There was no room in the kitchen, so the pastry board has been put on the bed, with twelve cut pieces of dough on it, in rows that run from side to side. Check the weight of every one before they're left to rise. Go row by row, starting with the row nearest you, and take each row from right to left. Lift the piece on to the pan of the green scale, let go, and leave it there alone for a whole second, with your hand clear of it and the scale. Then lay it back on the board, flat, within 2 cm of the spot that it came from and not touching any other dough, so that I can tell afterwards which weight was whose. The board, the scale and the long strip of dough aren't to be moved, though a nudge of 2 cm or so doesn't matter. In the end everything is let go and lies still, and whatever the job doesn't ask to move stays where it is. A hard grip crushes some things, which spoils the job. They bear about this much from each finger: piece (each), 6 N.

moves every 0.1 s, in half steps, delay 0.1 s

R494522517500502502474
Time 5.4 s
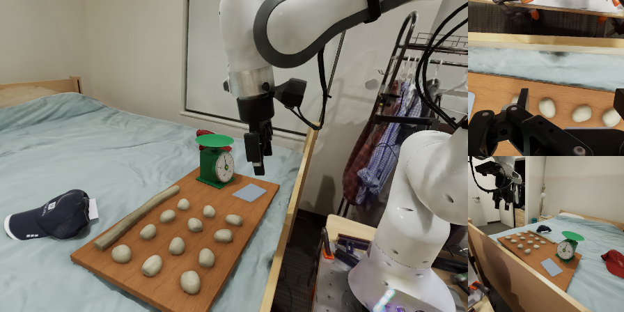C525 R524566374528596501471510405088e614464339

R488544534499502506474
R482566551500504508478
R481578565500504510487
R483574566500502508500
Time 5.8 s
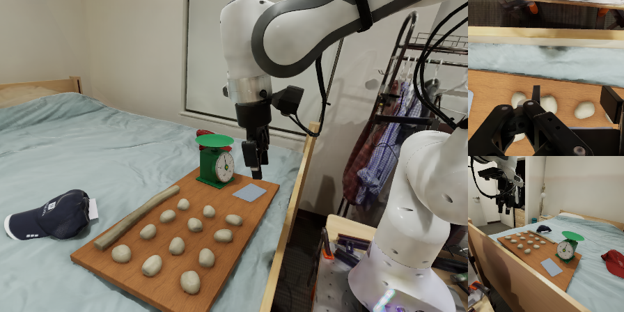C525 R522571377525597500469508405064e612464341

R483574566500502508500
R481572567500500508500
R482566563500500508500
R481570565500500508500
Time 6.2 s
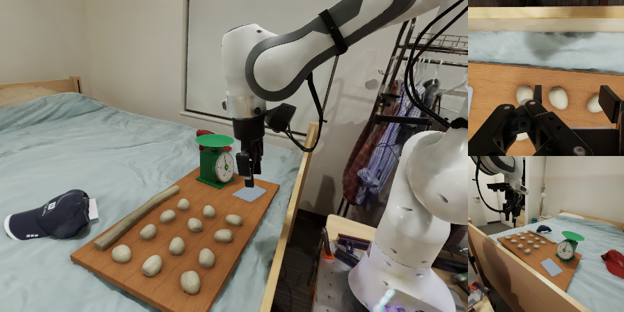C525 R519582385520598499466506406062e605463344

R481572567500500508500
R482570563500500508500
R481572565500500508500
R481574567502500509500
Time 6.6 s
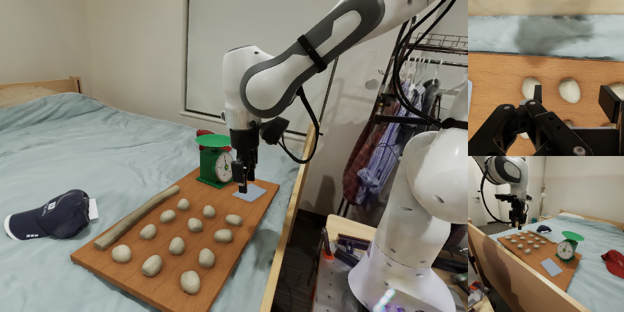C525 R517592393516599498464504407062e597463349

R481570565502500509500
R481574565500500508500
R481576565500500508500
R480570561500500508500
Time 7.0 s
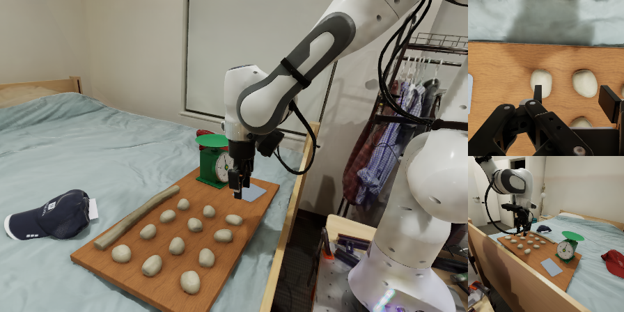C525 R515603401511599498462503408062e588464355

R477574556500502508500
R476572550498502508500
R476566542498502508500
R480560534498500508500
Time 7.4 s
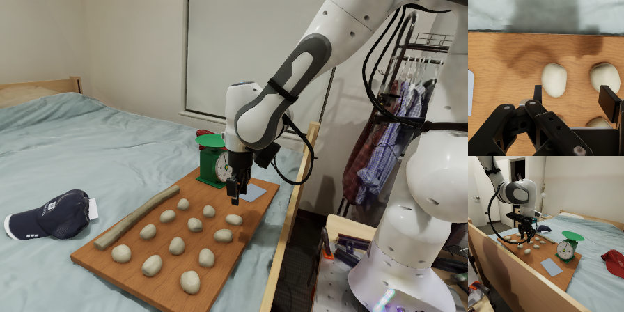C525 R514613408508600499461502408062e579467361

R481552529498500508500
R485542523498500508500
R485534519499500506500
R488524518
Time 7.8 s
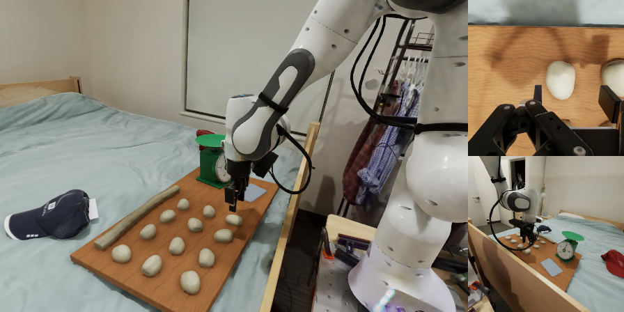C525 R513621410506600498460500408062e573470366

R488518516
R489518514
R489518512
R489520512
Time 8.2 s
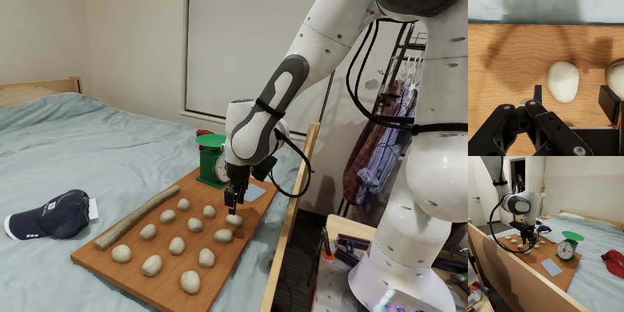C525 R513624410505600498460500408062e570471367

R489520512
R487516511
R487510511
R487504511
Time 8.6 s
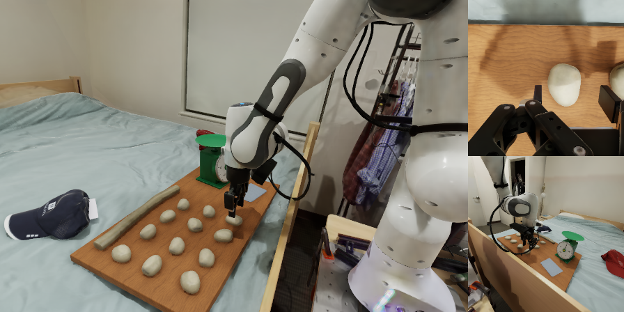C525 R513627411505600498460500408062e569472368

R487502511
R490500510
R490500508
R495502505
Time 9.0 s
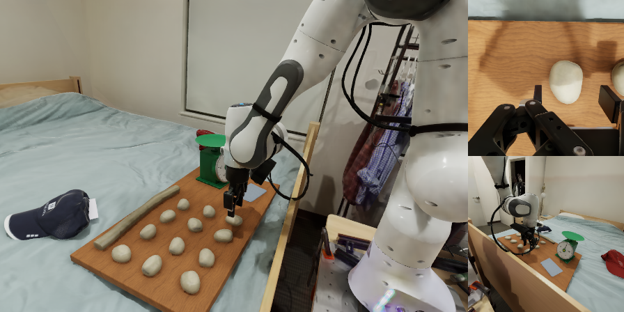C525 R512627412505600498460500408062e568472369

R496502501
hold
hold
hold
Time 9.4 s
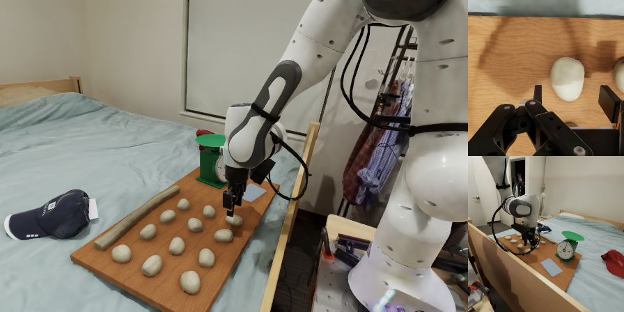C525 R511627412504600498460499408062e568473370

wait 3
R502516498500504502500
R502530498
R503540497
R505542495
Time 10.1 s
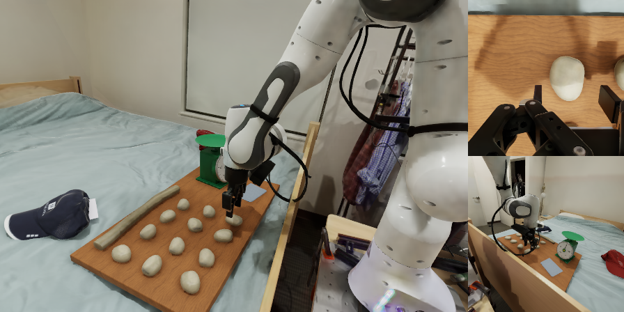C525 R511629412503600497459499409062e567474370

R505538495500502500500
R503530497
R500524498
R500516500
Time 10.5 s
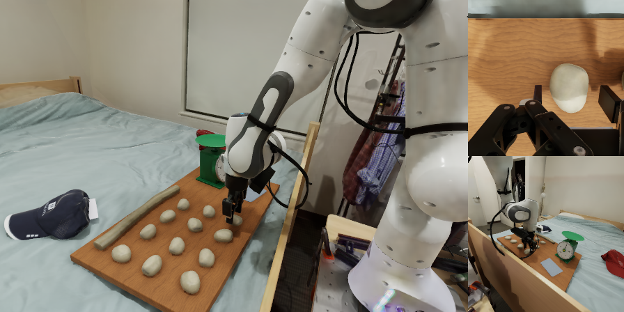C525 R512634411503600497458499409062e563476373

R498516500
R498516500
R498516500
R500512500
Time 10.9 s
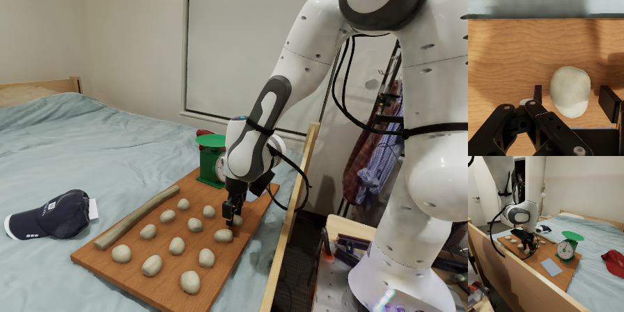C525 R512637411503600497458499409062e562477374

R500508502
R498504502
hold
hold
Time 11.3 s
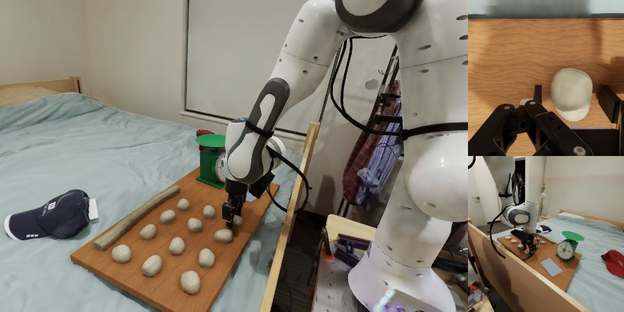C525 R512638411503600497458499409062e561478374

hold
hold
hold
R500502500500500500480
R500500500500500500480
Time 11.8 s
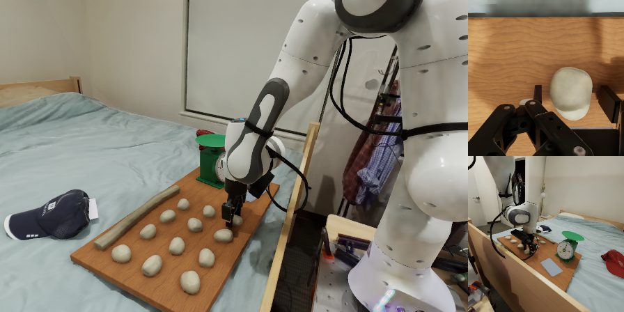C525 R511638411503600497458499409061e561478374

R500500500500500500483
R500500500500500500493
hold
hold
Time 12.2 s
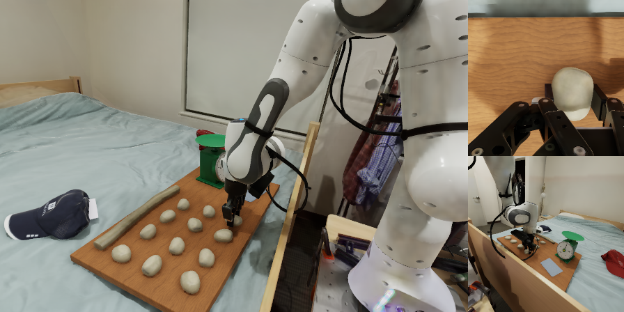C525 R511638411503600497458499409042e561478374

R500488500
R500476500
R500448500
R500420500
R505426497
R510440494
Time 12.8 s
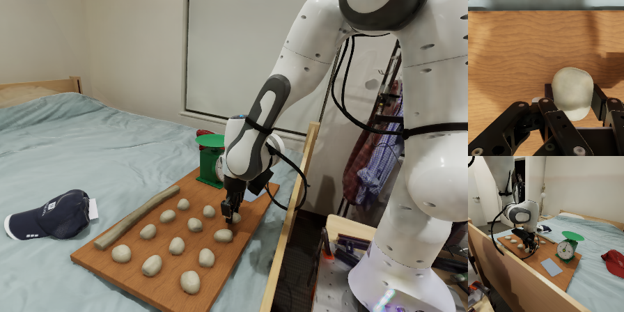C525 R510634412502600498458499409042e562477373

R516460493
R521478490
R523484489
R520486492
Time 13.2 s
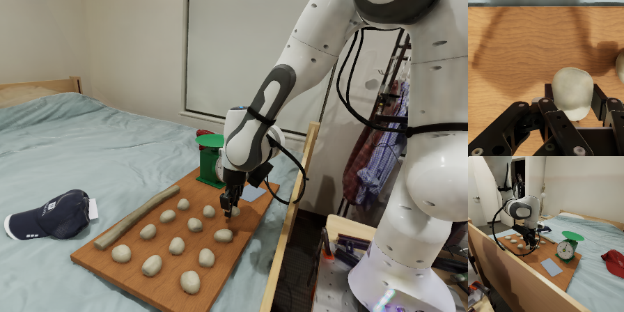C525 R509630412501600497458498409042e566474371

R515488495
R509490498
R502494498
hold
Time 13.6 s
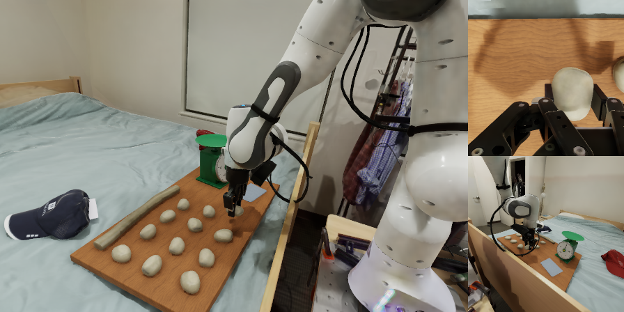C525 R511628412503600497458498409042e568473370

R496502499
R496504499
R498504502
R498504502
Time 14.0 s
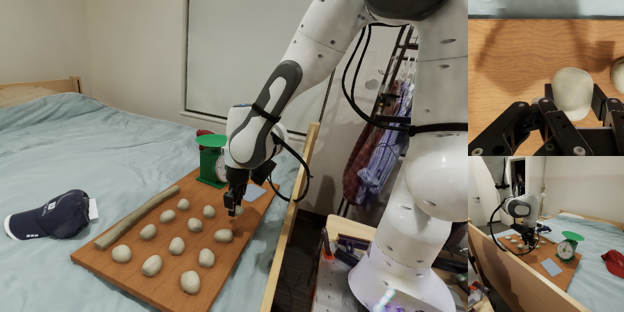C525 R511627411503600497459499409042e568473369

R498504502
R498504502
R498504502
R498504502
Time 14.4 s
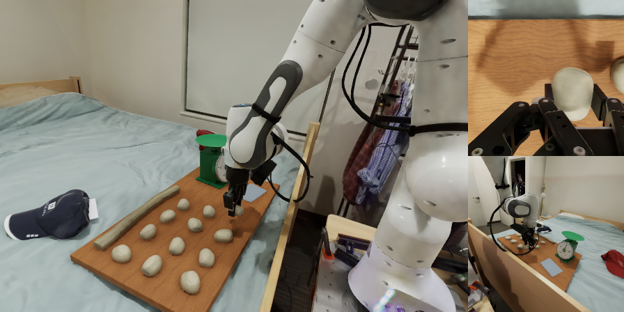C525 R511627411503600497458499409042e568473369

R498504502
R498504502
R498504502
R498504502
R497504503
R495502503
R495500503
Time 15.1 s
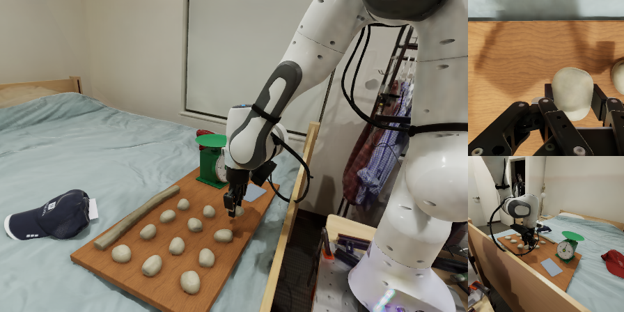C525 R512628411503600497458499409042e568473369

R495500503
R495500503
hold
hold
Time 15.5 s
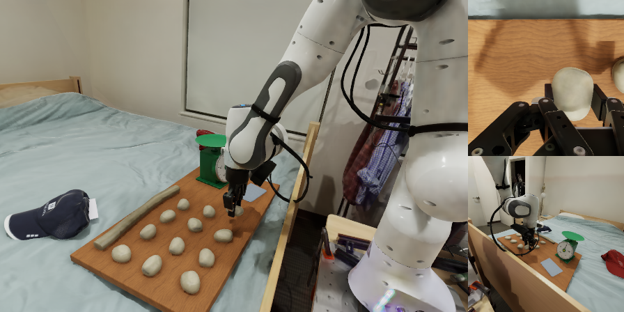C525 R511628411503600497458499409042e568473370

hold
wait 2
R493476521
R484454544
R476424570
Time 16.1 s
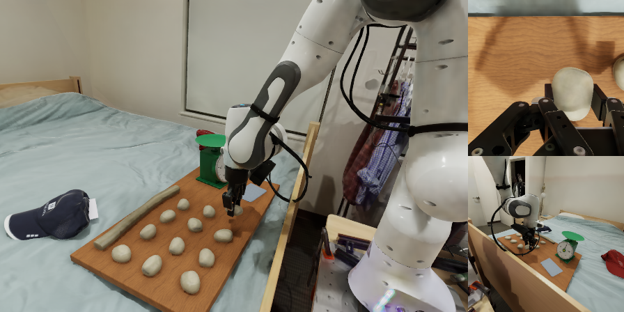C525 R510627413503600498458499409042e568473370

R474402588
R476386597
R477380599
R478380598
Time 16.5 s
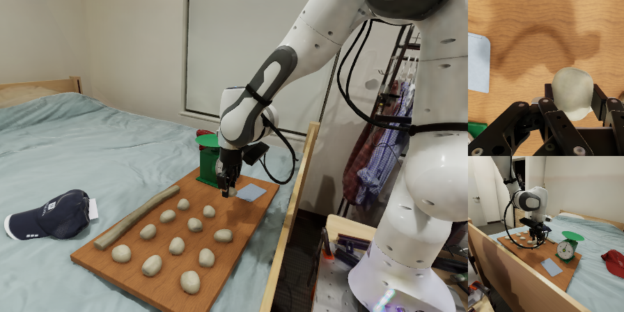C525 R505616425502600499456500410042e570472370

R476384595497494497500
R474388595497494497500
R472394598496494499500
R472414594496494499500
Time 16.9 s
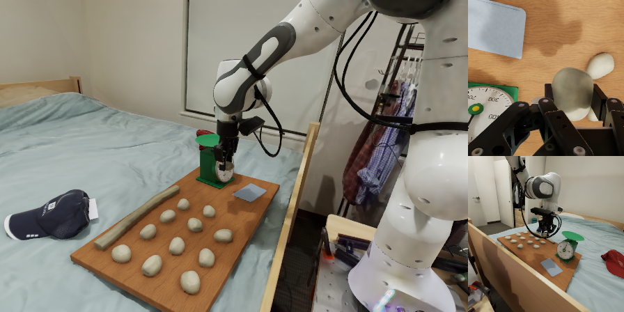C525 R500599440502600499456500410042e572471371

R473434592496494499500
R472456588495494497500
R470474588495494497500
R467484593494494499500
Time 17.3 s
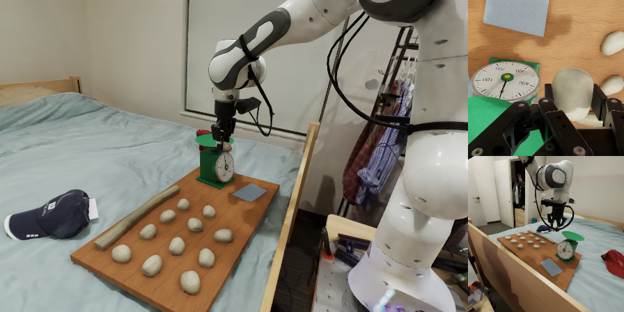C525 R496587454503600500456501410042e571473374

R466490595494494499500
R464498596494494501500
R462502594494494501500
R462506586491494502500
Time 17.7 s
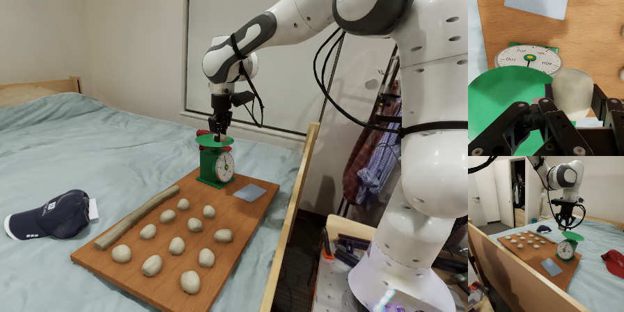C525 R493585467504600501456503410042e565479381

R465508574491494502500
R467506562491494504500
R470504551491494504500
R473500539491496504500
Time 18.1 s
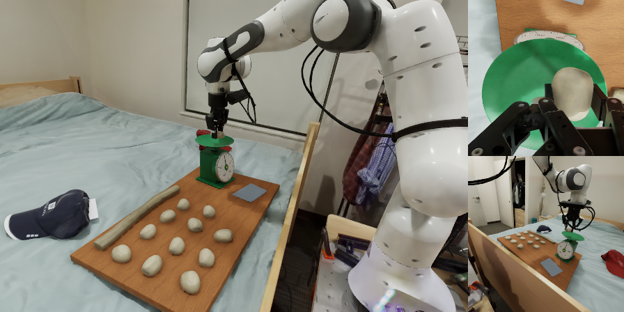C525 R489587478505600501456504410042e560486388

R477498528491496504500
R481498522490496506500
R483498519492494506500
R486496517492494506500
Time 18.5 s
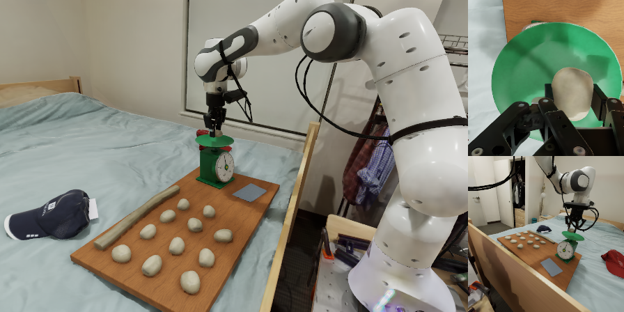C525 R487587483506600501456504410042e557491392

R486496515490494506500
R486496515490496506500
R487496513490496506500
R488498509490494506500
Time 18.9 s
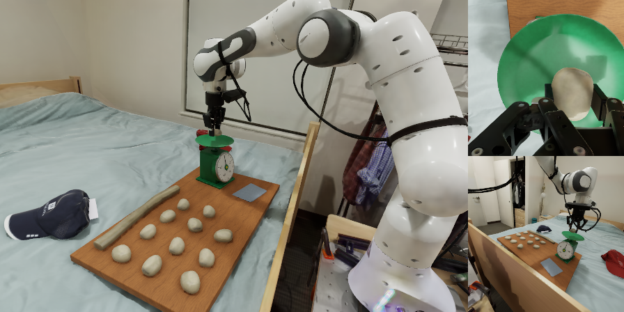C525 R486587486506600501456504410042e556493393

R491498504492494506500
R492496500492494506500
R493496496492496506500
R493494496492496506500
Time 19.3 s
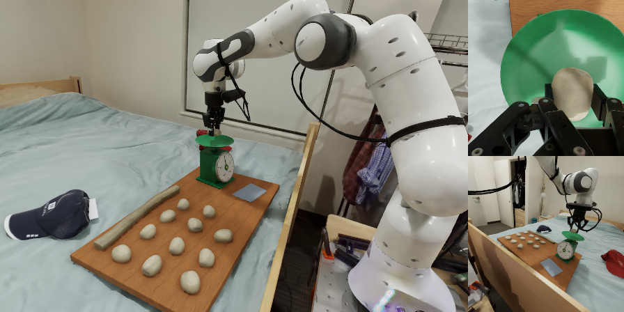C525 R486588487506600501456504410042e555495394

R493494496492496506500
R495496497493496505500
R498498500495496503500
hold
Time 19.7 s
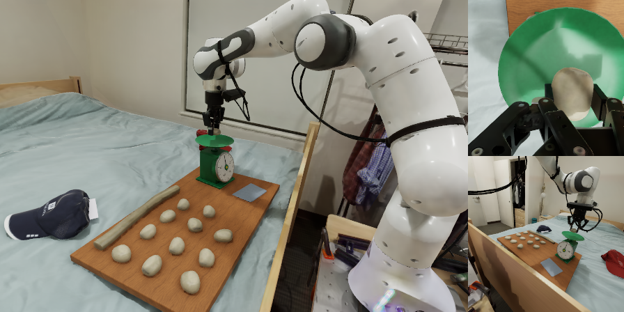C525 R485587487504600499457501410042e556495395

hold
R497502497
R497500497
hold
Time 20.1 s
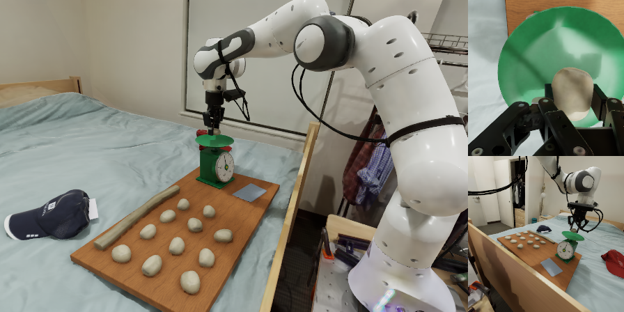C525 R485587487503600498458500409042e556496395

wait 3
R504516499
R506528499
R508538500
R506532499
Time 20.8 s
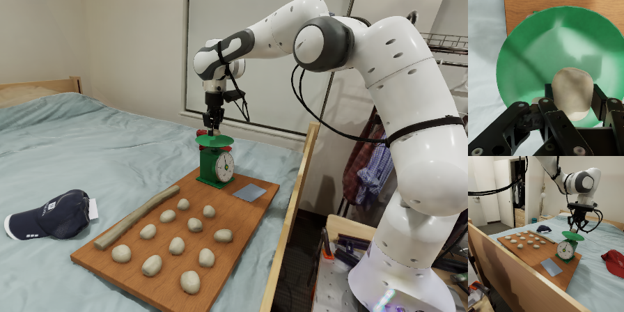C525 R485589487504600497458499409042e555496396

R504530501
R502526502
R502526502
R502526500
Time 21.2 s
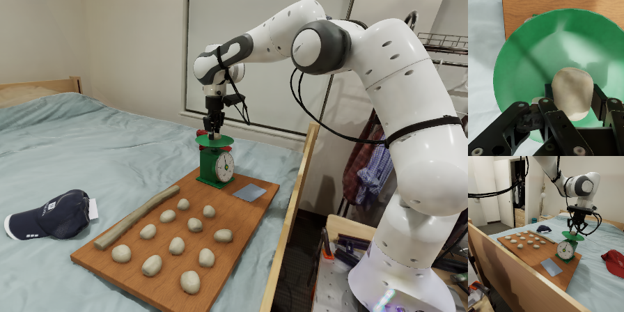C525 R486592486505600496458499409042e555497397

R502522500
R502522500
R502522500
R502518500
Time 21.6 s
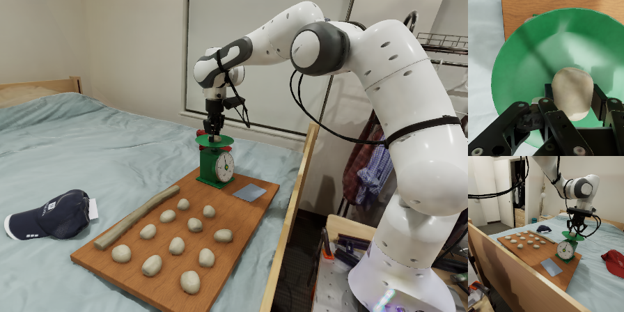C525 R486595487505600496458499409042e555498397

R502514500
R502510500
R500506500
R502504498
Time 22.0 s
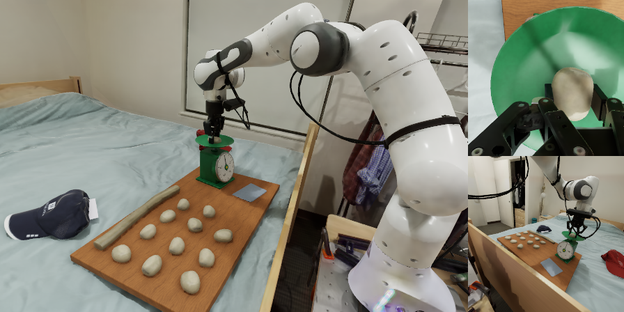C525 R486597487504600497458499409042e555498397

R503500497
R503496495
R503494495
R503494495
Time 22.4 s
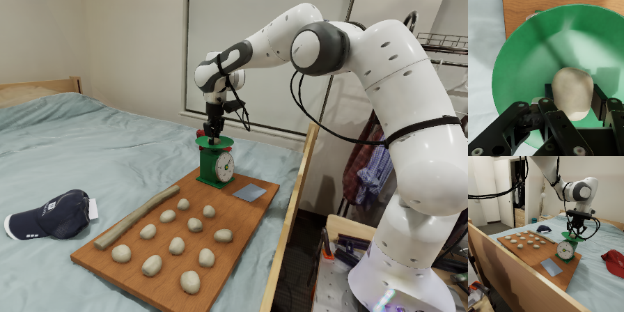C525 R486598487503600498458500409042e555498397

R503496495
R501498496
hold
hold
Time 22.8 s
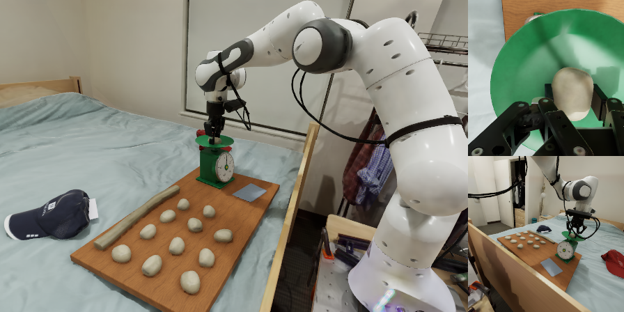C525 R487597487503600498458500409042e555497396

hold
hold
hold
R498500502500500500520
R498498502500500500520
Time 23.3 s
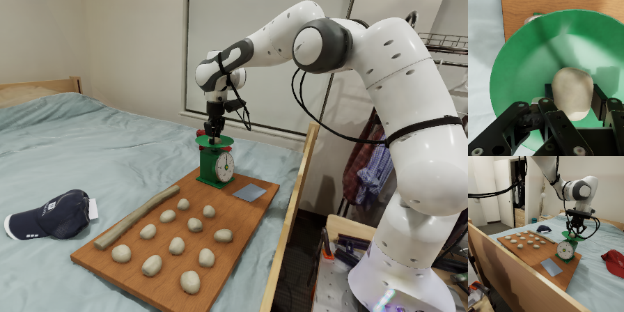C525 R487597486503600498458500409044e555497396

R498488502500500500517
R498476502500500500507
R497448503
R497422503
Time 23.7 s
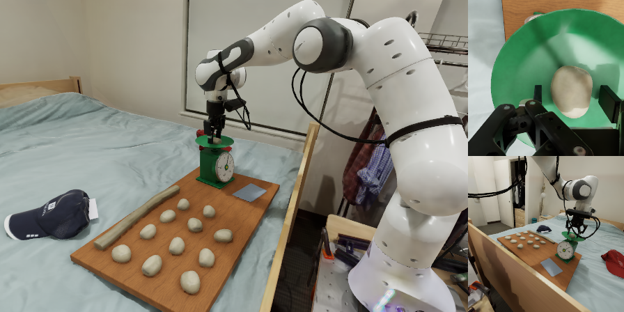C525 R486596487503600498458500409062e556496396

R500420502
R502428500
R504454499
R504478501
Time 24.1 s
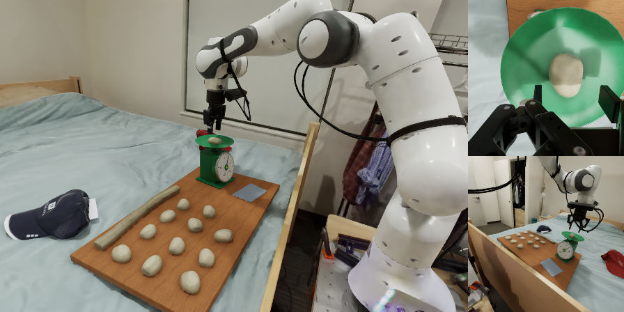C525 R485585487501600499458500409062e557494395

R506494501497502495500
R506500501497502495500
R506500501497502495500
R506500501497502495500
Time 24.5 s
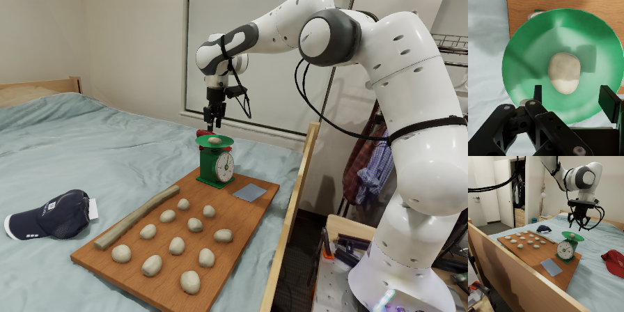C525 R485583487501600499458500409062e557493394

R503500505
R500500508
R500502510
R500504510
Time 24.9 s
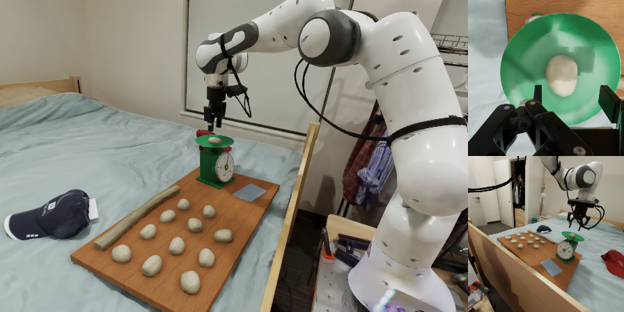C525 R486583486503600498459499409062e557493394

R501506506
R501504504
hold
hold
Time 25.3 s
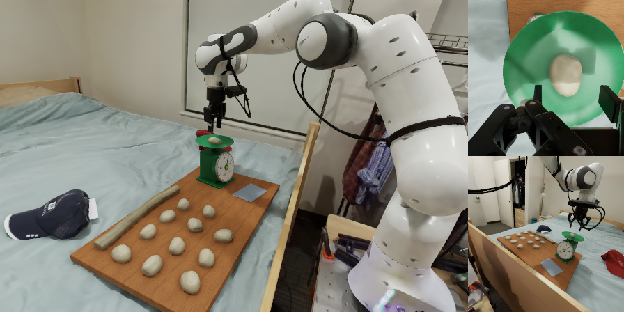C525 R486584487503600498458499409062e557494395

hold
hold
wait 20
R501524496498498500500
R501542496
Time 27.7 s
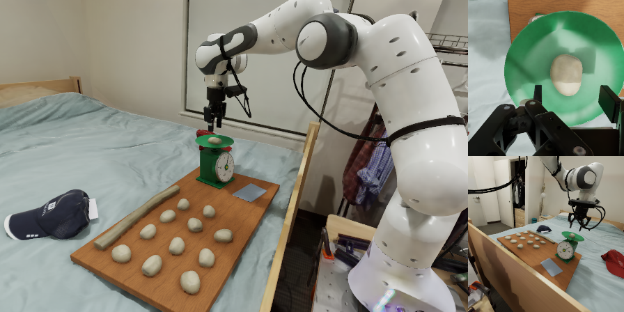C525 R486584487503600498458499409062e557494395

R499552496500496500500
R494554501
R490550506502494502500
R488544509503494503500
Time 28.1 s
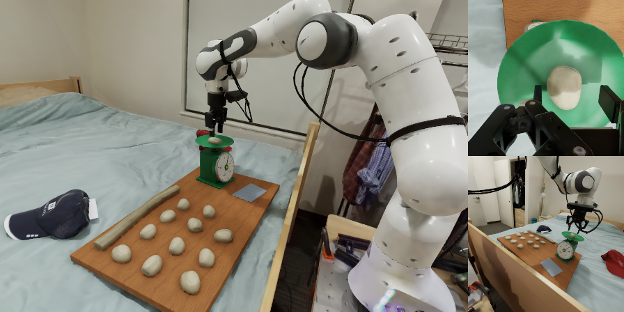C525 R488589485505600496458498409062e557494395

R487540513503494505500
R486534515503494505500
R486532515503494505500
R484532515503494505500
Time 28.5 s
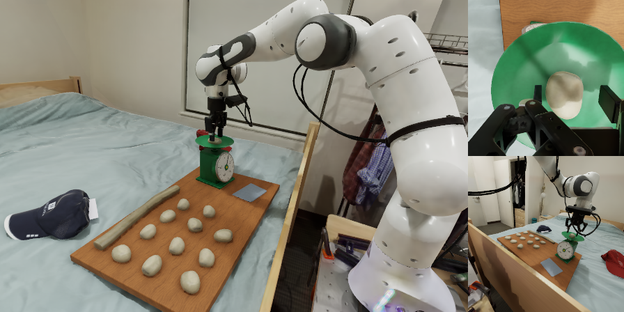C525 R488593484505600496458498409062e556495396

R484532515503494505500
R484530515503494505500
R486524515503494505500
R486520517503494505500
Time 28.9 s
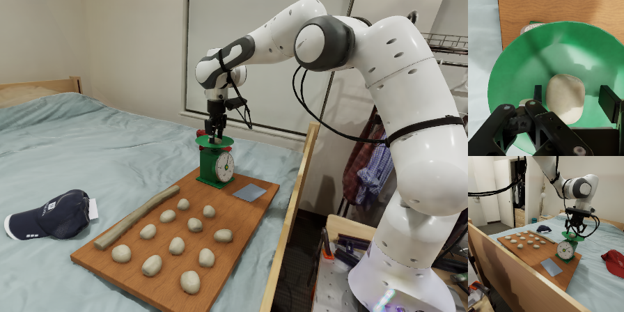C525 R488595484505600496458498409062e556496396

R486516517503494505500
R486514517503494505500
R486514517503494505500
R486514517503494505500
R487514513503496505500
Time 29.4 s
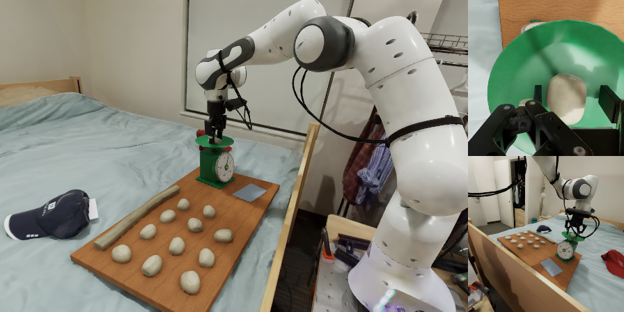C525 R488596485505600496459499409062e556496396

R490510510
R492504506
R495500505
R497496503
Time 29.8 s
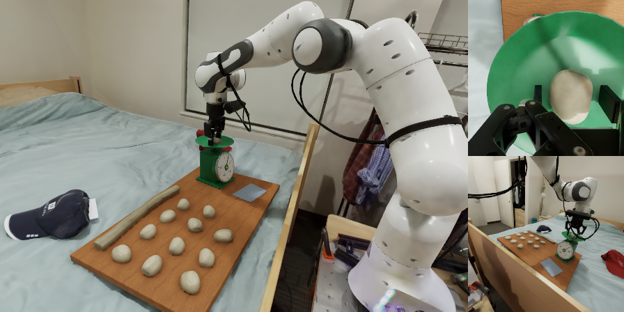C525 R487598486504600498460499408062e555497396

R497496503
R498496502
hold
hold
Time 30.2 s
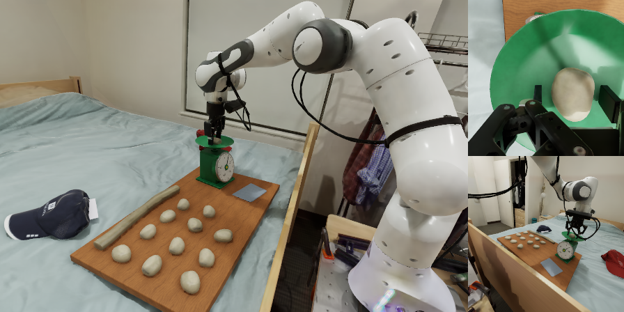C525 R487598487503600498460499408062e555497397

R498502498
R498502498
hold
hold
hold
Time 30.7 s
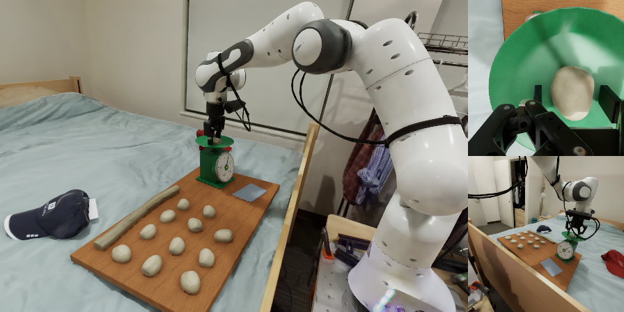C525 R486598487503600498460499408062e555497397

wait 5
R502498498498500498480
R502498498498500500480
R500500500500500500484
R500502500500500500493
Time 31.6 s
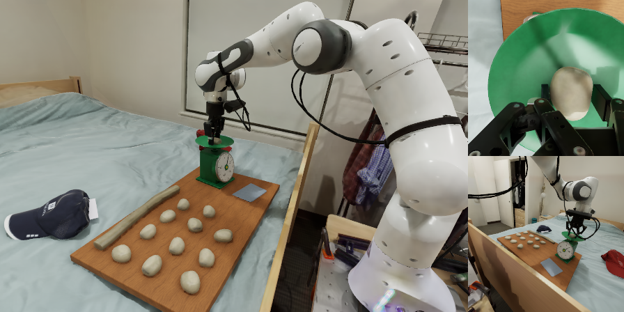C525 R486597486503600497460499408046e555497397

hold
R500500500
R500488500
R500476500
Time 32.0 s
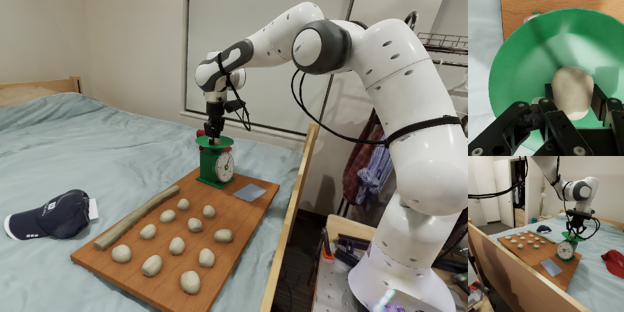C525 R486598486503600497460498408042e555497397

R498450502
R500426502
R500434500
R505450497
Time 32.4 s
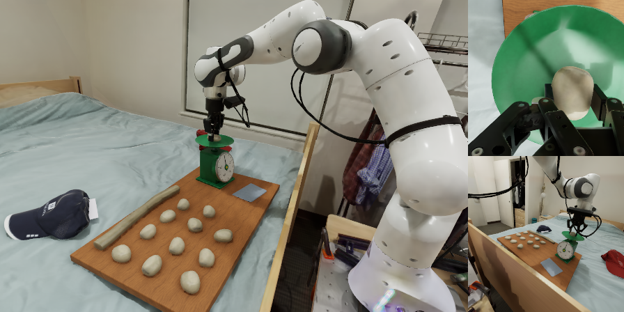C525 R485593487503600497460498408042e555497397

R507472495
R509486496
R509492496
R509492496
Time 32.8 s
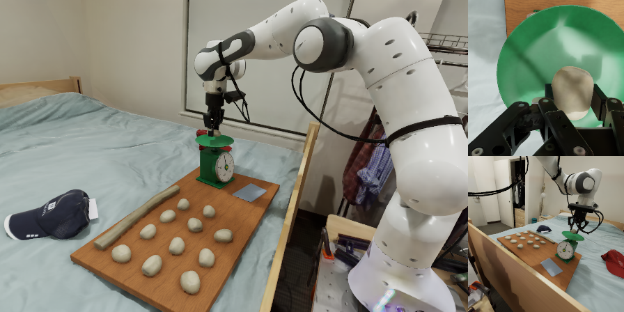C525 R485589487503600497460498408042e556496397

R507490495
R507492495
R507492495
R507496495
R507500495
R505502497
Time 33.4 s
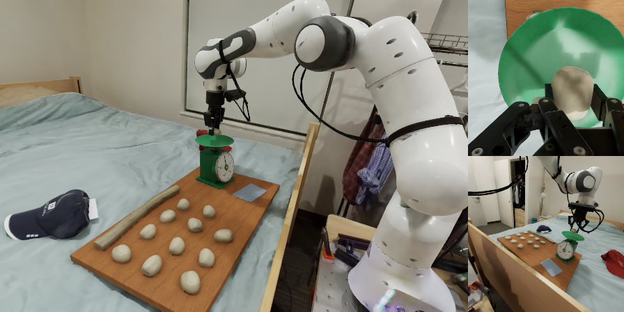C525 R485587487503600497460498408042e556496396

R504504499
hold
hold
hold
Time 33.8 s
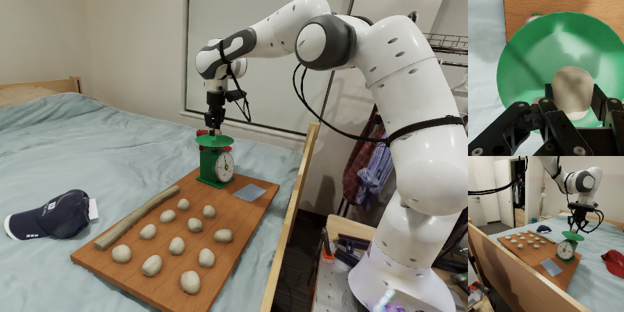C525 R486588486503600496460498408042e557495396

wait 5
R496500501
hold
hold
hold
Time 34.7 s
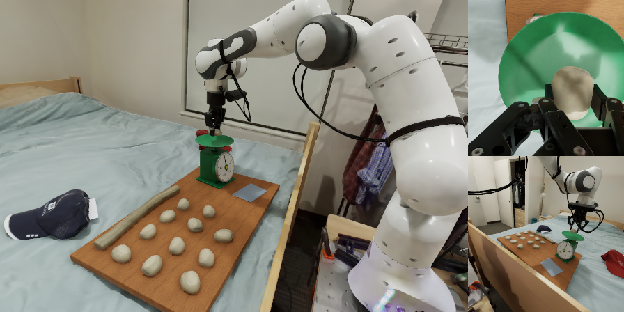C525 R486588487503600497460498408042e557495396

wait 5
R510496474
R519492445
R519490443
R527484424
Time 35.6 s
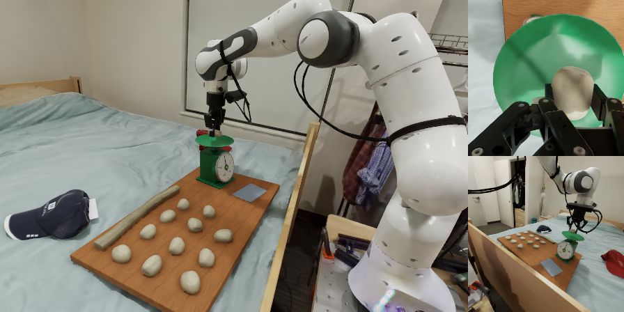C525 R486588484503600497460499408042e557493394

R532482415
R537482408
R539486400
R542492397
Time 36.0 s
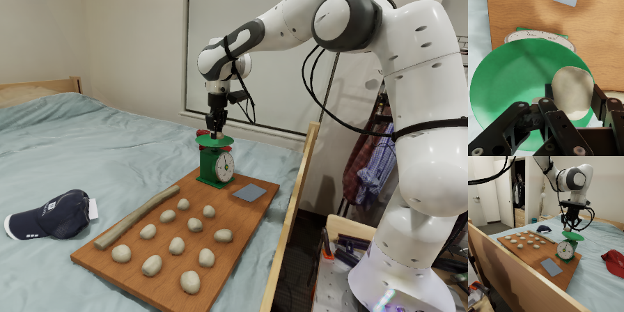C525 R489586473503600497460499408042e561485387

R542496397
R541508399500502500500
R539516400
R536522406
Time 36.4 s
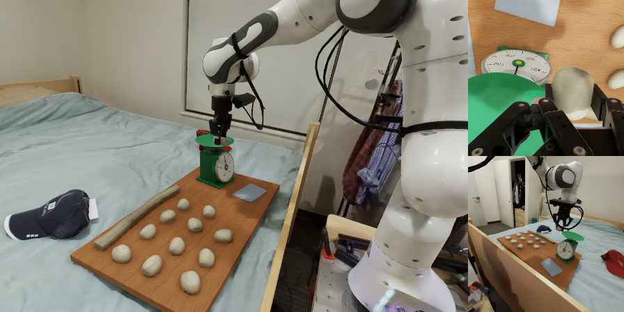C525 R494587459504600497460498408042e567477379

R534532411
R532540415502502502500
R528546420
R525550424
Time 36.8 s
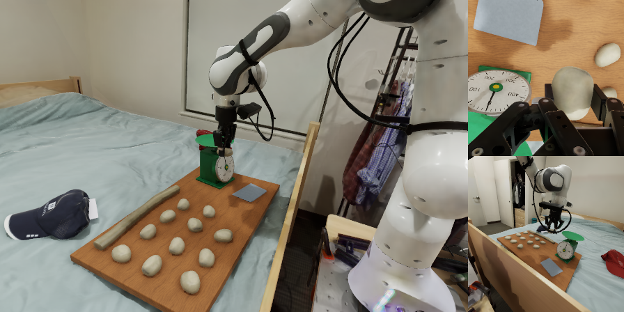C525 R499593446504600497459498409042e571472373

R525554426
R522554431
R522554431502502500500
R519554433
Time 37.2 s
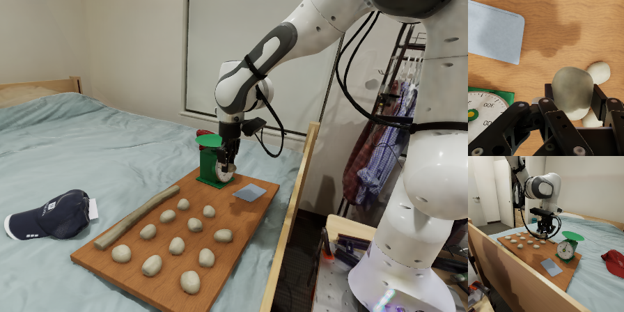C525 R503603436504600497459498409042e573471370

R519552435
R517554434
R518556437
R516554440
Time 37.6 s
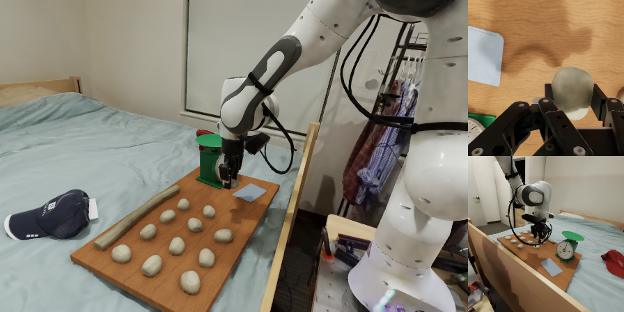C525 R507613425504600497459499409042e573471369

R515560444
R512566447
R507562459
R501564469
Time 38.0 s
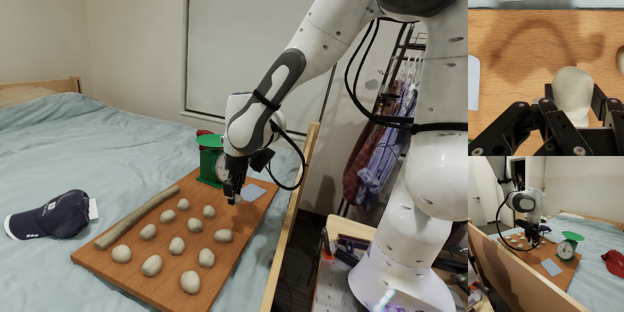C525 R511621416503600498459499409042e571471369

R496560481
R492556488
R489546493
R486540497
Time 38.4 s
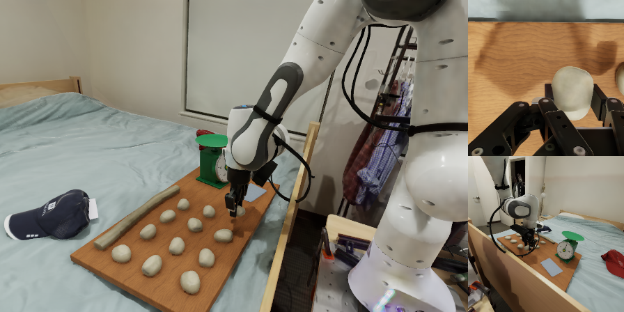C525 R513629412504600498459500409042e567473370

R485534501
R485530501
R483530502
R483528502
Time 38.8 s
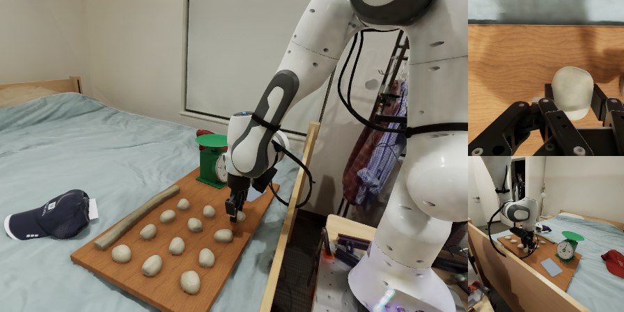C525 R513633411504600498459500409042e565475372

R483528502
R483528504
R481522504
R480518506
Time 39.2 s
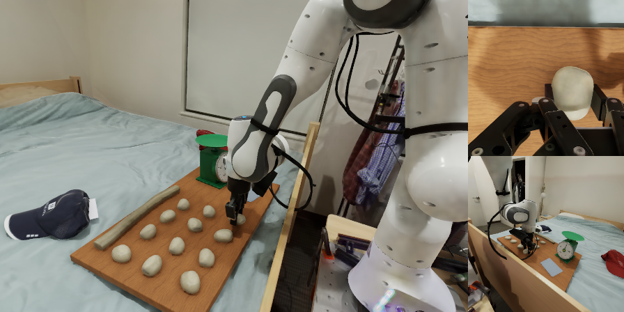C525 R514636411504600498460500409042e563476373

R480512506
R478510507
R478510507
R478510507
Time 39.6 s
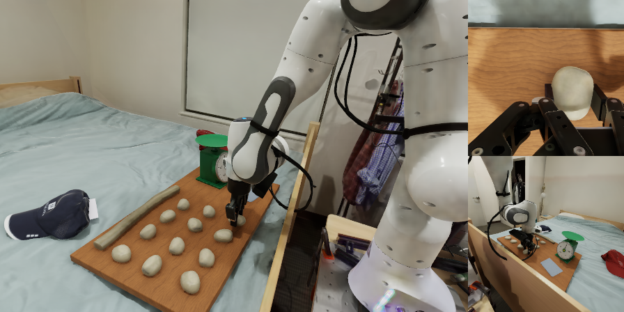C525 R514637411504600498460500409042e562477373

R480510506
R487508505
R493506505
hold
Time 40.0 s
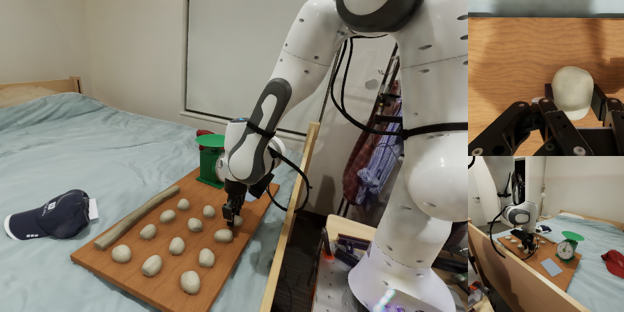C525 R511638411503600498459500409042e561478374

hold
hold
R504498501
R504498499
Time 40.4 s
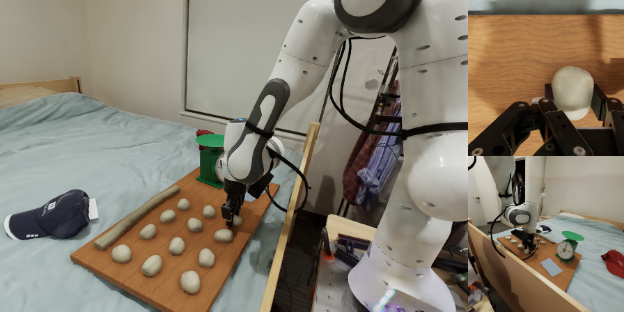C525 R511638411503600498458499409042e561478375

R504498499
R502498498
R502498498
R502498498
R502498498
R502498498
R502498498
R502498498
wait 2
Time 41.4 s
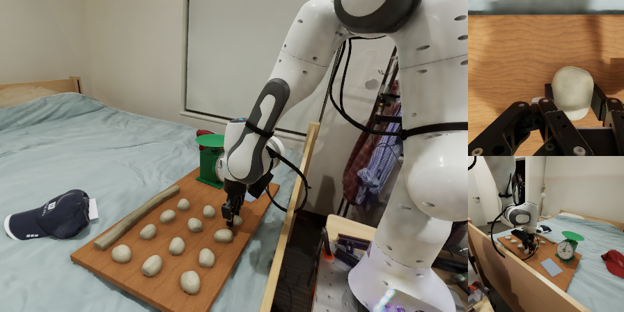C525 R511638412503600498458499409042e561478375

hold
hold
R502498498500502500521
R502496498500502500521
R500476500500500500517
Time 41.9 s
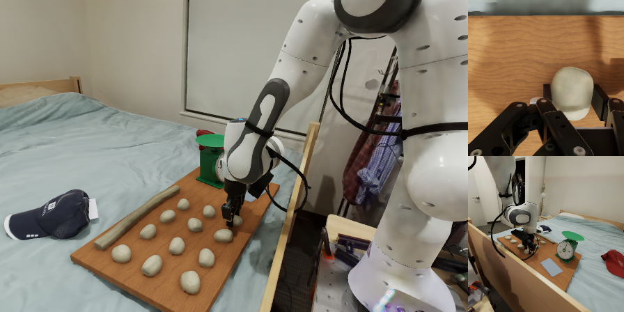C525 R511638411503600497458499409050e561478375

R500454502500500500508
R492432488500486502500
R485418476500472502500
R479436450502458502500
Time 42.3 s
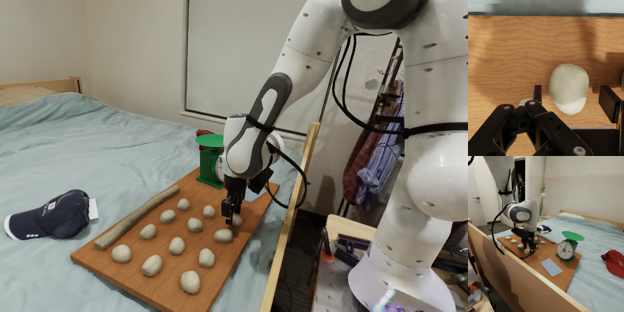C525 R510633411504600496461498408063e563476373

R478462434502454502500
R487484438502462502500
R492502443502466500500
R494506454502470500500
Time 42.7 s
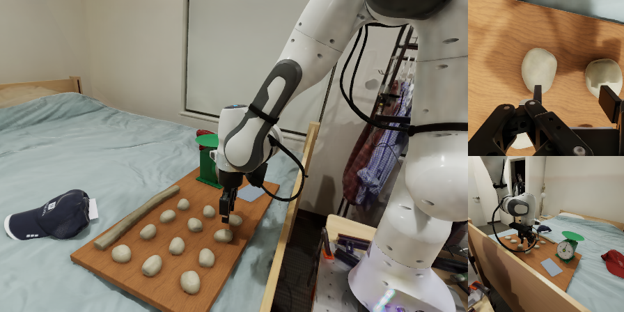C525 R506627403503600496479496402063e567473368

R492506461504472501500
R491506465504476501500
R493506476505482503500
R494506480505484503500
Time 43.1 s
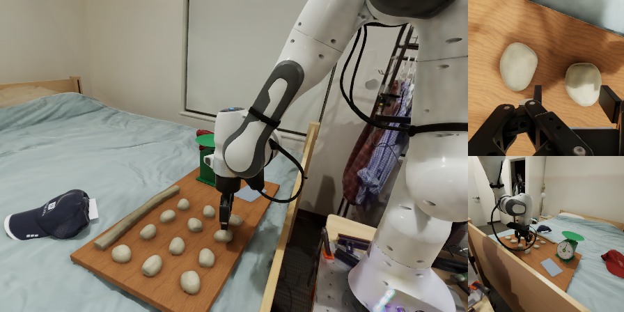C525 R505628397504600495491495400063e567473367

R493506484505484503500
R491506484505484503500
R490506481505486503500
R490508481505486503500
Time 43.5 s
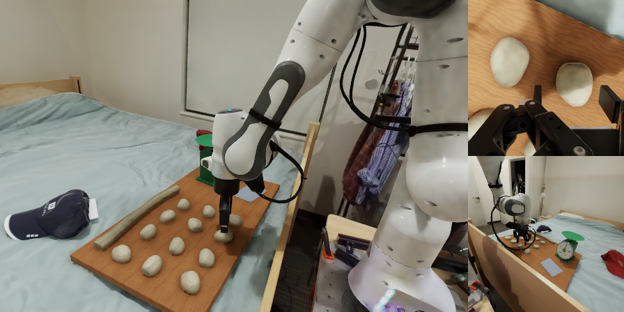C525 R504628394505600495498495400063e566473367

R491508484505488505500
R494508490505490505500
R495508495505492505500
R496508499505494505500
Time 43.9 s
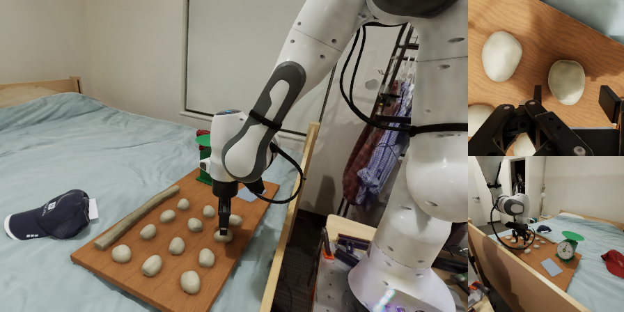C525 R504628392505600495502495400063e566473366

R496506499505496505500
R496506499505496505500
R496506499505498505500
R496506499
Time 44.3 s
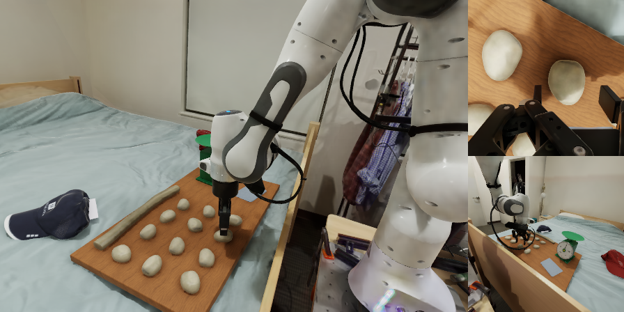C525 R503629392504600496503496400063e566473366

R496504499
R496504499
hold
hold
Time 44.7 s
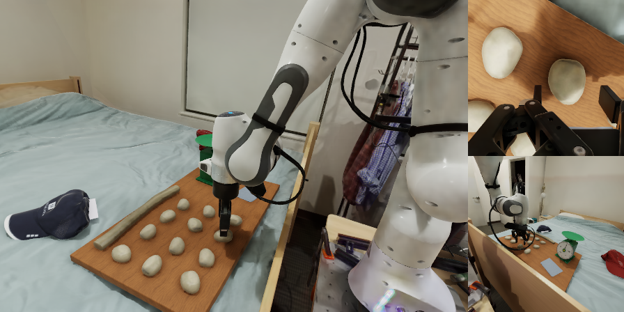C525 R503629392503600497505497400063e566473366

hold
hold
hold
hold
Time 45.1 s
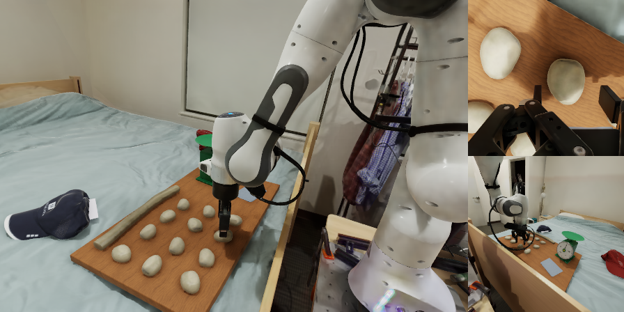C525 R503629391503600497504497400063e566473366

hold
R500512502
R500524502
R500532500
R500532500
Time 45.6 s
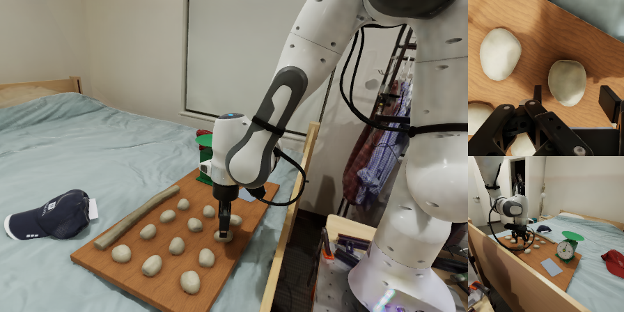C525 R503631391503600498504497400063e565473367

R500528500498498498500
R498524502
R495520503
R493520503
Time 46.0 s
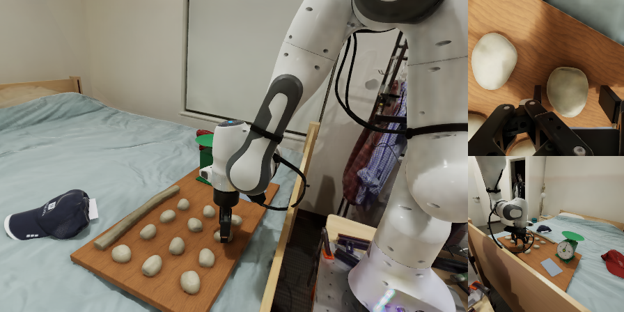C525 R504635391504600497504497400063e562475368

R493520503
R493514503
R493508503
R493504503
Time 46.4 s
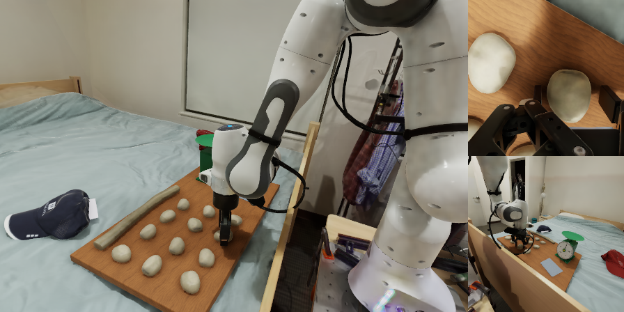C525 R504637391504600497504497400063e560477369

R493500505
R495500503
R495500503
hold
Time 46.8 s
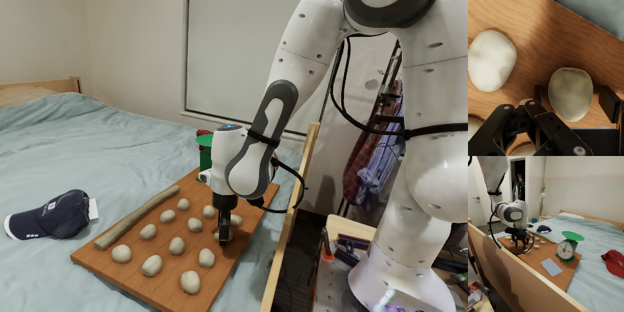C525 R504637391503600497504497400063e559477369

hold
hold
hold
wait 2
R502500500500500500482
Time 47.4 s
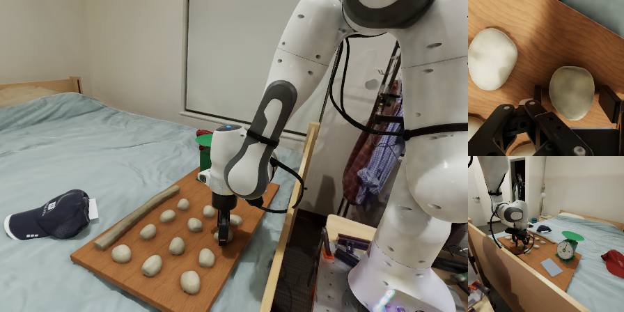C525 R503638391503600497504497400063e559477370

R502498500500500500482
R502500500500500500486
R502500498500500500495
hold
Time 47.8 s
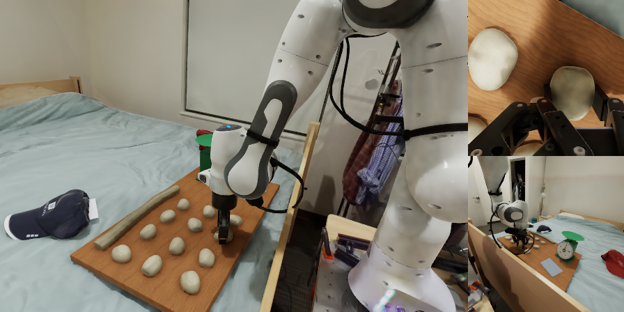C525 R503638391503600497504497400045e559477370

R502498498
R502488500
R500476500
R500448500
R500420502
R502424500
R503440497
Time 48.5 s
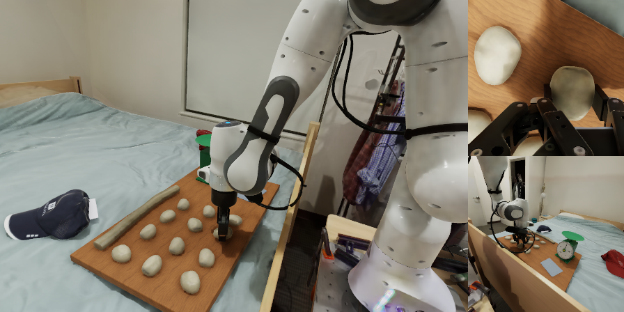C525 R502634392503600498504498400044e561476368

R508462492
R511480488
R513488487
R513488487
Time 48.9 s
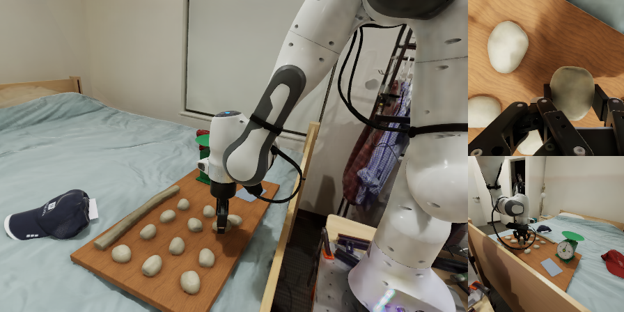C525 R502629393503600499505498400044e565473366

R510488490
R508488494
R504490499
R504494501
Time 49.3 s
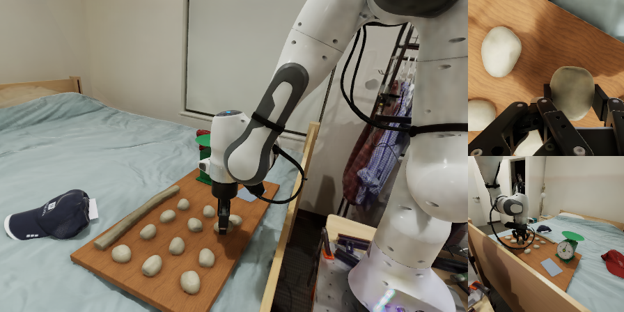C525 R503628391504600497504497400044e566472366

hold
hold
hold
R498504502
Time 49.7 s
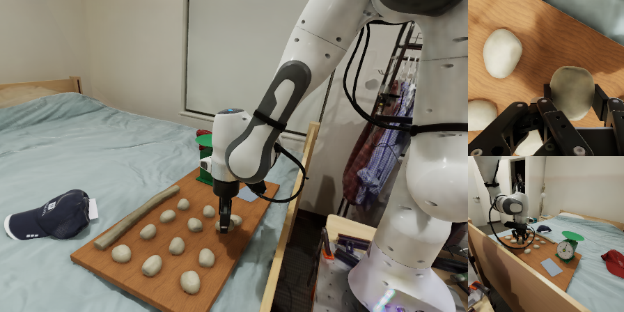C525 R503627391503600497504497400044e567472365

R496504501
R496504501
R496504501
R496504501
R496504501
R496504501
R496504501
R496504501
R496504501
R496502501
R496502501
hold
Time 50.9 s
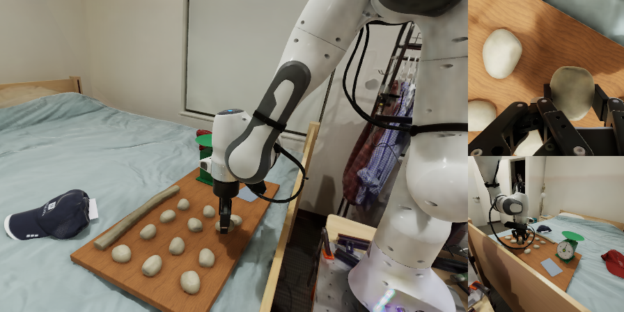C525 R503628391504600497504497400044e567472365

hold
hold
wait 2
R496482526
R490464553
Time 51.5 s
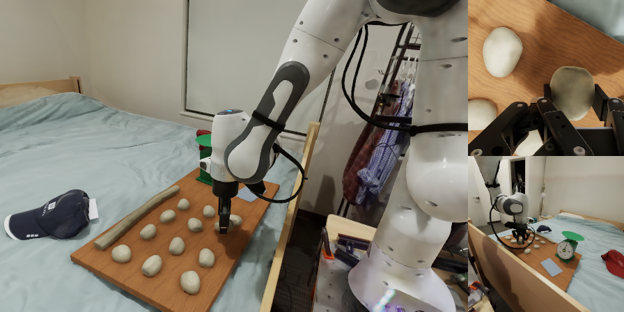C525 R503628392503600497504497400044e567472366

R486440587
R487422610
R489410623
R489406623
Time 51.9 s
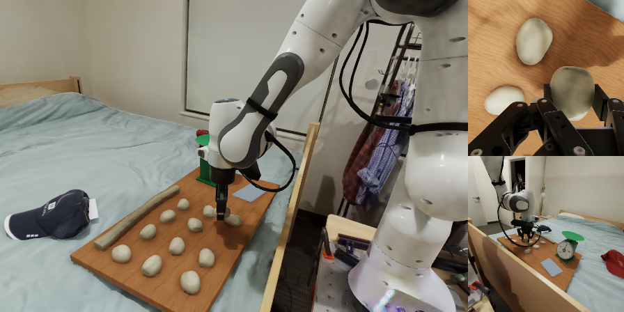C525 R500621403503600497504497400044e569472367

R487406620
R486408616
R486410616
R486412616
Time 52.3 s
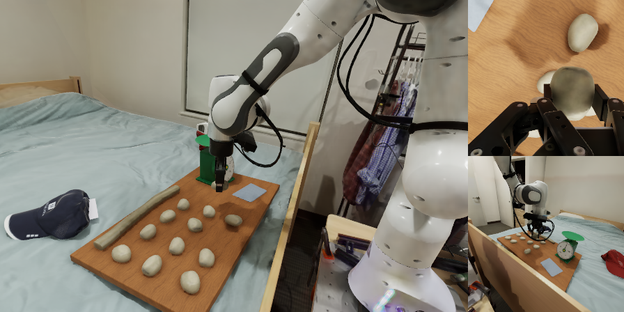C525 R497609421503600498504497400044e572471369

R486414618
R483418619
R483432611
R480446604
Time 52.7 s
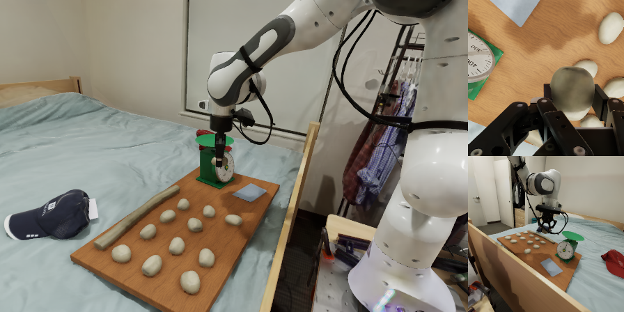C525 R494595438502600498505498400044e573471372

R483458595
R483468595
R482474596
R484476599
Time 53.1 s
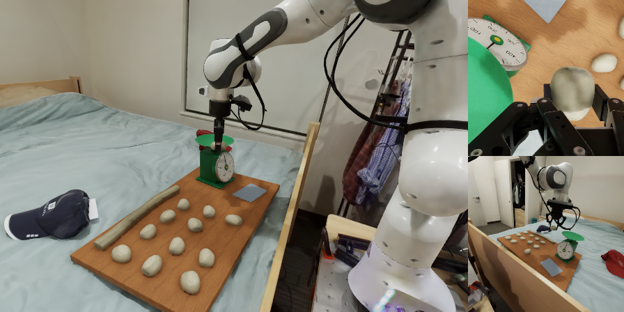C525 R492587452502600498505498400044e570474377

R483484603
R482492607
R482498607
R482510609
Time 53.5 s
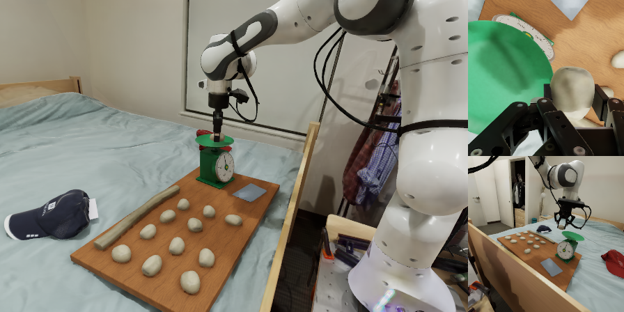C525 R490584465502600498505498400044e566480383

R482518607
R483520595
R486528581
R487532567
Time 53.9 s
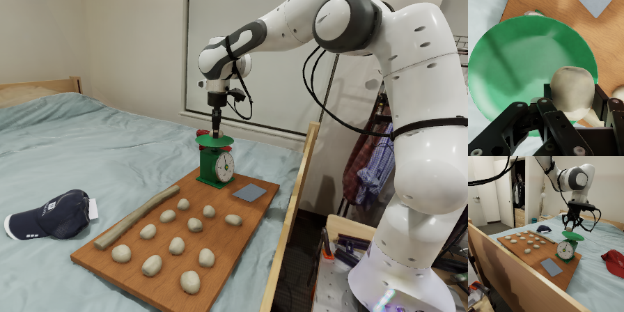C525 R488587478503600497505497400044e562488392

R492532554
R495524542
R497520530
R501518523
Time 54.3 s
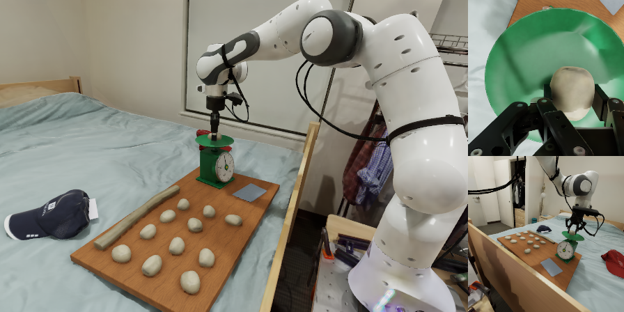C525 R486592484503600497505497400044e559494397

R502516517
R505514515
R505512515
R505514515
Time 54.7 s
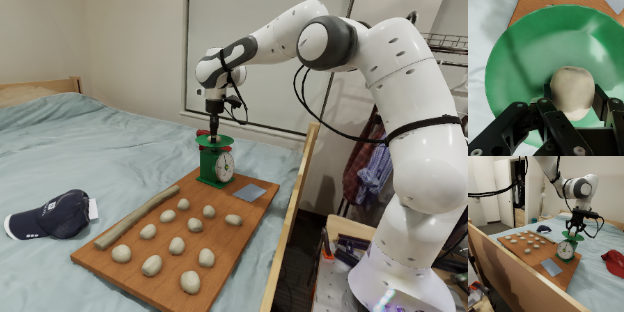C525 R486595485503600496505496400044e558496398

R505514515
R503510515
R502506517
R502502517
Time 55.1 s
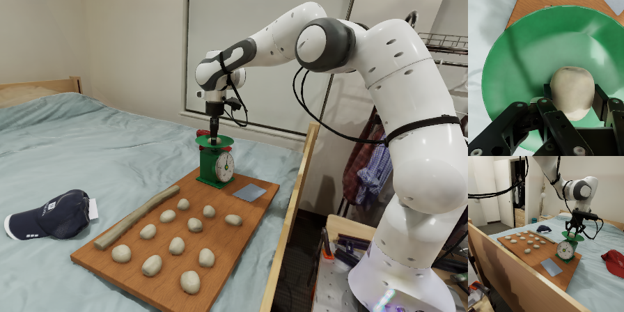C525 R486597485504600495505495400044e557497398

R502500517
R502500517
R502500517
R500500516
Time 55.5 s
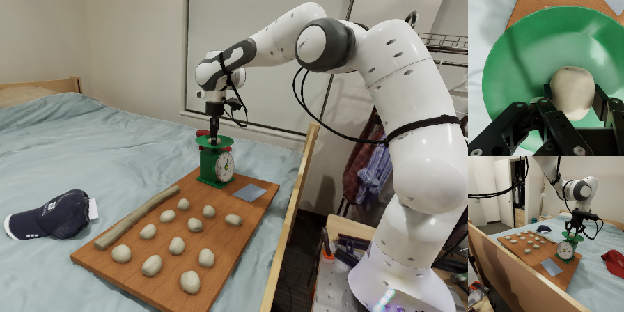C525 R486597485504600496505495400044e557497399

R499502512
R498502508
hold
hold
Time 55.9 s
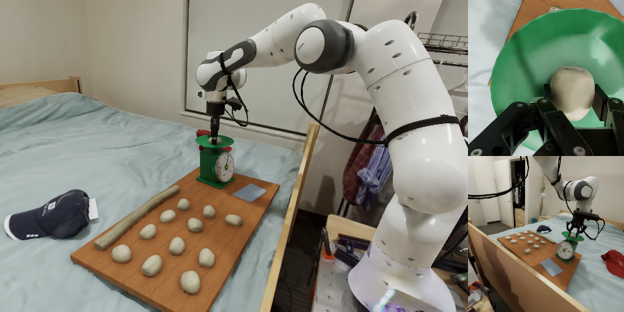C525 R486597487503600497504497400044e557498399

hold
hold
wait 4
R500498498500500500518
R500498498500500500518
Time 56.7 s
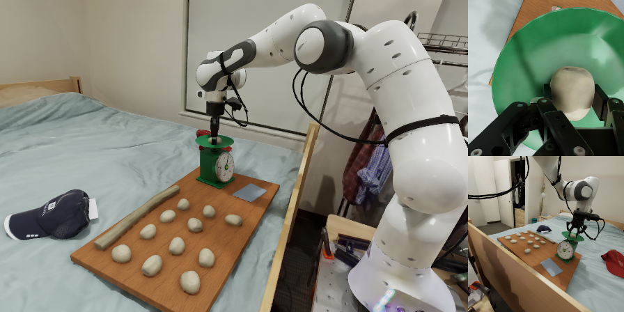C525 R486597487503600497504497400046e557498399

R500486498500500500515
R500476498500500500505
R500446498
R503420497
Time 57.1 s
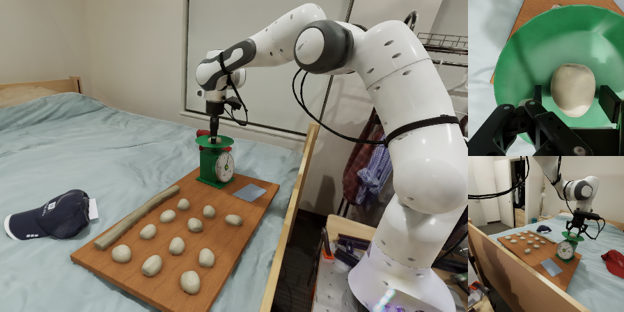C525 R485596488503600498505498400062e557498399

R508416494
R511422488
R513448487
R514472485495500495500
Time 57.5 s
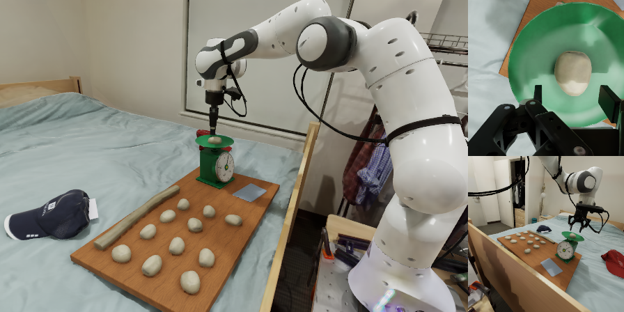C525 R484586489501600499505499400062e558496398

R516488485495500495500
R516494485495500495500
R515494487
R515494487
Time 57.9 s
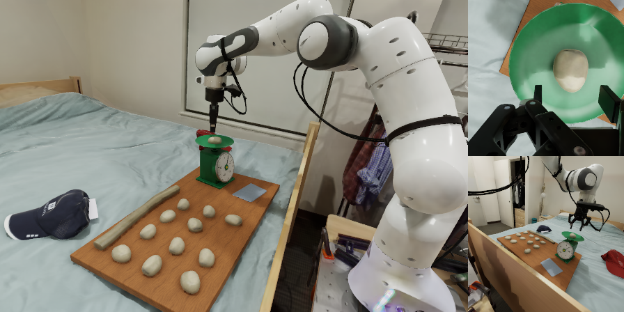C525 R484585489502600499505499400062e558496398

R513492489
R508492492
R505492495
R505494497
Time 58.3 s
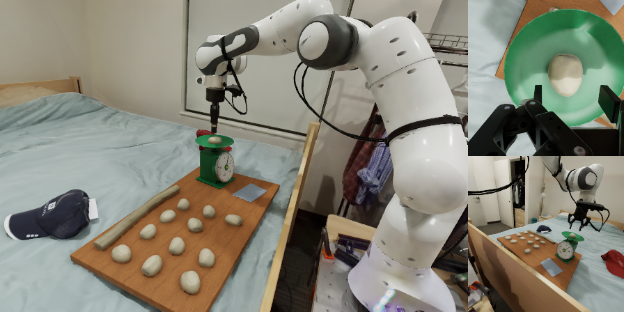C525 R485584487503600497505497400062e558496398

hold
hold
hold
R502504498
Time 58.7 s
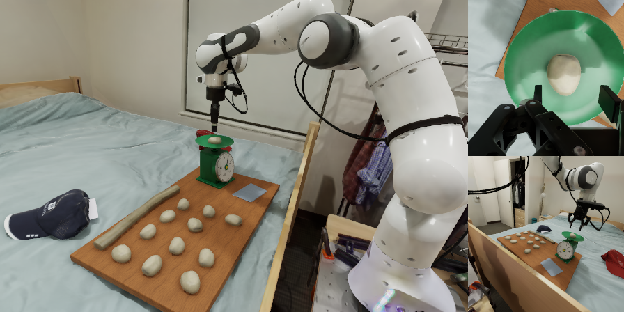C525 R486583487503600497505497400062e558495397

R502504498
R502504498
hold
hold
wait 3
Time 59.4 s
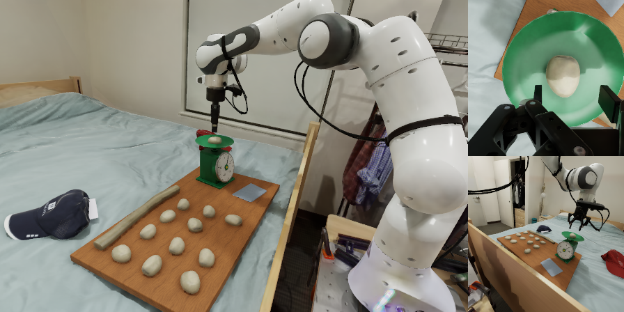C525 R486584487504600496505496400062e558495397

hold
R500520502
R502538502
R502550502
R499554506
R496550507
R495544511
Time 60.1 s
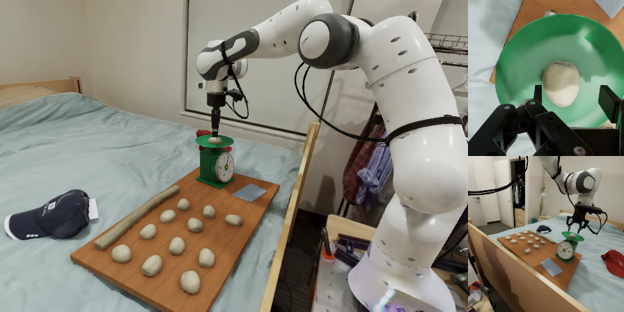C525 R487589485504600496505496400062e558495397

R493538513
R493532513
R493528513
R493528515
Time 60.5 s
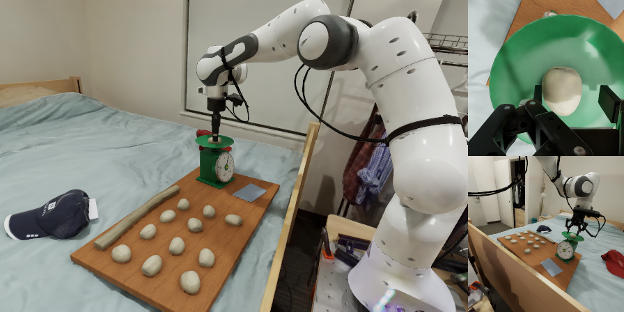C525 R488593485504600496505495400062e558496398

R493530515
R491528514
R491524514
R491518514
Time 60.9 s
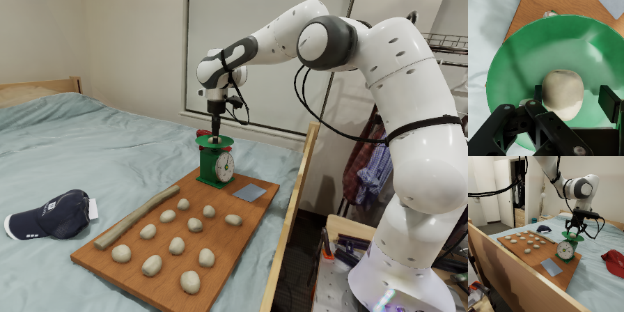C525 R488596485504600496505496400062e558496398

R491514514
R491512514
R493512513
R493510511
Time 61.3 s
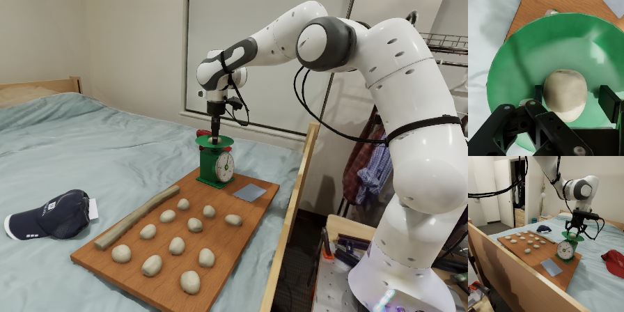C525 R487597486504600496505496400062e558497398

R494504509
R496500507
R497496505
R497496503
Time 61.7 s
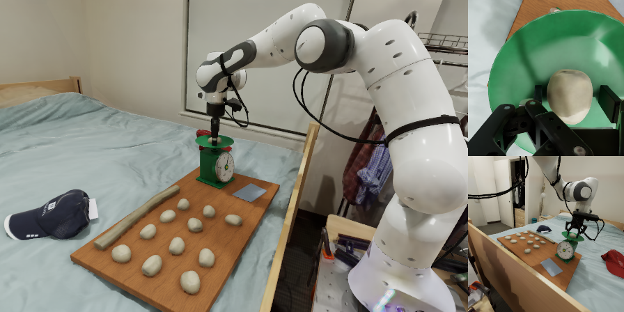C525 R487598486504600497505497400062e557498399

hold
hold
hold
hold
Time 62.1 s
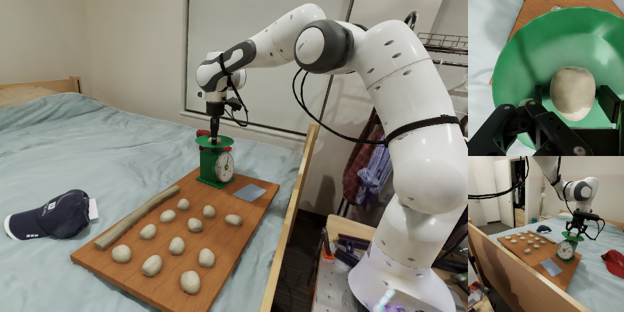C525 R486598487503600498505497400062e557498399

hold
hold
hold
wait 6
R500498500500500500483
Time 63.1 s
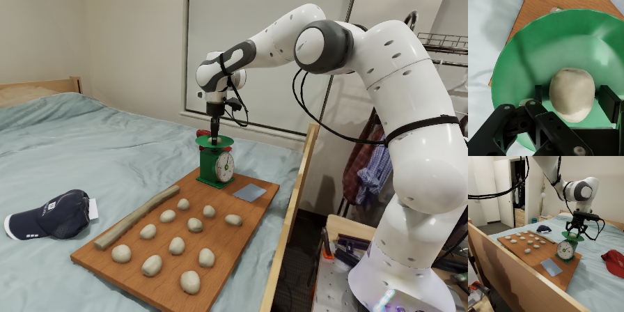C525 R487598487504600497505497400062e557498399

R500498500500500502482
R500500500500500502486
hold
hold
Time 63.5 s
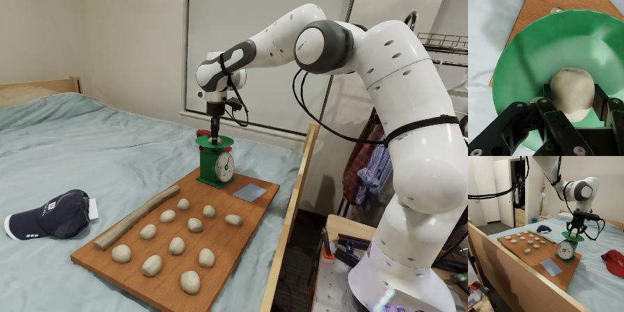C525 R487598487504600497505497400045e557498399

hold
R498488498
R498476498
R496448499
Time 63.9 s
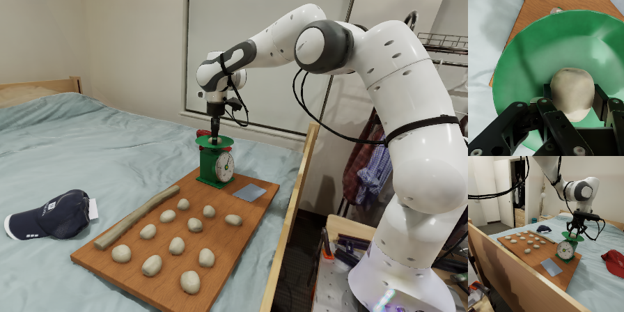C525 R487598487503600497505497400045e557498399

R497422497
R499432496
R501450496
R503476495
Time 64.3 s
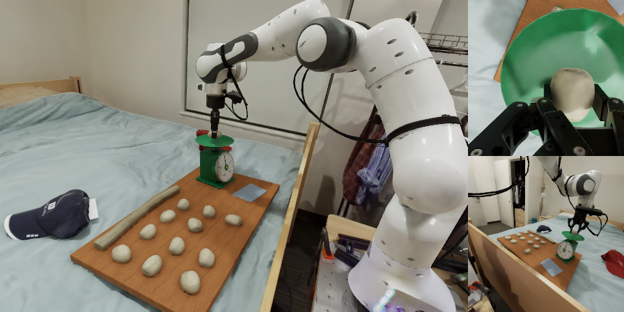C525 R486590488503600497505497400045e558497398

R503492495
R503498495
R501498494
R501498494
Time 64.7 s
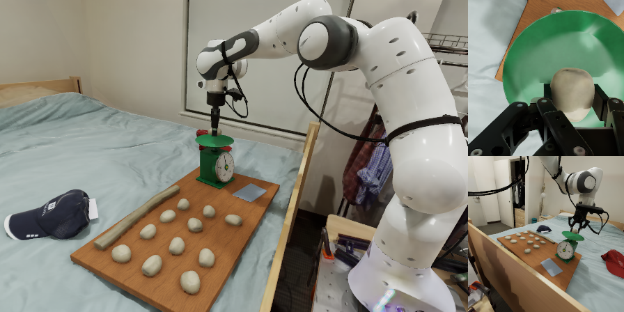C525 R486588488503600497505497400045e558496398

R501496496
R501496496
R501496496
R501496496
R500496498
R500498498
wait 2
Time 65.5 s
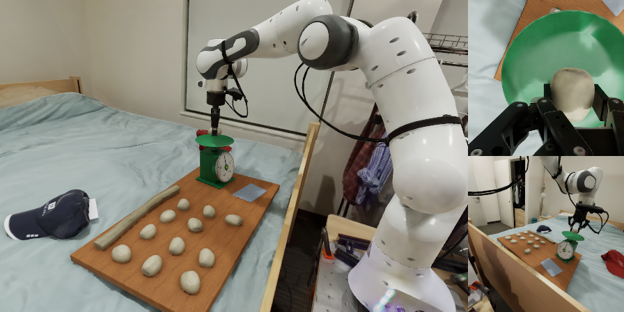C525 R486588487503600497505497400045e558495398

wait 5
R505498468
R510492439
R510490439
R511486427
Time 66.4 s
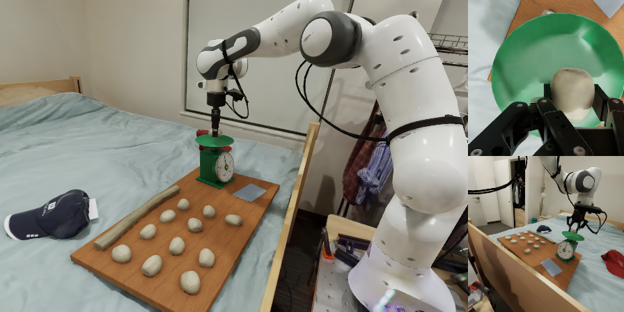C525 R487588483504600495506495400045e559493396

R510486418506504501500
R513488409506506501500
R516494401506506501500
R519500400508506502500
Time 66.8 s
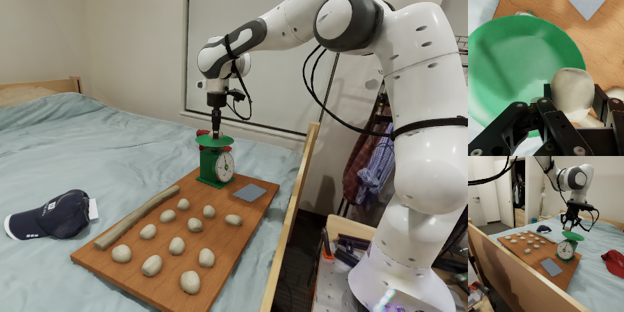C525 R488586472504600494507494400045e563485389

R520504402508506502500
R522514404508506502500
R521522408508504502500
R520526412508504502500
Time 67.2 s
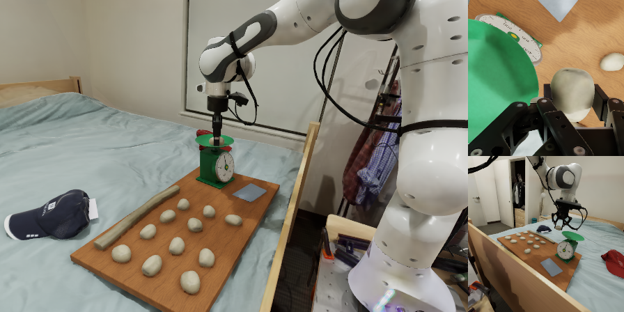C525 R491587456504600494506494400045e567478381

R519534416508504502500
R518540420508506502500
R517542424508506502500
R515544425508506502500
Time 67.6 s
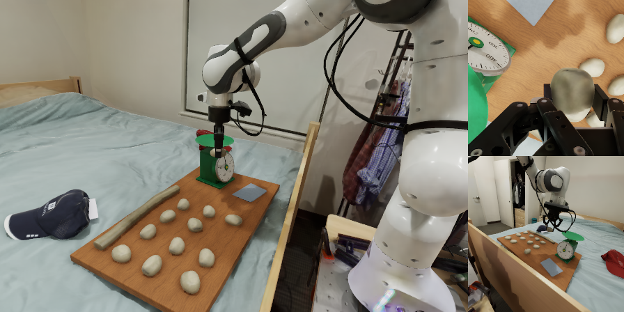C525 R493593442505600494507493400045e570474375

R515544425509504504500
R512544427509504504500
R512544427509504504500
R512544427507504504500
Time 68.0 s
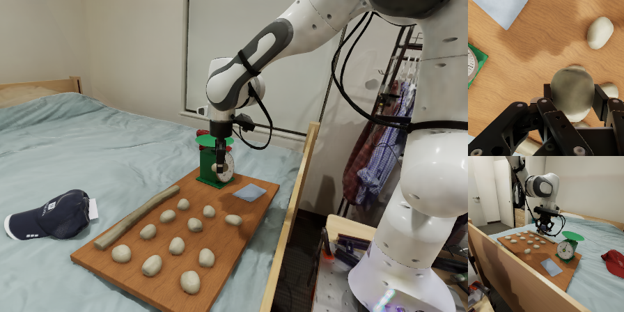C525 R496601430505600494506494400045e572471371

R510542428507504504500
R510542428507504504500
R508542428507504504500
R506542430507504504500
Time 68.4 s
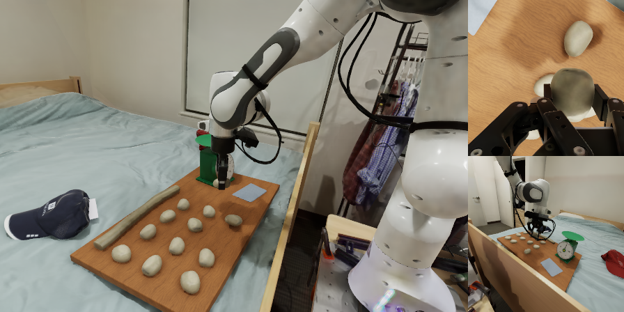C525 R499609418505600494507494400045e573470368

R506542430507504504500
R506544430507504504500
R505544431507504504500
R503548433507504504500
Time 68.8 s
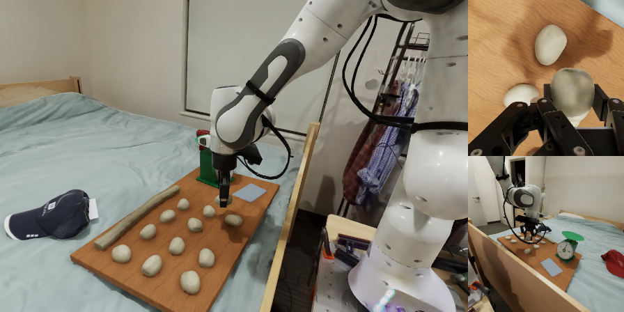C525 R502617405505600494506494400045e572470366

R502554439507504504500
R497552450507504504500
R494556464507504504500
R489556475505504505500
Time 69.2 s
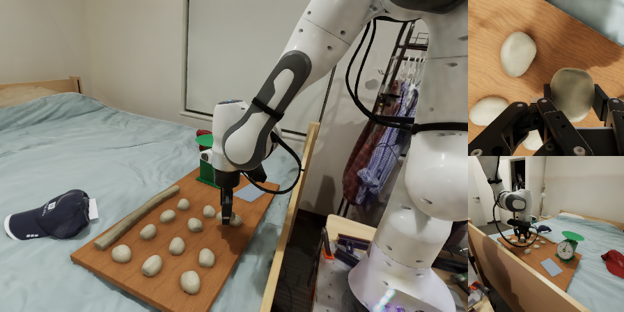C525 R505624395505600495506495400045e570471365

R487554485505504505500
R483546492505504505500
R482540498505502503500
R479536501505502503500
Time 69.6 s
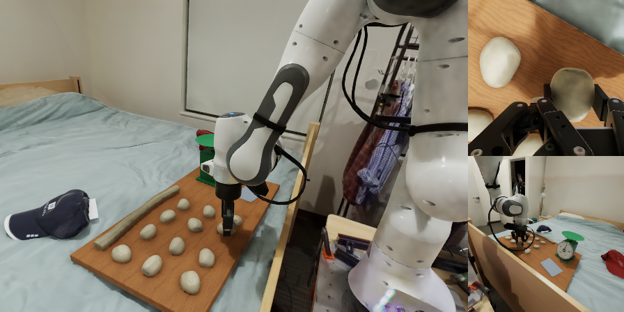C525 R506630391505600496506495400045e566473367

R480532506505502503500
R480530508505504503500
R479528512505504503500
R479528512505504503500
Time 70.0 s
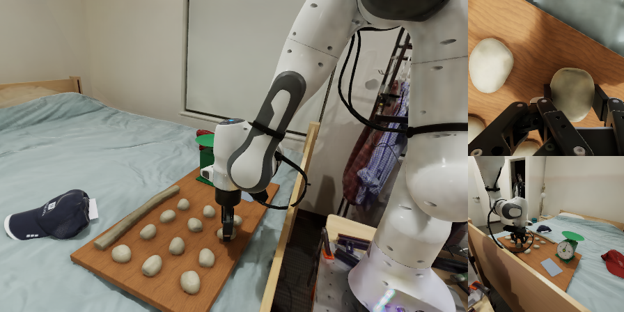C525 R506634390505600496506495400045e563474368

R478528514505502503500
R477524513505502503500
R476518515505502505500
R474514515505504505500
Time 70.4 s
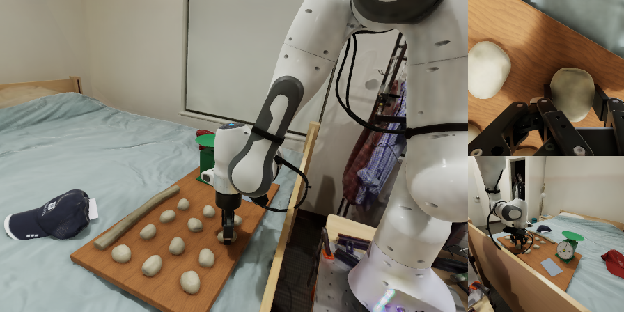C525 R507636389505600496506495400045e562476369

R474510515505504503500
R476510515503504503500
R476508515
R478510514
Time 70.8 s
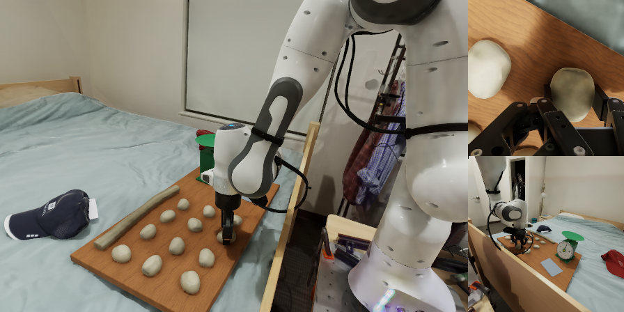C525 R506636390504600496505496400045e561476369

R484508509
R491506504
R496502501
hold
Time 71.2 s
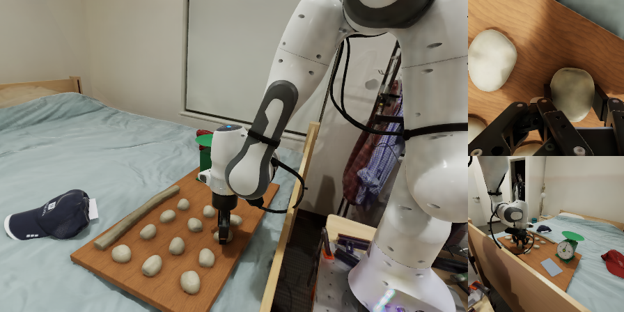C525 R503638391503600497504497400045e559477370

hold
hold
hold
R502498498500498500518
R502496498500498500518
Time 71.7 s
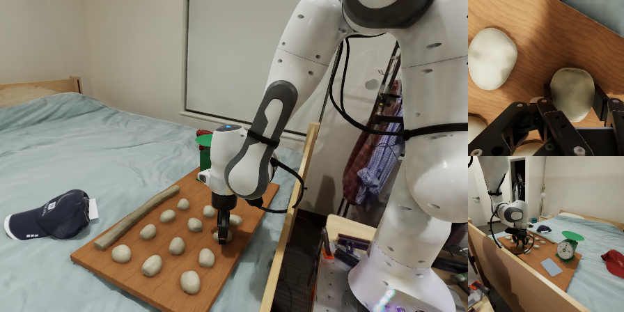C525 R503638391503600497504497400046e559477370

R502476500500500500515
R502456500500500500505
R500444498500514500500
R503436495500528498500
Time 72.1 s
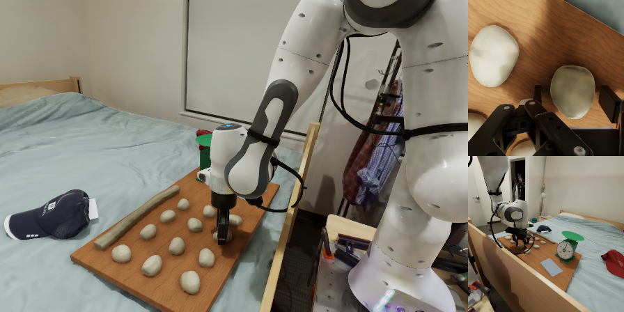C525 R502636392503600498504498400063e560477369

R505440485498542498500
R507446477499550496500
R508458467499554496500
R508466463499556496500
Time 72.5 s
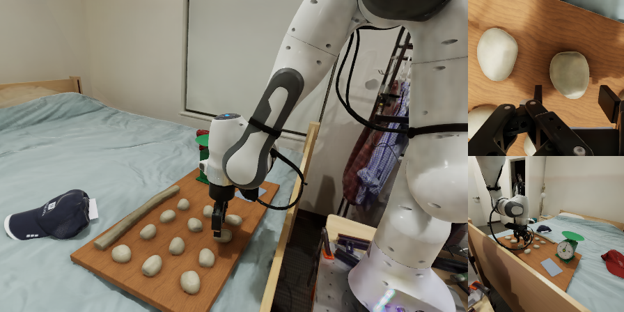C525 R500630392502600499485499401062e563474366

R507474459497556495500
R508482457497556495500
R507486459497556495500
R507490459497556495500
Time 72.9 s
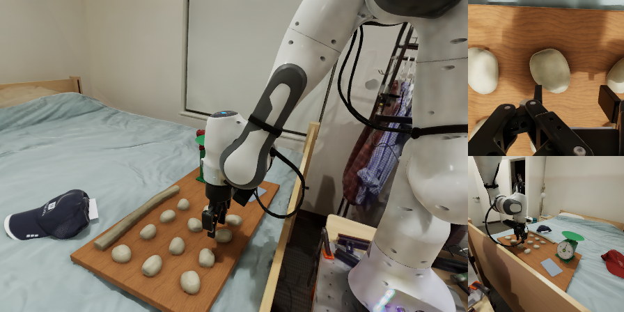C525 R498628388502600499459500409062e564473363

R507492461497556495500
R507494461497558495500
R505494460497558495500
R505496460497558495500
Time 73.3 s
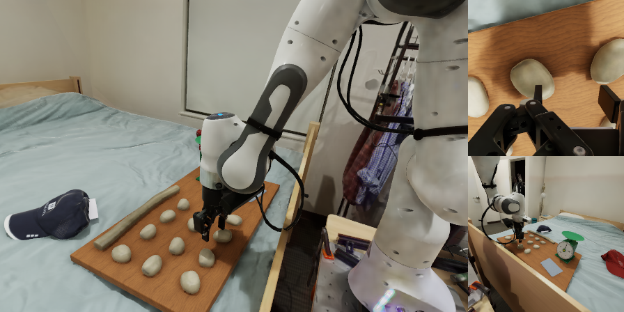C525 R496628383502600499435500424062e563473361

R503498460497556495500
R503500462497556495500
R501502461497556495500
R500502463497558495500
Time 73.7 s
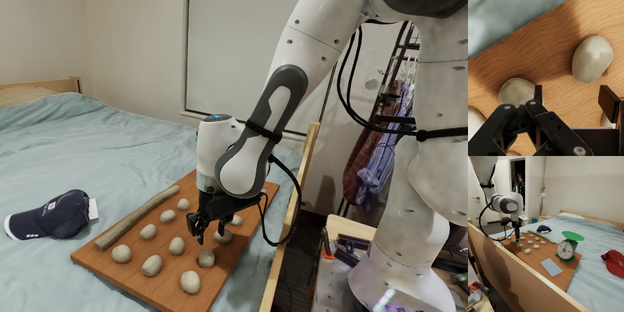C525 R495628378502600499417501444062e562473358

R500504465497554495500
R499506469497548495500
R500506473497542495500
R499506475497538495500
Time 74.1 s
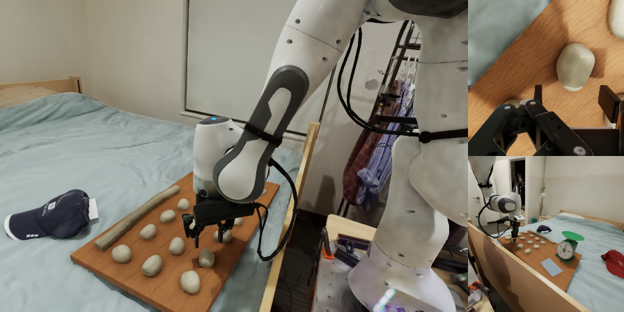C525 R493628374502600499406501467062e562473356

R497506477497536495500
R495506476497536497500
R496506481497530497500
R499504485497520497500
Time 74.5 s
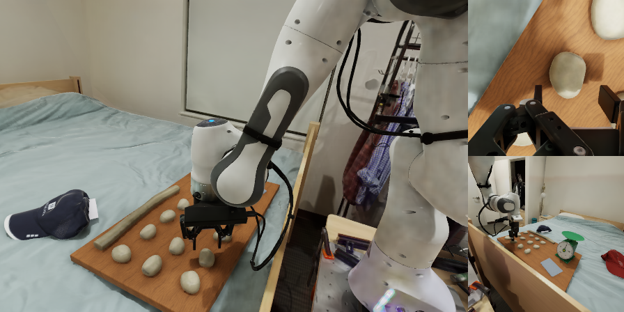C525 R493629371502600499401502483062e561473355

R500504492497512497500
R501504494497508497500
R503504495497506497500
R503504495497504497500
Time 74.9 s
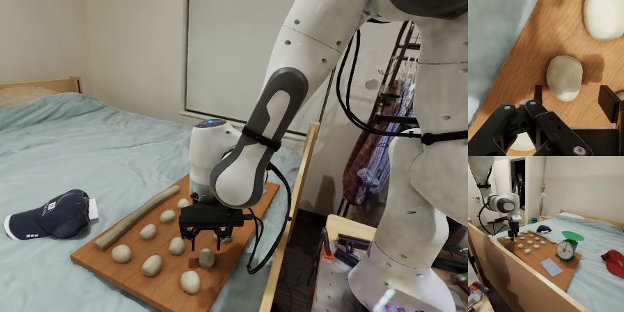C525 R492629371502600499401502489062e560473354

R503502495
R503500495
R503500497
hold
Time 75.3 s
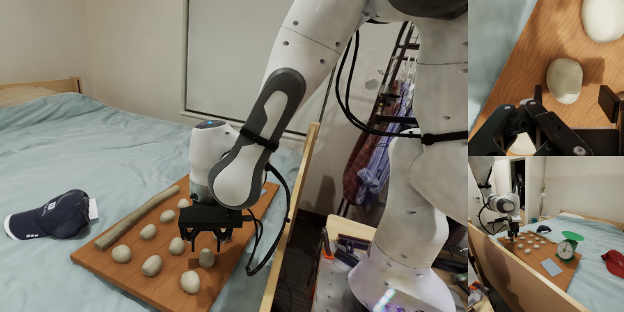C525 R492629370502600498400502491062e560474354

hold
hold
hold
hold
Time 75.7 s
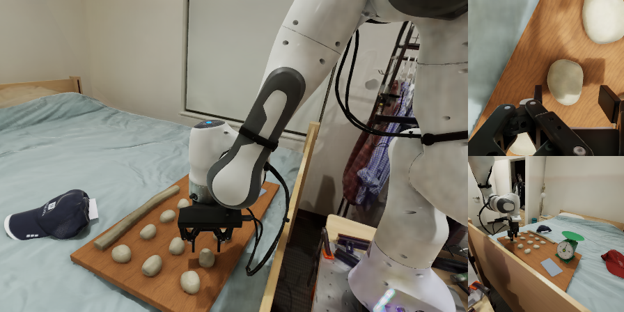C525 R493629370503600498400503491062e560474354

R502512500
R502522500
R502530500
R498532500
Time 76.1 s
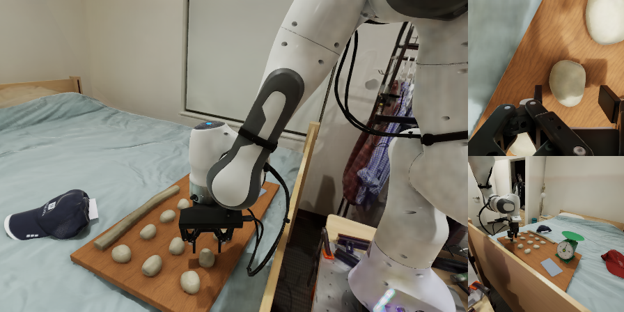C525 R493631370504600497401504490062e559474354

R494530501
R492528500
R490526500
R490524498
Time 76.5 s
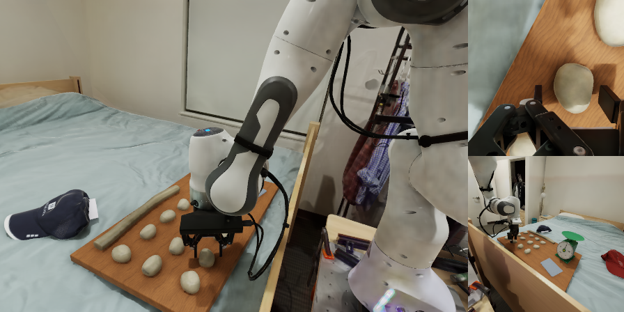C525 R494634370506600497401505490062e556476354

R490522498
R491516496
R489512495
R489506495
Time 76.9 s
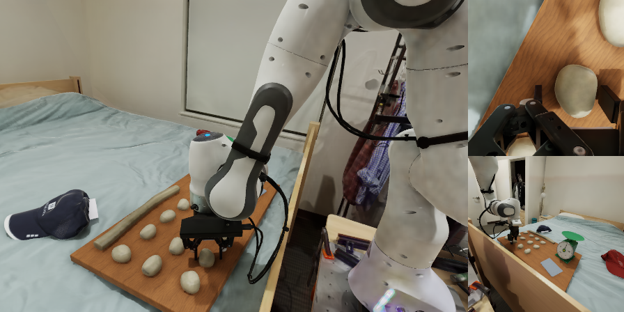C525 R495637370506600497401505490062e554477354

R489504495
R489502495
R491504496
R495504497
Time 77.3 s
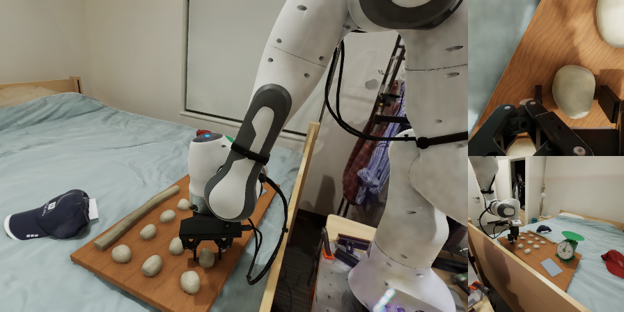C525 R494637370505600498401504490062e553478354

hold
hold
R503500503
R503498503
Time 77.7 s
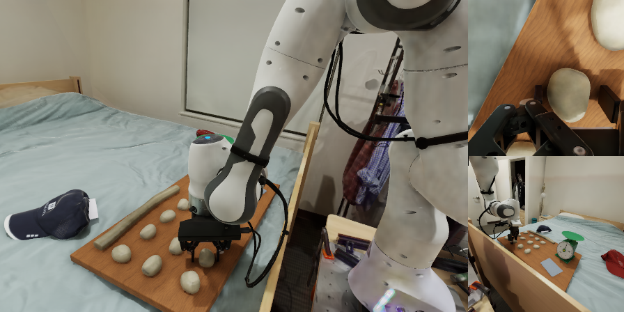C525 R493638369503600498401503490062e553478355

R504498501
R504498499
R504498499
R502496498
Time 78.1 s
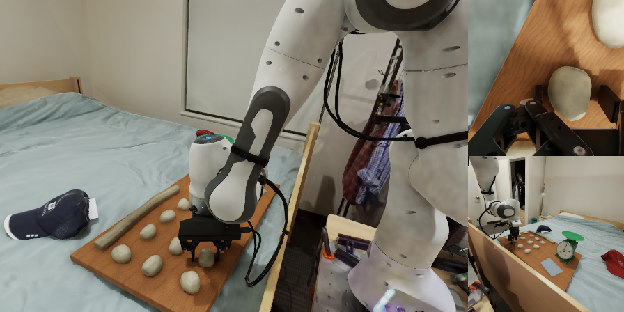C525 R493638370503600497401503490062e553478355

R502496498
R500496500
R500496500
R500496500
R500496500
R500496500
R500496500
R502496500
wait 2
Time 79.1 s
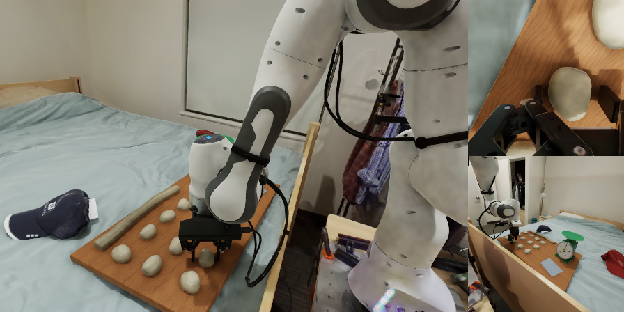C525 R493638369503600497401503490062e553478355

hold
hold
hold
hold
R500500500500500500480
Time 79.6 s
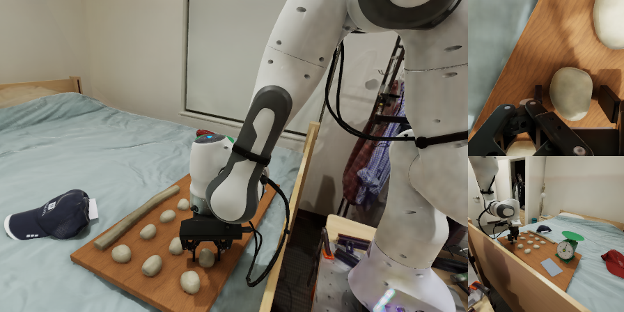C525 R493637369503600497401503490062e553478355

R500500500500500500480
R500500500500500500484
R500500500500500500494
hold
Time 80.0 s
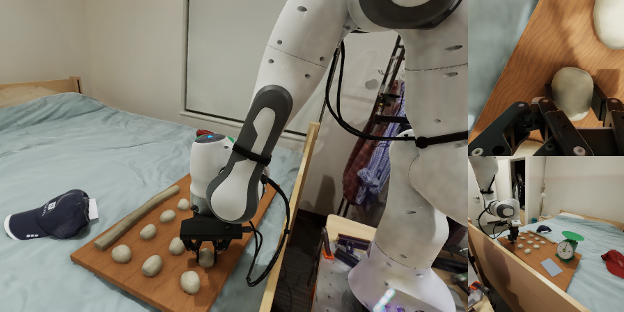C525 R493637369503600497401503490042e554478355

hold
R498490502
R498478502
R498450502
R498426502
R504434501
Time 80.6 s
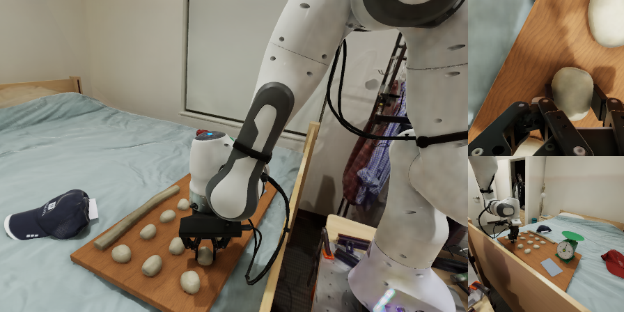C525 R492635370502600497401501490042e555477355

R508450502
R513472499
R513490499
R511496498501502494500
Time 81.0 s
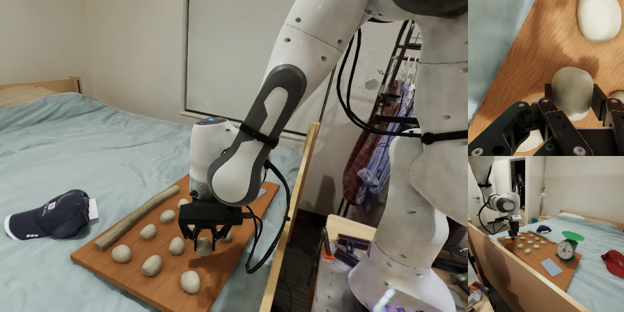C525 R492628370501600497401500489042e561473354

R509498498501502494500
R504496499
R500496498
R498496500
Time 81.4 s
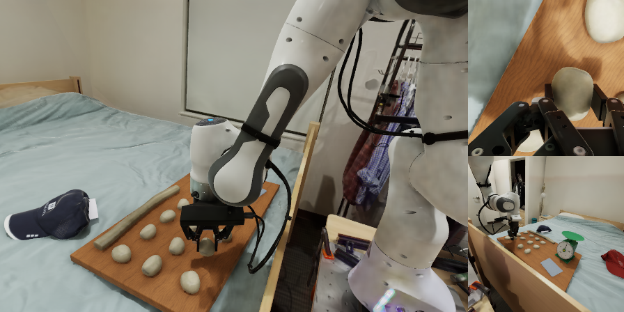C525 R493628370503600498401503489042e561473354

R496496499
R496498501
hold
hold
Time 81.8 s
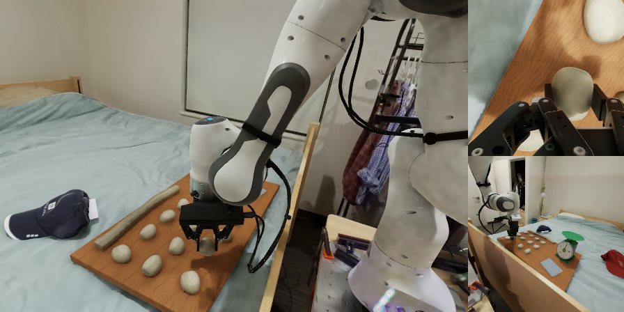C525 R493627370503600498401503490042e562473353

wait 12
R498490526
R496478554
R496476554
R497466569
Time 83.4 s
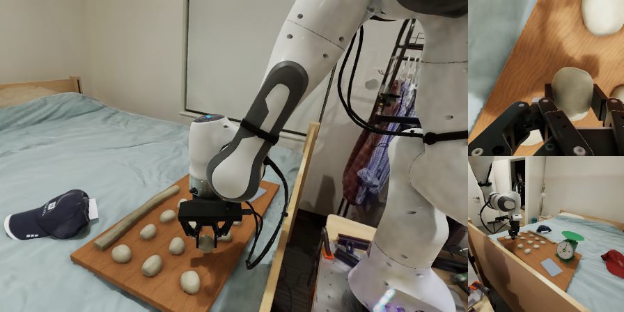C525 R492626373504600498400503491042e562472354

R497460575
R498454580
R499448584
R499444586498494502500
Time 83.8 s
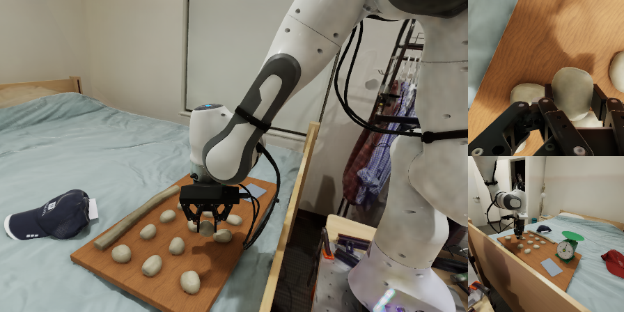C525 R491623384504600498400504492042e563472357

R500446582498494502500
R497446584498494502500
R497446584498494502500
R498448580498494502500
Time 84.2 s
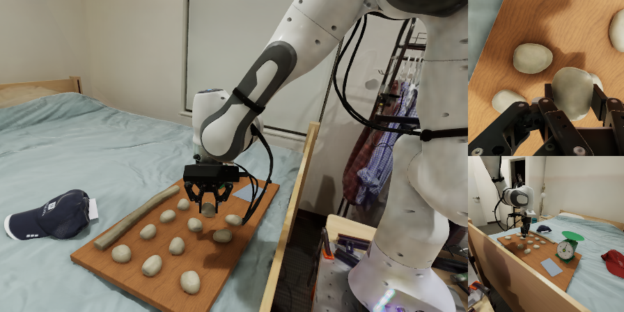C525 R491616397504600498400504492042e566471360

R498450582
R498450582
R496450579
R496450581
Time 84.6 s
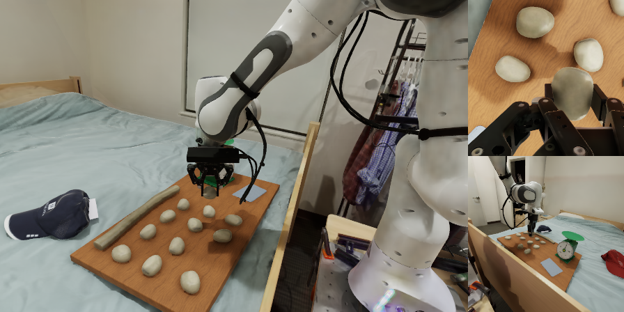C525 R490610410504600498400504492042e567471362

R494452583
R494456583
R493458585
R490460588
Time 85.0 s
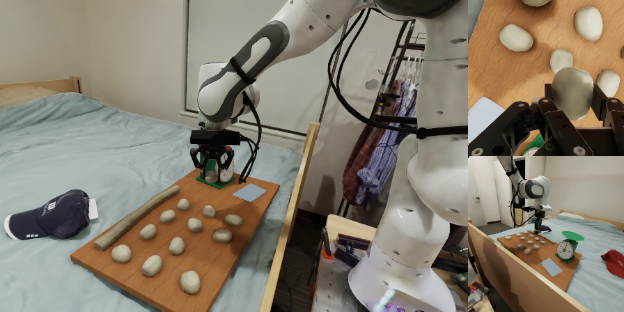C525 R490602422504600498400504492042e568471365

R489464586
R486466587
R486466587
R485468585
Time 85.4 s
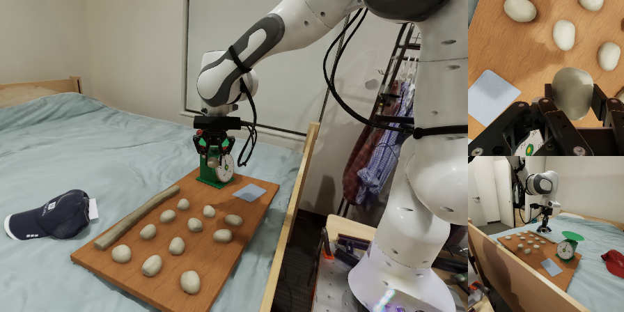C525 R490595435504600498400504492042e567472368

R482468588498496502500
R482468590497496503500
R481470586495496503500
R480474588495494503500
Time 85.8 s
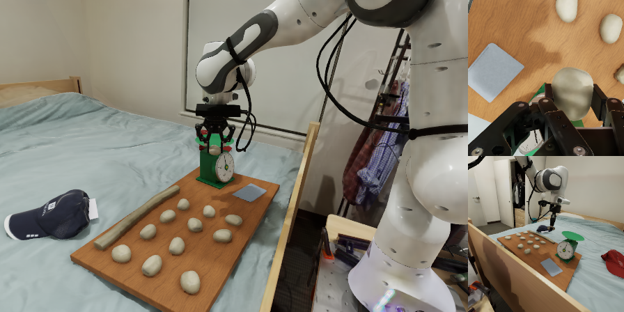C525 R490589448505600499400505492042e565475371

R477478591495494505500
R474482588495494505500
R475490593495496505500
R474498597495496505500
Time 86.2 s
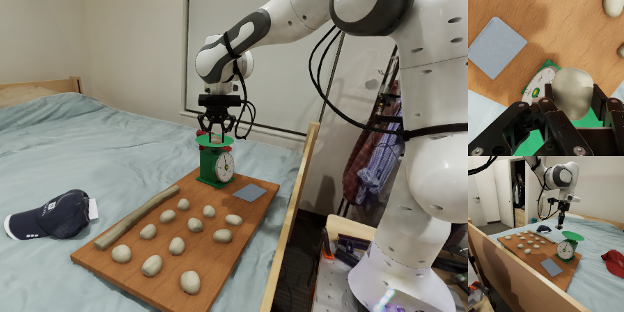C525 R490585461506600500400506492042e562479377

R472502594495496505500
R472514596494494507500
R471524594494494507500
R471526582494494507500
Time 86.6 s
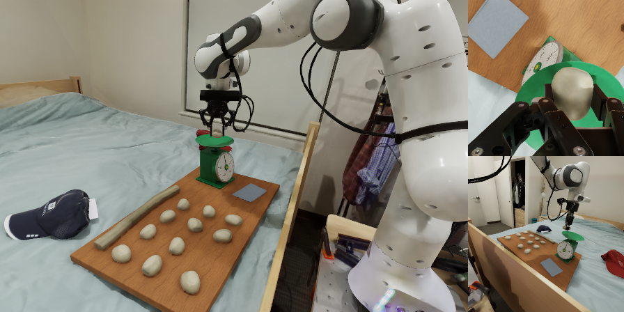C525 R489584474506600500400506492042e558485383

R473536566494494507500
R472540549494494507500
R473540537494494507500
R476532525494494507500
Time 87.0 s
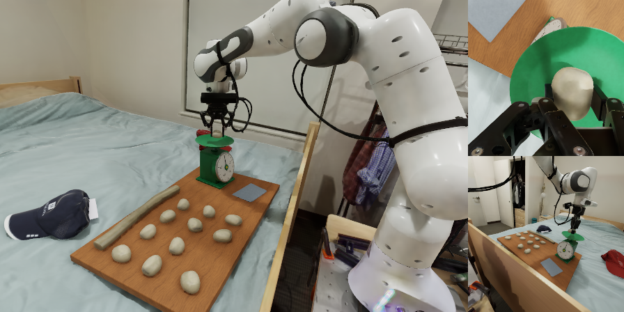C525 R489589484507600500401507492042e554492390

R476528517494496509500
R477524509494496509500
R480522506494496509500
R481522504496496509500
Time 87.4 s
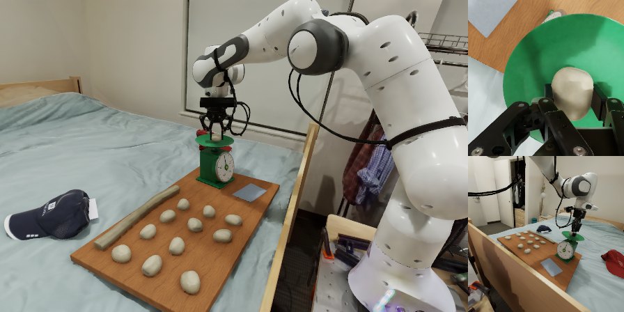C525 R489593486508600499401508492042e552496392

R481520502495496511500
R481520502495496511500
R481520504495494511500
R480516506497494512500
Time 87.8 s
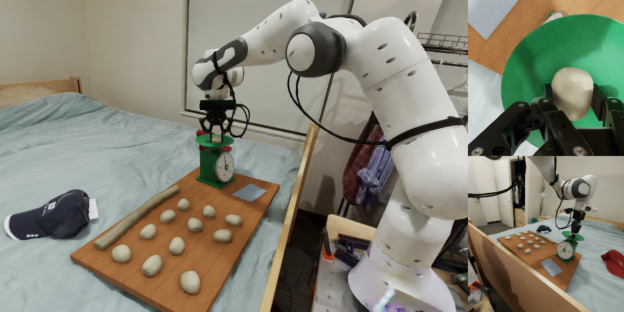C525 R489596486508600498401508492042e551497393

R478512505497496512500
R478508505497496512500
R476506505497496514500
R476506505497496514500
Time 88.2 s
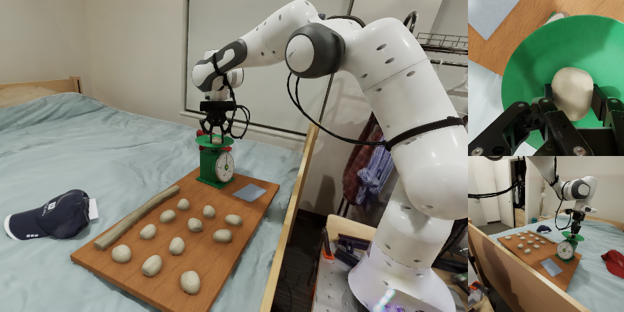C525 R489596486509600498401509492042e551498393

R478506507497496512500
R482506508500496510500
R488506508501498506500
R491504504
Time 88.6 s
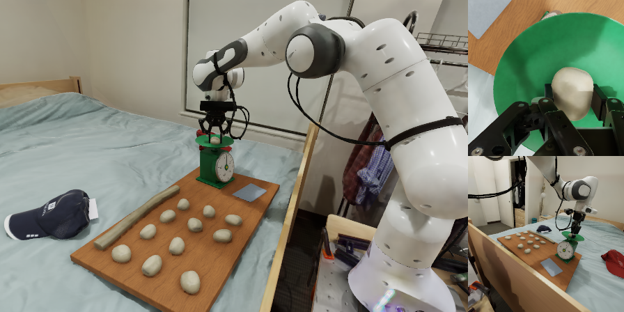C525 R487597486505600497401504490042e552498394

R496502501
hold
hold
hold
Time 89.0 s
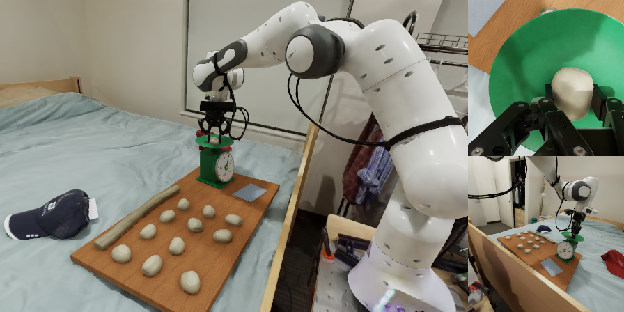C525 R486597487503600497401503490042e552498394

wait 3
R500498498500500500520
R500498498500500500520
R500486498500500500517
R500476500500500500507
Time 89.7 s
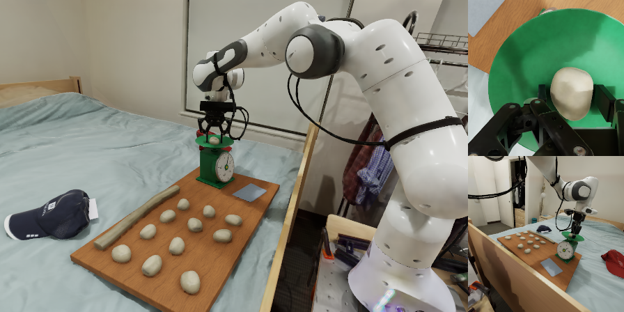C525 R486597487503600497401503490059e552498394

R500446500
R502420498
R508418494
R512422491
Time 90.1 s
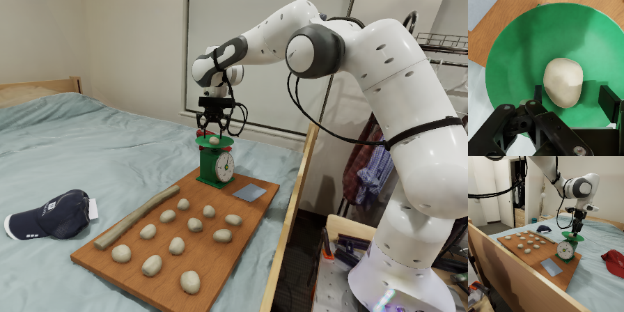C525 R484592488502600499401501489062e552498394

R519448490497502495500
R521470490495502495500
R523486491495502493500
R523492491495502493500
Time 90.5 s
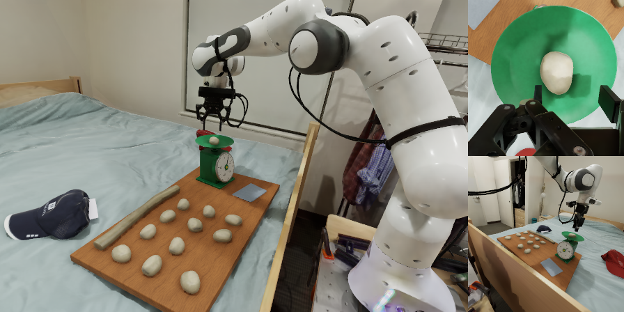C525 R483585488501600499401500489062e553496393

R520492492497502493500
R518492492497502493500
R518492494
R513492497
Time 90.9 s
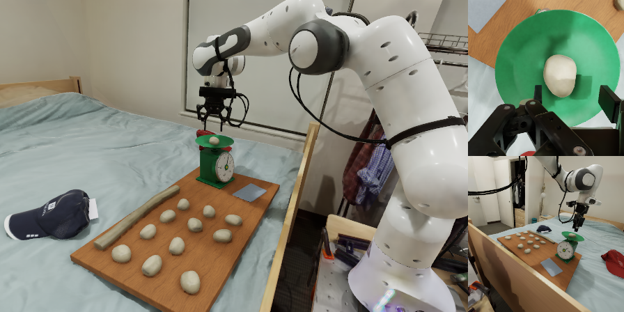C525 R484585487502600497401501489062e553496393

R509492498
R505494497
R502498498
hold
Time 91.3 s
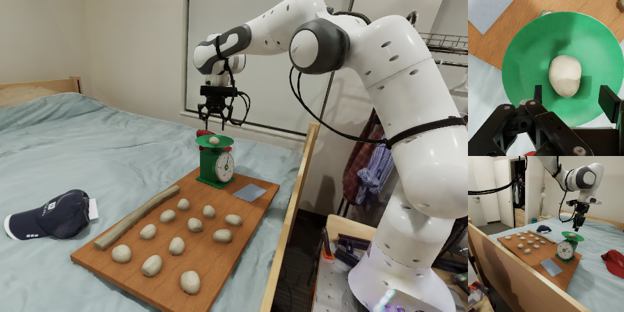C525 R486584487503600497401503489062e553496393

hold
R498502498
R499502496
R498502498
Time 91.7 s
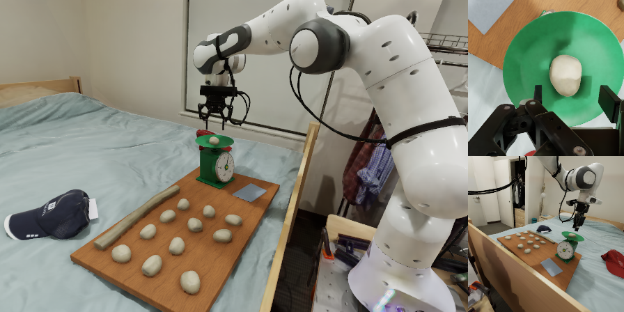C525 R486583487504600497401503490062e553496393

hold
hold
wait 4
R502524498
R502542498
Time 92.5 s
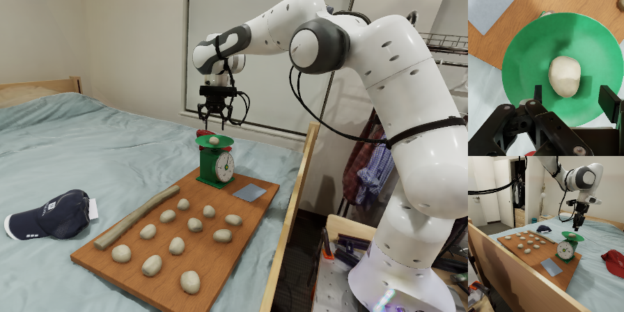C525 R486584487504600497401504490062e553496393

R500552500
R495554505
R490550508
R488542509
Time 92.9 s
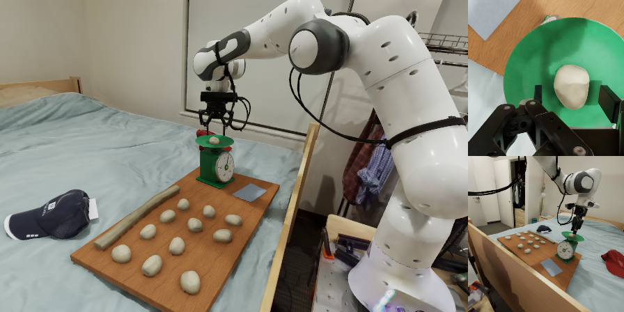C525 R487590486505600496401505490062e553496393

R487534511503500505500
R487528511503500505500
R485526511503500507500
R486526509503500507500
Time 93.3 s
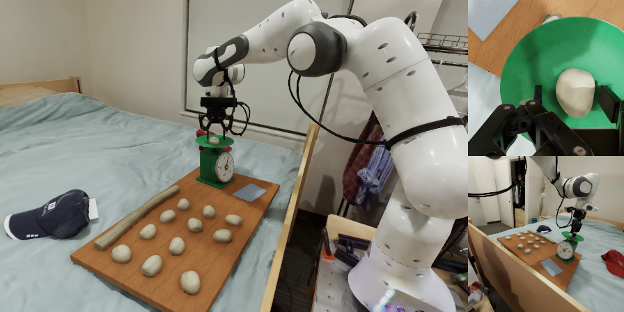C525 R488594486506600496401505490062e552497394

R486528509503500507500
R484526509503500507500
R482520508503498507500
R482516508503498507500
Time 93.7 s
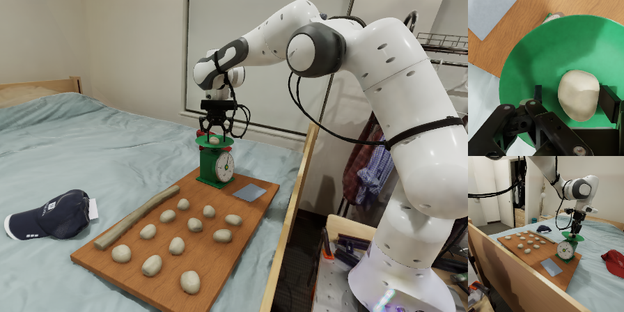C525 R488596486506600496401506491062e552497394

R482512506503498507500
R482510506503498507500
R482510506501498506500
R484508507501500506500
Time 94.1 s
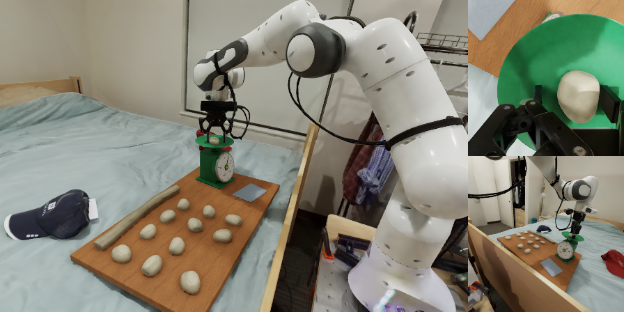C525 R488597486506600497401505491062e552498394

R486508507
R488506506
R491504504
R495502503
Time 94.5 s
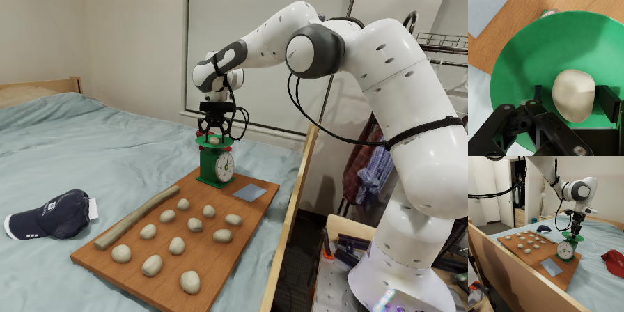C525 R487598486504600498401504491062e552498394

R497500503
R499498504
R499498504
R497496503
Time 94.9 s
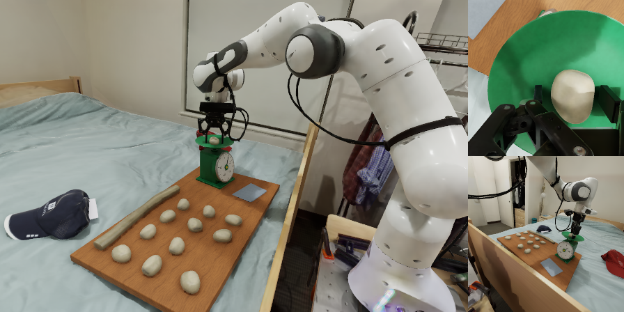C525 R486598486503600497400503491062e552498394

R498498502
hold
hold
hold
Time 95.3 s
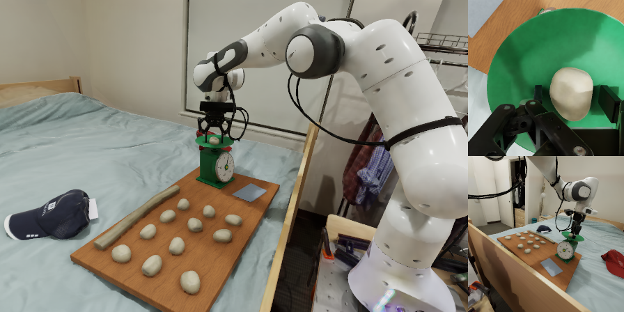C525 R486598487503600497400502491062e552498394

hold
hold
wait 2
R502498498500500498480
R502498498500500498480
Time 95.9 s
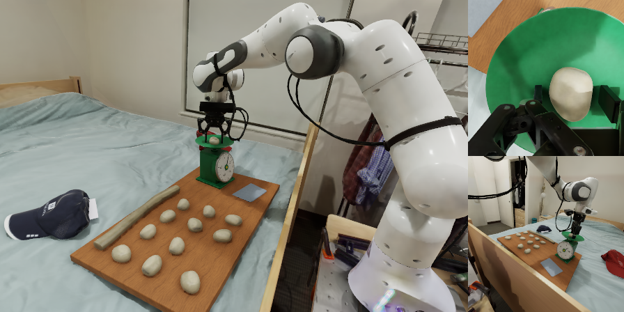C525 R486598487503600497400502491060e552499395

R502498498500500498484
R502498498500500498493
hold
hold
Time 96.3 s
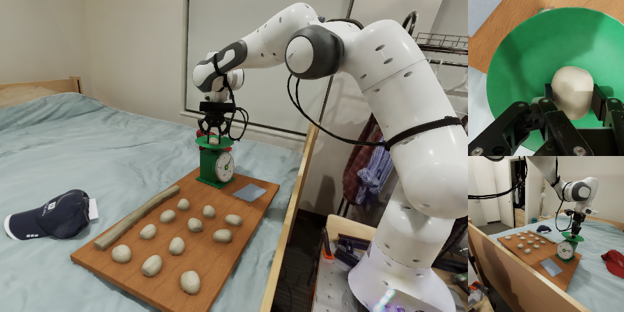C525 R486598487503600497400502491042e552499395

R502486498
R502476498
R502448500
R502426500
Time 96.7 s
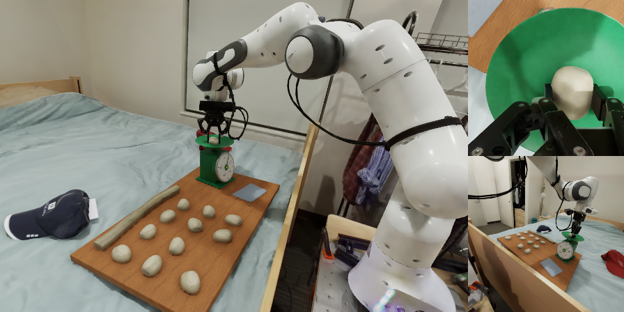C525 R485597487503600497400502490042e552498394

R504434501
R508450500
R510472500
R513488499
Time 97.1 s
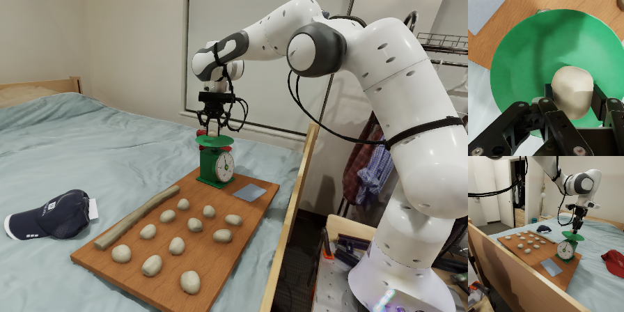C525 R484589487502600497401502490042e552497394

R513494499
R512494501
R510494500
R509494498
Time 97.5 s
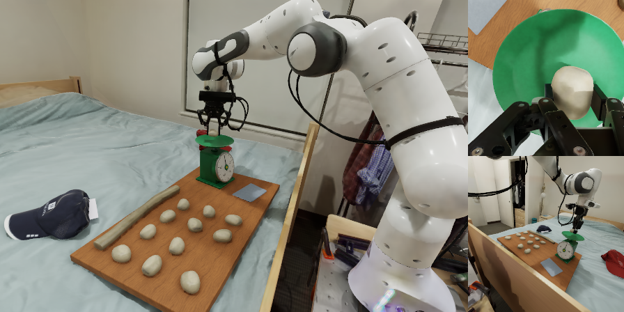C525 R485589487503600497401502490042e552497394

R505494495
R503496495
R503498495
R501500494
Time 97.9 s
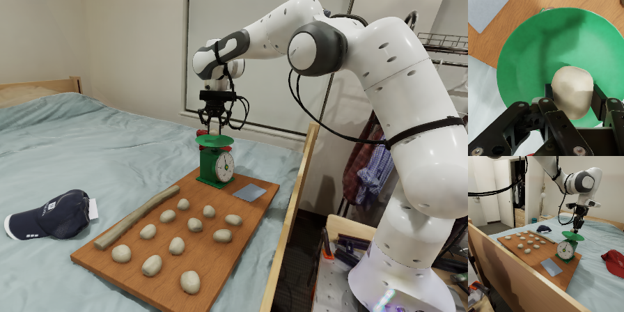C525 R486588488503600498401503490042e553497394

R501502494
R499502496
hold
hold
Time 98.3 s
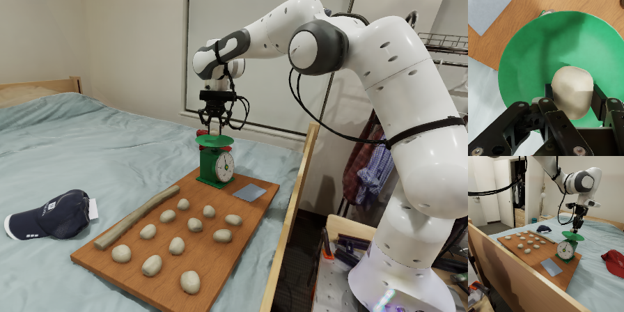C525 R486588487504600497401503491042e553496393

hold
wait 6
R502496474
R503492443
R503490443
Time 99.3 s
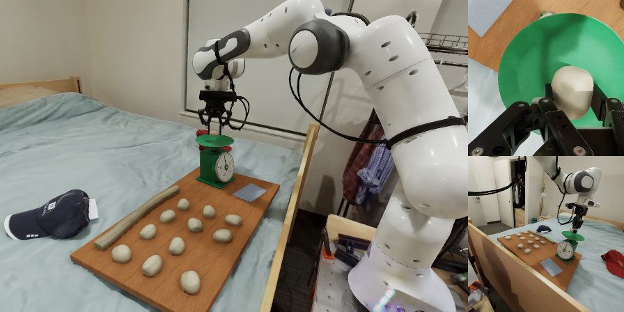C525 R486588486504600497401504491042e553495392

R505488425
R509488416
R513490409
R514496401
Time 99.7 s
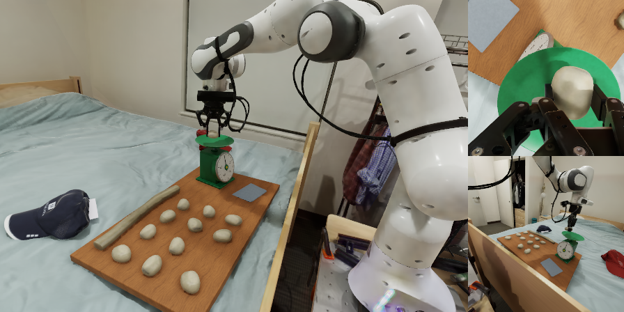C525 R485586476504600497401504490042e555489386

R515502397
R515506399
R514514401
R514520401
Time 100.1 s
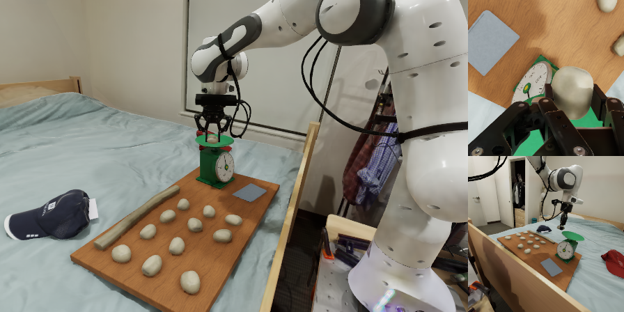C525 R486587461505600497401504490042e559481379

R513522407
R511528406
R509530408
R508530410
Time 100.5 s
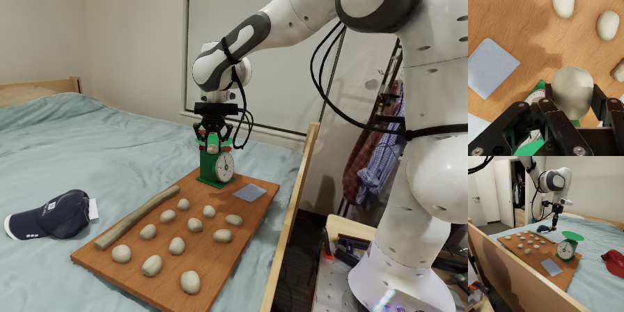C525 R488591447505600497401505490042e563476373

R508532412
R506532411
R505530415501500504500
R505530413
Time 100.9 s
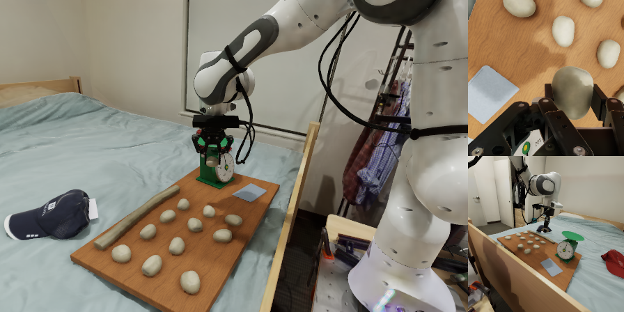C525 R489597434505600497401504490042e566473368

R505530413
R504528417
R503528416
R503528416
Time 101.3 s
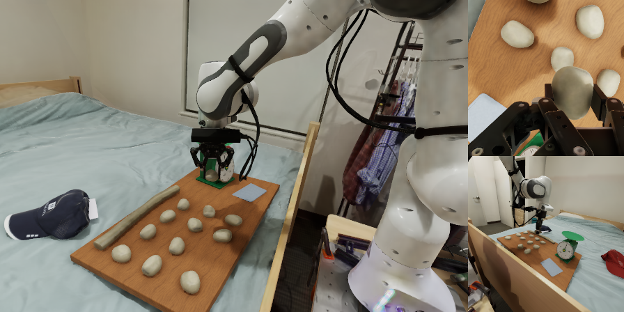C525 R490603421504600496401504490042e568472365

R502528418
R501530416
R501530416
R500528420
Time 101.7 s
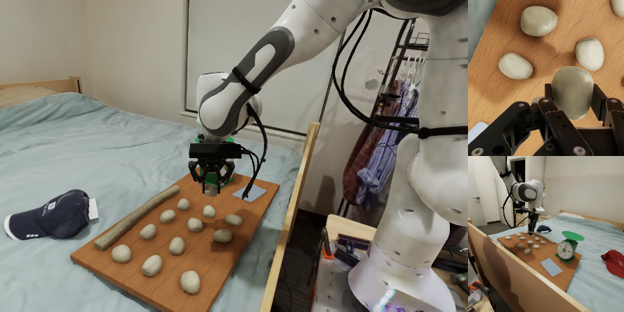C525 R491609407504600497401504490042e569470362

R500530420
R500530418
R500528420
R498530420
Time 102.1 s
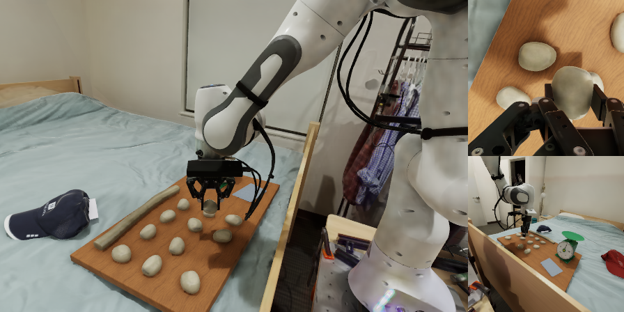C525 R492615394504600497401504490042e568470359

R498532420
R497532423
R496542425
R493548431
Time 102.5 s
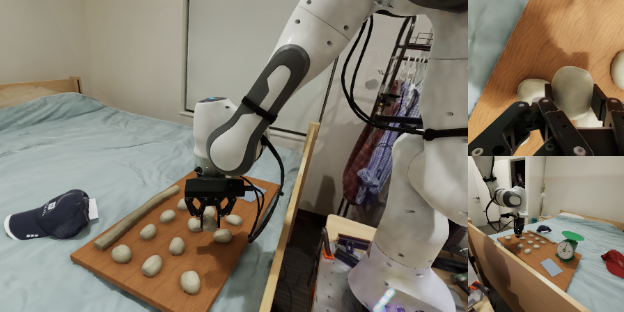C525 R494620381504600497401504489042e567470356

R492548443
R489554459
R486554470
R484552480
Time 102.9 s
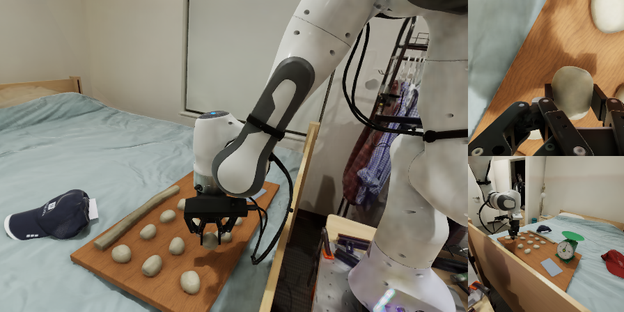C525 R495626372504600498401503489042e564471355

R483544486
R482540490
R481536494
R480532496
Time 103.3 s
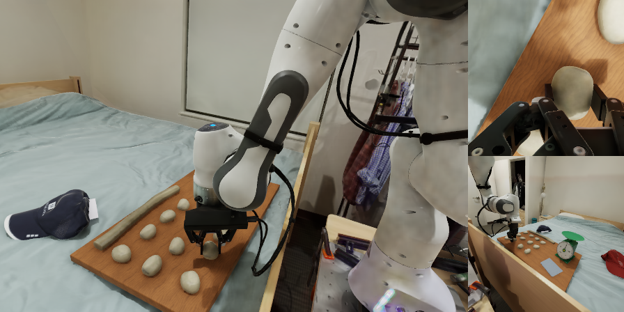C525 R496631370504600498401504488042e560474355

R480530496
R479528495
R479528495
R476528497
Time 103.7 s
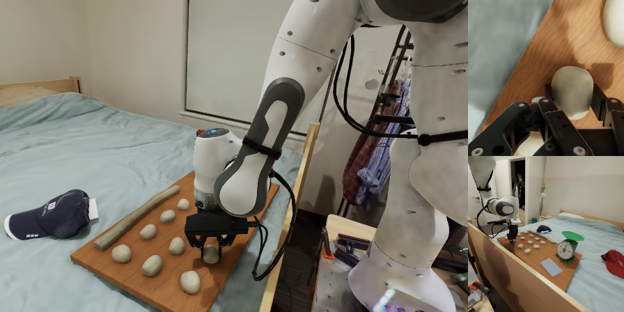C525 R496634370504600499401504488042e557475355

R476524497
R476518499
R474514498
R474512498
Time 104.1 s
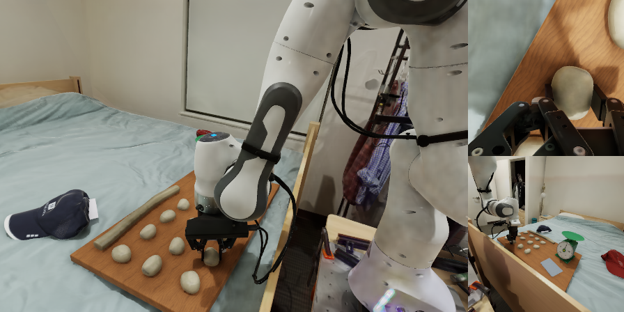C525 R497636370504600499401504488042e556476355

R474510498
R474510498
R477510501
R483510502
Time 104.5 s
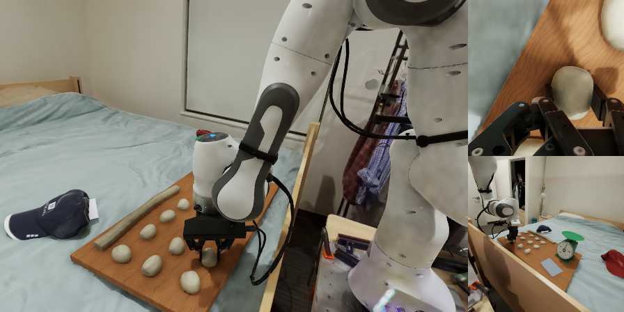C525 R495636369503600498401503490042e555477355

R491506504
R497504503
hold
hold
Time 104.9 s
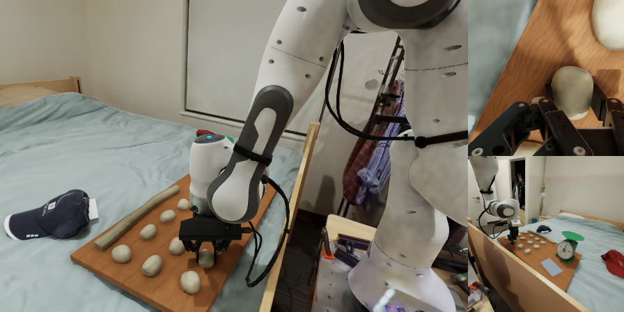C525 R493637369503600497400503491042e554478355

R499498504500496500520
R499498504500496500520
R499478504500496500517
R502456502500498500508
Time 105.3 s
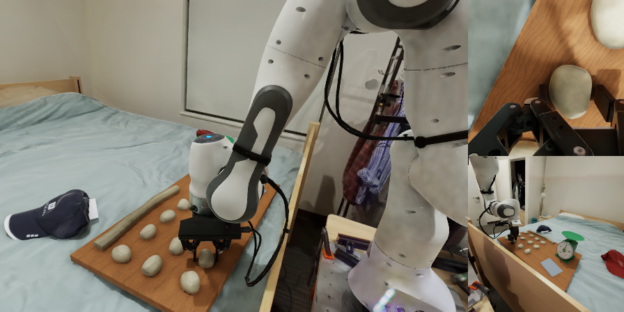C525 R493637370503600497400502490058e554478356

R499434487500484500500
R498416473498470498500
R494428445498456498500
R491448430498452498500
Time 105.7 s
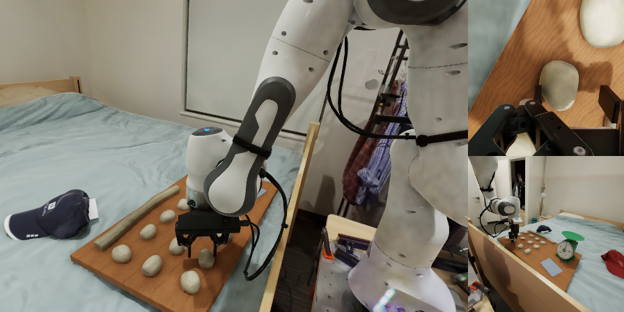C525 R490632368501600497402501483062e556476355

R499470440501460496500
R502486445501464494500
R504494456503468495500
R503496462503470495500
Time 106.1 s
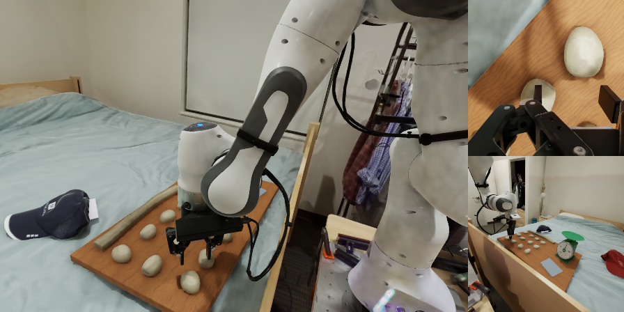C525 R486629359501600496407499464062e559474353

R502500466503474495500
R503500476503480495500
R504500480503484495500
R504500482503484495500
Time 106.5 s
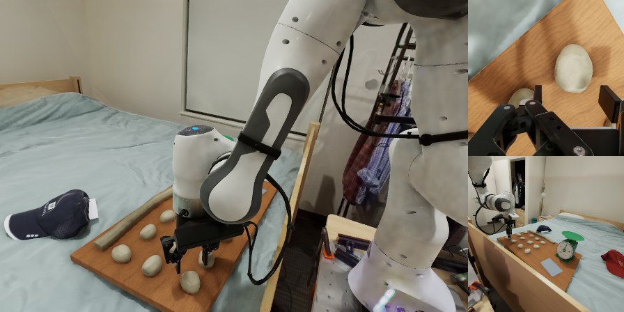C525 R485629354501600496411499454062e558475352

R504500482503484495500
R504500480503484495500
R504500480503484495500
R506500483503486495500
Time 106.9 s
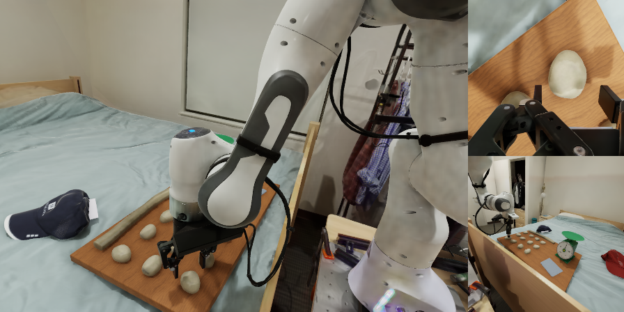C525 R484629352501600496414499449062e557475351

R507498489503490495500
R510496494503492495500
R511496498503494495500
R511496498503496495500
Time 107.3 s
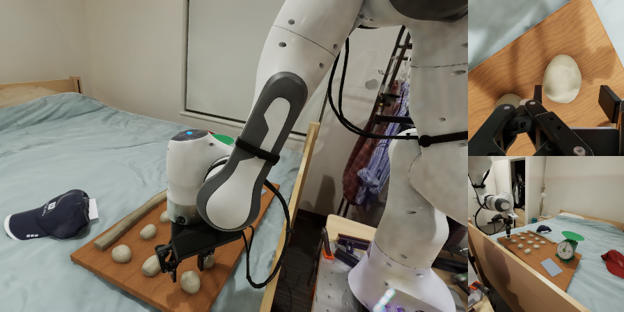C525 R483630350501600496416499446062e556476351

R511496498503496495500
R511494498
R508494500
R505494503
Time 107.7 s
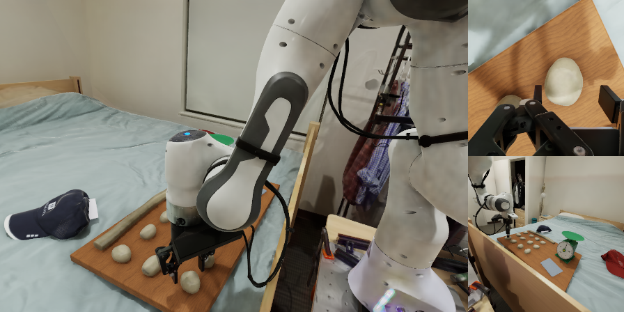C525 R484630350503600497417500444062e556476351

R503494505
R501494504
R502494502
R502494500
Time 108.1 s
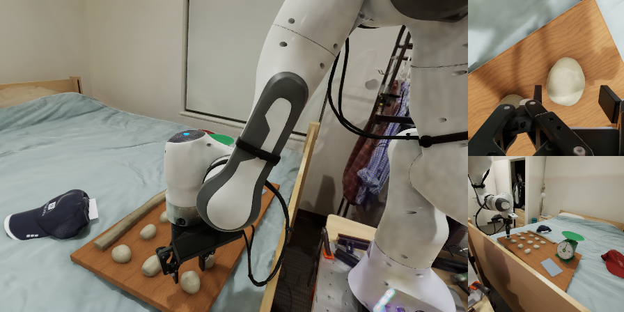C525 R485630350504600497417501444062e556476351

R502496498
R502496498
hold
R504500499
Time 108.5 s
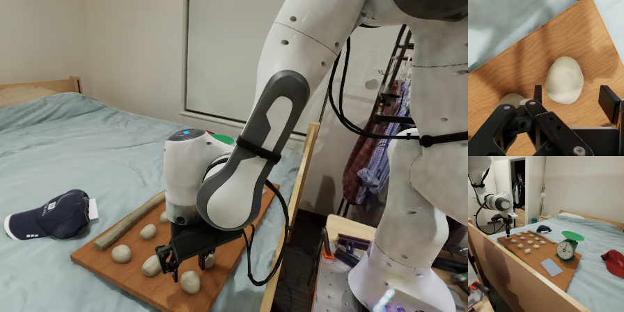C525 R484629350503600497417501445062e557475350

R504502499
R504502499
R504502501
hold
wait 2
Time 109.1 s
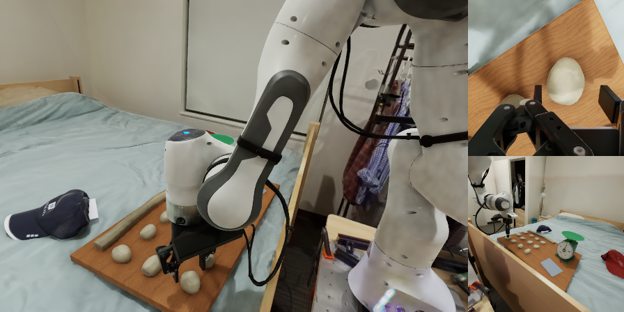C525 R485629350504600497417502445062e557475350

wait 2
R500510500500514500500
R500520498500528500500
R500530498500530500500
R497534495500526500500
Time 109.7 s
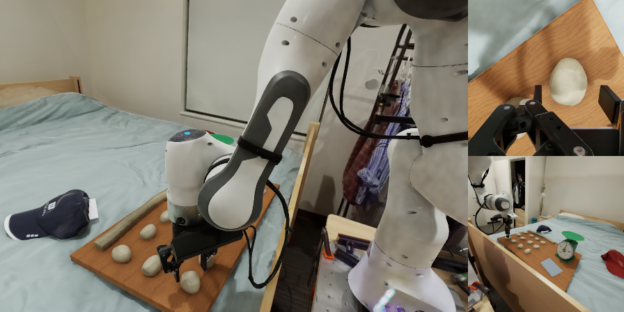C525 R486630350504600498413502451062e557475350

R493538494500520502500
R491538494500516502500
R489538493499512504500
R489538493499508504500
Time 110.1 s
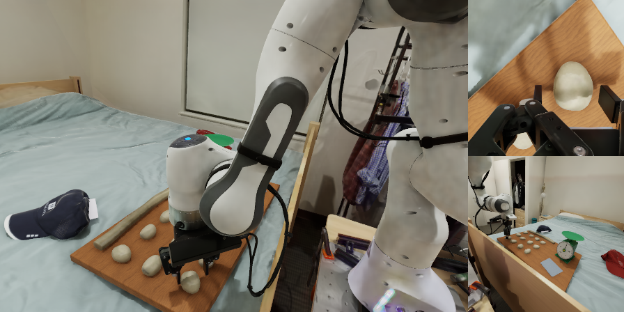C525 R487632350505600498409504459062e555476350

R489538493497506503500
R489532495
R489526495
R487520495
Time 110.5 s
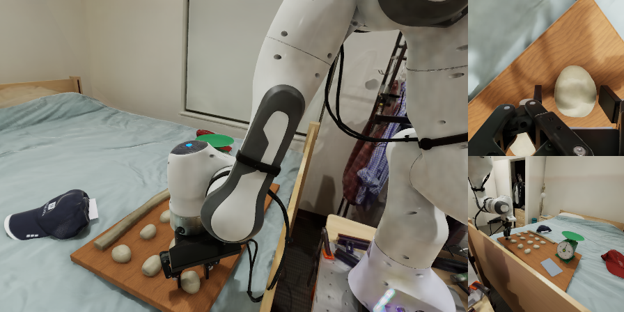C525 R487635350504600498408503460062e553478350

R486518497
R486516497
R486516497
R489516495
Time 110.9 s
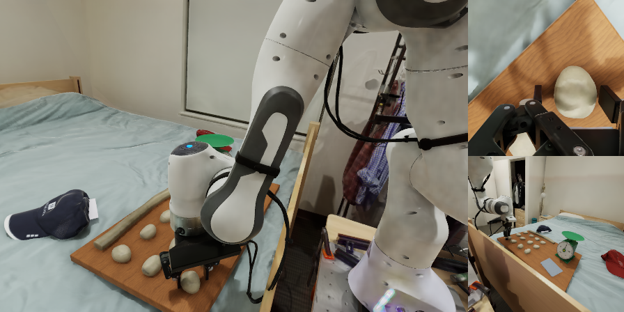C525 R487636350504600498408503462062e552478350

R489512495
R491508496
R493502496
R495500497
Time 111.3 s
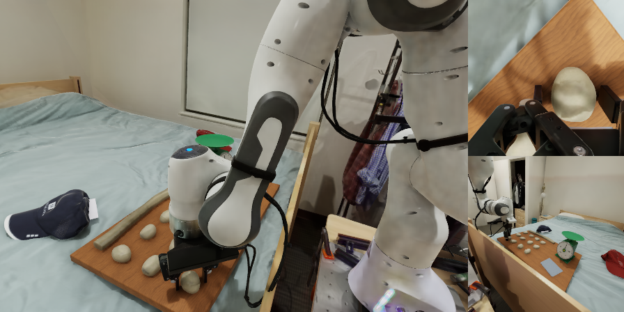C525 R486638350503600497407502463062e551479350

R498498498
hold
hold
hold
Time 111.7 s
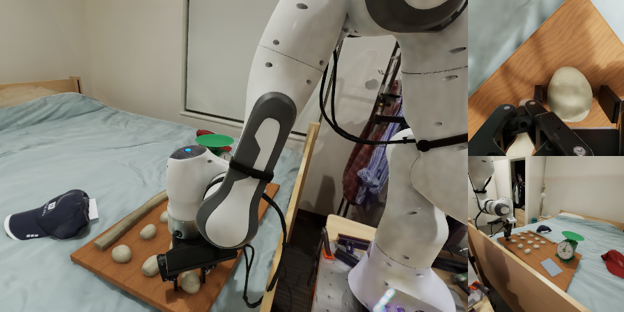C525 R485638350503600497407502462062e550480350

hold
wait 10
R502498500500500498482
R502496500500500498482
R502498500500500498486
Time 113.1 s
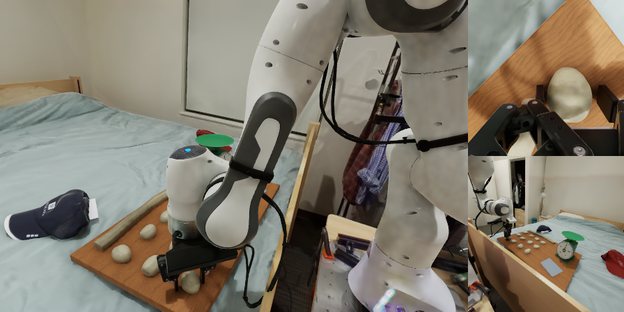C525 R485638349503600497408502462054e550480350

R502500500500500500495
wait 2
R500490500
R500478500
R500450500
R500422502
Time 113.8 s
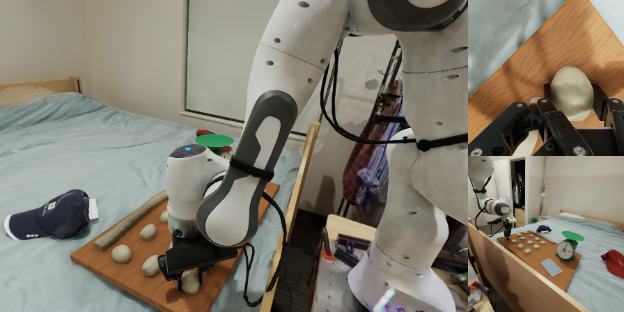C525 R485637350503600497408502462045e551479350

R500428502
R502444502
R508468502
R510486502
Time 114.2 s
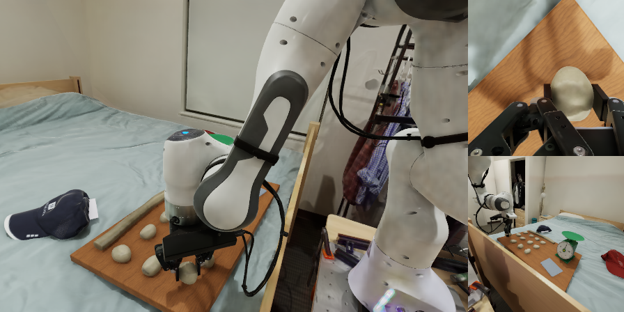C525 R484629349503600497408501462045e557475349

R508494502
R503498503
hold
hold
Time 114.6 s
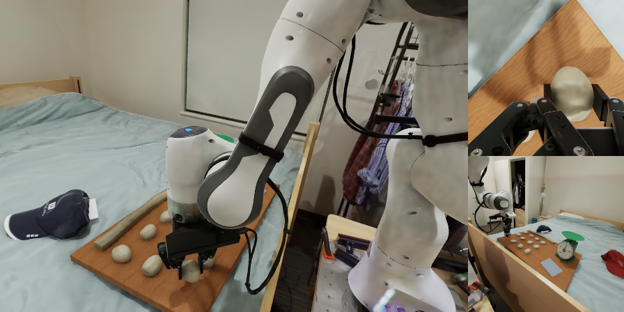C525 R485628350503600497408502462044e558474349

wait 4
R498488526
R498478555
R498478555
R497472569
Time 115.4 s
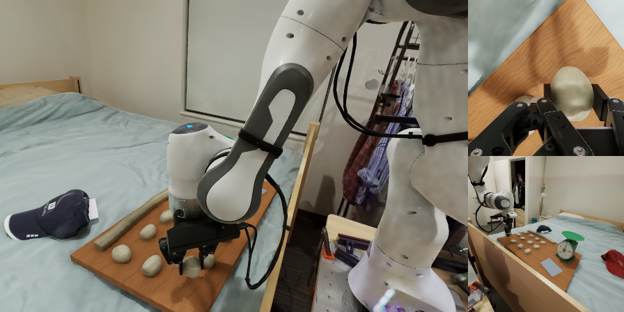C525 R485626353503600497407502462044e559474350

R498470573
R497468577
R495466585
R492464588
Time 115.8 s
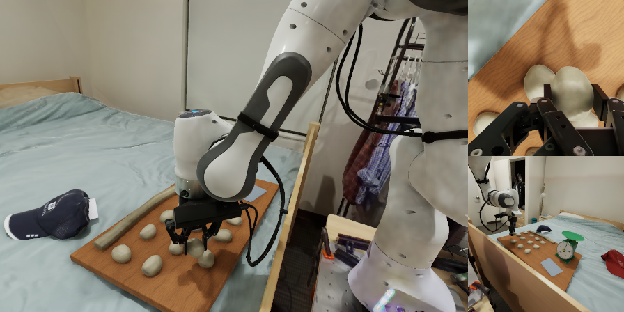C525 R486622364503600497407502463044e563472353

R491466584
R491466586
R491466586
R491468584
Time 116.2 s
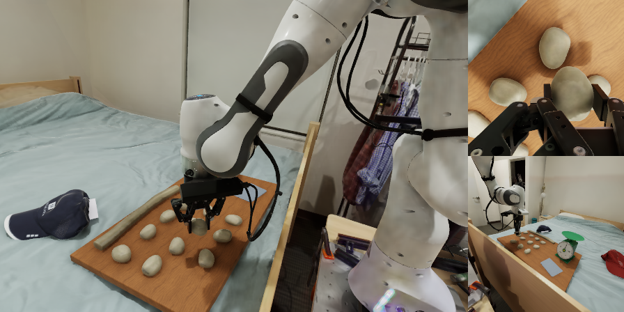C525 R486617377503600497407502463044e566471356

R491466586
R490466588
R489468586
R488468588
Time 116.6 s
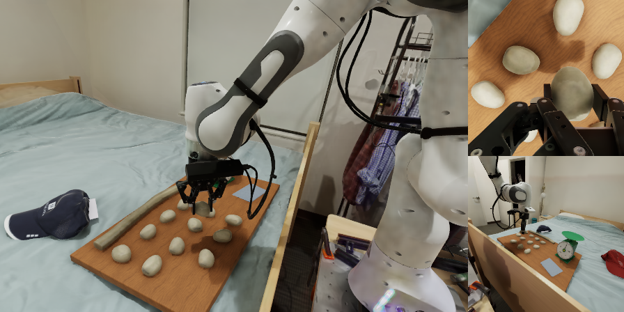C525 R487611390503600497407502463044e568470359

R488468590
R489470586
R488470590
R487470591
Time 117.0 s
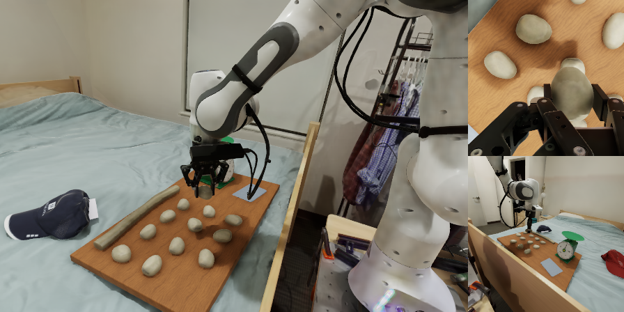C525 R487606403503600497407502463044e570470361

R488472590
R486474591
R485476593
R483480593
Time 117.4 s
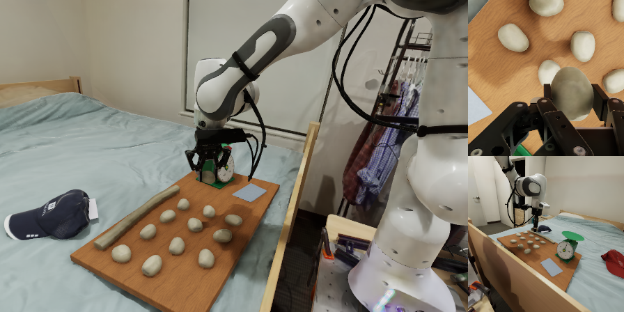C525 R487599415502600497407501463044e571470363

R482482596
R479484600
R480486598
R479486600
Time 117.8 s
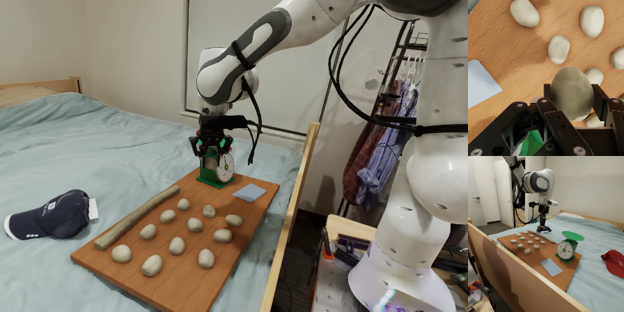C525 R488594428502600497407501463044e570471366

R479486602
R480488598
R479488602
R479488604
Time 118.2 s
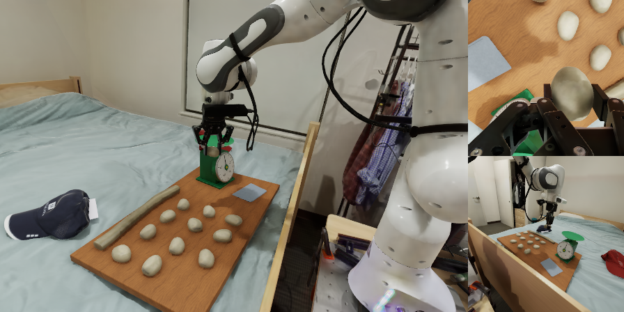C525 R488588440502600497407501463044e568473370

R479490604
R478494606
R477500610
R478504608
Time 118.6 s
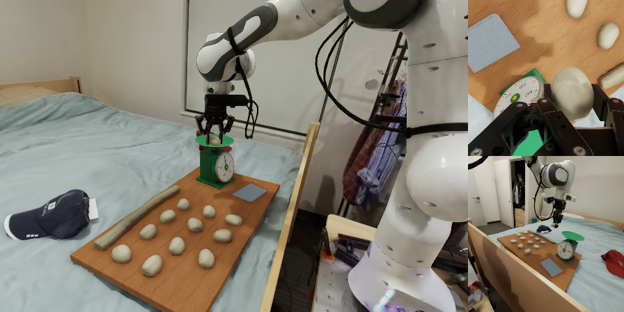C525 R488584453502600497407501463044e566476375

R479512612
R478518614
R479522612
R479532612
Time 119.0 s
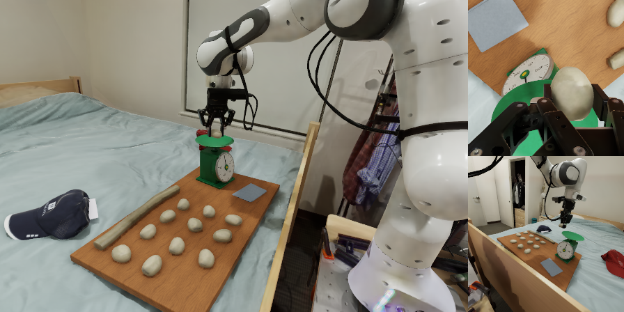C525 R488582467502600496407500463044e562481381

R478540608
R477544593
R478554577
R478558561
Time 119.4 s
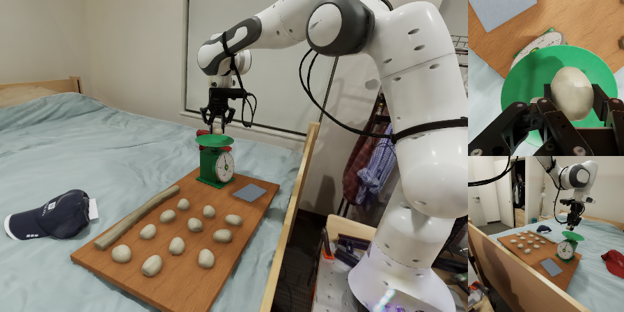C525 R489584479502600496407500463044e558488389

R479558549
R481550539
R481544531
R482540525
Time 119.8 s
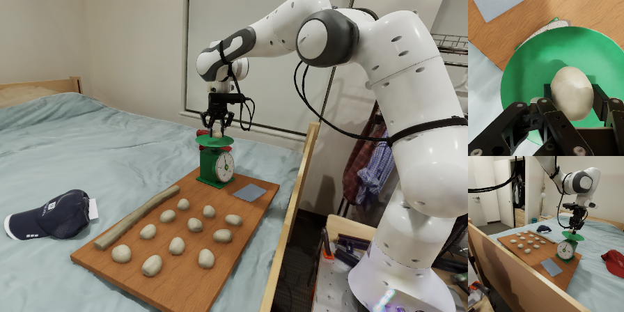C525 R488589484503600496407501463044e556493393

R483540521
R483540519
R485538519
R483538521
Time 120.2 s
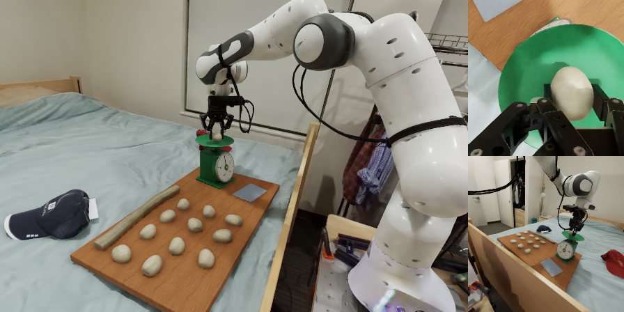C525 R488592484503600495407501463044e555494394

R483538521
R483534521506498501500
R483530523506498501500
R483528523506498501500
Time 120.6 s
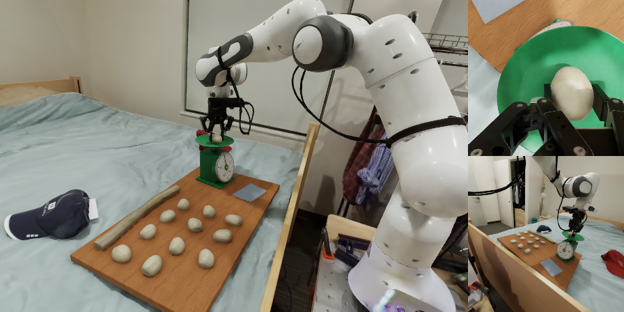C525 R488594484504600494407502462044e555495394

R483526523506498501500
R483526523506498501500
R483526523506498501500
R483524521506498501500
R486518515
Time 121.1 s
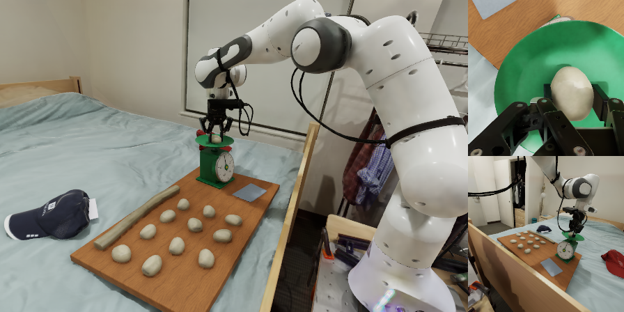C525 R487595485504600496408502462044e554496394

R492508508
R495500503
R500494500
R500494498
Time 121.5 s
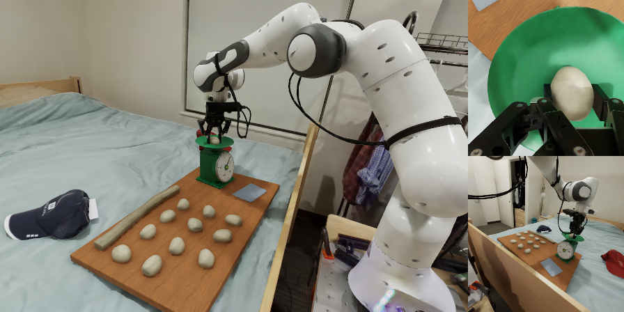C525 R486598487503600497408502461044e553498396

R503496497
R503498495
R505498495
R505498495
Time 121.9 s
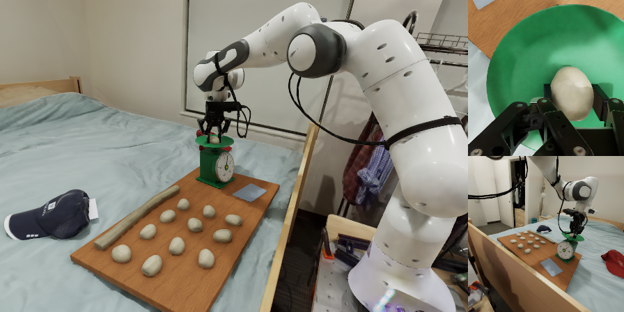C525 R486597487503600498408502461044e553498396

R505498495
R505498495
R505498495
R503500495
R503500495
R503500495
R503500495
R503498495
R503498497
R503498497
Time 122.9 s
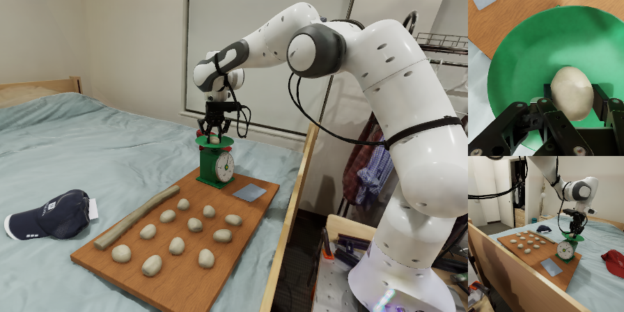C525 R486597487503600498408502461044e553498395

hold
hold
hold
hold
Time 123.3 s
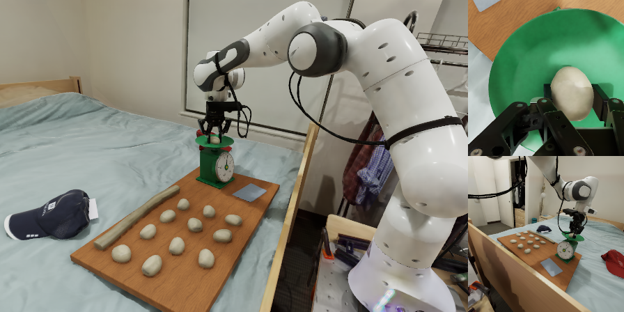C525 R486597487503600497408502461044e553498395

hold
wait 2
R498498502500500500518
R498498502500500500518
R498486502500500500515
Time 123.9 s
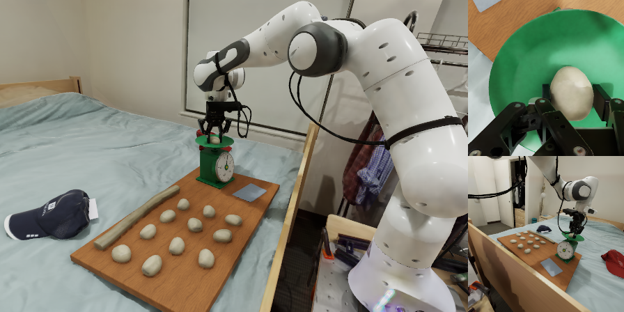C525 R486597486503600497408502461052e553498395

R498476502500500500505
R497448503
R498422502
R500422502
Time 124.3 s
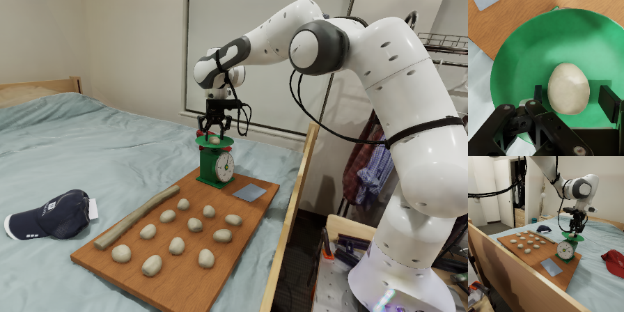C525 R486594487502600498408501461062e554496394

R499430504
R501458504
R501482506
R503498507
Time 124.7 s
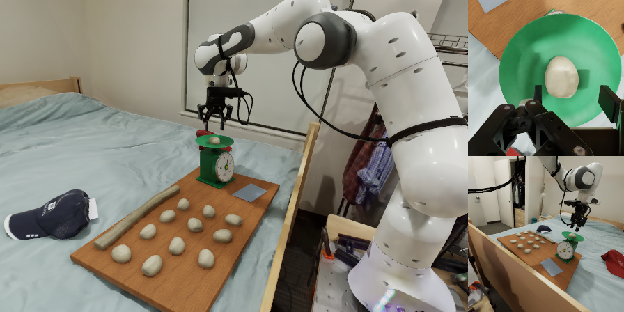C525 R485584486501600498408500461062e555494393

R503502507
R502502509
R502502509
R500502510
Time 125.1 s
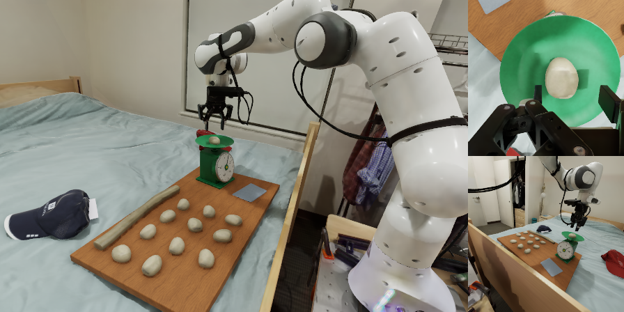C525 R486583486502600497408500461062e555494393

R500502510
R498504510
R500504508
R501504506
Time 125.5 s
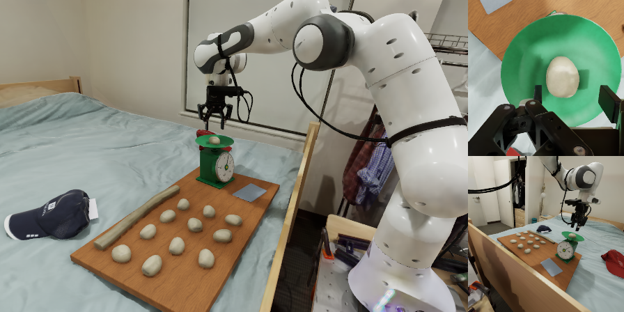C525 R486583486503600497408501461062e555494394

hold
hold
hold
hold
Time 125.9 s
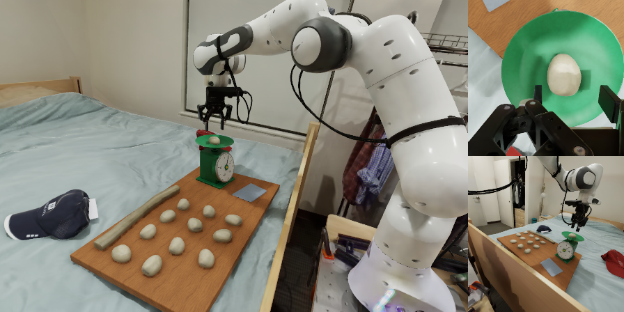C525 R485584487504600497408502461062e554495394

hold
hold
hold
hold
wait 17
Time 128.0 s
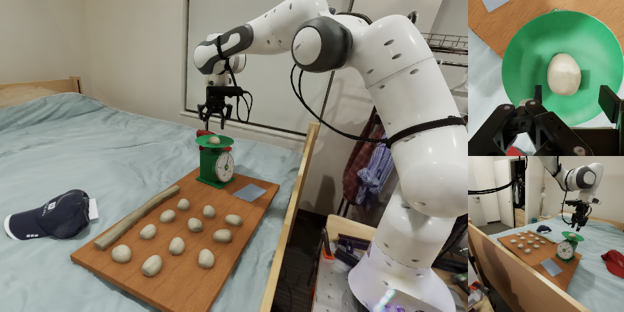C525 R486583487503600497408502461062e555495394

R501522496
R501540496
R500550498
R497552503
R494548509
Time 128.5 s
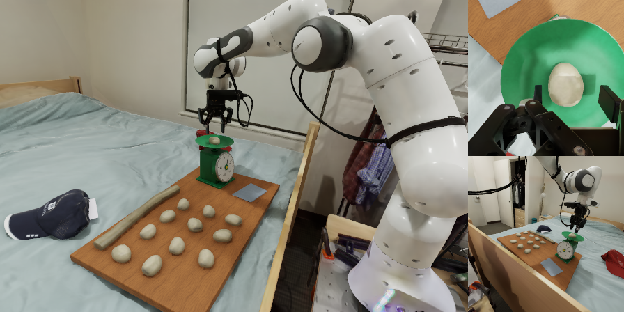C525 R487588485505600495408502461062e554495394

R491544512
R491538514505498503500
R490534516505498503500
R490532518505498503500
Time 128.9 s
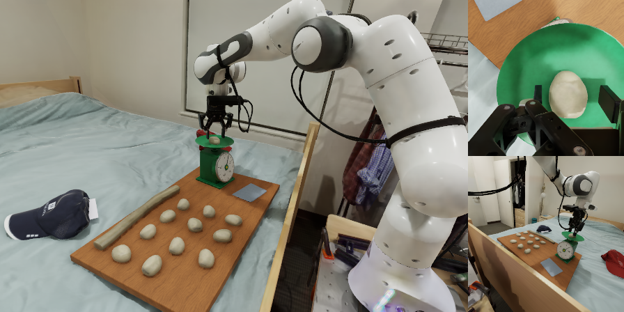C525 R487592484505600495408502461062e554495394

R490532518505498503500
R490532518505498503500
R490530518
R487524520
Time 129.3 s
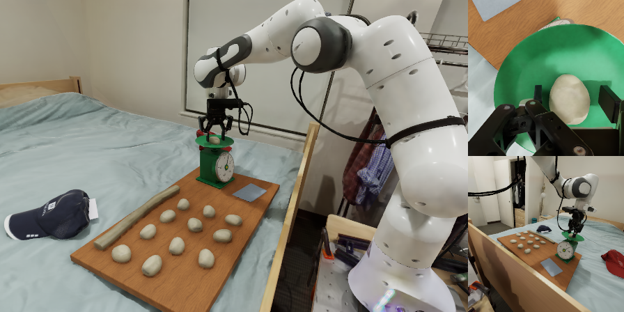C525 R488595484505600495408502461062e554496394

R487518520
R487516520
R487514520505498503500
R489514520
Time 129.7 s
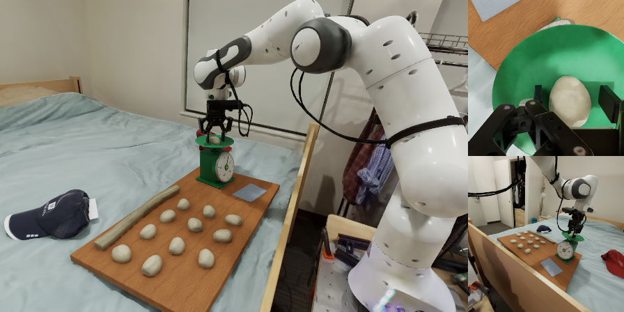C525 R487596484505600495408502461062e554496394

R490514516
R493510513
R496504509
R496498507
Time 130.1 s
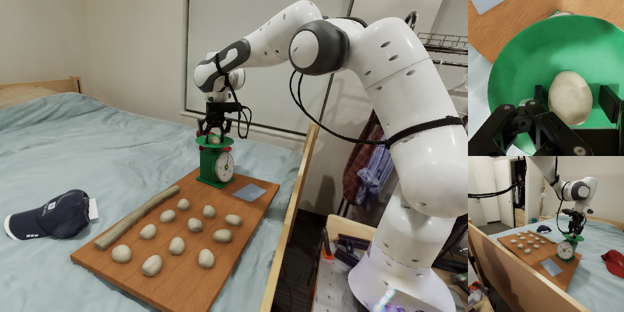C525 R486598485504600497408502461062e553497395

R497494505
R497494505
R500498502
hold
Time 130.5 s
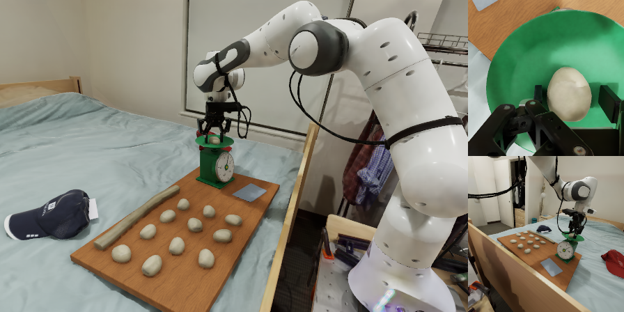C525 R486597486503600498408502461062e553497395

hold
hold
hold
hold
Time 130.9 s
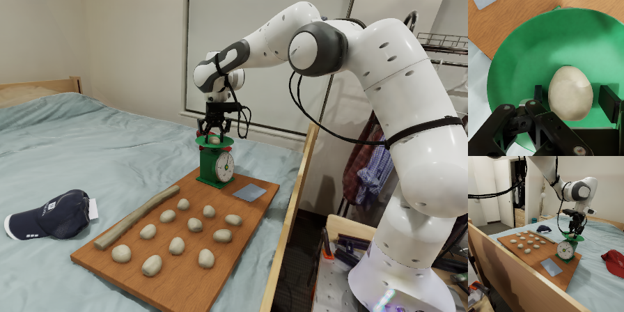C525 R486598487503600498408502460062e553498395

R501498496
R501498496498502500482
R501498496498502500483
R499498496498502500486
hold
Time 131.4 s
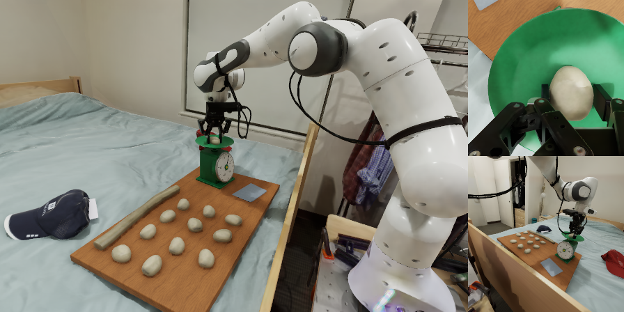C525 R486598487503600498408502461047e553498395

hold
hold
R498488500
R498478500
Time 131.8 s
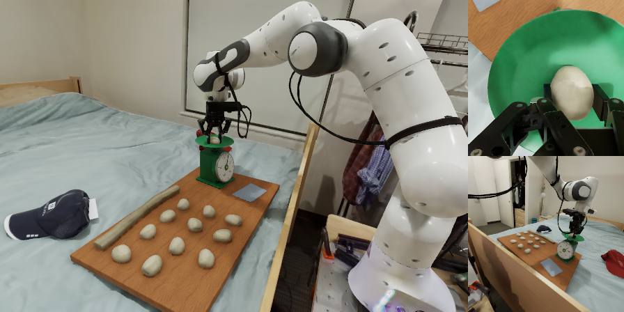C525 R486597486503600497408502461045e553498395

R498450502
R498426502
R500436500
R502452498
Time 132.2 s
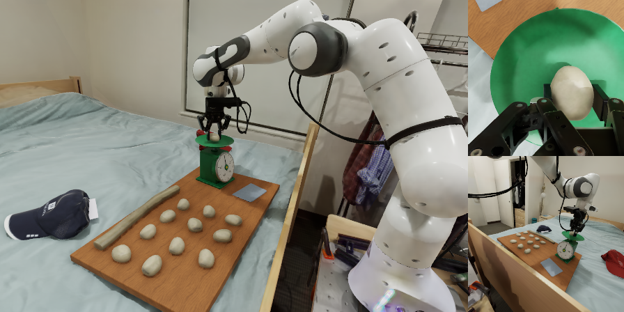C525 R485592487503600497408502461045e553498395

R505474495
R507488495
R507492495
R507492495
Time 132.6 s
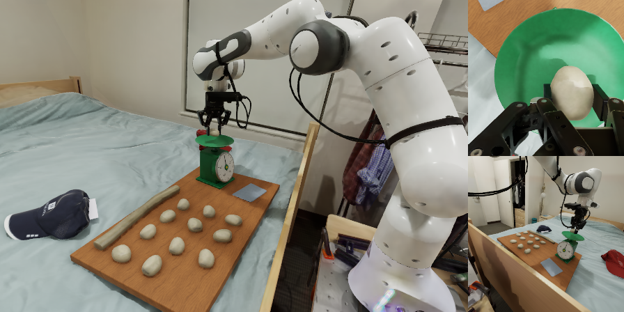C525 R485588487503600497408502460045e554497395

R505492495
R505492495
R505494495
R505496495
R505500495
R505502495
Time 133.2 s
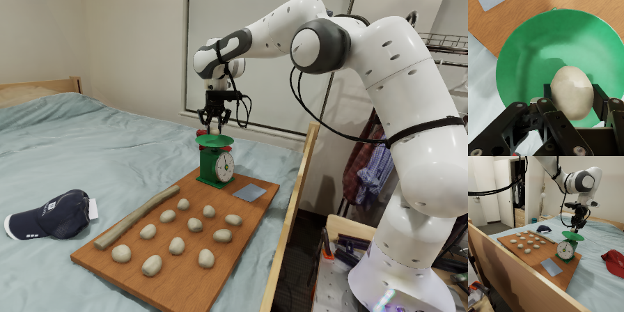C525 R485587487503600497408501461045e554496394

R505502497
hold
hold
R499500504
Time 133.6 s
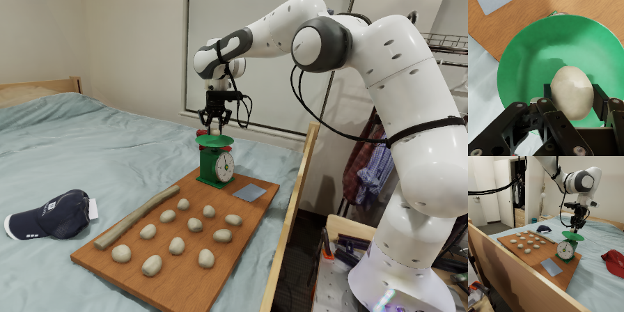C525 R486587486503600496408502461045e554495394

R497502503
R497502503
R497502503
R497502505
R497502505
R497502505
R497502503
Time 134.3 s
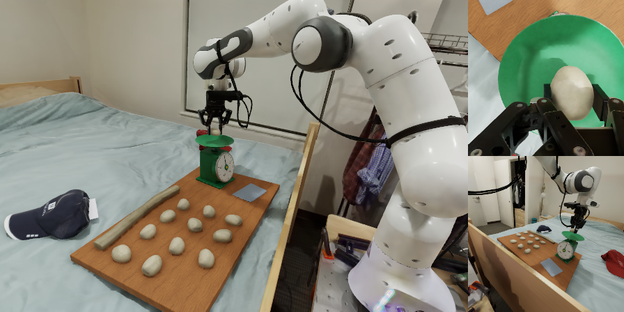C525 R486587486504600497408502461045e554495394

R497502503
hold
hold
R498498471
R499492442
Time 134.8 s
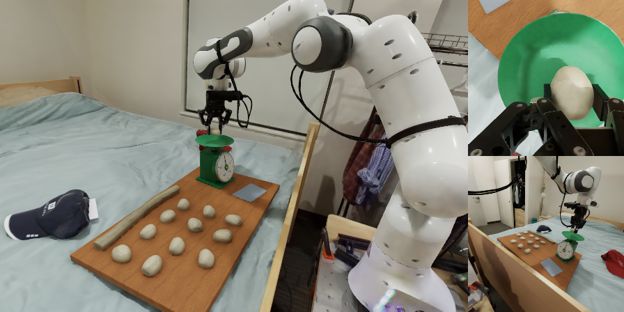C525 R486587486503600497408502461045e554495393

R499492440
R502484420
R506482411
R511482404
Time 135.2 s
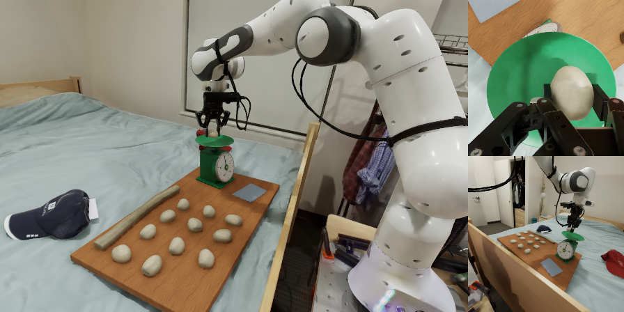C525 R484587479504600498408503461045e555491389

R511488396
R513492390
R514498394
R514504392
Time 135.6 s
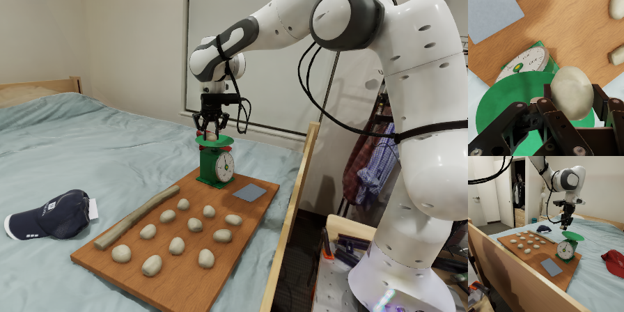C525 R484587466504600498408503461045e558484382

R514510392
R513512398
R511516398
R510518400
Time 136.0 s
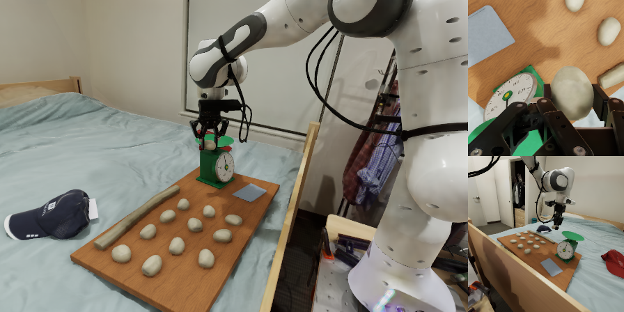C525 R484589451504600497408503461045e562478376

R511520404
R511520404
R510522404
R509520408
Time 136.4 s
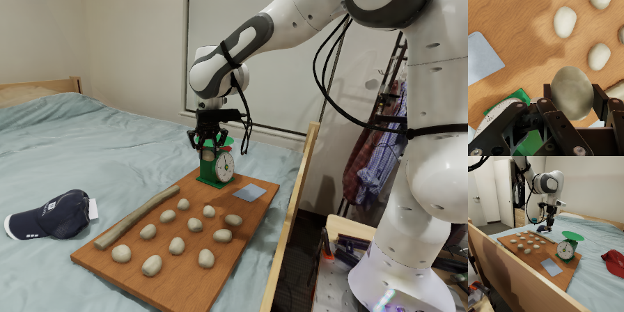C525 R484594438504600497408503461045e564475371

R509520408
R509520408
R508518412
R508518410
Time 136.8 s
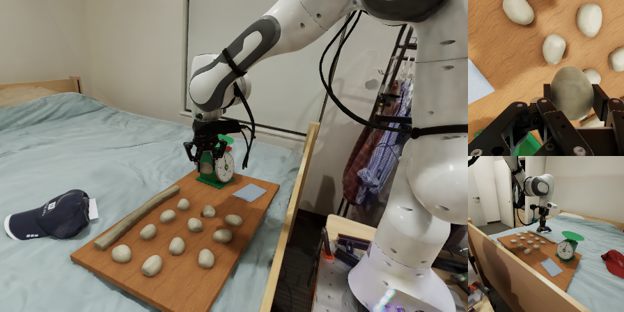C525 R484599424504600497408503461045e566473367

R508520410
R507518413
R508520412
R506520411
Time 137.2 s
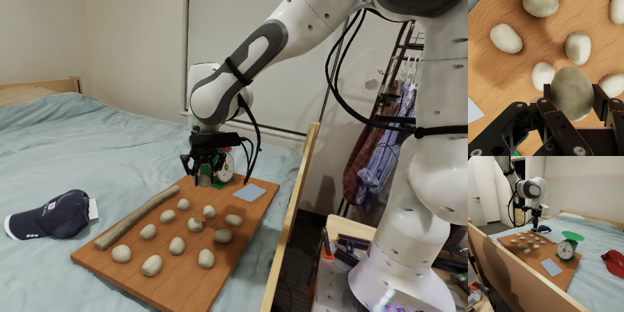C525 R484604411504600497408503461045e567471363

R505520415
R505520413
R505520413
R504520417
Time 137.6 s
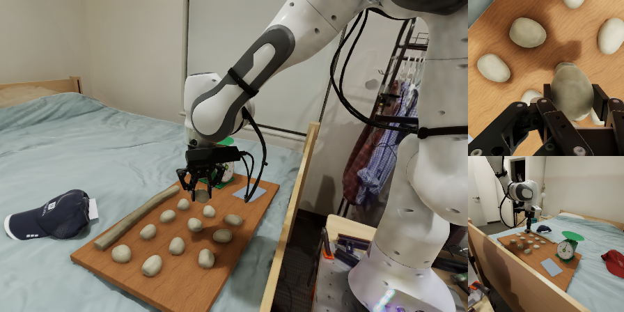C525 R485609397504600497408502461045e567471360

R503520415
R503520415
R503520416
R503520416
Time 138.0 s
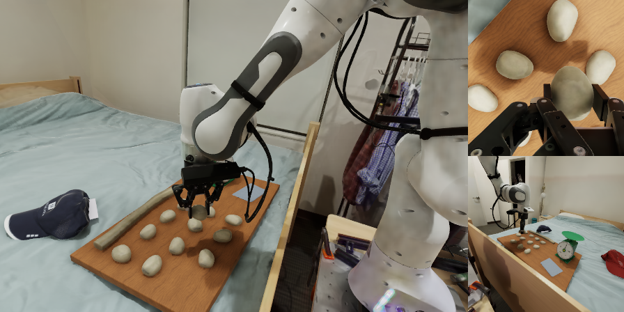C525 R485613384504600497408502461045e567471358

R501522416
R500524418
R500528418
R498532418
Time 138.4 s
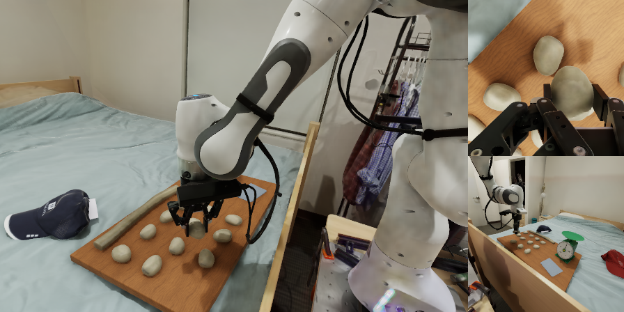C525 R485617370503600497408502461045e566471355

R497536421
R494546425
R495552431
R494550445
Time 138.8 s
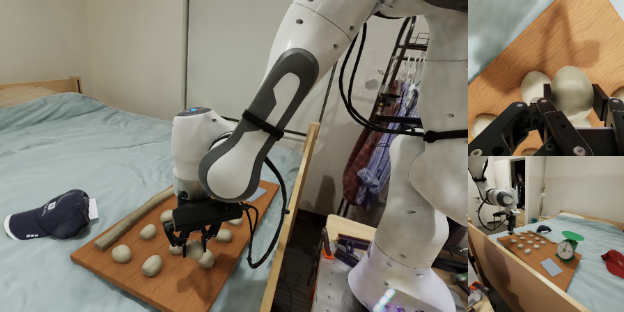C525 R486622358503600497408502460045e563472352

R495552460
R492550472
R492546480
R491538486
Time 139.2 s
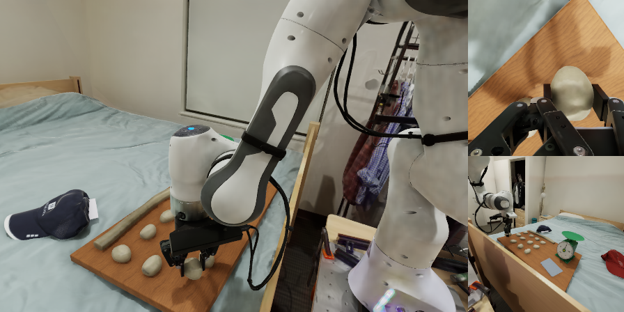C525 R486628351503600498408502461045e559474350

R490534491
R489528495
R486526497
R486526497
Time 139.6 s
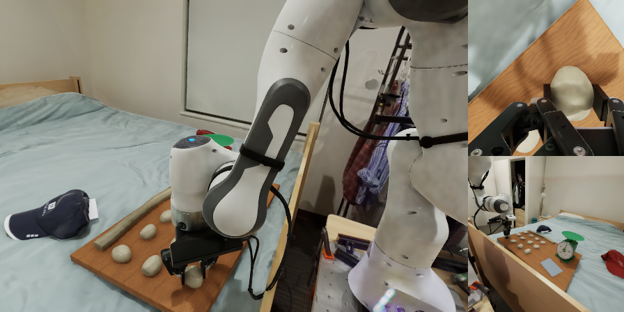C525 R487633350503600498408502461045e555476350

R486524499
R484522498
R484522498
R482518498
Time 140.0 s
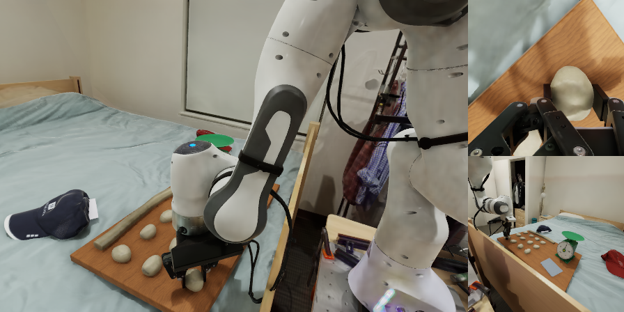C525 R488635350503600497408502461045e553477350

R482514498
R482510500
R482508500
R484506500
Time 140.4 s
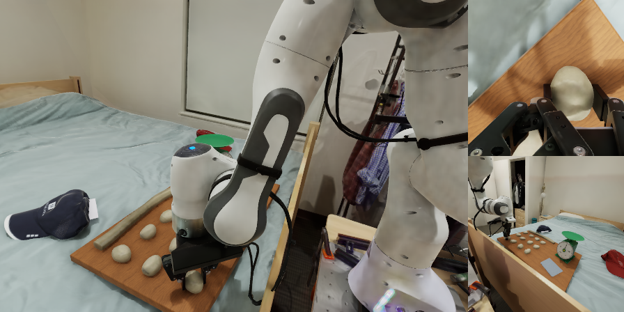C525 R487636349503600497408502461045e552478350

R485506501
R492506500
R496504501
hold
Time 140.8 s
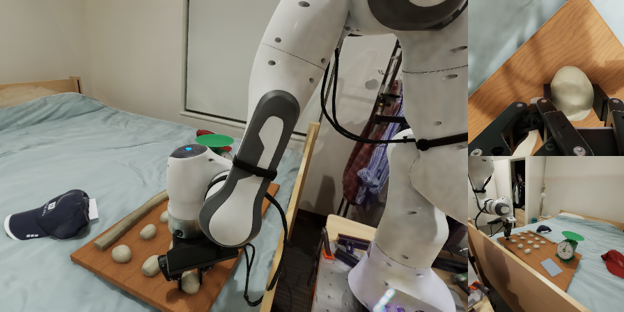C525 R485637349503600497408501461045e551479350

hold
R506498501
R506498501
R506498501
R506498501
R504498501
R504498501
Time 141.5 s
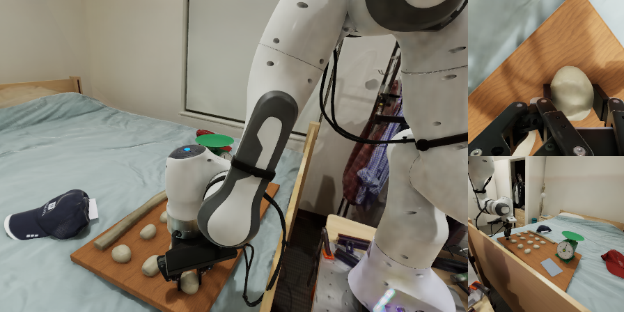C525 R485637349503600497408502461045e551480350

R504498501
hold
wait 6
R502498500500502500517
R502496500500502500517
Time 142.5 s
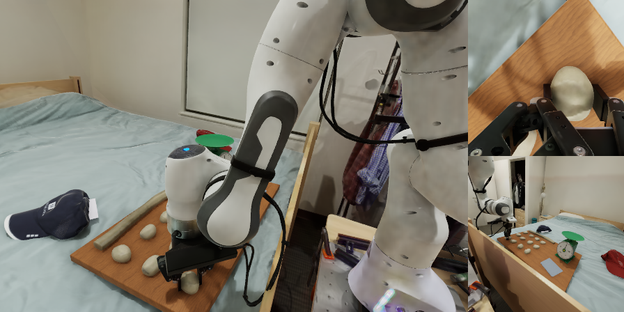C525 R485637349504600497408502461046e551479350

R500474502500502500514
R498452502500500502505
R497428530500504502500
R499414559500506502500
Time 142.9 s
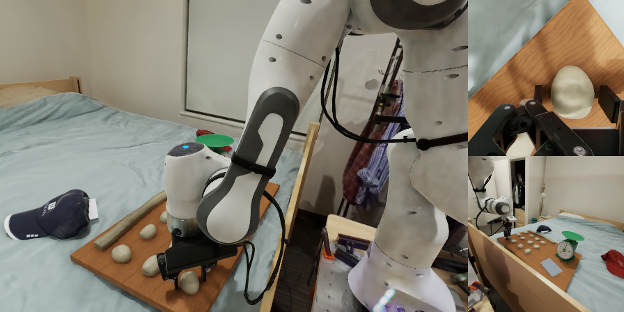C525 R485635350505600497408503462062e552478351

R503434585500508502500
R508460598499506504500
R513486597499504504500
R513504595500502502500
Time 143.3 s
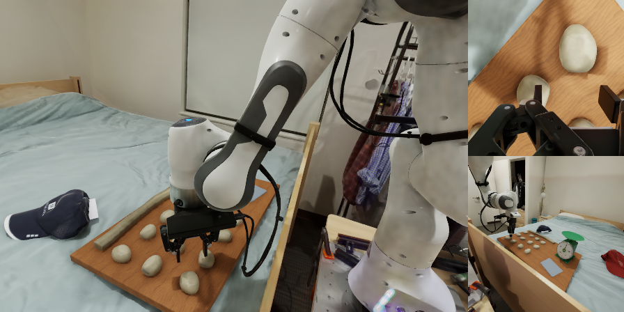C525 R485626362504600498406503467062e559474353

R510510591498502502500
R504512589498502502500
R502514591498502502500
R497516594498502502500
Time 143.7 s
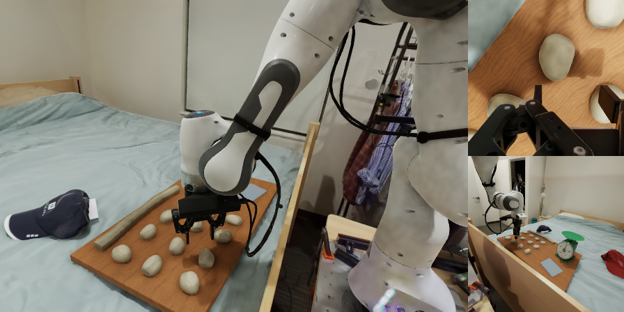C525 R488626376504600499405504470062e560474357

R491518594498502502500
R489520596498504502500
R487520595
R487522595496504501500
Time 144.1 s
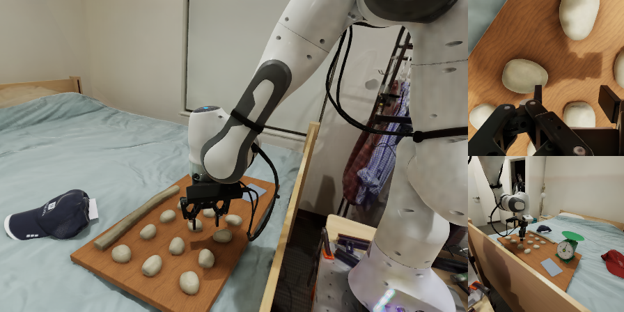C525 R490626390504600499404504473062e560475362

R487522595
R485522595495504503500
R484522587
R483522576497502503500
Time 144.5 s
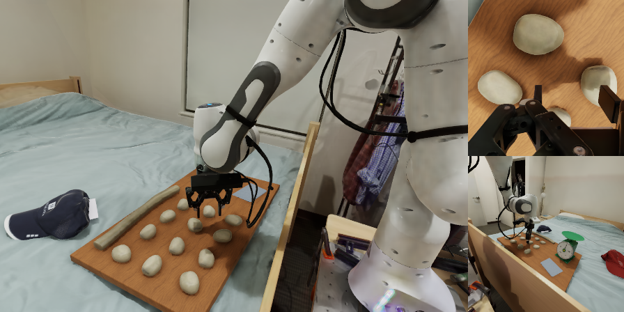C525 R491627405505600499403504477062e558477367

R482520562
R480518551
R481518541495500503500
R483516531
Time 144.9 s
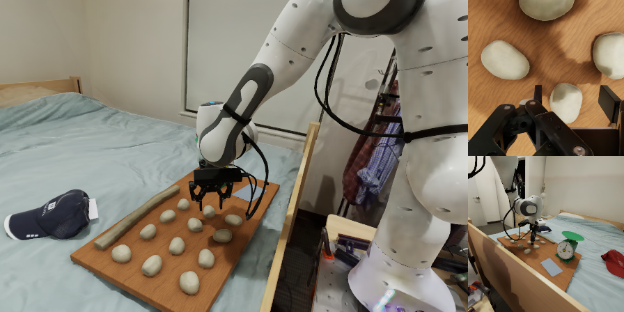C525 R491628414504600499402504478062e557479370

R484516527
R484514525
R484514525
R484514525497498503500
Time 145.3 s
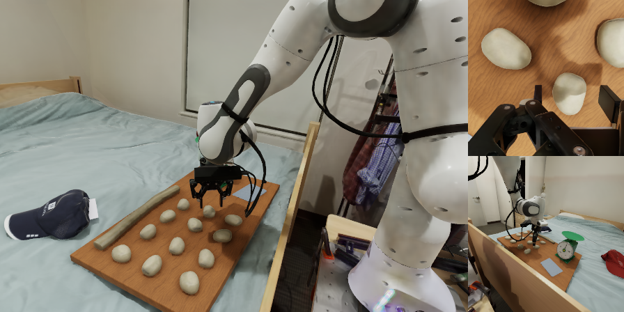C525 R491629417504600498402504479062e556480372

R484514525
R485514523
R484514517
R483514511
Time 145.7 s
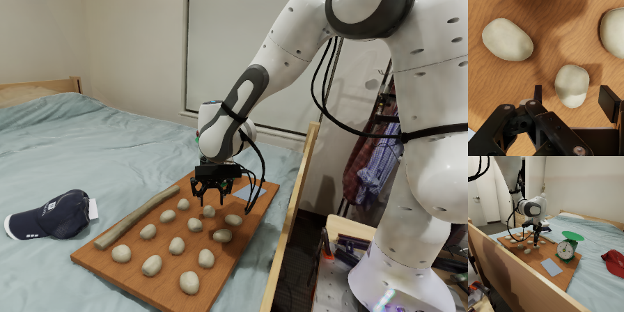C525 R492629420504600499402504480062e556481373

R484514509
R484514507
R487512505
R488510506
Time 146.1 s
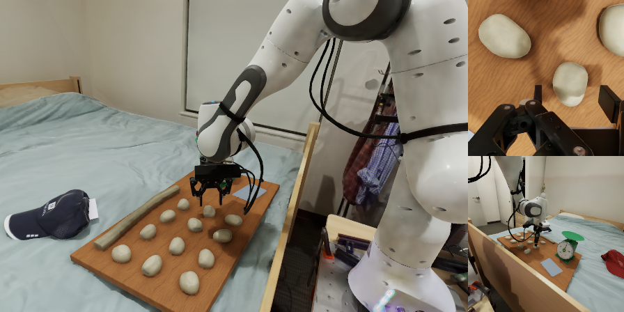C525 R490630421504600498402503479062e555481374

R493506503
R498502502
R500498500
hold
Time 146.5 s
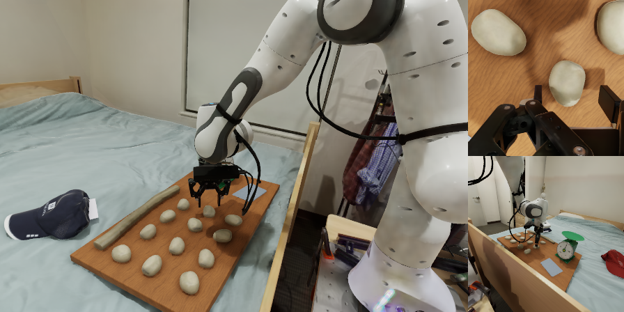C525 R489631421503600497402503478062e554483374

R500496500
R500496500
hold
hold
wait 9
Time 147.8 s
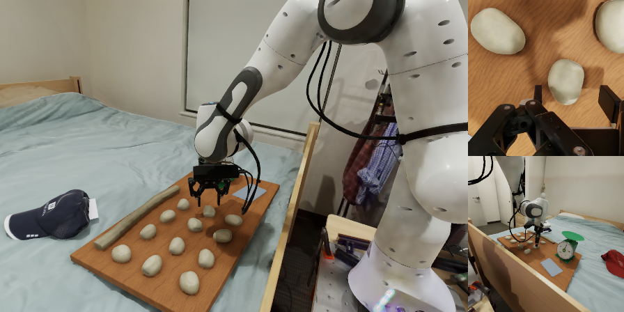C525 R489631422503600497402502479062e554483374

R504500499
R504500499
R504514499500510498500
R503526497500518498500
R502532498502522498500
R500538498502518498500
R498540500502512498500
R496538499502508498500
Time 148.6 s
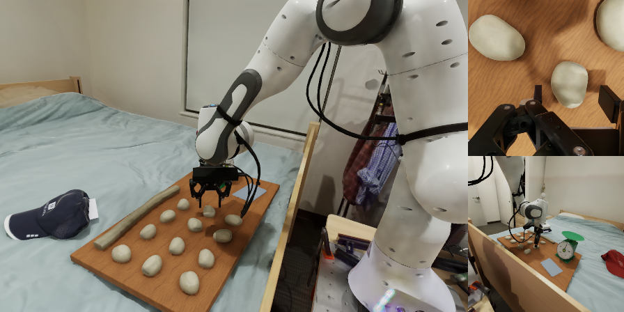C525 R490633421503600497401502486062e553483375

R494534501502506498500
R494534501
R492534500
R492530500
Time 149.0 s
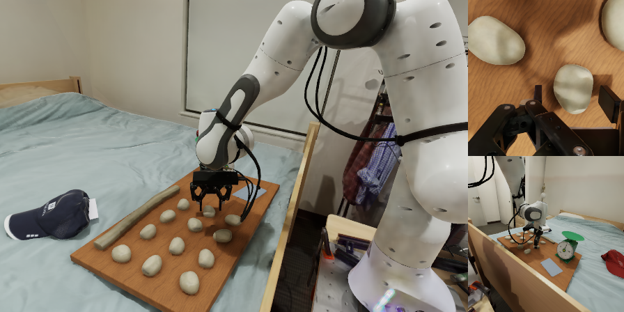C525 R491636421503600497401503487062e552485376

R490524500
R490520500
R488516499
R488514499
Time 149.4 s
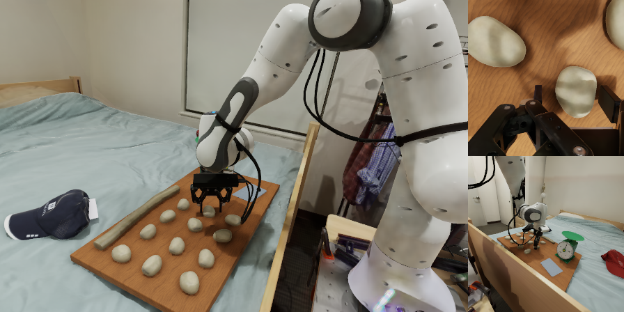C525 R491637421503600497401503487062e551486376

R488514499
R487514501
R491512502
R493508505
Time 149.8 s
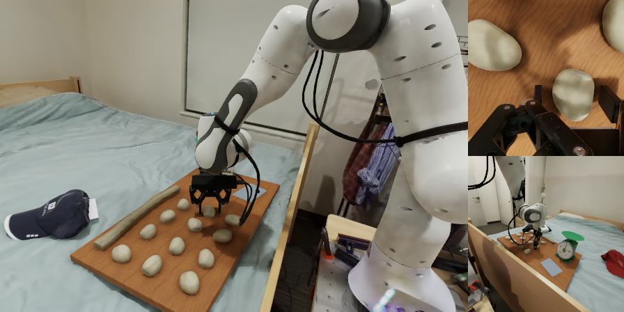C525 R490638421503600497401503488062e550486376

R497504505
R499498504
R502496502
R502496498
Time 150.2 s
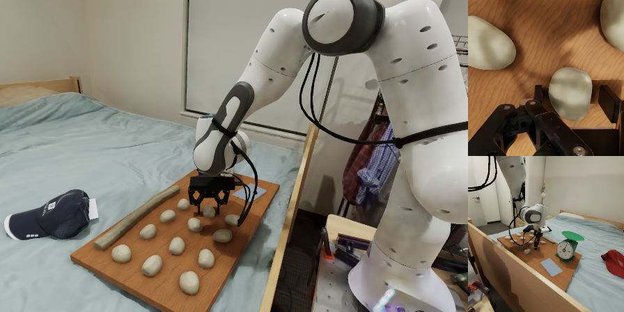C525 R489639422503600498401503489062e549488376

R503496497
R503496497
R503496497
R503496497
R503496497
R503496497
R503496497
R503496497
R503496497
R503496497
R503496497
R503498497
R503498497
R505498497
R503500497
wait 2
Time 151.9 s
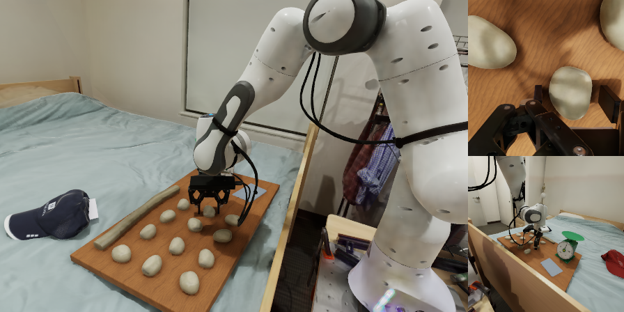C525 R489639422503600498401503489062e549487376

hold
hold
R500500500498500500480
R500498500498500500480
R500500500498500500484
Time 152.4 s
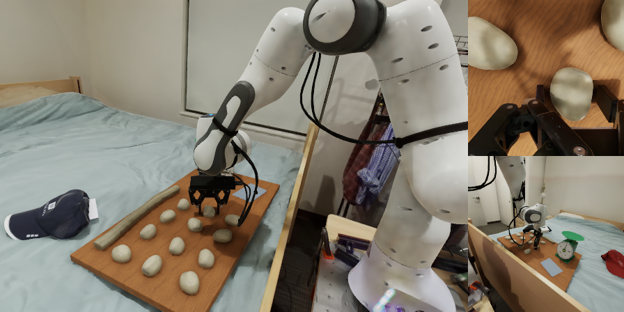C525 R490639421504600498401503489054e549487376

R498500502500500502493
hold
hold
R499490504
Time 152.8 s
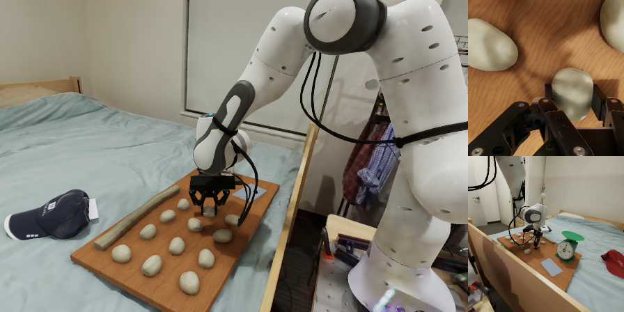C525 R490639421504600497401503489042e549487376

R499478504
R497450503
R499426504
R502434502
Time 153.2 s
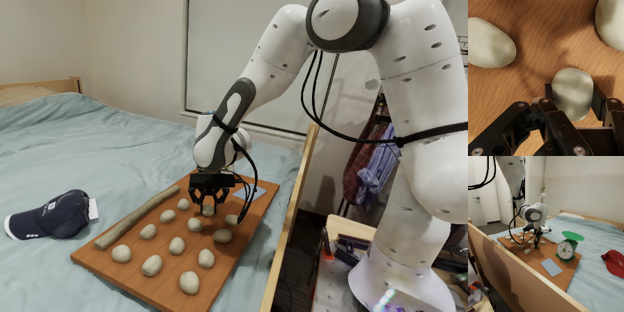C525 R489636421503600497401503489042e551486375

R508454502
R512478503
R516496504
R513502505
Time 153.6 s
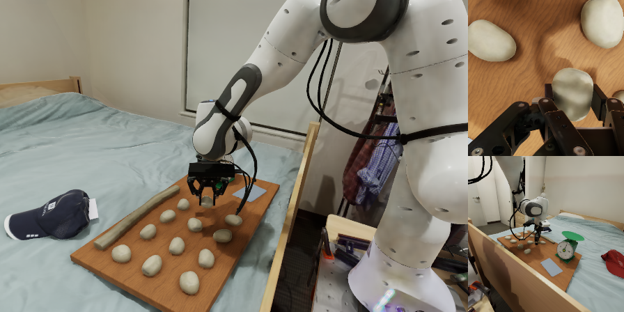C525 R488629421502600497401501489042e554482373

R511502507
R508500508
R505500507
R501498504
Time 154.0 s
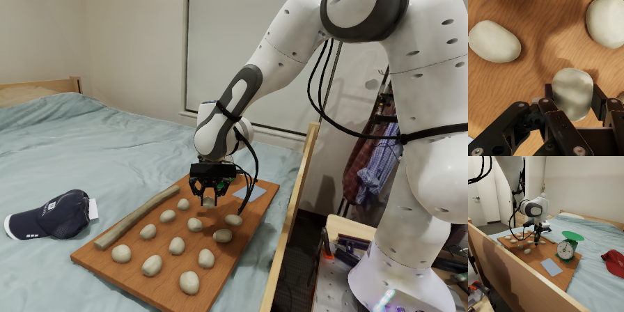C525 R489629421502600497401502490042e554482373

hold
hold
hold
hold
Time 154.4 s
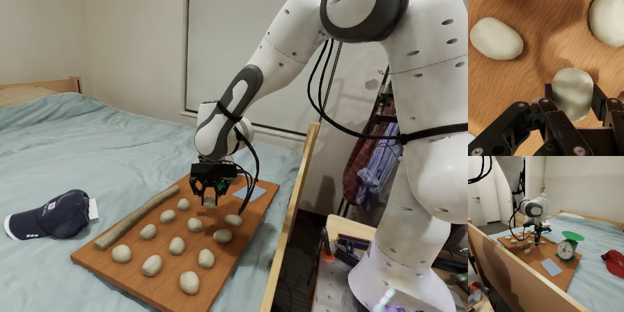C525 R489629422503600497401503489042e555482373

R496474518
R496450538
R494418562
R493396578
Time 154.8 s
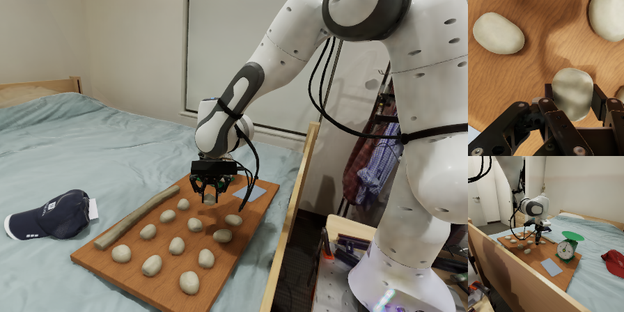C525 R489626424503600498401503489042e556481373

R490386588
R489384592
R489388592
R489392592
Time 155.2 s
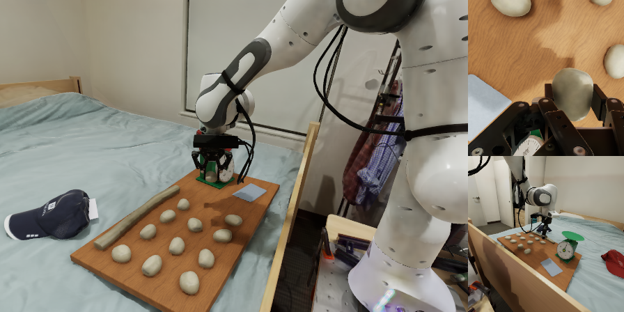C525 R489609436503600498401503489042e562477373

R487398595
R486404599
R485424601
R483442601
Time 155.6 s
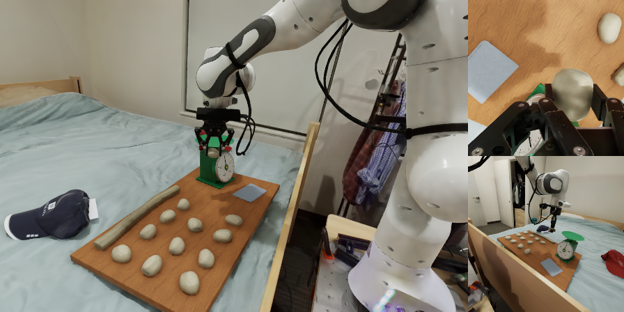C525 R489592449502600498401502490042e565476374

R482462596
R479488600
R476506605
R476516607
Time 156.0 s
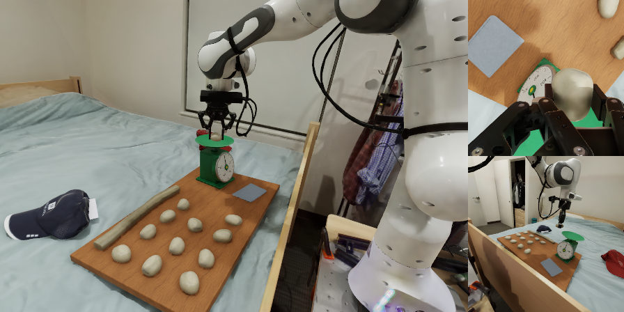C525 R489582461503600499401502490042e564478378

R475528611
R473536609
R471538594
R470548579493498503500
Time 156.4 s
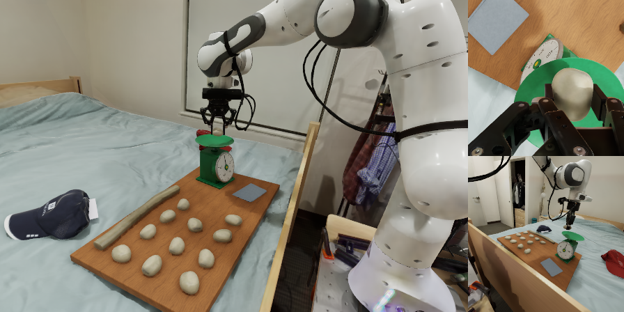C525 R490583475505600500401504489042e560484385

R469552563493498503500
R470554553495498503500
R471546538495500505500
R473544527495500505500
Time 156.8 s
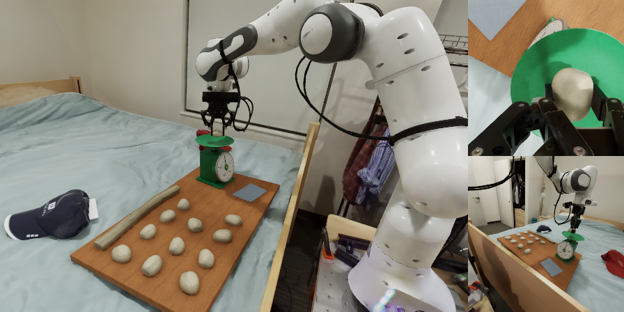C525 R489588483506600500401506489042e556491391

R477540519495500505500
R478538516494500507500
R478538514494500507500
R480536514494500507500
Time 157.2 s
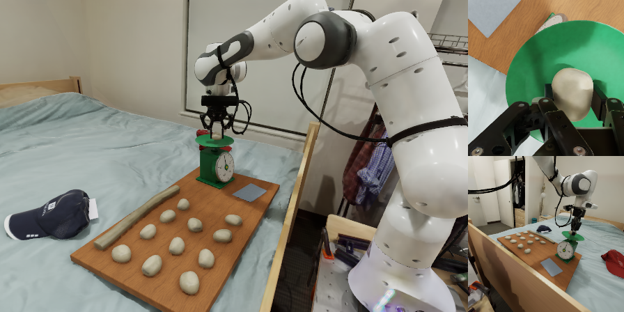C525 R489591485507600499401506489042e555494392

R478538514496500507500
R478538514496500507500
R477534513496500507500
R476530515498500510500
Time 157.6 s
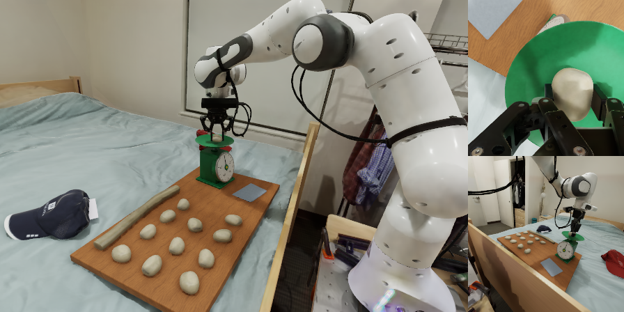C525 R489594485507600498401507489042e554495393

R476524515498500510500
R476522517498500510500
R476522515498500510500
R476522515498500510500
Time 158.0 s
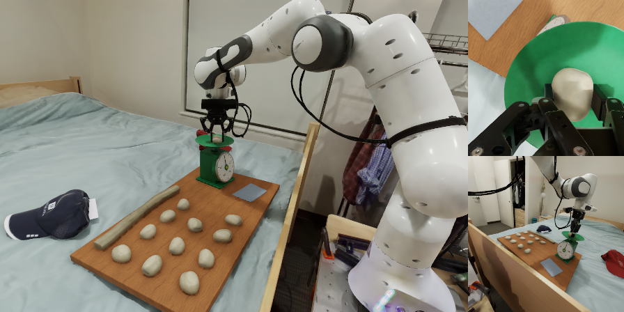C525 R489594485507600498401507489042e554495393

R478520516498500508500
R483516511
R488508506
R493502503
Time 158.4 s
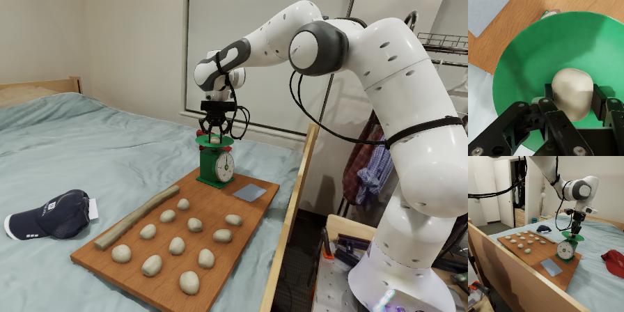C525 R487597487504600497401503489042e553497395

R496498499
R498496498
R501498496
R503498497
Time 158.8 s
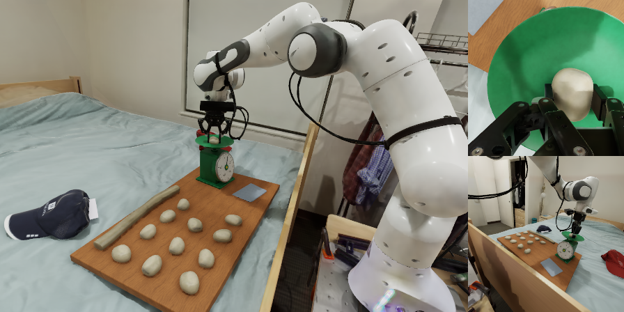C525 R486597487503600497401503489042e553498396

R505500497
R505500497
R505500497
R505500497
R505500497
R505500497
R505500497
R505500497
R505500497
R503500497
R503500497
R503498497
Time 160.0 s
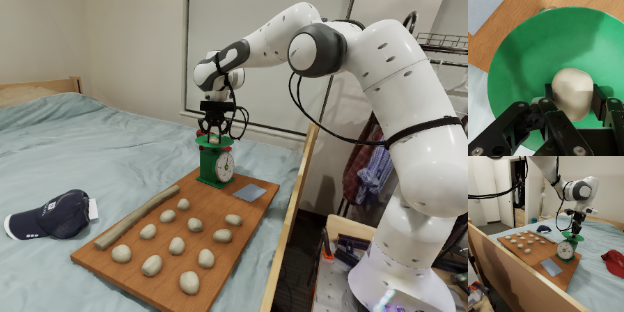C525 R486597487503600497401503489042e553498396

R503498497
R503498497
R503498497
R503496497
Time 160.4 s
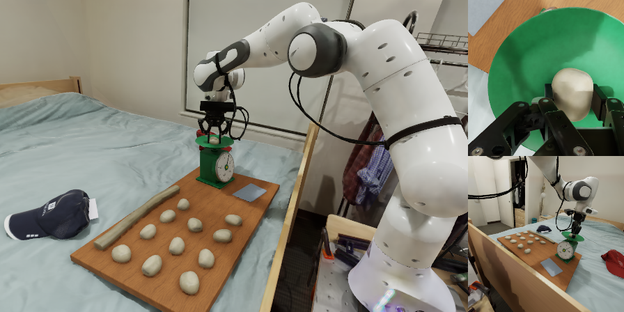C525 R486597487503600497401503489042e553498396

R503496497
R500496498
hold
hold
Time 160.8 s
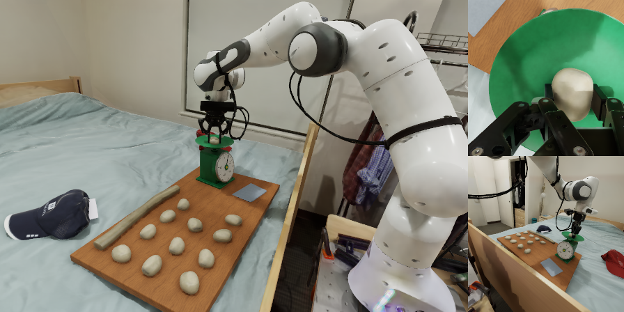C525 R486597487503600497401503489042e553498396

hold
hold
hold
R500500500500498498521
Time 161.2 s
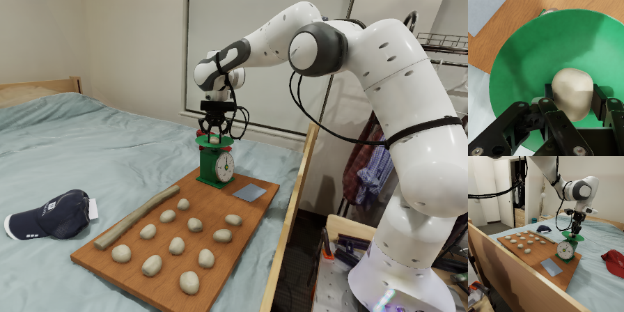C525 R486597487503600497401503489042e553498396

R500498500500498498521
R500488500500498498517
R500476500500500498508
R500448502
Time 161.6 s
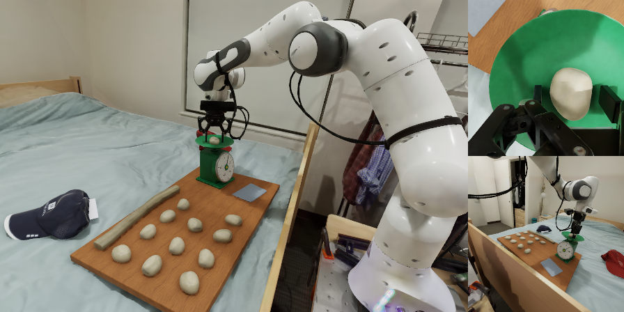C525 R486597487503600497401503489063e554497395

R500422502
R499420506
R498430508
R500458510
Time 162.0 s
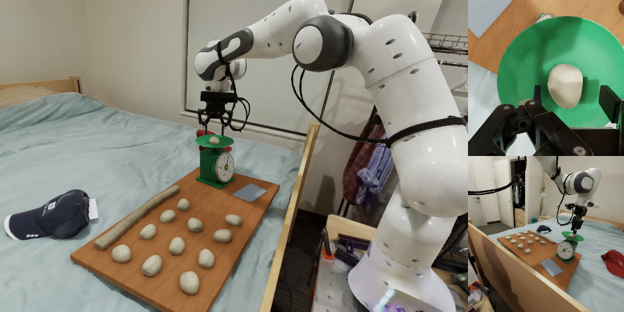C525 R486587486502600496401502489063e555495394

R501484513
R503498513
R503504513
R503504515
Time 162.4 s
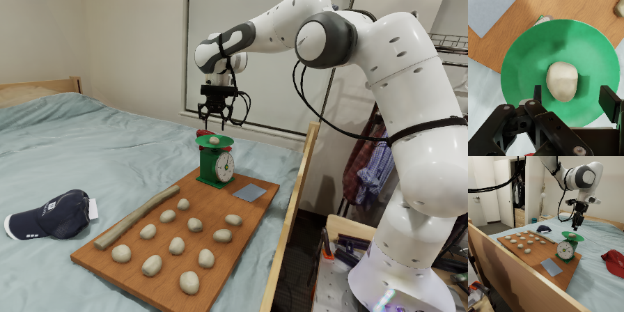C525 R486583485502600496401501489063e556494393

R503504515
R501504515
R497504514
R496504509
R494504507
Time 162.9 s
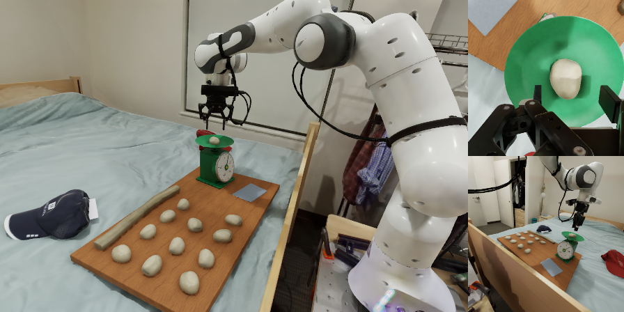C525 R486583486503600497401503488063e555494394

R497502503
hold
hold
hold
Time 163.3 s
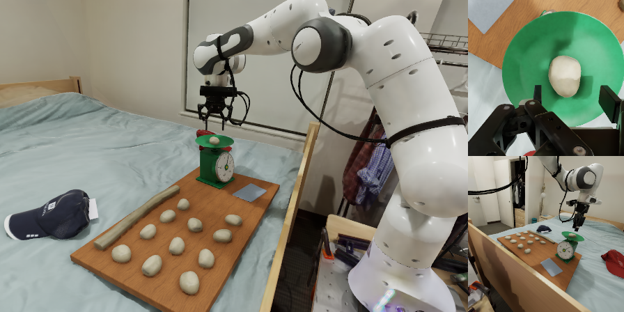C525 R486584487504600497401504489063e555496394

hold
hold
hold
hold
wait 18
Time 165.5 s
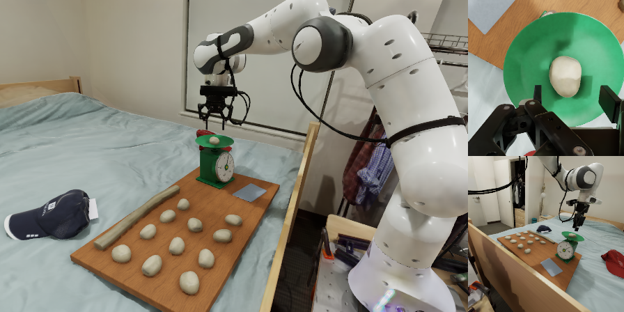C525 R486583487504600497401504489063e555495394

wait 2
R498522500
R500540500
R498552502502498502500
R494554507
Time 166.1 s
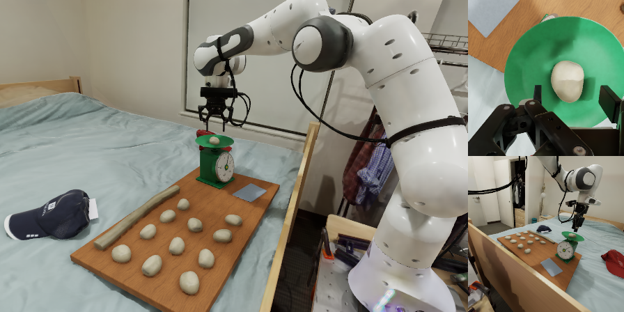C525 R487586486505600496401504489063e555495394

R492550508
R490544510
R487538511
R485532513
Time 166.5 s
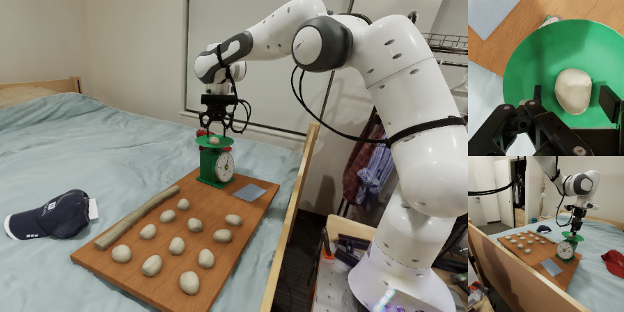C525 R488591485505600496401505489063e554495394

R484532515
R484532515
R484534515
R484530515
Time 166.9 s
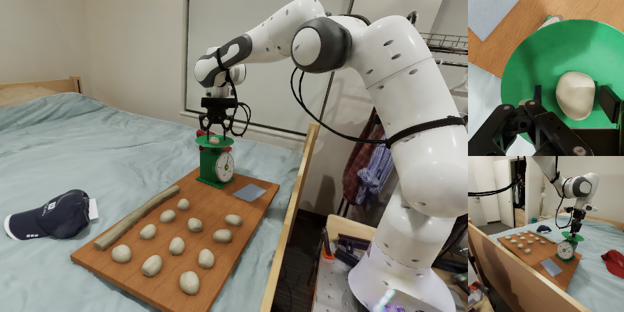C525 R488594485505600496401505490063e554496394

R482524514503498505500
R482518514503498505500
R483514513503498505500
R483514513503498505500
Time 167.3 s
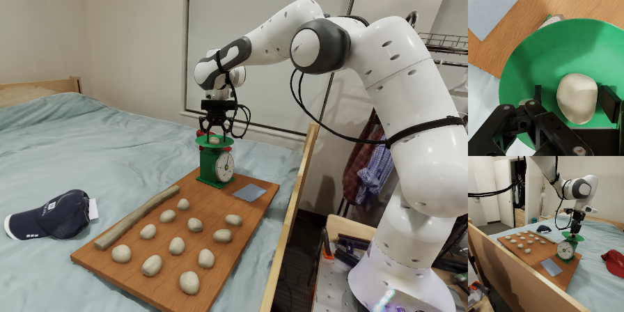C525 R488596485506600496401505489063e554496394

R483514513503498505500
R485514511
R488510508
R492506506
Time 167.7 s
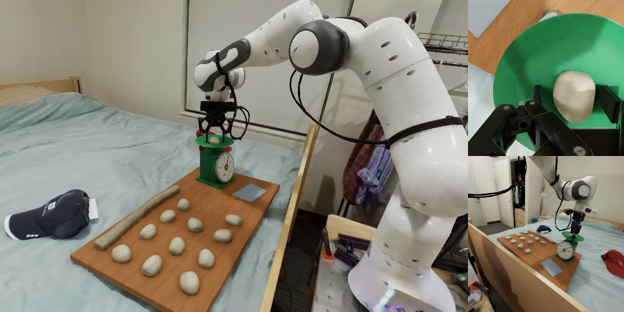C525 R487597486505600498401504489063e553497395

R495500505
R495496505
R495494505
R497496503
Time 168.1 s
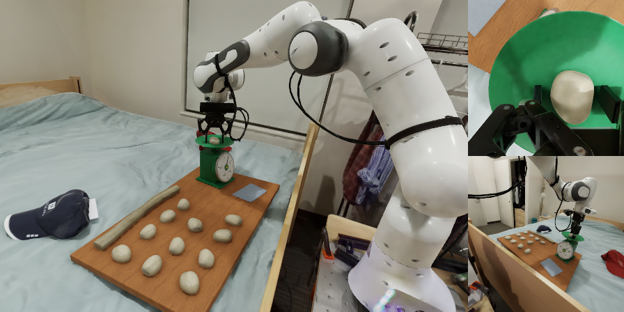C525 R486598486504600498401504489063e553498395

hold
hold
hold
hold
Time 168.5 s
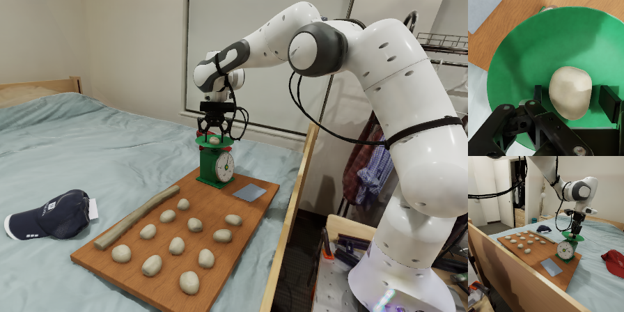C525 R486598487503600498401503489063e553498395

R501500496
R501498496
R503498497
R503498497
hold
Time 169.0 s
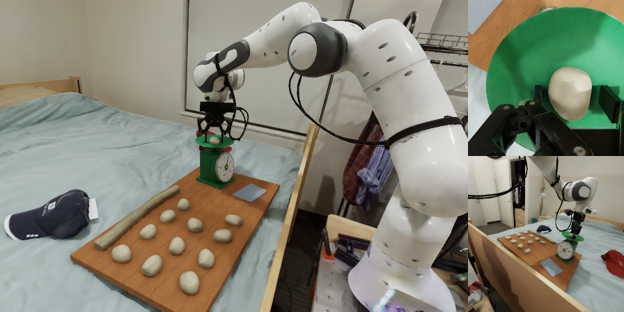C525 R486598487503600498401503489063e553498395

hold
hold
hold
R502498500500500500479
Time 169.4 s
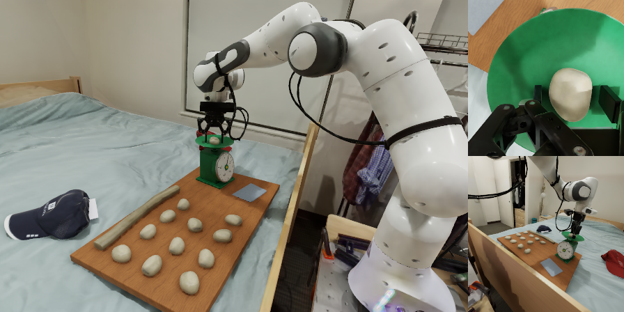C525 R486598487503600498401503489063e553498395

R502498500500500500479
R502498500500500500483
R500500500500500500493
hold
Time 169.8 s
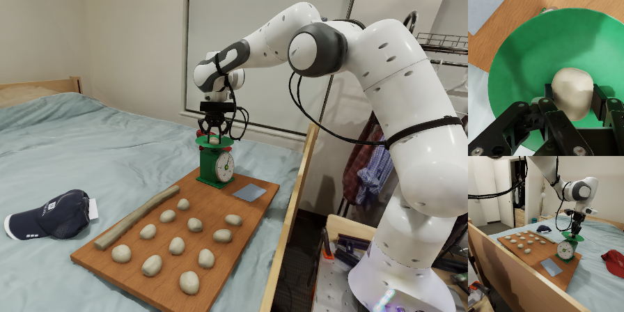C525 R486598487503600498401503489042e553498396

R500500500
R500488500
R500476500
R498448500
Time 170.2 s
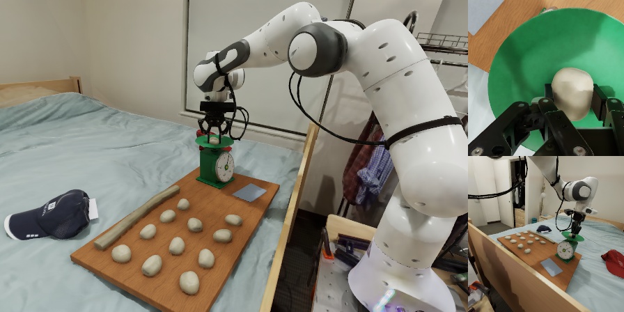C525 R486597487503600498401503489042e553498395

R498424500
R500434500
R504454499
R506478499
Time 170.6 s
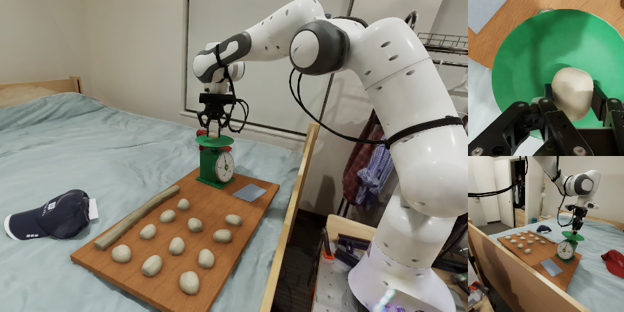C525 R485589487503600497401503488042e554497395

R508494500
R508498500
R506498499
R506498499
R506498499
R506498499
R506498499
R504498499
R505498497
R505498497
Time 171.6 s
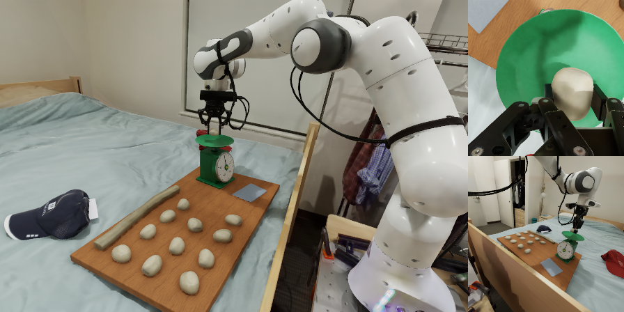C525 R485588487503600497401503489042e554496395

R503498497
R503500497
hold
hold
hold
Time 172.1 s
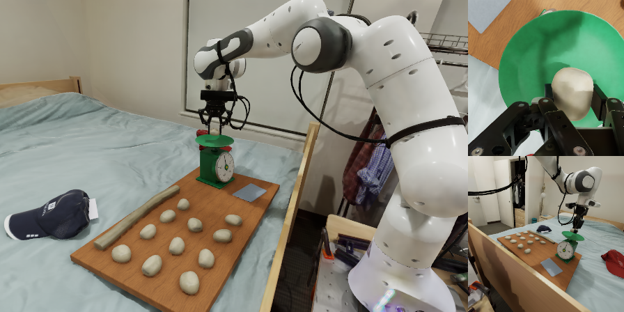C525 R486587487503600497401503488042e555496395

hold
hold
hold
hold
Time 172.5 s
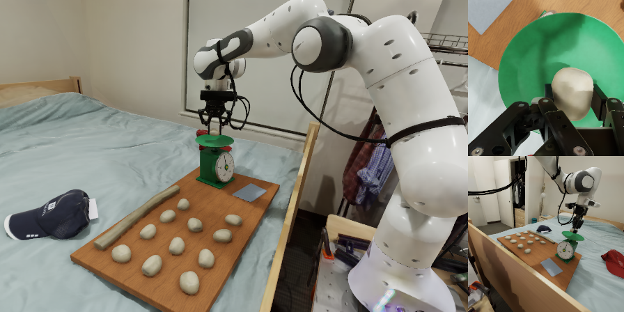C525 R486588487504600497401503488042e555495394

hold
R500496473
R501492443
R499490442
R500488428
R504488419
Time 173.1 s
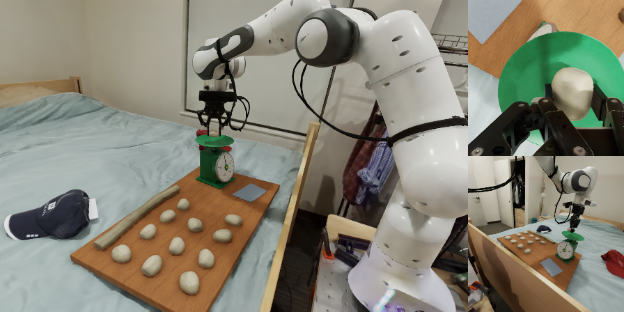C525 R486587480504600497401504488042e555492391

R507490413
R509500406
R510508402
R510514404
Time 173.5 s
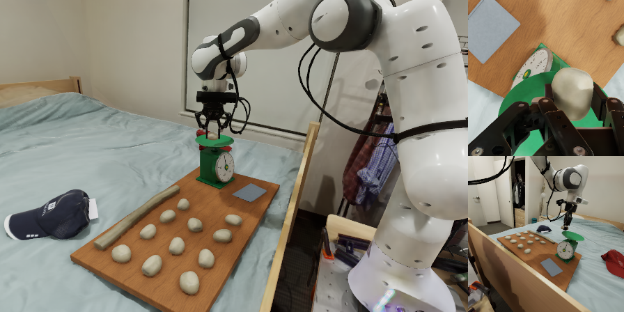C525 R486586468505600497401504488042e558484384

R511528408
R509538414
R508546420
R504556427
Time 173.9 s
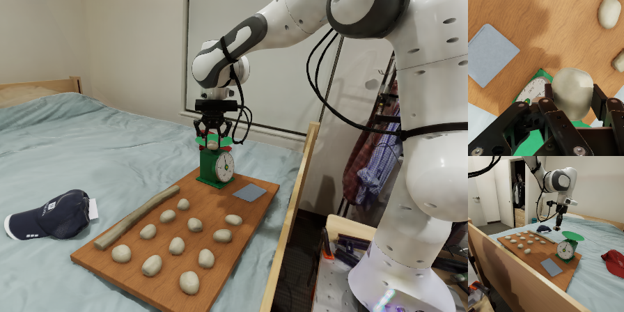C525 R487591454505600497401505488042e562479377

R501562431
R500564436
R499566440
R497566440
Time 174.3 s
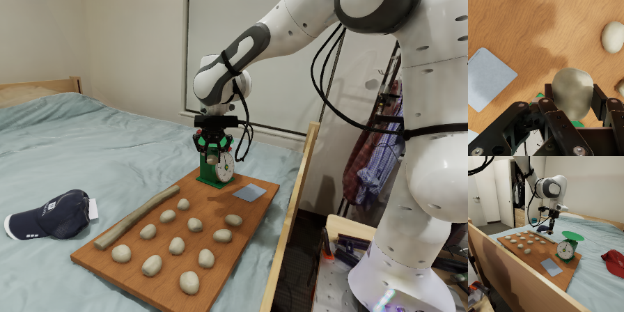C525 R488601443505600497401505488042e562477374

R496564444
R494566443
R494570445
R491572449
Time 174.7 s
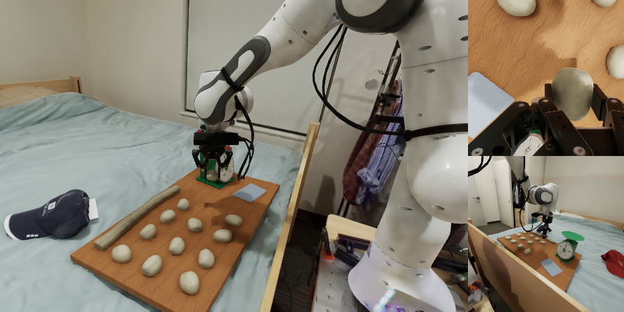C525 R490611434505600497401505488042e561477373

R490578453
R489584457
R487578466
R485574476
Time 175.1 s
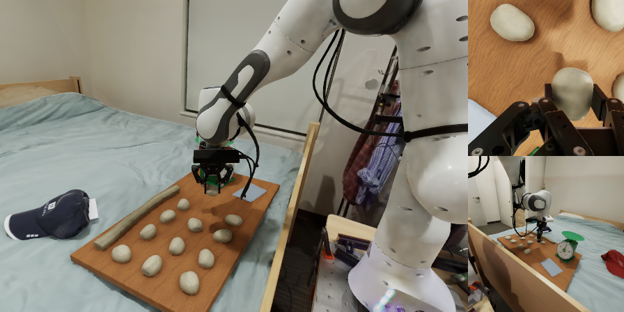C525 R491621425505600498401505487042e558479372

R481566483
R480560489499504504500
R479548495499504506500
R478542499499504506500
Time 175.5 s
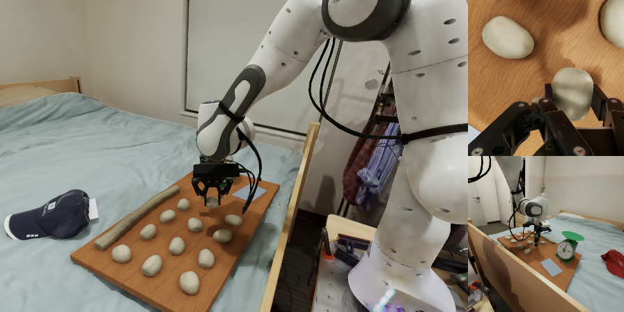C525 R492630422506600498401506487042e555482373

R477536501499504506500
R479534501499504506500
R477532503499504506500
R477530503499504506500
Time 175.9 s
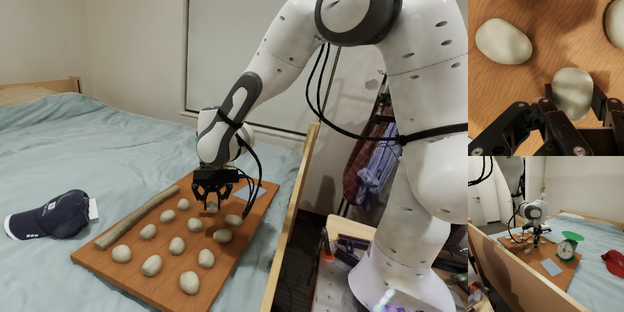C525 R492634421506600498401506487042e553483374

R477530503499504506500
R477532503499504506500
R477526503499504506500
R476522505497504505500
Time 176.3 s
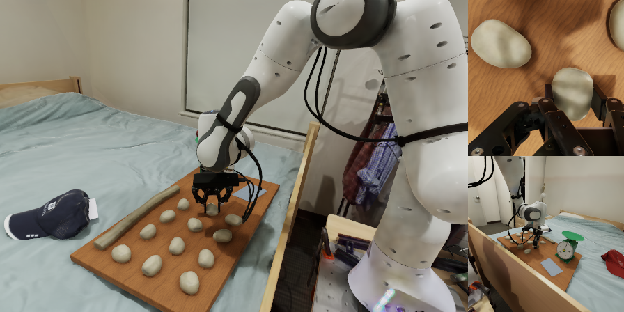C525 R492636421506600499401505487042e551485374

R476516505497504505500
R474514506499504506500
R474512506499504506500
R474512506499504506500
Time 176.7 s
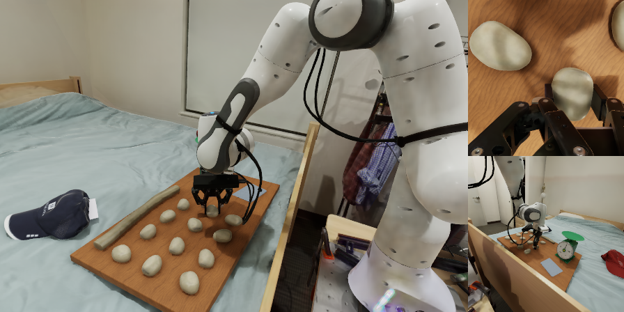C525 R492637421506600498401505487042e551485375

R478512507
R484510509
R490506508
R497502505
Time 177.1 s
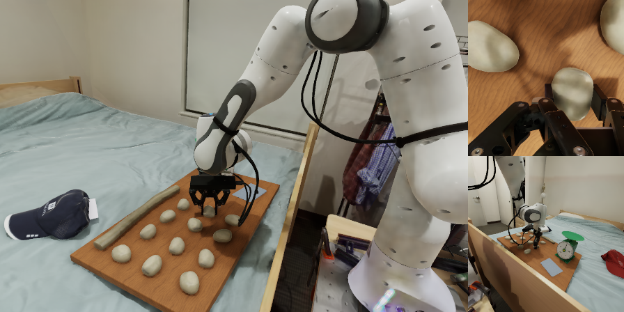C525 R490639421504600498401503489042e550487375

hold
hold
hold
hold
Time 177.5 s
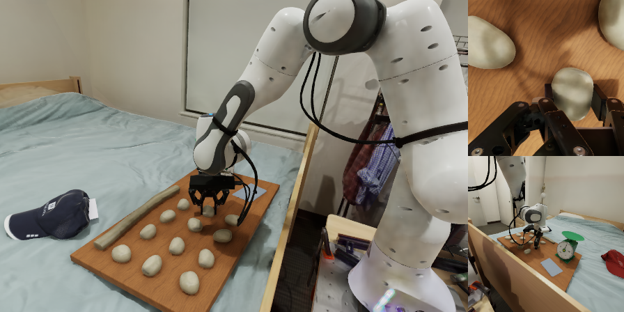C525 R489639422503600498401503489042e549487376

hold
hold
hold
hold
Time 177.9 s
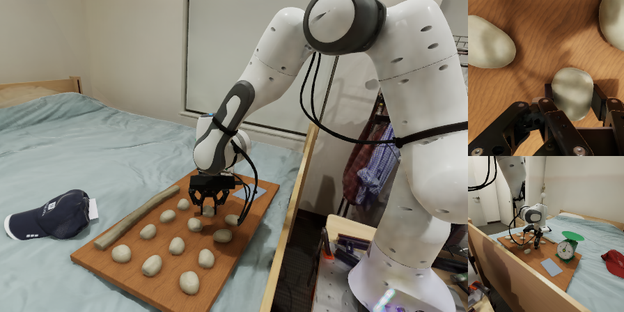C525 R489639422503600498401503489042e549487376

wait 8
R502498498500500500520
R502496498500500500520
R502478498500500500517
R500460500500500500508
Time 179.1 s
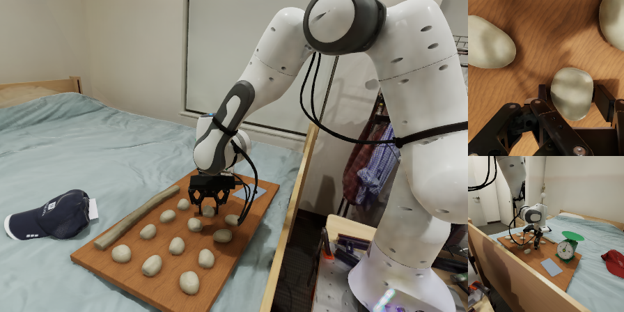C525 R489639422503600498401503489059e550487376

R493438486498488500500
R488420471498476498500
R479438446498468498500
R476464433498464498500
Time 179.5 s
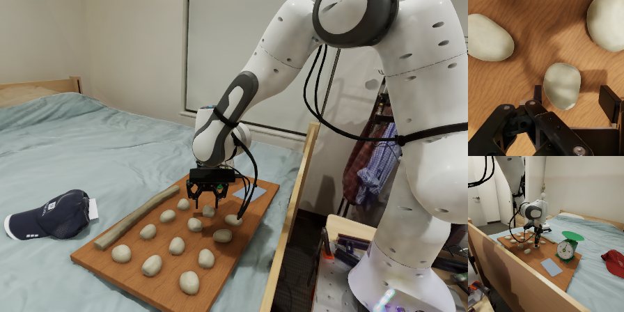C525 R487632420501600497401501483063e552484374

R482488434499468496500
R488506444501472494500
R493512459501476494500
R493510470503478495500
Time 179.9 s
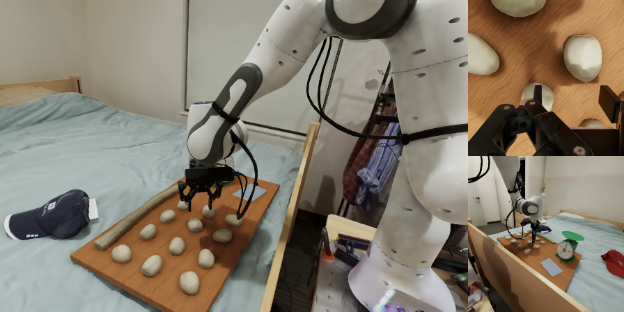C525 R482628410501600496405500469063e554481371

R493510478503482497500
R495508487503486497500
R494508490503488497500
R494510490503490497500
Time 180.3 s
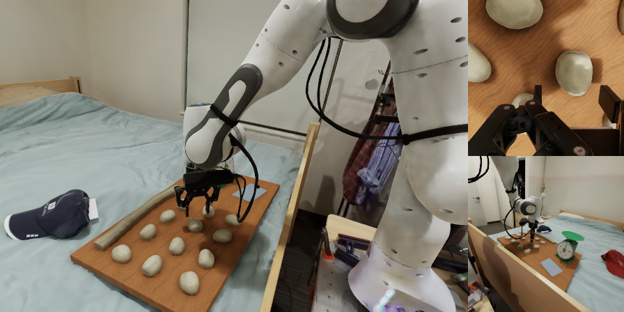C525 R481629406502600496408500462063e553481369

R494510490503490497500
R492512488503488497500
R492512488505488497500
R494512492505490497500
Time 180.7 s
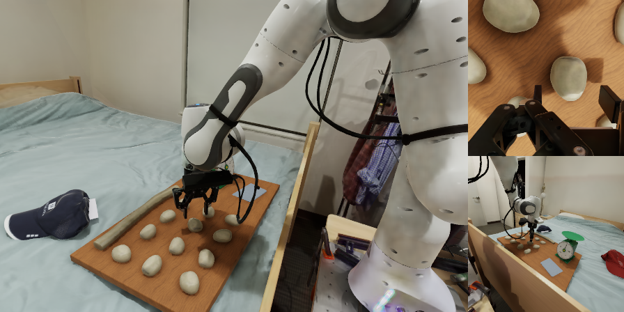C525 R480629403502600496409500458063e553481369

R496512499505494497500
R497512503505496497500
R499512506
R499512506
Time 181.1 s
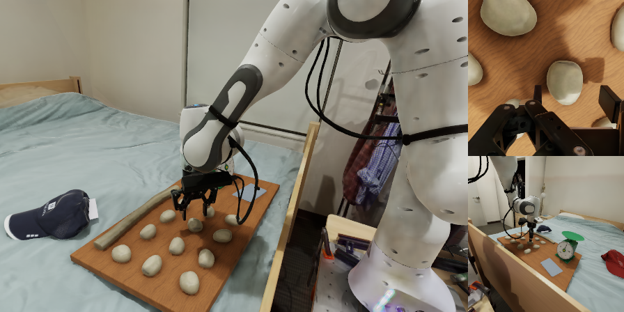C525 R480629402502600496410500456063e553481369

R499512506
R499512506
R497510505
R494506507
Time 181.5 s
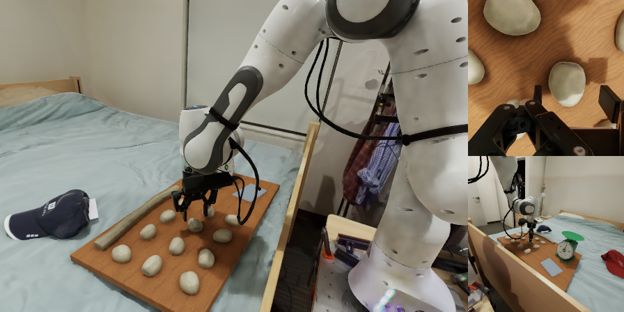C525 R480630402503600497411501454063e553482369

R492502506
R492500506
R493498505
R495498503
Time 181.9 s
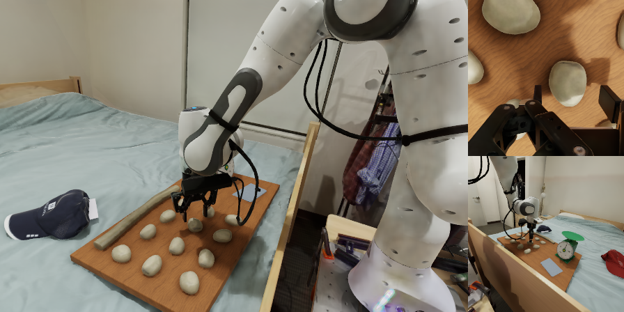C525 R480631403503600498411502455063e552482369

hold
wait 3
R502514498
R502524498498498500500
R502532498
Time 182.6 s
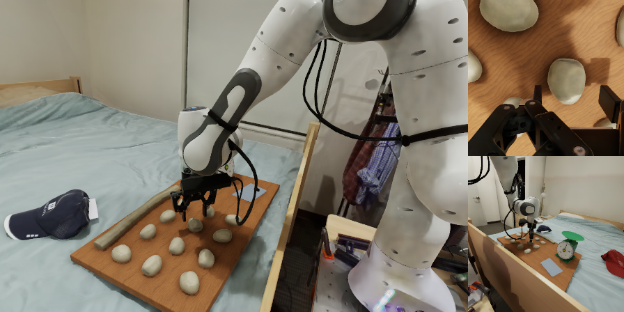C525 R480631403503600498411502455063e551483369

R500532498
R498528500
R496524499
R496520499
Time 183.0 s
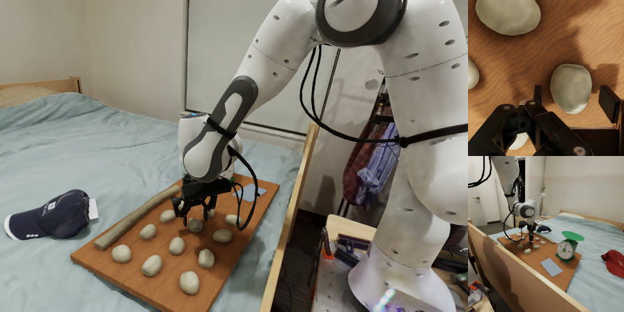C525 R480635403504600498411503455063e549485370

R496518499
R497518497
R497512497
R495508497
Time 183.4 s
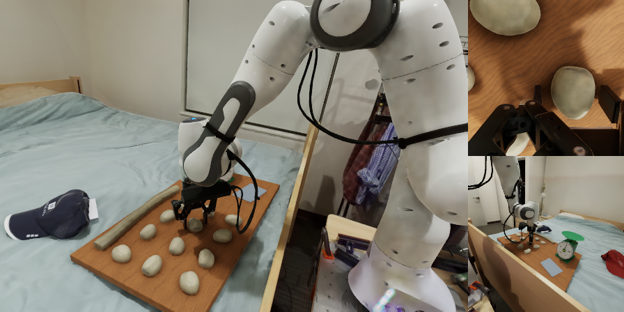C525 R480638403504600498411503455063e548486370

R495502497
R495500497
R497498497
R497500497
R497500495
R499500496
hold
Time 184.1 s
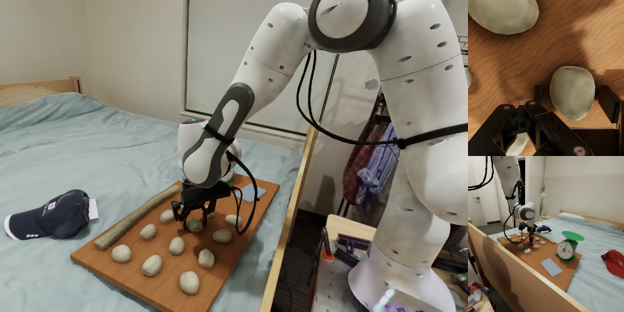C525 R480639403504600498411503455063e547487371

hold
hold
hold
hold
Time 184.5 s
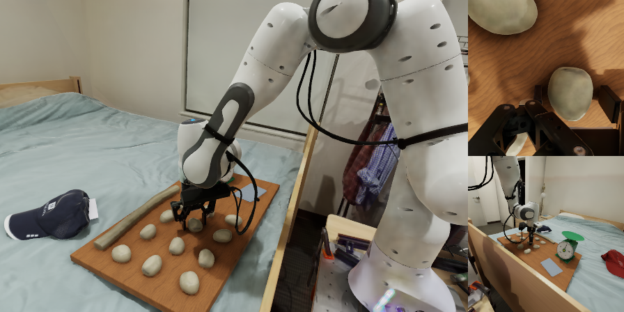C525 R480639402504600498411502454063e547487371

hold
hold
hold
hold
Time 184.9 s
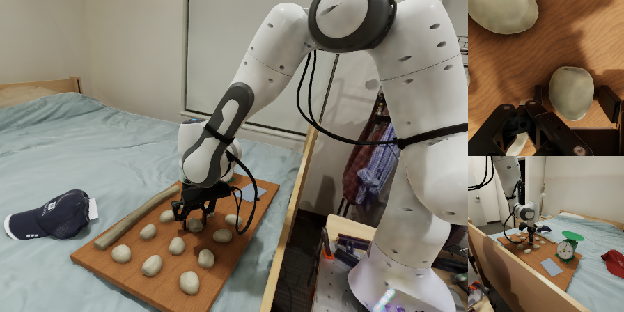C525 R480639403503600497411502454063e547487371

hold
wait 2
R502500500500498500482
R500498500500498500482
R500498500500500500486
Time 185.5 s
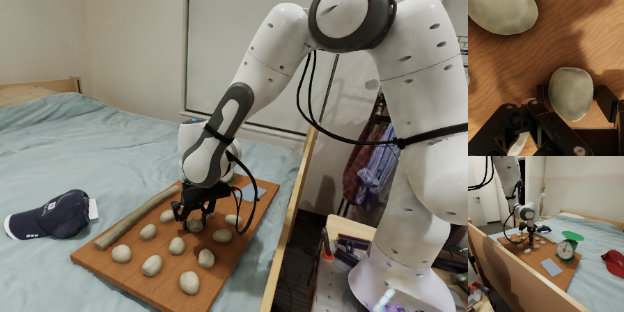C525 R480639402503600497411502454054e547487371

R500500500500500500495
hold
R500498500
R500486500
R500476500
R500448502
R498420502
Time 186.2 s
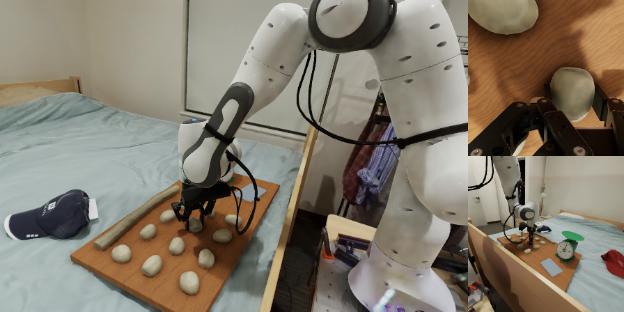C525 R479639403503600497411501454044e548486371

R502426500
R509440496
R515464495
R518480494
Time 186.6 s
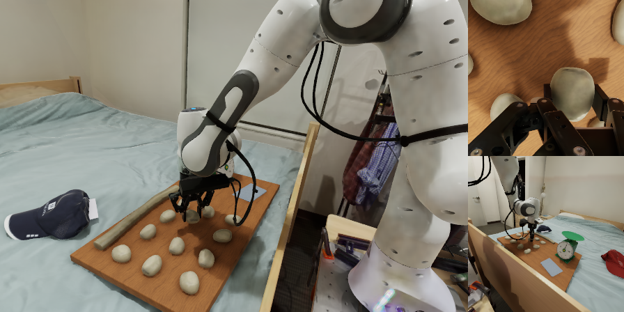C525 R477631403501600498411500454044e551483369

R518488494
R515488495
R511486496
R508486500
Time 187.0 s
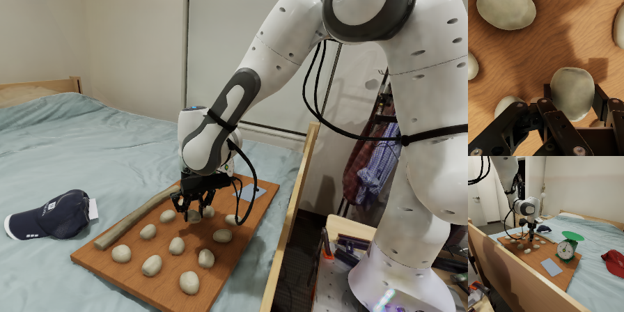C525 R479630403503600497411501454044e552482369

R504490501
R503496503
hold
R502504502
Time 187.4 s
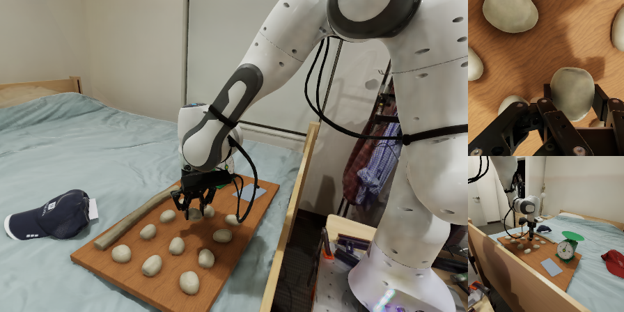C525 R479628402503600497411501454044e553481369

R500504502
R499504504
R497502503
R498502502
R498502502
R496502501
R496502501
R496502501
R498502502
R498502502
R496502501
R496502501
R496502501
R499480524
R499458549
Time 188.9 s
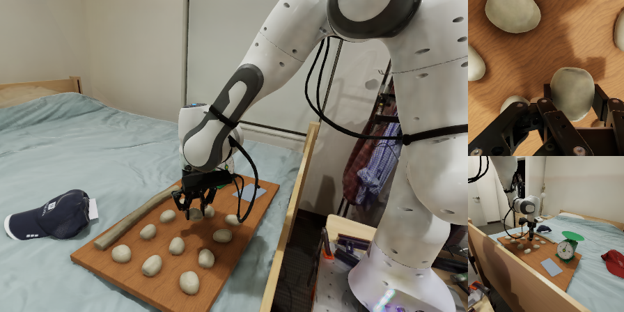C525 R480628403503600497411502454044e553481369

R503430579
R508406598
R513390607
R514386610
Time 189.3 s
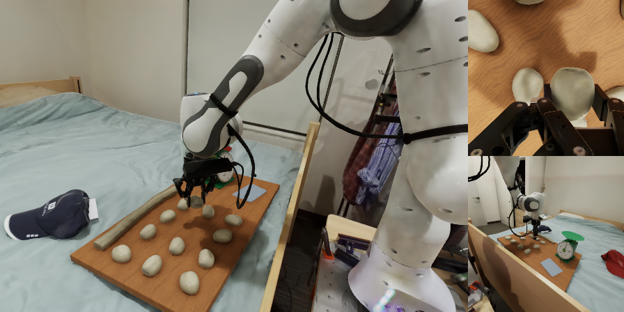C525 R479621414503600498411502455044e556480370

R513388605
R512392601
R510394601
R510396601
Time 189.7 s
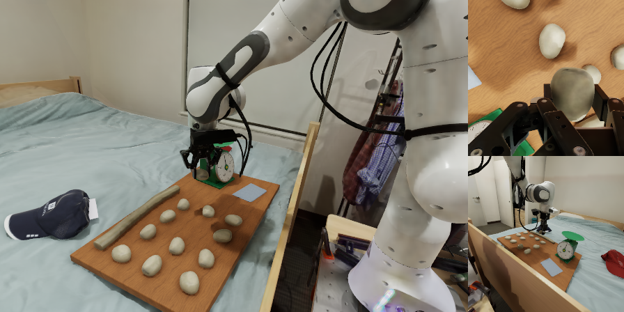C525 R481605431503600499411502455044e561477372

R511404607
R509410613
R508432609
R505454606
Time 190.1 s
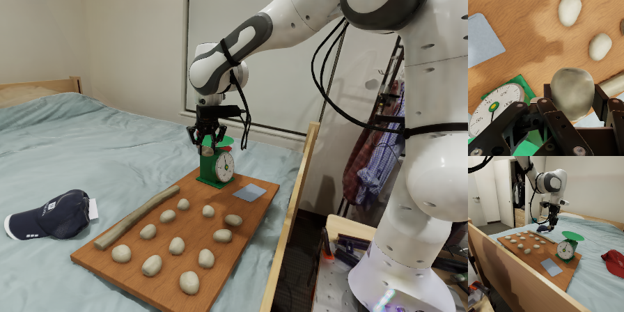C525 R483590447503600499411502455044e564477375

R500474598
R496492598
R496502600
R496508600
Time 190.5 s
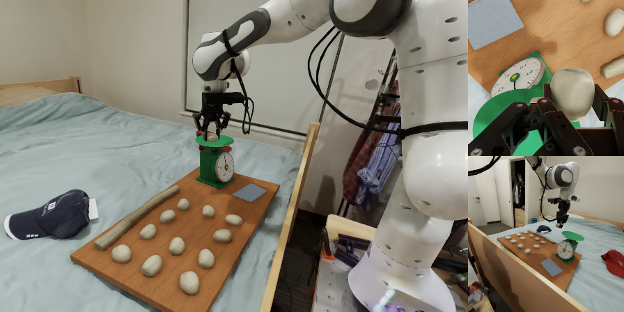C525 R485584461504600500411503455044e563480380

R495516602494498501500
R494522601493498503500
R490522588493498503500
R488532573493498505500
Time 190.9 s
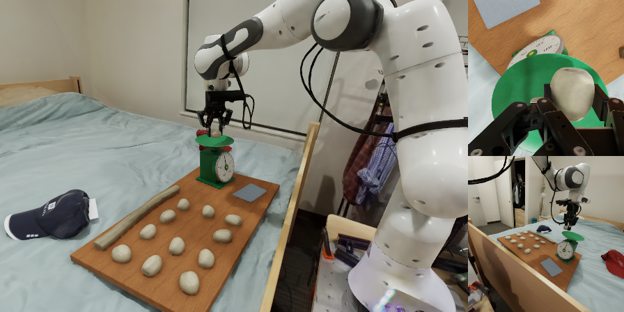C525 R487585476505600500411505455044e559486387

R487536559493498505500
R485536546493498505500
R486530534493498505500
R487526522493498505500
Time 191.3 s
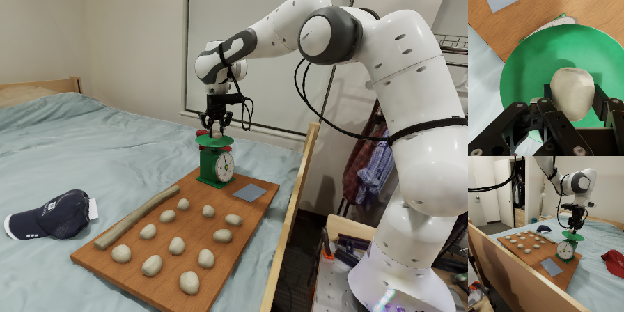C525 R488590485506600501411505455044e556492393

R489524512492498506500
R488522506492498506500
R490522506492498506500
R490520506494498507500
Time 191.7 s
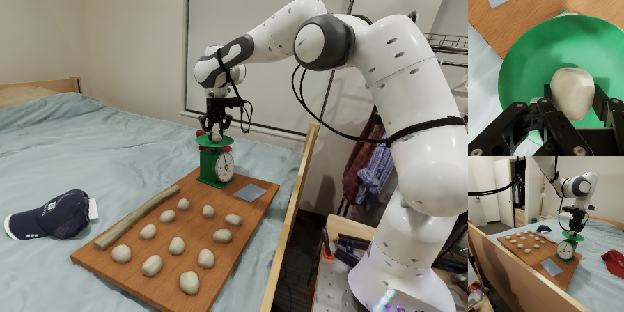C525 R488593486506600500411506455044e555495395

R488522506494498507500
R488522506494498507500
R488518508494500507500
R486514509496500509500
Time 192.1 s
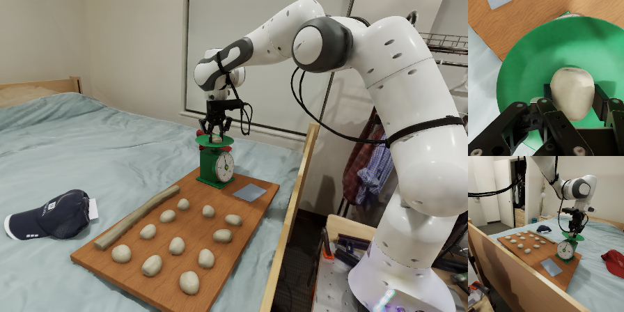C525 R488596486507600499411506454044e555496395

R486508509496500509500
R486506509496500509500
R486506509496500509500
R486506507496498509500
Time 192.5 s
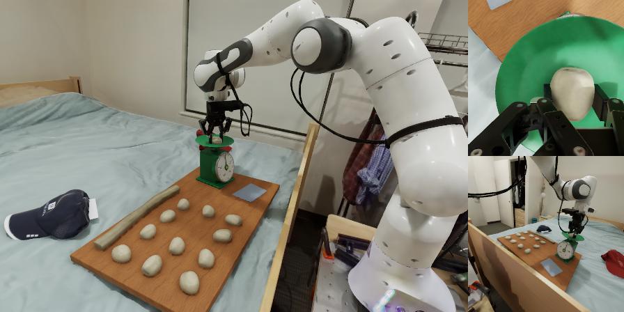C525 R488596486507600499411505455044e554497395

R488506508498498508500
R490504506
R491502502
R494502499
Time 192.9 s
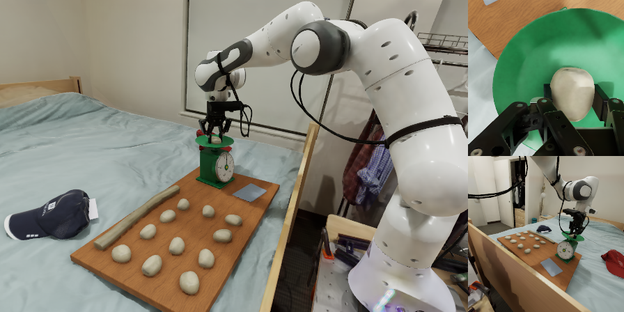C525 R487597487504600498411502454044e555497396

R497500497
hold
hold
hold
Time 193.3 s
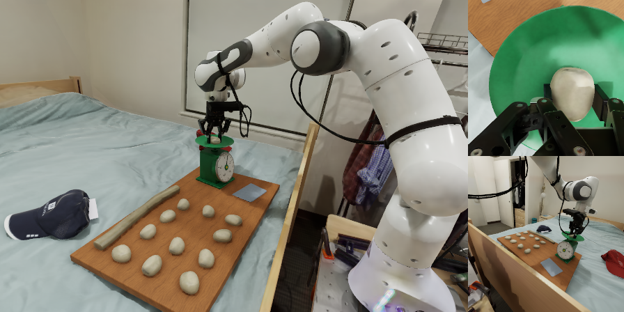C525 R486597487503600498411501454044e555498397

hold
R502498498500500500518
R502498498500500500518
R502486498498500500515
R502476498498500498505
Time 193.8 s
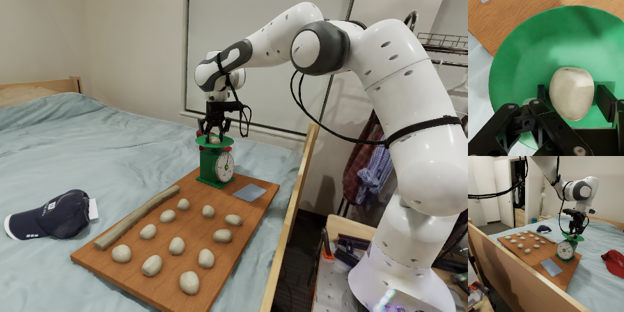C525 R486597487503600498411501454060e555498397

R500446498
R501420496
R506416493
R510424492
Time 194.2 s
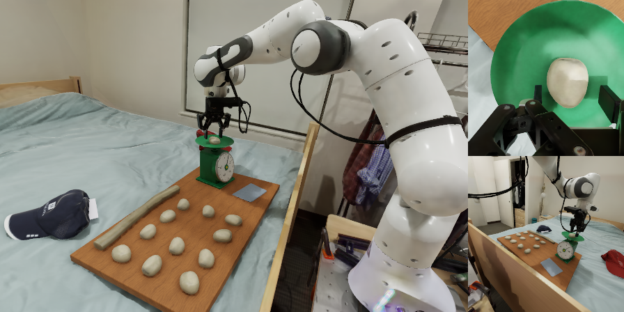C525 R484592488502600498411501454062e555497396

R512450491
R514472491
R514488491
R514494491
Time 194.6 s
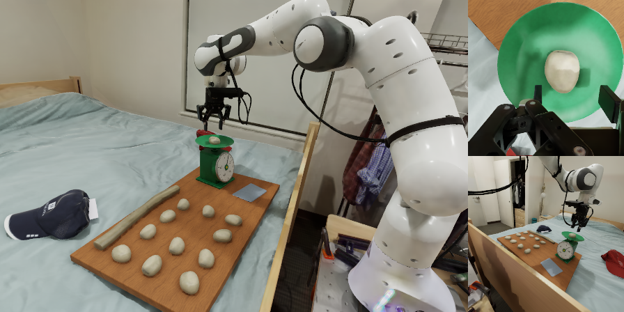C525 R484584488501600498411500453062e556496396

R514494491
R514494491
R512492494
R509492496
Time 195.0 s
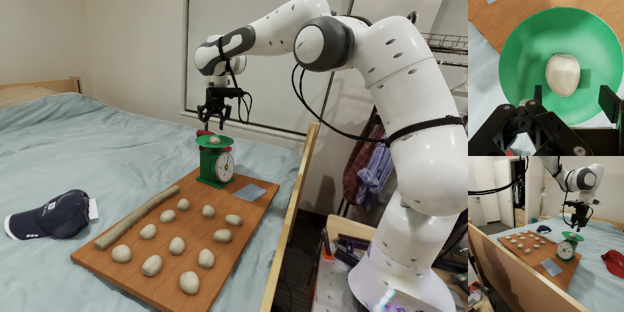C525 R485584487502600497411501454062e556496396

R506494499
R506496501
R506498501
hold
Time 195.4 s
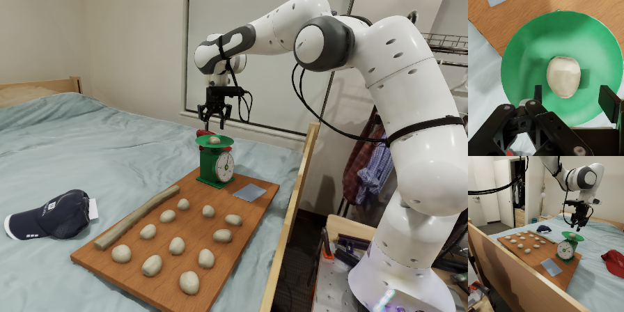C525 R485584487503600496412501453062e556496396

hold
hold
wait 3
R498524498
R498542498
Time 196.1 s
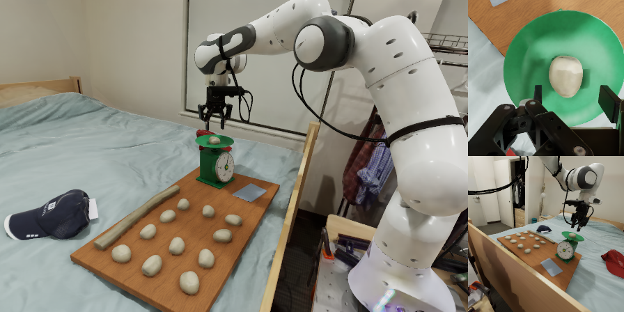C525 R486584488504600497411502454062e556496396

R498554498
R496558501
R491556504
R488550506505500503500
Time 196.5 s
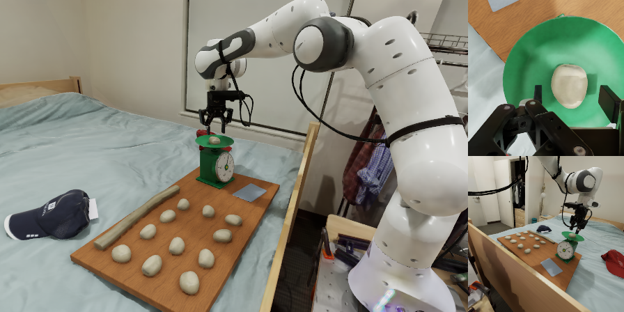C525 R487588486505600495411502454062e556496396

R486544507505500505500
R486536507505500505500
R486532507
R486532507
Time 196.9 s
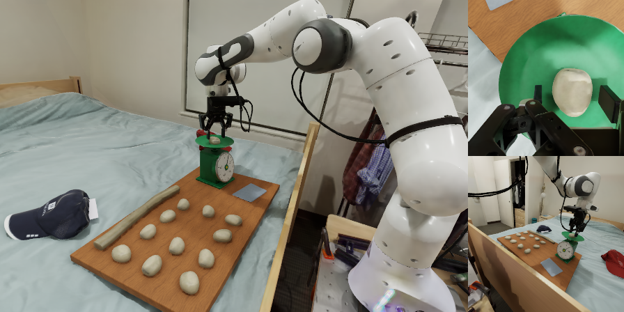C525 R488593486505600496411503454062e555497396

R487534505
R485532505
R485528505
R484522507
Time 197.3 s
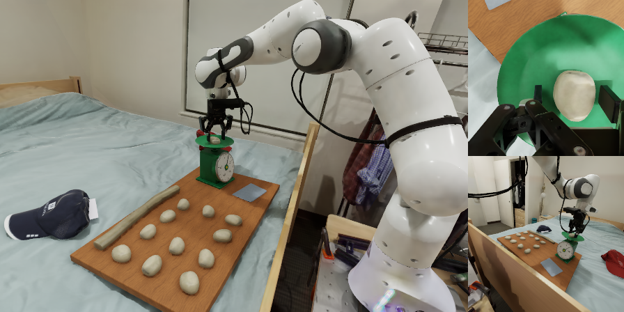C525 R488595486505600496411503454062e555497396

R484518507
R484516507
R487516505
R489512502
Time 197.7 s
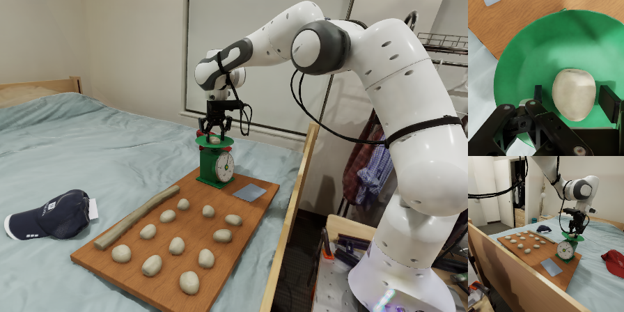C525 R487597487504600497411503454062e555498397

R494506501
R496500499
R498496498
R498496498
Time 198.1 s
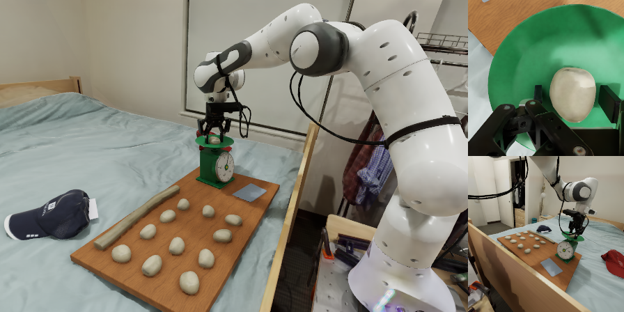C525 R486598487504600498411502454062e554498397

R498496498
hold
hold
hold
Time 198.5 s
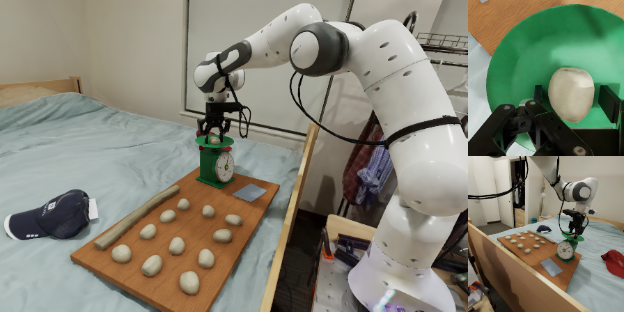C525 R486598487503600498411502454062e554498397

hold
hold
hold
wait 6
R502500498498500500483
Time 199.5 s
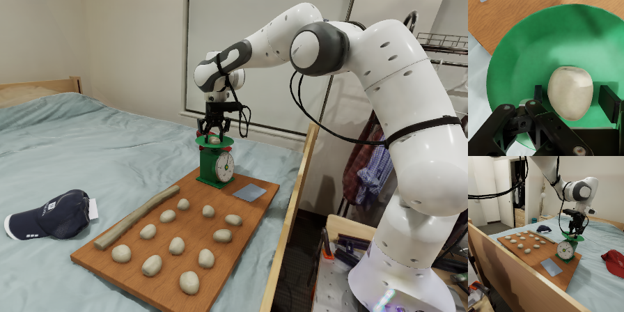C525 R486598487503600498411502454062e554498397

R502500498498500500482
R502500498498500500486
hold
hold
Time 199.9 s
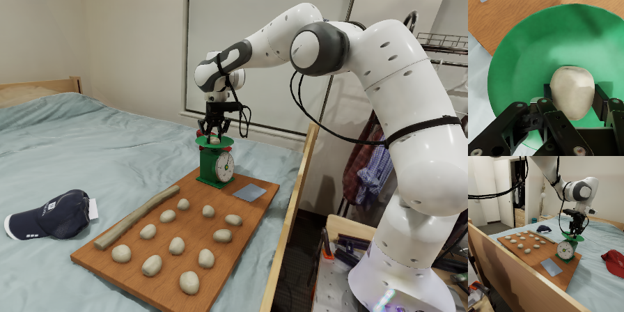C525 R486598487503600498411501454044e554498397

hold
R500488498
R500476500
R498448502
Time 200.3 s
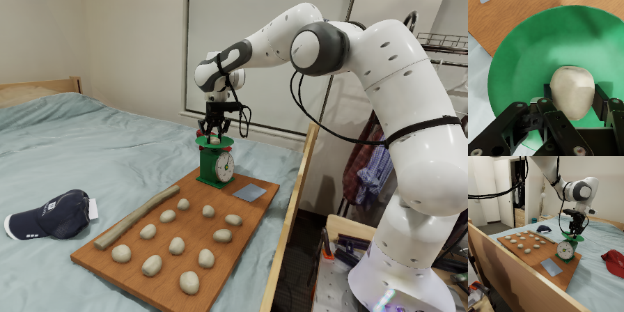C525 R486597487503600497411501454044e555498397

R495426503
R497436505
R497456505
R499482506
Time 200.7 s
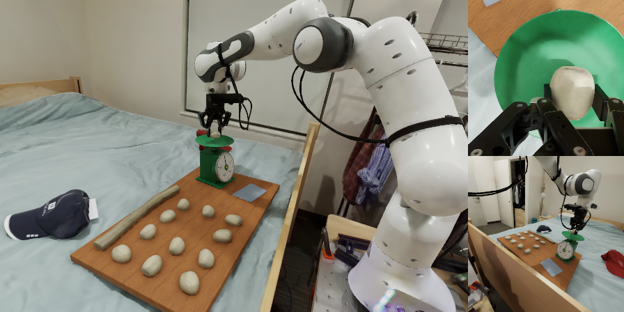C525 R486589487503600497411501454044e556496396

R499498506
R499504506
R499504506
R499504506
R499502506
R499502506
R499502506
R499502506
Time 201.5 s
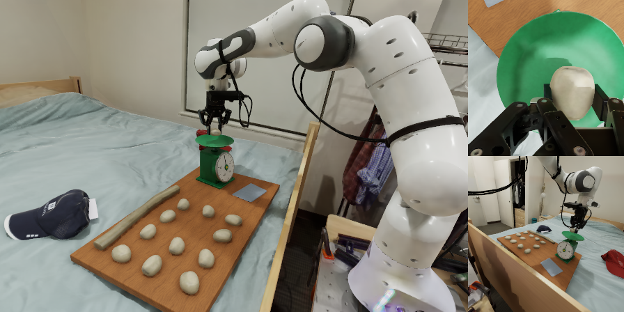C525 R486587487503600497411501454044e556495396

R499502504
R501500504
hold
hold
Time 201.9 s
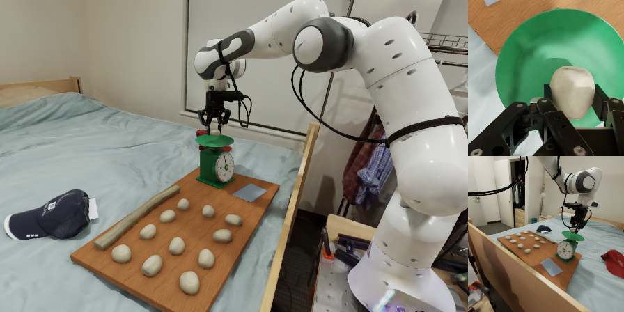C525 R485588487503600497411501454044e556496396

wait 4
R500496471
R497492440
R497492434
R498488411
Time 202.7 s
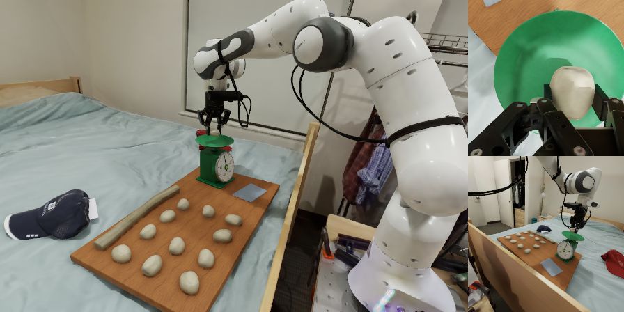C525 R485588485503600496411501454044e556495395

R500484400
R502482392
R504490384
R507498380
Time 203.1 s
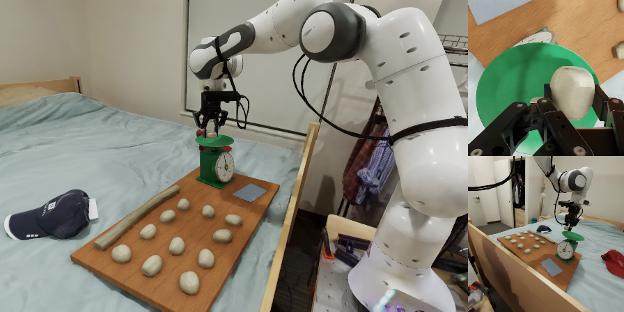C525 R482587474505600495412502453044e556490389

R509506379
R510520381
R510528383505502503500
R511534388505502503500
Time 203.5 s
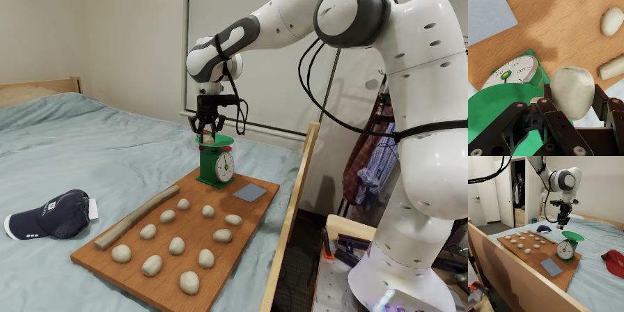C525 R481588460505600495412502453044e559483382

R510542392505502503500
R511548396
R512552400
R512554402
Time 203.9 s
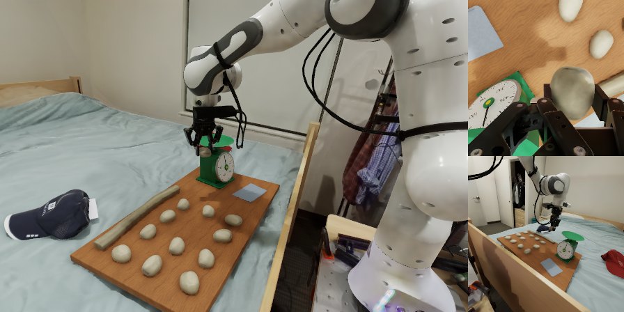C525 R480595446505600496412503453044e560480377

R512554402
R511552404503502505500
R511552404503502505500
R511550406503502505500
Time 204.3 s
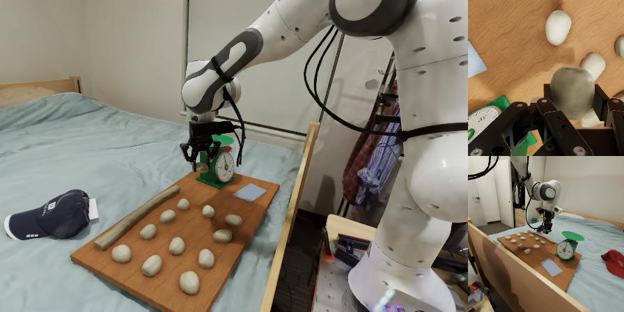C525 R479605434505600496412503453044e559479375

R511550406503502505500
R511552408503502505500
R511554408505504505500
R510556410505504505500
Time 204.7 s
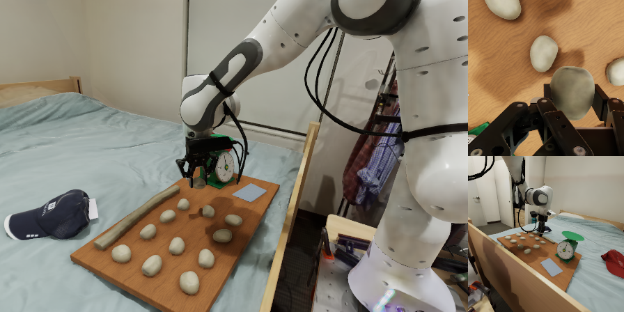C525 R479613422505600496412503453044e557479372

R509562414503502505500
R508568418
R507566432
R508566446
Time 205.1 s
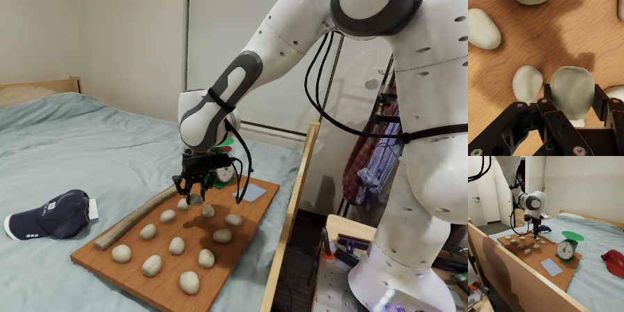C525 R479622410505600496412502453044e555480370

R507560459503504503500
R508552467503504503500
R508540473503504505500
R507534479503504505500
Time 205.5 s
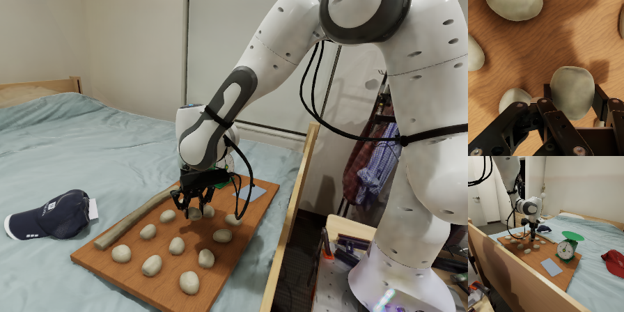C525 R479631405505600496412503453044e551483370

R508528483503502505500
R509524486
R507522485
R507522485
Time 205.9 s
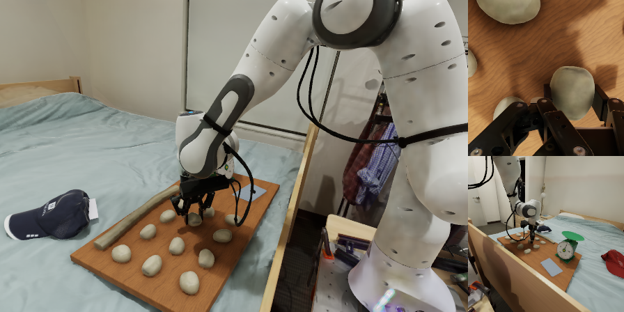C525 R479635404505600496412503453044e549486371

R507522485
R507522487
R507516487
R505510487
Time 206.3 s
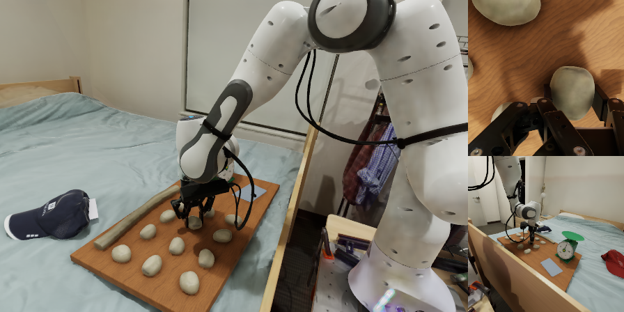C525 R479638404505600496412503453044e547487371

R505504489
R503502488
R503500488
R503500488
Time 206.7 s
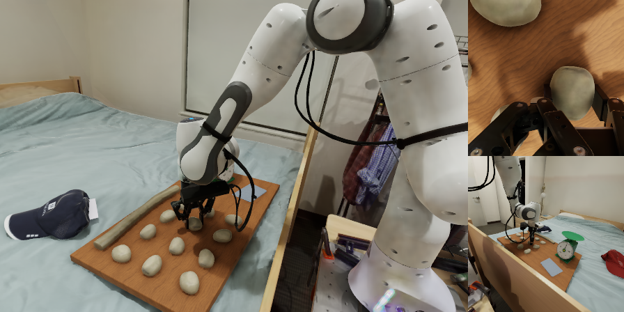C525 R479639404505600497412503453044e547487371

R507500489
R509500490
R508498494
R508498494
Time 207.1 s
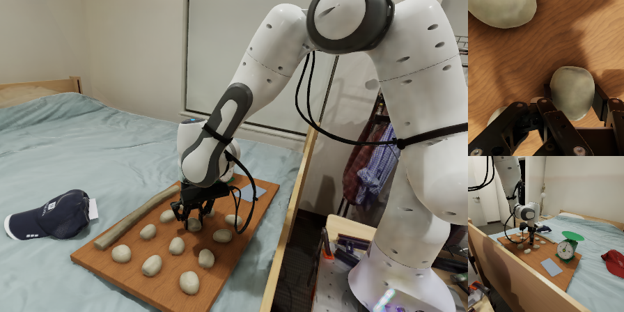C525 R479639403503600498411502454045e547487371

R508498494
R508498494
R507498495
R504498499
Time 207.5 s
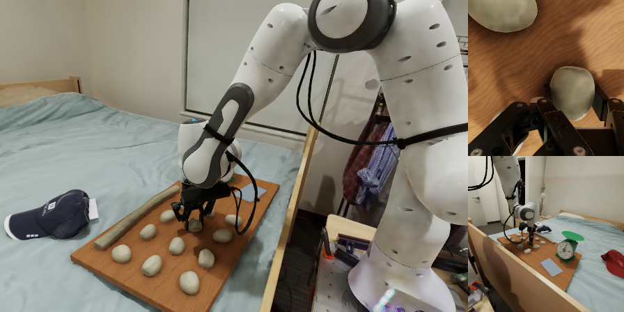C525 R479639403503600498411501454045e547487371

hold
hold
hold
hold
R500498502500502500518
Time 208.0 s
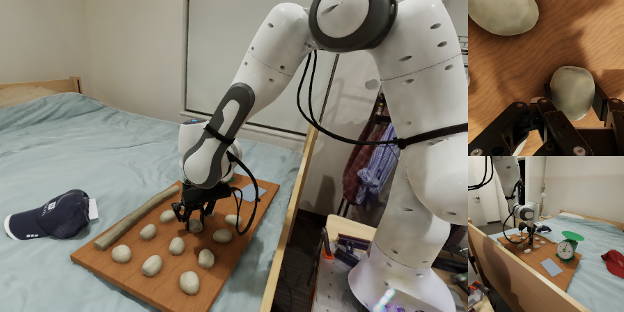C525 R480639402503600498411502454045e547487371

R500496502500502500518
R500480502500500500515
R497462503500500500505
R493438494500510500500
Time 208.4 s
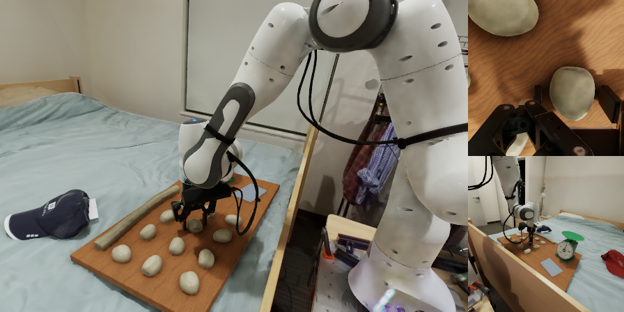C525 R480638402503600498411502454063e548486370

R491420484500522498500
R485434458500532498500
R480454436500540498500
R477482421500542498500
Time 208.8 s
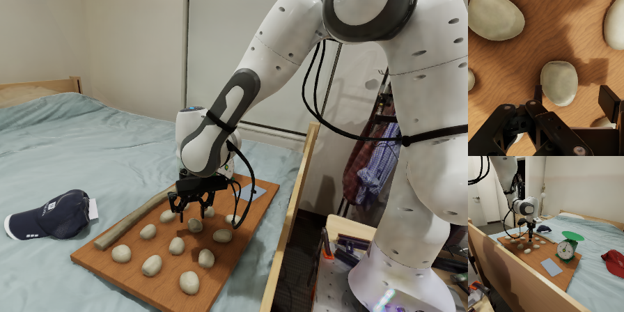C525 R477630400502600498407501464062e551482367

R479502421501542496500
R485508441501534496500
R485510456500530498500
R487510468498526498500
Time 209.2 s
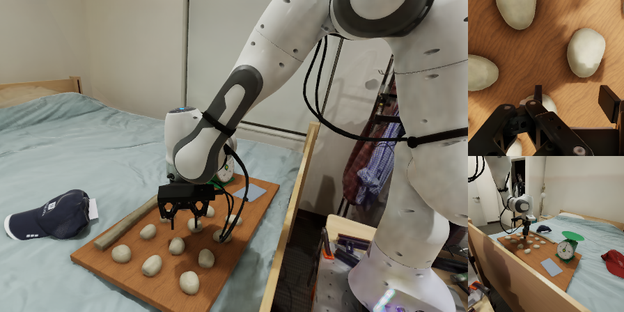C525 R474628388503600498402503482062e551481362

R487510475498522498500
R486510478500518498500
R489512487500514498500
R489512487500512498500
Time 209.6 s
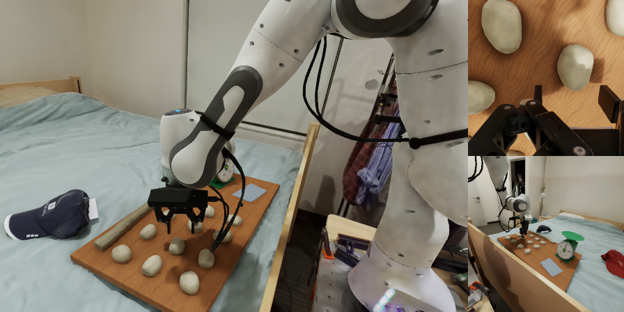C525 R473628383503600498400503492062e550481359

R488514489498512500500
R486514489498512500500
R487514487498512500500
R484514488500510500500
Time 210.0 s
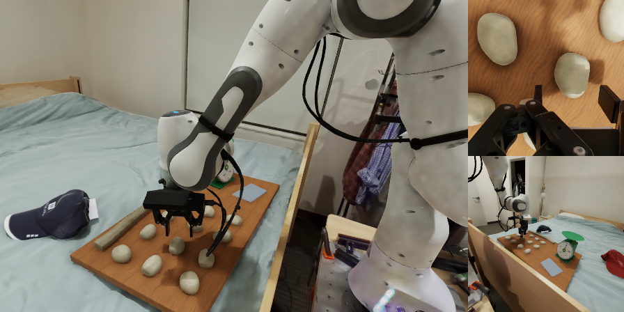C525 R472629381503600498400503498062e550481358

R485512493500508500500
R486512497
R487512503
R488512506
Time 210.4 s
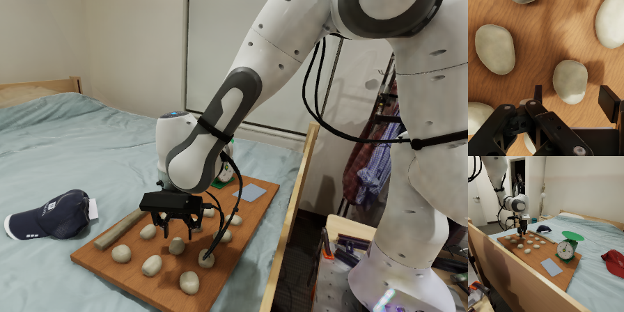C525 R472629379503600498400503501062e550481357

R488512506
R487510503
R485508503
R487506501
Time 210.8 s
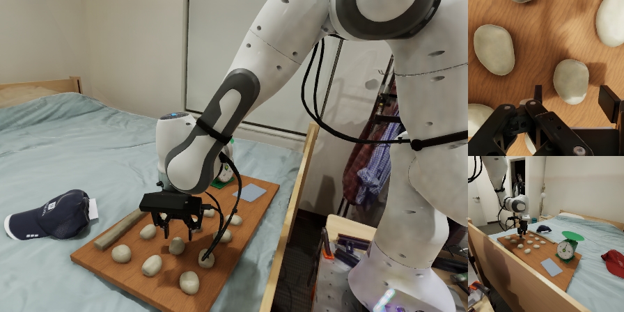C525 R472630379503600497400504502062e549482357

R491502502
R495500503
hold
hold
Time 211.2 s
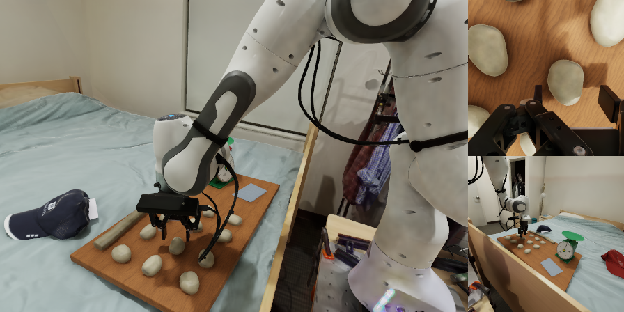C525 R470631379503600497400503502062e548483357

hold
hold
hold
hold
hold
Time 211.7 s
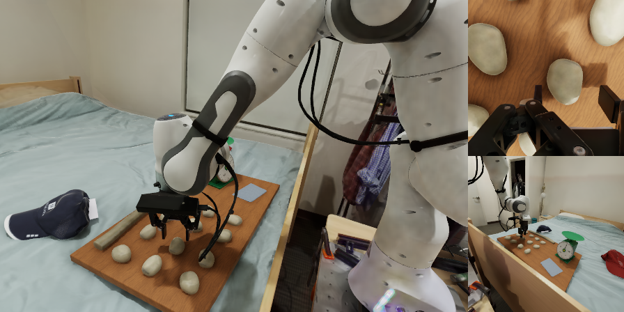C525 R470630379503600498400503502062e548483357

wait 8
R504512499
R504522499
R504530499
R504536499500498500500
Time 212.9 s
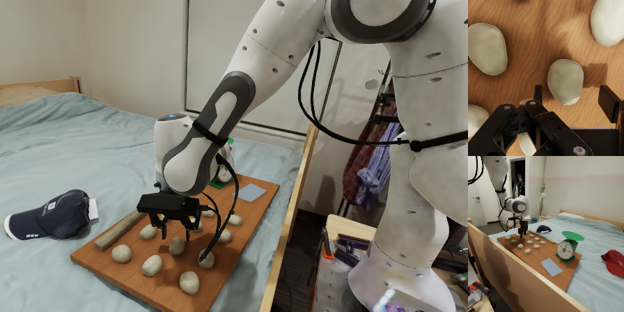C525 R471631379503600497400503502062e547483357

R502534498
R501534496
R499530496
R499530496
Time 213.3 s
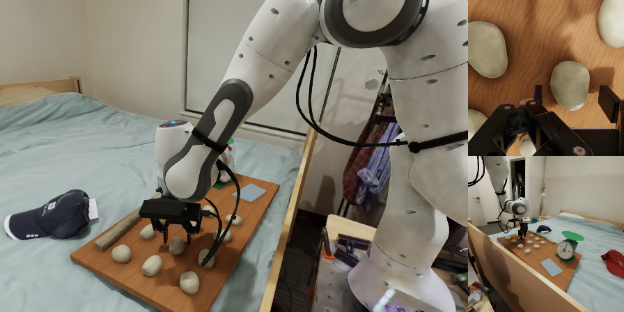C525 R471635380503600498400503501062e546484357

R497528495
R495522495
R495516495
R493512494
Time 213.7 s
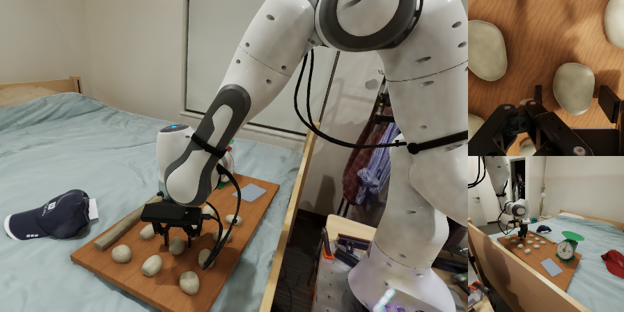C525 R472637380503600498400503501062e544486358

R493510494
R493510494
R493510494
R495508497
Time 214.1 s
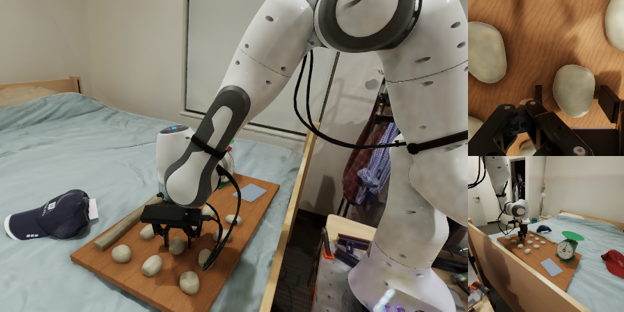C525 R472638379503600498400503501062e544486358

R494504501
R495502503
R498500502
R500498500
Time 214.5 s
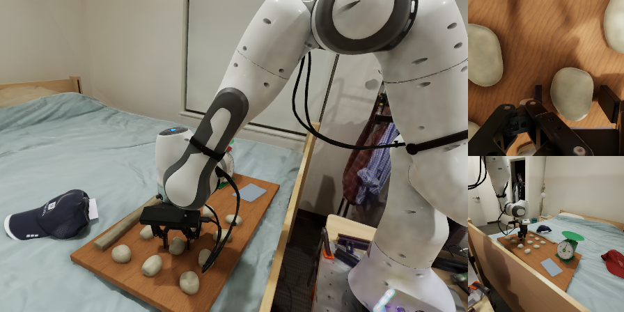C525 R471639379503600498400503501062e543487358

hold
hold
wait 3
R502498500500500498480
R502498500500500498480
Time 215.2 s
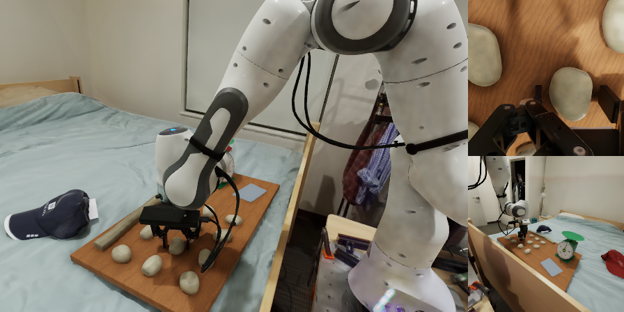C525 R471639379503600497400503501060e543487358

R502498500500500498484
R502498500500500498493
hold
hold
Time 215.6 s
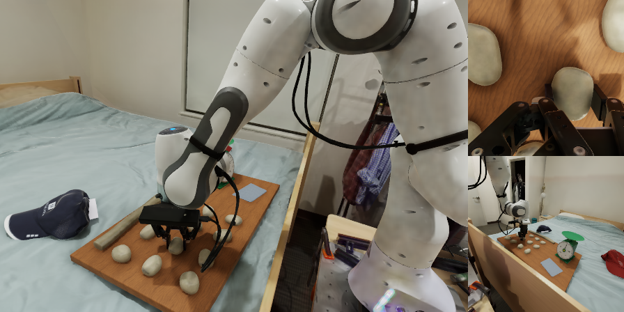C525 R471638379503600497400503501042e543487358

R502488500
R500476500
R500448500
R500422502
R502428502
R505444503
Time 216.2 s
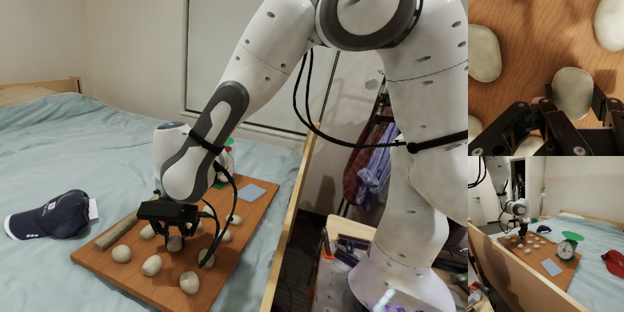C525 R470634379503600497400503501042e545485358

R512466503
R516484502
R516492502
R516492502
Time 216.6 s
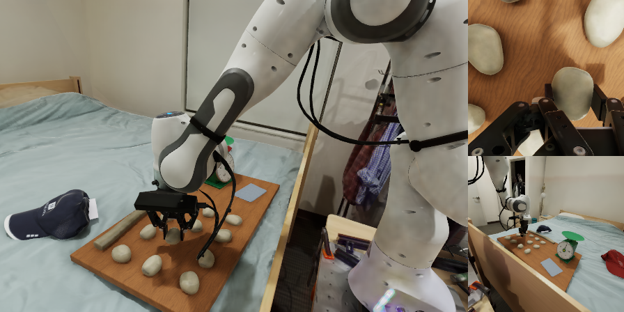C525 R469630379503600496400503501042e548483357

R512492501
R508490500
R504492499
R500496498
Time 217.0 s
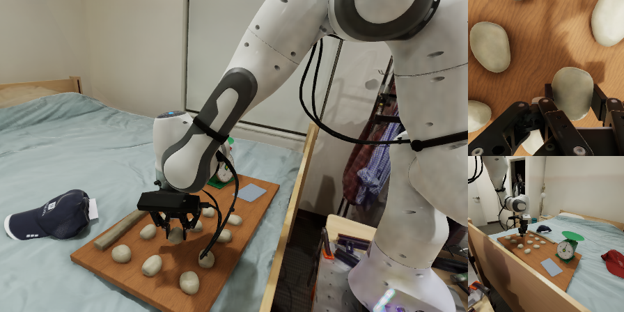C525 R471629379504600498400504500042e549482357

hold
hold
R498504502
R498504502
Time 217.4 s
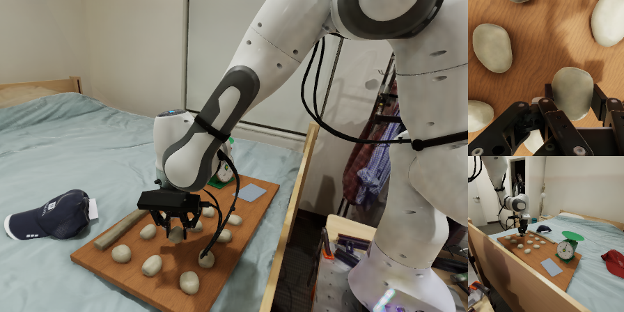C525 R471628379504600498400504501042e549481357

R498504502
R498504502
R498504502
R498504502
R498504502
R498504502
R498504502
R498504502
R498502502
R498502502
R496502501
R496500501
R500486529
R502472554
R504470554
R508460565
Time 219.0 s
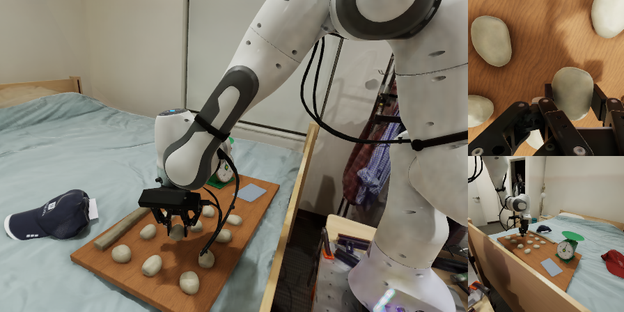C525 R471628383503600498400504503042e549481357

R511450570
R514442575498494502500
R515438579498494502500
R517436580498494502500
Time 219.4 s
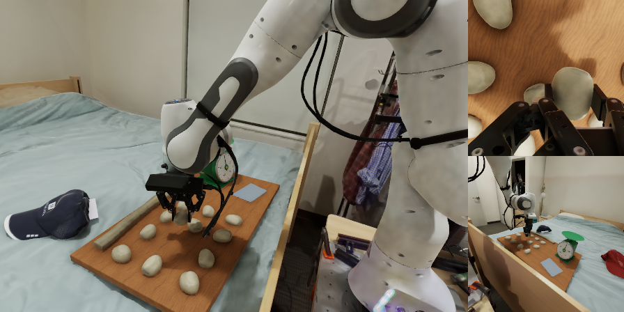C525 R472623394503600499400503503042e551480360

R517438578496494499500
R518438576496494499500
R515440577496494499500
R513442577498494500500
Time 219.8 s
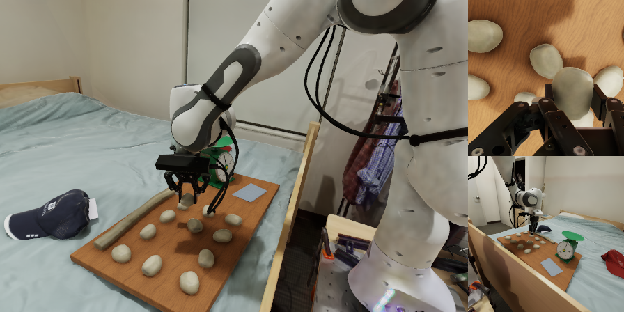C525 R474616407503600498400503504042e555478364

R513442577498494500500
R513442577498494502500
R514442575498494502500
R513442577498494502500
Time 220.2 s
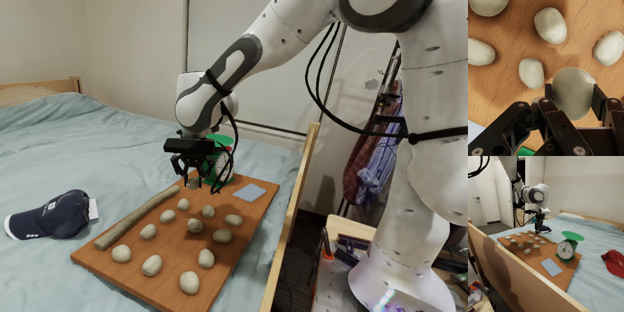C525 R476609420503600499400503504042e557478367

R513442577496494499500
R511442576496494499500
R509444578496494501500
R509446580498492502500
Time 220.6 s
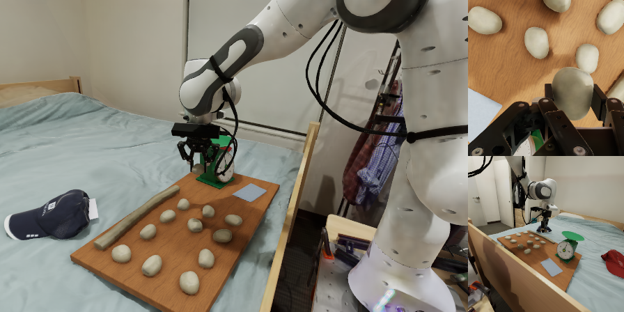C525 R478601432504600499400504504042e559477369

R507450577498492502500
R507452579498494502500
R504454581496494499500
R502458582496494499500
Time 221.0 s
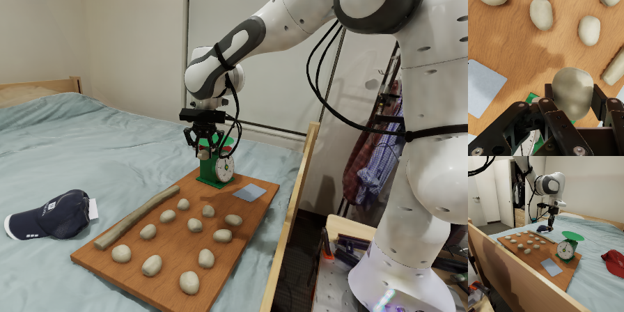C525 R481593444503600499400503504042e560478372

R501464586496494499500
R500468590496494501500
R498472590496494501500
R498480592496494501500
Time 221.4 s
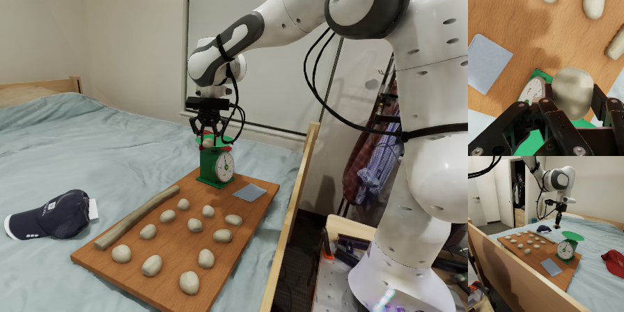C525 R483587457504600499400504504042e560480377

R495488593495494503500
R493494593495494503500
R493506593495494505500
R493514593495494505500
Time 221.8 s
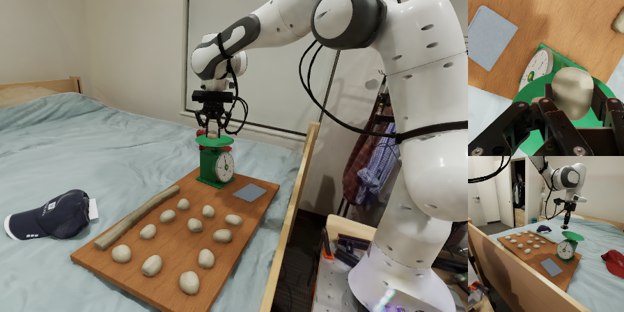C525 R486584471505600500400505504042e558484383

R490518580493494505500
R487530565493494505500
R483536549495494505500
R481536537494494507500
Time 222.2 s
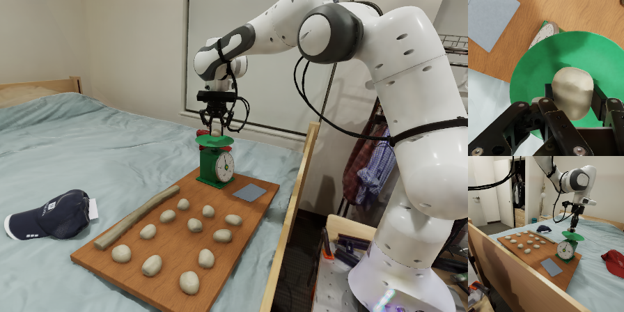C525 R488587483506600500400506504042e555491389

R482528525494494507500
R482524516494494507500
R481520510496494507500
R480518506496494507500
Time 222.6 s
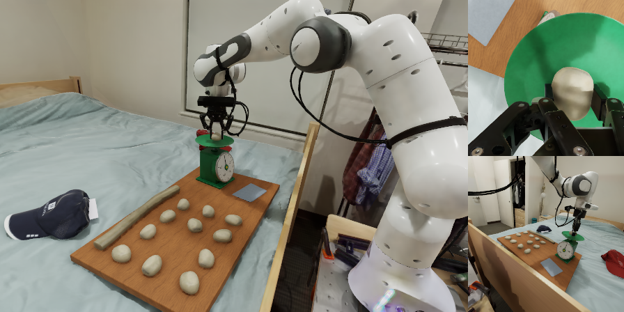C525 R489592486507600499400507504042e553495393

R481518504496494509500
R481518504496494509500
R480518506496494509500
R480520506498494510500
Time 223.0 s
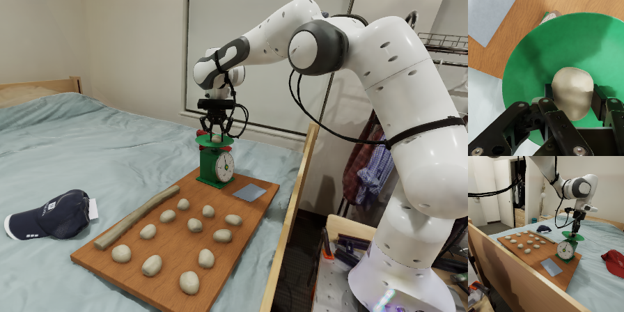C525 R489595486507600498400508503042e552497393

R478514507498496510500
R478510507498496510500
R478504507498496510500
R478502507500496510500
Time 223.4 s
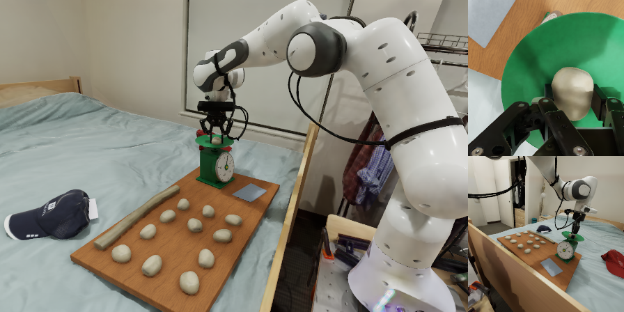C525 R489597486508600498400508503042e552497394

R478502505498496510500
R478502505498496510500
R482504506498496510500
R488504506499496506500
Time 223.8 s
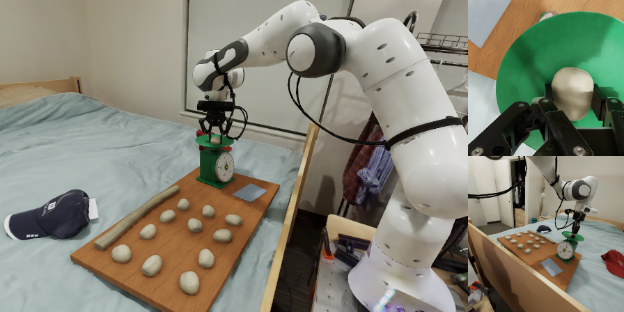C525 R488597486506600497400506502042e552498394

R493502503
R496500501
R496500499
hold
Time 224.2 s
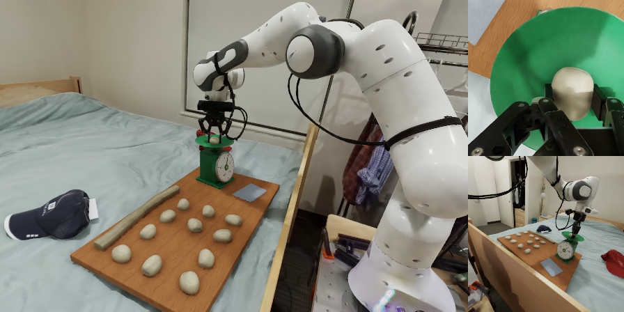C525 R486597487504600497400504501042e552499395

hold
hold
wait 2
R500498498500500500521
R500498498500500500521
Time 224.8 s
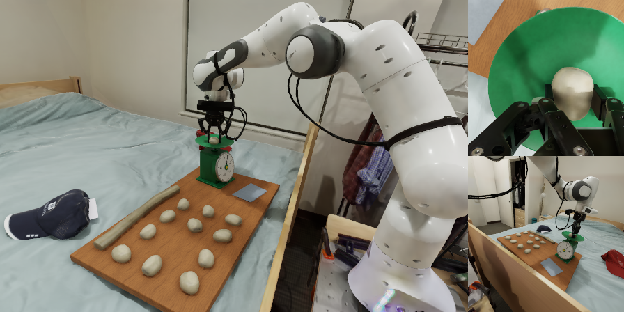C525 R486597487503600497400504500044e552499395

R500486498500500500517
R502476500500502500508
R500446500
R502420498
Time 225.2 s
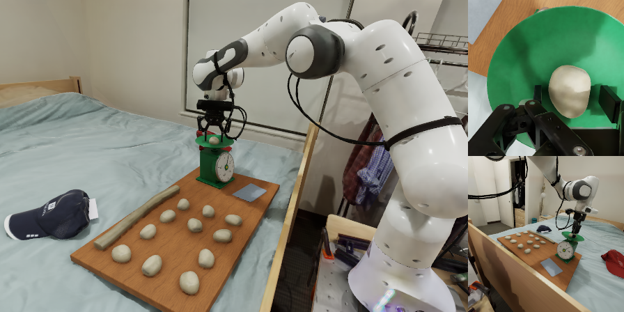C525 R485596488503600498400503500063e552498395

R508416494
R510422490
R515448489
R517470487
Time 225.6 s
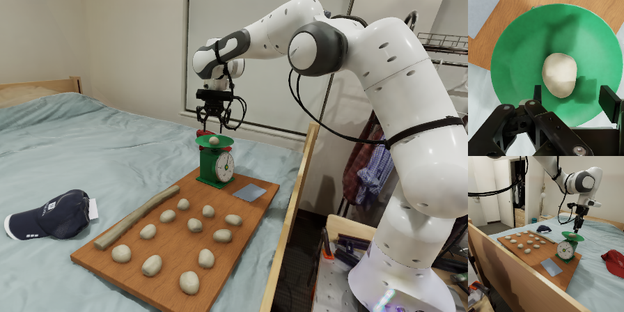C525 R484586489501600498400501500063e553497394

R517486487497502495500
R517492487497502495500
R517492487497502495500
R517492487497502495500
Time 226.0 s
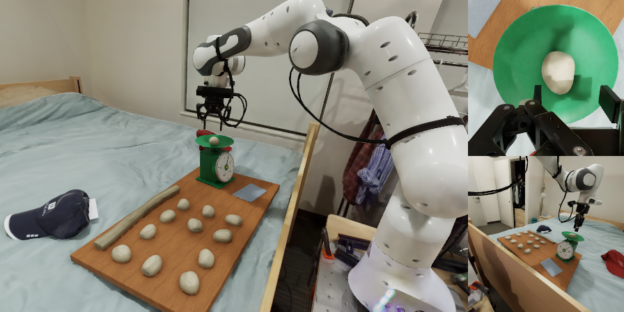C525 R484585489501600498400501500063e553496394

R517492489
R514492493
R512494494
R509496496
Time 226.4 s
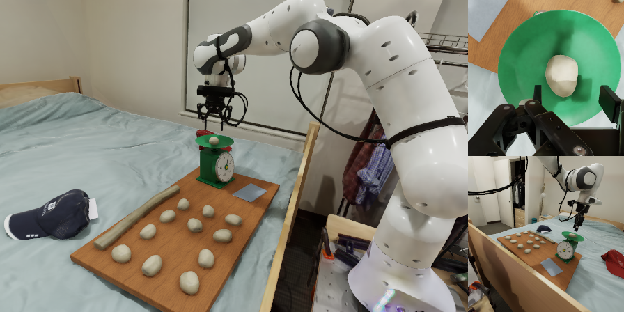C525 R485584488502600497400502500063e554496394

R507500497
R505502497
R502504498
hold
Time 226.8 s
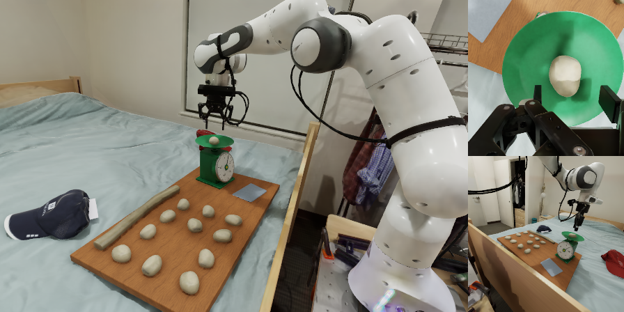C525 R486583487503600497400503501063e554495394

hold
R496500501
R496498501
R498498502
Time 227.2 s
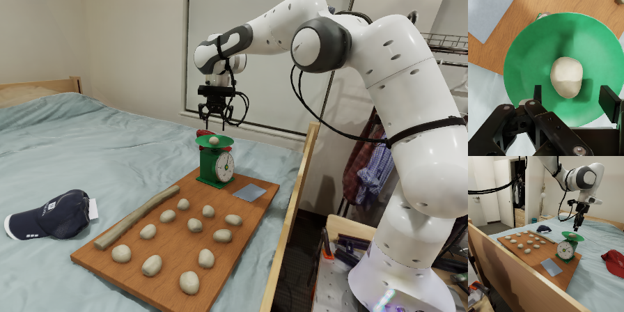C525 R486584487503600497400503501063e554495394

hold
hold
hold
hold
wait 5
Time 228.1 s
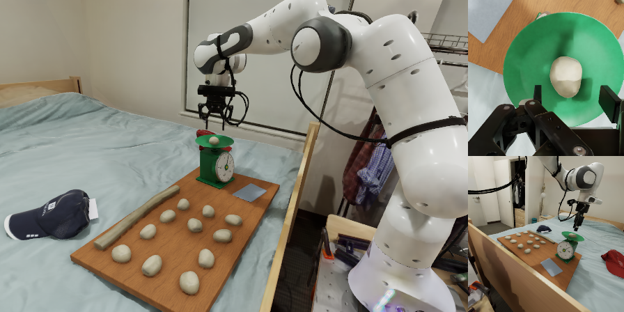C525 R486583487503600497400503501063e554495393

hold
R498524500
R498542500
R498552500
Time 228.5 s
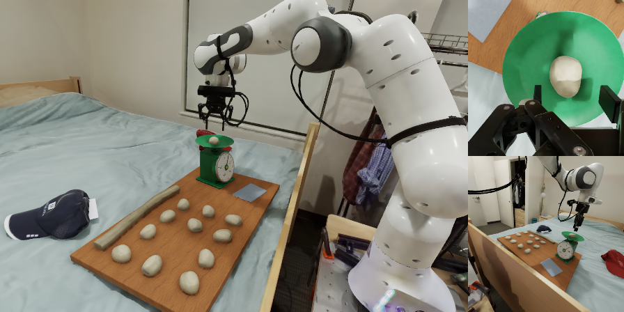C525 R486584487503600497400503501063e554495393

R498554502
R495550503
R493544505
R491536504
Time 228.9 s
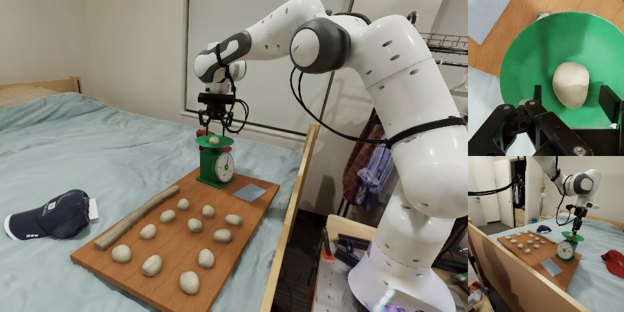C525 R487591487504600498400504501063e553496393

R491530504
R489528504
R489528504
R489530504
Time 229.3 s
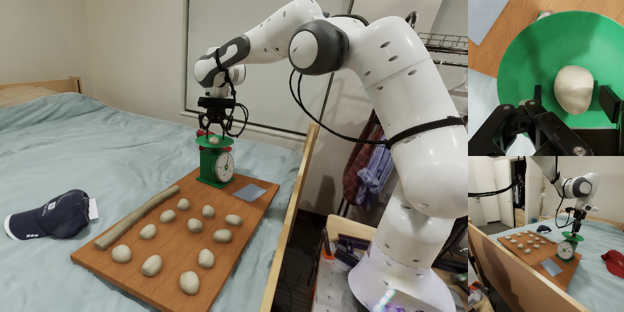C525 R487594487504600498400504501063e553496394

R489526504
R489522504
R489516504
R489512504
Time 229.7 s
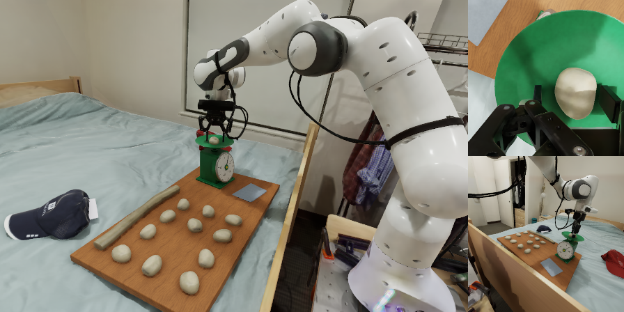C525 R487596487504600498400504501063e553497394

R489512504
R489512504
R489510504
R489508504
R489504504
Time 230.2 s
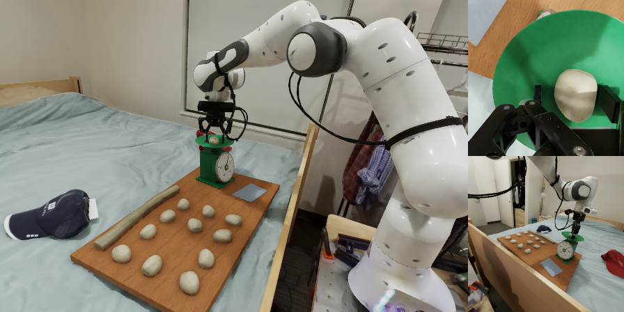C525 R487597487504600498400504501063e552498394

R490500506
R494498507
R497496505
hold
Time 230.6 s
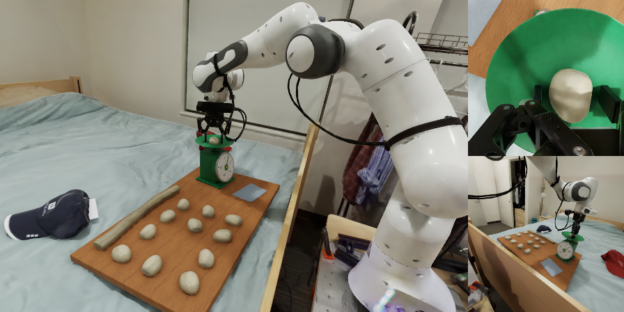C525 R486598487503600498400503501063e552498395

hold
R503500497
R503500495
R503500495
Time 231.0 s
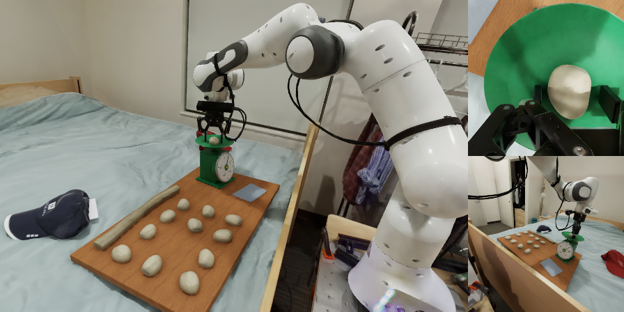C525 R485598488502600498400502501063e552499395

R503500495
R503498497
R503498497
hold
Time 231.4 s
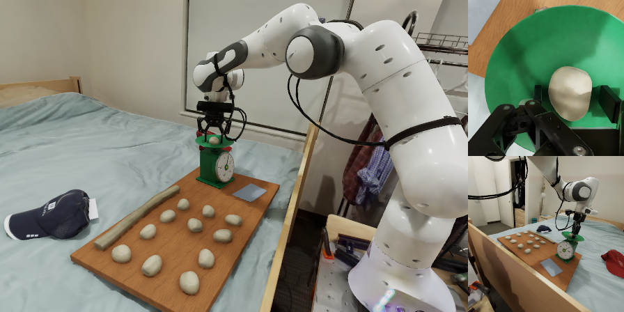C525 R486598487503600497400503501063e552499395

hold
hold
R500498500500500498479
R500498500500500498479
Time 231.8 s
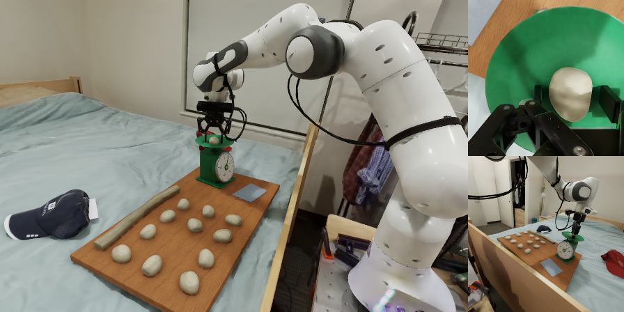C525 R486598487503600497400503501061e552499395

R500498500500500498483
R502500500502500500493
hold
hold
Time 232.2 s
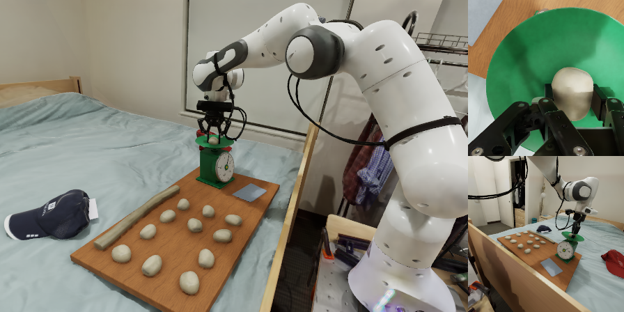C525 R486597487503600497400503501042e552499395

R502490502
R500478502
R500450502
R500424502
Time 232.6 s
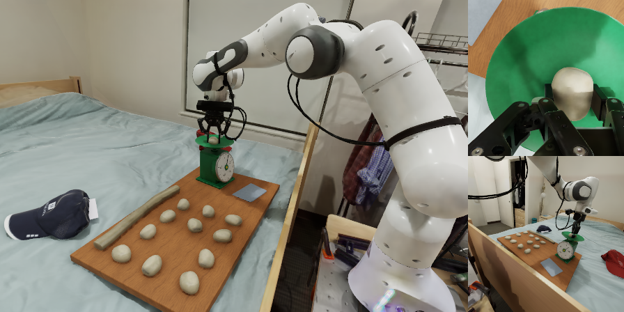C525 R485597487503600497400503501042e552499395

R504430499
R506448499
R511472498
R513490499
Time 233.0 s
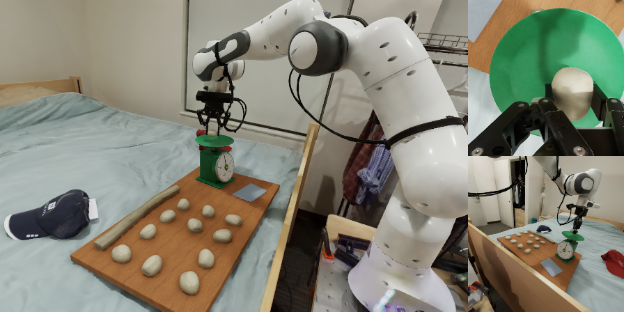C525 R484589488501600497400501500042e553497394

R513496499
R512496501
R510496500
R508496500
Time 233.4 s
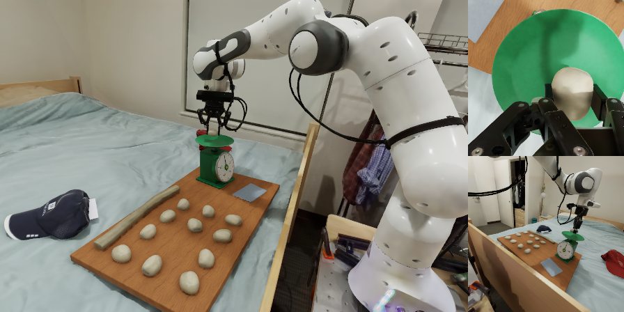C525 R485588488502600497400502501042e553497394

R504496499
R502496498
R501496496
R501496496
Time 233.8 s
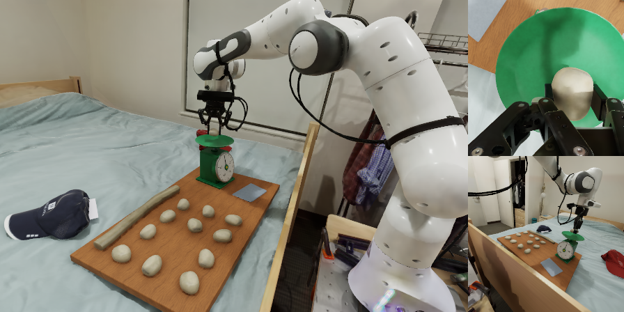C525 R485588488503600498400503500042e553497394

R501498496
hold
R499502496
R499502496
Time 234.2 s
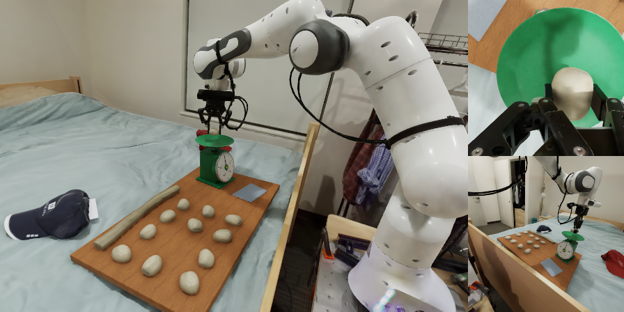C525 R486587488503600498400503500042e553496394

R501502496
hold
hold
hold
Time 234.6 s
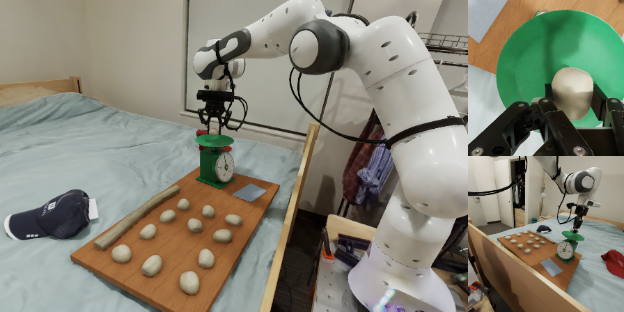C525 R485588487503600497400503501042e553496394

hold
hold
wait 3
R494496474
R490492444
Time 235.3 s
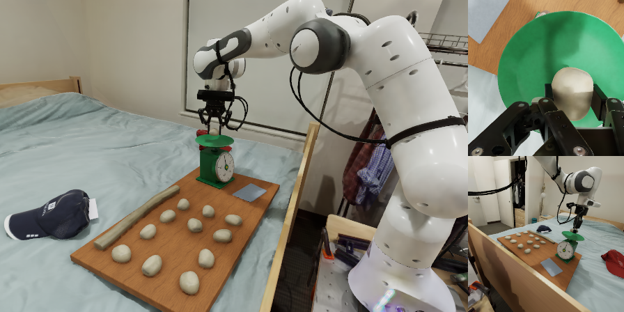C525 R486588487503600497400503501042e554495393

R489490442
R488490427
R489490420
R491494412
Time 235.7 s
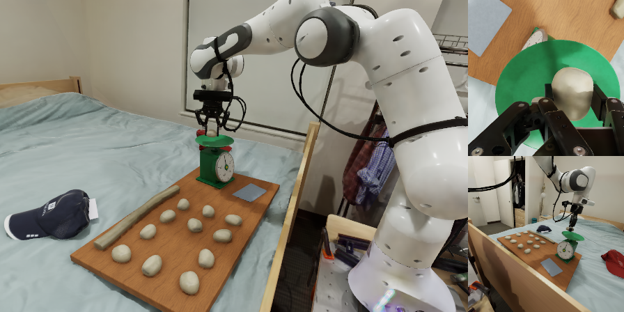C525 R484586478504600497400504501042e554491389

R493500406
R491506404
R493510404
R493518406
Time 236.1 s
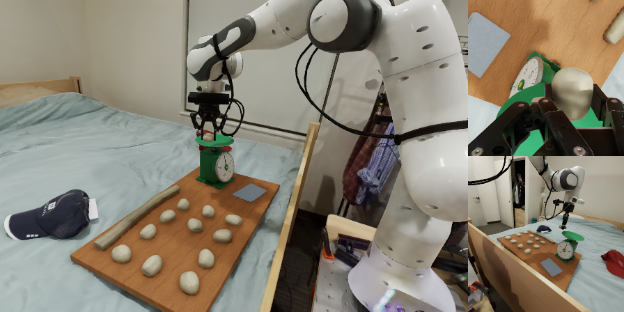C525 R482587464504600497400504501042e556485382

R490524408
R490528409
R487534411
R487536413
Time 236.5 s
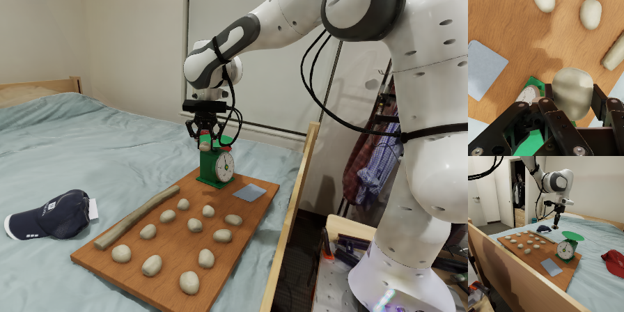C525 R480591450504600497400504501042e558480376

R488538417
R488538417
R486538417
R486536419
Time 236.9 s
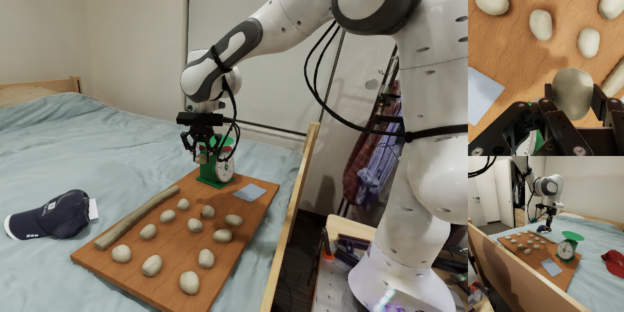C525 R479597437505600497400505500042e559478371

R484536418
R483536420
R483536422
R483536422
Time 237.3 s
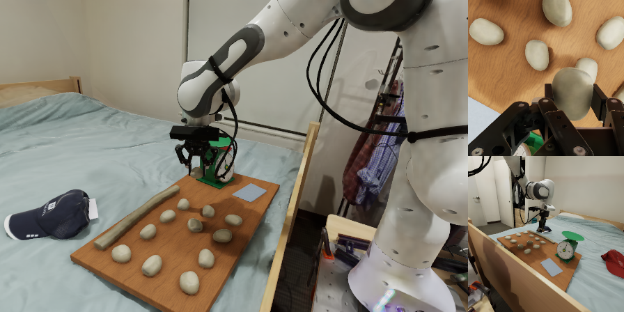C525 R477604424505600497400505500042e559477368

R483536420
R483536422
R481536422
R481536422
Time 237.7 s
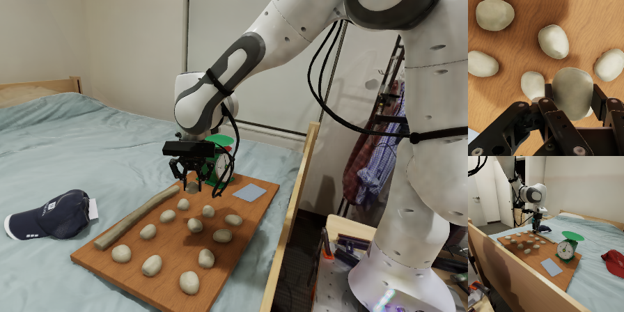C525 R476611410505600497400505500042e558477365

R478536423
R478538423
R476542425
R476546427
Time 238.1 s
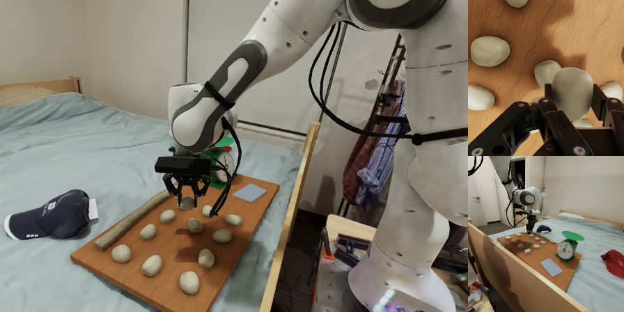C525 R475616397504600497400504500042e556477361

R475556431
R474562435
R473560447
R474562459
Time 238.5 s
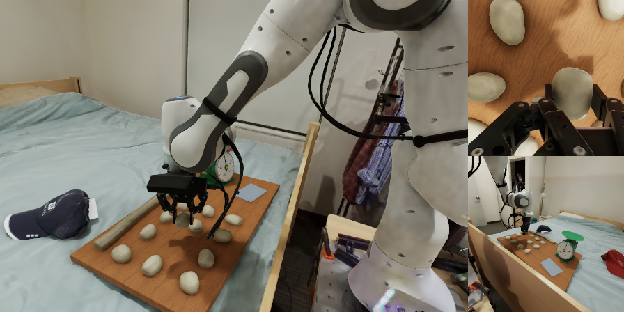C525 R474622385504600497400504500042e554478359

R476560472
R477556483
R478546489
R479542495
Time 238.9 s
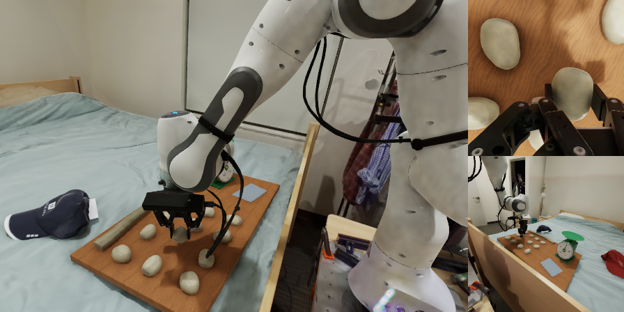C525 R473630380504600498400504500042e550481357

R478536499
R478532499
R476532499
R476530499
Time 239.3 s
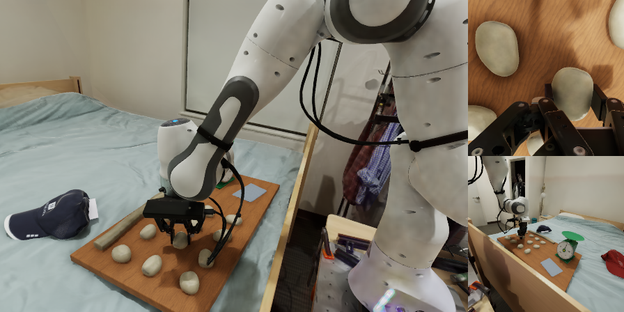C525 R474633379504600498400504499042e547483358

R475530501
R475530501
R473526500
R473520500
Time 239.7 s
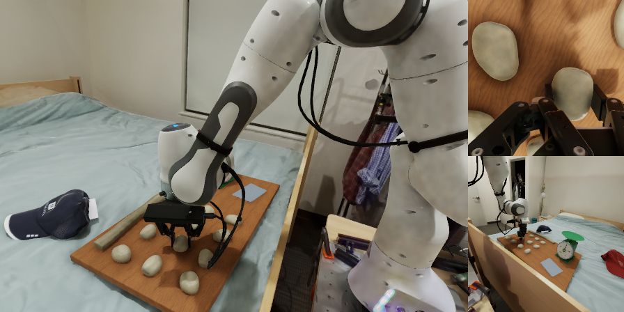C525 R474636379504600499400504499042e546484358

R471516502
R471512502
R471512502
R471512502
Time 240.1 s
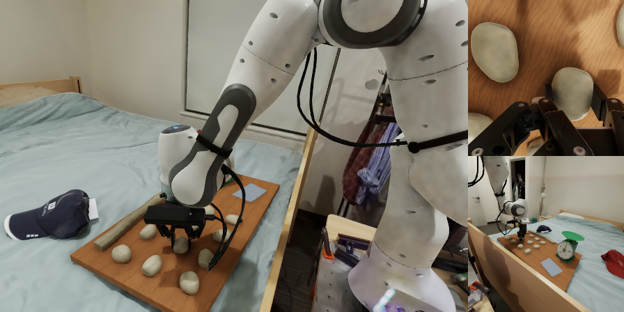C525 R474637379504600499400504499042e545485358

R475512501
R481510502
R489508502
R495502503
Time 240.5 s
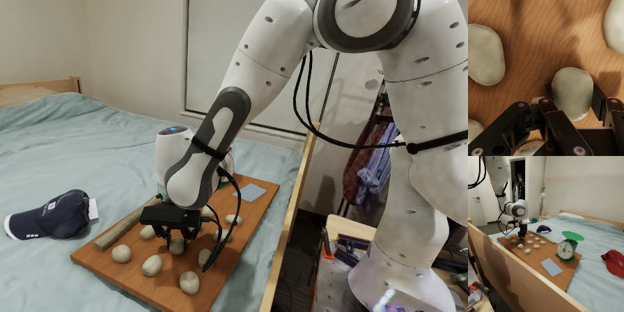C525 R471638379503600498400503501042e544486358

hold
hold
hold
hold
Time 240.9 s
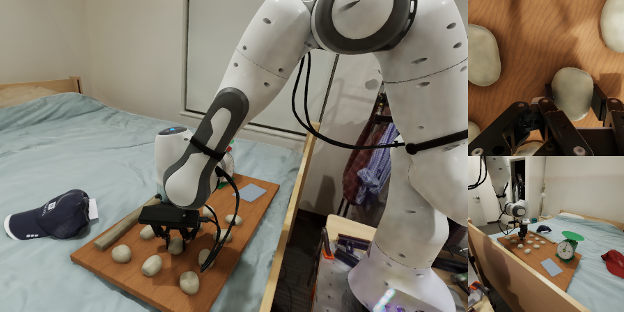C525 R471638379503600498400503501042e543487358

hold
R504498499
R504498499
R504498499498498498520
R504496499498498498520
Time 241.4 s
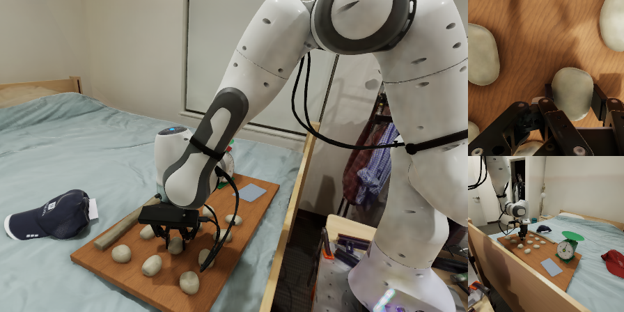C525 R470639379503600498400503501044e543487359

R502478498498498498517
R502460500498498498508
R493434486500512498500
R488414473500524498500
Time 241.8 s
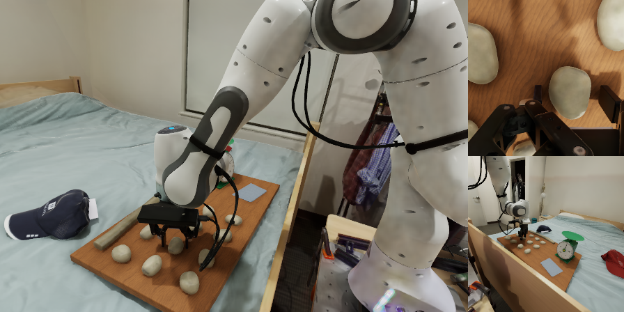C525 R470637379502600498400502501063e544486358

R477430450501536496500
R474454435501538496500
R478480435501534494500
R482498445501530494500
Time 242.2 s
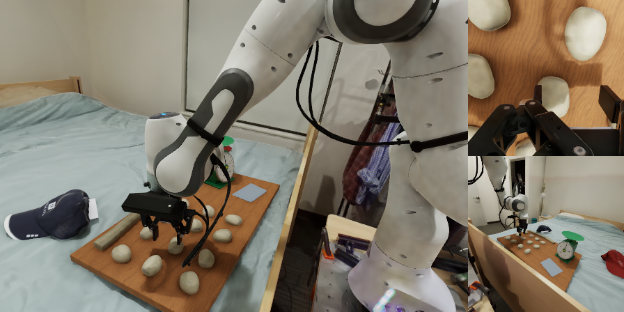C525 R465629373501600497401501515063e547483355

R485506460503528495500
R484510472503526495500
R484510478503522495500
R489508485503516495500
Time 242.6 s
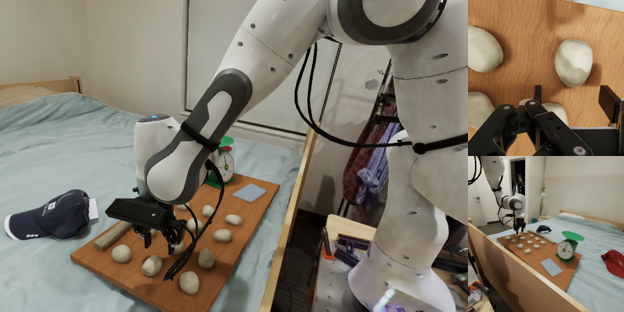C525 R462629365501600496403502526063e546483352

R491508488503514495500
R492506490503514495500
R491506488503514495500
R491506486503514495500
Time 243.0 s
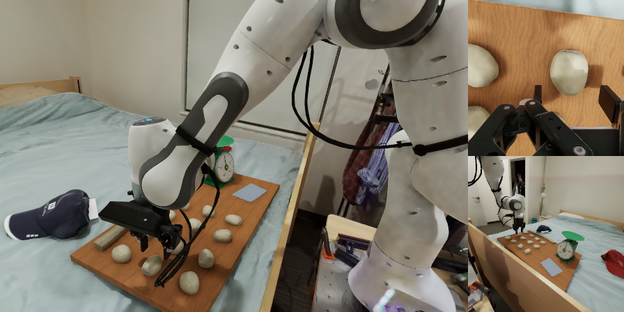C525 R460630363501600496405502531063e545485351

R491506484503514495500
R494504488503512495500
R497502495503510495500
R500502500503508495500
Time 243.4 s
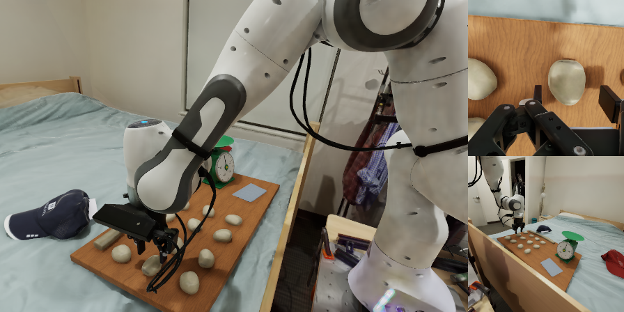C525 R459630361501600496406502535063e544485350

R500500502503506495500
R502502502503506495500
R502502500503504495500
hold
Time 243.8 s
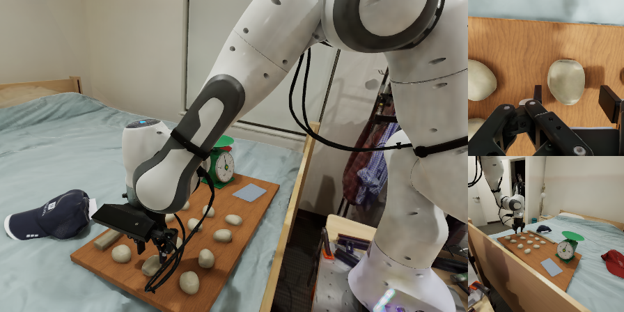C525 R459630361502600497407503536063e544486349

hold
hold
hold
hold
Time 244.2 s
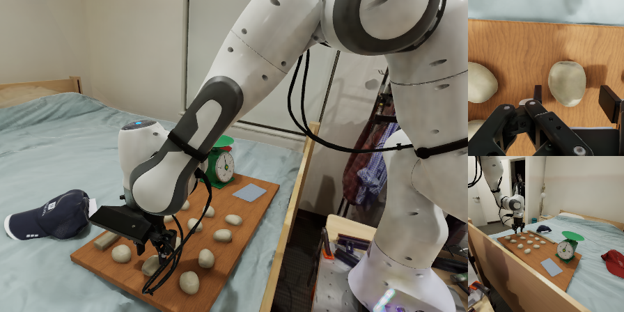C525 R459630361503600498407504537063e543486348

hold
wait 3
R500512500500496500500
R500522500498492500500
R500530500498490500500
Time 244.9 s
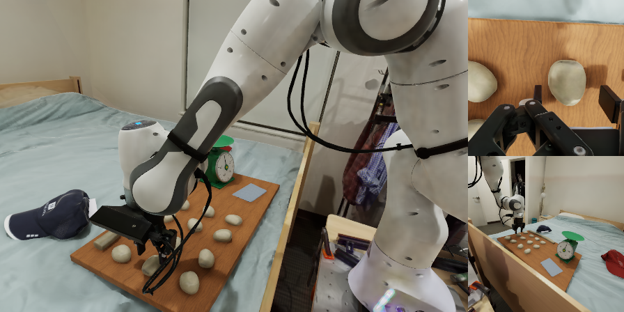C525 R459631361504600498407504537063e543486348

R498532500500488502500
R494530499500488502500
R492526500499490504500
R488524499499492506500
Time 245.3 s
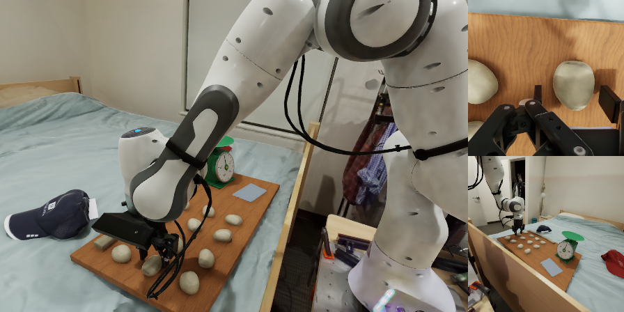C525 R461635361506600498407506535063e541488348

R488524499499494506500
R488524499499494506500
R488518499499494506500
R488512499499494506500
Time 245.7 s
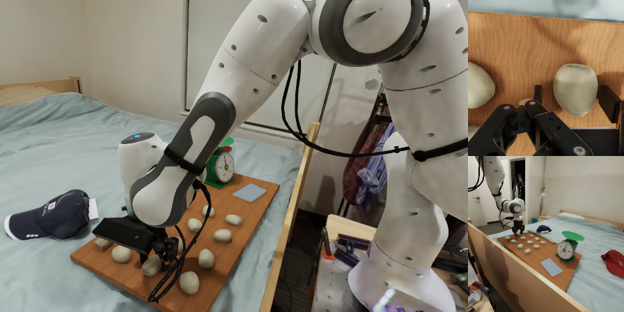C525 R461637361506600498406507534063e539490348

R488506499498494508500
R488504499498494508500
R490504500496494507500
R490504500497494505500
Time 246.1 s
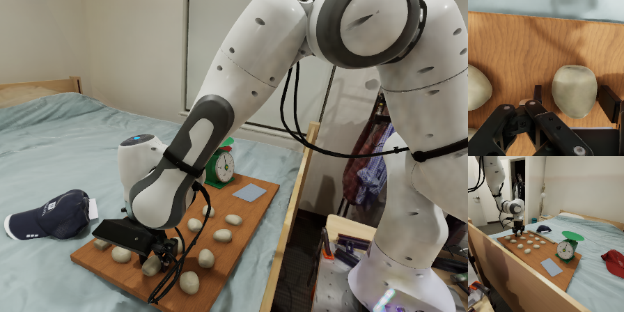C525 R460638361506600499406506534063e539491348

R494504501497496503500
hold
hold
hold
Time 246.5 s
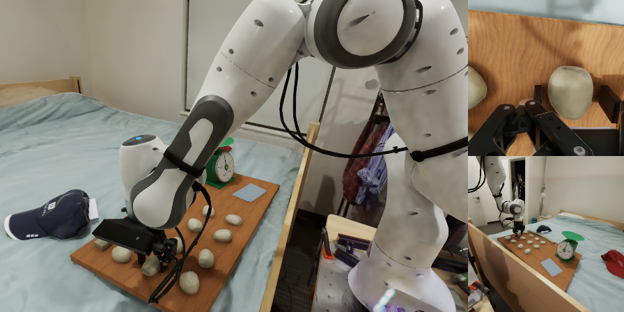C525 R459639361504600498405505532063e539491349

hold
hold
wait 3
R502498500500500500482
R502498500500500500482
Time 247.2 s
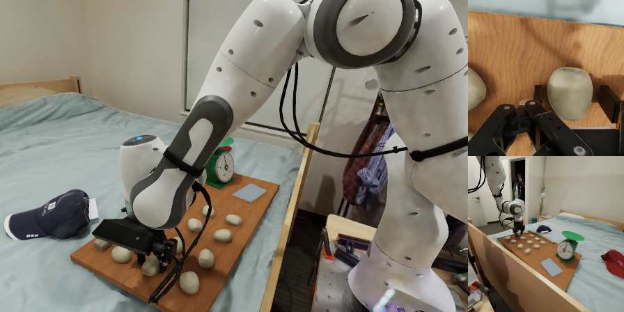C525 R459639361504600497405505532061e538491349

R502498500500500500486
R502500498500500500495
hold
R504500499
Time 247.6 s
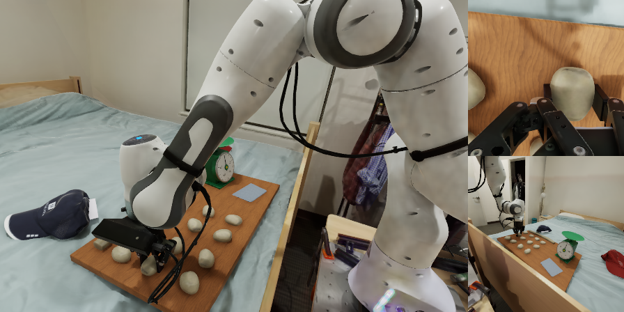C525 R459639361504600497405504532045e539491349

R502488498
R502476500
R502448500
R502420500
R504426501
R512442503
R518464504
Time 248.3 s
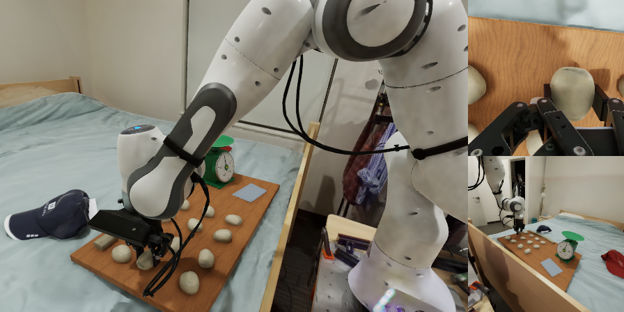C525 R456632361502600497405503532044e541488349

R521480505
R521488505
R521488505
R518486504
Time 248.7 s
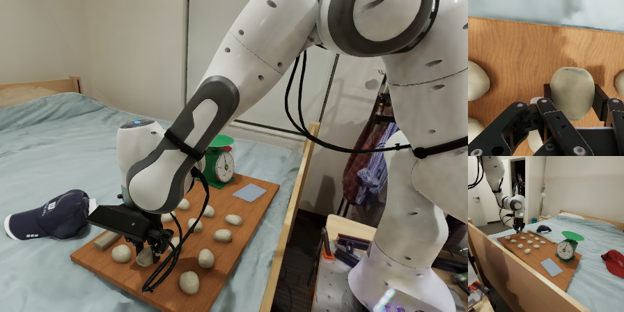C525 R457630361502600496405503532044e542487349

R512486503
R506490499
R502494498
hold
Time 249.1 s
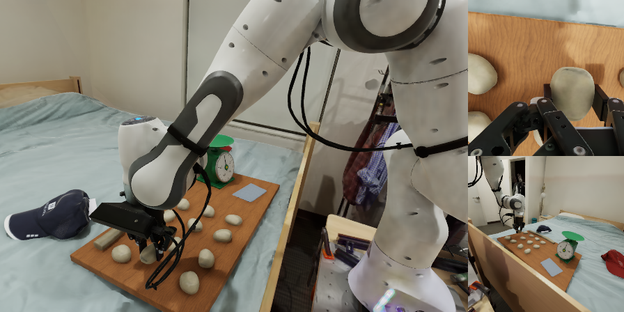C525 R459628361504600497405505532044e544485349

hold
R498504502
R498504502
R498504502
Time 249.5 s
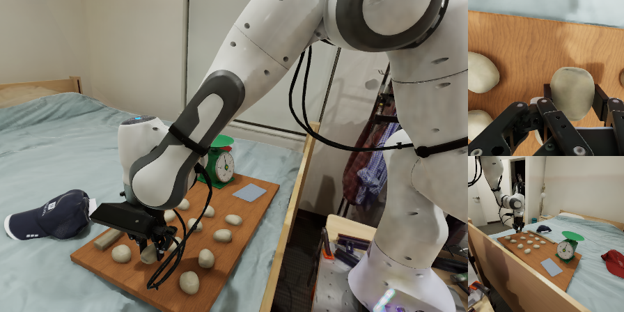C525 R459628361504600497405505531044e544485349

R498504502
R498504502
R496504501
R496504501
R496504499
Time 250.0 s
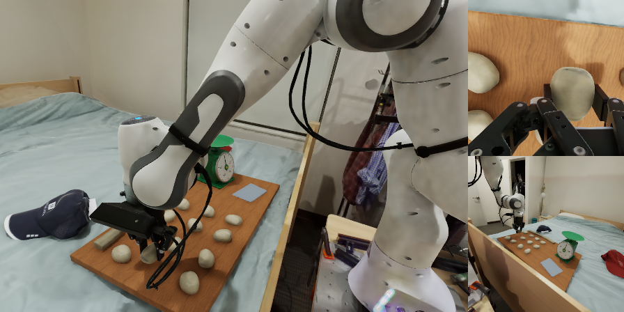C525 R459628361504600497405505532044e544485349

R496504499
R496504499
R496504499
R496502501
R496502501
R496500501
R496500501
R500488527
R506476555
R508476555
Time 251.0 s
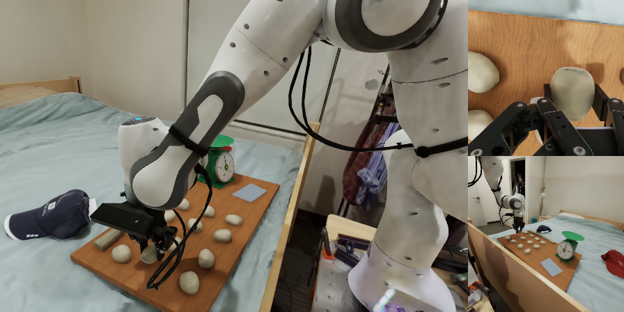C525 R459628362504600498405505532044e544485349

R515466569
R520456574
R524450577
R529444580
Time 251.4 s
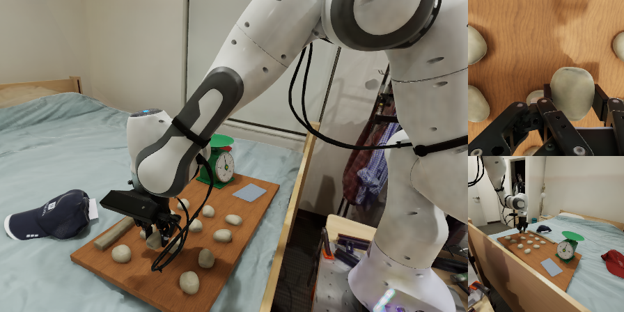C525 R460626373503600499406503534044e545484352

R533442581496494499500
R533444579496494499500
R534444577496494499500
R534446577497494497500
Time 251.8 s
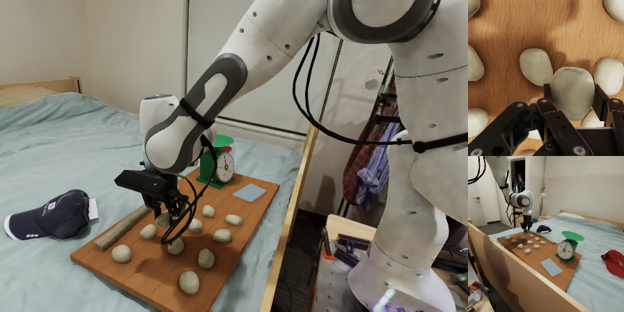C525 R462620386503600499406503534044e548482356

R532448575497494497500
R532448577496494499500
R529446578496494499500
R530448576496494499500
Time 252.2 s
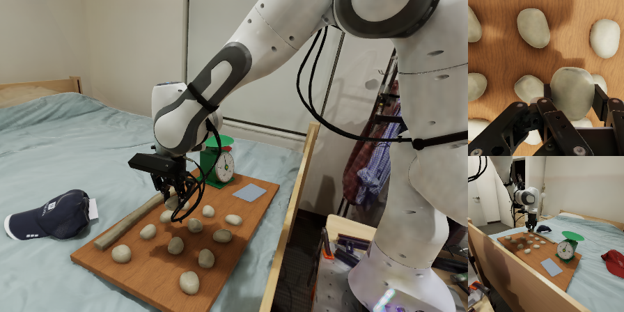C525 R465614399503600499406503535044e552480359

R527448578496494499500
R527448578494494499500
R526448576494494499500
R527448578496494499500
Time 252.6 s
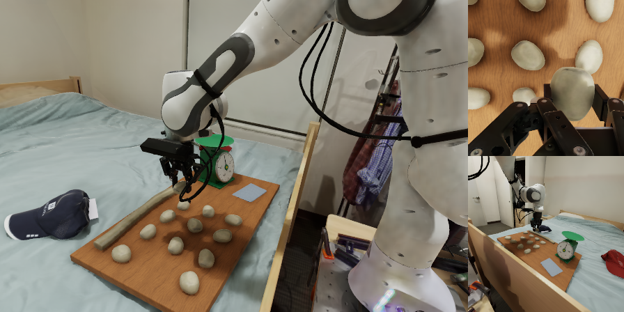C525 R468608412503600499406503535044e554479363

R525448578496494499500
R526450576496494499500
R526450576494492499500
R525450578494492499500
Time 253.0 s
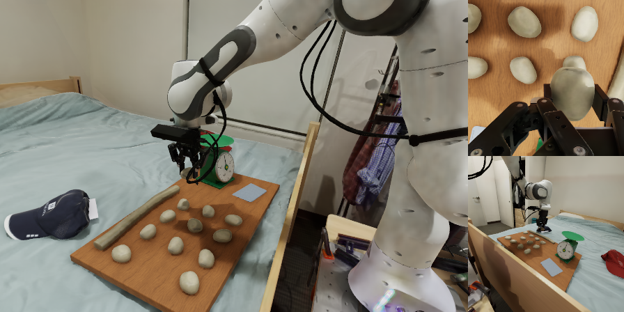C525 R471603424503600500406503535044e556478366

R524450575496494499500
R521452579496494499500
R521454579496494499500
R519458578496492499500
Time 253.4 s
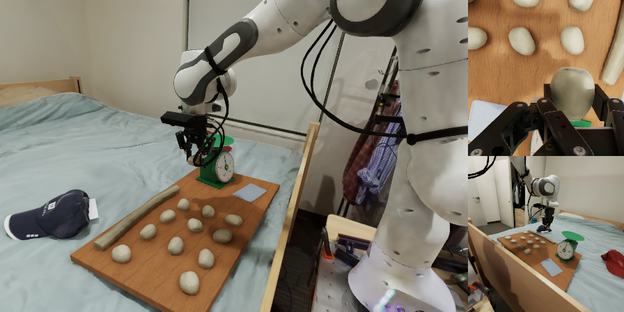C525 R475596437503600500406503535044e557479369

R518462582496492499500
R517464586494494499500
R514468583494494499500
R513472587494494499500
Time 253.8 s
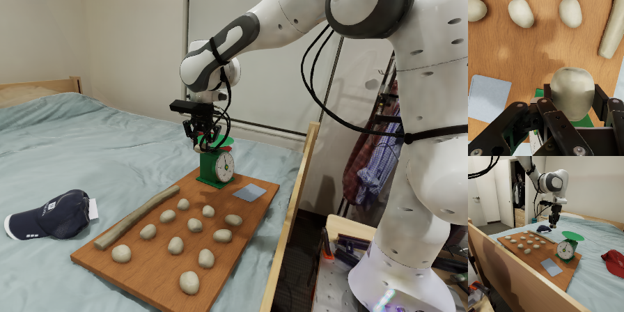C525 R478589449503600500406503535044e558479373

R511476589494494501500
R509480586494494501500
R511486589494494501500
R508492590493494503500
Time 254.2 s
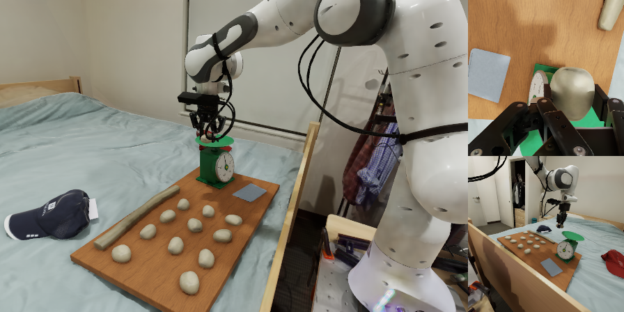C525 R482585463505600500406504535044e557483378

R507496588493494503500
R507508588493494505500
R505516585493494505500
R502520572493494505500
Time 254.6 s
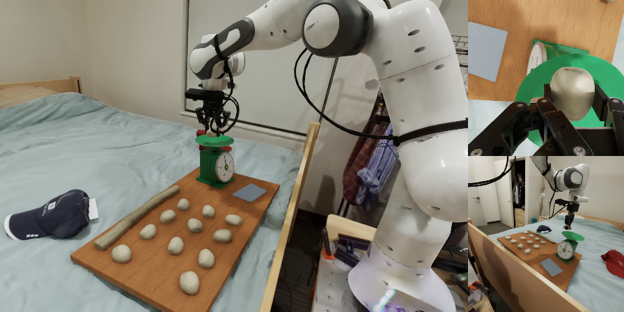C525 R485585476505600501406505535044e555488384

R498530555491494504500
R493534539491494504500
R491534529493494505500
R489528520493494505500
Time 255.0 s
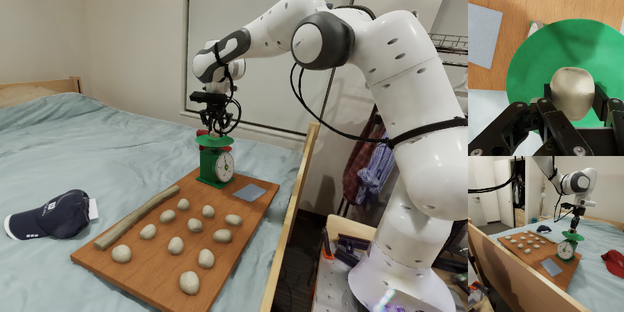C525 R488589485506600500406505535044e553493390

R489524512492494506500
R488518506494494507500
R489516504494494507500
R489516502494494509500
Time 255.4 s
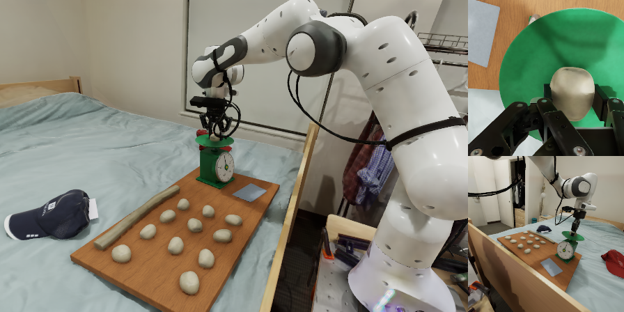C525 R488593487507600500406507535044e551497392

R487516503494494509500
R487516503496494509500
R487516505496494509500
R487512505496494509500
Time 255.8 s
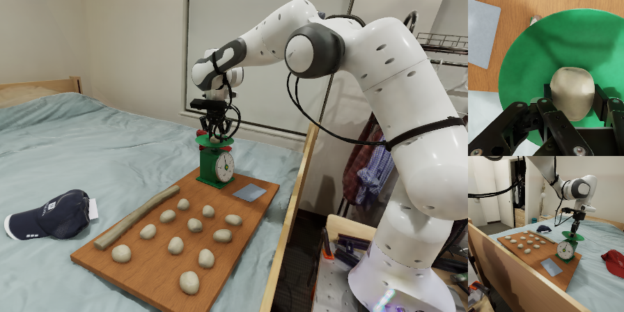C525 R488596486508600499406508534044e551497392

R485508505496494509500
R485504505496496509500
R485502505498496510500
R485502505496496509500
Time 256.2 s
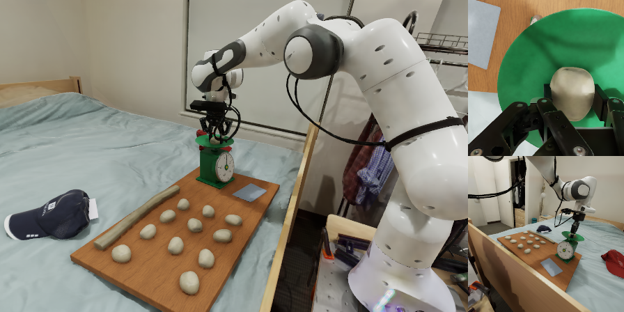C525 R488597486508600499406508534044e550498393

R485502505496496509500
R489502504496496509500
R493502505499496506500
R495502503
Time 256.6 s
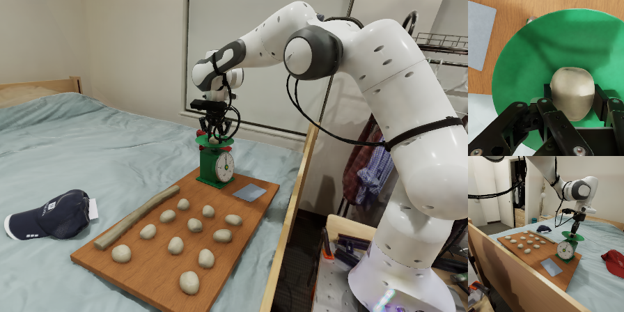C525 R487597487505600498406505533044e551498393

hold
R497500497
hold
hold
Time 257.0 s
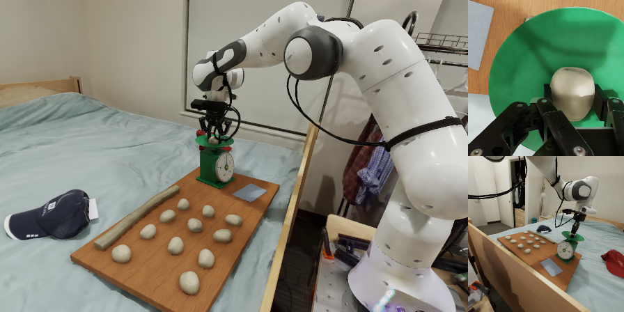C525 R486597487504600497405504532044e551499394

hold
hold
R502498498500502500518
R502498498500502500518
R502486500500502500515
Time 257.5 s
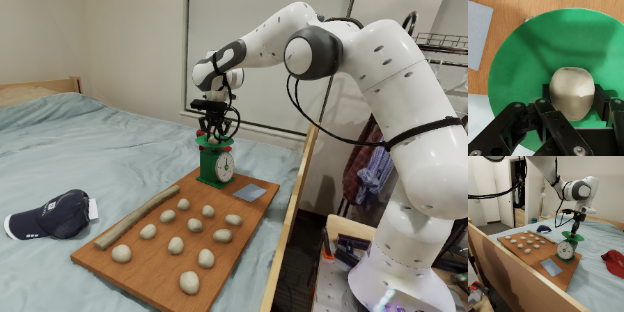C525 R486597487503600498405504532052e551499394

R502476500500502500505
R500446500
R502420498
R508416494
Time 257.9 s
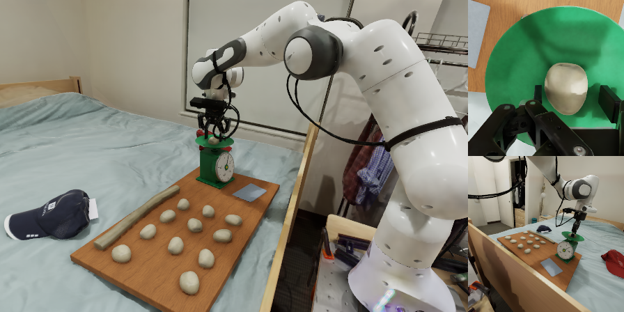C525 R485594488502600499405502531062e551498394

R512422491
R517448489497502495500
R519472490497502493500
R519488490495502493500
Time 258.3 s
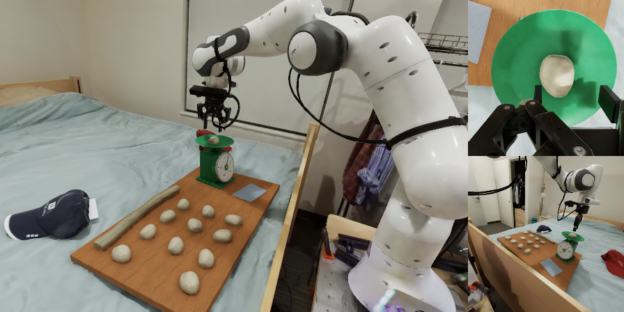C525 R484585488500600499405501531062e552496393

R518494492495502493500
R518494492497502493500
R518492494497502493500
R515494495499502494500
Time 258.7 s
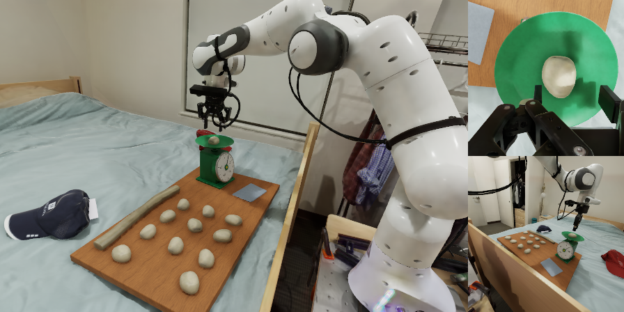C525 R484584488501600498405502531062e553496393

R511494498
R506494499
R504496499
R502498498
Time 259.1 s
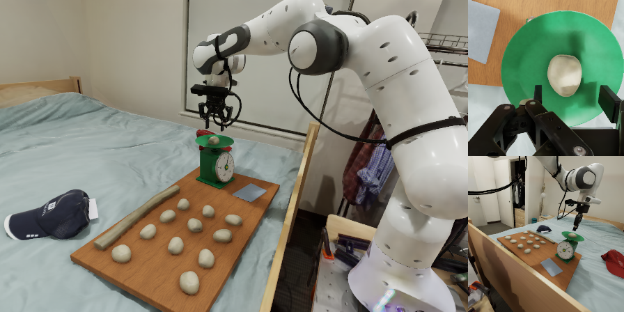C525 R486584488503600497405504531062e553496393

R501498496
R499500496
R499500496
hold
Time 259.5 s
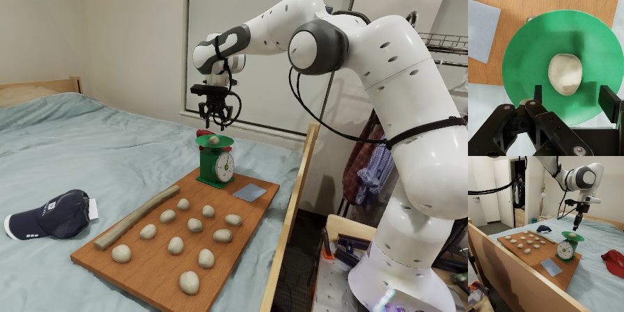C525 R486583488504600498405504532062e553496393

hold
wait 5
R501524496
R500540498
R500550500
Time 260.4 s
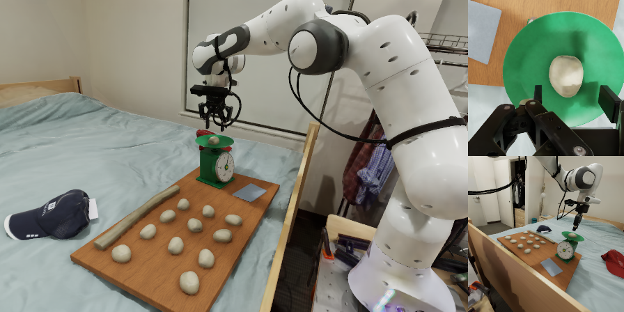C525 R486584487504600497405505532062e552496393

R495552505
R492550508
R487546511
R485540513503498505500
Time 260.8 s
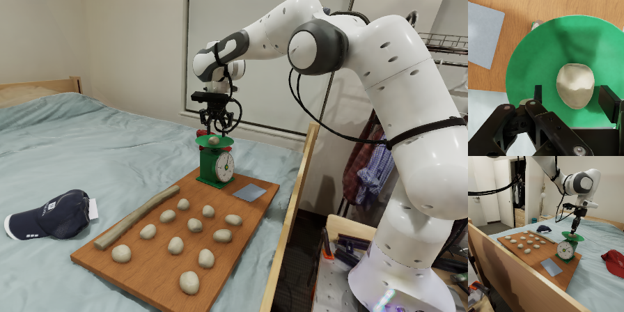C525 R488590485506600496406507532062e552496392

R485534513503498505500
R485532513503498507500
R483532513503498507500
R483534513503498507500
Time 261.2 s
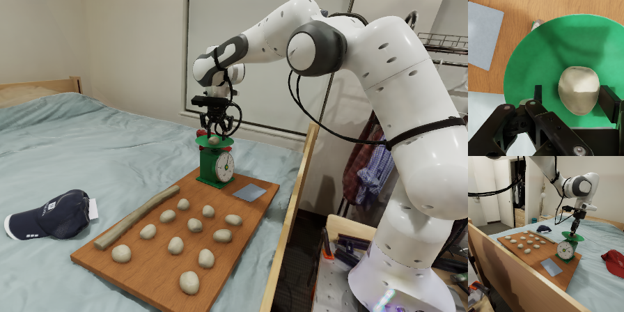C525 R488593485506600496406507532062e552497392

R481530512503498507500
R481526512501498506500
R481522512501498506500
R481518512501498506500
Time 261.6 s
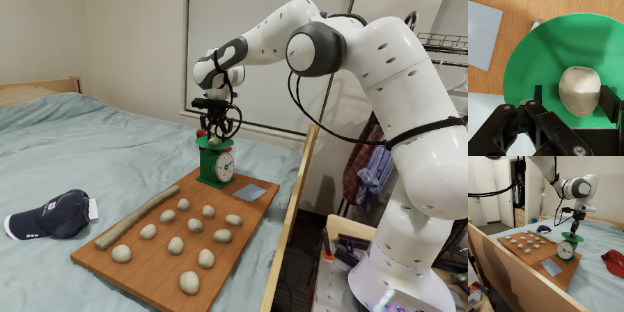C525 R489595485506600497406507532062e551497393

R481518512501498506500
R481518512501498506500
R481516510501498506500
R485512511
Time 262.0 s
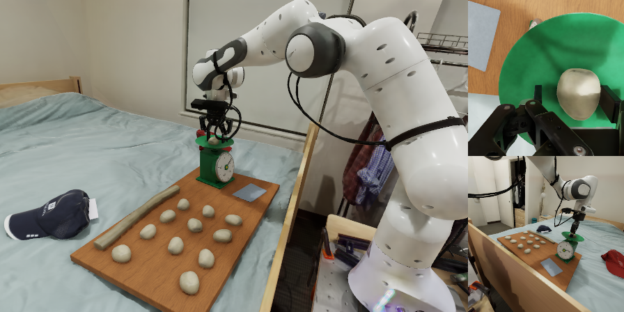C525 R488597486505600497406506532062e551497393

R490504510
R494496509
R496492507
R497494503
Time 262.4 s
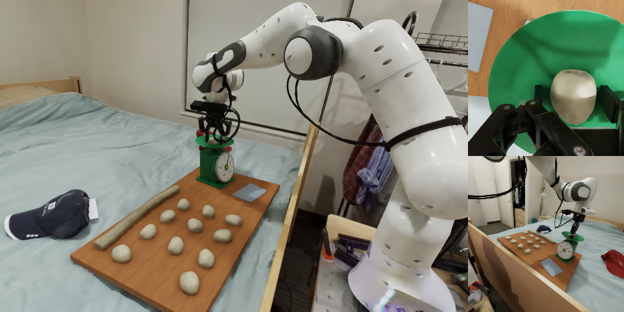C525 R486598487503600498405504532062e551499394

hold
R501500496
R501502494
R503502495
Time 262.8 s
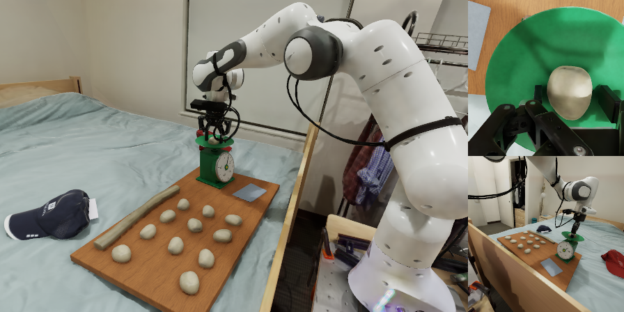C525 R486597487503600498405503532062e551499394

R503500497
R503500497
R503498497
R503498497
R503498497
R503498497
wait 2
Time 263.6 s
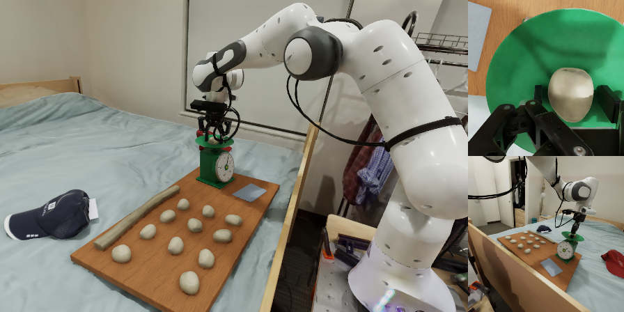C525 R486598487503600497405504531062e551499394

hold
R502498500500500498482
R500496500500500500482
R500498500500500500486
hold
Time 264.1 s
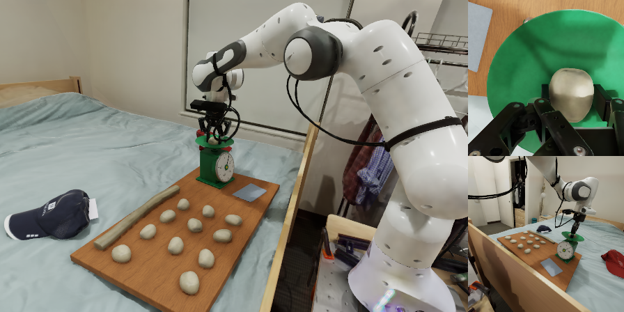C525 R486598487503600497405504531047e551499394

hold
hold
R502486500
R500476500
R500448502
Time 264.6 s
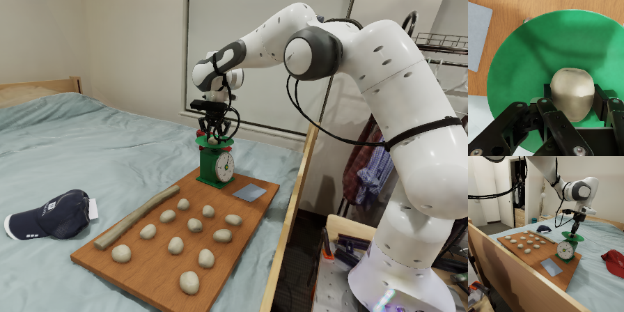C525 R486597487503600497405504531045e551499394

R500424502
R502434502
R504454501
R506480501
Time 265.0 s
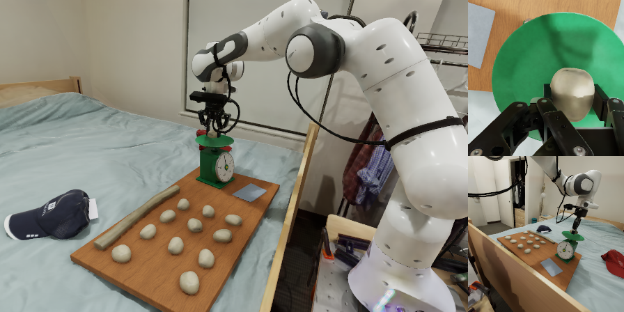C525 R485589487502600497405503531045e552498394

R508496500
R508502502
R508502502
R508502502
R508502502
R506502501
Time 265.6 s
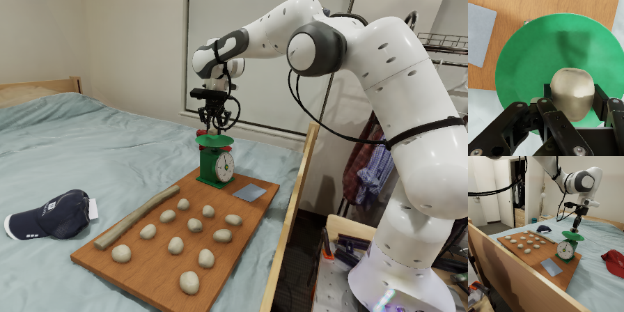C525 R485587487502600497405503531045e552497393

R504502499
hold
hold
hold
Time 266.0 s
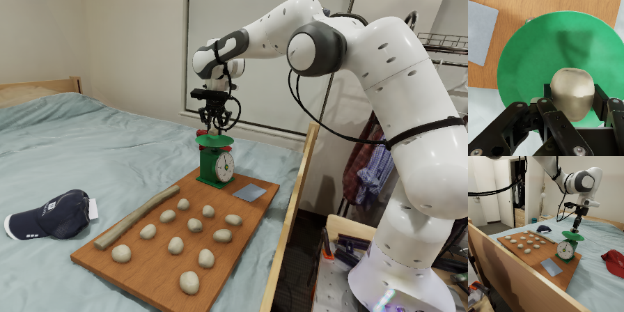C525 R486588487503600497405504531045e552497393

hold
hold
hold
R493494470
R487488442
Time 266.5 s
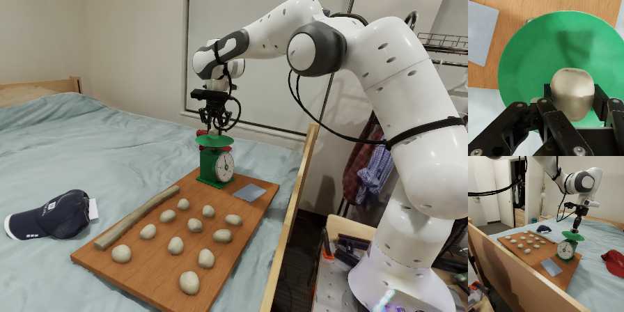C525 R486588487503600497405504531045e552496393

R485488441
R482486426
R482486418
R485490413
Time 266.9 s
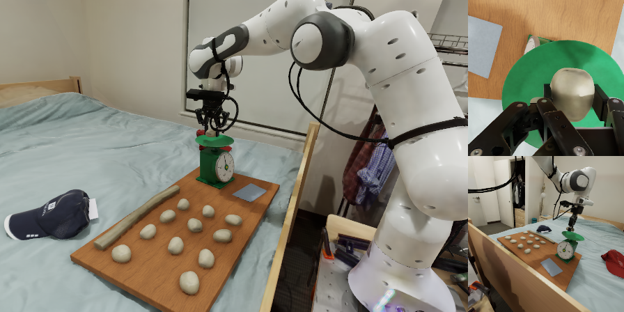C525 R483587479504600496405506531045e552492389

R484494406
R485500402
R485504404
R485512404
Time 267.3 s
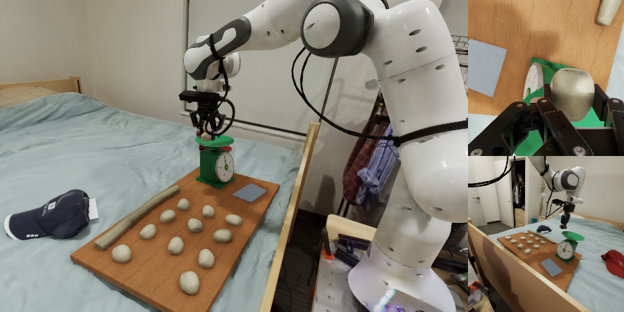C525 R480586465505600496405506531045e554486382

R485516404
R486520409
R485524411
R485528411
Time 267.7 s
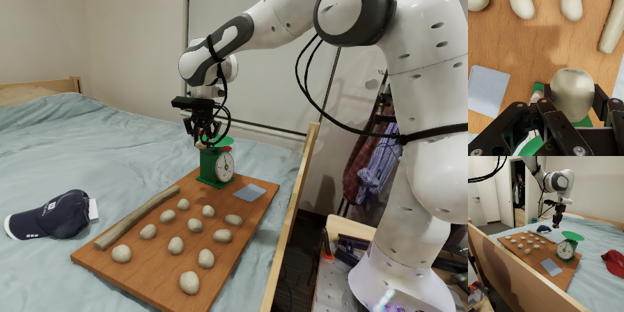C525 R477589451505600496405506531045e556482376

R486528415
R485528414
R484528416
R484528418
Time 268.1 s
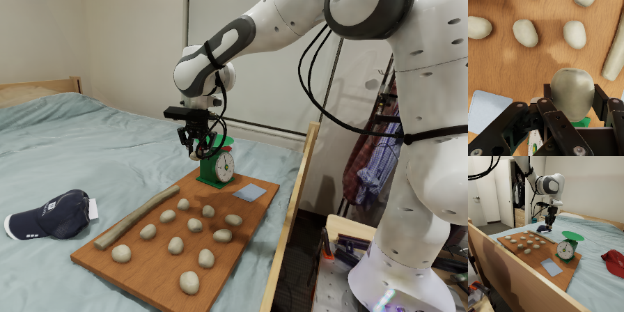C525 R475595438505600496405506531045e556480371

R484528418
R482528418
R481528420
R482528418
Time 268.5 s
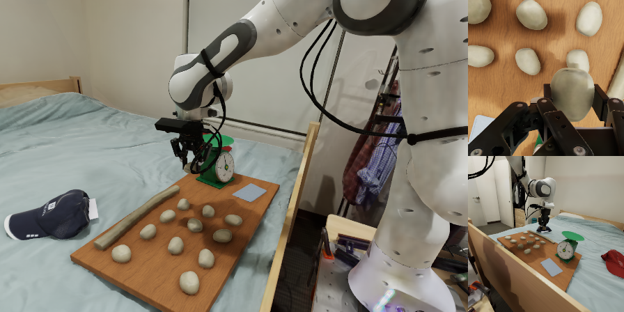C525 R472600424505600496405506531045e556478367

R482528418
R481526422
R481528420
R479528419
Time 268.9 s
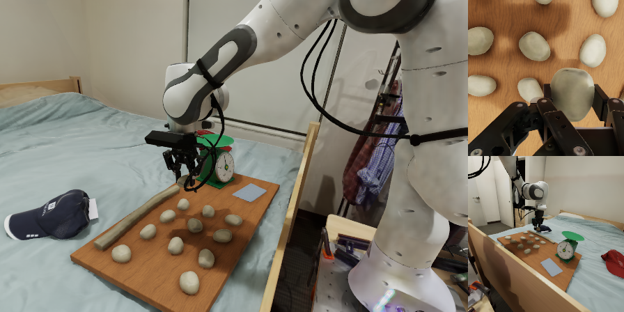C525 R470606411505600496405506531045e556478364

R479528421
R479528421
R476530423
R476530425
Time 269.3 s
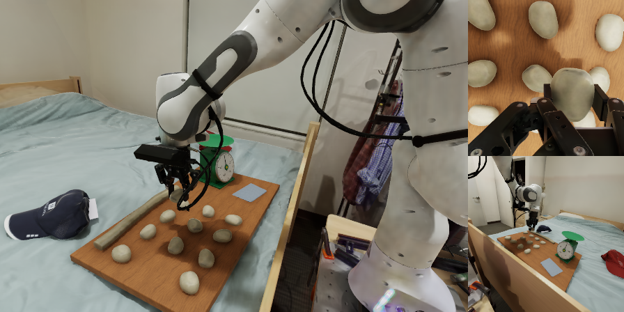C525 R467610398505600496405506531045e554478360

R474534424
R472538424
R472540426
R472544426
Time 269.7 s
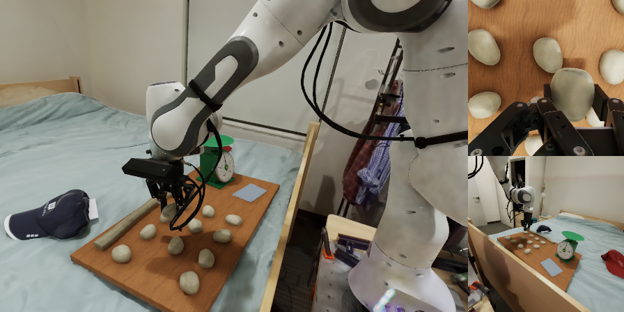C525 R465614385505600496405506531045e553478357

R470546425
R469546429
R468554431
R469558436
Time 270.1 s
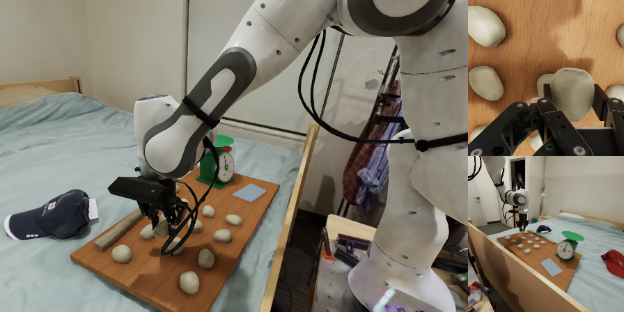C525 R463620372505600497405506531045e550480353

R471556448
R473556463
R475554476
R473550484
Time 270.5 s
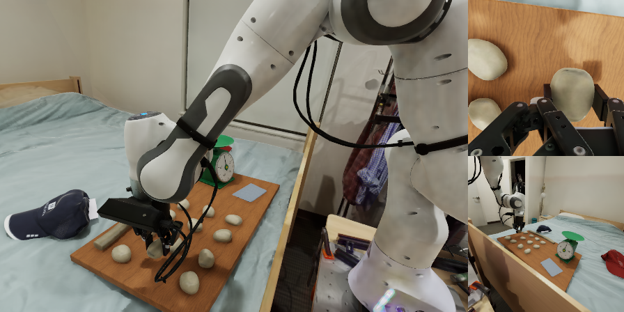C525 R462627363505600497405506530045e546483351

R474542490
R473536494
R472532498
R471530500
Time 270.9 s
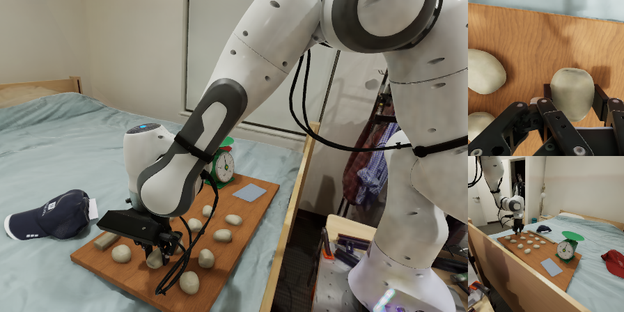C525 R463632361505600498405506530045e543486350

R471530500
R472528498
R472526498
R472526498
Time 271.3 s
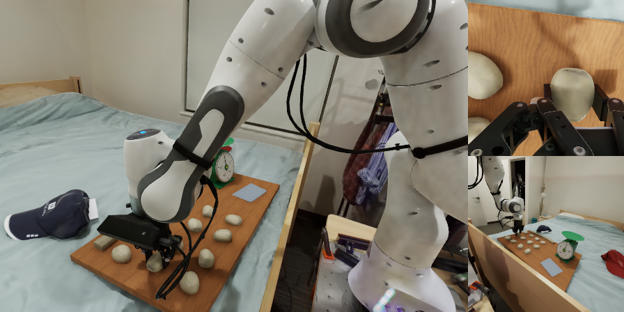C525 R462635361505600498405505530045e542488350

R473522500499504504500
R473518500499504504500
R473514500499504504500
R471510500499504504500
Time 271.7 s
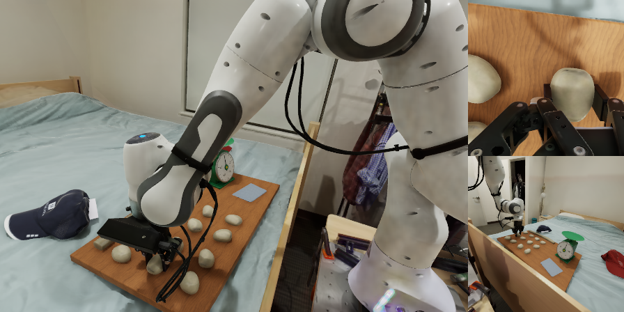C525 R462637361505600498405506530045e540489350

R473510500499504504500
R478510499
R484508498
R492506500
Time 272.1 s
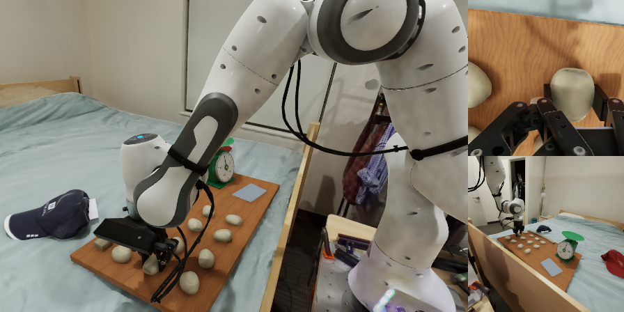C525 R460638361504600498405504531045e539490350

hold
hold
hold
hold
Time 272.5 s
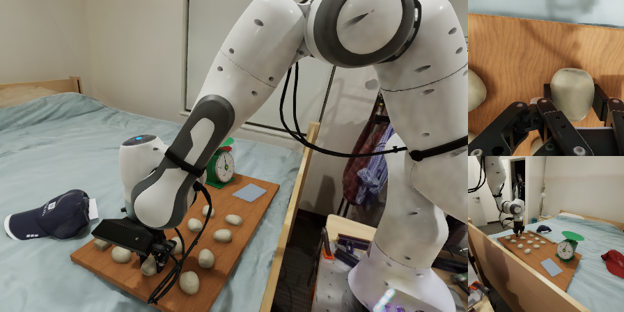C525 R459639361504600498405504532045e539491350

hold
R502498500500500500518
R502496500500500500518
R502476502500500500515
R502454502500498500505
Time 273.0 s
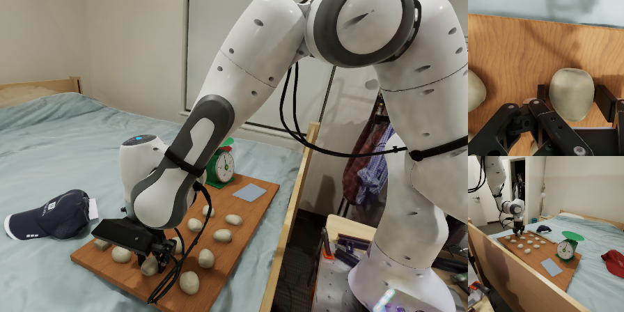C525 R459638361503600497406504532060e539491350

R504430528500492500500
R513410552500486500500
R523424579499480496500
R532448595499478496500
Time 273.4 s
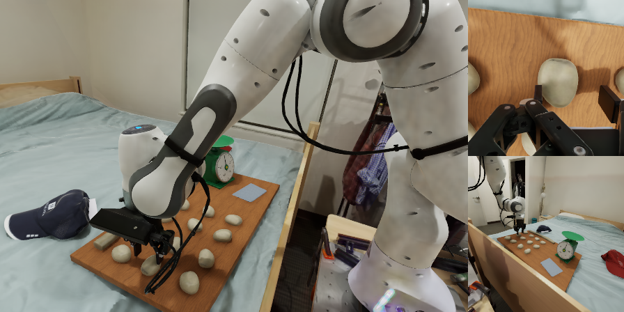C525 R456632364501600498405501530062e541488351

R537474599499478494500
R539492599499478494500
R538498597499478494500
R533500591499478494500
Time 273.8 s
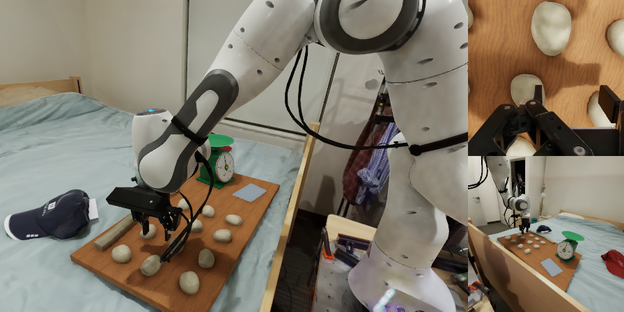C525 R458628379500600498403501522062e543486356

R530502593499478494500
R525504596499476494500
R523506596499476494500
R521508597499476494500
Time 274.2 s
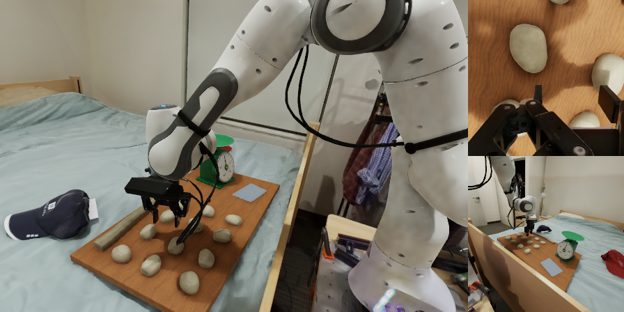C525 R461628393500600498401501514062e544487361

R521508599499476494500
R520508595497478493500
R519508597497476493500
R518508592497478493500
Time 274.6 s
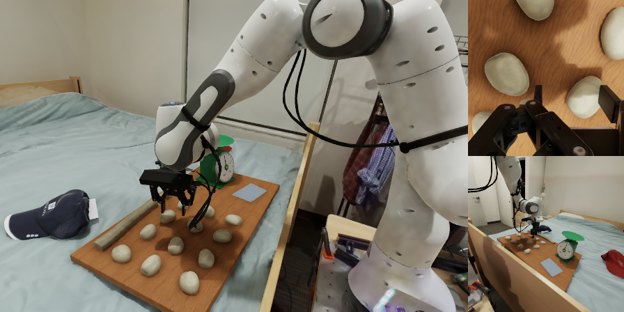C525 R462630407500600498400500505062e543489367

R516506582499480494500
R513506569499480494500
R512504556497482493500
R512504546497484493500
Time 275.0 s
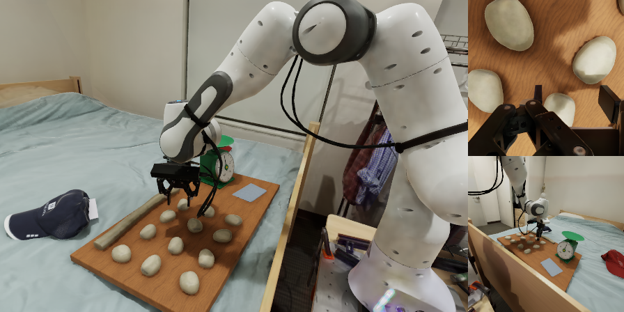C525 R464631419501600498400500498062e543492373

R512502540497486493500
R512502529497488493500
R511502523497490493500
R512500521497490493500
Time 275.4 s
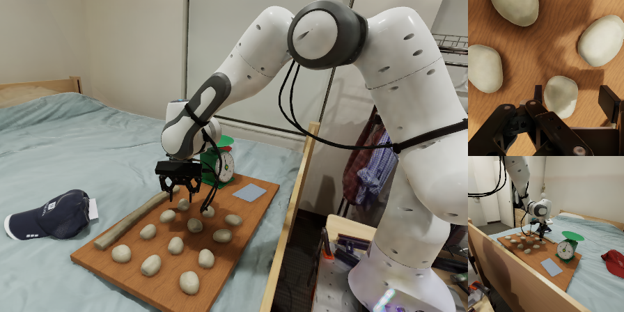C525 R464631425501600498400501494062e542494375

R512500521497490495500
R513500523497490495500
R513500523497490495500
R512500519497492493500
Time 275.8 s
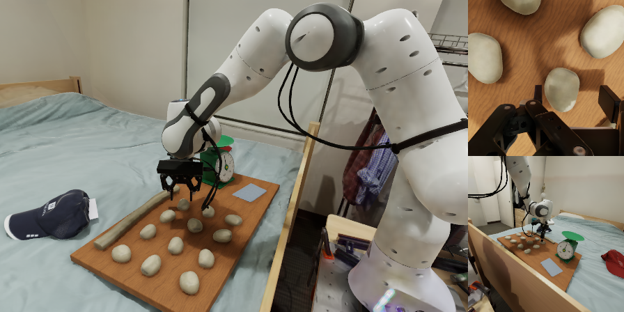C525 R464632428501600498400501492062e542495376

R511498513497492493500
R511498507497494493500
R511498505497494495500
R512498503499494496500
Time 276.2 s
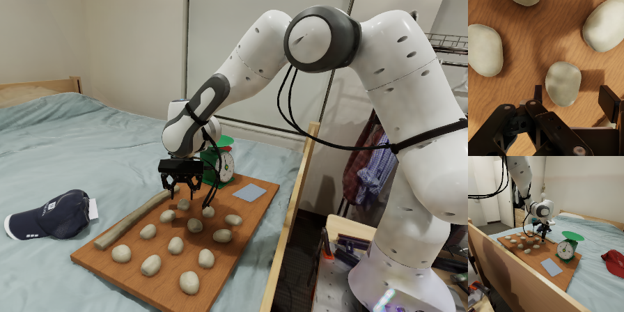C525 R464632429501600498400501491062e542495377

R512498503499494496500
R512496503499496496500
R508496502
R504496501
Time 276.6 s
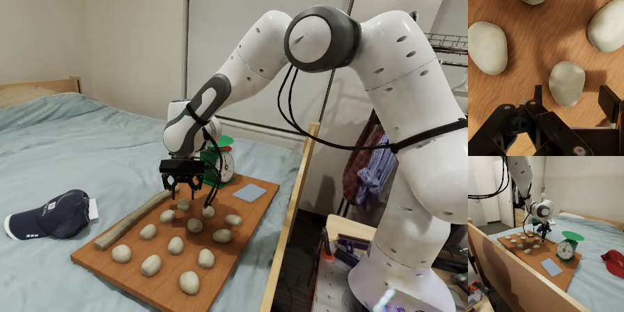C525 R465632430503600498401503489062e543495378

hold
hold
hold
hold
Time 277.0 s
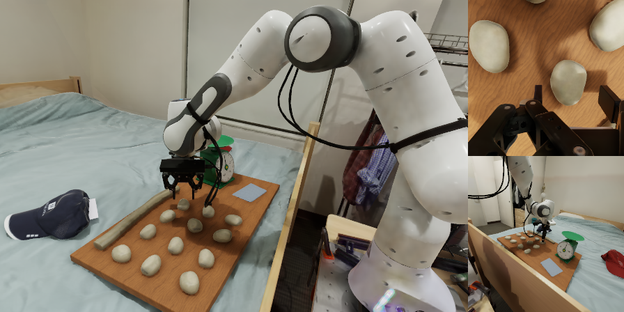C525 R466632430503600498401503489062e543495379

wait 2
R502512500500512500500
R500522500500520500500
R500526500500524500500
R500532500500520500500
R498534502500518500500
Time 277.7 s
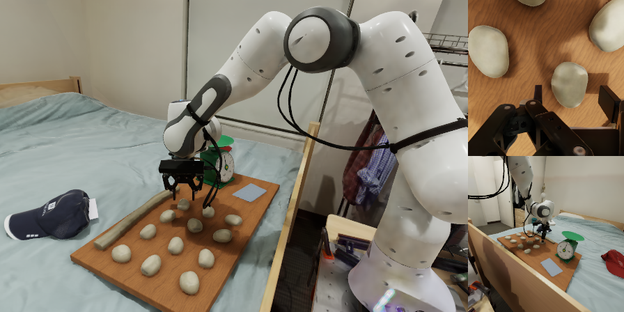C525 R466633429504600497400504494062e542496379

R493532503502514502500
R488530506502514502500
R486530507503512505500
R484530509503510505500
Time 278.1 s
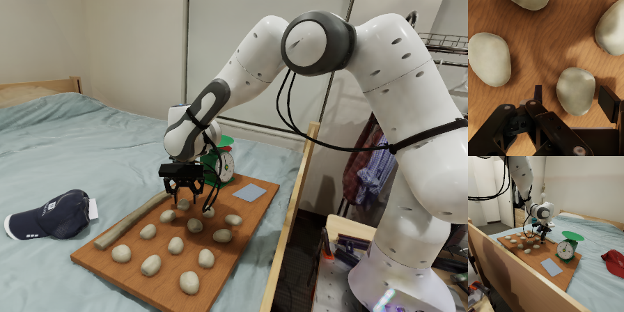C525 R467636429506600496400505497062e541497379

R484528509503510505500
R484524507503510505500
R484518507503508505500
R484514507503508505500
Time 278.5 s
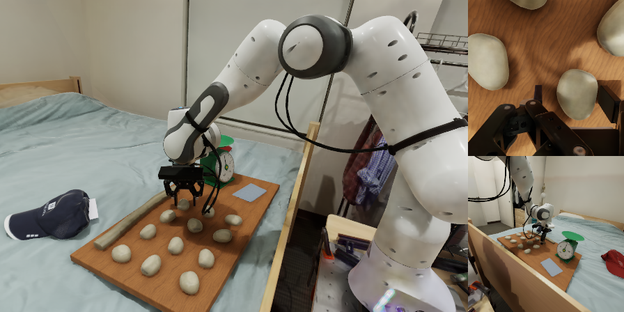C525 R467638429506600496400506498062e541499380

R484512507503508505500
R484512507503508505500
R488512506503506505500
R493510505
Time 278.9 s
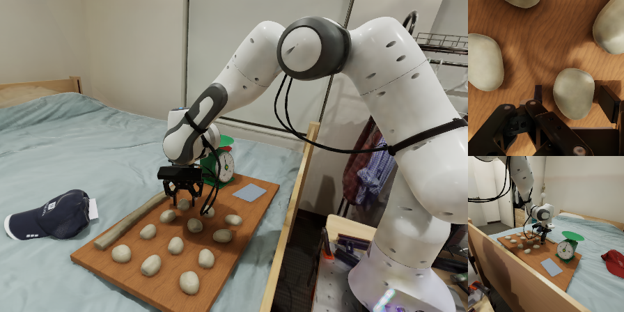C525 R466639429504600497400504500062e540499380

R496506501
hold
hold
hold
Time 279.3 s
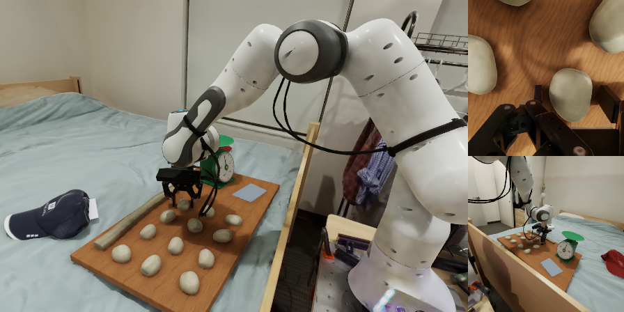C525 R465640430503600498400503501062e539501379

hold
hold
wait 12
R502498498500500500480
R502498498500500500480
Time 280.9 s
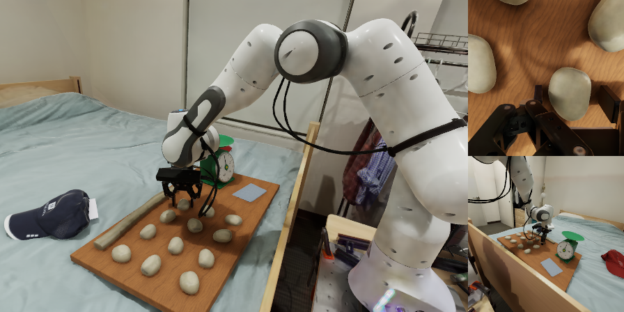C525 R465640430503600498400503501060e539501379

R502498498500500500484
R502498498500500500494
hold
hold
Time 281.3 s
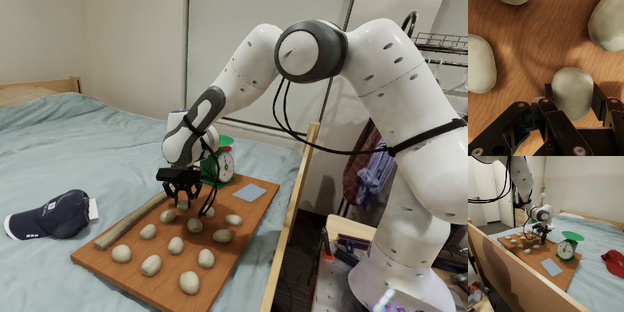C525 R465640430503600498400503501042e539500379

R502486498
R502474500
R500448500
R502424500
R504436499
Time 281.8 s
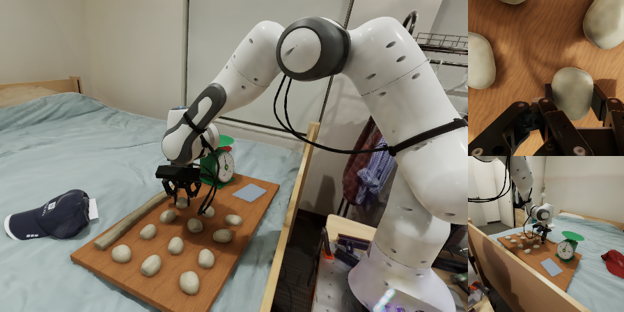C525 R464637430502600498400502501042e540499379

R511454498
R513478497
R515496497
R513502499
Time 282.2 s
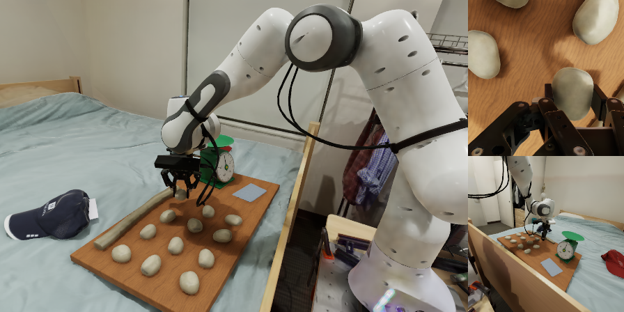C525 R464630430501600498400501501042e543495378

R510502500
R508500502
R503498503
hold
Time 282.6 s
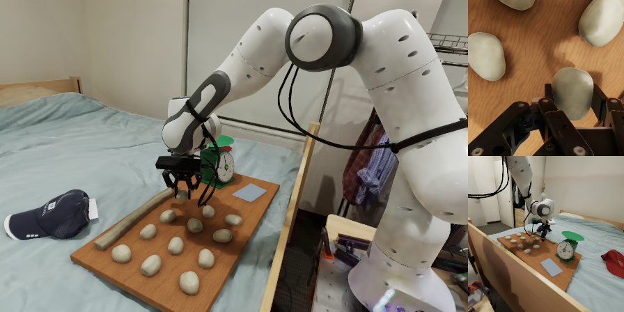C525 R465630430502600497400502502042e543495378

hold
hold
hold
hold
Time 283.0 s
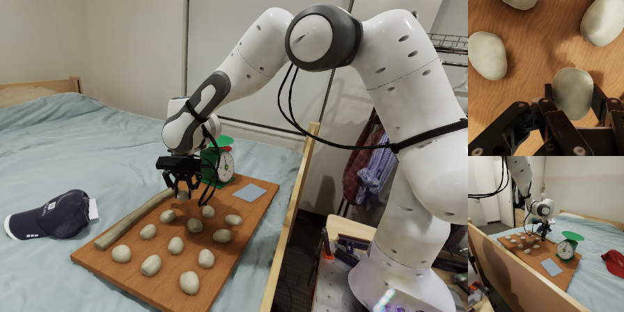C525 R465630430503600498400503501042e543495377

hold
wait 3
R503474515
R507448530
R514414546
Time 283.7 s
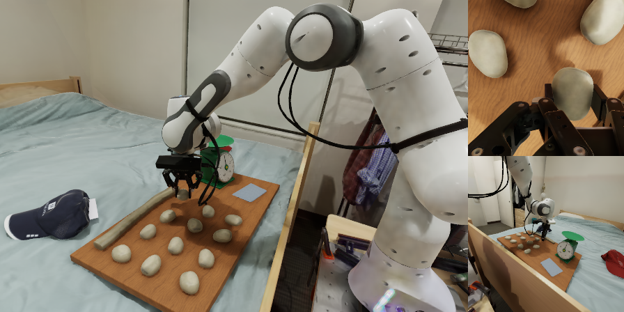C525 R465629431503600498400503501042e543494377

R518390557
R521376562
R524374565
R524378565496496501500
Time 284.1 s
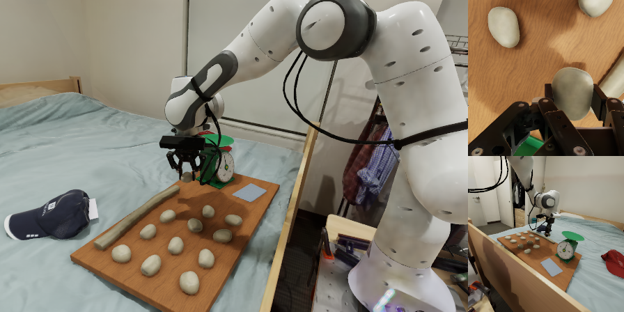C525 R468613439504600499400504504042e548489377

R524382565496494501500
R524394573498494502500
R524404583498492502500
R527430588498492502500
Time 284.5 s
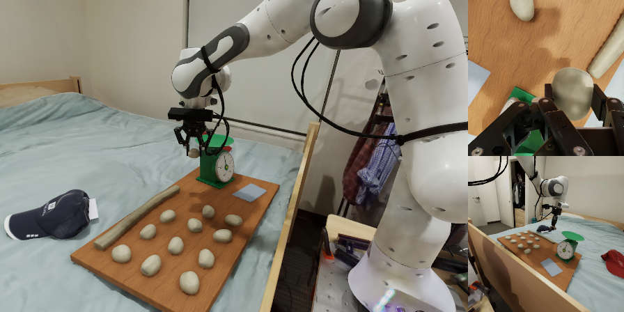C525 R472594449504600498400504504042e554484378

R526452592498492502500
R524472585498494502500
R521492589498494502500
R518508592497492503500
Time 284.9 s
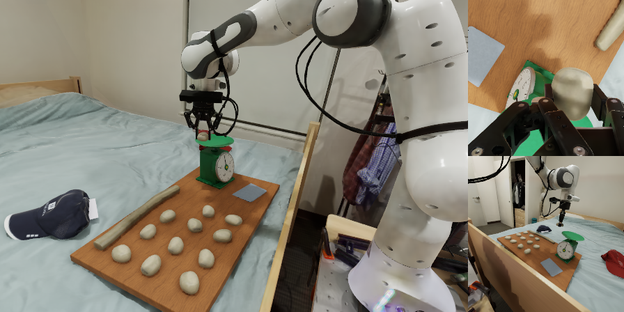C525 R478583462505600498400505505042e557484381

R516518592497492503500
R515530596497492503500
R514536593497492503500
R506536581497492503500
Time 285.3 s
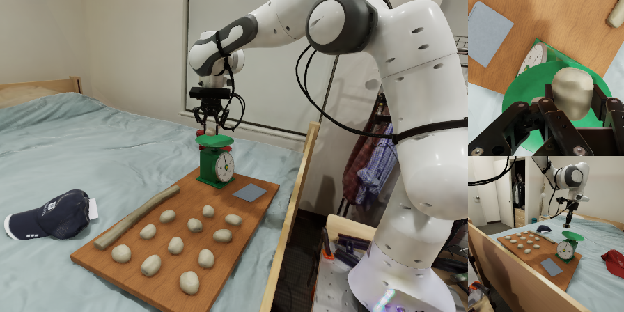C525 R484583474505600499400505504042e557487386

R501544568497494505500
R494548554495494505500
R492548543494494507500
R488542534494494507500
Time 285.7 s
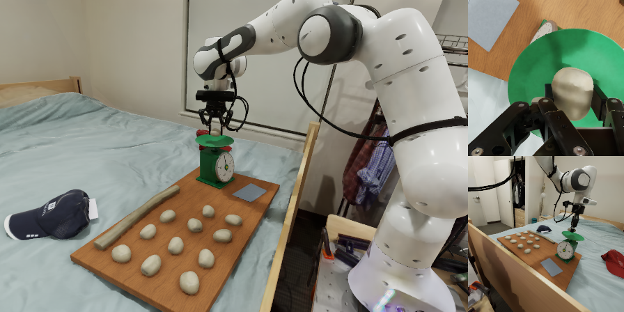C525 R488587483507600499400507504042e556492391

R484540525496494507500
R481538518496494507500
R480536514496494509500
R480536514496494509500
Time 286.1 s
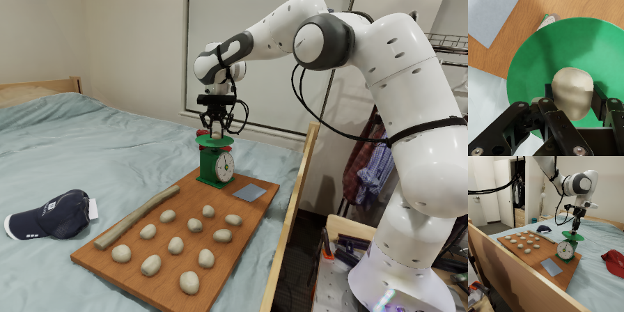C525 R489591485507600499400507504042e554494393

R480534514498494510500
R482536516498494510500
R480536516498494510500
R480532516500494510500
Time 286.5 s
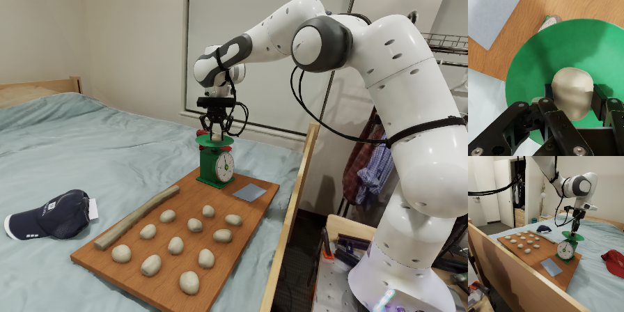C525 R489593485508600498400508504042e554495394

R478528517499494512500
R478524517499494512500
R478522516499494512500
R480520516499494512500
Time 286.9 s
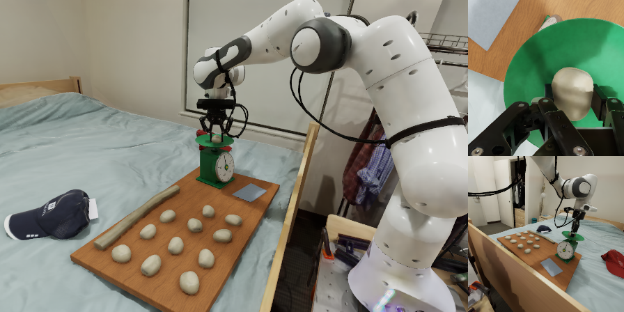C525 R489594485508600498400508504042e554496394

R480520516499494512500
R485518513498496508500
R488514509499496506500
R490506506
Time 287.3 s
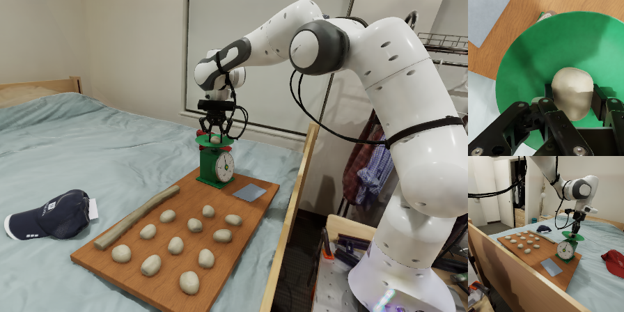C525 R488596487505600497400505502042e554497395

R491500502
R494498499
R497496497
hold
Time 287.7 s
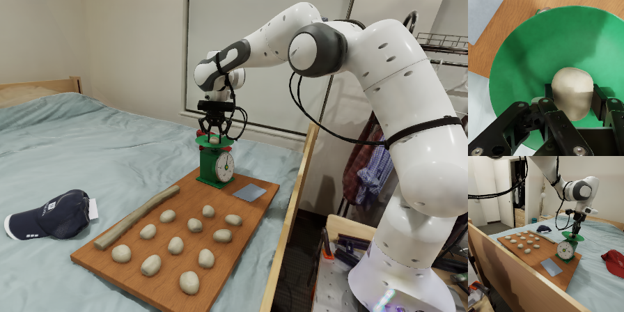C525 R486597487503600497400503501042e553498396

hold
R505500497
R505500497
R505500497
R505500497
R505500497
R505500497
R503500497
R503500497
R503500497
R503500497
R503500497
R503500497
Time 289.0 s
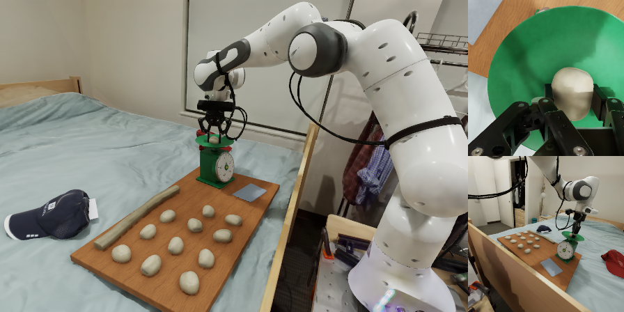C525 R486597487503600497400503501042e553498396

hold
hold
hold
hold
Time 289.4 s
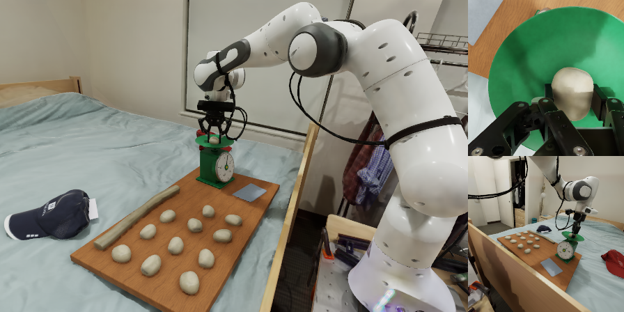C525 R486597487503600497400503501042e553498396

hold
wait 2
R500498498500502498520
R500496498500502498520
R500486498500502498517
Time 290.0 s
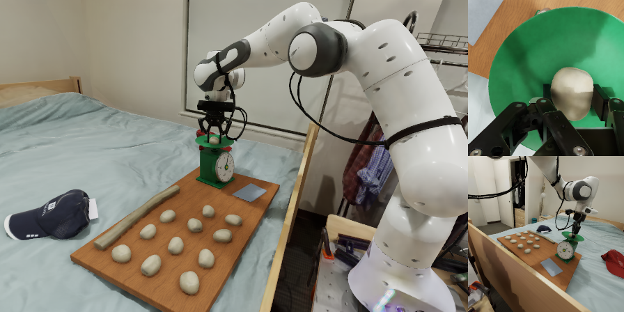C525 R486597487503600497400503501050e553498396

R500474498500500498507
R500444500
R498420502
R497420503
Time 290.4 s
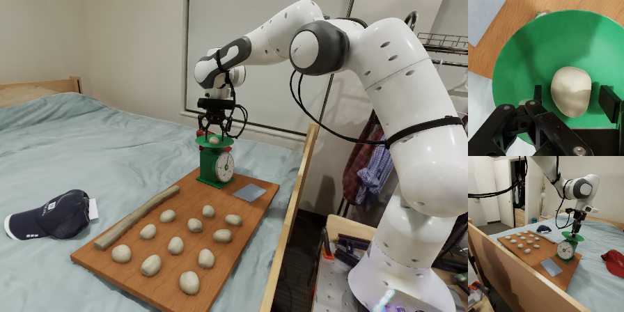C525 R486594487503600497400503501062e554497395

R496428507
R500458510
R502482511
R501498513
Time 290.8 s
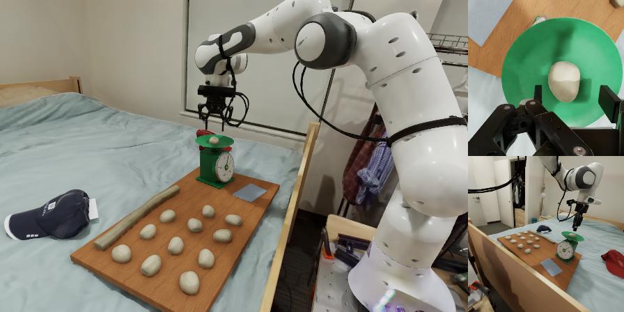C525 R486583486502600496400502501062e556494394

R501502513
R501502513
R501502513
R499502512
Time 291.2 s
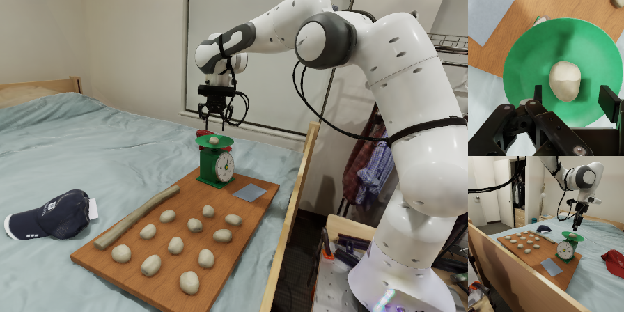C525 R486583486502600496400502501062e556494394

R497502512
R495502511
R496504507
R497502505
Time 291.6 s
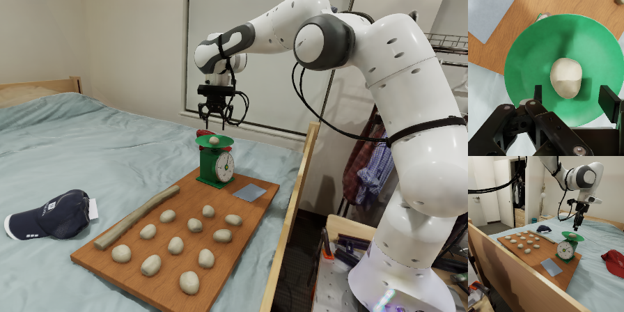C525 R486583487504600497400504501062e555495394

hold
hold
hold
hold
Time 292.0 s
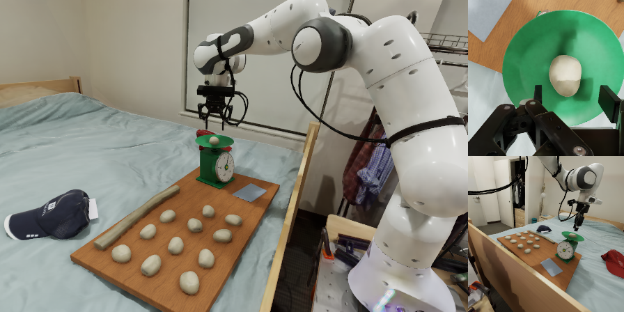C525 R486584488504600497400504501062e555496395

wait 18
R503522497
R503540497
R500552498
R495554503
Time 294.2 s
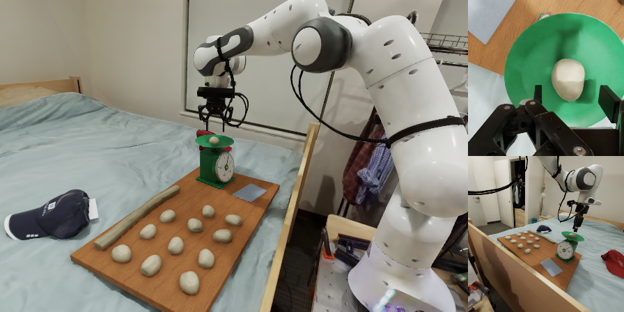C525 R487586487505600496400505501062e555496395

R490550506
R488544509503498505500
R485538511503498505500
R485532511505498507500
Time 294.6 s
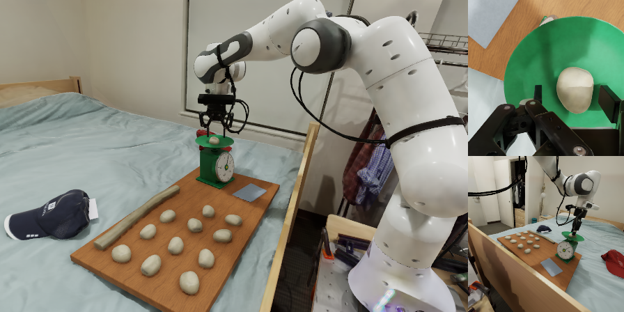C525 R488591486506600496400506501062e554496395

R483530513505498507500
R483530511503498507500
R484532509503498507500
R481528510503498507500
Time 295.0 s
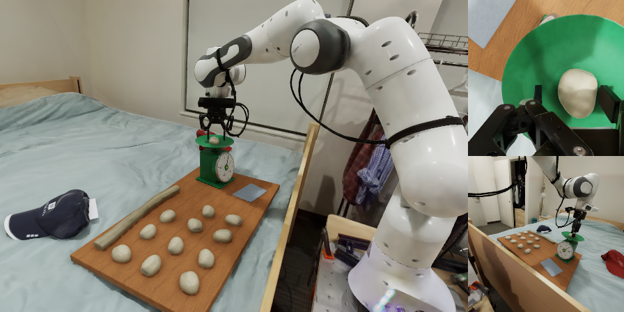C525 R488594486506600496400506502062e554497395

R481524510503498507500
R481518510503498507500
R481514510503498507500
R481514510503498507500
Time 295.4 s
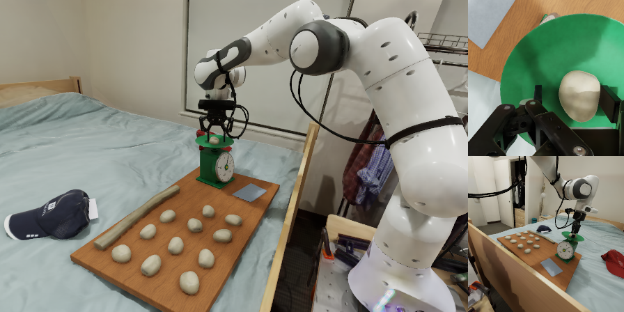C525 R488596486506600496400506502062e554497395

R484512507
R488510506
R495506503
R497500503
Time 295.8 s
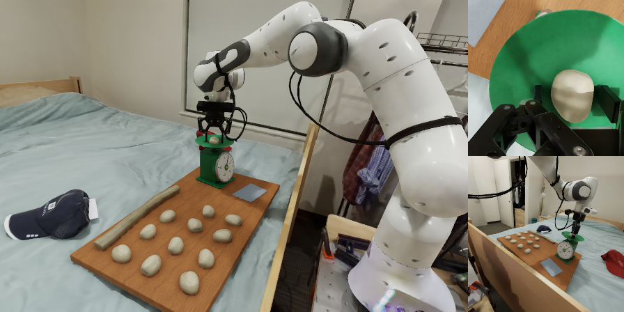C525 R486598487504600498400504502062e553498395

R499498504
R502496502
R502496502
R500496502
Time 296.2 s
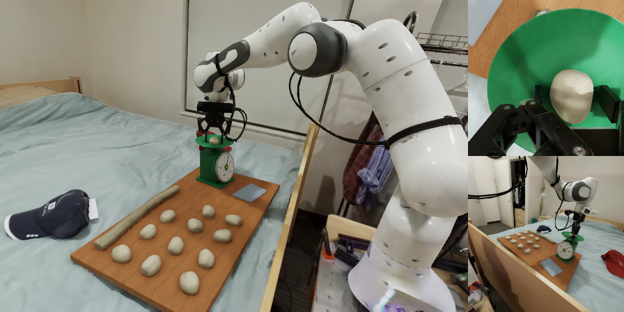C525 R486598487503600498400503501062e553498396

R498496502
R498496502
hold
hold
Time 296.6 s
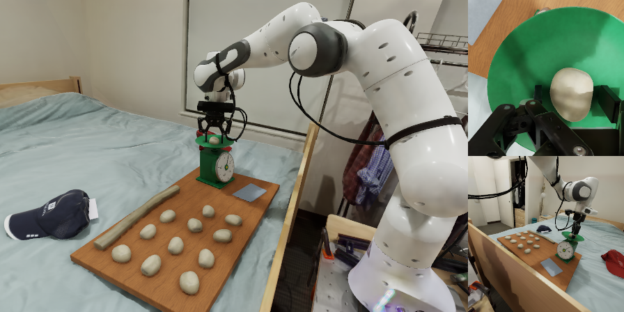C525 R486598487503600498400503501062e553498396

hold
hold
hold
R502500498498500498480
R502500498498500498480
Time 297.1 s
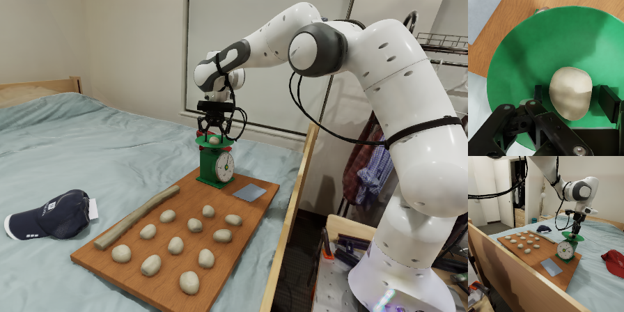C525 R486597487503600498400503501060e553498396

R502500498498500498484
R502502498498500498493
hold
hold
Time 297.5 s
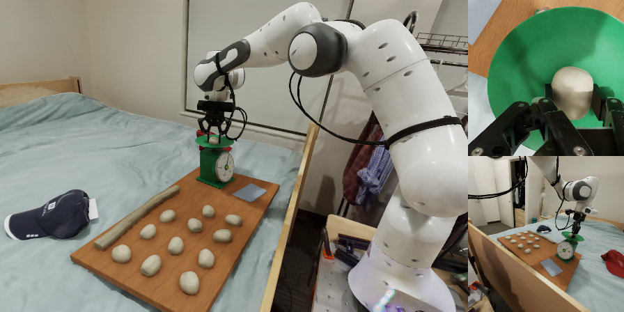C525 R486597487503600497400503501042e553498396

R500490500
R500478500
R500450500
R500426502
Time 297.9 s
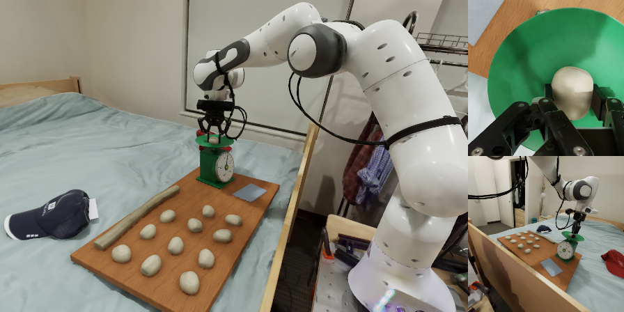C525 R486596487503600497400504500042e553498396

R502436502
R504452501
R508472500
R509486498
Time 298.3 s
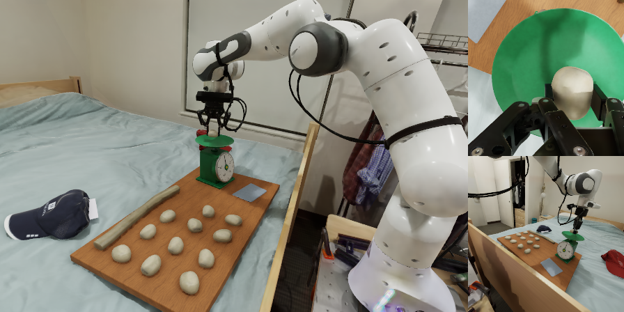C525 R485589488503600496400503500042e554498396

R509490498
R509492498
R509492498
R509492498
R509492498
R509496496
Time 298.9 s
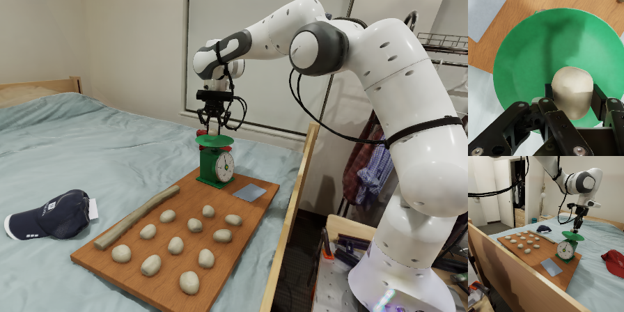C525 R485588488503600497400503500042e554497396

R507500495
R505502495
R503504497
hold
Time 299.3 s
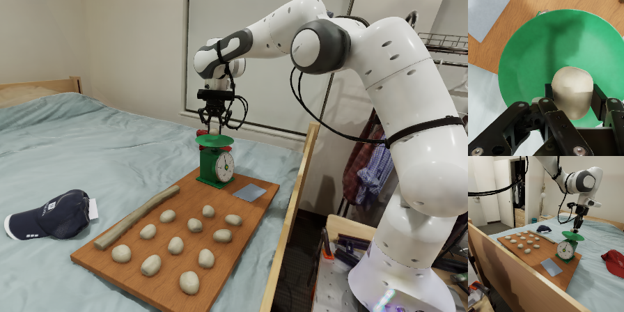C525 R486587487504600497400504500042e554496395

hold
R496500501
R496500501
R495500503
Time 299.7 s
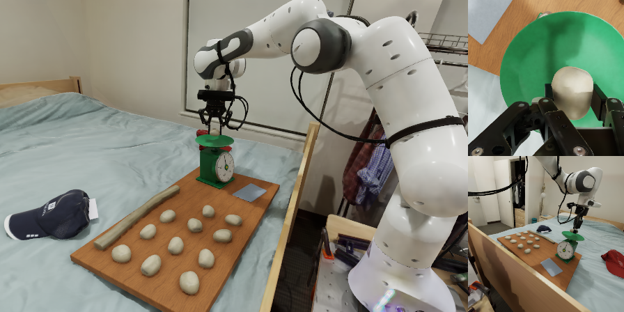C525 R486588487504600496400504501042e555496395

R497500503
R497500503
R499500504
R497500503
hold
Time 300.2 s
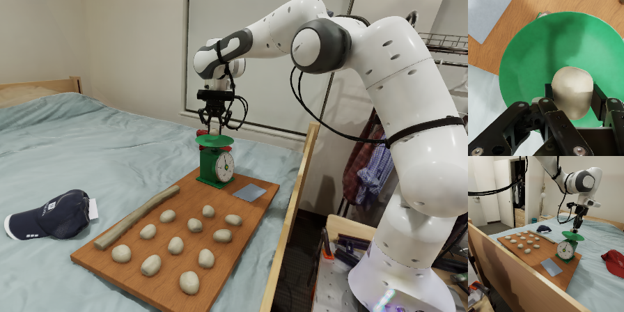C525 R486587487504600497400504501042e554496395

hold
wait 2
R490498473
R477496446
R480494444
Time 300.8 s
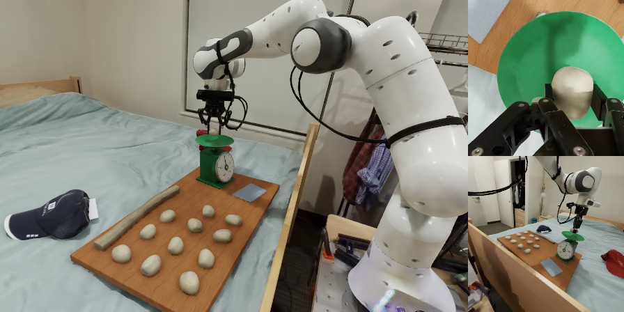C525 R485587486504600497400504501042e554496394

R475490429
R477486421
R476486415
R476492408
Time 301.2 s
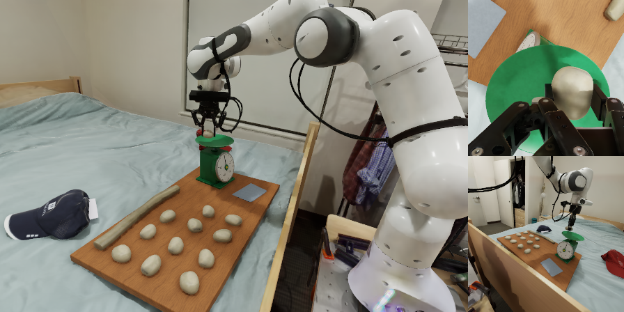C525 R480587477504600497400504501042e554492389

R475498404
R476504406
R478518409
R477530413
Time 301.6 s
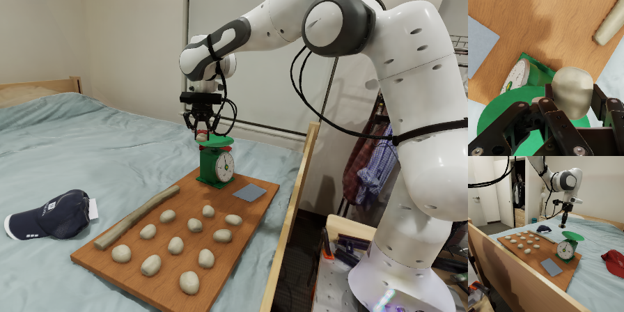C525 R475587463504600498400504501042e554487383

R480538417
R482552426
R484562433
R485566441
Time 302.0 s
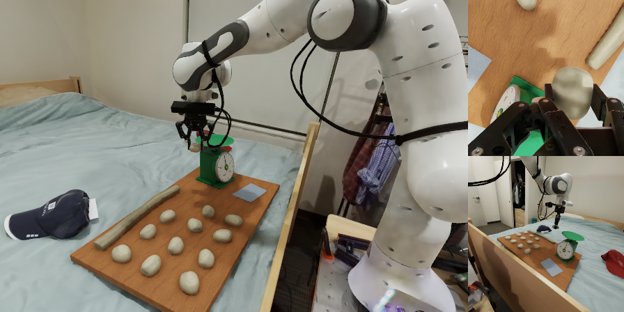C525 R471593452504600497400504500042e553485379

R486572445
R484578451
R483580455
R481586459
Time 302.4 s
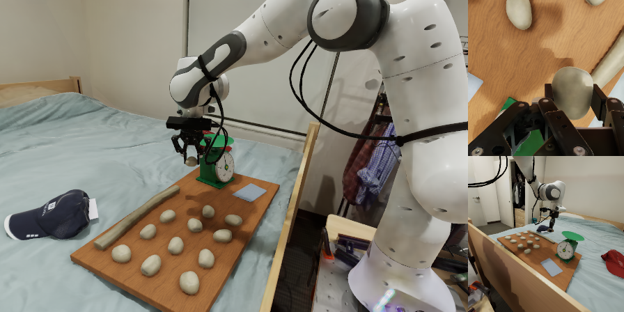C525 R470604443504600497400504500042e552486377

R479590458
R476590460
R476592462
R475592464
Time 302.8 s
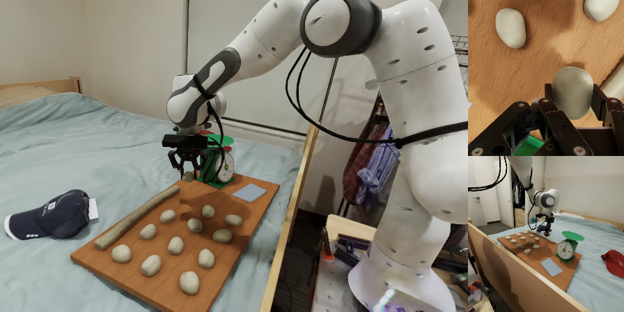C525 R468616436504600498400504500042e548489377

R478582470
R480576479
R483566486
R484558490497504503500
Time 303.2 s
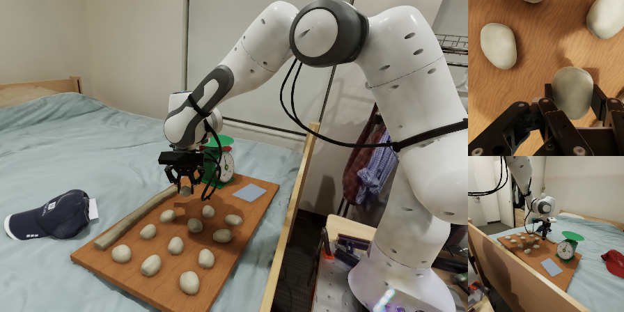C525 R467627431505600499400505499042e544493377

R483546492497504503500
R483540492497504503500
R485536495497504503500
R485534495495504503500
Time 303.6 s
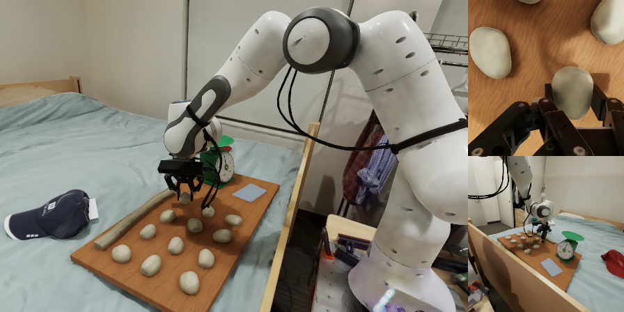C525 R467633431505600499400505500042e542496378

R485532495495504503500
R485530495495504503500
R484530496495504503500
R482530496495504503500
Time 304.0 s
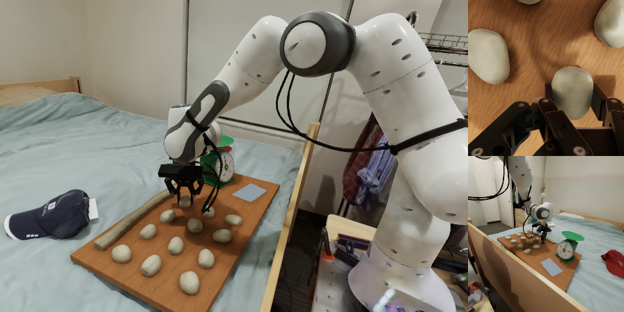C525 R467636430505600500400505500042e541497378

R482526496495504503500
R482520498495504503500
R480516498495504503500
R480512498495504505500
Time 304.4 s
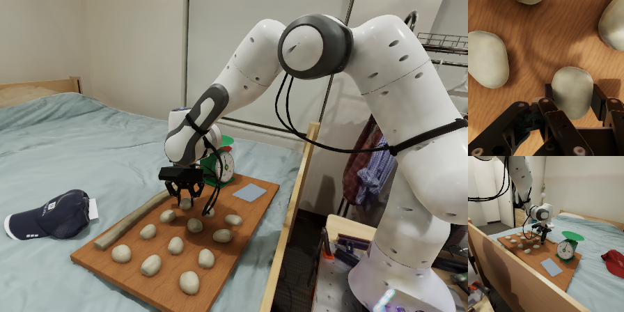C525 R468638430505600500400505500042e540498378

R480512498495504505500
R480512498495504503500
R484510500
R487508503
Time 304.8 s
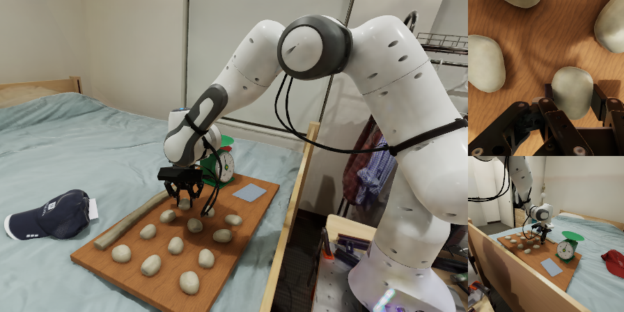C525 R467639429504600499400504501042e540499378

R491506504
R497502503
hold
hold
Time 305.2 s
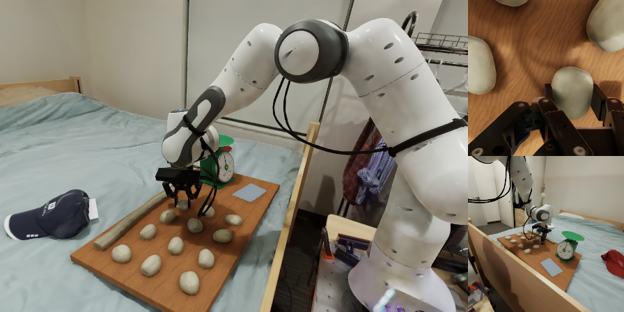C525 R465640430503600498400503502042e539500379

R504498499
R505498497
R505498497
R505498497
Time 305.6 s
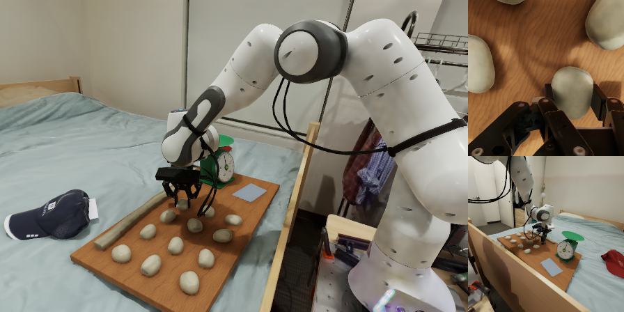C525 R465640430503600498400503502042e539501379

R502498498
hold
hold
hold
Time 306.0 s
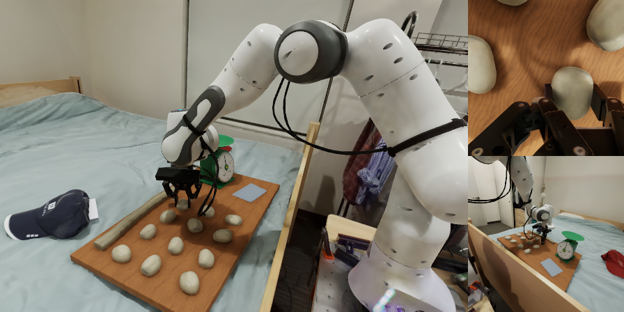C525 R465640430504600497400504502042e539501379

hold
R502498500500498500521
R502496500500500500521
R500478500500500500517
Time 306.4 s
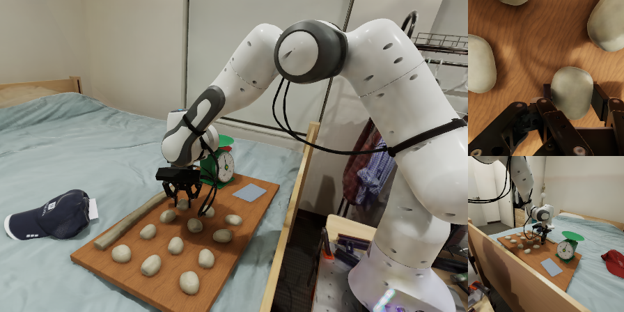C525 R465640430504600497400504501050e539500379

R500458500500500500508
R497438495500514500500
R494424488502526500500
R488436471502542498500
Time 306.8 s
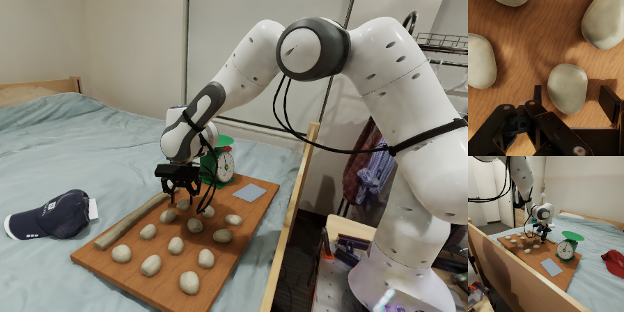C525 R464636430503600497400503503063e540499379

R484452453502550498500
R479478438505554497500
R480498434505554497500
R491504451505542497500
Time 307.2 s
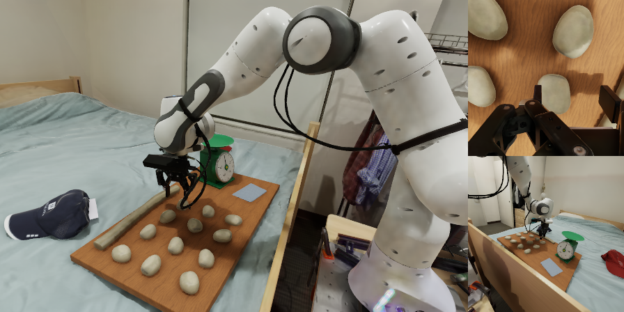C525 R460629424502600496403503524063e541496375

R494508462505540497500
R498508473505538497500
R498510475505536497500
R499510477505530497500
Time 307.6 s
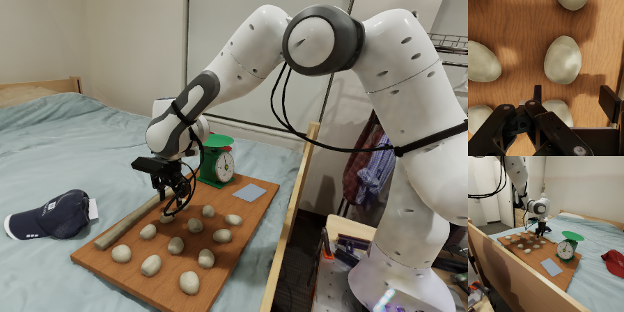C525 R457629418503600496409504540063e539496371

R499510479505526497500
R498510481504524499500
R499510485504524499500
R499510485504524499500
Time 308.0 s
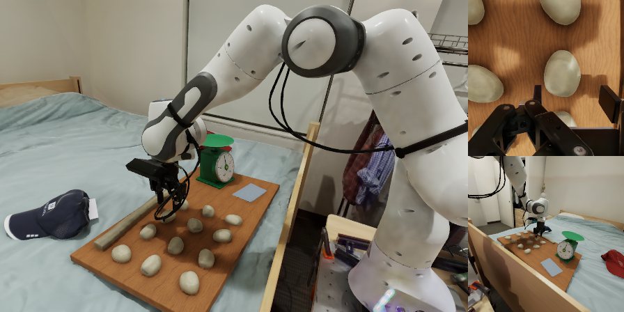C525 R455630414503600496413505550063e538496369

R497510487504522499500
R498508489504518499500
R499508494504514499500
R502506500504510499500
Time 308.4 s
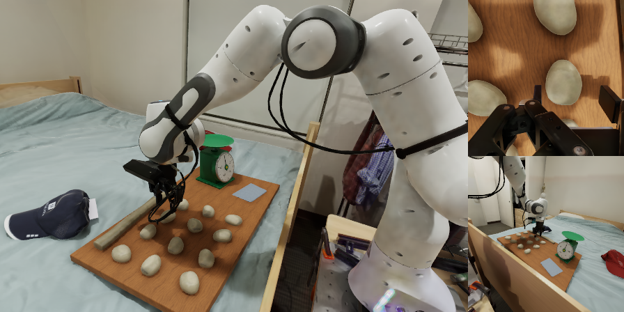C525 R455631412503600495417505555063e537496368

R503506503504510499500
R503506505504508499500
R503506503504508499500
R502506500504506499500
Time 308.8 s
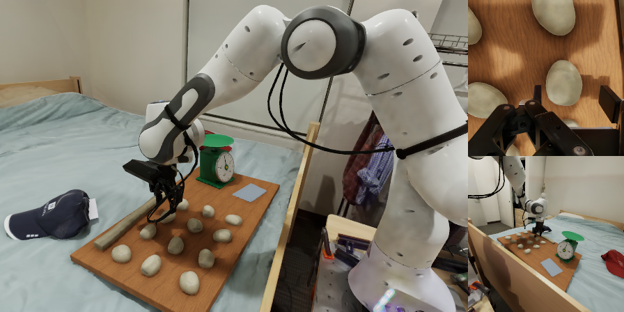C525 R455631412503600496418505557063e537496367

R500504498
hold
hold
hold
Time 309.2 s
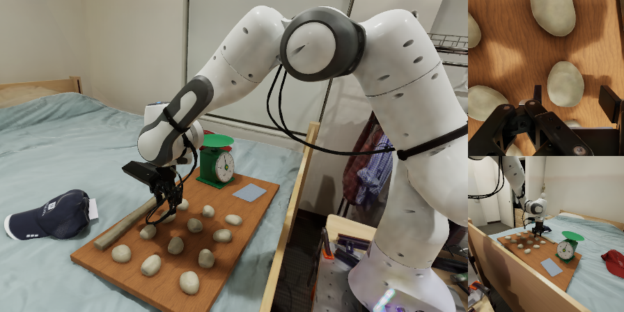C525 R455632411504600497420505559063e536497366

R501500504
hold
hold
hold
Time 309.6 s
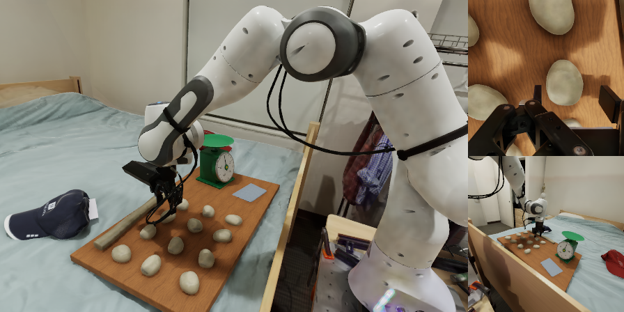C525 R455632412504600498420505559063e536497366

hold
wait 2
R500512498
R500522498
R500530498
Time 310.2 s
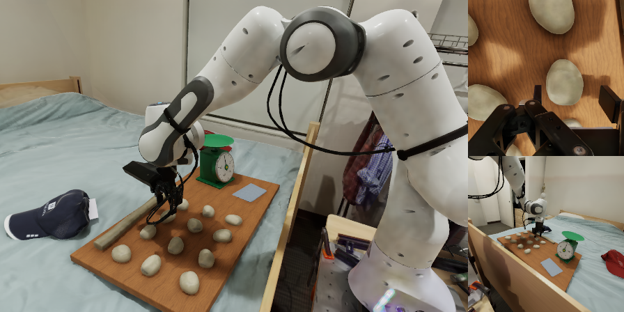C525 R455632412504600498420504560063e536497366

R498534498
R497530497
R497528497
R495524497
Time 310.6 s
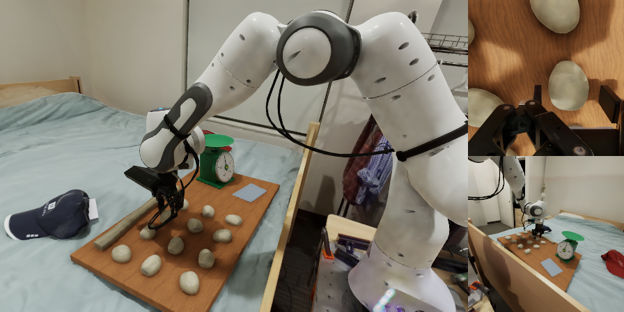C525 R456636412504600498420504560063e535499366

R495522497
R495522497
R494516499
R492512498
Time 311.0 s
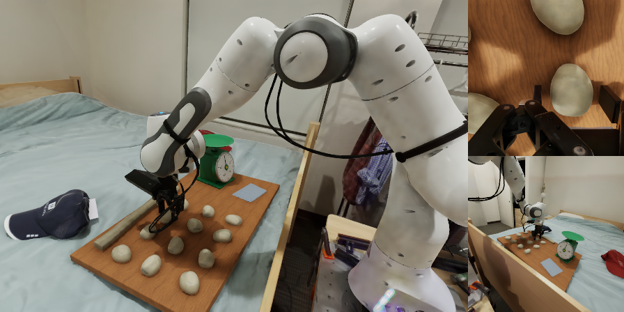C525 R456639412504600498420504560063e534500366

R492508500
R492506500
R492504500
R492504500
R492504500
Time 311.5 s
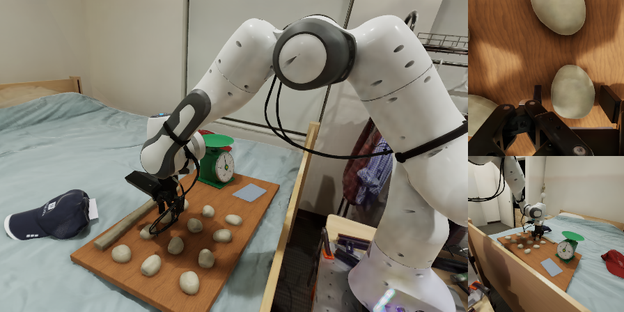C525 R456639411504600498420504560063e534500366

R491504502
R493502503
R495502503
hold
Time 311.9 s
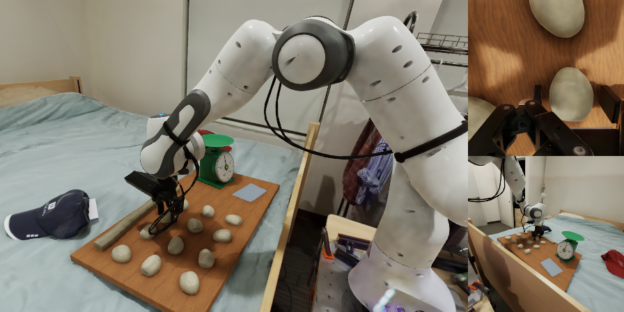C525 R456640411503600498420504559063e534501367

hold
hold
hold
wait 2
R502498498500500500482
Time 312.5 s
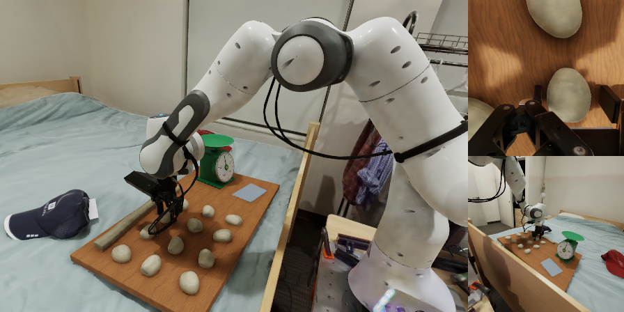C525 R455640412503600497419504559063e534501367

R502498498500500500482
R502498498500500500486
R502498498500500500495
hold
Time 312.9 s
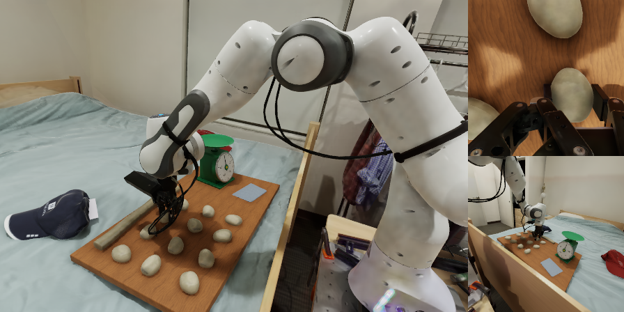C525 R455640411503600497419504559045e534501367

hold
R500486500
R500476500
R500448502
R500420502
R504426501
R510442500
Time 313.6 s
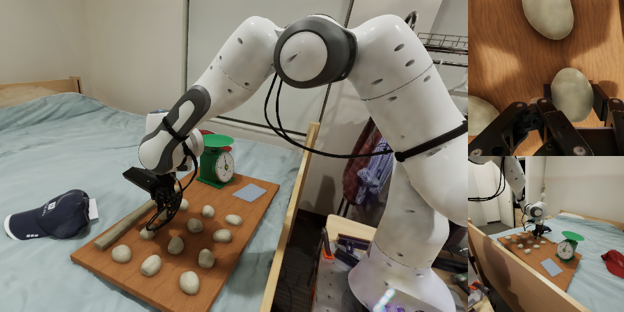C525 R453636412501600497419503559045e535500367

R517466498
R521484497501498494500
R523492497501498494500
R523492497501498494500
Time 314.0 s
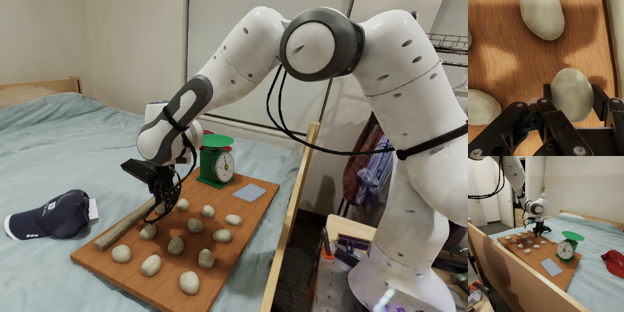C525 R452631412500600497420502559045e537497367

R521490499
R515488499
R508490500
R504492499
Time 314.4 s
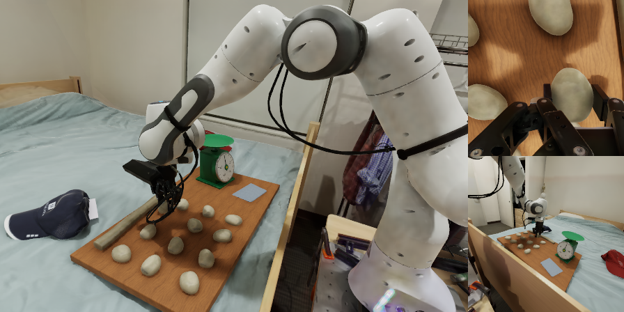C525 R455631412503600497419504559045e537496366

hold
hold
R500504502
R498504502
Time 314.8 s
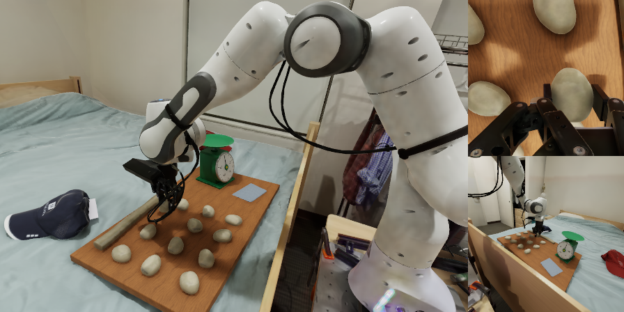C525 R455630412503600497419504558045e538495366

R498504502
R496502501
R496502501
R496502501
R496502501
R496502501
R496502501
R496502501
R496502501
R496502501
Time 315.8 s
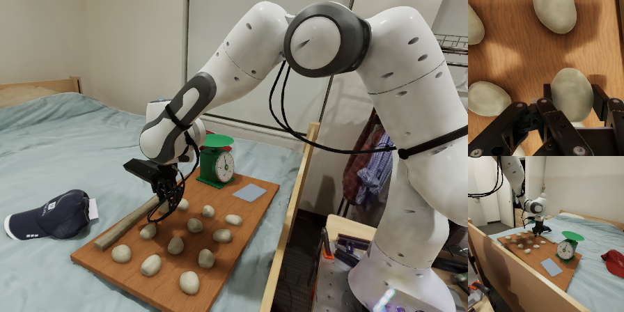C525 R455630412503600497419504559045e538495366

R496502501
R505482524
R514460546
R526432574
R537410590
R543394598
R547388599494496499500
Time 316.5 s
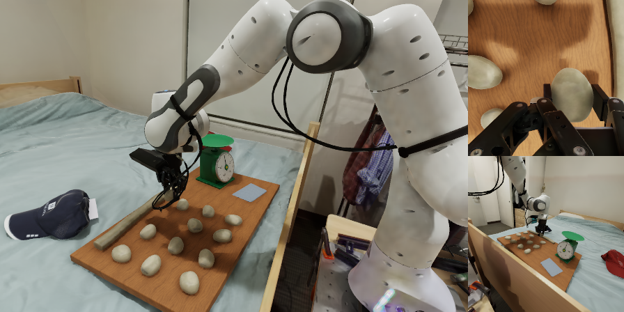C525 R458622422503600500420503561045e540493368

R548390595494496499500
R545394590494494501500
R543398590496494501500
R543400590496492501500
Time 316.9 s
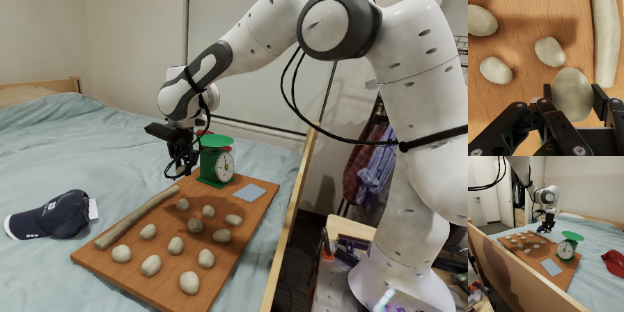C525 R464607438503600499421503562045e546488372

R545402592496492499500
R544406596496492499500
R541424591496494501500
R537440588496494501500
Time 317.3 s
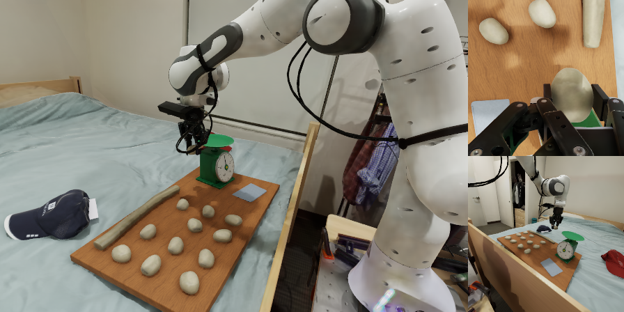C525 R471593453503600499421503561045e551486375

R535456580496492501500
R533472579496492501500
R532486583496492499500
R530496587496492499500
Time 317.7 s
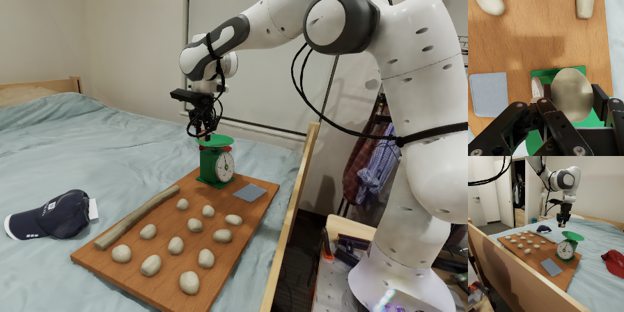C525 R477585465503600499421503562045e553486380

R529510591496492501500
R527520590496492501500
R519522578494494501500
R512532564493494503500
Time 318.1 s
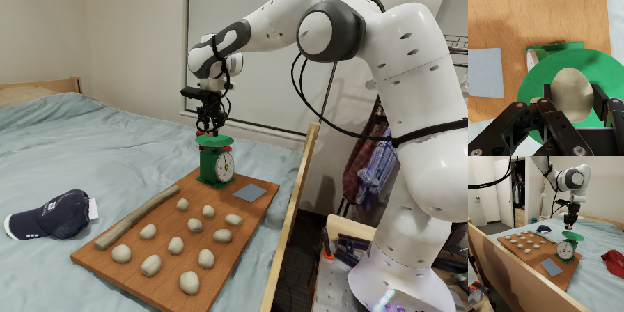C525 R484585478505600500421504561045e553490385

R503536550493494505500
R497538538493492505500
R494532527493492505500
R492528517494494507500
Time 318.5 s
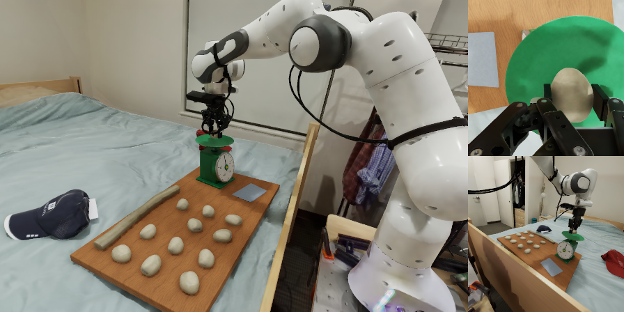C525 R487590485506600500421505561045e552494390

R490526510494494507500
R488524506494494507500
R488522508496494507500
R486522509496494509500
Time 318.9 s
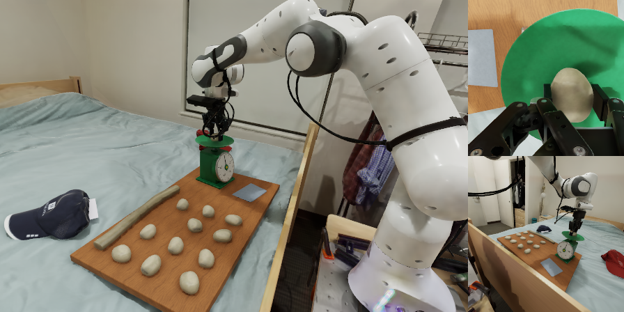C525 R488593486507600499421506561045e551496391

R486522509496494509500
R486524509496494509500
R485520511498494510500
R485516511498494510500
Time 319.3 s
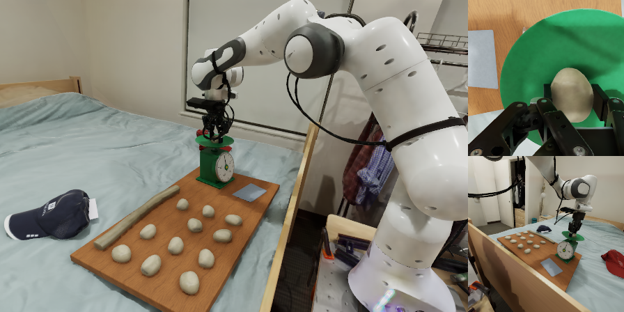C525 R488596486508600498421507561045e550497392

R483510511498494510500
R484508509498494510500
R484506509498494510500
R484506509498494510500
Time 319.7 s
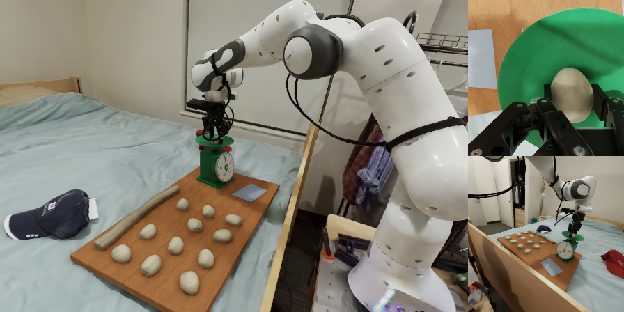C525 R488596486507600499421507561045e550498392

R488506508498496510500
R492504506499498506500
R495504503
R496502501
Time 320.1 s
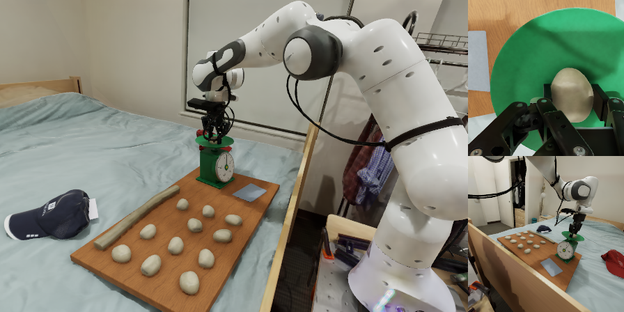C525 R487597487504600498420504559045e550498393

hold
hold
hold
hold
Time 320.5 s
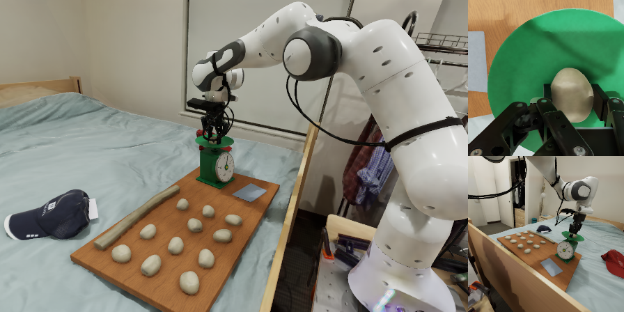C525 R486597487503600498419504559045e550499393

hold
hold
R502498500498500500518
R502498500498500500518
R502486500498500500514
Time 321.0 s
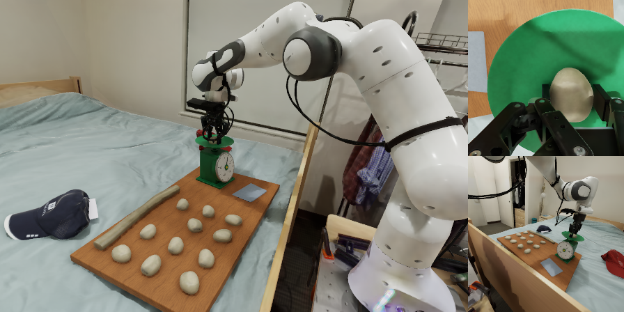C525 R486597487503600498419504559053e550499393

R502476498498500500505
R501448496
R501422494
R504418491
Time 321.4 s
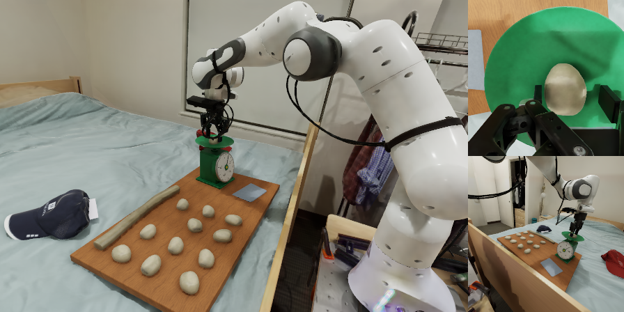C525 R485594489502600499419503559062e551499393

R509424490
R515448489
R517470489
R519486488497502495500
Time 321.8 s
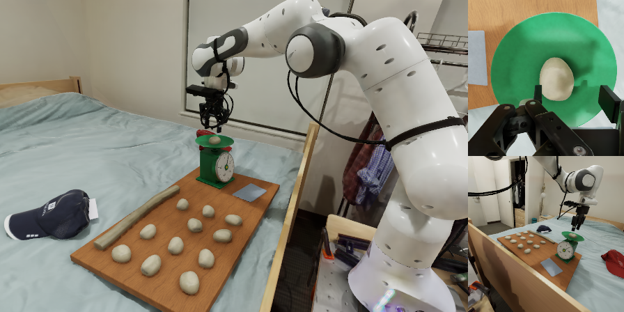C525 R484585489501600498419502559062e552497393

R517492487497502493500
R517492487497502493500
R517492487497500493500
R514490491
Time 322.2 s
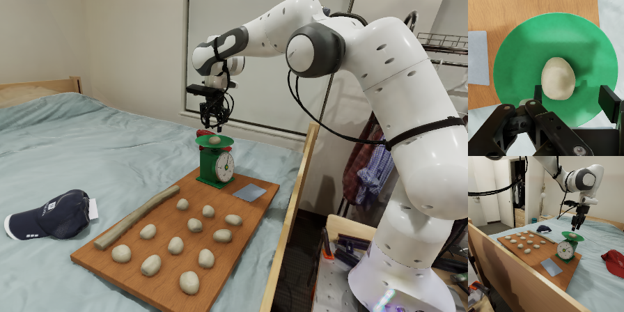C525 R484585488501600497419503559062e552497393

R512490494
R509490498
R507494497
hold
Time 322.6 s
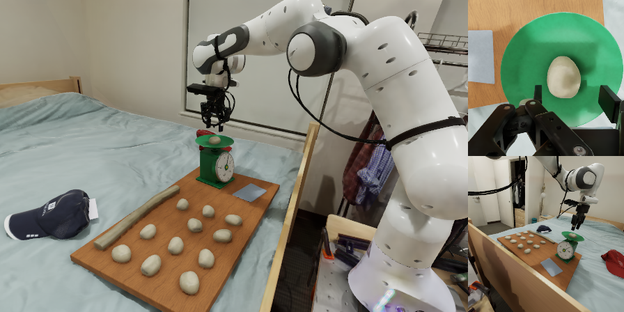C525 R486584488503600497419504558062e552496393

hold
R498504498
R500504498
R500504498
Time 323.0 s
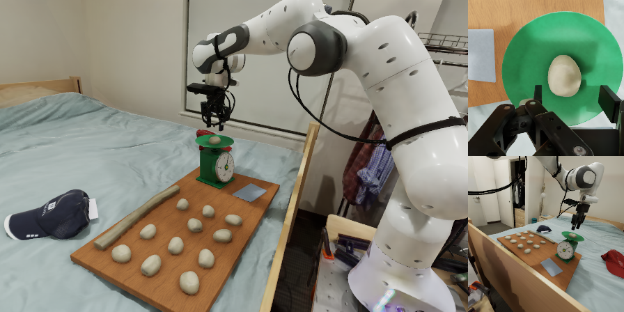C525 R486583488504600497419505558062e552496393

R502504498
R502504500
hold
hold
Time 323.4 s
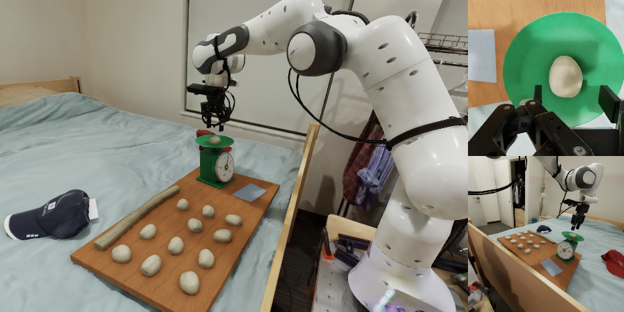C525 R486584487504600497419505559062e552496392

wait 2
R498522502
R498540502502502502500
R498552502
R493554505
R491550504
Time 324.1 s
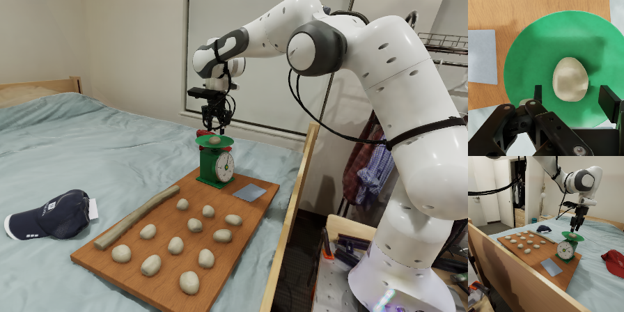C525 R487588487505600497419506559062e552496392

R488542506
R486536507
R486530507
R484528507
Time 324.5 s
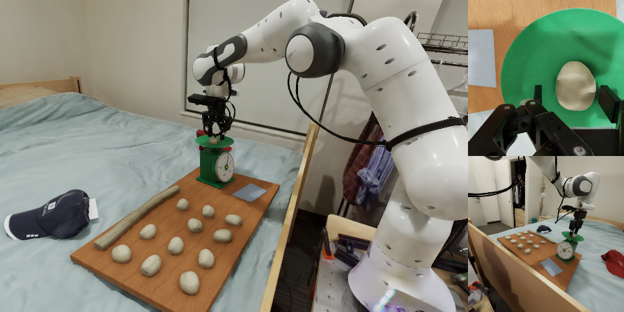C525 R488593487505600497420506559062e551497392

R484528507
R482528506
R482526506
R482520506
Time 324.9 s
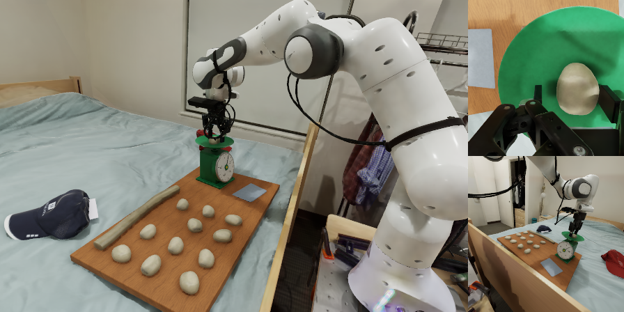C525 R488595487506600497420506559062e551498393

R482516506
R482512506501500506500
R482510506501500506500
R485510505
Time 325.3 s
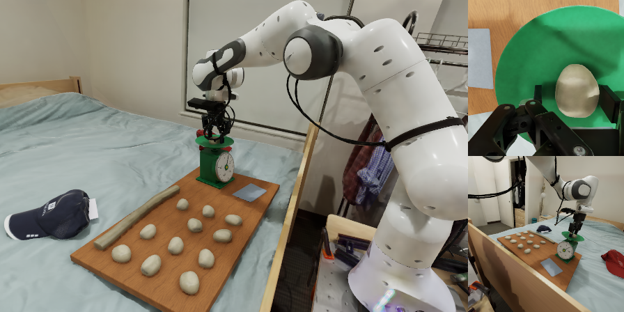C525 R488597487505600498419506559062e550498393

R489508504
R493504505
R497500505
R499498506
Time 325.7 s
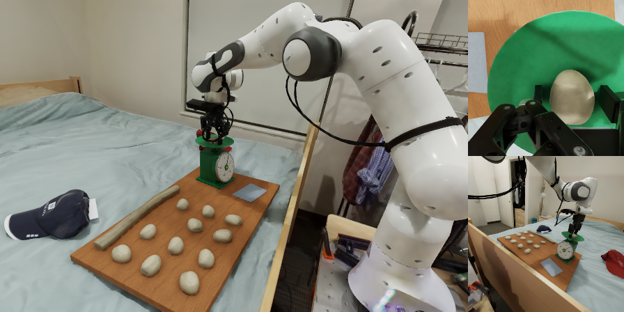C525 R486598487504600498420504559062e550499393

R499496504
R497496503
R498498502
hold
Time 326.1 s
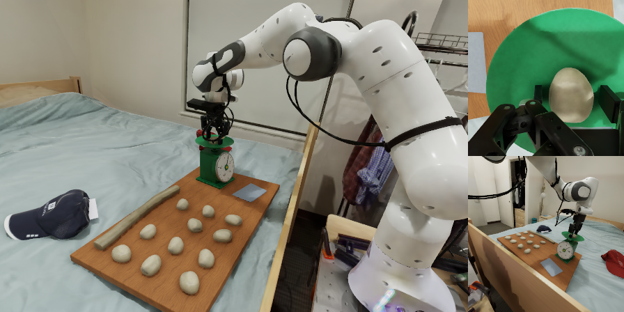C525 R486598487503600498420504560062e550499393

hold
hold
hold
R502500500498500500483
R502498500498500500483
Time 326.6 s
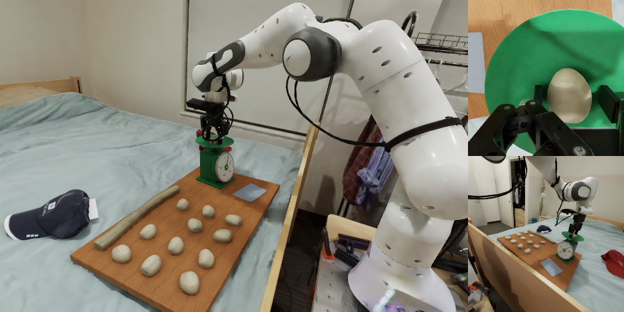C525 R486598487503600498420503560060e550499394

R502498498498500500486
R502500498
R501500496
R501498496
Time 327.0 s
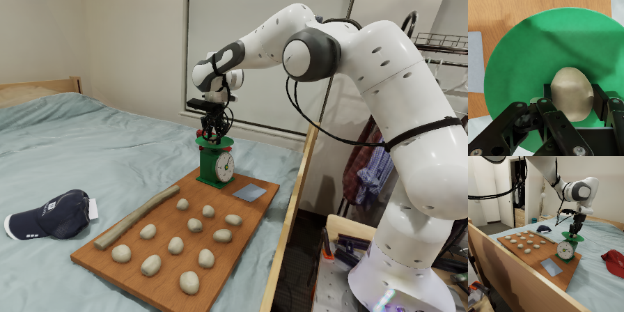C525 R486598488503600498420503560045e550499394

R501488496
R500476498
R500450498
R500426500
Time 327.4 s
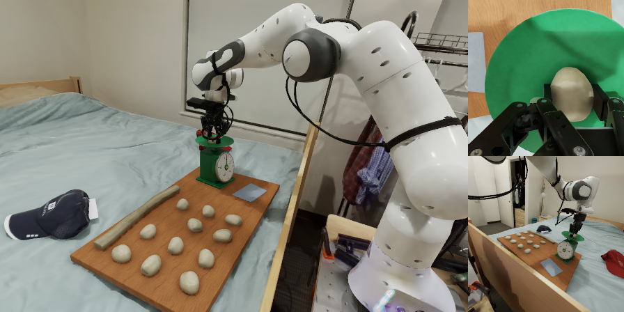C525 R486596488503600497420504559045e550499394

R502434500
R504450499
R509472498
R511488496
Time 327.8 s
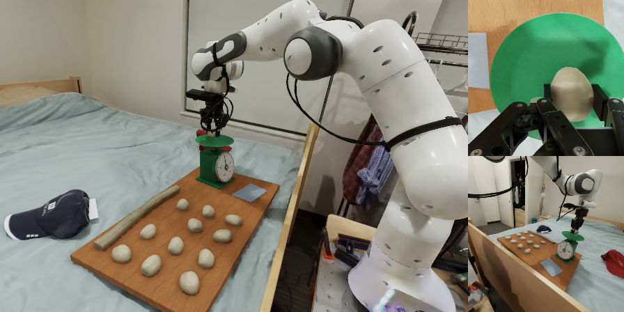C525 R484589488502600497419504559045e551499394

R511492496
R511492496
R509492496
R509492496
R509494496
R509496496
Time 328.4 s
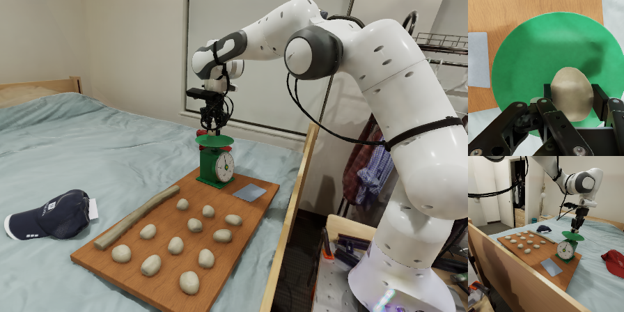C525 R485588488502600497419504559045e551498394

R507500495
R505500495
hold
hold
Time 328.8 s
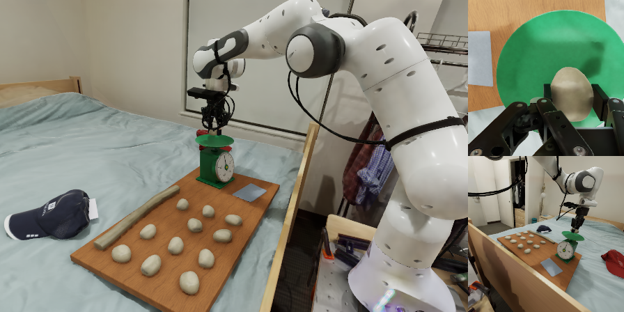C525 R486588488503600496419504559045e552497393

hold
R497502503
R497502503
R497502505
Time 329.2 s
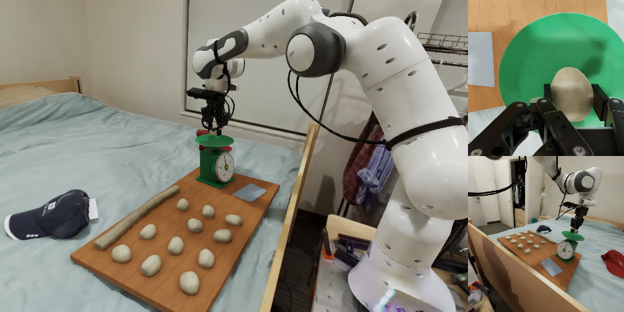C525 R486587487503600496420505559045e552497393

R497502505
R497502505
R497502505
R497502503
R497502503
R497502503
hold
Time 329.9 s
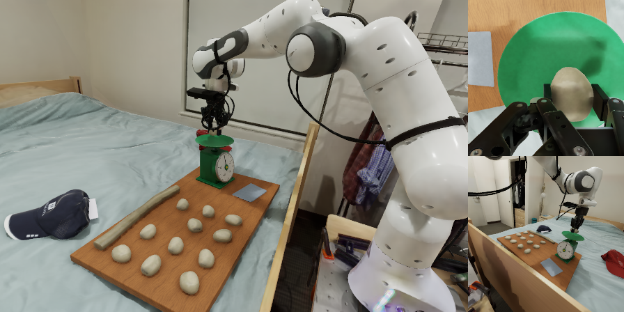C525 R486587487503600497420504560045e552497393

hold
R487498475
R475496447
R476494443
R474488426
R476484417
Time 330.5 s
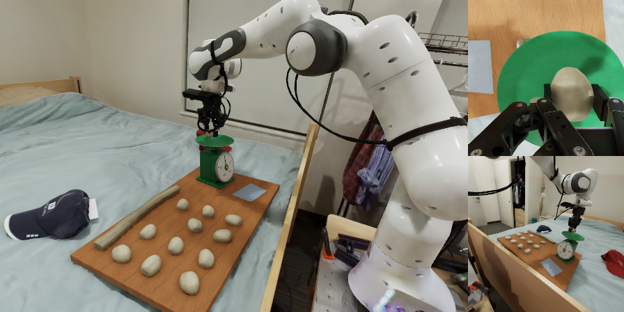C525 R482588483503600497420504559045e551495390

R477482411
R477488403
R475496400
R477504401
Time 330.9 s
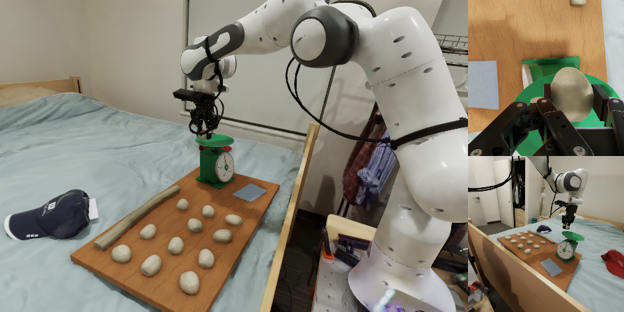C525 R476587471503600498420504559045e550491384

R479516403
R478526405
R480532409
R481540414
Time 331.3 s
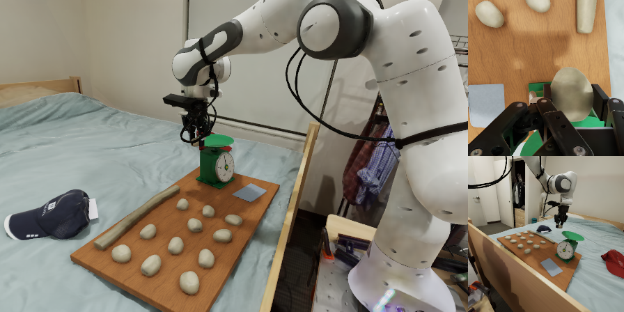C525 R471590458504600498420504560045e550488378

R482546418
R483548422
R481550422
R480552424
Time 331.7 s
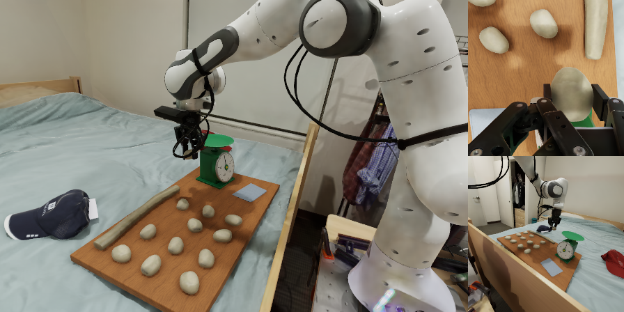C525 R467599446504600498420504559045e549487375

R478552425
R478554427
R475558429
R475560431500500500500
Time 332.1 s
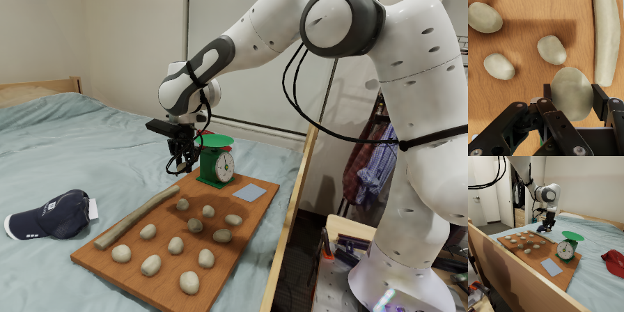C525 R464607435503600498420504559045e547487371

R472564432
R470566432
R470566434
R471572438
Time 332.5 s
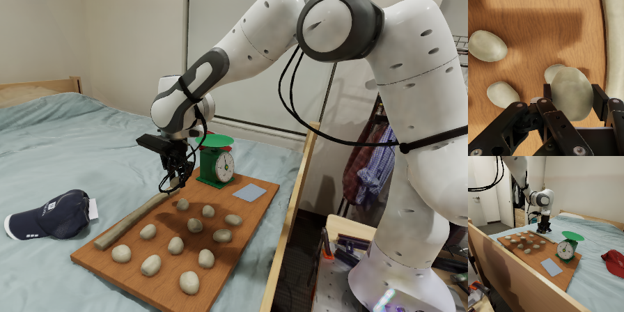C525 R460616424504600498419504559045e544489369

R472574442
R476568452
R480566461
R482560471
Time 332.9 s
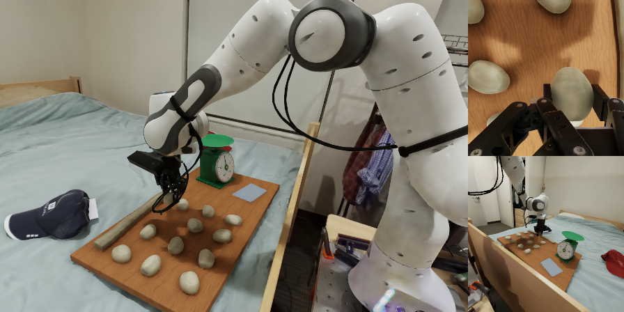C525 R457626416504600499419504558045e539493367

R484552478
R486540482495502503500
R485534486495502503500
R486530489495504503500
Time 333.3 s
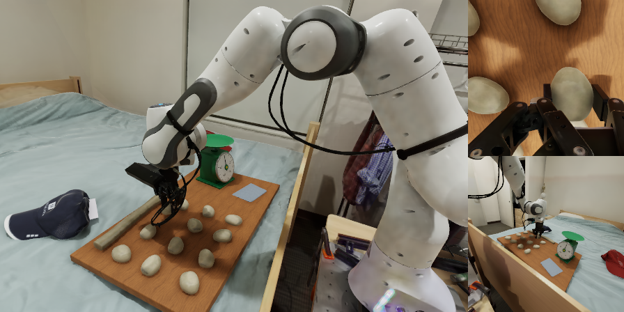C525 R457633413505600500419504558045e537497366

R486528491495504503500
R485526493495504503500
R485526493495504503500
R483526492495502503500
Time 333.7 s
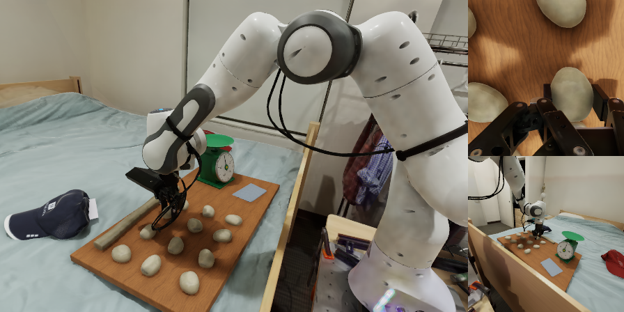C525 R457636413505600500419504558045e536498367

R483526494495502503500
R483520494495502505500
R483514494495504505500
R482510496493504503500
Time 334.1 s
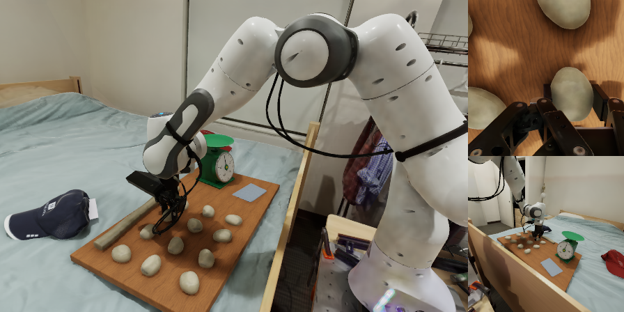C525 R457639412505600500419504558045e535499367

R483506494493502503500
R483506494493502503500
R482506496493502503500
R486506497495502503500
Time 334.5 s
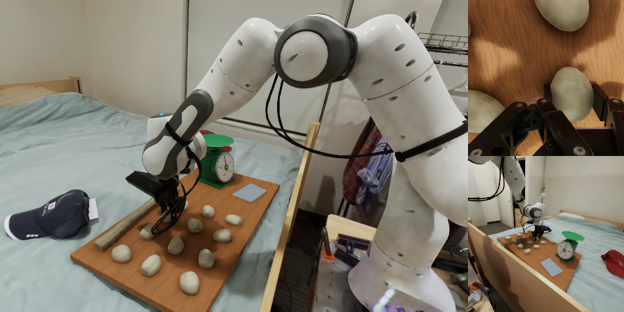C525 R457639412504600500419503559045e534500367

R492506500
R498504502
hold
hold
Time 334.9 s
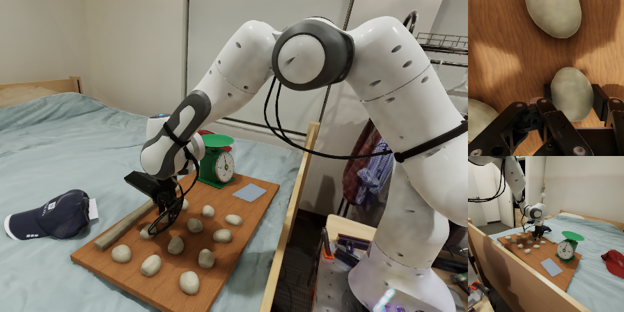C525 R455640412503600498420503560045e534501367

hold
hold
hold
hold
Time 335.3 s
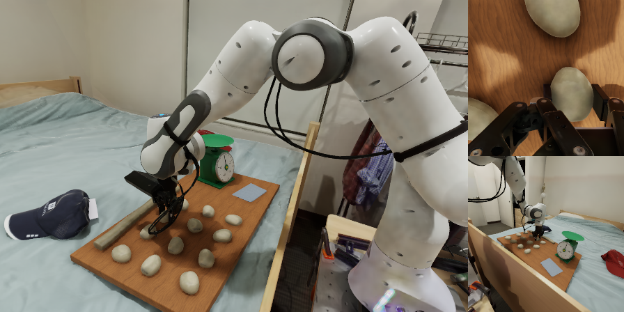C525 R455640412502600498420503559045e534501368

R502498498498500498517
R502496498498500498517
R500478498500500498514
R500462502500500500505
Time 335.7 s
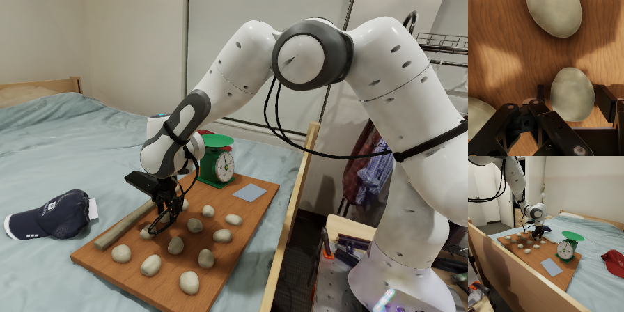C525 R455640412503600497419504559060e534501368

R493438486500492500500
R489416469500482500500
R482428445500476500500
R481452430502474498500
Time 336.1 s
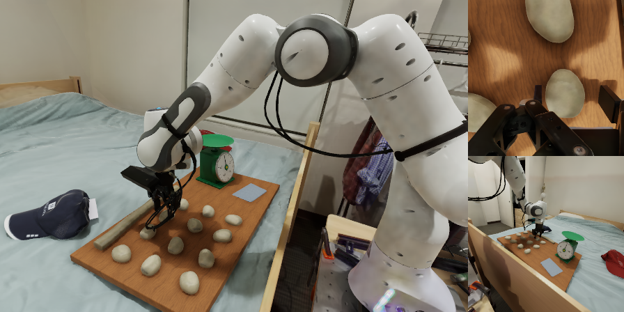C525 R452634410502600496417504556062e535499367

R487476431503478497500
R495496441505480497500
R498502454505482497500
R501502467505484497500
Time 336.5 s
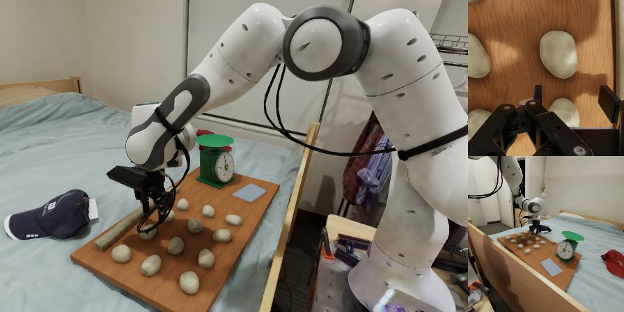C525 R448630400502600495412504547062e536497364

R503504476505488497500
R505502485507492497500
R505504489507492497500
R505504489507492497500
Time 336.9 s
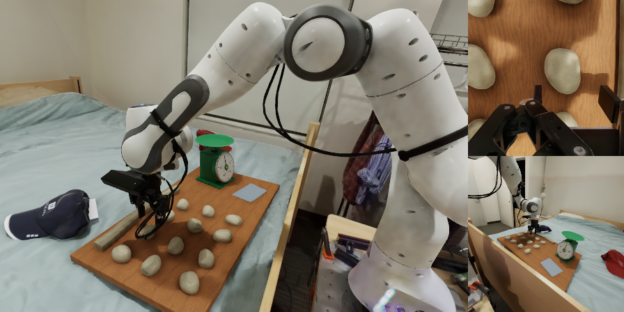C525 R447631395502600495409504542062e535497362

R503504486507492497500
R501504486506492499500
R499504485506492499500
R500504490506492499500
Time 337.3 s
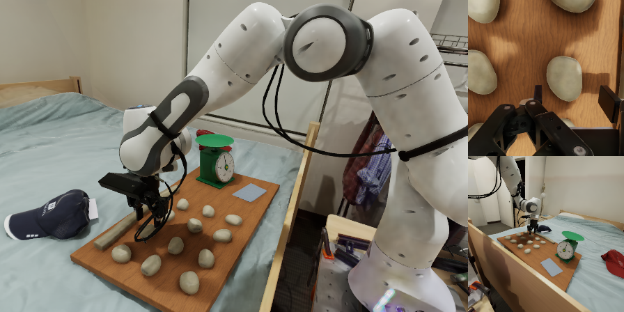C525 R446631393503600495408504540062e535497362

R503502497506494499500
R504502501506496499500
R503502505506496499500
R503502505506498499500
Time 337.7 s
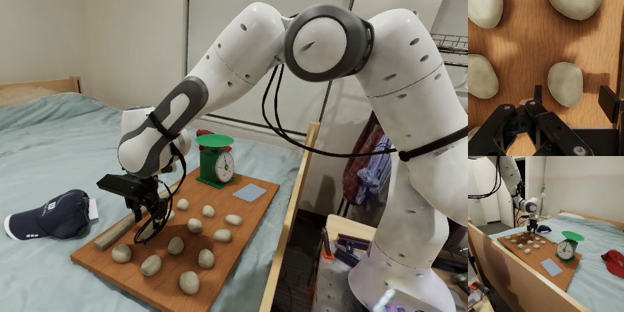C525 R446631392503600494408505538062e535497361

R503502505506498499500
R503502503506498499500
hold
hold
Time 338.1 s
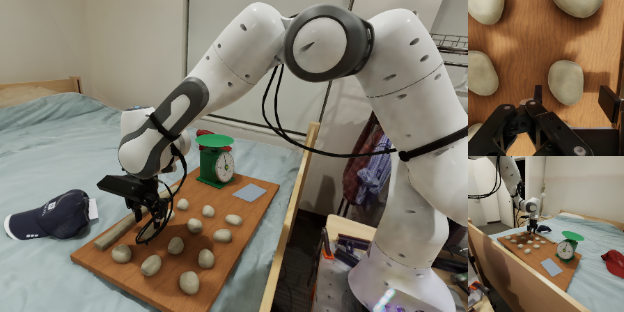C525 R446631392503600496407505536062e535497361

hold
R503500505
R503500505
R503500503
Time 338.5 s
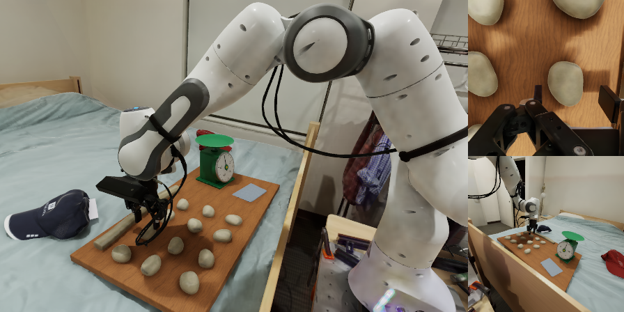C525 R446632392503600497407504536062e535497361

hold
hold
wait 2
R500510500500490500500
R500520500500484500500
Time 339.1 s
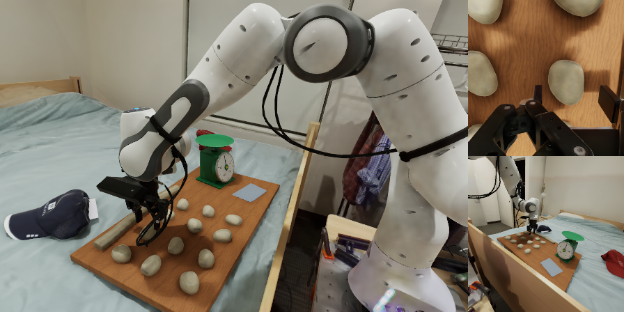C525 R446632392503600498407504537062e535497361

R500528498500480500500
R498532498498482502500
R497532497498486502500
R495530497496488501500
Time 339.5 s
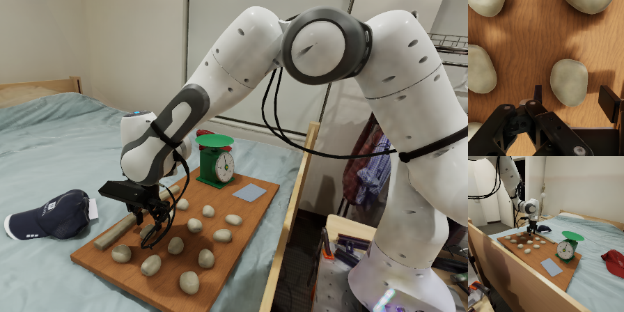C525 R447635393504600499405504532062e534498361

R495526497496490501500
R493524496496492501500
R491524496496494501500
R491520496496494501500
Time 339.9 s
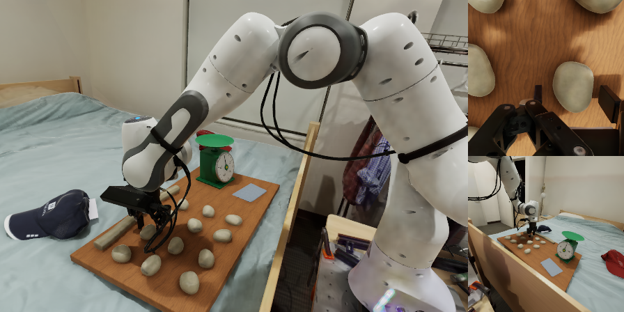C525 R448638392504600499405504530062e533500361

R488516497496494501500
R488510497495494503500
R486506497495494503500
R486506497495494503500
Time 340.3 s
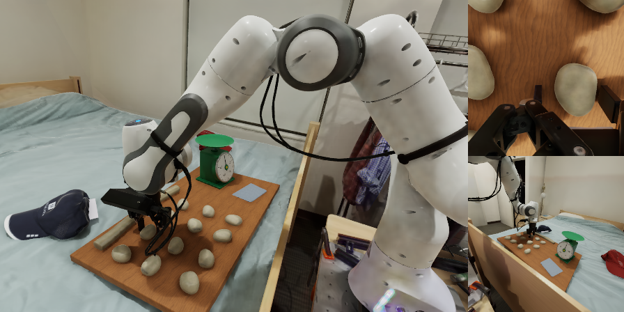C525 R448639392504600500405504530062e533501361

R488506497496494501500
R490506500496496501500
R489506502
R493504503
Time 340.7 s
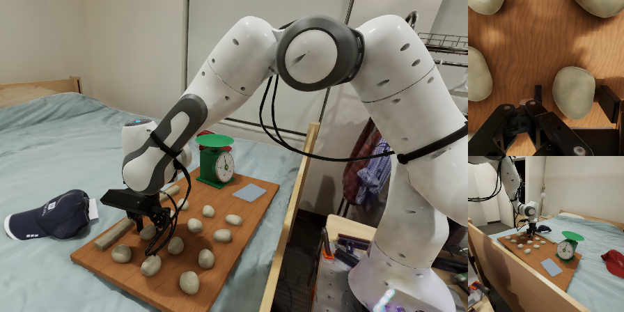C525 R447640392503600499404504528062e532501361

R496502501
hold
R499498496
R501498494
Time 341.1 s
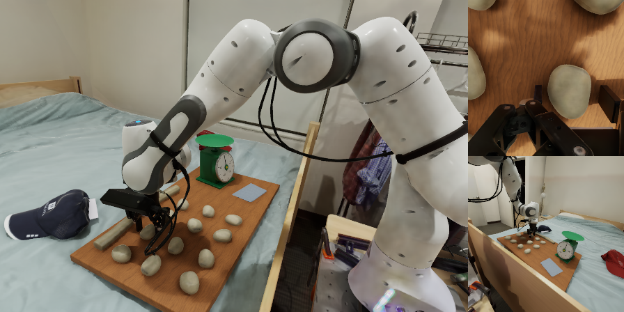C525 R446640393503600498404503527062e532502362

R503498495
R503498497
R505498497
R505498497
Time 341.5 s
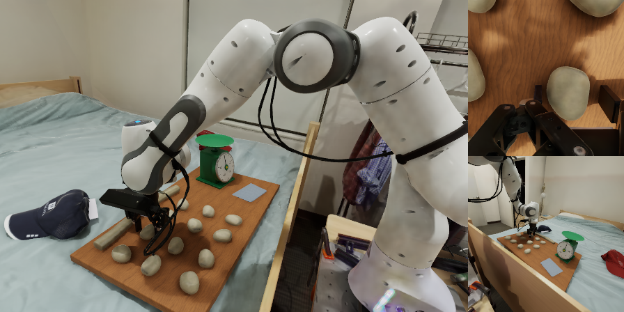C525 R446640392503600498404503527062e532502362

R504498499
R502498498
hold
hold
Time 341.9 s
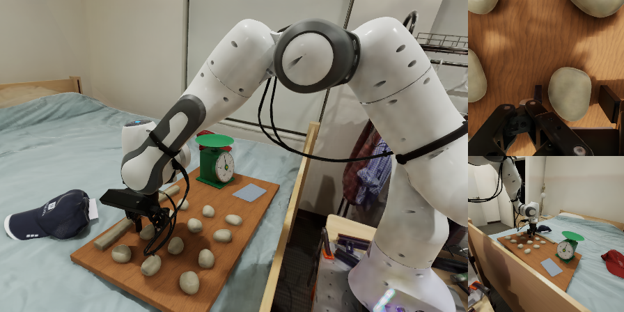C525 R446640392503600498404504528062e532502362

hold
R500498500500500500480
R500498500500500500480
R502498500500500500484
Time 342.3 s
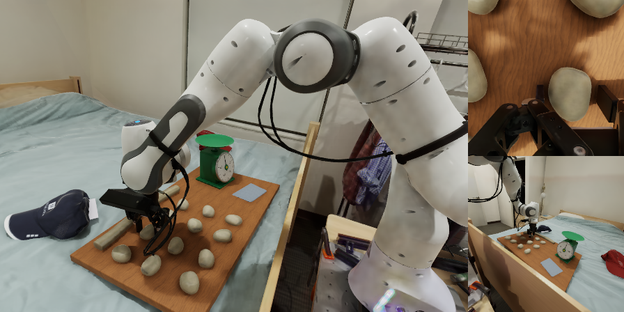C525 R446640392503600497404504528054e532502362

R500500500500500500493
R502500500
hold
R502488502
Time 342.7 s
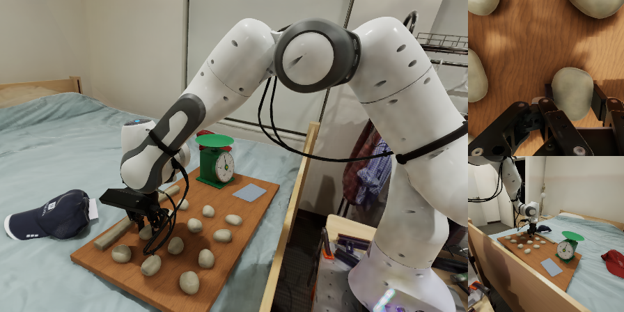C525 R446640392503600497404504528042e532501362

R502476502
R500450502
R499422504
R502430502
R504446501
R508470502
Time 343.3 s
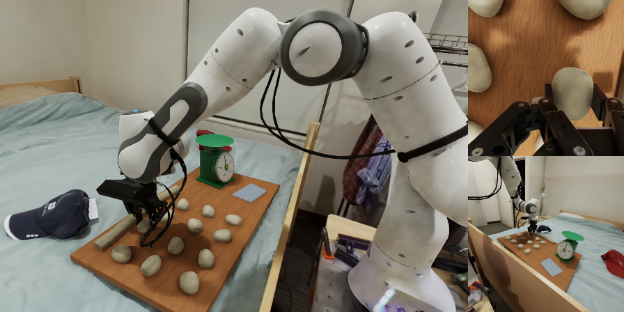C525 R445632392503600497404504528042e534499362

R512490501
R514498501
R514498501
R512496503
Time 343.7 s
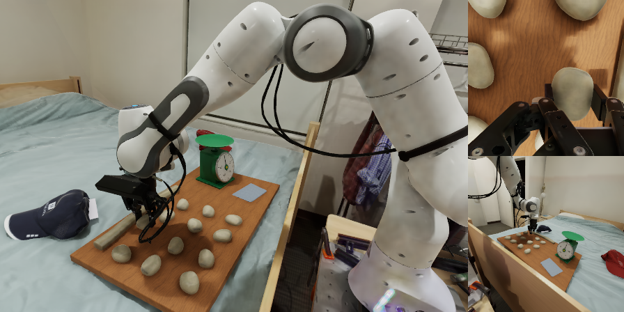C525 R445631392503600497404504528042e535497362

R508494502
R506492501
R504494501
R502496500
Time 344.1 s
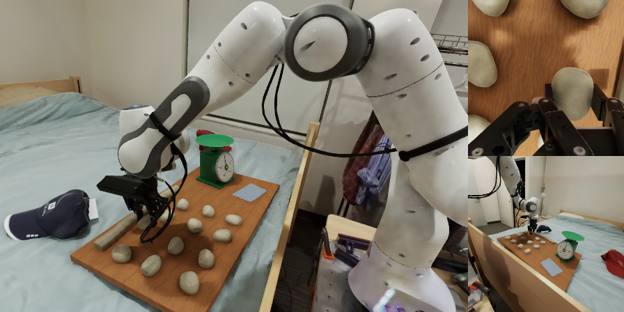C525 R446630392503600497404504528042e535497361

hold
hold
hold
hold
R508486527
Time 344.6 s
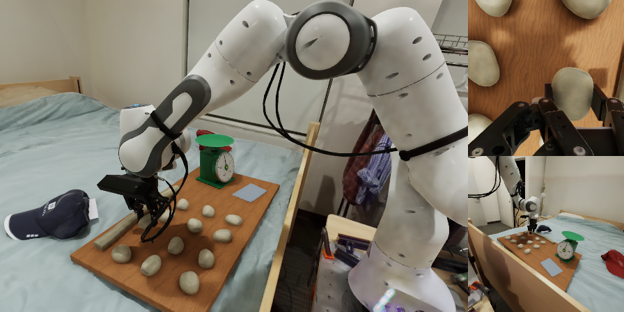C525 R446630392503600497404504528042e536496361

R519470551
R533450581
R543434600
R549424608
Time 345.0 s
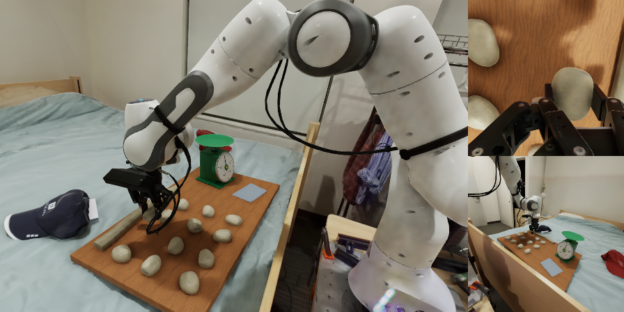C525 R448626400503600498404504528042e538494363

R551422608
R552424606
R551426602
R549430601
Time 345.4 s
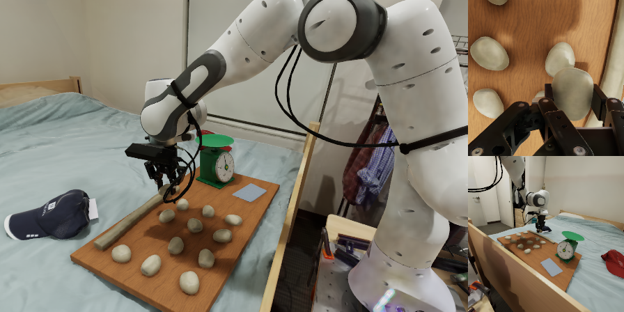C525 R456615417503600498404504528042e544489368

R547430601
R544430604
R539428607
R534428610
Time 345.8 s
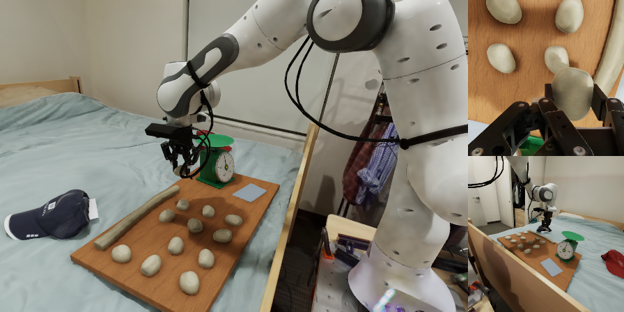C525 R464604433503600498404504528042e549485372

R532428612
R528436605
R523444596
R518454584
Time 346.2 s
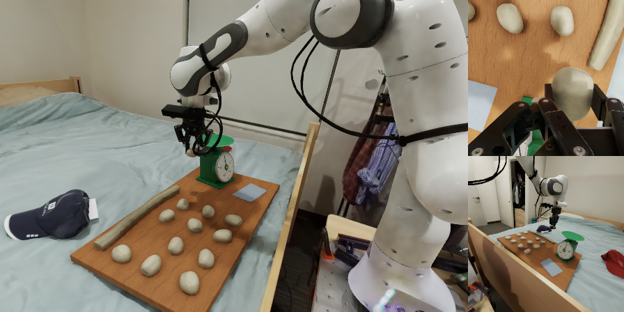C525 R471593448503600498404504528042e553484376

R516462584
R517468586
R517474588
R517486596
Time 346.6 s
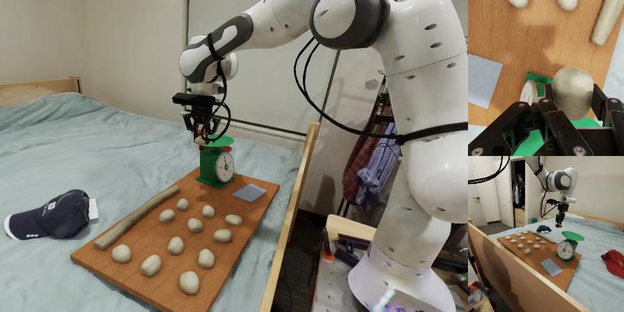C525 R477586459503600498404504528042e555484379

R518498601
R514506600
R514518600
R511528597
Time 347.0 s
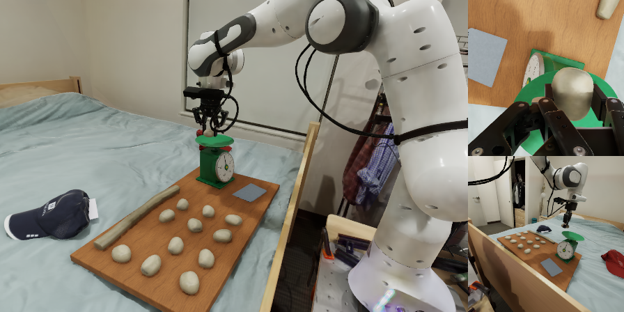C525 R483583472504600498404504528042e556486384

R504530583
R497540567
R490546553
R486546542
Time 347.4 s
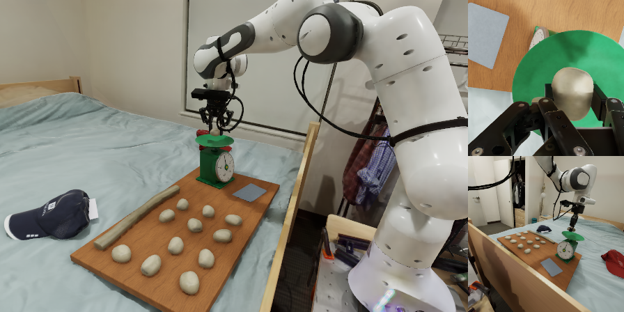C525 R488586482505600499404505528042e555491389

R482540533
R479536528499498506500
R478534524499498506500
R477532521498500508500
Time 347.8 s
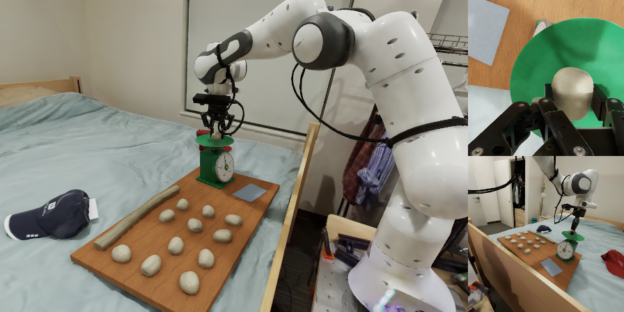C525 R489591484507600498404507527042e554494392

R477534521500500508500
R474532523500500508500
R474532523500500508500
R475532521500500508500
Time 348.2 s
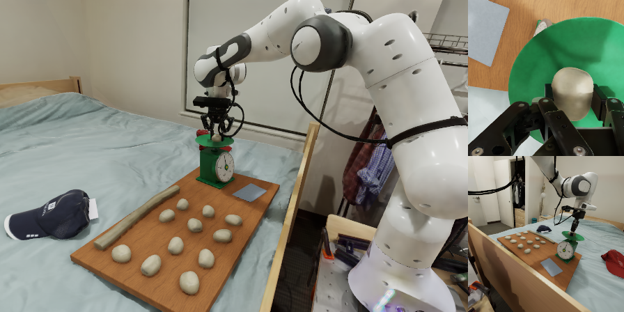C525 R489593484507600498404507527042e553495392

R475528521500500508500
R475522521500502508500
R475518519500502508500
R475516521500502508500
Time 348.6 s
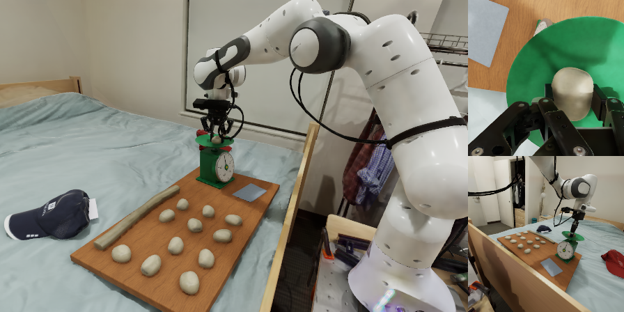C525 R490595485507600497404508527042e553495393

R475516521500502508500
R475516521500502508500
R480514518500500508500
R485512513
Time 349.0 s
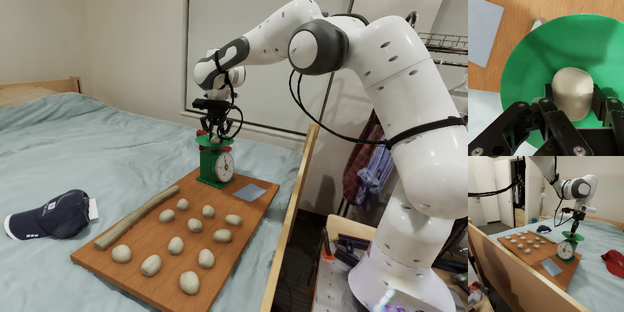C525 R488596486505600498404506528042e552496393

R490506506
R493500503
R496498499
R499498496
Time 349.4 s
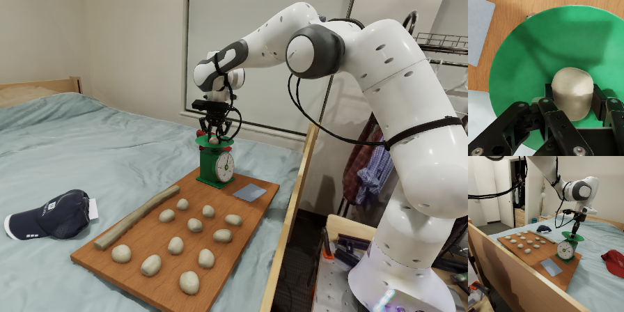C525 R486597488503600498404504527042e552498395

R501498496
R503500497
R503500497
R503500497
R503500497
R503500497
R503500497
R503500497
R503500497
R503500497
R503500497
R503500497
R503500497
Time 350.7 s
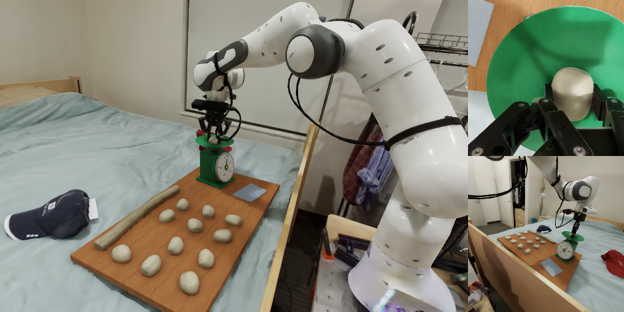C525 R486597488503600498404503527042e552498395

R503498497
R503498497
R503498497
R503498497
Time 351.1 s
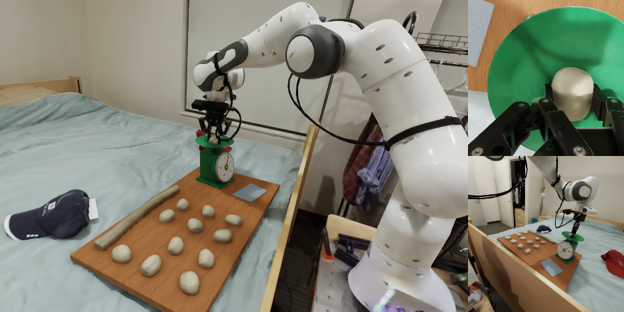C525 R486597487503600497404503527042e552498395

R502496498
R502496498
R500496498
hold
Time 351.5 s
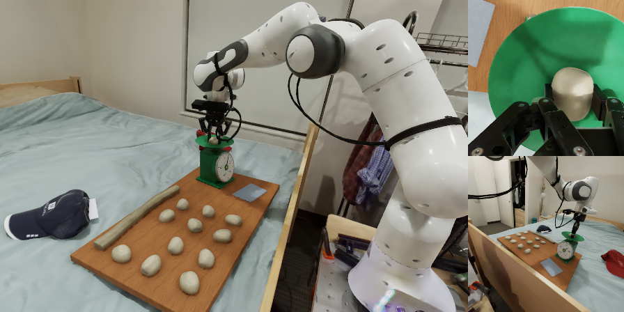C525 R486597487503600497404504527042e552498395

hold
hold
hold
hold
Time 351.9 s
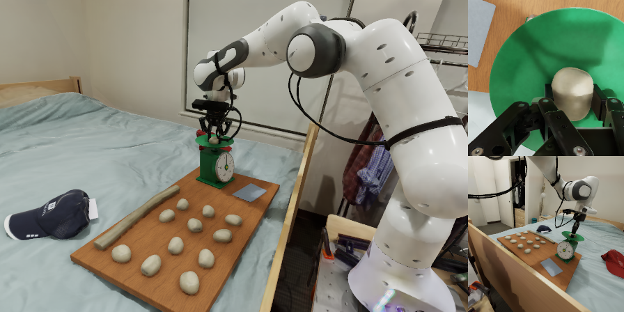C525 R487597487503600497404503527042e552498395

R500500500500500500521
R500498500500500500521
R500488500500500500517
R500476502500500500508
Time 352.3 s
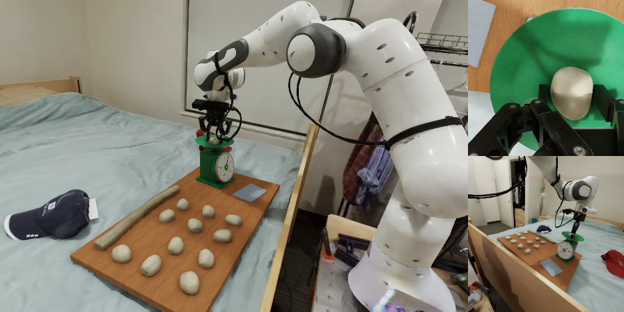C525 R486597487503600497404503527059e552498394

R498448502
R498424502
R500422500
R502430502
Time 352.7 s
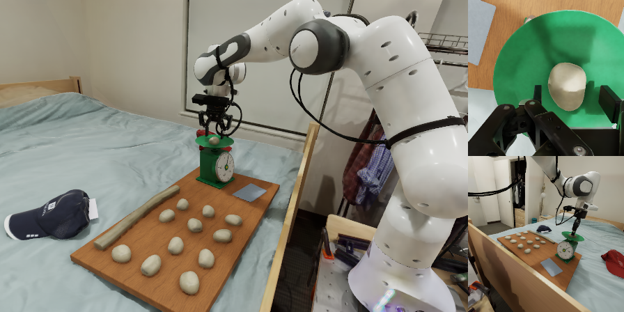C525 R486590487501600498404502527063e553496394

R503458505
R505482507499500494500
R506496510499500494500
R506502510501502494500
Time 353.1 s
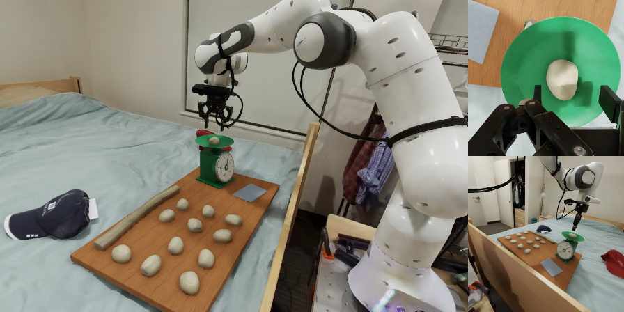C525 R485583486500600497404501527063e555493392

R506502512501502494500
R506502512501502494500
R506502512501502494500
R502502511
R500504510
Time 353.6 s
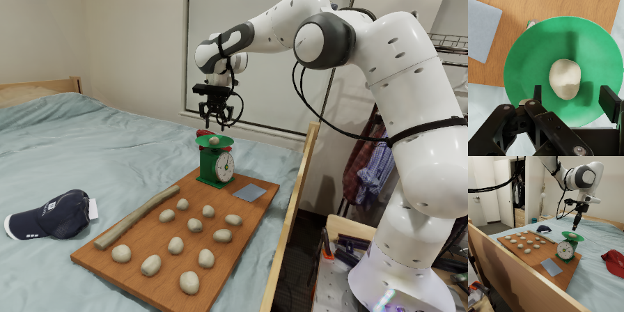C525 R486583486502600497404502526063e555494392

R498504508
R497504505
hold
hold
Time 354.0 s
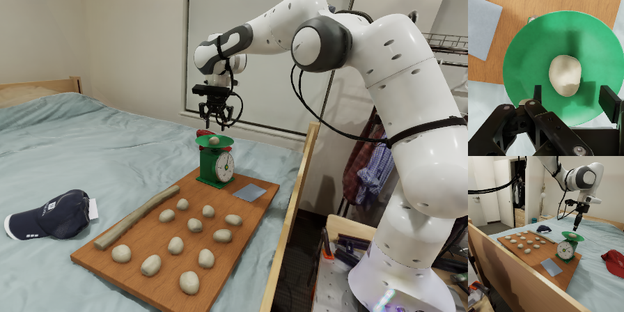C525 R486584488503600498404503527063e554495393

hold
R501498496
R501498496
R501498496
R501498496
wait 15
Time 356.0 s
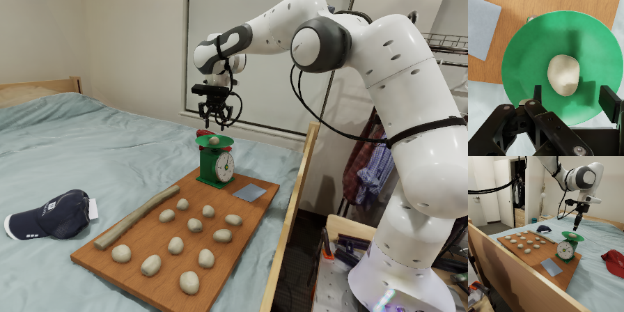C525 R486583488503600498404503528063e554495393

hold
hold
hold
hold
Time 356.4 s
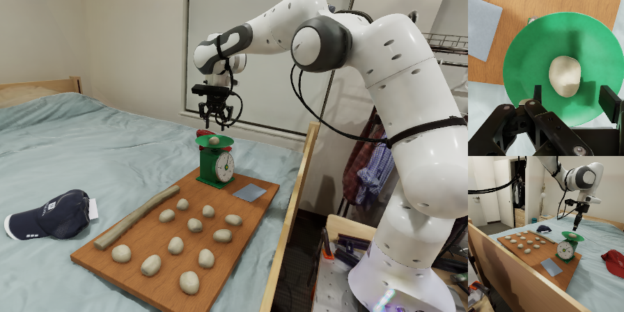C525 R486583487503600498404504528063e554495393

R500524502
R500542500
R500552502
R495554505
R491550510
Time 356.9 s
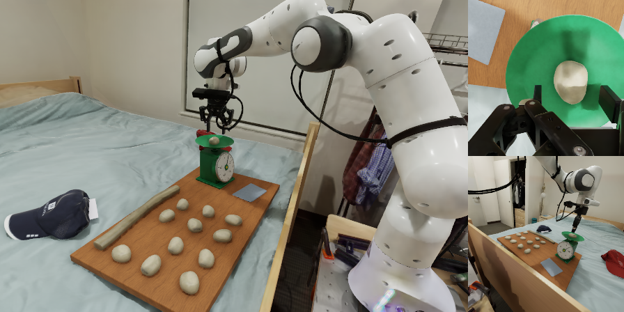C525 R487587486504600496404505528063e554495393

R489546512
R487540513
R487534513
R485532513
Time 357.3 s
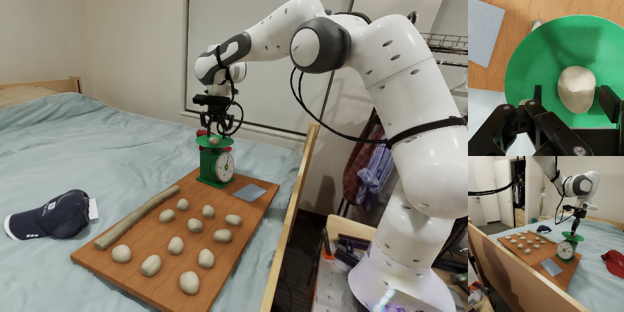C525 R488592485505600496404506528063e553495393

R485530513
R485532513
R485530513
R483524513
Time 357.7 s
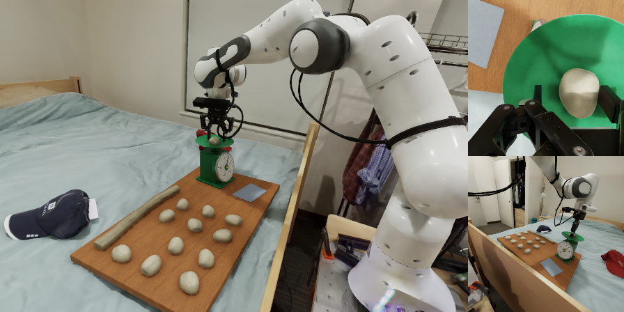C525 R489595485505600497404506528063e553496393

R482520514
R482516514
R482514514
R482514514
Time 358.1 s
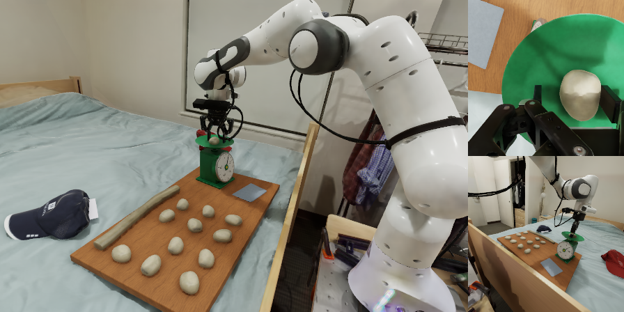C525 R489596485505600497404506528063e553496393

R483514511
R488510509
R490504508
R492498506
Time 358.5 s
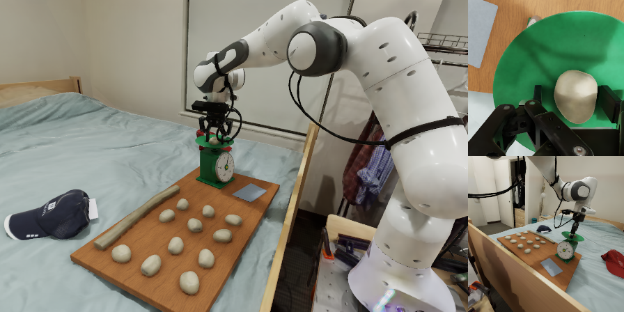C525 R487598486504600498404504528063e552497394

R495496505
R497496503
hold
hold
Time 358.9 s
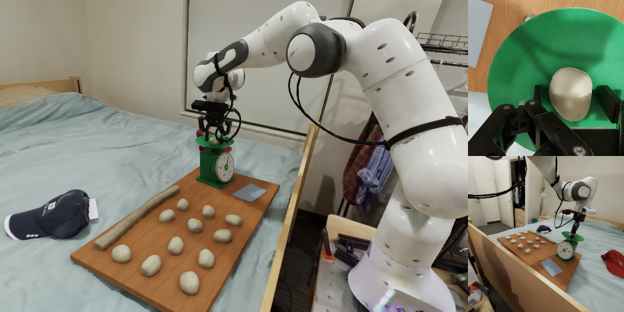C525 R486597487503600499404503528063e552498394

hold
R503500497
R503500497
R503500497
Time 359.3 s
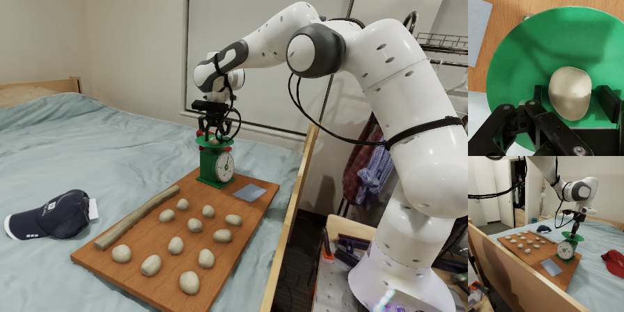C525 R486598487502600498404503528063e552498394

R503498497
R503498497
R503498497
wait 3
R500498500500498500479
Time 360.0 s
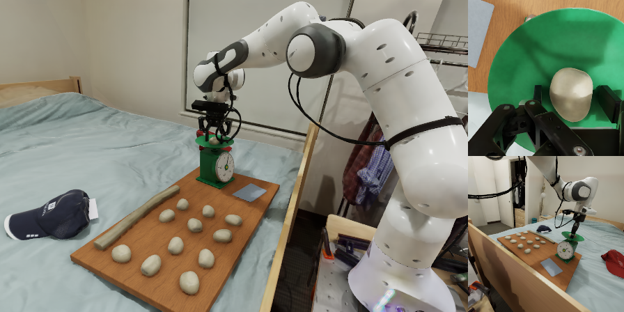C525 R486598487503600498404503528063e552498394

R500498500500498500479
R500498500500500500483
R502500500500500500493
hold
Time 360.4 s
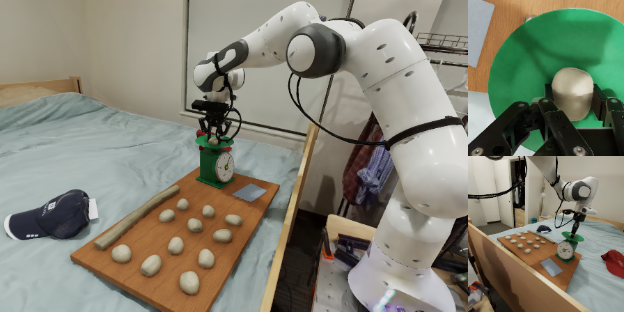C525 R486598487503600498404503527042e552498394

hold
R500488500
R500476500
R500448500
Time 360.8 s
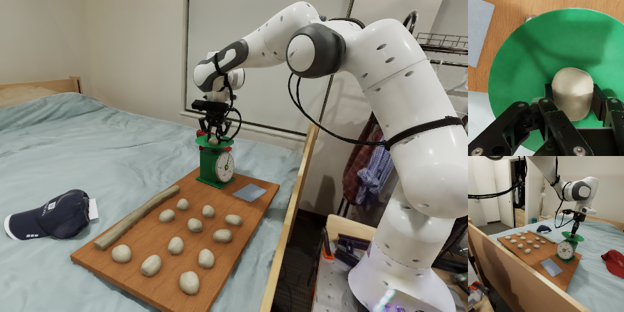C525 R486597487503600498404503527042e552498394

R500424500
R502434500
R504452499
R506478499
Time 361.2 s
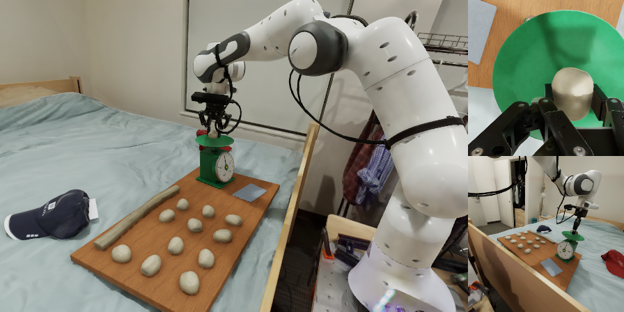C525 R485589487502600497404503527042e553497394

R506494499
R506498499
R506498499
R506498499
R506498499
R506498499
R506498499
R504498499
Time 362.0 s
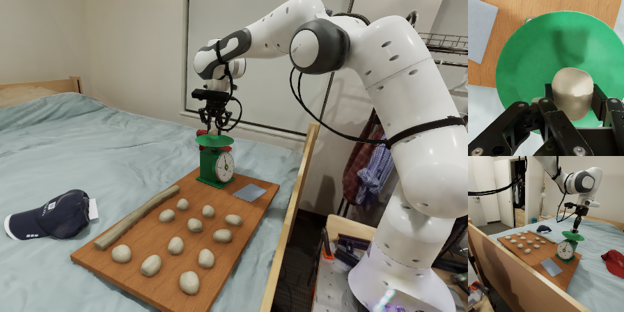C525 R486588487502600497404503527042e554496394

R502498498
R503498497
hold
R501498496
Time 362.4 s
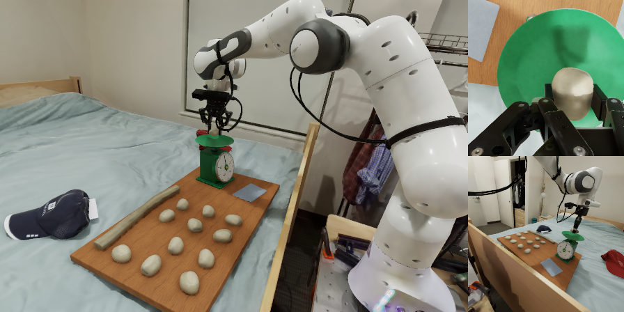C525 R486588488503600498404503527042e554496394

R501500496
hold
hold
hold
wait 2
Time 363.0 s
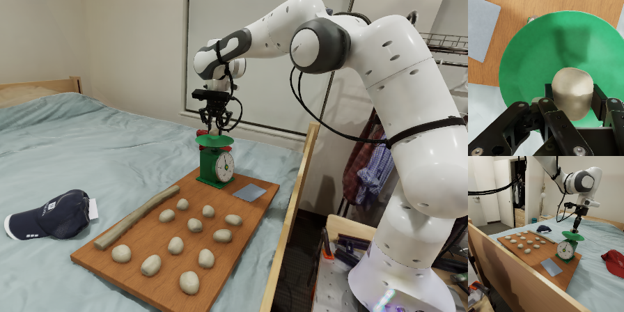C525 R486588487503600498404504527042e554495393

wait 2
R485496474
R473492447
R475490449
R469490436
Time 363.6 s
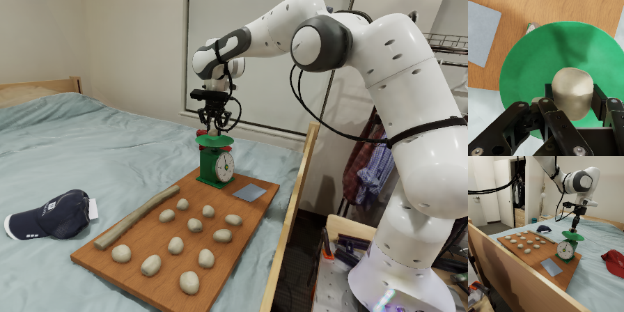C525 R485587483504600497404504527042e553494392

R468492431
R467496427
R465504420
R463510418
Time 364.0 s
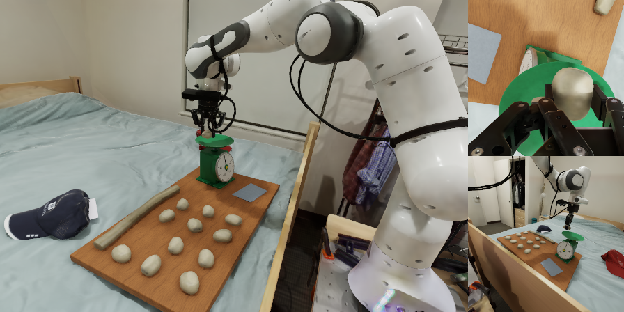C525 R480586473504600497404505527042e553490386

R465514420
R465522420
R465528420
R464532424
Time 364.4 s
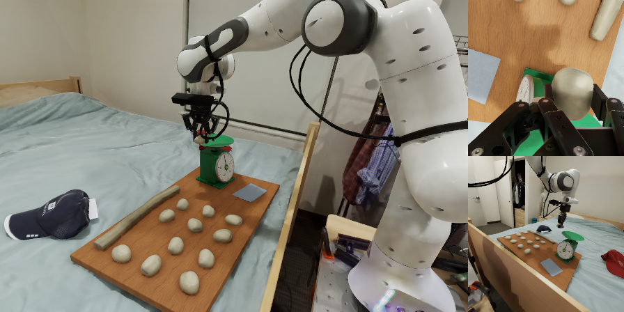C525 R475588460505600497404505527042e553487380

R464538424
R463540426
R464542430
R464542430
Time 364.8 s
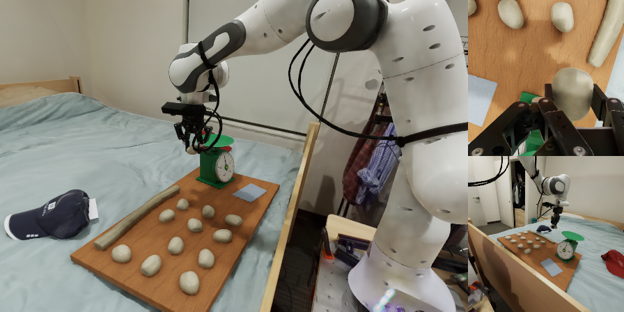C525 R470594448505600497404505527042e552485376

R463542430
R464542432
R463542430
R461544430
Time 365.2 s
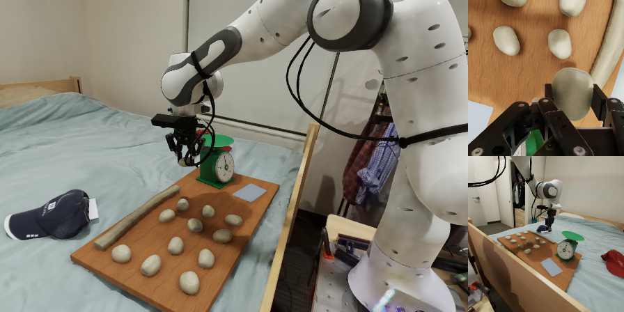C525 R465601436505600497404505527042e550485373

R462542434
R460546433
R458548433
R457550437
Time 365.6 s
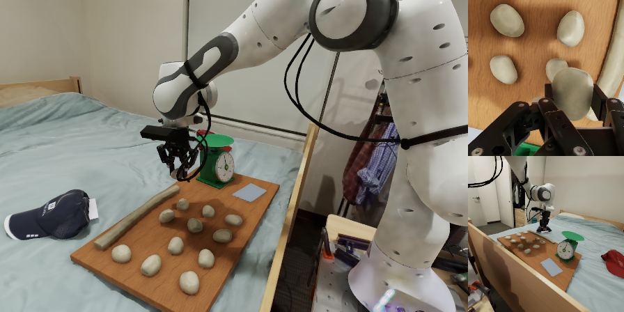C525 R461606424505600497404505527042e548485370

R453554436
R451556436
R453556438
R451560438
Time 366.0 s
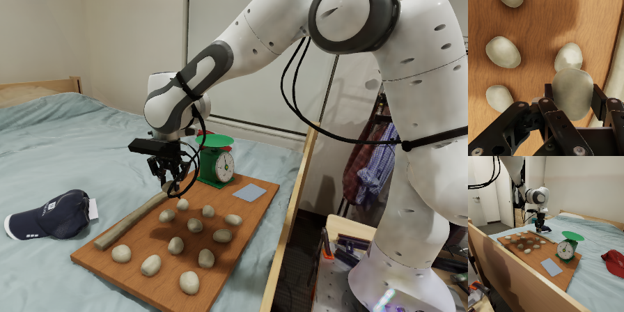C525 R457613412505600497404505527042e546487366

R451560438
R452560440
R452566442
R453570446
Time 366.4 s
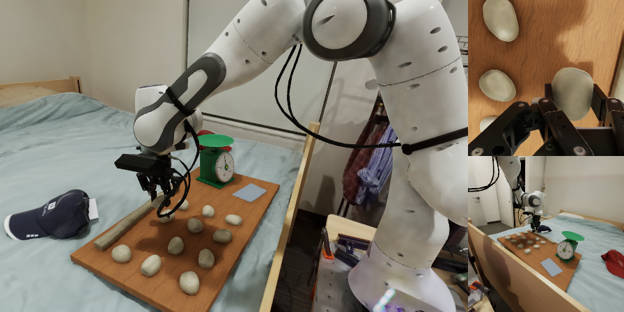C525 R453620401505600498404505526042e542489363

R456564457
R462564471
R463560483
R463556490
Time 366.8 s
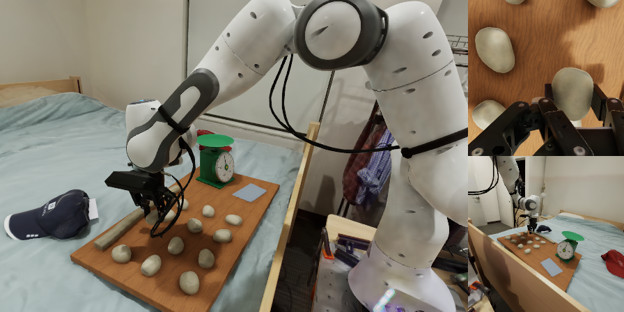C525 R451628393505600498404505526042e538493361

R464546496
R464542498
R465538500
R465536502
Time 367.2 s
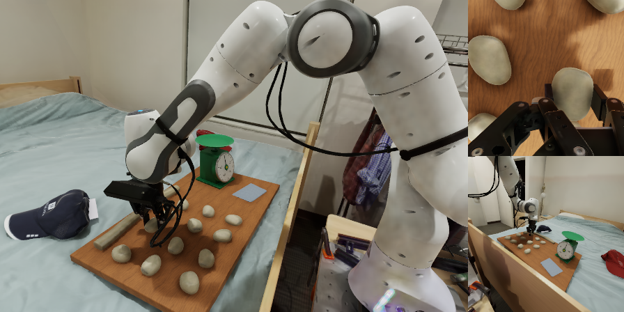C525 R450633392505600499404505526042e536496361

R467534503
R467532503
R467532501
R467532501497502503500
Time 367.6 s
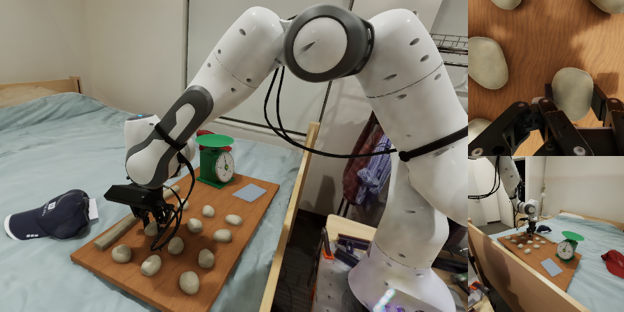C525 R450636392505600499404505526042e535497361

R467528501497504503500
R467522501497504505500
R469518501497502505500
R469516501497502505500
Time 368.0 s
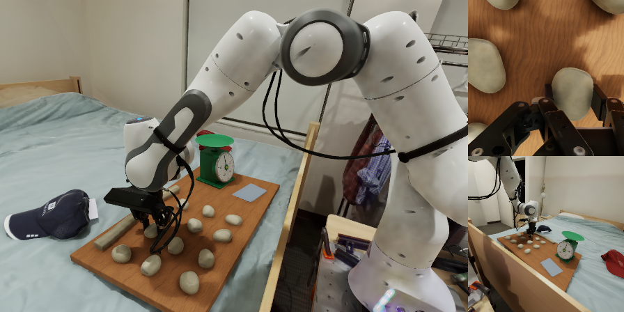C525 R450638392506600499404506526042e534499361

R469514501497502505500
R469514501497502505500
R473514502497502505500
R481514502
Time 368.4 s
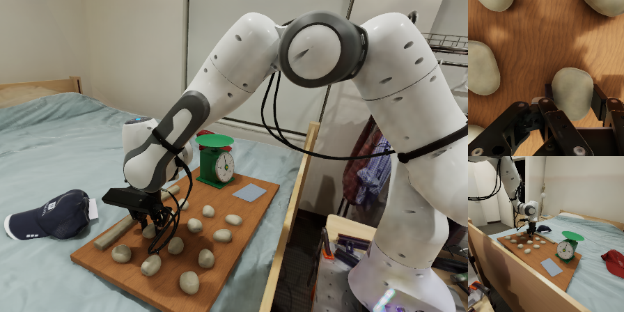C525 R448638392505600499404505526042e533500361

R489508504
R495504503
hold
hold
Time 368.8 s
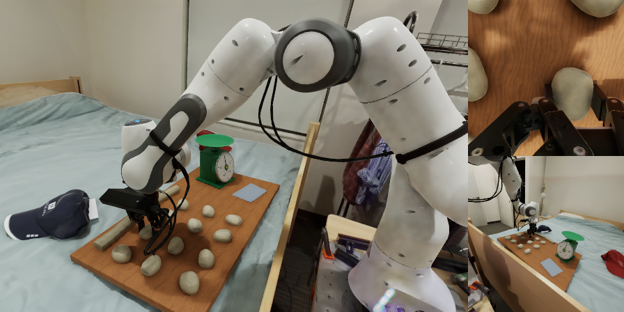C525 R446640392503600498404504528042e532502362

R503498497
R505498497
R505498497
R505498497
R505498497
R505498497
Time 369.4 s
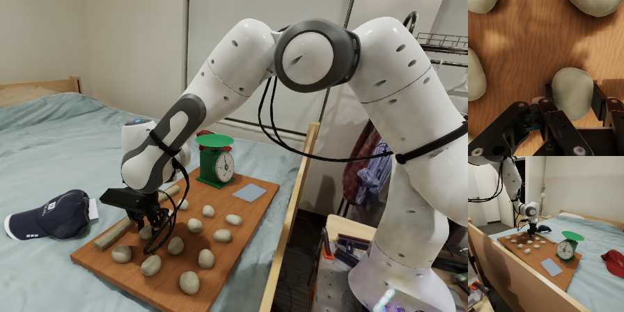C525 R446640392503600498404503527042e532502363

R505498497
R504498499
R504498499
R504498499
R504498499
R504498499
R504498499
R504498499500500498520
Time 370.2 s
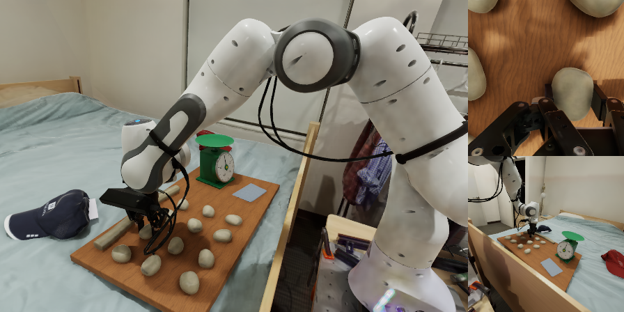C525 R446640392503600497404503527042e532502363

R504496499500500498520
R502474498500500498517
R500452500500500500508
R499436496500486500500
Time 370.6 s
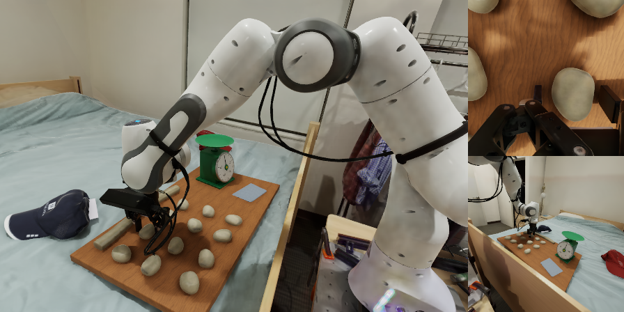C525 R446639392503600497404503527063e533501362

R500428490498470498500
R499438477498456498500
R495452468500448498500
R492474461500446498500
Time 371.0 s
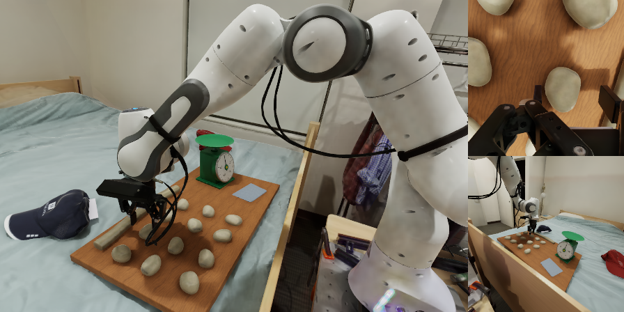C525 R443631390501600496401502513062e535497362

R493490459501444496500
R490500461503444497500
R488502464503442497500
R483504465503442497500
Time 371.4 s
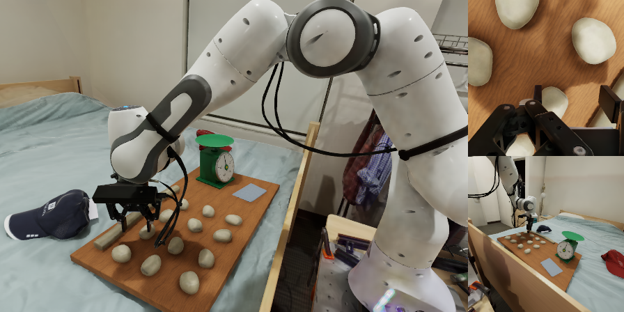C525 R441629381501600496401501485062e536496360

R480506469502444498500
R483506484502460498500
R480508489502464498500
R479510493502466498500
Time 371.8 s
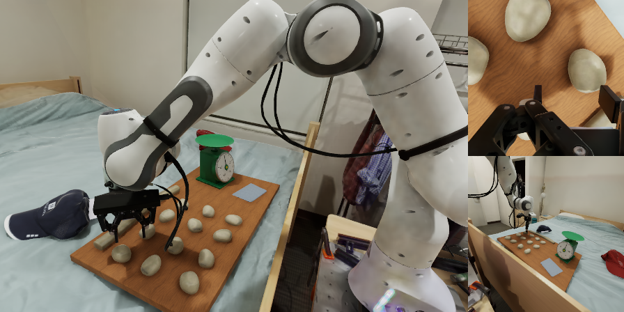C525 R440629374502600496408500461062e535496360

R477512495502466498500
R478510499502474498500
R477510503503478497500
R476510505503478497500
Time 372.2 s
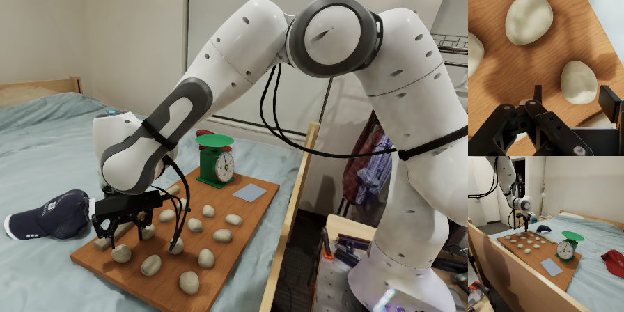C525 R439630370502600496415499448062e535497359

R477510503503478497500
R477510501502478498500
R477510501504478499500
R480510506504484499500
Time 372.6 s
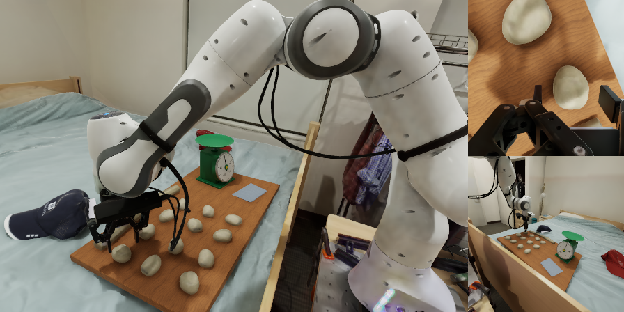C525 R438630368502600496421499439062e534498359

R481508512504490499500
R482508516504494499500
R483508519
R483508519
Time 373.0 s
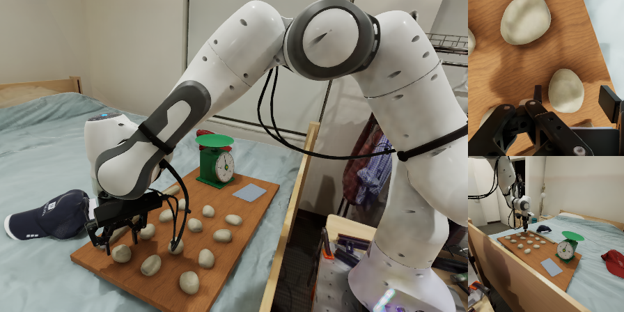C525 R437630367502600496424499435062e534498359

R486506515
R490506510
R495502505
hold
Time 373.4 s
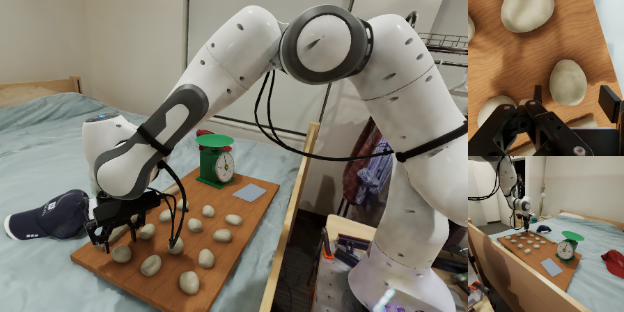C525 R436631369503600498425500434062e533500360

R501498496
R503496497
R503498497
R504498499
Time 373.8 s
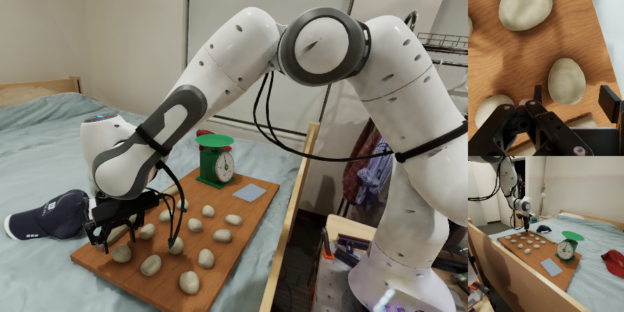C525 R435632369503600498425500434062e532501360

R504498499
R504498499
R504498499
R504498499
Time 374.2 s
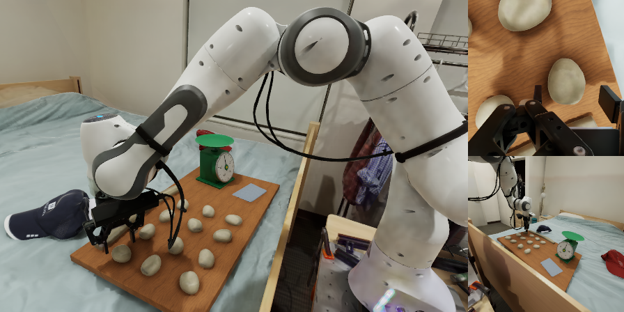C525 R435632369503600498425501434062e532501360

R504498499
R504498499
R504498499
R504498499
R504498499
R504498499
R502498498
R502496500
R502496500
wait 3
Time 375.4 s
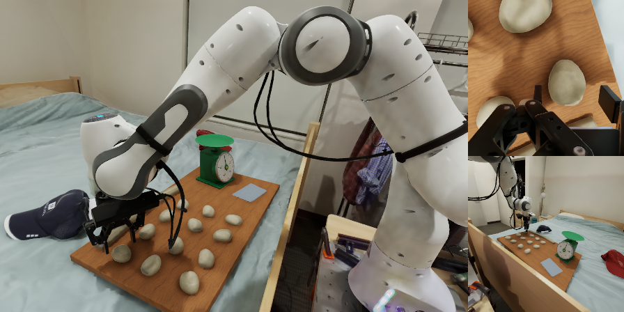C525 R435631369503600498424501434062e533500360

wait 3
R498514502
R498524500
R498532500
R494536501
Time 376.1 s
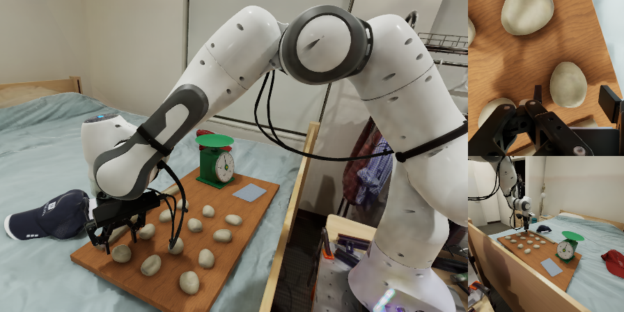C525 R436632369504600498424501434062e533500360

R489538502
R485538503
R483538502
R481538504
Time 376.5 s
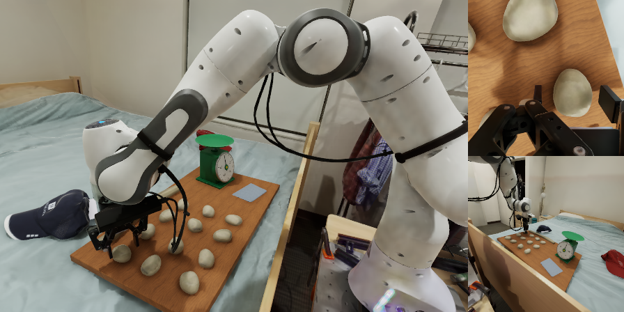C525 R438635368505600497425502434062e532501360

R481536504
R479530503
R478524505
R476518505
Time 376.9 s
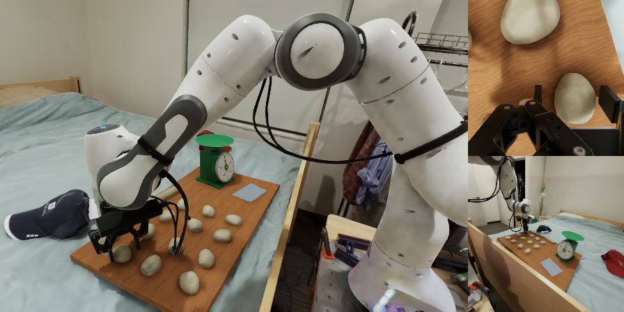C525 R438637368505600497425502434062e531502360

R476516505
R476516505
R476516505
R479514503
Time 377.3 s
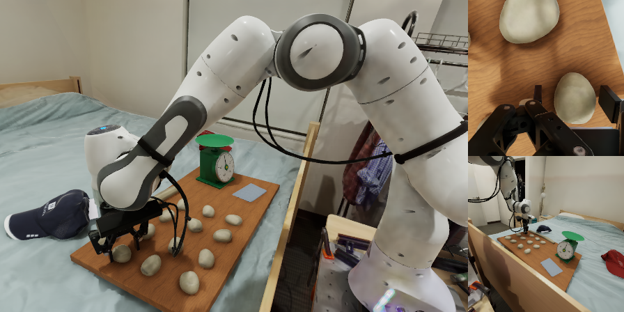C525 R438638368504600497425502434062e531503360

R483512502
R489508502
R494504501
hold
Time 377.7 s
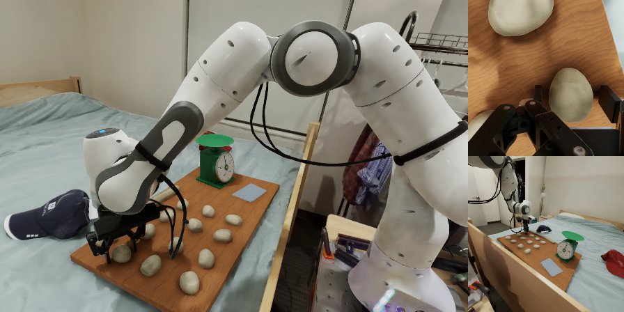C525 R436640368503600498424501434062e530505360

hold
R502496500
R504496501
R504496499
R504498499
R504498499
R504498499
R504498499
R504498499
R504498499
R504498499
R504498499
R504498499
R504498499
R504496499498500498482
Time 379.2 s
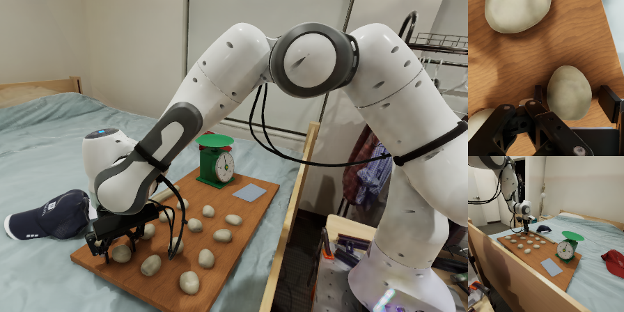C525 R435640369503600498424501434062e530505360

R504496499498500498482
R504496499498500498486
R504498499498500498495
hold
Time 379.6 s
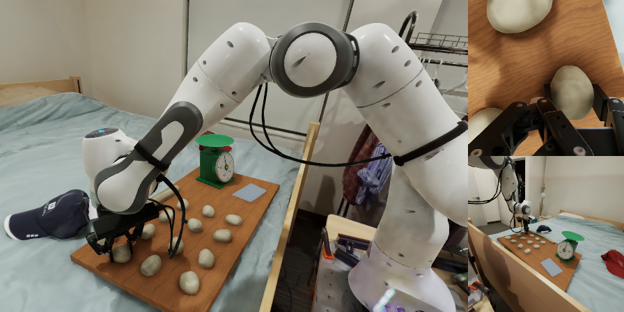C525 R435640369503600498424501434045e530505360

R502498498
R500486498
R500474498
R498448500
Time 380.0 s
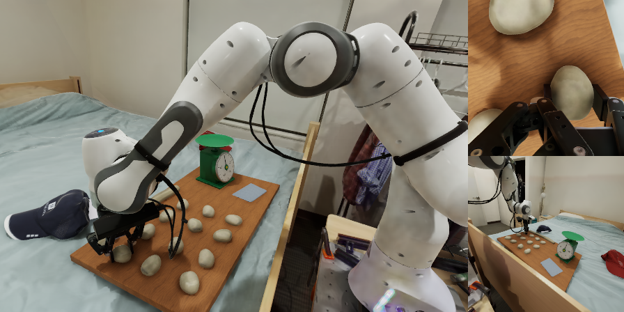C525 R436639369504600498424502434045e530505360

R496424499
R498436500
R500456498
R503480495
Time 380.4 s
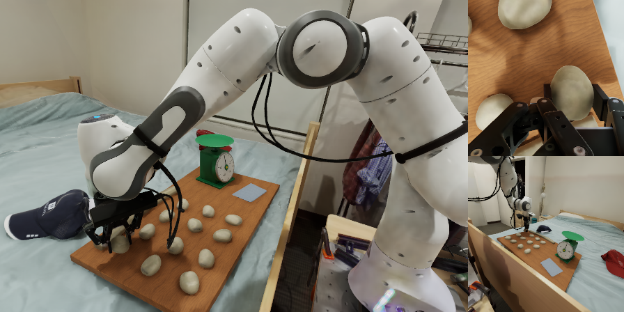C525 R435631369504600499425502434045e532501360

R505498495
R505504495
R503504495
R499500496
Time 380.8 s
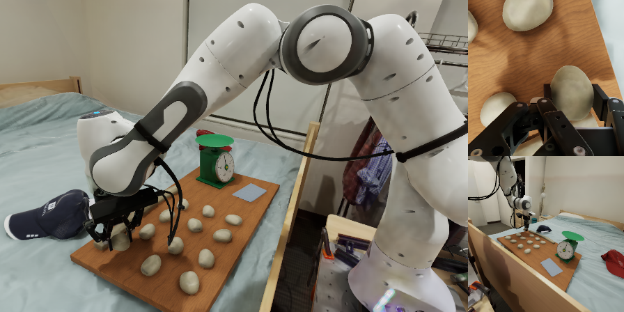C525 R436630369505600499425502434044e533500360

R495498497
R494496501
R496498501
R495498503
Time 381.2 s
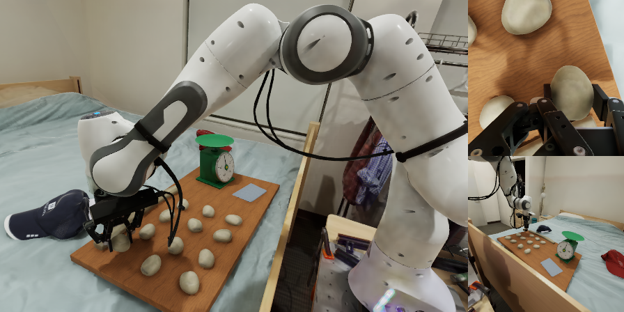C525 R436630369505600497424502435044e533500360

R496498501
R496500499
hold
hold
hold
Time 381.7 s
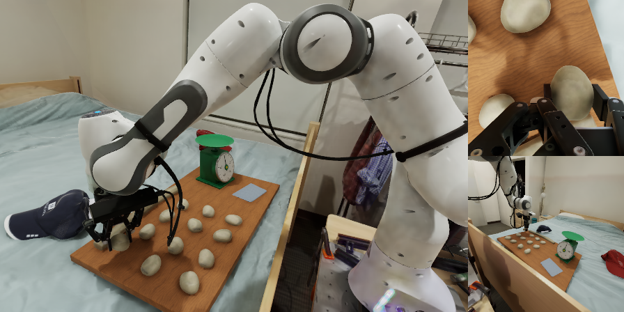C525 R435629369504600497424501435044e533500360

hold
hold
R510490527
R521478552
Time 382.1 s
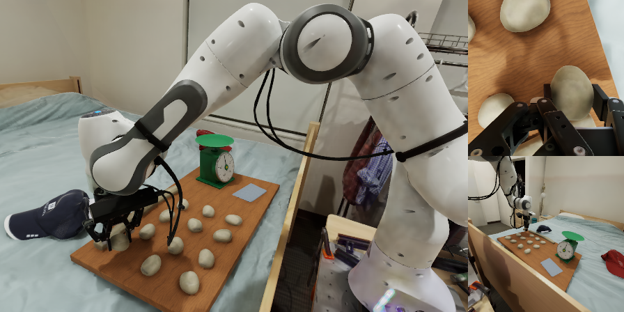C525 R435629369504600497425501434044e533500360

R523476552
R531468564
R536462568
R539460570
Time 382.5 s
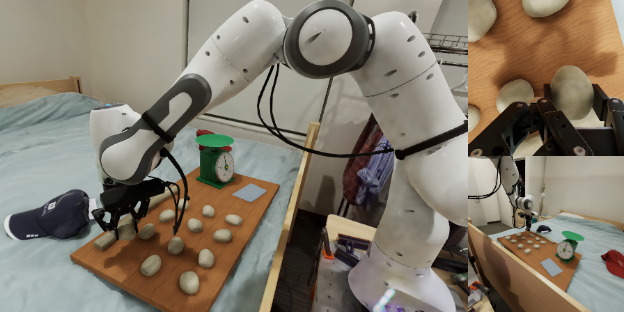C525 R437626377503600497424500434044e535497363

R544456576
R548456579
R548456577
R550456577
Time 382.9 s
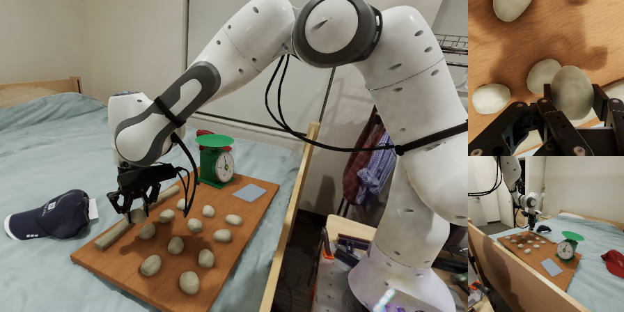C525 R441621389502600497424499434044e539493367

R550454577
R549456575
R551454575
R551454575
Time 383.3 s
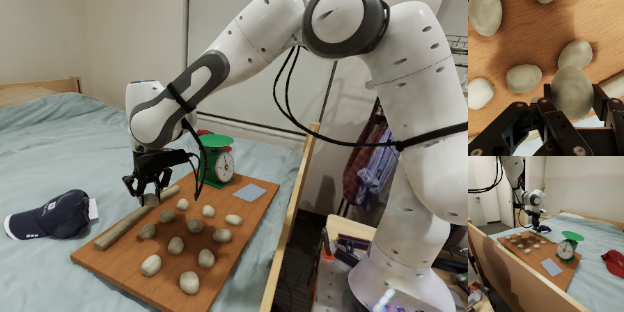C525 R447615401501600497424499434044e544490370

R549456573
R549456575
R549456575
R547456572
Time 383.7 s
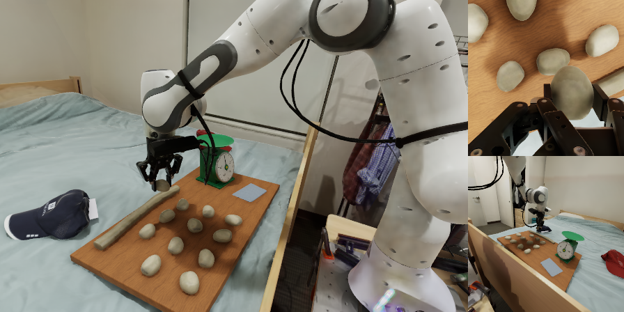C525 R452609413501600498424499434044e548487373

R545456574
R544454576
R541454573
R540454577
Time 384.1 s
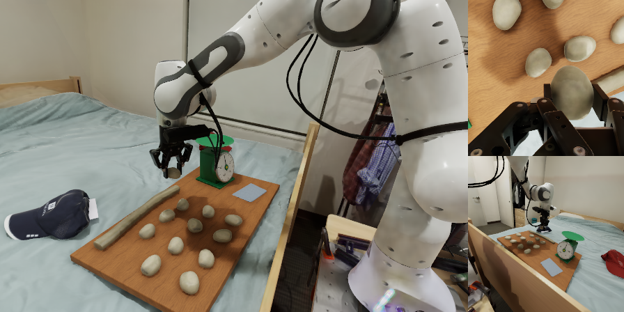C525 R458604425501600498425500434044e552485375

R538452578
R534454577
R533454579
R533454581
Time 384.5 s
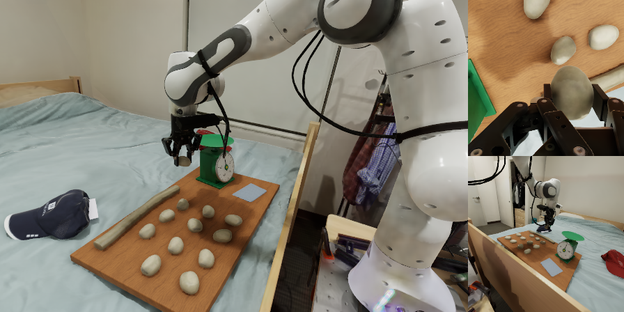C525 R464598436502600498425500434044e555483378

R531454579
R531454581
R532456583
R531458581
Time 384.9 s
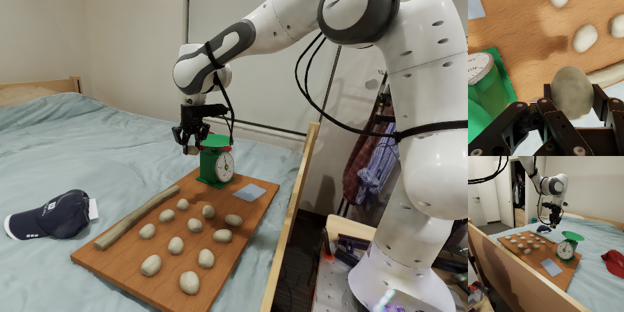C525 R469592448502600498425500434044e557483381

R532464585
R531468589
R529476589
R528486593
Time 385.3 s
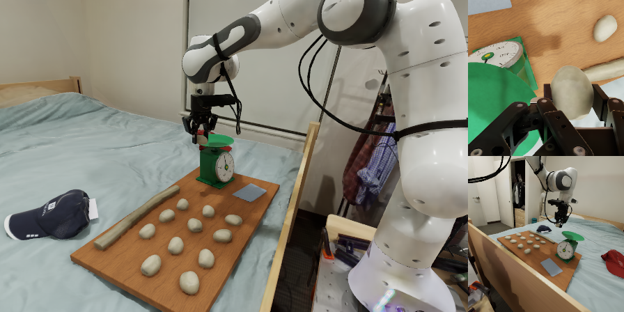C525 R476586460501600498425500434044e559484384

R527494596
R526500594
R525512596
R524520592
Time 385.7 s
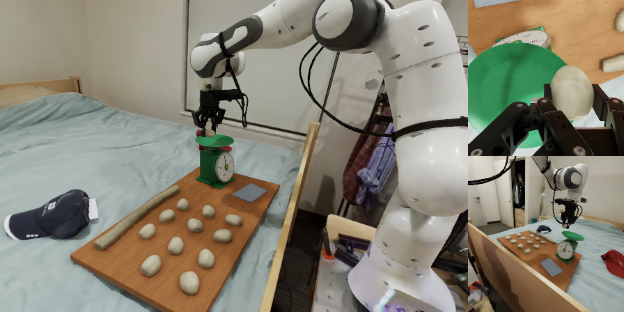C525 R481584472501600498425500434044e560486388

R519522580
R512532564
R507536551
R503538540
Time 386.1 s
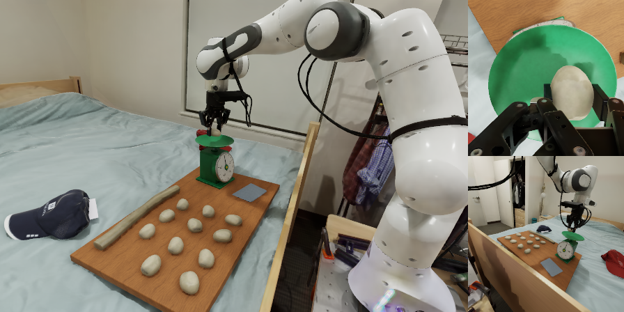C525 R486587482501600498425500434044e559491394

R501532531
R498528526
R495524521
R494524519
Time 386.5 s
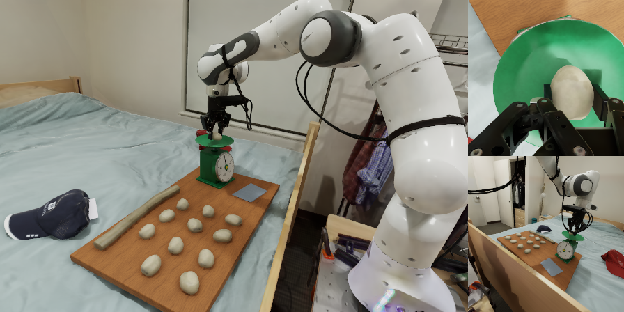C525 R487592485502600497425500434044e558494396

R494524519
R494522519
R493522521
R493522521
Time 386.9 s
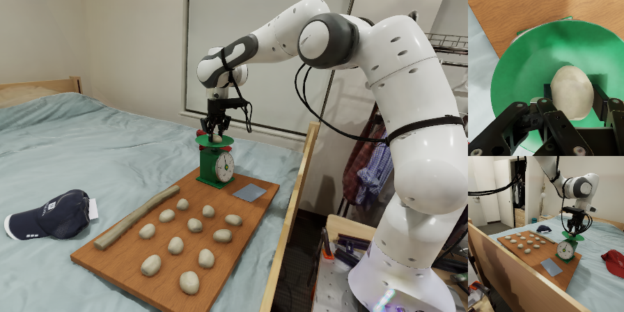C525 R487595485503600496425500434044e558495397

R493518521
R494512519
R494508519
R494506519
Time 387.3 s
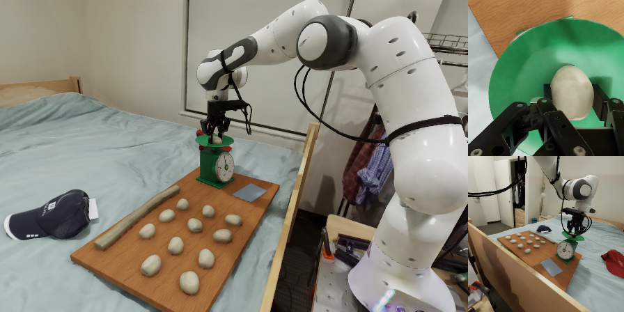C525 R487596485503600496425500434044e557496397

R494506519
R494506519
R494506517
R493506511
R494504507
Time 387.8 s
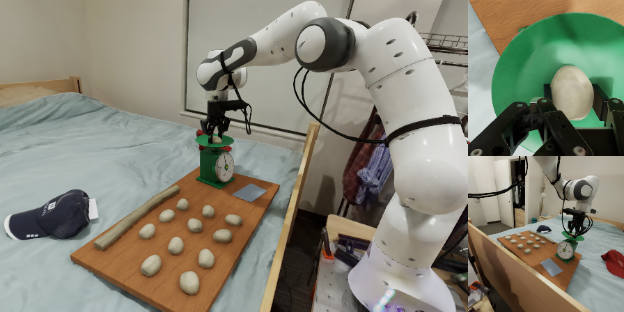C525 R487597487503600497424500434044e557497398

R496500501
hold
R501498496
R503498495
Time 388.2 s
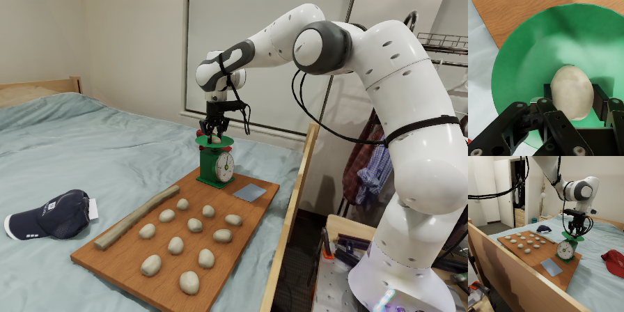C525 R486597488503600498425501434044e556498398

R503498495
R505498495
R505498495
R505498495
R503498495
R503498495
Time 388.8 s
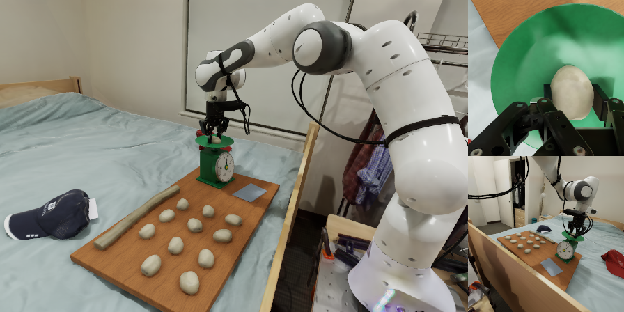C525 R486597488503600498425501434044e556498398

R503498497
R503498497
hold
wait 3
R500496498500500500518
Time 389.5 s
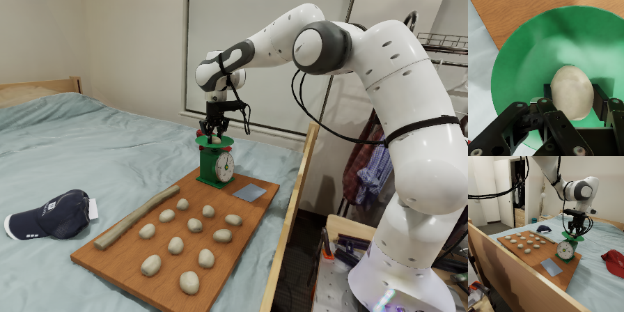C525 R486597487504600497425501434044e556498398

R500496498500500500518
R500486498500500500515
R500476500500500502505
R498448500
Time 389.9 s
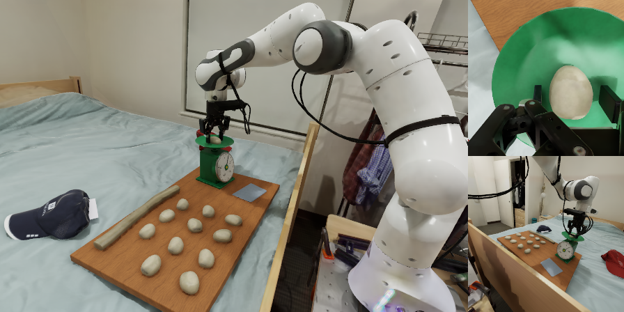C525 R486596487504600497425501434063e556498398

R498424502
R497424503
R497434505
R497464505
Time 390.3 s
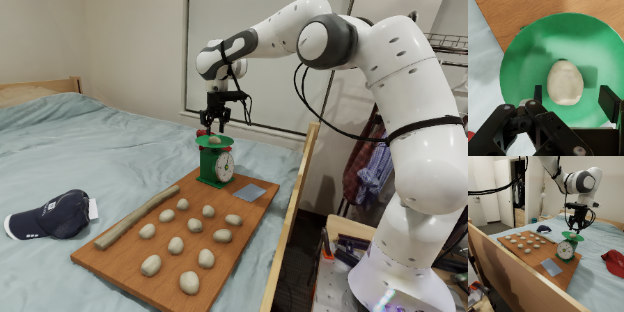C525 R486586487503600497425500434062e558495397

R496488507
R496504507
R496508507
R496508507
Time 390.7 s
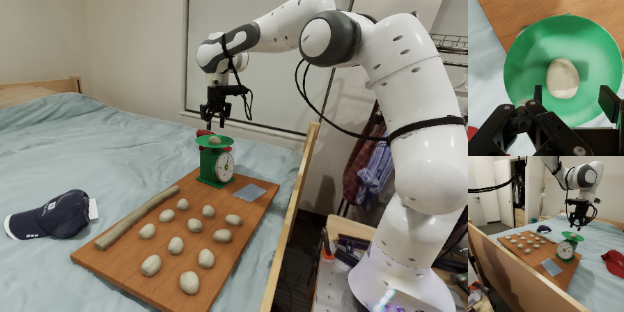C525 R487583486503600497425500434062e558494396

R496508507
R496508507
R496506507
R496506509
R496504509
R496502507
R499500504
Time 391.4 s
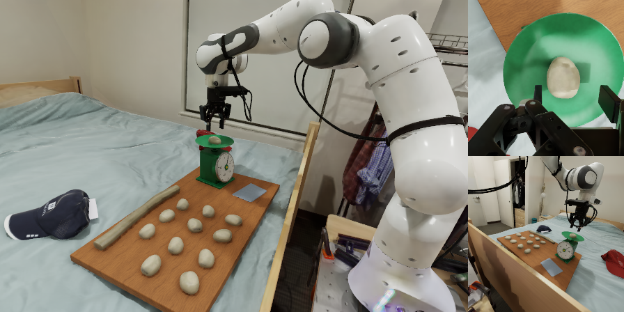C525 R486584487503600497425500434062e558495396

hold
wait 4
R501522496
R501540496
R501552496
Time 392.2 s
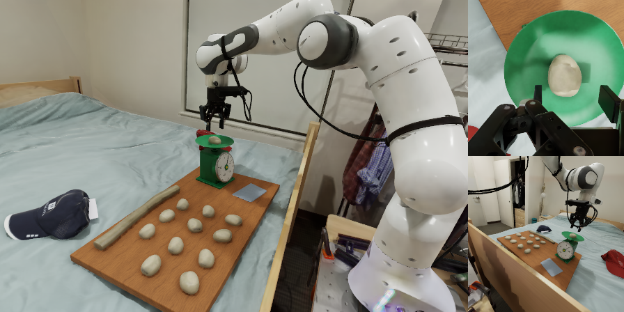C525 R486584488503600497424500434062e558495397

R500556498
R500550498
R500540498504498501500
R501532496
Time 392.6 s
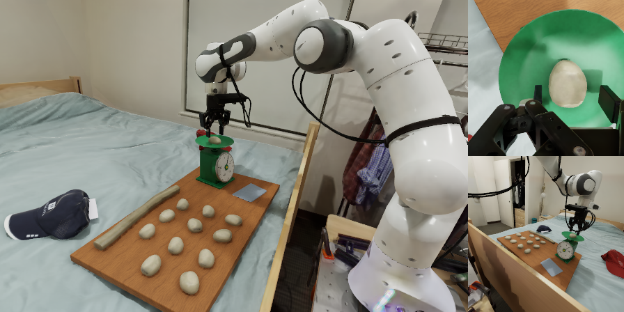C525 R486591487504600496424500435062e557497398

R499524496
R499522496
R499522496
R499524496
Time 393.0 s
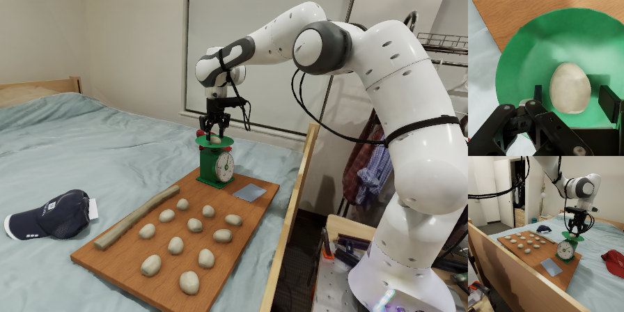C525 R486594487504600496424500435062e556498398

R499522496
R499518496
R499512496
R499508496
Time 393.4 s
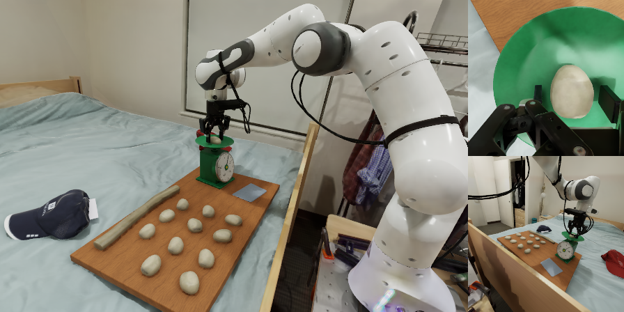C525 R487597487504600496424501435062e556499399

R499506496
R499506496
R499504494
R501500494
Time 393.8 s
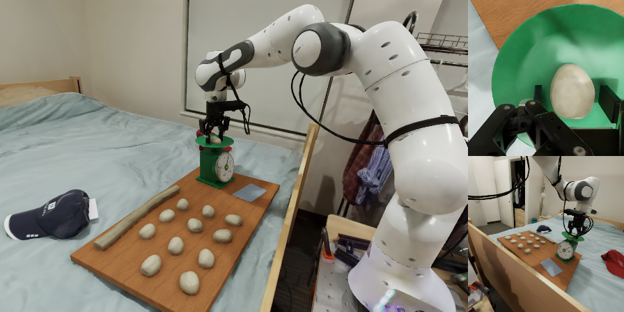C525 R486598488504600497424501434062e556499399

R503496495
R503492495
R505492497
R505494497
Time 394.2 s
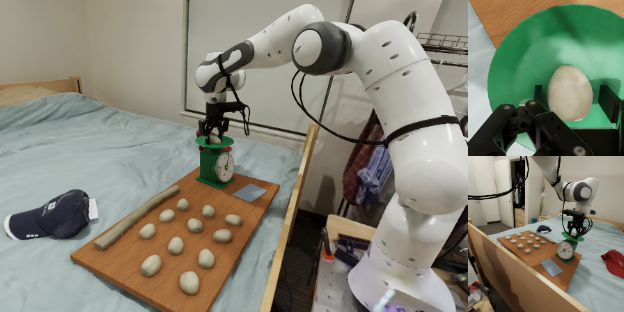C525 R486598487503600497425501434062e556498398

R504496499
hold
hold
R502502502
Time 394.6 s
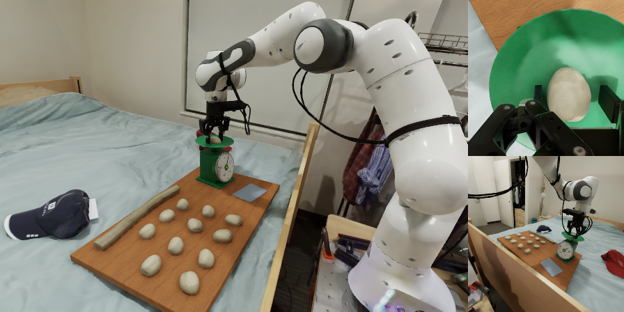C525 R486597486503600497425501434062e556497398

R499502504
hold
hold
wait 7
R498502502500500500482
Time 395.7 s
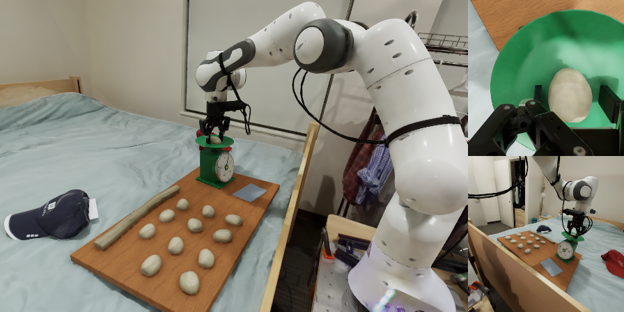C525 R487597487504600498425501434062e556497398

R498502502500500500482
R498502502500500500486
hold
hold
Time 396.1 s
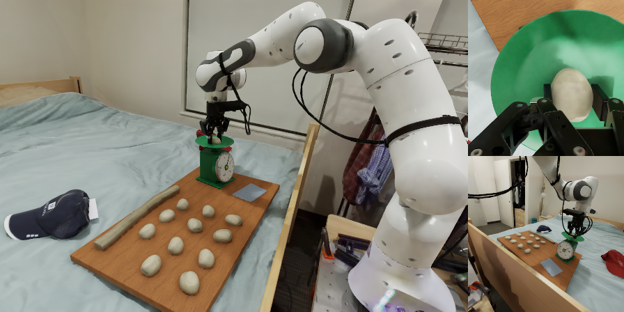C525 R487597487504600498425501434044e556497398

hold
R497490503
R497478503
R497450503
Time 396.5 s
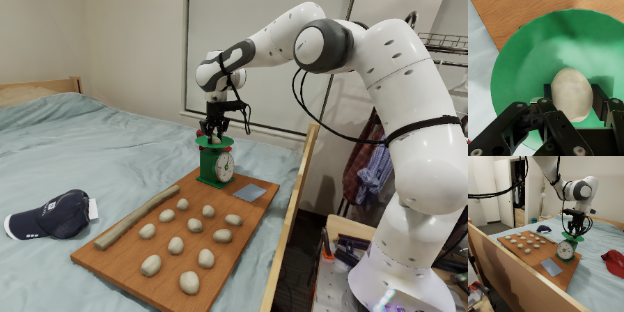C525 R486597487503600498425501434044e556497398

R500426500
R503436495
R509452490
R513472487
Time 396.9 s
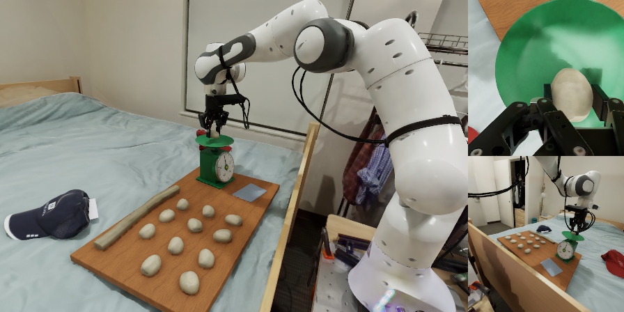C525 R484590489502600499425501434044e557497398

R514484485
R516488485
R514488485
R513488489
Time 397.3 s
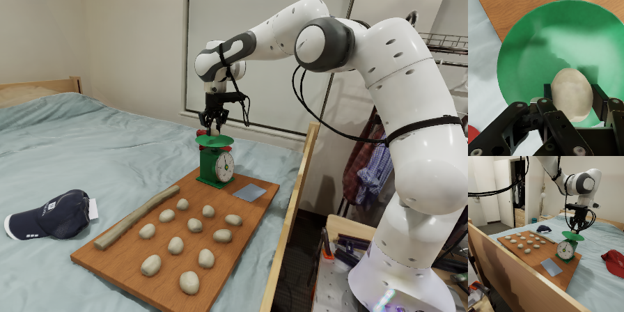C525 R485589488503600499425501434044e557496397

R510488492
R507492495
R505498497
R502502498
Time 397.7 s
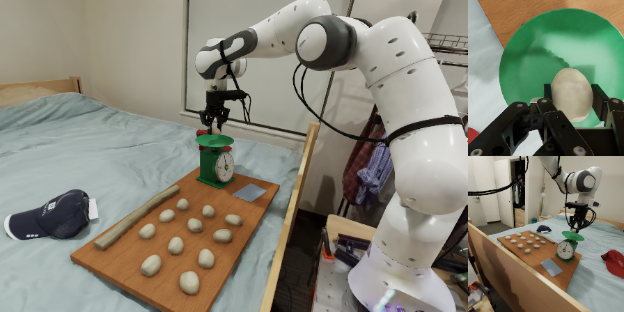C525 R486587487504600498425501433044e557496397

R502504498
R502504498
R502504498
R502504500
hold
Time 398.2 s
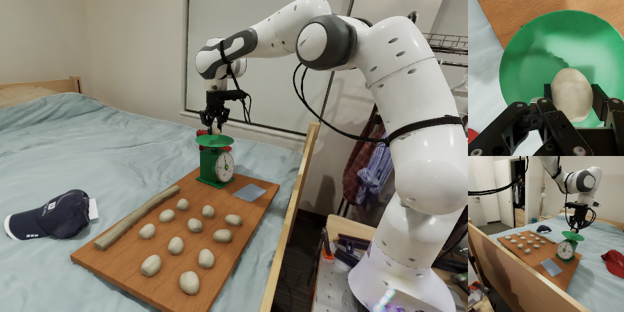C525 R486587487504600497425501434044e557495397

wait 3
R487496475
R475490447
R474490445
R464488430
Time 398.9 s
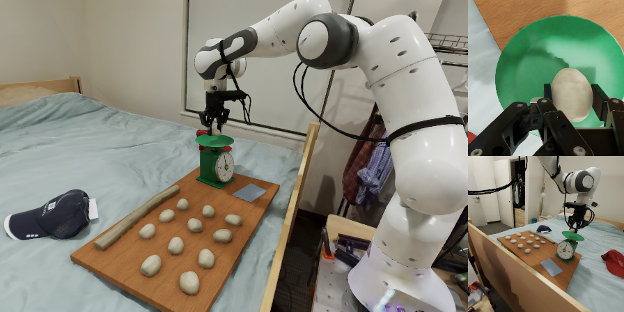C525 R485587484504600497425501434044e557494395

R462490422
R461494417
R461500411
R459504409
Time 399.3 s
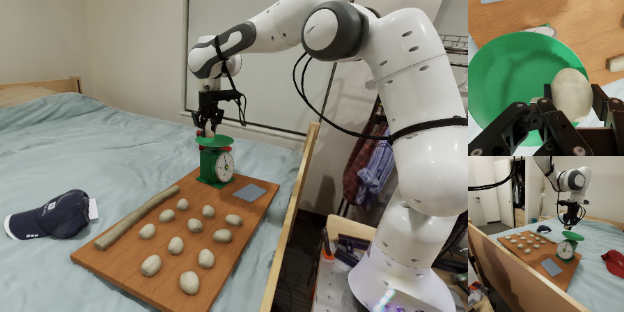C525 R480586473505600496425501433044e557490390

R461508411
R463514412
R462520414
R464524416
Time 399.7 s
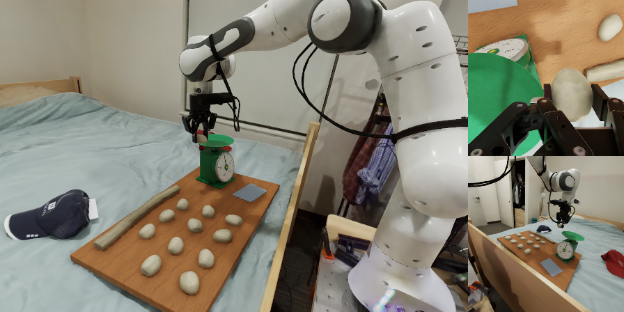C525 R474587460505600496425501433044e556487385

R464528416
R463532418
R465532420
R465532420
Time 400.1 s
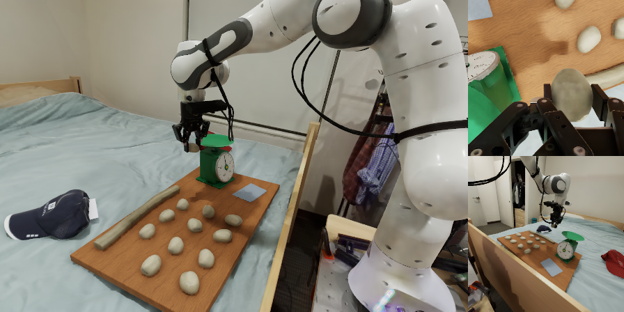C525 R469592447505600496426501433044e555485381

R463532420
R462530422
R463532420
R461532419
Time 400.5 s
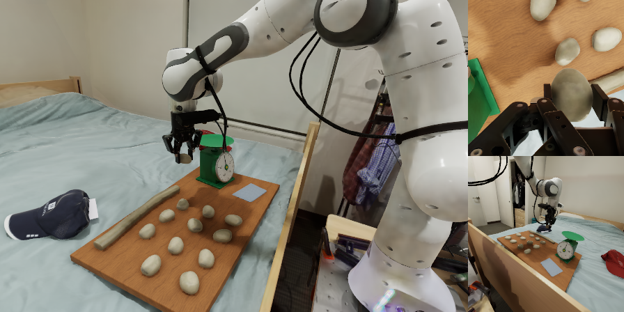C525 R464598435505600497426501433044e554484377

R462532422
R460532421
R458534421
R458536425501504504500
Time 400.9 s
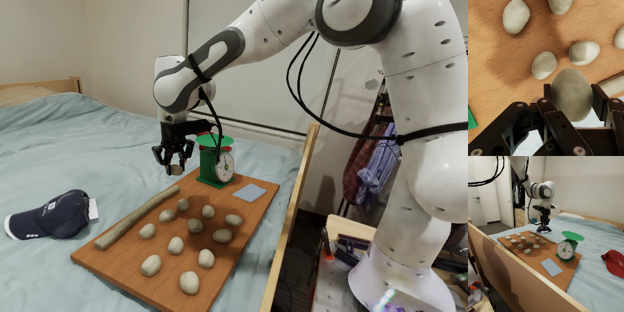C525 R459602422505600497426502433044e552484374

R456538424
R454542424
R453544426
R451546425
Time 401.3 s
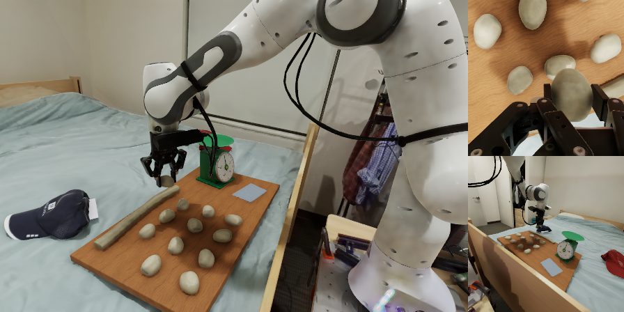C525 R455607410504600497425501434044e549485371

R449548425
R449548427
R447548425
R447548425
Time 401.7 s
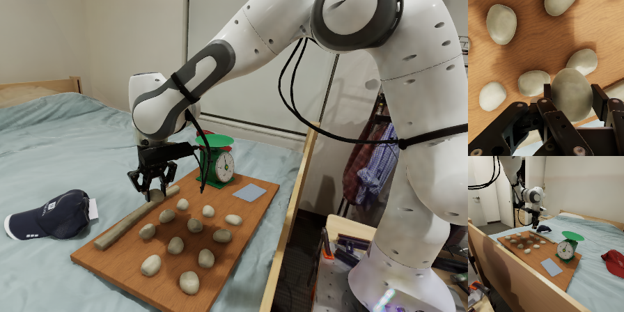C525 R450612398504600497425501434044e546487368

R445546426
R443546426
R441548427
R438548429
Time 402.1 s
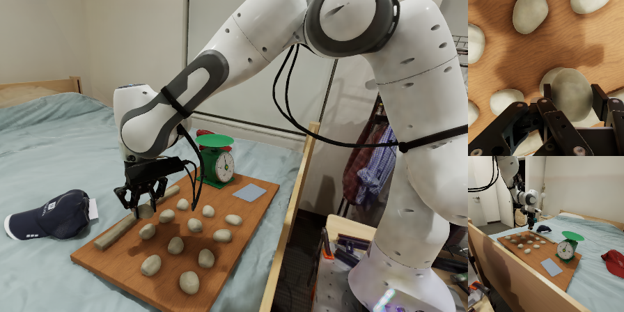C525 R446618385505600497425501434044e542490364

R438556431
R439562435
R444560448
R451562462
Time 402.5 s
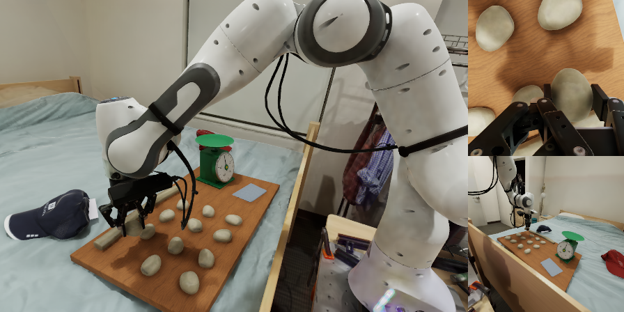C525 R442624374505600497425501434044e538494361

R457558474
R461554481
R462544487
R465540490
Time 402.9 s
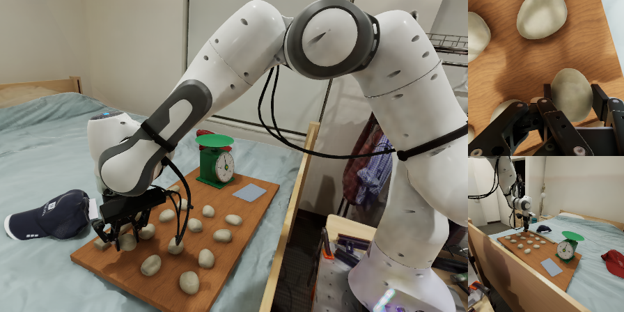C525 R439631370505600497425502434044e534498360

R468536495
R470534495
R472532498
R472530498
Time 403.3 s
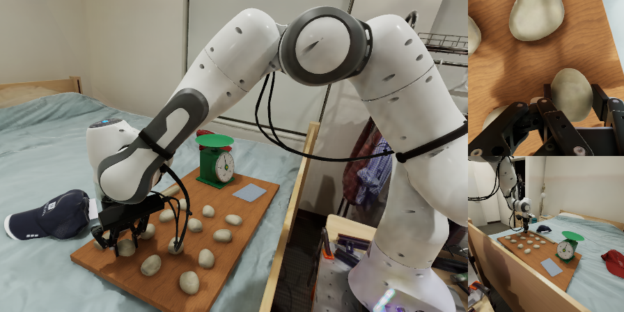C525 R439635369505600497425502434044e532500360

R472530496
R472530496
R472524496
R472520498
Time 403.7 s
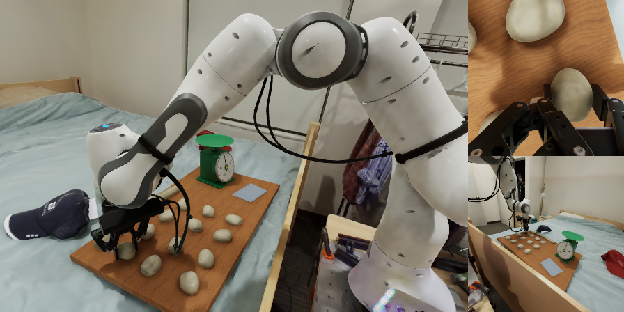C525 R439637369505600497425501434044e532502360

R474516498
R474514498
R474512498
R474512498
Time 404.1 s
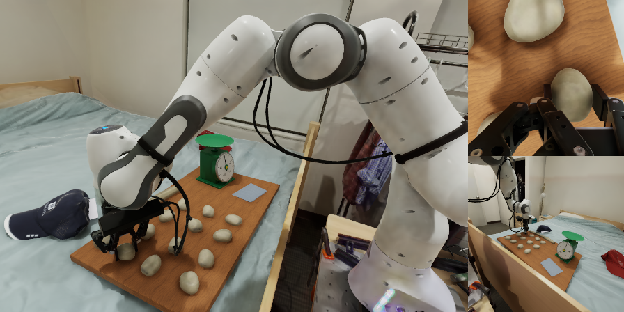C525 R438638369504600497425501434044e531503360

R478512499
R484510498
R490508500
R496502499
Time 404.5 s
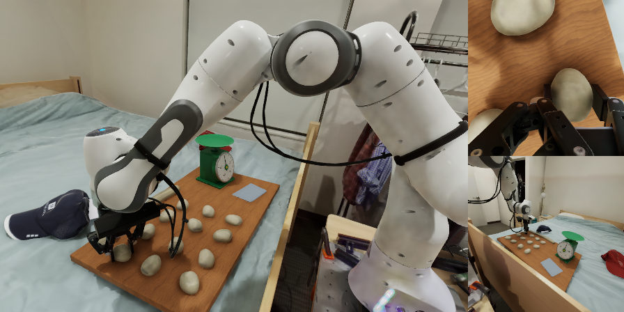C525 R436639369503600497425501434045e530505360

hold
hold
hold
hold
R502498498500500500518
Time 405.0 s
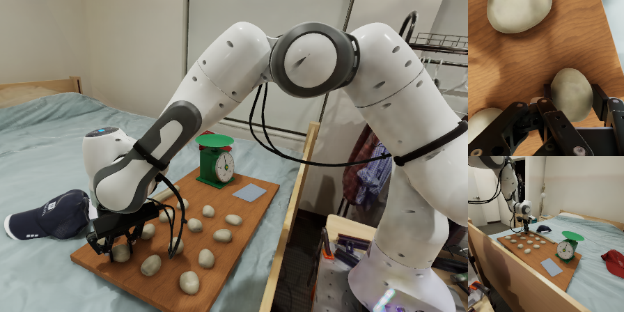C525 R435639369503600497424500435045e530505360

R502498498500500500518
R502476500500500500515
R500454500500500500505
R497414493
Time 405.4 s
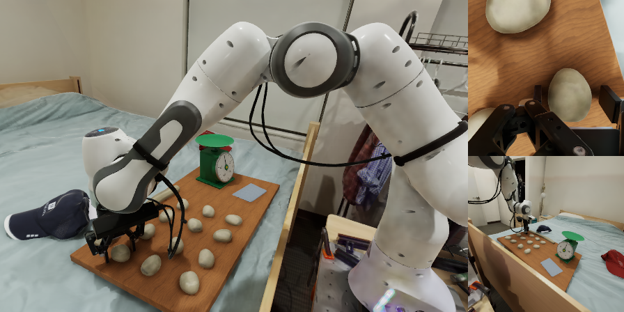C525 R434639369503600497424500434063e530505360

R499378485
R500354473
R502342464501500494500
R503350458499500494500
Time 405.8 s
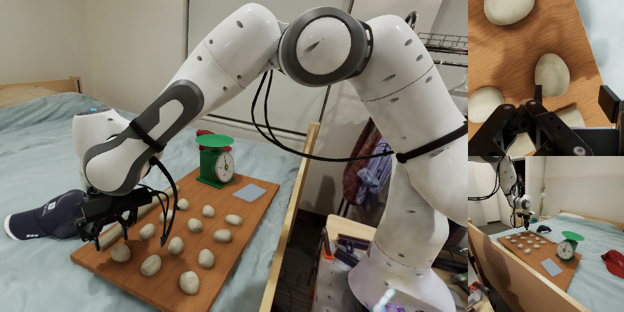C525 R430625367500600498425499434062e533500359

R504364454499500494500
R507386461499500494500
R508404465499500494500
R511438478499502494500
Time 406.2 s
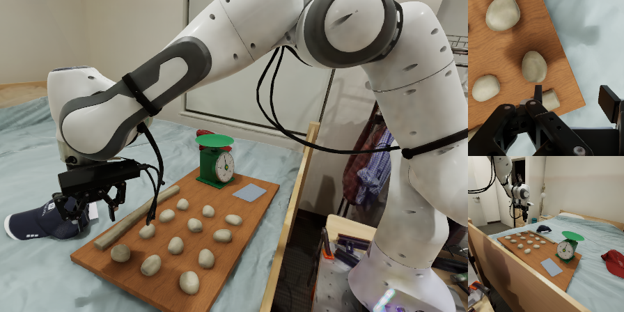C525 R427605360500600498425499434062e537493355

R515464489499502494500
R519484496499500494500
R520492501497500493500
R520492501497500493500
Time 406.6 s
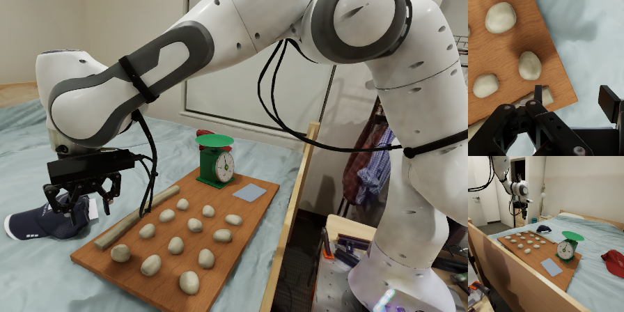C525 R427600358501600498424499435062e539491354

R516492500
R512490501
R508490500
R504494501
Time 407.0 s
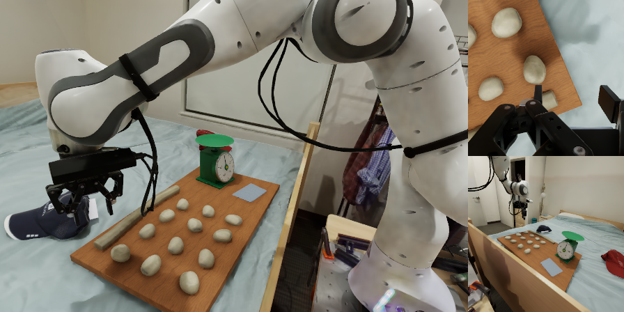C525 R429600358503600498424501434062e539491354

hold
hold
R502504498
R502504498
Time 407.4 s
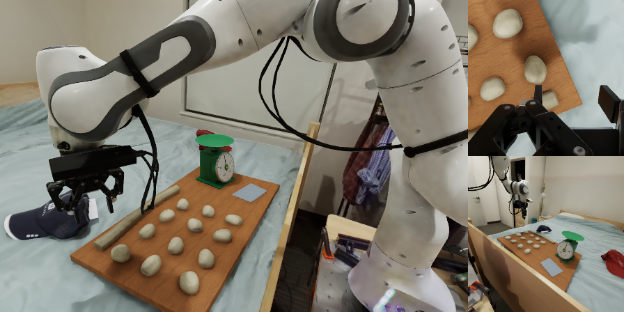C525 R429599358503600498424501435062e539490354

R502504498
R502504498
hold
hold
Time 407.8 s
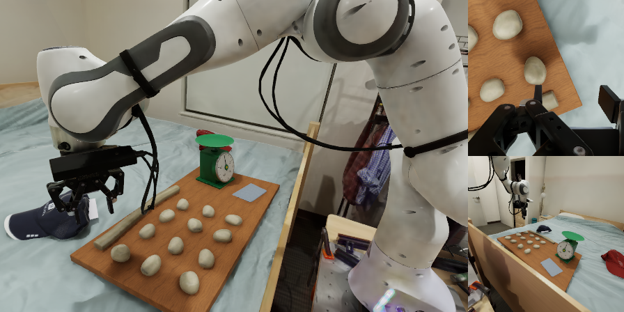C525 R429599358503600497424501435062e539490354

hold
hold
hold
hold
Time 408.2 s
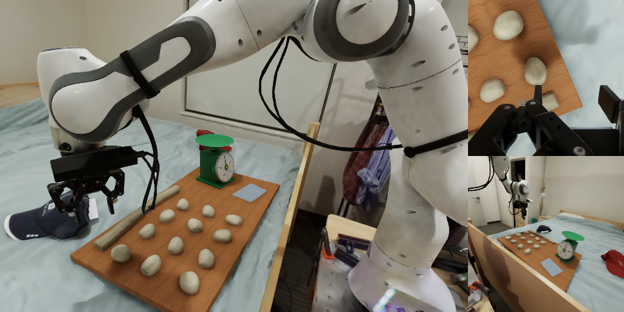C525 R429599358504600497424501434062e539490354

hold
hold
hold
hold
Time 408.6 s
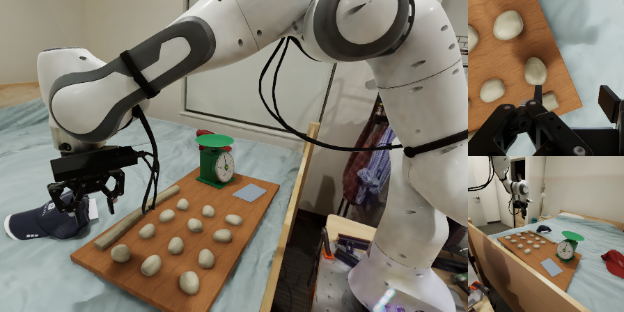C525 R429599358504600497424501434062e539490354

hold
hold
hold
hold
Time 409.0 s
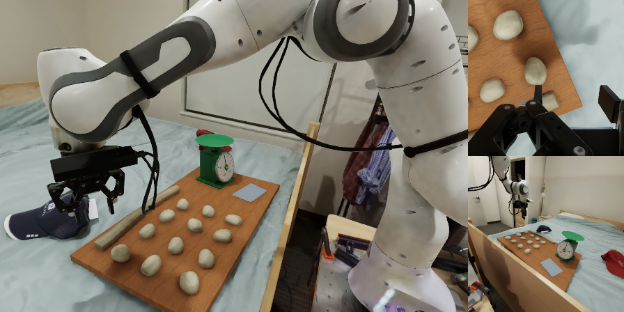C525 R429599358504600497424501434062e539490354

hold
hold
hold
hold
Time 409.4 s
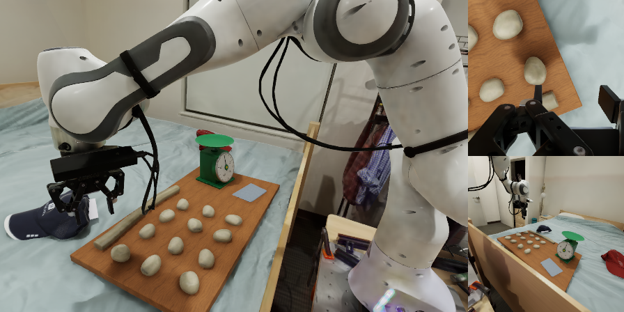C525 R429599358503600497424501434062e539490354

done
